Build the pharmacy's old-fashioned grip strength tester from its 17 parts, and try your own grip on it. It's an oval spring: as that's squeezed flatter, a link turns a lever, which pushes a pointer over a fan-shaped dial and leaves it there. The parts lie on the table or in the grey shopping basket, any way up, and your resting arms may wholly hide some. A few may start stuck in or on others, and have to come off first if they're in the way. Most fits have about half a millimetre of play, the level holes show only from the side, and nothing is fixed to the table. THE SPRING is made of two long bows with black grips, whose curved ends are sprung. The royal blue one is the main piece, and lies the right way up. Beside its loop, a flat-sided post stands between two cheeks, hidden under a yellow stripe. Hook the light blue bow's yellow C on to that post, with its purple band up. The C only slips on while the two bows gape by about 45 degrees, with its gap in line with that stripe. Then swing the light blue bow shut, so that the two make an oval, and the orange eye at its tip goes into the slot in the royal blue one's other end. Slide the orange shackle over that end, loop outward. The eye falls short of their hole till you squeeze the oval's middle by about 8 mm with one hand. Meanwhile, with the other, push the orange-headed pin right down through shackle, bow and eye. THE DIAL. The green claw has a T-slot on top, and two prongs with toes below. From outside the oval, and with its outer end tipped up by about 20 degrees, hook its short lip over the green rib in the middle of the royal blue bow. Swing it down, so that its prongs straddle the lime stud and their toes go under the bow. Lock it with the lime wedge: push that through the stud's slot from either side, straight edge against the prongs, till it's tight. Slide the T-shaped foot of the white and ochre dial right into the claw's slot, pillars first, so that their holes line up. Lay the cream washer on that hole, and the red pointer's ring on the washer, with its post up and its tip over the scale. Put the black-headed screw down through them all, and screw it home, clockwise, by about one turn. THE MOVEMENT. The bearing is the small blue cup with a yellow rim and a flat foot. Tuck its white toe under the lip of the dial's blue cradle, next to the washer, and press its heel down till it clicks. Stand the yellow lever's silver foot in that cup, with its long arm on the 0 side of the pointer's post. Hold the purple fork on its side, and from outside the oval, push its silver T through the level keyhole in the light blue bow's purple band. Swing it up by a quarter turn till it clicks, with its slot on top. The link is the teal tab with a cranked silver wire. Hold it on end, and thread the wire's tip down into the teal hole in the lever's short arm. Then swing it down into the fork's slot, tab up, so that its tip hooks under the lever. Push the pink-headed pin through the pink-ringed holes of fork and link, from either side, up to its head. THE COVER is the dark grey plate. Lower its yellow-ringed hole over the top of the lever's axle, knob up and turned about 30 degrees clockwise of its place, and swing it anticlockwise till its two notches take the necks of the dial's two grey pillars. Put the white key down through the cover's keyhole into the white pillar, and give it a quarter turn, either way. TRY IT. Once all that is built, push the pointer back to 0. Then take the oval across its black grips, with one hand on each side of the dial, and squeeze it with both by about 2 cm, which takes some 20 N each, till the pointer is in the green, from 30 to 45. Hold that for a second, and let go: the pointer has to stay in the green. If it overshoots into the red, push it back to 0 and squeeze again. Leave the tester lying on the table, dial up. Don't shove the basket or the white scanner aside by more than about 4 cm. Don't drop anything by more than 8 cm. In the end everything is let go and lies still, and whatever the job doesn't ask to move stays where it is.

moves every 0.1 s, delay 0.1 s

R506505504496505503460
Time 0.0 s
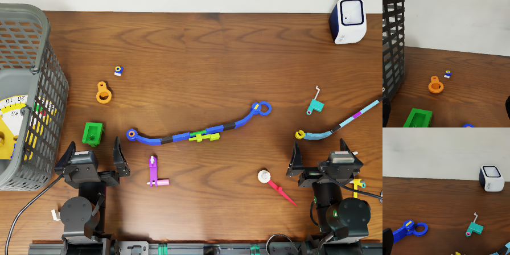C569 R574674308500508600600493501099 L446674308493510599599493508098

R512509509491510506460
R518513512488514508460
R521507513489517510470
R523498514492518510481
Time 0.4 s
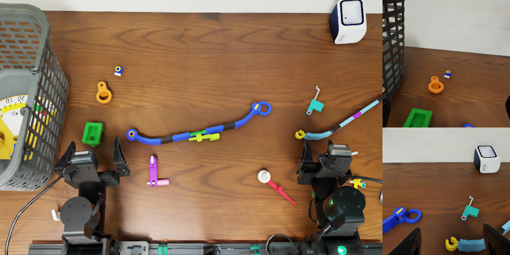C569 R578683311510525596600497491037 L446674308493510599599493508098

R524496515492520511494
R524498515492520511500
R525497515493521511500
R524496516494520510500
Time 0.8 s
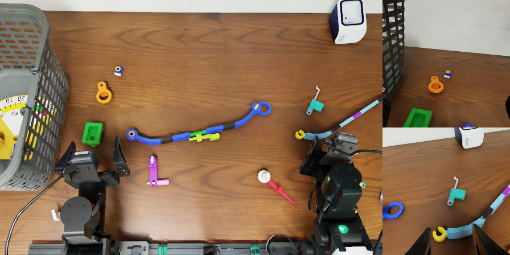C569 R584688315522542588597503474033 L446674308493510599599493508098

R525496517494521510500
R526498516493521510500
R525500516492521510500
R525499517493521510500
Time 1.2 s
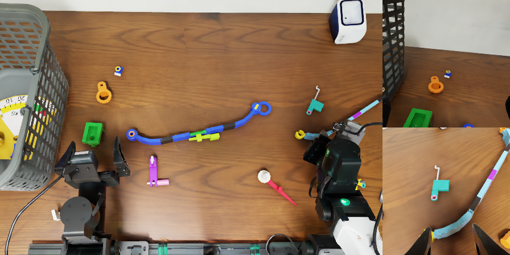C569 R591692319533557575590506456033 L446674308493510599599493508098

R524499518493520509500
R524501518493520509500
R524499519494520508500
R524500519494521508500
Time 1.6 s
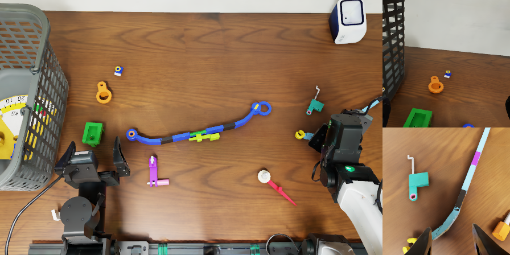C569 R597697322540572557579505439033 L446674308493510599599493508098

R524501519494520508500
R518497515498515505500
R516497514498514504500
R515498513497513504500
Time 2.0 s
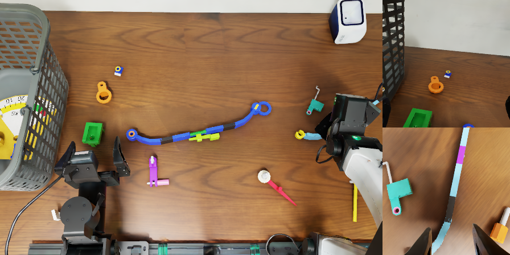C569 R601700325542580543569503428033 L446674308493510599599493508098

R517499515497513504500
R514497512499511502500
R512496511500509502500
R511496511500509501500
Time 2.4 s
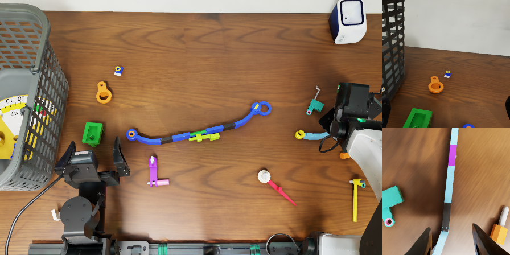C569 R604701327542585534562501422033 L446674308493510599599493508098

R512498511499509502500
R512499511499508502500
R512498510499508502500
R509497510500507501500
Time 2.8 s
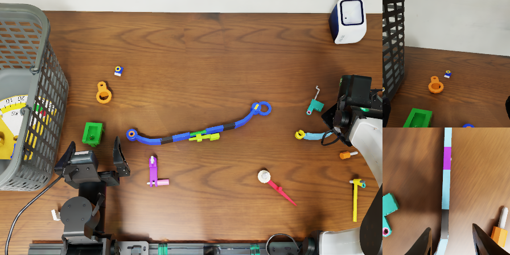C569 R607703328541587527557498418033 L446674308493510599599493508098

R507496509501505500500
R505495508502504500500
R505495506502503499500
R505495506502502499500
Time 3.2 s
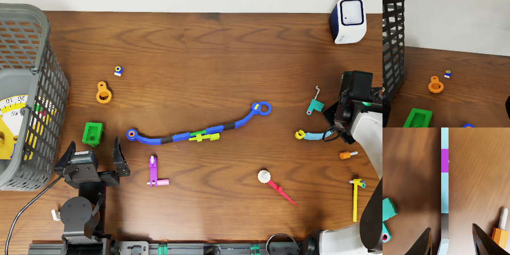C569 R607703329541588525555498416033 L446674308493510599599493508098

R505495506502502499500
R505496505
R504498503
R502499501
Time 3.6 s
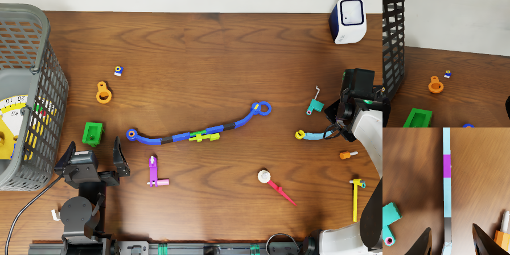C569 R608702330541587526554499416033 L446674308493510599599493508098

hold
hold
hold
hold
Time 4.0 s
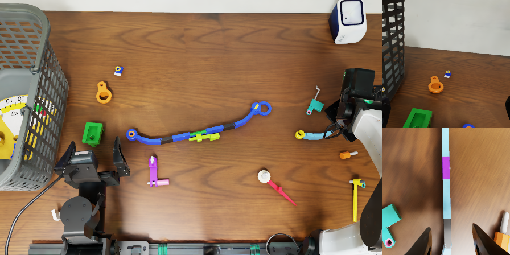C569 R608702330542587525553499415033 L446674308493510599599493508098

hold
R506514503
R511526505
R509527501
R507530495495498501500
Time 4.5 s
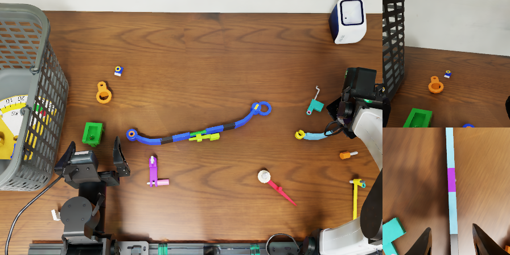C569 R612705334544586528551502414033 L446674308493510599599493508098

R505530496495497501500
R505529495495497501500
R503528493495497502500
R502524494496497502500
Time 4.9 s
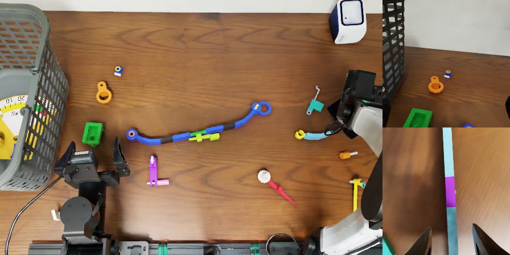C569 R615711336545585527551501414033 L446674308493510599599493508098

R500521493496497502500
R498520492496497503500
R498519493496496503500
R498519493496497502500
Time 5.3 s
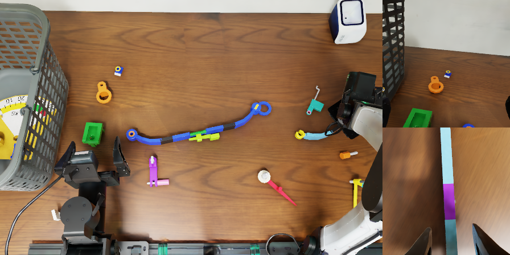C569 R617715337545585527550501414033 L446674308493510599599493508098

R497519492496497502500
R496513494497497502500
R496508495497497502500
R496507495497497502500
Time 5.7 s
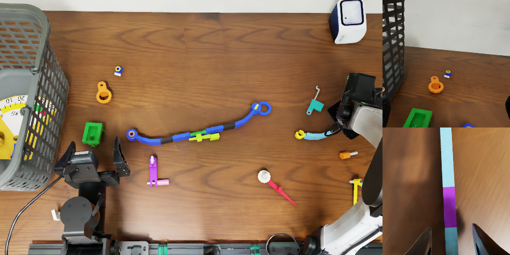C569 R618717337545585527551500414033 L446674308493510599599493508098

R496507495497497502500
R496507495497497502500
R496506495498497502500
R496506495498497502500
R496506495498497502500
R496506495498498502500
R497506495498498502500
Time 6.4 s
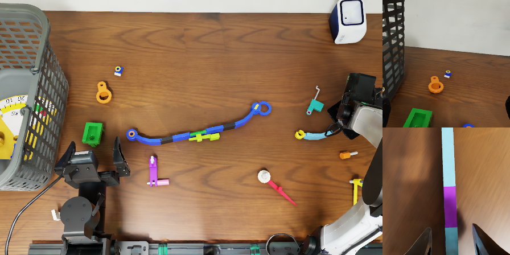C569 R617717337543586527552500415033 L446674308493510599599493508098

R497505495
R498503497
R499502498
hold
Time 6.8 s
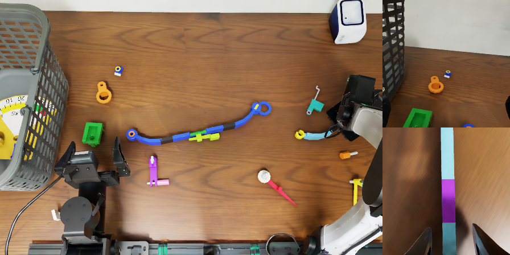C569 R617718336542587526553500415033 L446674308493510599599493508098

hold
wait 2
R500500500500501500468
R500500500500500500468
R500500500500500500490
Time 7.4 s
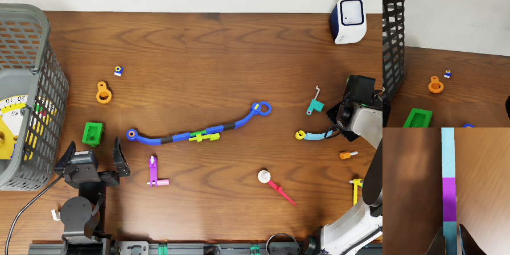C569 R617718336542587526553500415009 L446674308493510599599493508098

R500500500500501499493
R501499500500501499493
R501500500500501499493
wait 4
R501480501502500499493
R502461503503500498493
R496444506504497498493
R489430514507493499493
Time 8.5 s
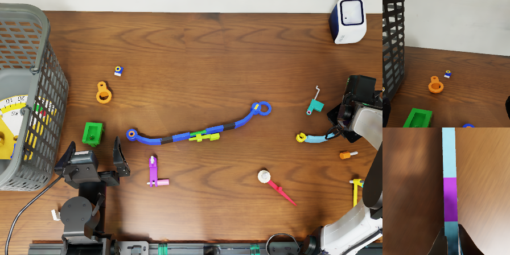C569 R616716331541589519553494415009 L446674308493510599599493508098

R485417524510487499493
R488427529513487498493
R483424529512483498493
R478423522508480499493
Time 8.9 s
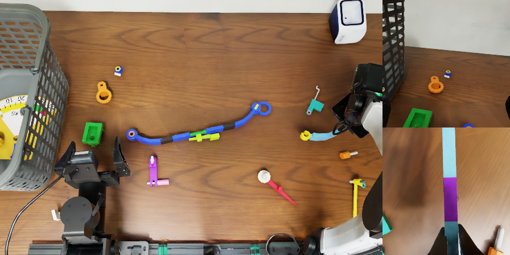C569 R613701333538590523560495420009 L446674308493510599599493508098

R473414520507476500493
R480425524512481499493
R480422523512481499492
R476422516508479500493
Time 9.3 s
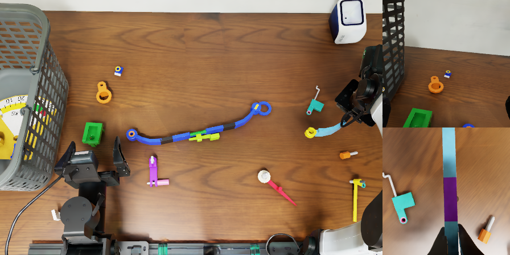C569 R607685334532591526573494432009 L446674308493510599599493508098

R470423519506475502493
R467426526507473502492
R463438527507471502492
R461452527506470503493
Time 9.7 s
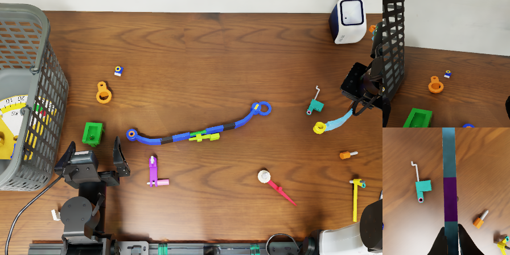C569 R599666338524592530586494449009 L446674308493510599599493508098

R458469526505470503493
R456477526506470503492
R455488527507470504492
R455495528507471504493
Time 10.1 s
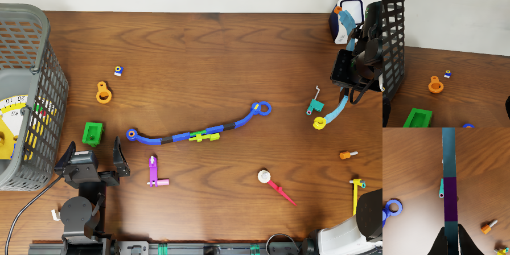C569 R588665344513594533596495474009 L446674308493510599599493508098

R465492523508477504493
R466498521507478503493
R465503522507478504492
R465507520506480504493
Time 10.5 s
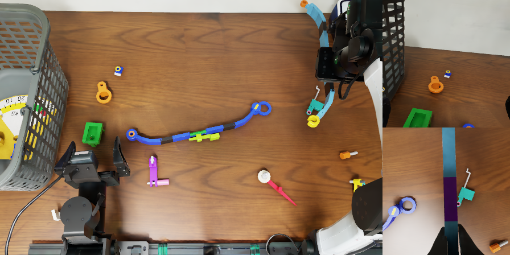C569 R581667351506592539600497493009 L446674308493510599599493508098

R462514517503478504492
R461515518504477504493
R464510518505479504493
R462511518505478504492
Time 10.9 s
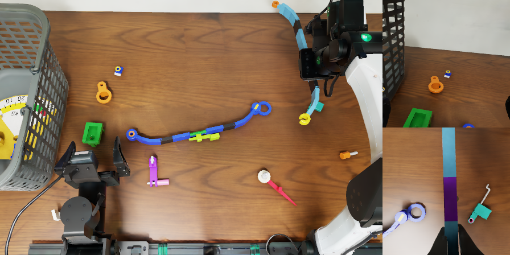C569 R573676357498592539599497511009 L446674308493510599599493508098

R460511519505477505492
R462509518505478505493
R460511517504477505493
R459511520505477505492
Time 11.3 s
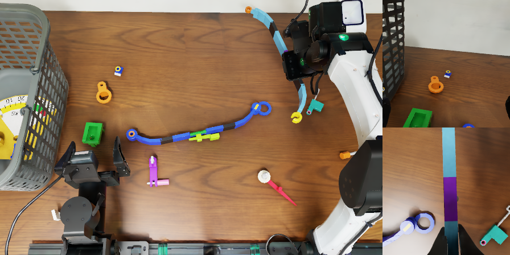C569 R565684362491592538596498527009 L446674308493510599599493508098

R461506519506478505493
R459505521506477506493
R458501524508476507492
R460495526509478507492
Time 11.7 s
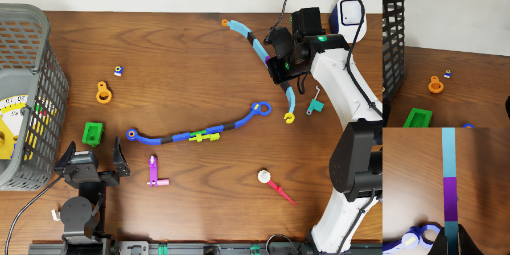C569 R557696365484593533590500544009 L446674308493510599599493508098

R457495527509477507493
R455495529510476507492
R457492528510478508492
R456495526509477508492
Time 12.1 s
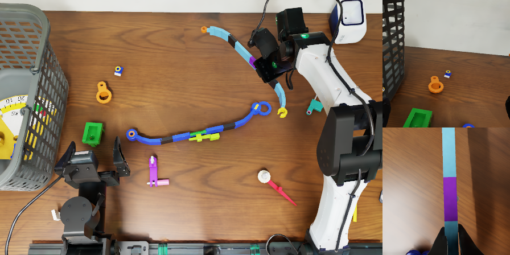C569 R549704371477593530581501559009 L446674308493510599599493508098

R455496527509476508492
R457493525509478508493
R458494521508478508492
R460492519508479509492
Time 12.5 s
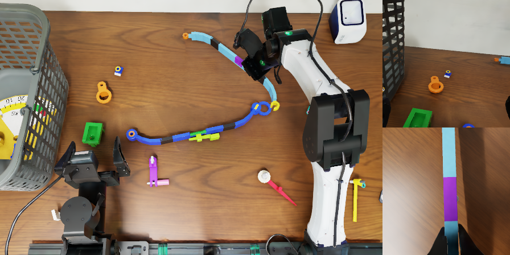C569 R542711377471592527570501572009 L446674308493510599599493508098

R462490519508481509493
R464488516507483509492
R469485512506486508492
R473488507506489507492
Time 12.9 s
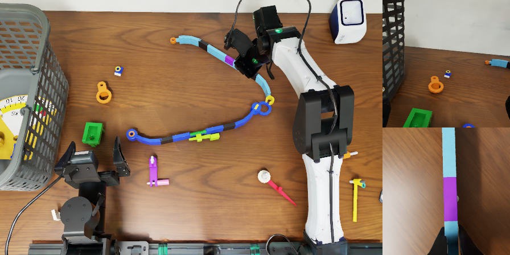C569 R536715382466591525561501580009 L446674308493510599599493508098

R477490504505491507492
R479492503504492506492
R481494501504493507492
R482496501503493506492
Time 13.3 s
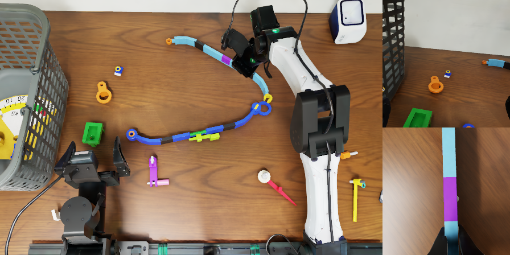C569 R535716382465590526558499581009 L446674308493510599599493508098

R482498499502493506492
R483499498502494506492
R483499498502494506492
R484498497501494505492
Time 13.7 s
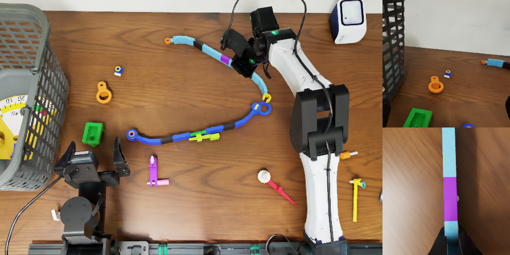C569 R534717383463589528557498582009 L446674308493510599599493508098

R485496496500495505492
R485496496500495505493
R485496496500495504492
R485496496500495504492
R486495496500495504492
R488495497501496504492
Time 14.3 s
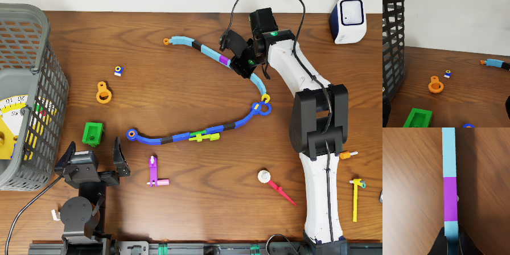C569 R532717383461588526556500583009 L446674308493510599599493508098

R493494499501497503493
R497494501
R500493503
R501493504
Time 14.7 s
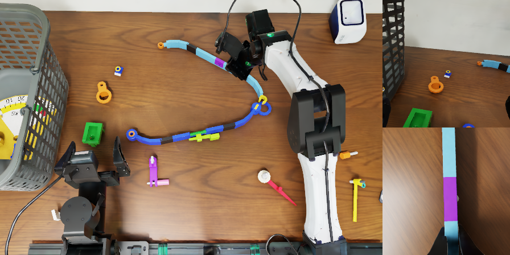C569 R530717381459588524553501585009 L446674308493510599599493508098

R502494504
R502494504
R502494504
R502494504
R501494503
R500494503
R500495503
R500498503
R499502502501501500492
R497495503502501500492
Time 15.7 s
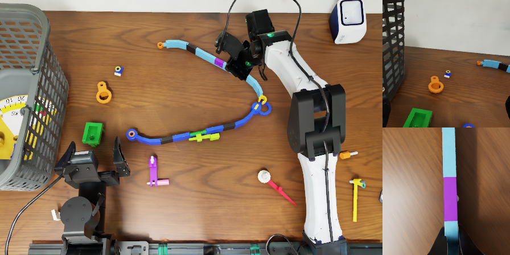C569 R530717381458588525553501585009 L446674308493510599599493508098

R497488503504502500492
R497489500503502500492
R496490496
R496492490
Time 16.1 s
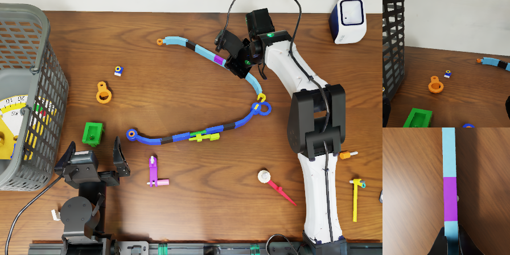C569 R530717383458587527553500585009 L446674308493510599599493508098

R494490489
R494491491
R495494493500501499492
R497497494
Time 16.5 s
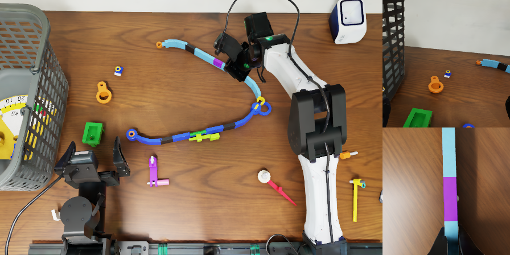C569 R529718381458587527553500585009 L446674308493510599599493508098

R498499494499501499493
R498502493
R498505492497501499492
R498505492497501499492
R498505493
R498505493
R498505493
R498505493
R498505493
R498505493
R498505493
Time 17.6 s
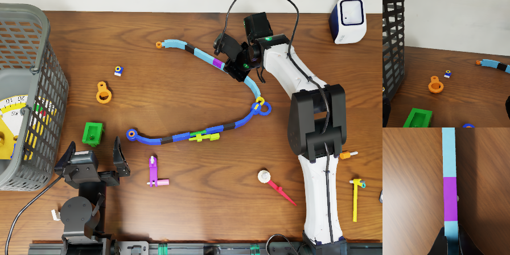C569 R529718381458587527554500584009 L446674308493510599599493508098

R498504494
R499503494
R499502496
R500502497
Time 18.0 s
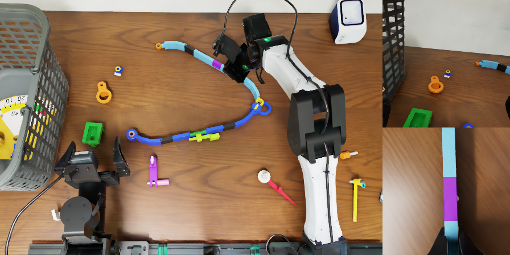C569 R528718380458587526555501584009 L446674308493510599599493508098

R500502498
R500502498
R500502499
R500502499
R500502499
R500502499
R500502499
hold
R500502499
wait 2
R499501498
R497501496
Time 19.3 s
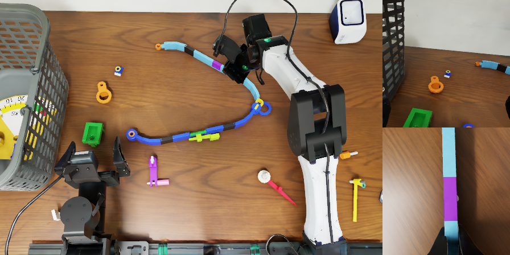C569 R528718379458587526554501584009 L446674308493510599599493508098

R496501493
R495501493
R496501493
R496501493
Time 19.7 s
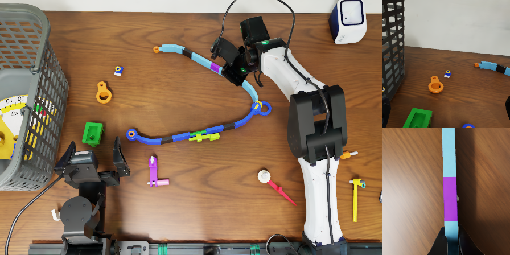C569 R526718377458587525553501585009 L446674308493510599599493508098

R497501494
R497501494
R499501497
hold
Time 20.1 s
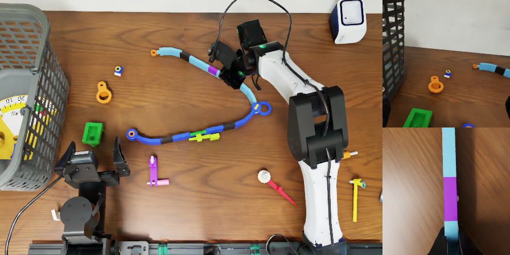C569 R525718374458587525553501585009 L446674308493510599599493508098

R502501501
hold
hold
hold
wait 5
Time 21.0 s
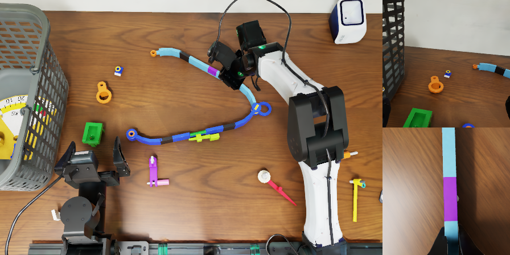C569 R525718374459587525553501585009 L446674308493510599599493508098

hold
hold
hold
R495498497501495500493
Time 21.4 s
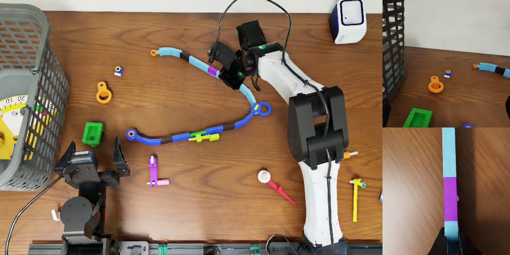C569 R525718374459587525554501584009 L446674308493510599599493508098

R490496492501489500493
R486496487501484500493
R481495484502479500492
R478495480502475500492
R477495480503473500492
R478495480504473500493
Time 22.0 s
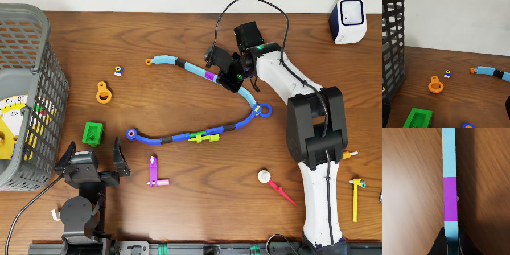C569 R521718369456588517541503591009 L446674308493510599599493508098

R479495480504473501492
R481497477503473501492
R483500475502474501492
R487500481502479501492
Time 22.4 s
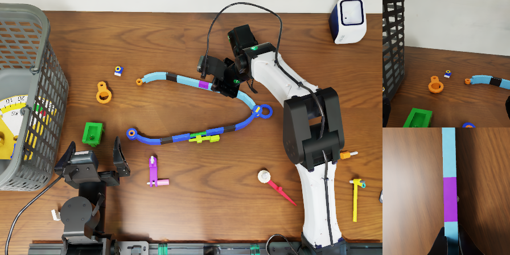C569 R518718363454588508522503597009 L446674308493510599599493508098

R488500482502480502492
R489500481502480502492
R490500481501481502492
R491501482501482502492
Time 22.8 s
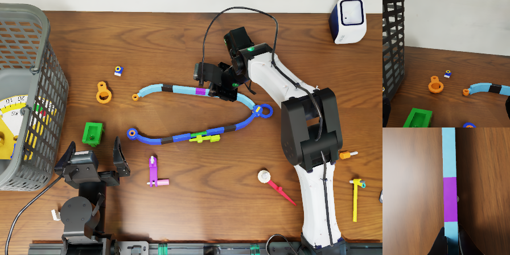C569 R516718358453588502509502600009 L446674308493510599599493508098

R491501483501483502492
R492501484501484502492
R492501484501485502492
R493501486501486502492
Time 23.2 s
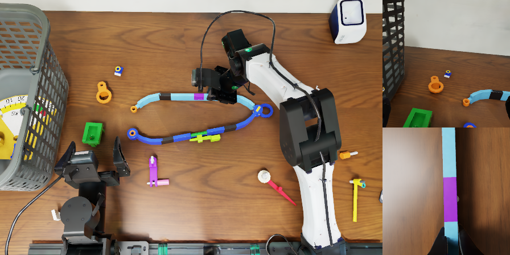C569 R515718355453588498500502600009 L446674308493510599599493508098

R493501489501489502493
R493500493502490502492
R494501494501492502492
R494501494501492502493
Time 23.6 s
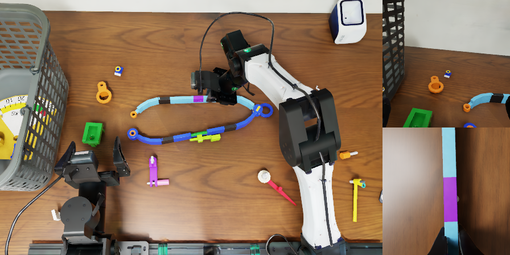C569 R514718354453588497496501600009 L446674308493510599599493508098

R494500494501492502492
R494500494501492502492
R494501494501492502492
R494500494501493502493
R494500495501494502493
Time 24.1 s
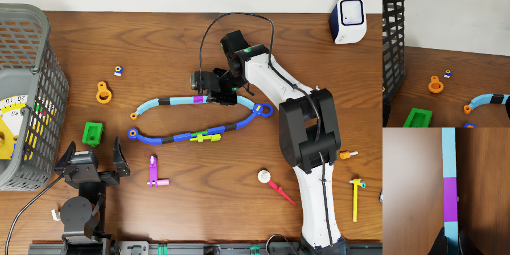C569 R514718354453588496493501600009 L446674308493510599599493508098

R495500497501495502492
R496500498500497502492
R497500499
R497500500
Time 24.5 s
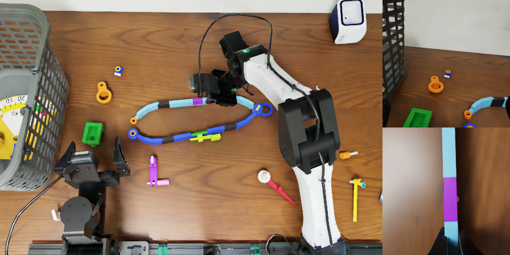C569 R514718353453588495490500599009 L446674308493510599599493508098

R497500500
R498500500
R498500500
R498500500
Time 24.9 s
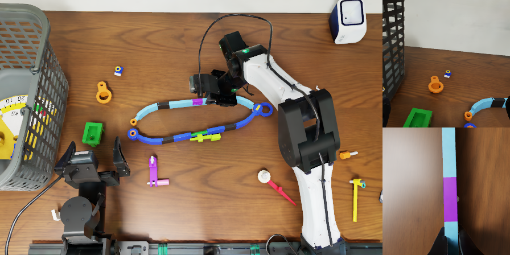C569 R514718352453588494489501599009 L446674308493510599599493508098

R498500500
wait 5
R499501497500498501492
R500501494500496500493
R501501492500495500492
R501501490500493499492
R501502489500492499492
R501501489500492499492
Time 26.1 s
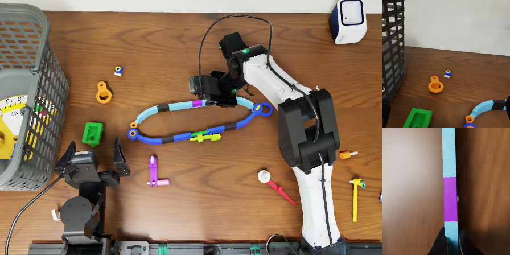C569 R513718351453588492484501599009 L446674308493510599599493508098

R502501492501494499492
R502501494501496499492
R503501495501497499492
R503501495
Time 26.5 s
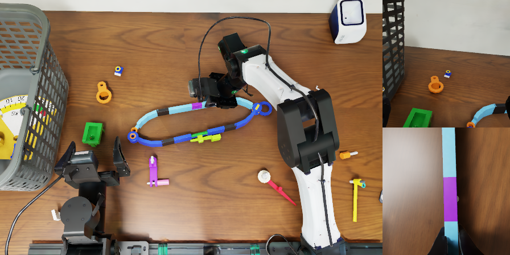C569 R513718350453588490481501598009 L446674308493510599599493508098

R503501495
R503501495
R503501495
R503501497
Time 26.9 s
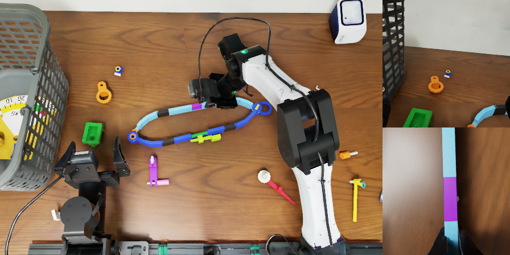C569 R513718349452587490479500598009 L446674308493510599599493508098

R503501498
R503501500
R503501500
R503501501
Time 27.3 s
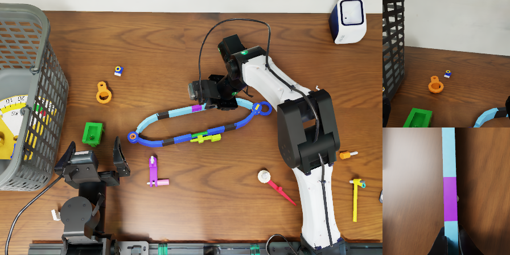C569 R513718348452587489478500598009 L446674308493510599599493508098

R503501501
R503501501
R503501501
R503501501
R503501502
R503501502
R503501502
R502500502501501499518
R501500503501500501518
R501499502501500501514
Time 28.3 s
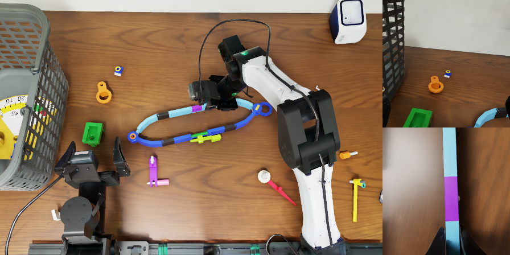C569 R513719347453587488479502598024 L446674308493510599599493508098

R499496506503499502500
R502493507503500502500
R504490507504500502500
R504490507504500502500
R504491508503500502500
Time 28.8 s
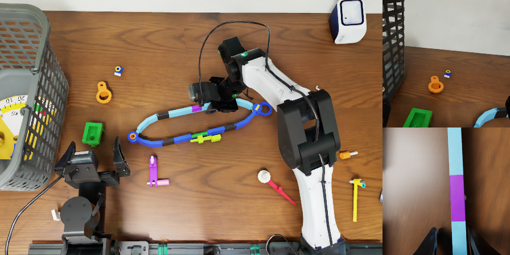C569 R513719346453587488479503598024 L446674308493510599599493508098

R503490509504500502500
R503490509504500502500
R503491509504500502500
R503490509504500502500
R502491508504500502500
R501491507504499502500
R501491507503499501500
R501492506503500501500
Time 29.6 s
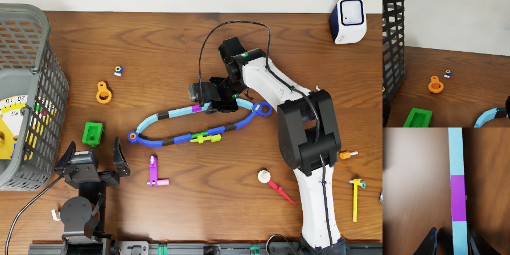C569 R513719347453587488479502598024 L446674308493510599599493508098

R500493506
R499494504
R499496503
R499498503
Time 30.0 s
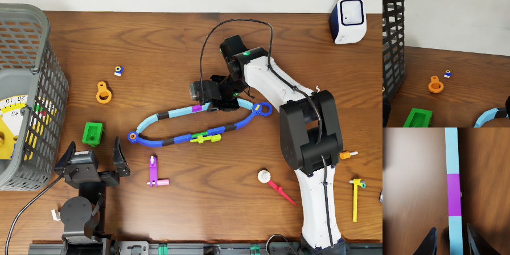C569 R514717348452587490479500598024 L446674308493510599599493508098

R499499502
R499499502
R499499502
R500499502
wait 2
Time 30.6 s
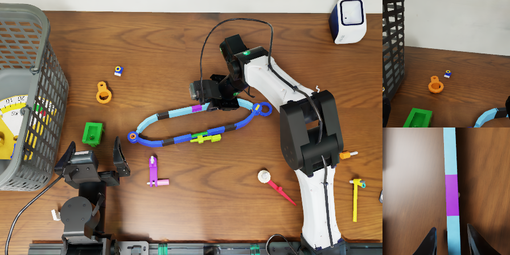C569 R514717348452587491479499598024 L446674308493510599599493507098

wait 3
R503497499
R505493499
R507488499501501500500
R508485499501502501500
R508484497
R509488494500502500500
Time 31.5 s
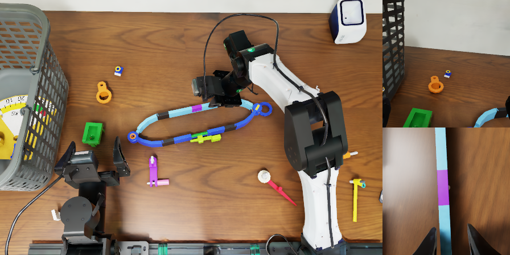C569 R515712351451587495481494598024 L446674308493510599599493507098

R509491492
R510493490498502500500
R511485493498502499500
R512476495499501499500
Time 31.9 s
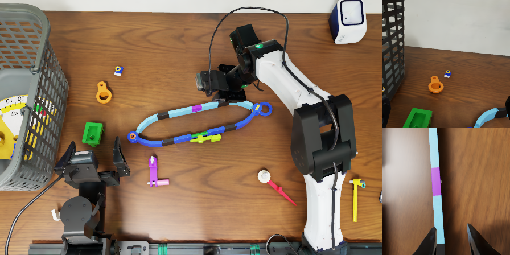C569 R518706352450586499483492598024 L446674308493510599599493507098

R507484482499499493500
R501492472500497488500
R499502466499497486500
R497514457498497482500
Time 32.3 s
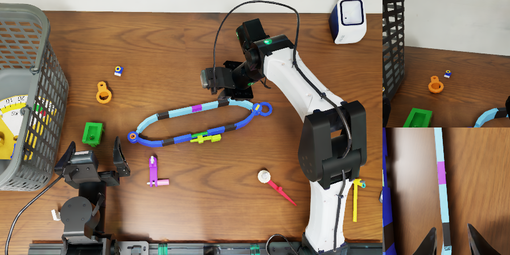C569 R520699348456590501481490598024 L446674308493510599599493507098

R498521453498499479500
R501518465498501483500
R504514470498501484500
R506514473498502484500
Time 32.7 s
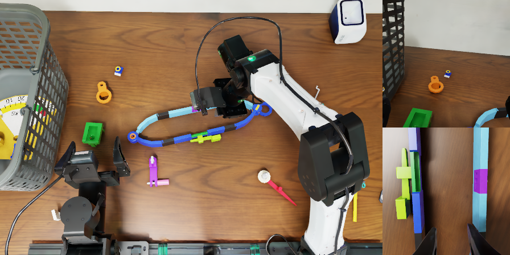C569 R519702337470595500477493597024 L446674308493510599599493507098

R506515470497502484500
R505514469497501486500
R506512473497501488500
R507511477497502489500
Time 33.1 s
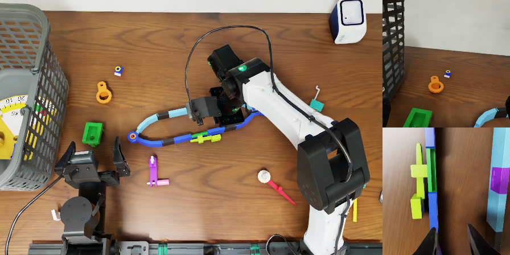C569 R519704332480598501476495597024 L446674308493510599599493507098

R506511478497502490500
R506512478497502490500
R505512477497501490500
R505511478497501490500
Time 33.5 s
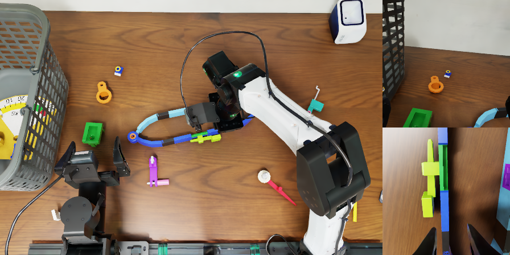C569 R519704329486599502476495597024 L446674308493510599599493507098

R505510479497501491500
R506510482497502492500
R506509484497502494500
R505509486497501495500
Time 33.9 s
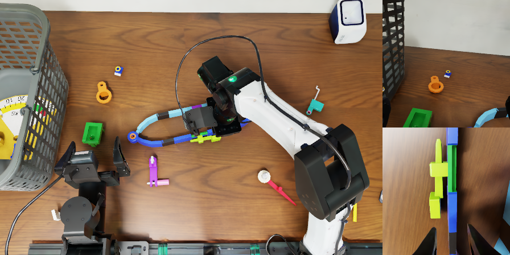C569 R519705327490600502476495597024 L446674308493510599599493507098

R505508486497501495500
R504508485496500495500
R504508485496500496500
R502507489498500497500
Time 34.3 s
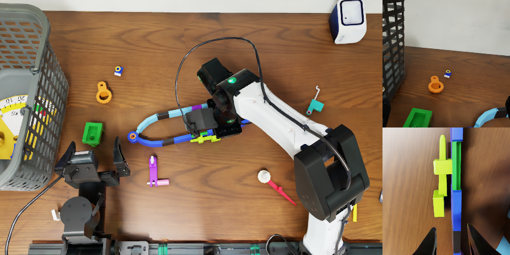C569 R520706325493600501476497597024 L446674308493510599599493507098

R502505494
R501501497
hold
hold
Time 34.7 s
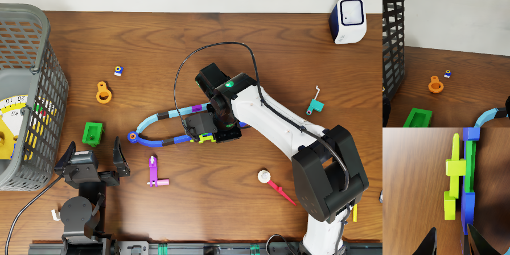C569 R520707324494600500477499597024 L446674308493510599599493507098

hold
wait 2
R499506501500500500495
R498511502500500500495
R498514502
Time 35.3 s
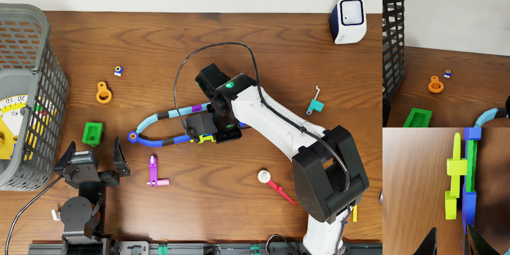C569 R521707323495600500477499597021 L446674308493510599599493507098

R498512502
R499514501
R500516500
R500518500
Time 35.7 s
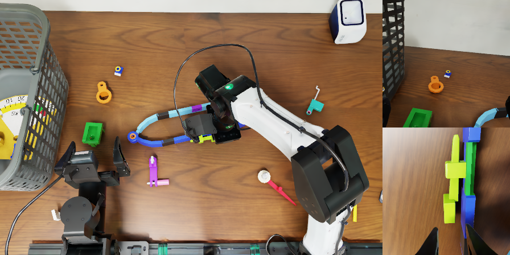C569 R520708324494600501477497597021 L446674308493510599599493507098

R500518499
R500514499
R501510498
R501510499
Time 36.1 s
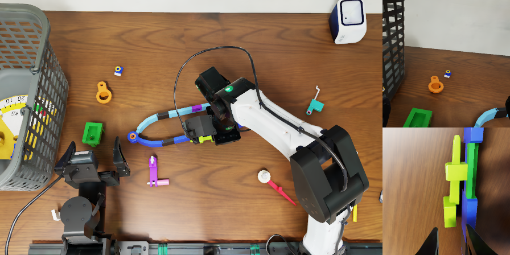C569 R520710324494600501477497597021 L446674308493510599599493507098

R501510499
R501510499
R501509499
R501509499
R501509500
R501509500
R501508500
R500506500
R500502501
hold
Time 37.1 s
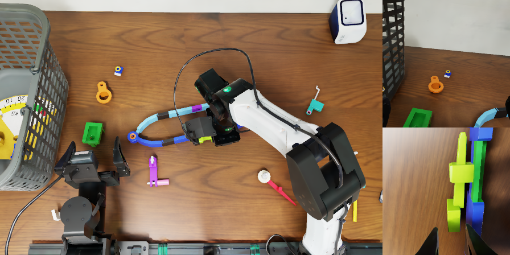C569 R520712323495600499477499597021 L446674308493510599599493507098

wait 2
R499503501
R499505500
R500508499
R501510498
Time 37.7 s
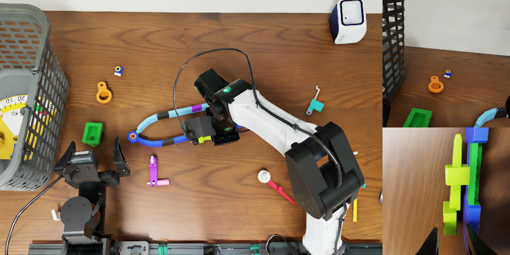C569 R520713324494600501477498597021 L446674308493510599599493507098

R501508497
R501508497
R500508498
R500506498
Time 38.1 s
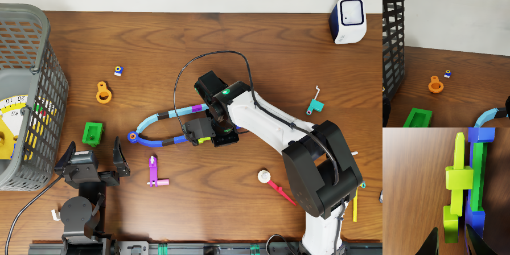C569 R520715324494600500477499597021 L446674308493510599599493507098

R500507498
R500508498
R500507498
R500505499
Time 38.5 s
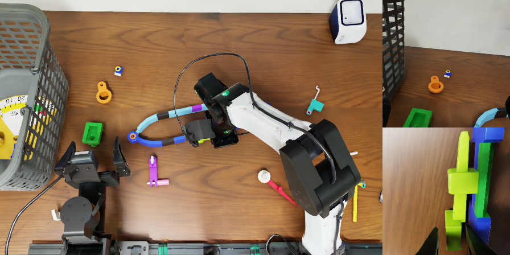C569 R520717323495600500477499597021 L446674308493510599599493507098

R499502500
hold
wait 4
R500500500501499500479
R500500500501499500479
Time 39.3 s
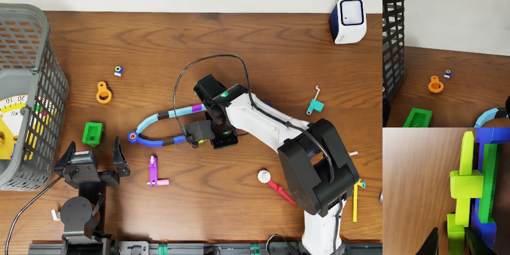C569 R520718324494600501477498597011 L446674308493510599599493507098

R501500498500499500490
R501500497499499500490
R501500497499500500490
R501500498
R501500498
R501500498
R501500498
R501500498
R501500498
R501500498
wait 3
R506494504502501501490
R512488509504501502490
R515488510503501502490
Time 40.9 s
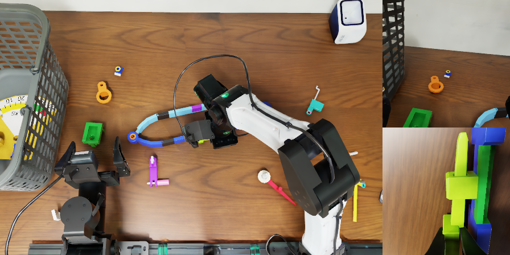C569 R520718323494600501477498597012 L446674308493510599599493507098

R516489511503501502490
R516489514504501501490
R518489516505502501490
R519489517505502501490
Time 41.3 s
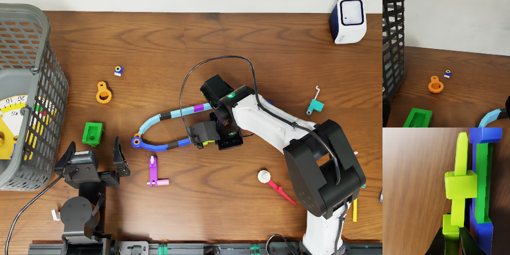C569 R523718322493600499476500597012 L446674308493510599599493507098

R520490517505503500490
R519489518505503500490
R519489517505503500490
R520489516505503500490
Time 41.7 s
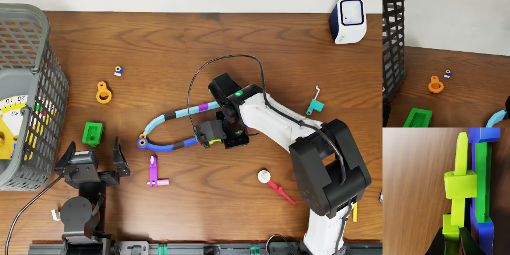C569 R528718323493600498476500597012 L446674308493510599599493507098

R520489516505503500490
R516488515506503500490
R511491514505502500490
R508494512504502499490
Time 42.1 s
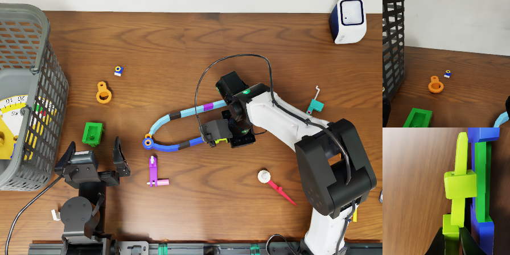C569 R531718324493600498475500597012 L446674308493510599599493507098

R506496511503502499490
R506499510502502499490
R506500509502502498490
R506500509502502498490
R506500510502502499490
R506500509502502499490
R506500509502502498490
R506500509502502499490
R505500509
R504500508
R503500507
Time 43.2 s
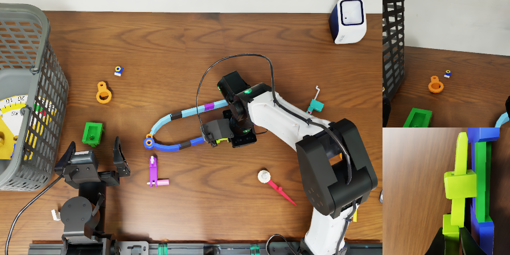C569 R532718324493600498476500597012 L446674308493510599599493507098

R501499506
R500499505
R500500504
R500500503
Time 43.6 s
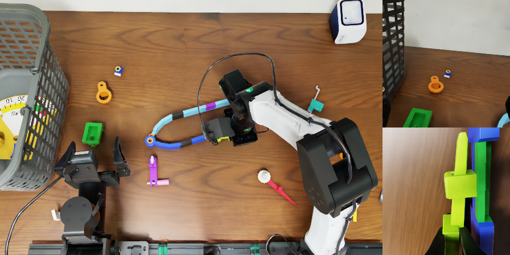C569 R532718325493600499476500597012 L446674308493510599599493507098

R499500502
R500500502
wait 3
L502498502496504504460
L505496503491507509460
L509495505489512512460
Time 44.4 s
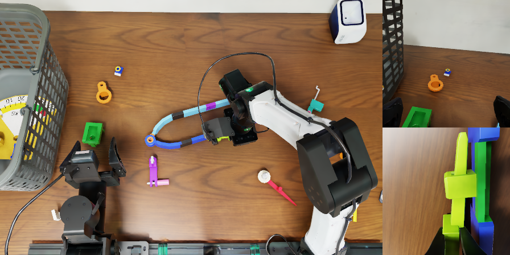C569 R532718325493600499476500597012 L446676308495515599600496506059

L513491505491516513475
L515495506491520513487
L517498506492523513500
L519499506493525512500
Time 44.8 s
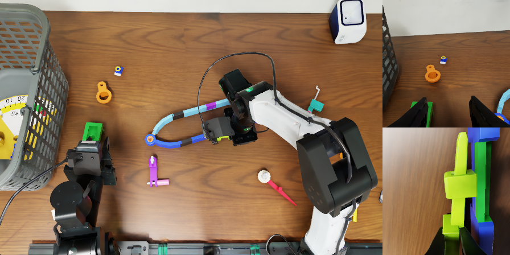C569 R532718325493600499477499597012 L448676310506528596599507492035

L520500505494526511500
L521500505495527510500
L520500505496527509500
L519501505497528509500
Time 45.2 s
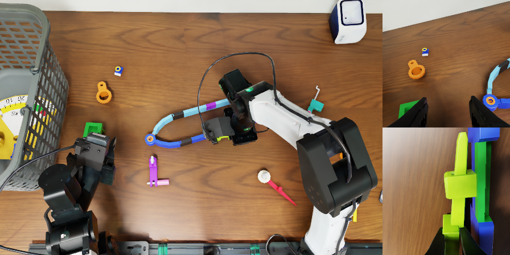C569 R532718325493600499477499597012 L452680312524540588594513468035

L518501505498528509500
L518501506499528508500
L517501506500527507500
L516501506501527507500
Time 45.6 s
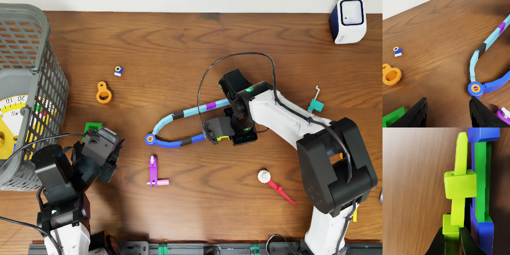C569 R532718326493600499477499597012 L457684313543549575582514444035

L516502506501527506500
L515503506501527506500
L514502507502527506500
L514503508502528505500
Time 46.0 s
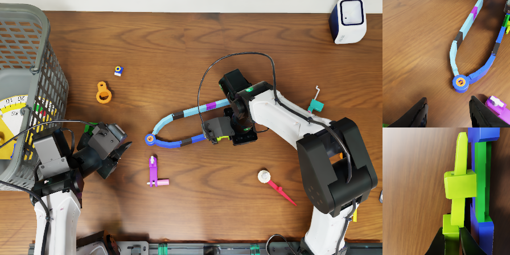C569 R532718326493600499477499597012 L460689314557558558565511425035

L515503509503528505500
L515504509503528504500
L515505508503527504500
L514506509503527504500
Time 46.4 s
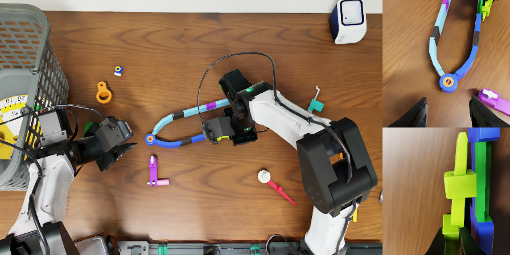C569 R532718326493600499477499597012 L464693316568563537543507410035

L514507508502526503500
L513508509502526503500
L512509508501526503500
L511511509501525504500
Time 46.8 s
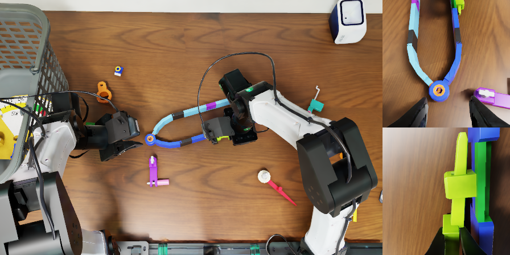C569 R532718326493600499477499597012 L468697317573566515518502402035

L510512509501525504500
L511515508501523504500
L512517506501521503500
L512516504500517503500
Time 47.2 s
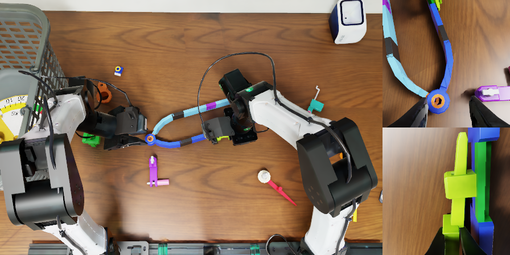C569 R532718326493600499477499597012 L472702319572569495494499400035

L508510502500511501500
L507507501501506500500
L507506501501503500500
L508507500
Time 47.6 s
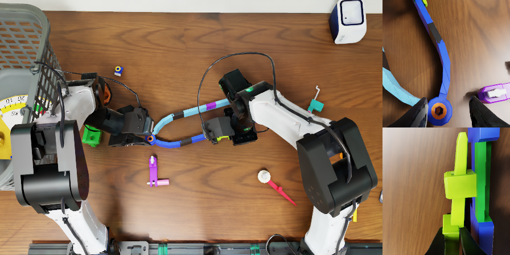C569 R532718326493600499477499597012 L474704319570571489485500401035

L509509499
L509510497497501499500
L509512494495501499500
L508512493495500499500
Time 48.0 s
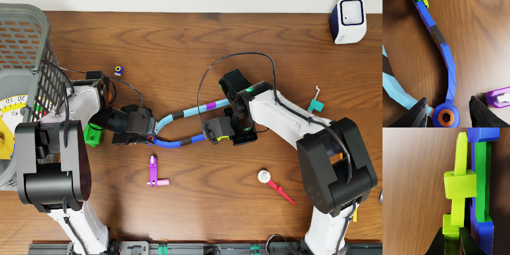C569 R532718326493600499477499597012 L476706320569571489482502402035

L506509494496499499500
L504507494495499499500
L503505494495499499500
L503505494496499499500
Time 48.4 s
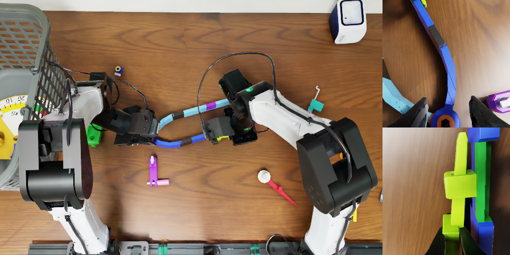C569 R532718326493600499477499597012 L477707320569571489482502402035

L503505495496499499500
L503505495496499499500
L503504495496499499500
L502503496497500499500
L502501498
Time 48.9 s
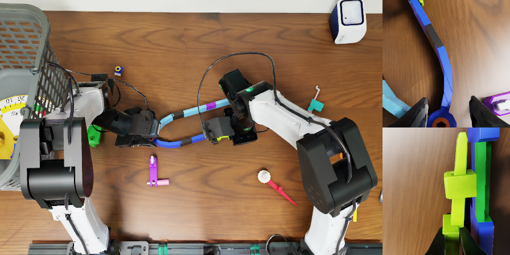C569 R532718326493600499477499597012 L477708319569571487483499401035

hold
hold
hold
hold
L504503500
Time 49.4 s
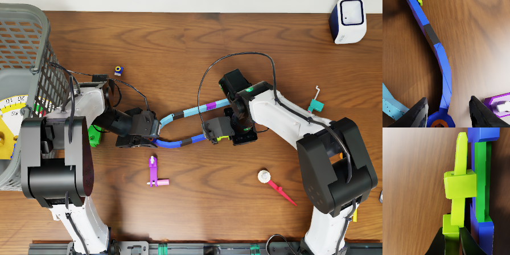C569 R532718326493600499477499597012 L478708319569571487483498401035

L508507499
L511510497500499499500
L511511496
L510510496
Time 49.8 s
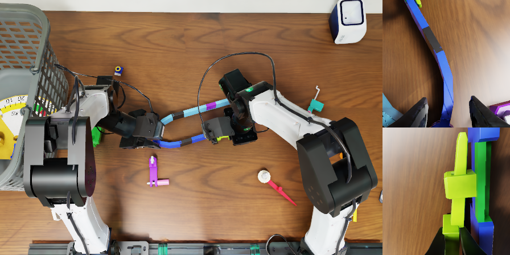C569 R532718326493600499477499597012 L481711319570571488482500402035

L508509498
L507507498
L504505498
L504504498
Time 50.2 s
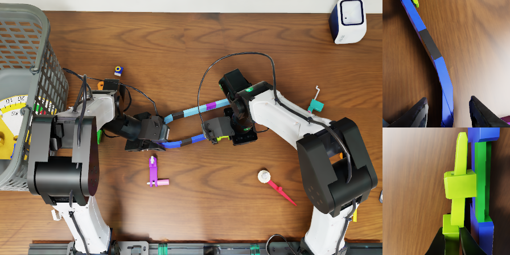C569 R532718326493600499477499597012 L483713318570570487483499402035

L505505499
L506506499
L505506498
L503504498
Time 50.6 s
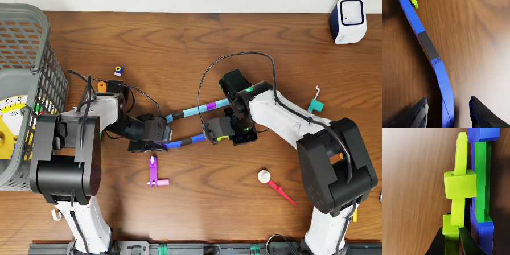C569 R532718326493600499477499597012 L485715318570570487483499402035

L501502499
hold
hold
hold
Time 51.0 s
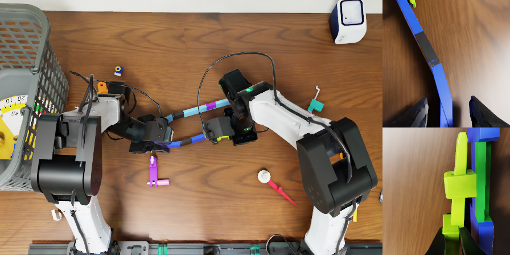C569 R532718326493600499477499597012 L485715318570570487483499401035

L500501500501500500465
L500500500501500500465
L500500499500500500489
L499500499499500501491
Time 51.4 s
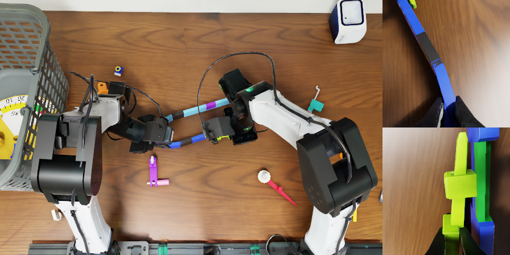C569 R532718326493600500476498597012 L485715318570570488483500401011

L499500499499500501491
L499500500500500501491
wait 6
L496499507501501501491
L493497513501503501491
L492497515501505501491
L491497517503505500491
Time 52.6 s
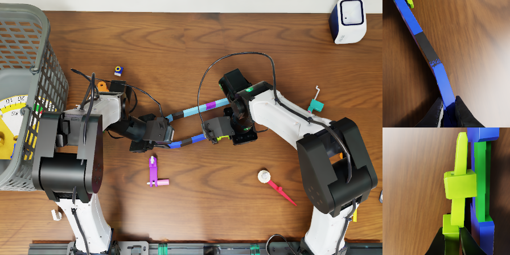C569 R532718326493600500477498597012 L485715319569570484480498402010

R502500499 L488499509502504500491
R504500499 L485501501
R506500501 L482501499
R509500501 L480500498
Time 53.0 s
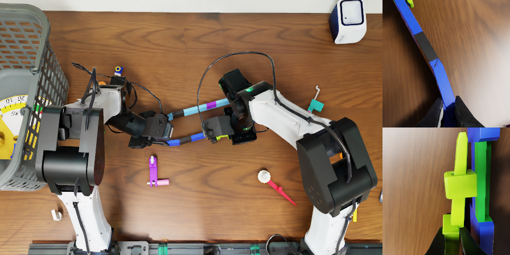C569 R532718326492600500479499598012 L485715319569570482477497403010

R512500503501497499490 L477501497
R515500504501498497490 L476501497
R517500505502498496490 L477501498
R520500506502498495490 L476501498501499500491
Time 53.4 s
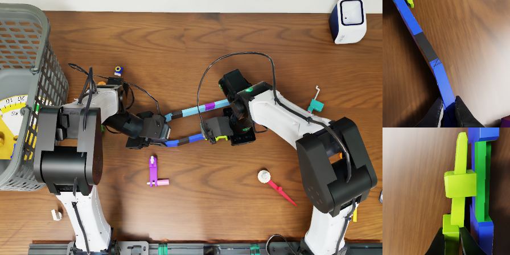C569 R530718325488599498478500598012 L483715319569570481476498403010

R523500507503498494490 L475501498
R525501508503498494490 L475502498
R527501509504498493490 L479502499502500501491
R529501509504499491490 L483501500503500501491
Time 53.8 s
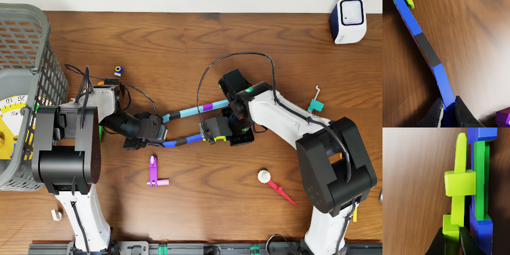C569 R528718324485599497478500597012 L481715318570569481476498403010

R530501509504499491490 L483501501
R530501509504499491490 L483501500
R529501509504499491490 L483501500
R530501509504499491490 L483501500
R530501509504499491490 L483501500
R530501509504499491490 L483501500
R530501509504499491490 L483501500
R530501509504499491490 L483501500
R530501509504499491490 L483501500
R530501509504499491490 L483501500
R530501509504499491490 L483501500
R530501509504499491490 L483501500
R530501509504499491490 L483501500
R500500500500500500490 L500500500500500500491
hold
R502500501
R502500501
R501499499500500497490
R501499498500499495490
R500498500502499494490
R500498500502499493490
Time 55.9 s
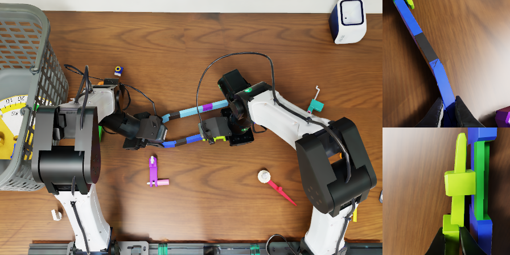C569 R528718324487599497478500598012 L481715318570569481476498403010

R501498501502498492490
R502497501503498491490
R499497501503497491490
R497498501503496491490
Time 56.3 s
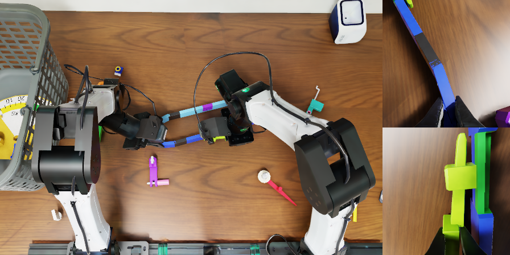C569 R530717324494600499480500598012 L481715318570569481476498403010

R497499501502496494490
R497500501501496496490
R497500501500497498490
R497501501500497498490
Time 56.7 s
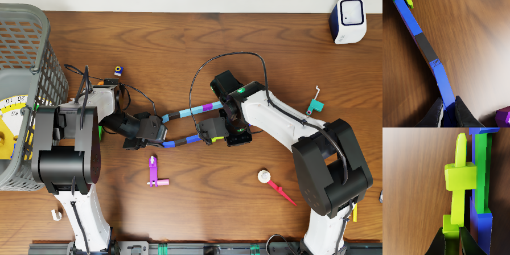C569 R530717324498600499480500598012 L481715318570569481476498403010

R497501501501496498490
R497501500501497499490
R498501500500497499490
hold
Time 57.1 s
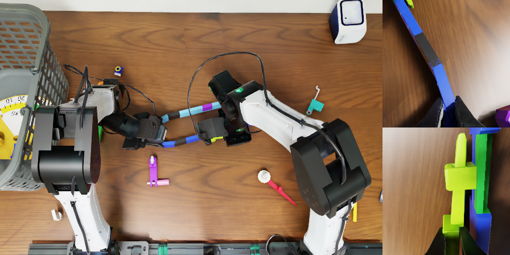C569 R529717325499600500479500598012 L481715318569569481475498403010

R498501500
hold
hold
hold
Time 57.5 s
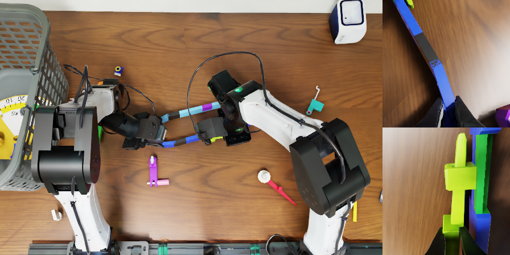C569 R529717325499600500478500597012 L481715318569569481475498403010

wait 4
R505502500500501500490 L499500499
R512503501 L498500499
R514503501 L496500499
R515503500 L495500498
R517503500 L494500498
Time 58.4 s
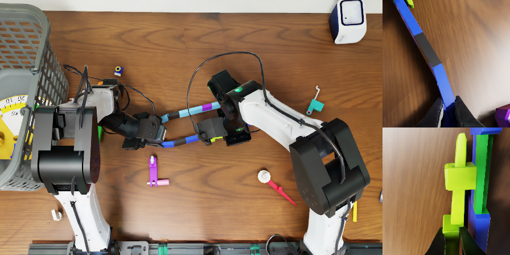C569 R529717325499600500475500597012 L481715318569569481475498403010

R520503500 L493500498
R523503501500503499490 L492500498
R524503500500503499490 L492500498
R526502501500504497490 L492500498
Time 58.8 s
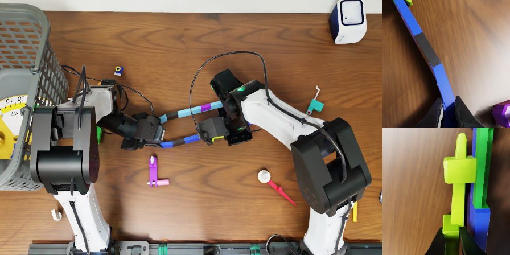C569 R530717325496600500474499597012 L480715318570569481476498403010

R528501501500504496490 L492500498
R522500501501503496490 L493500498
R518500501501502496490 L495500499
R516499501501502496490 L496500499
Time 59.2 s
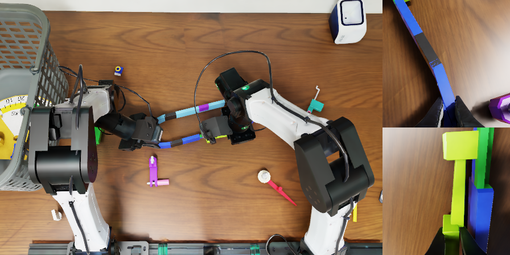C569 R531717326495600499475500597012 L479715318570569481476498403010

R516499501501502496490 L496500499
R516499501501502496490 L496500499
R516499502501502496490 L497500500
R515499502501503496490 L499500500
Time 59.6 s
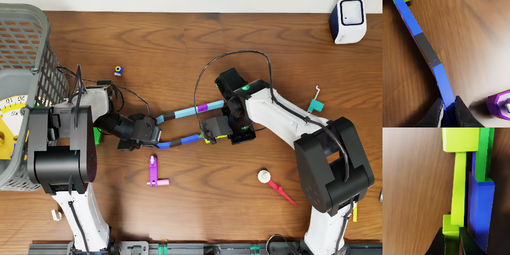C569 R532717326496600499474499597012 L478715317570569481476498403010

R514499501501503497490
R513499501501503497490
R513499501501502497490
R512499501501502497490
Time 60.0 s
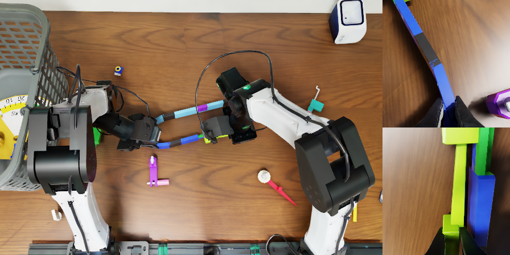C569 R532717326496600500474499597012 L478715317570569481476498403010

R511499500501502497490
R511499500501502497490
R510499500501502497490
R510499500501502497490
R510499500501502497490
R510499500501502497490
R510499500501502497490
R510499500501502497490
R510499500501502497490
R510499500501502497490
R514499501501502497490
R519499502501502497490
R522500501501502497490
R517497500
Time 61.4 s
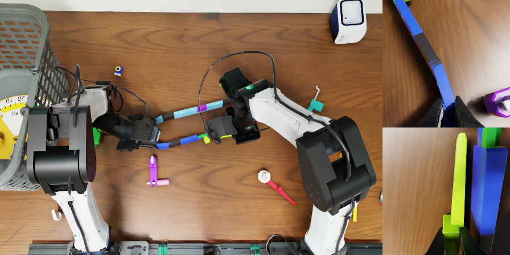C569 R538718327502600500476501597012 L477715317570569481476498403010

R504495490500499501490 L502500501
R500495481500499500490 L503500501
R498495477500499499490 L502500501
R497495475500500500490 L502500501
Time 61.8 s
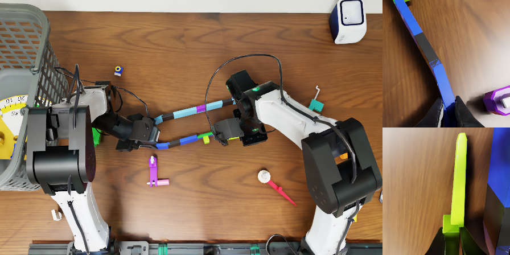C569 R543718324507600501476501597012 L477715317570569481476498403010

R494495475499501500490 L503500503500502500491
R494495475 L504500504500504500491
R493496481500501501490 L504500504501504500491
R493496482 L503499505501504500491
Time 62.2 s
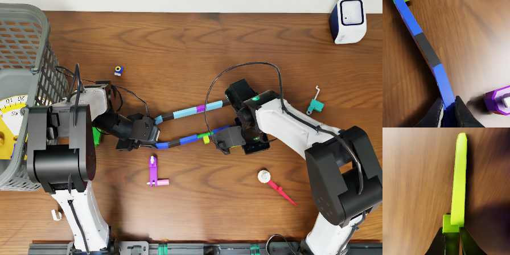C569 R544718319511599501477502597012 L477715318570569480475497403010

R493497483499500502490 L503499505501505500491
R494497483499500502490 L503499505501505500491
R493497484499500502490 L503499504501505500491
R493498484 L503499503501505500491
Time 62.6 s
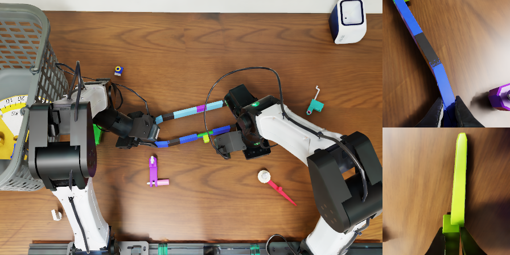C569 R545717316513599502478501597012 L477715319569569479473497404010

R494498488498500502490 L503499504502506500491
R495498491498501503490 L503499505502507500491
R495499492498500503490 L502499504502506500491
R495499492498500503490 L502499503502505500491
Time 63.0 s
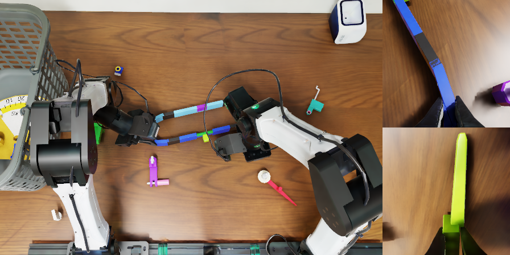C569 R545717315514599502478501598012 L476715320569569477471497404010

R495498492498500503490 L503499502501504500491
R495498492498500503490 L503499501501504500491
R494499492498500503490 L503499501501504500491
R495499492498500503490 L503499501501504500491
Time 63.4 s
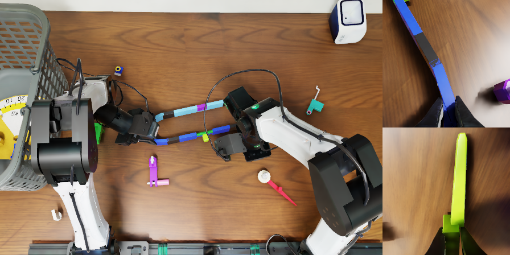C569 R545717315514599502478501598012 L476715320569569477471497404010

R494499493498500503490 L503499501501504500491
R494499495499500503490 L503500500501503500491
R494499497 L503500499
R495498499 L502500499
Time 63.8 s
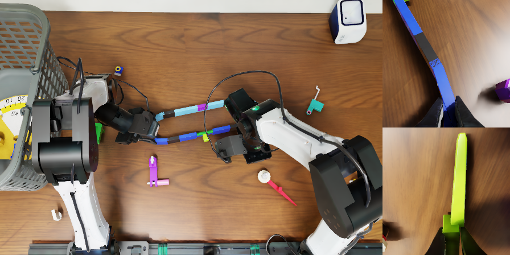C569 R545717313514599500479503598012 L477715321568569476469497405010

R496498500
R497498501
R497498502
R498498503
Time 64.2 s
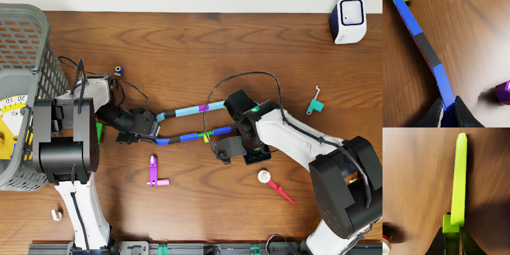C569 R544717313513599500478503598012 L477715321568569475469497405010

R498498503
R499498503
R499498503
R499498503
R499498503
R499498502
R499498502
R500499503501500502490
R501501504501501504490
R502503503500501504490
R503505501500500504490
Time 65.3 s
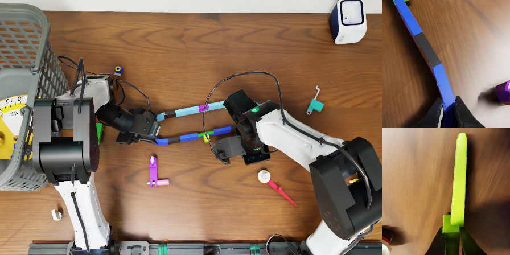C569 R543717313510599500479502598012 L477715321568569475469497405010

R505505501
R505503501
R504501501
R504501502
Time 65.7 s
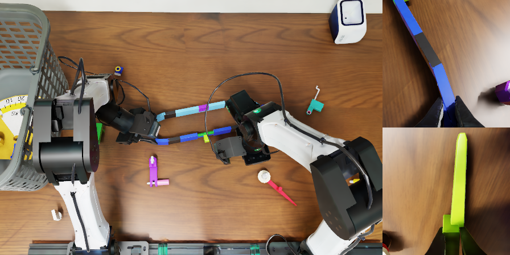C569 R543718313508600500479502598012 L477715321568569475469497405010

R504501502
R503501502
R502501500
R502501500
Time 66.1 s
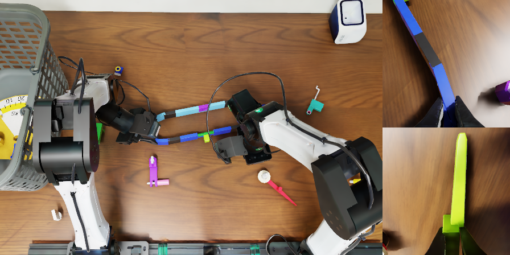C569 R544718313507600500478501598012 L477715321568569475469497405010

hold
hold
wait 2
R501499500500500500518
R501498500500500500518
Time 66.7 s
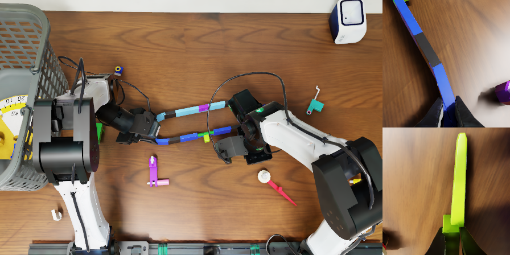C569 R544718313507600500478501598014 L477715321568569475469497405010

R500498500500500500514
R499498501
R498494501501499501500
R497491500502499501500
R497491500
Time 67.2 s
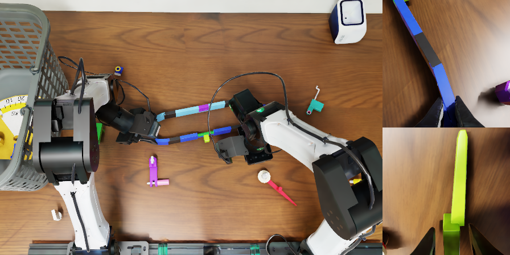C569 R544718313507600501478501598027 L477715321568569475469497405010

R498494499
R499497498
R499499498
R499498498
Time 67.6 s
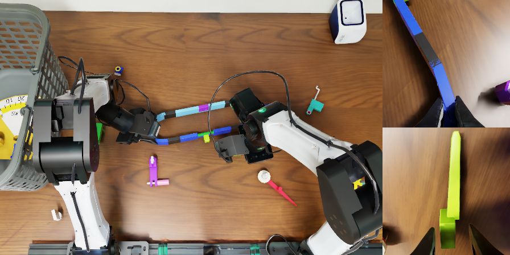C569 R544716314506600502478499598027 L477715321568569475469497405010

R499498498
R498498499
R499499499
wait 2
L500500500501501500516
L500500500501501500516
L500500500501500500512
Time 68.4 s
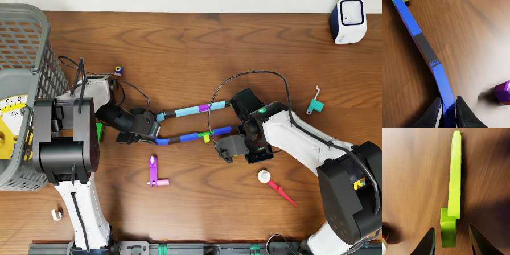C569 R544716314506600502478499598027 L477715320567569474467497406024

L499500502
L499500502
L499500502
L499500502
hold
L496497502
L493495502501497500500
L494495503502497500500
L494495503501497500500
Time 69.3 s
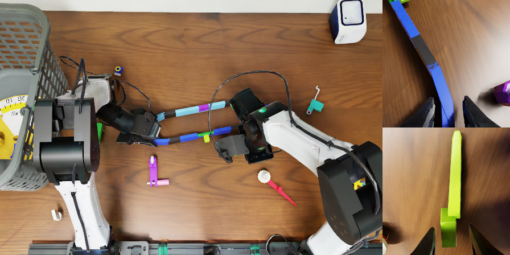C569 R544716314506600502478499598027 L477715320567569475468497405024

L496495501
L497495501
L497495501
L497495501
L497495501
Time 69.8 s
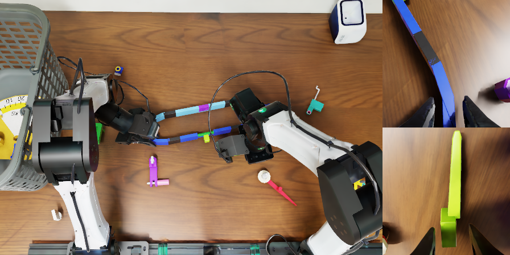C569 R544716314506600502478499598027 L476715321568570476468498405024

L499496501
L500497500
hold
hold
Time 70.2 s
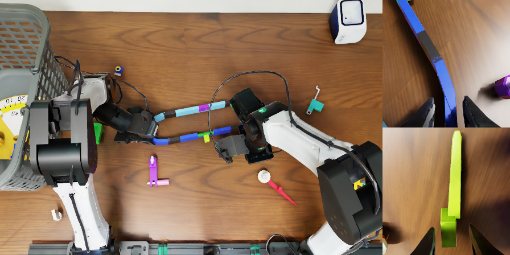C569 R544716314506600502478499598027 L476714321568570477469499405024

hold
R499494501503500501500 L497496501501498500500
R498489502505500502500 L493492502502497500500
R497480505507500503500 L490489504503496500500
R497476504507500503500 L489489505504496500500
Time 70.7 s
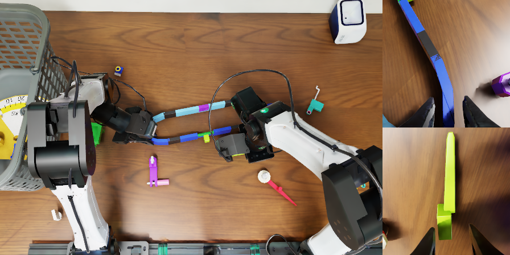C569 R543712315504600507478494597027 L474712322568571481471501404024

R498471502504501502500 L490490503503496500500
R499466501502502501500 L490490503503496500500
R506475502502510501500 L490490504503496500500
R512487503503518501500 L490490504503496500500
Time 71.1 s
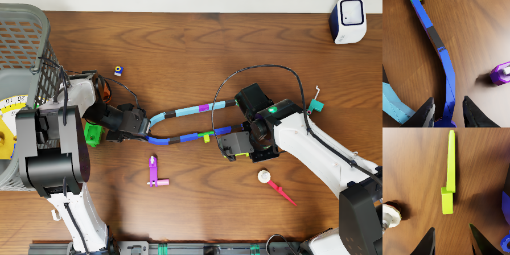C569 R544703314503600509479492597027 L470708323569572487476506403024

R516497501502524501500 L489484504498492501500
R520502501502527501500 L487478504493489501500
R522504499501529501500 L487479509490484503500
R522504498501529501500 L487483519491479506500
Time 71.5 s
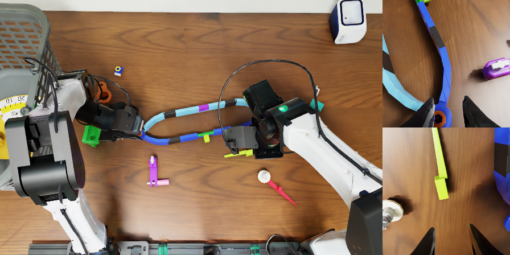C569 R548702314503599510501490599027 L466703323569571490480505402024

R521504500501529501500 L493489519487475508500
R521504500502529501500 L497493518484472509500
R521505500502530501500 L496496519482469510500
R521505500502530501500 L495497518481467510500
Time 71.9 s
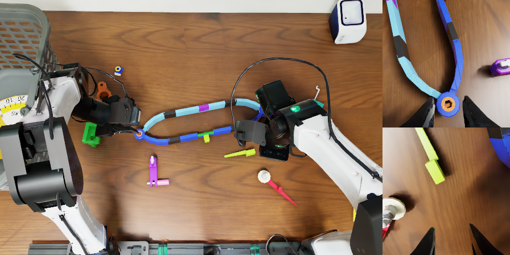C569 R554702313504599510528490595027 L464701327566575497495501400024

R521504500502530500500 L494498518480466509500
R521504500502529500500 L494498517481465509500
R521504500502529501500 L494498518481465509500
R522504500502529501500 L494497518482464509500
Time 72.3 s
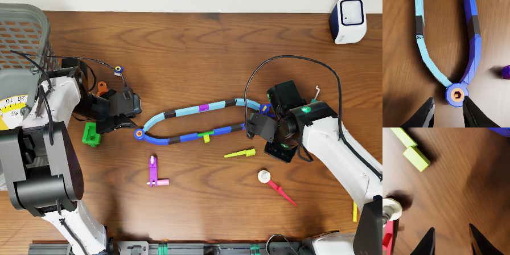C569 R560702313505599510553489584027 L462701330559581503517491402024

R522505501502529501500 L494496518482464509500
R521505500502529500500 L493496520483463509500
R521505500502529500500 L492501520482464509500
R521504500502530500500 L492507519481463509500
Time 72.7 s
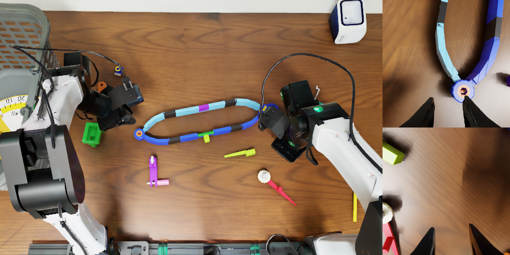C569 R566703313506599509573489567027 L461701333551586506540482410024

R522504500503530500500 L492507517480463510500
R521504500503530500500 L493508515480463510500
R521504499502529500500 L492508515480463510500
R522504500502529500500 L492510515481462510500
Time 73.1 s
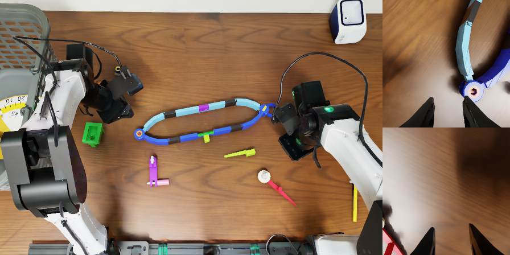C569 R571703313507599509589490544027 L459700337541591508560479423024

R522509498500529500500 L491510516482462510500
R522513496498529500500 L490510516482462510500
R521513496498529500500 L489510516483462510500
R521513497498529500500 L488511517484462511500
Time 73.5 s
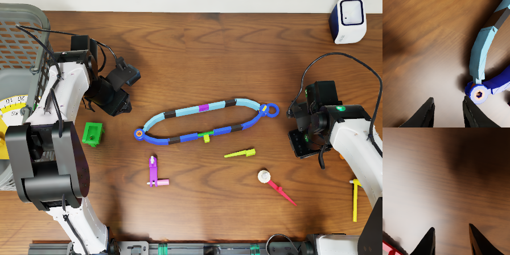C569 R577704313508599508598491519027 L456700341532595506578477442024

R521509501500529500500 L488511516485461511500
R521506505502529501500 L487511517486461511500
R521505505502529501500 L483512517487460511500
R520506504502529501500 L479513517488460512500
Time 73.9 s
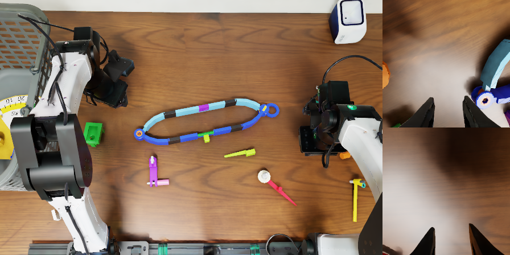C569 R583704312509599507599492492027 L453700345522597503591480464024

R520506504501529501500 L477513516488459512500
R520505505501529501500 L475514516489459512500
R521505505501529501500 L473514518491459513500
R521504506502529501500 L469516517491459513500
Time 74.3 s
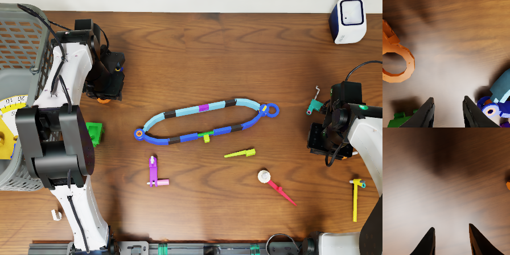C569 R589705312509599505594493466027 L448701349514599499598486488024

R521503506502529500500 L466510518495460513500
R521503506502529500500 L463504519499461512500
R521503507503529501500 L472502514500468510500
R522504506502529501500 L482505509499474507500
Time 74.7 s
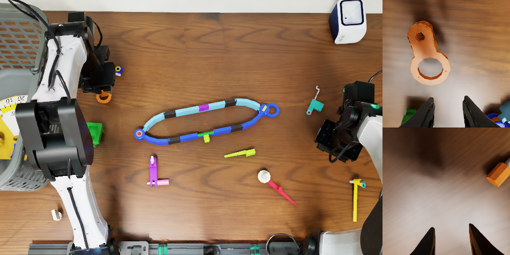C569 R595705311509600504581495442027 L439700354505600502599494510024

R522504506502529501500 L490510504497479505500
R521504507502529501500 L493510504497482504500
R521504506502529501500 L494510504497483504500
R521504505502529501500 L494510504497484504500
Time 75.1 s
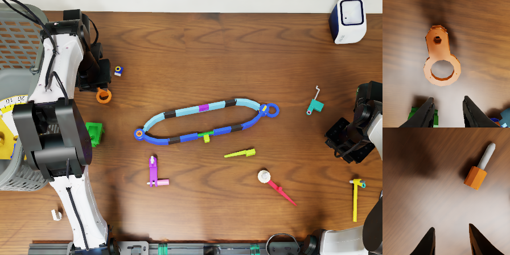C569 R601706311509600503563496422027 L438700354504600501599496515024

R515504505501522500500 L495510503497485503500
R514502505502519500500 L497506502498486502500
R513501505502518500500 L499502502500488501500
R515501505502518500500 L500499501500491501500
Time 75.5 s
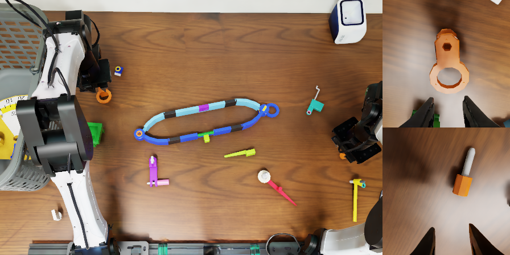C569 R604706311509600502546498411027 L437703354501600499598500522024

R513501505502515500500 L501499500500493500500
R512502503501515500500 L501499501501495500500
R512503502501515500500
R512503501501517500500 L502500499
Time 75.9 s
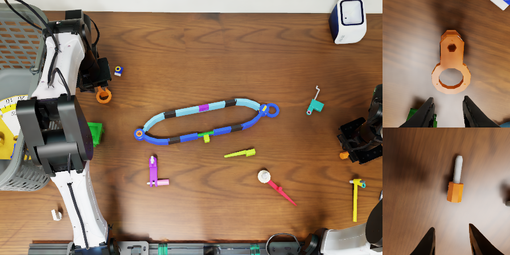C569 R607705311509600503534500406027 L436702355500600499596500528024

R510503502500514500500 L502500498
R508503503500510500500
R506503504500506500500
R506504503500504500500
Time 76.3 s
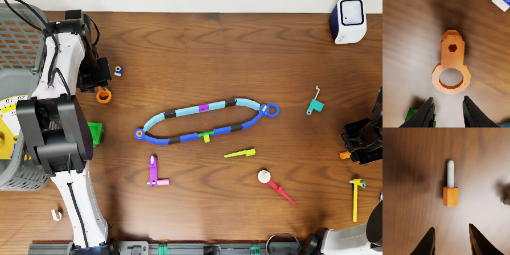C569 R608705310509600503526501403027 L436702355500600499596500529024

R506504503499503500500
R505504503499503500500
R504503503
R503501502 L500497501
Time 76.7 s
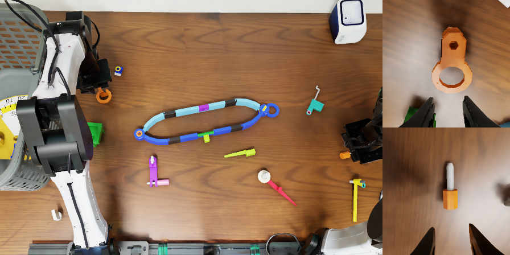C569 R609706311508600502524500403027 L437703354500600498596500529024

R503500502 L500497501
R502500501 L500497502
L500497501
L500497501
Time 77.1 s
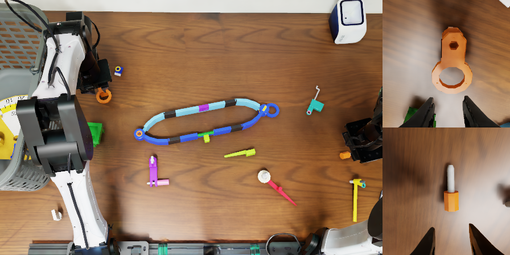C569 R609706311508600502523500403027 L437703354500600498596500529024

L500497501
L500497501
R502510501500499499512 L500497501
R503518502501499499512 L500497501
R501518497499499500507 L500497501
R498521489496498501500 L500497501
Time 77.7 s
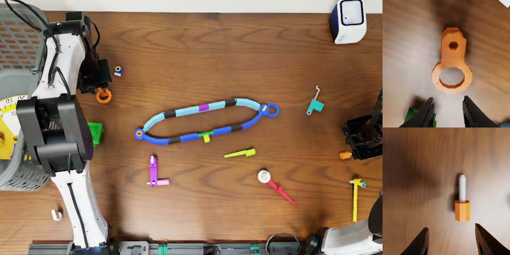C569 R611709315510599506523504403038 L437703354500600498596500529024

R497522489496498501500 L500498501
R497519489496498501500
R496518488495498501500
R497516489496498501500
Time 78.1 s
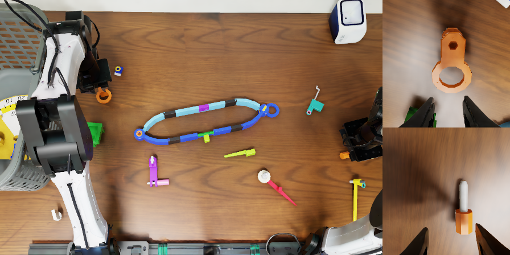C569 R611713315510599506523503403038 L437703354500600498596500529024

R497516489496498501500
R496516488496498501500
R496516489496498501500
R496516488496498501500
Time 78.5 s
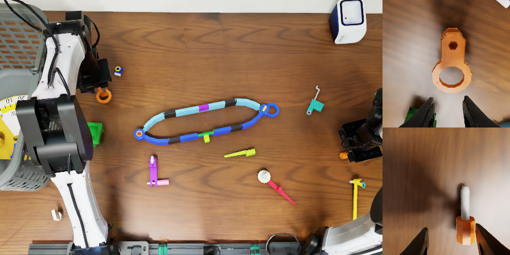C569 R612715315511599506522503403038 L437703354500600498596500529024

R496514488496498501500
R495511488496498501500
R495509488496498501500
R495509488496498501500
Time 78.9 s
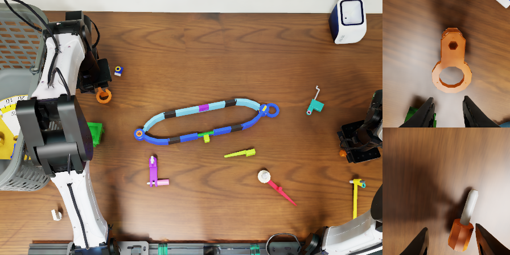C569 R612717315511599506522503403038 L437703354500600498596500529024

R495508489496498501500
R495508489496498501500
R496506491497498501500
R498503495
R499501498
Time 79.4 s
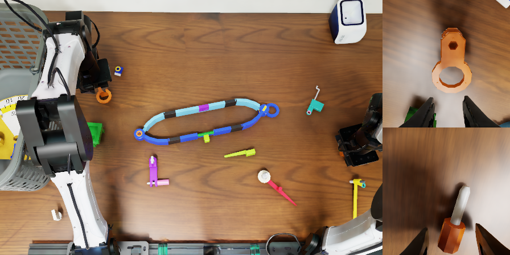C569 R611719312510599503524500403038 L437703354500600498596500529024

hold
hold
R500500499500500500462
R500500499500500500462
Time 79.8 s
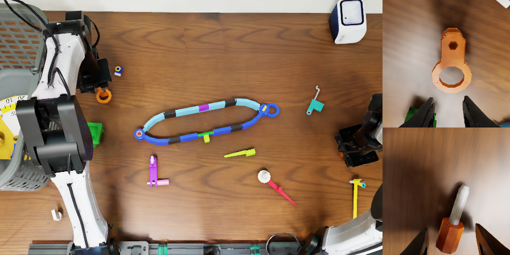C569 R611719312510599503524500403018 L437703354500600498596500529024

R500500500500500500484
R500499501501500500484
R500499501501500500484
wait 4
R502480504502500499490
R503461507505500498490
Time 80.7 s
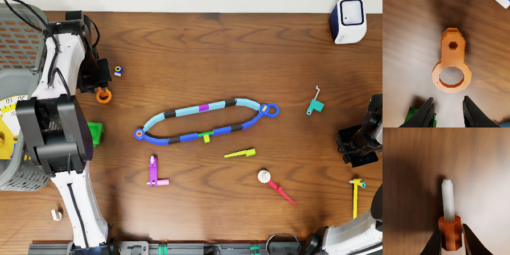C569 R611719311510600502524500403017 L437703354500600499596500529024

R492450509506497498490
R482446516508493496490
R470463510506491498490
R460480505503490499490
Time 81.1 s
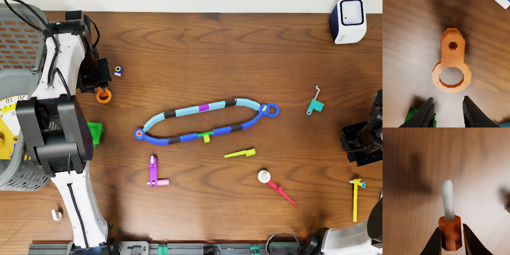C569 R605707311510599504530501405017 L437703354500600499596500529024

R458492498501491500490
R468497493499495500490
R467497493500495500490
R463495495501494500490
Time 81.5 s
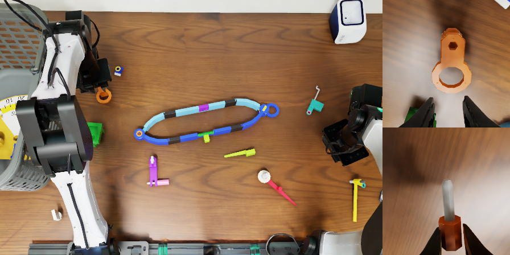C569 R594706310510599505540501408017 L437703354500600499596500529024

R458494496501492500490
R457494495501493500490
R456495494501493500490
R457495493501493500490
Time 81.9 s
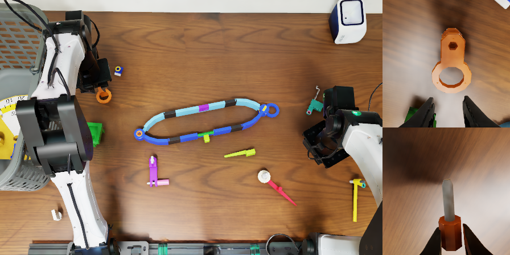C569 R580705309509599507551502414017 L437703354500600499596500529024

R458496495500494500490
R458497497499494500490
R457498498499494500490
R456498499500493500490
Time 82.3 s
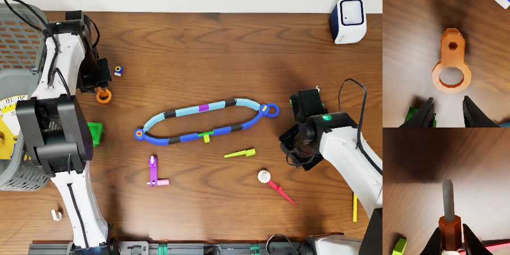C569 R566705307507599507561501421017 L437703354500600499596500529024

R455497500500493500490
R455495501501494500490
R455495503502494500490
R454495502502494501490
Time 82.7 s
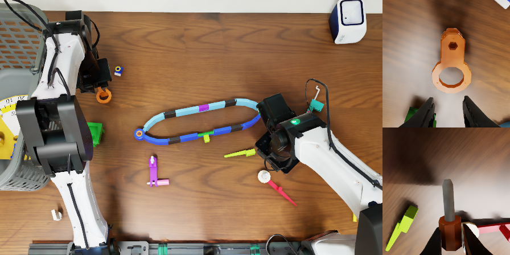C569 R552706306506600507570500429017 L437703354500600499596500529024

R453495502503494501490
R467495503502497501490
R467495503502496501490
R462496503502495501490
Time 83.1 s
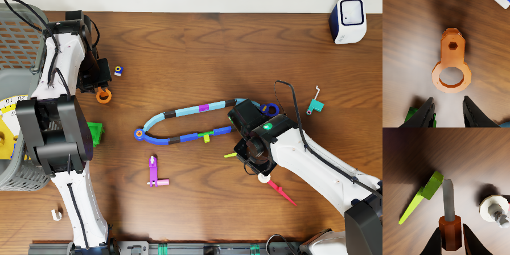C569 R541707305505600507575501434017 L437703354500600499596500529024

R452497501502492501490
R450498500502492501490
R450499500502492501490
R452499499502493501490
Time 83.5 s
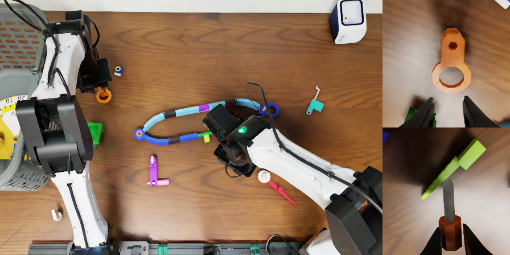C569 R527708304504600508583501444017 L437703354500600499596500529024

R455500499502493501490
R460500498502494500490
R465499499502495500490
R470499499502496500490
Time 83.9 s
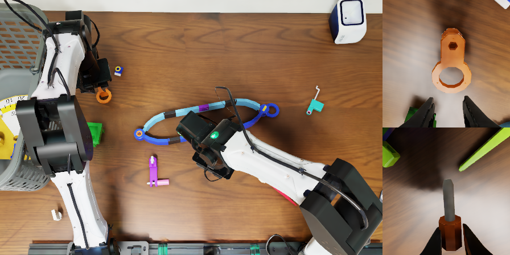C569 R515709302503600508588501452017 L437703354500600499596500529024

R475498500502497500490
R482498500
R485499500501499500490
R486500500501499499490
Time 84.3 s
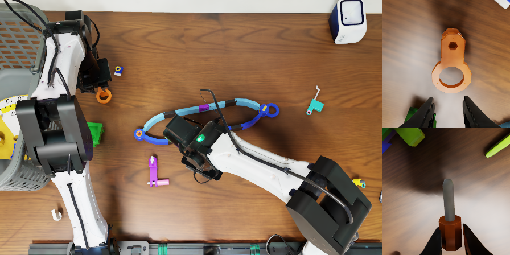C569 R510710302503600509589501455017 L437703354500600499596500529024

R485501499500498499490
R485501499
R485501499501498499490
R485500499501498499490
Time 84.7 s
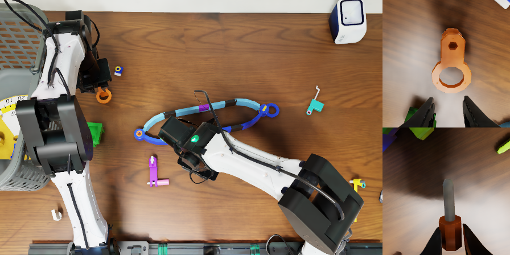C569 R508712302504600508590500456016 L437703354500600499596500529024

R487499499
R489498500
R492497500
R492497500
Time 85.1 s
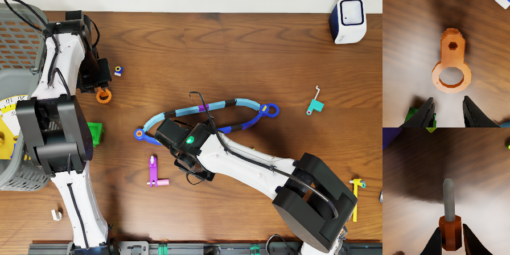C569 R507712302504600508591500458016 L437703354500600499596500529024

R492497500
R492497500
R494497500
R497498500
hold
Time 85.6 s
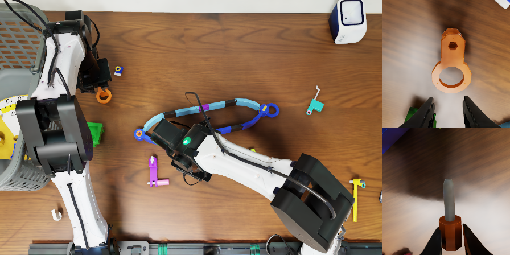C569 R505711302504599509591500458016 L437703354500600499596500529024

hold
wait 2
R501508500499501502490
R503515500498503504490
R505519498497504504490
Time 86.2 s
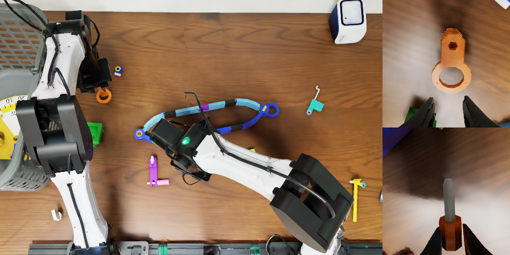C569 R503712303502599511590503457016 L437703354500600499596500529024

R510521493495504502490
R509519493495503502490
R509517495495503501490
R509516496495503501490
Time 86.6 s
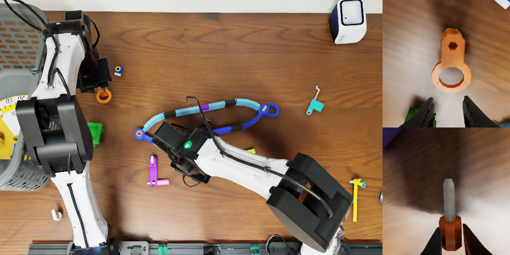C569 R503716301500600510590504456016 L437703354500600499596500529024

R506511498497502500490
R503505498498501500490
R503503498
R503503499
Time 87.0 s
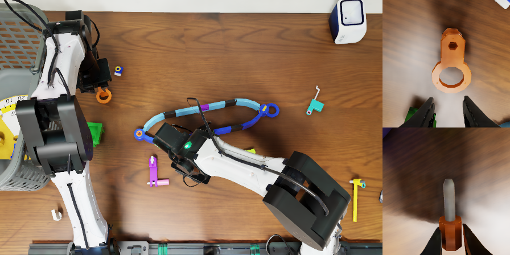C569 R503718301500600509589504455016 L437703354500600499596500529024

R503503500
R504503500
R503503500
R503503500
R503502499
R502502499
R502502499
R503502499
R503502499
R502502499
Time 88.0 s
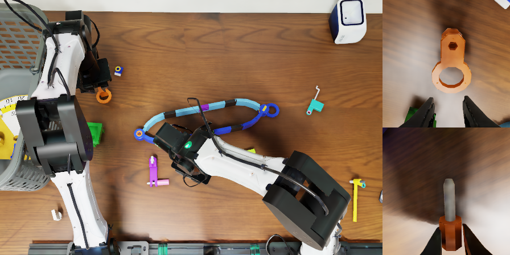C569 R504718301500600507589504455016 L437703354500600499596500529024

hold
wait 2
R500500500500500500516
R500500500500500500516
R500500500500500500513
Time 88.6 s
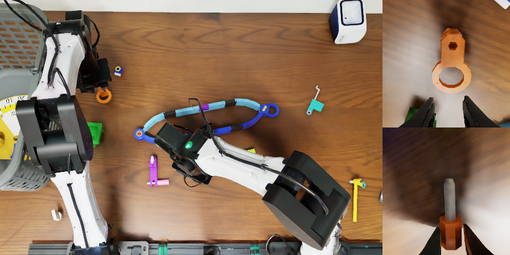C569 R504718301500600507589504455029 L437703354500600499596500529024

hold
R500496500501500501500
R500493499501499502500
R499493499
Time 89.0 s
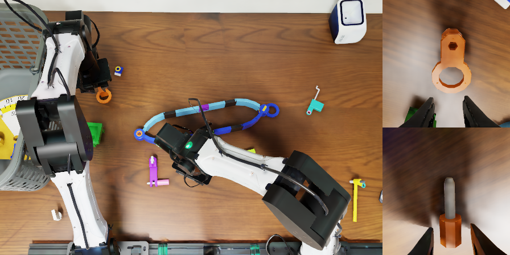C569 R504719300500600507589503455029 L437703354500600499596500529024

R498491500
R497490501502500503500
R497490501502500503500
R497490502502499503500
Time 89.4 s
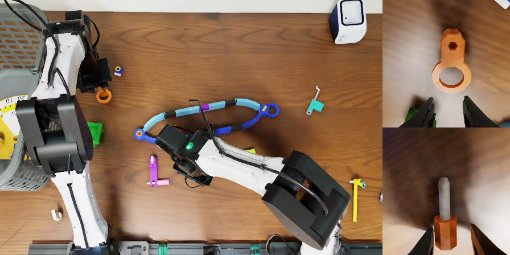C569 R505719300500600506589503455029 L437703354500600499596500529024

R496489502502500503500
R496490502
R497493501
R498497501
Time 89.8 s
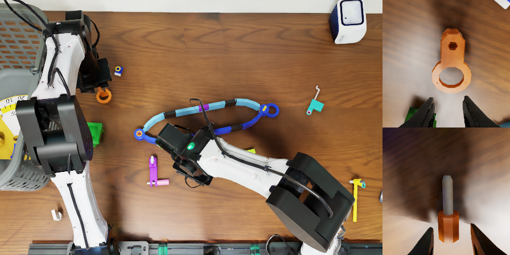C569 R504717300498600508589505455029 L437703354500600499596500529024

hold
hold
hold
L500503498499500500540
L501506497498500500540
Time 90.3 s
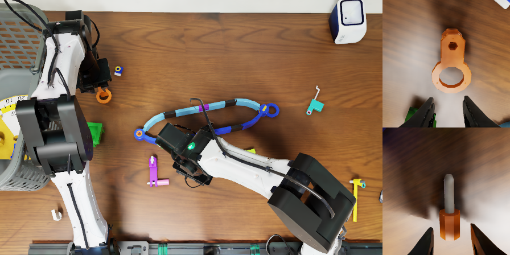C569 R504717300498600508589506455029 L437703354500600499596500529045

L501515498499501500521
L502524499501502500500
L502529495
L503529489496502500500
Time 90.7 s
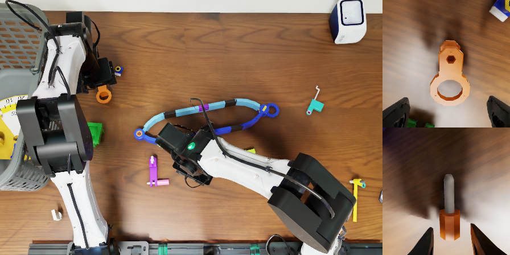C569 R504717300498600508589506455029 L436707356500600503596499528066

L502524491497501500500
L502523491496501500500
L503519490495501500500
L502519491496501500500
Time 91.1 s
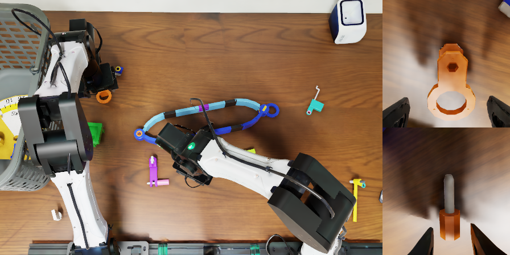C569 R504717300498600508589506455029 L436710356500600504596499528066

L502522491495501500500
L502523489495501500500
L502518492495501500500
L502515492495501500500
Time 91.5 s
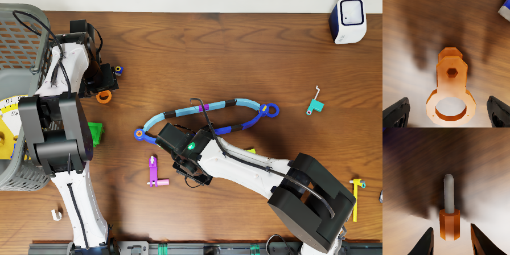C569 R504717300498600508589506455029 L436712357499600505596499527066

L502513493495501500500
L502513493495501500500
L502513493495501500500
L502513493495501500500
L502513493495501500500
L501512494496500500500
L500509495497500500500
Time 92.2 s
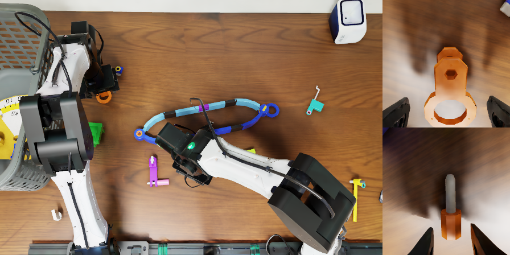C569 R504717301498600508589506455029 L437714356500600503596499527066

L500505496
L500503497
L500503497
L500503497
L500503497
L500502497
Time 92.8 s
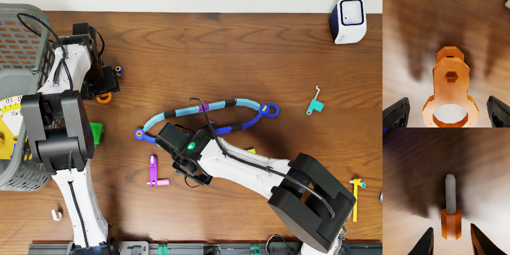C569 R504717301498600508589506455029 L437714356500600502596500527066

L500501498
hold
hold
L500501499500500500460
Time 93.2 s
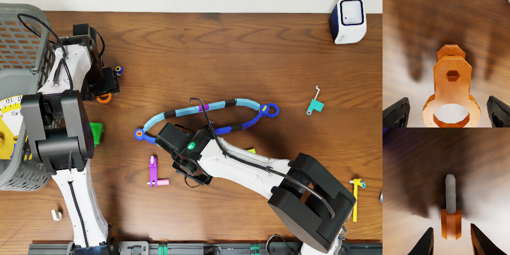C569 R504717301498600508589506455029 L437715355500600502596500527066

L500500500500500500460
L500500500500500500460
L500500500500500500460
L500500501500500500460
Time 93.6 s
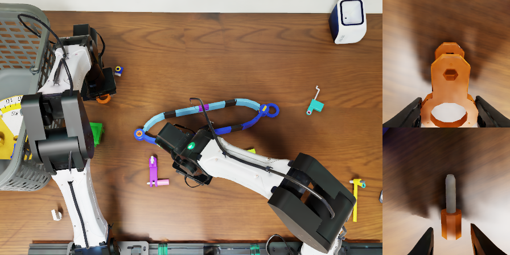C569 R504717301498600508589506455029 L437715355500600501596500527044

L500500500500500500460
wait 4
R500496500501499501500 L500485501501500500490
R500492499 L500470502503500500490
R501490499502499502500 L500461504505500500490
R501483499502499503500 L509451509508499497490
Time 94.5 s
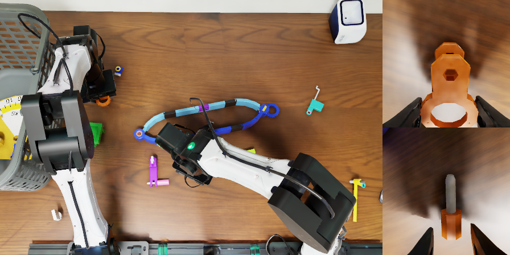C569 R504716301497600509589506455029 L437714352500600496596501527044

R502478498502499503500 L518443511510499494490
R503481497 L521442513512499493490
R503479497502499501500 L530447512513497489490
R502475498 L538453508512495485490
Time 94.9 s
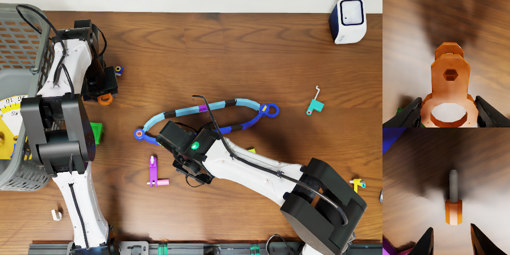C569 R504711300495599510589509455030 L442706351505600496597497526044

R501469500503499502500 L544457503510495482490
R500470506508499504500 L548459498509494481490
R502474510513499505500 L550462494508494480490
R506478512515499504500 L550463493507494480490
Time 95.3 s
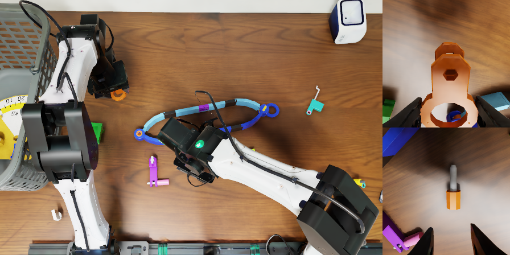C569 R503702302490598515588516456030 L455700349519598499594482529044

R511485510516498502500 L549463495507494479490
R515491508516498499500 L549462496507494479490
R516493508516498498500 L549462495507494478490
R516492509516498498500 L550461494506494478490
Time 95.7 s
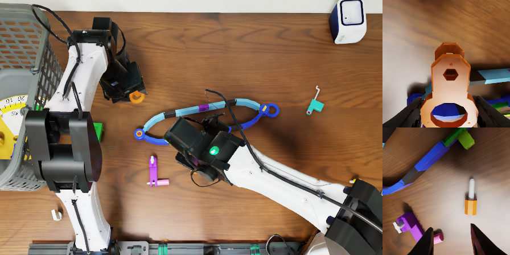C569 R504696306484593532586529459030 L469695346535594502589466532044

R515491508516497499500 L550461493506494478490
R514491508516497498500 L550460492505495478490
R515492508516498498500 L549460491504495478490
R516493509517498498500 L549460491504495477490
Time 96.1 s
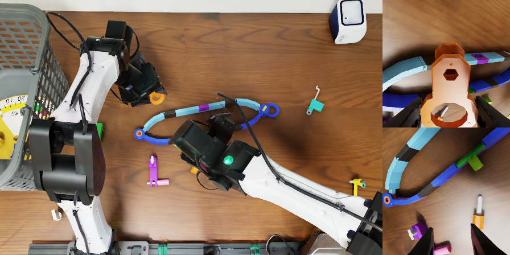C569 R505692310479586547585540465030 L483691343550586505580451534044

R517493508517498497500 L549459490504495477490
R517493508516498497500 L548459488503495477490
R517493509516499497500 L548458487502495477490
R517494509516499497500 L546459486501495477490
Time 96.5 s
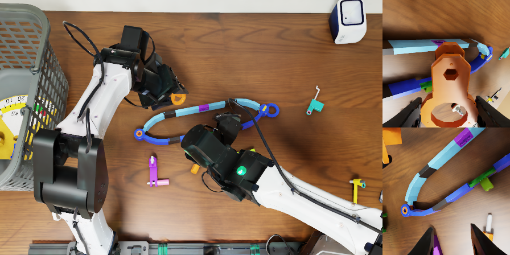C569 R506687314474575561583550474030 L498686341564576510569437535044

R519493511518499497500 L543467486498495479490
R520491512520499498500 L539476487495495481490
R521490512522500497500 L526479490495497486490
R523491514522501497500 L513479492496498490490
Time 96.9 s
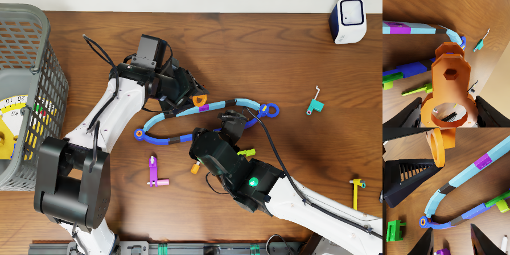C569 R507681318467557575578561488030 L510684338574567510558429540044

R521498509514501494500 L506477497500499492490
R521502507512501493500 L504477499502499494490
R517499507513501495500 L503478499503500494490
R517499507513501496500 L503478499504500494490
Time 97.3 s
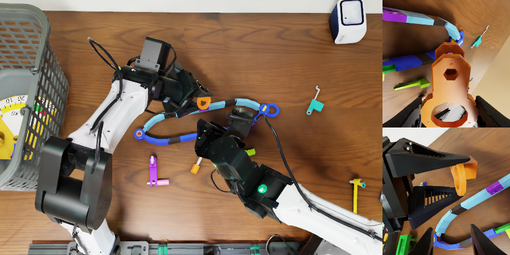C569 R509676322465541584576565500030 L511684337575565510556429543044

R516504504509501494500 L502480499504500495490
R515505503507501494500 L501485499503500497490
R514504503507501495500 L501493499
R514503504507501496500
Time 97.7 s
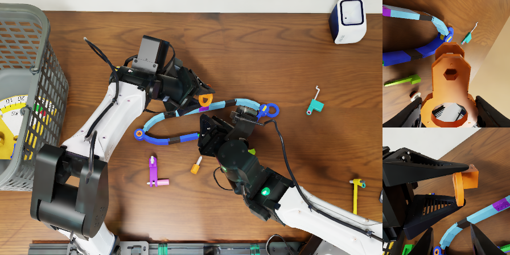C569 R511673324464532588575566507030 L511678337578562512553425541044

R514504504507501495500
R513506503506501495500
R510509501504501494500
R509513499501501494500
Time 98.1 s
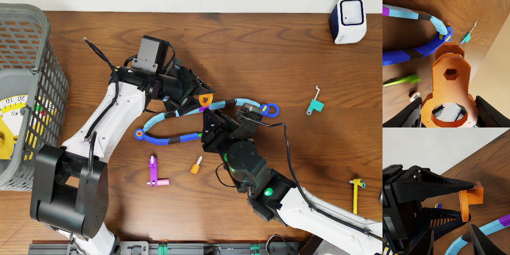C569 R513670326464523590574567512030 L511678337578561512553425541044

R508515499499501494500
R508516499498501494500
R508516499498501494500
R508515499499501494500
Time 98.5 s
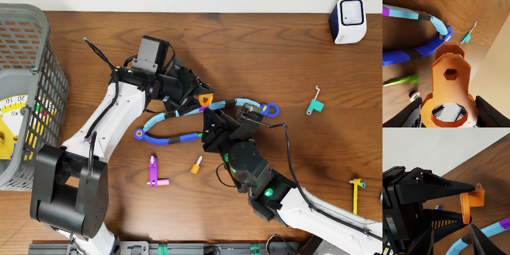C569 R513671326464523591574566512030 L511678337578561512553425541044

R506513499499501495500
R504508499499501497500
R502503500
hold
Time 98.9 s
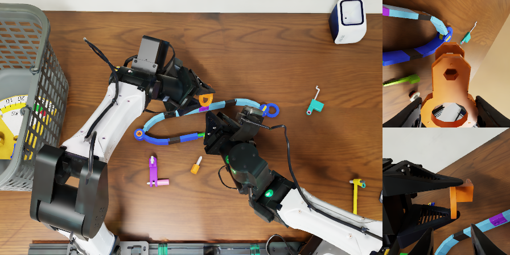C569 R514674325466525590577563511030 L511678337578561512553425541044

hold
hold
hold
hold
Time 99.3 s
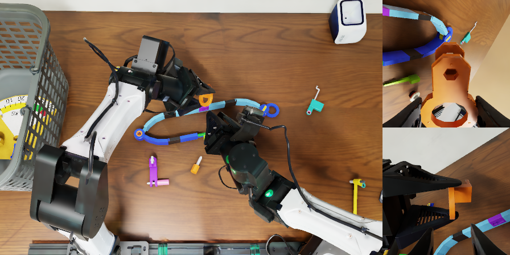C569 R515674326466525591577563511030 L511679337578562512553425541044

R496498509502500501500
R493495518504500501500
R493495516503500501500
R490491514503498501500
R487485515504497503500
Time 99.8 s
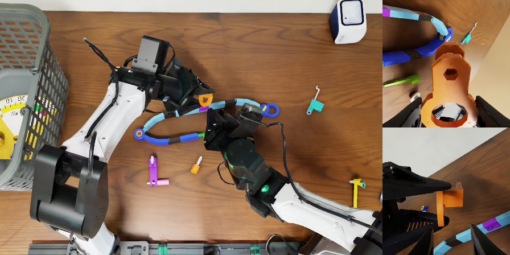C569 R515677329469526592579561510030 L511679337578562512553425541044

R487486516503497503500
R487489515502497503500
R486488515503497503500
R486487514503497503500
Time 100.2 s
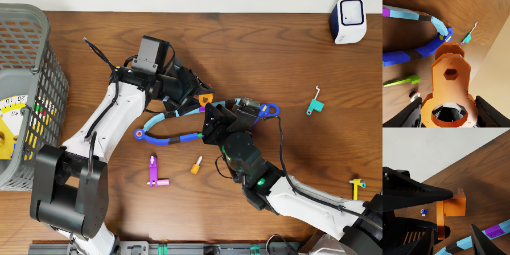C569 R514677333469525592579561510030 L511679337578562512553425541044

R487487511503497503500
R490489507502497503500
R492491504502497502500
R494493502501498502500
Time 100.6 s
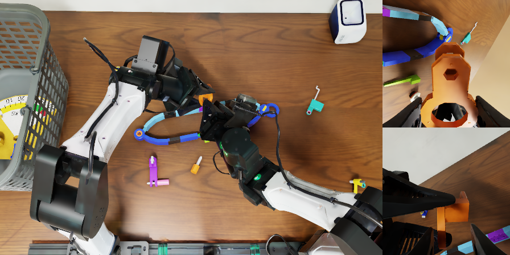C569 R513678335469525592579561510030 L511679337578562512553425541044

R494494501
R494494501501498502500
R494494502
R494494502501498502500
R494494501
R494493501501498502500
R495493501
R495493502
R496493502
R497494502
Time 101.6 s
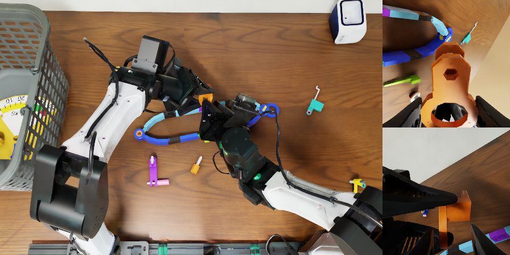C569 R512678335467525591578561511030 L511679337578562512553425541044

R498497501
hold
hold
hold
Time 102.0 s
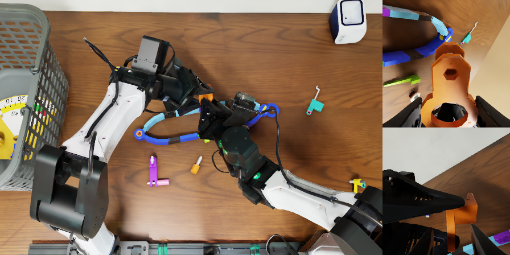C569 R512677335467524591578562512030 L511679337578562512553425541044

hold
R500500500500500500470
R500500500500500500470
R500500500500500500490
hold
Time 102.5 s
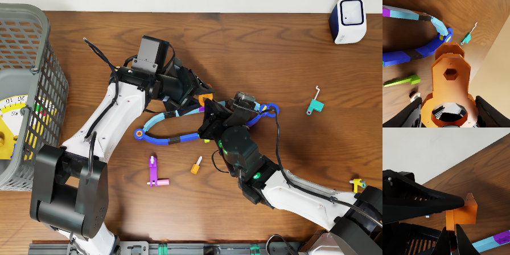C569 R512677336467524591578562512006 L511679337578562512553425541044

hold
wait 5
L500499500500500500528
L500500501500500500528
L500500501500500500523
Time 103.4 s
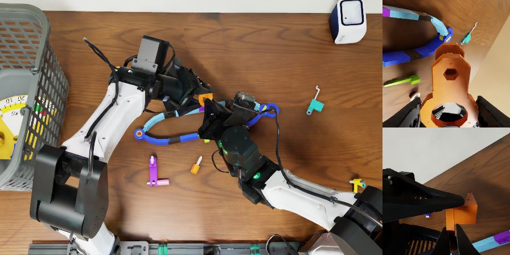C569 R512677335467524591578562512006 L511679337578562512553425541070

hold
L497498501
L495497501500499499500
L494495501
L494495500
L494497500
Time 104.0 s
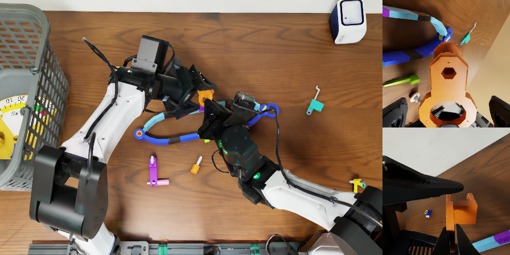C569 R512677335467524591578562512006 L511678337578561513552425540070

L496498500
L497499499
L497499499
L497499499
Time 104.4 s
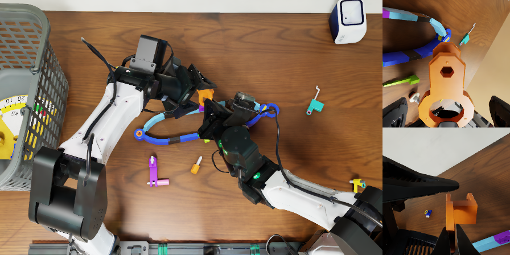C569 R512677335467524591578562512006 L511678337578561513552425541070

L497499500
L498499500
hold
hold
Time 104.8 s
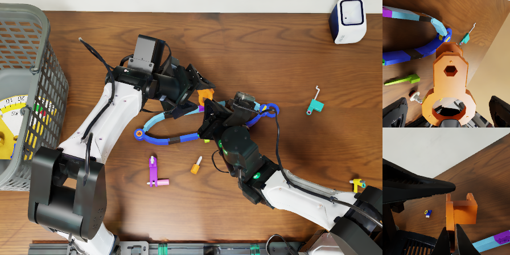C569 R512677335467524591578562512006 L510677337578561512552425541070

hold
R501498500 L496497499501498500500
R501495500501500501495 L491494497
R501495500 L483485498502497500500
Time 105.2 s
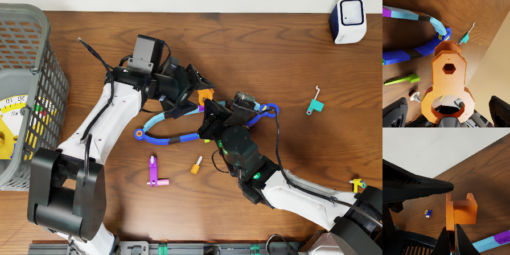C569 R511677335467524591578562512006 L509676337578560514551424540070

R501496500 L478478500502498500500
R501496500 L471485508501500502500
R501496500 L468490519502502502500
R501496500 L478494522504503502500
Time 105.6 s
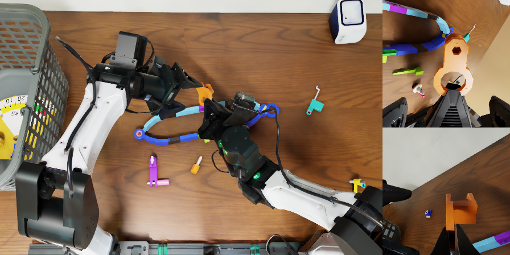C569 R511677336467524591577562512006 L499670336577562515551426544070

R501496500 L480504527504504503500
R501496500 L478508529502504504500
R501497500 L472506535503504505500
R499498496501500493495 L472504536505506508500
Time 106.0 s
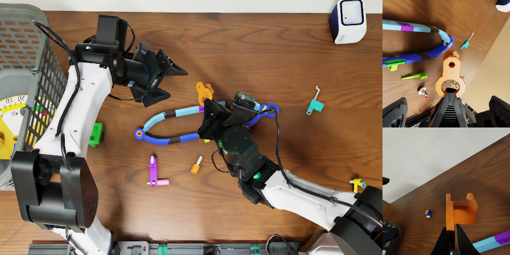C569 R511677335466524591577562512006 L490668344575565514554428543070

R497500493502499485495 L475504534507508512500
R498499493504500479495 L487506526509511514500
R498496494505500476495 L496508519509512516500
R500495495506501474495 L501511513507510516500
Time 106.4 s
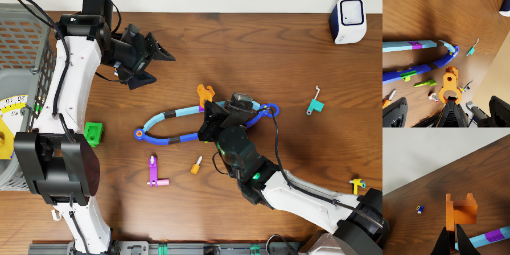C569 R511678334470529591586548513006 L484665350570571512564431534070

R502494496507501474495 L502512511506509516500
R502496496507501473495 L504514508504508515500
R502499495506501472495 L504514507503507514500
R502499495506501472495 L504515507502506514500
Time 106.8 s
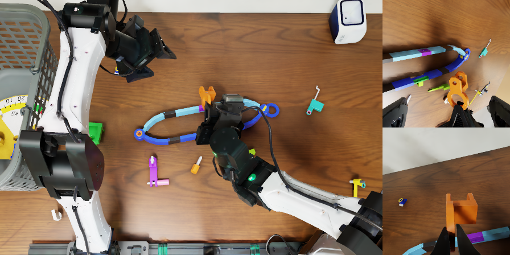C569 R512678333477532592596524516006 L485664351561578513575438523070

R502499496506502472495 L504514506502505513500
R503499496506502472495 L504514506502505513500
R503501496505502472495 L504514505501505512500
R503503495504502471495 L505513505502505512500
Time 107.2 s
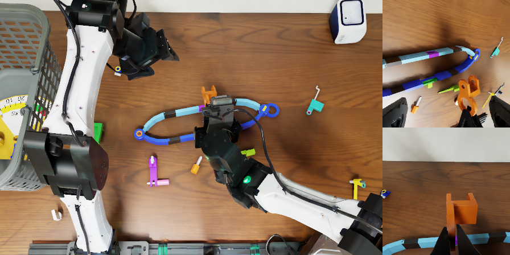C569 R512676332484531594599500517006 L486664351554583513581445517070

R503505495504502471495 L506514505502505512500
R502505495504502470495 L506506503504505512500
R503506495504502470495 L506496501506505512500
R502505496505502470495 L506496500506505513500
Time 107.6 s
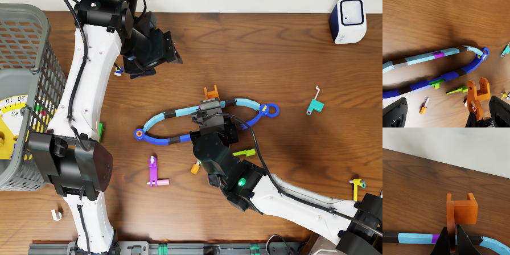C569 R512676331492530595595474516006 L488663350547587513587451511070

R502504496505502471495 L507497500507505514500
R502503495505502471495 L509498499507505515500
R502503495505502471495 L511496497507506516500
R502503495504503471495 L513497492507506517500
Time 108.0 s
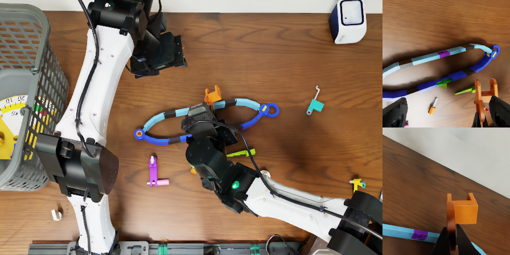C569 R513676330499526597585450515006 L491663348537592513592462503070

R502504495504503470495 L515500488507506519500
R502503494504503470495 L521501482507506519500
R503504494504502470495 L524500477507505519500
R503505493504502469495 L525501475507504517500
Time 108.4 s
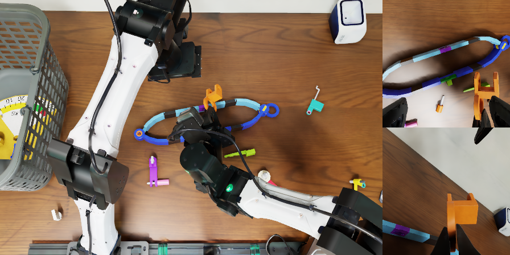C569 R512675329505520598571430511006 L500662341525595516597476490070

R504507493503502469495 L523502477506501516500
R505512492500503473495 L513503487505499512500
R506515492499503475495 L511502491505497510500
R505514492500502477495 L511501491505497509500
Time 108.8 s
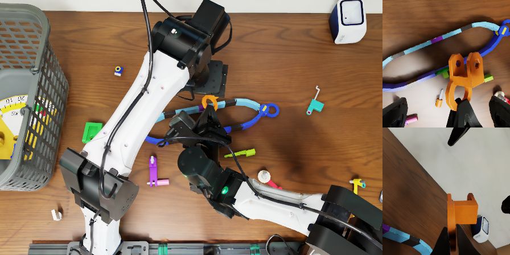C569 R512673329510514599555417507006 L508662334516597519598487484070

R505514492500502478495 L512499491505498508500
R506517491498502479495 L512499491504498507500
R506519491498502480495 L509499494504498506500
R505517491499501482495 L507499496504497506500
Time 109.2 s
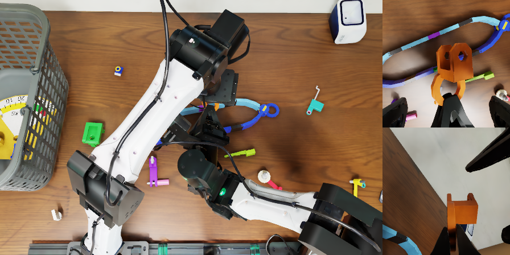C569 R512672329512510599544410504006 L512662330511597521598492482070

R505518492498501482495 L507499497504497505500
R505519492497501482495 L507499498504497505500
R504518492498501483495 L507499499504498504500
R504517492498501485495 L507499500504498504500
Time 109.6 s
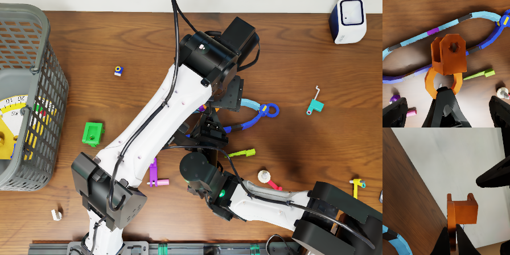C569 R513672329513507599536407502006 L514662328508597521598495482070

R505519491498502479495 L505499502504498503500
R506518491499503474495 L504499504504497503500
R506519491499503470495 L502499505504497503500
R507521492498502466495 L503500505504498502500
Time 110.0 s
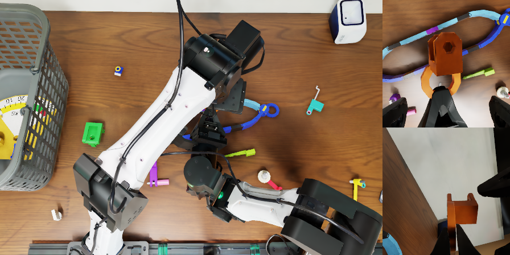C569 R513671328515501599525403497006 L514662327507597522598497482070

R506521492496502471495 L503500504503498502500
R504520493495501477495 L503500504503498502500
R503518494495501485495 L503500504503498502500
R502516494496500490495 L502501504
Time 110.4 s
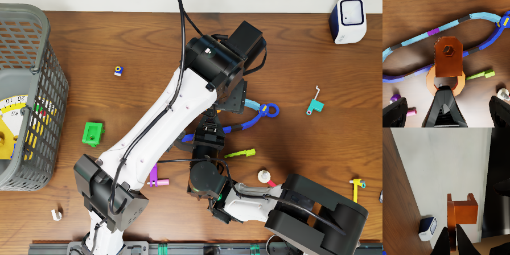C569 R514672328516498599507400497006 L515661327506597524599498483070

R502517494496500492495 L501503503
R502517494497500493495 L501505503
R501514495497500495495 L501505502
R501509496498500497495 L502505501
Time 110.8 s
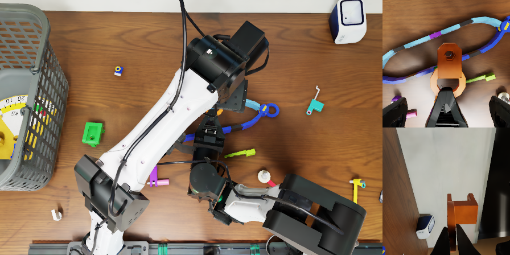C569 R514676327516500599501400500006 L515661328505597526599499484070

R501502498 L501503500
hold
hold
hold
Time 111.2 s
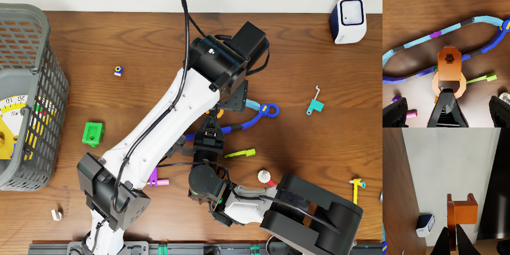C569 R515677326516500599500400500006 L515662328504597525599500484070

hold
L499511505499500499500
L497521508498499499500
L494523505496499501500
L492522502495499501500
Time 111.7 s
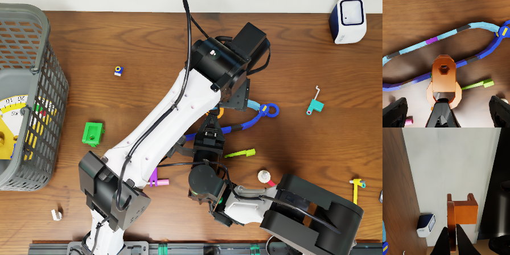C569 R515677326516500599500400500006 L516666330506596526599498485070

L494520504497500500500
L494522502496500501500
L493519500496500501500
L494514500497500501500
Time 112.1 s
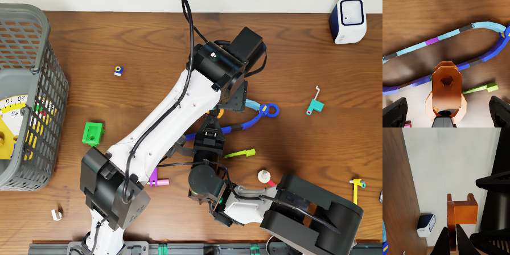C569 R515677326516501599500400500006 L516670332506596526599498485070

L493514500497500501500
L494513500
L493514500497500501500
L495508499498501501500
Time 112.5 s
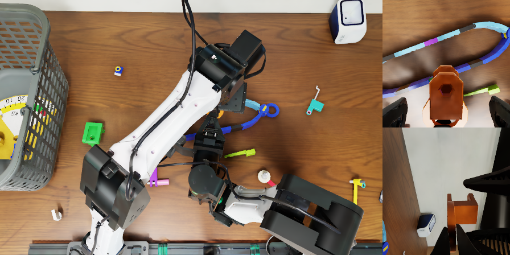C569 R515677326516501599500400500006 L517673332506596526599498486070

L497503498
L497501498
L497501498
L497501498
L497501498
L497501498
L497501498
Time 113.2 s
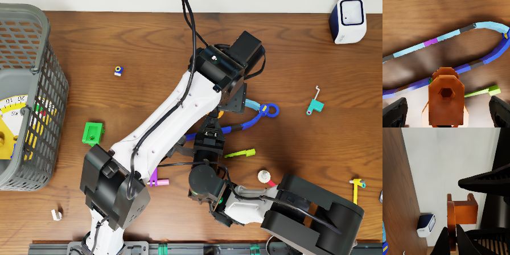C569 R515676326516500599501400500006 L516673332505597526599498486070

L498501499
hold
hold
hold
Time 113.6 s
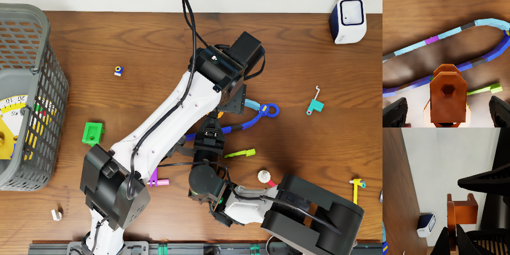C569 R515676326516500599501400500006 L516673331505597525599499484070

hold
hold
hold
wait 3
L500500500501500499460
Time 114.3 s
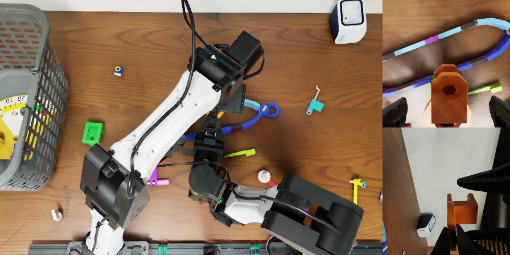C569 R515676326516500599501400500006 L516673332505597524599499485070

L500500501501500499460
L499500500500500500460
L499500500500500500470
L500500500500501500478
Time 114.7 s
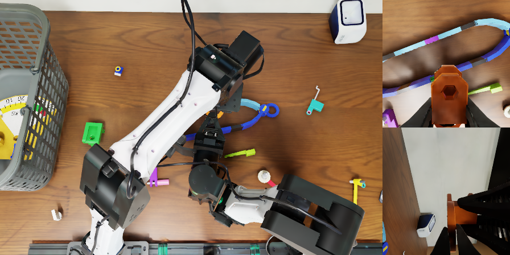C569 R515676326516500599501400500006 L516673332505597524599498485024

L500500500500501500478
L499500500500500500478
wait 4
R501500501500500500528
R502499503501500501528
R502499503501500501519
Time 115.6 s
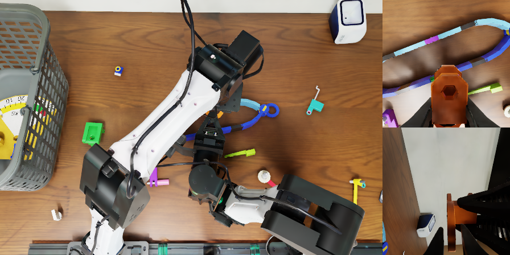C569 R515676326516500599501400500031 L516673332505597524599498484024

R502500503
R501501500
R500501497499499499500
R499502494499498499500
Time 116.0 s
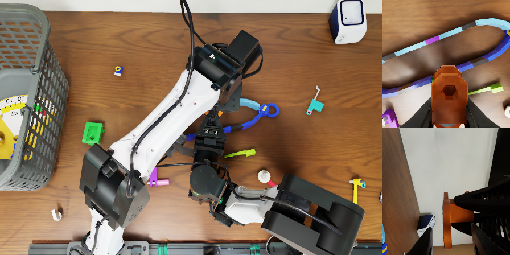C569 R515676326516500599502400500031 L515674332505597524599498484024

R498501494
R497500496
R498500498
R498500499
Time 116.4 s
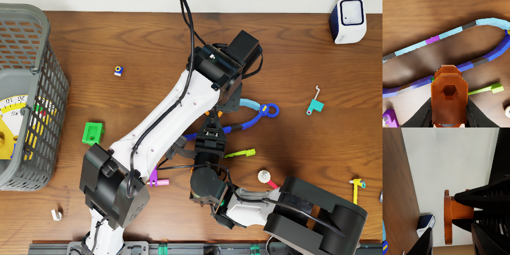C569 R515676325515500599501400500031 L515674332505597524599499484024

R498501499
R498501499
R498501499
hold
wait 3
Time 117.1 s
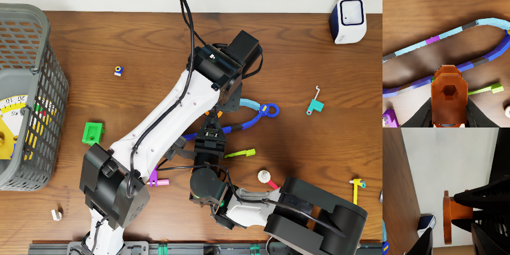C569 R515676325515500599502400500031 L515674332505597524599499484024

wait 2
R500501495500499499500
R499501490500497499500
R499500481500497498500
R499497475
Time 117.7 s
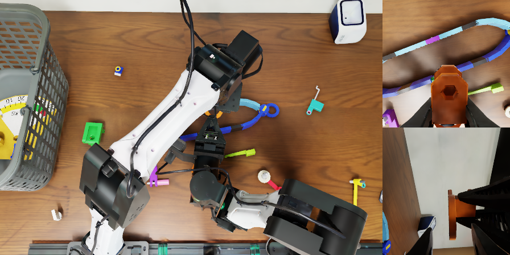C569 R514677322511501599500400501031 L515674332505597524599499484024

R499498476499497497500
R501502479497496493500
R509505496494496489500
R513506509492495488500
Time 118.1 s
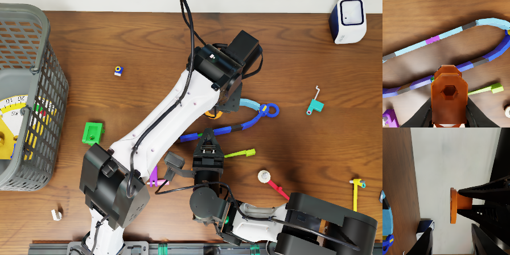C569 R513678314505504600490401505031 L515674332505597524599498485024

R509502518491492491500 L488506498501507500490
R503499521489490493500 L476512496501513500490
R500501519488489495500 L464515493500519501490
R497501518487489497500 L459512494500522500490
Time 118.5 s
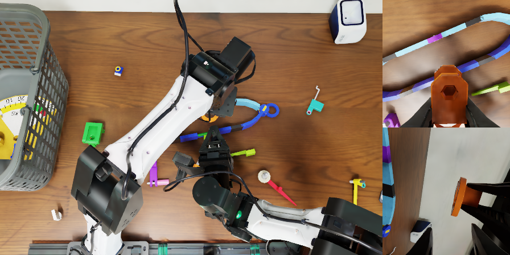C569 R517682318499519598472406518031 L510679331507597524597499478024

R493496516490491500500 L469508495500521500490
R492494516490492501500 L472510493500523500490
R494496516488492501500 L471513494500524500490
R496495515490494501500 L474511493499521500490
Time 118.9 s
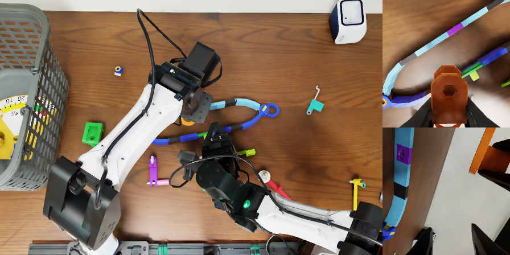C569 R518685321494535594463412530031 L498684330511597523592499461024

R495493515490494503500 L472510494500522500490
R495495516487494502500 L472511494501524499490
R496494516489496503500 L475510494500522499490
R495495516488496504500 L474511495500523499490
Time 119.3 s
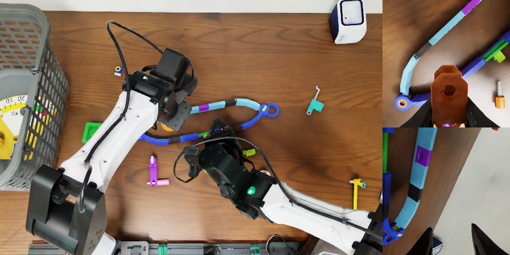C569 R519687324491549586459419542031 L487688328513597520584500446024

R496500516486495503500 L473513495501525498490
R497500515488496503500 L476511494501522498490
R495504515486496503500 L474511494501523498490
R496510515483496501500 L474511494501525498490
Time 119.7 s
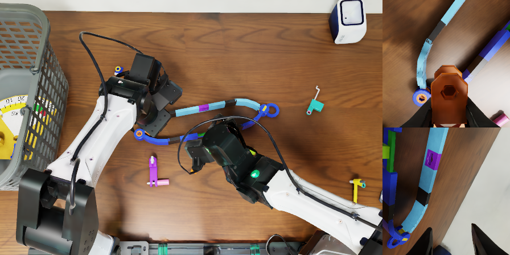C569 R520689326489562577457427553031 L477694327516597516573499432024

R496510515485497501500 L476510495501522498490
R496507515485498504500 L476511495502524498490
R497506515484498505500 L474513495502525497490
R497504515487498505500 L477512495501522497490
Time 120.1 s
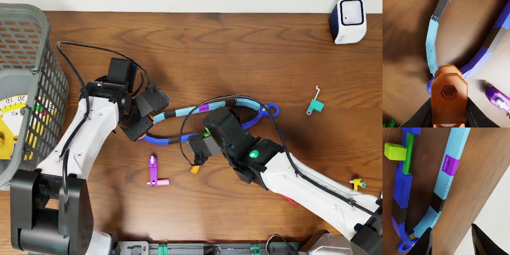C569 R522692329489576564456439565031 L467698325519597513560499420024

R496504515486498506500 L475513496501524497490
R497505514483498506500 L474517495501526497490
R497504515486499506500 L477519494499522498490
R496504515486500507500 L476524492498523498490
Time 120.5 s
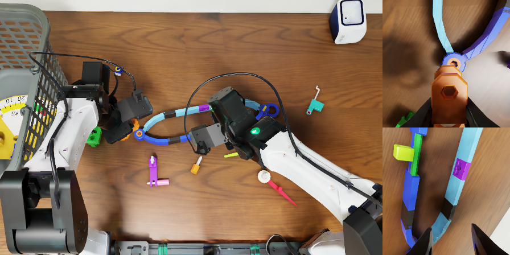C569 R522694331486585550458449575031 L456701324521597511544501410024

R497506514484500507500 L475526493498525497490
R498505514487500507500 L478524494499522497490
R498506515486501509500 L492529496499518497490
R499507514483501509500 L506532499500514496490
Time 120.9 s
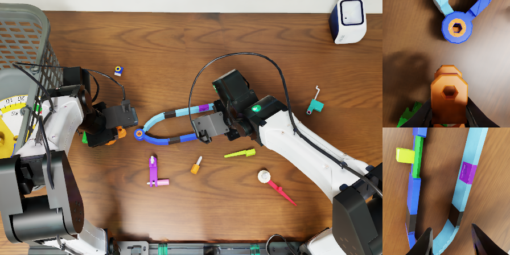C569 R523696333483592536461460583031 L448707323521597508527502404024

R500508517480503511500 L509526497498509496490
R500508517480504512500 L509517494496506495490
R498508516480504514500 L507508497497504496490
R498508516480505515500 L507506498498503496490
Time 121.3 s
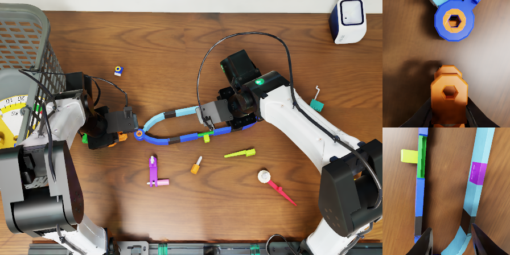C569 R525699336478596515469478592031 L448712323522597507523501403024

R497510515481506515500 L507507498498503496490
R497511515481507515500 L507506498498503496490
R493515513484506515500 L506505499498502496490
R490517512488506514500 L504503500499502497490
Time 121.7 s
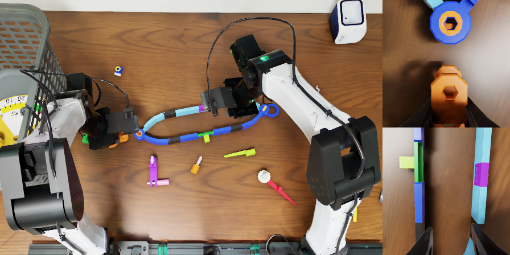C569 R525702339467594498477494597031 L449714322524597505521499402024

R490516509492504511500 L503501501
R490513504495502508500 L501499501
R491509505498501506500 L500498501
R492509504499501504500 L499498501
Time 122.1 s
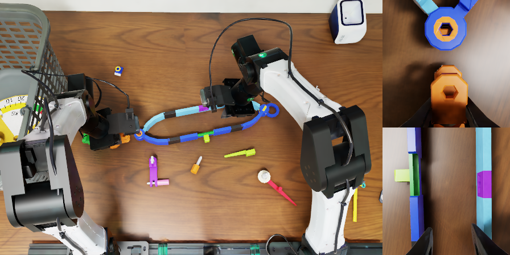C569 R522705339460592494480498598031 L450714322526596504520498402024

R493512500498500503500 L499499501
R494514498497500502500 L499499502
R494516495497499502500 L499499502
R492517494497499501500 L499499502
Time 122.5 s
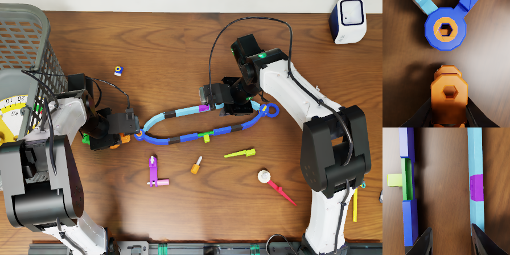C569 R521706340459591495481496598031 L450714322526596504520498402024

R494515494496499501500 L499499502
R496513496496499501500 L499499502
R498512498497499501500 L499499502
R498512498497500501500
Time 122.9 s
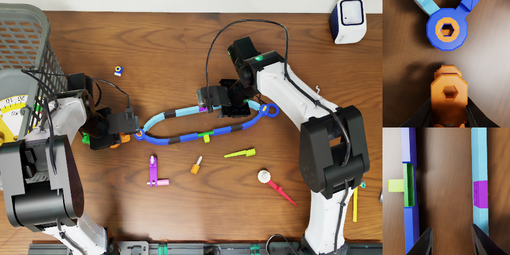C569 R520707339459591495480497598031 L450714323526596504520499402024

R498512498497500501500
R498512498497499501500
R499511498497499501500
R499507498
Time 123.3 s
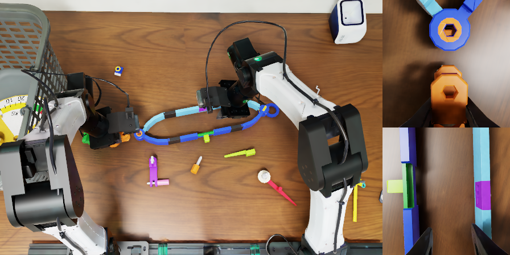C569 R520709339459591493481499598031 L450714323526596505520499402024

hold
hold
hold
hold
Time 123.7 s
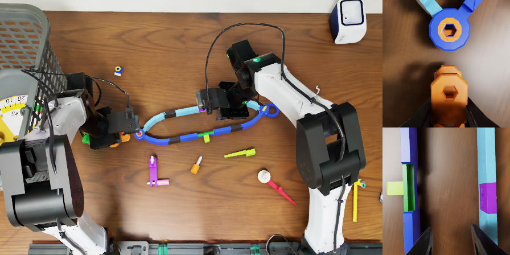C569 R520710338458591492481500598031 L450714323526596505520499402024

hold
R501500501500500500540
R501500501500500500540
R501500501500500500540
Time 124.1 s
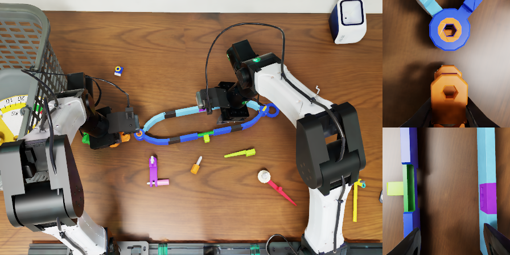C569 R520710338458591492480500598069 L450714323526596505520499402024

R501500501500500500530
R501500501500500500518
R501499501500500500505
R499503501
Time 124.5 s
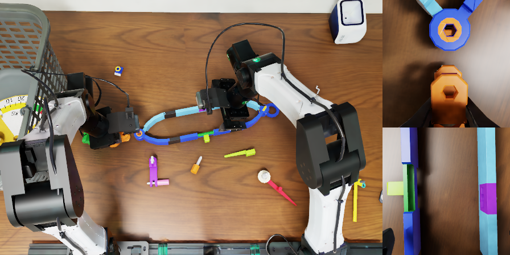C569 R520710338458591492480500598097 L450714323526596505520499402024

R497507500
R496510500
R495512498
R496510496
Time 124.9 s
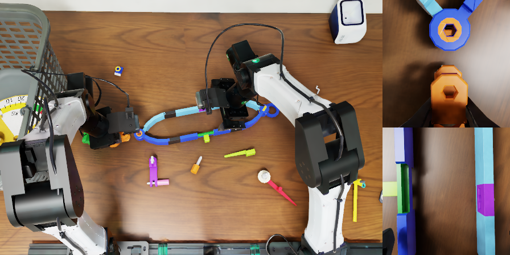C569 R519712340458590493480498598097 L450714323526596505520499402024

R495509495
R494512495
R494514494
R494517493
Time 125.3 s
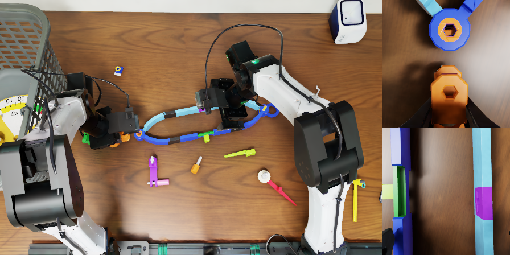C569 R518711340456590494480497598097 L450714323526596505520499402024

R495519492498500497500
R495521492498500496500
R497521491497500495500
R499522490497499495500
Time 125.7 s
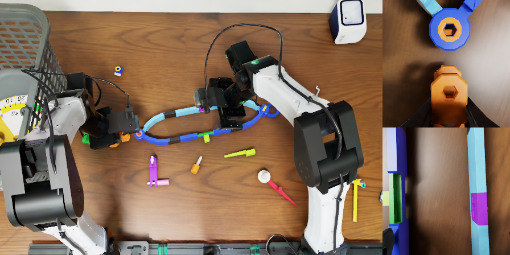C569 R517711341454588495481496598097 L450714323526596505520499402024

R500522490497499494500
R499522490497499494500
R500522490497499494500
R500522490497499494500
R500522490497499494500
R500522490497499494500
R500522490497499494500
R500522490497499494500
R500522490497499494500
R500522490497499494500
R500521490497499494500
R500500500500500500500
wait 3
R499501497499500498500
R499501494498500497500
R500501493498500496500
R499501492498499495500
R499500490498499494500
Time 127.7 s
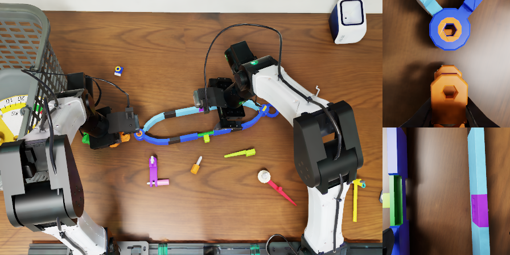C569 R516712339454589493481498598097 L450714323526596504520499402024

R499500494499500495500
R500499498500500496500
R501498500500501497500
R501498500
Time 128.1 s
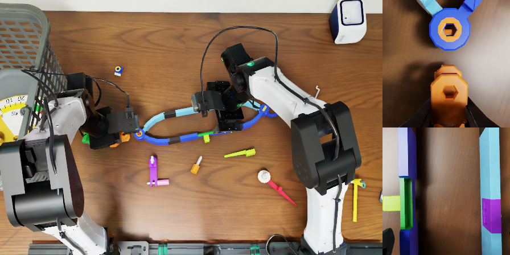C569 R516712338457590491479500598097 L450714323526596504520499402024

R500497501
R500497501
R499497501
R499497502
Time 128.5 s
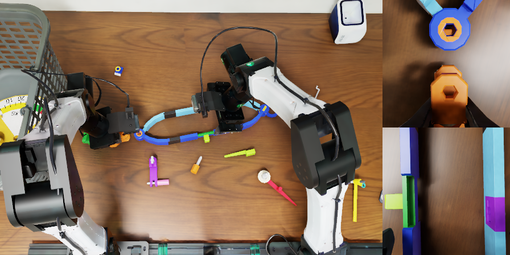C569 R517712337458590491480501598097 L450714323526596504520499402024

R499496503
R499496503
R499497502
hold
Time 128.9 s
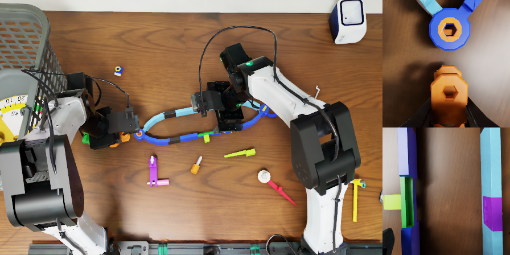C569 R516712338459591492480500598097 L450714323526596504520499402024

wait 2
R500504498
R501508497
R502510496
R502511494
R503513494
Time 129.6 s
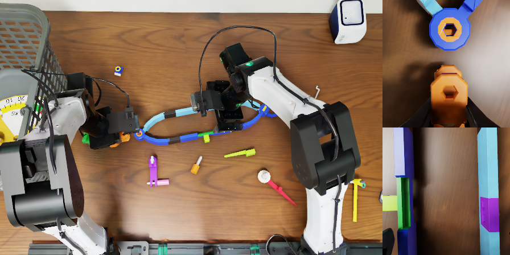C569 R516712338458591493480499598097 L450714323526596504520499402024

R502514494
R503516493
R503518493497500499500
R503520492497500499500
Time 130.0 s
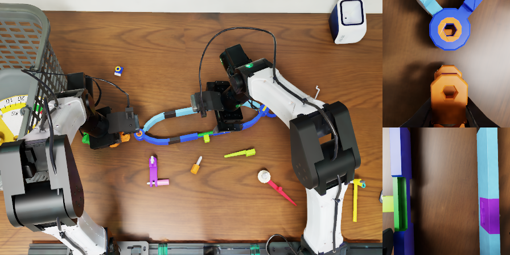C569 R516713338458590494480498598097 L450714323526596504520499402024

R503521493497500499500
R502516494497500499500
R501511496
R501508497
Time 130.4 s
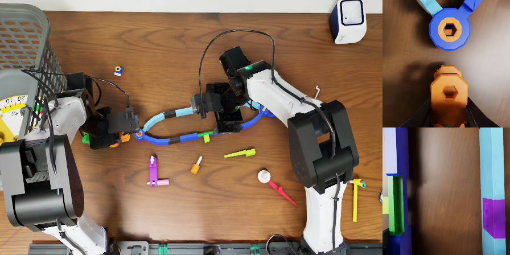C569 R516716338458590493480498598097 L450714323526596504520499402024

R501508497
R501507498
R501506498
R501506498
R501506498
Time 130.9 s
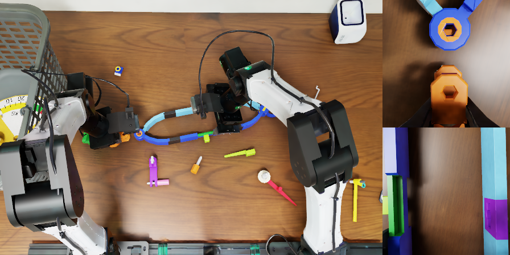C569 R516716338458591493480499598097 L450714323526596504520499402024

R500505499
R500503499
hold
hold
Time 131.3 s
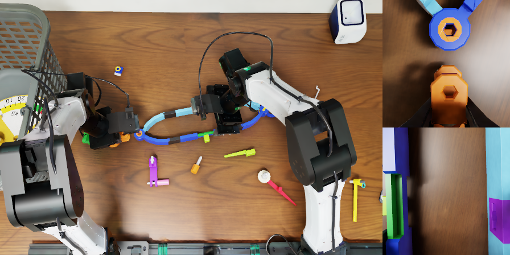C569 R516718338459591492480500598097 L450714323526596504520499402024

hold
R500500500500500500474
R500499500500500500474
R500500500500500500486
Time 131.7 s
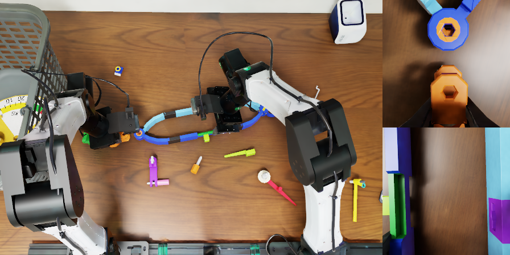C569 R516718338459591491480500598080 L450714323526596504520499402024

R500500500500500500493
R500500500500500500493
R500500500501500500493
R500500500
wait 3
L502503501
L503505502500499500490
L504506502
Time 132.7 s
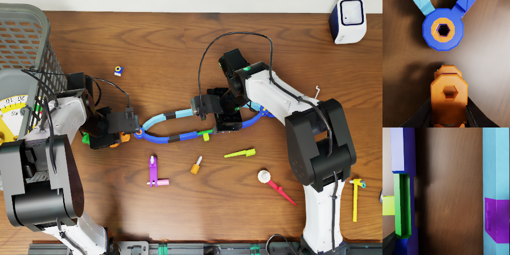C569 R516718338459591491480500598080 L450714323526596504520499402024

L505507503
L505508503
L505508503
L504506502
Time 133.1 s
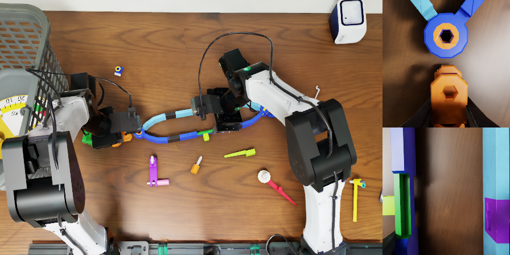C569 R516718338459591492480500598080 L451716324526596504519499402024

L503504500
L502502500
L501502500
L501502500
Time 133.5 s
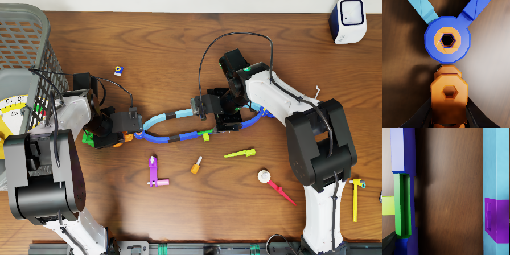C569 R516718338459591492480500598080 L451717324526596504520499402024

L501502500
L501502499
L501502498
L501502498
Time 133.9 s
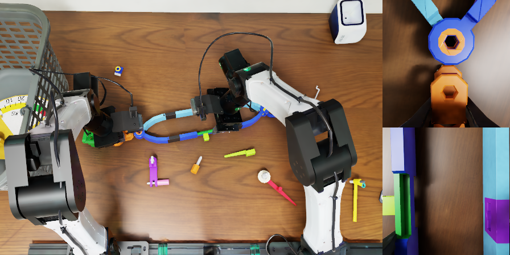C569 R516718338459591492480500598080 L452717325526596505521499402024

L501502498
L500502497
L500502497
L500502497
L500502497
L500502497
L502502498
L504501499
L505501499
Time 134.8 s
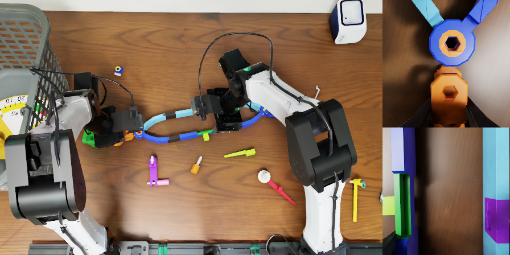C569 R516718338459591492480500598080 L452717325526597505521499402024

L507501500500501500490
L510501500
L512501500
L514501501
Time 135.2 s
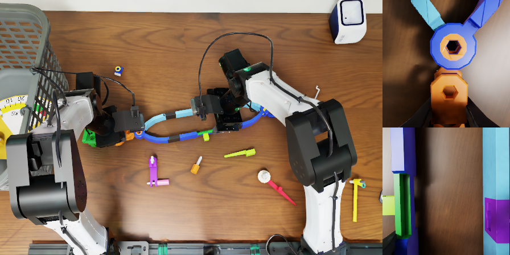C569 R516718338459591492480500598080 L453717325525597505521500402024

L514501501
L514501500
L514501500
L511501500
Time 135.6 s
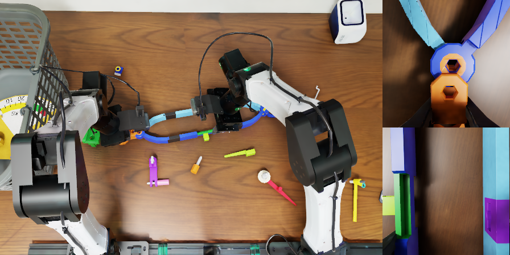C569 R516718338459591492480500598080 L456717326524597505520500402024

L511500500
L512500501
L510500501
L507500501
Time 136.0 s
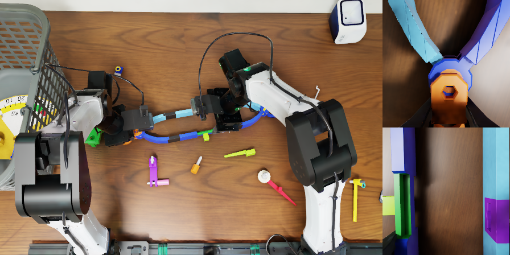C569 R516718338459591492480500598080 L459717326525597505520500402024

L504500501
L503501501
L503500501
L503500501
L503500501
L503500501
L502500501
L502500501
hold
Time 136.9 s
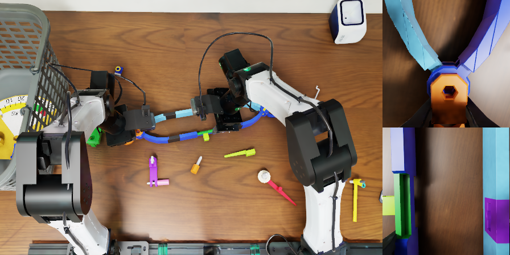C569 R516718338459591492480500598079 L459717326525597505521500402024

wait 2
L499500500500499499522
L498500500499498498522
L498500500499498499518
L497495502
L495490502503499500500
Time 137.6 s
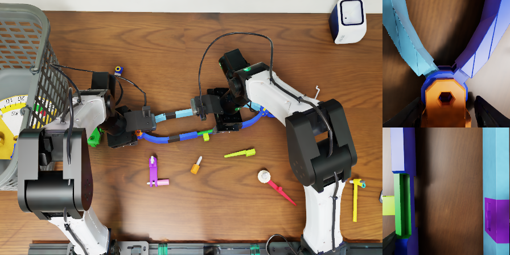C569 R516718338459591492480500598079 L460718325526596503521497402044

L494487502504498500500
L495487502504499500500
L495487502504499500500
L495487502504499500500
L495487502504499501500
L495487502504499501500
L495488502504499501500
L495489502504499501500
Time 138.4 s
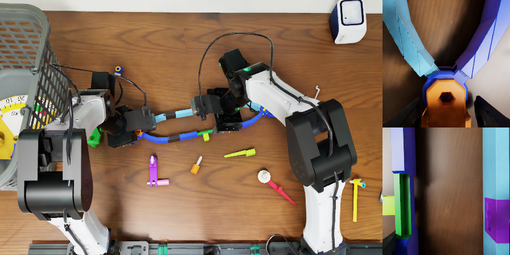C569 R516718338459591492480500598079 L460717326527596504521499402044

L495493500
L496498499
L497500499
L498501499
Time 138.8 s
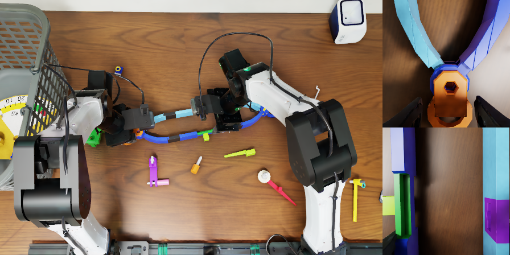C569 R516718338459591492480500598079 L459715326527596507522501402044

hold
hold
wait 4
L499495500502500500500
L497490500503499500500
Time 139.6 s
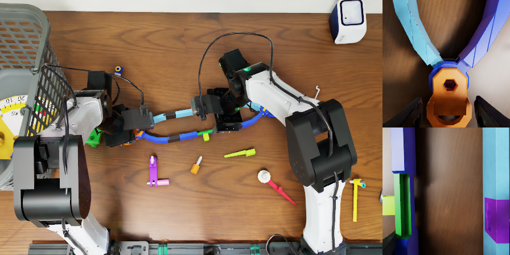C569 R516718338459591492480500598079 L459715326526596507522501403044

L496484500505499500500
L496481500506499500500
L498475497504498499500
L500469495502497499500
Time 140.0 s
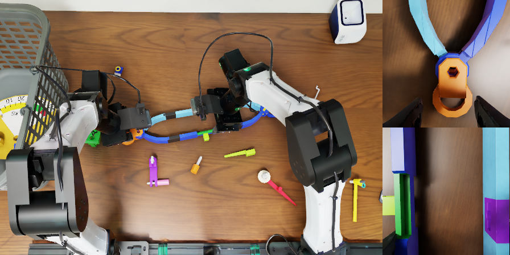C569 R516718338459591492480500598079 L457709325525596513524506403044

L514476491505493496500
L526483491509489494500
L528492489507489493500
L534498482505486491500
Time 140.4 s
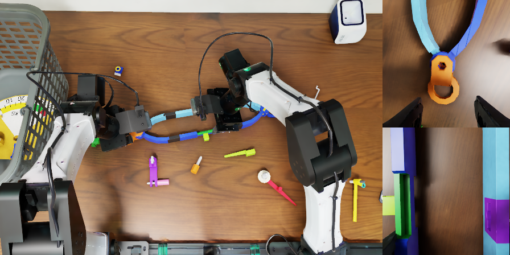C569 R516718338459591492480500598079 L461702320526594521530513406044

L536500480506482489500
L540500474506478488500
L538499474506476487500
R500500500500500500504 L535500475505474487500
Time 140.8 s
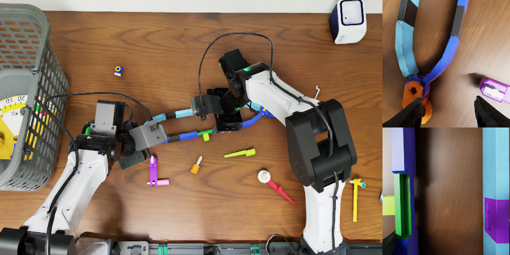C569 R516718338459591492480500598079 L473702313531588537544521413044

R500500500500500500490 L533502475504473487500
L531504477504472487500
R500500501500500500504 L529505478504471486500
L526507479503470485500
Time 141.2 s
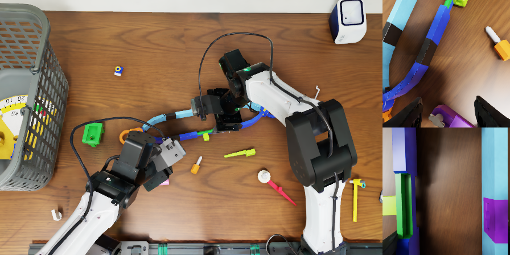C569 R516718337459591492480500598077 L487702303535580549561521423044

L523508482503470484500
L511506491502475488500
L506509494501477490500
L506511495501481492500
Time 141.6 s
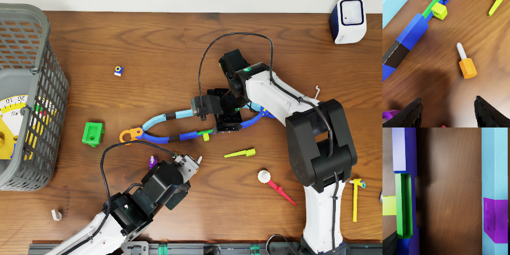C569 R516718337459591492480500598077 L494705297534574558577514437044

L508514492501484493500
L505515493500485495500
L502509497500488496500
L502506499501489494500
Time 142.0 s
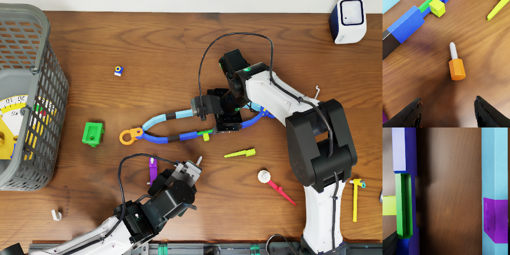C569 R516718337459591492480500598077 L497709293532572562583510445044

L504504499503491492500
L505506497502492493500
L504507496502492494500
L505506497502492493500
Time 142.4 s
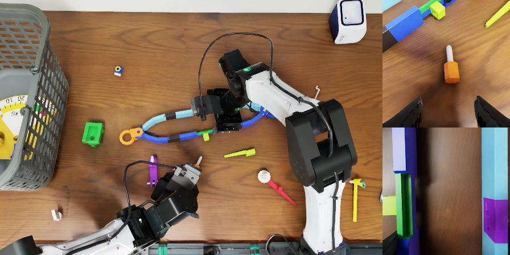C569 R516718337459591492480500598077 L499709293535567566587503450044

L503505498502493494500
L500504500501494497500
L499502501501495498500
L500500501501497499500
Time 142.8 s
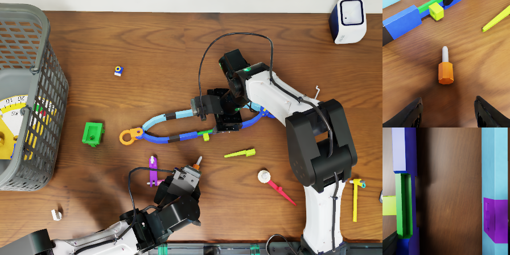C569 R516718337459591492480500598077 L500710292535564568589499454044

hold
hold
hold
hold
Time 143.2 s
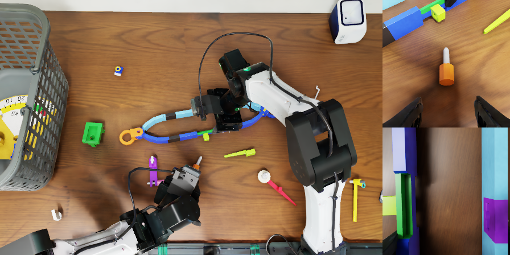C569 R516718337459591492480500598077 L500709292535564569589499455044

hold
hold
hold
hold
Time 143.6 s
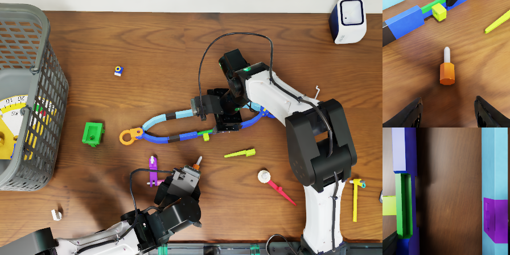C569 R516718337459591492480500598077 L500710292534563569590500456044

hold
hold
L506503510500500499495
L510505519501499498495
L507507516
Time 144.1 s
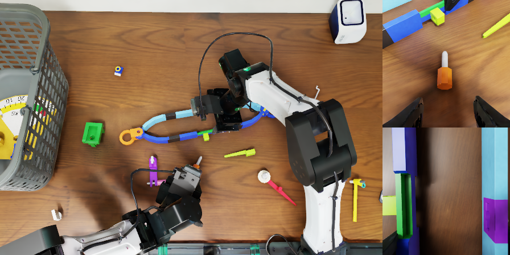C569 R516718337459591492480500598077 L501711295535562571591498458040

L508506514
L512504515
L512505515
L511505514
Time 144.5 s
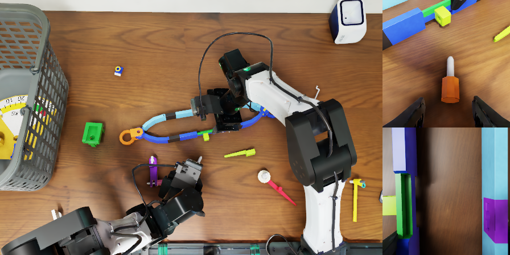C569 R516718337459591492480500598077 L502715298533562571591498459040

L511504513
L511502513
L510502511
L507501506500503500500
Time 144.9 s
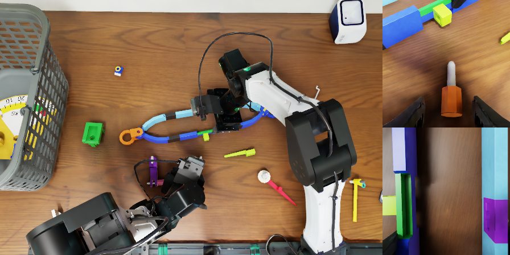C569 R516718337459591492480500598077 L503717301533563571591499459040

L505501502500503501500
L503501500499503501500
L502501499
L502501500
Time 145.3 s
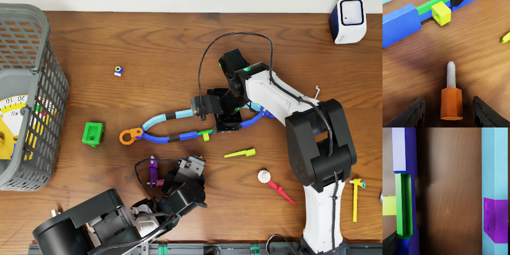C569 R516718337459591492480500598077 L504718301533563570591499458040

L502501500
L502501500
L502501500
L502501500
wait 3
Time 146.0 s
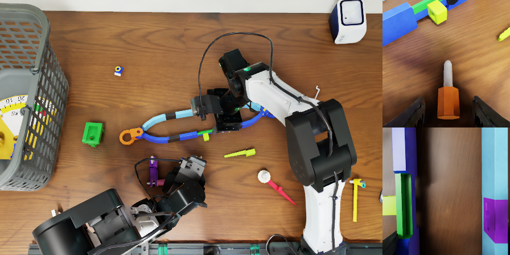C569 R516718337459591492480500598077 L504718301535564569590499456040

hold
hold
hold
L501499501500500500461
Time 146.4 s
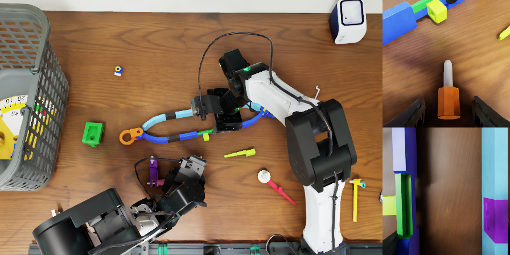C569 R516718337459591492480500598077 L504718301535564569590499456040

L501499501500500500461
L501499501501500500485
L501499501501500500486
L501499501500500500486
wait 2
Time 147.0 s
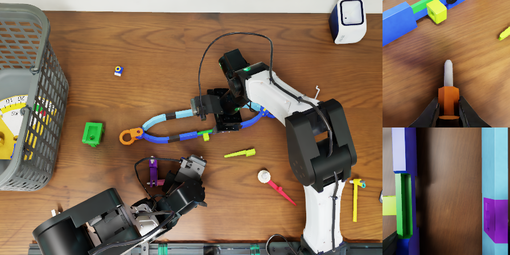C569 R516718337459591492480500598077 L504718301534564569590499456016

hold
hold
L501483500501499499490
L501467501502499498490
L500455502502499496490
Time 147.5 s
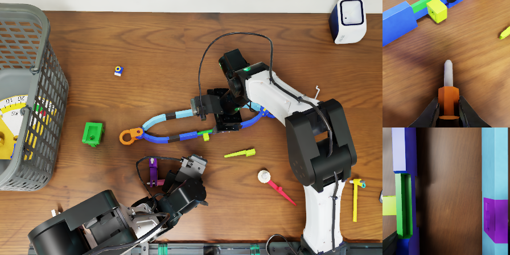C569 R516718337459591492480500598077 L503716300532567567590502456016

L503449506502498494490
L497459510496494494490
L492470512490491494490
L489479513486489492490
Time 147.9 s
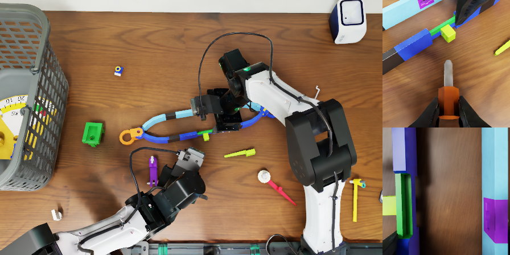C569 R516718337459591492480500598077 L499704302527571565592501461016

L491481512485488491490
L492486511483488491490
L492490511482487491490
L491494511481487492490
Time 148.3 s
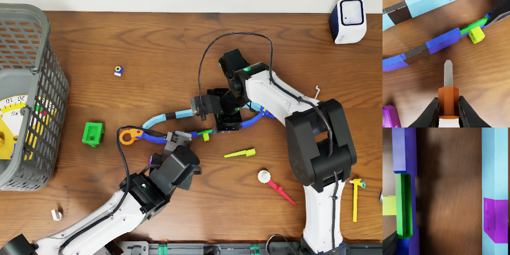C569 R516718337459591492480500598077 L493701307520581555597492476016

L490497509480487493490
L491494509481488492490
L492491511482487491490
L493490511483487491490
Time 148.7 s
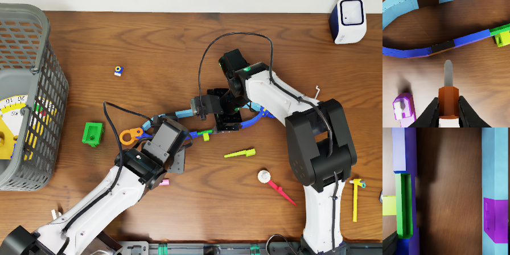C569 R516718337459591492480500598077 L487699310515592537599487494016

L492491511483487492490
L492492511483487492490
L491492512483487492490
L491492512483487492490
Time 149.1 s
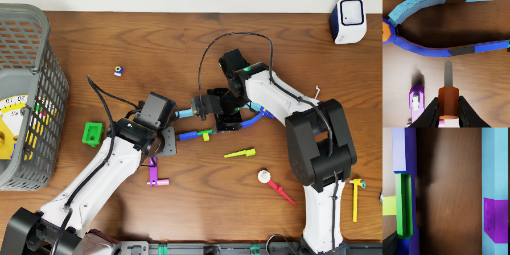C569 R516718337459591492480500598077 L481697314514597520598484512016

L491492511483487493490
L491492512483486493490
L491492512483486493490
L490493513483485493490
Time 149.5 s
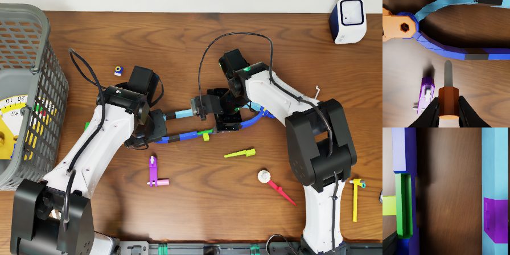C569 R516718337459591492480500598077 L476694317516599502594485530016

L490494512483485494490
L490494513483485494490
L490495513483485494490
L490495513484485494490
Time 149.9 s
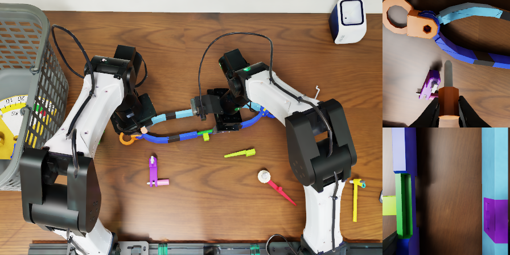C569 R516718337459591492480500598077 L470692321520597484588489547016

L490496513483485494490
L490498513483484494490
L490501513485484494490
L495503509489488495490
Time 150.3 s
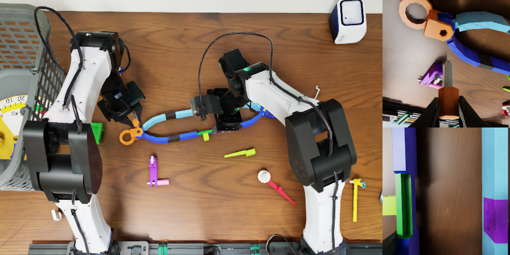C569 R516718337459591492480500598077 L465690325528591470579496561016

L501507505493492497490
L505509503495496498490
L505510501495497498490
L504511501496497498490
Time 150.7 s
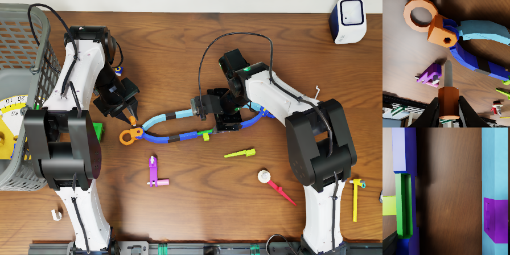C569 R516718337459591492480500598077 L464692327531589467576498565016

L504511501496497499490
L503511501496497499490
L503513501496497499490
L503511502497497499490
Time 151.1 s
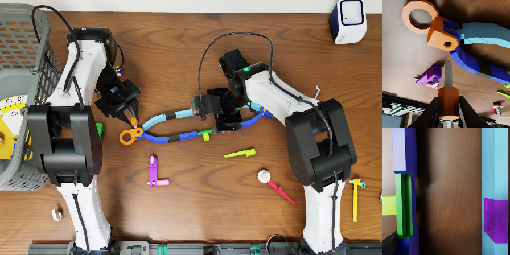C569 R516718337459591492480500598077 L464695327531588464576500565016

L503507501498497499490
L503505501498497499490
L503504501498497499490
L502504501498497499490
L502504502
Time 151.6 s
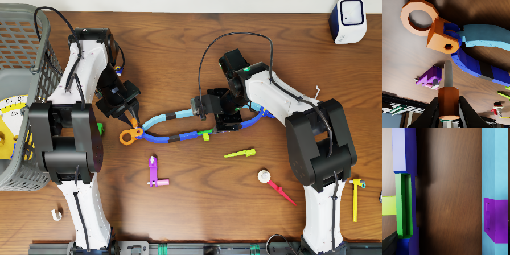C569 R516718337459591492480500598077 L464696327532587463576500566016

L502503501
L502502501
hold
hold
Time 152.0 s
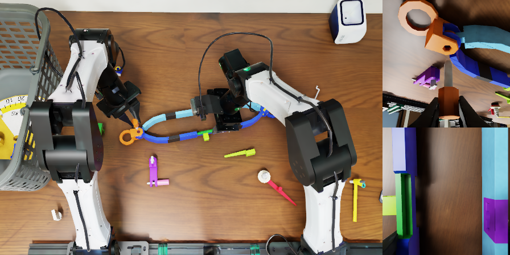C569 R516718337459591492480500598077 L465697327533587463574501567016

hold
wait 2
L500505497
L500508495499501500490
L500510491497501500490
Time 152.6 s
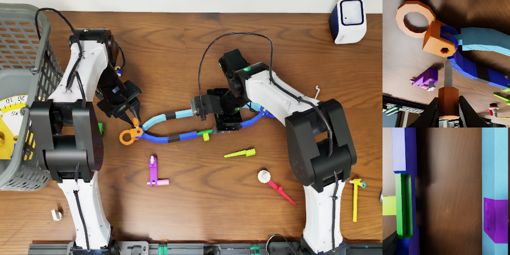C569 R516718337459591492480500598077 L465698328533588465574499567016

L500511489495501500490
L500512490496501500490
L500512491497501500490
L500507494498501500490
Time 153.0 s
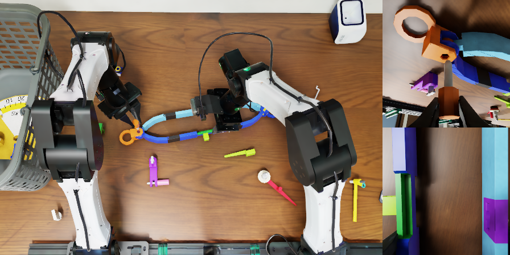C569 R516718337459591492480500598077 L465700327533587464574500567016

L500502497499501500490
L500501497
L500501498
L500501498
L500501498
L500501498
L500501498
L500501498
L500501498
L500501498
L500501498
L500501498
L500501498
L500501498
L500501498
L500501498
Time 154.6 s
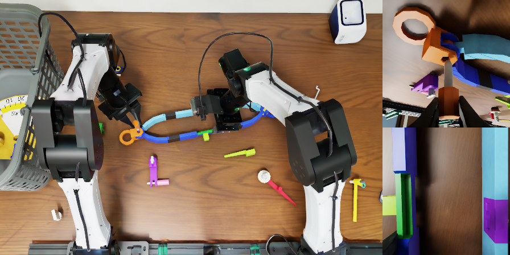C569 R516718337459591492480500598077 L465700327533587463574500567016

hold
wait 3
L500501500
L500503500
L500503500
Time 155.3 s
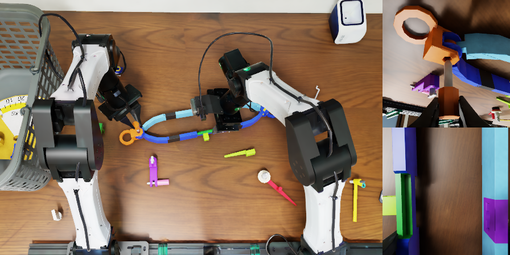C569 R516718337459591492480500598077 L465701327533587463574500567016

L500503500
L500504500
L500505500
L500505499
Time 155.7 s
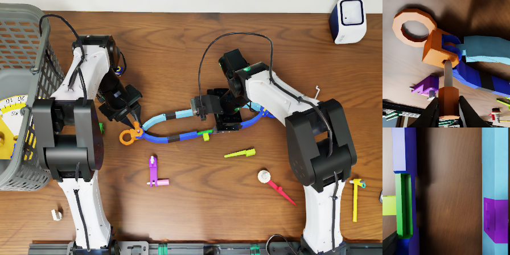C569 R516718337459591492480500598077 L465702327533587463574500567016

L500505499
L500505499
L500505500
L500505500
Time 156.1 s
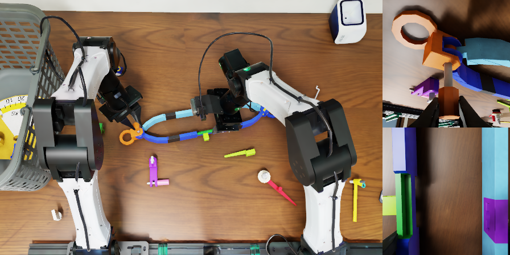C569 R516718337459591492480500598077 L465703327533587463574500567016

L500504500
L500503500
hold
hold
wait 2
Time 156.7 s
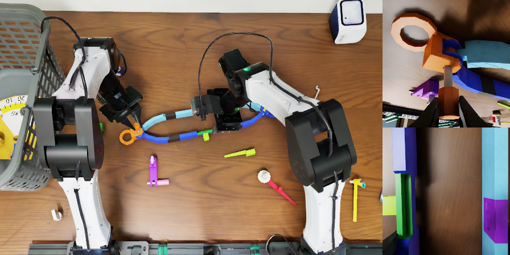C569 R516718337459591492480500598077 L465703327533587463574500567016

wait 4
L500503500
L500506500
L500509500
L500511499
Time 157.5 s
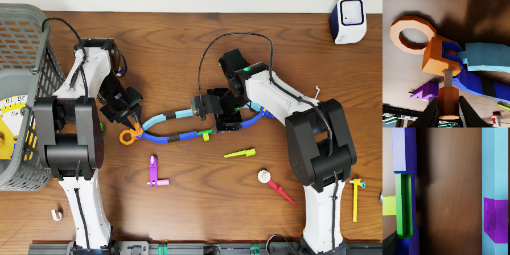C569 R516718338459591492480500598077 L465705327533587463574500567016

L500511499
L500511499
L498511498499500501490
L497511497498500502490
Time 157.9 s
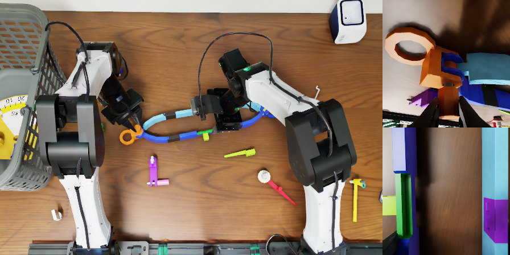C569 R516718338459591492480500598077 L465709327533587463574500567016

L496510496498501502490
L496512495497501503490
L496512495497501503490
L496512495497501503490
L495512495497501503490
L496512495497501502490
L497512495497500502490
L498506497498500501490
L500501498499500500490
L500501498
L500501498
L499501498
L499501499
L500501499
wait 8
L499500500500500500522
L498500501501500499522
L499499501501500499517
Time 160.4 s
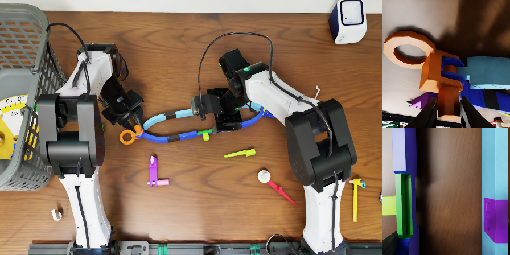C569 R516718338459591492480500598077 L465710327533586462574501567036

L499497501
L498493503502499500500
L496490504503499500500
L496490504504499500500
L497491505504499499500
L497491505504499499500
L497490505504498499500
L497491504504498500500
L497491504504498500500
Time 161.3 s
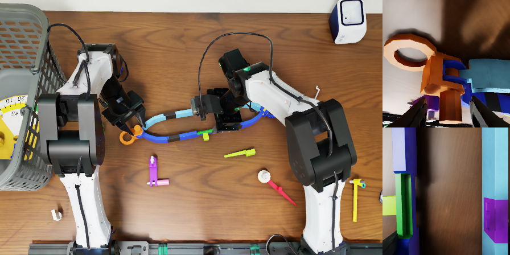C569 R516718338459591492480500598077 L464710327533586462574500567036

L498490503503499500500
L499491502
L499491503503500500500
L500493503
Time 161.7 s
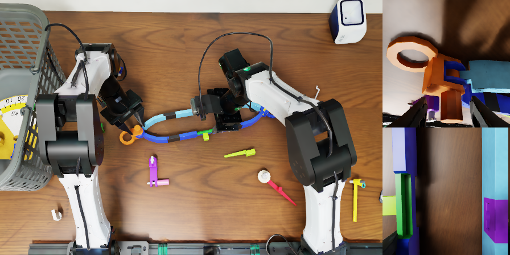C569 R516718338459591492480500598077 L464709327534587464574499567036

L500496502
hold
hold
hold
R500500499500500500522
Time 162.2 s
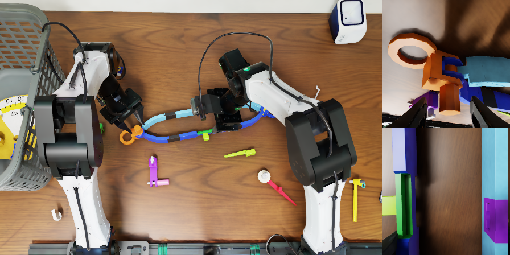C569 R516718338459591492480500598077 L464708328534588465574498567036

R499501499500500500522
R500502497498501499512
R499501496
R501497497498502501500
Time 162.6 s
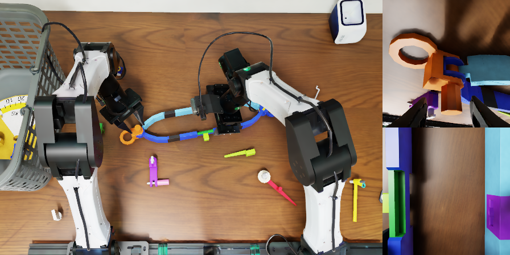C569 R517718339460591494479498598097 L464708328534588465574498567036

R503494498498503502500
R503494497498503502500
R501494496498502502500
R501494496498502502500
R500494495498502502500
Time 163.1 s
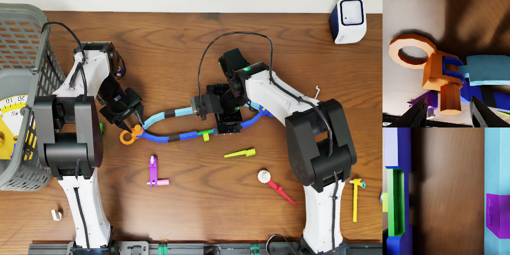C569 R517718339460591494479498598097 L464708328534588466574498567036

R500494496498502502500
R500494495498502502500
R500494496498502502500
R500495496498502502500
R501495496498502502500
R501496497
R501497498
hold
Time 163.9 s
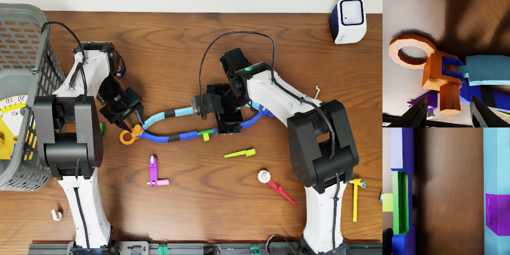C569 R517716338458591494481498598097 L464708328534588466574498567036

hold
hold
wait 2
R502496500501500500500 L498496501502499500500
R504491501502501500500 L496491503503498500500
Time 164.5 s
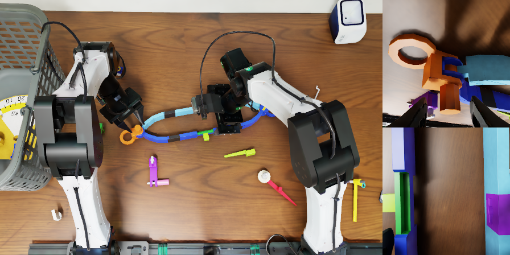C569 R517716338458591493481498598097 L464708328534588466574498567036

R506486502503501501500 L494484505504498500500
R507485503504502501500 L493476507505498500500
R507485502504502501500 L489470509506501500500
R507487501503501501500 L486468509507504501500
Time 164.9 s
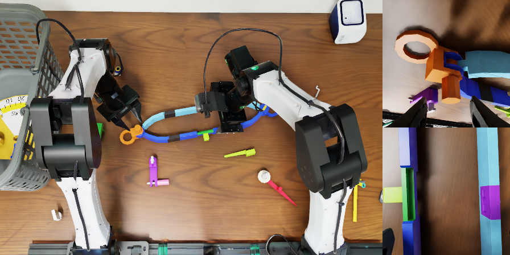C569 R519711338457590497483495598097 L462702329534588467573497568036

R506483502503501501500 L480482505509511503500
R506478503 L476495501511516504500
R511474498502503504500 L473503496511520505500
R515470498503505507500 L472508492510522506500
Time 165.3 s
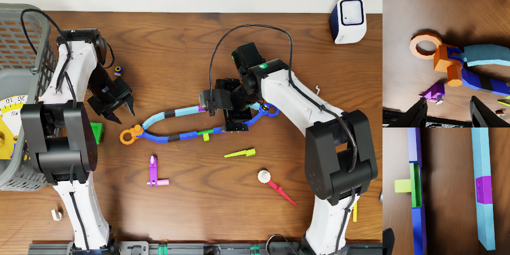C569 R522705337456590498486495599097 L456698331529592473580492559036

R522473493503510511500 L472511489509523507500
R526480489503513514500 L472512489509523507500
R527487484501515515500 L472511489508523507500
R526488482500516516500 L471510489508523507500
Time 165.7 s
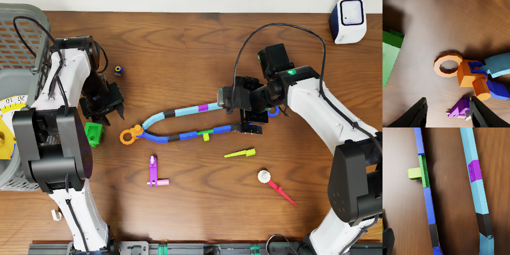C569 R532697334446584510501488599097 L449701330519596478591491540036

R525487482500516517500 L471510489508524507500
R525486482500515518500 L472511488508524507500
R525486483499515518500 L472511488508524507500
R524487483499515518500 L473511488508524507500
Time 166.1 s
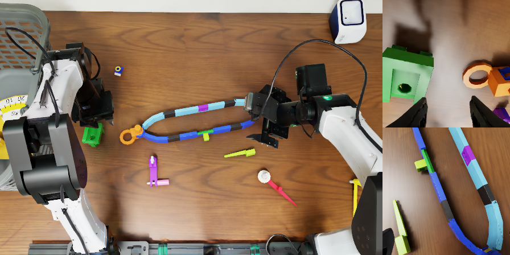C569 R543693327436573523522488597097 L440705328509599486598494518036

R524486484500515518500 L474510488507523507500
R524486484500514518500 L476509488506522506500
R514490490500509514500 L483507490504516504500
R512491492501507512500 L491505491501510503500
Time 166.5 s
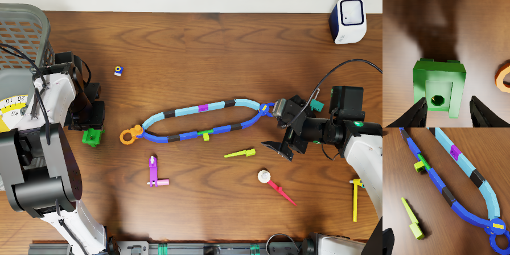C569 R552688322431562536541492591097 L433707327502600494600498498036

R511493492501507511500 L496503493500506502500
R514493492501508511500 L498503494500503501500
R510494494501506509500 L499502495
R508495496500504508500 L499503495
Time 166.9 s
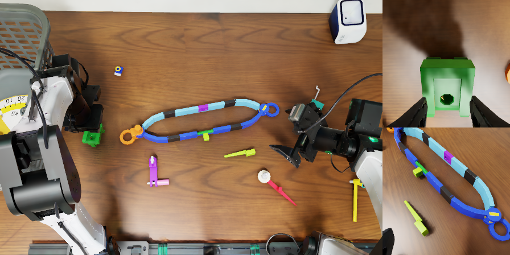C569 R557686319429555544550496587097 L432708326500600494600499493036

R506496497500503506500 L499502496
R506497497500503505500 L499501498
R506499496500503505500
R506500496499503505500
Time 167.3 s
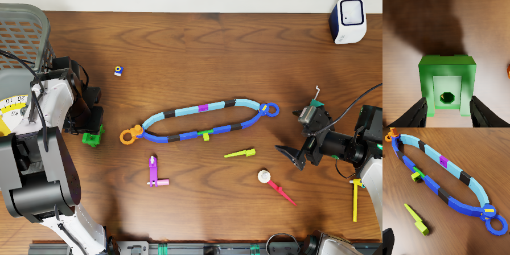C569 R559684318428550548554497584097 L432708325500600494600500492036

R506500497499503505500
R505499497499503505500
R503500498499501504500
hold
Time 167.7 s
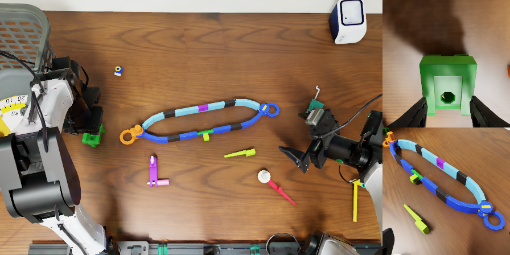C569 R562683317428548551557499582097 L432708325500600494600500492036

R499502500
R499503501
R499503501
R500503501
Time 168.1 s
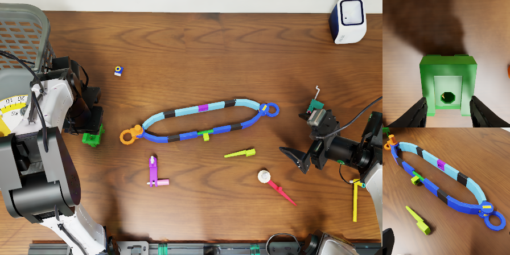C569 R561683316428547551557499582097 L432708325500600494600500492036

R500503501
R500502501
hold
hold
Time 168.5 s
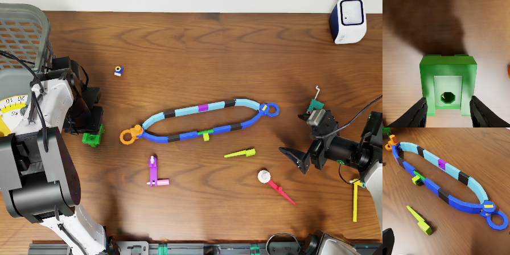C569 R561684316427547550557501582097 L432708325500600494600500492036

hold
L500500500500500500532
L500500500500500500532
L501510498497500500515
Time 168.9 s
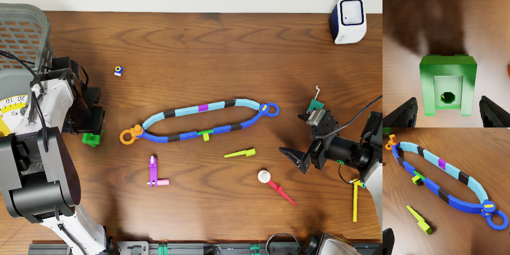C569 R561684316427547550557501582097 L432708325500600494600500492067

L502517497494500499500
L502518496494500499500
L502522496494500499500
L501522496495500500500
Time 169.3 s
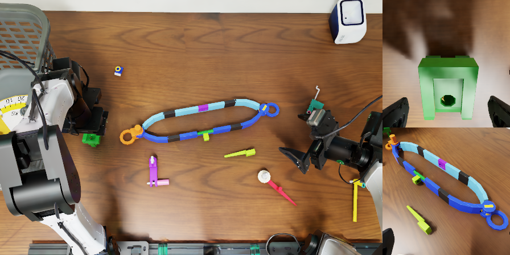C569 R561684316427547550557501582097 L432710325500600494600499492068

L502524495495500500500
L502524494495500499500
L502521494495500499500
L502511496497500500500
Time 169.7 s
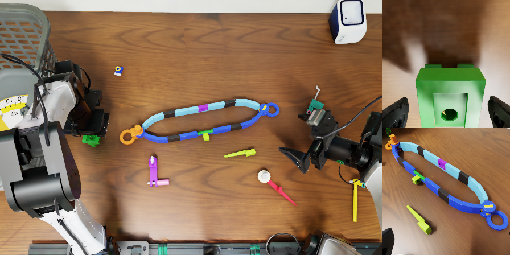C569 R561684316427547550557501582097 L432713325500600494600500492068

L501503499499500500500
L501502499
L501502499
L501502499
L501502499
L501502499
L501502499
L501502499
L501502499
L501502499
L501502499
L501502499
L501502499
L501502499
L501502499499500500460
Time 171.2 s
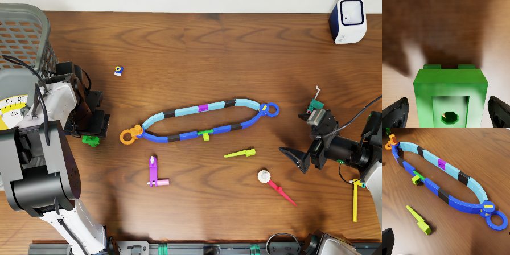C569 R561684317427547550557501582097 L432714325500600493600500492068

L501502499499499500460
L500502499499499500460
L500502499499500500460
L500502499499500500460
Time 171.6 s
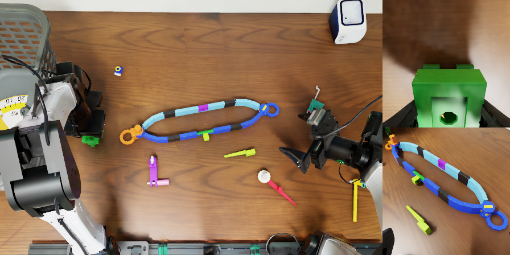C569 R561684317427547550557501582097 L432714325499600493600500493046

L500501500499500500460
hold
hold
hold
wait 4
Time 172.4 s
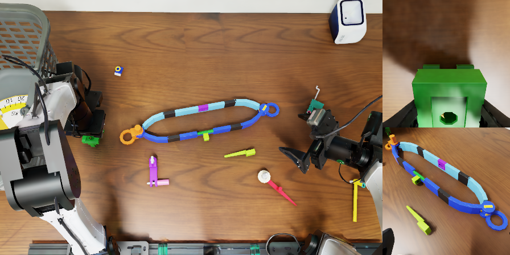C569 R561684317427547550557501582097 L432714325500600493600500493046

hold
hold
L504486502501501499490
L508472504
L522459505502500498490
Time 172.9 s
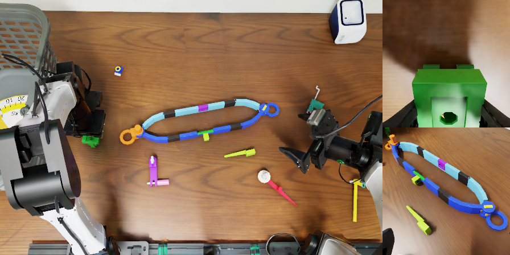C569 R561684317427547550557501582097 L433713323500599488600499493046

L534449511505499497490
L541450511506497497490
L542452511507495497490
L540457510508494496490
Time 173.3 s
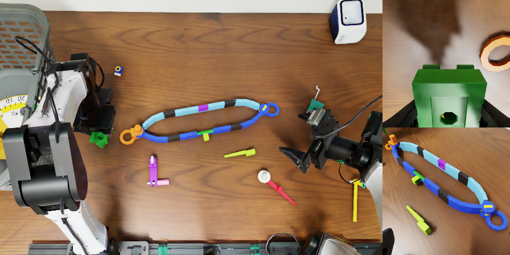C569 R561684317427547550557501582097 L443703323501598482600498492046

L542462508507493496490
L544465507506493496490
L545466506506493496490
L546471505505493495490
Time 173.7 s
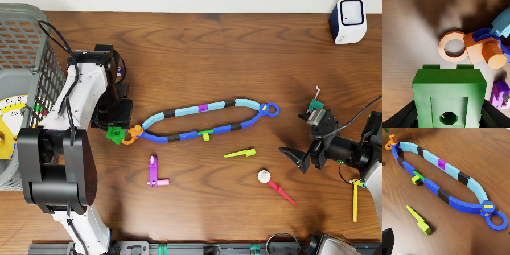C569 R561684317427547550557501582097 L456698323501598481600498496046

L547476504503492495490
L546479503502492495490
L548486502500492495490
L548491500498492496490
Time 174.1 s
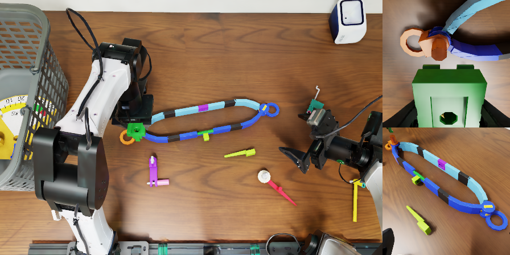C569 R561684317427547550557501582097 L470694323503598480600497500046

L547493500498492496490
L548492500498492496490
L548492500498492495490
L547492500498493495490
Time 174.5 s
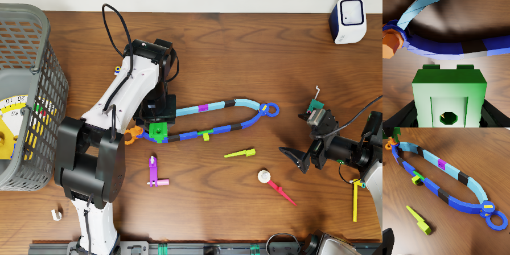C569 R561684317427547550557501582097 L484695322504597475600498505046

L548492499497493495490
L549492498496492495490
L548492499497493495490
L546492498497493495490
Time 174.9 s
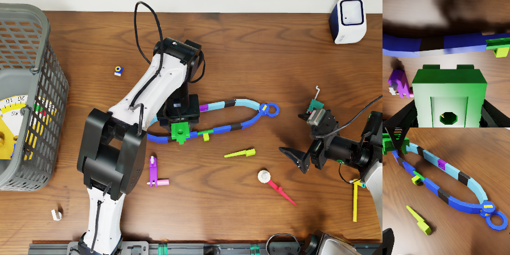C569 R561684317427547550557501582097 L498697322505595469599498510046

L542492498497493496490
L538492498497493496490
L533492498497494496490
L524490498499496495490
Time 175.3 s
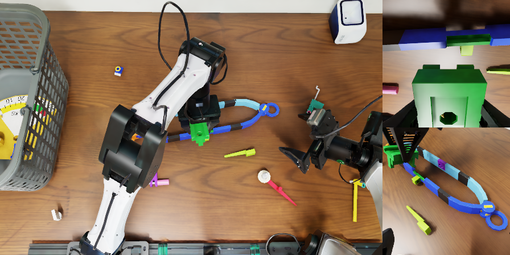C569 R561684317427547550557501582097 L509698321506594465599499515046

L516494500499496496490
L510496500499497497490
L508499501498498497490
L507499500498498497490
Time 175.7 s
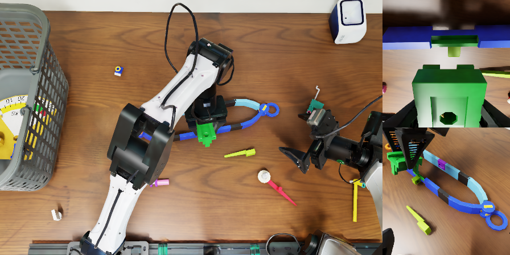C569 R561684317427547550557501582097 L511701321506593463599501517046

L508497500499498497490
L508496501499498497490
L508496501500499497490
L508495501500499497490
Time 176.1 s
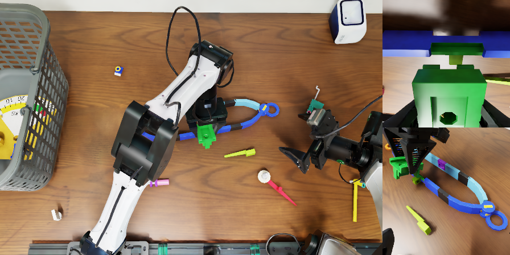C569 R561684317427547550557501582098 L511704321505592461598503518046

L507493500500499496490
L507490501501499496490
L507489500501499496490
L507489500501499496490
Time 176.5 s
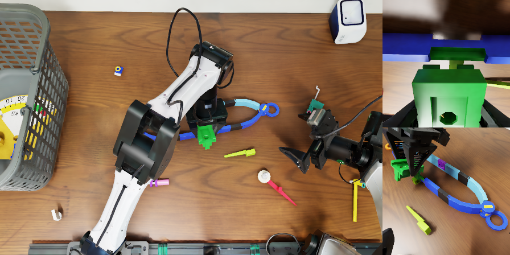C569 R561684317427547550557501582098 L511705321504592460598504519046

L507489501501500496490
L506489500501500496490
L505491500501500497490
L503494499
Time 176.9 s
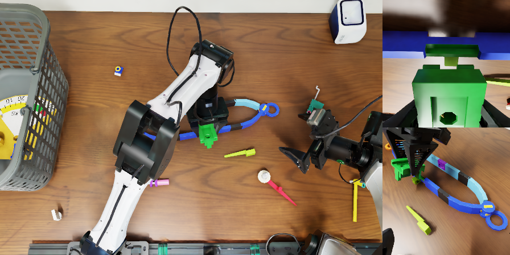C569 R561684317427547550557501582098 L512704321507591460598501520046

L502494500
L501494501
L500495501
L500496501
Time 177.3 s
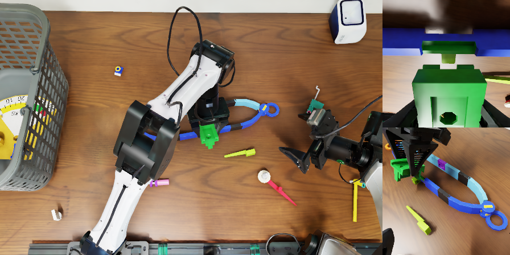C569 R561684317427547550557501582098 L513703321507591459598501519046

L500496501
L500496501
L500496501
L500496501
L500497501
L500498501
hold
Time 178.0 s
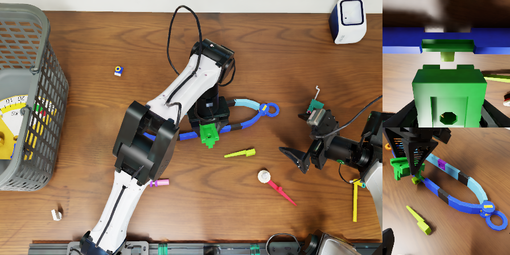C569 R561684317427547550557501582098 L513702321508591460598500519046

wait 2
L498505500
L497509500
L496511499
L495511497
L495512497498500502490
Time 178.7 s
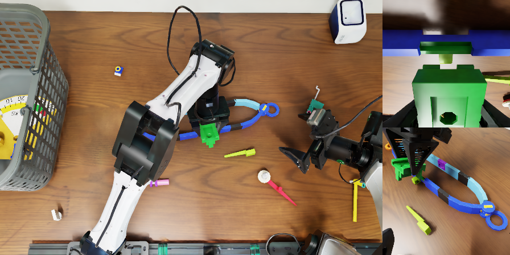C569 R561684317427547550557501582098 L513703321508592461598499519046

L495513498
L495513499
L496510499
L497507499498500501490
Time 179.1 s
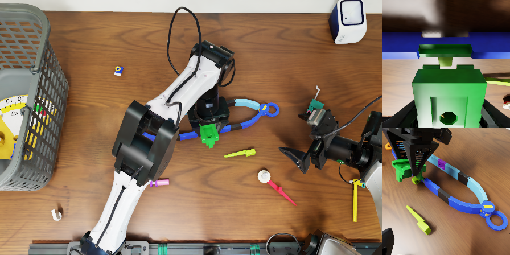C569 R561684317427547550557501582098 L513704322509592461598499519046

L498507500
L498507500
L498507500
L498507500
L498507500
L498507500
L498507500
L498507500
L498507499
L497506499
L497506499
L497506499
L498506498
L499505498
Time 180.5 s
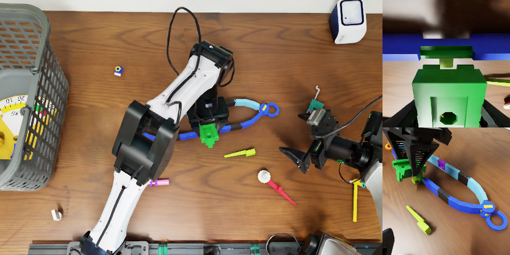C569 R561684317427547550557501582098 L513704322508592461598499519046

L499503498
hold
hold
hold
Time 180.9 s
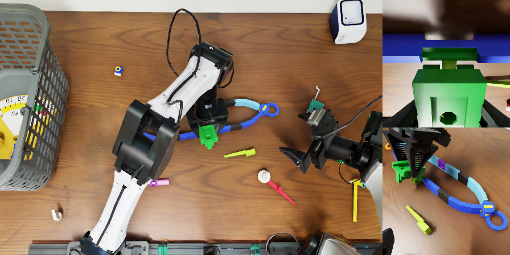C569 R561684317427547550557501582098 L512705321508591460598500519046

hold
hold
L500500500
L500500501
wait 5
L501501501
L501502501
L501503501
L500504500
L500505499
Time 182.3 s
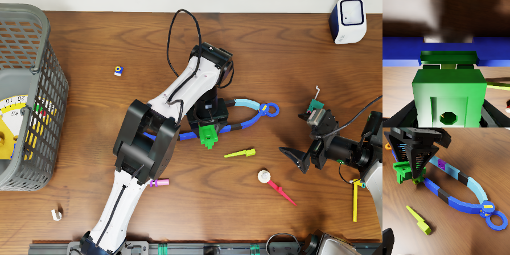C569 R561684317427547550557501582098 L513706322508592460598500519046

L499505498
L499504498
L499503498
L499502498
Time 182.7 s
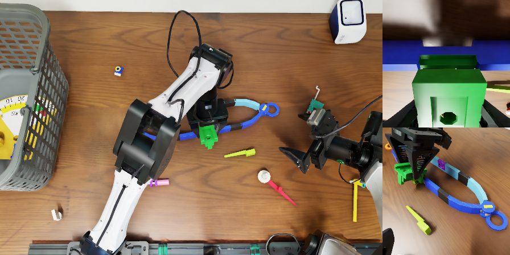C569 R561684317427547550557501582098 L513707322508592461598500519046

L499502498
hold
hold
hold
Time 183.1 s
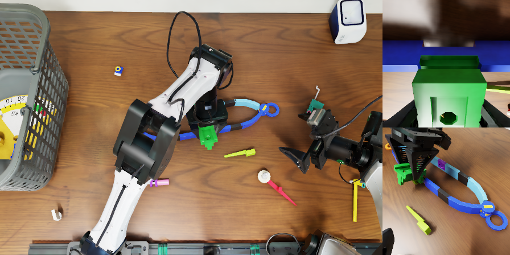C569 R561684317427547550557501582098 L513707321508591460598500519046

hold
L500501500
L500503500501501501490
L501504499
L501505499
L501504499
L501504499
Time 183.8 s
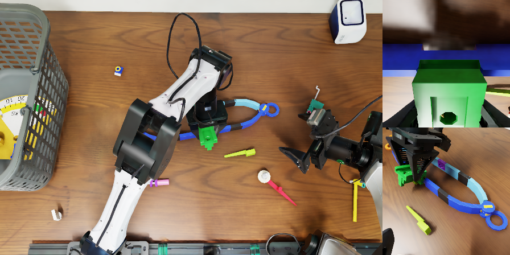C569 R561684317427547550557501582098 L513709321508591460598500519046

L501504499
L501505498
L501505499
L501505499501501502490
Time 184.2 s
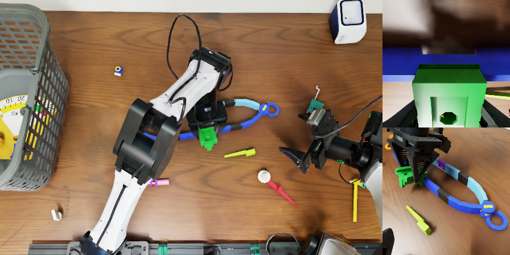C569 R561684317427547550557501582098 L513710321508591460598499519046

L501504499
L502503498
L502502499
L501501499
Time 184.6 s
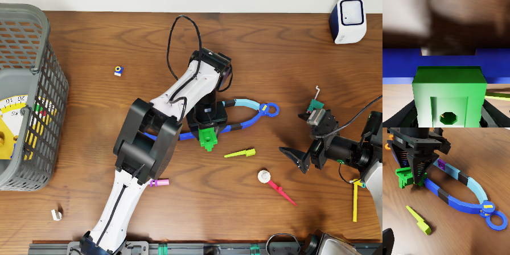C569 R561684317427547550557501582098 L513710321508591460598499519046

L501501500
hold
hold
hold
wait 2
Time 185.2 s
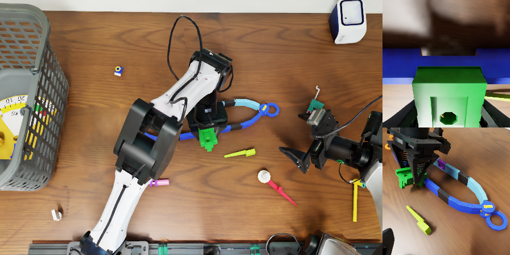C569 R561684317427547550557501582098 L513710321508592461598500519046

hold
L502495501507500500490
L503490501513500500490
L502491501515500501490
L502492501515500501490
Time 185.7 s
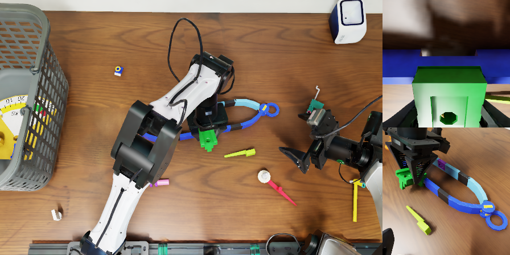C569 R561684317427547550557501582098 L513711321506595469598500519046

L502492501515499501490
L502492501515499501490
L502492502515499501490
L502492502515500501490
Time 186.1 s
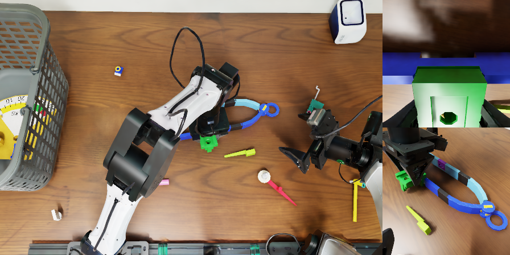C569 R561684317427547550557501582098 L513712320504598483598499519046

L502492502515500501490
L502492502515499501490
L502492503515499500490
L502492503515499500490
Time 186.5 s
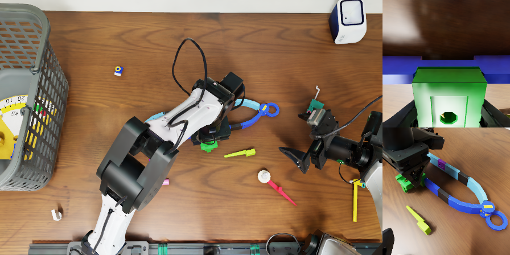C569 R561684317427547550557501582098 L513713320501600497598500519046

L501494502510500500490
L501496502505500500490
L500499501502500500490
L500502501501500501490
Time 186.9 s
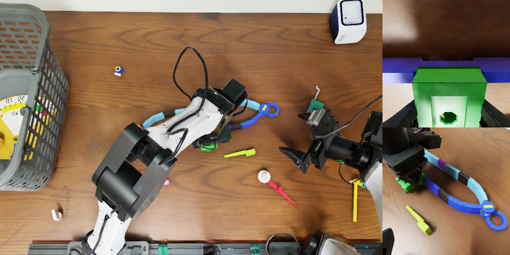C569 R561684317427547550557501582098 L513713320500600503598499519046

L499503501
L500503501
L500503501
L500503501
L500503501
L500503501
L499503501
L499503501
L499503500
L499503500
L499503501
L499503500
L499503500
L499503500
L499502500500500501522
L498500500500500500522
L498500500500500500519
L498497499
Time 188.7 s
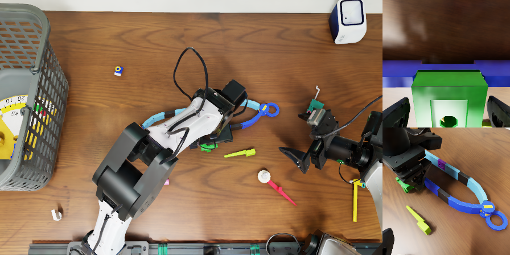C569 R561684317427547550557501582098 L512714320499600504598500519066

L500492500
L501489500501500498500
L501489500
L501489500
L501489500
L501489500
L501489500
L501488501
L502489501
L502489501
L502490501
L502492501
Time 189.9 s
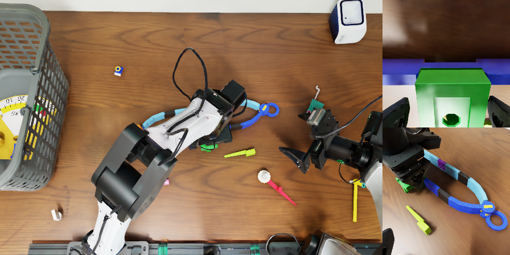C569 R561684317427547550557501582098 L513713321500600505598499519066

L501496500
L501498500
hold
hold
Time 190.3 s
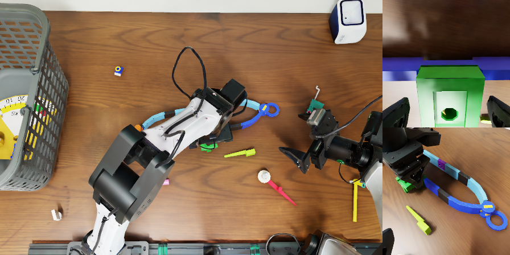C569 R561684317427547550557501582098 L513712320501600505598498519066

hold
hold
hold
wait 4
R495506502498495494460 L502494501502501499500
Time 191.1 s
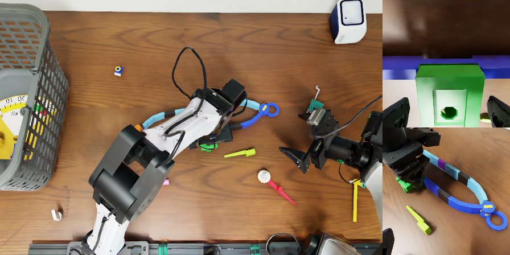C569 R561684317427547550557501582098 L513712320501600504598498519066

R491512503497490488460 L502489500503501498500
R489515503497487483460 L504477502504501497500
R490516502499486480474 L504470503504501497500
R491516501500485479484 L499468504503497497500
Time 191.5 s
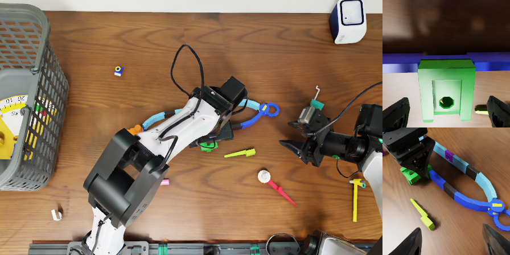C569 R558687317428557539548500588038 L513706320503600507598496519066

R492517500500485478500 L494467505501494497500
R493517500500485478500 L483482502498487498500
R493517500500485478500 L473496502495480498500
R493517500499485478500 L466505502494475498500
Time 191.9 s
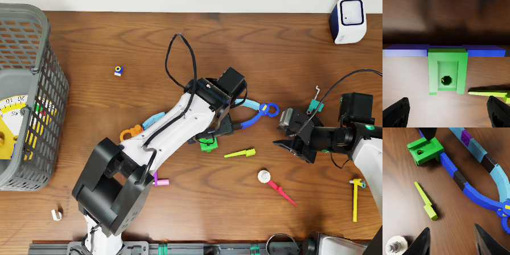C569 R554692316435571526532494595035 L510696322506599509596492526066

R494517499499486478500 L463509498492474498500
R494517499499486478500 L465509496492474498500
R495517499498486478500 L467508496492474497500
R495517499498486478500 L467508496492474497500
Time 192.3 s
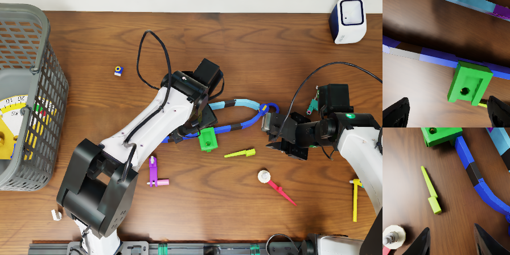C569 R550697315447583515515492599035 L500696323508600505586490550066

R495517499498486478500 L466508496491473497500
R496516499499485478500 L467508496491473498500
R496516499499485478500 L467508496491473497500
R496515499499485478500 L468508495491474497500
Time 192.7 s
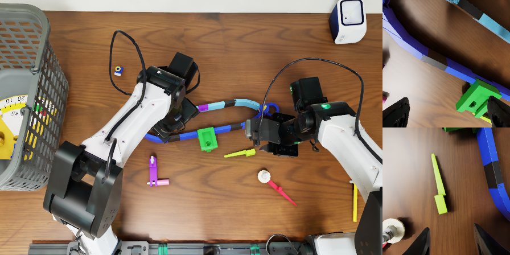C569 R547702315463593505498494600035 L489696324510599502569491572066

R496515499498486479500 L468508495491474497500
R500510501499490484500 L478508494493482498500
R503507500500492486500 L481508494493483498500
R504504498501493488500 L482508493493484498500
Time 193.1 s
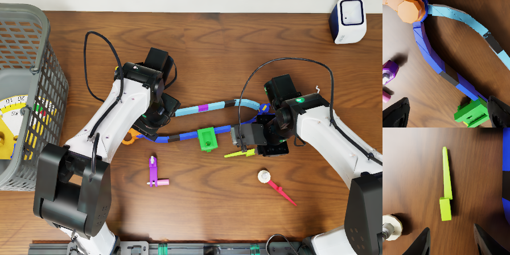C569 R545705314478597499486498599035 L482695325513599500553493584066

R501504497501492489500 L480509494493484498500
R501503498500494491500 L484509494494487499500
R502502499500496493500 L487509493494489499500
R502501501501497495500 L488509492494490499500
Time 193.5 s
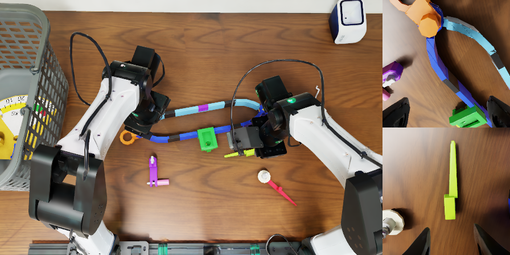C569 R545706313485599498480499598035 L477695326515599500542494591066

R502500500501498496500 L487508492494490499500
R501500500500498497500 L487508493495490499500
R501500500500498498500 L488508493495491499500
L488509493495491500500
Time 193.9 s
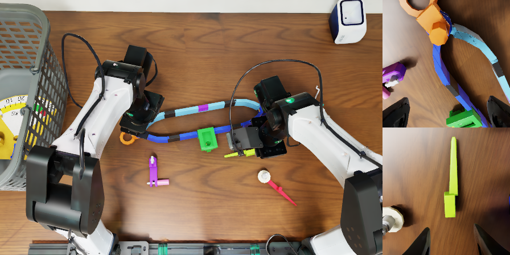C569 R545706313487599498480499598035 L474695326517599499534495594066

L491509493495493500500
L494509493495495500500
L496509492495497500500
L496509493496497500500
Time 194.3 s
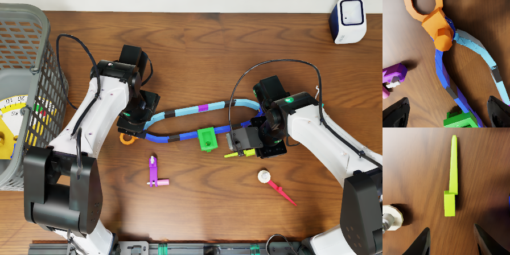C569 R545706313488599498478499598035 L473695326517599499531496595066

L496509493496497500500
L496509494496497500500
L497507495497498500500
L498506497
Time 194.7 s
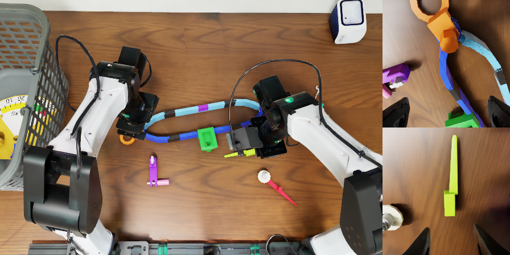C569 R545706313488599498478499598035 L472696324517599497529498596066

L499505498
L500503499
L500502499
L500502500
L500502500
L500502500
L500502500
L500502500
L500502500
L500502500
L500502500
hold
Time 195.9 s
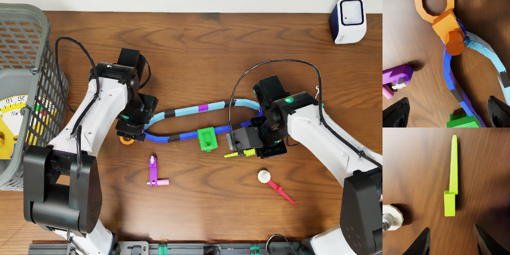C569 R545706313488599498478499598035 L472697324517598496528499596066

hold
hold
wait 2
R498512498
R497522496499500501500
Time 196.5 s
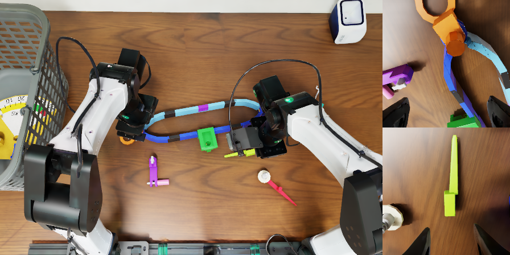C569 R545706314488599498478499598035 L472697324517598496528499596066

R498523493
R501524488496501500500
R499522490
R499522491
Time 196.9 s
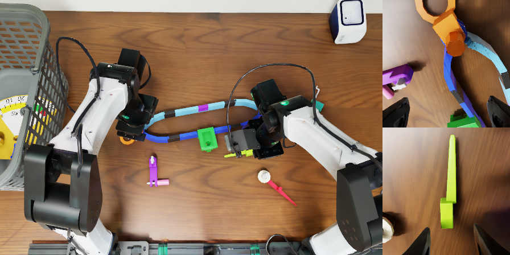C569 R544712314487599499478498597035 L472697324517598496528499596066

R499521489496501500500
R500516490497501500500
R500514490
R500513491
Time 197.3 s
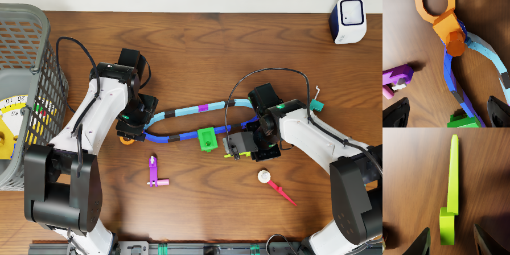C569 R544716314487599499477498597035 L472697324517598496528499596066

R500515490497501500500
R500510493
R499505496498502500500
R499503497
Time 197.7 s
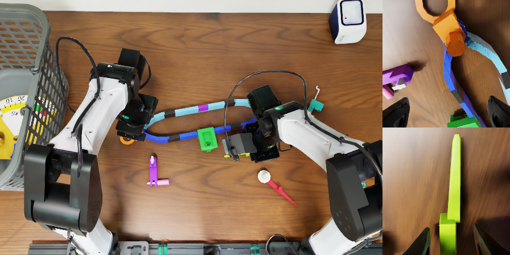C569 R544718314487599498477499597035 L472697324517598496528499596066

R499502497
R499502497
R499502497
R499502497
R499502497
R499502497
R500502497
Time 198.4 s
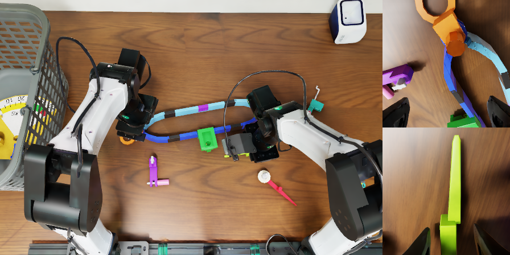C569 R544718314487599498478499598035 L472697324517598496528499596066

R500502498
R501502498
R501502497
R501501497
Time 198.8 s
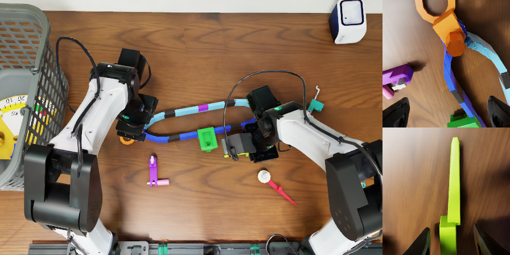C569 R544719313487599498479500598035 L472697324517598496528499596066

hold
hold
hold
R500500500500500500466
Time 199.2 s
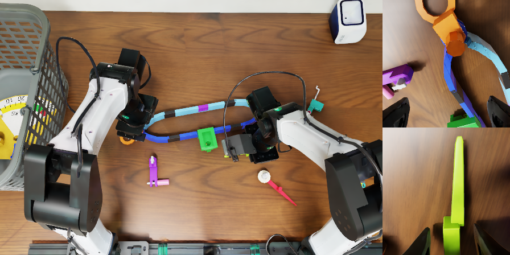C569 R544719313487599497479500598035 L472697324517598496528499596066

R500500500500500500466
R500500500500500500488
R500500500501500500490
R500500500501500500490
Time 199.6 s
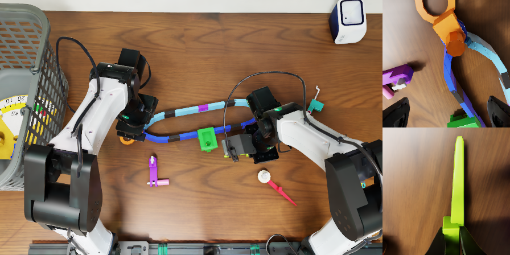C569 R544719313487599497479500598012 L472697324517598496528499596066

R500500500500500500490
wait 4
R500485501502500500490 L503510500500500500468
R500470501503500501490 L507519501500501500468
R499468503504500501490 L506520499499501500484
R500471520504501504490 L504519493
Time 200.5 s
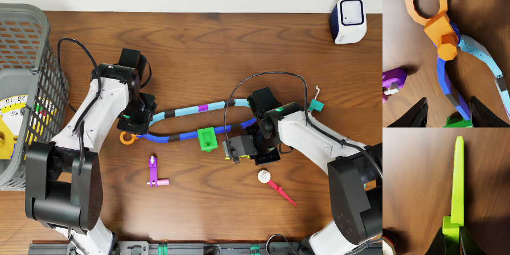C569 R544715311487599496479501598012 L472701325517598497529498596035

R503477533501503505490 L503516493
R501488542500503508490 L503512493
R501500542500502508490 L503509493
R499506535500501508490 L503506494
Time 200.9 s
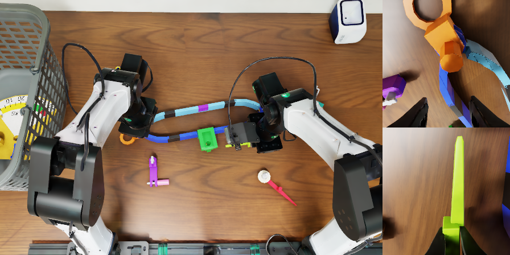C569 R544712320482598496483501598012 L472704324517598496529499596035

R498504530500500507490 L503504496
R499499525502500506490 L503504495
R495498518503499505490 L503503496
R492498513503499504490 L502502498
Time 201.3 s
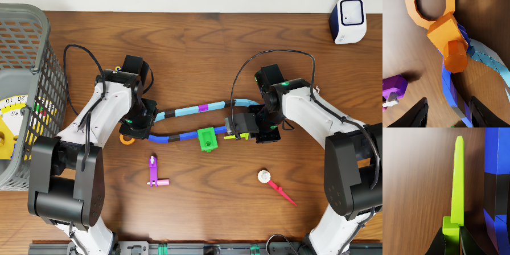C569 R543715324478597494483502599012 L473704323517598495529500596035

R490499511502498503490
R491500509
R490500509
R488499510502499502490
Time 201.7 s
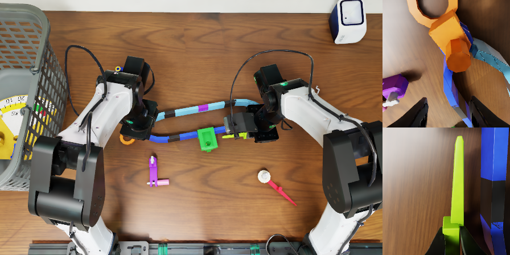C569 R542716325476597494482501598012 L473705323517598495529500596035

R488499510
R490499510
R493497510
R495496510
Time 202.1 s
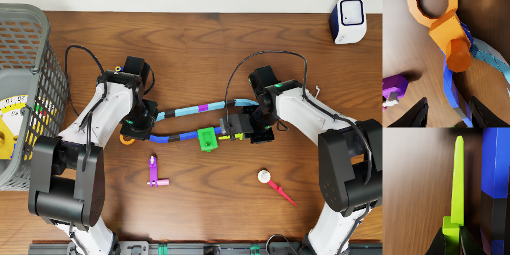C569 R539717325476597494482502598012 L473705323517598495529500596035

R496495510
R496495510
R496495510
R497496508
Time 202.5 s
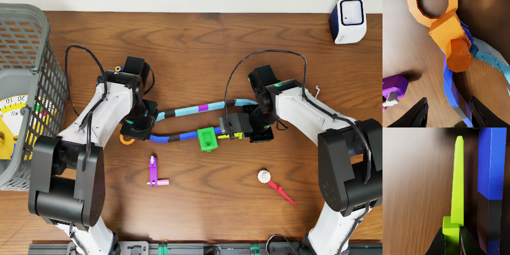C569 R539716326475597495482500598012 L473705323517598495529500596035

R498498504
hold
hold
hold
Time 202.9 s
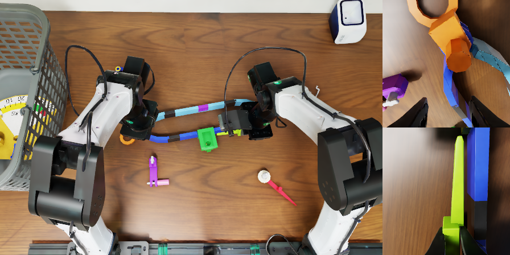C569 R538716327475597496482499598012 L473705323517598495529500596035

L501506500
L502511499
L502516497
L502517496
L501511497
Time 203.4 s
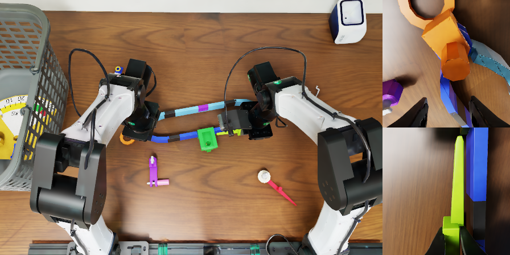C569 R538716327475597496482499598012 L474709324517598496529499596035

L501510497
L501509498
L501510498
L500507497
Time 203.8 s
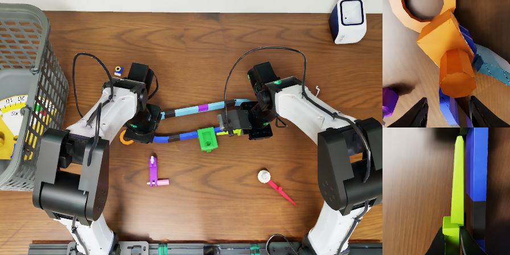C569 R538716327475597496482499598012 L475712324517598496529499596035

L500506498
L501507498
L501509498
L501509497
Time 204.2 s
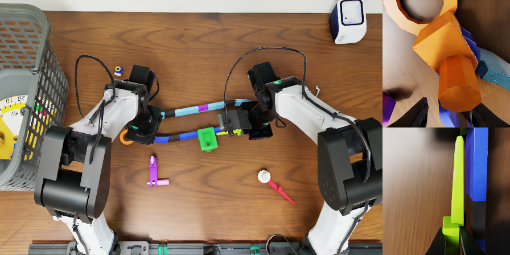C569 R538716327475597496482499598012 L475714324517598496529499596035

L500506497
L500503498
L499501498
hold
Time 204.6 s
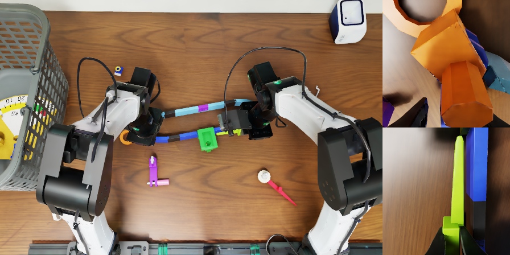C569 R538716327475597496482499598012 L475716323517598495529500596035

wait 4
L500500500500499500466
L500499500500499500466
L500499501500499500488
L500499500500499500493
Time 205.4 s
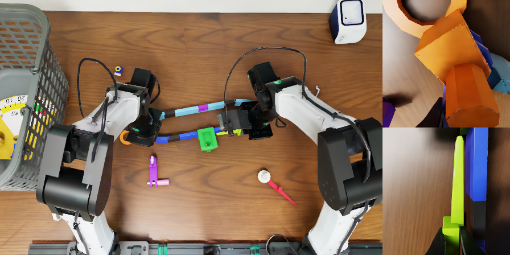C569 R538716327475597496482499598012 L475716323517598495529500596009

L500499500500500500493
L500499501500500500493
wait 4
R497502500
R493503499499499500490
R494503499
R494503499
R494503499
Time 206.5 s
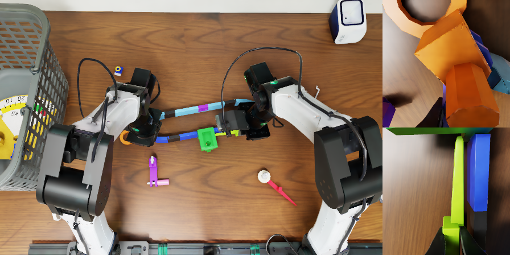C569 R537717327475597495481500598012 L475716323517598495529500596009

R494503498
R493503498
R493504499499500501490
R494504499
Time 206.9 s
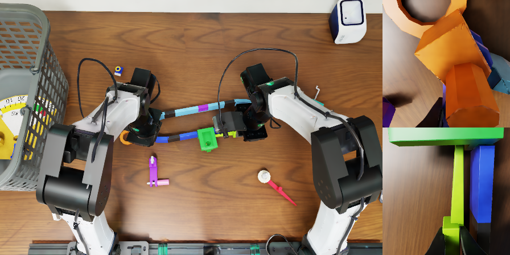C569 R535717326475597494481501598012 L475716323517598495529500596009

R496503500
R497501501
R498500502
R498500502
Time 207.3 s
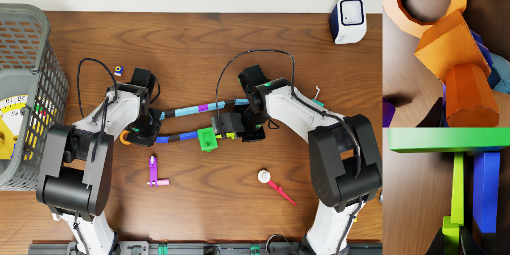C569 R534718326475597493481502598012 L475716323517598495529500596009

R498500502
hold
hold
hold
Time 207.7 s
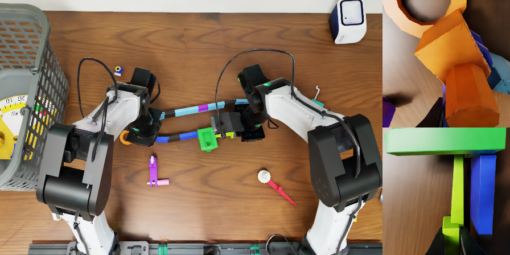C569 R533718326474596493481502598012 L475716323517598495529500596009

hold
R498500500
R497500499
R496500499
R496500499
R496500499
R496501499
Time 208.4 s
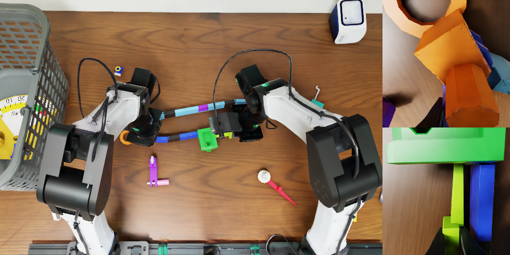C569 R532718326474596494481501598012 L475716323517598495529500596009

R496501499
R497501499
hold
hold
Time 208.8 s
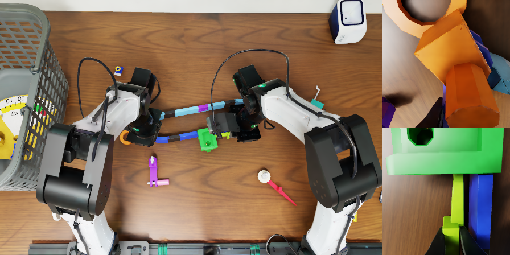C569 R531718326474596494481501598012 L475716323517598495529500596009

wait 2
R497501499
R493501499
R491501498
R490501498
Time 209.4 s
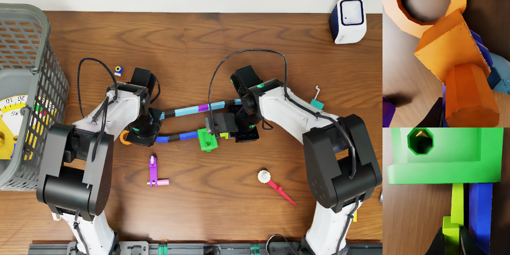C569 R528718326474596493481501598012 L475716323517598495529500596009

R491501498
R491501499
R491501498
R491501498
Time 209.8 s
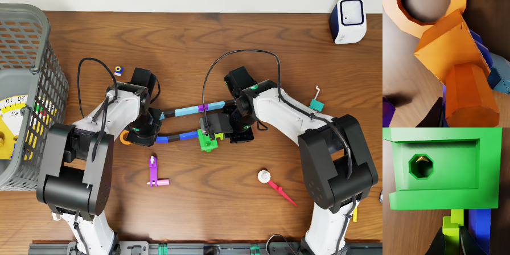C569 R525718325474596494481502598012 L475716323517598495529500596009

R491501498
R490500497500499500490
R489499497500498501490
R488499496500497503490
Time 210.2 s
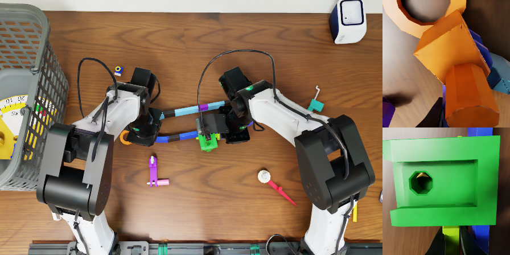C569 R524718325474597494482501598012 L475716323517598495529500596009

R485498495499497504490
R482497494499496505490
R483497494499496505490
R483497494499496505490
R487498495499497505490
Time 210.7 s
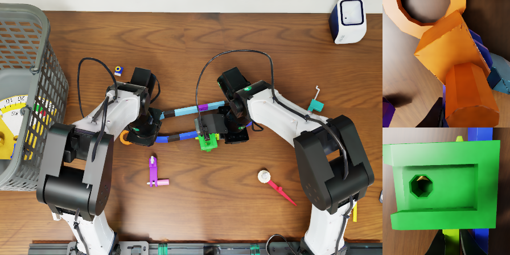C569 R523718325475597494481501598012 L475716323517598495529500596009

R490499496499498504490
R493499497499498503490
R495500497499499502490
R498501498499499501490
R498501498
R498501498
R498501498
R498501498
R498501498
R498501498
R498501498
R498501498
R498501498
R498501498
R498501498
R498501498
R498501498
R498501499
R500501498499500500514
R501500498500501499506
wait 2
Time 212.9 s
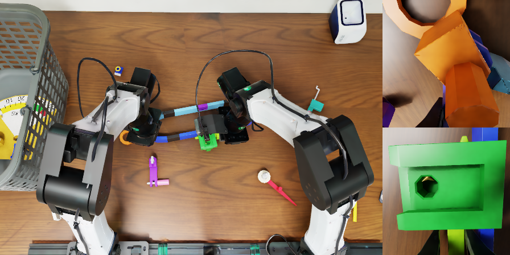C569 R523718325475597494482502598018 L475716323517598495528500596009

R503497501
R505494502502502500500
R505494502
R505494502
R505494502
R505494502
R505494502
R505494502
R505494501
R504494501
R503495501
R503495500
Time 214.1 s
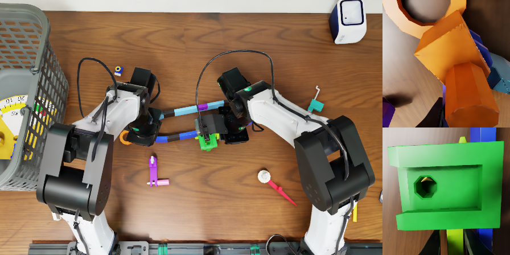C569 R523717325474596495482501598018 L475716323517598495528500596009

R504498500
R504500500
R504501500
R504501500
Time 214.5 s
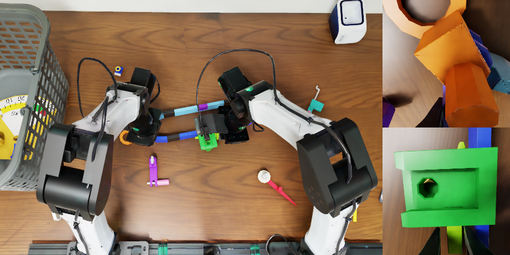C569 R523716325473596495482500598018 L475716323517598495528500596009

R504501500
R504501500
R503501500
R502501500
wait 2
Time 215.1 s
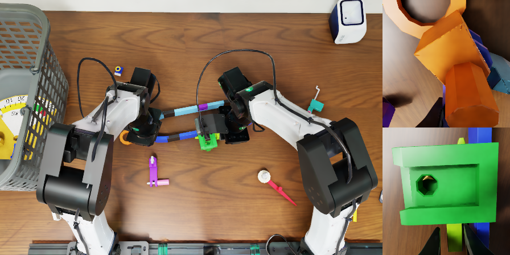C569 R523716325475597496482500598018 L475716323517598495528500596009

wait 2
R501495501501500501500
R502490502503500501500
R503485503504501502500
R503483503505501502500
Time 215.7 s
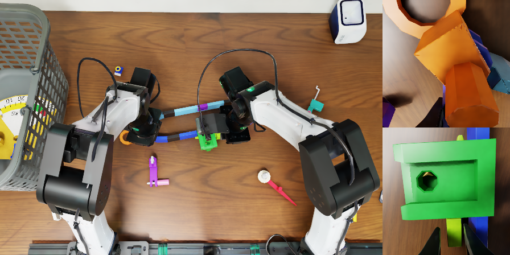C569 R524714325474597498483497599018 L475716323517598495528500596009

R504483501504501502500
R504483500503501502500
R506476499502501503500
R507469499502502504500
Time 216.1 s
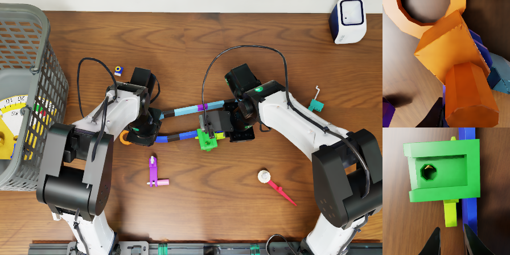C569 R526708325472596502485493599018 L475716323517598495528500596009

R512470497503506510500
R515475495503510516500
R519482491502512519500 L500499498500503500492
R517486489501512521500 L499499497500506501492
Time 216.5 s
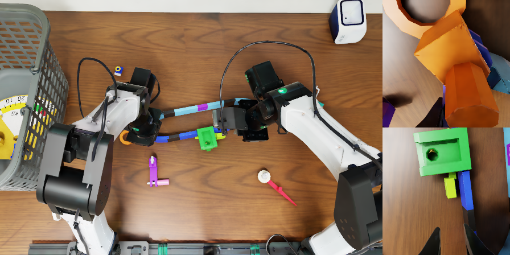C569 R534699323464593510497489599018 L475716323517598495528500596009

R515486488501512522500 L499499496500509501493
R514485487501512522500 L499499497500511501492
R514484488501512522500 L499499497500512501493
R514483488501512523500 L499499497500512501492
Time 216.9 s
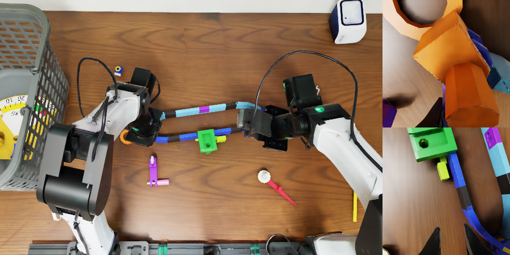C569 R543696319450584520516486598018 L475716323516598494536500593009

R515483489501512523500 L499500498500509501492
R514483489502511523500 L499501499500506501492
R514482490503511523500 L499501499500504501492
R514482489503510523500
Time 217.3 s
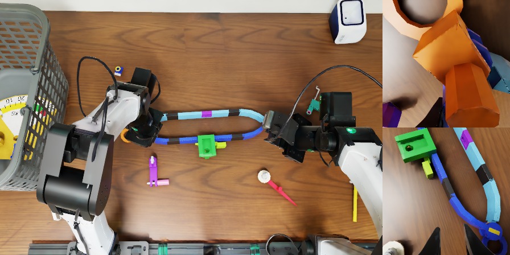C569 R551692316439572532536489593018 L475716322516598494541499591009

R506486493502506518500 L499501499
R504487495502504516500 L499501499
R505487495503504515500
R508487495503506515500
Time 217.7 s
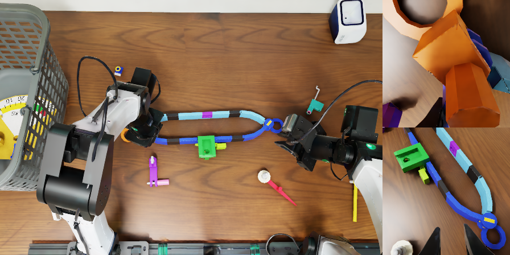C569 R556688313433562541547493588018 L475716322516598494543499590009

R503489496503503512500 L499501499
R501491497502502511500 L499501499
R502492498502501510500 L499501499
R503492498502502510500 L499501499
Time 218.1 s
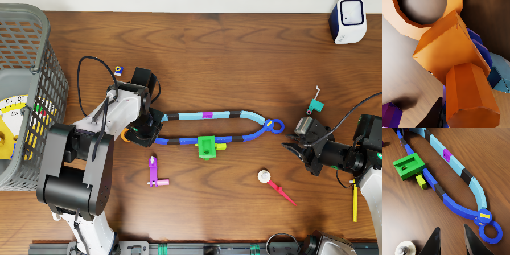C569 R559686312431555546553496585018 L475716322516598494543499590009

R502492497502502509500 L499502499
R502493496502501509500 L499501500
R502493497502501509500 L499501499
R500495498501500507500 L499501500
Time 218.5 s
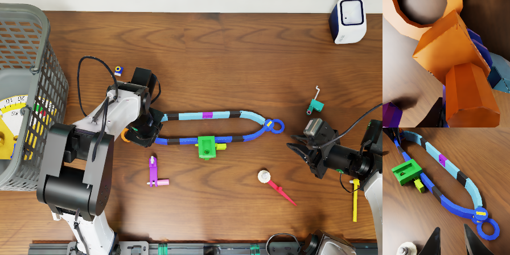C569 R562685311430551550558499582018 L475716322516598494543499590009

R498497499501499504500 L498501500
R497497500501498503500 L498501500
R497498500501498503500
R497498500501498503500
R497498500501498503500
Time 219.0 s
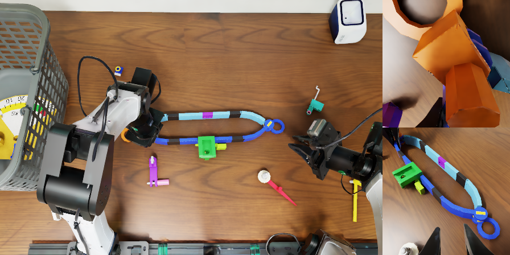C569 R562684311429549551558500581018 L475716322516598494543499590009

R498499500
hold
hold
hold
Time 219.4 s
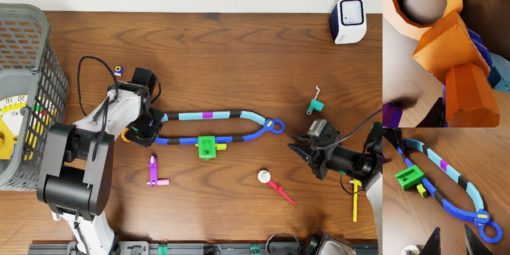C569 R561684311427547550557500582018 L475716322516598493543499590009

hold
hold
hold
L500501501501500500514
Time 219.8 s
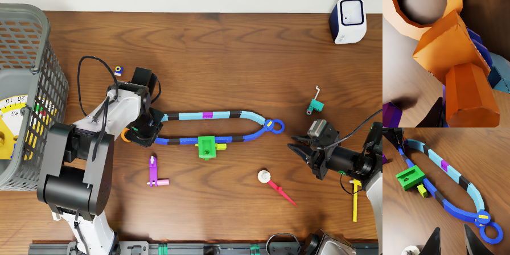C569 R561684311427547550557501582018 L475716322516598493543499590009

L501501502501500500514
L500501502501500500511
L499501502
L497498502502496500500
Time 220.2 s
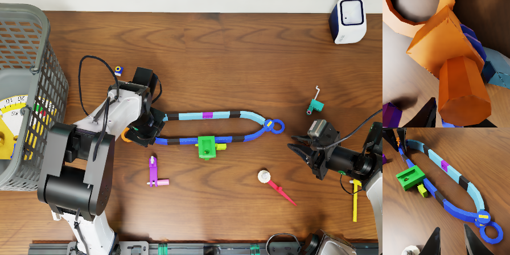C569 R561684311427547550557501582018 L476715322516598494547498588021

L496495503503495499500
L496495502502494499500
L496495501502494500500
L497495501502495500500
L497495502502495499500
L497495502502495499500
L497495502502495499500
L497496501502495500500
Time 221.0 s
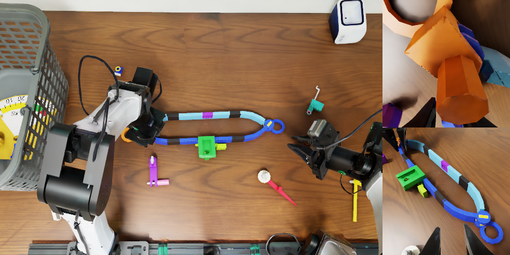C569 R561684311427547550557501582018 L476715323516599494547497588021

L497498500501495500500
L497501498500496500500
L497503497
L498503498
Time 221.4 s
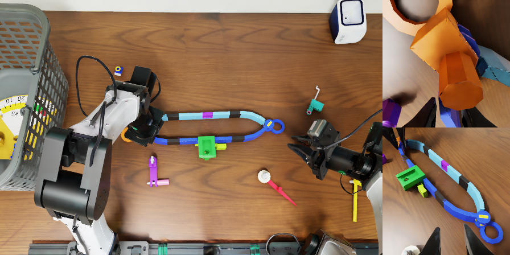C569 R561684311427547550557501582018 L475714323517599496544496590021

hold
hold
hold
hold
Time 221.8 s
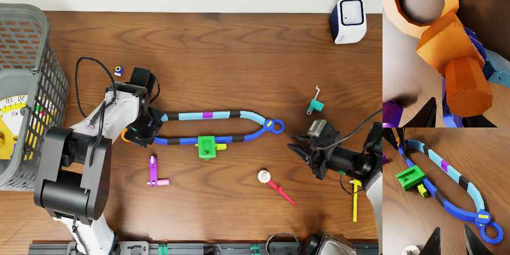C569 R561684311427547550557501582018 L475714323517599496543496590021

L499495499
L498489498502500500500
L497483498503499499500
L497480498504499499500
L495474497
L494468495
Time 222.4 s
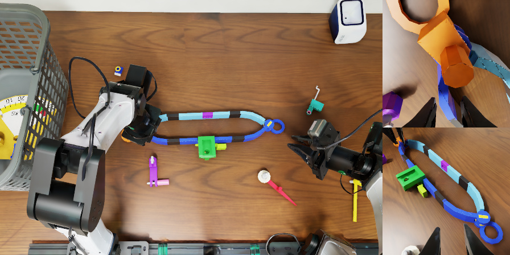C569 R561684311427547550557500582018 L474708322518598501542491590021

L486457497506498500500
L481445503515498500500
L474437500519497500500
L470439494518497501500
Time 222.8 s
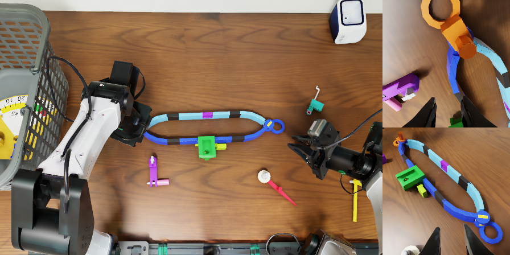C569 R561684311427547550557500582018 L468691320519597513537481591021

L469444491517498502500
L469446490516498502500
L470444492516498503500
L470441494517499502500
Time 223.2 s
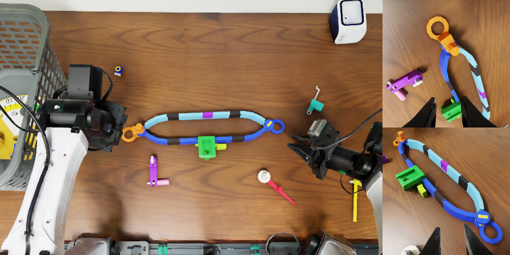C569 R561684311427547550557500582018 L457674315516594531530466589021

L468439497518498503500
L467440496517497503500
L467453501511497502500
L467465506506496502500
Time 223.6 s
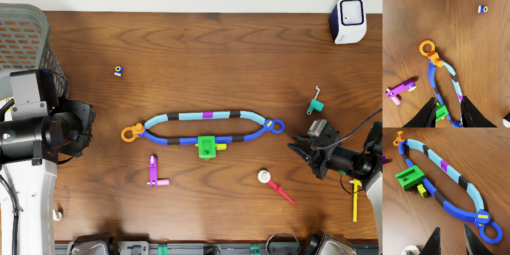C569 R561684311427547550557500582018 L443655313509587549522451584021

L469476509503496501500
L468483511500495502500
L465485510499493503500
L463484511498491503500
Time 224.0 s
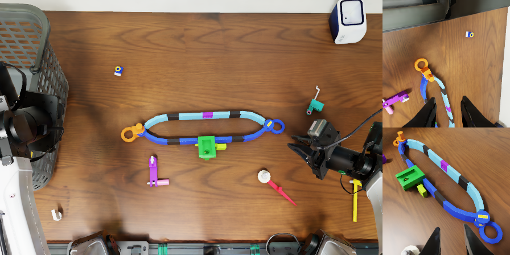C569 R561684311427547550557500582018 L432648315502586551514449585021

L459488511496489504500
L456492512495487505500
L461497511494488505500
L460501510492486504500
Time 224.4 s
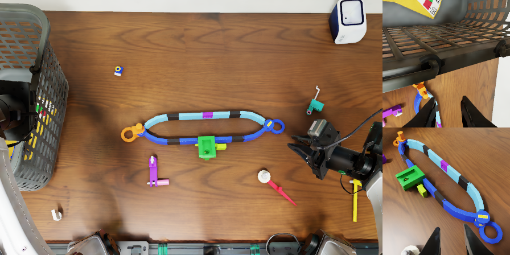C569 R561684311427547550557500582018 L419645318492587548504452588021

L457503509491484504500
L463504508493486504500
L463511507491485504500
L461514506490483503500
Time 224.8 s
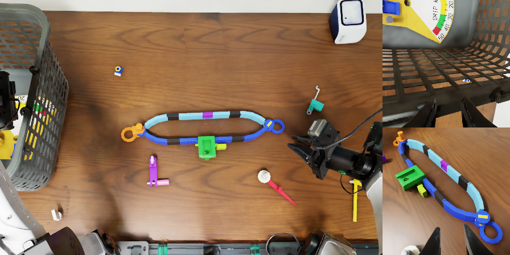C569 R561684311427547550557500582018 L408647320482590540493458591021

L467512506491486503500
L468520504489486502500
L468523503488485503500
L472520503490487502500
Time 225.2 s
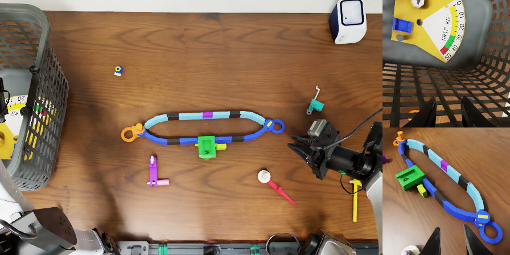C569 R561684311427547550557500582018 L399652321475593528480467592021

L473526502488486502500
L472529501488485502500
L476525501489487502500
L476530500488487501500
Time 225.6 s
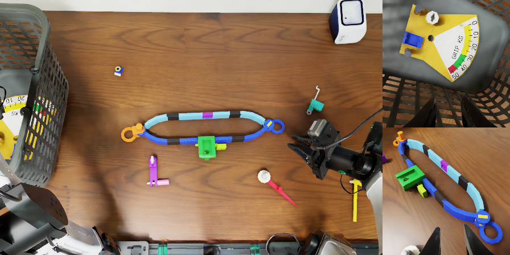C569 R561684311427547550557500582018 L392661321472595514467477592021

L476532501488487502500
L481526500490489502500
L480530500489489501500
L478533500488487501500
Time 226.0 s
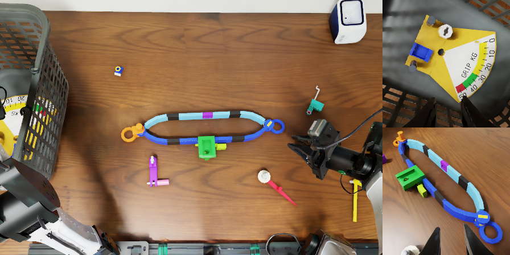C569 R561684311427547550557500582018 L387669321471596502458486589021

L481528500490490501500
L481532499488489501500
L481531499488488502500
L482527500489490502500
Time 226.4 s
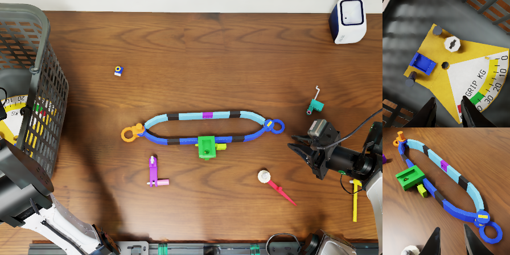C569 R561684311427547550557500582018 L382678321471595489448494585021

L484528499490490501500
L485523499491491501500
L485521500492492502500
L486521500492493501500
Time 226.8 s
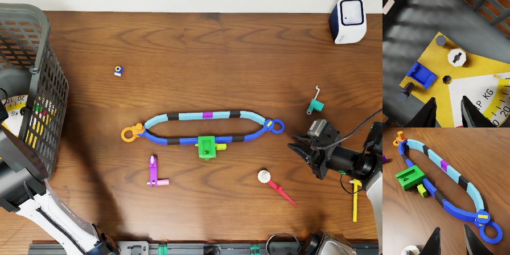C569 R561684311427547550557500582018 L379685321473594479440501580021

L488519500493495501500
L491513501494497501500
L491511501495497501500
L490510502496496502500
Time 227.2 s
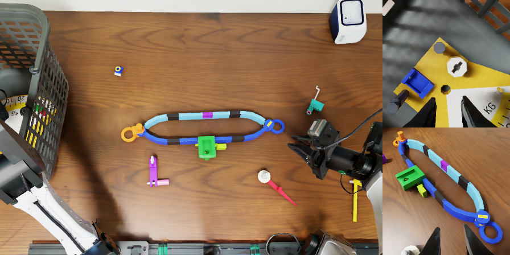C569 R561684311427547550557500582018 L377688320474593474436503577021

L488511502495495502500
L488512501495495502500
L488513501495495502500
L491511501495497502500
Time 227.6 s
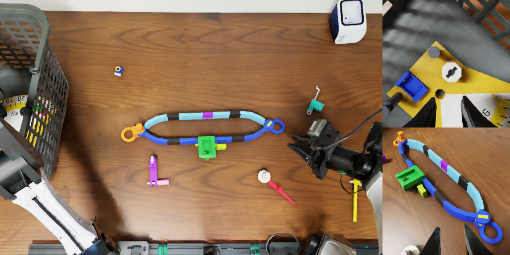C569 R561684311427547550557500582018 L374689321473592472433503574021

L493509500496498501500
L495508500496499500500
L496508500496500500500
L496509501496500500500
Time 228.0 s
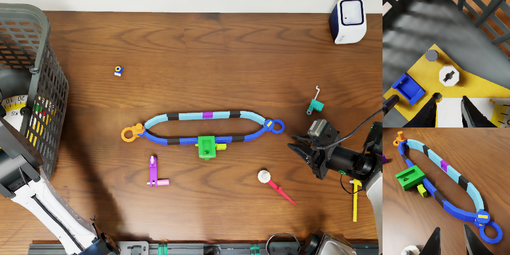C569 R561684311427547550557500582018 L374689321473592471431502573021

L496509500496500500500
L498508500497500500500
L499504500
hold
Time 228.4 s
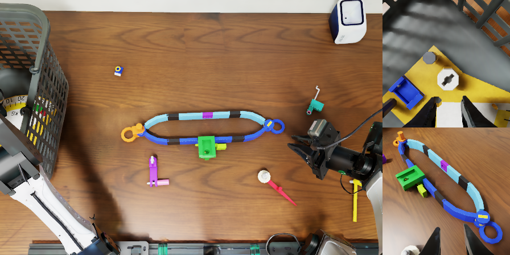C569 R561684311427547550557500582018 L373692321473591468431505572021

hold
hold
hold
hold
L499512498500501499525
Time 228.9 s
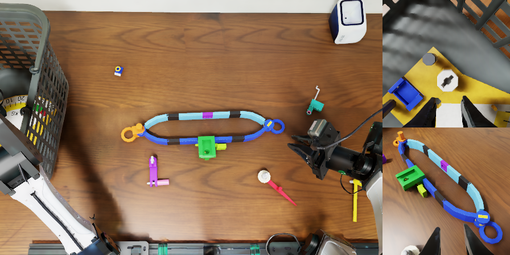C569 R561684311427547550557500582018 L373692321473591468431505572021

L499522496500501499525
L501523493499501498512
L501520489498501498500
L498517490
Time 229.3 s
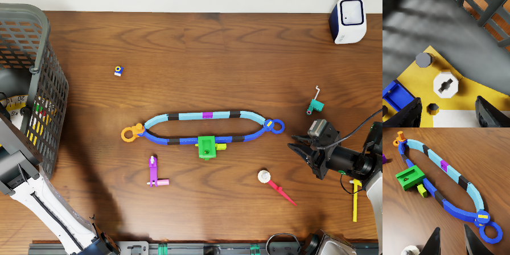C569 R561684311427547550557500582018 L372698321472591468431504572046

L499512491
L499509490
L499508492
L500507492
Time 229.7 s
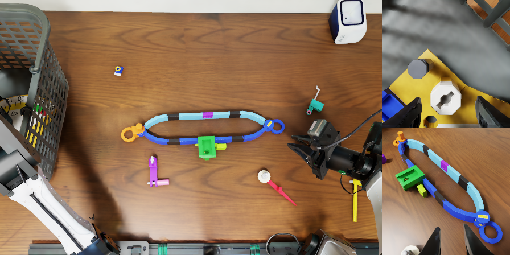C569 R561684311427547550557500582018 L371703319473591468431505572046

L500505492
L499505493
L499505492
L499503493
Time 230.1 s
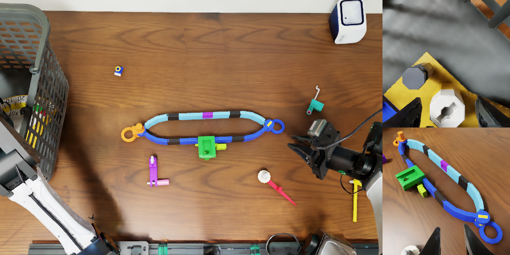C569 R561684311427547550557500582018 L370705318473591468431505572046

L500500494
L499497497
L500497497
L499497498
L499497498
L499497498
L499497499
L499497498
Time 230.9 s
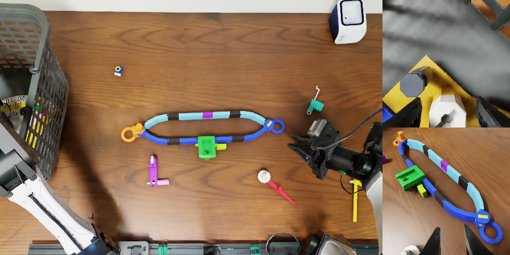C569 R561684311427547550557500582018 L370706318473591468431505572046

L499497498
L500497498
L501498499
L501498499
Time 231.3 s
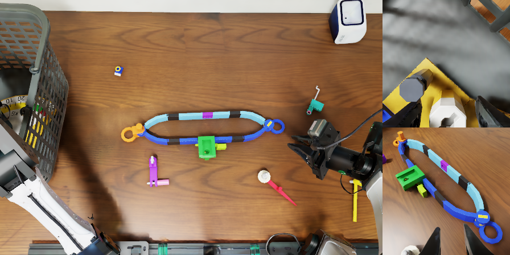C569 R561684311427547550557500582018 L370706317473591468432506573046

L501498499
L501497500
L500497500
L500496501
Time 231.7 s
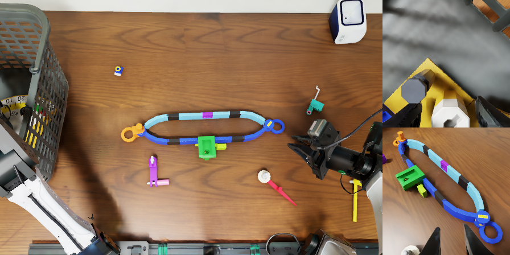C569 R561684311427547550557500582018 L370706317474591467432507573046

L500496501
L500497501
L500498501
hold
hold
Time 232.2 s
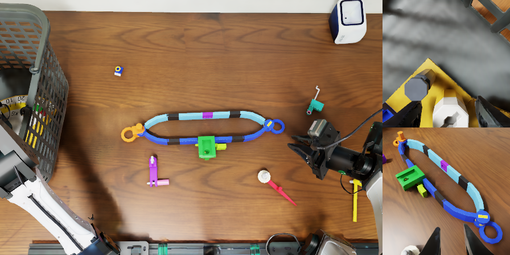C569 R561684311427547550557500582018 L370705317473591468432506573046

hold
L500500500500500500460
L500500500500500500460
L500500500500500500477
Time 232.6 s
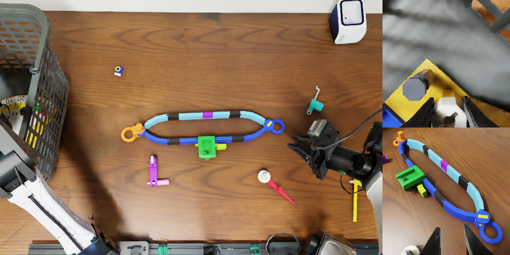C569 R561684311427547550557500582018 L370705317473591468432505573024

L500500500500500500478
L500500500500500500478
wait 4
L500494500
L501487500
L500480501
L499474502
L496470505503500502490
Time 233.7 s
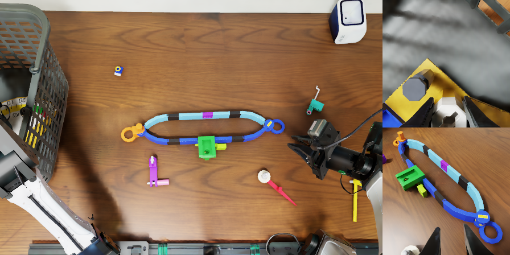C569 R561684311427547550557500582018 L371703316475590466432509573024

L495468506503500503490
L495474506503500503490
L495482506503500503490
L496487504503500502490
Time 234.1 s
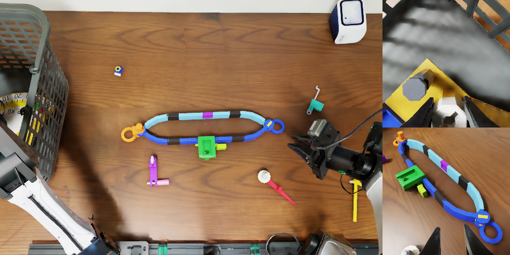C569 R561684311427547550557500582018 L371698317474591466432508573024

L497489504
L497489504
L497489504
L498491503
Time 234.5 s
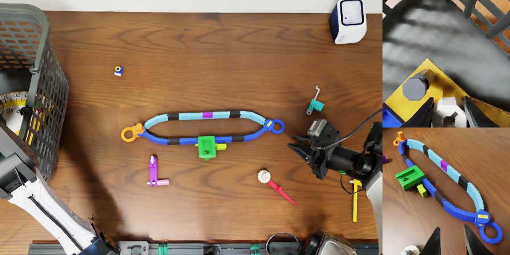C569 R561684311427547550557500582018 L370697317474591467432507573024

L499493502
L499496501
hold
hold
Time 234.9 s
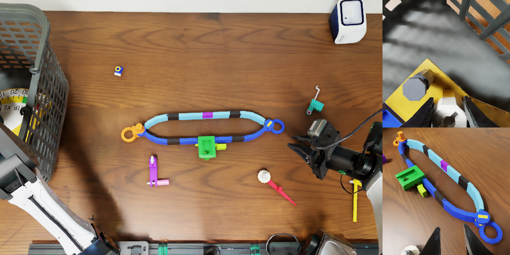C569 R561684311427547550557500582018 L370695318473591468432505573024

hold
hold
R500499501501500499517 L501490501506500502490
R500499502502500499517 L501479503512501503490
R500499502502500499509 L502466503517501505490
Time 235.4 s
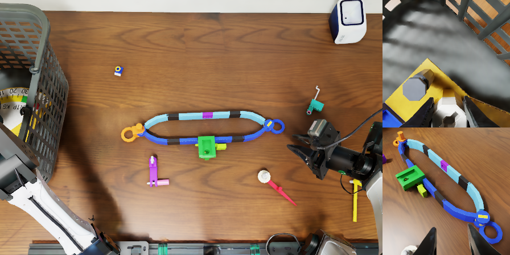C569 R561684311427547550557500582033 L369692318470592473432499573024

L502462502518501505490
L504476501513501502490
L504481502512502501490
L504482504513502501490
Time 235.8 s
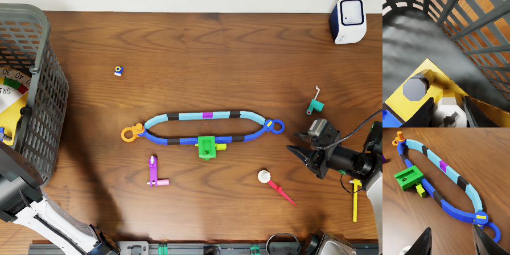C569 R562684311428547551557499582033 L369676320462592492433478571024

L504487503511502501490
L503479504513502502490
L503476505515503503490
L502482504512503502490
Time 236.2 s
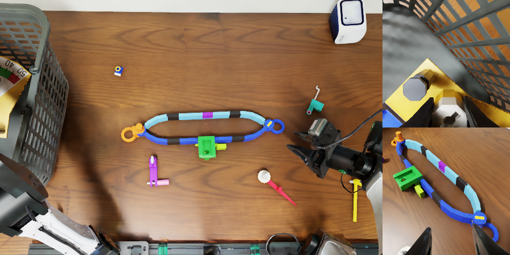C569 R562683312428547551557498582033 L368666321456589508436463567024

L505480504512504502490
L507478505513505502490
L507482506512505502490
L510479505512507502490
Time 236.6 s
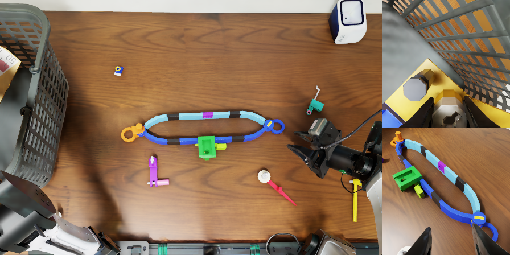C569 R562683312428547551557498582033 L369654321450584523441448562024

L513477505512509503490
L513480505510510502490
L519480506508513502490
L524481507507516502490
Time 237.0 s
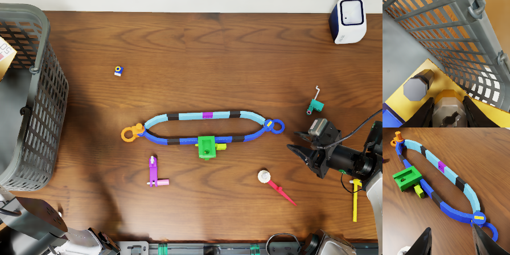C569 R562683312428547551557498582033 L373642321447577537449437559024

L525484509506517502490
L529483509504519503490
L532484509502521504490
L531487508500521503490
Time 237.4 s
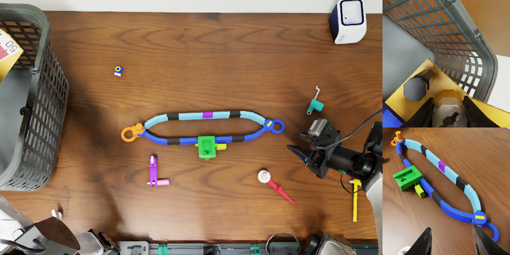C569 R562684311428547551557498582033 L380631319448570549462430560024

R497502502494504501500 L538494507498524503490
R494503503488508501500 L541498508497526503490
R494501507484512502500 L546499510497528505490
R496499510482516502500 L547502510497529505490
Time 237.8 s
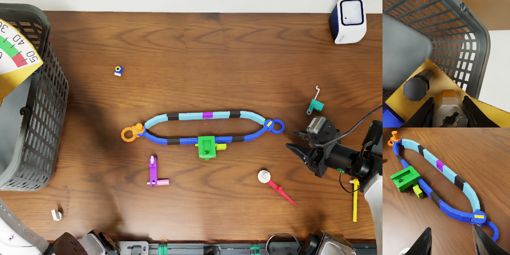C569 R561684313431550552561503579033 L392624318455567559481428567024

R499502511480519502500 L546505513497529506490
R500503511479520502500 L545508515497528506490
R501504512478520502500 L546513516496528506490
R501503514479520502500 L546515516496528506490
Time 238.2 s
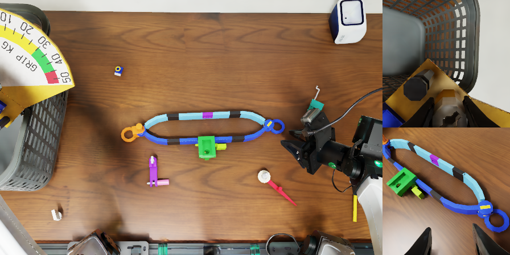C569 R559686314438560551573519566033 L407622318465563569505428569024

R501502515479520501500 L546518516496528506490
R501505514478521501500 L546519517497528507490
R501505513478521501500 L546520517497528507490
R502505513478521501500 L547521517496527507490
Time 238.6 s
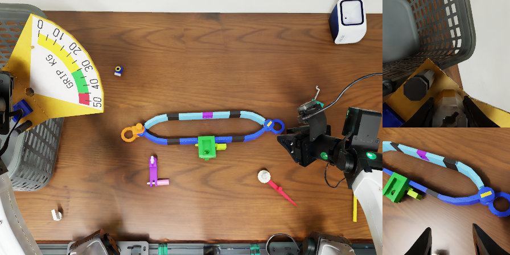C569 R558689316446570547583533545033 L421623320479562576530431565024

R502505513479521500500 L546521516496527508490
R501505514480520499500 L545521516496526508490
R500504514480520499500 L544522515496525509490
R501503514481520499500 L545522515496525509490
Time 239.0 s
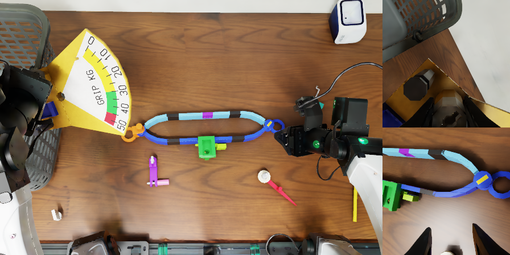C569 R558692318454580538589541520033 L436626321493562578553436555024

R501502514482520499500 L545524513496525509490
R500502514483519499500 L544526512496525509490
R499502514483519499500 L544528509496524510490
R499502514483519499500 L544530507495524510490
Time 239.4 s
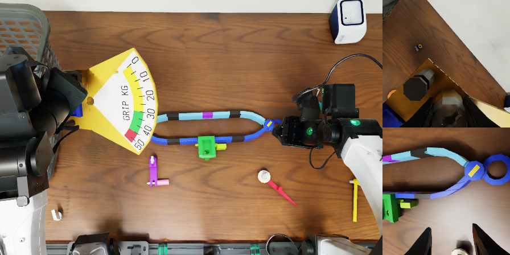C569 R557694320460587529590543495033 L450630323508563578571442540024

R500500512488514499500 L531525506496517507490
R499500512489513499500 L529526505496516508490
R498500512488514498500 L533529504496517509490
R498500512490511498500 L529528504496515507490
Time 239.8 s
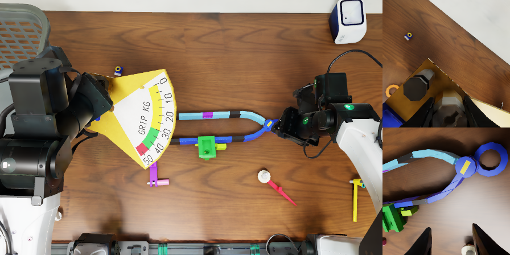C569 R557695322464591520588541475033 L461635322516565574582449526024

R498501511489512498500 L529531502495515508490
R498501511488512499500 L532534500495516509490
R498501511490510499500 L530532499495515508490
R498501511490511499500 L529534498495515508490
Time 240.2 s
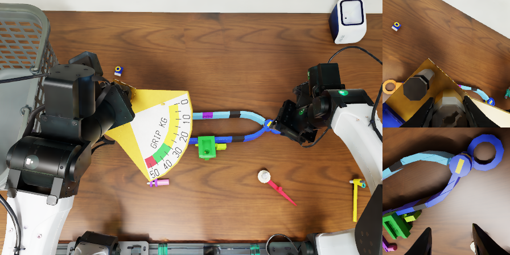C569 R557696324466593512584536459033 L470641320523569569589457514024

R497501510488512498500 L530536496495516509490
R497501510489511498500 L529537495495515508490
R497502510489511498500 L529539495494515509490
R497502509489511499500 L530541495494515510490
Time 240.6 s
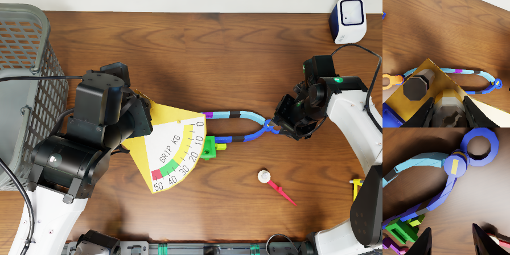C569 R556697324467594504578530445033 L478649317527572563593464501024

R497502510489511499500 L531543494494515510490
R498503510488511499500 L531548494492515511490
R499503511488512499500 L531551494491515512490
R500503511489512499500 L531550494491515512490
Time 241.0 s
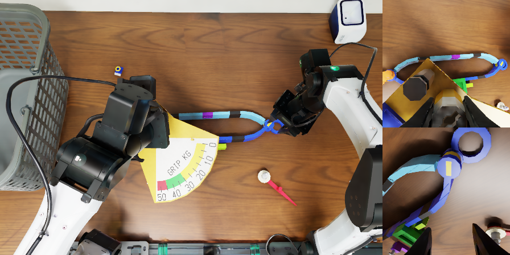C569 R556698326467594495571521433033 L487657314530577556595472487024

R500503511488513499500 L531549491492515512490
R500503511487514500500 L532548489493516512490
R500503511489513500500 L528545490494515511490
R495505509489512501500 L528546489494515511490
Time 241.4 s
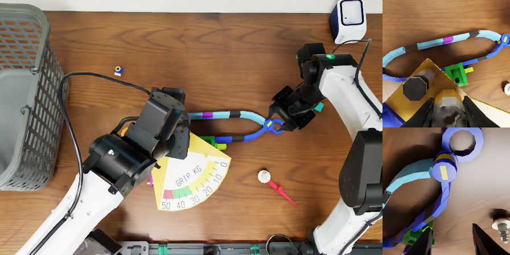C569 R556700328467593487562511422033 L497667310531582548594480472024

R491505508489511501500 L529547487494516512490
R489505508490510501500 L527545487494515511490
R490512504492508501500 L529544487494516511490
R491518499495506500500 L533542488495517511490
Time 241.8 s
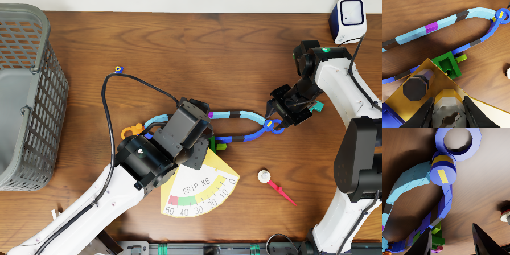C569 R555701329465592481553503415033 L505675307531585541590487459024

R491518496496504500500 L530538489496515510490
R493515493495502500500 L529540488496515511490
R495509495496501500500 L529539488496515510490
R496506498497500500500 L528539488496515510490
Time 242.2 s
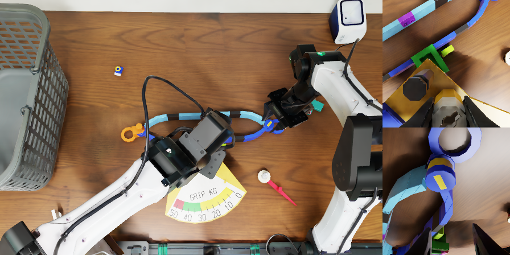C569 R554704328464591481549502413033 L514684303529589534583493445024

R496506498497499500500 L526536490496513509490
R496506498 L523530493497512507490
R496506498 L522527495498510505490
R496505499 L519524495498509505490
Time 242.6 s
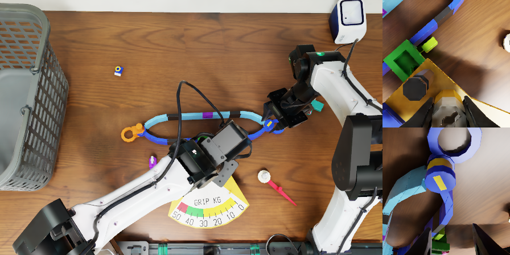C569 R553705328464591480549500413033 L520692301526592528577498436024

R498502500 L516523495498508504490
L514520496498506503490
R500499502 L510518499498504502490
R500499502 L507518501498503502490
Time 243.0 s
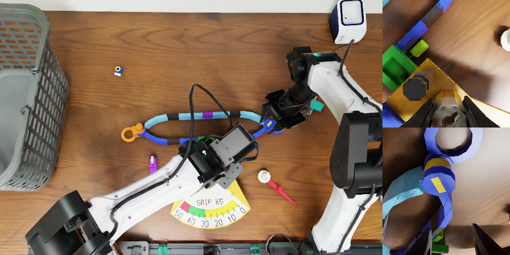C569 R553706328464591479550499413033 L522695300525593527574499433024

R500499502 L505518503499502501490
R500499502 L504520503
R500499502 L501522502
R500499502 L498524500497501503490
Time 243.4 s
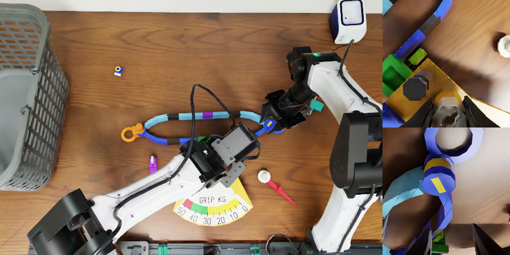C569 R553706328464591479550500413033 L524694302528592529573499432024

L497524498496501504490
L497524496496501504490
L496524495496501504490
L496524495496500504490
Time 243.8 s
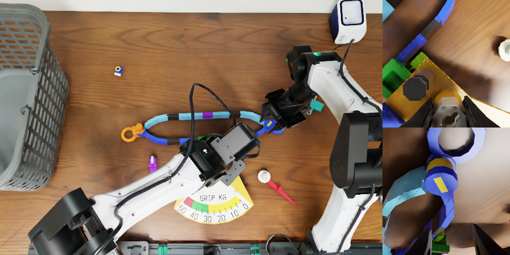C569 R553706328464591479550500413033 L524694302529591529573499431024

L496524495495500504490
L496520495496500504490
L498512497497500502490
L500504498
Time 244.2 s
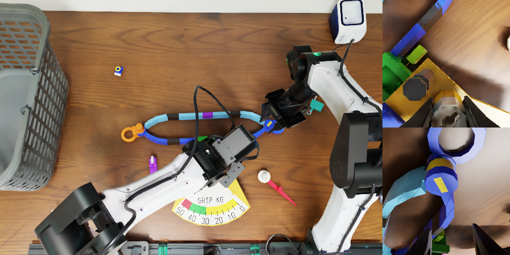C569 R553706328464591479550500413033 L523700302525593527573500432024

hold
hold
hold
R498505499
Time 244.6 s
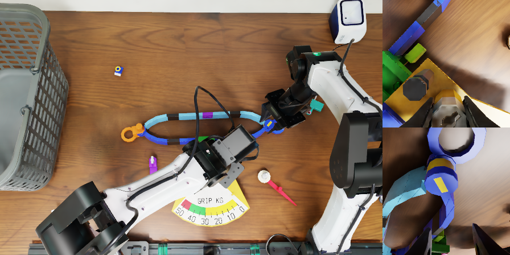C569 R553706328464591479550500413033 L523700301525593526573500431024

R496510498
R494515495
R493518491
R494519487496501500500
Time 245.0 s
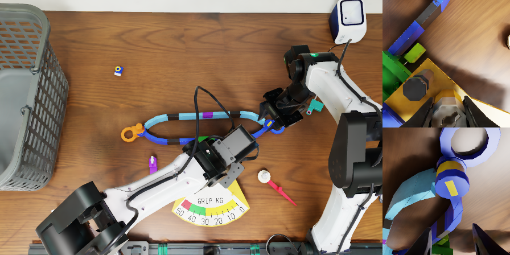C569 R551708329464592482551503414033 L523700301525593526573500431024

R495518487496502500500
R496516488496502500500
R498512489496502500500
R498511489496501500500
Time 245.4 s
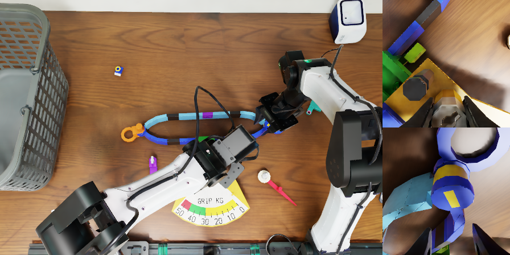C569 R549712328464591481551502414033 L523700301525593526573500431024

R498512489497501500500
R497513489497501500500
R497513488496501500500
R498510490496501500500
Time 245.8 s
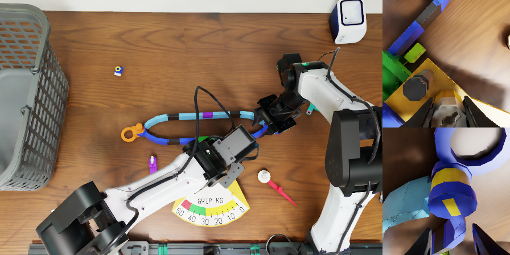C569 R549714328463591481551502414033 L523700301525593526573500431024

R499508490497501500500
R500507491497501500500
R500506491497501499500
R500505491497501499500
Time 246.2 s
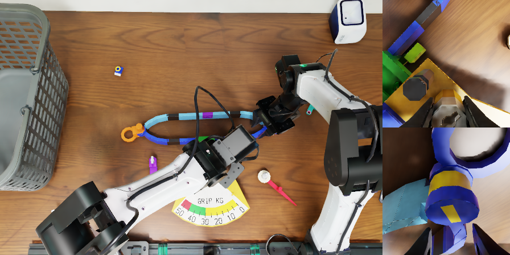C569 R548715328463591481550502414033 L523700301525593526573500431024

R500505491497501499500
R501504493
R501502497
hold
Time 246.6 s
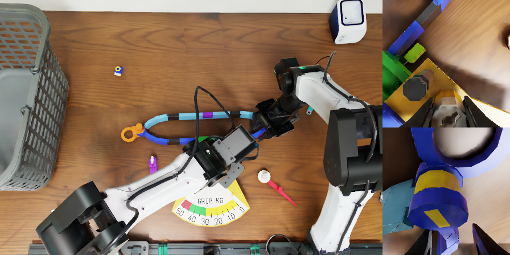C569 R548716326464591479550500413033 L523700301525593526573499431024

hold
hold
R501500500500500500467
R501500500500500500467
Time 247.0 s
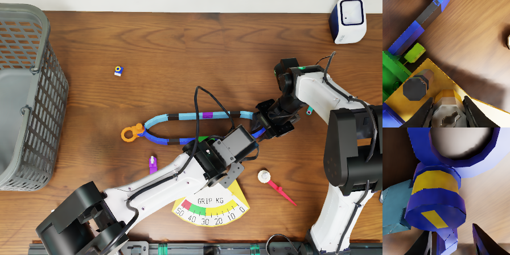C569 R548716325464591479550499413013 L523700301525593526573499431024

R501500500500500500488
R501500500500500500492
R501500500500500500492
R501500500500500500492
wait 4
L500503503
L500506505501500500490
L500506504
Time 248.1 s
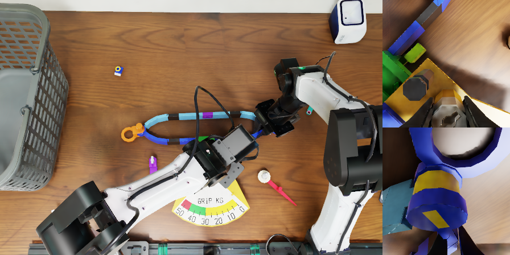C569 R548716325464591479550500413009 L523701302525593526573499432024

L499507502
L498508502
L498508502501501501490
L498508503
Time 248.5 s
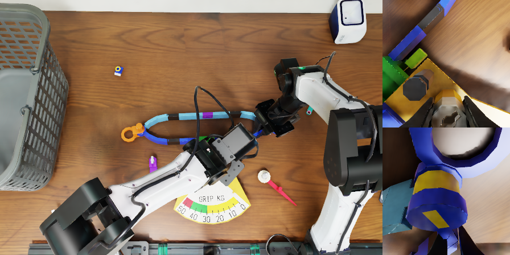C569 R548716325464591479550500413009 L524702303526593527574499433024

L498508503
L498508503
L497506501
L498504499
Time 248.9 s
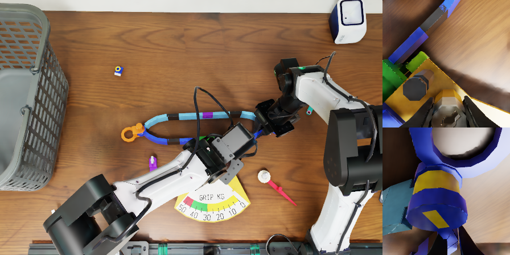C569 R548716325464591479550500413009 L524704304526593527574499433024

L498502499
L499502499
L499502499
hold
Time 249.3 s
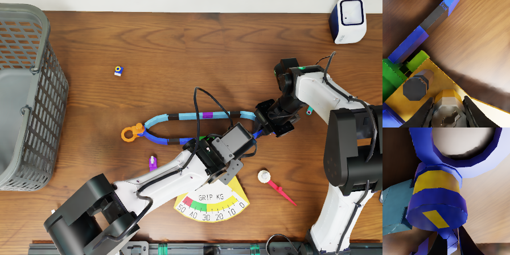C569 R548716325464591479550500413009 L523704304525593527574500432024

hold
hold
hold
hold
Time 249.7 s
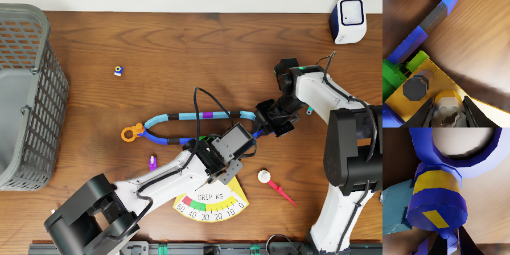C569 R548716325464591479550500413009 L523704304526593527573500432024

L502497503501500499490
L505493506502500498490
L505493507
L504494508
L504494509
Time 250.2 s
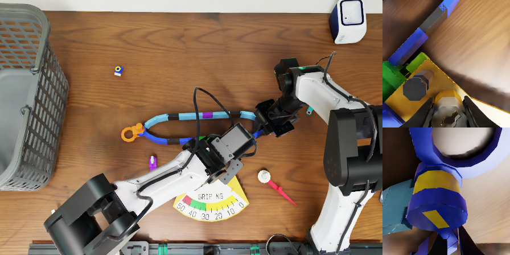C569 R548716325464591479550500413009 L523704305526593528573500431024

L505493509
L505493509
L506493509
L506493510
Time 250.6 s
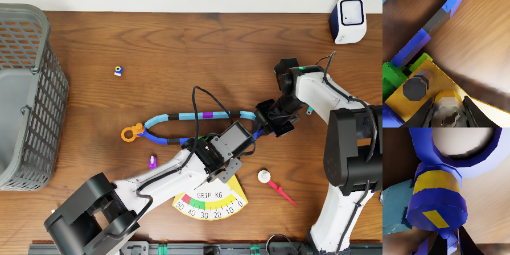C569 R548716325464591479550500413009 L523704305526593528573500431024

L506493511
L504495509
L503497506500500499490
L502500503
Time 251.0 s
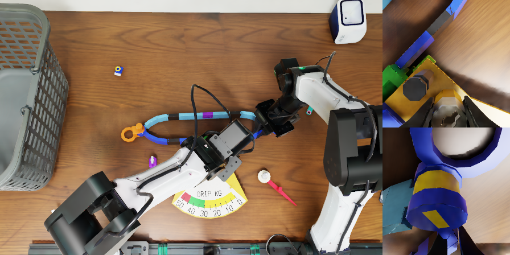C569 R548716325464591479550500413009 L523704307526592528573501431024

L501500502500500500490
L501501502
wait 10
L499501504499500501490
L498501506
L498501508
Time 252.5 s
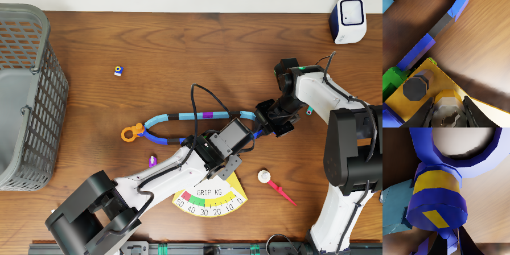C569 R548716325464591479550500413009 L523704308526592528573500431024

L498501510
L498501512
L498501513
L498501510
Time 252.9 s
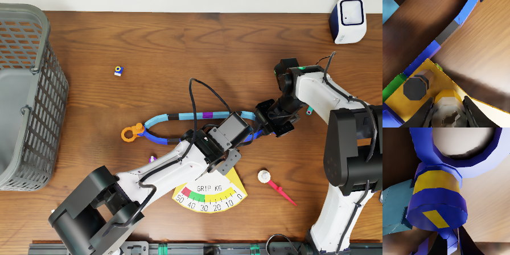C569 R548716325463591479550500413009 L523704311526593528573500432024

L498501509
L498501509
L498501509
L498501509
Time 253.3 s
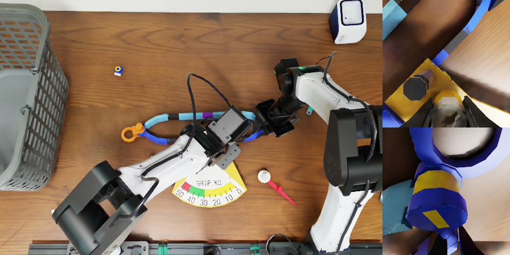C569 R548716325463591479550500413009 L523704314526592528573500431024

L498501509
L498499509500500501490
L498498509501499501490
L499497509503499501490
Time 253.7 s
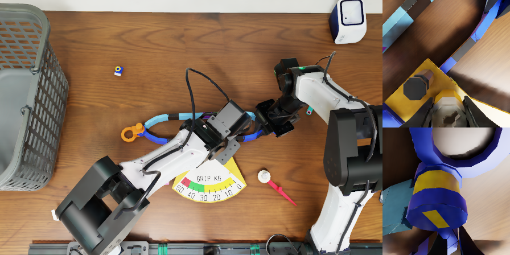C569 R548716325464591479550500413009 L523704317526592528573500432024

L499497507503499501490
L499497506
L499497506
L499497506
L499497505502500501490
L500498503
L500499500500501501490
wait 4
L501499501501500500522
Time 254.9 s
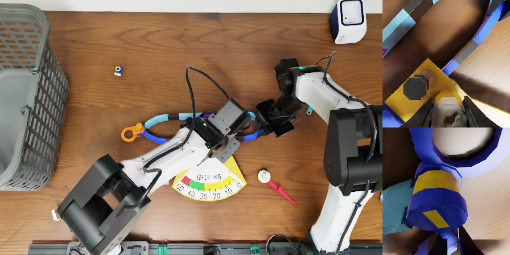C569 R548716325463591479550500413009 L523704317526593528573500432024

L500499501501500500522
L500499501501500500518
L502496500
L501492499
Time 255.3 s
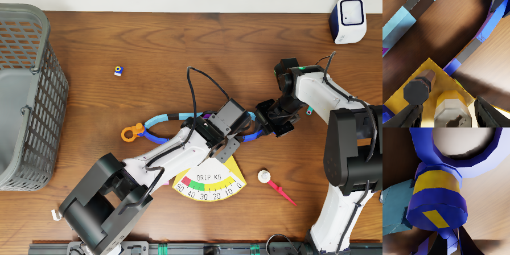C569 R548716325463591479550500413009 L522705318524593528573501431044

L501489498502500497500
L501489498502500497500
L501489497501500497500
L501489498501500497500
L501489498501500497500
L501489498502500497500
L501489498502500497500
L500491497
L500496497
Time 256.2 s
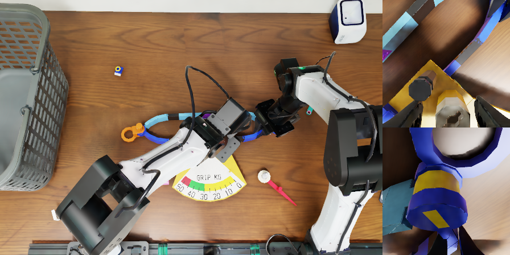C569 R548716325463591479550500413009 L523702318527592530573501431044

L499502496
L499505496
L499503497
L501501498
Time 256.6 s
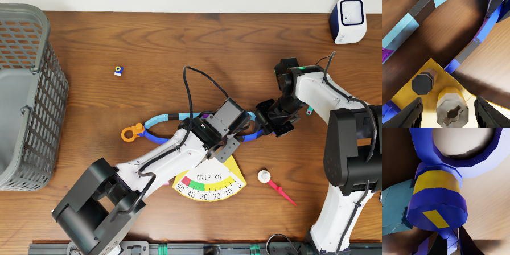C569 R548716325463591479550500413009 L522703317526592530573501431044

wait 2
R500500500500500500518
R500500500500500500518
R500500500500500500514
hold
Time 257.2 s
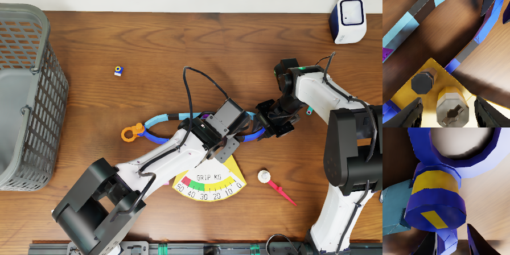C569 R548716325464591478550499413024 L522703317526592530573501431044

R502497502501501500500
R505493503503502500500
R504494503502502500500
R503493503
R502492505503501500500
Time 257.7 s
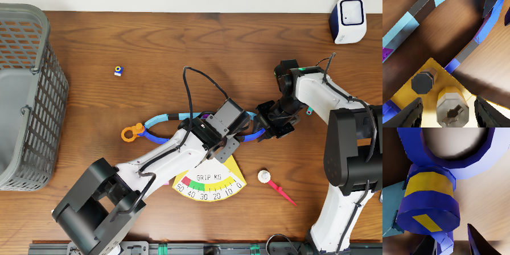C569 R549716325464590478550499413024 L522703317526592530573501431044

R502492505503501500500
R502492505503501500500
R502492505503501501500
R501492505503501501500
R501493505503501501500
R499494503
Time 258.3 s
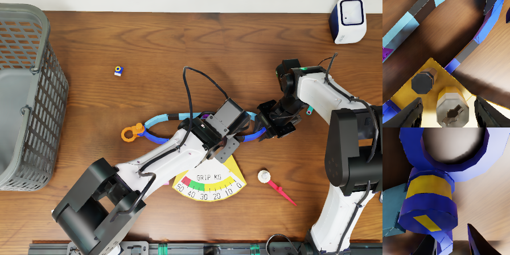C569 R549715325463591479549500413024 L522703317526592530573501432044

R499496502
R499499501
hold
hold
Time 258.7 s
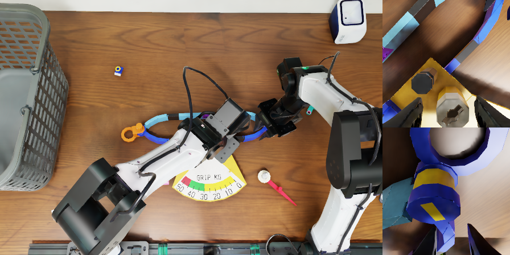C569 R549714326463591480549501413024 L522703317526592530573501432044

R501495501501501500500 L498496497
R503490500502501500500 L496492495
R505485501504502500500 L496487495502500498500
R506484501505502501500 L497484495503500497500
R507480503504502501500 L497475495503500497500
R507477505504502500500 L498467496502500497500
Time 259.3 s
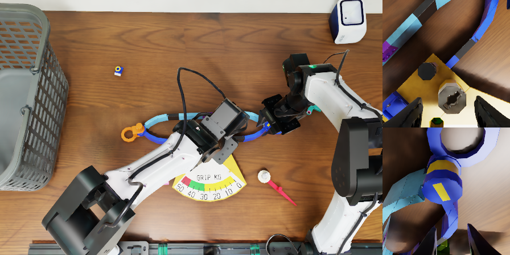C569 R551709328462592488547508412024 L521697316529590532573501432044

R503477501504497499500 L484472495501498498500
R499476499505492498500 L474478498502496498500
R498479497505489497500 L468485499502495499500
R499489493506486495500 L458495499501493500500
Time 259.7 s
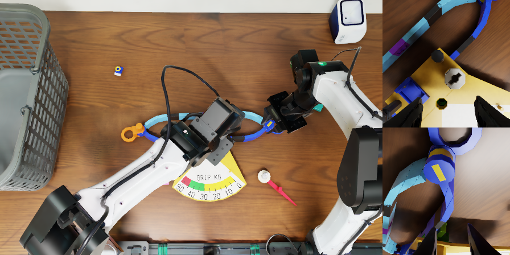C569 R552702326462592489548509413025 L514689314531588536575501434044

R499498489507483494500 L456498501502493500500
R498504484506481493500 L457497502503494499500
R498508480504481492500 L458495502503495499500
R498508481504481492500 L459496500502495499500
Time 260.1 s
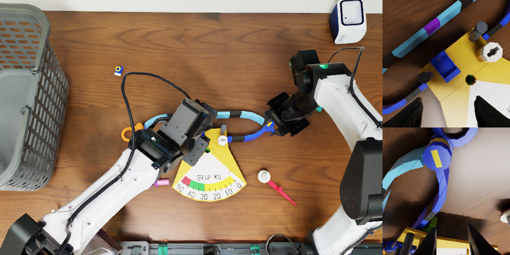C569 R552700323468594490560512421025 L500687315528587541582501443044

R499507481505480492500 L458498499502495500500
R499505487504485494500 L471500498
R500505487504485494500 L471500498500498501500
R500506485504484493500 L466500498500497500500
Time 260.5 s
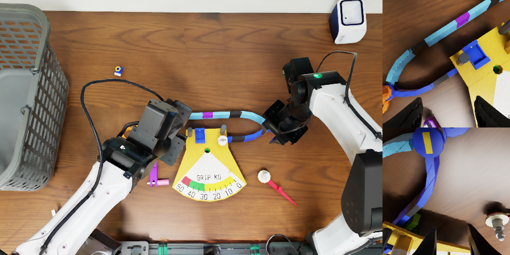C569 R552701319474596491570513430025 L488685315527584547586501449044

R499506481504481492500 L458500498501495500500
R499505482505480492500 L458498498501496500500
R500505482505480492500 L459498497501497500500
R501506482505481492500 L460499497501497500500
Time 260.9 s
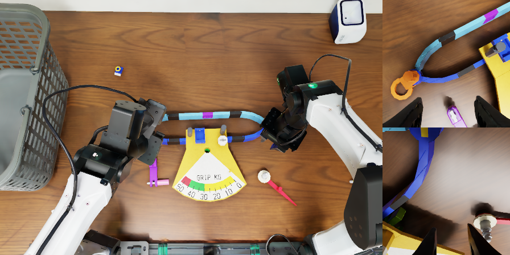C569 R552701313481598493581512442025 L473683316523582552591501458044

R501506482504481491500 L460499497501497499500
R501506482504480491500 L460499497501498499500
R501506483504480491500 L462499497501498499500
R501506482505481491500 L463498498501499499500
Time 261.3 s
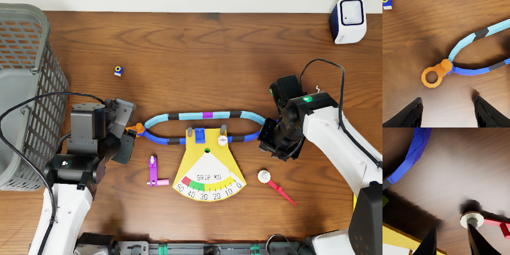C569 R551702308488599495590509457025 L458681316518580557595501468044

R501506483505481491500 L465498500501499498500
R502505484504483492500 L469497501501500498500
R502505488503486493500 L478496503501502498500
R502506488503485493500 L483496502502502499500
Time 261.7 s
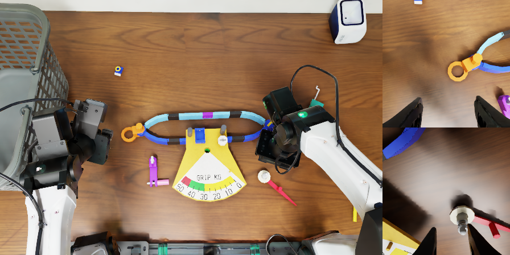C569 R551702304493600500595506471025 L446681316515579560597500475044

R501506487503485493500 L485495503502502499500
R501505486502485492500 L485494502502502499500
R501505488502487493500 L487494502502502499500
R502505491502489494500 L491494503
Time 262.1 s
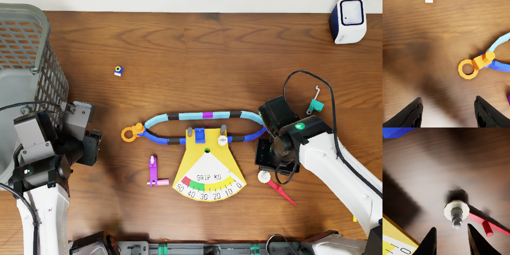C569 R551702300497600503598503482025 L440681315515577562597500477044

R503505491502490494500 L496495504
R502505491502489494500 L499495504
R502505490502488494500 L499495504
R502505489502488494500 L499495504
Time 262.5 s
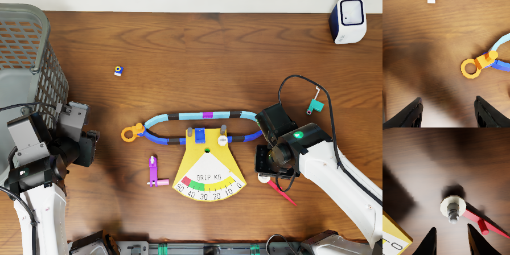C569 R551703298499600505599501490025 L440681315516577562597500476044

R502505491501490494500 L498495504
R502505494501492495500 L499495504
R502505496500494496500 L499496503
R502505497499496496500 L500498501
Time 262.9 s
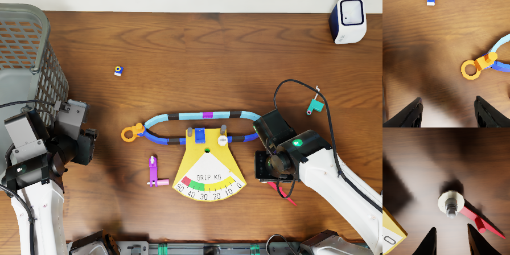C569 R551703296501600507600499496025 L439679316517577562597499474044

R501504497499496497500
R501504497499496497500
R501504497499497497500
R501504498499498498500
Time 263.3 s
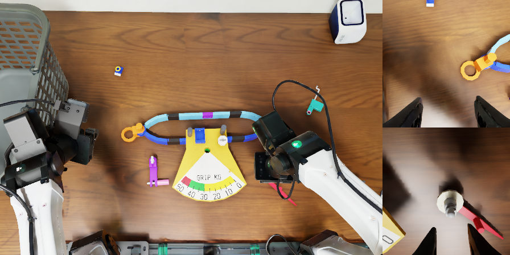C569 R551703296502600508600498498025 L439679316517577562597499474044

R501503499
R501503499
R500502500
hold
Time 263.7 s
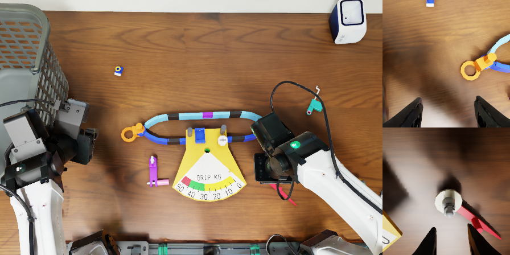C569 R552704295504600507600496499025 L439679316517577562597499474044

hold
hold
hold
R502509499498494501523
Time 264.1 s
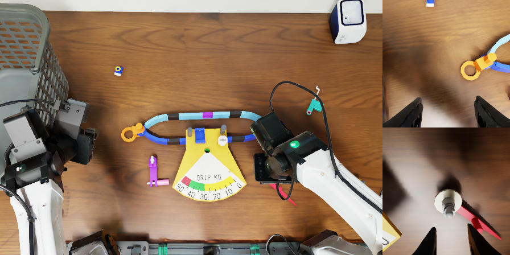C569 R552704295504600507600496499025 L439679316517577562597499474044

R504518499495489502523
R505522497494482503512
R503521497495479505500
R501518497496480505500
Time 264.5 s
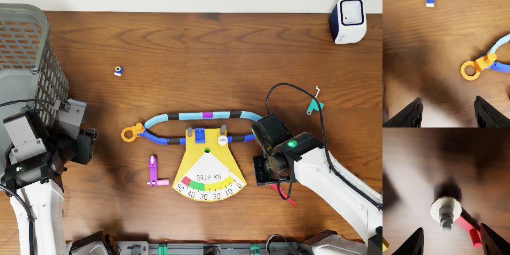C569 R553710296502600505599497514046 L439679316517577562597499474044

R500518497497482505500
R499513497497488504500
R499510497497493503500
R499510499498497503500
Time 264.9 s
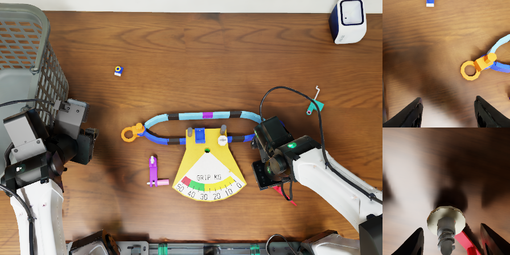C569 R553715295499600503596500529046 L439679316517577562597499474044

R499507499498500503500
R500507497498501502500
R499507498
R500508498
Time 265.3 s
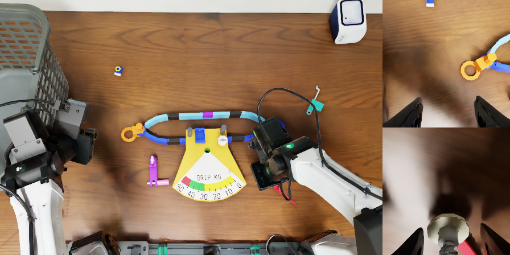C569 R552718296499600503595500530046 L439679316517577562597499474044

R498502500500500502500
R496496502502500503500
R497495502502500503500
R498495502502501503500
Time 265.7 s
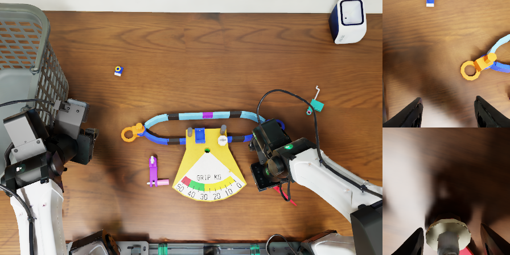C569 R552719295499600503595500530046 L439679316517577562597499474044

R498495502502501503500
R498495502502501503500
R498495502502501503500
R498495502501501503500
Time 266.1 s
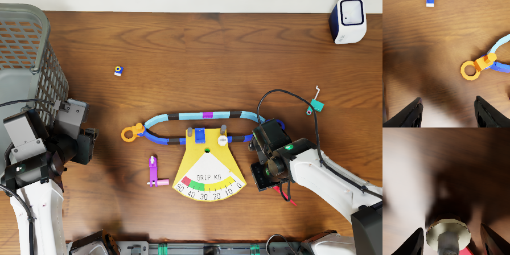C569 R552718296498600504595500530046 L439679316517577562597499474044

R498496501
R498498500
hold
hold
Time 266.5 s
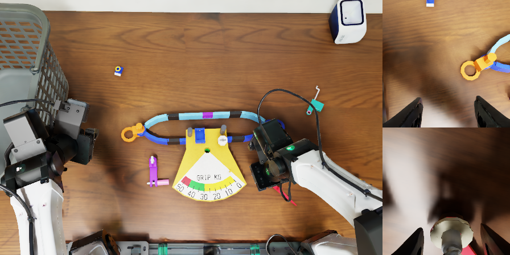C569 R551718296496600505595502531046 L439679316517577562597499474044

hold
hold
hold
R502499501
R502499501
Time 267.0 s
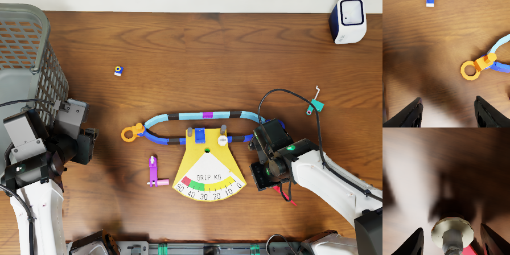C569 R552718296496600505595503530046 L439679316517577562597499474044

R502498501
R502498501
R501498501
hold
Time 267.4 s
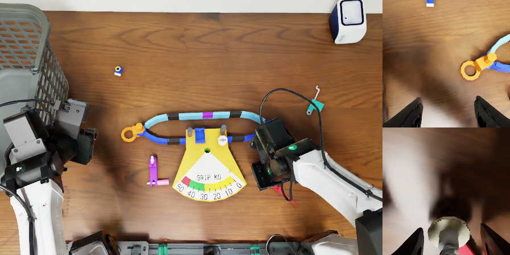C569 R552717296496600505595503530046 L439679316517577562597499474044

hold
hold
R500498501
R499498502
R499498502
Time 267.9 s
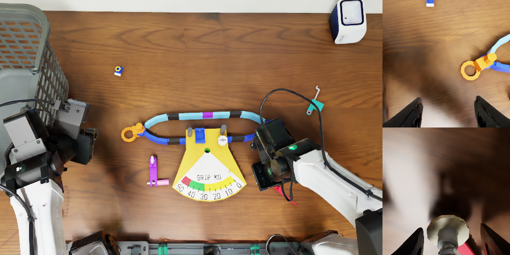C569 R552717296496600504595503530046 L439679316517577562597499474044

R499498502
R499498503
R499499503
R499499502
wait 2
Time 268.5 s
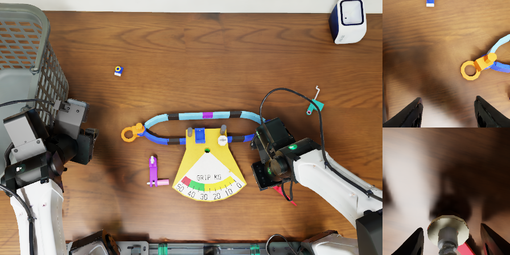C569 R552717296496600504595503530046 L439679316517577562597499474044

hold
R500500501500500499460
R500500501500500499460
R500500500500500499469
R500501499500500499469
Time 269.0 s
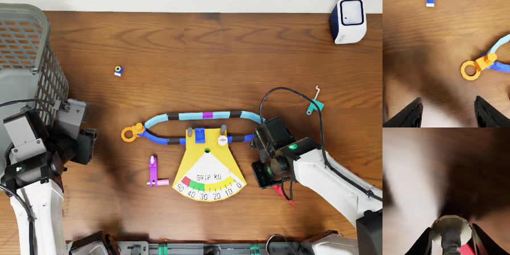C569 R552717296496600505595503530032 L439679316517577562597499474044

R501501499500500499469
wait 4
R501500499
R501498499
R499496499
R497494499500499500490
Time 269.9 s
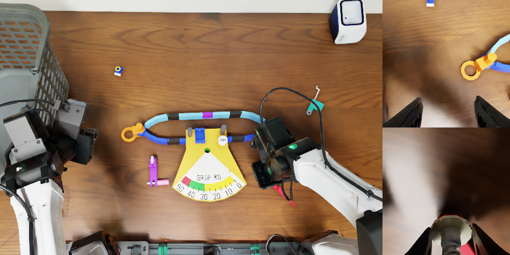C569 R552717296496600504595503530032 L439679316517577562597499474044

R497491501
R496488503501499499490
R496487503
R496487504501499499490
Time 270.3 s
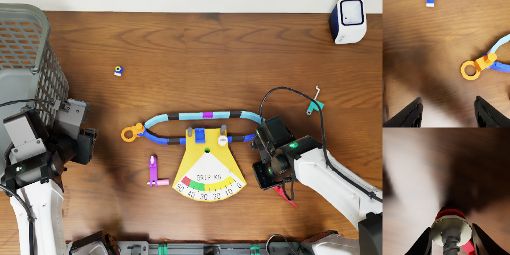C569 R552714295497600502595502531032 L439679316517577562597499474044

R497487503
R496487504501499499490
R496487503
R496487504501499499490
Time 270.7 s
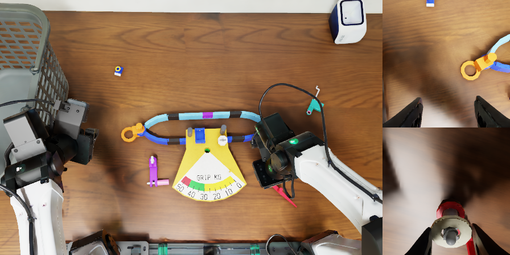C569 R552711295499600500595501531032 L439679316517577562597499474044

R497487503
R497487504501500499490
R497487503
R496487504501500499490
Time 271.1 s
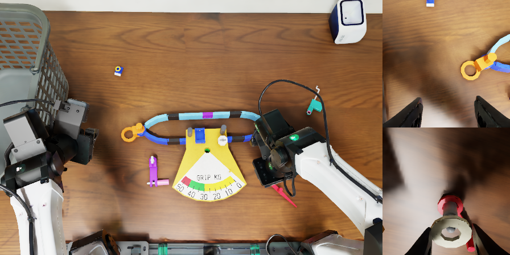C569 R552708295500600499595500531032 L439679316517577562597499474044

R498490504
R499493505502501500490
R500496503
R500497502
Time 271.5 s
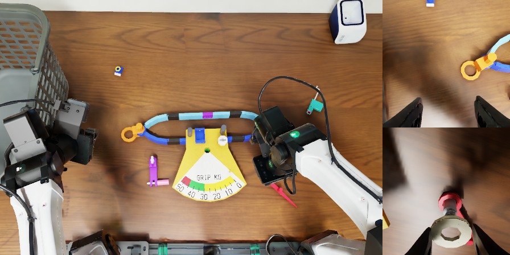C569 R552706296501600499595500531032 L439679316517577562597499474044

R500497502
R500497503
R500497503
R499497502
R499498502
R500499501
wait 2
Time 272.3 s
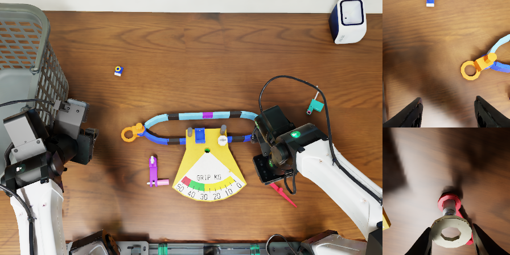C569 R552706296500600500595500530032 L439679316517577562597499474044

R490495502497500500490
R481491504495500500490
R469488510496500500490
R464489510497500500490
R467490509497501500490
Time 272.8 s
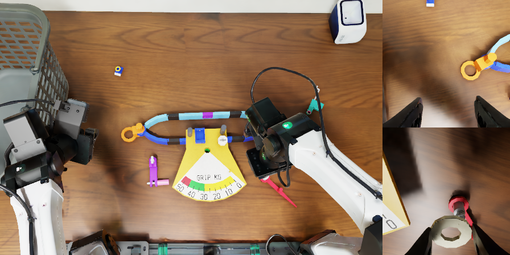C569 R545700300501600498595499531032 L439679316517577562597499474044

R465493510497502500490
R462497511497502500490
R464500510497502500490
R464503509497502500490
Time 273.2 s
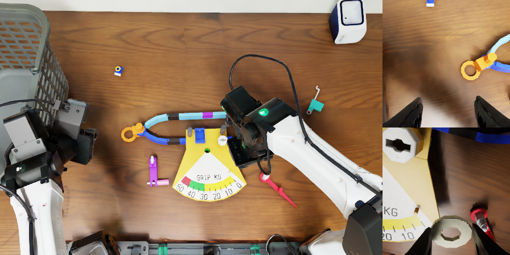C569 R533696305501600499595499531032 L439679316517577562597499474044

R462505511497502500490
R463507510497501499490
R467511508497501500490
R472513506
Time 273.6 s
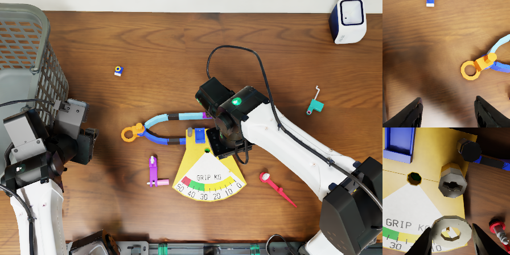C569 R522695310501600499595499530032 L439679316517577562597499474044

R476514505498501500490
R479513503
R482513502
R484512502498500500490
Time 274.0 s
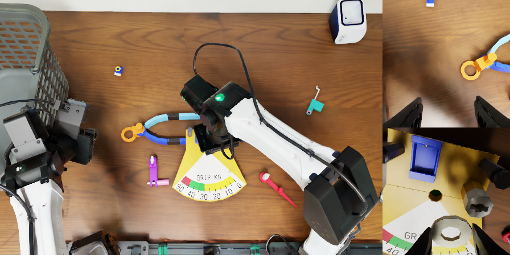C569 R516697313500600500596500529032 L439679316517577562597499474044

R488512500
R491514498
R493517497498499501490
R494519497
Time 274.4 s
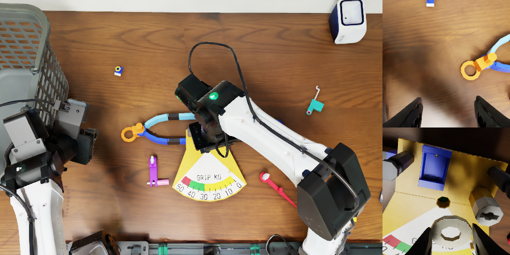C569 R514697314499600501596500528032 L439679316517577562597499474044

R496522494497499500490
R500522490496499498490
R501520489495498498490
R501518490495498498490
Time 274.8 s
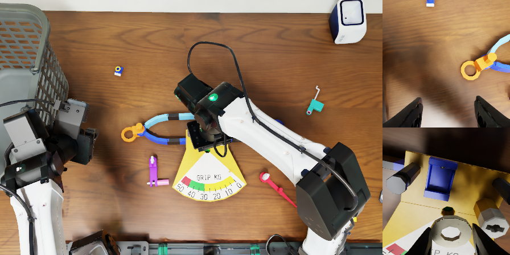C569 R513698315498600503596501528032 L439679316517577562597499474044

R500517490495498498490
R500517491495498498490
R500517491496498498490
R500515492496499498490
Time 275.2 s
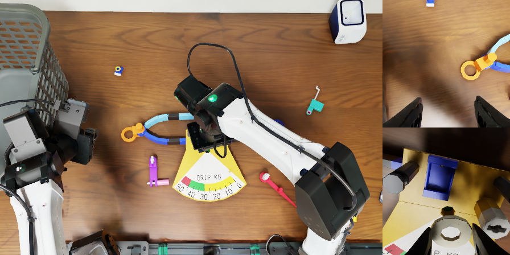C569 R513700314499600502596501528032 L439679316517577562597499474044

R500509494497499499490
R500504497
hold
hold
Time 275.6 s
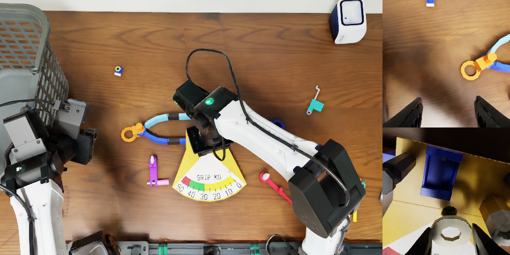C569 R513703312500600499596501529032 L439679316517577562597499474044

hold
hold
R500502501
R500505501
R500505500
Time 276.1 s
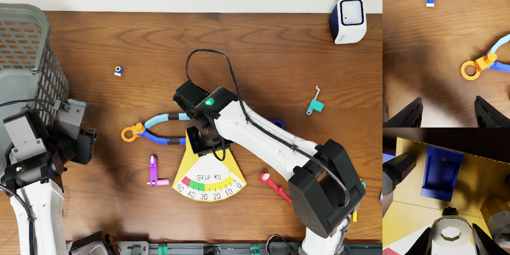C569 R513703313499600499596501529032 L439679316517577562597499474044

R501507500
R501509500
R501508500
R502505499
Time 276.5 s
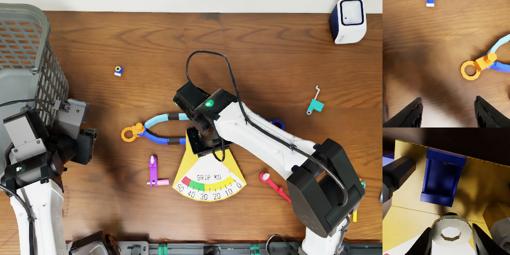C569 R513705313499600499596501529032 L439679316517577562597499474044

R501502500
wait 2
R501503501
R501504501
R501506500
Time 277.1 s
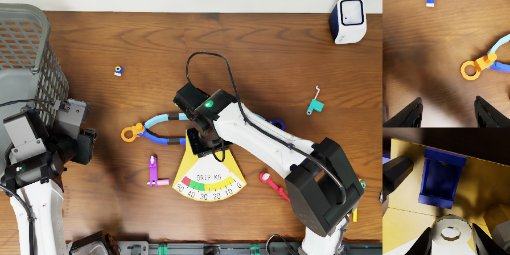C569 R513706313499600499596501529032 L439679316517577562597499474044

R501506500
R501506500
R501506500
R501504500
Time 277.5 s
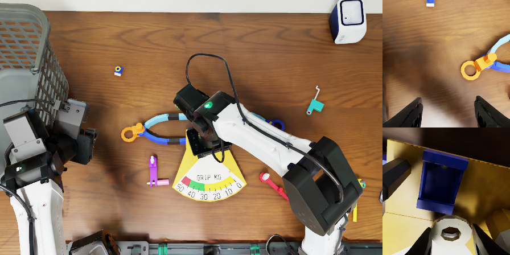C569 R513708313499600499596501529032 L439679316517577562597499474044

R501502500
hold
hold
R501501500500500499514
R501501500500500499506
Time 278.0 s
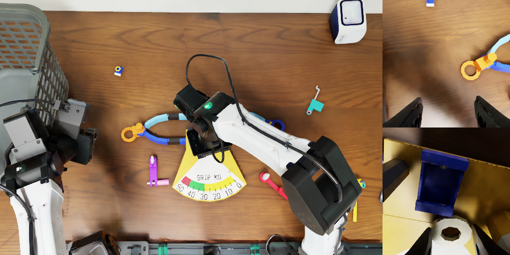C569 R513708313499600499596501529033 L439679316517577562597499474044

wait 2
R501497501501500500500
R501493501502500501500
R501493501
R501494501
R501493501
R501493501
R501494501
R501493501
R501493501
R500493501
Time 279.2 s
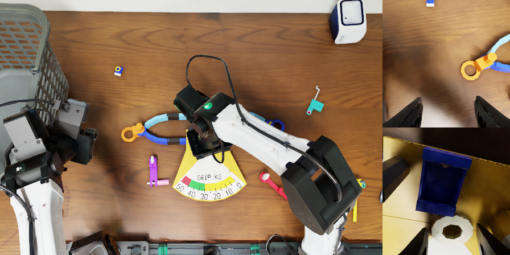C569 R513708312499600498596502529039 L439679316517577562597499474044

R500494501
R500496502
R500498501
hold
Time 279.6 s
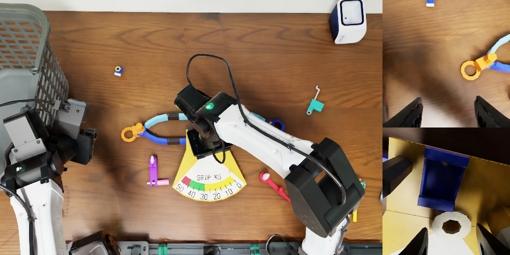C569 R513707312498600500596502529039 L439679316517577562597499474044

hold
R503494501501501501500
R506489502
R506485502502502502500
R504484502503501503500
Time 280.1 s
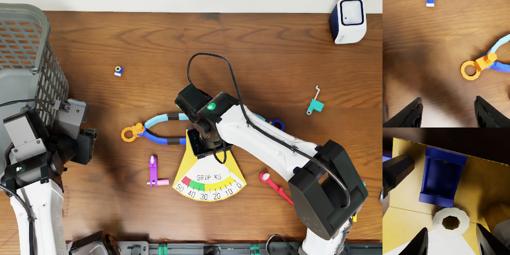C569 R513704313496600502596503529039 L439679316517577562597499474044

R504485502503501503500
R505486501503501502500
R503479503503501503500
R502472506503502503500
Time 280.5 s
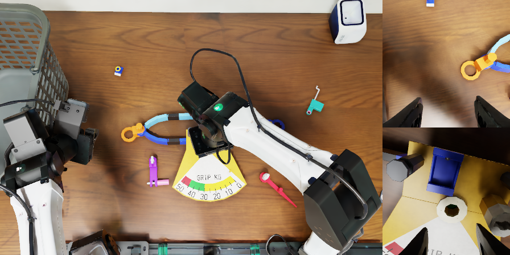C569 R513698312493600506595505529039 L439679316517577562597499474044

R513475498502499501500
R522480494502495500500
R521487494501495499500
R529500489500493498500
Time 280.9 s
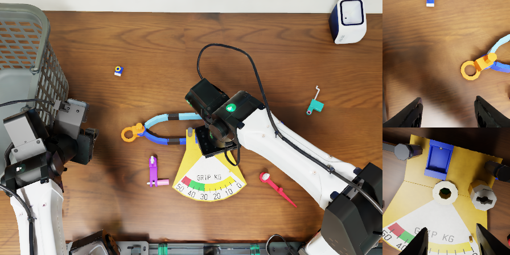C569 R518690310492599508595505532039 L439679316517577562597499474044

R533509486500490497500
R536511485501489498500
R535507486502488498500
R536507485501487498500
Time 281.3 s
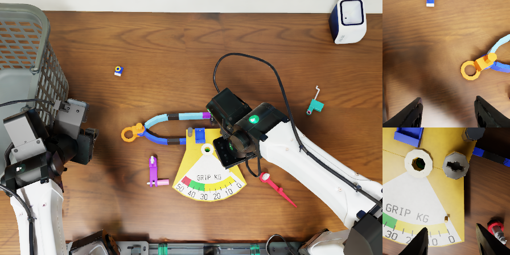C569 R529693304493599508591503540039 L439679316517577562597499474044

R537509483500487497500
R537510482500487497500
R536510481500486497500
R536509481499486498500
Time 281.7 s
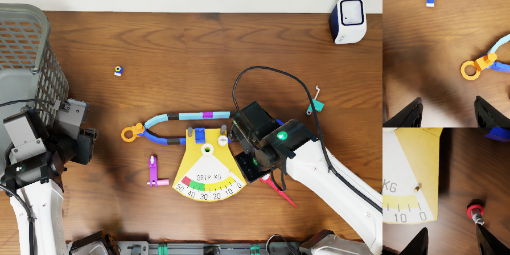C569 R542695296495600507586501551039 L439679316517577562597499474044

R526507488499489498500
R524507487499489498500
R524508485498489498500
R525508485498490498500
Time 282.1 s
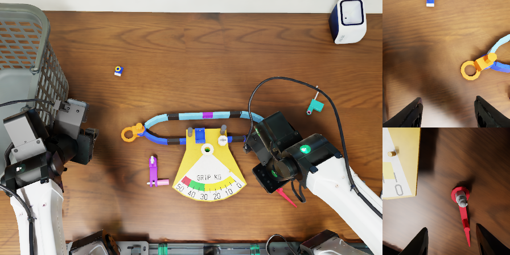C569 R551697292496600508581499559039 L439679316517577562597499474044

R521507487498491499500
R517507489497492499500
R511505492497494499500
R509505493497495500500
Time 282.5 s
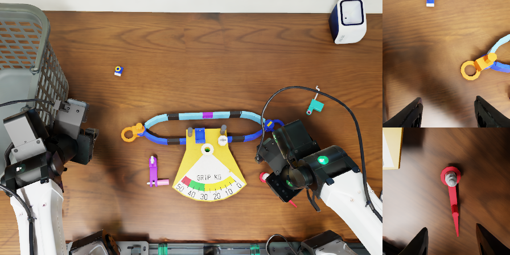C569 R557698289496600509576497565039 L439679316517577562597499474044

R509505493498495500500
R509505493498496500500
R508504493498496499500
R508505493497496499500
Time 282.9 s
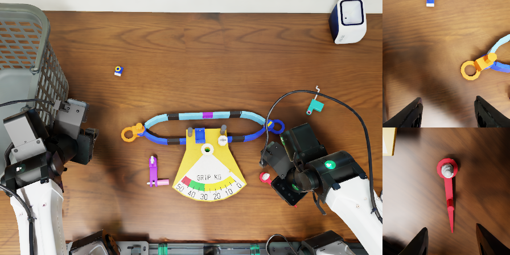C569 R559698287496599510573496568039 L439679316517577562597499474044

R509505493497496499500
R508505494497497500500
R505504495497498500500
R502504496497498500500
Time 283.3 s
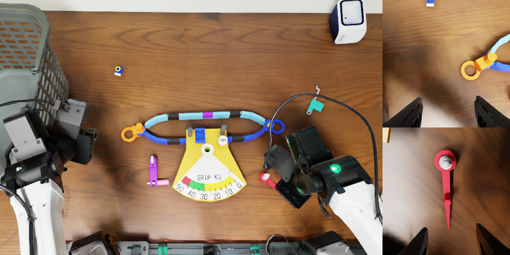C569 R562699286497599510571495570039 L439679316517577562597499474044

R501503497497499500500
R501503497497500500500
R501503497497500500500
R501503497497501500500
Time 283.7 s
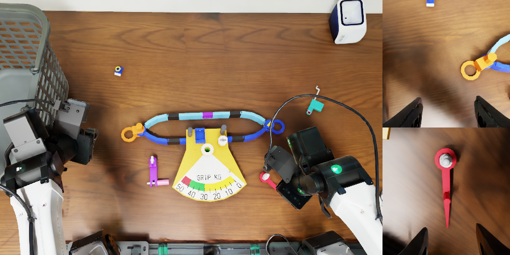C569 R562699286497599510570495571039 L439679316517577562597499474044

R500503498
R500502498
R499501499
hold
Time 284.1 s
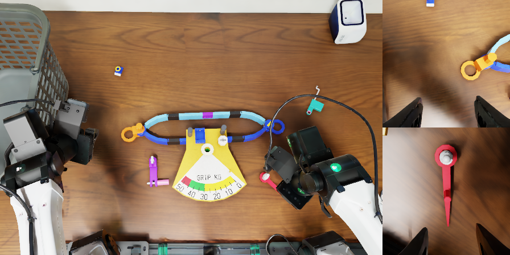C569 R562699285497600508571496571039 L439679316517577562597499474044

hold
hold
hold
R499515502499500501493
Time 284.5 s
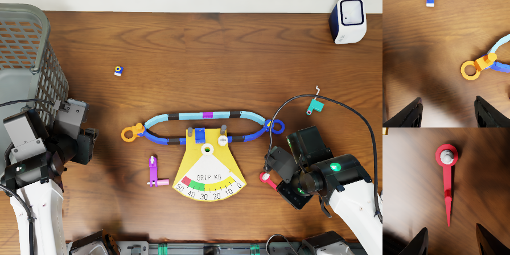C569 R562699285497600508571497571039 L439679316517577562597499474044

R498528503498500501493
R499526502497500500495
R499524500
R498520504
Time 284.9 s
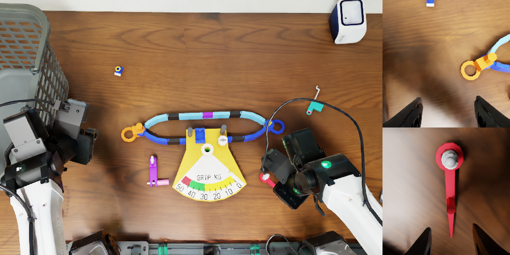C569 R562708286497600504571499571033 L439679316517577562597499474044

R499518502
R499516501
R498514502501499501500
R498511501
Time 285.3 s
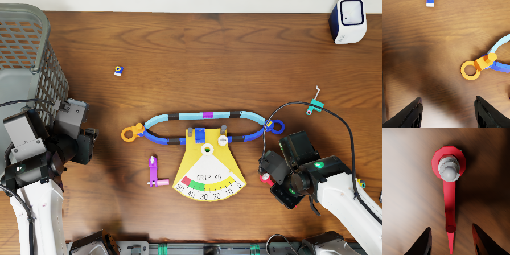C569 R562714286497600504571499571033 L439679316517577562597499474044

R498509501
R498508502
R498508503
R498507502
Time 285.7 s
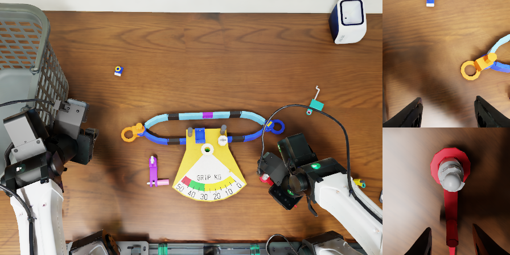C569 R562717286496600504571500571033 L439679316517577562597499474044

R498502503502499500500
R498497503504499501500
R498496504504499501500
R498496504504499501500
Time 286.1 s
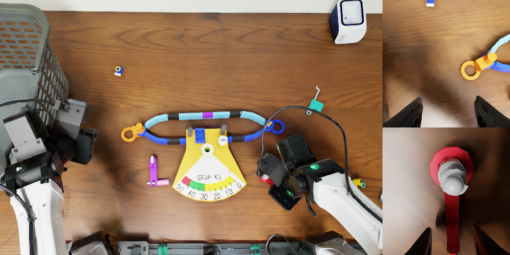C569 R562717286496600505571499571033 L439679316517577562597499474044

R498498504
R498498504
R498498503
R498498504
R498498503
R499499502
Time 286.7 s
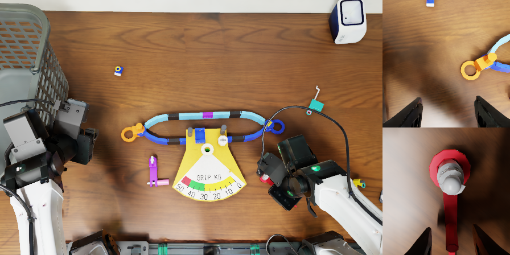C569 R561717287496600507571498571033 L439679316517577562597499474044

hold
hold
hold
hold
R500500500500500500468
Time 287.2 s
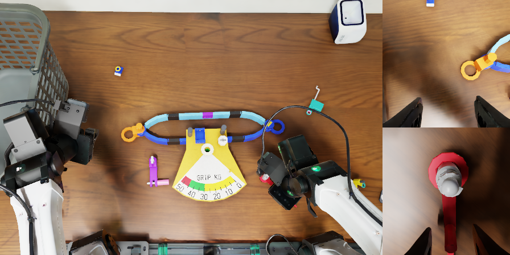C569 R561717287495600507571498571033 L439679316517577562597499474044

R500500500500500500468
R499500500500500500490
R500500500500500500494
R500500500500500500494
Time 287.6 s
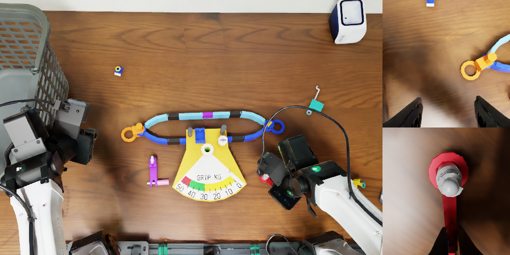C569 R561717287495600507571498571008 L439679316517577562597499474044

R500500500500500500494
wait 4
R499496504
R497492507502500500493
R497491508
R498490508
R499487508
R500486508502500499493
R500484509501500498493
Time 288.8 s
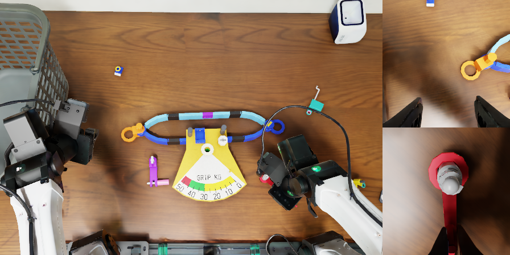C569 R561716286496600507570498571008 L439679316517577562597499474044

R500484509
R499483509501500498493
R499484508
R500483509501501498493
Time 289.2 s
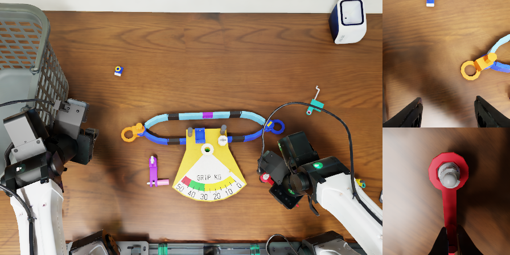C569 R561712286496600504570499571008 L439679316517577562597499474044

R500483509
R500483509501501498493
R500484508500501498493
R500483508
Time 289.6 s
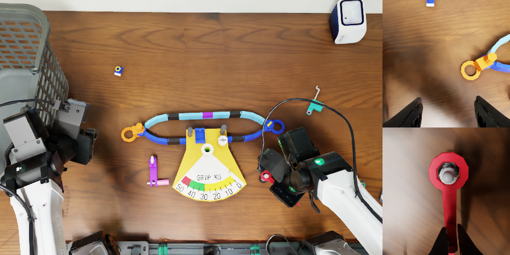C569 R561709287497600503570500572008 L439679316517577562597499474044

R500484508500501497493
R500484508
R500485508
R501486507500501497493
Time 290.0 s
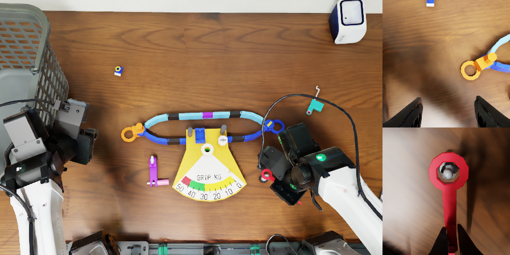C569 R561705287498600502570500572008 L439679316517577562597499474044

R501485506499501497493
R501490505
R501496503499501498493
R502499500498502498493
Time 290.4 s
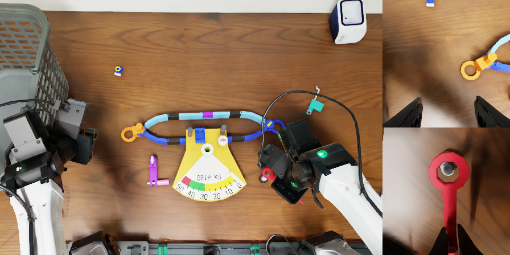C569 R561703287499600500569501572008 L439679316517577562597499474044

R502499499498502498493
R502499500
R502499501
R502499501
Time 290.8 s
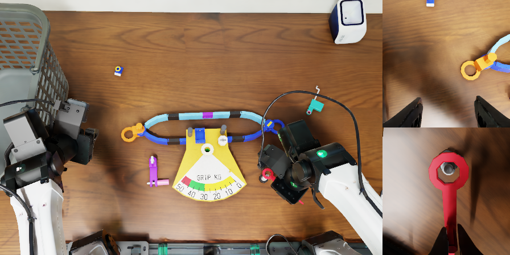C569 R561703287499600500570501572008 L439679316517577562597499474044

R502499500
R502499500
R502498502
R501498503
R500497504
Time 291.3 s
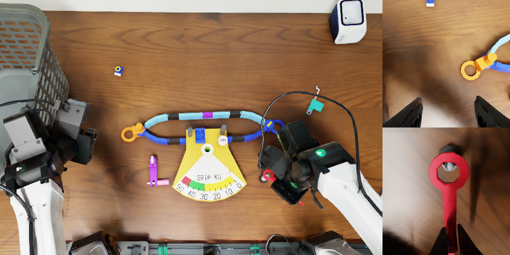C569 R561704286500600498570501571008 L439679316517577562597499474044

R500497503
R500498502
hold
hold
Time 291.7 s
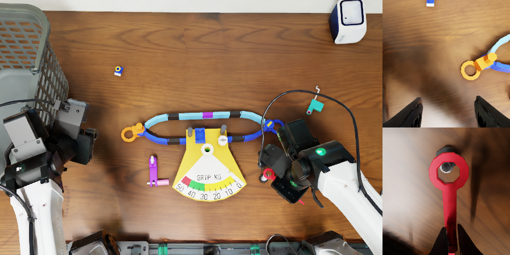C569 R561703287501600499571500571008 L439679316517577562597499474044

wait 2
R492490501500503500493
R483480502500506501493
R470479506502509501493
R463483507502511502493
R462489505500513501493
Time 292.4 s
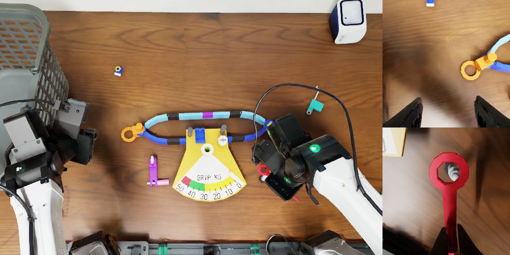C569 R553697289500600500572500569008 L439679316517577562597499474044

R462491506500515501493
R460493508501515501493
R459494509502515502493
R473497505501512501493
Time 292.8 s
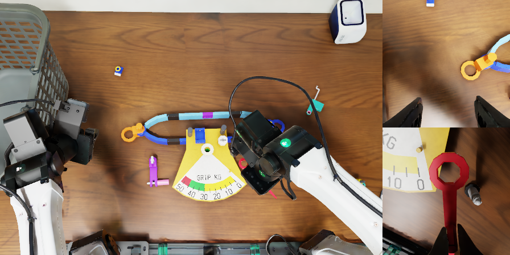C569 R539694291500600500579500561008 L439679316517577562597499474044

R473498507500512501493
R468498510501511502493
R461498512501511502493
R463503515501512502493
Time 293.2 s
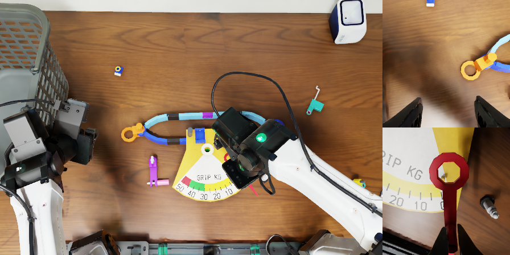C569 R529693294500600501584500554008 L439679316517577562597499474044

R468506519501512502493
R475509518501510501493
R480508515501508501493
R484505510501506501493
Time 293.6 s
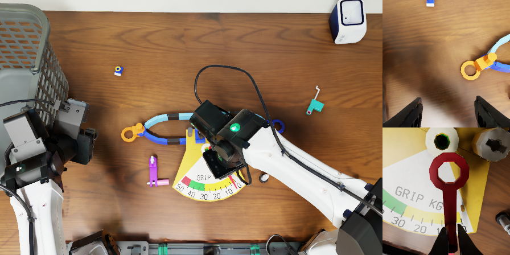C569 R521695299499600501589500545008 L439679316517577562597499474044

R490507507501504501493
R495510505501503500493
R498512504
R500513502
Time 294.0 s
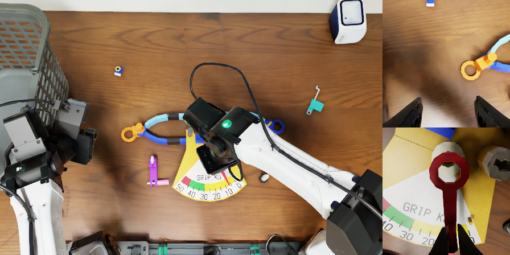C569 R518697301498600502591501542008 L439679316517577562597499474044

R501514501
R503515499499501498493
R505518498498501498493
R506516497498501497493
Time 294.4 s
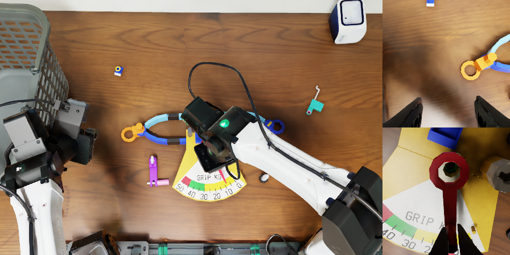C569 R517698303497600503591501542008 L439679316517577562597499474044

R507513496498501497493
R506511496498501498493
R506510497
R506510497498501498493
R506510496498501498493
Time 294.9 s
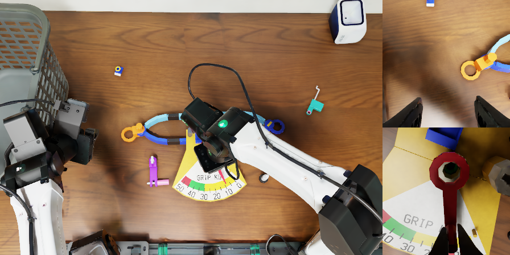C569 R517700302498600503591501541008 L439679316517577562597499474044

R505508497
R504505499
R502502500
hold
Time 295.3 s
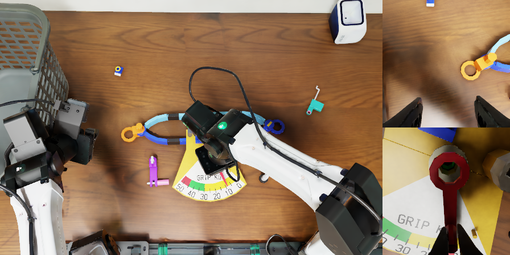C569 R518701301499600501591500541008 L439679316517577562597499474044

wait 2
R500503500
R499506500
R499508500
R500509500
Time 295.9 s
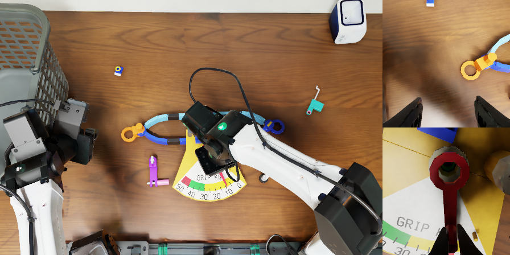C569 R518703302499600502591500541008 L439679316517577562597499474044

R501506500
R501502499
hold
hold
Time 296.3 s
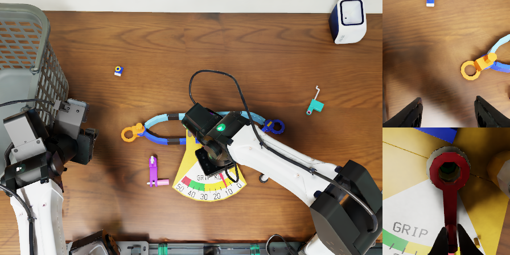C569 R518705302499600501591500541008 L439679316517577562597499474044

hold
R499501500
R499502500
R499504499
R500505499
R500504499
R500502499
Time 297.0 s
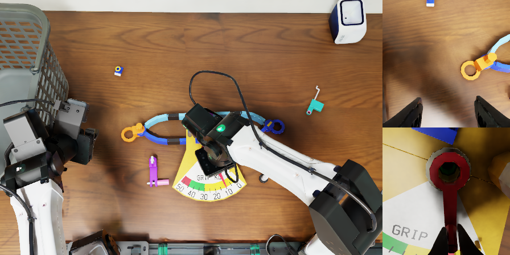C569 R518706302499600501591500541008 L439679316517577562597499474044

hold
hold
R499500500500499500522
R499500500500499500522
R499500500500499500516
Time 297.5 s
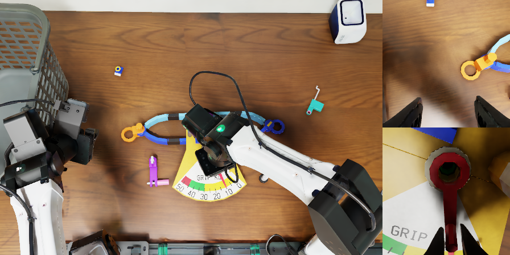C569 R518706302499600501591500540027 L439679316517577562597499474044

hold
R499497500501499501500
R499493500502499502500
R499493500
R500493499
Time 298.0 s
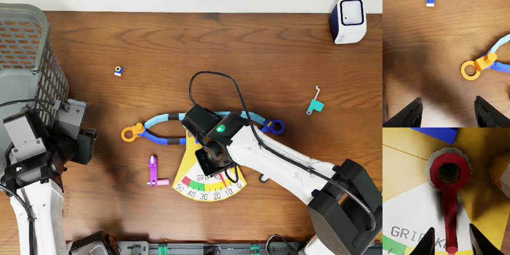C569 R518706301499600501591500540027 L439679316517577562597499474044

R499493500
R499493500
R499492500
R499492500
R499492500
R499494501
R499497500
hold
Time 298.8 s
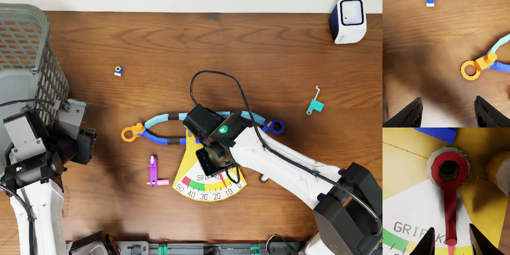C569 R518704302498600503591501540027 L439679316517577562597499474044

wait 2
R501495498501499501500
R502490497502499502500
R499480499504499503500
R496473502505500504500
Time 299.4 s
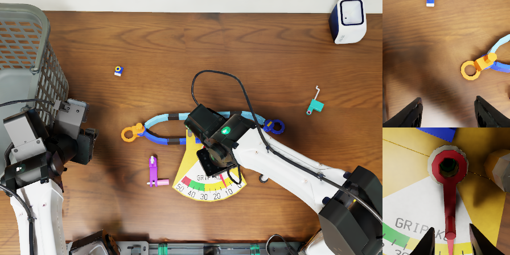C569 R518701301495600505591502541027 L439679316517577562597499474044

R501469502504502503500
R505464504504505503500
R515478502505511502500
R525496500506517502500
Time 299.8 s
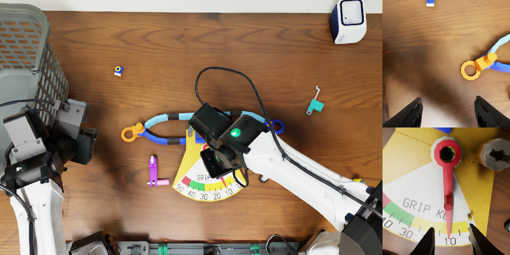C569 R520693300493599508591503540027 L439679316517577562597499474044

R526508498504517500500
R533515496503521499500
R536515497505524499500
R542515495506527499500
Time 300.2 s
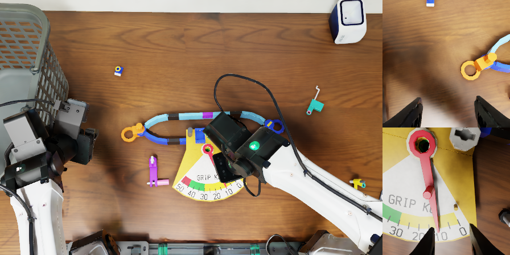C569 R529696297494599515597502526027 L439679316517577562597499474044

R542514496506528499500
R530510499504522499500
R527509499504520499500
R525509500504519500500
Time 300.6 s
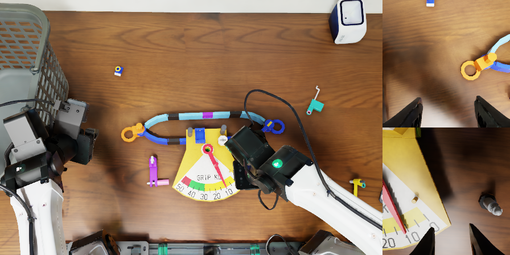C569 R538699294498598521600501506027 L439679316517577562597499474044

R527509498503519499500
R522507500503516499500
R519507501503514499500
R517506501502512500500
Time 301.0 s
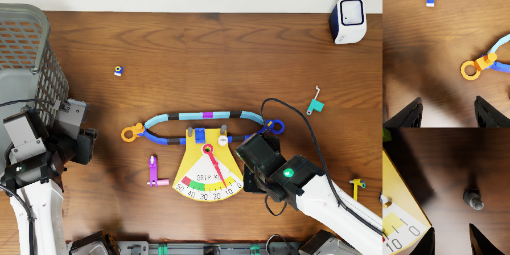C569 R545702293500597525600501493027 L439679316517577562597499474044

R516505501502511499500
R514505501502510499500
R513505501502510499500
R514505501501510499500
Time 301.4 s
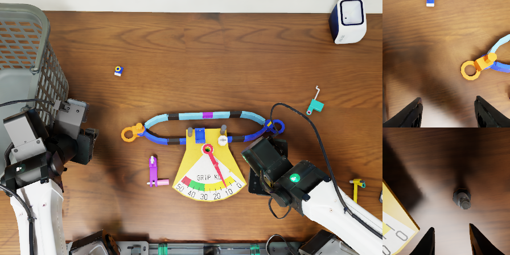C569 R548703292502596527599502487027 L439679316517577562597499474044

R513505501501510499500
R510504501501508499500
R508503502501506499500
R506502503500505500500
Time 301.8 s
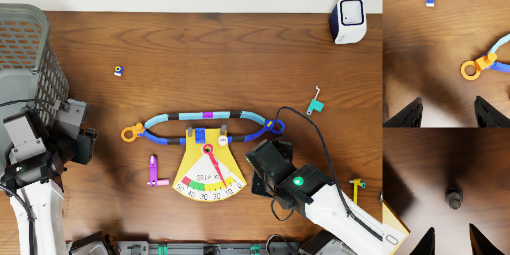C569 R550704291503596527598502483027 L439679316517577562597499474044

R506502503500505500500
R505502502500504499500
R504502502500504499500
R504502501500503499500
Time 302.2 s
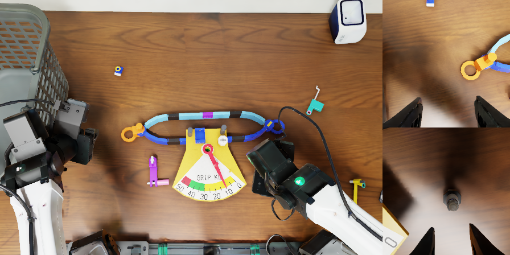C569 R551704292504596528598502481027 L439679316517577562597499474044

R503502501
R502502500
hold
hold
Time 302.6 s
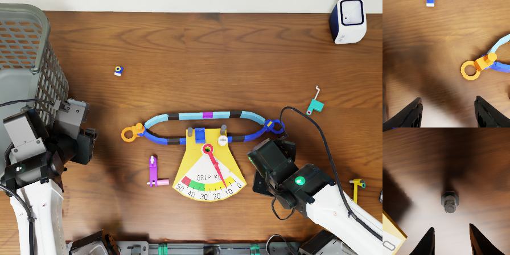C569 R551704292505596528598501479027 L439679316517577562597499474044

hold
hold
hold
R501512501496500499510
R501523503494500498510
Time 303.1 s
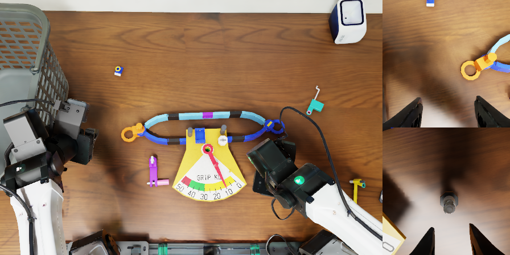C569 R551705293505596528598501478032 L439679316517577562597499474044

R502522500493500498505
R501518499495499499500
R498515501497498501500
R498516501497497501500
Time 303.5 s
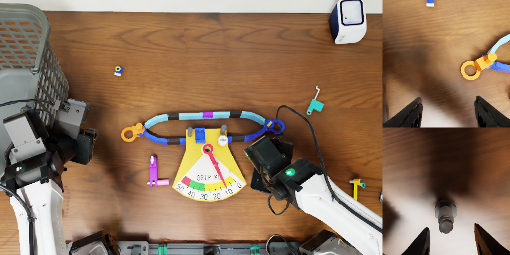C569 R552712294508597524597498475036 L439679316517577562597499474044

R499515499497497501500
R499509498498497501500
R498508498498497501500
R498508499498497501500
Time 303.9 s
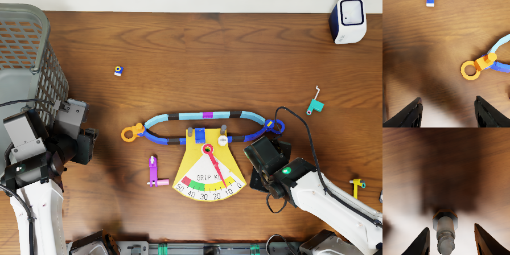C569 R553715295508597523597497475036 L439679316517577562597499474044

R498509499498497501500
R498503500500497502500
R496496502502497503500
R496494502501497503500
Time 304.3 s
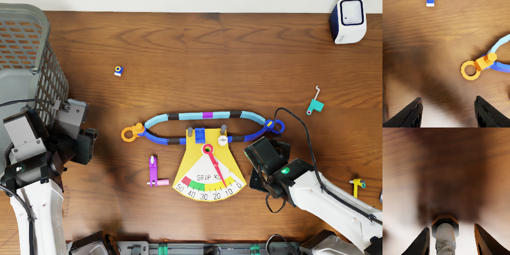C569 R553717295508597523597497475036 L439679316517577562597499474044

R496495502501497503500
R495496501501497502500
R495496501501497502500
R495496501501497502500
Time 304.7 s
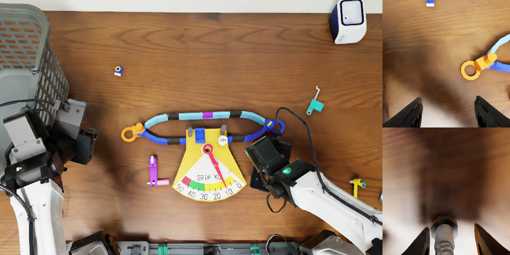C569 R553717295508597524597498475036 L439679316517577562597499474044

R495496501501497502500
R495497500500497502500
R496498500
R497498500
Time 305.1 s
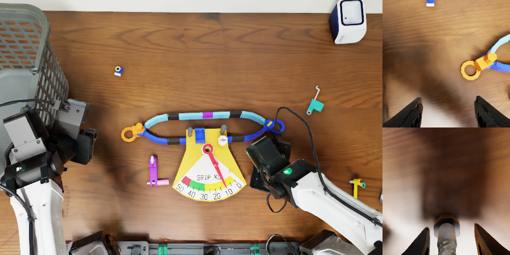C569 R553716296506597524597499477036 L439679316517577562597499474044

R498498501
R499498501
hold
hold
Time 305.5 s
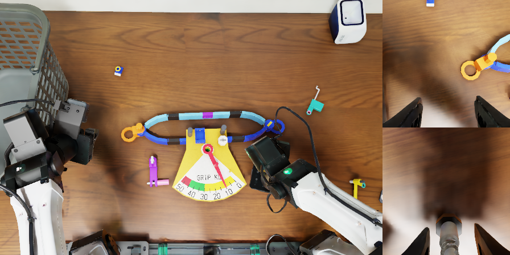C569 R552716295506597524598500478036 L439679316517577562597499474044

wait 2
R499499501
R499499502
R499499502
R499499502501501500464
R500499501501501500464
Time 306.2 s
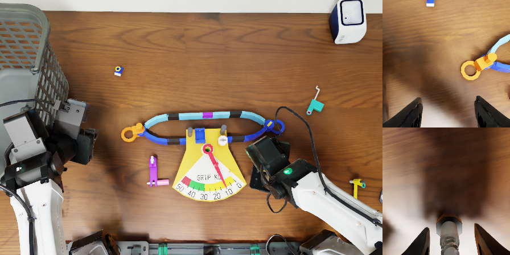C569 R552716296506597524598500478015 L439679316517577562597499474044

R500500500500501500486
R501500501500501500487
R501500500500501500487
R500500500500500500487
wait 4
R499485502501500500490 L511499501505499495524
R498470504 L522498503510499489524
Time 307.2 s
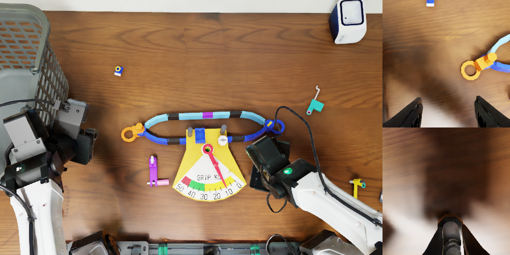C569 R553715295506597523598499478014 L439679317517576563597500474056

R496472507503500502490 L521499500508499489512
R494470509503502504490 L526500499506499483500
R496470504499503505490 L527500503507499480500
R489471509496505511490 L532500503507500475500
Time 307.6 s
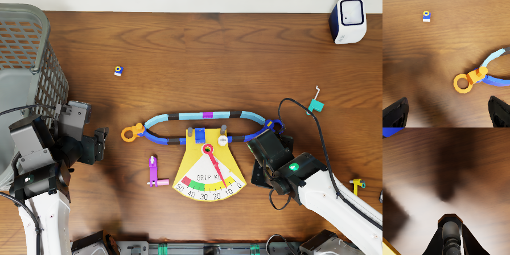C569 R552705296505597523597500477014 L444678318523566572597493476068

R482475516494508516490 L534501502506501473500
R479483515490508519490 L536505502503503471500
R477490512487508520490 L536510501499504470500
R476491511486508521490 L536509500497505469500
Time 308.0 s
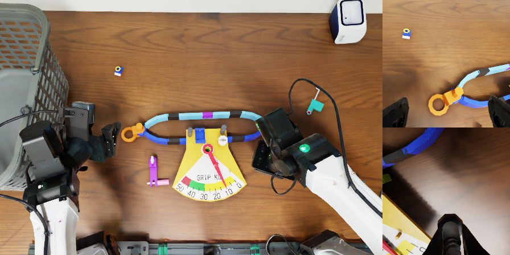C569 R547696303492598518594514468014 L452678321538551577592473473068

R474491511485508522490 L536508500497506469500
R474490512485508522490 L537505499497508470500
R473490512485508523490 L537505497495510470500
R473489512485508523490 L536506496492511471500
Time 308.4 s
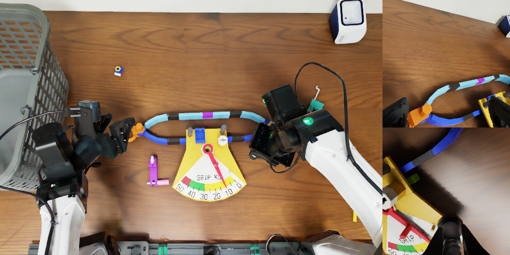C569 R541693308474596507586526457014 L461678324554536576581452465068

R473489512485508523490 L536506496491512472500
R473489512485508523490 L535506496490514473500
R473488513485508523490 L535506495488515474500
R474488513485508523490 L534504497487516475500
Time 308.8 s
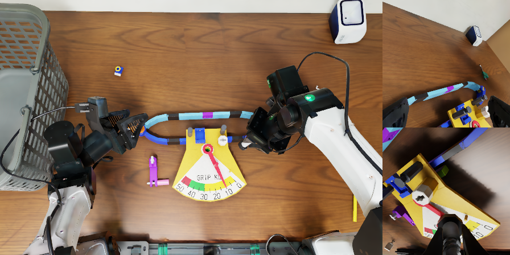C569 R534689313455589499575537445014 L471677326570521568562435457068

R474487513485509523490 L534499499488517477500
R474487514485509523490 L533501499486519479500
R473486516485509524490 L533501499485520480500
R474486517485509524490 L532499501485520482500
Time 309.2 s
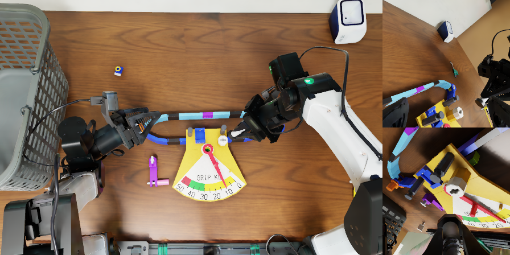C569 R528685319438578493562543434014 L480677327584509554540422452068

R475485517485509524490 L532498501484521484500
R475484517485508524490 L531499501483522486500
R475484516484508524490 L531499501483522488500
R473485513483507524490 L527501502482521491500
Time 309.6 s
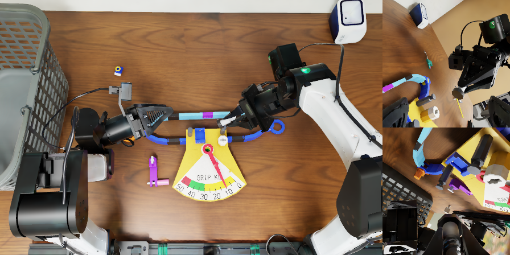C569 R521681325423563492546546424014 L489676329594501535518413454068

R474486509483506522490 L522502502482518493500
R478488505485504518490 L516501501486514495500
R480492503484504518490 L511501499490509497500
R482496503483504517490 L507501498492505498500
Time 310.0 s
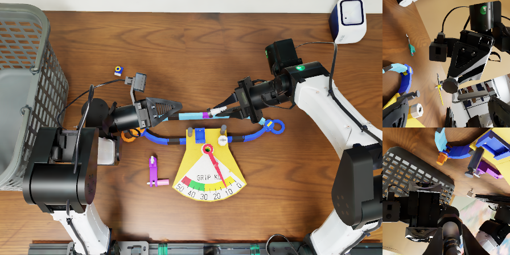C569 R515677330412548494532548418014 L494677330598499521506407464068

R484502498480503515490 L505500499496503499500
R488508493479501512490 L504500500498502499500
R490509493481500511490 L504501500
R490508495484500510490 L504501501
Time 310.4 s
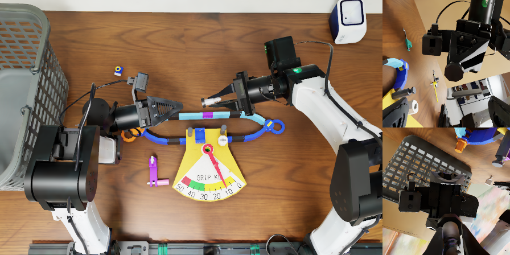C569 R512675334407536495522544413014 L495677330598498519505406466068

R491509495484500510490 L503501501
R492510494484499508490 L502499501
R494512490484498506490
R495512489488497504490
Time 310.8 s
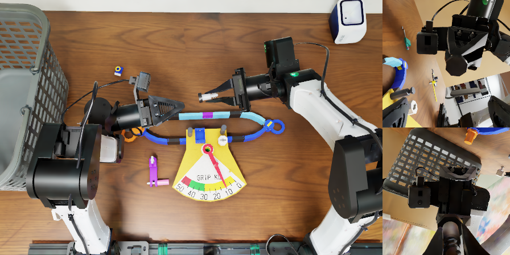C569 R510674336404529495516540410014 L496677330598498518504406468068

R496511489491497503490
R496511489493497503490
R496512490493497502490
R496512489493497502490
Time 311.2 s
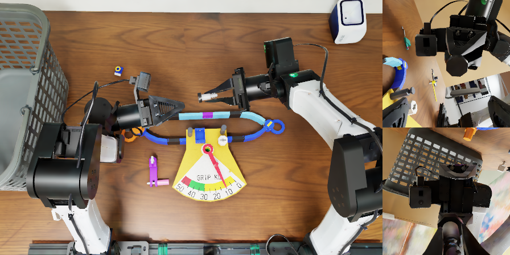C569 R510674335404527494516537409014 L496677330598498518504406467068

R496510491495497502490
R498506494497498501490
R499502498
hold
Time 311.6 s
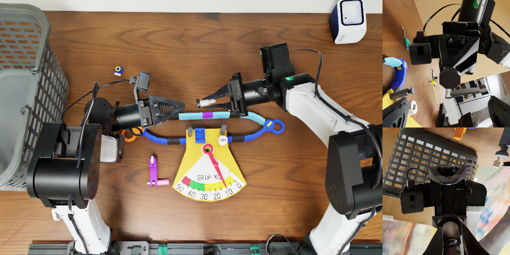C569 R509677333404525491518533407014 L496677330598498518504406467068

hold
L508500502
L516499504498499500500
L514499504
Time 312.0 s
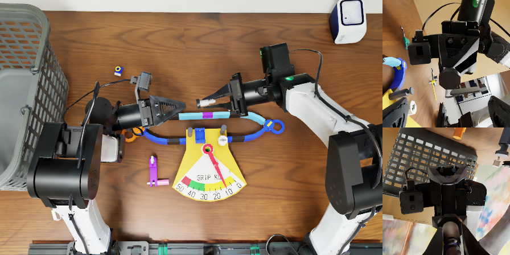C569 R509677333404525491518533407014 L498677330599499516504405469068

L511498506501497500500
L510495508503496500500
L508496507502496500500
L507496507502497500500
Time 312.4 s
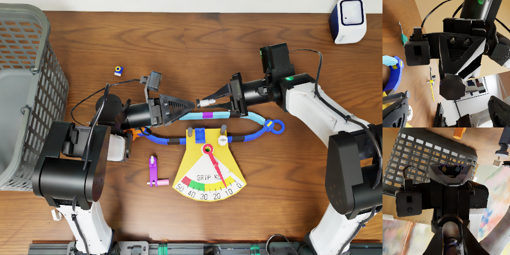C569 R509677333404525491518533407014 L503677330599499516504405470068

L506496507502497500500
L506497506502497500500
L507498505501497500500
L507499506501497500500
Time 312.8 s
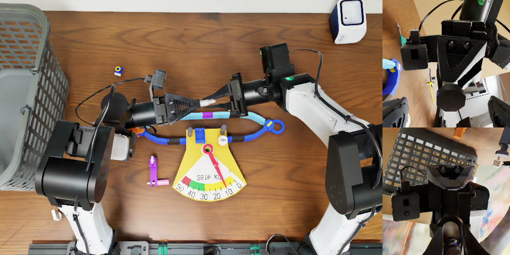C569 R509677333404525491518533407014 L505677331599498516503405470068

L507499506501497500500
L504499505502497500500
L501499504502498500500
L500500504
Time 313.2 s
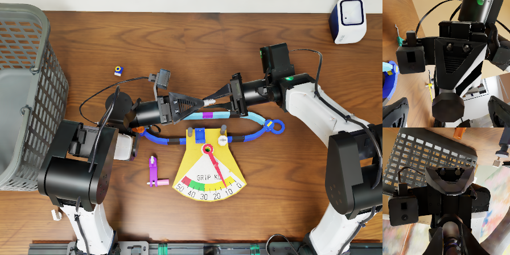C569 R509677333404525491518533407014 L507676331599498516503405469068

L499500503
L499500503
L499500503
L499500503
L499500503
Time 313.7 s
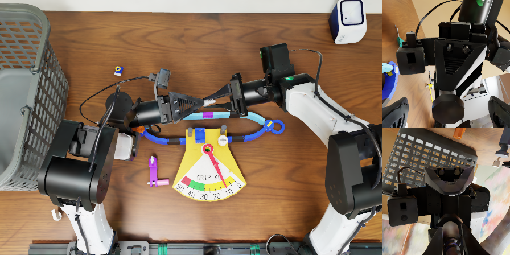C569 R509677333404525491518533407014 L507676331599498517503405468068

L499500502
hold
hold
hold
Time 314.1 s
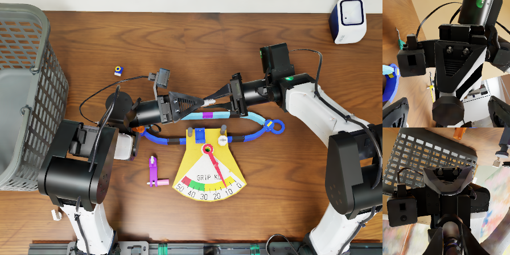C569 R509677333404525491518533407014 L507676332598498518504406467068

hold
L500501500500500500460
L500500500500500500460
L500501500500500500460
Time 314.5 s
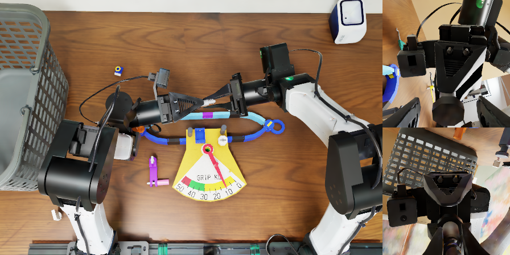C569 R509677333404525491518533407014 L507676332598498518504406467029

L500500500500500500472
L500500500500500500478
L500500500500500500478
L500500500500500500478
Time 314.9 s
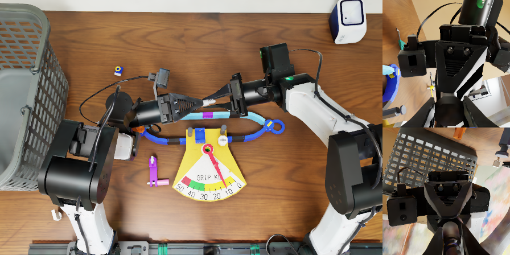C569 R509677333404525491518533407014 L507676332598498518504406467023

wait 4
R500500500500500500528
R500500500500500500528
R500500500500500500520
hold
R503499501500501500500
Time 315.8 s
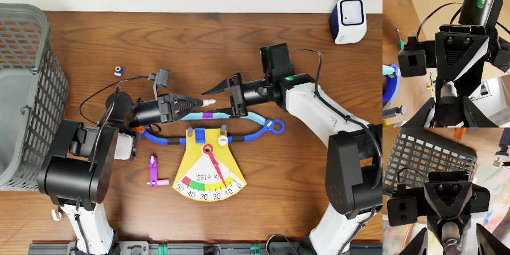C569 R509677333404525491518533407039 L507676332598498518504406467023

R506498502500502500500
R508498503
R509498503500503500500
R507497502
R506497502
R507497502
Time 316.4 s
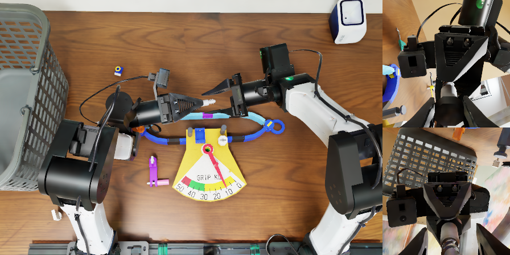C569 R509677333404526491518532407039 L507676332598498518504406467023

R506497502
R506497502
R506497501
R504496501
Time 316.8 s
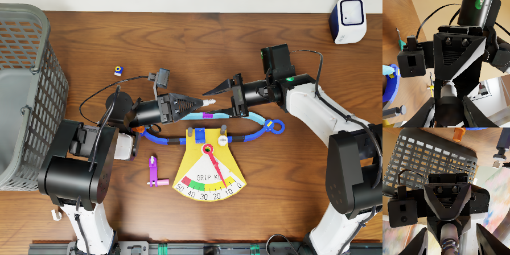C569 R510678333404526492517532407039 L507676332598498518504406467023

R502494500
R500494500
R500496500
hold
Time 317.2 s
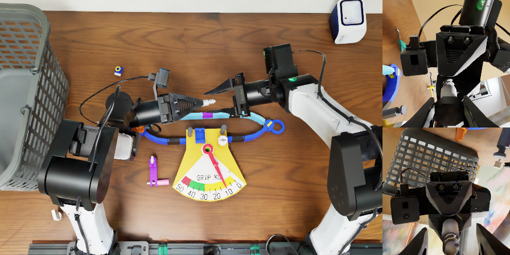C569 R511677333404526492516533407039 L507676332598498518504406467023

hold
hold
R506499500499501500500
R511498500499503500500
R515497500499504500500
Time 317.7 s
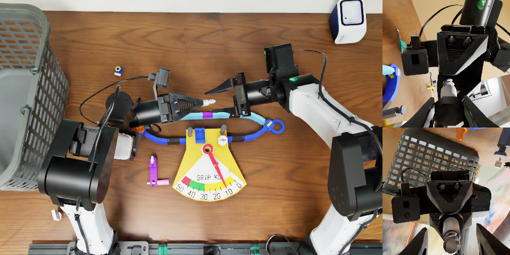C569 R512677334404526494515532406039 L507676332598498518504406467023

R515496499500504500500
R515496500500504500500
R516497501500505500500
R519502503499503498500
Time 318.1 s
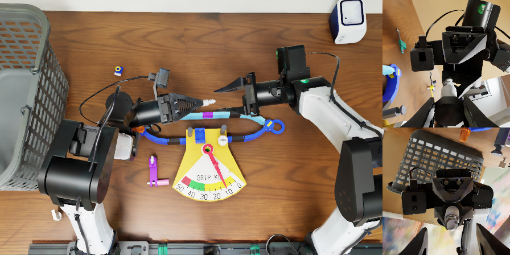C569 R518675334403526499509533406039 L507676332598498518504406467023

R522505506498501497500
R522508507502497492500
R520511510508495489500
R521522507510492484500 L501495497500499503490
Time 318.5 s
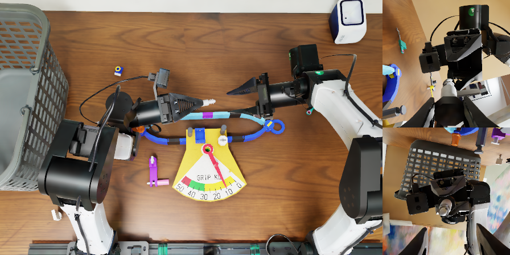C569 R525675333405532497509520402039 L507676332598498518504406467023

R524528505510490480500 L501490495500497506490
R527531505510489477500 L502484493503496508490
R529533505509488475500 L502481491507496509490
R530533504507488474500 L503490491505496510490
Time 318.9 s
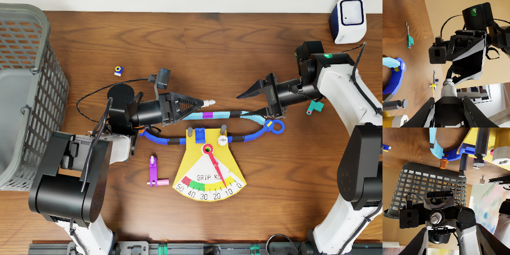C569 R533681332414551492521520404039 L507676331597508521513403478023

R531534503504489474500 L503495492503495512490
R532534501503489474500 L503494493503494513490
R533534500501490473500 L503490494503494514490
R531531499501489473500 L504488497503493516490
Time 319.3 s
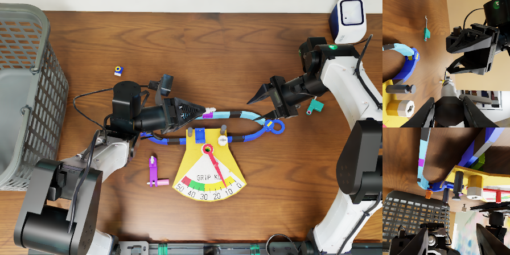C569 R542688331430571486534516407039 L508679327594526524529405490023

R528529498501488473500 L504489498502493517490
R527534496500488473500 L503490499502492517490
R528539494499489473500 L502491499501491517490
R518542493498492479500 L502492499499491518490
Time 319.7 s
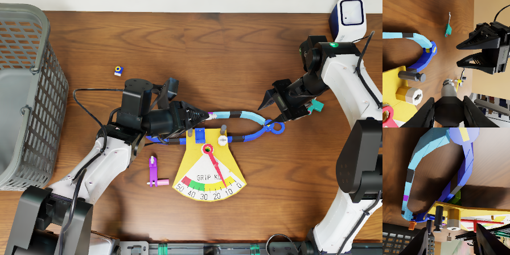C569 R551695330451586484544508410039 L509681324585546526548412500023

R507544490497494486500 L502492499498491518490
R501534490495496492500 L501495500497491518490
R499522491494497495500 L500498500495490518490
R498515494495498497500 L500501500493489518490
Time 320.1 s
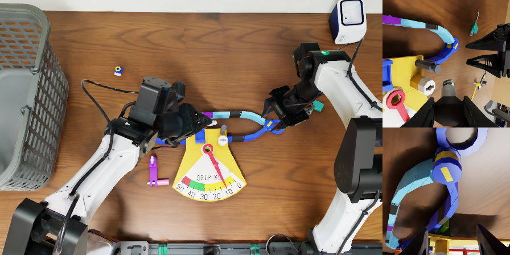C569 R553702329461590483548504412039 L510683321571566525566425511023

R497514495496498497500 L501504500492489518490
R497513495496498498500 L501506500491488519490
R497512495495498498500 L500508498490488519490
R497511496496498499500 L500505499491487519490
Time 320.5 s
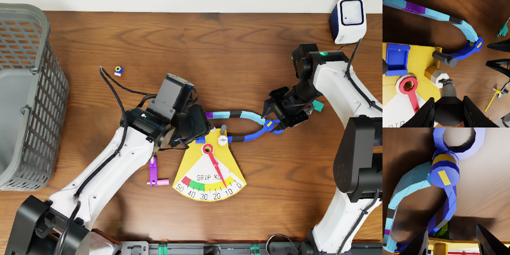C569 R553704329462591482548503413039 L511685318552582521579444524023

R499507497 L500503499492487518490
L500504499492487518490
L499504498492487518490
L500504497492487519490
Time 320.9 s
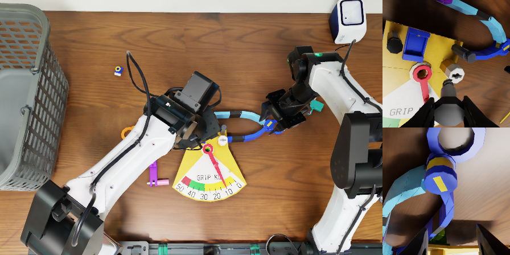C569 R553706328463591480549500413039 L512686315532594514586465536023

L500504496492487519490
L501506496492487518490
L501508496492487518490
L500510499495489513490
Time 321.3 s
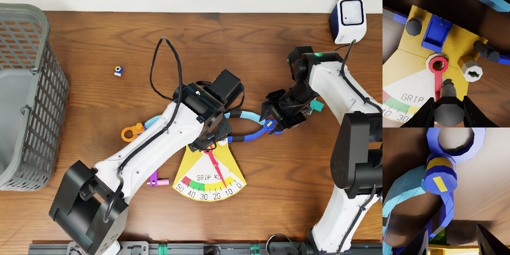C569 R553706328463591480549500413039 L513688312510599504588489547023

L500510502498492508490
L498509501499494505490
L498508500499495505490
L499509499499496504490
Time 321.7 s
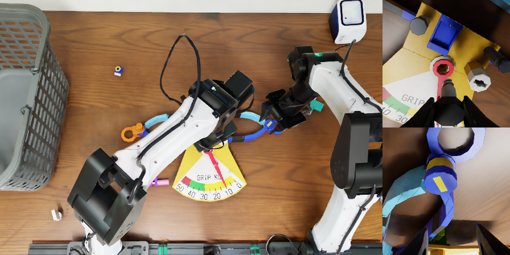C569 R553706328463591480549500413039 L513691313504600503586495551023

L499509498499496504490
L499508498499497504490
L498506497499497503490
L498504498499497502490
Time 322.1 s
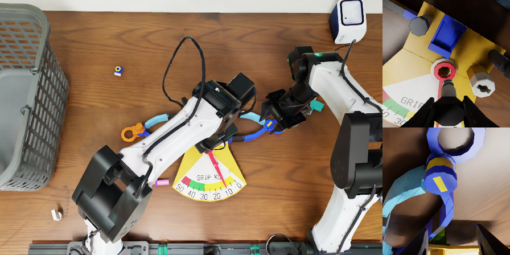C569 R553706328463591479549500413039 L513693312501600502585498552023

L498502498499498502490
L498503498499498502490
L498502498
L499502499
L499501499
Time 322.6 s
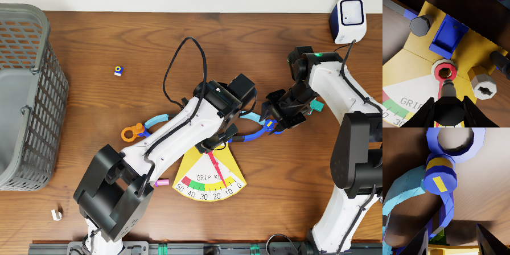C569 R553706328463591479549500413039 L513693312501600502585498553023

hold
hold
hold
hold
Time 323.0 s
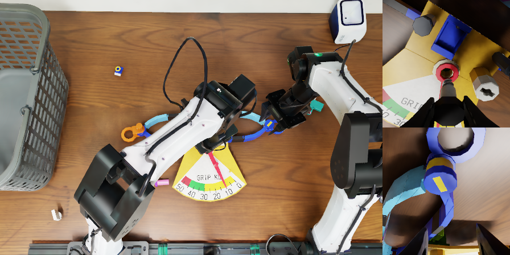C569 R553706328463591479549500413039 L513694312500600502584499554023

R497505499500501500495
R495510498500501500495
R493513497
R492513497
R492513497
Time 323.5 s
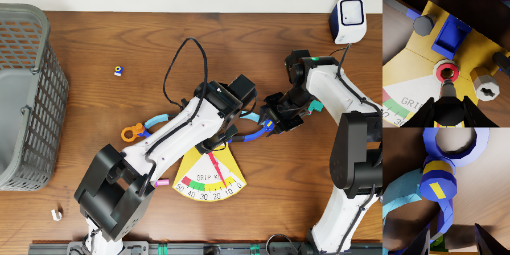C569 R551709327463591480550501414036 L513694312500600502584499554023

R493512498
R494511498
R494511498
R495511498
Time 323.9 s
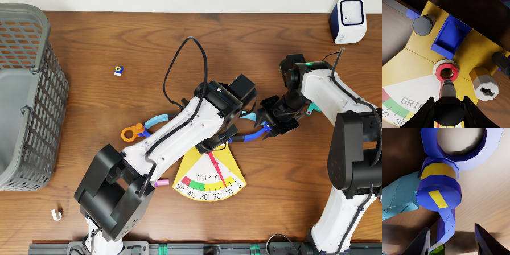C569 R550713326463591480550502414036 L513693312500600502584499554023

R494511498
R495510498
R496507498
R497505499
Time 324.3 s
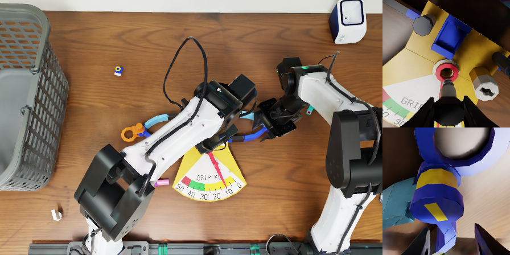C569 R549715325464591480550501414036 L513693312500600502584499554023

R498503500
R498503500
R498503500
R498503500
R498502500
R498501500
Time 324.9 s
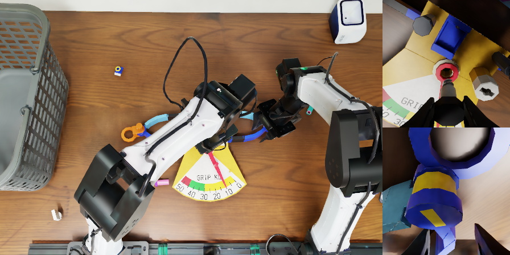C569 R549716325463591479549500413036 L513693312500600502584499554023

hold
hold
hold
hold
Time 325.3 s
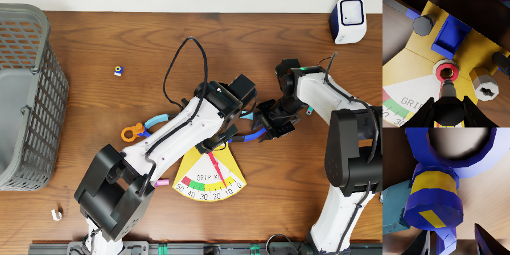C569 R548716325463590479549500413036 L513693312500600502584499554023

R500500500500499500464
R500500501500500500464
R500500501500500500487
R500500501500500500492
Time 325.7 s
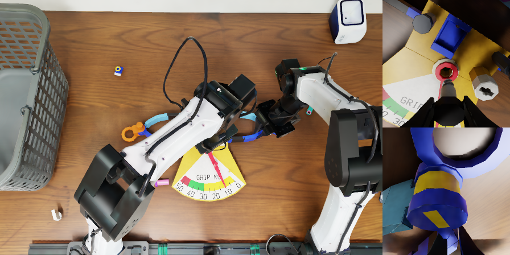C569 R548716325463590479549500413009 L513693312500600502584499554023

R500500501500500500492
R500500501500500500492
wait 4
L499503501
L498506502
L497506501
L496508501
L496511501
L497511500
L495511497
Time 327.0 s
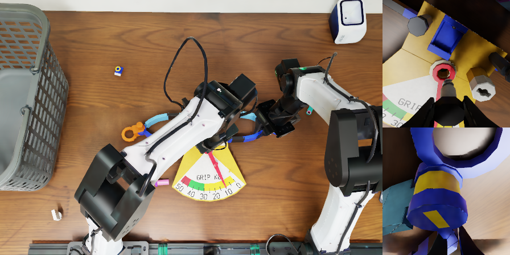C569 R548716325463590479549500413009 L514694313501600503585498553023

L495510497
L495509497
L495508497
L495508497
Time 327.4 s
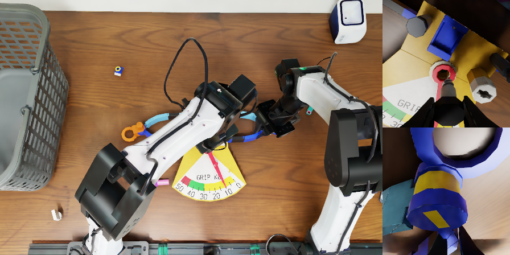C569 R548716325463590479549500413009 L513695313500600502585499553023

L496506498
L497503499
L498501500
hold
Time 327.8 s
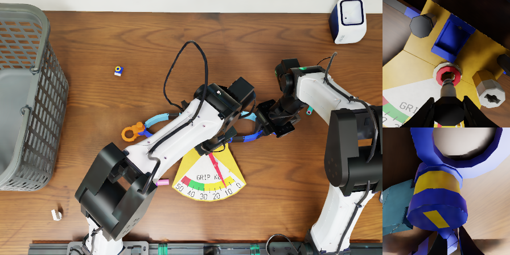C569 R548716325463590479549500413009 L512696312499600501585500553023

hold
hold
L500502501
L500504501
L499506501
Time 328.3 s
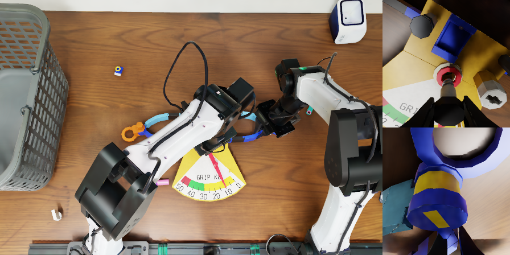C569 R548716325463590479549500413009 L513697312500600502585499553023

L499508500
L499508500
L499509500
L499509500
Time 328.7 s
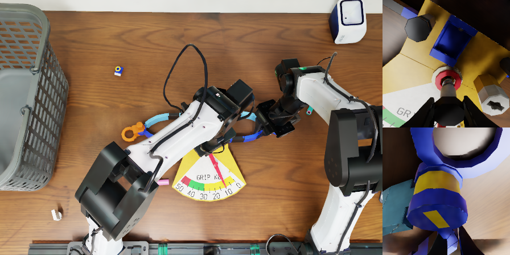C569 R548716325463590479549500413009 L513699312500600502585499553023

L499509500
L499506500
L499504500
L499502500
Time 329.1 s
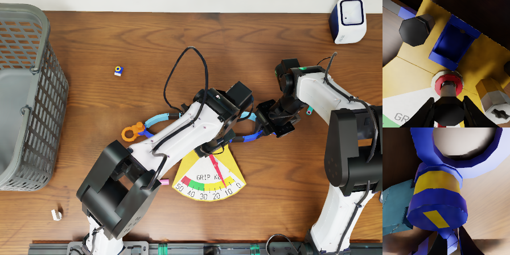C569 R548716325463590479549500413009 L513701312500600502585499553023

L499502500
L499502500
L499502501
hold
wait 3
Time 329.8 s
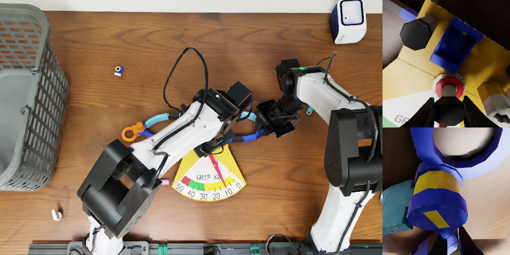C569 R548716325463590479549500413009 L512701312499600501584500554023

hold
L501502499500494500490
L501505499501488500490
L501505499500488500490
L501507498500485500490
L501508498500483500490
L501508497500480500490
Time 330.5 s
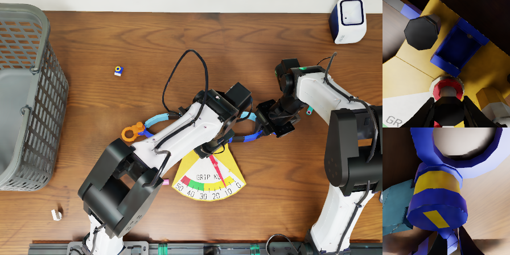C569 R548716325463590479549500413009 L512703312500600502577499564023

L500511497500479501490
L500511497500484501490
L500510498500490501490
L501505498500495501490
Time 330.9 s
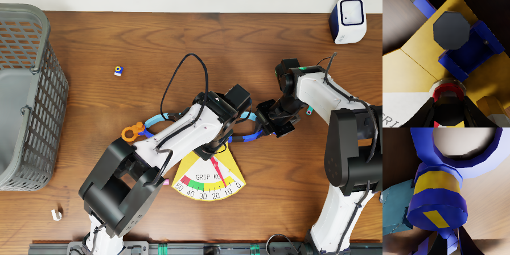C569 R548716325463590479549500413009 L512705312500600501566499575023

L501503498500497501490
L501502498
L501502498
L501501499
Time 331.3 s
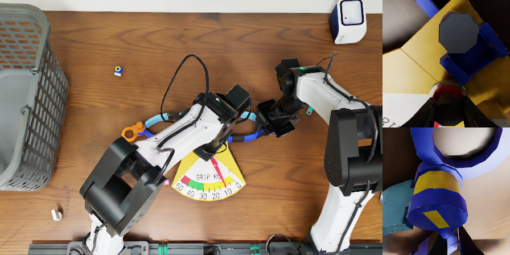C569 R548716325463590479549500413009 L512705312500600501564499577023

L500501499
hold
L500501499501523502490
L500501500500547503490
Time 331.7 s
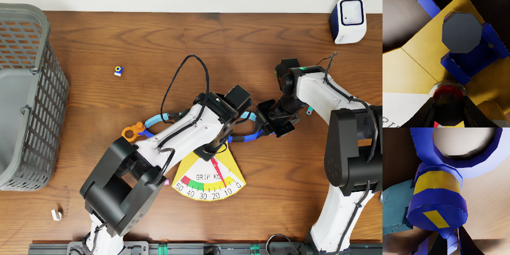C569 R548716325463590479549500413009 L512705312499600502565499576023

L499502500500567503490
L500502500500577503490
L500502499499581503490
L499502500499584504490
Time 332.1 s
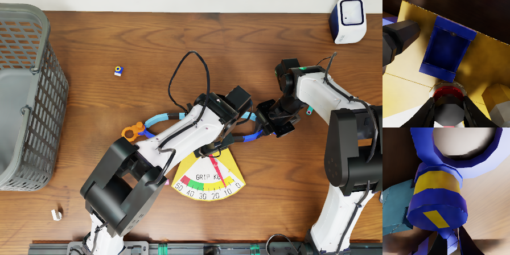C569 R548716325463590479549500413009 L512706312499600502598501520023

L500502500499585503490
L500501500499586503490
L500501499499586503490
L500501499499586503490
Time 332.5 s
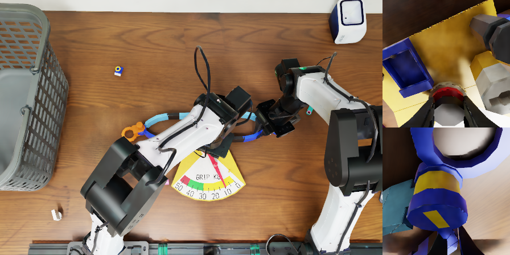C569 R548716325463590479549500413009 L512706312498600502583503444023

L500501499499586503490
L500501499499586503490
L500501499499586503490
L500502500499586503490
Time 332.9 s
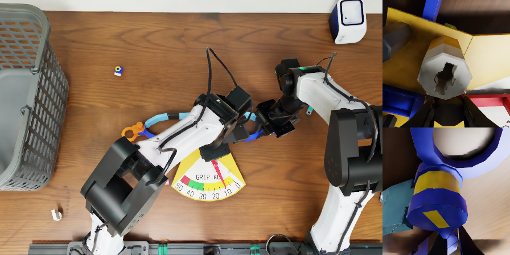C569 R548716325463590479549500413009 L512706312498600502517502402023

L500502500499587503490
L500501500499589503490
L500502500499591504490
L500502500499593504490
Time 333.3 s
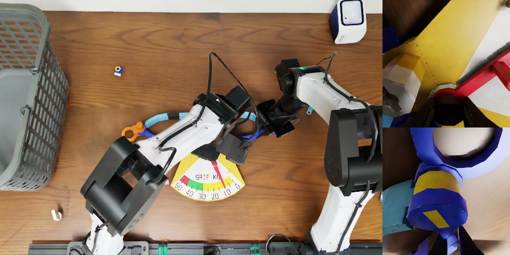C569 R548716325463590479549500413009 L512706312498600502447501415023

L500502500499573503490
L500502500499554502490
L500502500499536501490
L500502499499523501490
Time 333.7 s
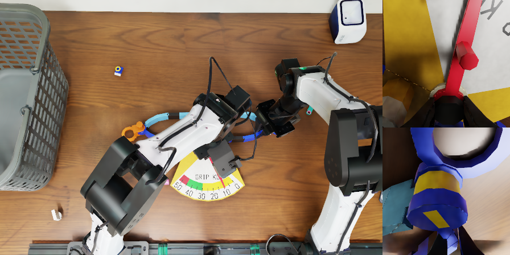C569 R548716325463590479549500413009 L512706312498600502413500450023

L500502499499516501490
L500502500499513501490
L500501500500512500490
L500501500500510500490
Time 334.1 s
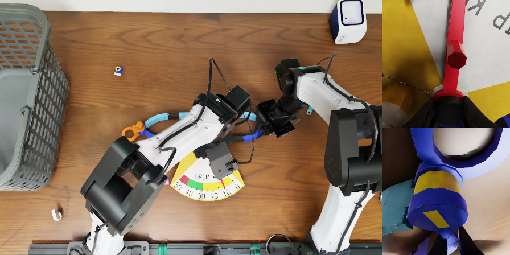C569 R548716325463590479549500413009 L512706312498600502410500456023

L500502499499508500490
L500501499499506500490
L500501499500504500490
hold
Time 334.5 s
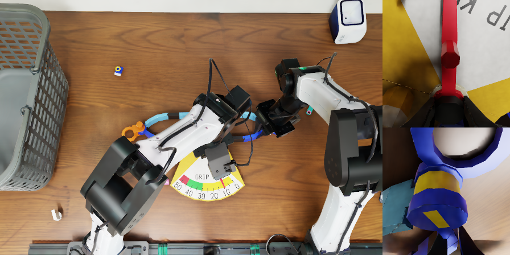C569 R548716325463590479549500413009 L512706312498600502408499462023

hold
hold
L500501499499500500515
L500501499499500500515
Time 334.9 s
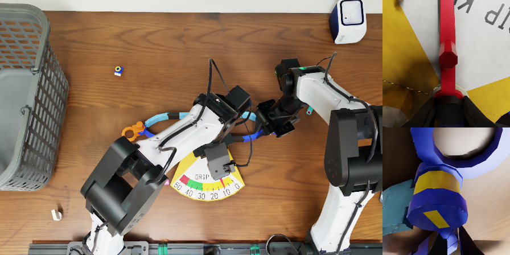C569 R548716325463590479549500413009 L512706313499600502407499464024

L501496501500499500512
L503488502501495498500
L504482501501493498500
L504479499501493498500
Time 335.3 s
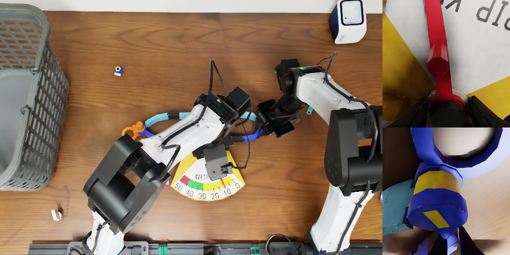C569 R548716325463590479549500413009 L512708312497600501405497469036

L504480500501492498500
L505481501502492497500
L505482501502492497500
L505482501502492497500
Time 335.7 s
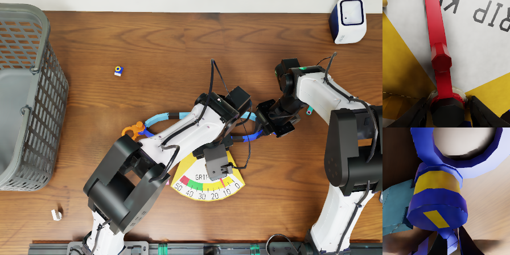C569 R548716325463590479549500413009 L511707312496600501405496469036

L505482501502492497500
L505482501502492497500
L504485502502493496500
L504487503503494496500
L505488503503495496500
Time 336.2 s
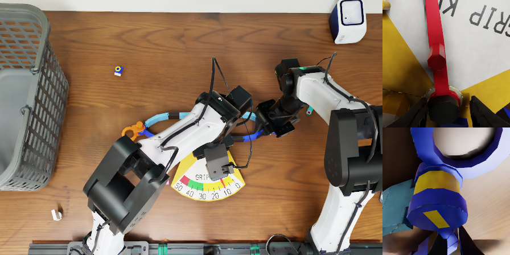C569 R548716325463590479549500413009 L511705312496600501406496466036

L504491503502496497500
L503496502
hold
hold
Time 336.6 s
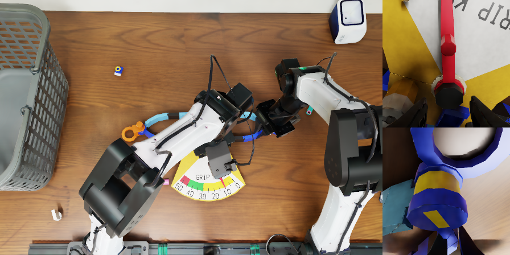C569 R548716325463590479549500413009 L512703312498600503407499462036

hold
L500501499500478499500
L501501499500456498500
L500501499500438497500
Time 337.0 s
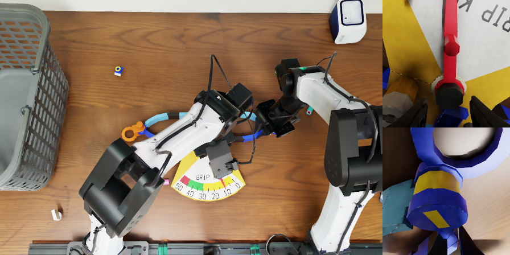C569 R548716325463590479549500413009 L512703312498600503414500449036

L500501499500428497500
L500501499500424497500
L499501499500421497500
L499501499500420497500
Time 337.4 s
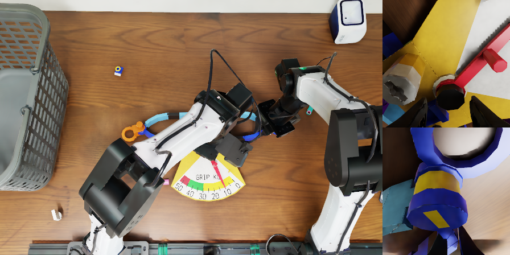C569 R548716325463590479549500413009 L512703313498600503468502405036

L499501499500420497500
L499501498500442498500
L499501498500464499500
L499501498500482500500
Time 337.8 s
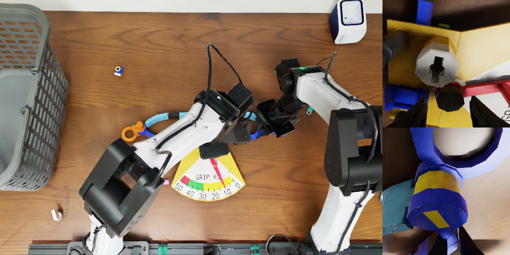C569 R548716325463590479549500413009 L513703313498600503530503405036

L499501498499491500500
L499501498499496500500
hold
hold
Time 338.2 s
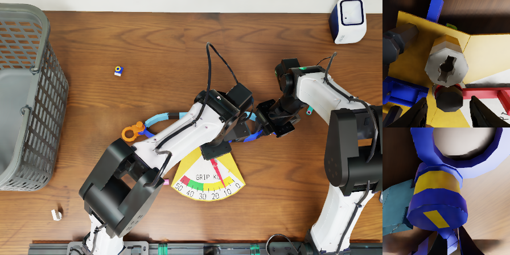C569 R548716325463590479549500413009 L513703312498600502537503407036

hold
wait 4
L497505499
L495509499
L494511498
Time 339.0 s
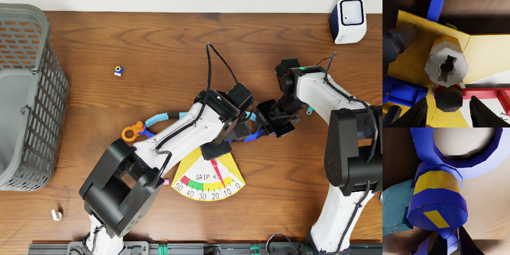C569 R548716325463590479549500413009 L512703312498600502538502407036

L496511499
L497511500
L499506502
L500501504
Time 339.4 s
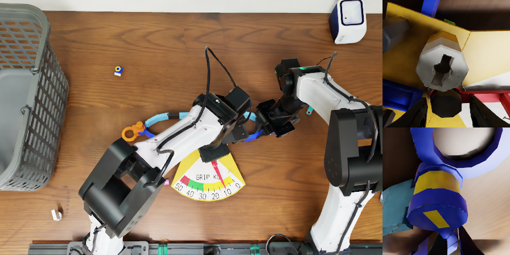C569 R548716325463590479549500413009 L512705311498600502537502407036

L501500504
L501500505
L502500505
L502500505
L502500505
L502500505
L501501504
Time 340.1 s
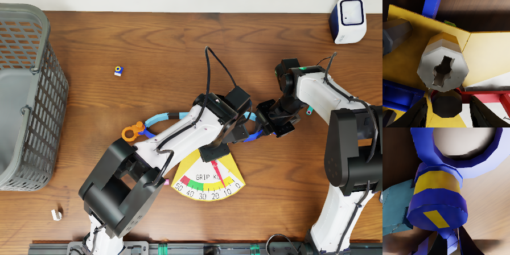C569 R548716325463590479549500413009 L512705312499600502537503407036

L499503502
L498504501
L498504501
L499504501
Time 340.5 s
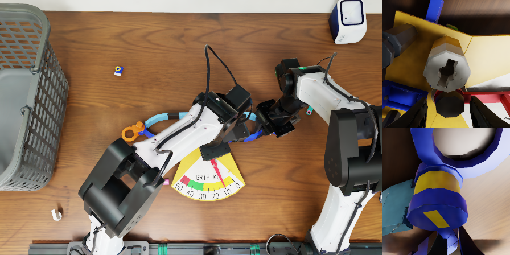C569 R548716325463590479549500413009 L512704313499600503537503407036

L500504500
L499503500
L500502500
hold
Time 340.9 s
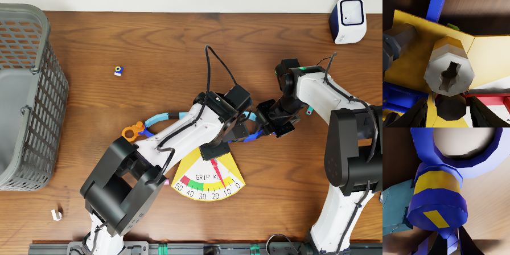C569 R548716325463590479549500413009 L512705313498600502537503407036

hold
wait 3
L500500500501500500464
L500500500501500500464
L499500499500500500478
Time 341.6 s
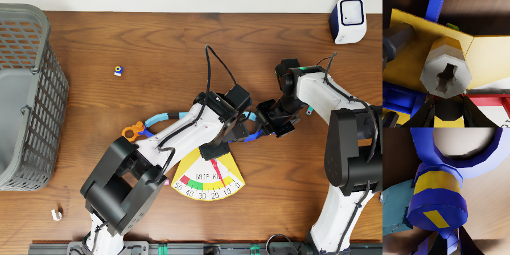C569 R548716325463590479549500413009 L512705313498600502537502407023

L499500499500500500478
L499500499500500500478
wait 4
L499500499500522501490
L499500499500544502490
L499500499500562503490
L499500499500571503490
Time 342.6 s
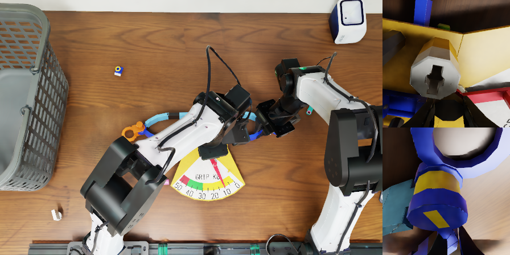C569 R548716325463590479549500413009 L512705313498600502508502400023

L499501500500576503490
L499501500500578503490
L499501500500579504490
L498501500500580504490
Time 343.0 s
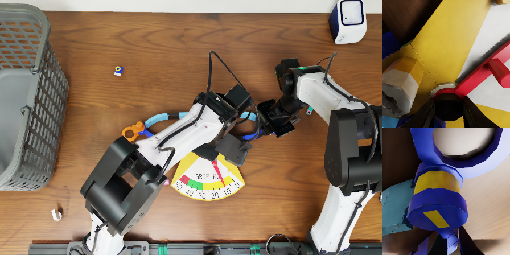C569 R548716325463590479548500413009 L512705313499600502441501419023

L499501499500560503490
L500500499500541502490
L500500498500525502490
L501500498500517501490
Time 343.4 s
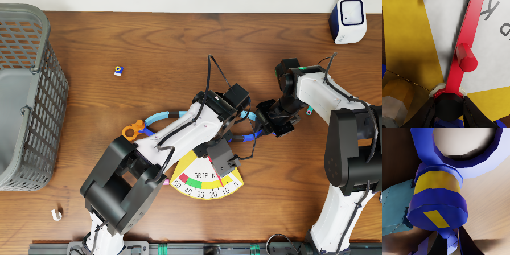C569 R548716325463590479548499412009 L512705313499600502414500450023

L501500499501513501490
L501500499501511501490
L500500499501508501490
L500500499500507501490
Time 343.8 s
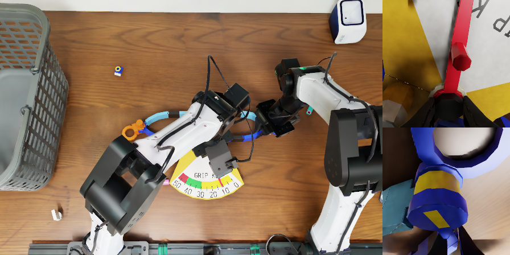C569 R548716325463590479548499412009 L512705313499600502411500455023

L500500499500505501490
L500500499500504501490
hold
hold
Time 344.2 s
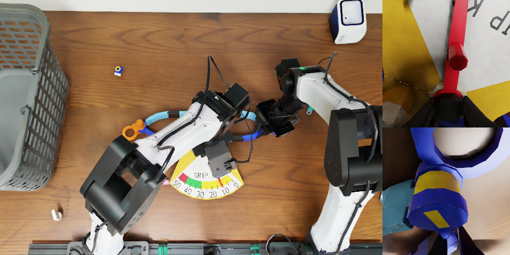C569 R548716325462590479548499412009 L512705313499600502409500458023

hold
L501500500501501500514
L501500500501500500514
L500499499500499500512
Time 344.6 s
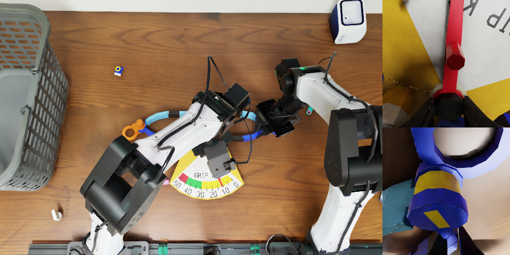C569 R548716325463590479548500412009 L512705313497600503406499465035

L499497499499493499500
L499494499499491499500
L501491499499492499500
L502491500500492498500
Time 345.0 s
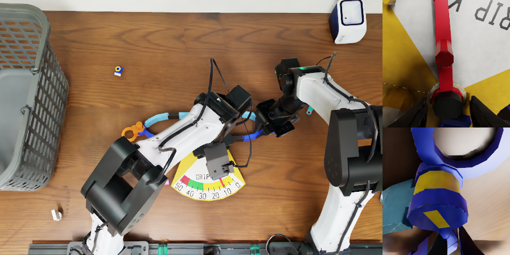C569 R548716326463590479550501413009 L511705312496600501406496467036

L504491503501492497500
L505491504502492497500
L505491504502492497500
L505491504502492497500
L505491504502492497500
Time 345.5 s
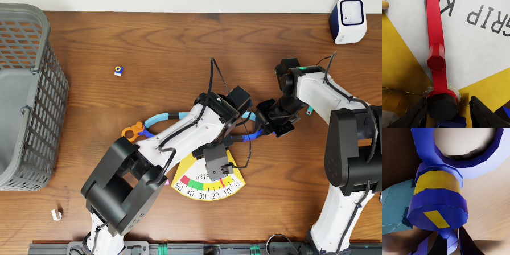C569 R548716326463590479550501413009 L511705312496600501406496466036

L504492504501492497500
L503494502501493497500
L502495501500495498500
L501497500500497498500
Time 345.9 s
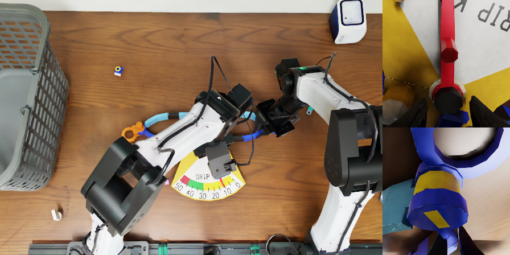C569 R548716326463590479550501413009 L512704313497600502408498461036

L501497500
hold
hold
hold
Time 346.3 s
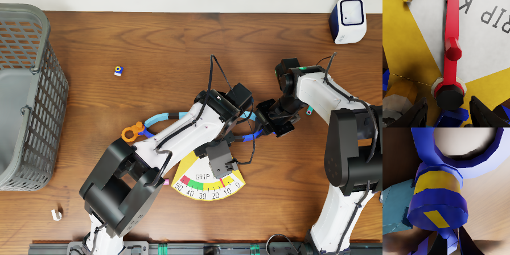C569 R548716326463590479550501413009 L512703312498600502409499460036

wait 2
L500496499501501499500
L500490499502501498500
L500485499503501497500
L500484499504501497500
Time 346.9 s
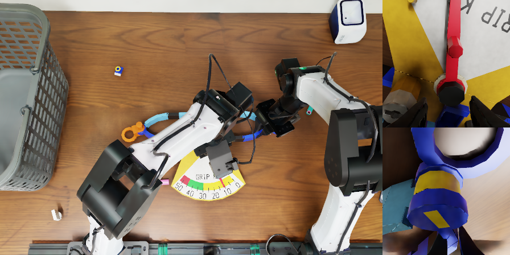C569 R548716326463590479550501413009 L513700313501600505409503460036

L498479499502500498500
L495473499500498499500
L491478509500491498500
L488484521502483495500
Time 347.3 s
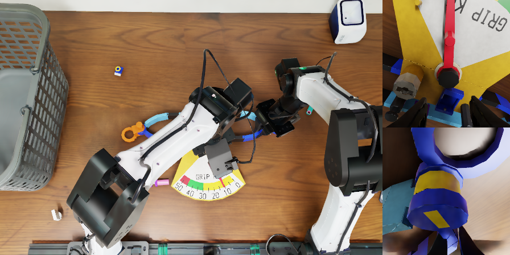C569 R548716326463590479550501413009 L512692312503600506409505459036

L480495525501477496500
L476500525500475496500
L476502523500474496500
L477502523500474496500
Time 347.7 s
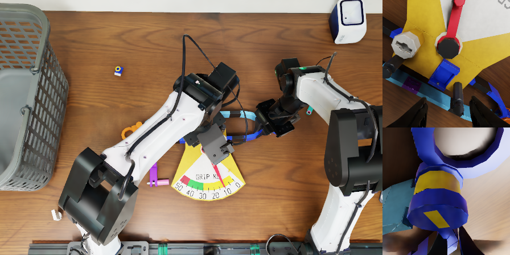C569 R548716326463590479550501413009 L505690320505600508422509438036

L476503522499473496500
L476504522499473496500
L477505523499473495500
L477507523499474495500
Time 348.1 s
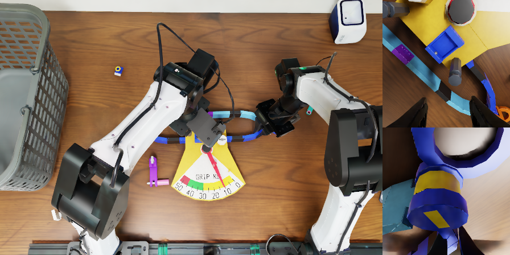C569 R548716326463590479550501413009 L498690327507599510441512420036

L477508523499474496500
L477510523498474496500
L477512523498473496500
L477513525498473495500
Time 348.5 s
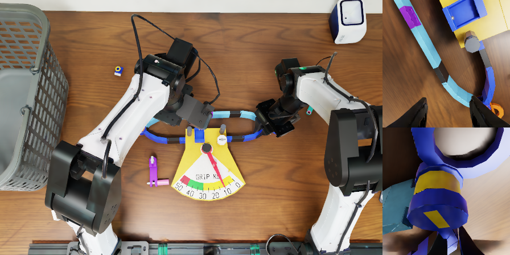C569 R548716326463590479550501413009 L490690334509599514465516408036

L477516525497473495500
L476518525496473495500
L476518525496473495500
L476518525497473495500
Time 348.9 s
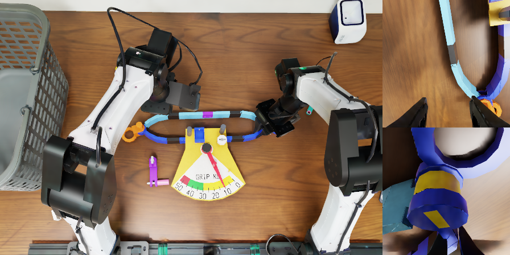C569 R548716326463590479550501413009 L482691341511598516492517402036

L477518525497473495500
L477519525497473495500
L476519525497473495500
L475520525496473495500
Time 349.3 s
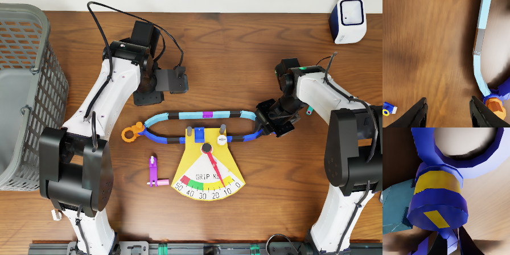C569 R548716326463590479550501413009 L475693348511598519519517403036

L475520525496473494500
L475520525497473494500
L475521524497473494500
L474521524497473495500
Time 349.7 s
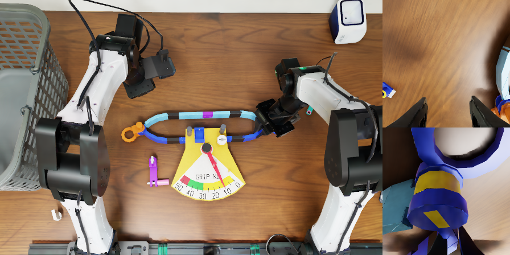C569 R548716326463590479550501413009 L468695355511597521544515411036

L474521525497473495500
L473522525497473495500
L473522523496473494500
L473522521496472494500
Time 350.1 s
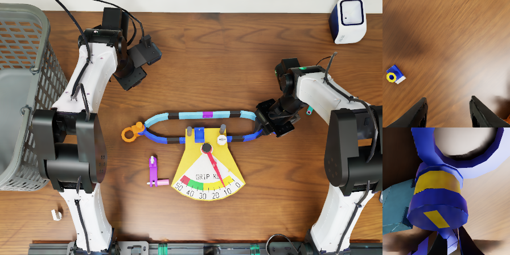C569 R548716326463590479550501413009 L460697363510597524566512426036

L474523521496472494500
L474523521496473494500
L481521515496480495500
L482521512496482496500
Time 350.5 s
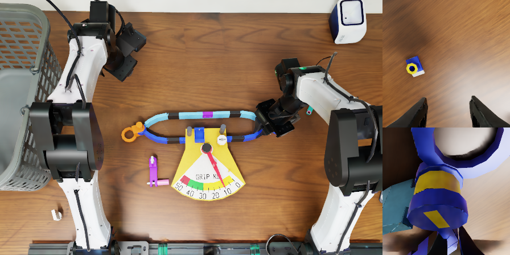C569 R548716326463590479550501413009 L453698370509596527583507445036

L483521511496483496500
L483522512496483497500
L485523507495486497500
L486523505495488498500
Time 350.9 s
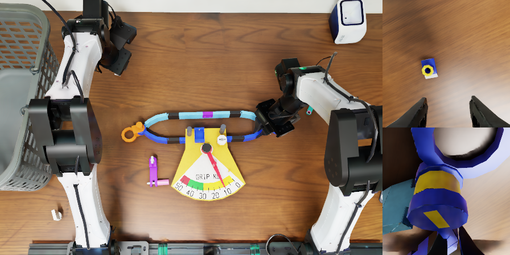C569 R548716326463590479550501413009 L450699374509595528590504457036

L487521505495490498500
L487521506495490499500
L486522505496490499500
L486523504496490499500
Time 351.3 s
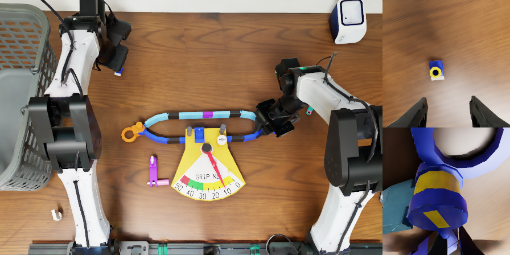C569 R548716326463590479549501413009 L448699375508595529594502465036

L486522505496490499500
L487521505496492499500
L490521503496495500500
L492521500495497500500
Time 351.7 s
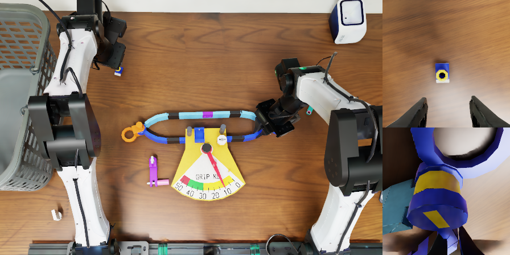C569 R548716326463590479549501413009 L446700377508595529596501471036

L493521499495498501500
L493521499495498501500
L493521499496498501500
L493519498496498501500
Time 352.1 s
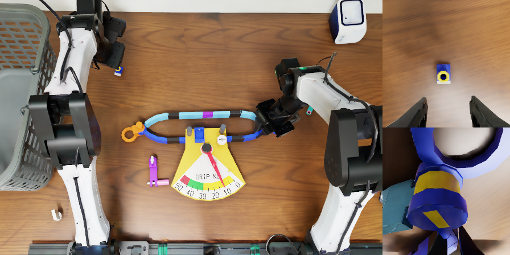C569 R548716326463590479549500413009 L446702377508596527596500471036

L494511498497498501500
L496505499
L498501500
hold
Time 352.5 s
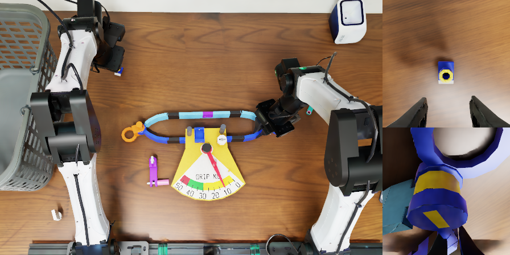C569 R548716326463590479549500413009 L445705377508596525596499473036

hold
hold
hold
hold
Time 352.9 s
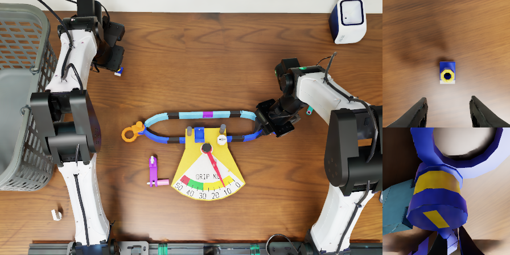C569 R548716326463590479549500413009 L444705377507596525596500473036

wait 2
L502513501500501499505
L504523502500501499505
L504524500
L506528495497501499500
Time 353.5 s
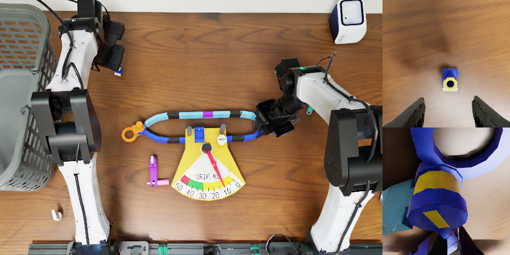C569 R548716326463590479549500413009 L444708379507596528596501473040

L507527496497501499500
L507521497
L508520496
L508519497
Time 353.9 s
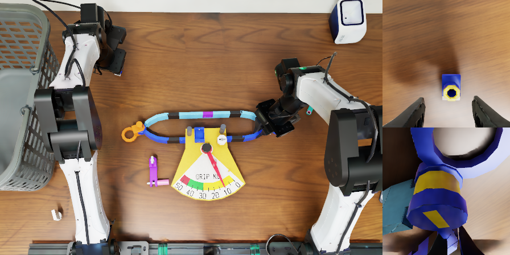C569 R548716326463590479549500413009 L444712379507596527596500473040

L507517497
L507518496
L507517496
L507517497
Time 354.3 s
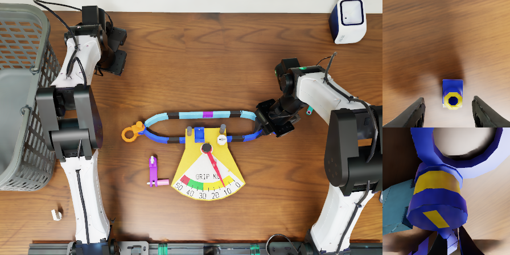C569 R548716326463590479549500413009 L444715380507596527596500474040

L506512497
L504507498499501500500
L504504499
L505502499
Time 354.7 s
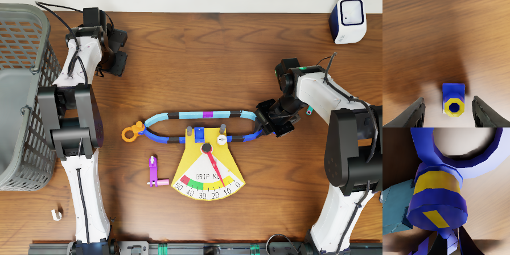C569 R548716326463590479549500413009 L444717380507596526596500474040

L506502499
L506502499
L506502499
L506502499
L505502499
L504502498
L504502498
L502502498
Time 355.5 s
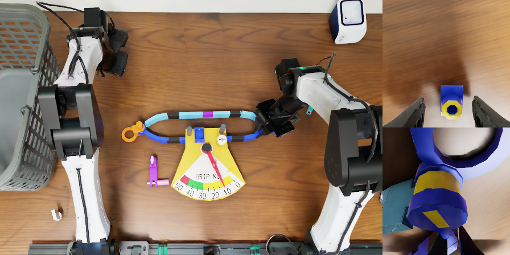C569 R548716326463590479549500413009 L445717380507596526596500473040

hold
hold
hold
hold
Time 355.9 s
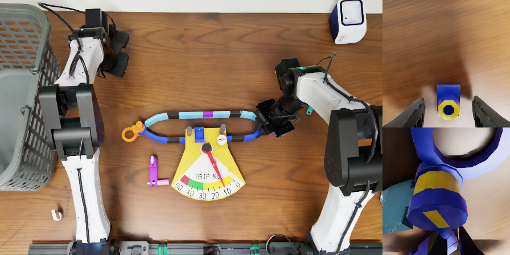C569 R548716326463590479549500413009 L445717380507596526596500473040

hold
L500499500500500500460
L500499500500500500460
L500499500500500500485
L500499500501500500486
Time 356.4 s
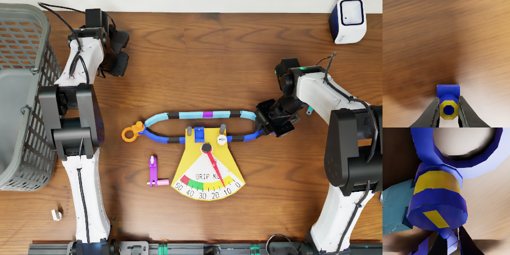C569 R548716326463590479549500413009 L445717380507596526596500473015

L500499500501500500486
L500499499500500500486
hold
hold
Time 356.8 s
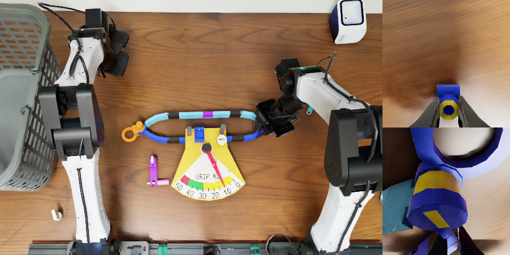C569 R548716326463590479549500413009 L445717380507596527596500473015

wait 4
L500477500502500500490
L500456502504500500490
L504440499505500500490
L509426503510499501490
L520420499514497503490
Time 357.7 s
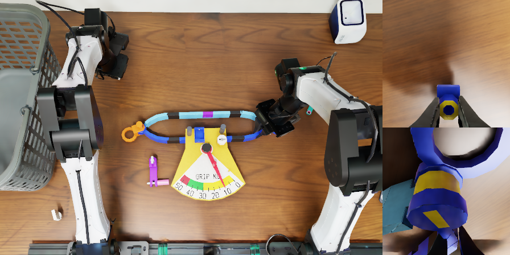C569 R548716326463590479549500413009 L446711375508597521596498473015

L530423490514496503490
L534440480511495503490
L531457479509493502490
L525469480508492501490
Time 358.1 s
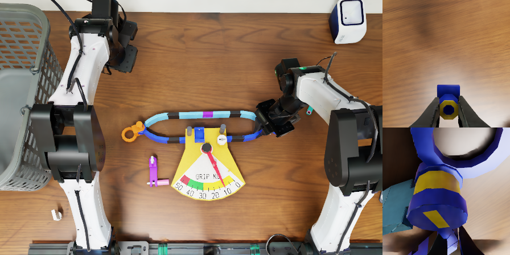C569 R548716326463590479549500413009 L458692368505595531596504474015

L523475479508492500490
L525474479510492500490
L527473479511492499490
L529475479511492498490
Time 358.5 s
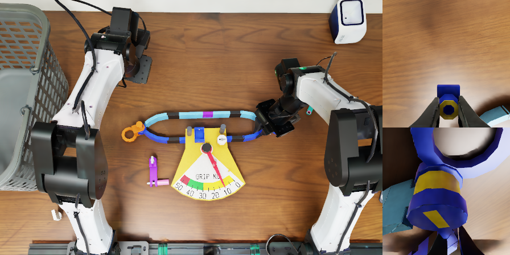C569 R548716326463590479549500413009 L467688358502593536598506479015

L528479478511491498490
L528482477511491497490
L528484477511491497490
L528484478511490497490
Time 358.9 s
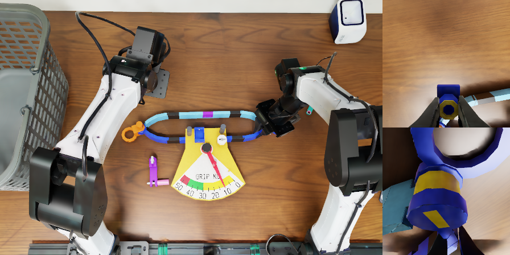C569 R548716326463590479549500413009 L478686348502590543598506483015

L528485479511490497490
L517486489509491497490
L516486489510491497490
L520486486511491496490
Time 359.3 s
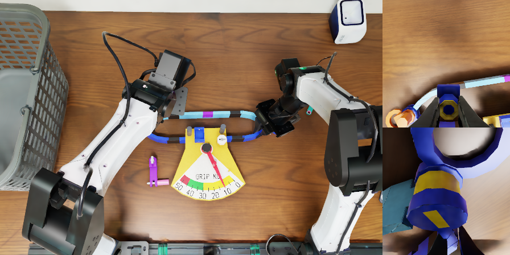C569 R548716326463590479549500413009 L487685341502587549599505488015

L527486479511491496490
L519485488509493497490
L517488490510491496490
L519491487510491496490
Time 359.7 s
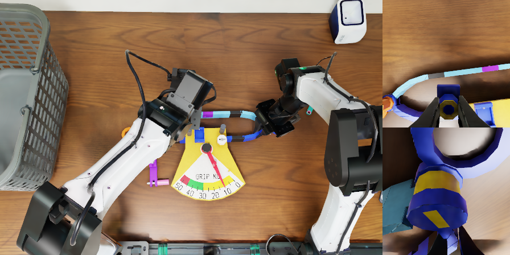C569 R548716326463590479549500413009 L495685333502584555600503492015

L526493480511491496490
L519490489509492496490
L514499494509491496490
L511508496508492497490
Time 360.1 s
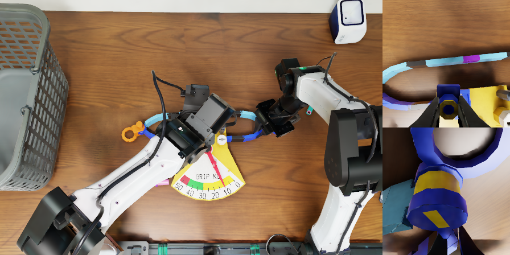C569 R548716326463590479549500413009 L503686326501580559600502496015

L512515493507493498490
L512515494505494499490
L508512498504494500490
L504513502503495500490
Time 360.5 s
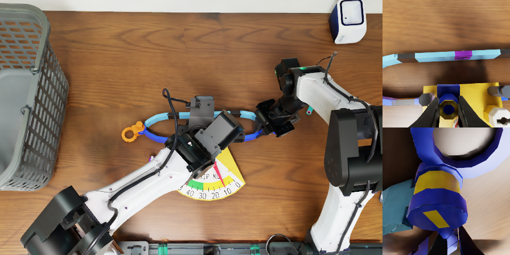C569 R548716326463590479549500413009 L507692322501578563600500499015

L502512505503496500490
L501512506502497501490
L501511505501498502490
L502510505
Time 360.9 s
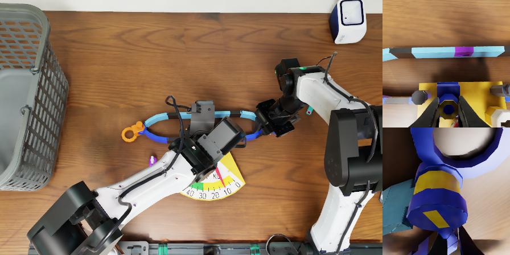C569 R548716326463590479549500413009 L507695322500578563600500501016

L502509505
L502509505
L502509504
L502506504
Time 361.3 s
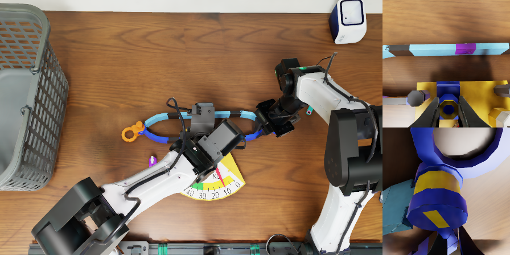C569 R548716326463590479549500413009 L507698322500578563600500501016

L501504504
L502501505502498501490
L502501505502498501490
L502500506
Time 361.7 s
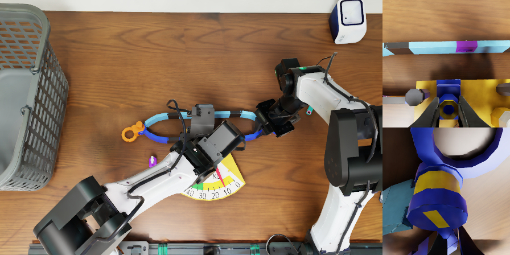C569 R548716326463590479549500413009 L507699322499578563600500501016

L502500506
L503498505
L503496505
L504495504
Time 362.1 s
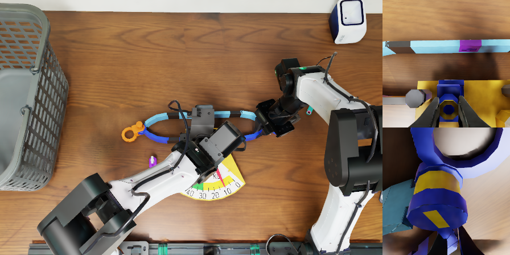C569 R548716326463590479549500413009 L506700322497578563600502502016

L504495504
L504495503
L503497502
L502498501
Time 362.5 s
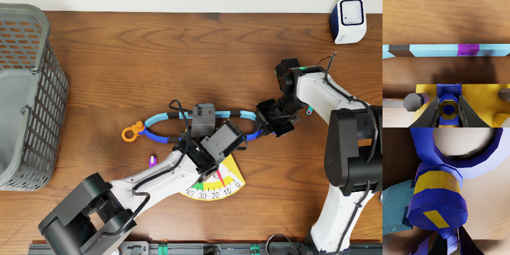C569 R548716326463590479549500413009 L507699323497577564600501503016

hold
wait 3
L500504500
L500507500
L499508499
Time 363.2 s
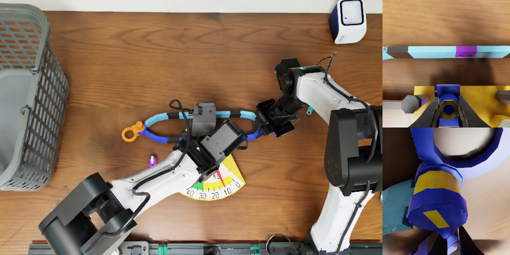C569 R548716326463590479549500413009 L508699324498576565600500503016

L498510497
L496513496
L495515495
L493514494498500502490
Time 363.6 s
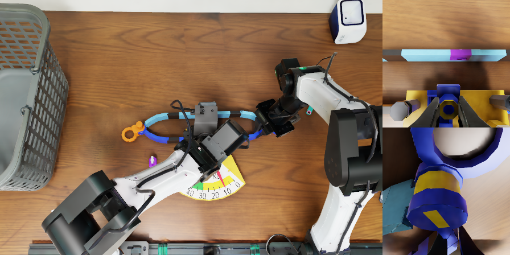C569 R548716326463590479549500413009 L510700325500575566600498502016

L491513493498500503490
L491512493498500503490
L491511493497500503490
L492511493497500503490
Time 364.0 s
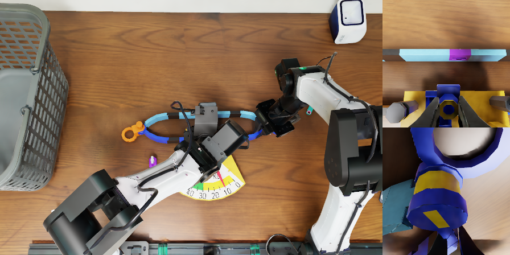C569 R548716326463590479549500413009 L509701324500575566600499502016

L494509495
L495506496
L497504498
L499501499
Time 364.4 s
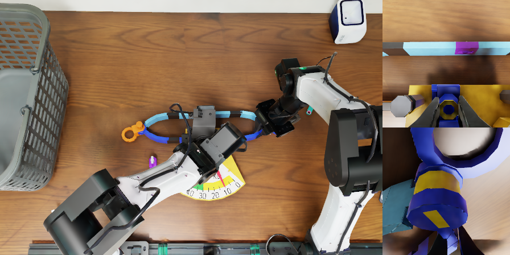C569 R548716326463590479549500413009 L508703323498576564600500502016

hold
hold
hold
hold
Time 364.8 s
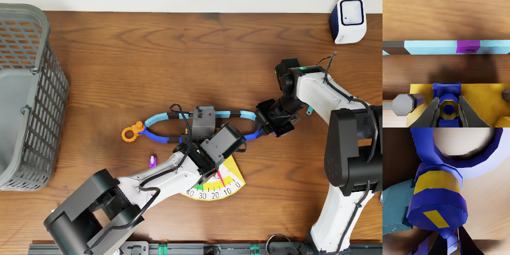C569 R548716326463590479549500413009 L507703323498577564600501502016

L500501500
L500502500501500500490
L500503500
L500505500502500500490
L501504501
L500504500503500500490
hold
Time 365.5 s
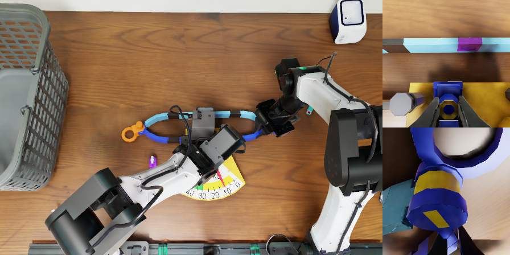C569 R548716326463590479549500413009 L507705323498576565600501503016

hold
hold
hold
hold
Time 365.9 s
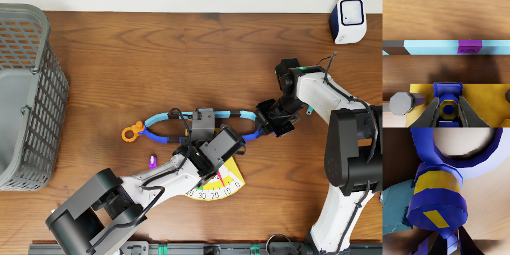C569 R548716326463590479549500413009 L507705323498575567600501503016

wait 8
L500502497498501501490
L499503494497501501490
L499503492497501501490
L499503491496501501490
L501502492497500500490
L502501493
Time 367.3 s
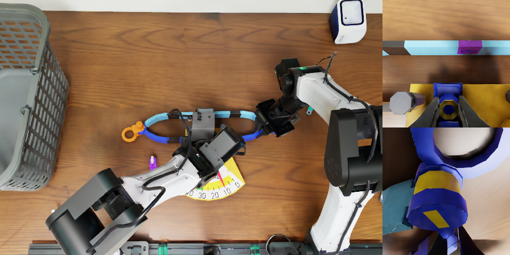C569 R548716326463590479549500413009 L507705323497574567600501503016

L501500494
L502500495
L502500495
L502500495
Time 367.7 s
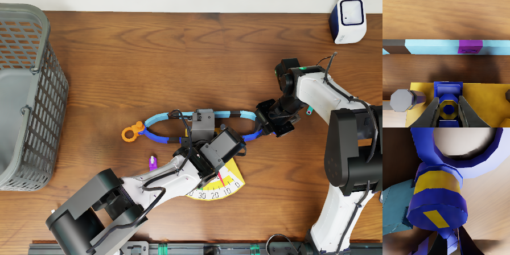C569 R548716326463590479549500413009 L507705323497574567600500504016

L502500495
L502500495
L502500496
L502500497
L502500497
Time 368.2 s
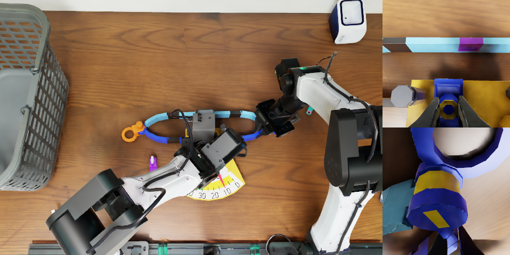C569 R548716326463590479549500413009 L507705322496575566600502504016

L502500498
L502500499
L502500499
hold
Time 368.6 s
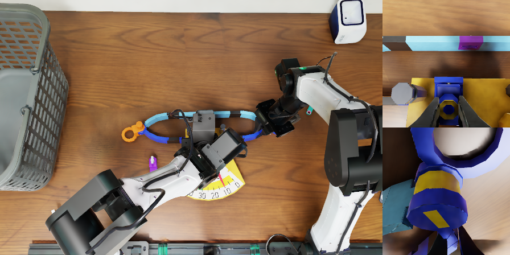C569 R548716326463590479549500413009 L507705322496575566600502504016

L502497504499500498490
L502494510498499497490
L501494510496499497490
L503495510496499497490
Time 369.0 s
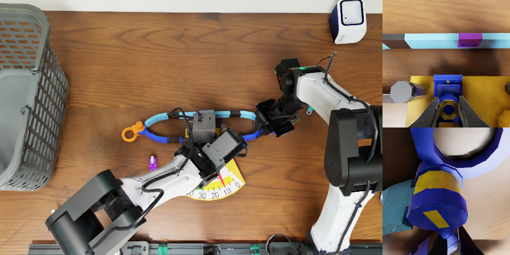C569 R548716326463590479549500413009 L507705321497578562600501503016

L502495510496499498490
L502495510497499498490
L502495511497499498490
L502495511497499499490
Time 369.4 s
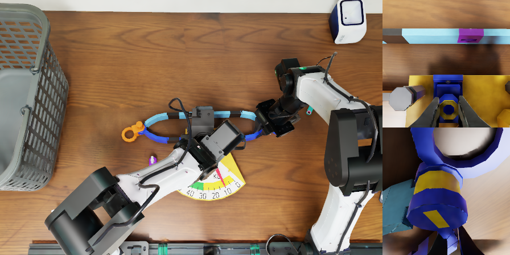C569 R548716326463590479549500413009 L507705321499583556600499503016

L503495511497500499490
L503495511498500499490
L503495511498500499490
L502495511497500500490
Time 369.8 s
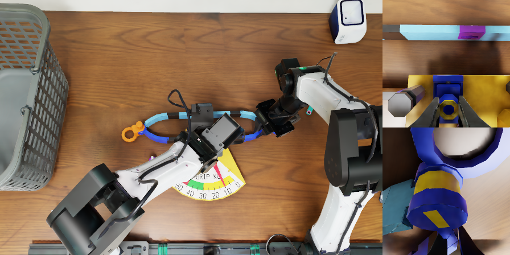C569 R548716326463590479549500413009 L507705321499586551600499503016

L502496511497500499490
L502496511497500499490
L502496511497500499490
L502496511497500500490
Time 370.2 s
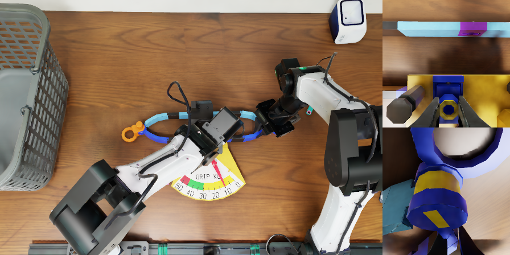C569 R548716326463590479549500413009 L507705322499590544600499503016

L502496511498500500490
L502496511498500500490
L502496511497499499490
L502496511497500499490
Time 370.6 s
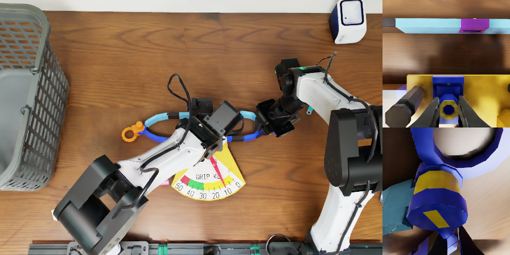C569 R548716326463590479549500413009 L507705322499592538600500504016

L502498509
L501499506500501500490
L500501504501501501490
L500502503500501502490
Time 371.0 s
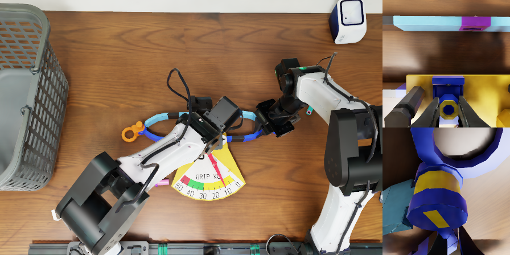C569 R548716326463590479549500413009 L507706322499593536600499503016

L499502504
L499502504
L499502504
L499502504
L499502504
L499502504
L499502504
L499502504
L499501503
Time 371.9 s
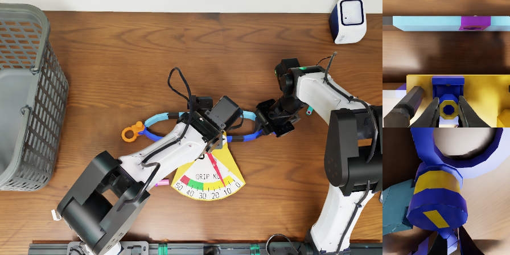C569 R548716326463590479549500413009 L507706322499594535600500502016

L499501503
L499501502
L499502502
L499501501
L499502501
L499501501
L499502501
L499501501
L499502501
L499501501
L499502501
L499502501499499501490
L498502501496499501490
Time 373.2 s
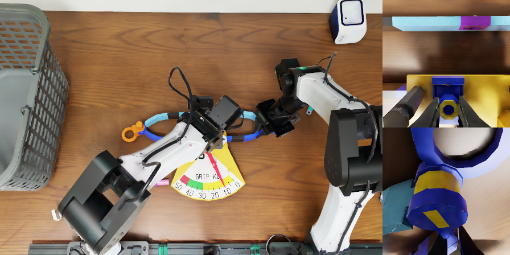C569 R548716326463590479549500413009 L507706322498594534600501502016

L498504500496499501490
L498505498497499500490
L497507497497500500490
L496509496497500501490
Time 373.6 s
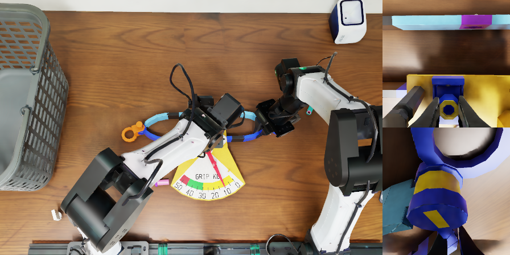C569 R548716326463590479549500413009 L507706322497595532600502502016

L496509496497500501490
L496509496497499501490
L498505498498499500490
L499502500499499500490
L499502500
L499502500
L499502500
L499502500
L499502500
L499502500
L499502500
L499502500
L499502500
L499502500
L499502500
L499502500
L499502500
L501501500501500500514
L502499499502501500508
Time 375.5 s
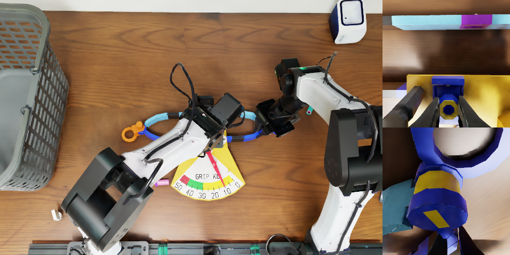C569 R548716326463590479549500413009 L507706322497595532600502502017

L502499500502500500505
L499497502
L500493500503500500500
L500490499504500499500
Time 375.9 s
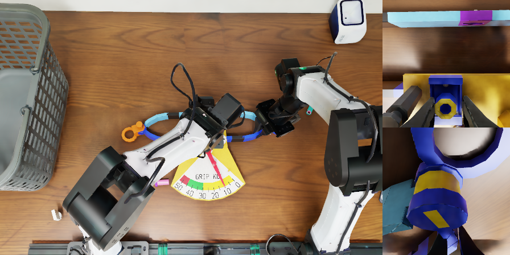C569 R548716326463590479549500413009 L508707322498595531600502501023

L500490500504500499500
L500490500504500499500
L500490500504500499500
L500490500504500499500
L499490500504499499500
L499490500504499499500
L500491500503499499500
L500492501
L499494503
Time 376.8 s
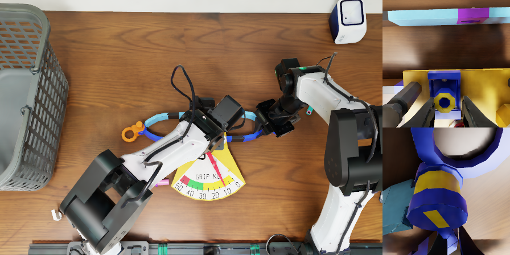C569 R548716326463590479549500413009 L508705321498595532600502500023

L498495503
L498496503
L498498503
L498499503
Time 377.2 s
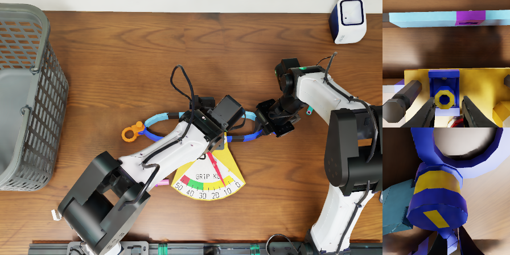C569 R548716326463590479549500413009 L508704321499594533600501501023

L499499502
hold
hold
R500500500500500500518
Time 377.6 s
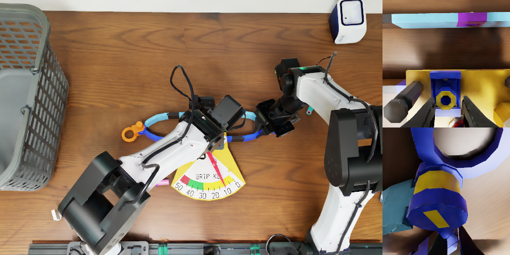C569 R548716326463590479549500413009 L508704321498594533600501501023

R500500500500500500518
R500500500500500500514
hold
R503496503502501500500
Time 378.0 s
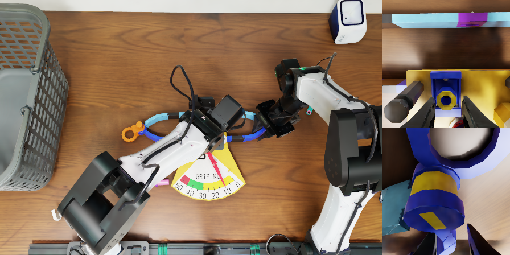C569 R548716325463590479549500413024 L508704321498594533600502501023

R505493504503502500500
R505493503503502500500
R503493504503501500500
R502492505503501500500
R502492506504501500500
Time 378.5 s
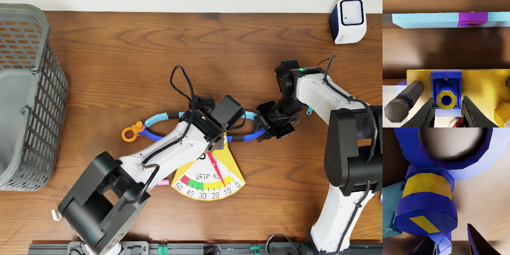C569 R549716325463590478549499413024 L508704321498594533600502501023

R502491506504501500500
R502491506504501500500
R502491506503501500500
R502492505503501501500
R501494504
R500496503
R499498502
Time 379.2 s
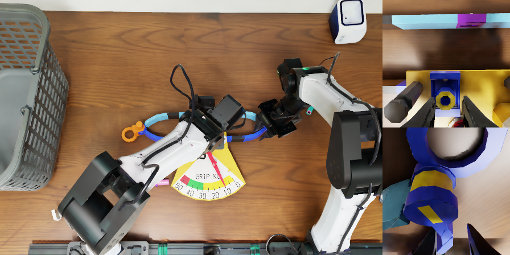C569 R549715325463591481548501412024 L508704321498594534600501501023

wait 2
R501495501501500500500 L500496498501501499500
R503490501502501500500 L500491496502501498500
R505485502504502501500 L501486494503502497500
R506483503505502501500 L500483493503502496500
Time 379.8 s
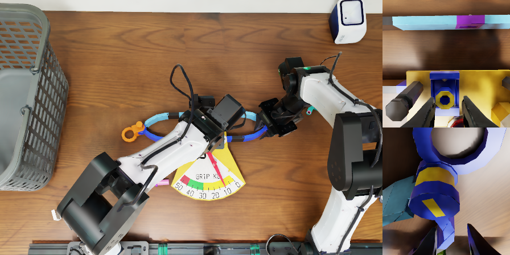C569 R550712327463591484547504412024 L508702322500594535600499501023

R507482501504502501500 L499486490503502497500
R507481499502501500500 L497489489502502498500
R513478494502500500500 L496487486
R519475491503499499500 L496482485500502499500
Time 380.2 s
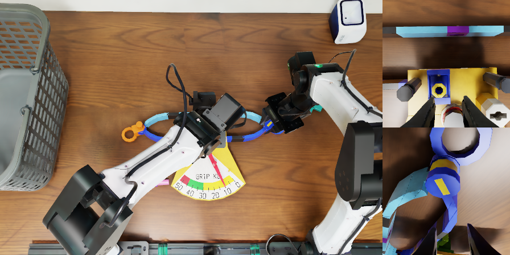C569 R553706327462592489544507411024 L509695320504592539600495500023

R528481488508497498500 L485481490502502499500
R534491483511494496500 L476481496504502498500
R537502476510493495500 L467486497504502500500
R538506474509492495500 L457496497503503502500
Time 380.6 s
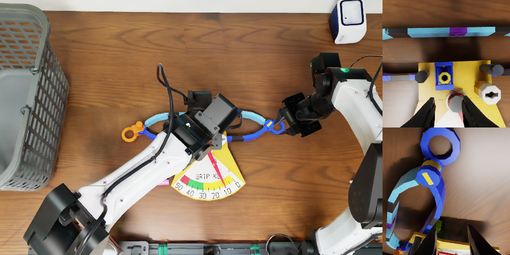C569 R563699323463593500544517412024 L504686319508590544600492499023

R538507472508491495500 L454502495503505503500
R537506471508491494500 L454503494503507503500
R525505479506491495500 L469505495502508502500
R524505480506491495500 L471505495502508502500
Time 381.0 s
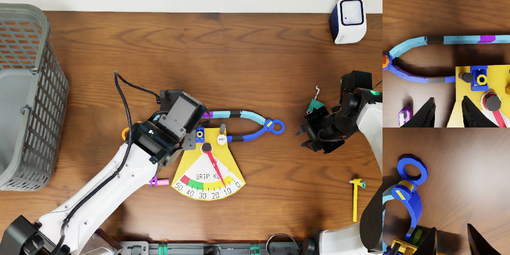C569 R575699316467594508547523415024 L490683319507587549600493498023

R528506478506491496500 L467507494502509502500
R534506472507491496500 L459505493502508503500
R524506480505491496500 L472505494502508502500
R523506480506490496500 L474505494502509502500
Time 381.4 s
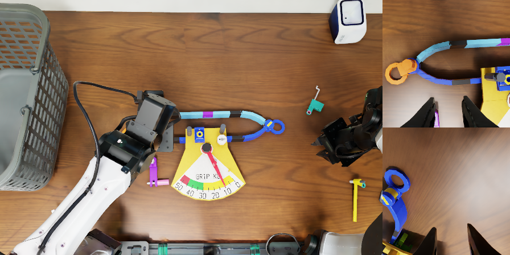C569 R585699309471594515550528418024 L478682319507584553600495495023

R526506478506491496500 L469507493501510502500
R532506472507491496500 L461506493502510502500
R521505480506491497500 L476506494502510501500
R519505479506489498500 L478507493502511501500
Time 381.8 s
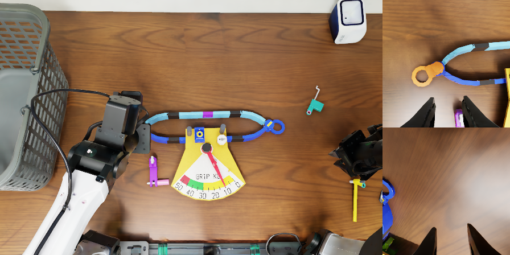C569 R595699303475594521554532422024 L465680319507582557600497492023

R520505477506489499500 L474508493502511501500
R526505472507490499500 L465506493503511501500
R514504479505490500500 L479506495502511501500
R513505482506489500500 L483507494501512500500
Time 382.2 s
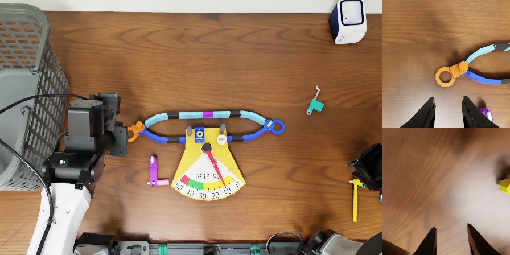C569 R606699296478594527558535426024 L453679318507580560599499490023

R515505484506489501500 L483508493501512500500
R517506483506491501500 L480508493501510499500
R515506487505490502500 L486509492501511499500
R510505491505491503500 L492510493500511499500
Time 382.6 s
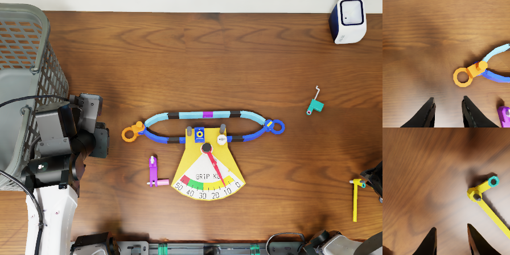C569 R613700290479593531562537431024 L444678318509578562599500486023

R509503494505492502500 L496510494500510499500
R509500497506493500500 L497510495499509498500
R507499498505494500500 L498510495499508498500
R506500498505494500500 L498510496499507498500
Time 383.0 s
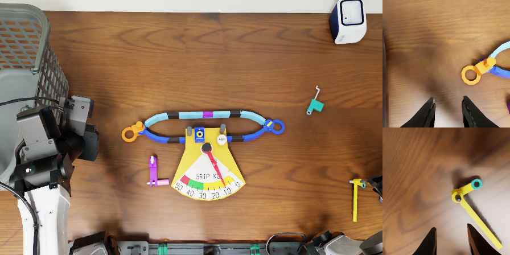C569 R616700287479592534565539434024 L441678317511577563598502481023

R506500498504495501500 L499508497500506498500
R505500498504495501500 L498508498499506497500
R505500499504496501500 L498508498499506497500
R503500500504496501500 L500508499499505497500
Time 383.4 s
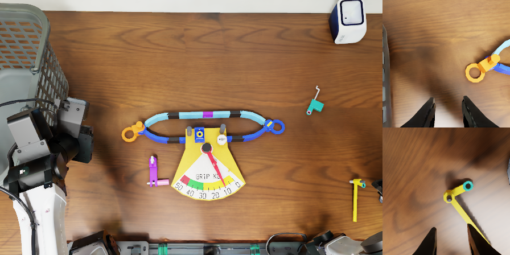C569 R618700285480591536567539437024 L438678316512577563598502479023

R501500502503496502500 L503505500500505498500
R499501503502497503500 L504504500500504497500
R499501504502497503500 L504504500500503497500
R499501503502498503500 L503504500500503497500
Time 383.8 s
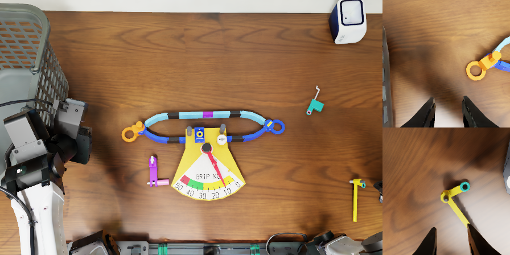C569 R619700285481591537568540438024 L438678316513577563597502477023

R499501503501498503500 L503504500500503497500
R499501503501499502500 L503504500500503498500
R500500502 L503504500
L502503499
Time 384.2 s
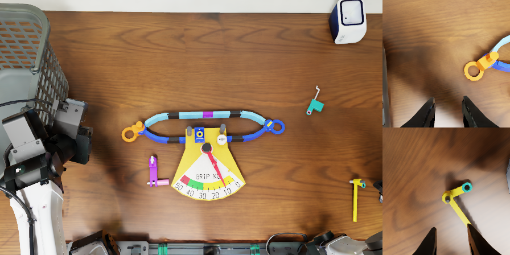C569 R619700286478590538568542439024 L439679316516576563597501475023

L501503499
L500504499
L500504499
L500504499
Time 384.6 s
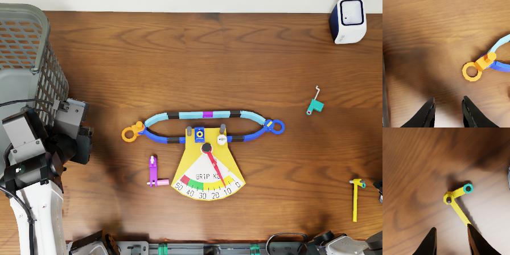C569 R619700286478590538568542440024 L439679316517576563597500474023

L499502499
hold
hold
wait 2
R495513506500499500512
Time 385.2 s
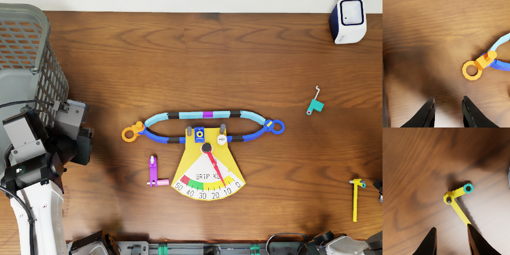C569 R619700286478590538568542440024 L439679316517576563597500475023

R490525510500498500512
R486526508499498502506
R480528506498499505500
R485526506498501504500
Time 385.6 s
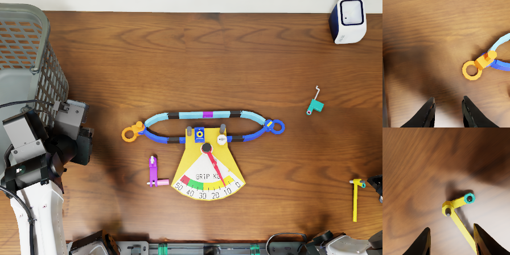C569 R618705289479590538571541442035 L439679316517576563597500475023

R486521504498501504500
R485519502498502504500
R487518503499501503500
R487515501499501504500
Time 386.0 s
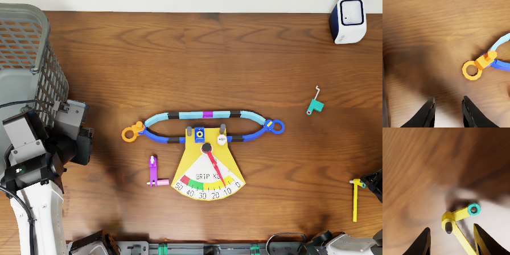C569 R617710291479590539571541442035 L439679316517576563597500475023

R487515501498501504500
R488513501499501503500
R487514501499501503500
R487512500498501503500
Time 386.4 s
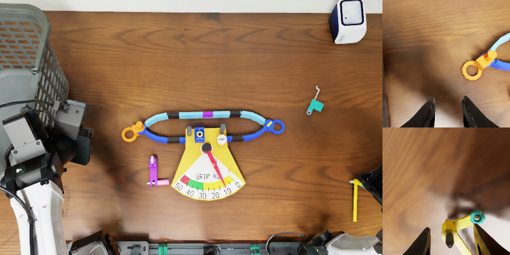C569 R616713292479590539570541442035 L439679316517576563597500475023

R492507499499501503500
R497503499499502502500
R498503499
R498502499
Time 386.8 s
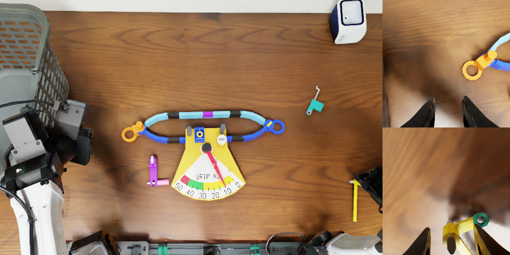C569 R615714292478590538570542442035 L439679316517576563597500475023

R498502499
R499502499
R498502499
R498502499
R498502499
R498502499
R498502499
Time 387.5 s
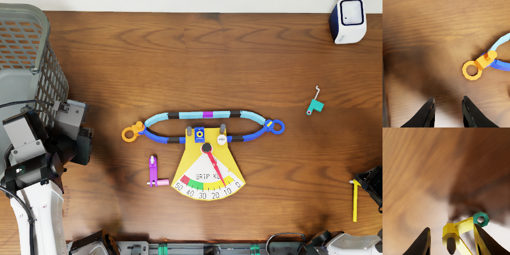C569 R615714292478590538568542441035 L439679316517576563597500475023

R498502499
R498502499
R498501499
R498501499
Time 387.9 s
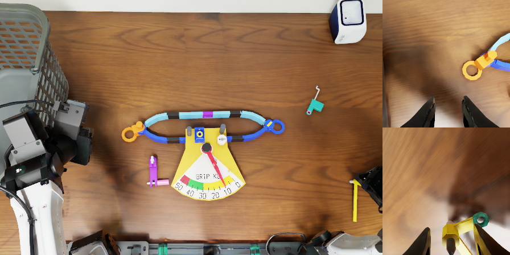C569 R615714292478590538568542440035 L439679316517576563597500475023

hold
hold
hold
hold
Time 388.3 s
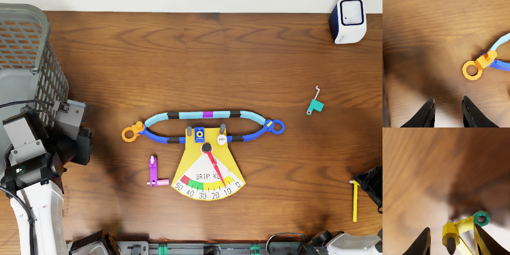C569 R615715292478590538568542440035 L439679316516576563597500475023

R500500500500500500465
R500500500500500500465
R500500500500500500486
R500500500500500500488
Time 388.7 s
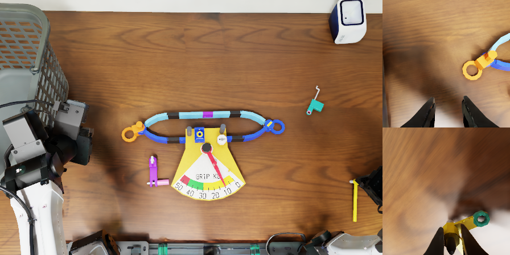C569 R615715292478590538568542440013 L439679316516576563597500475023

R500500500500500500488
R500500500500500500488
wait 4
R500484500501500498490
R501469500502500497490
R494457504502498495490
R492452511503495491490
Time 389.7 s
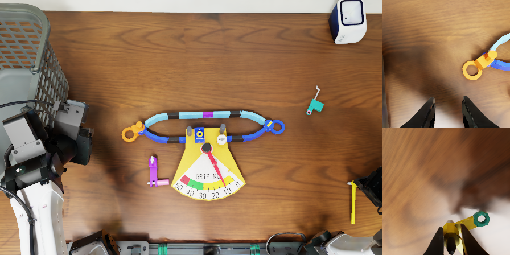C569 R612710290476590537567543440013 L439679316516576563597500475023

R482462516503493489490
R474474517502492489490
R469483514500493491490
R463490509498494494490
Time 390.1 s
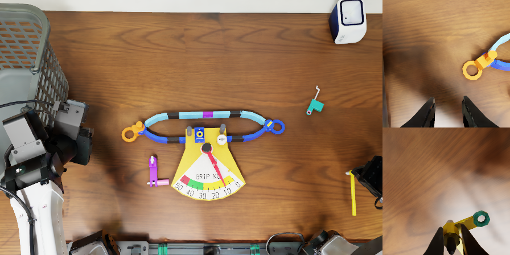C569 R603699297480590538578538450013 L439679316516576563597500475023

R463492508497494494490
R463491508497495494490
R464490508497495494490
R464491507497496494490
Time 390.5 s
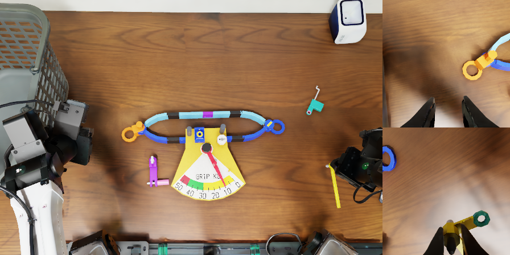C569 R589697301480592535585534460013 L439679316516576563597500475023

R468491506498497494490
R468493506497497493490
R468494508496497493490
R470494509496497493490
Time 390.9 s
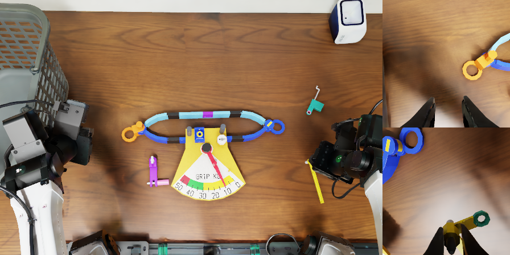C569 R574696302480594529590529469013 L439679316516576563597500475023

R472489514498498492490
R471485517500497491490
R470483518501497491490
R469483518501497491490
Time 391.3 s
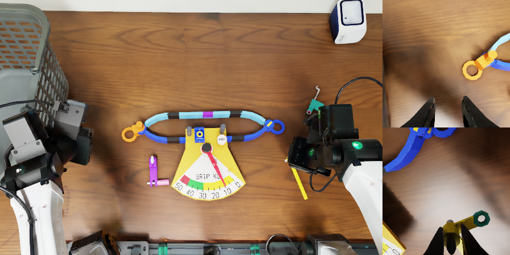C569 R561695305482596523594524477013 L439679316516576563597500475023

R468482519502496490490
R468482519503496491490
R468482519504496491490
R467483519504495492490
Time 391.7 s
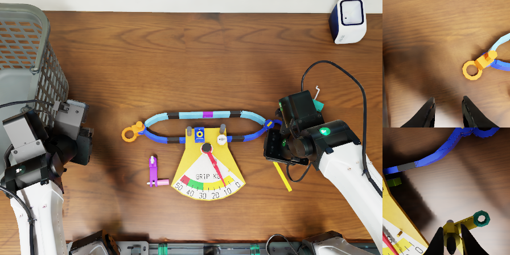C569 R549692308486597519598517486013 L439679316516576563597500475023

R466483519504495492490
R465484520504494492490
R463485520505494493490
R463486520505494493490
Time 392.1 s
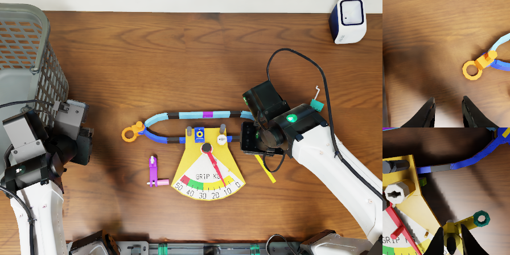C569 R536690313490598518599511495013 L439679316516576563597500475023

R463487519506494493490
R462488520507493494490
R463489520508493495490
R464492519508493495490
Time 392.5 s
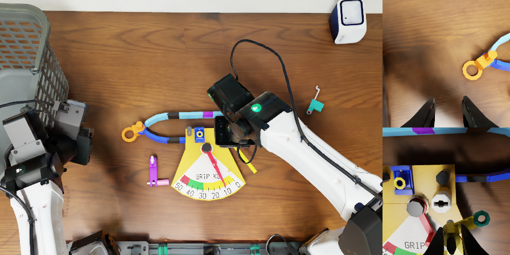C569 R522689317493598519600506505013 L439679316516576563597500475023

R467494517508494495490
R472495515508494496490
R477494515508496497490
R482492514508497498490
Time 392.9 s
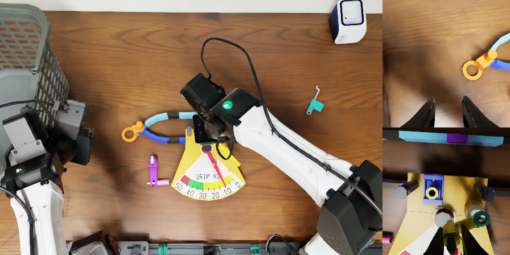C569 R513691319494598521599503513013 L439679316516576563597500475023

R486495513507498498490
R490498511506498498490
R492500511506499499490
R493500510506499499490
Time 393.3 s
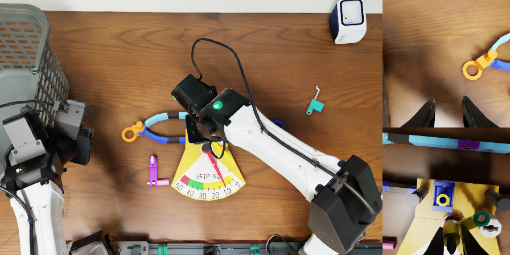C569 R510692321494597523599503514013 L439679316516576563597500475023

R494501508505499498490
R496504505504498497490
R496506505504498497490
R498504504504499497490
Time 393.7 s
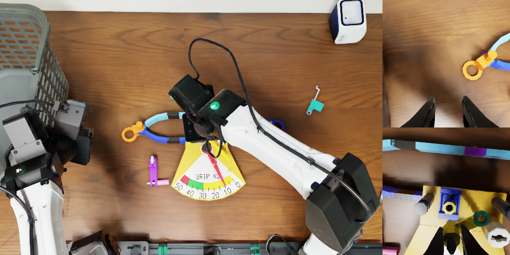C569 R508693322492597525599504515013 L439679316516576563597500475023

R501503502503499497490
R502502502502499496490
R502501502502499497490
R501501503503499497490
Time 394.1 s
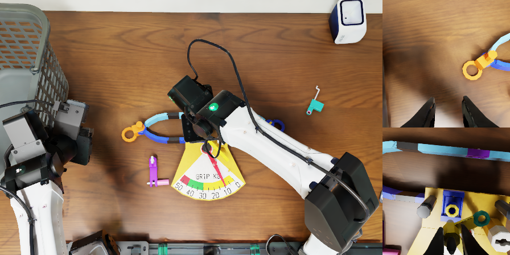C569 R507694322492596525599504515013 L439679316516576563597500475023

R501500503503499497490
R501500502502499497490
hold
hold
hold
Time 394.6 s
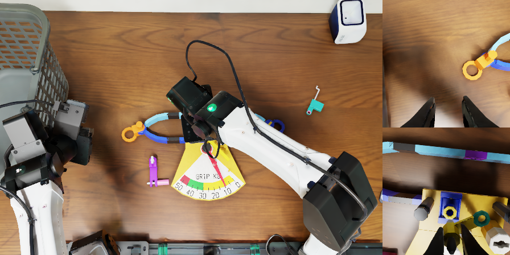C569 R508695323495596527599501516013 L439679316516576563597500475023

R499498501
R499498501
R499498500
R499498500
R500501502
R501503504500501501490
R501504504
R501507505
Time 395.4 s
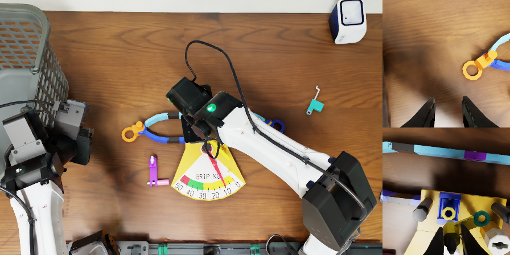C569 R508695323495596527599501516013 L439679316516576563597500475023

R502509505500502500490
R503508504
R504507502
R503504502
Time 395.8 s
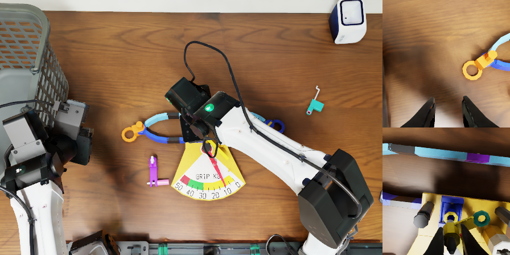C569 R507696323495596527599500516013 L439679316516576563597500475023

R503503502
R503503502
R503503502
R504503501
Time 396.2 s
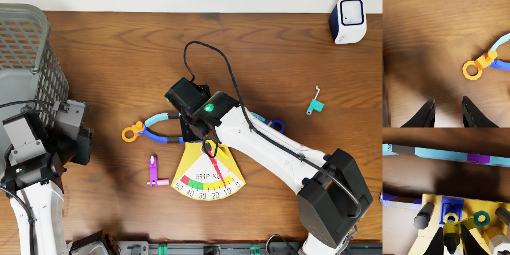C569 R507696324495596527599501516013 L439679316516576563597500475023

R503503500
R503503499
R502502499
hold
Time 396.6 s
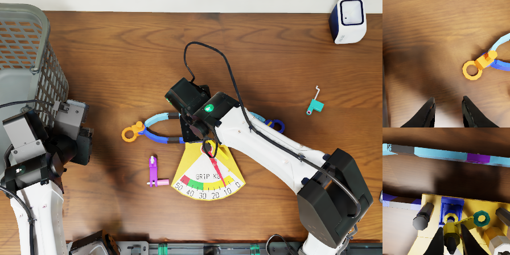C569 R507697323495596527599500516013 L439679316516576563597500475023

hold
hold
hold
R500501500
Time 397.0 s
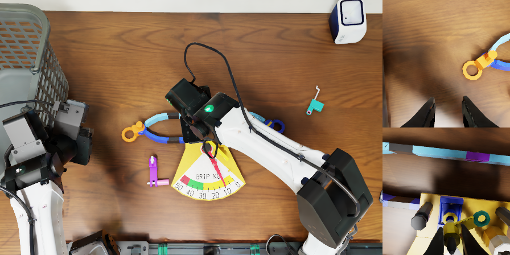C569 R507697323495596527599500516013 L439679316516576563597500475023

R500502500
R500503500
R500503500
R500504500
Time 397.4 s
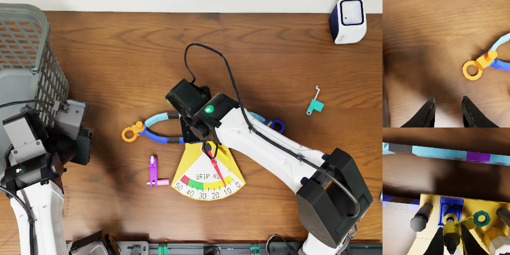C569 R507698323495596527599501516013 L439679316516576563597500475023

R500504500
R500505500
R500505500
R500504500
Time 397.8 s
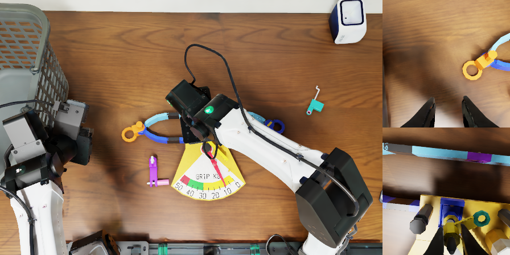C569 R507699324495596527599501516013 L439679316516576563597500475023

R500503500
hold
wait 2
R500504500
R500507500
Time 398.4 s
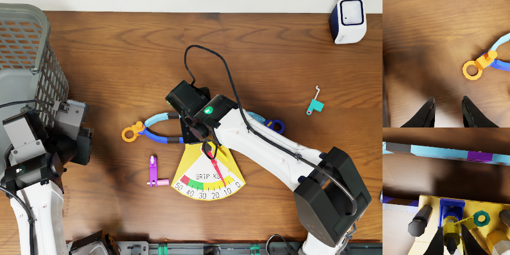C569 R507700324495596527599501516013 L439679316516576563597500475023

R500506500
R501506499
R501506499
R501504498
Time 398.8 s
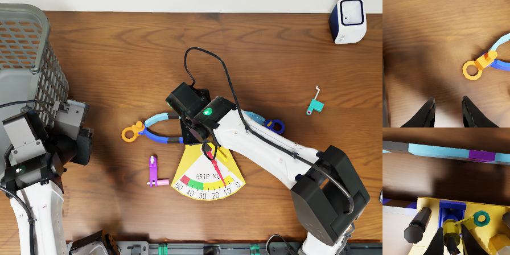C569 R507702323495596527599501516013 L439679316516576563597500475023

R501502499
R501501499
R501501499
R501501499
R501501499
R501501499
R501501499
R501501499
R501501499
R501501499
R501501499
R501501499
R499500498500499500514
R497499498500499500508
R497499498500499500505
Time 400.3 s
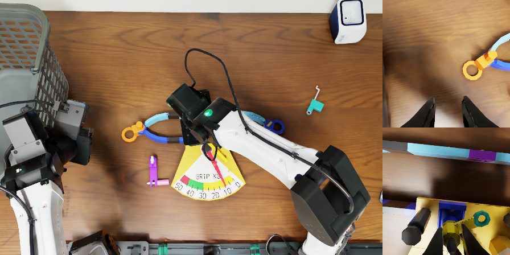C569 R508703323496596527599500516022 L439679316516576563597500475023

R496495501
R496492501502500502500
R497488500502499502500
R497488500502499502500
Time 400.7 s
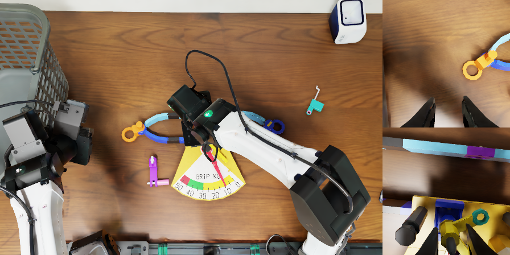C569 R508703323496596527599500515022 L439679316516576563597500475023

R496489500502499502500
R496489500502499502500
R496489500502499502500
R496489500502499502500
R496488500502499502500
R496489500502499502500
R496489500502499502500
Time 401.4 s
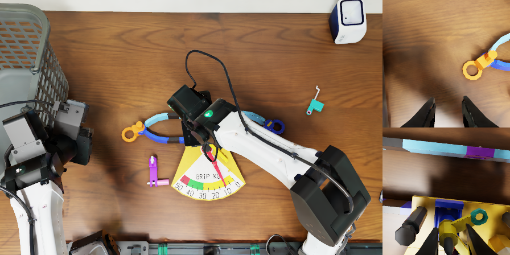C569 R508703323496596527599500515021 L439679316516576563597500475023

R497491500
R497494500
R498497500
R498498501
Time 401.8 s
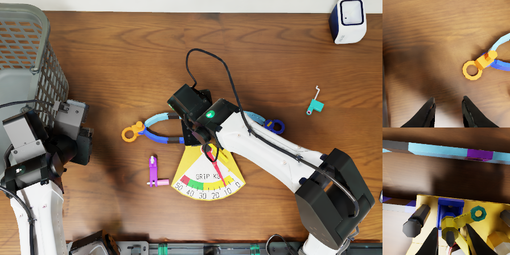C569 R508701323494596528599501516021 L439679316516576563597500475023

R498498501
R498499501
R498498501
R499498502
R499498502
R499499502
R499499502
R499498501
R499498501
R499499501
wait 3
R501495498 L514506496497498500520
R502491495501500501500 L527511493495495501520
R502488495502500502500 L534520489491492501510
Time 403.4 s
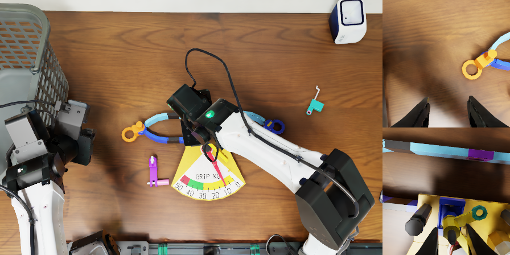C569 R508700323494596529599501516021 L443681315517578560596500473042

R502488495502500503500 L530524488488488501500
R503493493 L524529488486485501500
R504500493 L514523491489486501500
R503496492499499500500 L515525490488485501500
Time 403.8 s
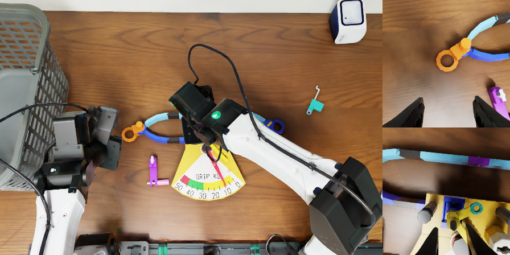C569 R507694323490594533599505516021 L455688312513585552597498478042

R501488492499499501500 L519527488488485502500
R499479493500499502500 L526531486486485502500
R497482496 L515523488489486502500
R498486494501496502500 L515522489490486502500
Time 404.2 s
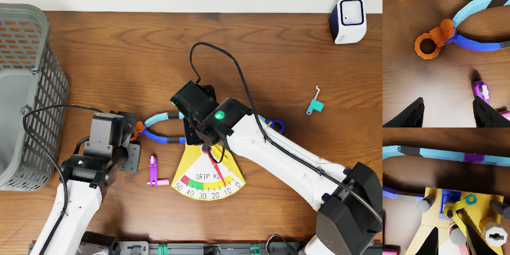C569 R508689322490594533598505517021 L463695308508591541599498486042

R504491488500492499500 L519523488490486502500
R507492484500489498500 L527528485487486502500
R508494483502484497500 L525526487488485502500
R509498483504479496500 L523522490489484502500
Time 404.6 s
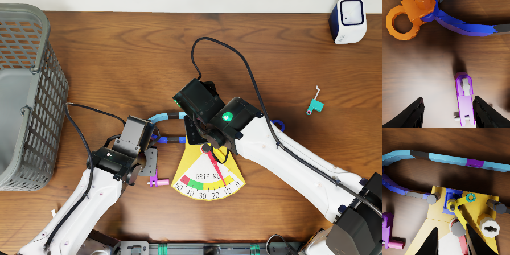C569 R509682320486592536597506524021 L472704303503596529600499494042

R509503483505476494500 L514510497495487501500
R508505484506475494500 L507500503499490500500
R510507487506475493500 L503494506502494500500
R513509489506476492500 L502494506502496501500
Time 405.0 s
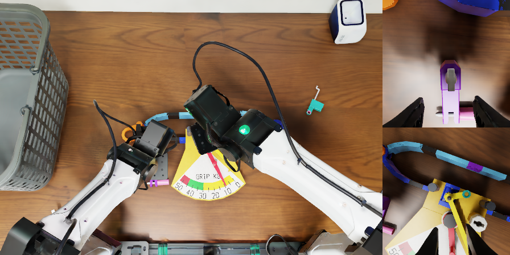C569 R511679317480589541589500545021 L475708301500597522600499503042

R513510490507476492500 L502495505502498501500
R513511490507476492500 L502495505
R512512490507476492500 L502496504
R511512490507476492500 L501498502
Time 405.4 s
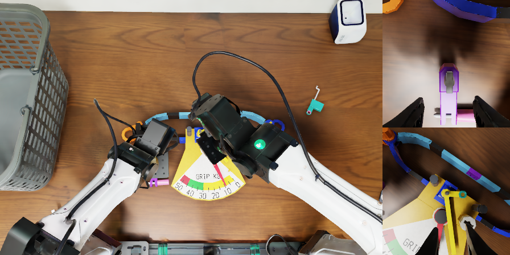C569 R513678314474585545576489564021 L475707302499597524600499505042

R511514490507476492500
R511514490508476492500
R511515490508475492500
R511515490507475492500
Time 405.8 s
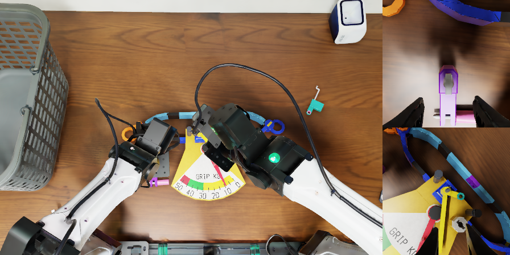C569 R515678312467581548559478578021 L475707302499597524600500505042

R511515491507476492500
R509516490508476492500
R509516490508475492500
R509516489508475492500
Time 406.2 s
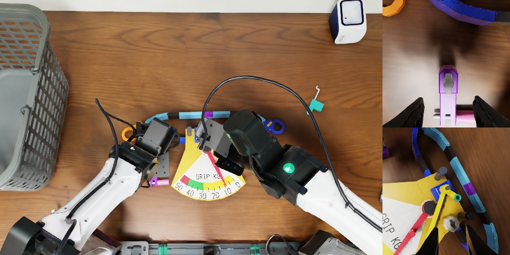C569 R517678310460577549538465586021 L475707302499597524600500505042

R509516490508475492500
R508516489508475492500
R506516488507475492500
R505516487507476492500
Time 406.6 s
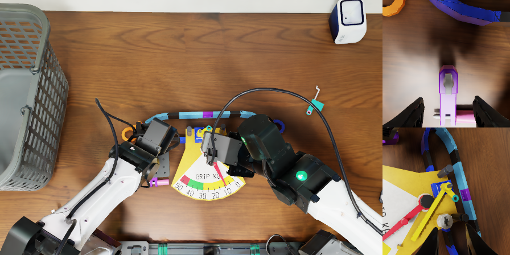C569 R519678308454574548516453587021 L475707302499597524600500505042

R503516490504482495500
R502516492501489496500
R502516494498494497500
R503516495497497498500
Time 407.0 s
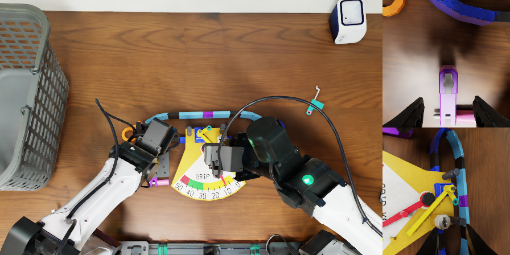C569 R520678307450573546502447585021 L475707302499597524600500505042

R503516495496498499500
R503516495496498499500
R502513497496499499500
R501508499
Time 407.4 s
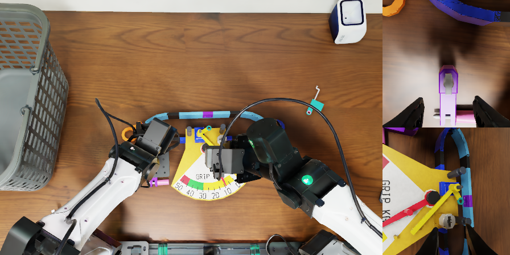C569 R520680305449574544500449586021 L475707302499597524600500505042

R500505500
R501505500
R500503500
hold
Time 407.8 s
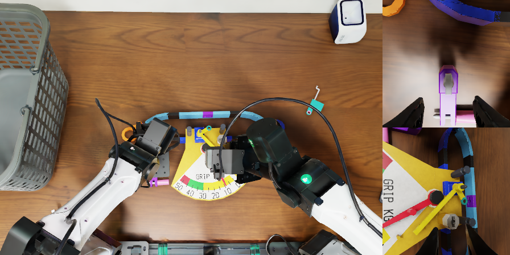C569 R520682305449575543500450587021 L475707302499597524600500505042

hold
hold
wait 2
L497511501499499500500
L494521502
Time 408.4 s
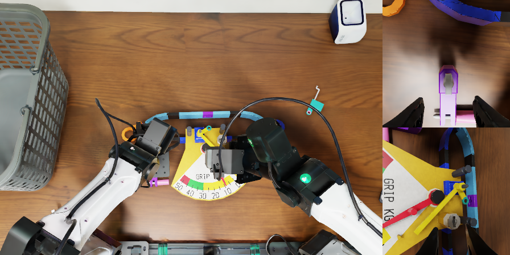C569 R520682305450575542500451587021 L475707303499597524600500505042

L494522500498498500500
L491523495497498501500
L493521497
L494521498
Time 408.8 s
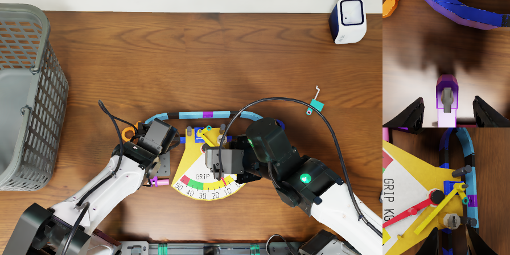C569 R520682305450575542500451587021 L475713305499597525600500506042

L493521497
L493515496
L493514496
L494513497
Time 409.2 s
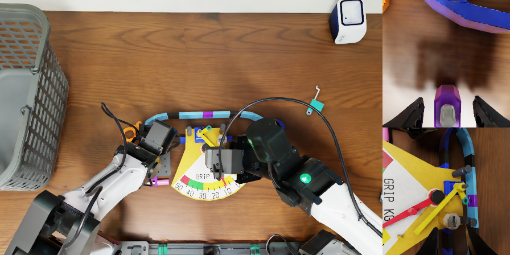C569 R520682305450575542500451587021 L475716305499597525600500506042

L493515496
L495509497498500500500
L498504499
L499502499
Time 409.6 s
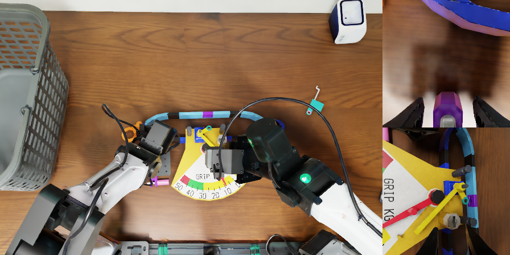C569 R520682305450575542500451587021 L475718306499597524600500505042

hold
hold
hold
L499501500500500499460
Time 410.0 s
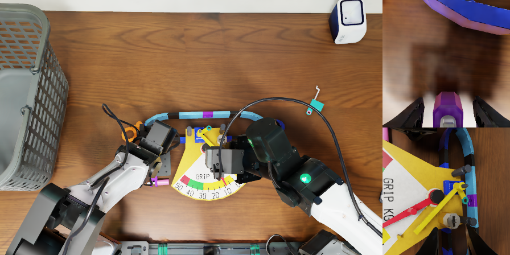C569 R520682305450575543500451587021 L475719305499597524600500505042

L499500500500500499460
L498500500500500500482
L498500500501499500482
L499500500501499500482
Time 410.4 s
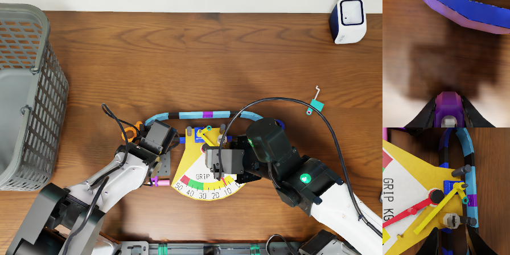C569 R520682305450575543500451587021 L475719305499597524600500505020

hold
hold
hold
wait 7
R486503498500499500517 L494487501501500500490
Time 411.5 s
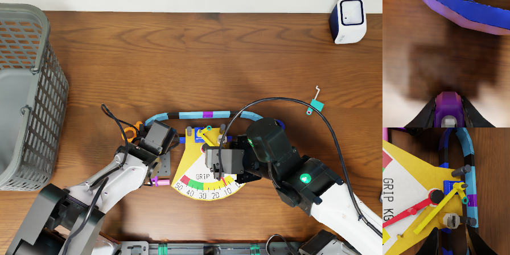C569 R520682305450575543500450587021 L475719305499597524600499505020

R471506496500498499517 L490473503502500499490
R471507496500499499510 L491471505504501499490
R469507494 L492476510499503498490
R466506494 L489482511491504499490
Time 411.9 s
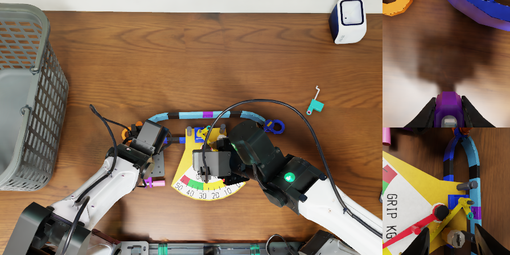C569 R512684304450576541496451587036 L470713304498597523600500508020

R463507493 L488485512488505499490
R464509493500503500500 L492489515487506497490
R463509493500504500500 L493493514485507496490
R463508494500504500500 L494494514486507495490
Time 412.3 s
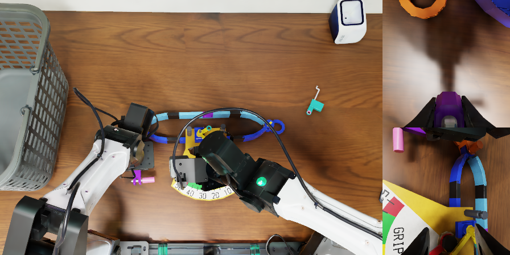C569 R498687301450576540495451587037 L463710305496600506600504509020

R462508493500503501500 L494494515486507495490
R462508493501503501500 L494494514486506495490
R462508492501503501500 L494495515487506495490
R466508493 L495495514488506495490
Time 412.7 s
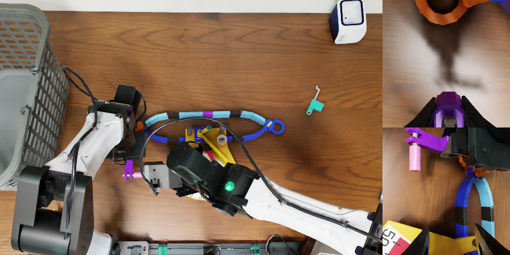C569 R485690299450576541496451587037 L459709308497599489600504506020

R471506494 L496496514490505495490
R476505495 L498497513492504495490
R479504495 L499497511494504495490
R483504496 L500497509495503495490
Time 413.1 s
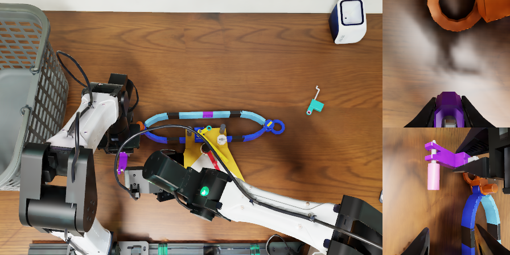C569 R476692297451576542497451587037 L456708310498598479600503504020

R485503496 L501498509496503496490
R490502497 L503499508497502496490
R491501496 L504499507498502496490
R491501496 L504499506499501496490
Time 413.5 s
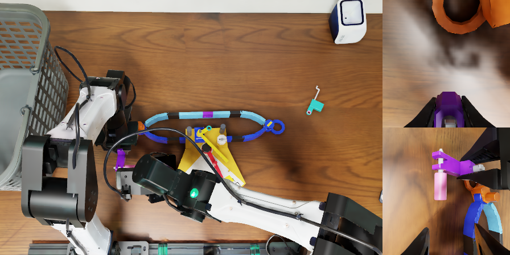C569 R473693297451576542498450587037 L455708310498597476600503502020

R489501496500500501500 L504498506499501497490
R489501496 L505499506499501497490
R491502495 L504499505499501497490
R493502495 L503500502
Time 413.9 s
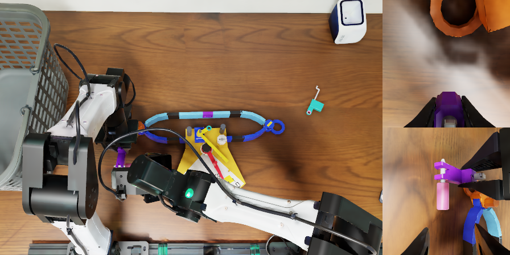C569 R470692297450575543499450587037 L456708312500597475600501502020

R496503496
R498503496
R499503496
R499503496
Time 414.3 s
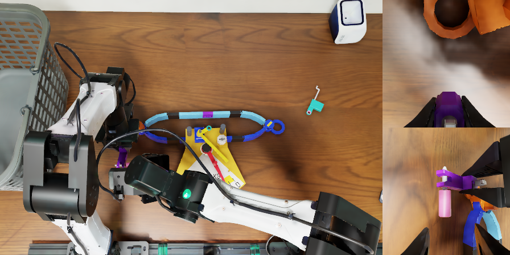C569 R469692297450575543499450587037 L456708312501597475600499501020

R499504496
R499503497
R500503498
hold
hold
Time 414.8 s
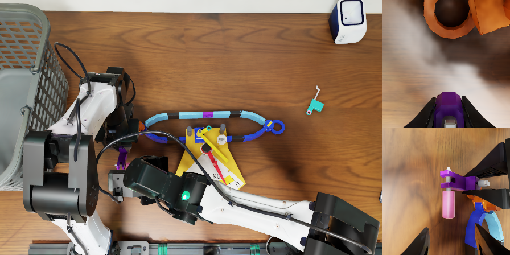C569 R469692296450575543499450587037 L456708312501597474600499501020

hold
R498507508501502500500
R497513515501503499500
R497513515501503499500
R496510514
R494506514502502501500
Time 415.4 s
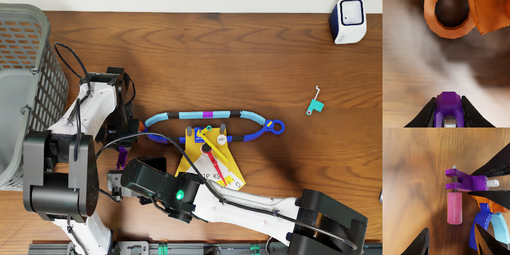C569 R468698297452577543498450587037 L456708312501597474600499501020

R495502513502502502500
R497504513
R497504513
R498503513
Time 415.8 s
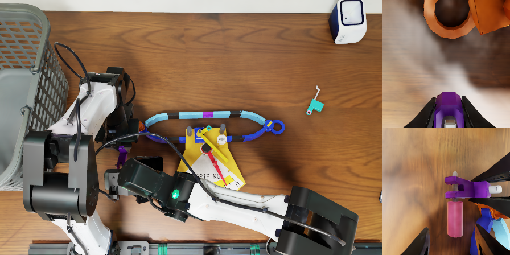C569 R465700298451576544499449586037 L456708312501597474600499501020

R499503513
R497502513
R497502513
R498502509501500500500
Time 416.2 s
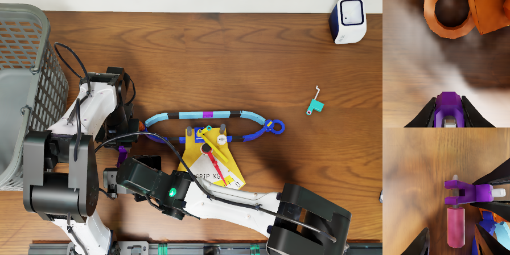C569 R464702299452576544500449586037 L456708312501597474600499501020

R498500505
R498497505
R499497506
R501498506
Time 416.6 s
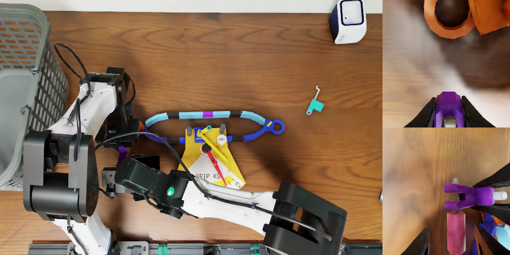C569 R464702300452575544500449586037 L456708312501597474600499501020

R501499506
R501499506
R501499506
R501499504
R501499504
R501499504
R501500503
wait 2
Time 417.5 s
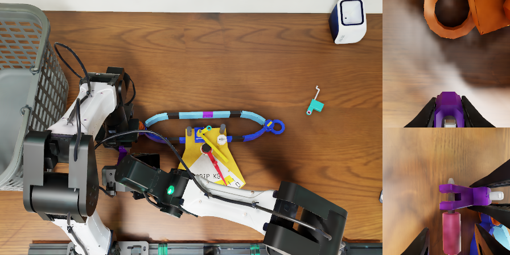C569 R464702301452575545500449586037 L456708312501597474600499501020

hold
R500500500500499500463
R500500500500499500463
R500500500500499500485
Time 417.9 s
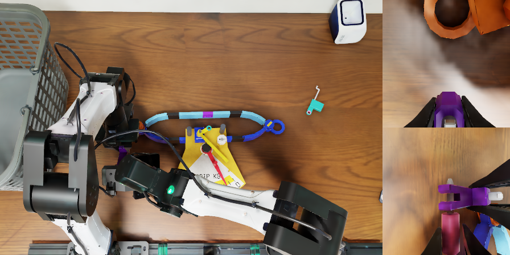C569 R464702301452575545499449586014 L456708312501597474600499501020

R500501500500500500488
R500501499499500501488
R500501499499500501488
hold
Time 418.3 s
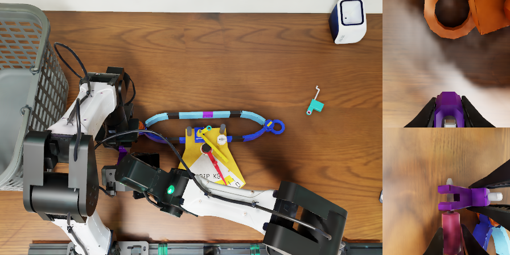C569 R464702301451575545499448586014 L456708312501597475600499501020

hold
hold
hold
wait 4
R502501500
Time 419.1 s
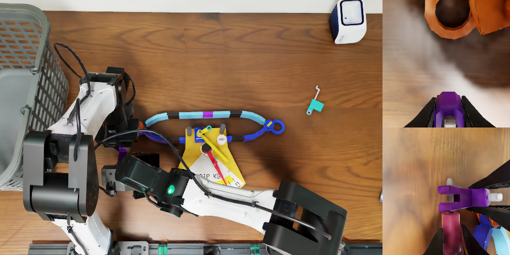C569 R463702301451575545499448586014 L456708312501597475600499501020

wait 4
L495500500
L489500500500500501490
L486500500
L483500500
R502501500 L480501501501502502490
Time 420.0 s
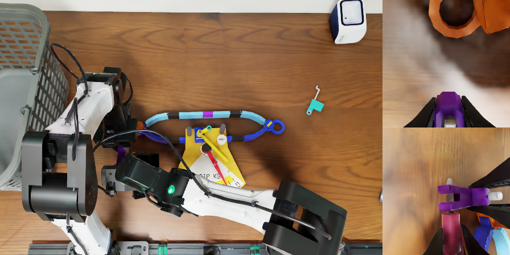C569 R463701301450574544499449586014 L455707312503596474600498504020

R503501500 L478501501501503503490
R504501500 L478501501501504504490
R504502501 L476501501501504504490
R505502501500503498490 L474501501501504505490
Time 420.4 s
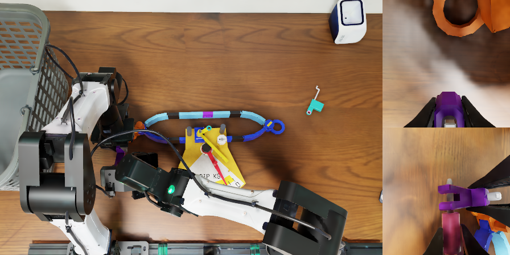C569 R462701301448574543498448586014 L454707311506596473600495504020

R506502501500503498490 L472501501501504506490
R506503502500503498490 L470501501501503507490
R507502502500504498490 L470501501501503507490
R508503503500505497490 L471502501501503508490
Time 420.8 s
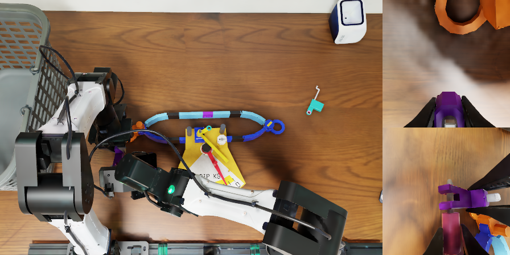C569 R461700300446573542497448586014 L453707311509596473600492505020

R509503503500505497490 L473502502501504509490
R509503504500505497490 L473502502501504509490
R509504504500506497490 L473502502502503509490
R509504504500506497490 L473502502502503509490
R509504504500506497490 L473502502502503510490
R509504504500506497490 L473502502502503510490
R509504504500506497490 L473502502502503510490
R509504504500506497490 L473501502502503510490
R510504504500506497490 L473502502502503510490
R510504504500506497490 L473502502502503510490
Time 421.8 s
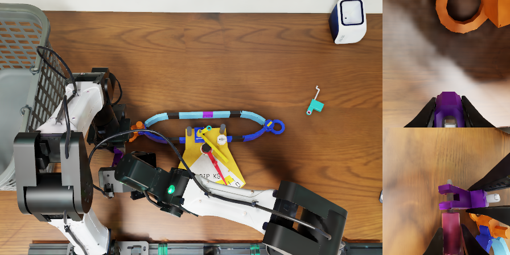C569 R461700300446573542497449586014 L453707311510596473599491504020

R510504504500506497490 L473502502502503510490
R510504504500506497490 L473501502502503510490
R510504504500506497490 L500500500500500500490
R510504504500506497490
R510504504500506497490
R509504504500506497490 L498500502
R508503504501505497490 L497499502
R507503504501505498490 L496499502
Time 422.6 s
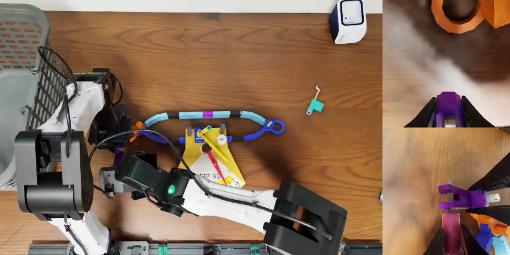C569 R462701300447574542497449586014 L454707311511595472599490504020

R506502504500504498490 L495499501
R506503504500504498490 L495499501
R505502504500504499490 L495499501
R505503504500504499490 L496499502501500504490
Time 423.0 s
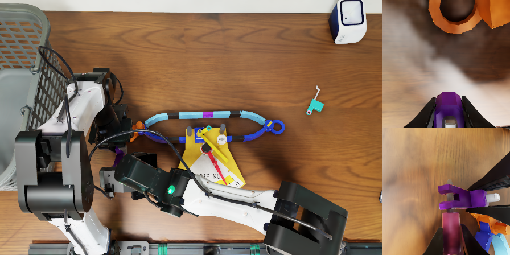C569 R462701300447574542497449586014 L454707311511595472599489504020

R505503504500504499490 L497499502501500506490
R505503504500504499490 L497500502501500509490
R505502504501503498490 L496500503501500510490
R504502503 L495499502501499511490
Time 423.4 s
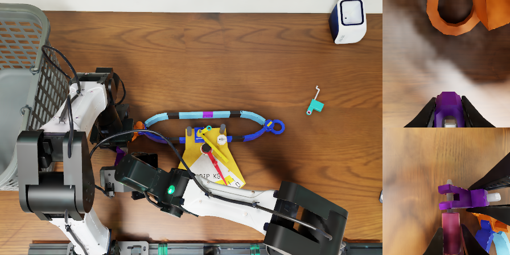C569 R462701300449574543499450586014 L455708311508596473600492502020

R503501503 L494499502500498512490
R502501502 L494499502500498513490
R501501502 L494499502500498513490
L494499500500498512490
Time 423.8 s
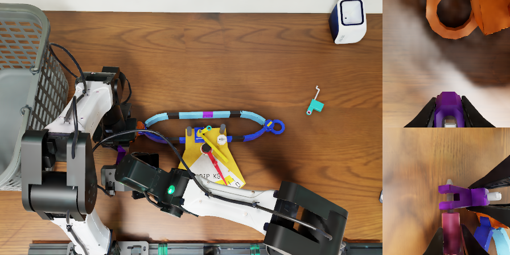C569 R463701301450574545501449586014 L455708312502597474600498501020

L493500500500497510490
L493500499499497508490
L493500499499497508490
L493500499499498508490
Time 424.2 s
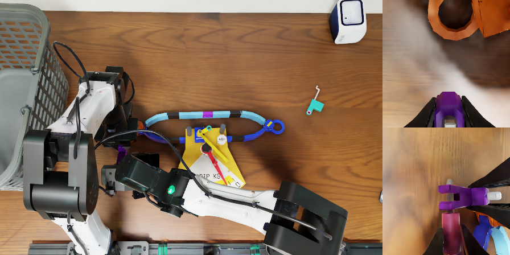C569 R463701301450574545501449586014 L455707312500597474600500502020

L494500499499498507490
L494500500500499505490
L495501500500500504490
L496501500
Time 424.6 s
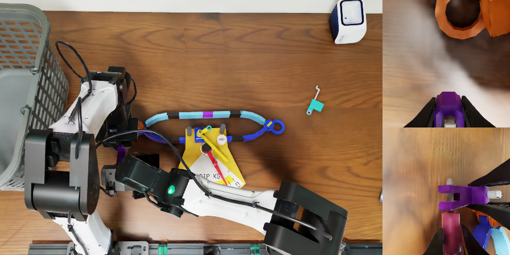C569 R463701301450574545500448586014 L455707312497596473600504504020

L496501500
L496501500
L496501500
L497501500
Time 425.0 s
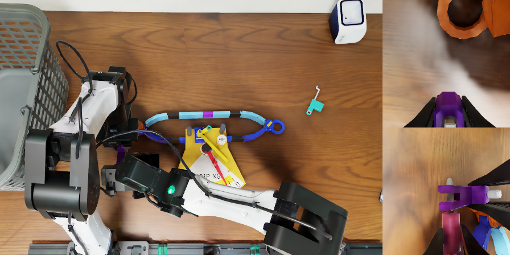C569 R463701301450574545500448586014 L455707312496596473600506504020

L497501500
L497501500
L497500500
L497500500
L497500500
L497500500
L498500500
L498500500
L498500500
L498500500
L498500500
L498500500
L498500500
L498500500
L494500500
L490500500500500502490
L487500500500501504490
L485499500499501505490
L482499499499502506490
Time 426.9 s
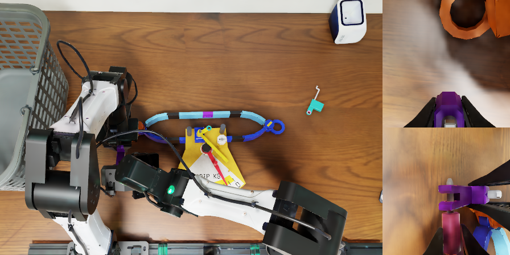C569 R463701301450574545500448586014 L454707312495596473600507504020

L480499500500502506490
L477498501500502506490
R502499501 L475498501500502506490
R503499501 L475498501500503506490
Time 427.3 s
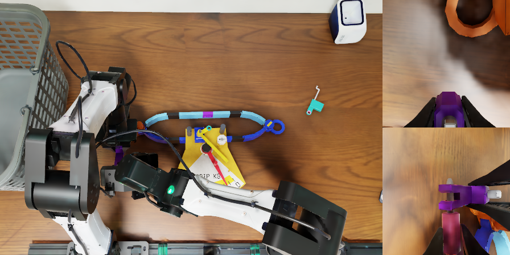C569 R462701300448574543499449586014 L453707311494596472600508506020

R504500502 L474498501501504507490
R504500502 L473498502501504507490
R504500502 L474498501501504507490
R500498499 L488498500500504501490
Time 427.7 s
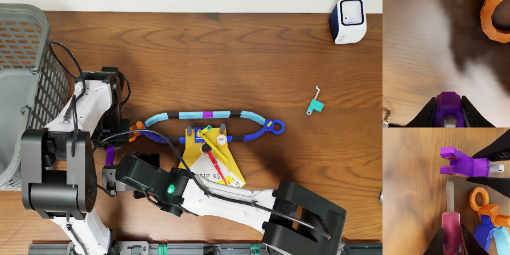C569 R466704302455577545499449586014 L442707312480594473598522503020

R490492496500498505490 L508500499500503493490
R489492494499498505490 L516502498500501488490
R491493494499498504490 L521503498500500486490
R493495495498498503490 L523504498500499485490
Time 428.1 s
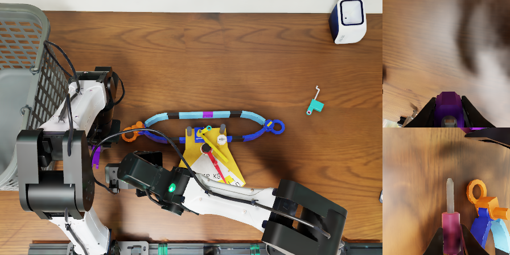C569 R466703303454576546500448585014 L437706312472592473596529498020

R494495496499498503490 L525504498500498484490
R494495497499499503490 L525504498500498484490
R496496498 L526504498501498484490
R497496498 L526504498501497484490
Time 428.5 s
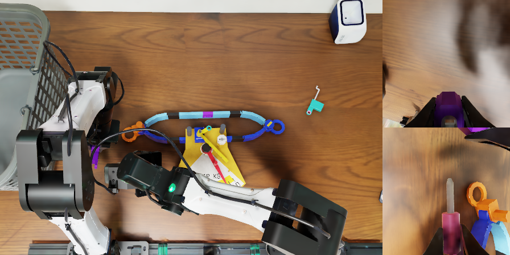C569 R465703302453575546500448585014 L437706312472592473596528497020

R497496499 L524504498501497485490
R498496499 L522503498501497487490
R498496499 L519502499501497489490
R498496499 L516501499501498491490
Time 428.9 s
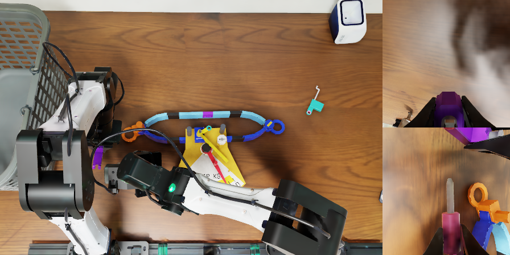C569 R465703302453576545500448586014 L440707312479594472598521499020

R498496500 L512500500501498493490
R498496500 L509499500501499495490
R498496500 L506498501501499497490
R498496500 L503498501
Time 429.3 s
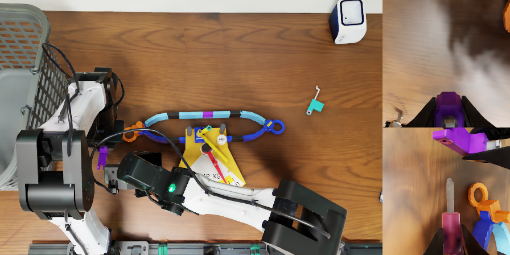C569 R465703302452576545500449586014 L443707311485595472599516500020

R498496500
R499497501
R500498501
hold
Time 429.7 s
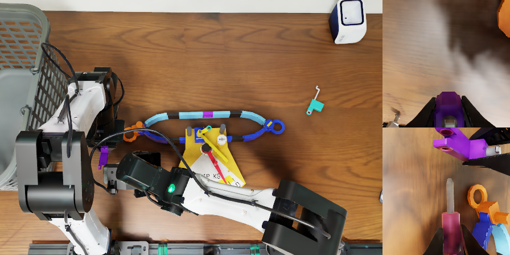C569 R464702302452575545500449586014 L443707311486595473599515501020

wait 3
R513485499 L503486501501501500490
R525471497 L507473501
R536468497499500500490 L515466509505498498490
R543479497497501499490 L523466520509495496490
R544497498495501496490 L526472520509493495490
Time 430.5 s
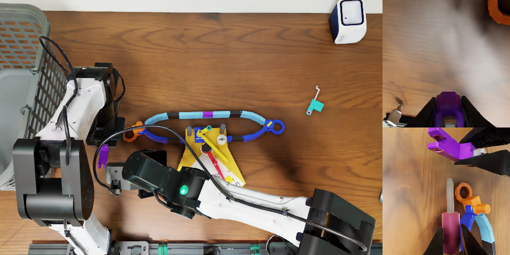C569 R471687300448572546503448585014 L446698313486596475599515501020

R548513498492502494490 L530481520509491494490
R549519496491502494490 L533486520510490493490
R552521494489502494490 L536488521510489493490
R551520493489502495490 L537488522511488492490
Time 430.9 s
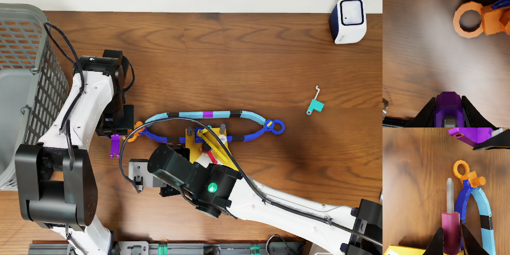C569 R485687299452577542504454589014 L456694317492598483599509510020

R551520493488503495490 L537487525512488492490
R550521492488502495490 L536487524512488492490
R550522492487502496490 L537487525512488492490
R549522490487502496490 L537487524512487492490
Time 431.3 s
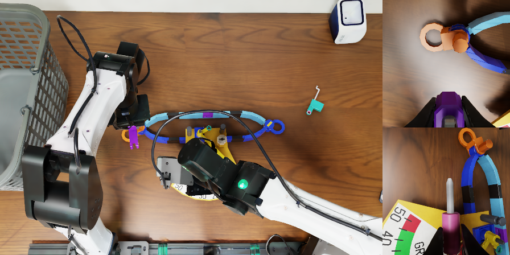C569 R500688298455582536508463593014 L466691324500600495598501521020

R549521489487502496490 L536486524511487492490
R548521488488501496490 L536485523511487492490
R548521489488501496490 L536485524511488492490
R547521488488500496490 L535487523510488492490
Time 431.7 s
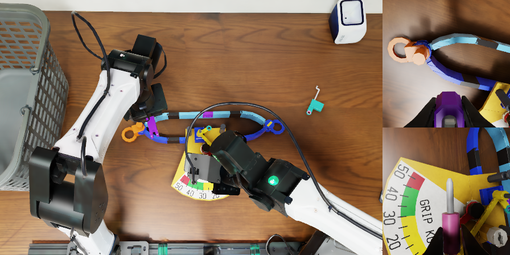C569 R515690297458586530514473595014 L477688331506600507595492531020

R546522488487500496490 L534487523510488492490
R545522488487499497490 L534488524510487493490
R544523488488499498490 L533490524510488493490
R543524488489498499490 L534491524510488493490
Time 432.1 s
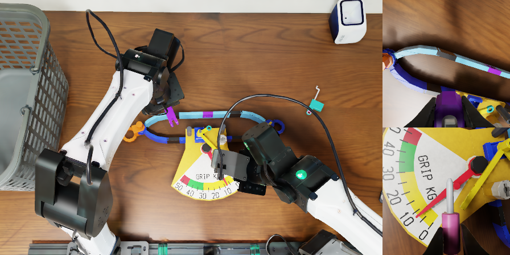C569 R530692296462589524519482597014 L489684338513597521590479539020

R542525488489498500490 L532494523509487494490
R541526488489498501490 L531495524508487495490
R538530488489497502490 L530497524507487496490
R535533488488497503490 L529500525507487496490
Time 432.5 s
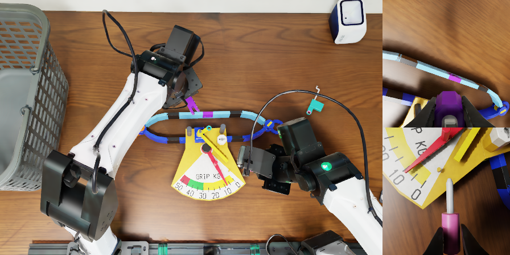C569 R545696296463591519525490596014 L499679343518592534583467545020

R534536487487496504490 L529501525508488496490
R523531485488495503490 L520503520505490498490
R518534488492495504490 L518503518505491499490
R516536491494496506490 L518503519505491499490
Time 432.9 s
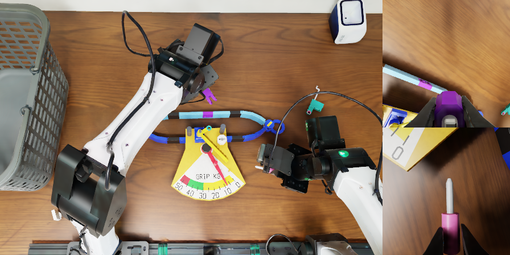C569 R555703297461591514526497597014 L507677348519588543577460549020

R517538491494498506490 L519502519505492498490
R509536488494497505490 L511505516503494500490
R502532487495496504490 L502507513501495501490
R499530485495497504490 L498508512501496502490
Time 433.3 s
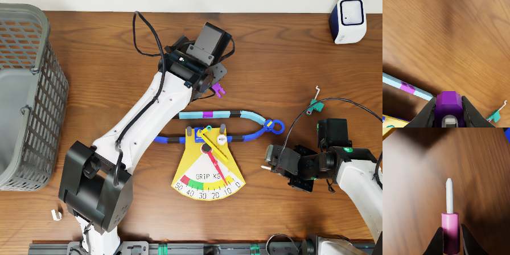C569 R560712299459590514526497597014 L511676351519586547573456552020

R499524483494498503490 L499508511501498502490
R498522483494499503490 L500508510
R498521484494499503490 L501509508
R498522483493499503490 L501509508
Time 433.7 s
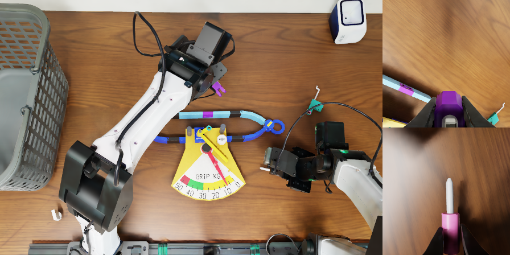C569 R560716299459590514525496597014 L511676351519586548572455552020

R498517485494499503490 L501509508
R498512489495499503490 L500508507
R499508491496499503490 L500504505
R499508492496499503490 L500500503
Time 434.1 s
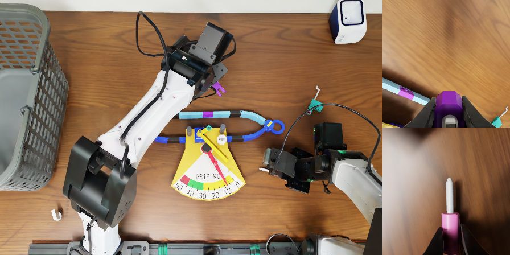C569 R560717299459590513525497597014 L511678353517586548573457553020

R499508492496499503490 L500498502
R499508492496500502490
R499507492496500502490
R499507492496500502490
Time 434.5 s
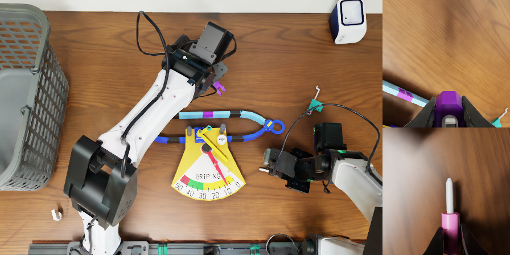C569 R560717298459590513524497597014 L511678353517586548573456553020

R499507492496500502490
R499507493497500502490
R499505494
R499504494
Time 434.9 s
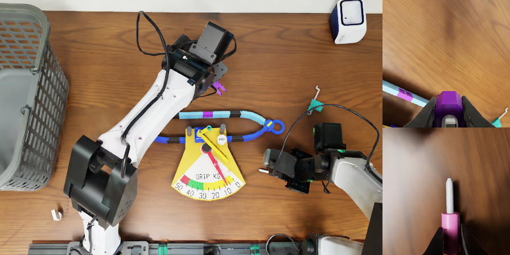C569 R560718298458590512525499597014 L511678353517586548573456553020

R499503494
R500503496
R500501498
hold
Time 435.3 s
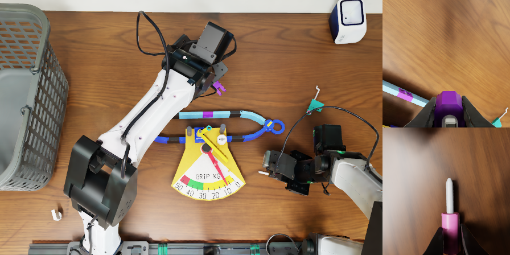C569 R559719297457590511525500597014 L511678353517586548573456553020

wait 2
R500500500500500500520
R500501500500500500520
R500501500500500500515
hold
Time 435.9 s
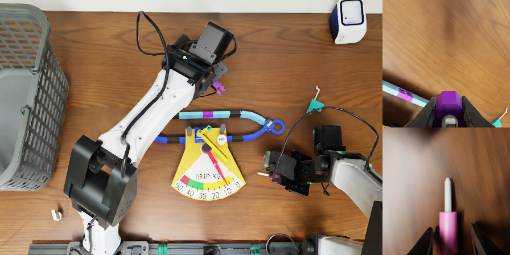C569 R559719296457590510525501597031 L511678353517586548573456553020

R502497500502501500500
R504493500505502499500
R503493501505501499500
R502494503504501499500
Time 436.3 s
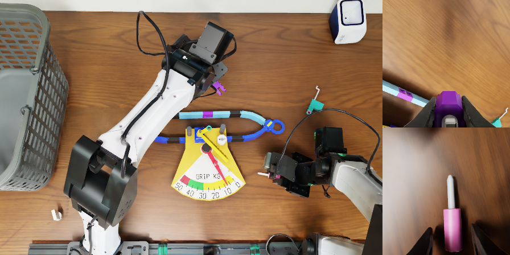C569 R560718296457589513526498597031 L511678353517586548573456553020

R501497502
R501498502
R501498502
R501498501
R501498501
R501499501
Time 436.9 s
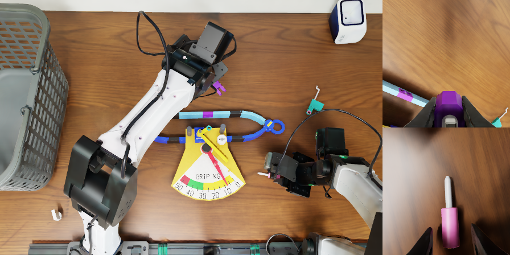C569 R560717296457589514526497597031 L511678353517586548573456553020

hold
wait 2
R503496498503501500500
R505491497507503499500
R508481500510503499500
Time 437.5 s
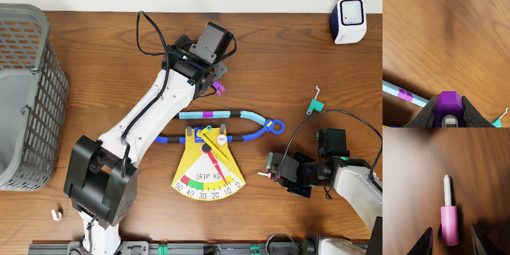C569 R561716296458589518527493596031 L511678353517586548573456553020

R509474504511503498500
R509469503506501499500
R509466502502500500500
R498468514496500505500
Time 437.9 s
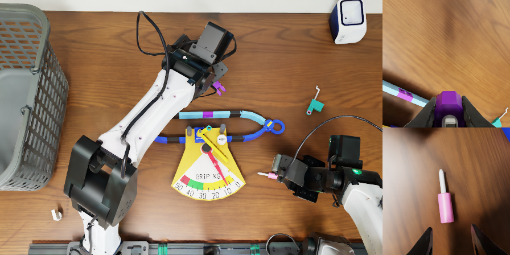C569 R564708294460588524532489594031 L511678353517586548573456553020

R486472527492501509500
R477478531487504513500
R472482530483507515500
R471480530483509516500
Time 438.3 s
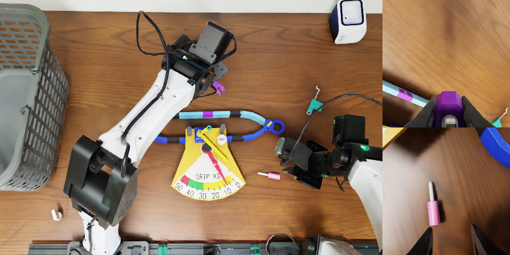C569 R561702302453587515536503593031 L511678353517586548573456553020

R471478532483510516500
R470478531483510517500
R469478532483510517500
R469478531483510517500
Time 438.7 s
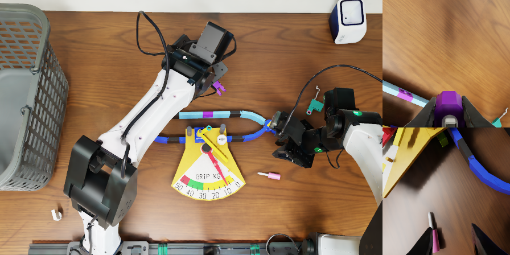C569 R554697312443582505543525587031 L511678353517586548573456553020

R469478531483510517500
R469478531483510517500
R468478531483510517500
R468478531482509517500
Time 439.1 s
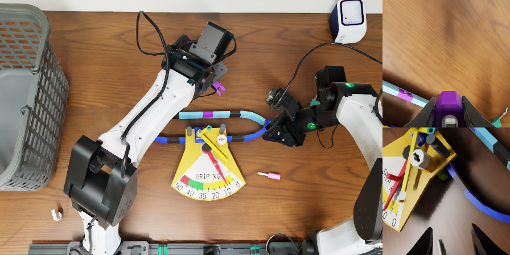C569 R547692321432573498547545576031 L511678353517586548573456553020

R468478531482509517500
R468478532482509517500
R468478531482510517500
R468478530482510518500
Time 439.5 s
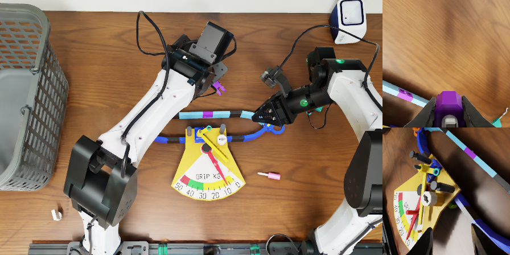C569 R540687331422562494547564561031 L511678353517586548573456553020

R468478529481509518500
R475483520485506514500
R477485519487505512500
R479486518489505511500
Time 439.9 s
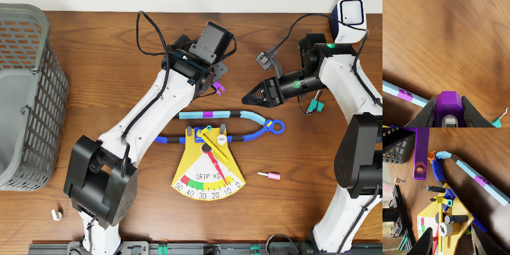C569 R534682339415551493543577547031 L511678353517586548573456553020

R479486520491504511500
R481489515491503510500
R481484517490504511500
R481478519489506513500
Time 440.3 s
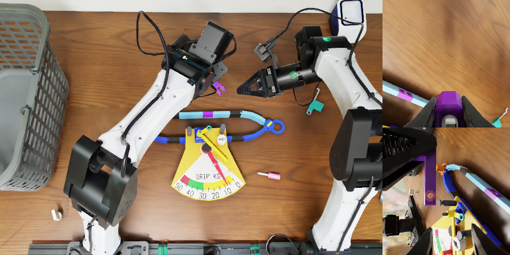C569 R531679344411544494539584537031 L511678353517586548573456553020

R484481515492505511500
R487487507493502508500
R489493502495500505500
R490495502498499504500
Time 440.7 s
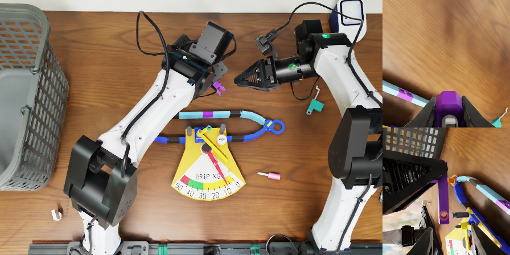C569 R529675347408538497536589530031 L511678353517586548573456553020

R491496502499498503500
R491496502499498503500
R492498502500498503500
R495501501
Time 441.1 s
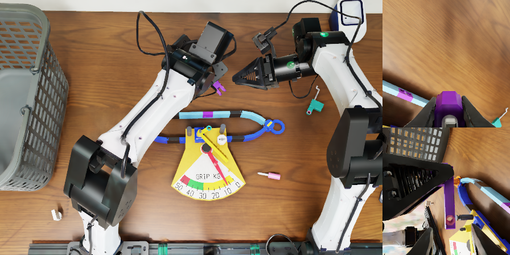C569 R527674347407536496533589530031 L511678353517586548573456553020

R498501500
hold
hold
hold
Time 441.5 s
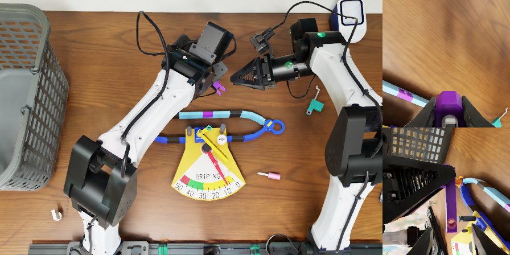C569 R527674348406535495532590530031 L511678353517586548573456553020

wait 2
R493500497501500499496
R486500494
R483502491
R484501488497501499500
R488496491
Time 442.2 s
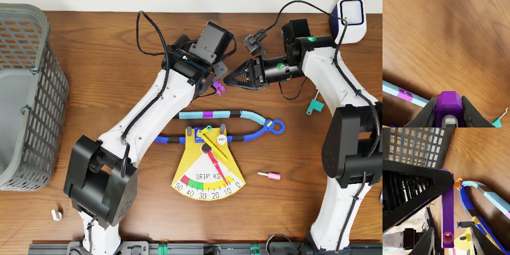C569 R521678348406535495531590532029 L511678353517586548573456553020

R490495492
R492495493
R493496493
R494496493
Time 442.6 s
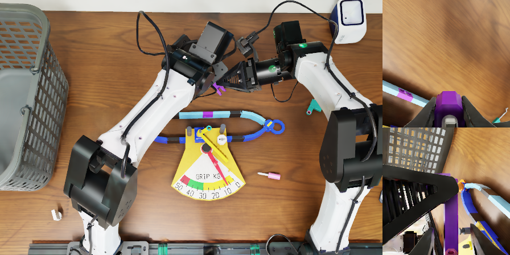C569 R518678347406534495531590531029 L511678353517586548573456553020

R497497495
R499498498499501498500
R501500500
hold
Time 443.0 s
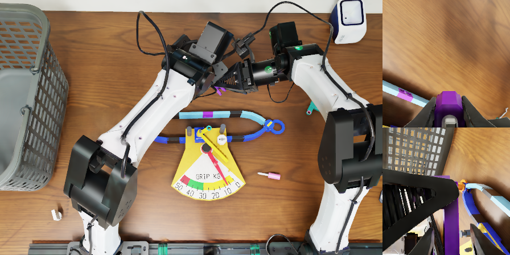C569 R516679347406534494531591529029 L511678353517586548573456553020

hold
hold
hold
R501499500501501499472
R501498500501501499472
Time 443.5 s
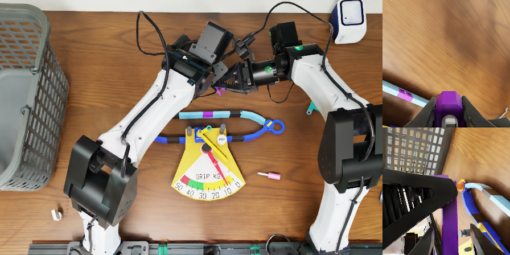C569 R516679347406534494531590529011 L511678353517586548573456553020

R501498500501501499490
R501499500501500499490
R501499499501500499490
hold
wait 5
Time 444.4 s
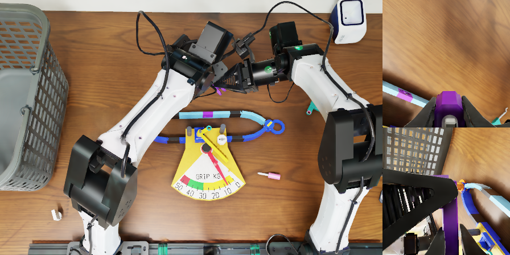C569 R516679347406535495532590529012 L511678353517586548573456553020

hold
hold
hold
L500499500500500500528
L501499499501501500528
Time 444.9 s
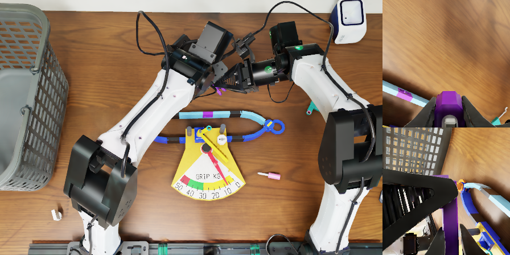C569 R517679347407536495533590529012 L512678353517586548573456553025

L501499499501500500522
R499498499
R499498499 L500496497
R499498499 L499493495502501500500
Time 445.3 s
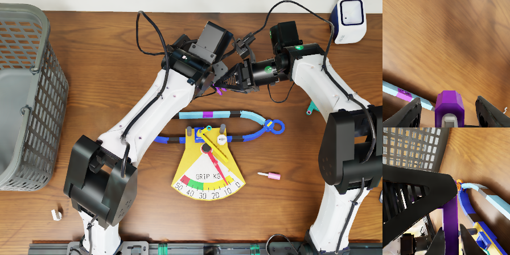C569 R517679347407537495534589530012 L512678354517586548573456553046

R499498499 L499493496
R499498499 L499494496
L499494495
L499494495
L499494495
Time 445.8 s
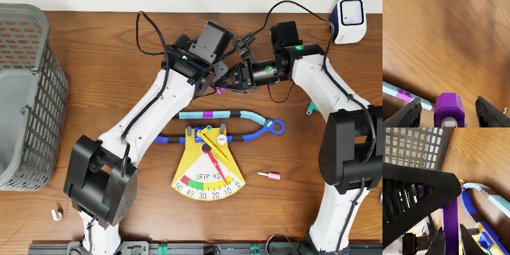C569 R517679347407536495533590530012 L512678354517586548573456553046

L499493496
L499493497
L499493498
L500496499
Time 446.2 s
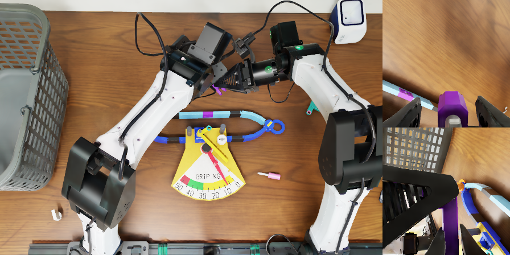C569 R516679347407535495532590530012 L511677353517585549573455552046

hold
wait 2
L498502494498500501500
L495502488
L495497487
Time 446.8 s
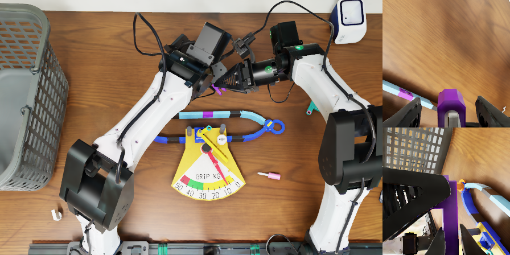C569 R516679347407535495532590530012 L510677352517585549573456552046

L496490488500500499500
L498485489502501499500
L497486488
L498486488501501499500
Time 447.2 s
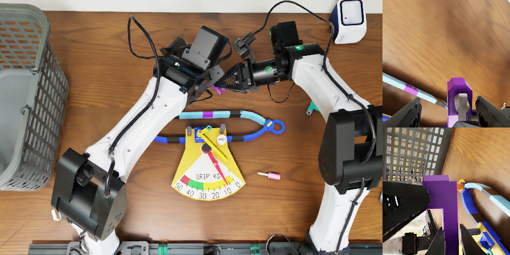C569 R516679347407535495532590530012 L509673349518584551573453551046

L497486488
L485489483502504502500
L474491480503507504500
L478494485503507504500
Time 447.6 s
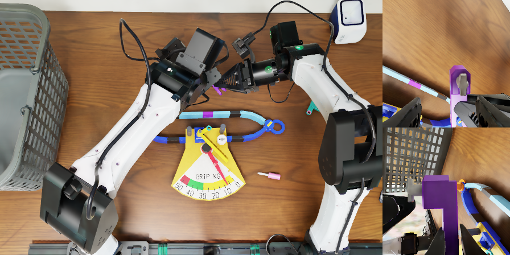C569 R516679347407535495532590530012 L505669343519583552575454547046

R501506502503498498490 L474498490503509506500
R502511503506495496490 L469507489503511508500
R502514506509492494490 L464513486502512510500
R502518512515490493490 L463510485503514510500
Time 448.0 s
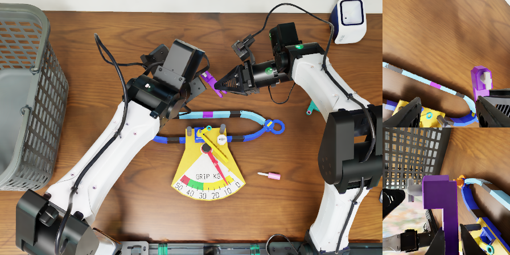C569 R517680345408537491533589530012 L495669339517582554582457539046

R502521514518489493490 L464509484503515510500
R502521513519489493490 L465509484503516509500
R502521512519489493490 L466510484503516510500
R502521512518488492490 L466511484503517510500
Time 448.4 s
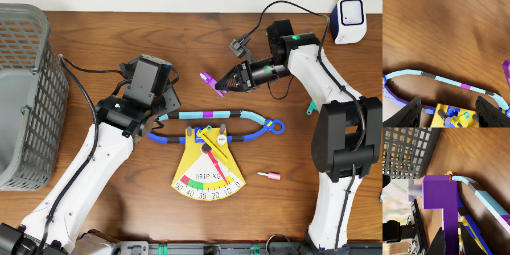C569 R518684348411544488535582545012 L481671333515581557590464527046

R501521511517488492490 L468511485503517510500
R500522511517488492490 L468510485503517509500
R500523509517488492490 L468511484503518509500
R500523509516488492490 L469510484503518509500
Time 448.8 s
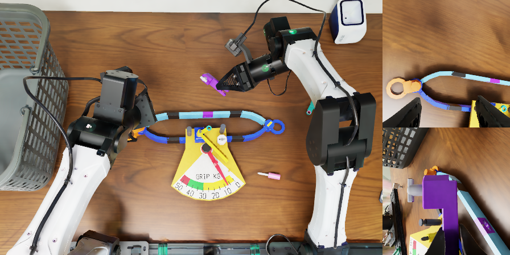C569 R519689350416552487535572560012 L468674328514580558595474514046

R500523509515488492490 L470510484503518510500
R500524509515488492490 L470510485503519510500
R501523508514488492490 L471510485503519509500
R501523509515488491490 L471510484503519509500
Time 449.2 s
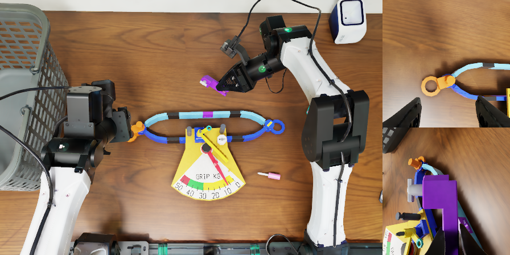C569 R520694352421560486532560573012 L455677322512579560599484501046

R500523511516487491490 L472511483503520508500
R500523511515488492490 L474511483503520508500
R501526512516487491490 L475505487504520508500
R502529513518485489490 L475500490506519509500
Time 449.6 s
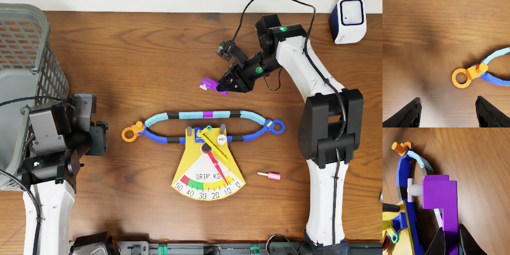C569 R520698354427567486528548583012 L442680317511578561599495488046

R502530515520484488490 L486498496505516506500
R502531514521483488490 L499500498503512502500
R502531514521483488490 L507501500501509498500
R504532513520483487490 L506502500500505497500
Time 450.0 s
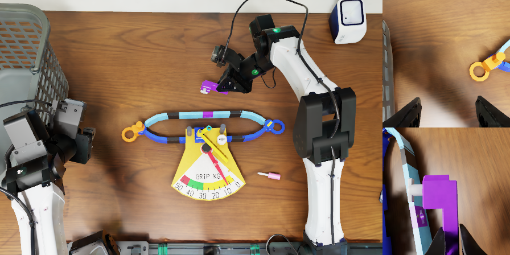C569 R521705358436576491518526595012 L437679316512576564597504478046

R504534509518484487490 L505502500499503496500
R505535505515486487490 L504503499499502496500
R505533500510488489490 L503503499499501496500
R504525495507491491490 L502503500499501497500
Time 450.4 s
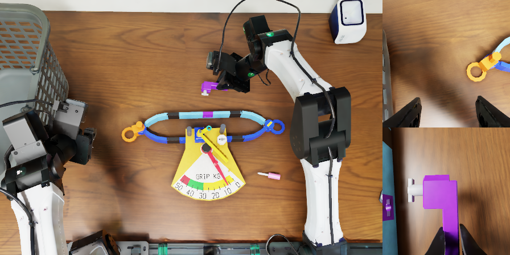C569 R522711361444583498506507600012 L438678316514575564597503475046

R503519493505494493490 L502503500
R502514490503495494490 L501503500
R501505492504496496490
R500498494506496497490
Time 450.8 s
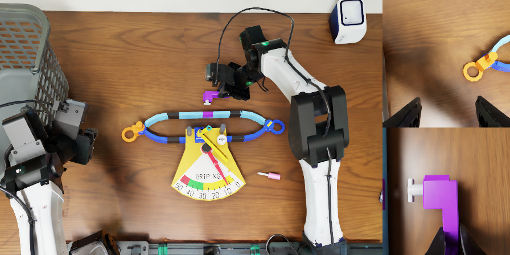C569 R523719358448586496501505600012 L439679316516576563597501474046

R499495494506496497490
R499495496504497497490
R498495499504498498490
R499495501503499498490
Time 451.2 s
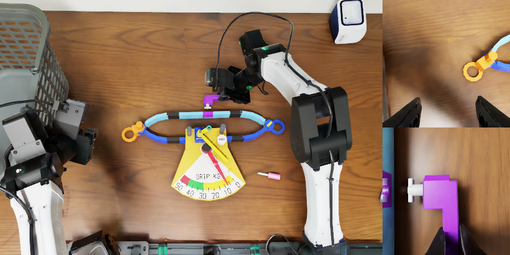C569 R523719356449586498499502600012 L439679316516576563597500474046

R499495501503499498490
R499495501503499498490
R499495501503499498490
R499495501502499499490
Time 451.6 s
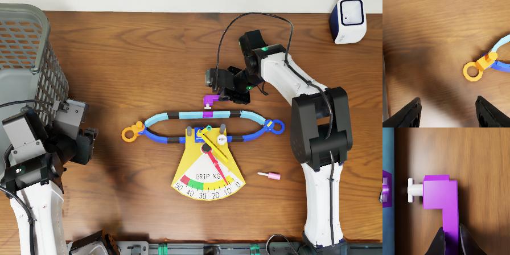C569 R523719356450587498499502600012 L439679316516576563597500474046

R499495502
R499496502
R499496502
R499496502
R499497502
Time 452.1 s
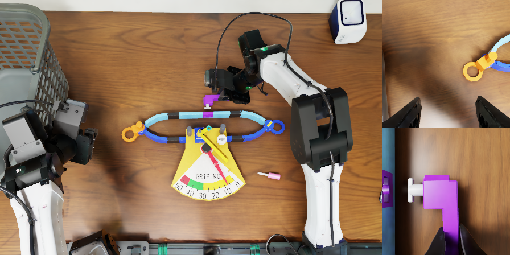C569 R523718356451587499498501600012 L439679316516576563597500474046

R499497501
R499498501
R499498501
R499498501
R499498501
R499498501
R499498501
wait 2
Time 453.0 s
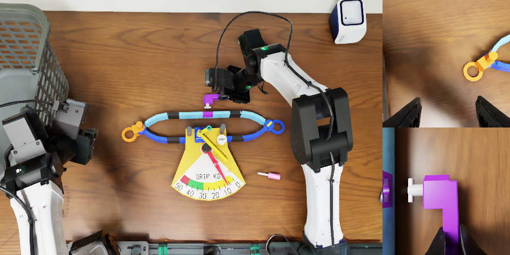C569 R523717356451587499498500600012 L439679316516576563597501475046

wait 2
R500500497
R500500494
R500500492
R501503489
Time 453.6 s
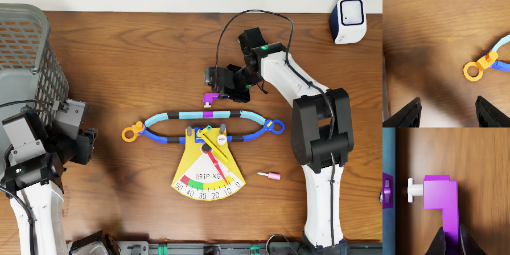C569 R523715356450587500498498600012 L439679316516576563597501475046

R502508486
R502510486
R502510488
R501509492
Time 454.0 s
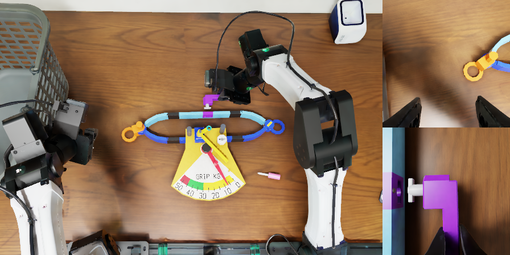C569 R523715354450587500498498600012 L439679316516576563597501475046

R502508493
R502509494
R502509494
R501507495
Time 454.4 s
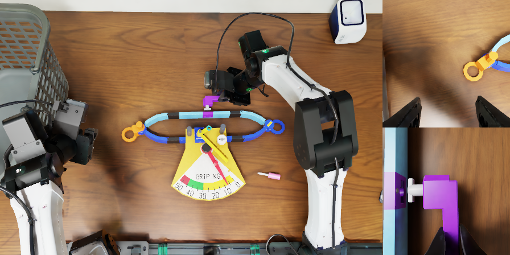C569 R523716353450587500497499600012 L439679316516576563597501475046

R501505496
R501503498
R500502499
hold
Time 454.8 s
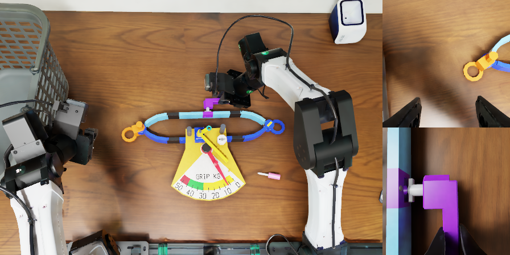C569 R523717352450587499498500600012 L439679316516576563597501475046

hold
R500501497499500499490
R501502494497500499490
R501502494
R501501494
R501501493
R501501492497500499490
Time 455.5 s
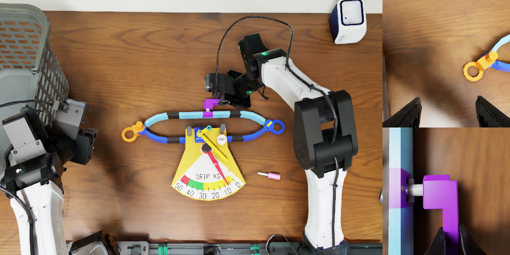C569 R523717351451587498498501600012 L439679316516576563597501475046

R501499493497500499490
R500499495
R500499497499500499490
R500499498
R500499498
R500499498
R501499498
R501499498
hold
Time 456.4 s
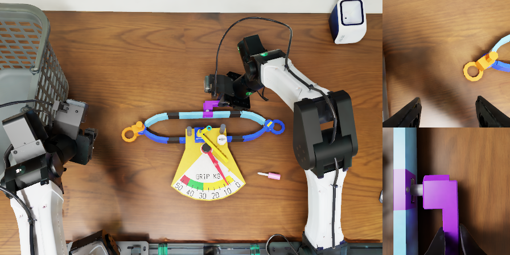C569 R523717351451587497498502600012 L439679316516576563597501475046

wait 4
R500498501
R500498501
R500498501
hold
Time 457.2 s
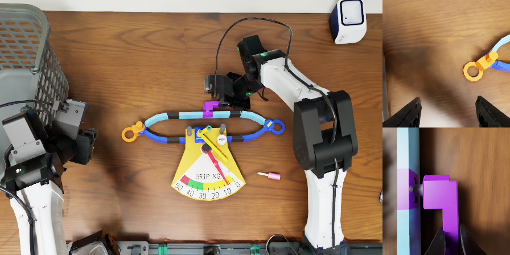C569 R523717350451587496498503600012 L439679316516576563597501475046

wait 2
R500499500
R500499499
R500499497
R500500495
R500501492
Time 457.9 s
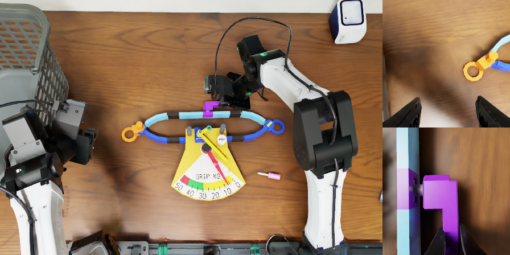C569 R523717350452588497498502600012 L439679316516576563597501475046

R499501491
R499501491
R499502493
R499502494
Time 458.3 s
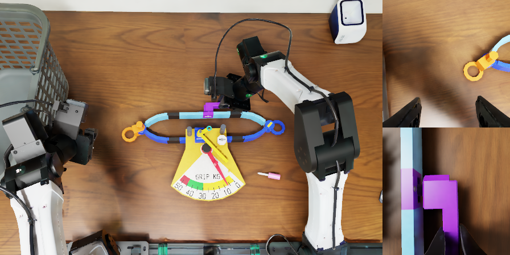C569 R523717349453588498498502600012 L439679316516576563597501475046

R499502494
R499502494
R499502495
R499502495
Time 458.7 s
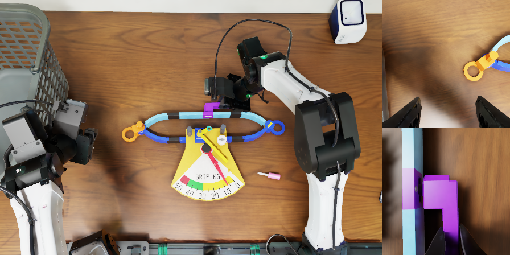C569 R523717349453588498498502600012 L439679316516576563597501475046

R499501497
R499501498
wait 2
R499504499498499496490
R500507499497500490490
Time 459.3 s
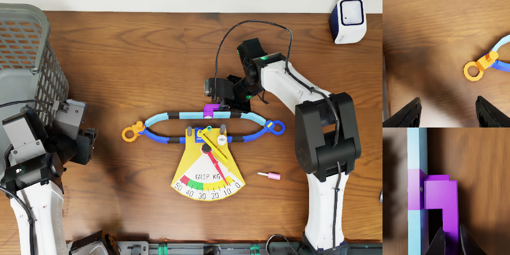C569 R523717348452588497498503600012 L439679316516576563597501475046

R499505502498500486490
R498504504500500485490
R498504505501501485490
R498504505501501485490
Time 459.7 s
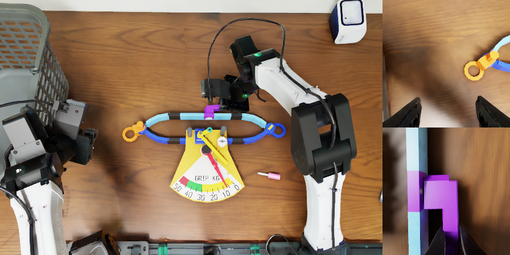C569 R524716347466594496498504600012 L439679316516576563597501475046

R498504505500501484490
R498504506500501484490
R498504506500501484490
R497504505501501484490
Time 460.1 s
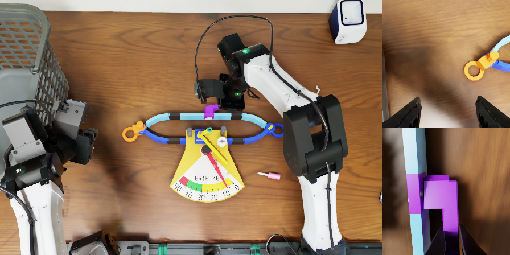C569 R524715347481598496499504600012 L439679316516576563597501475046

R497504505501500483490
R497504505501500483490
R497504505501500483490
R498504505501500483490
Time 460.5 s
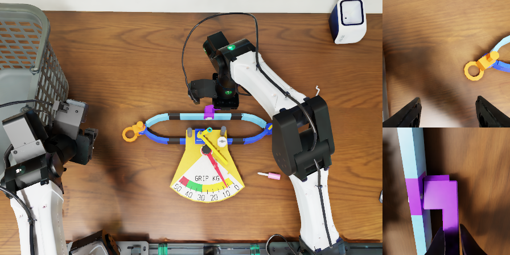C569 R523713347498600496500504600012 L439679316516576563597501475046

R498504505502500483490
R498504505502500483490
R498504505502500483490
R498504505502500482490
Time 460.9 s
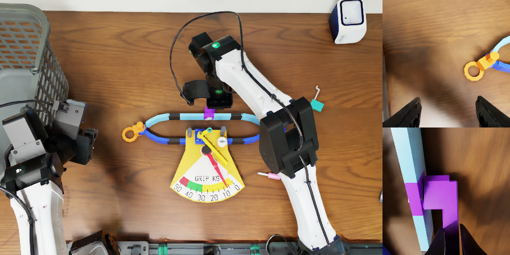C569 R522712347514599495501505600012 L439679316516576563597501475046

R498500506504500488490
R499497507505499493490
R500498506504499496490
R500498506503500497490
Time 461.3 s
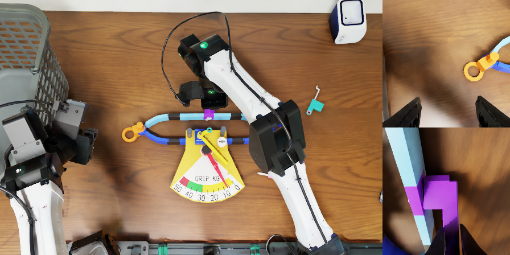C569 R522711347522598496501504600012 L439679316516576563597501475046

R500498506503499497490
R500498506504499497490
R500499506503499497490
R500499506503499497490
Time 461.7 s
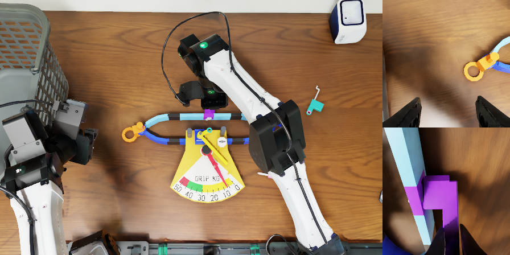C569 R522711347522597497501503600012 L439679316516576563597501475046

R500499506503499498490
R501500506
R501501505
R501501504
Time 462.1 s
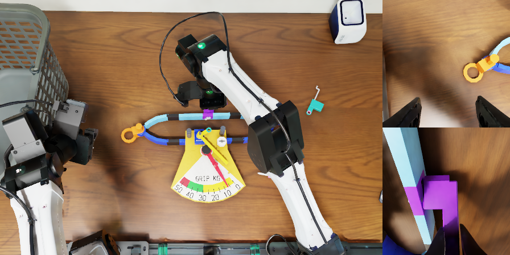C569 R521711347523597498500502600012 L439679316516576563597501475046

R502501504
R503501503
R503501503
R503501502
R503501501
R503500501
R503500501
R503500501
R502501501
hold
R501500500500500499518
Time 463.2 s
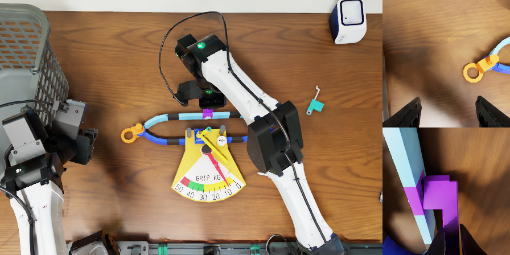C569 R521711347523597498500502600012 L439679316516576563597501475047

R501501500500500499518
R500501500500500500514
R499504496
R500505497497501508500
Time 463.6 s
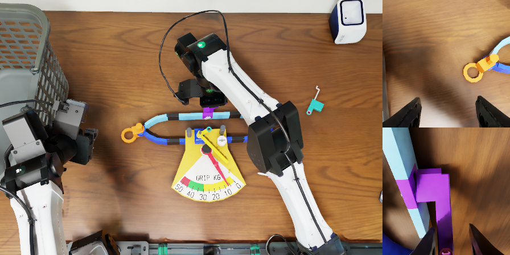C569 R522710349525597501500499600027 L439679316516576563597501475047

R502506499497502513500
R503502497496502513500
R502491497498501516500
R497486498500500520500
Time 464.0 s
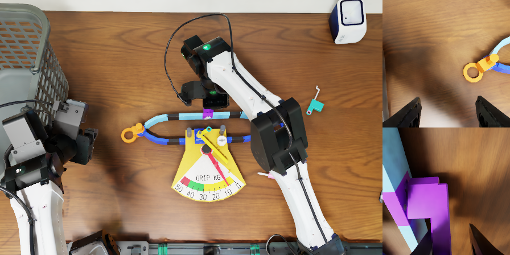C569 R523715349517598498502501600027 L439679316516576563597501475047

R494486497500499522500
R495486496500498523500
R495487496500498523500
R495486496500498523500
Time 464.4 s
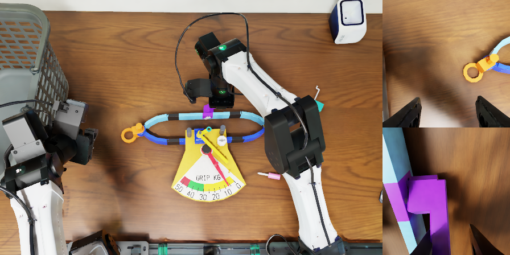C569 R523715349498600500502500600027 L439679316516576563597501475047

R494486496500498523500
R494486496500498524500
R494486496500498524500
R494486496500497524500
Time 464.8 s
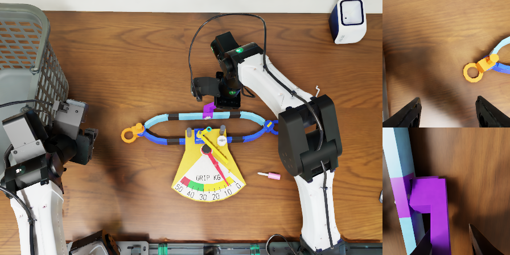C569 R523715349479598500502501600027 L439679316516576563597501475047

R494485496500497524500
R494485495501497524500
R494485495501498524500
R494484495501498524500
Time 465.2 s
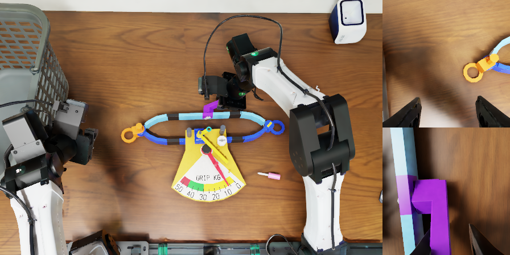C569 R522715349460592500502501600027 L439679316516576563597501475047

R493484495501498525500
R493484495501497525500
R494483495501497525500
R494483495501497524500
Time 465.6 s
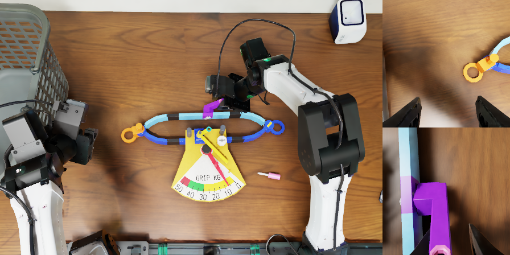C569 R522716349443582501502501600027 L439679316516576563597501475047

R492483493501497518500
R490484492501497513500
R491484493501497509500
R493485493500497507500
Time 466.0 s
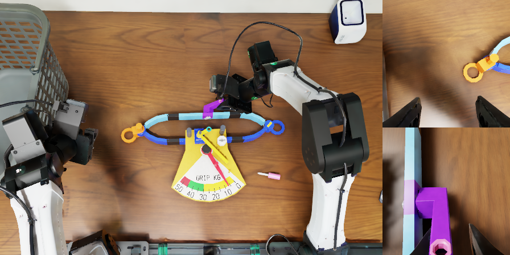C569 R521715349435576501501500600027 L439679316516576563597501475047

R494485494501498506500
R494486494501498506500
R494486494500498506500
R494486494500498506500
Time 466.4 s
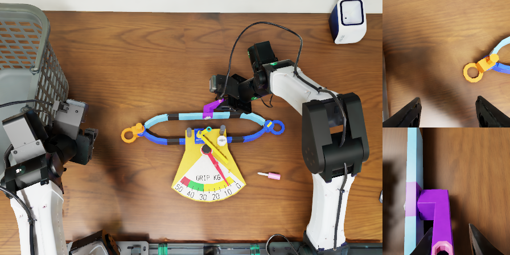C569 R521714349434575500501500600027 L439679316516576563597501475047

R495488495501498505500
R497493496500499503500
R499498497
hold
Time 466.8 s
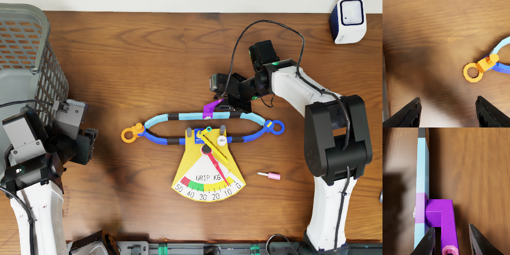C569 R519711348430572500499499600027 L439679316516576563597501475047

hold
hold
hold
R501501500500500499473
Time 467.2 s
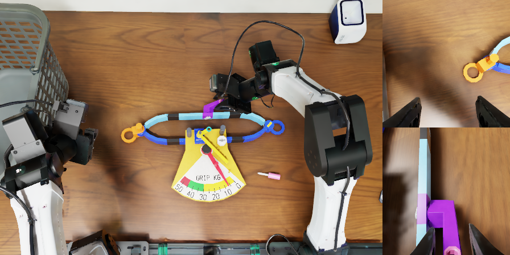C569 R519711348430572500499500600027 L439679316516576563597501475047

R501501500500500499473
R501501501500500499490
R500501501500500499490
R500501501500500499490
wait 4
R501501502
R501500502
R501500502
R500500502
R500500502
hold
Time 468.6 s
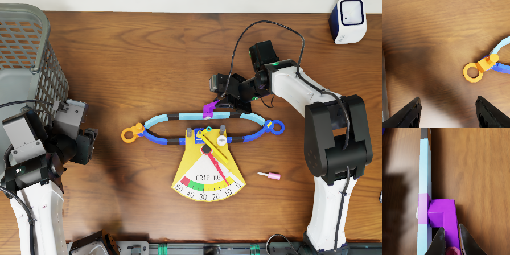C569 R519711348430572499499500600012 L439679316516576563597501475047

hold
R497497502501499496490
R494494503502499492490
R494494504502499489490
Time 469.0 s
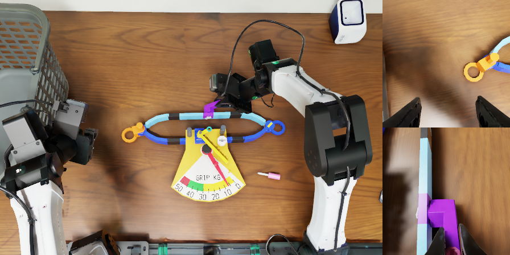C569 R520711348434575499499501600012 L439679316516576563597501475047

R493494504502499488490
R493494503502499488490
R493495503502500489490
R493496503501500489490
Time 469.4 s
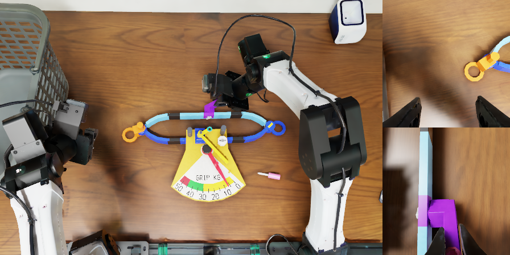C569 R519710348447585499496499600012 L439679316516576563597501475047

R494496503501501489490
R493496504501502489490
R493496504501503489490
R493496504501503489490
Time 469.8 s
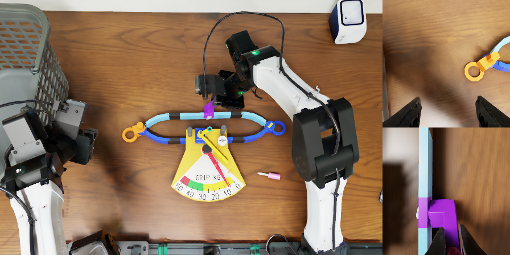C569 R518709348460592499495499600012 L439679316516576563597501475047

R493496504501503489490
R493496503501503489490
R493496503501503488490
R493496503501503488490
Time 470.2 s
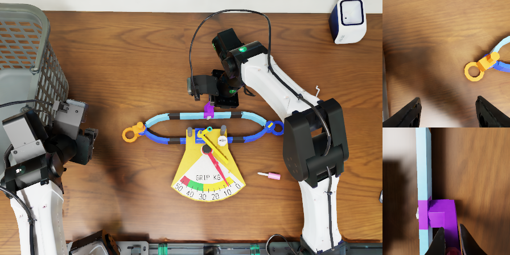C569 R517709347474597499495499600012 L439679316516576563597501475047

R493496503502503488490
R493497503502503488490
R493497502502502488490
R493497502502502488490
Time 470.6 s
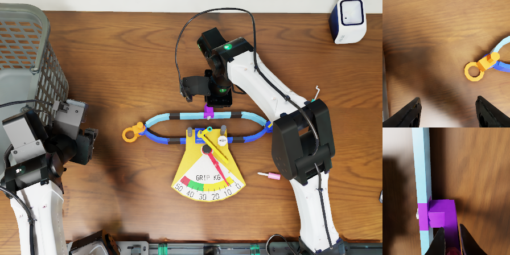C569 R515708347489599499495500600012 L439679316516576563597501475047

R494497502502503487490
R494497502502503487490
R495497502503502487490
R496500501502502491490
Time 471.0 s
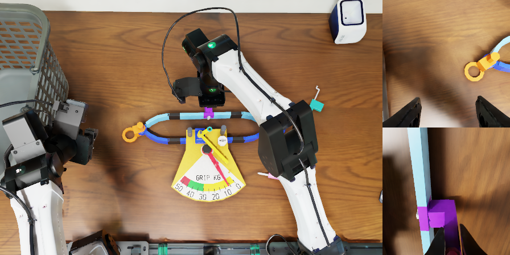C569 R514708347503600500495501600012 L439679316516576563597501475047

R498502500502502495490
R499503500501502498490
R498503499
R498503499
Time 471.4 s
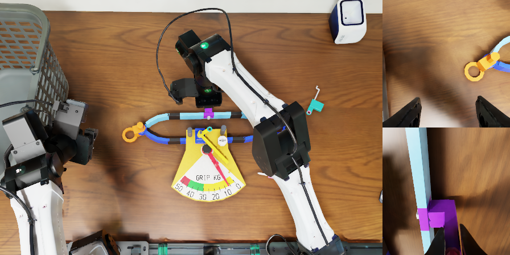C569 R514708347507600500495500600012 L439679316516576563597501475047

R498503499
R498503499
R498503499
R499503499
R499503499
R499502498
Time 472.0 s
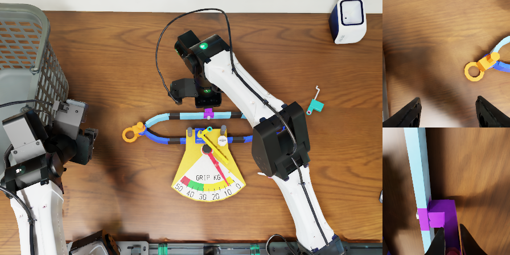C569 R514708347508600501496499600012 L439679316516576563597501475047

R499502498
R499502498
R499502499
R499502498
R499502499
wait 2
R502501501499501501522
R503500504499501503522
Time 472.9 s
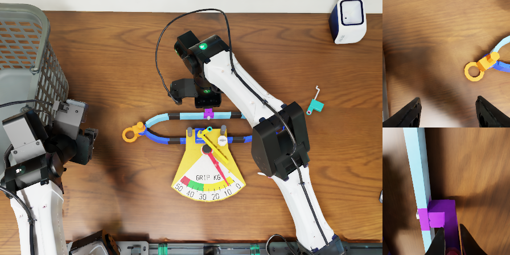C569 R514709347508600501497499600015 L439679316516576563597501475047

R503500504499501503517
R503500503499501503500
R501497502
R501493501501500503500
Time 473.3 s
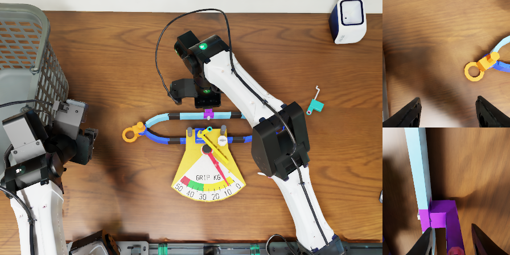C569 R514709347507600500497500600031 L439679316516576563597501475047

R501493502501500503500
R502494502
R502493501
R502493501
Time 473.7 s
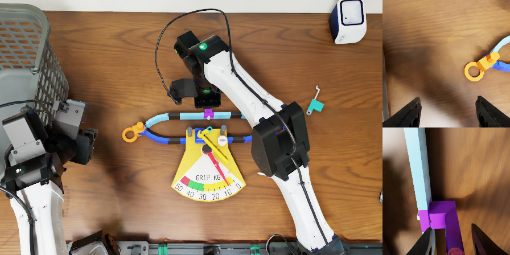C569 R513709347507600500497500600031 L439679316516576563597501475047

R503493502
R503494502
R502494501
R502493501
R502492502
R502494503
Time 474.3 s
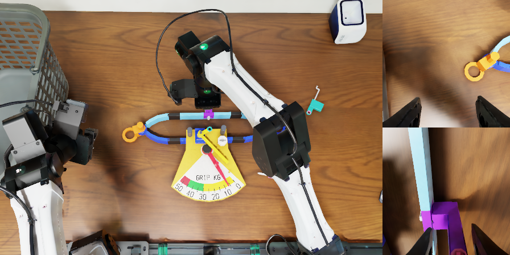C569 R514708347505600500497500600031 L439679316516576563597501475047

R501497502
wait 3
R499496498
R498491495
R497485496502500501500
R496480497503499502500
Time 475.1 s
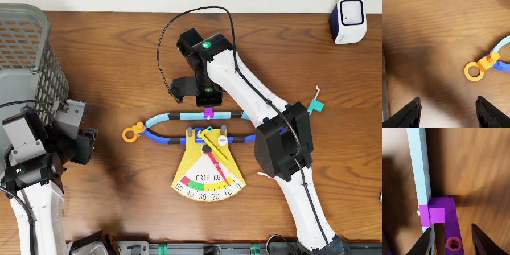C569 R514706348504600502497499600031 L439679316516576563597501475047

R497478496503500502500
R498481496503500501500
R498477497502500501500
R498471497502500501500
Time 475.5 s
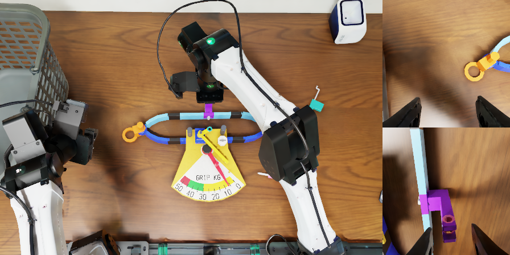C569 R514699348502600506497494600031 L439679316516576563597501475047

R506473500502506501500
R515477502502513501500
R522487501501519501500
R528495504501525502500
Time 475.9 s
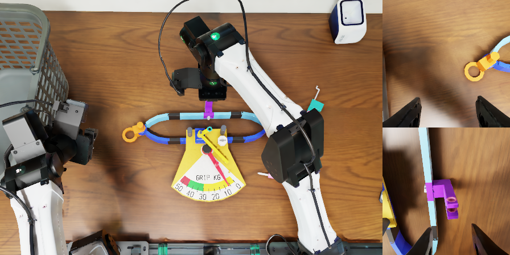C569 R517692347502600506504494600031 L439679316516576563597501475047

R531503502500527502500
R530506500499528501500
R529507497498528501500
R528505498499528501500
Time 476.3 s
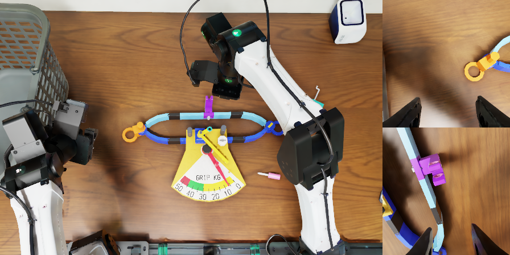C569 R527693348502600506529494595031 L439679316516576563597501475047

R528505498500528502500
R528504498500528502500
R529504498499528502500
R529505498499529501500
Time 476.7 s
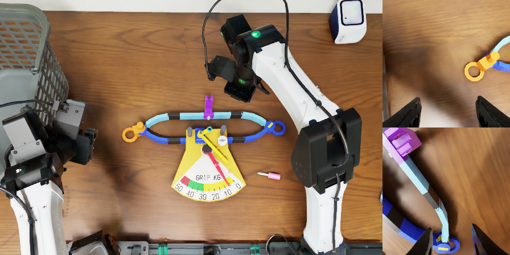C569 R537695347502600505553494584031 L439679316516576563597501475047

R529506499499529501500
R528506498499528501500
R528506499499528502500
R528505498499528502500
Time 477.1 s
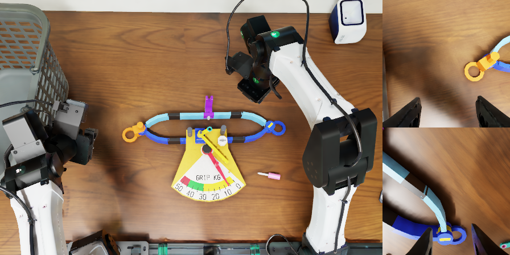C569 R547697347503600504574495567031 L439679316516576563597501475047

R528505498500528502500
R528506498500528501500
R528505498499528501500
R529506499499528501500
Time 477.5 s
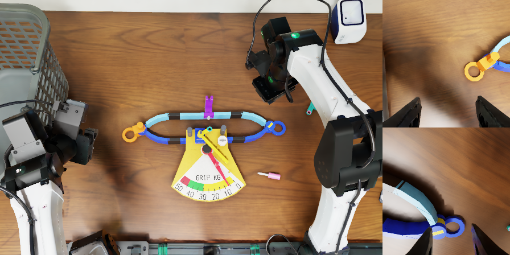C569 R557698347502600503589497545031 L439679316516576563597501475047

R529506499499528501500
R529506498499528501500
R528505498500528501500
R528505499500528501500
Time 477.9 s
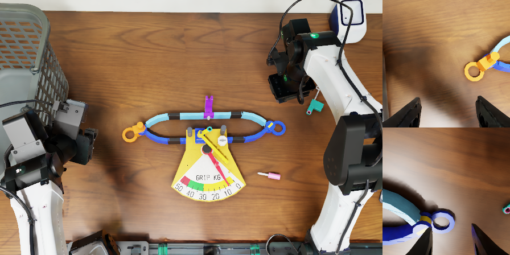C569 R567700347502600502598498520031 L439679316516576563597501475047

R528511497498528501500
R529518496496528501500
R529517496496528501500
R528515497497528501500
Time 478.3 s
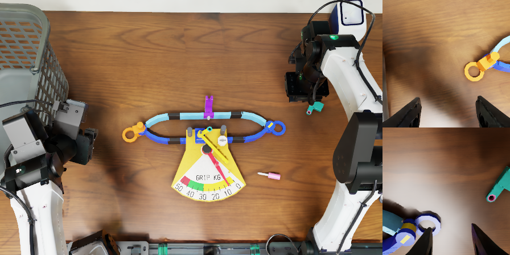C569 R577701346501600501600499493031 L439679316516576563597501475047

R518514498497521501500
R516513497497519501500
R514512498497517501500
R516512498497517501500
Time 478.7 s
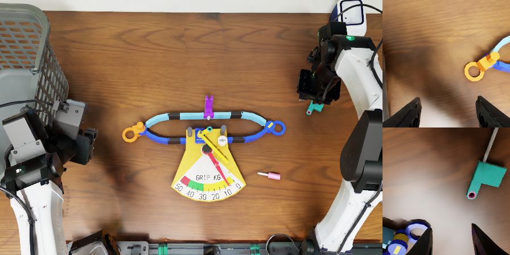C569 R583702346501600502596500474031 L439679316516576563597501475047

R513512498497514500500
R511511499497512500500
R509511499497510500500
R510511499497510500500
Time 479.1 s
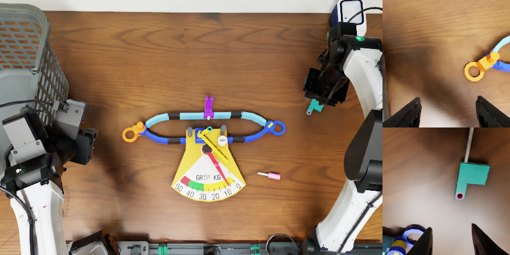C569 R587702346500600502593500463031 L439679316516576563597501475047

R510511500497510500500
R510510500498510500500
R509510501498510500500
R507510501498508500500
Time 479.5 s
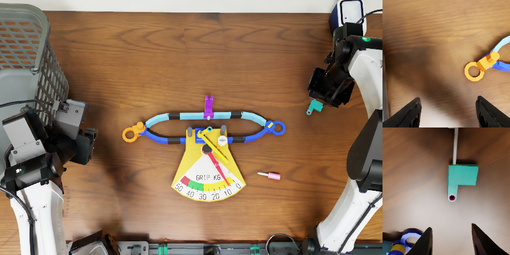C569 R590702346500600503590501456031 L439679316516576563597501475047

R504510501497506500500
R502510501497504500500
R501510501497503500500
R501510501497503500500
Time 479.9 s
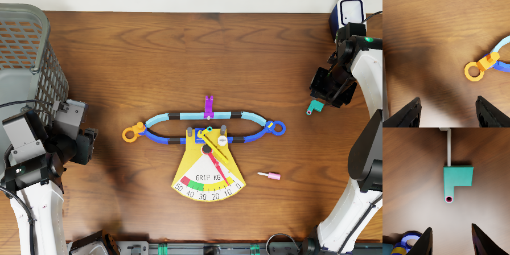C569 R591702346500600503588501453031 L439679316516576563597501475047

R501510501497503500500
R501510501498502500500
R501507501
R501502502
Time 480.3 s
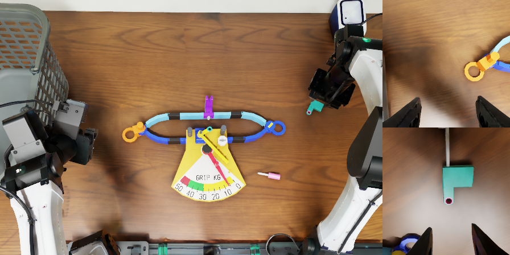C569 R591704345500600500587500452031 L439679316516576563597501475047

R501500502
R501500502
hold
hold
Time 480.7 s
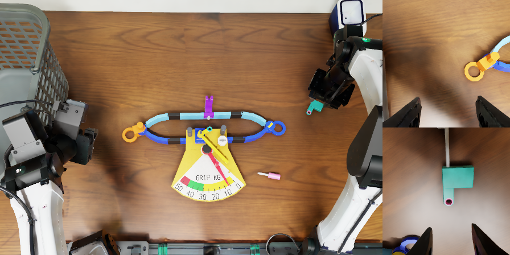C569 R591704345500600500587500451031 L439679316516576563597501475047

R500511502500500500505
R499521502501500500505
R499522498
R497525490496500501500
R497525489495500501500
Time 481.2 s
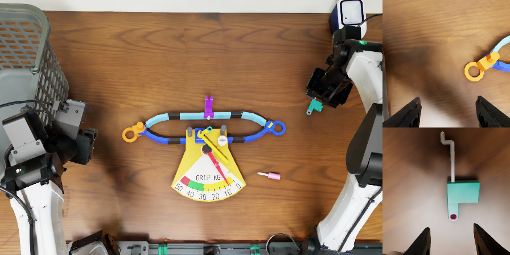C569 R591708349501600505587502451035 L439679316516576563597501475047

R497523490496500501500
R497522489496500501500
R497519489496500500500
R497518489496500500500
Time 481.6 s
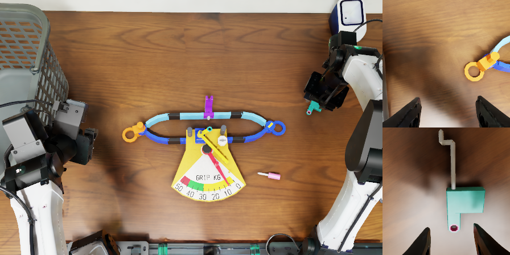C569 R591713349501600504587502451035 L439679316516576563597501475047

R496517489496500501500
R496517489496499501500
R496517489496499501500
R496516489496499501500
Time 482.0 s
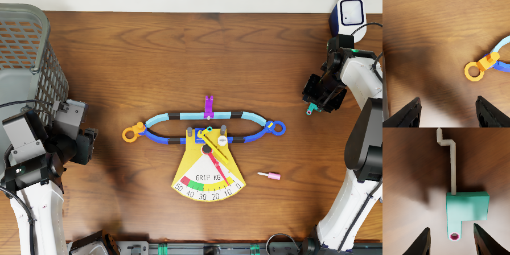C569 R591716349501600504587502451035 L439679316516576563597501475047

R496513489496499501500
R496510489496499500500
R496508490497499500500
R497508490497499500500
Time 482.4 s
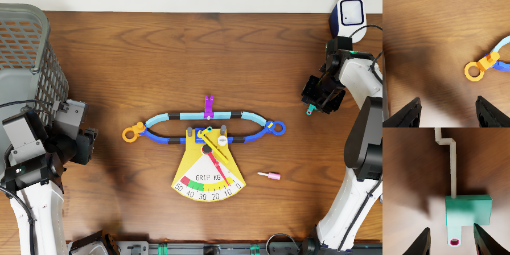C569 R591717349500600504587501451035 L439679316516576563597501475047

R496508489496499501500
R496507490496499501500
R496505492
R497504494
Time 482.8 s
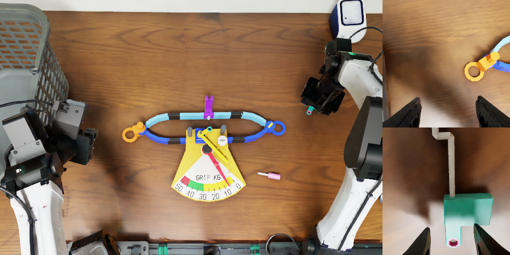C569 R591719347500600502587501451035 L439679316516576563597501475047

R499502495
R500501497
hold
hold
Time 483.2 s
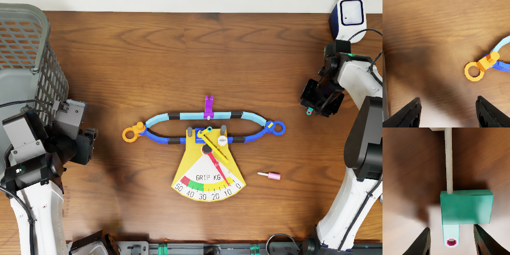C569 R591719347500600501587501451035 L439679316516576563597501475047

hold
R500500500500500500465
R500500500500500500465
R500500500500500500487
R500500500500500500488
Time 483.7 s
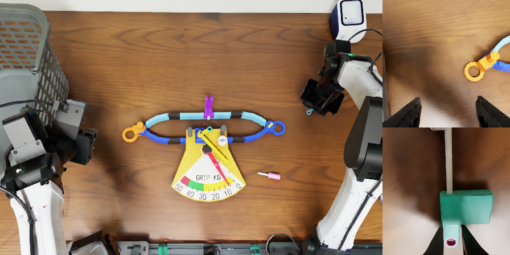C569 R591719347500600501587501451013 L439679316516576563597501475047

R500500500500500500488
R500500500500500500488
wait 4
R500485502502500500490 L511499501503498497478
R500470504503500499490 L521499502506496495478
R500457507505500499490 L529500501508494492489
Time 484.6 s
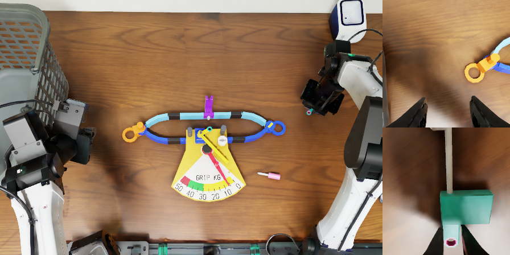C569 R591719344500600498587499451013 L441679317517573566597501475026

R493447511507503501490 L535501500509491488500
R484439515509505503490 L537502499509488485500
R483444516510506503490 L529504497505488485500
R471454515508509505490 L526504497505486485500
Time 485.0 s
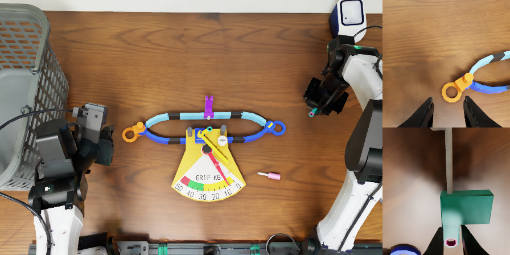C569 R589709343497600495585500448013 L454678317522562575597494477026

R462461510504512508490 L527504499506485485500
R462466508504512509490 L524505498505485486500
R460466509504514510490 L522509499504483486500
R458466506502515511490 L523513501504482486500
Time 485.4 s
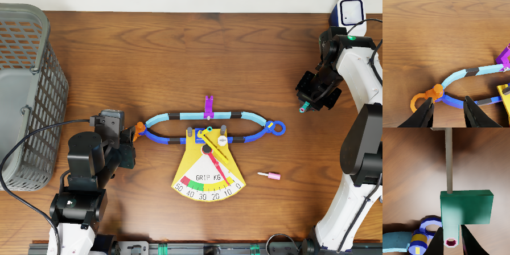C569 R578704341489599490580503440013 L466679317524553582597483482026

R461466508503514510490 L519514500503483488500
R457466508503515511490 L517512500504481488500
R455466505502516512490 L519509501506481487500
R459467505502514511490 L516508500506482489500
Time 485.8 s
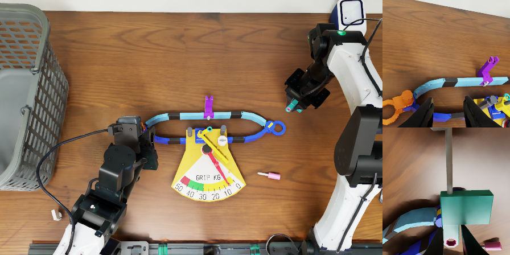C569 R567700340479597487570506429013 L479680317525542588595471487026

R457465504502515511490 L513509500505481489500
R455462504502516512490 L515508500507481489500
R459463503502514511490 L512506500507482490500
R456462502502515512490 L513505500507482489500
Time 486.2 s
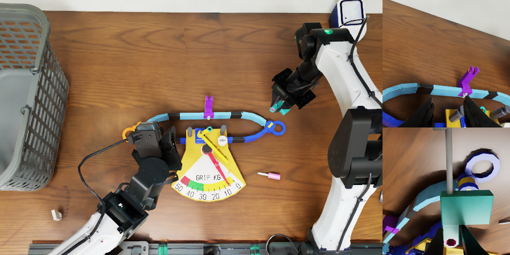C569 R555697338468594484560507420013 L489682317520533592592461494026

R453464501501516513490 L518499502510482487500
R458466501501514512490 L516498502509484489500
R457466498500514513490 L517499502509484489500
R456466498499515513490 L523494503511484487500
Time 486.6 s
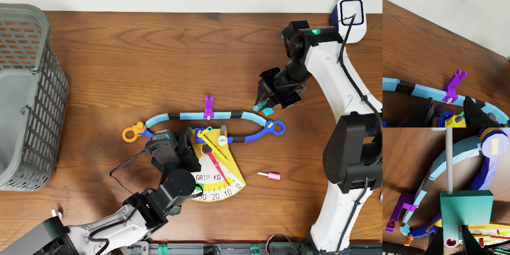C569 R544692337458589485548508413013 L498684317513522597587451500026

R459468497499514512490 L523496502509485488500
R456466494497515513490 L522499501509485489500
R455466493496515514490 L524497500511484487500
R459467493496514513490 L523500500509486489500
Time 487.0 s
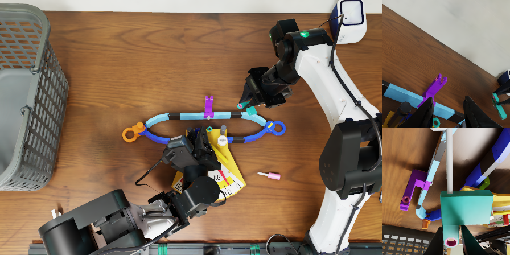C569 R532688336448584488535508407013 L509683318505510599579439502026

R460467492496513513490 L515500499507487492500
R463468493496513512490 L509497500507488492500
R466469492497512512490 L508496499506490494500
R471470492497510511490 L506499499504491497500
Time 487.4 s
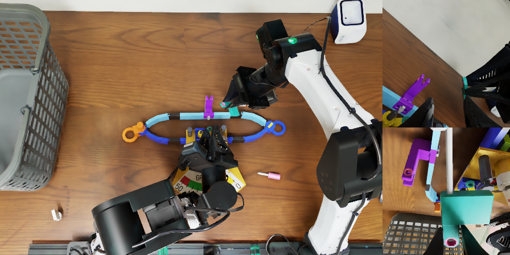C569 R521684335439579491523506403013 L514683318497501600571430503026

R479473493498507508490 L504500498502493500500
R482477495498506507490 L502501498501495501500
R482480496499505506490 L501501498500497501500
R482481495499505506490 L502501498
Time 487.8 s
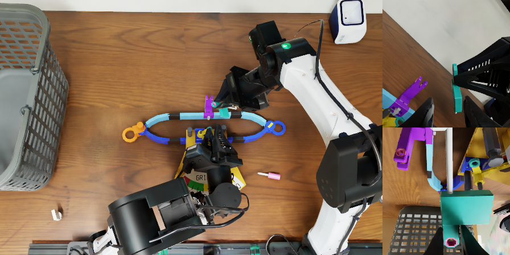C569 R516683334435576491515502401013 L515682318492499600570429505026

R483481495499504506490 L502500499
R485481495500504506490 L503500499
R485481496500503506490 L502501499
R485481495500503506490 L501502499
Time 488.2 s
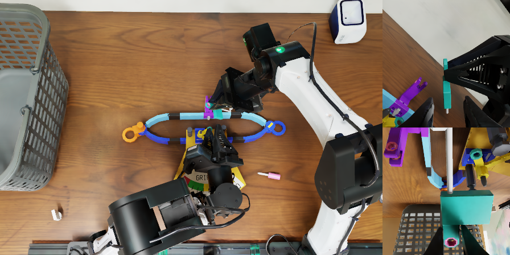C569 R513683334433574491511498401013 L515682318491499600570428506026

R487480496501502505490 L500502499
R490481496502501505490
R492480497503500504490
R493480497504500504490
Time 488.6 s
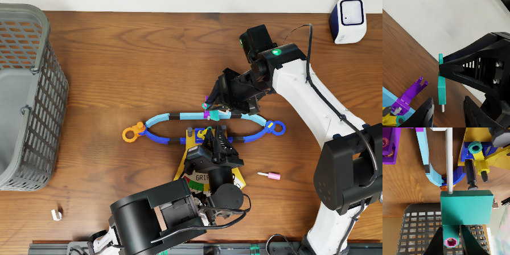C569 R512684334432573491509496400013 L515683318491499600570429506026

R493480497504500504490
R493480497504499504490
R494482497503499504490
R496488499502499503490
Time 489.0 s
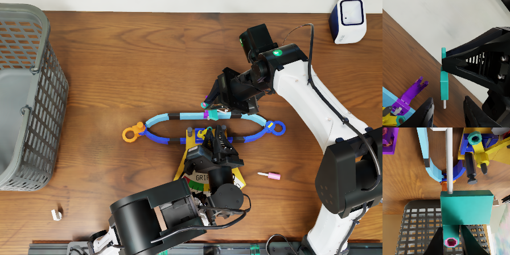C569 R510680333430571492509498400013 L515683318491499600570429506026

R498494501
R499497501
R499498502
R500498502
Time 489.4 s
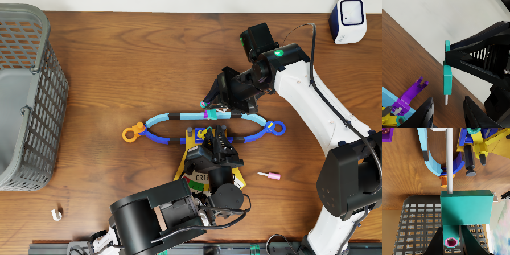C569 R510679333429571492509499400014 L515683318491499600570429506026

R500498502
R500498502
R500498502
R500499502
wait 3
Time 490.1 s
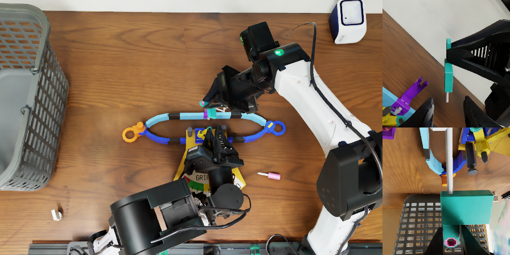C569 R510678333429570493509499400014 L515683318491499600570429506026

hold
L498499511499499501500
L495498520499498502500
L494496519
L494497519500499498500
L497500517499500500500
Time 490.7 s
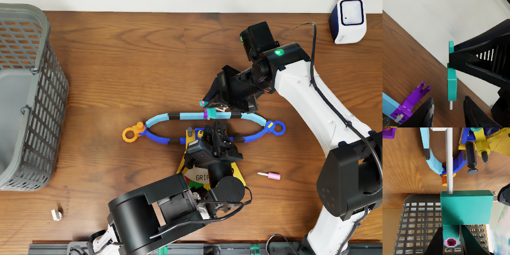C569 R510678333429570493509499400014 L514683322488501599573432509026

L497499518
L497498517
L498499513
L498500511
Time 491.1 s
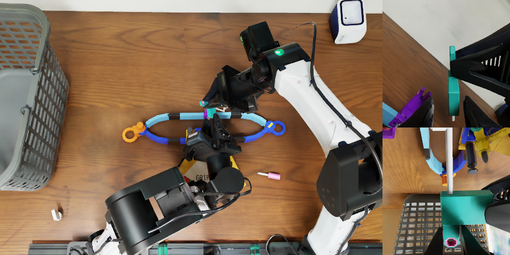C569 R510678333429570493509499400014 L514683326488501599573433510026

L498500511
L497500513
L499498509501501498500
L501496504501501497500
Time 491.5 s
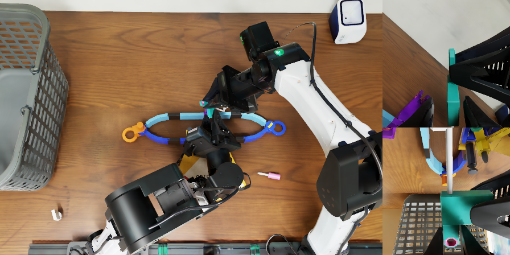C569 R510678333429570493509499400014 L514683329489501599573432509026

L501496502501501497500
L500496502501500497500
L500496502501500497500
L500496502
L499497501
L499497501
L499497501
L499497501
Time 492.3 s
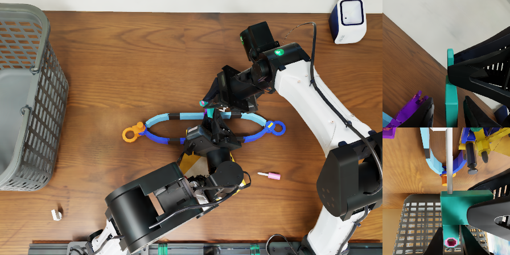C569 R510678333429570493509500400014 L514683329489501599573432509026

L499497501
L499497501
L499497501
L499497501
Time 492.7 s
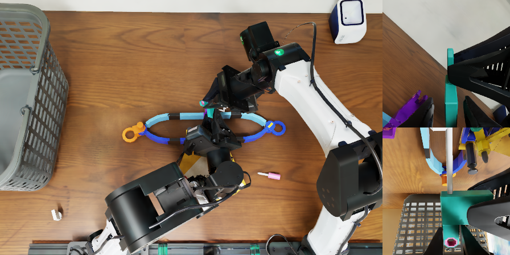C569 R510678333429570493510500400014 L514683329489501599572431509026

L499497501
L499497501
L499497501
L500498500
L500498500
L500498500
L500498500
L500498500
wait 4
L500500500500500500475
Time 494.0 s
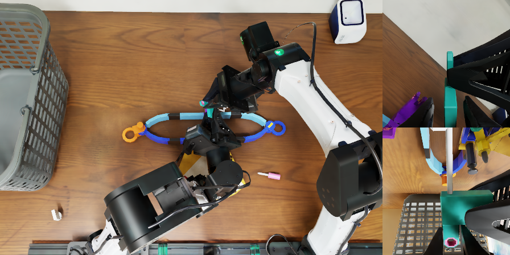C569 R510678333429570493510500400014 L514682329489501599572431509026

L500500500500500500475
L500500500500500500493
L500500500500500500493
L500500500500500500493
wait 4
R500500500500501500528
R500500500500501500528
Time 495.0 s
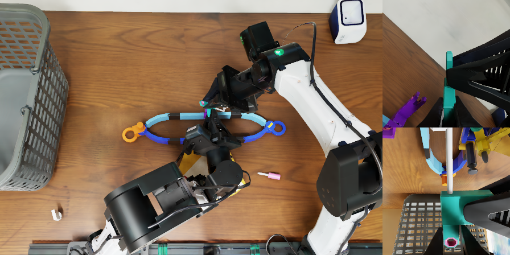C569 R510678333429570493510500400019 L514682329489501599572431509009

R500500500500501500520
hold
R504498501
R508496501501503500500
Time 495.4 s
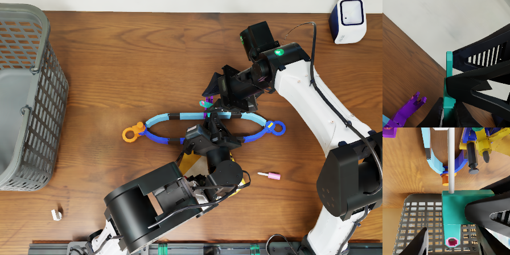C569 R510678333429570493510500400039 L514682329489501599572431509009

R506496501
R505496500
R505496498
R505496498
R505497498
R505496498
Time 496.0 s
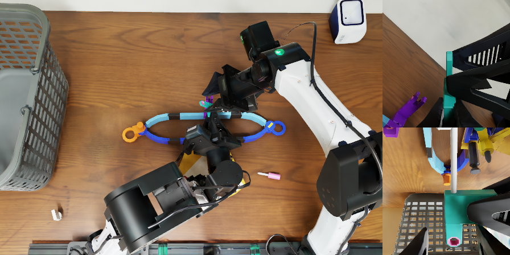C569 R510678334429570494509500400039 L514682329489501599572431509009

R504496498
R503495499
R502497499
hold
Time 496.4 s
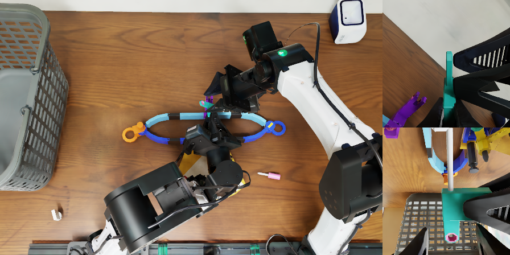C569 R511677333429570495508501400039 L514682329489501599572431509009

hold
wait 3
R504496499 L498503498499500502493
R509493499500501500500 L495506497
R516481501502501500500 L495506497
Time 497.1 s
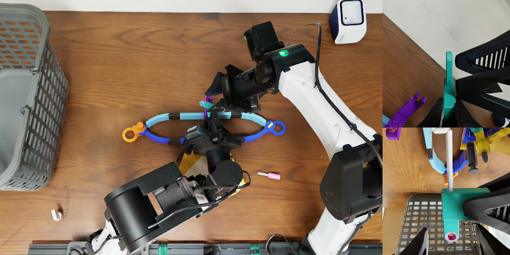C569 R512677333429570495507500400039 L514682329489501599571431508009

R520470503504501501500 L495506497499500503493
R521470504510496500500 L495507497498500504493
R520472505517491499500 L495508497498500504493
R517486500520487497500 L495508497498500504493
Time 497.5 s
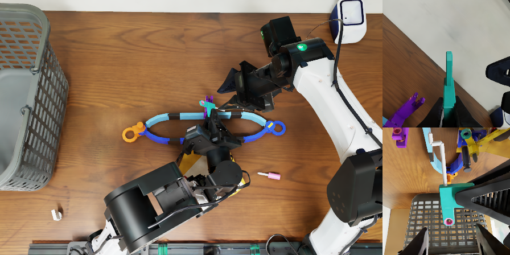C569 R520671333430571498505502400039 L514682329489500599571430508009

R514498497522484495500 L495508497498500504493
R512504494522483494500 L497506498498500503493
R512507493522483493500 L498504499
R513507494522483493500 L500496496498501508493
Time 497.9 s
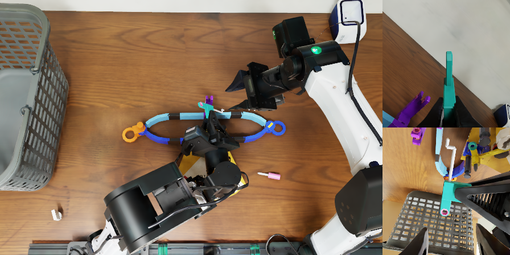C569 R524670331433574503519521404039 L513684329489502599573432509009

R514506495522483493500 L501489493498503514493
R514506495522483492500 L502486491498504519493
R514506495522483492500 L504489491497505522493
R514506494522482492500 L505494490496506525493
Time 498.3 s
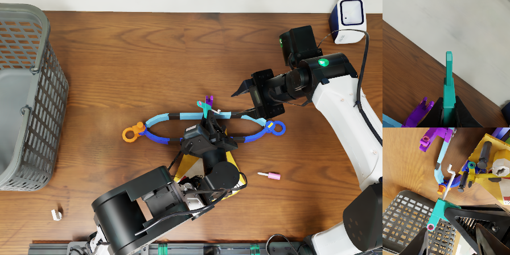C569 R529672329437577510534539415039 L511680327490502599582444510009

R514506494521482492500 L506495489496506525493
R513506495521482492500 L506496489496507524493
R513506495521482492500 L506497489496507524493
R513507495522483492500 L506497489496506524493
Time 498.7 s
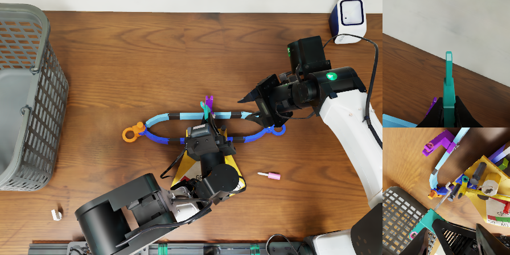C569 R533673327440578517549552430039 L511678325494505600594466508009

R513506494522483492500 L506497489497506524493
R513506494521482492500 L506499490497506524493
R513506494520482492500 L505502490497506525493
R512507494521482492500 L507509495498505519493
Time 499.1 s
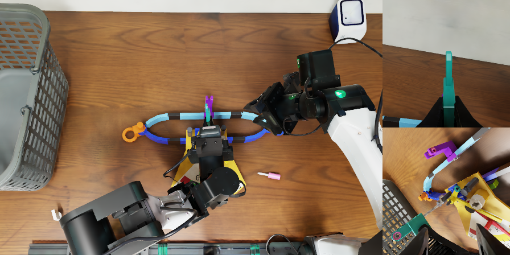C569 R537675325442577525561562451039 L512678322498508600599490503009

R511506493521482492500 L508515499499504512493
R511505493521482492500 L507515500499503507493
R511505494521482492500 L506517499498502507493
R511506494520482492500 L505512499499502505493
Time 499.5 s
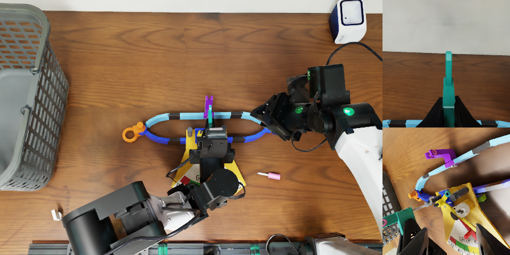C569 R541676323443575533571566474039 L513679322500508600600498501009

R511507494520482492500 L504510499499502503493
R510506494520481492500 L504511498499501504493
R509505493520481493500 L504511498498501503493
R508504493521480493500 L503509499
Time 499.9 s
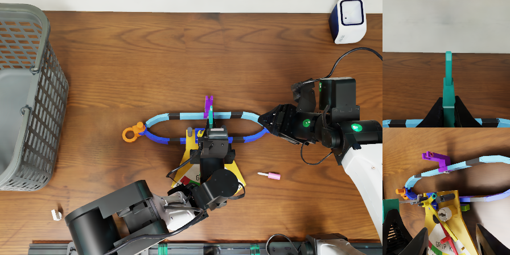C569 R546678321444573540578562497039 L513680322500508600600500500009

R507504492521480493500 L502504499
R506504492521480493500 L502503499
R506504492520480494500 L502501499
R506504492520480494500
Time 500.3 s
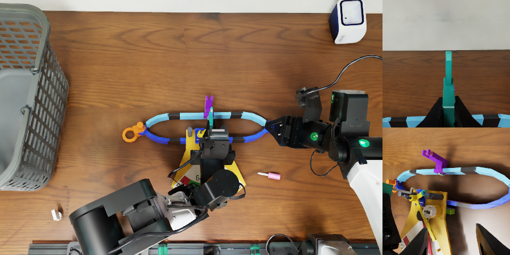C569 R551680319443568546581554521039 L513681322500509600600501500009

R506503492521479494500
R505503491521479494500
R505502492522479494500
R504502492522479494500
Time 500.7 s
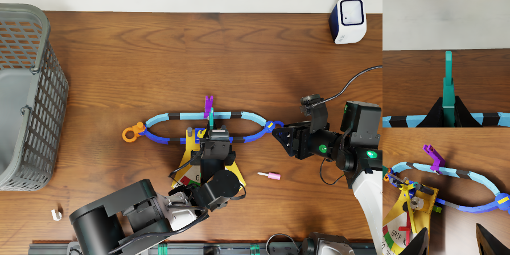C569 R555681316440563550580542542039 L513682322500509600600501499009

R504502492522479494500
R504505491520479495500
R503508491517480496500
R500508493513483498500
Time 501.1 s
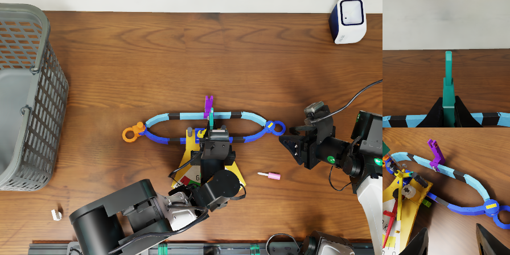C569 R559683315437557552575527561039 L513682322501509600600501499009

R499507492512483499500
R500505492513484499500
R500503493514485499500
R499500494515486498500
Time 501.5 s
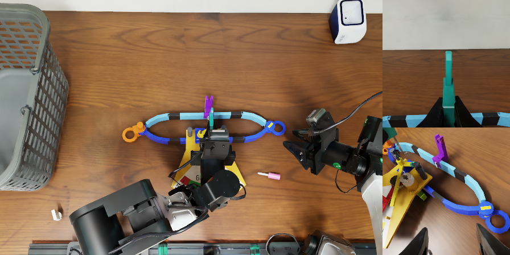C569 R561685313433554551568516572039 L513682322501509600600501499009

R500498494515486498500
R501498495516487498500
R499497497513489499500
R496496498509492500500
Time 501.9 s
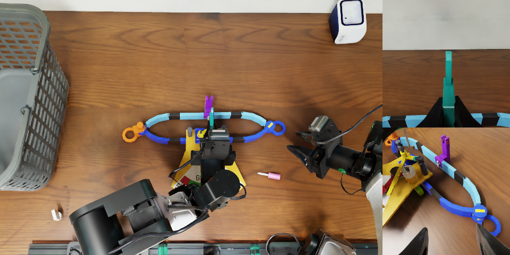C569 R563684312431550552561502579039 L514682322501509600600501499009

R495497498505494502500
R495498499502496503500
R495499499501497503500
R495499499500497504500
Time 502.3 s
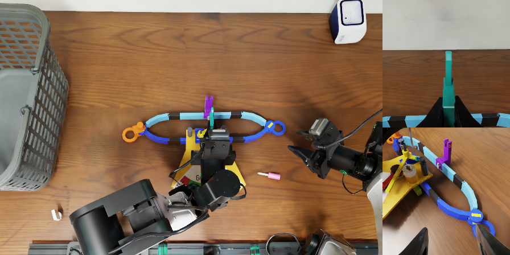C569 R563684311430549552559498581039 L514682322501509600600501499009

R496499498500497504500
R496500499500498503500
R498499500
hold
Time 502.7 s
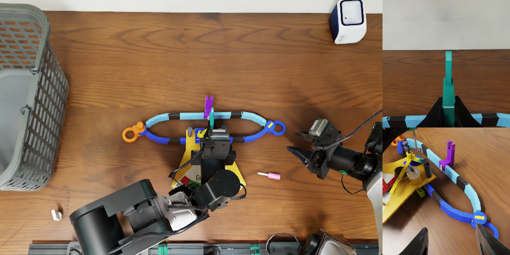C569 R562684311428547551558500582039 L514682322501509600600501499009

hold
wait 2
L500503499
L501506498
L501508498
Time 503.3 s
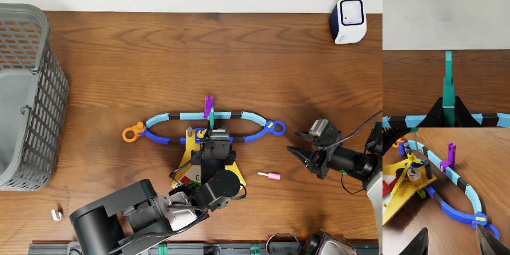C569 R562684311428547551557500582039 L514682322500509600600501500009

L500510498
L499510498
L499510498
L499509498
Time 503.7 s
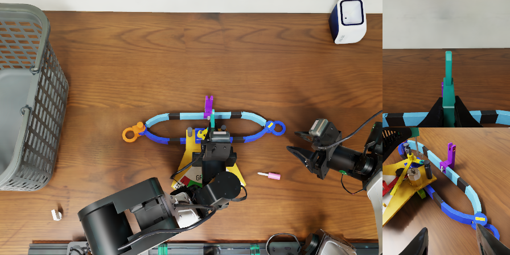C569 R562684311428547551557500582039 L514684321501509600600501499009

L499506498
L498504499
L498503499
L498503499
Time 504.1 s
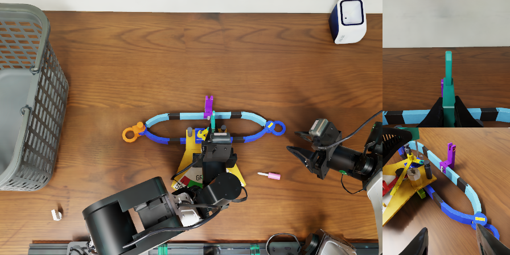C569 R562684311428547551557500582039 L515685321500509600600501499009

L498503499
L498503499
L498503499
L498503499
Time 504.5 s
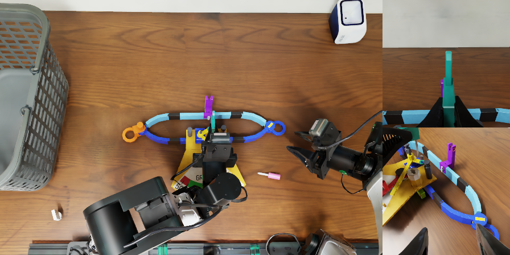C569 R562684311428547551557500582039 L515685321500509600600500500009

L498503499
L498503499
L498502499
hold
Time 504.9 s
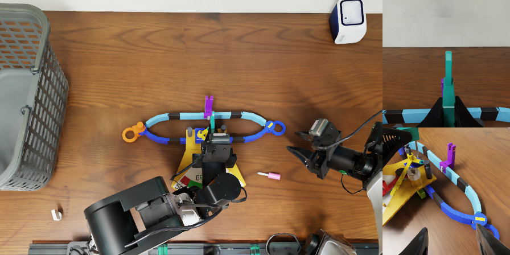C569 R562684311428547551557500582039 L514685321500509600600501500009

hold
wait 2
L500501500501501500493
L500502500
L500505500
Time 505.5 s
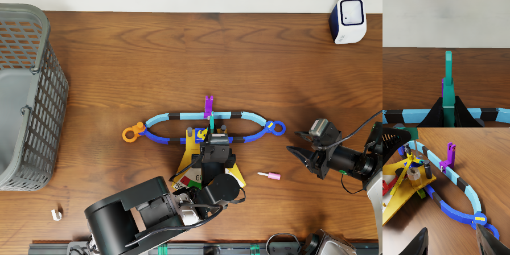C569 R562684311428547551557500582039 L514685321501508600600498500009

L500505500
L501504500
L501504500
L501504500500502502493
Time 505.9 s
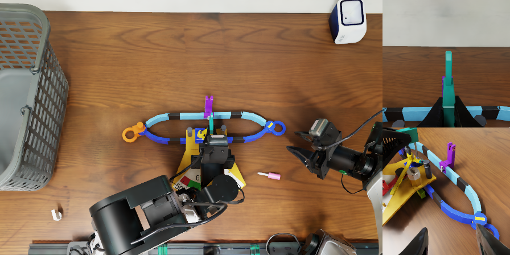C569 R562684311428547551557500582039 L514687321501508600600499500009

L501504500
L501505500500502502493
L502505500500502503493
L502503500500502502493
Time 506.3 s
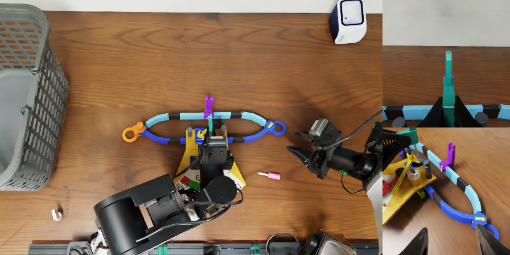C569 R562684311428547551557500582039 L513688321501508600600499499009

L502502500500502502493
L503501500
L503501500500502502493
L503501500500502502493
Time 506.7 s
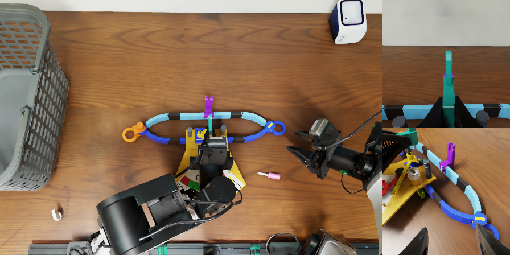C569 R562684311428547551557500582039 L513688321501507600600499499009

L503501500
L502501500
hold
hold
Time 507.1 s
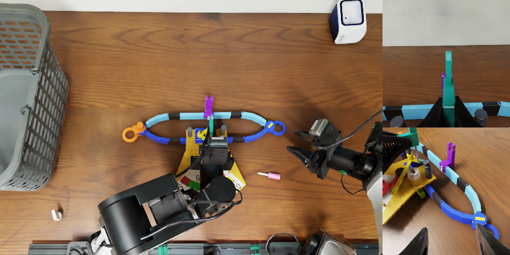C569 R562684311428547551557500582039 L514689321502507600600501498009

hold
hold
hold
L500490506498499497493
L500480511496498494493
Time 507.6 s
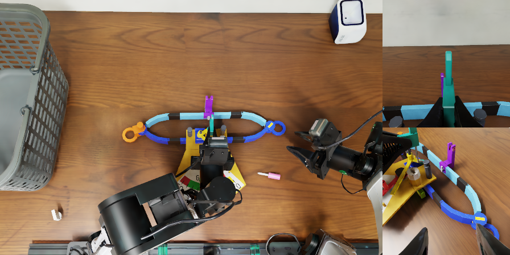C569 R562684311428547551557500582039 L514689321503508600600502497009

L501477512493498492493
L500478513493498489493
L499479513493498487493
L500479513493497488493
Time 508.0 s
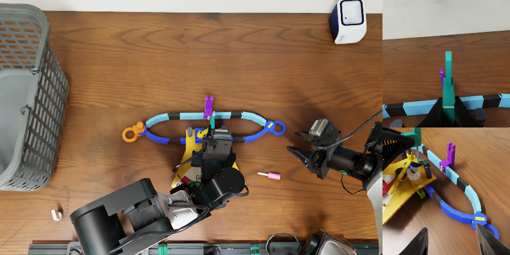C569 R562684311428547551557500582039 L514688322503521598600506496009

L500479513493497488493
L500480513493497488493
L500480513493497489493
L501480513493497490493
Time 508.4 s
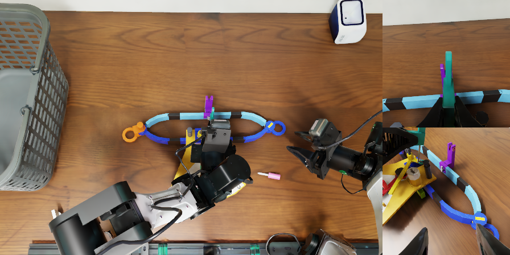C569 R562684311428547551557500582039 L514688324503534594600504496009

L501480513493497490493
L500480513493497490493
L501487513492497492493
L501494513491498494493
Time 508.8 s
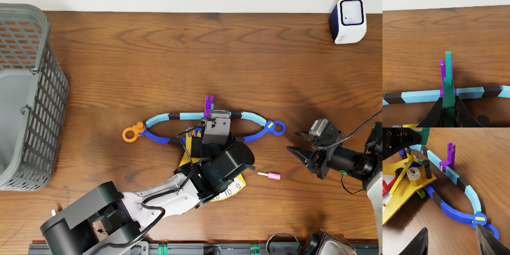C569 R562684311428547551557500582039 L514688326502546589600503497009

L501493513491498494493
L501493513490498495493
L501493513490497495493
L501493513490497495493
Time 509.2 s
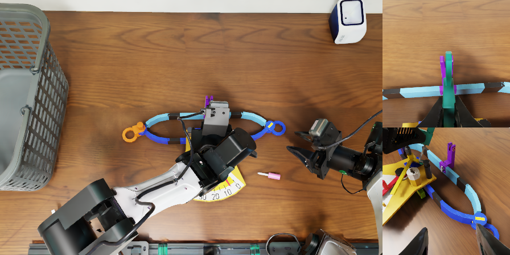C569 R562684311428547551557500582039 L514689329502557582600502496009

L501494513490497495493
L501494513490498495493
L501495513491498495493
L501495512490498496493
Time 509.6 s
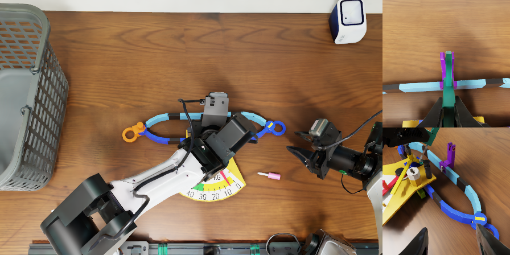C569 R562684311428547551557500582039 L514690331502567574600501497009

L501495512490497496493
L501495512490497496493
L501495512490497496493
L501495512490498496493
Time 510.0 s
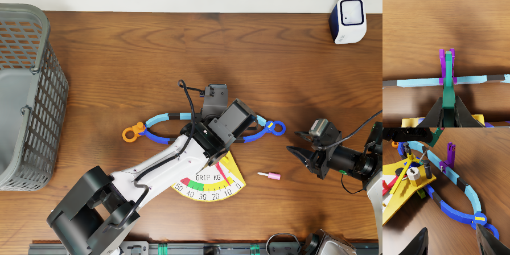C569 R562684311428547551557500582039 L514691332502576565600500497009

L501496512491498497493
L500496512491498497493
L500496512490498497493
L500496512490498497493
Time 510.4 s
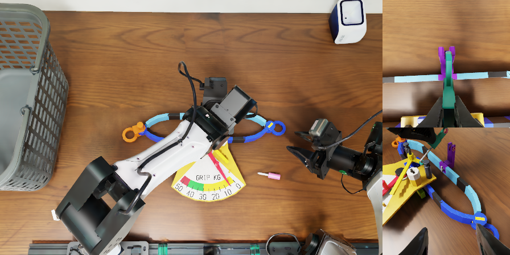C569 R562684311428547551557500582039 L514692334502584555600500497009

L500496512490498497493
L500496512491498497493
L500496512491498498493
L500496512491499498493
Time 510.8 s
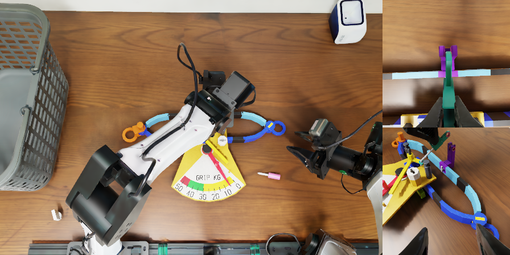C569 R562684311428547551557500582039 L514694335501590543600499499009

L500496512491499498493
L500496512491499497493
L500496508494499498493
L501497504497500498493
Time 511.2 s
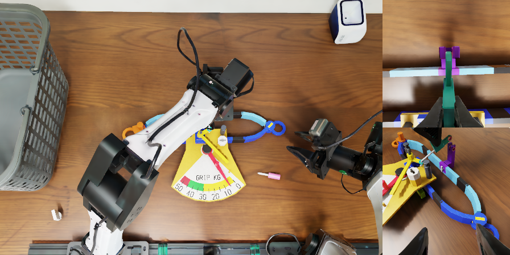C569 R562684311428547551557500582039 L514695337502595532600499499009

L501497501499500499493
L500497500499500500493
L499497501
L499497502
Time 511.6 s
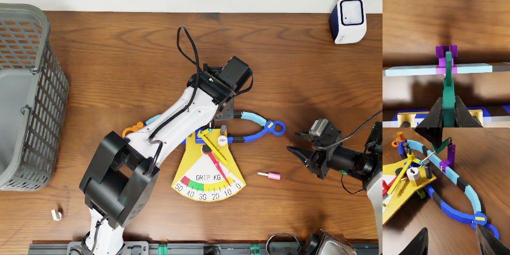C569 R562684311428547551557500582039 L514696336503595531600497499009

L498497502
L498497502
L498497503
L499497503
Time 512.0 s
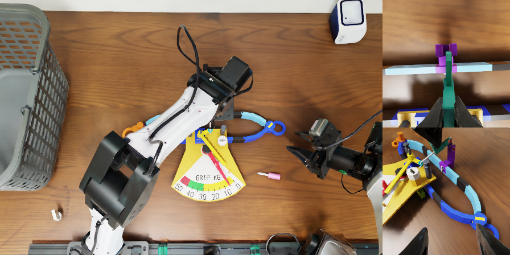C569 R562684311428547551557500582039 L514696336503595530600498499009

L499497503
L499497503
L499498503
L499498503
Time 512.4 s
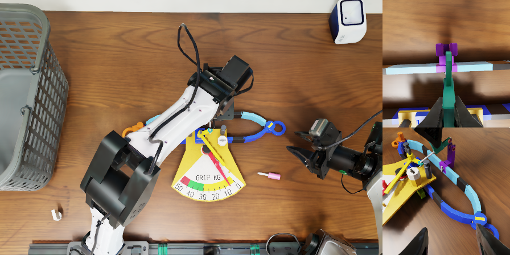C569 R562684311428547551557500582039 L514695336502595530600498499009

L499498502
L499498502
L499498502
L499499502
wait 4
L501500501498500500493
L501501501495500500493
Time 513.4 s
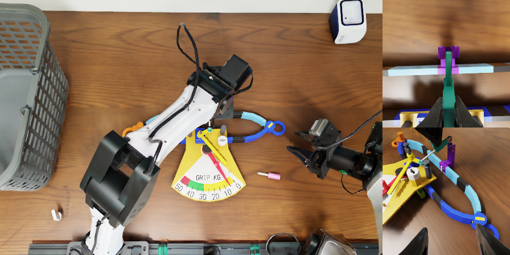C569 R562684311428547551557500582039 L514695337502595530600498499009

L501503501493501500493
L501505500492501499493
L503506499492501498493
L503506498491501498493
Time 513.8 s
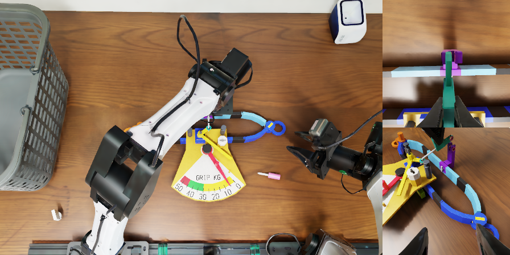C569 R562684311428547551557500582039 L513695338500597525600500500009

L504506498491501498493
L504506498491501498493
L504506498491501498493
L504507498490501498493
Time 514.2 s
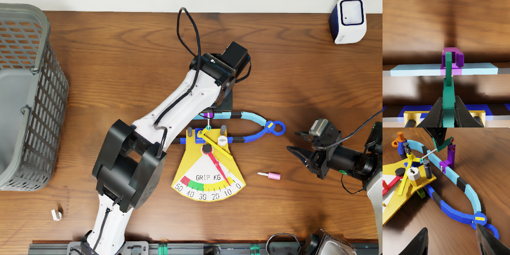C569 R562684311428547551557500582039 L513696339500599517600500500009

L504509498490501498493
L504510497490501498493
L504511497489501498493
L504513497489500497493
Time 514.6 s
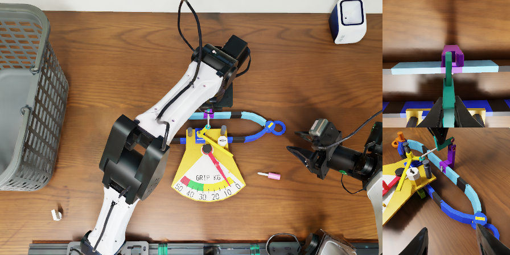C569 R562684311428547551557500582039 L513695340499599510600501499009

L504513497491500497493
L504513496493500497493
L504514495494500498493
L504514495494500498493
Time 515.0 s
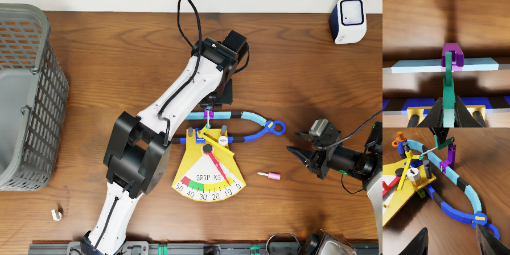C569 R562684311428547551557500582039 L513695340500600507600500499009

L504514495494499498493
L503514495495499498493
L503513495495500499493
L503513495496500499493
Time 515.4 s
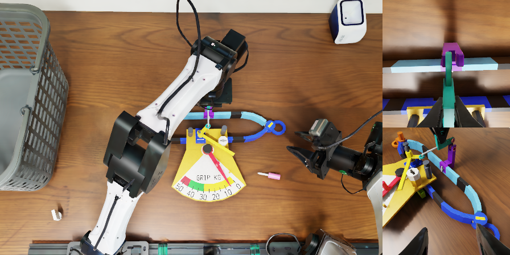C569 R562684311428547551557500582039 L513695340501600506600500499009

L504513495496500499493
L503514494496500499493
L503514495496500499493
L503514494496500499493
L503513494496500499493
L507505494501501498493
L511496494506501497493
L511495493508501497493
L507494493508500499493
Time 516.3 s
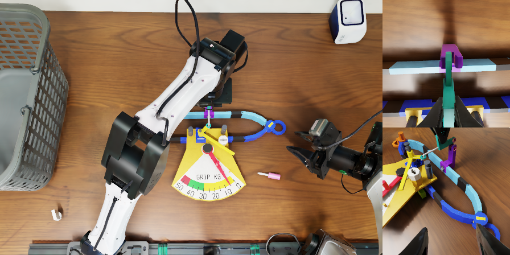C569 R562684311428547551557500582039 L514697341503600509600497498009

L505485492509499499493
L504483491510499499493
L504482491511499499493
L504482491511499500493
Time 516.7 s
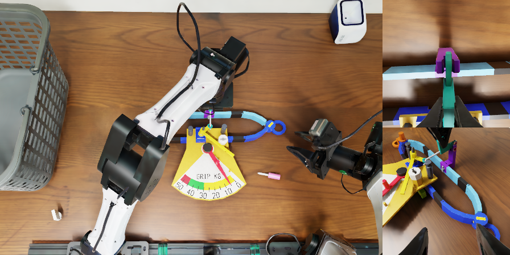C569 R562684311428547551557500582039 L515697340504599516600497498009

L504482492511499500493
L504482492511498499493
L501489496505498499493
L499494499500497500493
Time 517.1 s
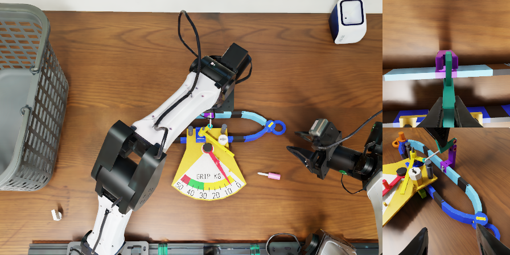C569 R562684311428547551557500582039 L515696340503597523600498498009

L500496500498497500493
L502497501496498499493
L502498501495498499493
L501499501494499499493
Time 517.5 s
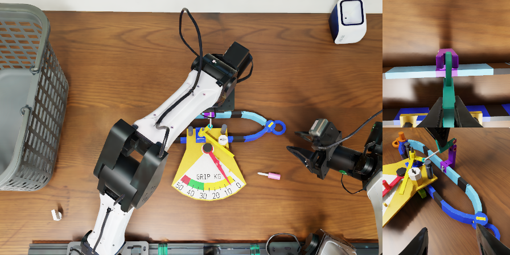C569 R562684311428547551557500582039 L515696340502598518600499499009

L502499501494499499493
L502499501494500498493
L502500501494500498493
L502500501493501498493
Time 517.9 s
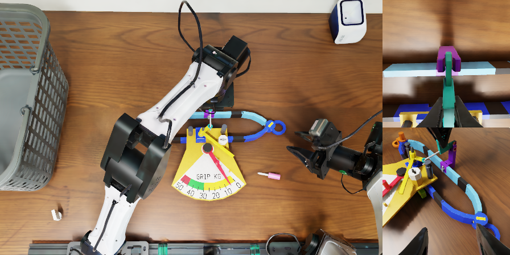C569 R562684311428547551557500582039 L514697340502599510600498500009

L503500501493501499493
L502501499495501499493
L501502496497501500493
L499503495
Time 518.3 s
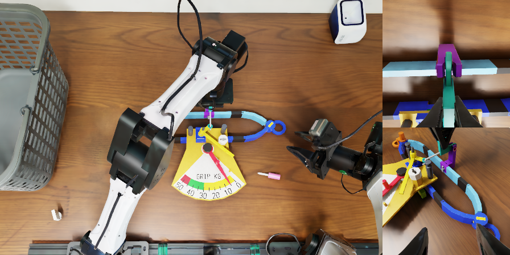C569 R562684311428547551557500582039 L515698341503600503600497500009

L499503495
L499503495
L499503495
L499502495
L499503495
L499503495
L498502495
L498502495
L498502495
L499502495
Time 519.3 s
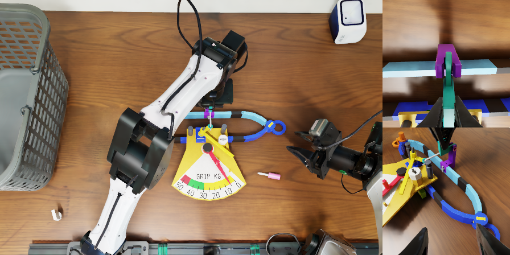C569 R562684311428547551557500582039 L515699341503600503600497500009

L499501495
L498501495
L499501495
L499501494
L499500493
L499500494
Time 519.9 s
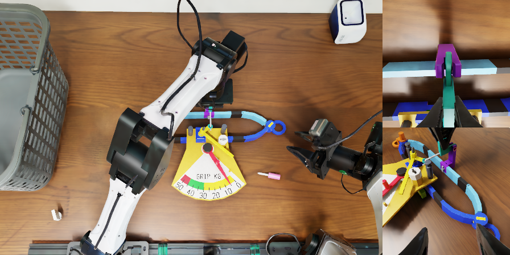C569 R562684311428547551557500582039 L515698341503600504600497500009

L498500494
L498500495
L498500495
L498500495
L499500494
L499500495
L498500496
L498500496
L498500496
L498500496
L498500496
L498500496
L498500496
L498500496
L498500496
L498500496
L498500496
L498500496
L498500496
L498500496
L498500496
L498500496
L498500496
L498500496
L498500496
L498500496
L498500496
L498500496
L498500496
L498500496
L498499499500500501522
L498499502501500500522
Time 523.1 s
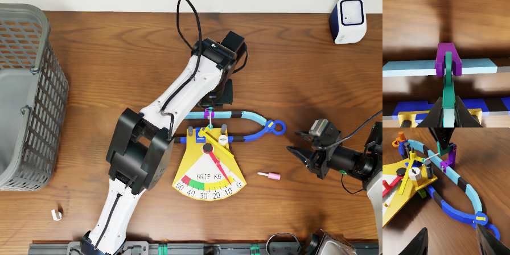C569 R562684311428547551557500582039 L514699340503600503600497500014

L499498503501500500515
L501494505
L502494505
L502490505503500499500
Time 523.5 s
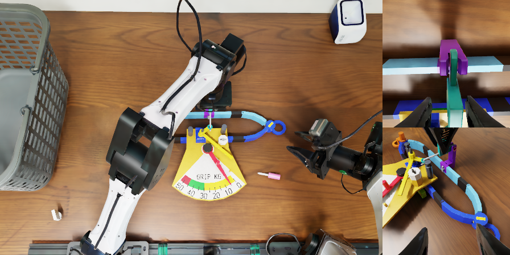C569 R562684311428547551557500582039 L514700339502600501600498500029

L502486505504500498500
L502487505504500498500
L502487505504500498500
L502487504504500498500
L502486505504500498500
L503486505504500498500
L503486506504500498500
L503486506504500498500
L503486506504500498500
L502487505504500498500
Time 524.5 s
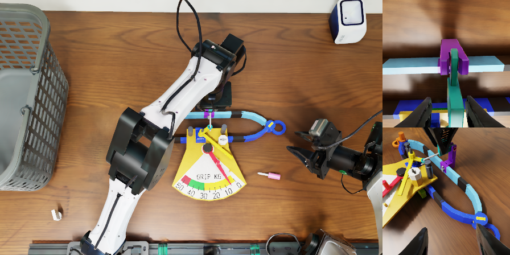C569 R562684311428547551557500582039 L514700339502600502600498500029

L502489503503500499500
L501493502
L500498502
hold
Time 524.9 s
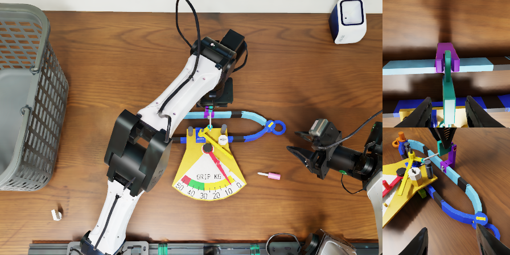C569 R562684311428547551557500582039 L515696340504600505600496500029

L499502499
L499502499
L499502499
hold
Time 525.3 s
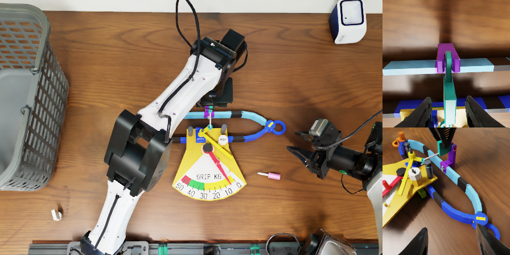C569 R562684311428547551557500582039 L514696341504600505600496500029

L500502499
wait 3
L499502499500500500472
L499501499500500500472
L499502499499500500491
L499502499499500500493
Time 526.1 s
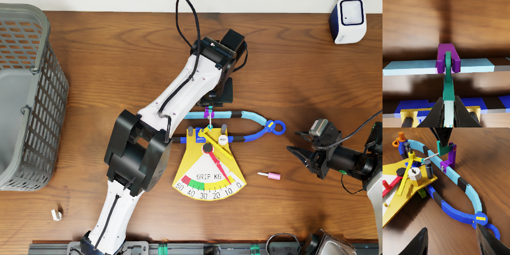C569 R562684311428547551557500582039 L514696341504600505600496500008

L500501499500500500493
L500501499500500500493
hold
hold
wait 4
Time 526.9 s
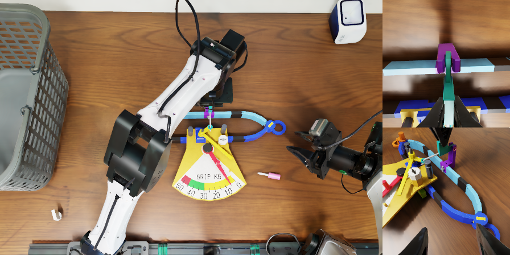C569 R562684311428547551557500582039 L514696341504600505600496500008

L501501498
L502501496499501500493
L502502496
L501501496
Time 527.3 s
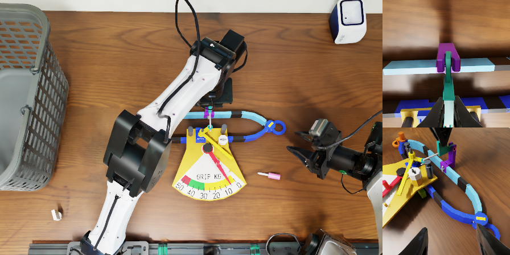C569 R562684311428547551557500582039 L514696340504600505600496500008

L501501497
L501501497
L501501497
L501501497
L501501497
L501501498
L501501498
L500501498
L500501499
L500501499
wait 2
L500500501500500501522
L500500502501500501522
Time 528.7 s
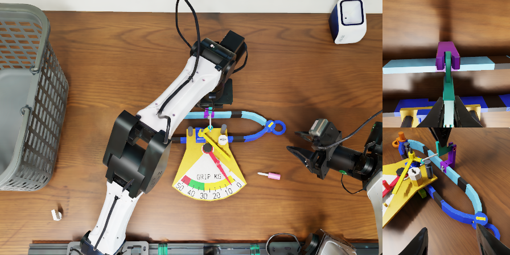C569 R562684311428547551557500582039 L514696340504600505600496499013

L500500503501500500516
L500500503
L500496503502500500500
L500493503503500499500
L500493503
L500492503
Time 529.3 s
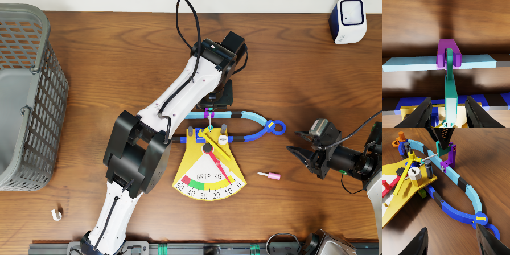C569 R562684311428547551557500582039 L514697339503600504600497499029

L501491504503500499500
L501491505503500499500
L501491505504500499500
L501491505504500499500
L501491504503500499500
L501493504
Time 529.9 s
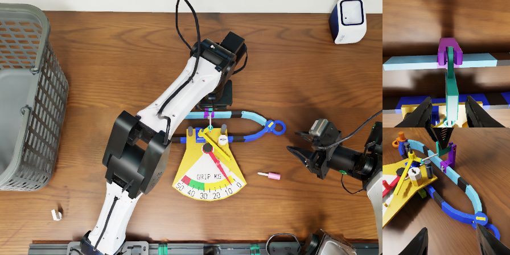C569 R562684311428547551557500582039 L514696339504600505600496499029

L501496504
L501498504
L501498504
L501498503
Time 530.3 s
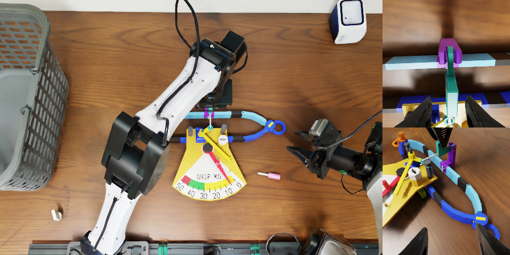C569 R562684311428547551557500582039 L514695339503600506600497499029

L501498503
hold
hold
L499502499
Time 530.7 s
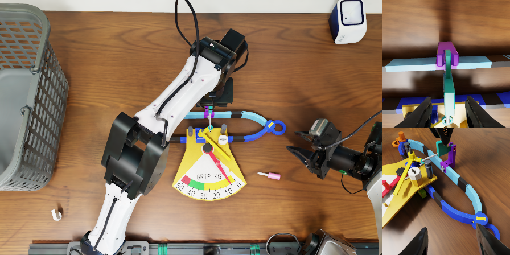C569 R562684311428547551557500582039 L514694340504600507600496499029

L499503499
L499503499
L499503499
L499503499
L499503499
L499503499
R499509494497495495500 L500494500501500499500
R497518488495491489500 L500485500503500498500
R501523487495488483500 L499474499503500498500
R504523488498486480500 L499464498503500498500
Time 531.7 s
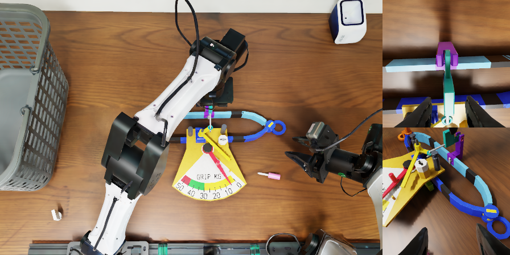C569 R561688307428554543554505584039 L514693340505600508600495499029

R505524488498485479500 L491462497504500498500
R506525487498485478500 L484465496505500498500
R506526486497485478500 L473475491507502499500
R507526486496486478500 L460488488508502501500
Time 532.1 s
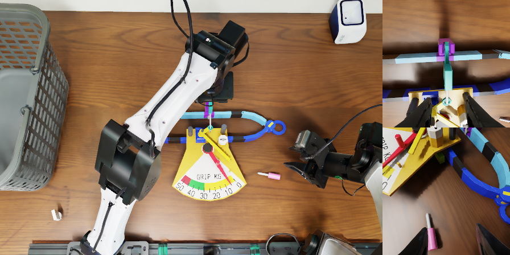C569 R562696303434569531542500591039 L512683338507599513600493497029

R508525487496487479500 L453497487508503502500
R508525488496488480500 L450500486508503503500
R507521490496490484500 L459500488506504503500
R505520487495491487500 L460500488507504502500
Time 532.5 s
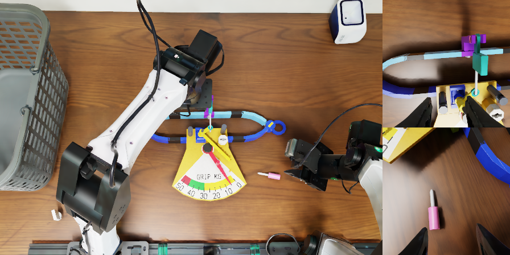C569 R564702300445581521531496595039 L498681334508597523600493495029

R505519486494492488500 L459501488508504502500
R504519484494493489500 L456501485507504502500
R503516486495495492500 L455500485508505502500
R502512489496496495500 L455501485508505502500
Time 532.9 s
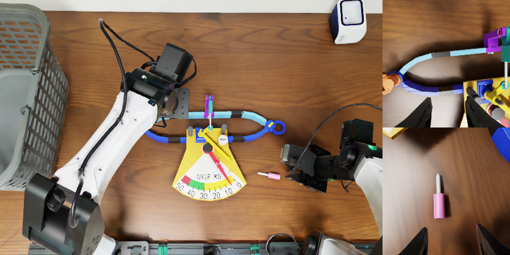C569 R565706297452586515525498597039 L486680331509594533599493491029

R500508492497497497500 L456502484507506502500
R499506493498497498500 L458503484507506502500
R499505494498497498500 L460503484507507501500
R498505494498498498500 L462504483506508501500
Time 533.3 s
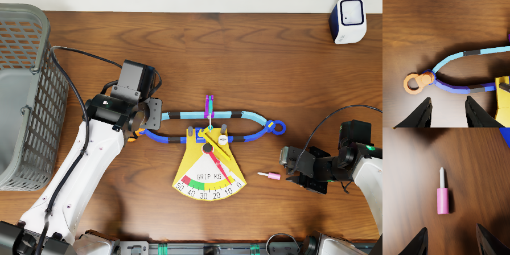C569 R565707296453587513524498597039 L470679327508589544599496489029

R499504495 L463504483507508500500
R499503496 L464505483507509500500
L465505483507509500500
L468505484506510500500
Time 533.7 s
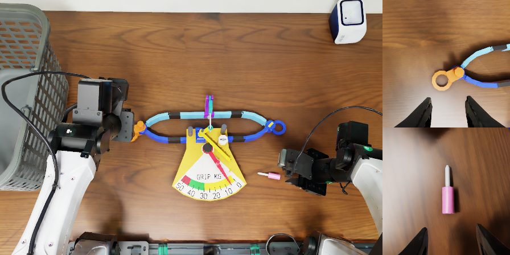C569 R565708295454588511523499597039 L455679323508584553599499487029

L473505485506510499500
L479505488505510499500
L485505490504510498500
L492505492503509498500
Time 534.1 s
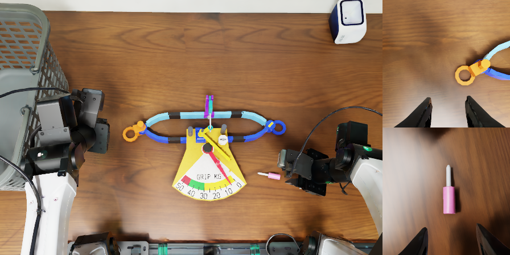C569 R565708295454588511522499597039 L445678319509580559599501483029

L495505493503508498500
L496504494503507497500
L496504495502506497500
L497505495501505497500
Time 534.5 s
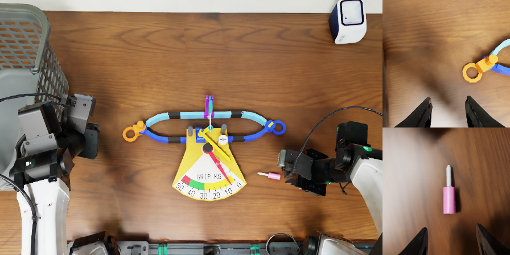C569 R565708295454588511522499597039 L441678318511578561598502479029

L498505496501505497500
L498505495501504497500
L497505495502504497500
L500505496501504497500
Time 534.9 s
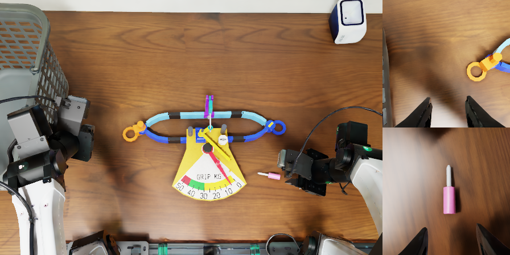C569 R565708295454588511522499597039 L438678317512577562597503478029

L503505497501503497500
L505504498500503497500
L504505498500502497500
L504505498499502497500
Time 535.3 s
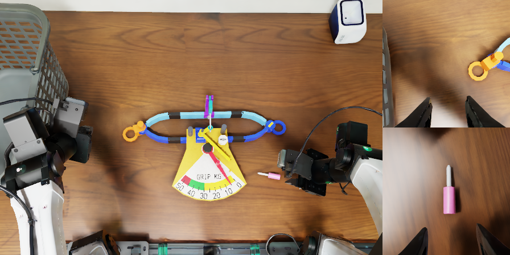C569 R565708295454588511522499597039 L438678317513576563597503476029

L504505498499502496500
L503504498499501497500
L502504498
L501504499
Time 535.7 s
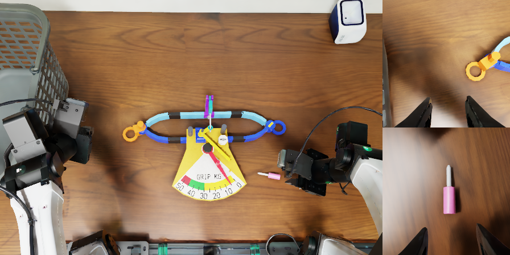C569 R565708295454588511522499597039 L439679316515576563597501475029

L500502499
L500502500
L500502500
L500502500
hold
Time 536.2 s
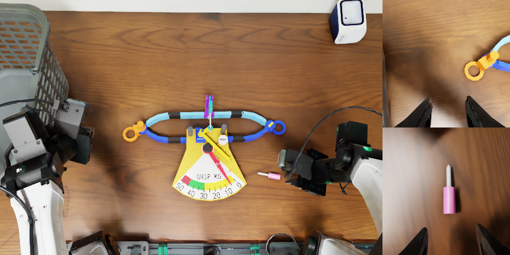C569 R565708295454588511522500597039 L439679316516576563597501475029

hold
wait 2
R494507502498500496500
R489513503496501491500
R491513501495502491500
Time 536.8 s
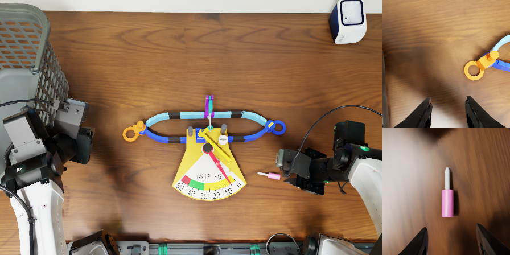C569 R562709296457589511519497598039 L439679316516576563597500475029

R496516498494505493500
R499518499495505494500
R499516498495504495500
R500514497495503496500
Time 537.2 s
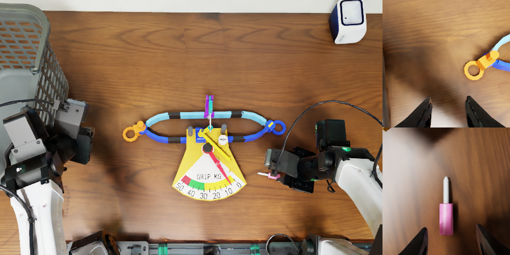C569 R560713297462592510521498598039 L439679316516576563597500475029

R500513498496502498500
R500513498497502498500
R500513498497501499500
R499512498497501499500
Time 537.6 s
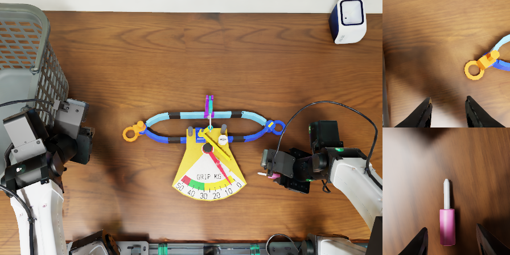C569 R559716297463592510523499597039 L439679316516576563597500475029

R499512498497501499500
R499510497497501499500
R501507497497501499500
R502505497
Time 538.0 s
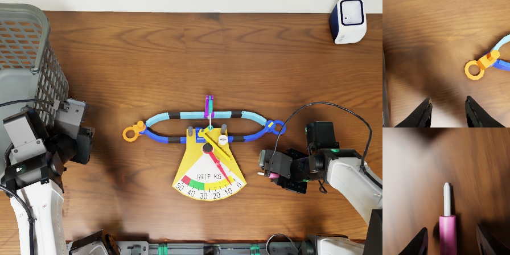C569 R558718297463592509523500597039 L439679316516576563597501475029

R502505498
R502505498
R502505498
R502503498
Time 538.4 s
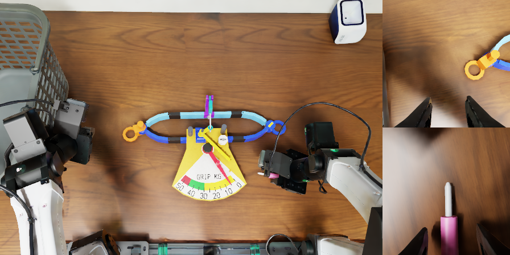C569 R559719297463593508523501597039 L439679316516576563597501475029

R501502499
R501501500
hold
hold
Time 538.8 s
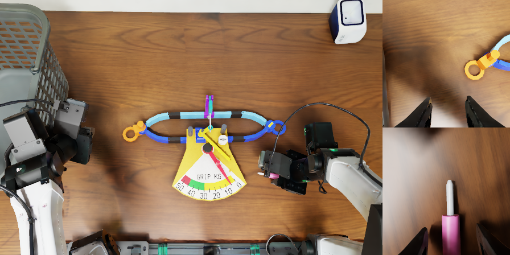C569 R559719296464593507524502597039 L439679316516576563597501475029

hold
hold
R500500501501500500461
R500500501501500500461
R500500500500500500484
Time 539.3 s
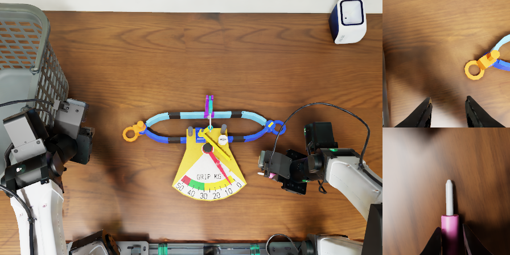C569 R559719297464593508524501597013 L439679316516576563597501475029

R500500499500500500489
R500500499500500500489
R500500499500500500489
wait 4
R500482503502500500490
R500465507505500500490
R496458518504498501490
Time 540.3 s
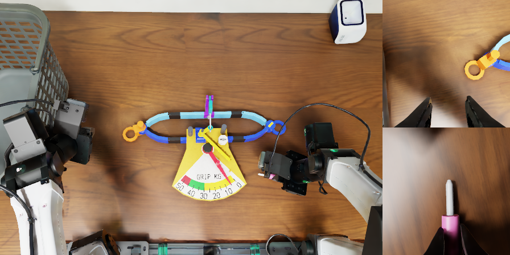C569 R559717293464593504524505597013 L439679316516576562597501475029

R491458533505497502490
R487471542504495503490
R483482544503494504490
R481488546503494505490
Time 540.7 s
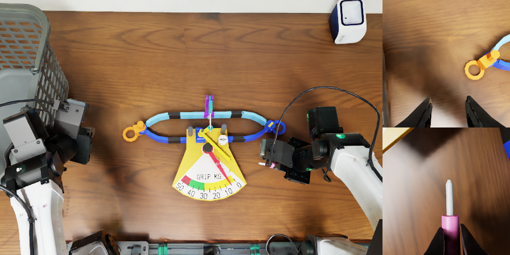C569 R557708304464593506520501598013 L439679316516576562597501475029

R485490533503495505490
R483489534502495505490
R480488539501494506490
R480488541501493506490
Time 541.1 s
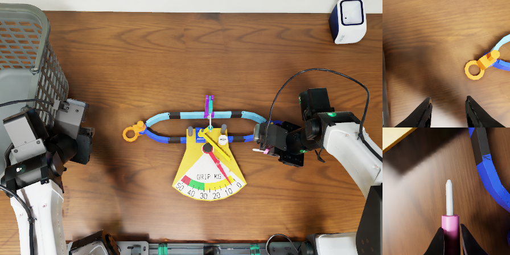C569 R553707314461592505516502599013 L439679316516576562597501475029

R480489541501493506490
R479489542502492506490
R478489543503492507490
R478489543503492507490
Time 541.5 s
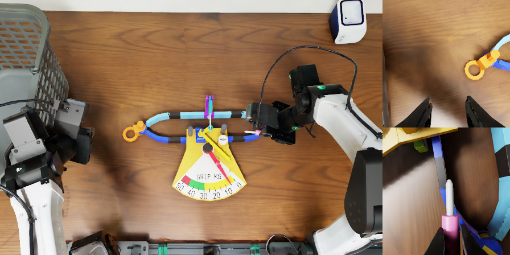C569 R548705327457590501511504599013 L439679316516576562597501475029

R478490543502491507490
R478490542502491507490
R478491540503492506490
R479491535503493506490
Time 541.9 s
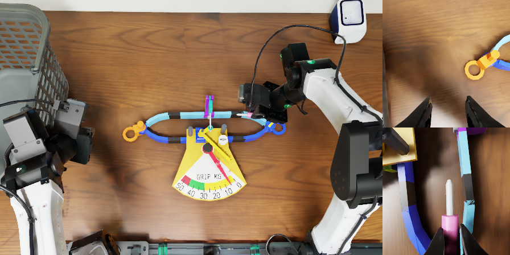C569 R543704339454589498505505600013 L439679316516576562597500475029

R481492531503493505490
R483493526502494505490
R486494519502495504490
R485496513502496504490
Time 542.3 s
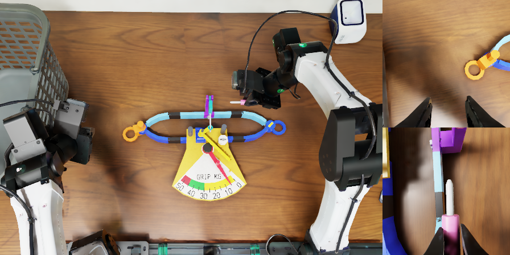C569 R539703346452588496501505600013 L439679316516576562597500475029

R484497509502496504490
R484498508502497503490
R484498507501498503490
R485498507501498503490
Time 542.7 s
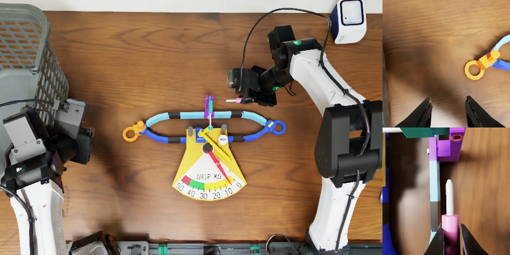C569 R536704347452588495498505600013 L439679316516576562597500475029

R485498509501499503490
R486499509501499503490
R489498508501500503490
R491497508501500503490
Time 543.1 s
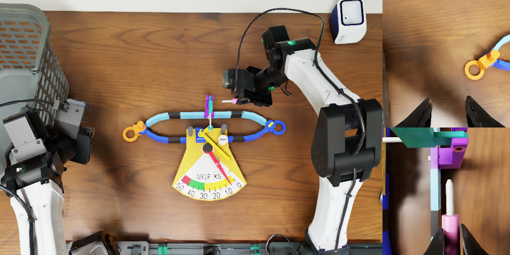C569 R534705347452588494497505600013 L439679316516576562597500475029

R493496508502500503490
R493496508502499503490
R493496508502499503490
R493496508501499503490
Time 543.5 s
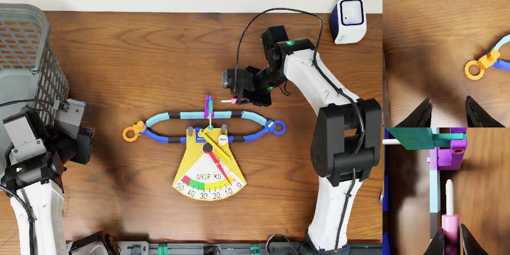C569 R534704347452587495498504600013 L439679316516576562597500475029

R494497506
R496499503
hold
hold
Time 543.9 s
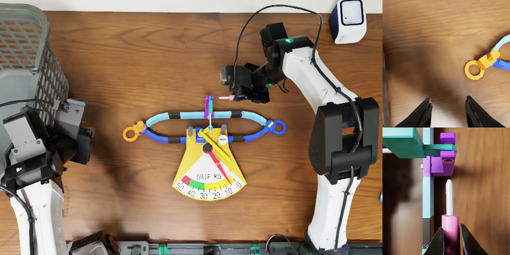C569 R532704349450586496497503600013 L439679316516576562597500475029

hold
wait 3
R498500499
R495500499
R495500499
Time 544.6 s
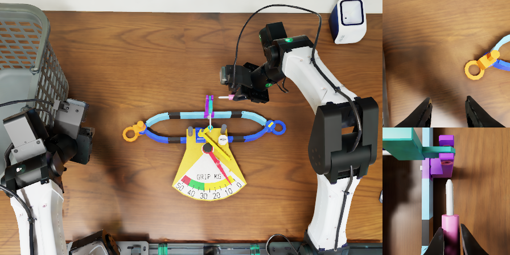C569 R531704349449586495497503600013 L439679316516576562597500475029

R494500500
R494500500
R495500500
R497500500
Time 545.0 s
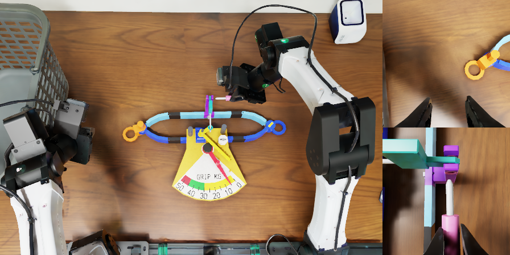C569 R529704348450586494495504600013 L439679316516576562597500475029

hold
R501500502
R501500502
R501500502
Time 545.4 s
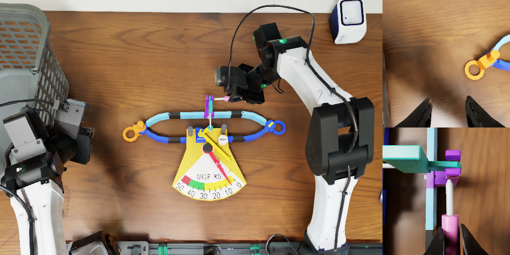C569 R529704348450586494496504600013 L439679316516576562597500475029

R501500502
R501500502
hold
hold
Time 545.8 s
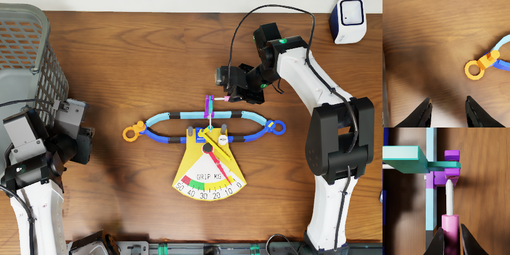C569 R529704349450586495497504600013 L439679316516577562597500475029

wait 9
R499503497
R499505494499501500490
R498505492
R497505489497501499490
R496503490
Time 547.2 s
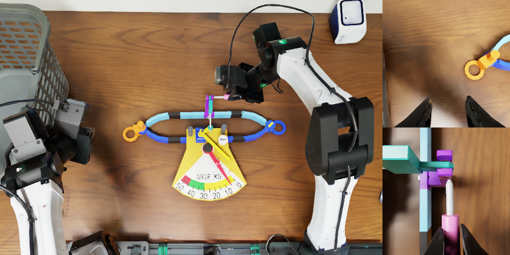C569 R529704350449586497498502600013 L439679316516576562597500475029

R495503489
R494502489
R495502490
R494502490498500501490
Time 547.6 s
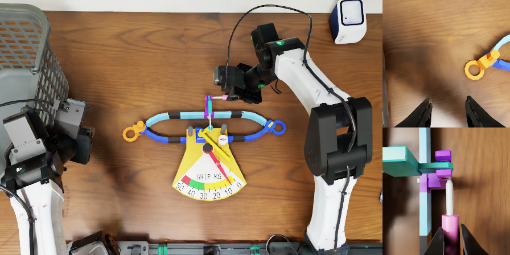C569 R527705349450586497498503600013 L439679316516576562597500475029

R494501490
R494499492499499501490
R494495495500499501490
R494495495
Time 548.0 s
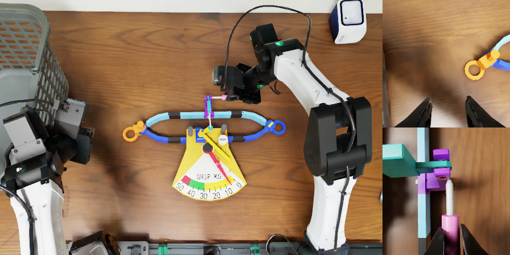C569 R527705350450587498499502600013 L439679316516576563597500475029

R494495495
R494495495
R494495495
R494495495
R494495495
R495495496
R497495497
R500495498
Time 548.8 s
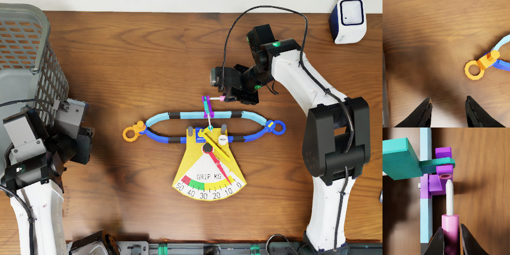C569 R525705349450587497498502600013 L439679316516576563597500475029

R501496499
R502497499
R502499500
R503501501
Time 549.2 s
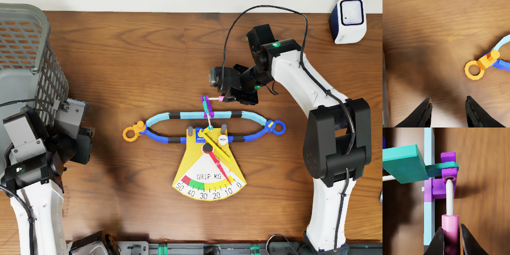C569 R525704348449586497497502600013 L439679316516576563597500475029

R503501501
R503501501
R503501501
R503501501
R503501501
R502501501
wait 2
R499500501
R497500501
R495500501
R494500501
R493500501
R491500500
R490500500
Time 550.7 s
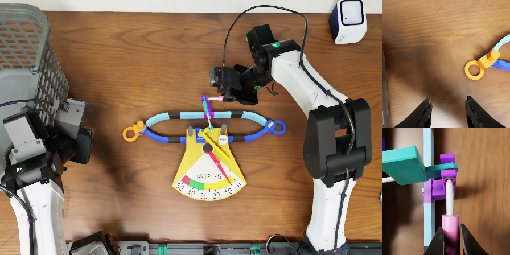C569 R524704348449586497498502600013 L439679316516576563597500475029

R489500500
R489500500
R488499500
R490499500
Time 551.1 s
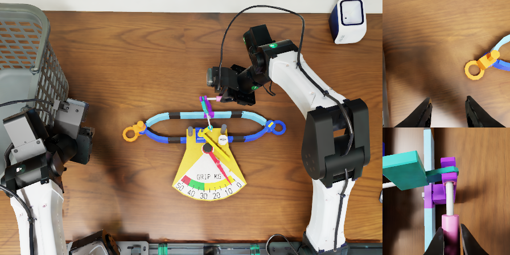C569 R523704348449586497499502600013 L439679316516576563597500475029

R492499500
R492499501
R493499501
R493499501
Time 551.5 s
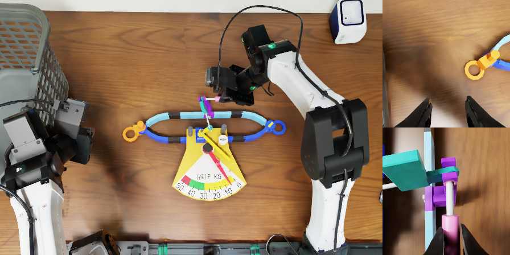C569 R522704348449586497499503600013 L439679316516576563597500475029

R493499501
R494499501
R495500501
R496500501
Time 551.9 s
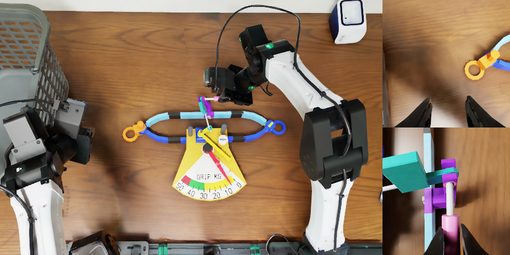C569 R521704348450587498498502600013 L439679316516576563597500475029

R497500500
R497500500
R497500500
R497500500
R497500500
R498500500
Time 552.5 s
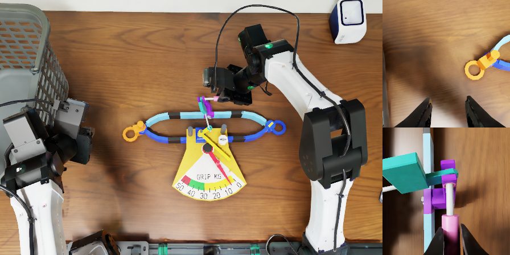C569 R521704348451587498498501600013 L439679316516576563597500475029

R498500500
hold
hold
hold
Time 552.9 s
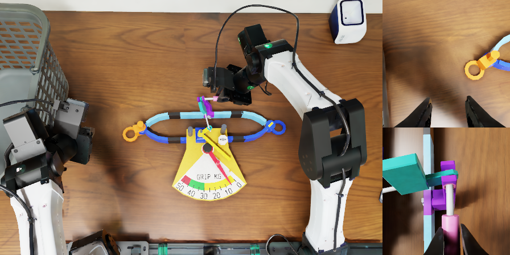C569 R521704348450586497498502600013 L439679316516576563597500475029

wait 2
R500499500500500500522
R501500500500500500522
R502501500500500499517
R507506499500501496500
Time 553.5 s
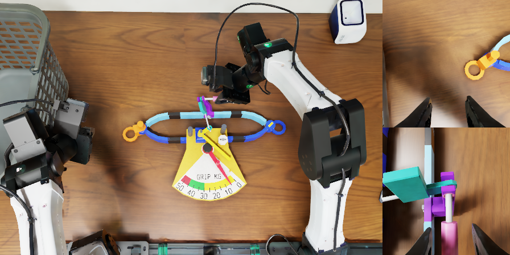C569 R519702348446584497497502600032 L439679316516576563597500475029

R512504500501502495500
R515501501501503496500
R515501501501503496500
R515502501501503495500
R514502500501502495500
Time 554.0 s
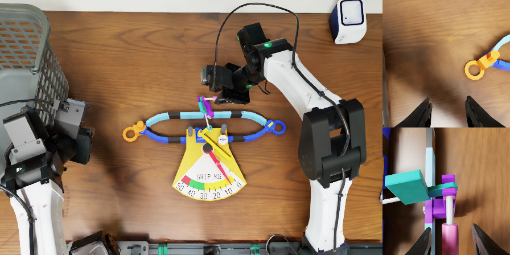C569 R519702348446584497497502600033 L439679316516576563597500475029

R514502500501502495500
R514502501501502495500
R514502501501502495500
R512502500501502495500
R511501499501502496500
R509500499501502497500
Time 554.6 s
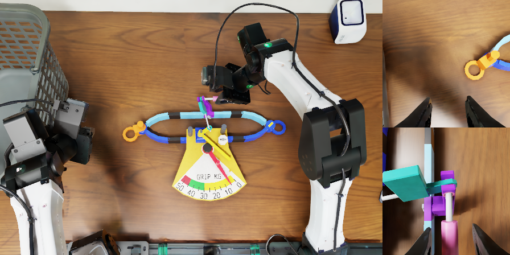C569 R520703348448586497498502600033 L439679316516576563597500475029

R506499500
R502499501
hold
hold
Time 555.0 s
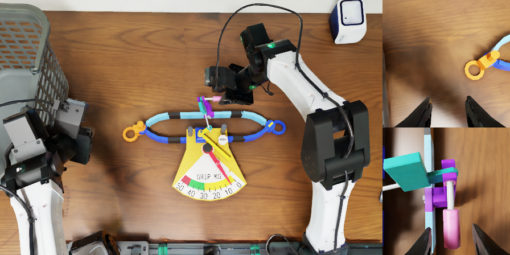C569 R522702348450587499499501600033 L439679316516576563597500475029

hold
R498502500500500503500 L512505508496502495472
R497503500500499506500 L523510516492503491472
R497502498499499506500 L524511516491502490491
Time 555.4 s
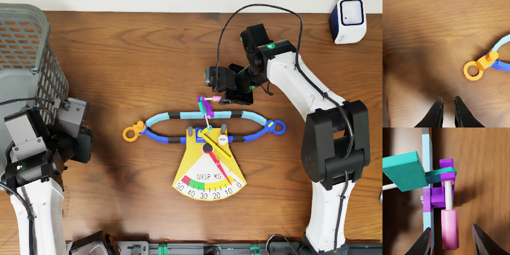C569 R522703349449586500499500600033 L441680319520578559596497473000

R496501498500499508500 L527513515490500488500
R495501498500498509500 L531512516489500486500
R495500497499498508500 L529511515490500487500
R496498498500498506500 L530512515489499486500
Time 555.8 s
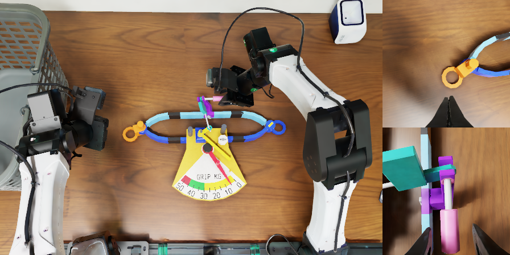C569 R522705348444583500500500600033 L451685324530582549594482472000

R496499499500498504500 L533512516489499485500
R497499498500498503500 L530511514490499487500
R497498499501498502500 L532513514489500486500
R497498499 L534512517489500485500
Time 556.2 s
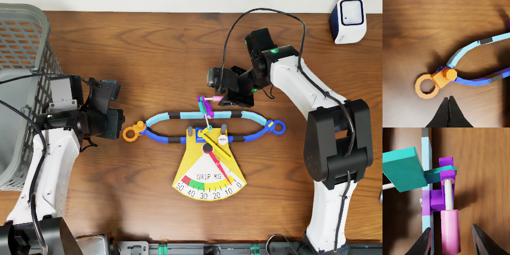C569 R522705348443582500500500600033 L460690328540583539591468475000

R497498499 L531510516490500486500
R497498499 L533511515489500485500
R497497499 L535511517489500484500
R498498500 L532511514490500486500
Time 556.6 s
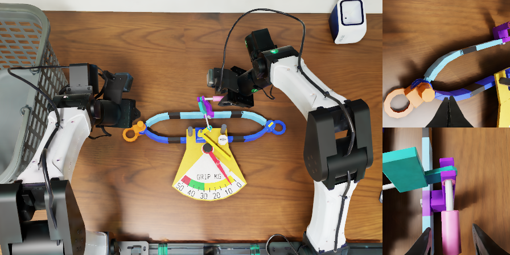C569 R521705348442582500499500600033 L469694334551581528586453479000

R498498500 L534512513489500485500
L536512515488501484500
L532510514490501485500
L534512513488501485500
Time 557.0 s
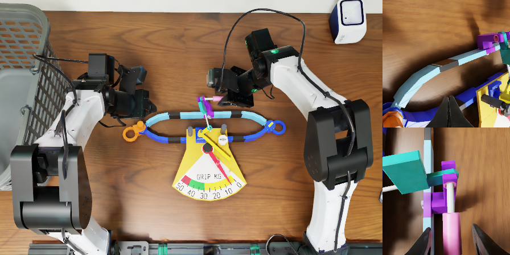C569 R521704348442581499498500600033 L479699339562576518579440484000

L536511514487501483500
L533510513489501485500
L534512510488501485500
L536512513487501484500
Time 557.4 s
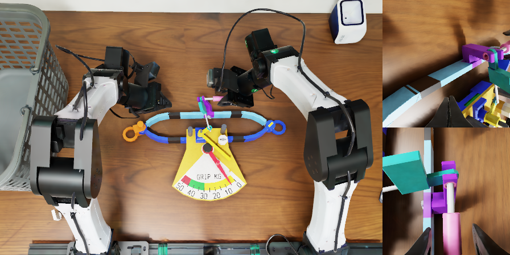C569 R521704348442581499498500600033 L488702343571569509570429491000

L533510512489501485500
L533514507490501487500
L531514504492500490500
L527512502493500492500
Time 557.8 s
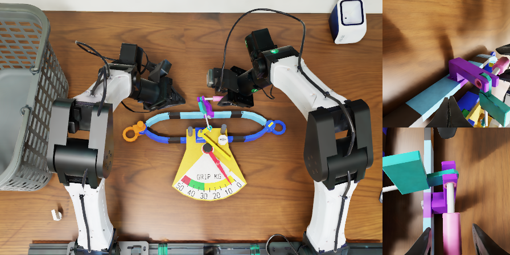C569 R521704348442581499498500600033 L498707348579561504561421496000

L522514496492500495500
L516515494493500497500
L513516493495500498500
L511515493496500499500
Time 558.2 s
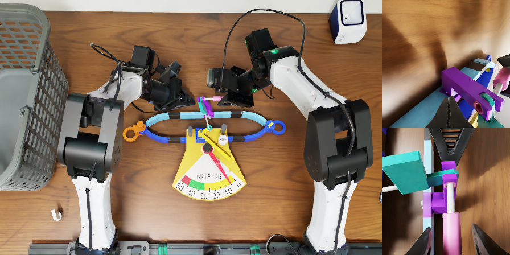C569 R521704348442581499498500600033 L504710348581559502559419499000

L506510492496500499500
L502507492496500499500
L499505493497499499500
L498503494
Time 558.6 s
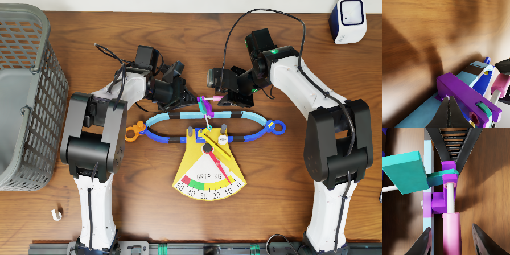C569 R521704348442581499498499600033 L506709349581559502559419499000

L498500495498499499500
L498499494
L499499494
L499499494
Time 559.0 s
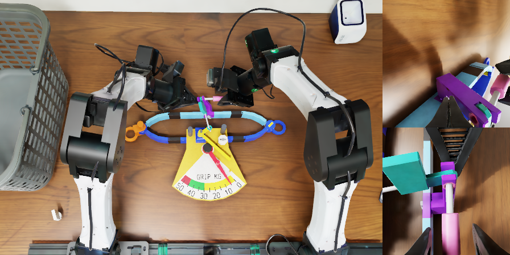C569 R521704348442581500498499600033 L506709349581559502559419500000

L499499494
L499499494
L499499494
L499499494
L499498495
L500497497
L500496499
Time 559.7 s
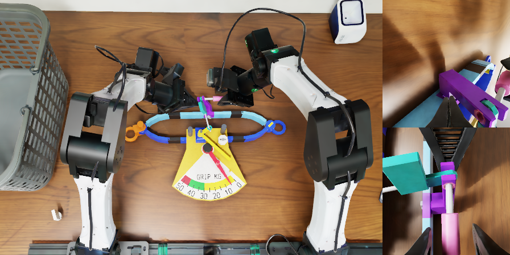C569 R521704348442581500498499600033 L505710347581558501558419501000

L500496501
L500497501
hold
hold
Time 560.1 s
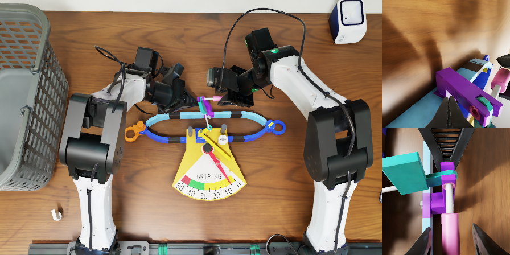C569 R521704348442581500498499600033 L506709347582558501558418501000

hold
hold
R500501500499500500467
R500501500499500500467
R500501500500500500488
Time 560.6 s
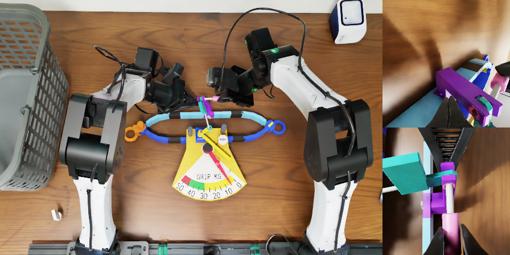C569 R521704348442581499498499600013 L506709347582558501558418501000

R500502500500500500489
R500502500500500500489
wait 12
R502501498499500500490
R505502497498500500490
R506501497
R508501497
R510501497
R511501496
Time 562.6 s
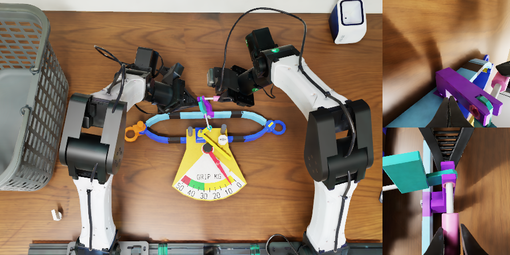C569 R522704349442581500498499600013 L506709347582558501558418501000

R511501496
R511501495
R510501494
R510501493497500500490
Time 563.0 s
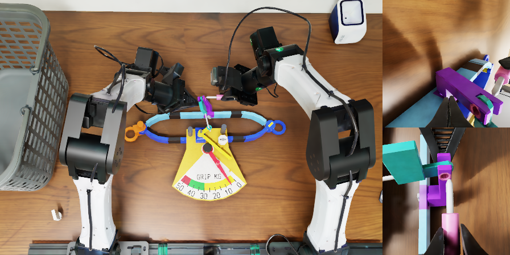C569 R524704350442581501499498600013 L506709347582558501558418501000

R508500494
R505500495498500500490
R504500495
R503500495
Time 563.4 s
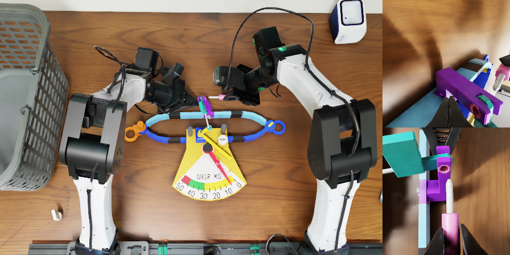C569 R525704350442581500499499600013 L506709347582558501558418501000

R503500495
R503500495
R503500495
R503499495
R502499496
R501498498
R500497499
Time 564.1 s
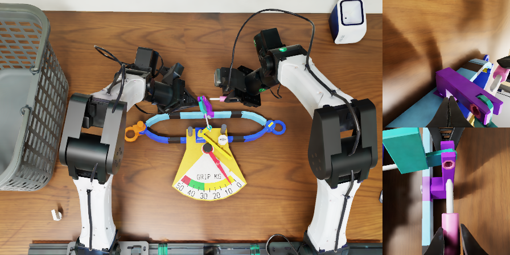C569 R526705348442581499499500600013 L506709347582558501558418501000

R500497500
R500497500
R500497500
R500497501
R500498500
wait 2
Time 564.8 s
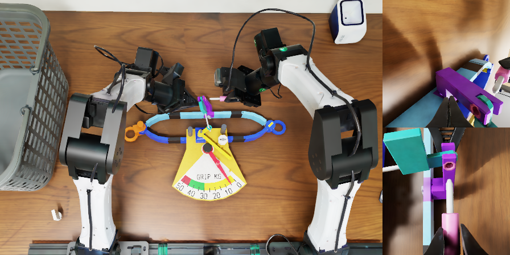C569 R526704348442581499499500600013 L506709347582558501558418501000

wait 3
R504500500 L503498501501500499500
R508500500 L506497501
R511499500 L508496500
R512499500 L510496498
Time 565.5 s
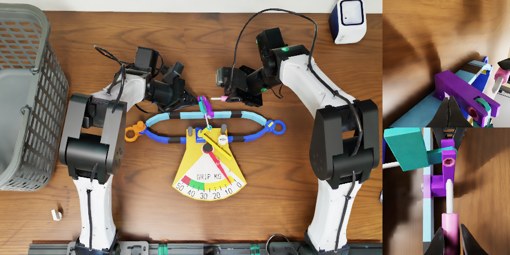C569 R528704348442581499499500600013 L506709348582557503557418500000

R512499500 L510497498
R511499500 L509497498
R507499500 L509498497
R503499500 L510497497
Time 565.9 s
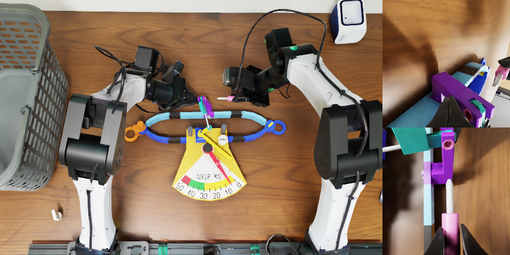C569 R532704348442581500500500600013 L506708348582557503557418502000

L510497498
L511497498
L511497498
L511497498
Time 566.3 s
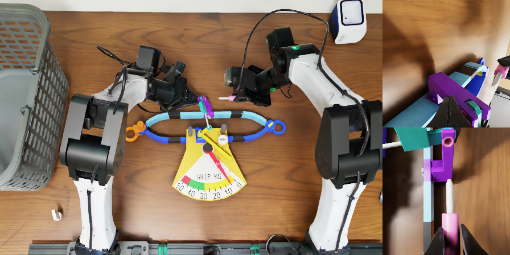C569 R532703348442581500499500600013 L507708348582557503557418502000

L512496498
L512496498
L513496498
L512496498
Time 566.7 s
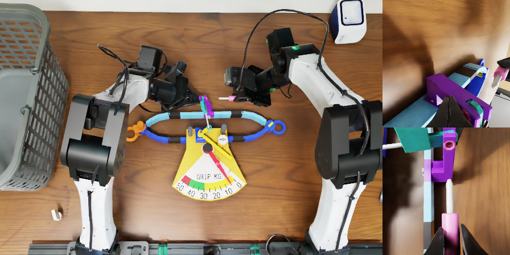C569 R532703348442581500499499600013 L508708348582558503558418502000

L511496497
L510497497
L510496497
L510497497
L509497497
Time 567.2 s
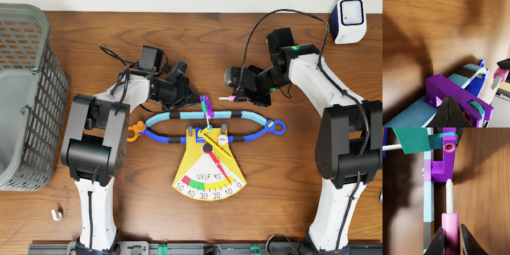C569 R532703348442581500499499600013 L509708348582558504558418502000

L508497497
L505498499
L501498501
L499498502
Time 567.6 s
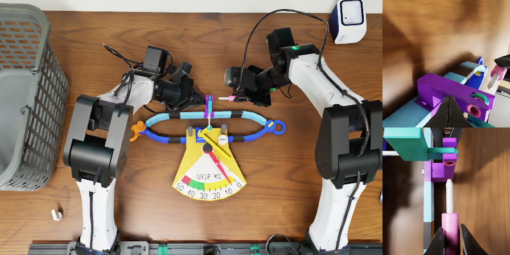C569 R532703348442581500499499600013 L511707347582558502558418501000

L499498502
L499498502
L499498502
L500499502
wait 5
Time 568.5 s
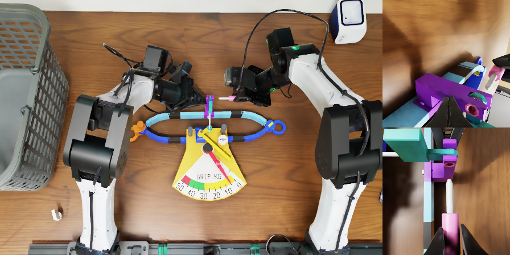C569 R532703348442581500499499600013 L511707347582557502557418500000

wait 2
R495500500501499500490
R491500500
R489500500501498500490
R491500501
R490500501
R490500502
R490500502
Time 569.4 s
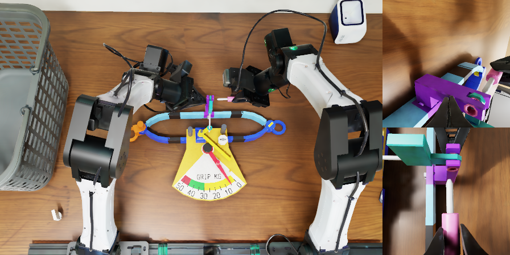C569 R531703348442581499497500600013 L511707347582557502557418500000

R489501503
R494501503
R498501503499502500490
R499501503
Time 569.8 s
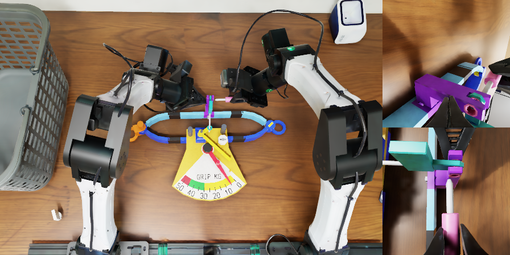C569 R530703348442581499497499600013 L511707347582557502557418500000

R499501504
R499501504
R499501504
R499501504
R499501503
R499501503
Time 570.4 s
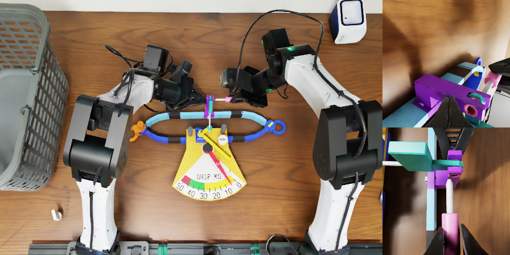C569 R530703348442581499498500600013 L511707347582557502557418500000

R499501503
R499501503
R499501503
R499501503
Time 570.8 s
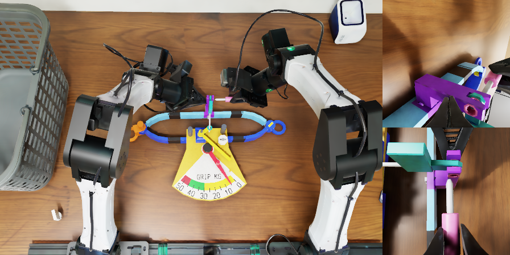C569 R530703348442581499499500600013 L511707347582557502557418500000

R499502502
R500503501
R500503501
R500503500
R500503500
R500504500
R500503500
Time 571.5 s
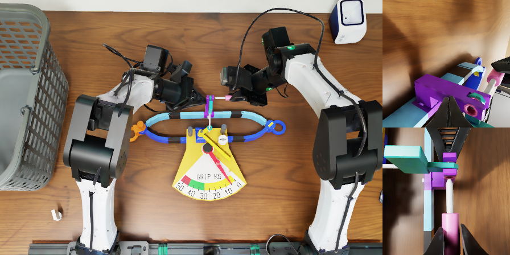C569 R530703348441581499499500600013 L511707347582557502557418500000

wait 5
R498500499
R497500500
R496500499
R495500499
R494501499
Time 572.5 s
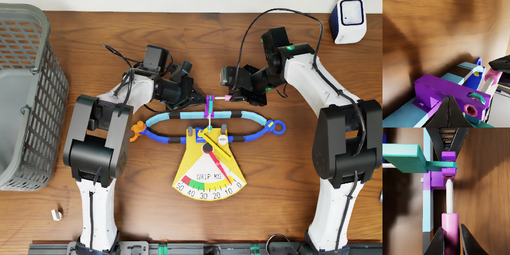C569 R529703349441581499498500600013 L511707347582557502557418500000

R493501499
R494501499
R494501499
R494500499
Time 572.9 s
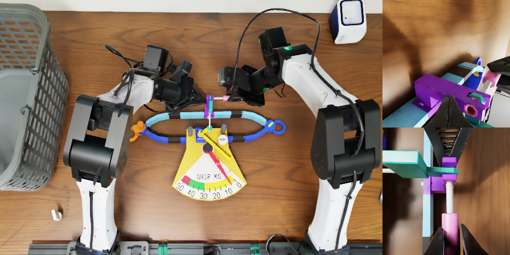C569 R528704349441581499498500600013 L511707347582557502557418500000

R493500499
R493500499
R493500499
R495500499
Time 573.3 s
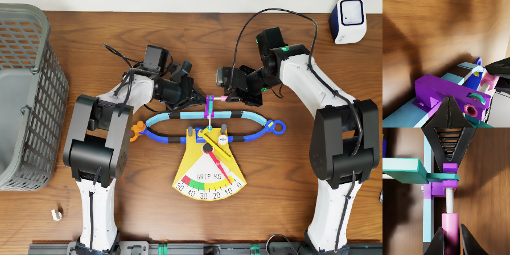C569 R526704348441581499498500600013 L511707347582557502557418500000

R497500500
R498500500
R498500500
R498500499
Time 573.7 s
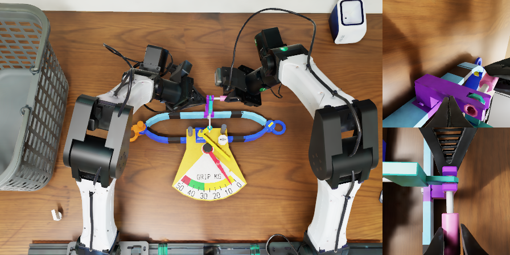C569 R526704348441581499498500600013 L511707347582557502557418500000

hold
hold
hold
hold
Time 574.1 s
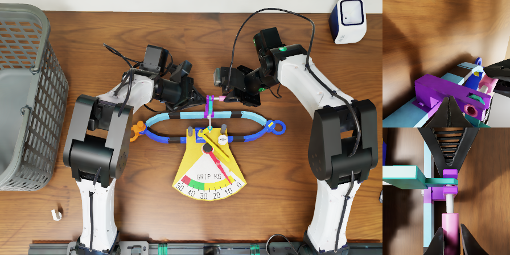C569 R525704348441581499499500600013 L511707347582557502557418500000

hold
R499500500
R497500500
R496500500
R495500500
R495500500
R495499500
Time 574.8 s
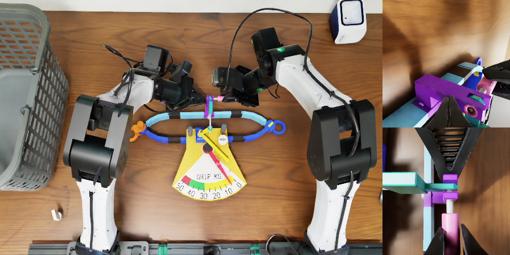C569 R524704348442581499498500600013 L511707347582557502557418500000

R495500500
R495500500
R495500500
R495500500
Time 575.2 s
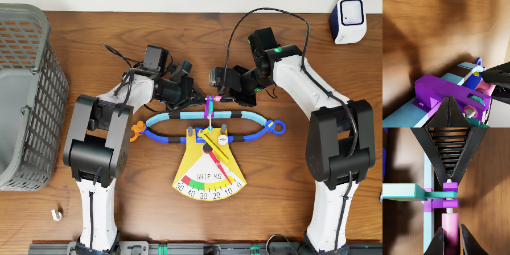C569 R522704348442581499498500600013 L511707347582557502557418500000

R496500501
R498500501
hold
hold
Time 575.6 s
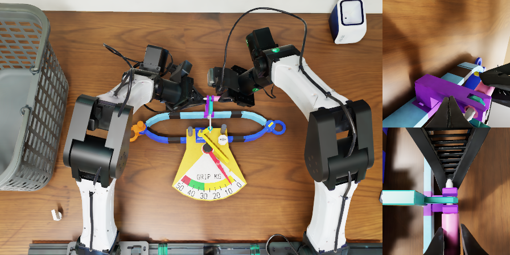C569 R522704348442581499499500600013 L511707347582557502557418500000

hold
hold
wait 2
R499500499500500501522
R499500499500500501522
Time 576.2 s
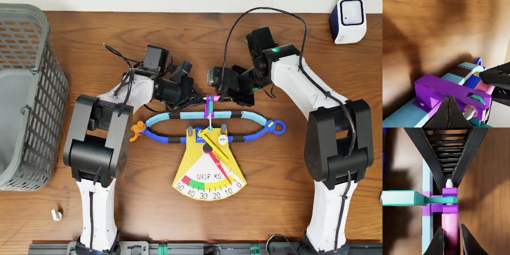C569 R522704349442581500499500600016 L511707347582557502557418500000

R499500499500500500517
hold
R504497500
R508494501501502501500
R508495501
R507495500
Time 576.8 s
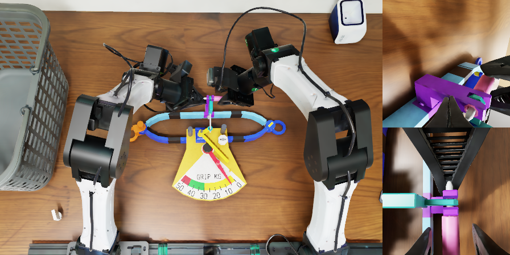C569 R521704349442581500499499600032 L511707347582557502557418500000

R506495499
R506496499
R506496499
R506496499
R506496499
R505495499
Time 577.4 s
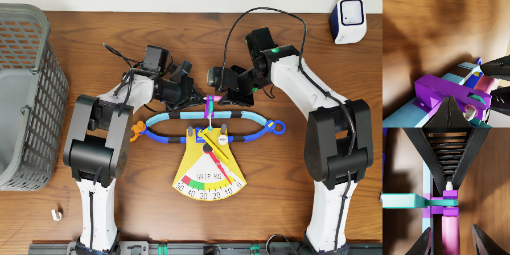C569 R521704348441581499499500600032 L511707347582557502557418500000

R503494500
R501494501
R500497501
hold
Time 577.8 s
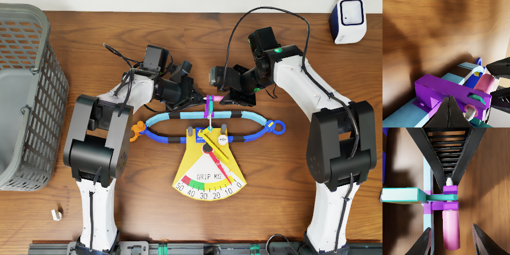C569 R522702348441581501500499600032 L511707347582557502557418500000

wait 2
R504496499 L491498500499499500500
R507492498500501500500 L483497500498499500500
R510488498501502500500 L475489501
R510485497502502500500 L471480505
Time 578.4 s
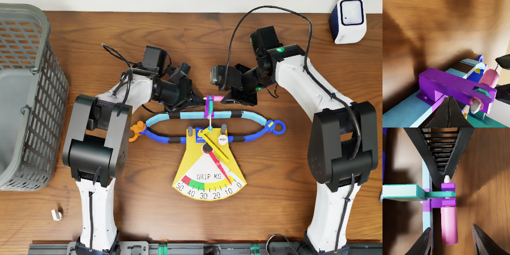C569 R524701349441581502501498600032 L508707346581558500558419506000

R512479495 L470472503504499500500
R515474494 L471465499505498501500
R524481490498504498500 L479464491505496504500
R531487490500507496500 L488464486505494506500
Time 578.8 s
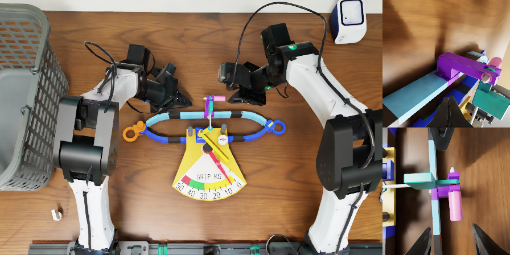C569 R529694346441581503505500600032 L499703345581559500559420511000

R534494486499509495500 L493473479502493508500
R537502480496510493500 L490485475496490510500
R539508479494511493500 L487492474493488511500
R540510478493512492500 L486493473493487512500
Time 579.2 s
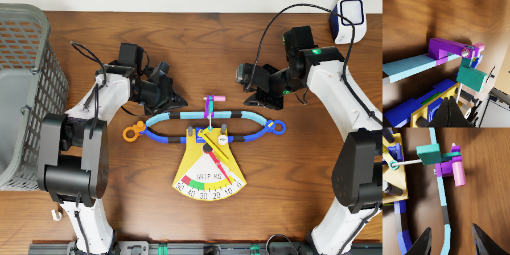C569 R541691341444583508515500599032 L497696339576564505563424517000

R541509477493512492500 L485492474493486512500
R541509476493512492500 L484493474493486511500
R541508477494512492500 L483495475493485511500
R541509477494512491500 L482497475493485511500
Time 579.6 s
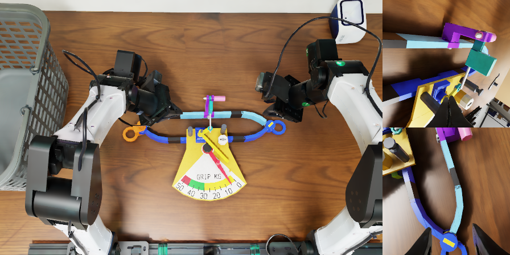C569 R554693334450586511528504596033 L493694332569572509567432530000

R541509476493512491500 L481497475494485512500
R541509476493512492500 L480497475494485512500
R542509476493512492500 L479498475494485512500
R542509475492512492500 L479499476494485512500
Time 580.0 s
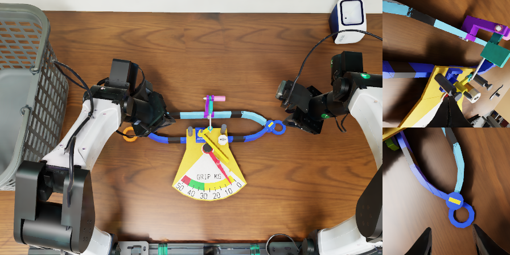C569 R567693328457589514542506591033 L488692325561578512568441544000

R541509475492512492500 L479500477495485512500
R540509475493511492500 L478501477495484512500
R541509475493511492500 L477501477495484512500
R540509475492510492500 L476501477495484512500
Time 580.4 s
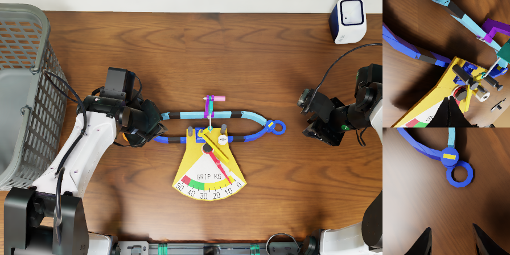C569 R580695321465592515556508583033 L483691319551584515566450556000

R540509474492510492500 L476502477495484512500
R540509474492509492500 L475503477496484512500
R540508473492509492500 L475503478496484512500
R540511473491508493500 L475503478496484512500
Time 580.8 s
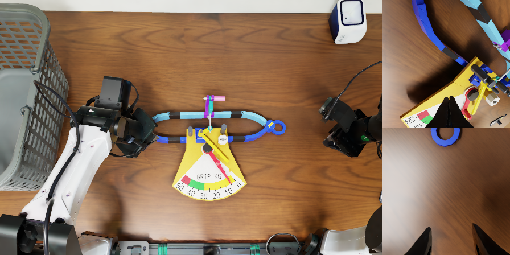C569 R593696314472595515568508573033 L478691314541589517561459568000

R539514472490508494500 L475503478496484512500
R538516471489508494500 L474504477495484513500
R525515478490504496500 L480504483497488510500
R526514478490504496500 L479504484497488510500
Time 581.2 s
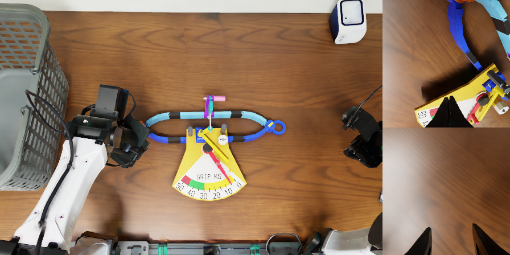C569 R605697308480597514577507563033 L473690309532593517554467577000

R530514477490506496500 L478504481497487511500
R538515475490508495500 L475504477496485512500
R527513481491505497500 L479503483498489510500
R528511482491504496500 L478504483498488511500
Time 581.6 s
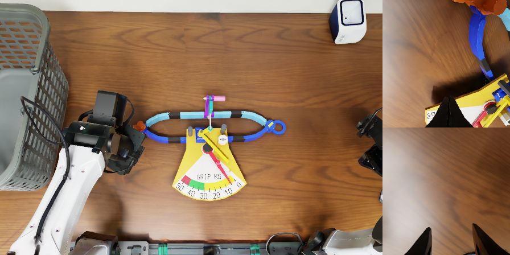C569 R615699301484598510583507555033 L468690304523596517548474584000

R533510481492505495500 L475504481497486511500
R542509478492508494500 L472504477496484512500
R532507486493505495500 L477503484498488510500
R534506487493505495500 L477504483497487511500
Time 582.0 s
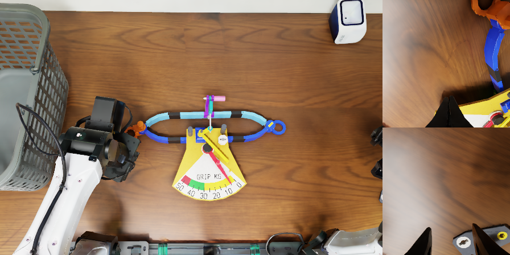C569 R623701295488599507589507546033 L464690300515598515540480589000

R538506485493506494500 L474504480496486512500
R544507480492508494500 L472503477496484512500
R544502480493508492500 L468502474496482514500
R542497482494507491500 L465503471495479516500
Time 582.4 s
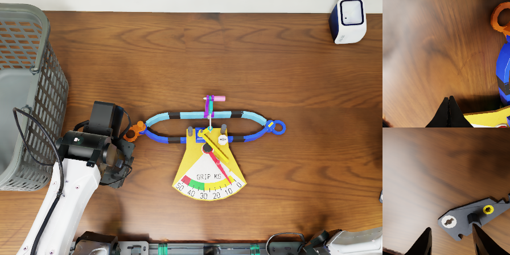C569 R634701290494600504593504536033 L459690295506599511531488594000

R530497488495504493500 L462504470494477517500
R519500494496501496500 L460504470495476518500
R511504498496499498500 L458505471495476519500
R509504499496498498500 L457505471495477519500
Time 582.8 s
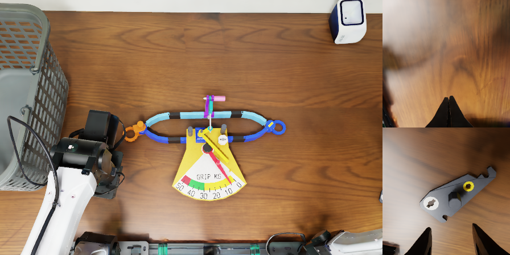C569 R639700287499600503595500531033 L451690287492600503511498599000

R509504499496498499500 L456507472495477520500
R508504499496498499500 L456509471496478520500
R506504499497499499500 L454513473495478521500
R503503499 L454515475493479521500
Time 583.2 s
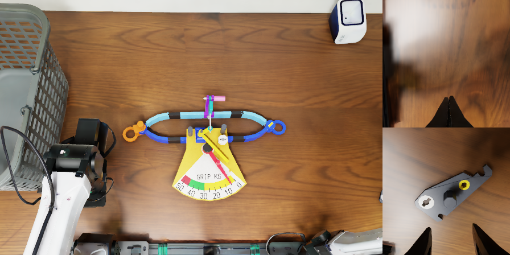C569 R641700287500600501595500532033 L440693280478597493488504599000

R502501500 L464511481494486517500
L467511484496488516500
L468510485497490515500
L469511483496490514500
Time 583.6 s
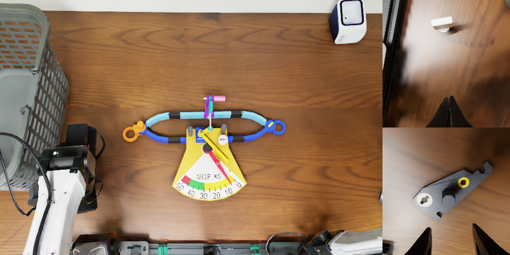C569 R642701287501600500595499532033 L431697277468594486473505596000

L473509483496491513500
L476507486497493512500
L478506488498495511500
L480505489498496510500
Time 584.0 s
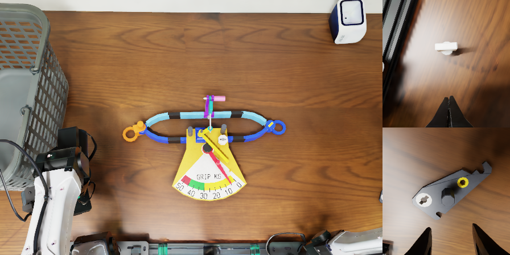C569 R642701287501600500595499532033 L425699275463591483465503594000

L482504488498497510500
L484504488498497509500
L484504488497497509500
L485504489497497509500
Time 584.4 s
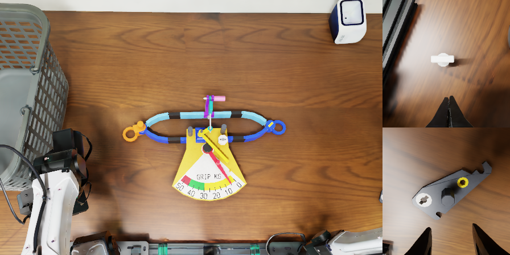C569 R642701287501600500595499532033 L422701275460590483461500592000

L487503489497499508500
L490502488497499507500
L492501489497499506500
L492500490497500505500
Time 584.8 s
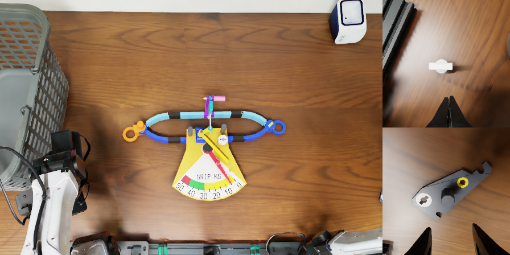C569 R642701287501600500595499532033 L421701275458589482460500592000

L492500490497500505500
L493500490497500505500
L494500493498500505500
L496499496499500503500
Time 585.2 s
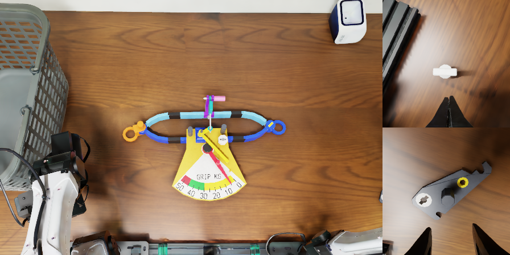C569 R642701287501600500595499532033 L420702273456587480460501591000

L497498498
hold
hold
hold
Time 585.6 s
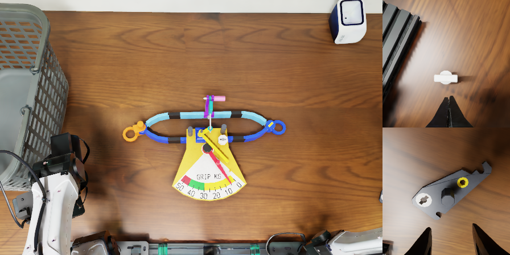C569 R642701287501600500595499532033 L419701272454587480460500591000

hold
R497514498500499502506
R494528497499499503506
R489529495498499505500
R485532492497499506500
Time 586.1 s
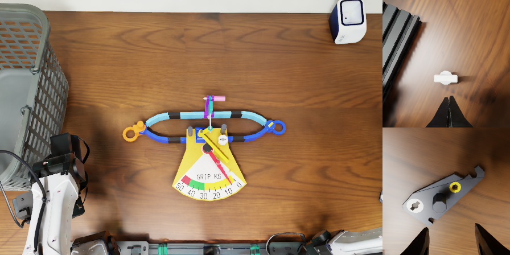C569 R642706287501600500595499532037 L419701272454587480460500592000

R490529494499499504500
R490523494499499503500
R488521493498499504500
R490519494498499503500
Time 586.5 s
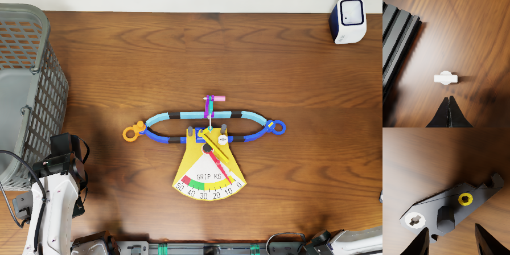C569 R642712287501600501595499533037 L419701272454587480460500592000

R491516495498499504500
R490516494498499504500
R491515495499499503500
R490516495499499503500
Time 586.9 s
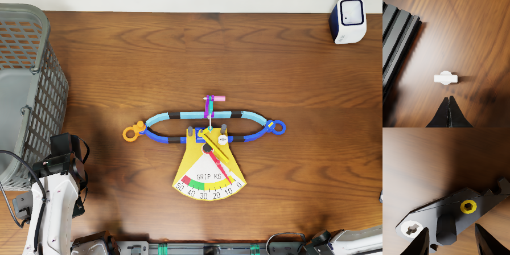C569 R642716288501600501595499533037 L419701272454587480460500592000

R489513494498499504500
R493507496499499502500
R498502499
R497502499
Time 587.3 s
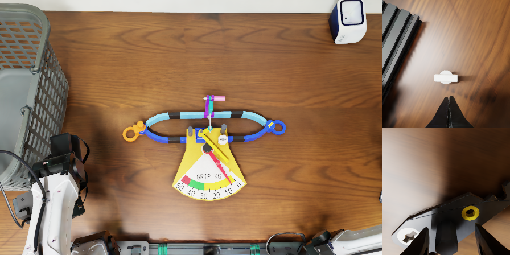C569 R642717287501600501595499533037 L419701272455587480460500591000

R497502498
R497501499
R497501499
R497501499
R498501498
R498501498
R498500499
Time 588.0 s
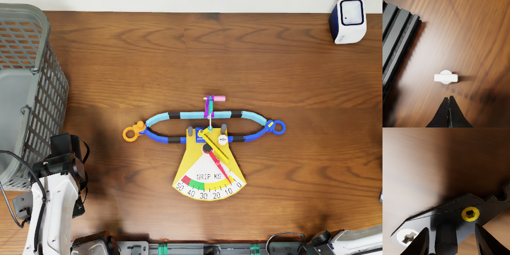C569 R642718287500600501594500533037 L419701272455587480460500591000

hold
hold
R499500500500500500463
R499500499500500500463
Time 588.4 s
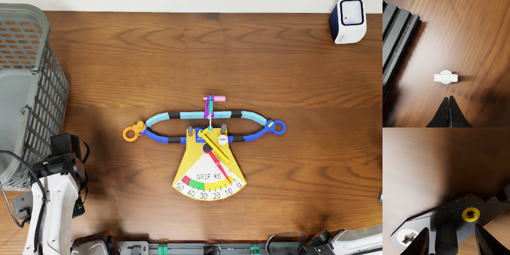C569 R642718287500600501594500533016 L419701272455587480460500591000

R499500499500500500485
R499500499500500500485
R499500499500500500485
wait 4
R497483501500500499490
R495465502501499498490
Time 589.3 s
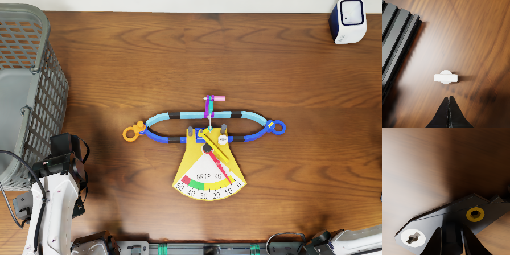C569 R641717287499600500594501534016 L419701272455587480460500591000

R486454506502496497490
R485448514504493493490
R475459518504490493490
R469472519504488495490
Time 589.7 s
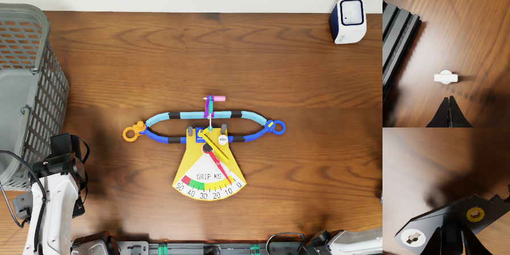C569 R633705287499600500592501539016 L419701272455587480460500591000

R463482514503489497490
R471491506501493499490
R470492506501493499490
R466491508500492499490
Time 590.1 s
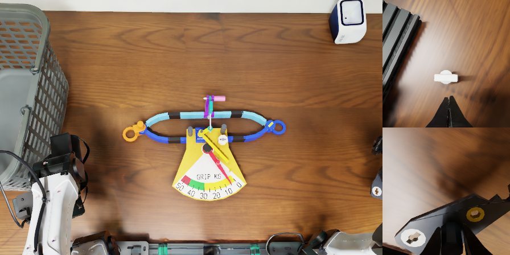C569 R624701291501600502587498550016 L419701272455587480460500591000

R457490509500490499490
R471491507501494498490
R471492506501495499490
R467492506501493499490
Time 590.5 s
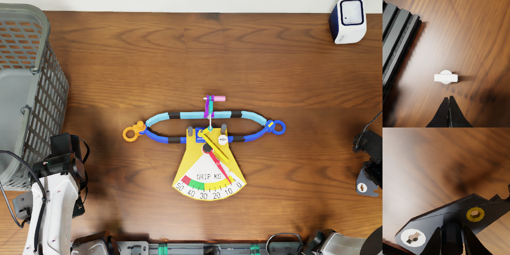C569 R613698293501600502581498559017 L419701272455587480460500591000

R458491507501490499490
R471493506501494499490
R471493506501495499490
R466494506500493500490
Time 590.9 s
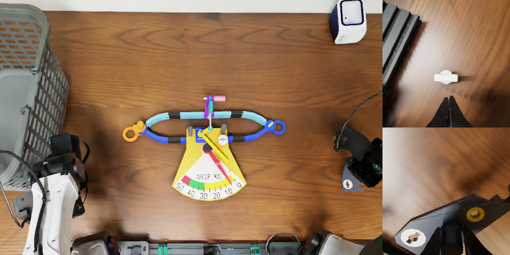C569 R602696296500600502573498568017 L419701272455587480460500591000

R458492507501490499490
R472494505501495499490
R472494505501495499490
R467494506501493500490
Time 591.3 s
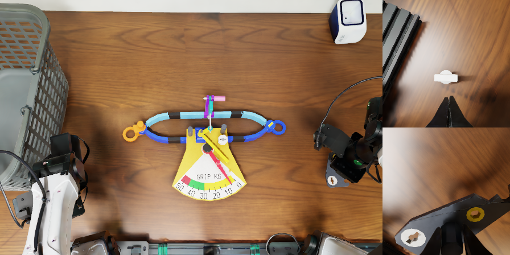C569 R591695298500600502565498576017 L419701272455587480460500591000

R459492509501489499490
R472492507502494499490
R472493509501494499490
R468493512501493499490
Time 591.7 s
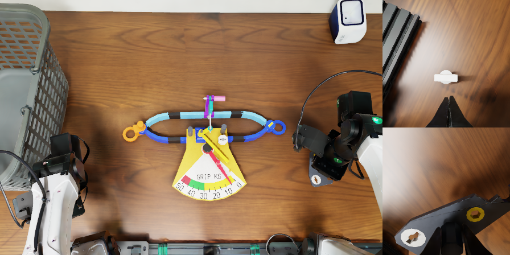C569 R580694299499600500554500584017 L419701272455587480460500591000

R460493515500489499490
R459493516500489499490
R458491516501489499490
R458489516502489499490
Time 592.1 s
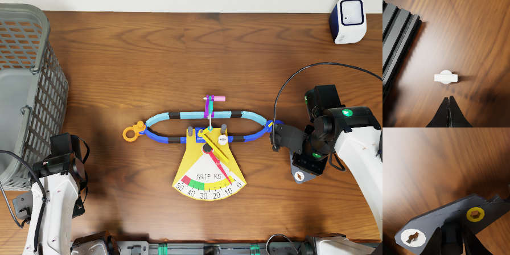C569 R566694302500600498539502592017 L419701272455587480460500591000

R472490513503494499490
R471491513503494500490
R466490513502492500490
R457489515502489499490
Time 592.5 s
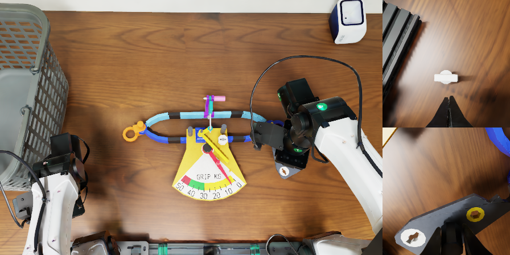C569 R556692305500600498528502596016 L419701272455587480460500591000

R470492512502493499490
R470492512503493500490
R466491513503491500490
R456489515503488500490
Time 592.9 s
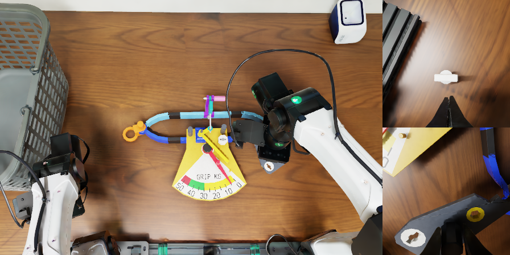C569 R545690307500600499517501599016 L419701272455587480460500591000

R468492511502492499490
R469492511502492499490
R465491512502490500490
R456490515503487500490
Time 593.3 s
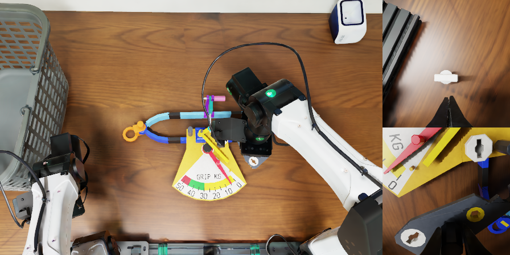C569 R534689310500600498506502600016 L419701272455587480460500591000

R468492511503490500490
R469493510503490500490
R469492510502490500490
R465493511503489500490
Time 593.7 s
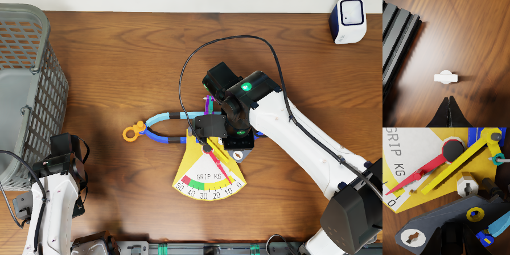C569 R524687313500600499495501600016 L419701272455587480460500591000

R469494509502489500490
R477495507502491499490
R482499508503494500490
R486504508503496500490
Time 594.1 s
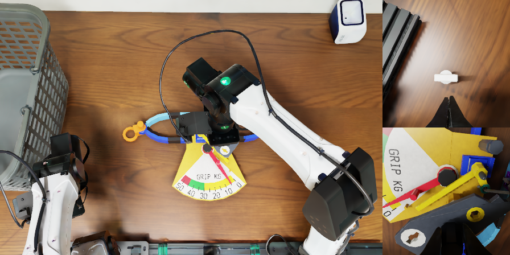C569 R517686315500600498486502599017 L419701272455587480460500591000

R489506507503497500490
R489506508504497501490
R489505508504497501490
R490507505503497500490
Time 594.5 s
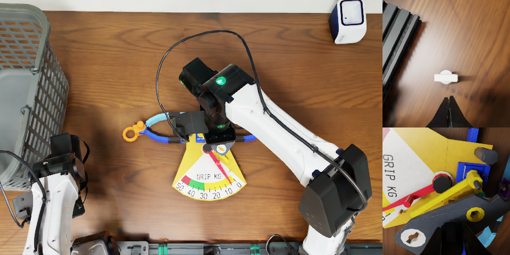C569 R515688317499600500485500599017 L419701272455587480460500591000

R491509504502497499490
R492509503501497499490
R494507502
R495504502
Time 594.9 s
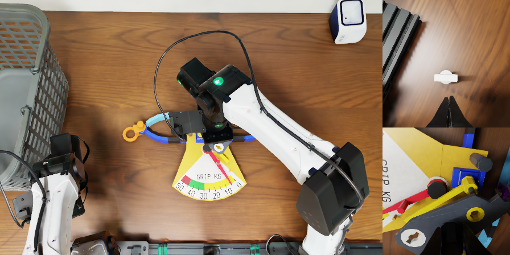C569 R514690317499600500484500599017 L419701272455587480460500591000

R495503502
R494503502
R494502502
R496502501
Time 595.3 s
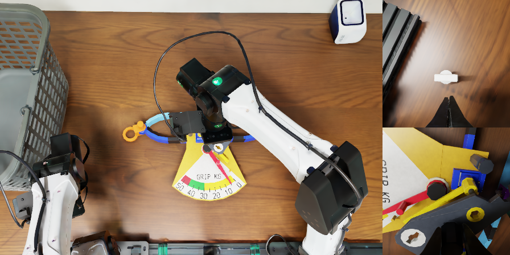C569 R514690317499600500483500599017 L419701272455587480460500591000

R497500502
R498498502
R499498502
R499498502
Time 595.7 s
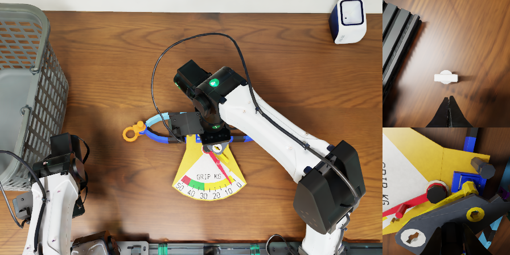C569 R513691317500600501482499598017 L419701272455587480460500591000

R499498502
R499499501
hold
hold
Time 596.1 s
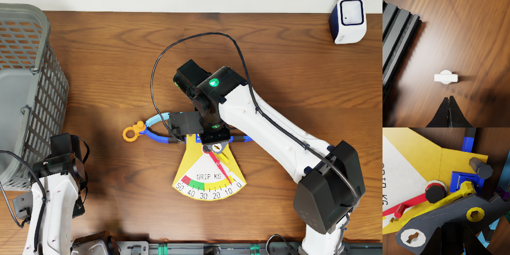C569 R513690318500600501482499598017 L419701272455587480460500591000

R500502501
R499505501
R500508500
R501510499
R503509497
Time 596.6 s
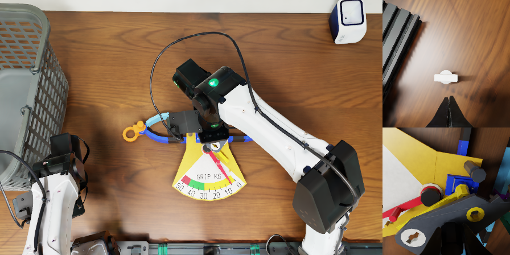C569 R512691319498600503482496598017 L419701272455587480460500591000

R505509495498501498490
R505509494498501497490
R506508494497501497490
R506508493497501498490
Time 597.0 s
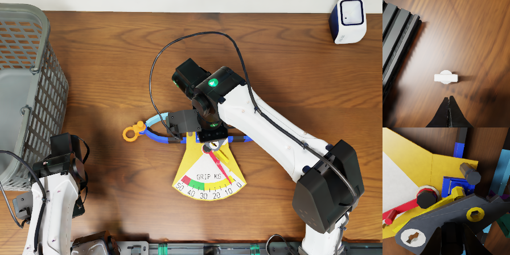C569 R511691320498600504482496598017 L419701272455587480460500591000

R506508494497501498490
R505506495498501498490
R503503497
R502501498
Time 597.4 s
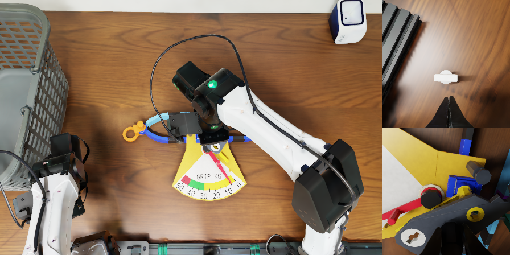C569 R513693318500600502482498598017 L419701272455587480460500591000

hold
hold
hold
R500500500
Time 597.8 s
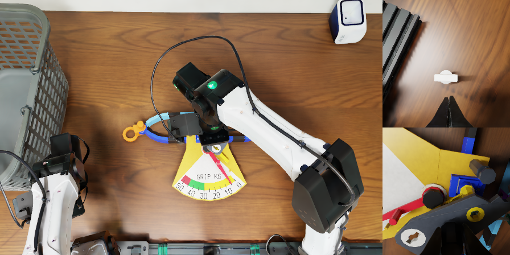C569 R513693318500600502483498598017 L419701272455587480460500591000

R500502500
R500503501
R499502501
R499502501
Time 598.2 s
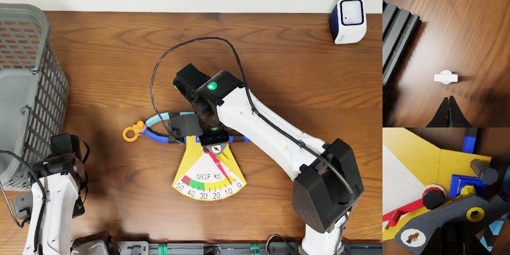C569 R513694318500600502483498599017 L419701272455587480460500591000

R499503501
R500503500
hold
hold
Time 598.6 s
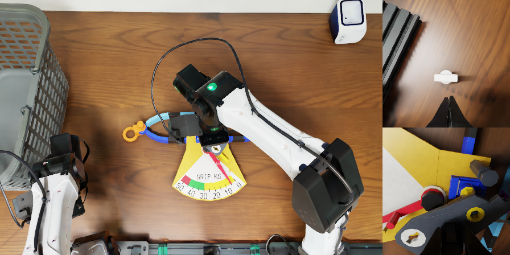C569 R513695318500600502483498599017 L419701272455587480460500591000

hold
hold
R500499499499499500490
R500499496498499499490
R499499497
R498499499500499500490
R497499500
R498499500
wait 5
R498499501
R499499501
R499499501
hold
hold
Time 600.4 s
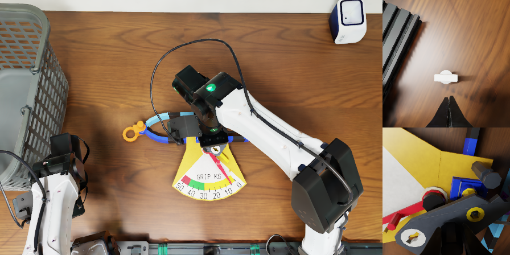C569 R513695318500600502482498598017 L419701272455587480460500591000

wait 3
R499500501
R499501501
R499503501
R499503501
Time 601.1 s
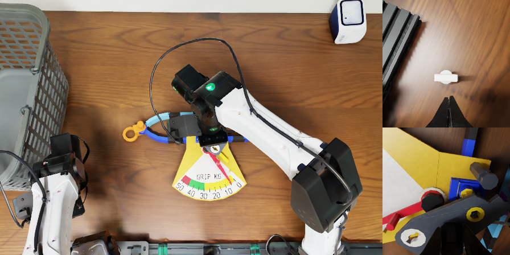C569 R512695318500600502482498598017 L419701272455587480460500591000

R500503500
R500502500
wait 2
R500503500
R500504500500500501490
R500505499
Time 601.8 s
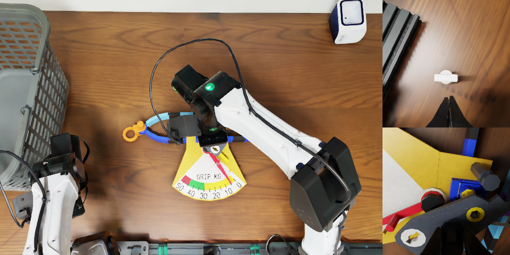C569 R512696318500600501482499598017 L419701272455587480460500591000

R501507499
R502507497
R503507497
R503506497
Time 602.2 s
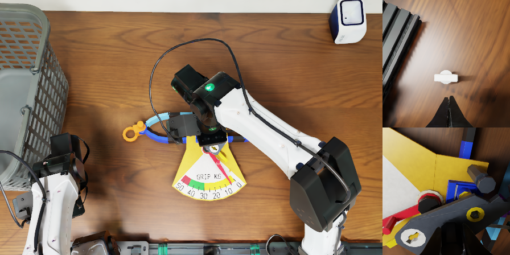C569 R512696319500600502482498598017 L419701272455587480460500591000

R503505497
R503506496
R503506497
R502504497
R501501498
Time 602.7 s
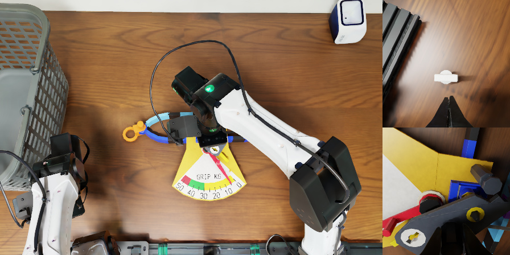C569 R512697318500600502482498598017 L419701272455587480460500591000

hold
hold
R503500502500499500490
R505500504500498500490
R506500505500497500490
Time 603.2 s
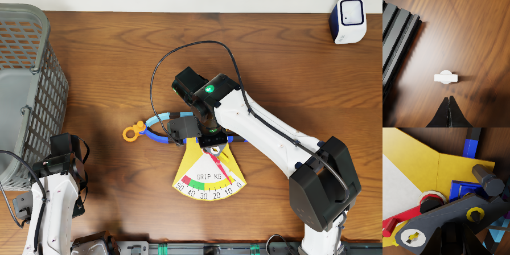C569 R512697318500600502481499598017 L419701272455587480460500591000

R505500504500494500490
R506500504500492500490
R506500505501491500490
R507500506501490500490
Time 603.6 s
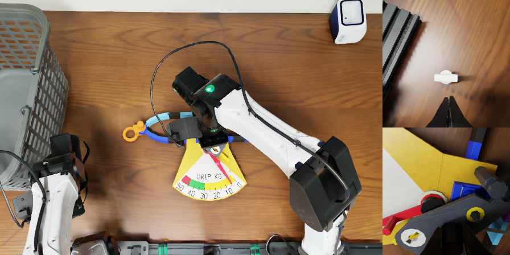C569 R512697318500600501475499597017 L419701272455587480460500591000

R507500506501489499490
R506500506501489499490
R506500506501490499490
R506500506501490499490
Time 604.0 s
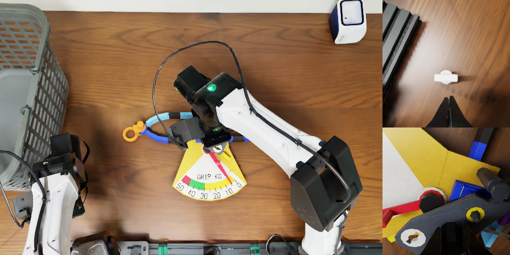C569 R513697318499600501465499594017 L419701272455587480460500591000

R504500504501492499490
R501500502501494499490
R501500502501496500490
R501500502
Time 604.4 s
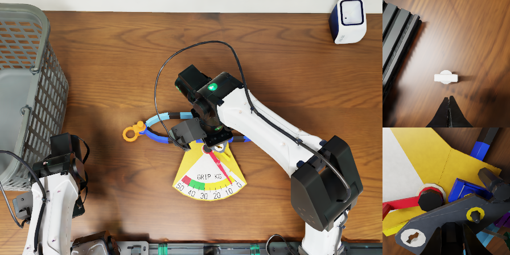C569 R513697319500600501459499591017 L419701272455587480460500591000

R502500502
hold
hold
R501497502501496500490
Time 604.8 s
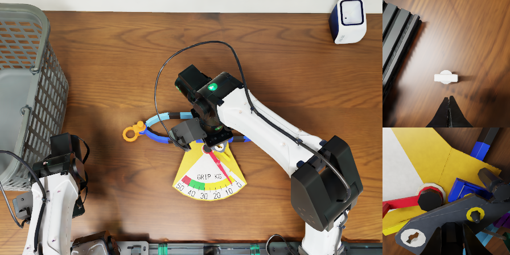C569 R513697319499600502458498591017 L419701272455587480460500591000

R500494503501493500490
R501495504501491500490
R501495504501490500490
R501495505501490500490
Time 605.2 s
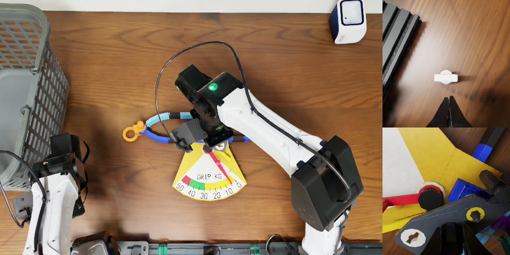C569 R513697319499600502451498587017 L419701272455587480460500591000

R501494505501490500490
R501494505501490500490
R501494505501490500490
R501494506501490500490
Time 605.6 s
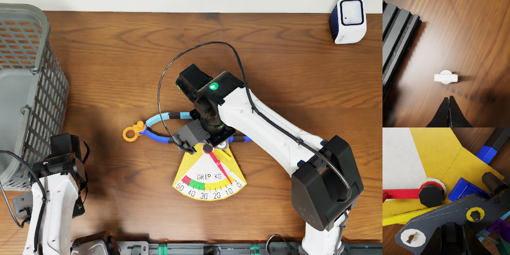C569 R514697319499600502441498581017 L419701272455587480460500591000

R501494506501490500490
R500494506501490500490
R500494506500490500490
R500494506500490500490
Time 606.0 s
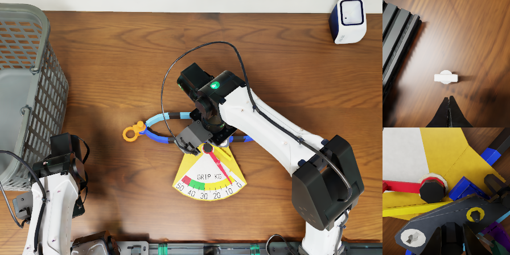C569 R514697320499600502433498574017 L419701272455587480460500591000

R499495507501490500490
R499497505500493500490
R500500503500496499490
R500501501
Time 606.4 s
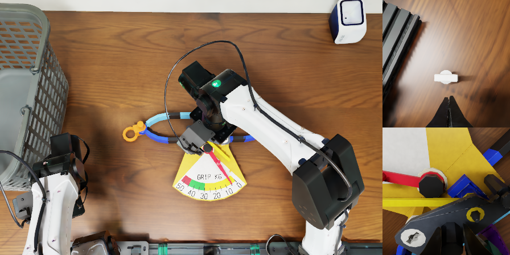C569 R515697321499600502427497568017 L419701272455587480460500591000

hold
hold
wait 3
R499500501500500500514
R498500500501500500514
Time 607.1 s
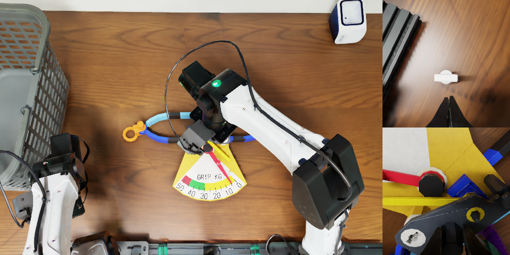C569 R515697321499600502427497568017 L419701272455587480460500591000

R498500500501500500511
R499498501
R500494501502502501500
R500491501502502502500
R500491501502502502500
R499491501502502502500
R499491501503501502500
R499491501503501502500
R499491500502502502500
R500491500
R499492500502501502500
R499492501502501502500
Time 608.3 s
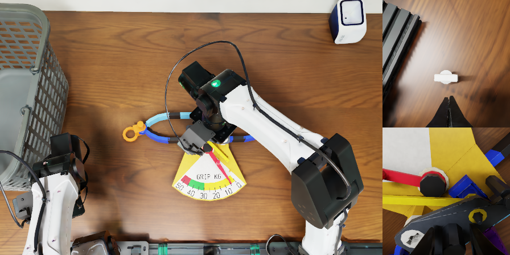C569 R515697321499600502426498567028 L419701272455587480460500591000

R500493500
R500497499
hold
hold
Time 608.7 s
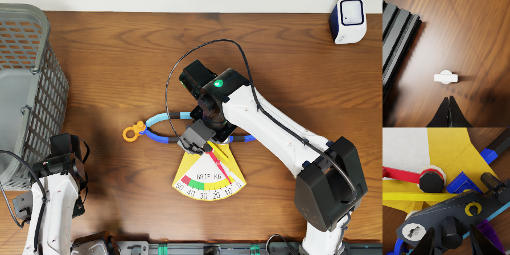C569 R514695321498600504427496568028 L419701272455587480460500591000

hold
R498493501502500501500 L500500500500500500540
R496484504504500503500 L500500500500500500540
R498478502505500503500 L500500500500500500531
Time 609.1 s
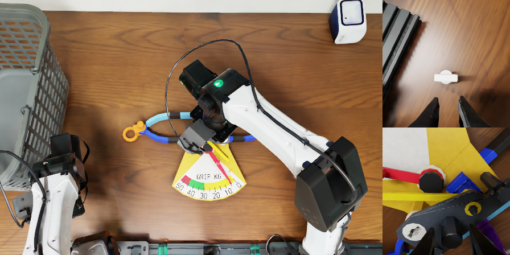C569 R514694321497600505427495568028 L419701272455587480460500591040

R500474500504500503500 L500500500500500500509
R503468500503501503500 L498507499502501499500
R503464503502503504500 L495514497503502497500
R507473504502508510500 L494519493501502495500
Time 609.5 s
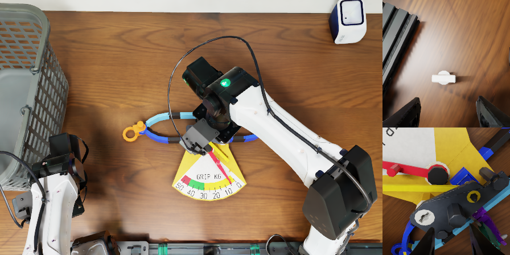C569 R516687319496600505427493568028 L417703273454587483459497591048

R512486504501512514500 L496521490499504494500
R520496499498516516500 L498519492498504495500
R520503495495516516500 L499518493498504496500
R518504494494516516500 L499516494498503497500
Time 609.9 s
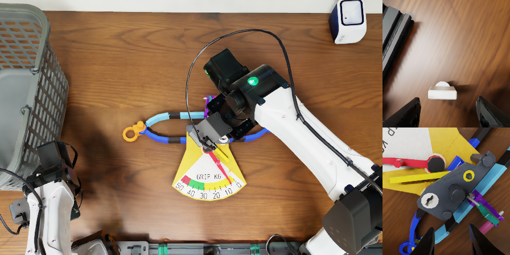C569 R522683320482598509440482578028 L415707272457589484460496591048

R517503494495516517500 L499516493497502497500
R516502494495516518500 L500516493497502497500
R516501494495516518500 L499516493498502498500
R516501494495516518500 L501512493498502498500
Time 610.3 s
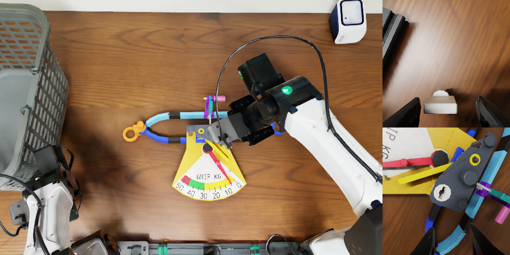C569 R529683318467594511459476588028 L413711271457589485460497592048

R516502494495516518500 L502508493497501498500
R516501494494516518500 L503506495498501498500
R516501494494515519500 L503505496
R516501495495515519500 L502505497
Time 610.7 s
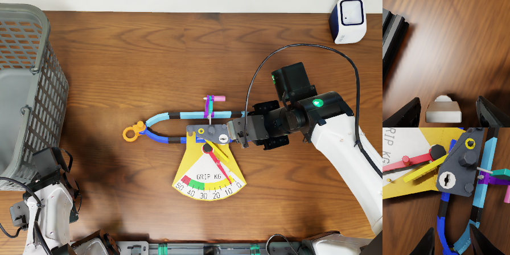C569 R537683316454587515481474595028 L413712270457589484461498592048

R515501495495515519500 L502505497
R515500495495515519500 L502504497
R515500495495515519500 L502503498
R516500495496515520500 L501502499
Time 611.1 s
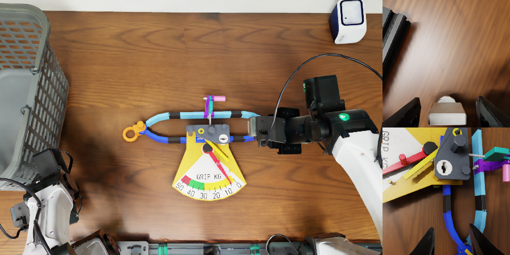C569 R544684315443579523504475597028 L414713270458589483461499592048

R515499496496515520500
R516499495495515520500
R516499496495514520500
R516499496496514520500
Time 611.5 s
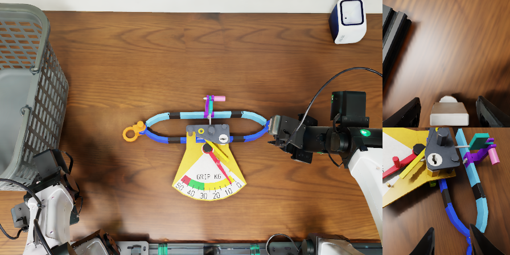C569 R551684313435569532526481595028 L414713270458589483462499592048

R515499497497514519500
R508498497498509515500
R508497498498508514500
R509498498498508513500
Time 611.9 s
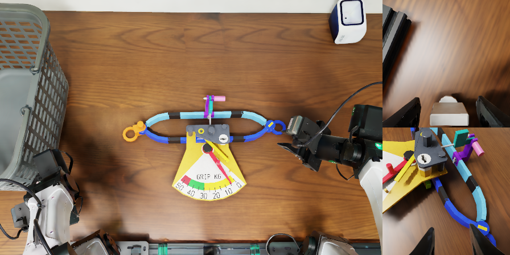C569 R556684312430560540541488590028 L414713270458589483462499592048

R510499499498509512500
R506499499498506510500
R505499499499505509500
R506499499499505509500
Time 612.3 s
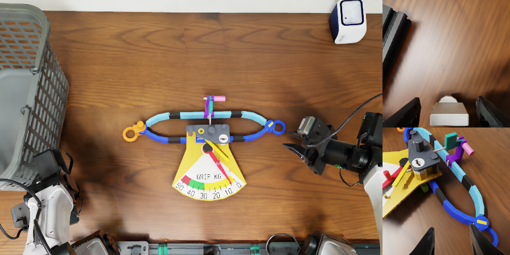C569 R559684312429554545550493586028 L414713270458589483462499592048

R507500499499506509500
R507500500499506509500
R506500500499505508500
R503500500499503506500
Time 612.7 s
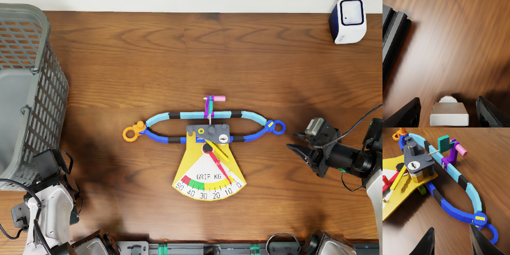C569 R562684311429550550556498583028 L414713270458589483462499592048

R501499500499501504500
hold
hold
hold
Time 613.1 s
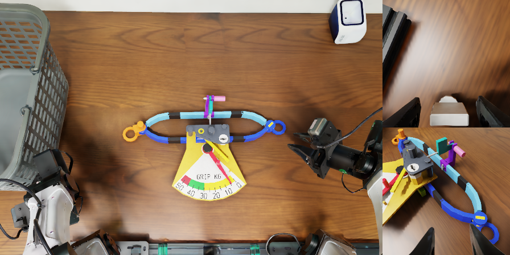C569 R562684311428549550557499582028 L414713270458589483462499592048

L500499500500500500460
L500499500500500500460
L500499500500500500474
L500499500500500500476
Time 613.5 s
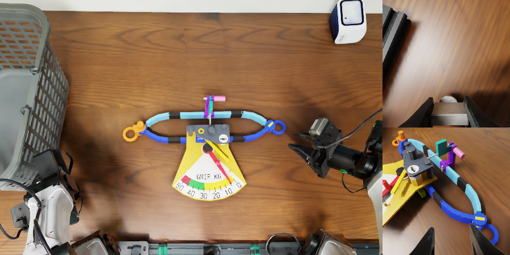C569 R562683311428547550557499582028 L414713270458589483462499592025

L500500500500500500476
L500500500500500500476
hold
hold
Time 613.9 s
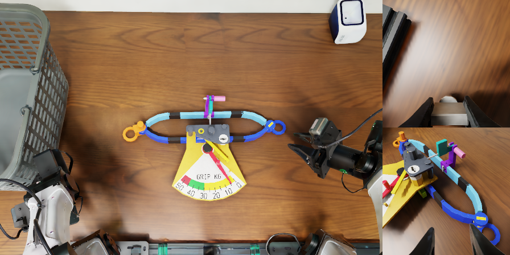C569 R562684311427547550557500582028 L414713270458589483462499592025

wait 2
L508485507502501501490
L515471515504502502490
L522465524507504503490
L524465531511504504490
L524474523509503502490
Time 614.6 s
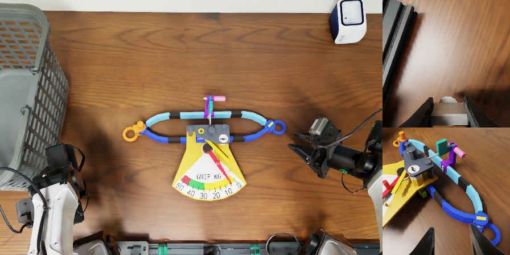C569 R562684311427547550557500582028 L421706272458589485470502595025

L528480522507505501490
L533484523505508500490
L533487522504508499490
L534488522503509499490
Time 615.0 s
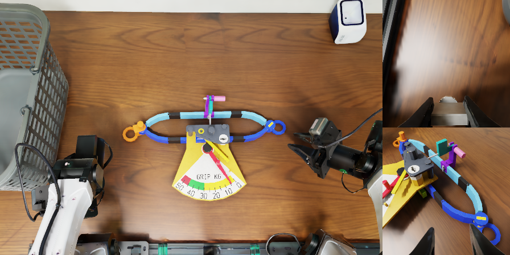C569 R562684311427547550557500582028 L431702277456589491482502598025

L537486522504512499490
L533487520504510498490
L534487519504511498490
L537487519503514498490
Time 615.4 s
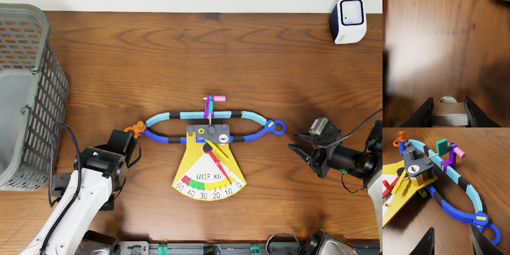C569 R562684311427547550557500582028 L441699282455589498498502600025

L531489516503511498490
L533488516503512498490
L536488517502515498490
L530489515502512498490
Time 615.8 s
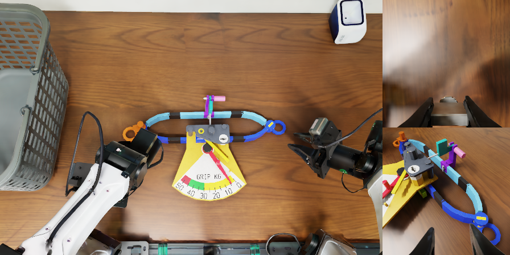C569 R562684311427547550557500582028 L452696286456590506516501599025

L531490515503513498490
L535489517503517498490
L530490515502514498490
L532489517502516498490
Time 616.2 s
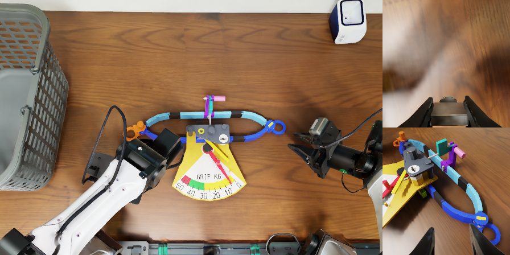C569 R562684311427547550557500582028 L460694290459590513530500595025

L537488518502519498490
L544486520502523498490
L546486521502525499490
L545486521502526499490
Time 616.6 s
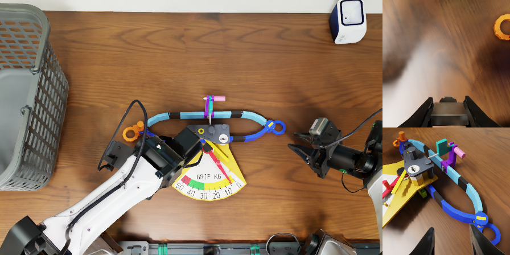C569 R562684311427547550557500582028 L471692294464591521548499587025

L545486521502526499490
L545485521502526500490
L545484520502527500490
L545484520503527501490
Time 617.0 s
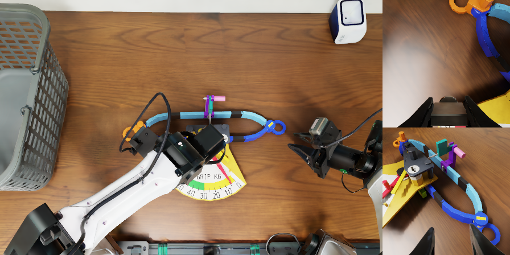C569 R562684311428547550557500582028 L485689300472591530569498573025

L545484520503527501490
L546484520503527501490
L545485520503528501490
L545485520503527501490
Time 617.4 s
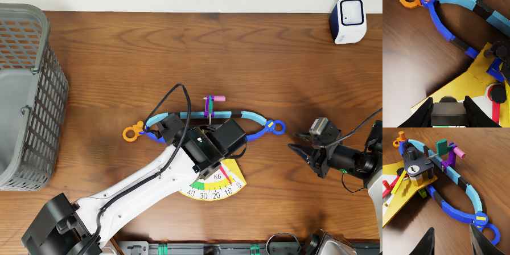C569 R562684311428547550557500582028 L498686306481591537585496553025

L544485520502527501490
L546486520502527501490
L547487519501528501490
L547489517501527501490
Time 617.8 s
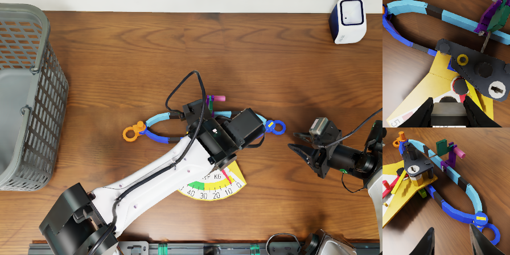C569 R562684311428547550557500582028 L509683313490590542595497530025

L543491514501525500490
L538492512501521500490
L528493507501516500490
L521499504501511499490
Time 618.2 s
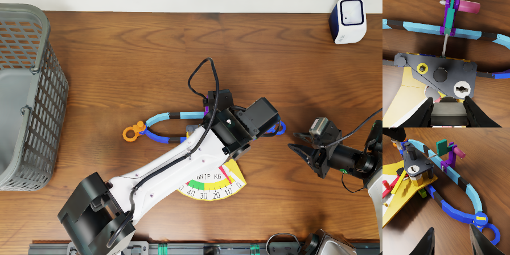C569 R562684311428547550557500582028 L519682317497590543599498511025

L515505501501508499490
L512508500500505499490
L508512498499504501490
L505515497498503502490
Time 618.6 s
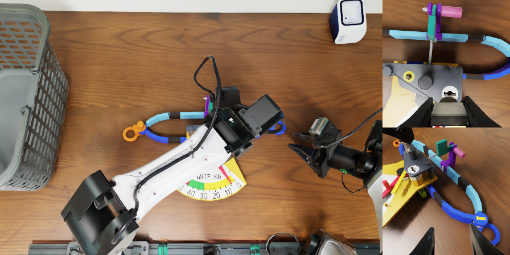C569 R562684311428547550557500582028 L521683318500589545600496507025

L505515497498503502490
L505515497498503501490
L505514497499503501490
L504511496499503501490
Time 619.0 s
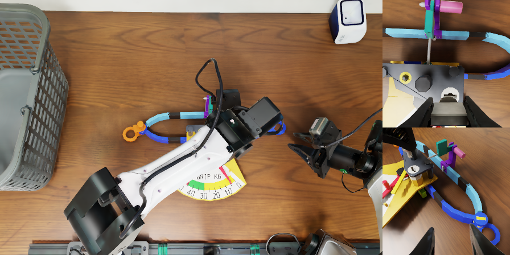C569 R562684311428547550557500582028 L521686318500590544600497505025

L504508496499502501490
L505506497
L505505497
L505505498
L505505498
L504504498
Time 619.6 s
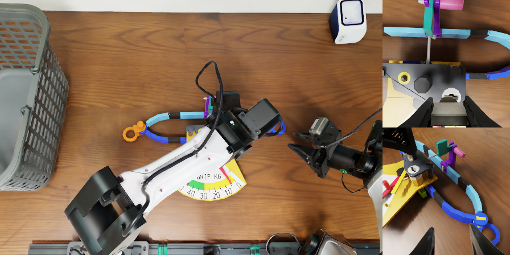C569 R562684311428547550557500582028 L521687318500590544600498505026

L504502497
L503501498
hold
hold
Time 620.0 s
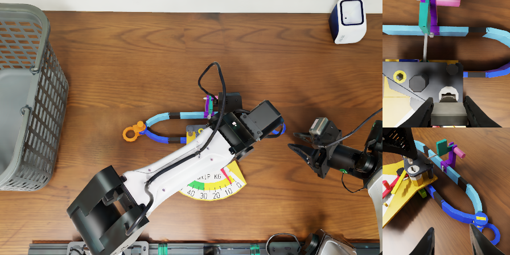C569 R562684311428547550557500582028 L522688318500590544600498504026

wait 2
L500503500
L500505500
L499508500
L499509500
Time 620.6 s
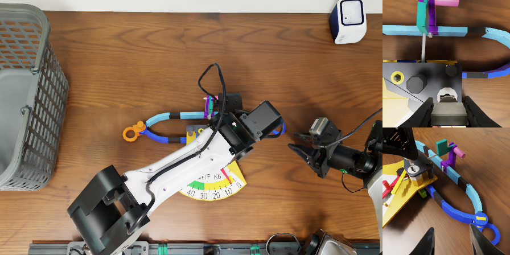C569 R562684311428547550557500582028 L522689318500590544600498504026

L499506500
L498503500
hold
hold
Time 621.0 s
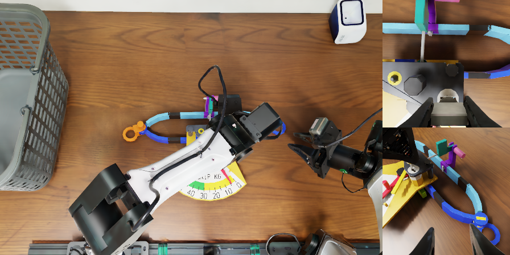C569 R562684311428547550557500582028 L522691318500590543600498504026

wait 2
L499501500
L500502501
L500503501
L500503501
L499504500
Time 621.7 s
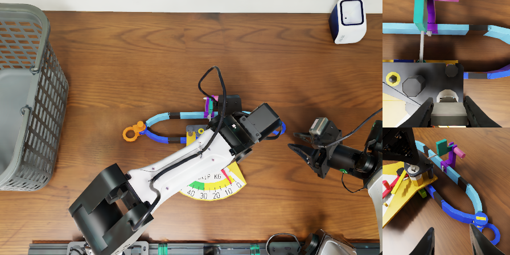C569 R562684311428547550557500582028 L523691318501590544600498504026

L499505500
L499505500
L499505500
L499505500
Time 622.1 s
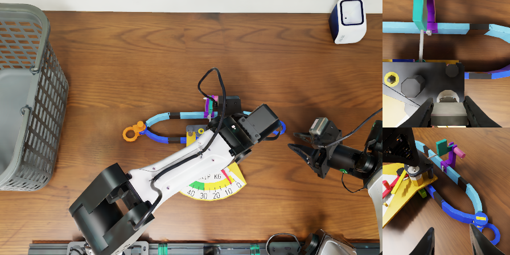C569 R562684311428547550557500582028 L522693318501590544600498504026

L499505500
L499504500
L499503500
hold
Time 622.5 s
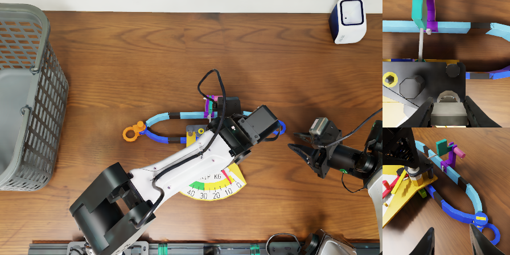C569 R562684311428547550557500582028 L522694318501590544600498504026

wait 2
L500503501
L500504501
L500505500
L500505500
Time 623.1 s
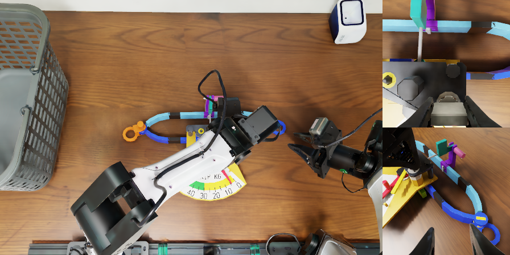C569 R562684311428547550557500582028 L522695318500590543600498504026

L500505500
L499505500
L499503501
L499502500
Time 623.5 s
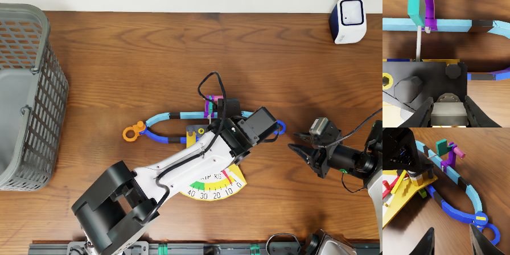C569 R562684311428547550557500582028 L523696318501590543600498503026

L499502500
L500502500
L499502500
L499502500
L499502500
L499502499
L499502499
L499502499
L499502499
L499502499
hold
L503497501500500499514
L507493503502500498512
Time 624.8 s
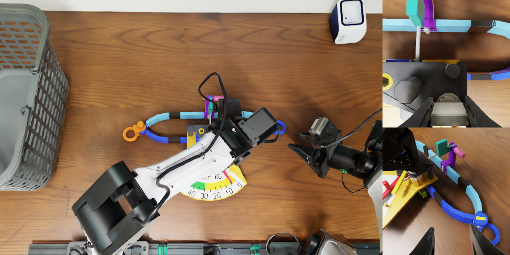C569 R562684311428547550557500582028 L523696318501590544600498503026

L507493503502500498510
L506491504502500498500
L500491504495499498500
L497491505489499499500
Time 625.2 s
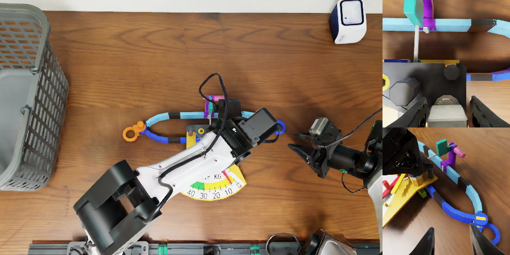C569 R562684311428547550557500582028 L522697317500590543600499503036

L500489506489499498500
L504488507488499496500
L505488504486500496500
L506487504483501496500
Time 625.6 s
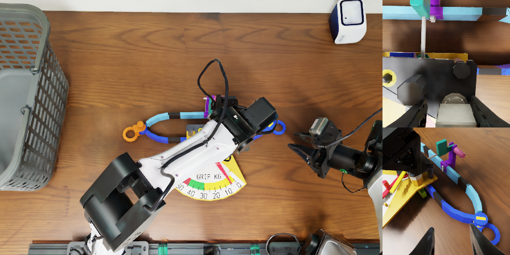C569 R562684311428547550557500582028 L521697317497596528600502504036

L506486505482501495500
L507486505483501495500
L507486505484501494500
L508489503490501495500
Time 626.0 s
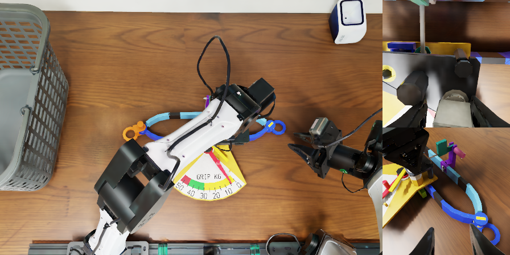C569 R562684311428547550557500582028 L521696317496600506600504504036

L508492502495501495500
L508493501499501496500
L506491502500501497500
L505490503
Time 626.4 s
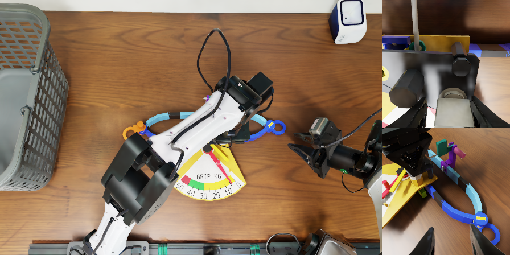C569 R562684311428547550557500582028 L521697316497600501600503503036

L505490503
L505490503501500497500
L505489503501500497500
L504489503
L505490504501500497500
L503493503
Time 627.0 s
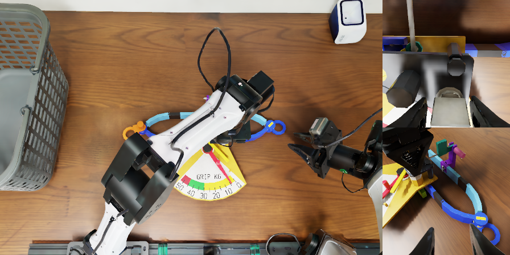C569 R562684311428547550557500582028 L523696317499600501600501502036

L501496501
L499497500
L499498501
L499498501
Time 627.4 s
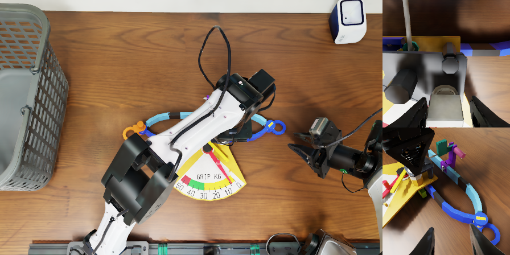C569 R562684311428547550557500582028 L523695316500600501600500502036

L499498501
L499498501
L500498501
L500498501
L500498500
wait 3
L500499500501500500464
L500498500500500500464
L499499500500500500476
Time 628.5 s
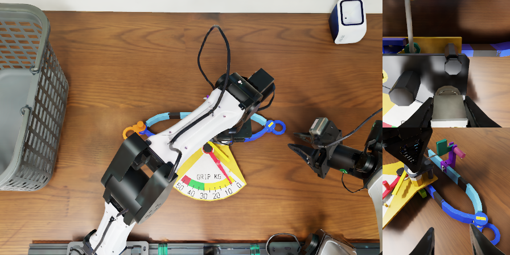C569 R562684311428547550557500582028 L523695317500600501600500503025

L501499500501500500476
L500499500501500500476
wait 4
L499499500500523501490
L499499500501545502490
L500500500501564502490
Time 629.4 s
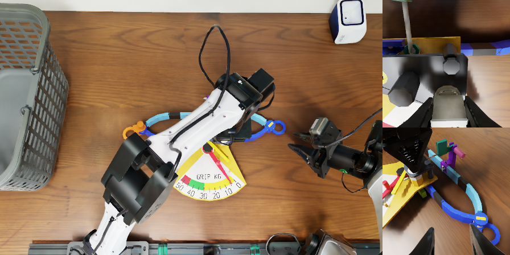C569 R562684311428547550557500582028 L523695317500600501599500488025

L500500500501573502490
L500500500501578502490
L499500500501580502490
L499500500501580503490
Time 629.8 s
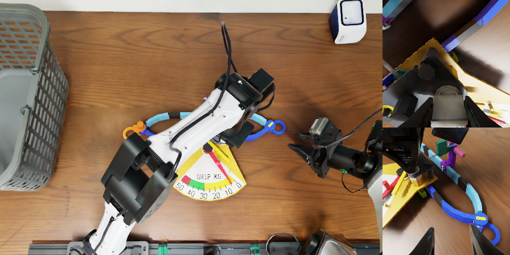C569 R562684311428547550557500582028 L523695317500600501566501425025

L499500500501581503490
L500500500500558502490
L500500500500536501490
L500500501500518500490
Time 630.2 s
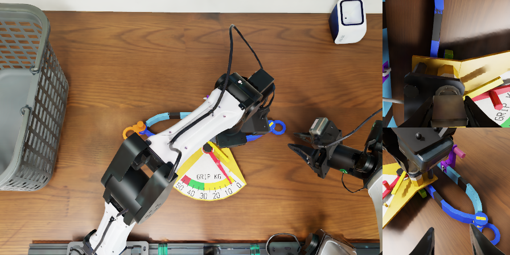C569 R562684311428547550557500582028 L523695317499600501510501400025

L501500501500509499490
L500500500500505500490
hold
hold
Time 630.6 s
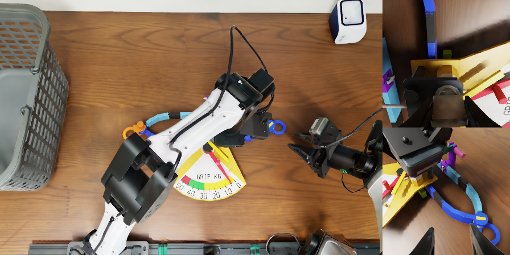C569 R562684311428547550557500582028 L523695317499600501502501400025

hold
hold
L501501499500500500522
L502501497500500500522
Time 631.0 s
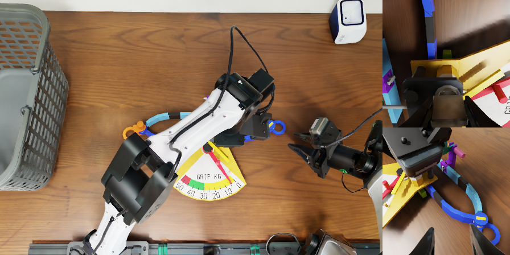C569 R562684311428547550557500582028 L523695317499600501501501400028

L501501497500500500518
L501501497
L501497497
L502494497501501499500
L502494498
L502495498
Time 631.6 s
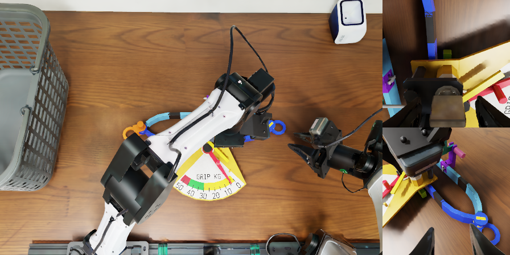C569 R562684311428547550557500582028 L523694317500600502501502400046

L502498497
L501500497
L501500497
L501500497
L501500497
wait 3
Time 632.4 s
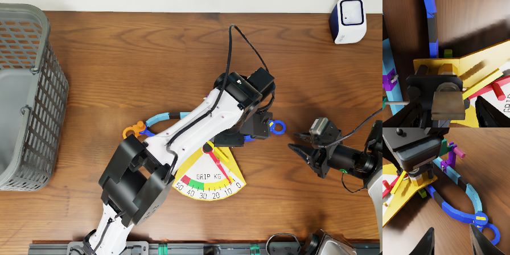C569 R562684311428547550557500582028 L523694317501600503501503400046

hold
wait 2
R500501500500500500540 L500496499501500499500
R500500501500500500540 L501491499502500498500
R500501500500500500540 L501485500503500497500
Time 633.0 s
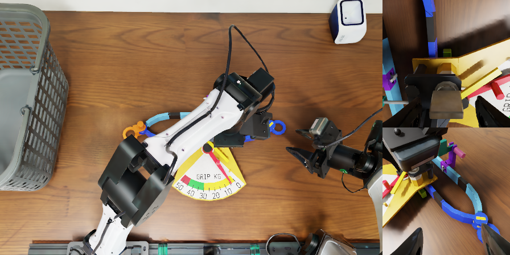C569 R562684311428547550557500582066 L522693316501600503501503400046

R500500500500500500533 L501482500503500497500
R500501500501500500522 L500475500
R500501500500500500507 L501469500501501499500
L503474499502508498500
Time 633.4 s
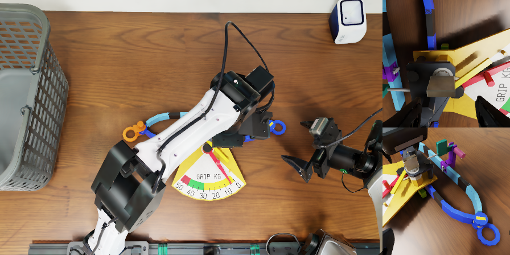C569 R562683312428547550557500582097 L521686314500600502501502400046

L503483496503515497500
R493505509501493497500 L500494490502521499500
R485510518501487494500 L496502485500523501500
R481515524501482491500 L495507485500524502500
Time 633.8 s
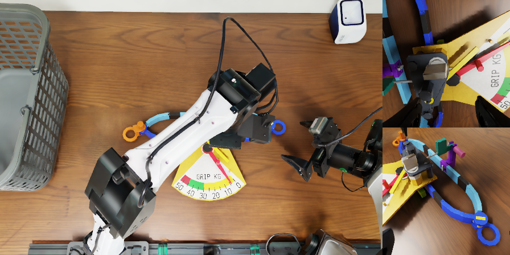C569 R561686314426549546553501585097 L520682311502600504485504401046

R479518524501481489500 L495510487500525502500
R479522523501480489500 L495510487500525501500
R478524521500480489500 L496511487500525501500
R478524521500479489500 L496513486499525501500
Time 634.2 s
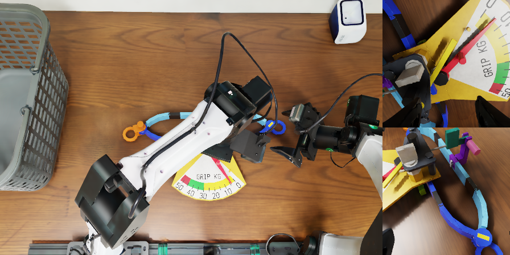C569 R554693322423556529535500594097 L517685306501600503462503408046

R479523519500480489500 L496515486499525501500
R486516514502485492500 L498512491499519501500
R487514512502486493500 L499513493500515500500
R487512510501487494500 L501514495500513499500
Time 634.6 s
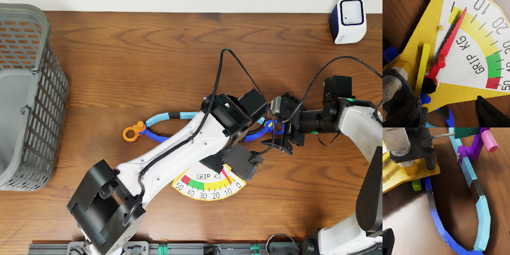C569 R550699327424563515519499598097 L515689302500600502444501417046

R486513511501487494500 L500514494500511500500
R488511508501489495500 L501512496499509500500
R490510506501491496500 L502507498500506500500
R492509504501492496500 L503504500500504499500
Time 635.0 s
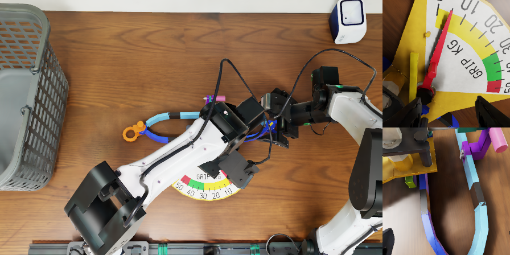C569 R547703331426566508509499600097 L514693300499600501436500423046

R492509503500492497500 L503502501
R492509503500493497500 L503502502
R492509503500493497500 L503502502
R492509502499493498500 L503502502
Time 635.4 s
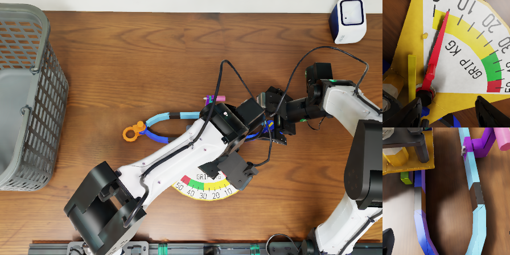C569 R546705332427568503504499600097 L515693300499600501435500424046

R493507501499494498500 L502502501
R494505500500496499500 L501502500
R494502498500497499500 L501502500
R495501498500497499500
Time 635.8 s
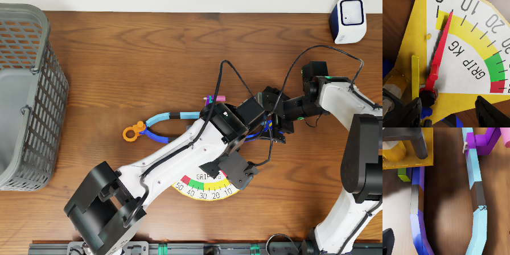C569 R545707333428569501501500600097 L515693300500600502434501425046

R495501498500497499500
R494501499500497499500
R495500499
R498501499
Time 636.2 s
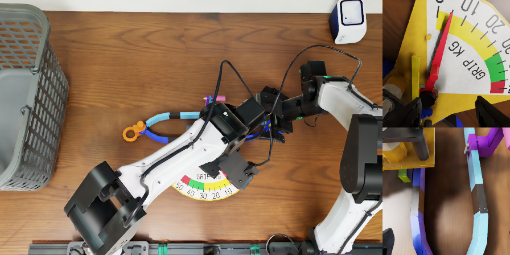C569 R544707333428570500499499600097 L515693300500600502434501425046

hold
hold
hold
hold
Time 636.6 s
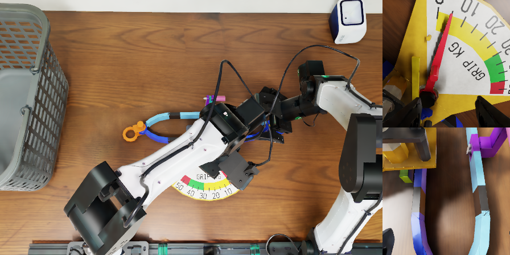C569 R544707332428570499498500600097 L515693300500600501434501425046

hold
R500502496499500501500 L500501500500500501460
R500504493498500501500 L500501500500500501460
R496508495 L499512500498499502477
R493511497500501501500 L498522500497500504500
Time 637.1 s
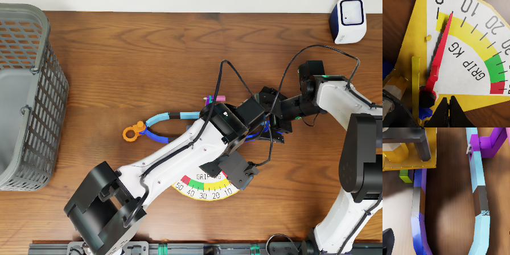C569 R544707332428570499498500600097 L515693300500600501434501425000

R489514495 L497525499497500504500
R488515492497501501500 L496522498498500503500
R488515490495501501500 L497516499
R488515491495502501500 L498514499
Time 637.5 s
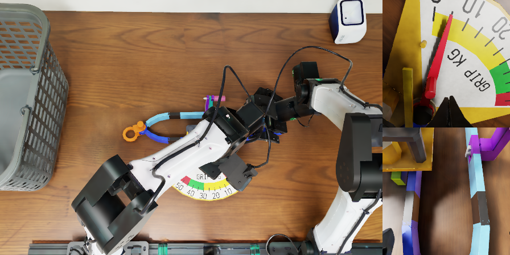C569 R541711333428570500496496600097 L515700300498600500434499425000

R488515491495502501500 L497515499
R488515490494502500500 L497516499
R489515490494502500500 L497516499
R491515491495503500500 L497515499
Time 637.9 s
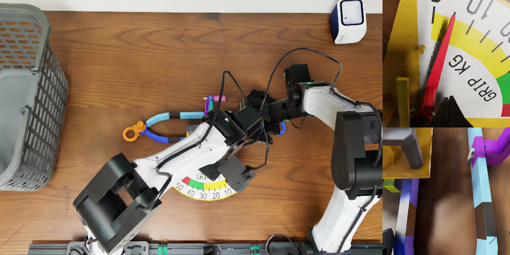C569 R537714333428570500496496600097 L515704300499600500434499425000

R494513491495503500500 L497512499
R497509492495503500500 L498505499
R499506494496502500500 L499499500500499500500
R499503496497502500500 L500495501501499499500
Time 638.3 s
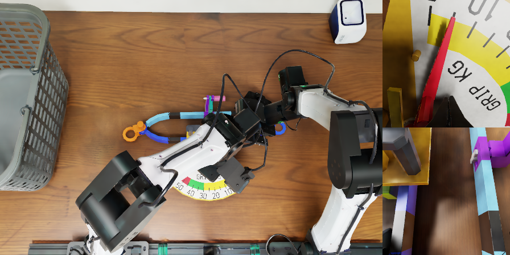C569 R535715333428570500497497600097 L515706300498600500434499425000

R499502497497502500500 L500493501502500498500
R499502497 L500493501
R499502497 L500493501
R499502498 L500493501
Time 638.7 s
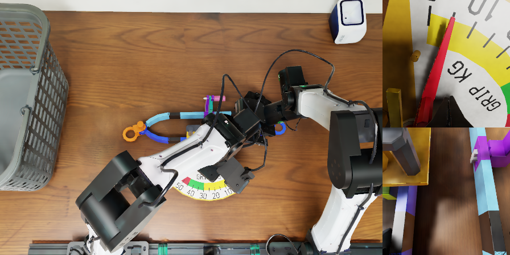C569 R535715333428570500498498600097 L515706300498600500434499425000

R499502497 L500493501
R500502498 L500493501
R500502498 L501494501
R500502498 L500497501
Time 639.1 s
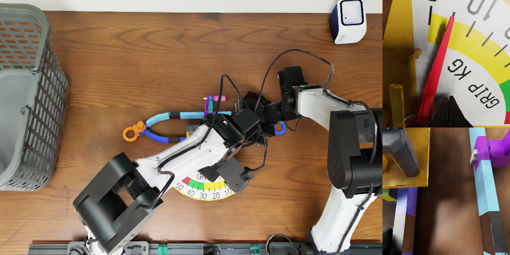C569 R535715333428570500499499600097 L515705300500600501434501425000

R500502498
R500502498
R500502498
R500502498
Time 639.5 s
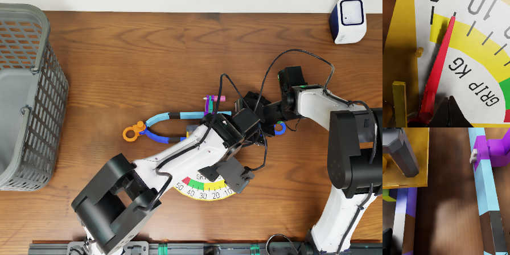C569 R535716333428570500499500600097 L515705300500600501434501425000

hold
hold
hold
hold
R500500500501499500483
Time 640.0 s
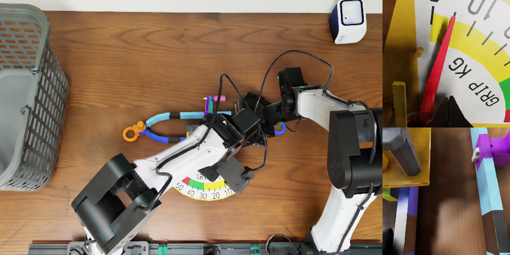C569 R535716332428570499499500600097 L515705300500600501434501425000

R500500500500499500483
R500500500500499500490
hold
hold
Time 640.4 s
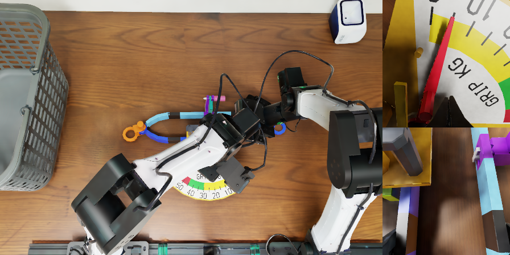C569 R535716332428570499499500600084 L515705300500600501434501425000

hold
R500500501500500500507
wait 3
L504497502
L508494503
L510494504
L513495506
L512498505
L512501504
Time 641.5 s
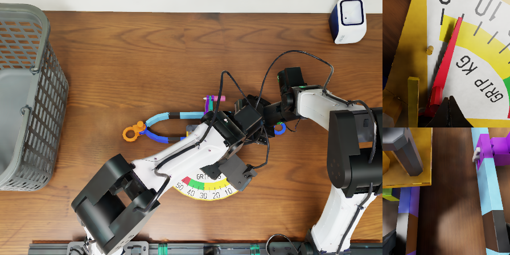C569 R535716332428570499499500600084 L517702301502600502434503425000

L513503505
L513504505
L511507504
L509509502
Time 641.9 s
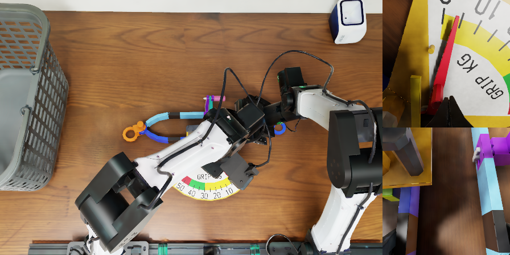C569 R535716332428569499499500600084 L517702302500600501434501425000

L508509502
L508509502
L508509502
L507509502
L507509502
L507509502
L507508502
L506505502
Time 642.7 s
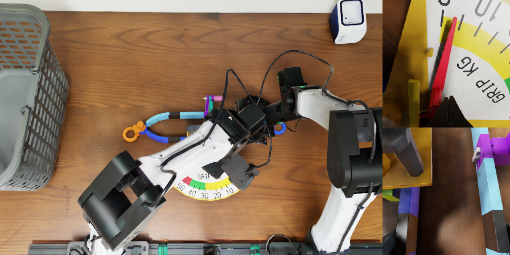C569 R535716332428569499498500600084 L518704301499600500434499425000

L505501503
L505499503
L504499503
L504499503
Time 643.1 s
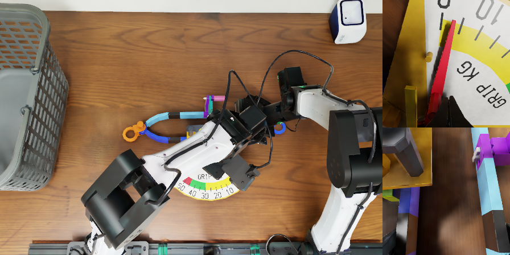C569 R535716332428569499498500600084 L518705301499600500435499424000

L504499503
L504499503
L504498503
L504498503
L504498503
L504498503
L504498503
L505498504500499500500
L506498505
L507498505501498499500
R500499498 L507498505
R500499498 L506497505
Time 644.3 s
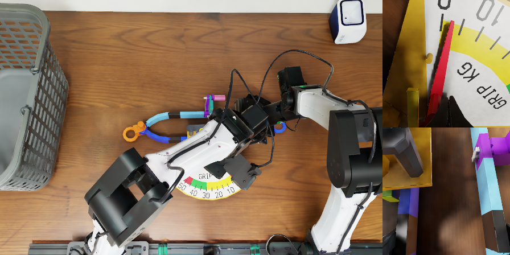C569 R535716333428570500498499600084 L519705302498600499436498423000

R500499498 L506497505
R500499498 L506497505
R500499498 L505497504
L505497504
L505497504
L505497504
L505497504
L505497504
L505497504
L505498504
L505497504
L505497504
L507497505501499499500
L509497506
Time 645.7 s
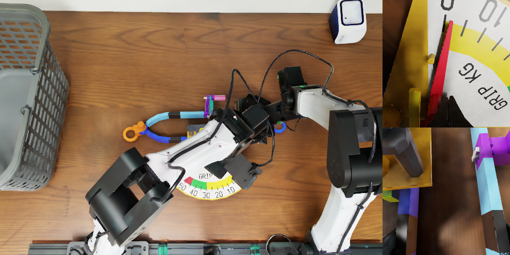C569 R535716333428570500499499600084 L519705302498600499437498423000

L509497506
R499500498 L507497506
R498500498 L505497505
R498500498 L505497505
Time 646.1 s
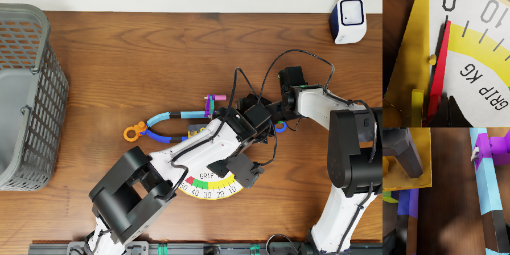C569 R535716333429570500499499600083 L520705302498600499437498422000

R498500498 L505497505
R498500498 L505497505
R498500498 L505497505
R498500498 L504497505
R499500498 L504497505
R499500498 L504497505
R499500498 L504497505
R499500498 L504497505
R499500498 L504497504
R499500498 L498493503502499498500
R499499498 L492489501503498497500
R499500499 L490485499502498497500
L488481495502498498500
L491470497502498498500
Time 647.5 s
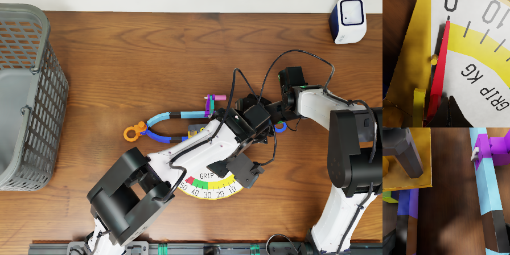C569 R535716333428570500499498600083 L520704302499600500437500422000

L493461500503498497500
L489455499501497496500
L485452499501495495500
L470462497497490493500
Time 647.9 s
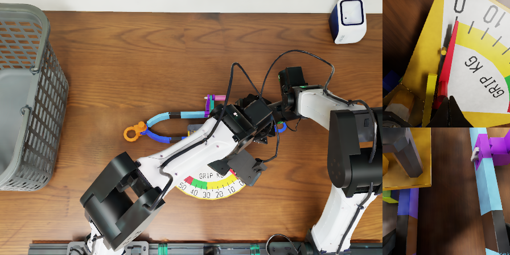C569 R535716333428570500499499600083 L520696303502600503439504421000

L461474496493486491500
L456485500490483490500
L457493501488483489500
L463503506487483488500
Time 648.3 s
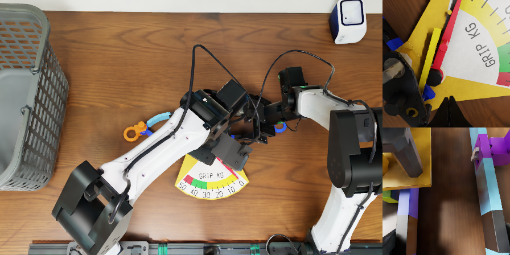C569 R535716333428570500499499600083 L509690309512599501455506411000

L468509510487484488500
L477508502489490491500
L479509503490490490500
L478513507489489488500
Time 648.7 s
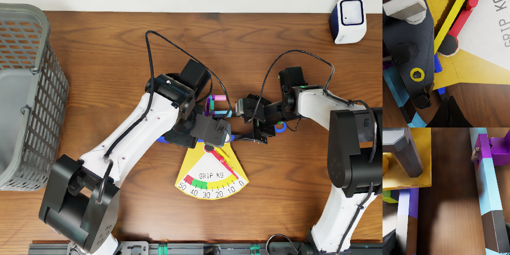C569 R535716333428570500499499600083 L502691317524597500471507404000

L479512503489491491500
L477516502489491490500
L478518503490490488500
L480516499491492490500
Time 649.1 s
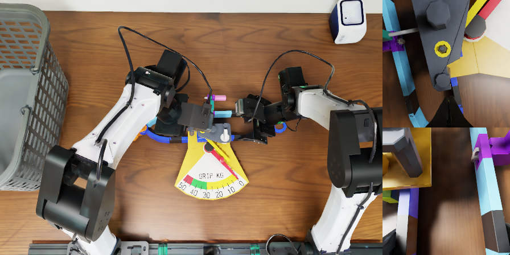C569 R535716333428570500499499600083 L495695326535594501486506401000

L480517494491493490500
L484516491492494490500
L482517492492493490500
L484516490491494491500
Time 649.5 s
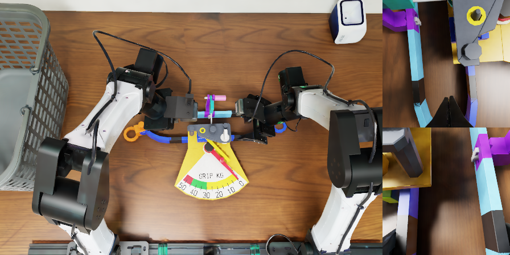C569 R535716333428570500499499600083 L489699330542590504497506400000

L489512487492497493500
L492510487493498494500
L494508488494498494500
L493509488494498494500
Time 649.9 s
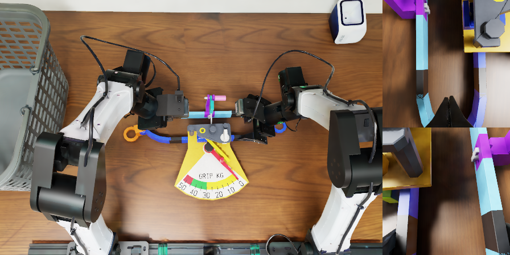C569 R535716333428570500499499600083 L487702332547588505502505400000

L492509488494498494500
L493510487494498494500
L493509487495498494500
L494508486494499495500
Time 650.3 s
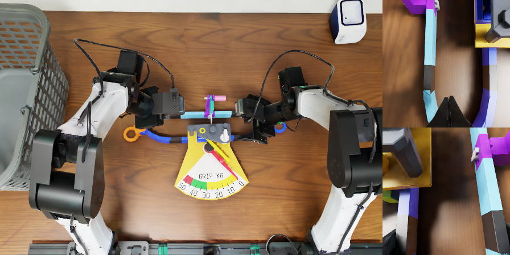C569 R535716333428570500499499600083 L485703334550586508505506400000

L496507484494500496500
L498505483494501497500
L498504483494501497500
L498504483494501497500
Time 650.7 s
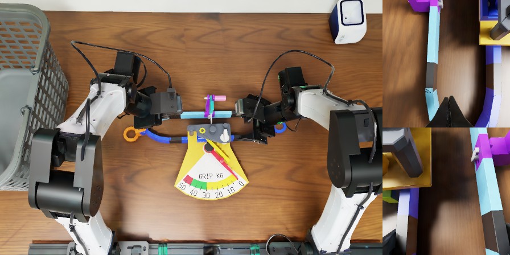C569 R535716333428570500499499600083 L484704335551586508506506400000

L498505483494501498500
L498503485495501498500
L499501490497501499500
L499499495
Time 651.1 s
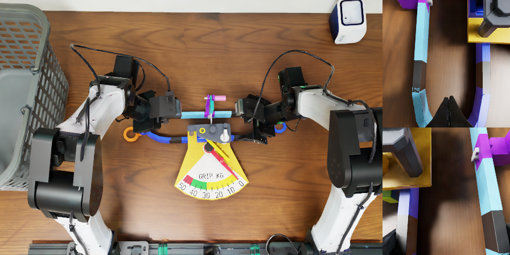C569 R535716333428570500499499600083 L484705331552585504506501400000

L500498498
L500498500
L500498500
L500498500
L500498500
L500498500
L500498501
L500498501
L500498501
L500498501
L500498501501500500540
L500498501501500500540
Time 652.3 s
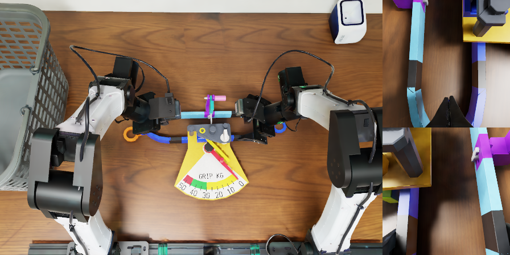C569 R535716333428570500499499600083 L484705331553585503505500400017

L500498501500500500540
L500499500500500500540
L500499501501500500540
L500499501501500500531
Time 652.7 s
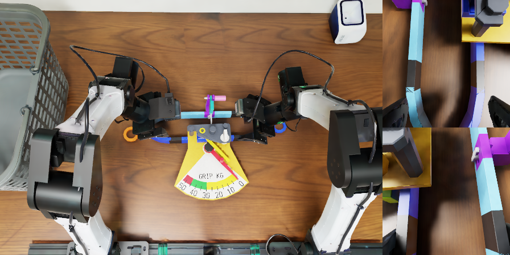C569 R535716333428570500499499600083 L484705330553585503505500400084

L500499501500500500516
L500500501500500500506
L505505500
L510509499500502500500
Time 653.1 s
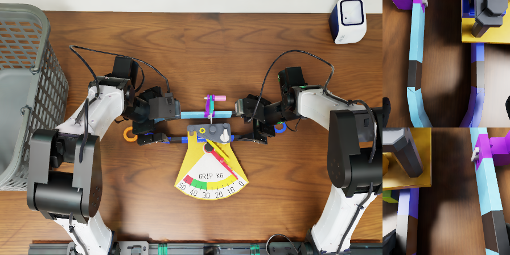C569 R535716333428570500499499600083 L484705330553585503505501400098

L512513499
L513517498
L512520497497501501500
L511524496496500501500
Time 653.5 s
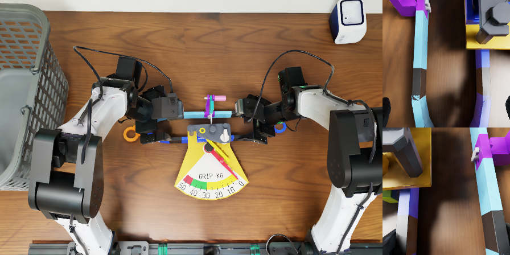C569 R535716333428570500499499600083 L487705332554584506504505400098

L510527495495500501500
L508528494494500501500
L507524494494500501500
L507522495495500501500
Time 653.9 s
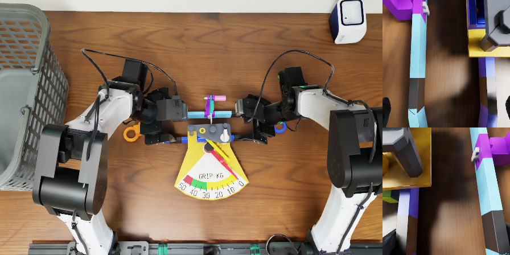C569 R535716333428570500499499600083 L489709332554584505503505400098

L507522495495500501500
L507523495495500501500
L506522494495500501500
L503519495495499501500
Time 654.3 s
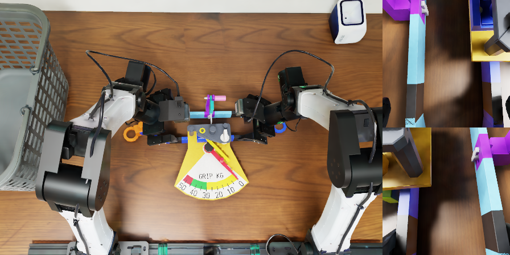C569 R535716333428570500499499600083 L490711332554584505503505400098

L499516496495498501500
L499515496495498501500
L500515496495499501500
L501516496496499501500
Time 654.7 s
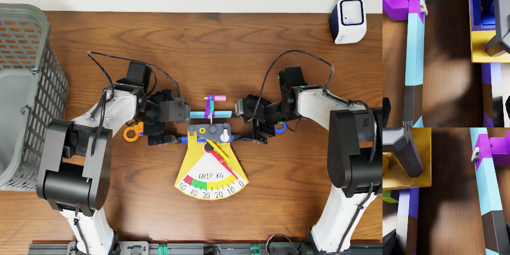C569 R535716333428570500499499600083 L490711332554584505503504400098

L501515496496499501500
L501515495496499501500
L501515495495499501500
L501513496496500501500
L500508498
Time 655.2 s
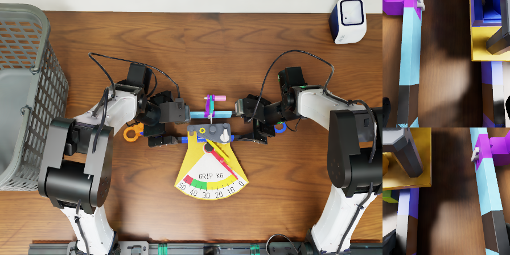C569 R535716333428570500499499600083 L490715331554584503504501400098

L500503500
hold
hold
R500499500501500500490 L500500500500500501463
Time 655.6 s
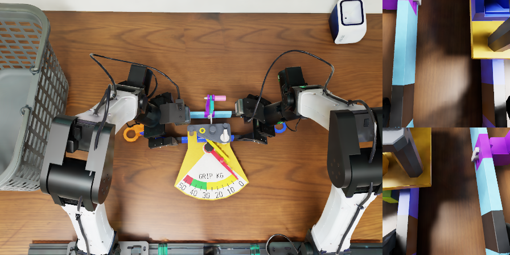C569 R535716333428570500499499600083 L490715331553585503504501400098

L500500500500500501463
R500500500500500500481 L501500500500500500481
R500500499500500500485 L500500501500500500493
R500500500501500500488 L500500501500500500493
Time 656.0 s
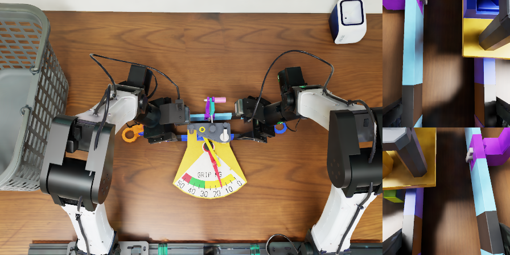C569 R535716332428570499499500600071 L490715330554584502504500400070

R501500500501500500491 L501500502501500501493
R501500500501500500492 L501500502
R501500500501500500492 L501500502
L501500502
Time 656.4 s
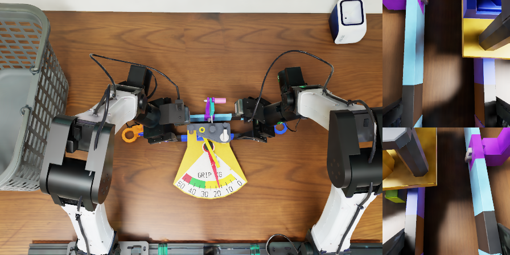C569 R535716332428570499499500600070 L490715330554584502504500400070

L501500502
L501500502
L501500502
L501500502
L501500502
L501500502
L501500502
L501500502
L501500502
L501500502
L501500502
L501500502
R500500500500500500483 L501500502501500501484
L501500502
R501500500501500500485 L501500503501500501486
R501500501501500500486 L501500504502500501487
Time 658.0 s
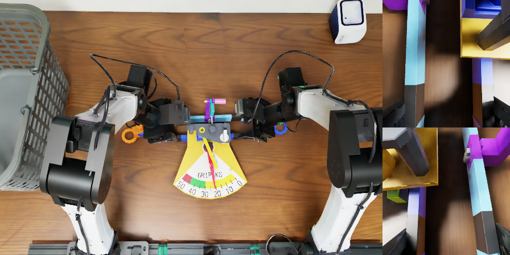C569 R535716332428569498499501600067 L490715330554584501504499400066

R501500501501500500487 L501500504502500501488
R500500501501500499487 L501500504502500501489
R501500501 L501500504
R501500502 L501500504
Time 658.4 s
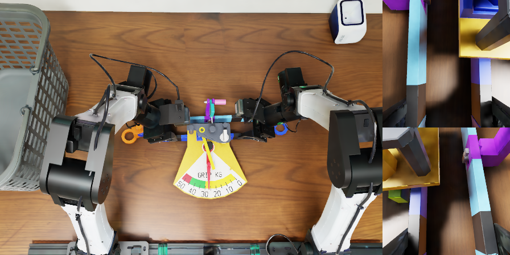C569 R535716332428569498499501600065 L490715330554584501504499400063

R501500502 L501500504
L501500504
L501500504
L501500504
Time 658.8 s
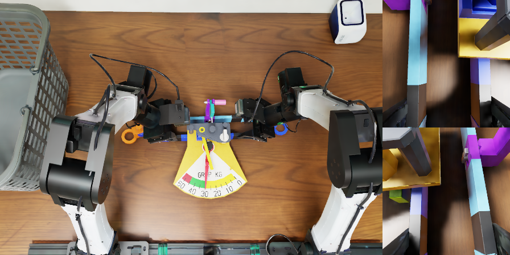C569 R535716332428569498499501600064 L490715330554584501504498400063

L501500504
L501500504
L501500504
L501500504
L501500504
L501500504
L501500504
L501500504
L501500504
L501500504
L501500504
L501501504
L501500504
L501500504
L501500504
L501500504
L501500504
L501500504
L501500504
L501500504
L501500504
L501500504
L501500504
L501500504
L501500504
L501500504
L501500504
L501500504
L501500504
L501500504
L501500504
L501500504
L501500504
L501500504
L501500504
L501500504
L501500504
L501501504
L501500504
L501500504
L501500504
L501500504
L501500504
L501500504
L501500504
L501500504
L501500504
L501500504
L501500504
L501500504
L501500504
L501501504
L501500504
L501500504
L501500504
L501500504
L501500504
L501500504
L501500504
L501500504
L501501504
L501500504
L501500504
L501500504
L501500504
L501500504
L501500504
L501500504
L501501504
L501501504
L501500504
L501500504
L501500504
L501500504
L501500504
L501500504
L500501504
L501500503
L501500503
L500500503
L501500503
L501500503
L501500503
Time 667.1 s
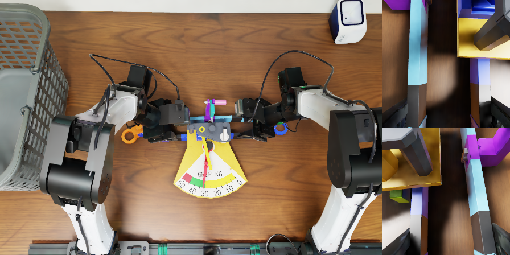C569 R535716332428569499499501600063 L490715330554584501504499400062

L500501503
L501501503
L501500503
L500500503
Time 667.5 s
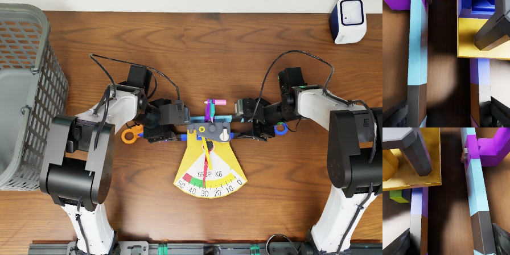C569 R535716332428569499499501600063 L490715330554584501504499400062

L501500503
L501500503
L500500503
L501500503
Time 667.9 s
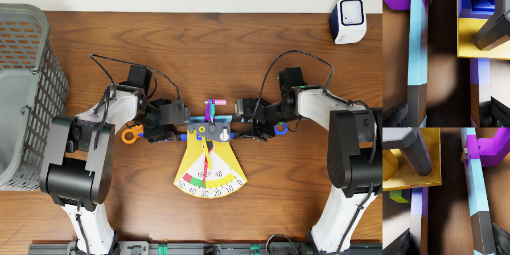C569 R535716332428569499499501600063 L490715330554584501504499400062

L501500503
L500500503
L500501503
L500501503
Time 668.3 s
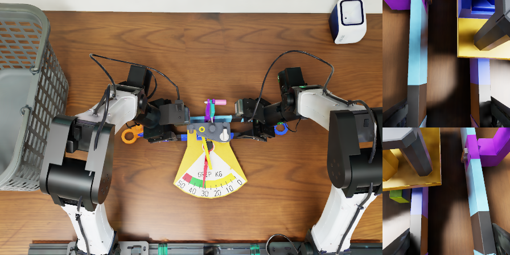C569 R535716332428569499499501600062 L490715330554584501504499400062

L501500503
L501500503
L500500503
L501500503
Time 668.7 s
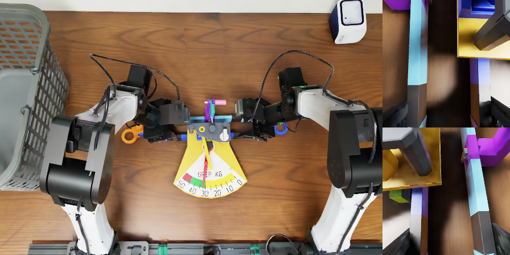C569 R535716332428569499499501600062 L490715330554584501504499400062

L501500503
L500500503
L500500503
L501500503
L501500503
L501500503
L501500503
L501500503
L500500503
L501500503
L501501503
R500500500500500500538 L500500503502500501538
R500500500500500500538 L501500503502500501538
R500501494497501501521 L500500498499500500520
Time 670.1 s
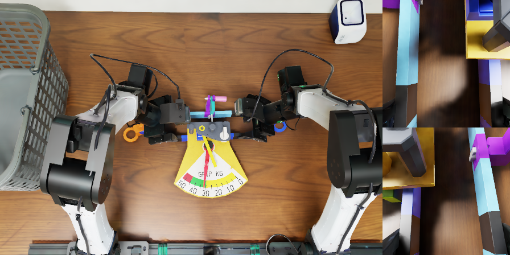C569 R535716335430571502497494600097 L490715332553585504504503400098

R498501489494501503500 L500499496
R498501489493502503500 L499499497
R498501489493502503500 L499499498
R498501491495502503500
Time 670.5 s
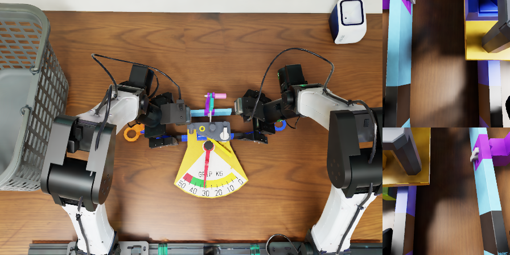C569 R535716335429571501497495600097 L490716331552585503504501400098

R499501493496501502500
R499501495497501502500
L501499500
R500500498
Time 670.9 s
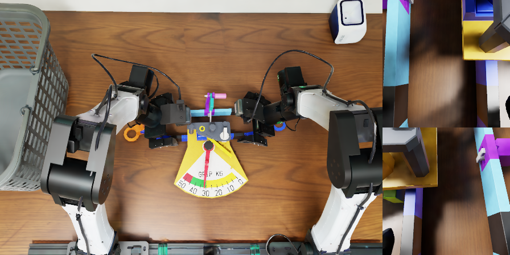C569 R535716333429570500498498600097 L490716331553585503504501400098

hold
hold
hold
hold
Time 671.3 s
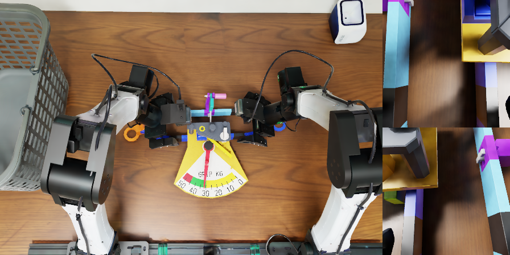C569 R535716333428569500498498600098 L490715331553585502504501400098

hold
hold
hold
R505492505503502500500 L498491504503499500500
R510484511505503500500 L496481508506498499500
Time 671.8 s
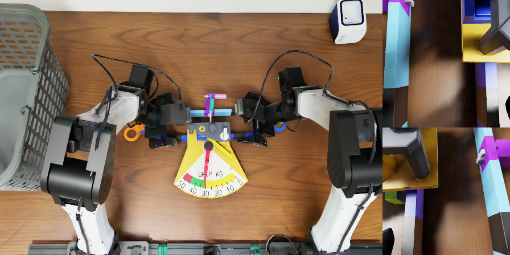C569 R535716333428569500499499600098 L490715331553585502503501400098

R512481512506504500500 L493477508507497499500
R513481514507504499500 L492473508508497499500
R515484511506505499500 L490472505507497499500
R517486507505505498500 L489474500506497499500
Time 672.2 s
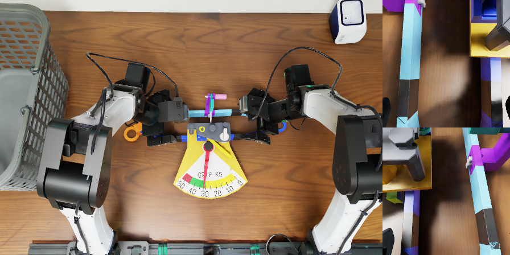C569 R537710334427568505502494600098 L489711333554584507506505400098

R520481504503503498500 L487470500503498500500
R521475503 L487465502501500500500
R522468507502499498500 L487457506502502500500
R522460514505497498500 L488449513506503499500
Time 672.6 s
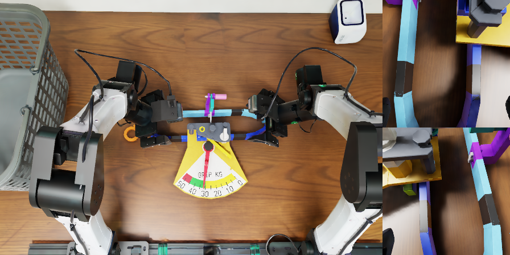C569 R543705330427568503505502600098 L484706330553585502507498400098

R518467517508496498500 L491456511507503499500
R513479517509495498500 L494465509507503499500
R509488513506495498500 L496473506506503500500
R508492511504496498500 L496476505505502500500
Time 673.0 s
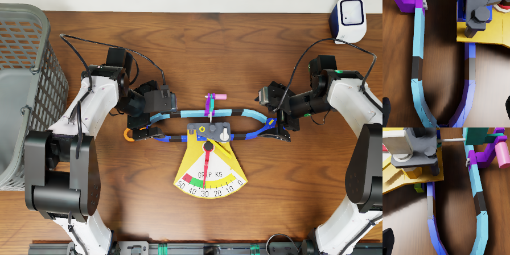C569 R546696331426568500501501600098 L482698331553585499505496400098

R509495511503497498500 L495477505505501500500
R508500511502498498500 L496479506505501500500
R507503512502499497500 L497482507506500500500
R506505511502499497500 L499484507506500500500
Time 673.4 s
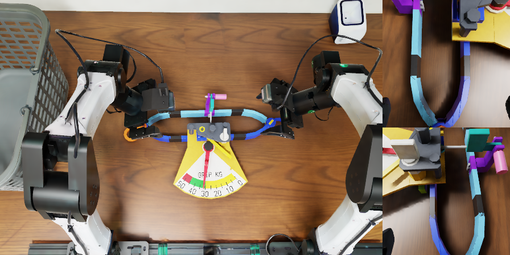C569 R547694332426567499499500600098 L481696330553585498503496400098

R506505510502500497500 L499486506506500500500
R506505511502500497500 L498486506506500500500
R506505510 L499486506505500500500
R506505509 L499486505505500500500
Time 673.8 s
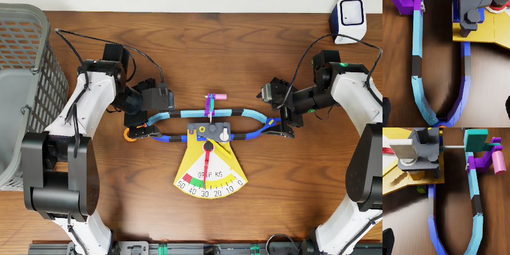C569 R547694333426567499499500600098 L481695331553585499503497400098

R505505505 L499489504504500500500
R504503503 L499494501
R502502501
hold
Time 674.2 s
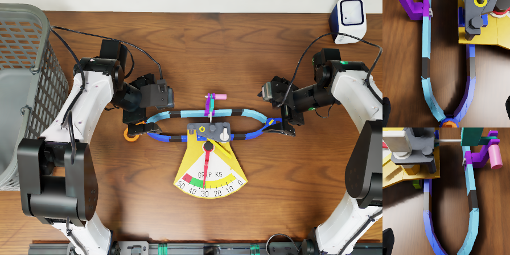C569 R548695334428569500499500600098 L480692332553585502503501400098

hold
hold
hold
R489503510501499501460
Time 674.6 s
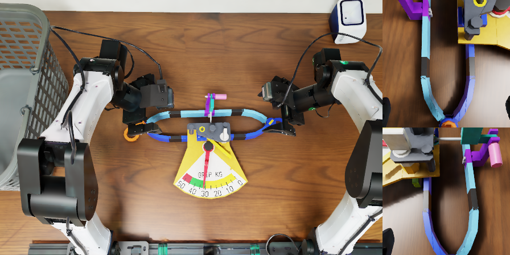C569 R548695334428569500499500600098 L480692332553585502503501400098

R478507520502498501460
R480507516501498501460
R474508515498498501460
R471508520498500501460
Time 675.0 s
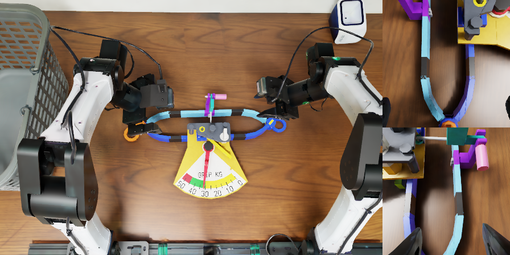C569 R545698340428569501497496600031 L480692332553585502503501400098

R471509523498500501470
R470510518496501501485
R472509516496501501500
R474507514496501501500
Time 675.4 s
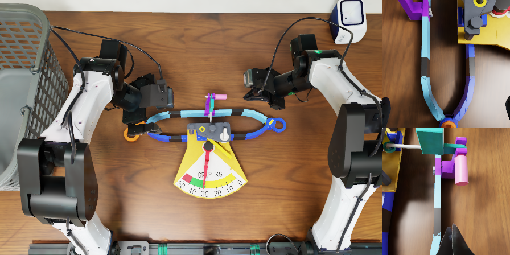C569 R537702349428569501496495600000 L480692332553585502503501400098

R475508505496501501500
R478508498496501501500
R481506493495501500500
R483507491494501500500
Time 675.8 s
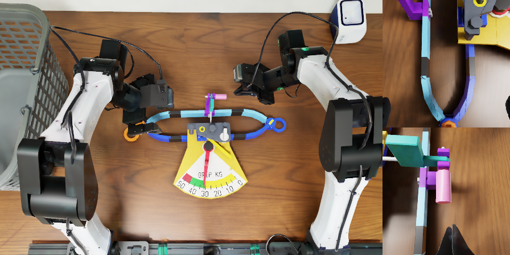C569 R532703352428569502497495600000 L480692332553585502503501400098

R484508491495501500500
R485509490495500500500
R487509488494500500500
R492508490494501500500
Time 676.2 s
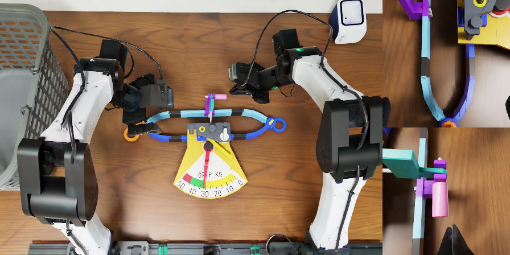C569 R529703352427569502497494600000 L480692332553585502503501400098

R496506492495501500500
R497506493495501500500
R497506493495501500500
R497506493496501500500
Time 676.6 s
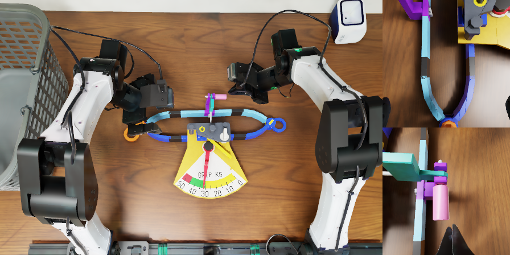C569 R529703352427569502498495600000 L480692332553585502503501400098

R497505493496501500500
R497505493496501500500
R497505493496501500500
R497505493496500500500
R497504494
R497503495
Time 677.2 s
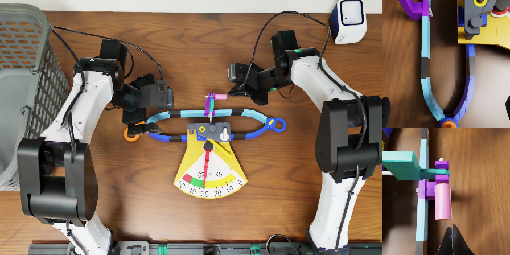C569 R529704352427569501499497600000 L480692332553585502503501400098

R497503495
R497502497
R498500499
hold
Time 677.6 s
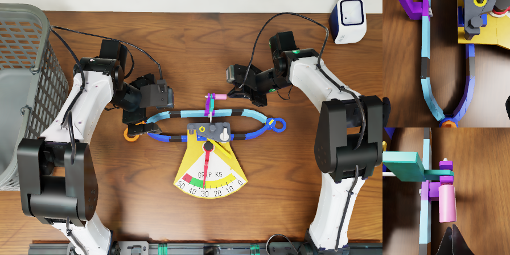C569 R528704351428569500499499600000 L480692332553585502503501400098

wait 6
R500498501
hold
R499498501
R498498501
R497498501
R497499500
R497499500
R497499500
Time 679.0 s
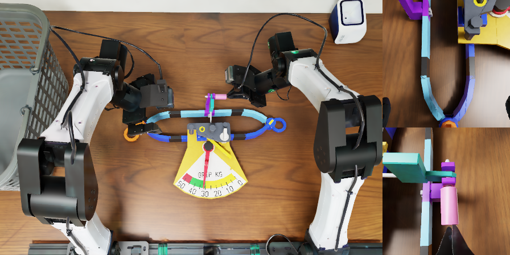C569 R528705350428569499498499600000 L480692332553585502503501400098

R498499500
R498499500
hold
hold
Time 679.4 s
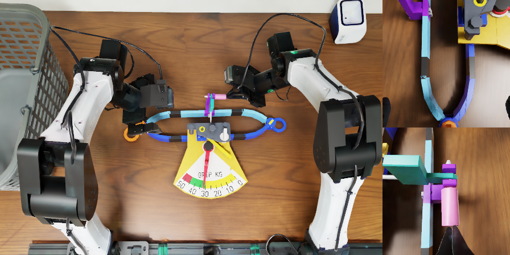C569 R527705350428569499498500600000 L480692332553585502503501400098

R505497501501502500500
R512496502501504500500
R520491497500504500500
R527486493499503500500
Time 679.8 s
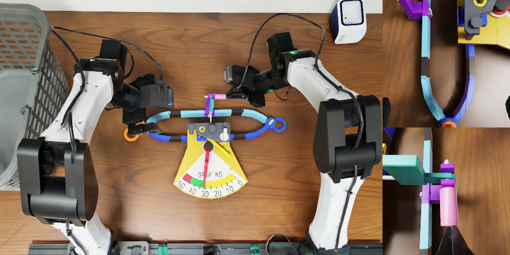C569 R528705350428569499499500600000 L480692332553585502503501400098

R537474491
R542464491503500500500
R544457493507498500500
R543454497511496501500
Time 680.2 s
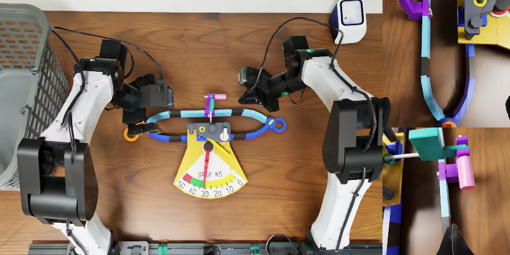C569 R539701344428569494503512599000 L480692332553585502503501400098

R539456501514496501500
R535460503514496500500
R523470504513496500500
R513478505512497500500
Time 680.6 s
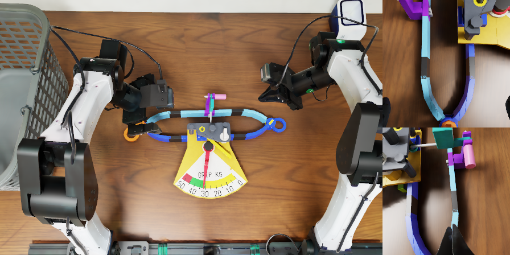C569 R549693343427568496501507600000 L480692332553585502503501400098

R507483503509498499500
R506483503507499499500
R506483503507500499500
R506483503507500499500
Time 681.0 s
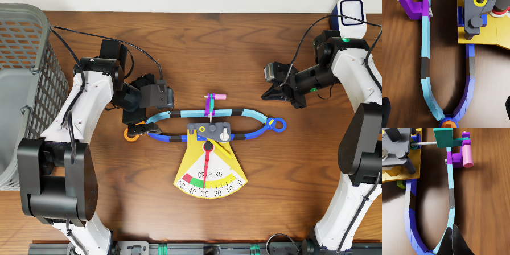C569 R549692343427568496499504600000 L480692332553585502503501400098

R506485503506500499500
R505491502504500500500
R503498501
R501502499
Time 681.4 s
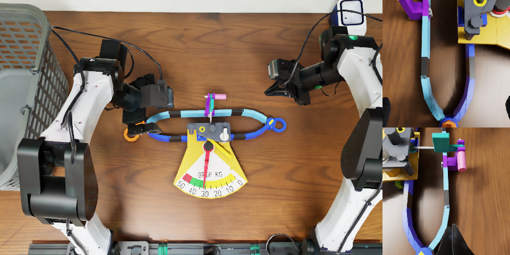C569 R551688344427569500499498600000 L480692332553585502503501400098

hold
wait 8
R500502499499500500540
R500501499499500500540
R500501500499500500540
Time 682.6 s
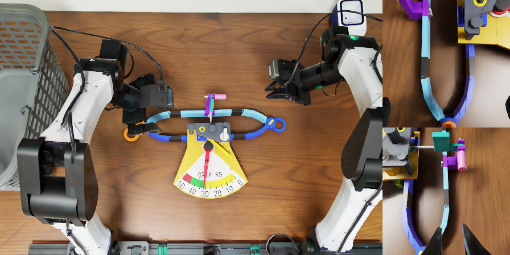C569 R551688344427569500499498600038 L480692332553585502503501400098

R500501500499500500540
R500501500499500500540
R500501500499500500524
R500501500500500500509
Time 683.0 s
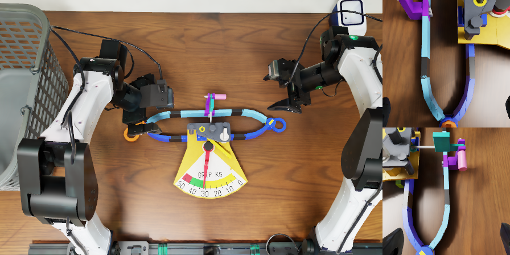C569 R551688344427569500499499600087 L480692332553585502503501400098

hold
hold
hold
hold
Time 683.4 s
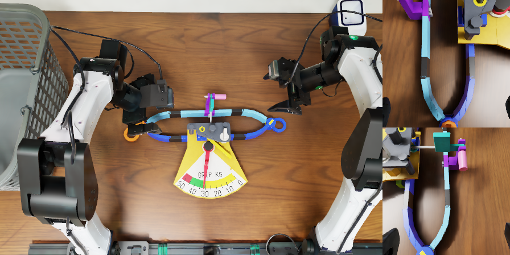C569 R551688344427569500499499600088 L480692332553585502503501400098

hold
hold
hold
hold
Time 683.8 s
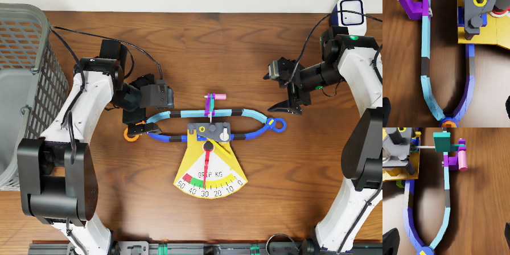C569 R551688344427569500499499600088 L480692332553585502503501400098

hold
hold
hold
hold
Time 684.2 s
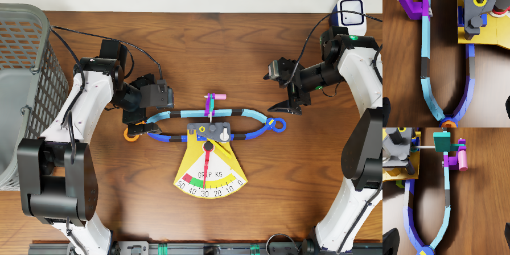C569 R551688344427569500499499600088 L480692332553585502503501400098

hold
hold
hold
hold
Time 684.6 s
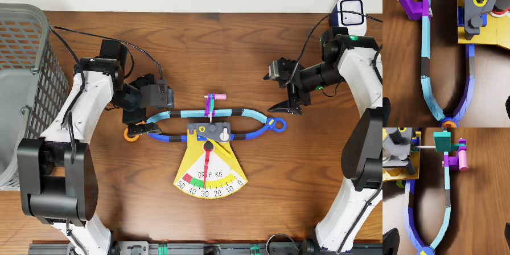C569 R551688344427569500499499600088 L480692332553585502503501400098

done
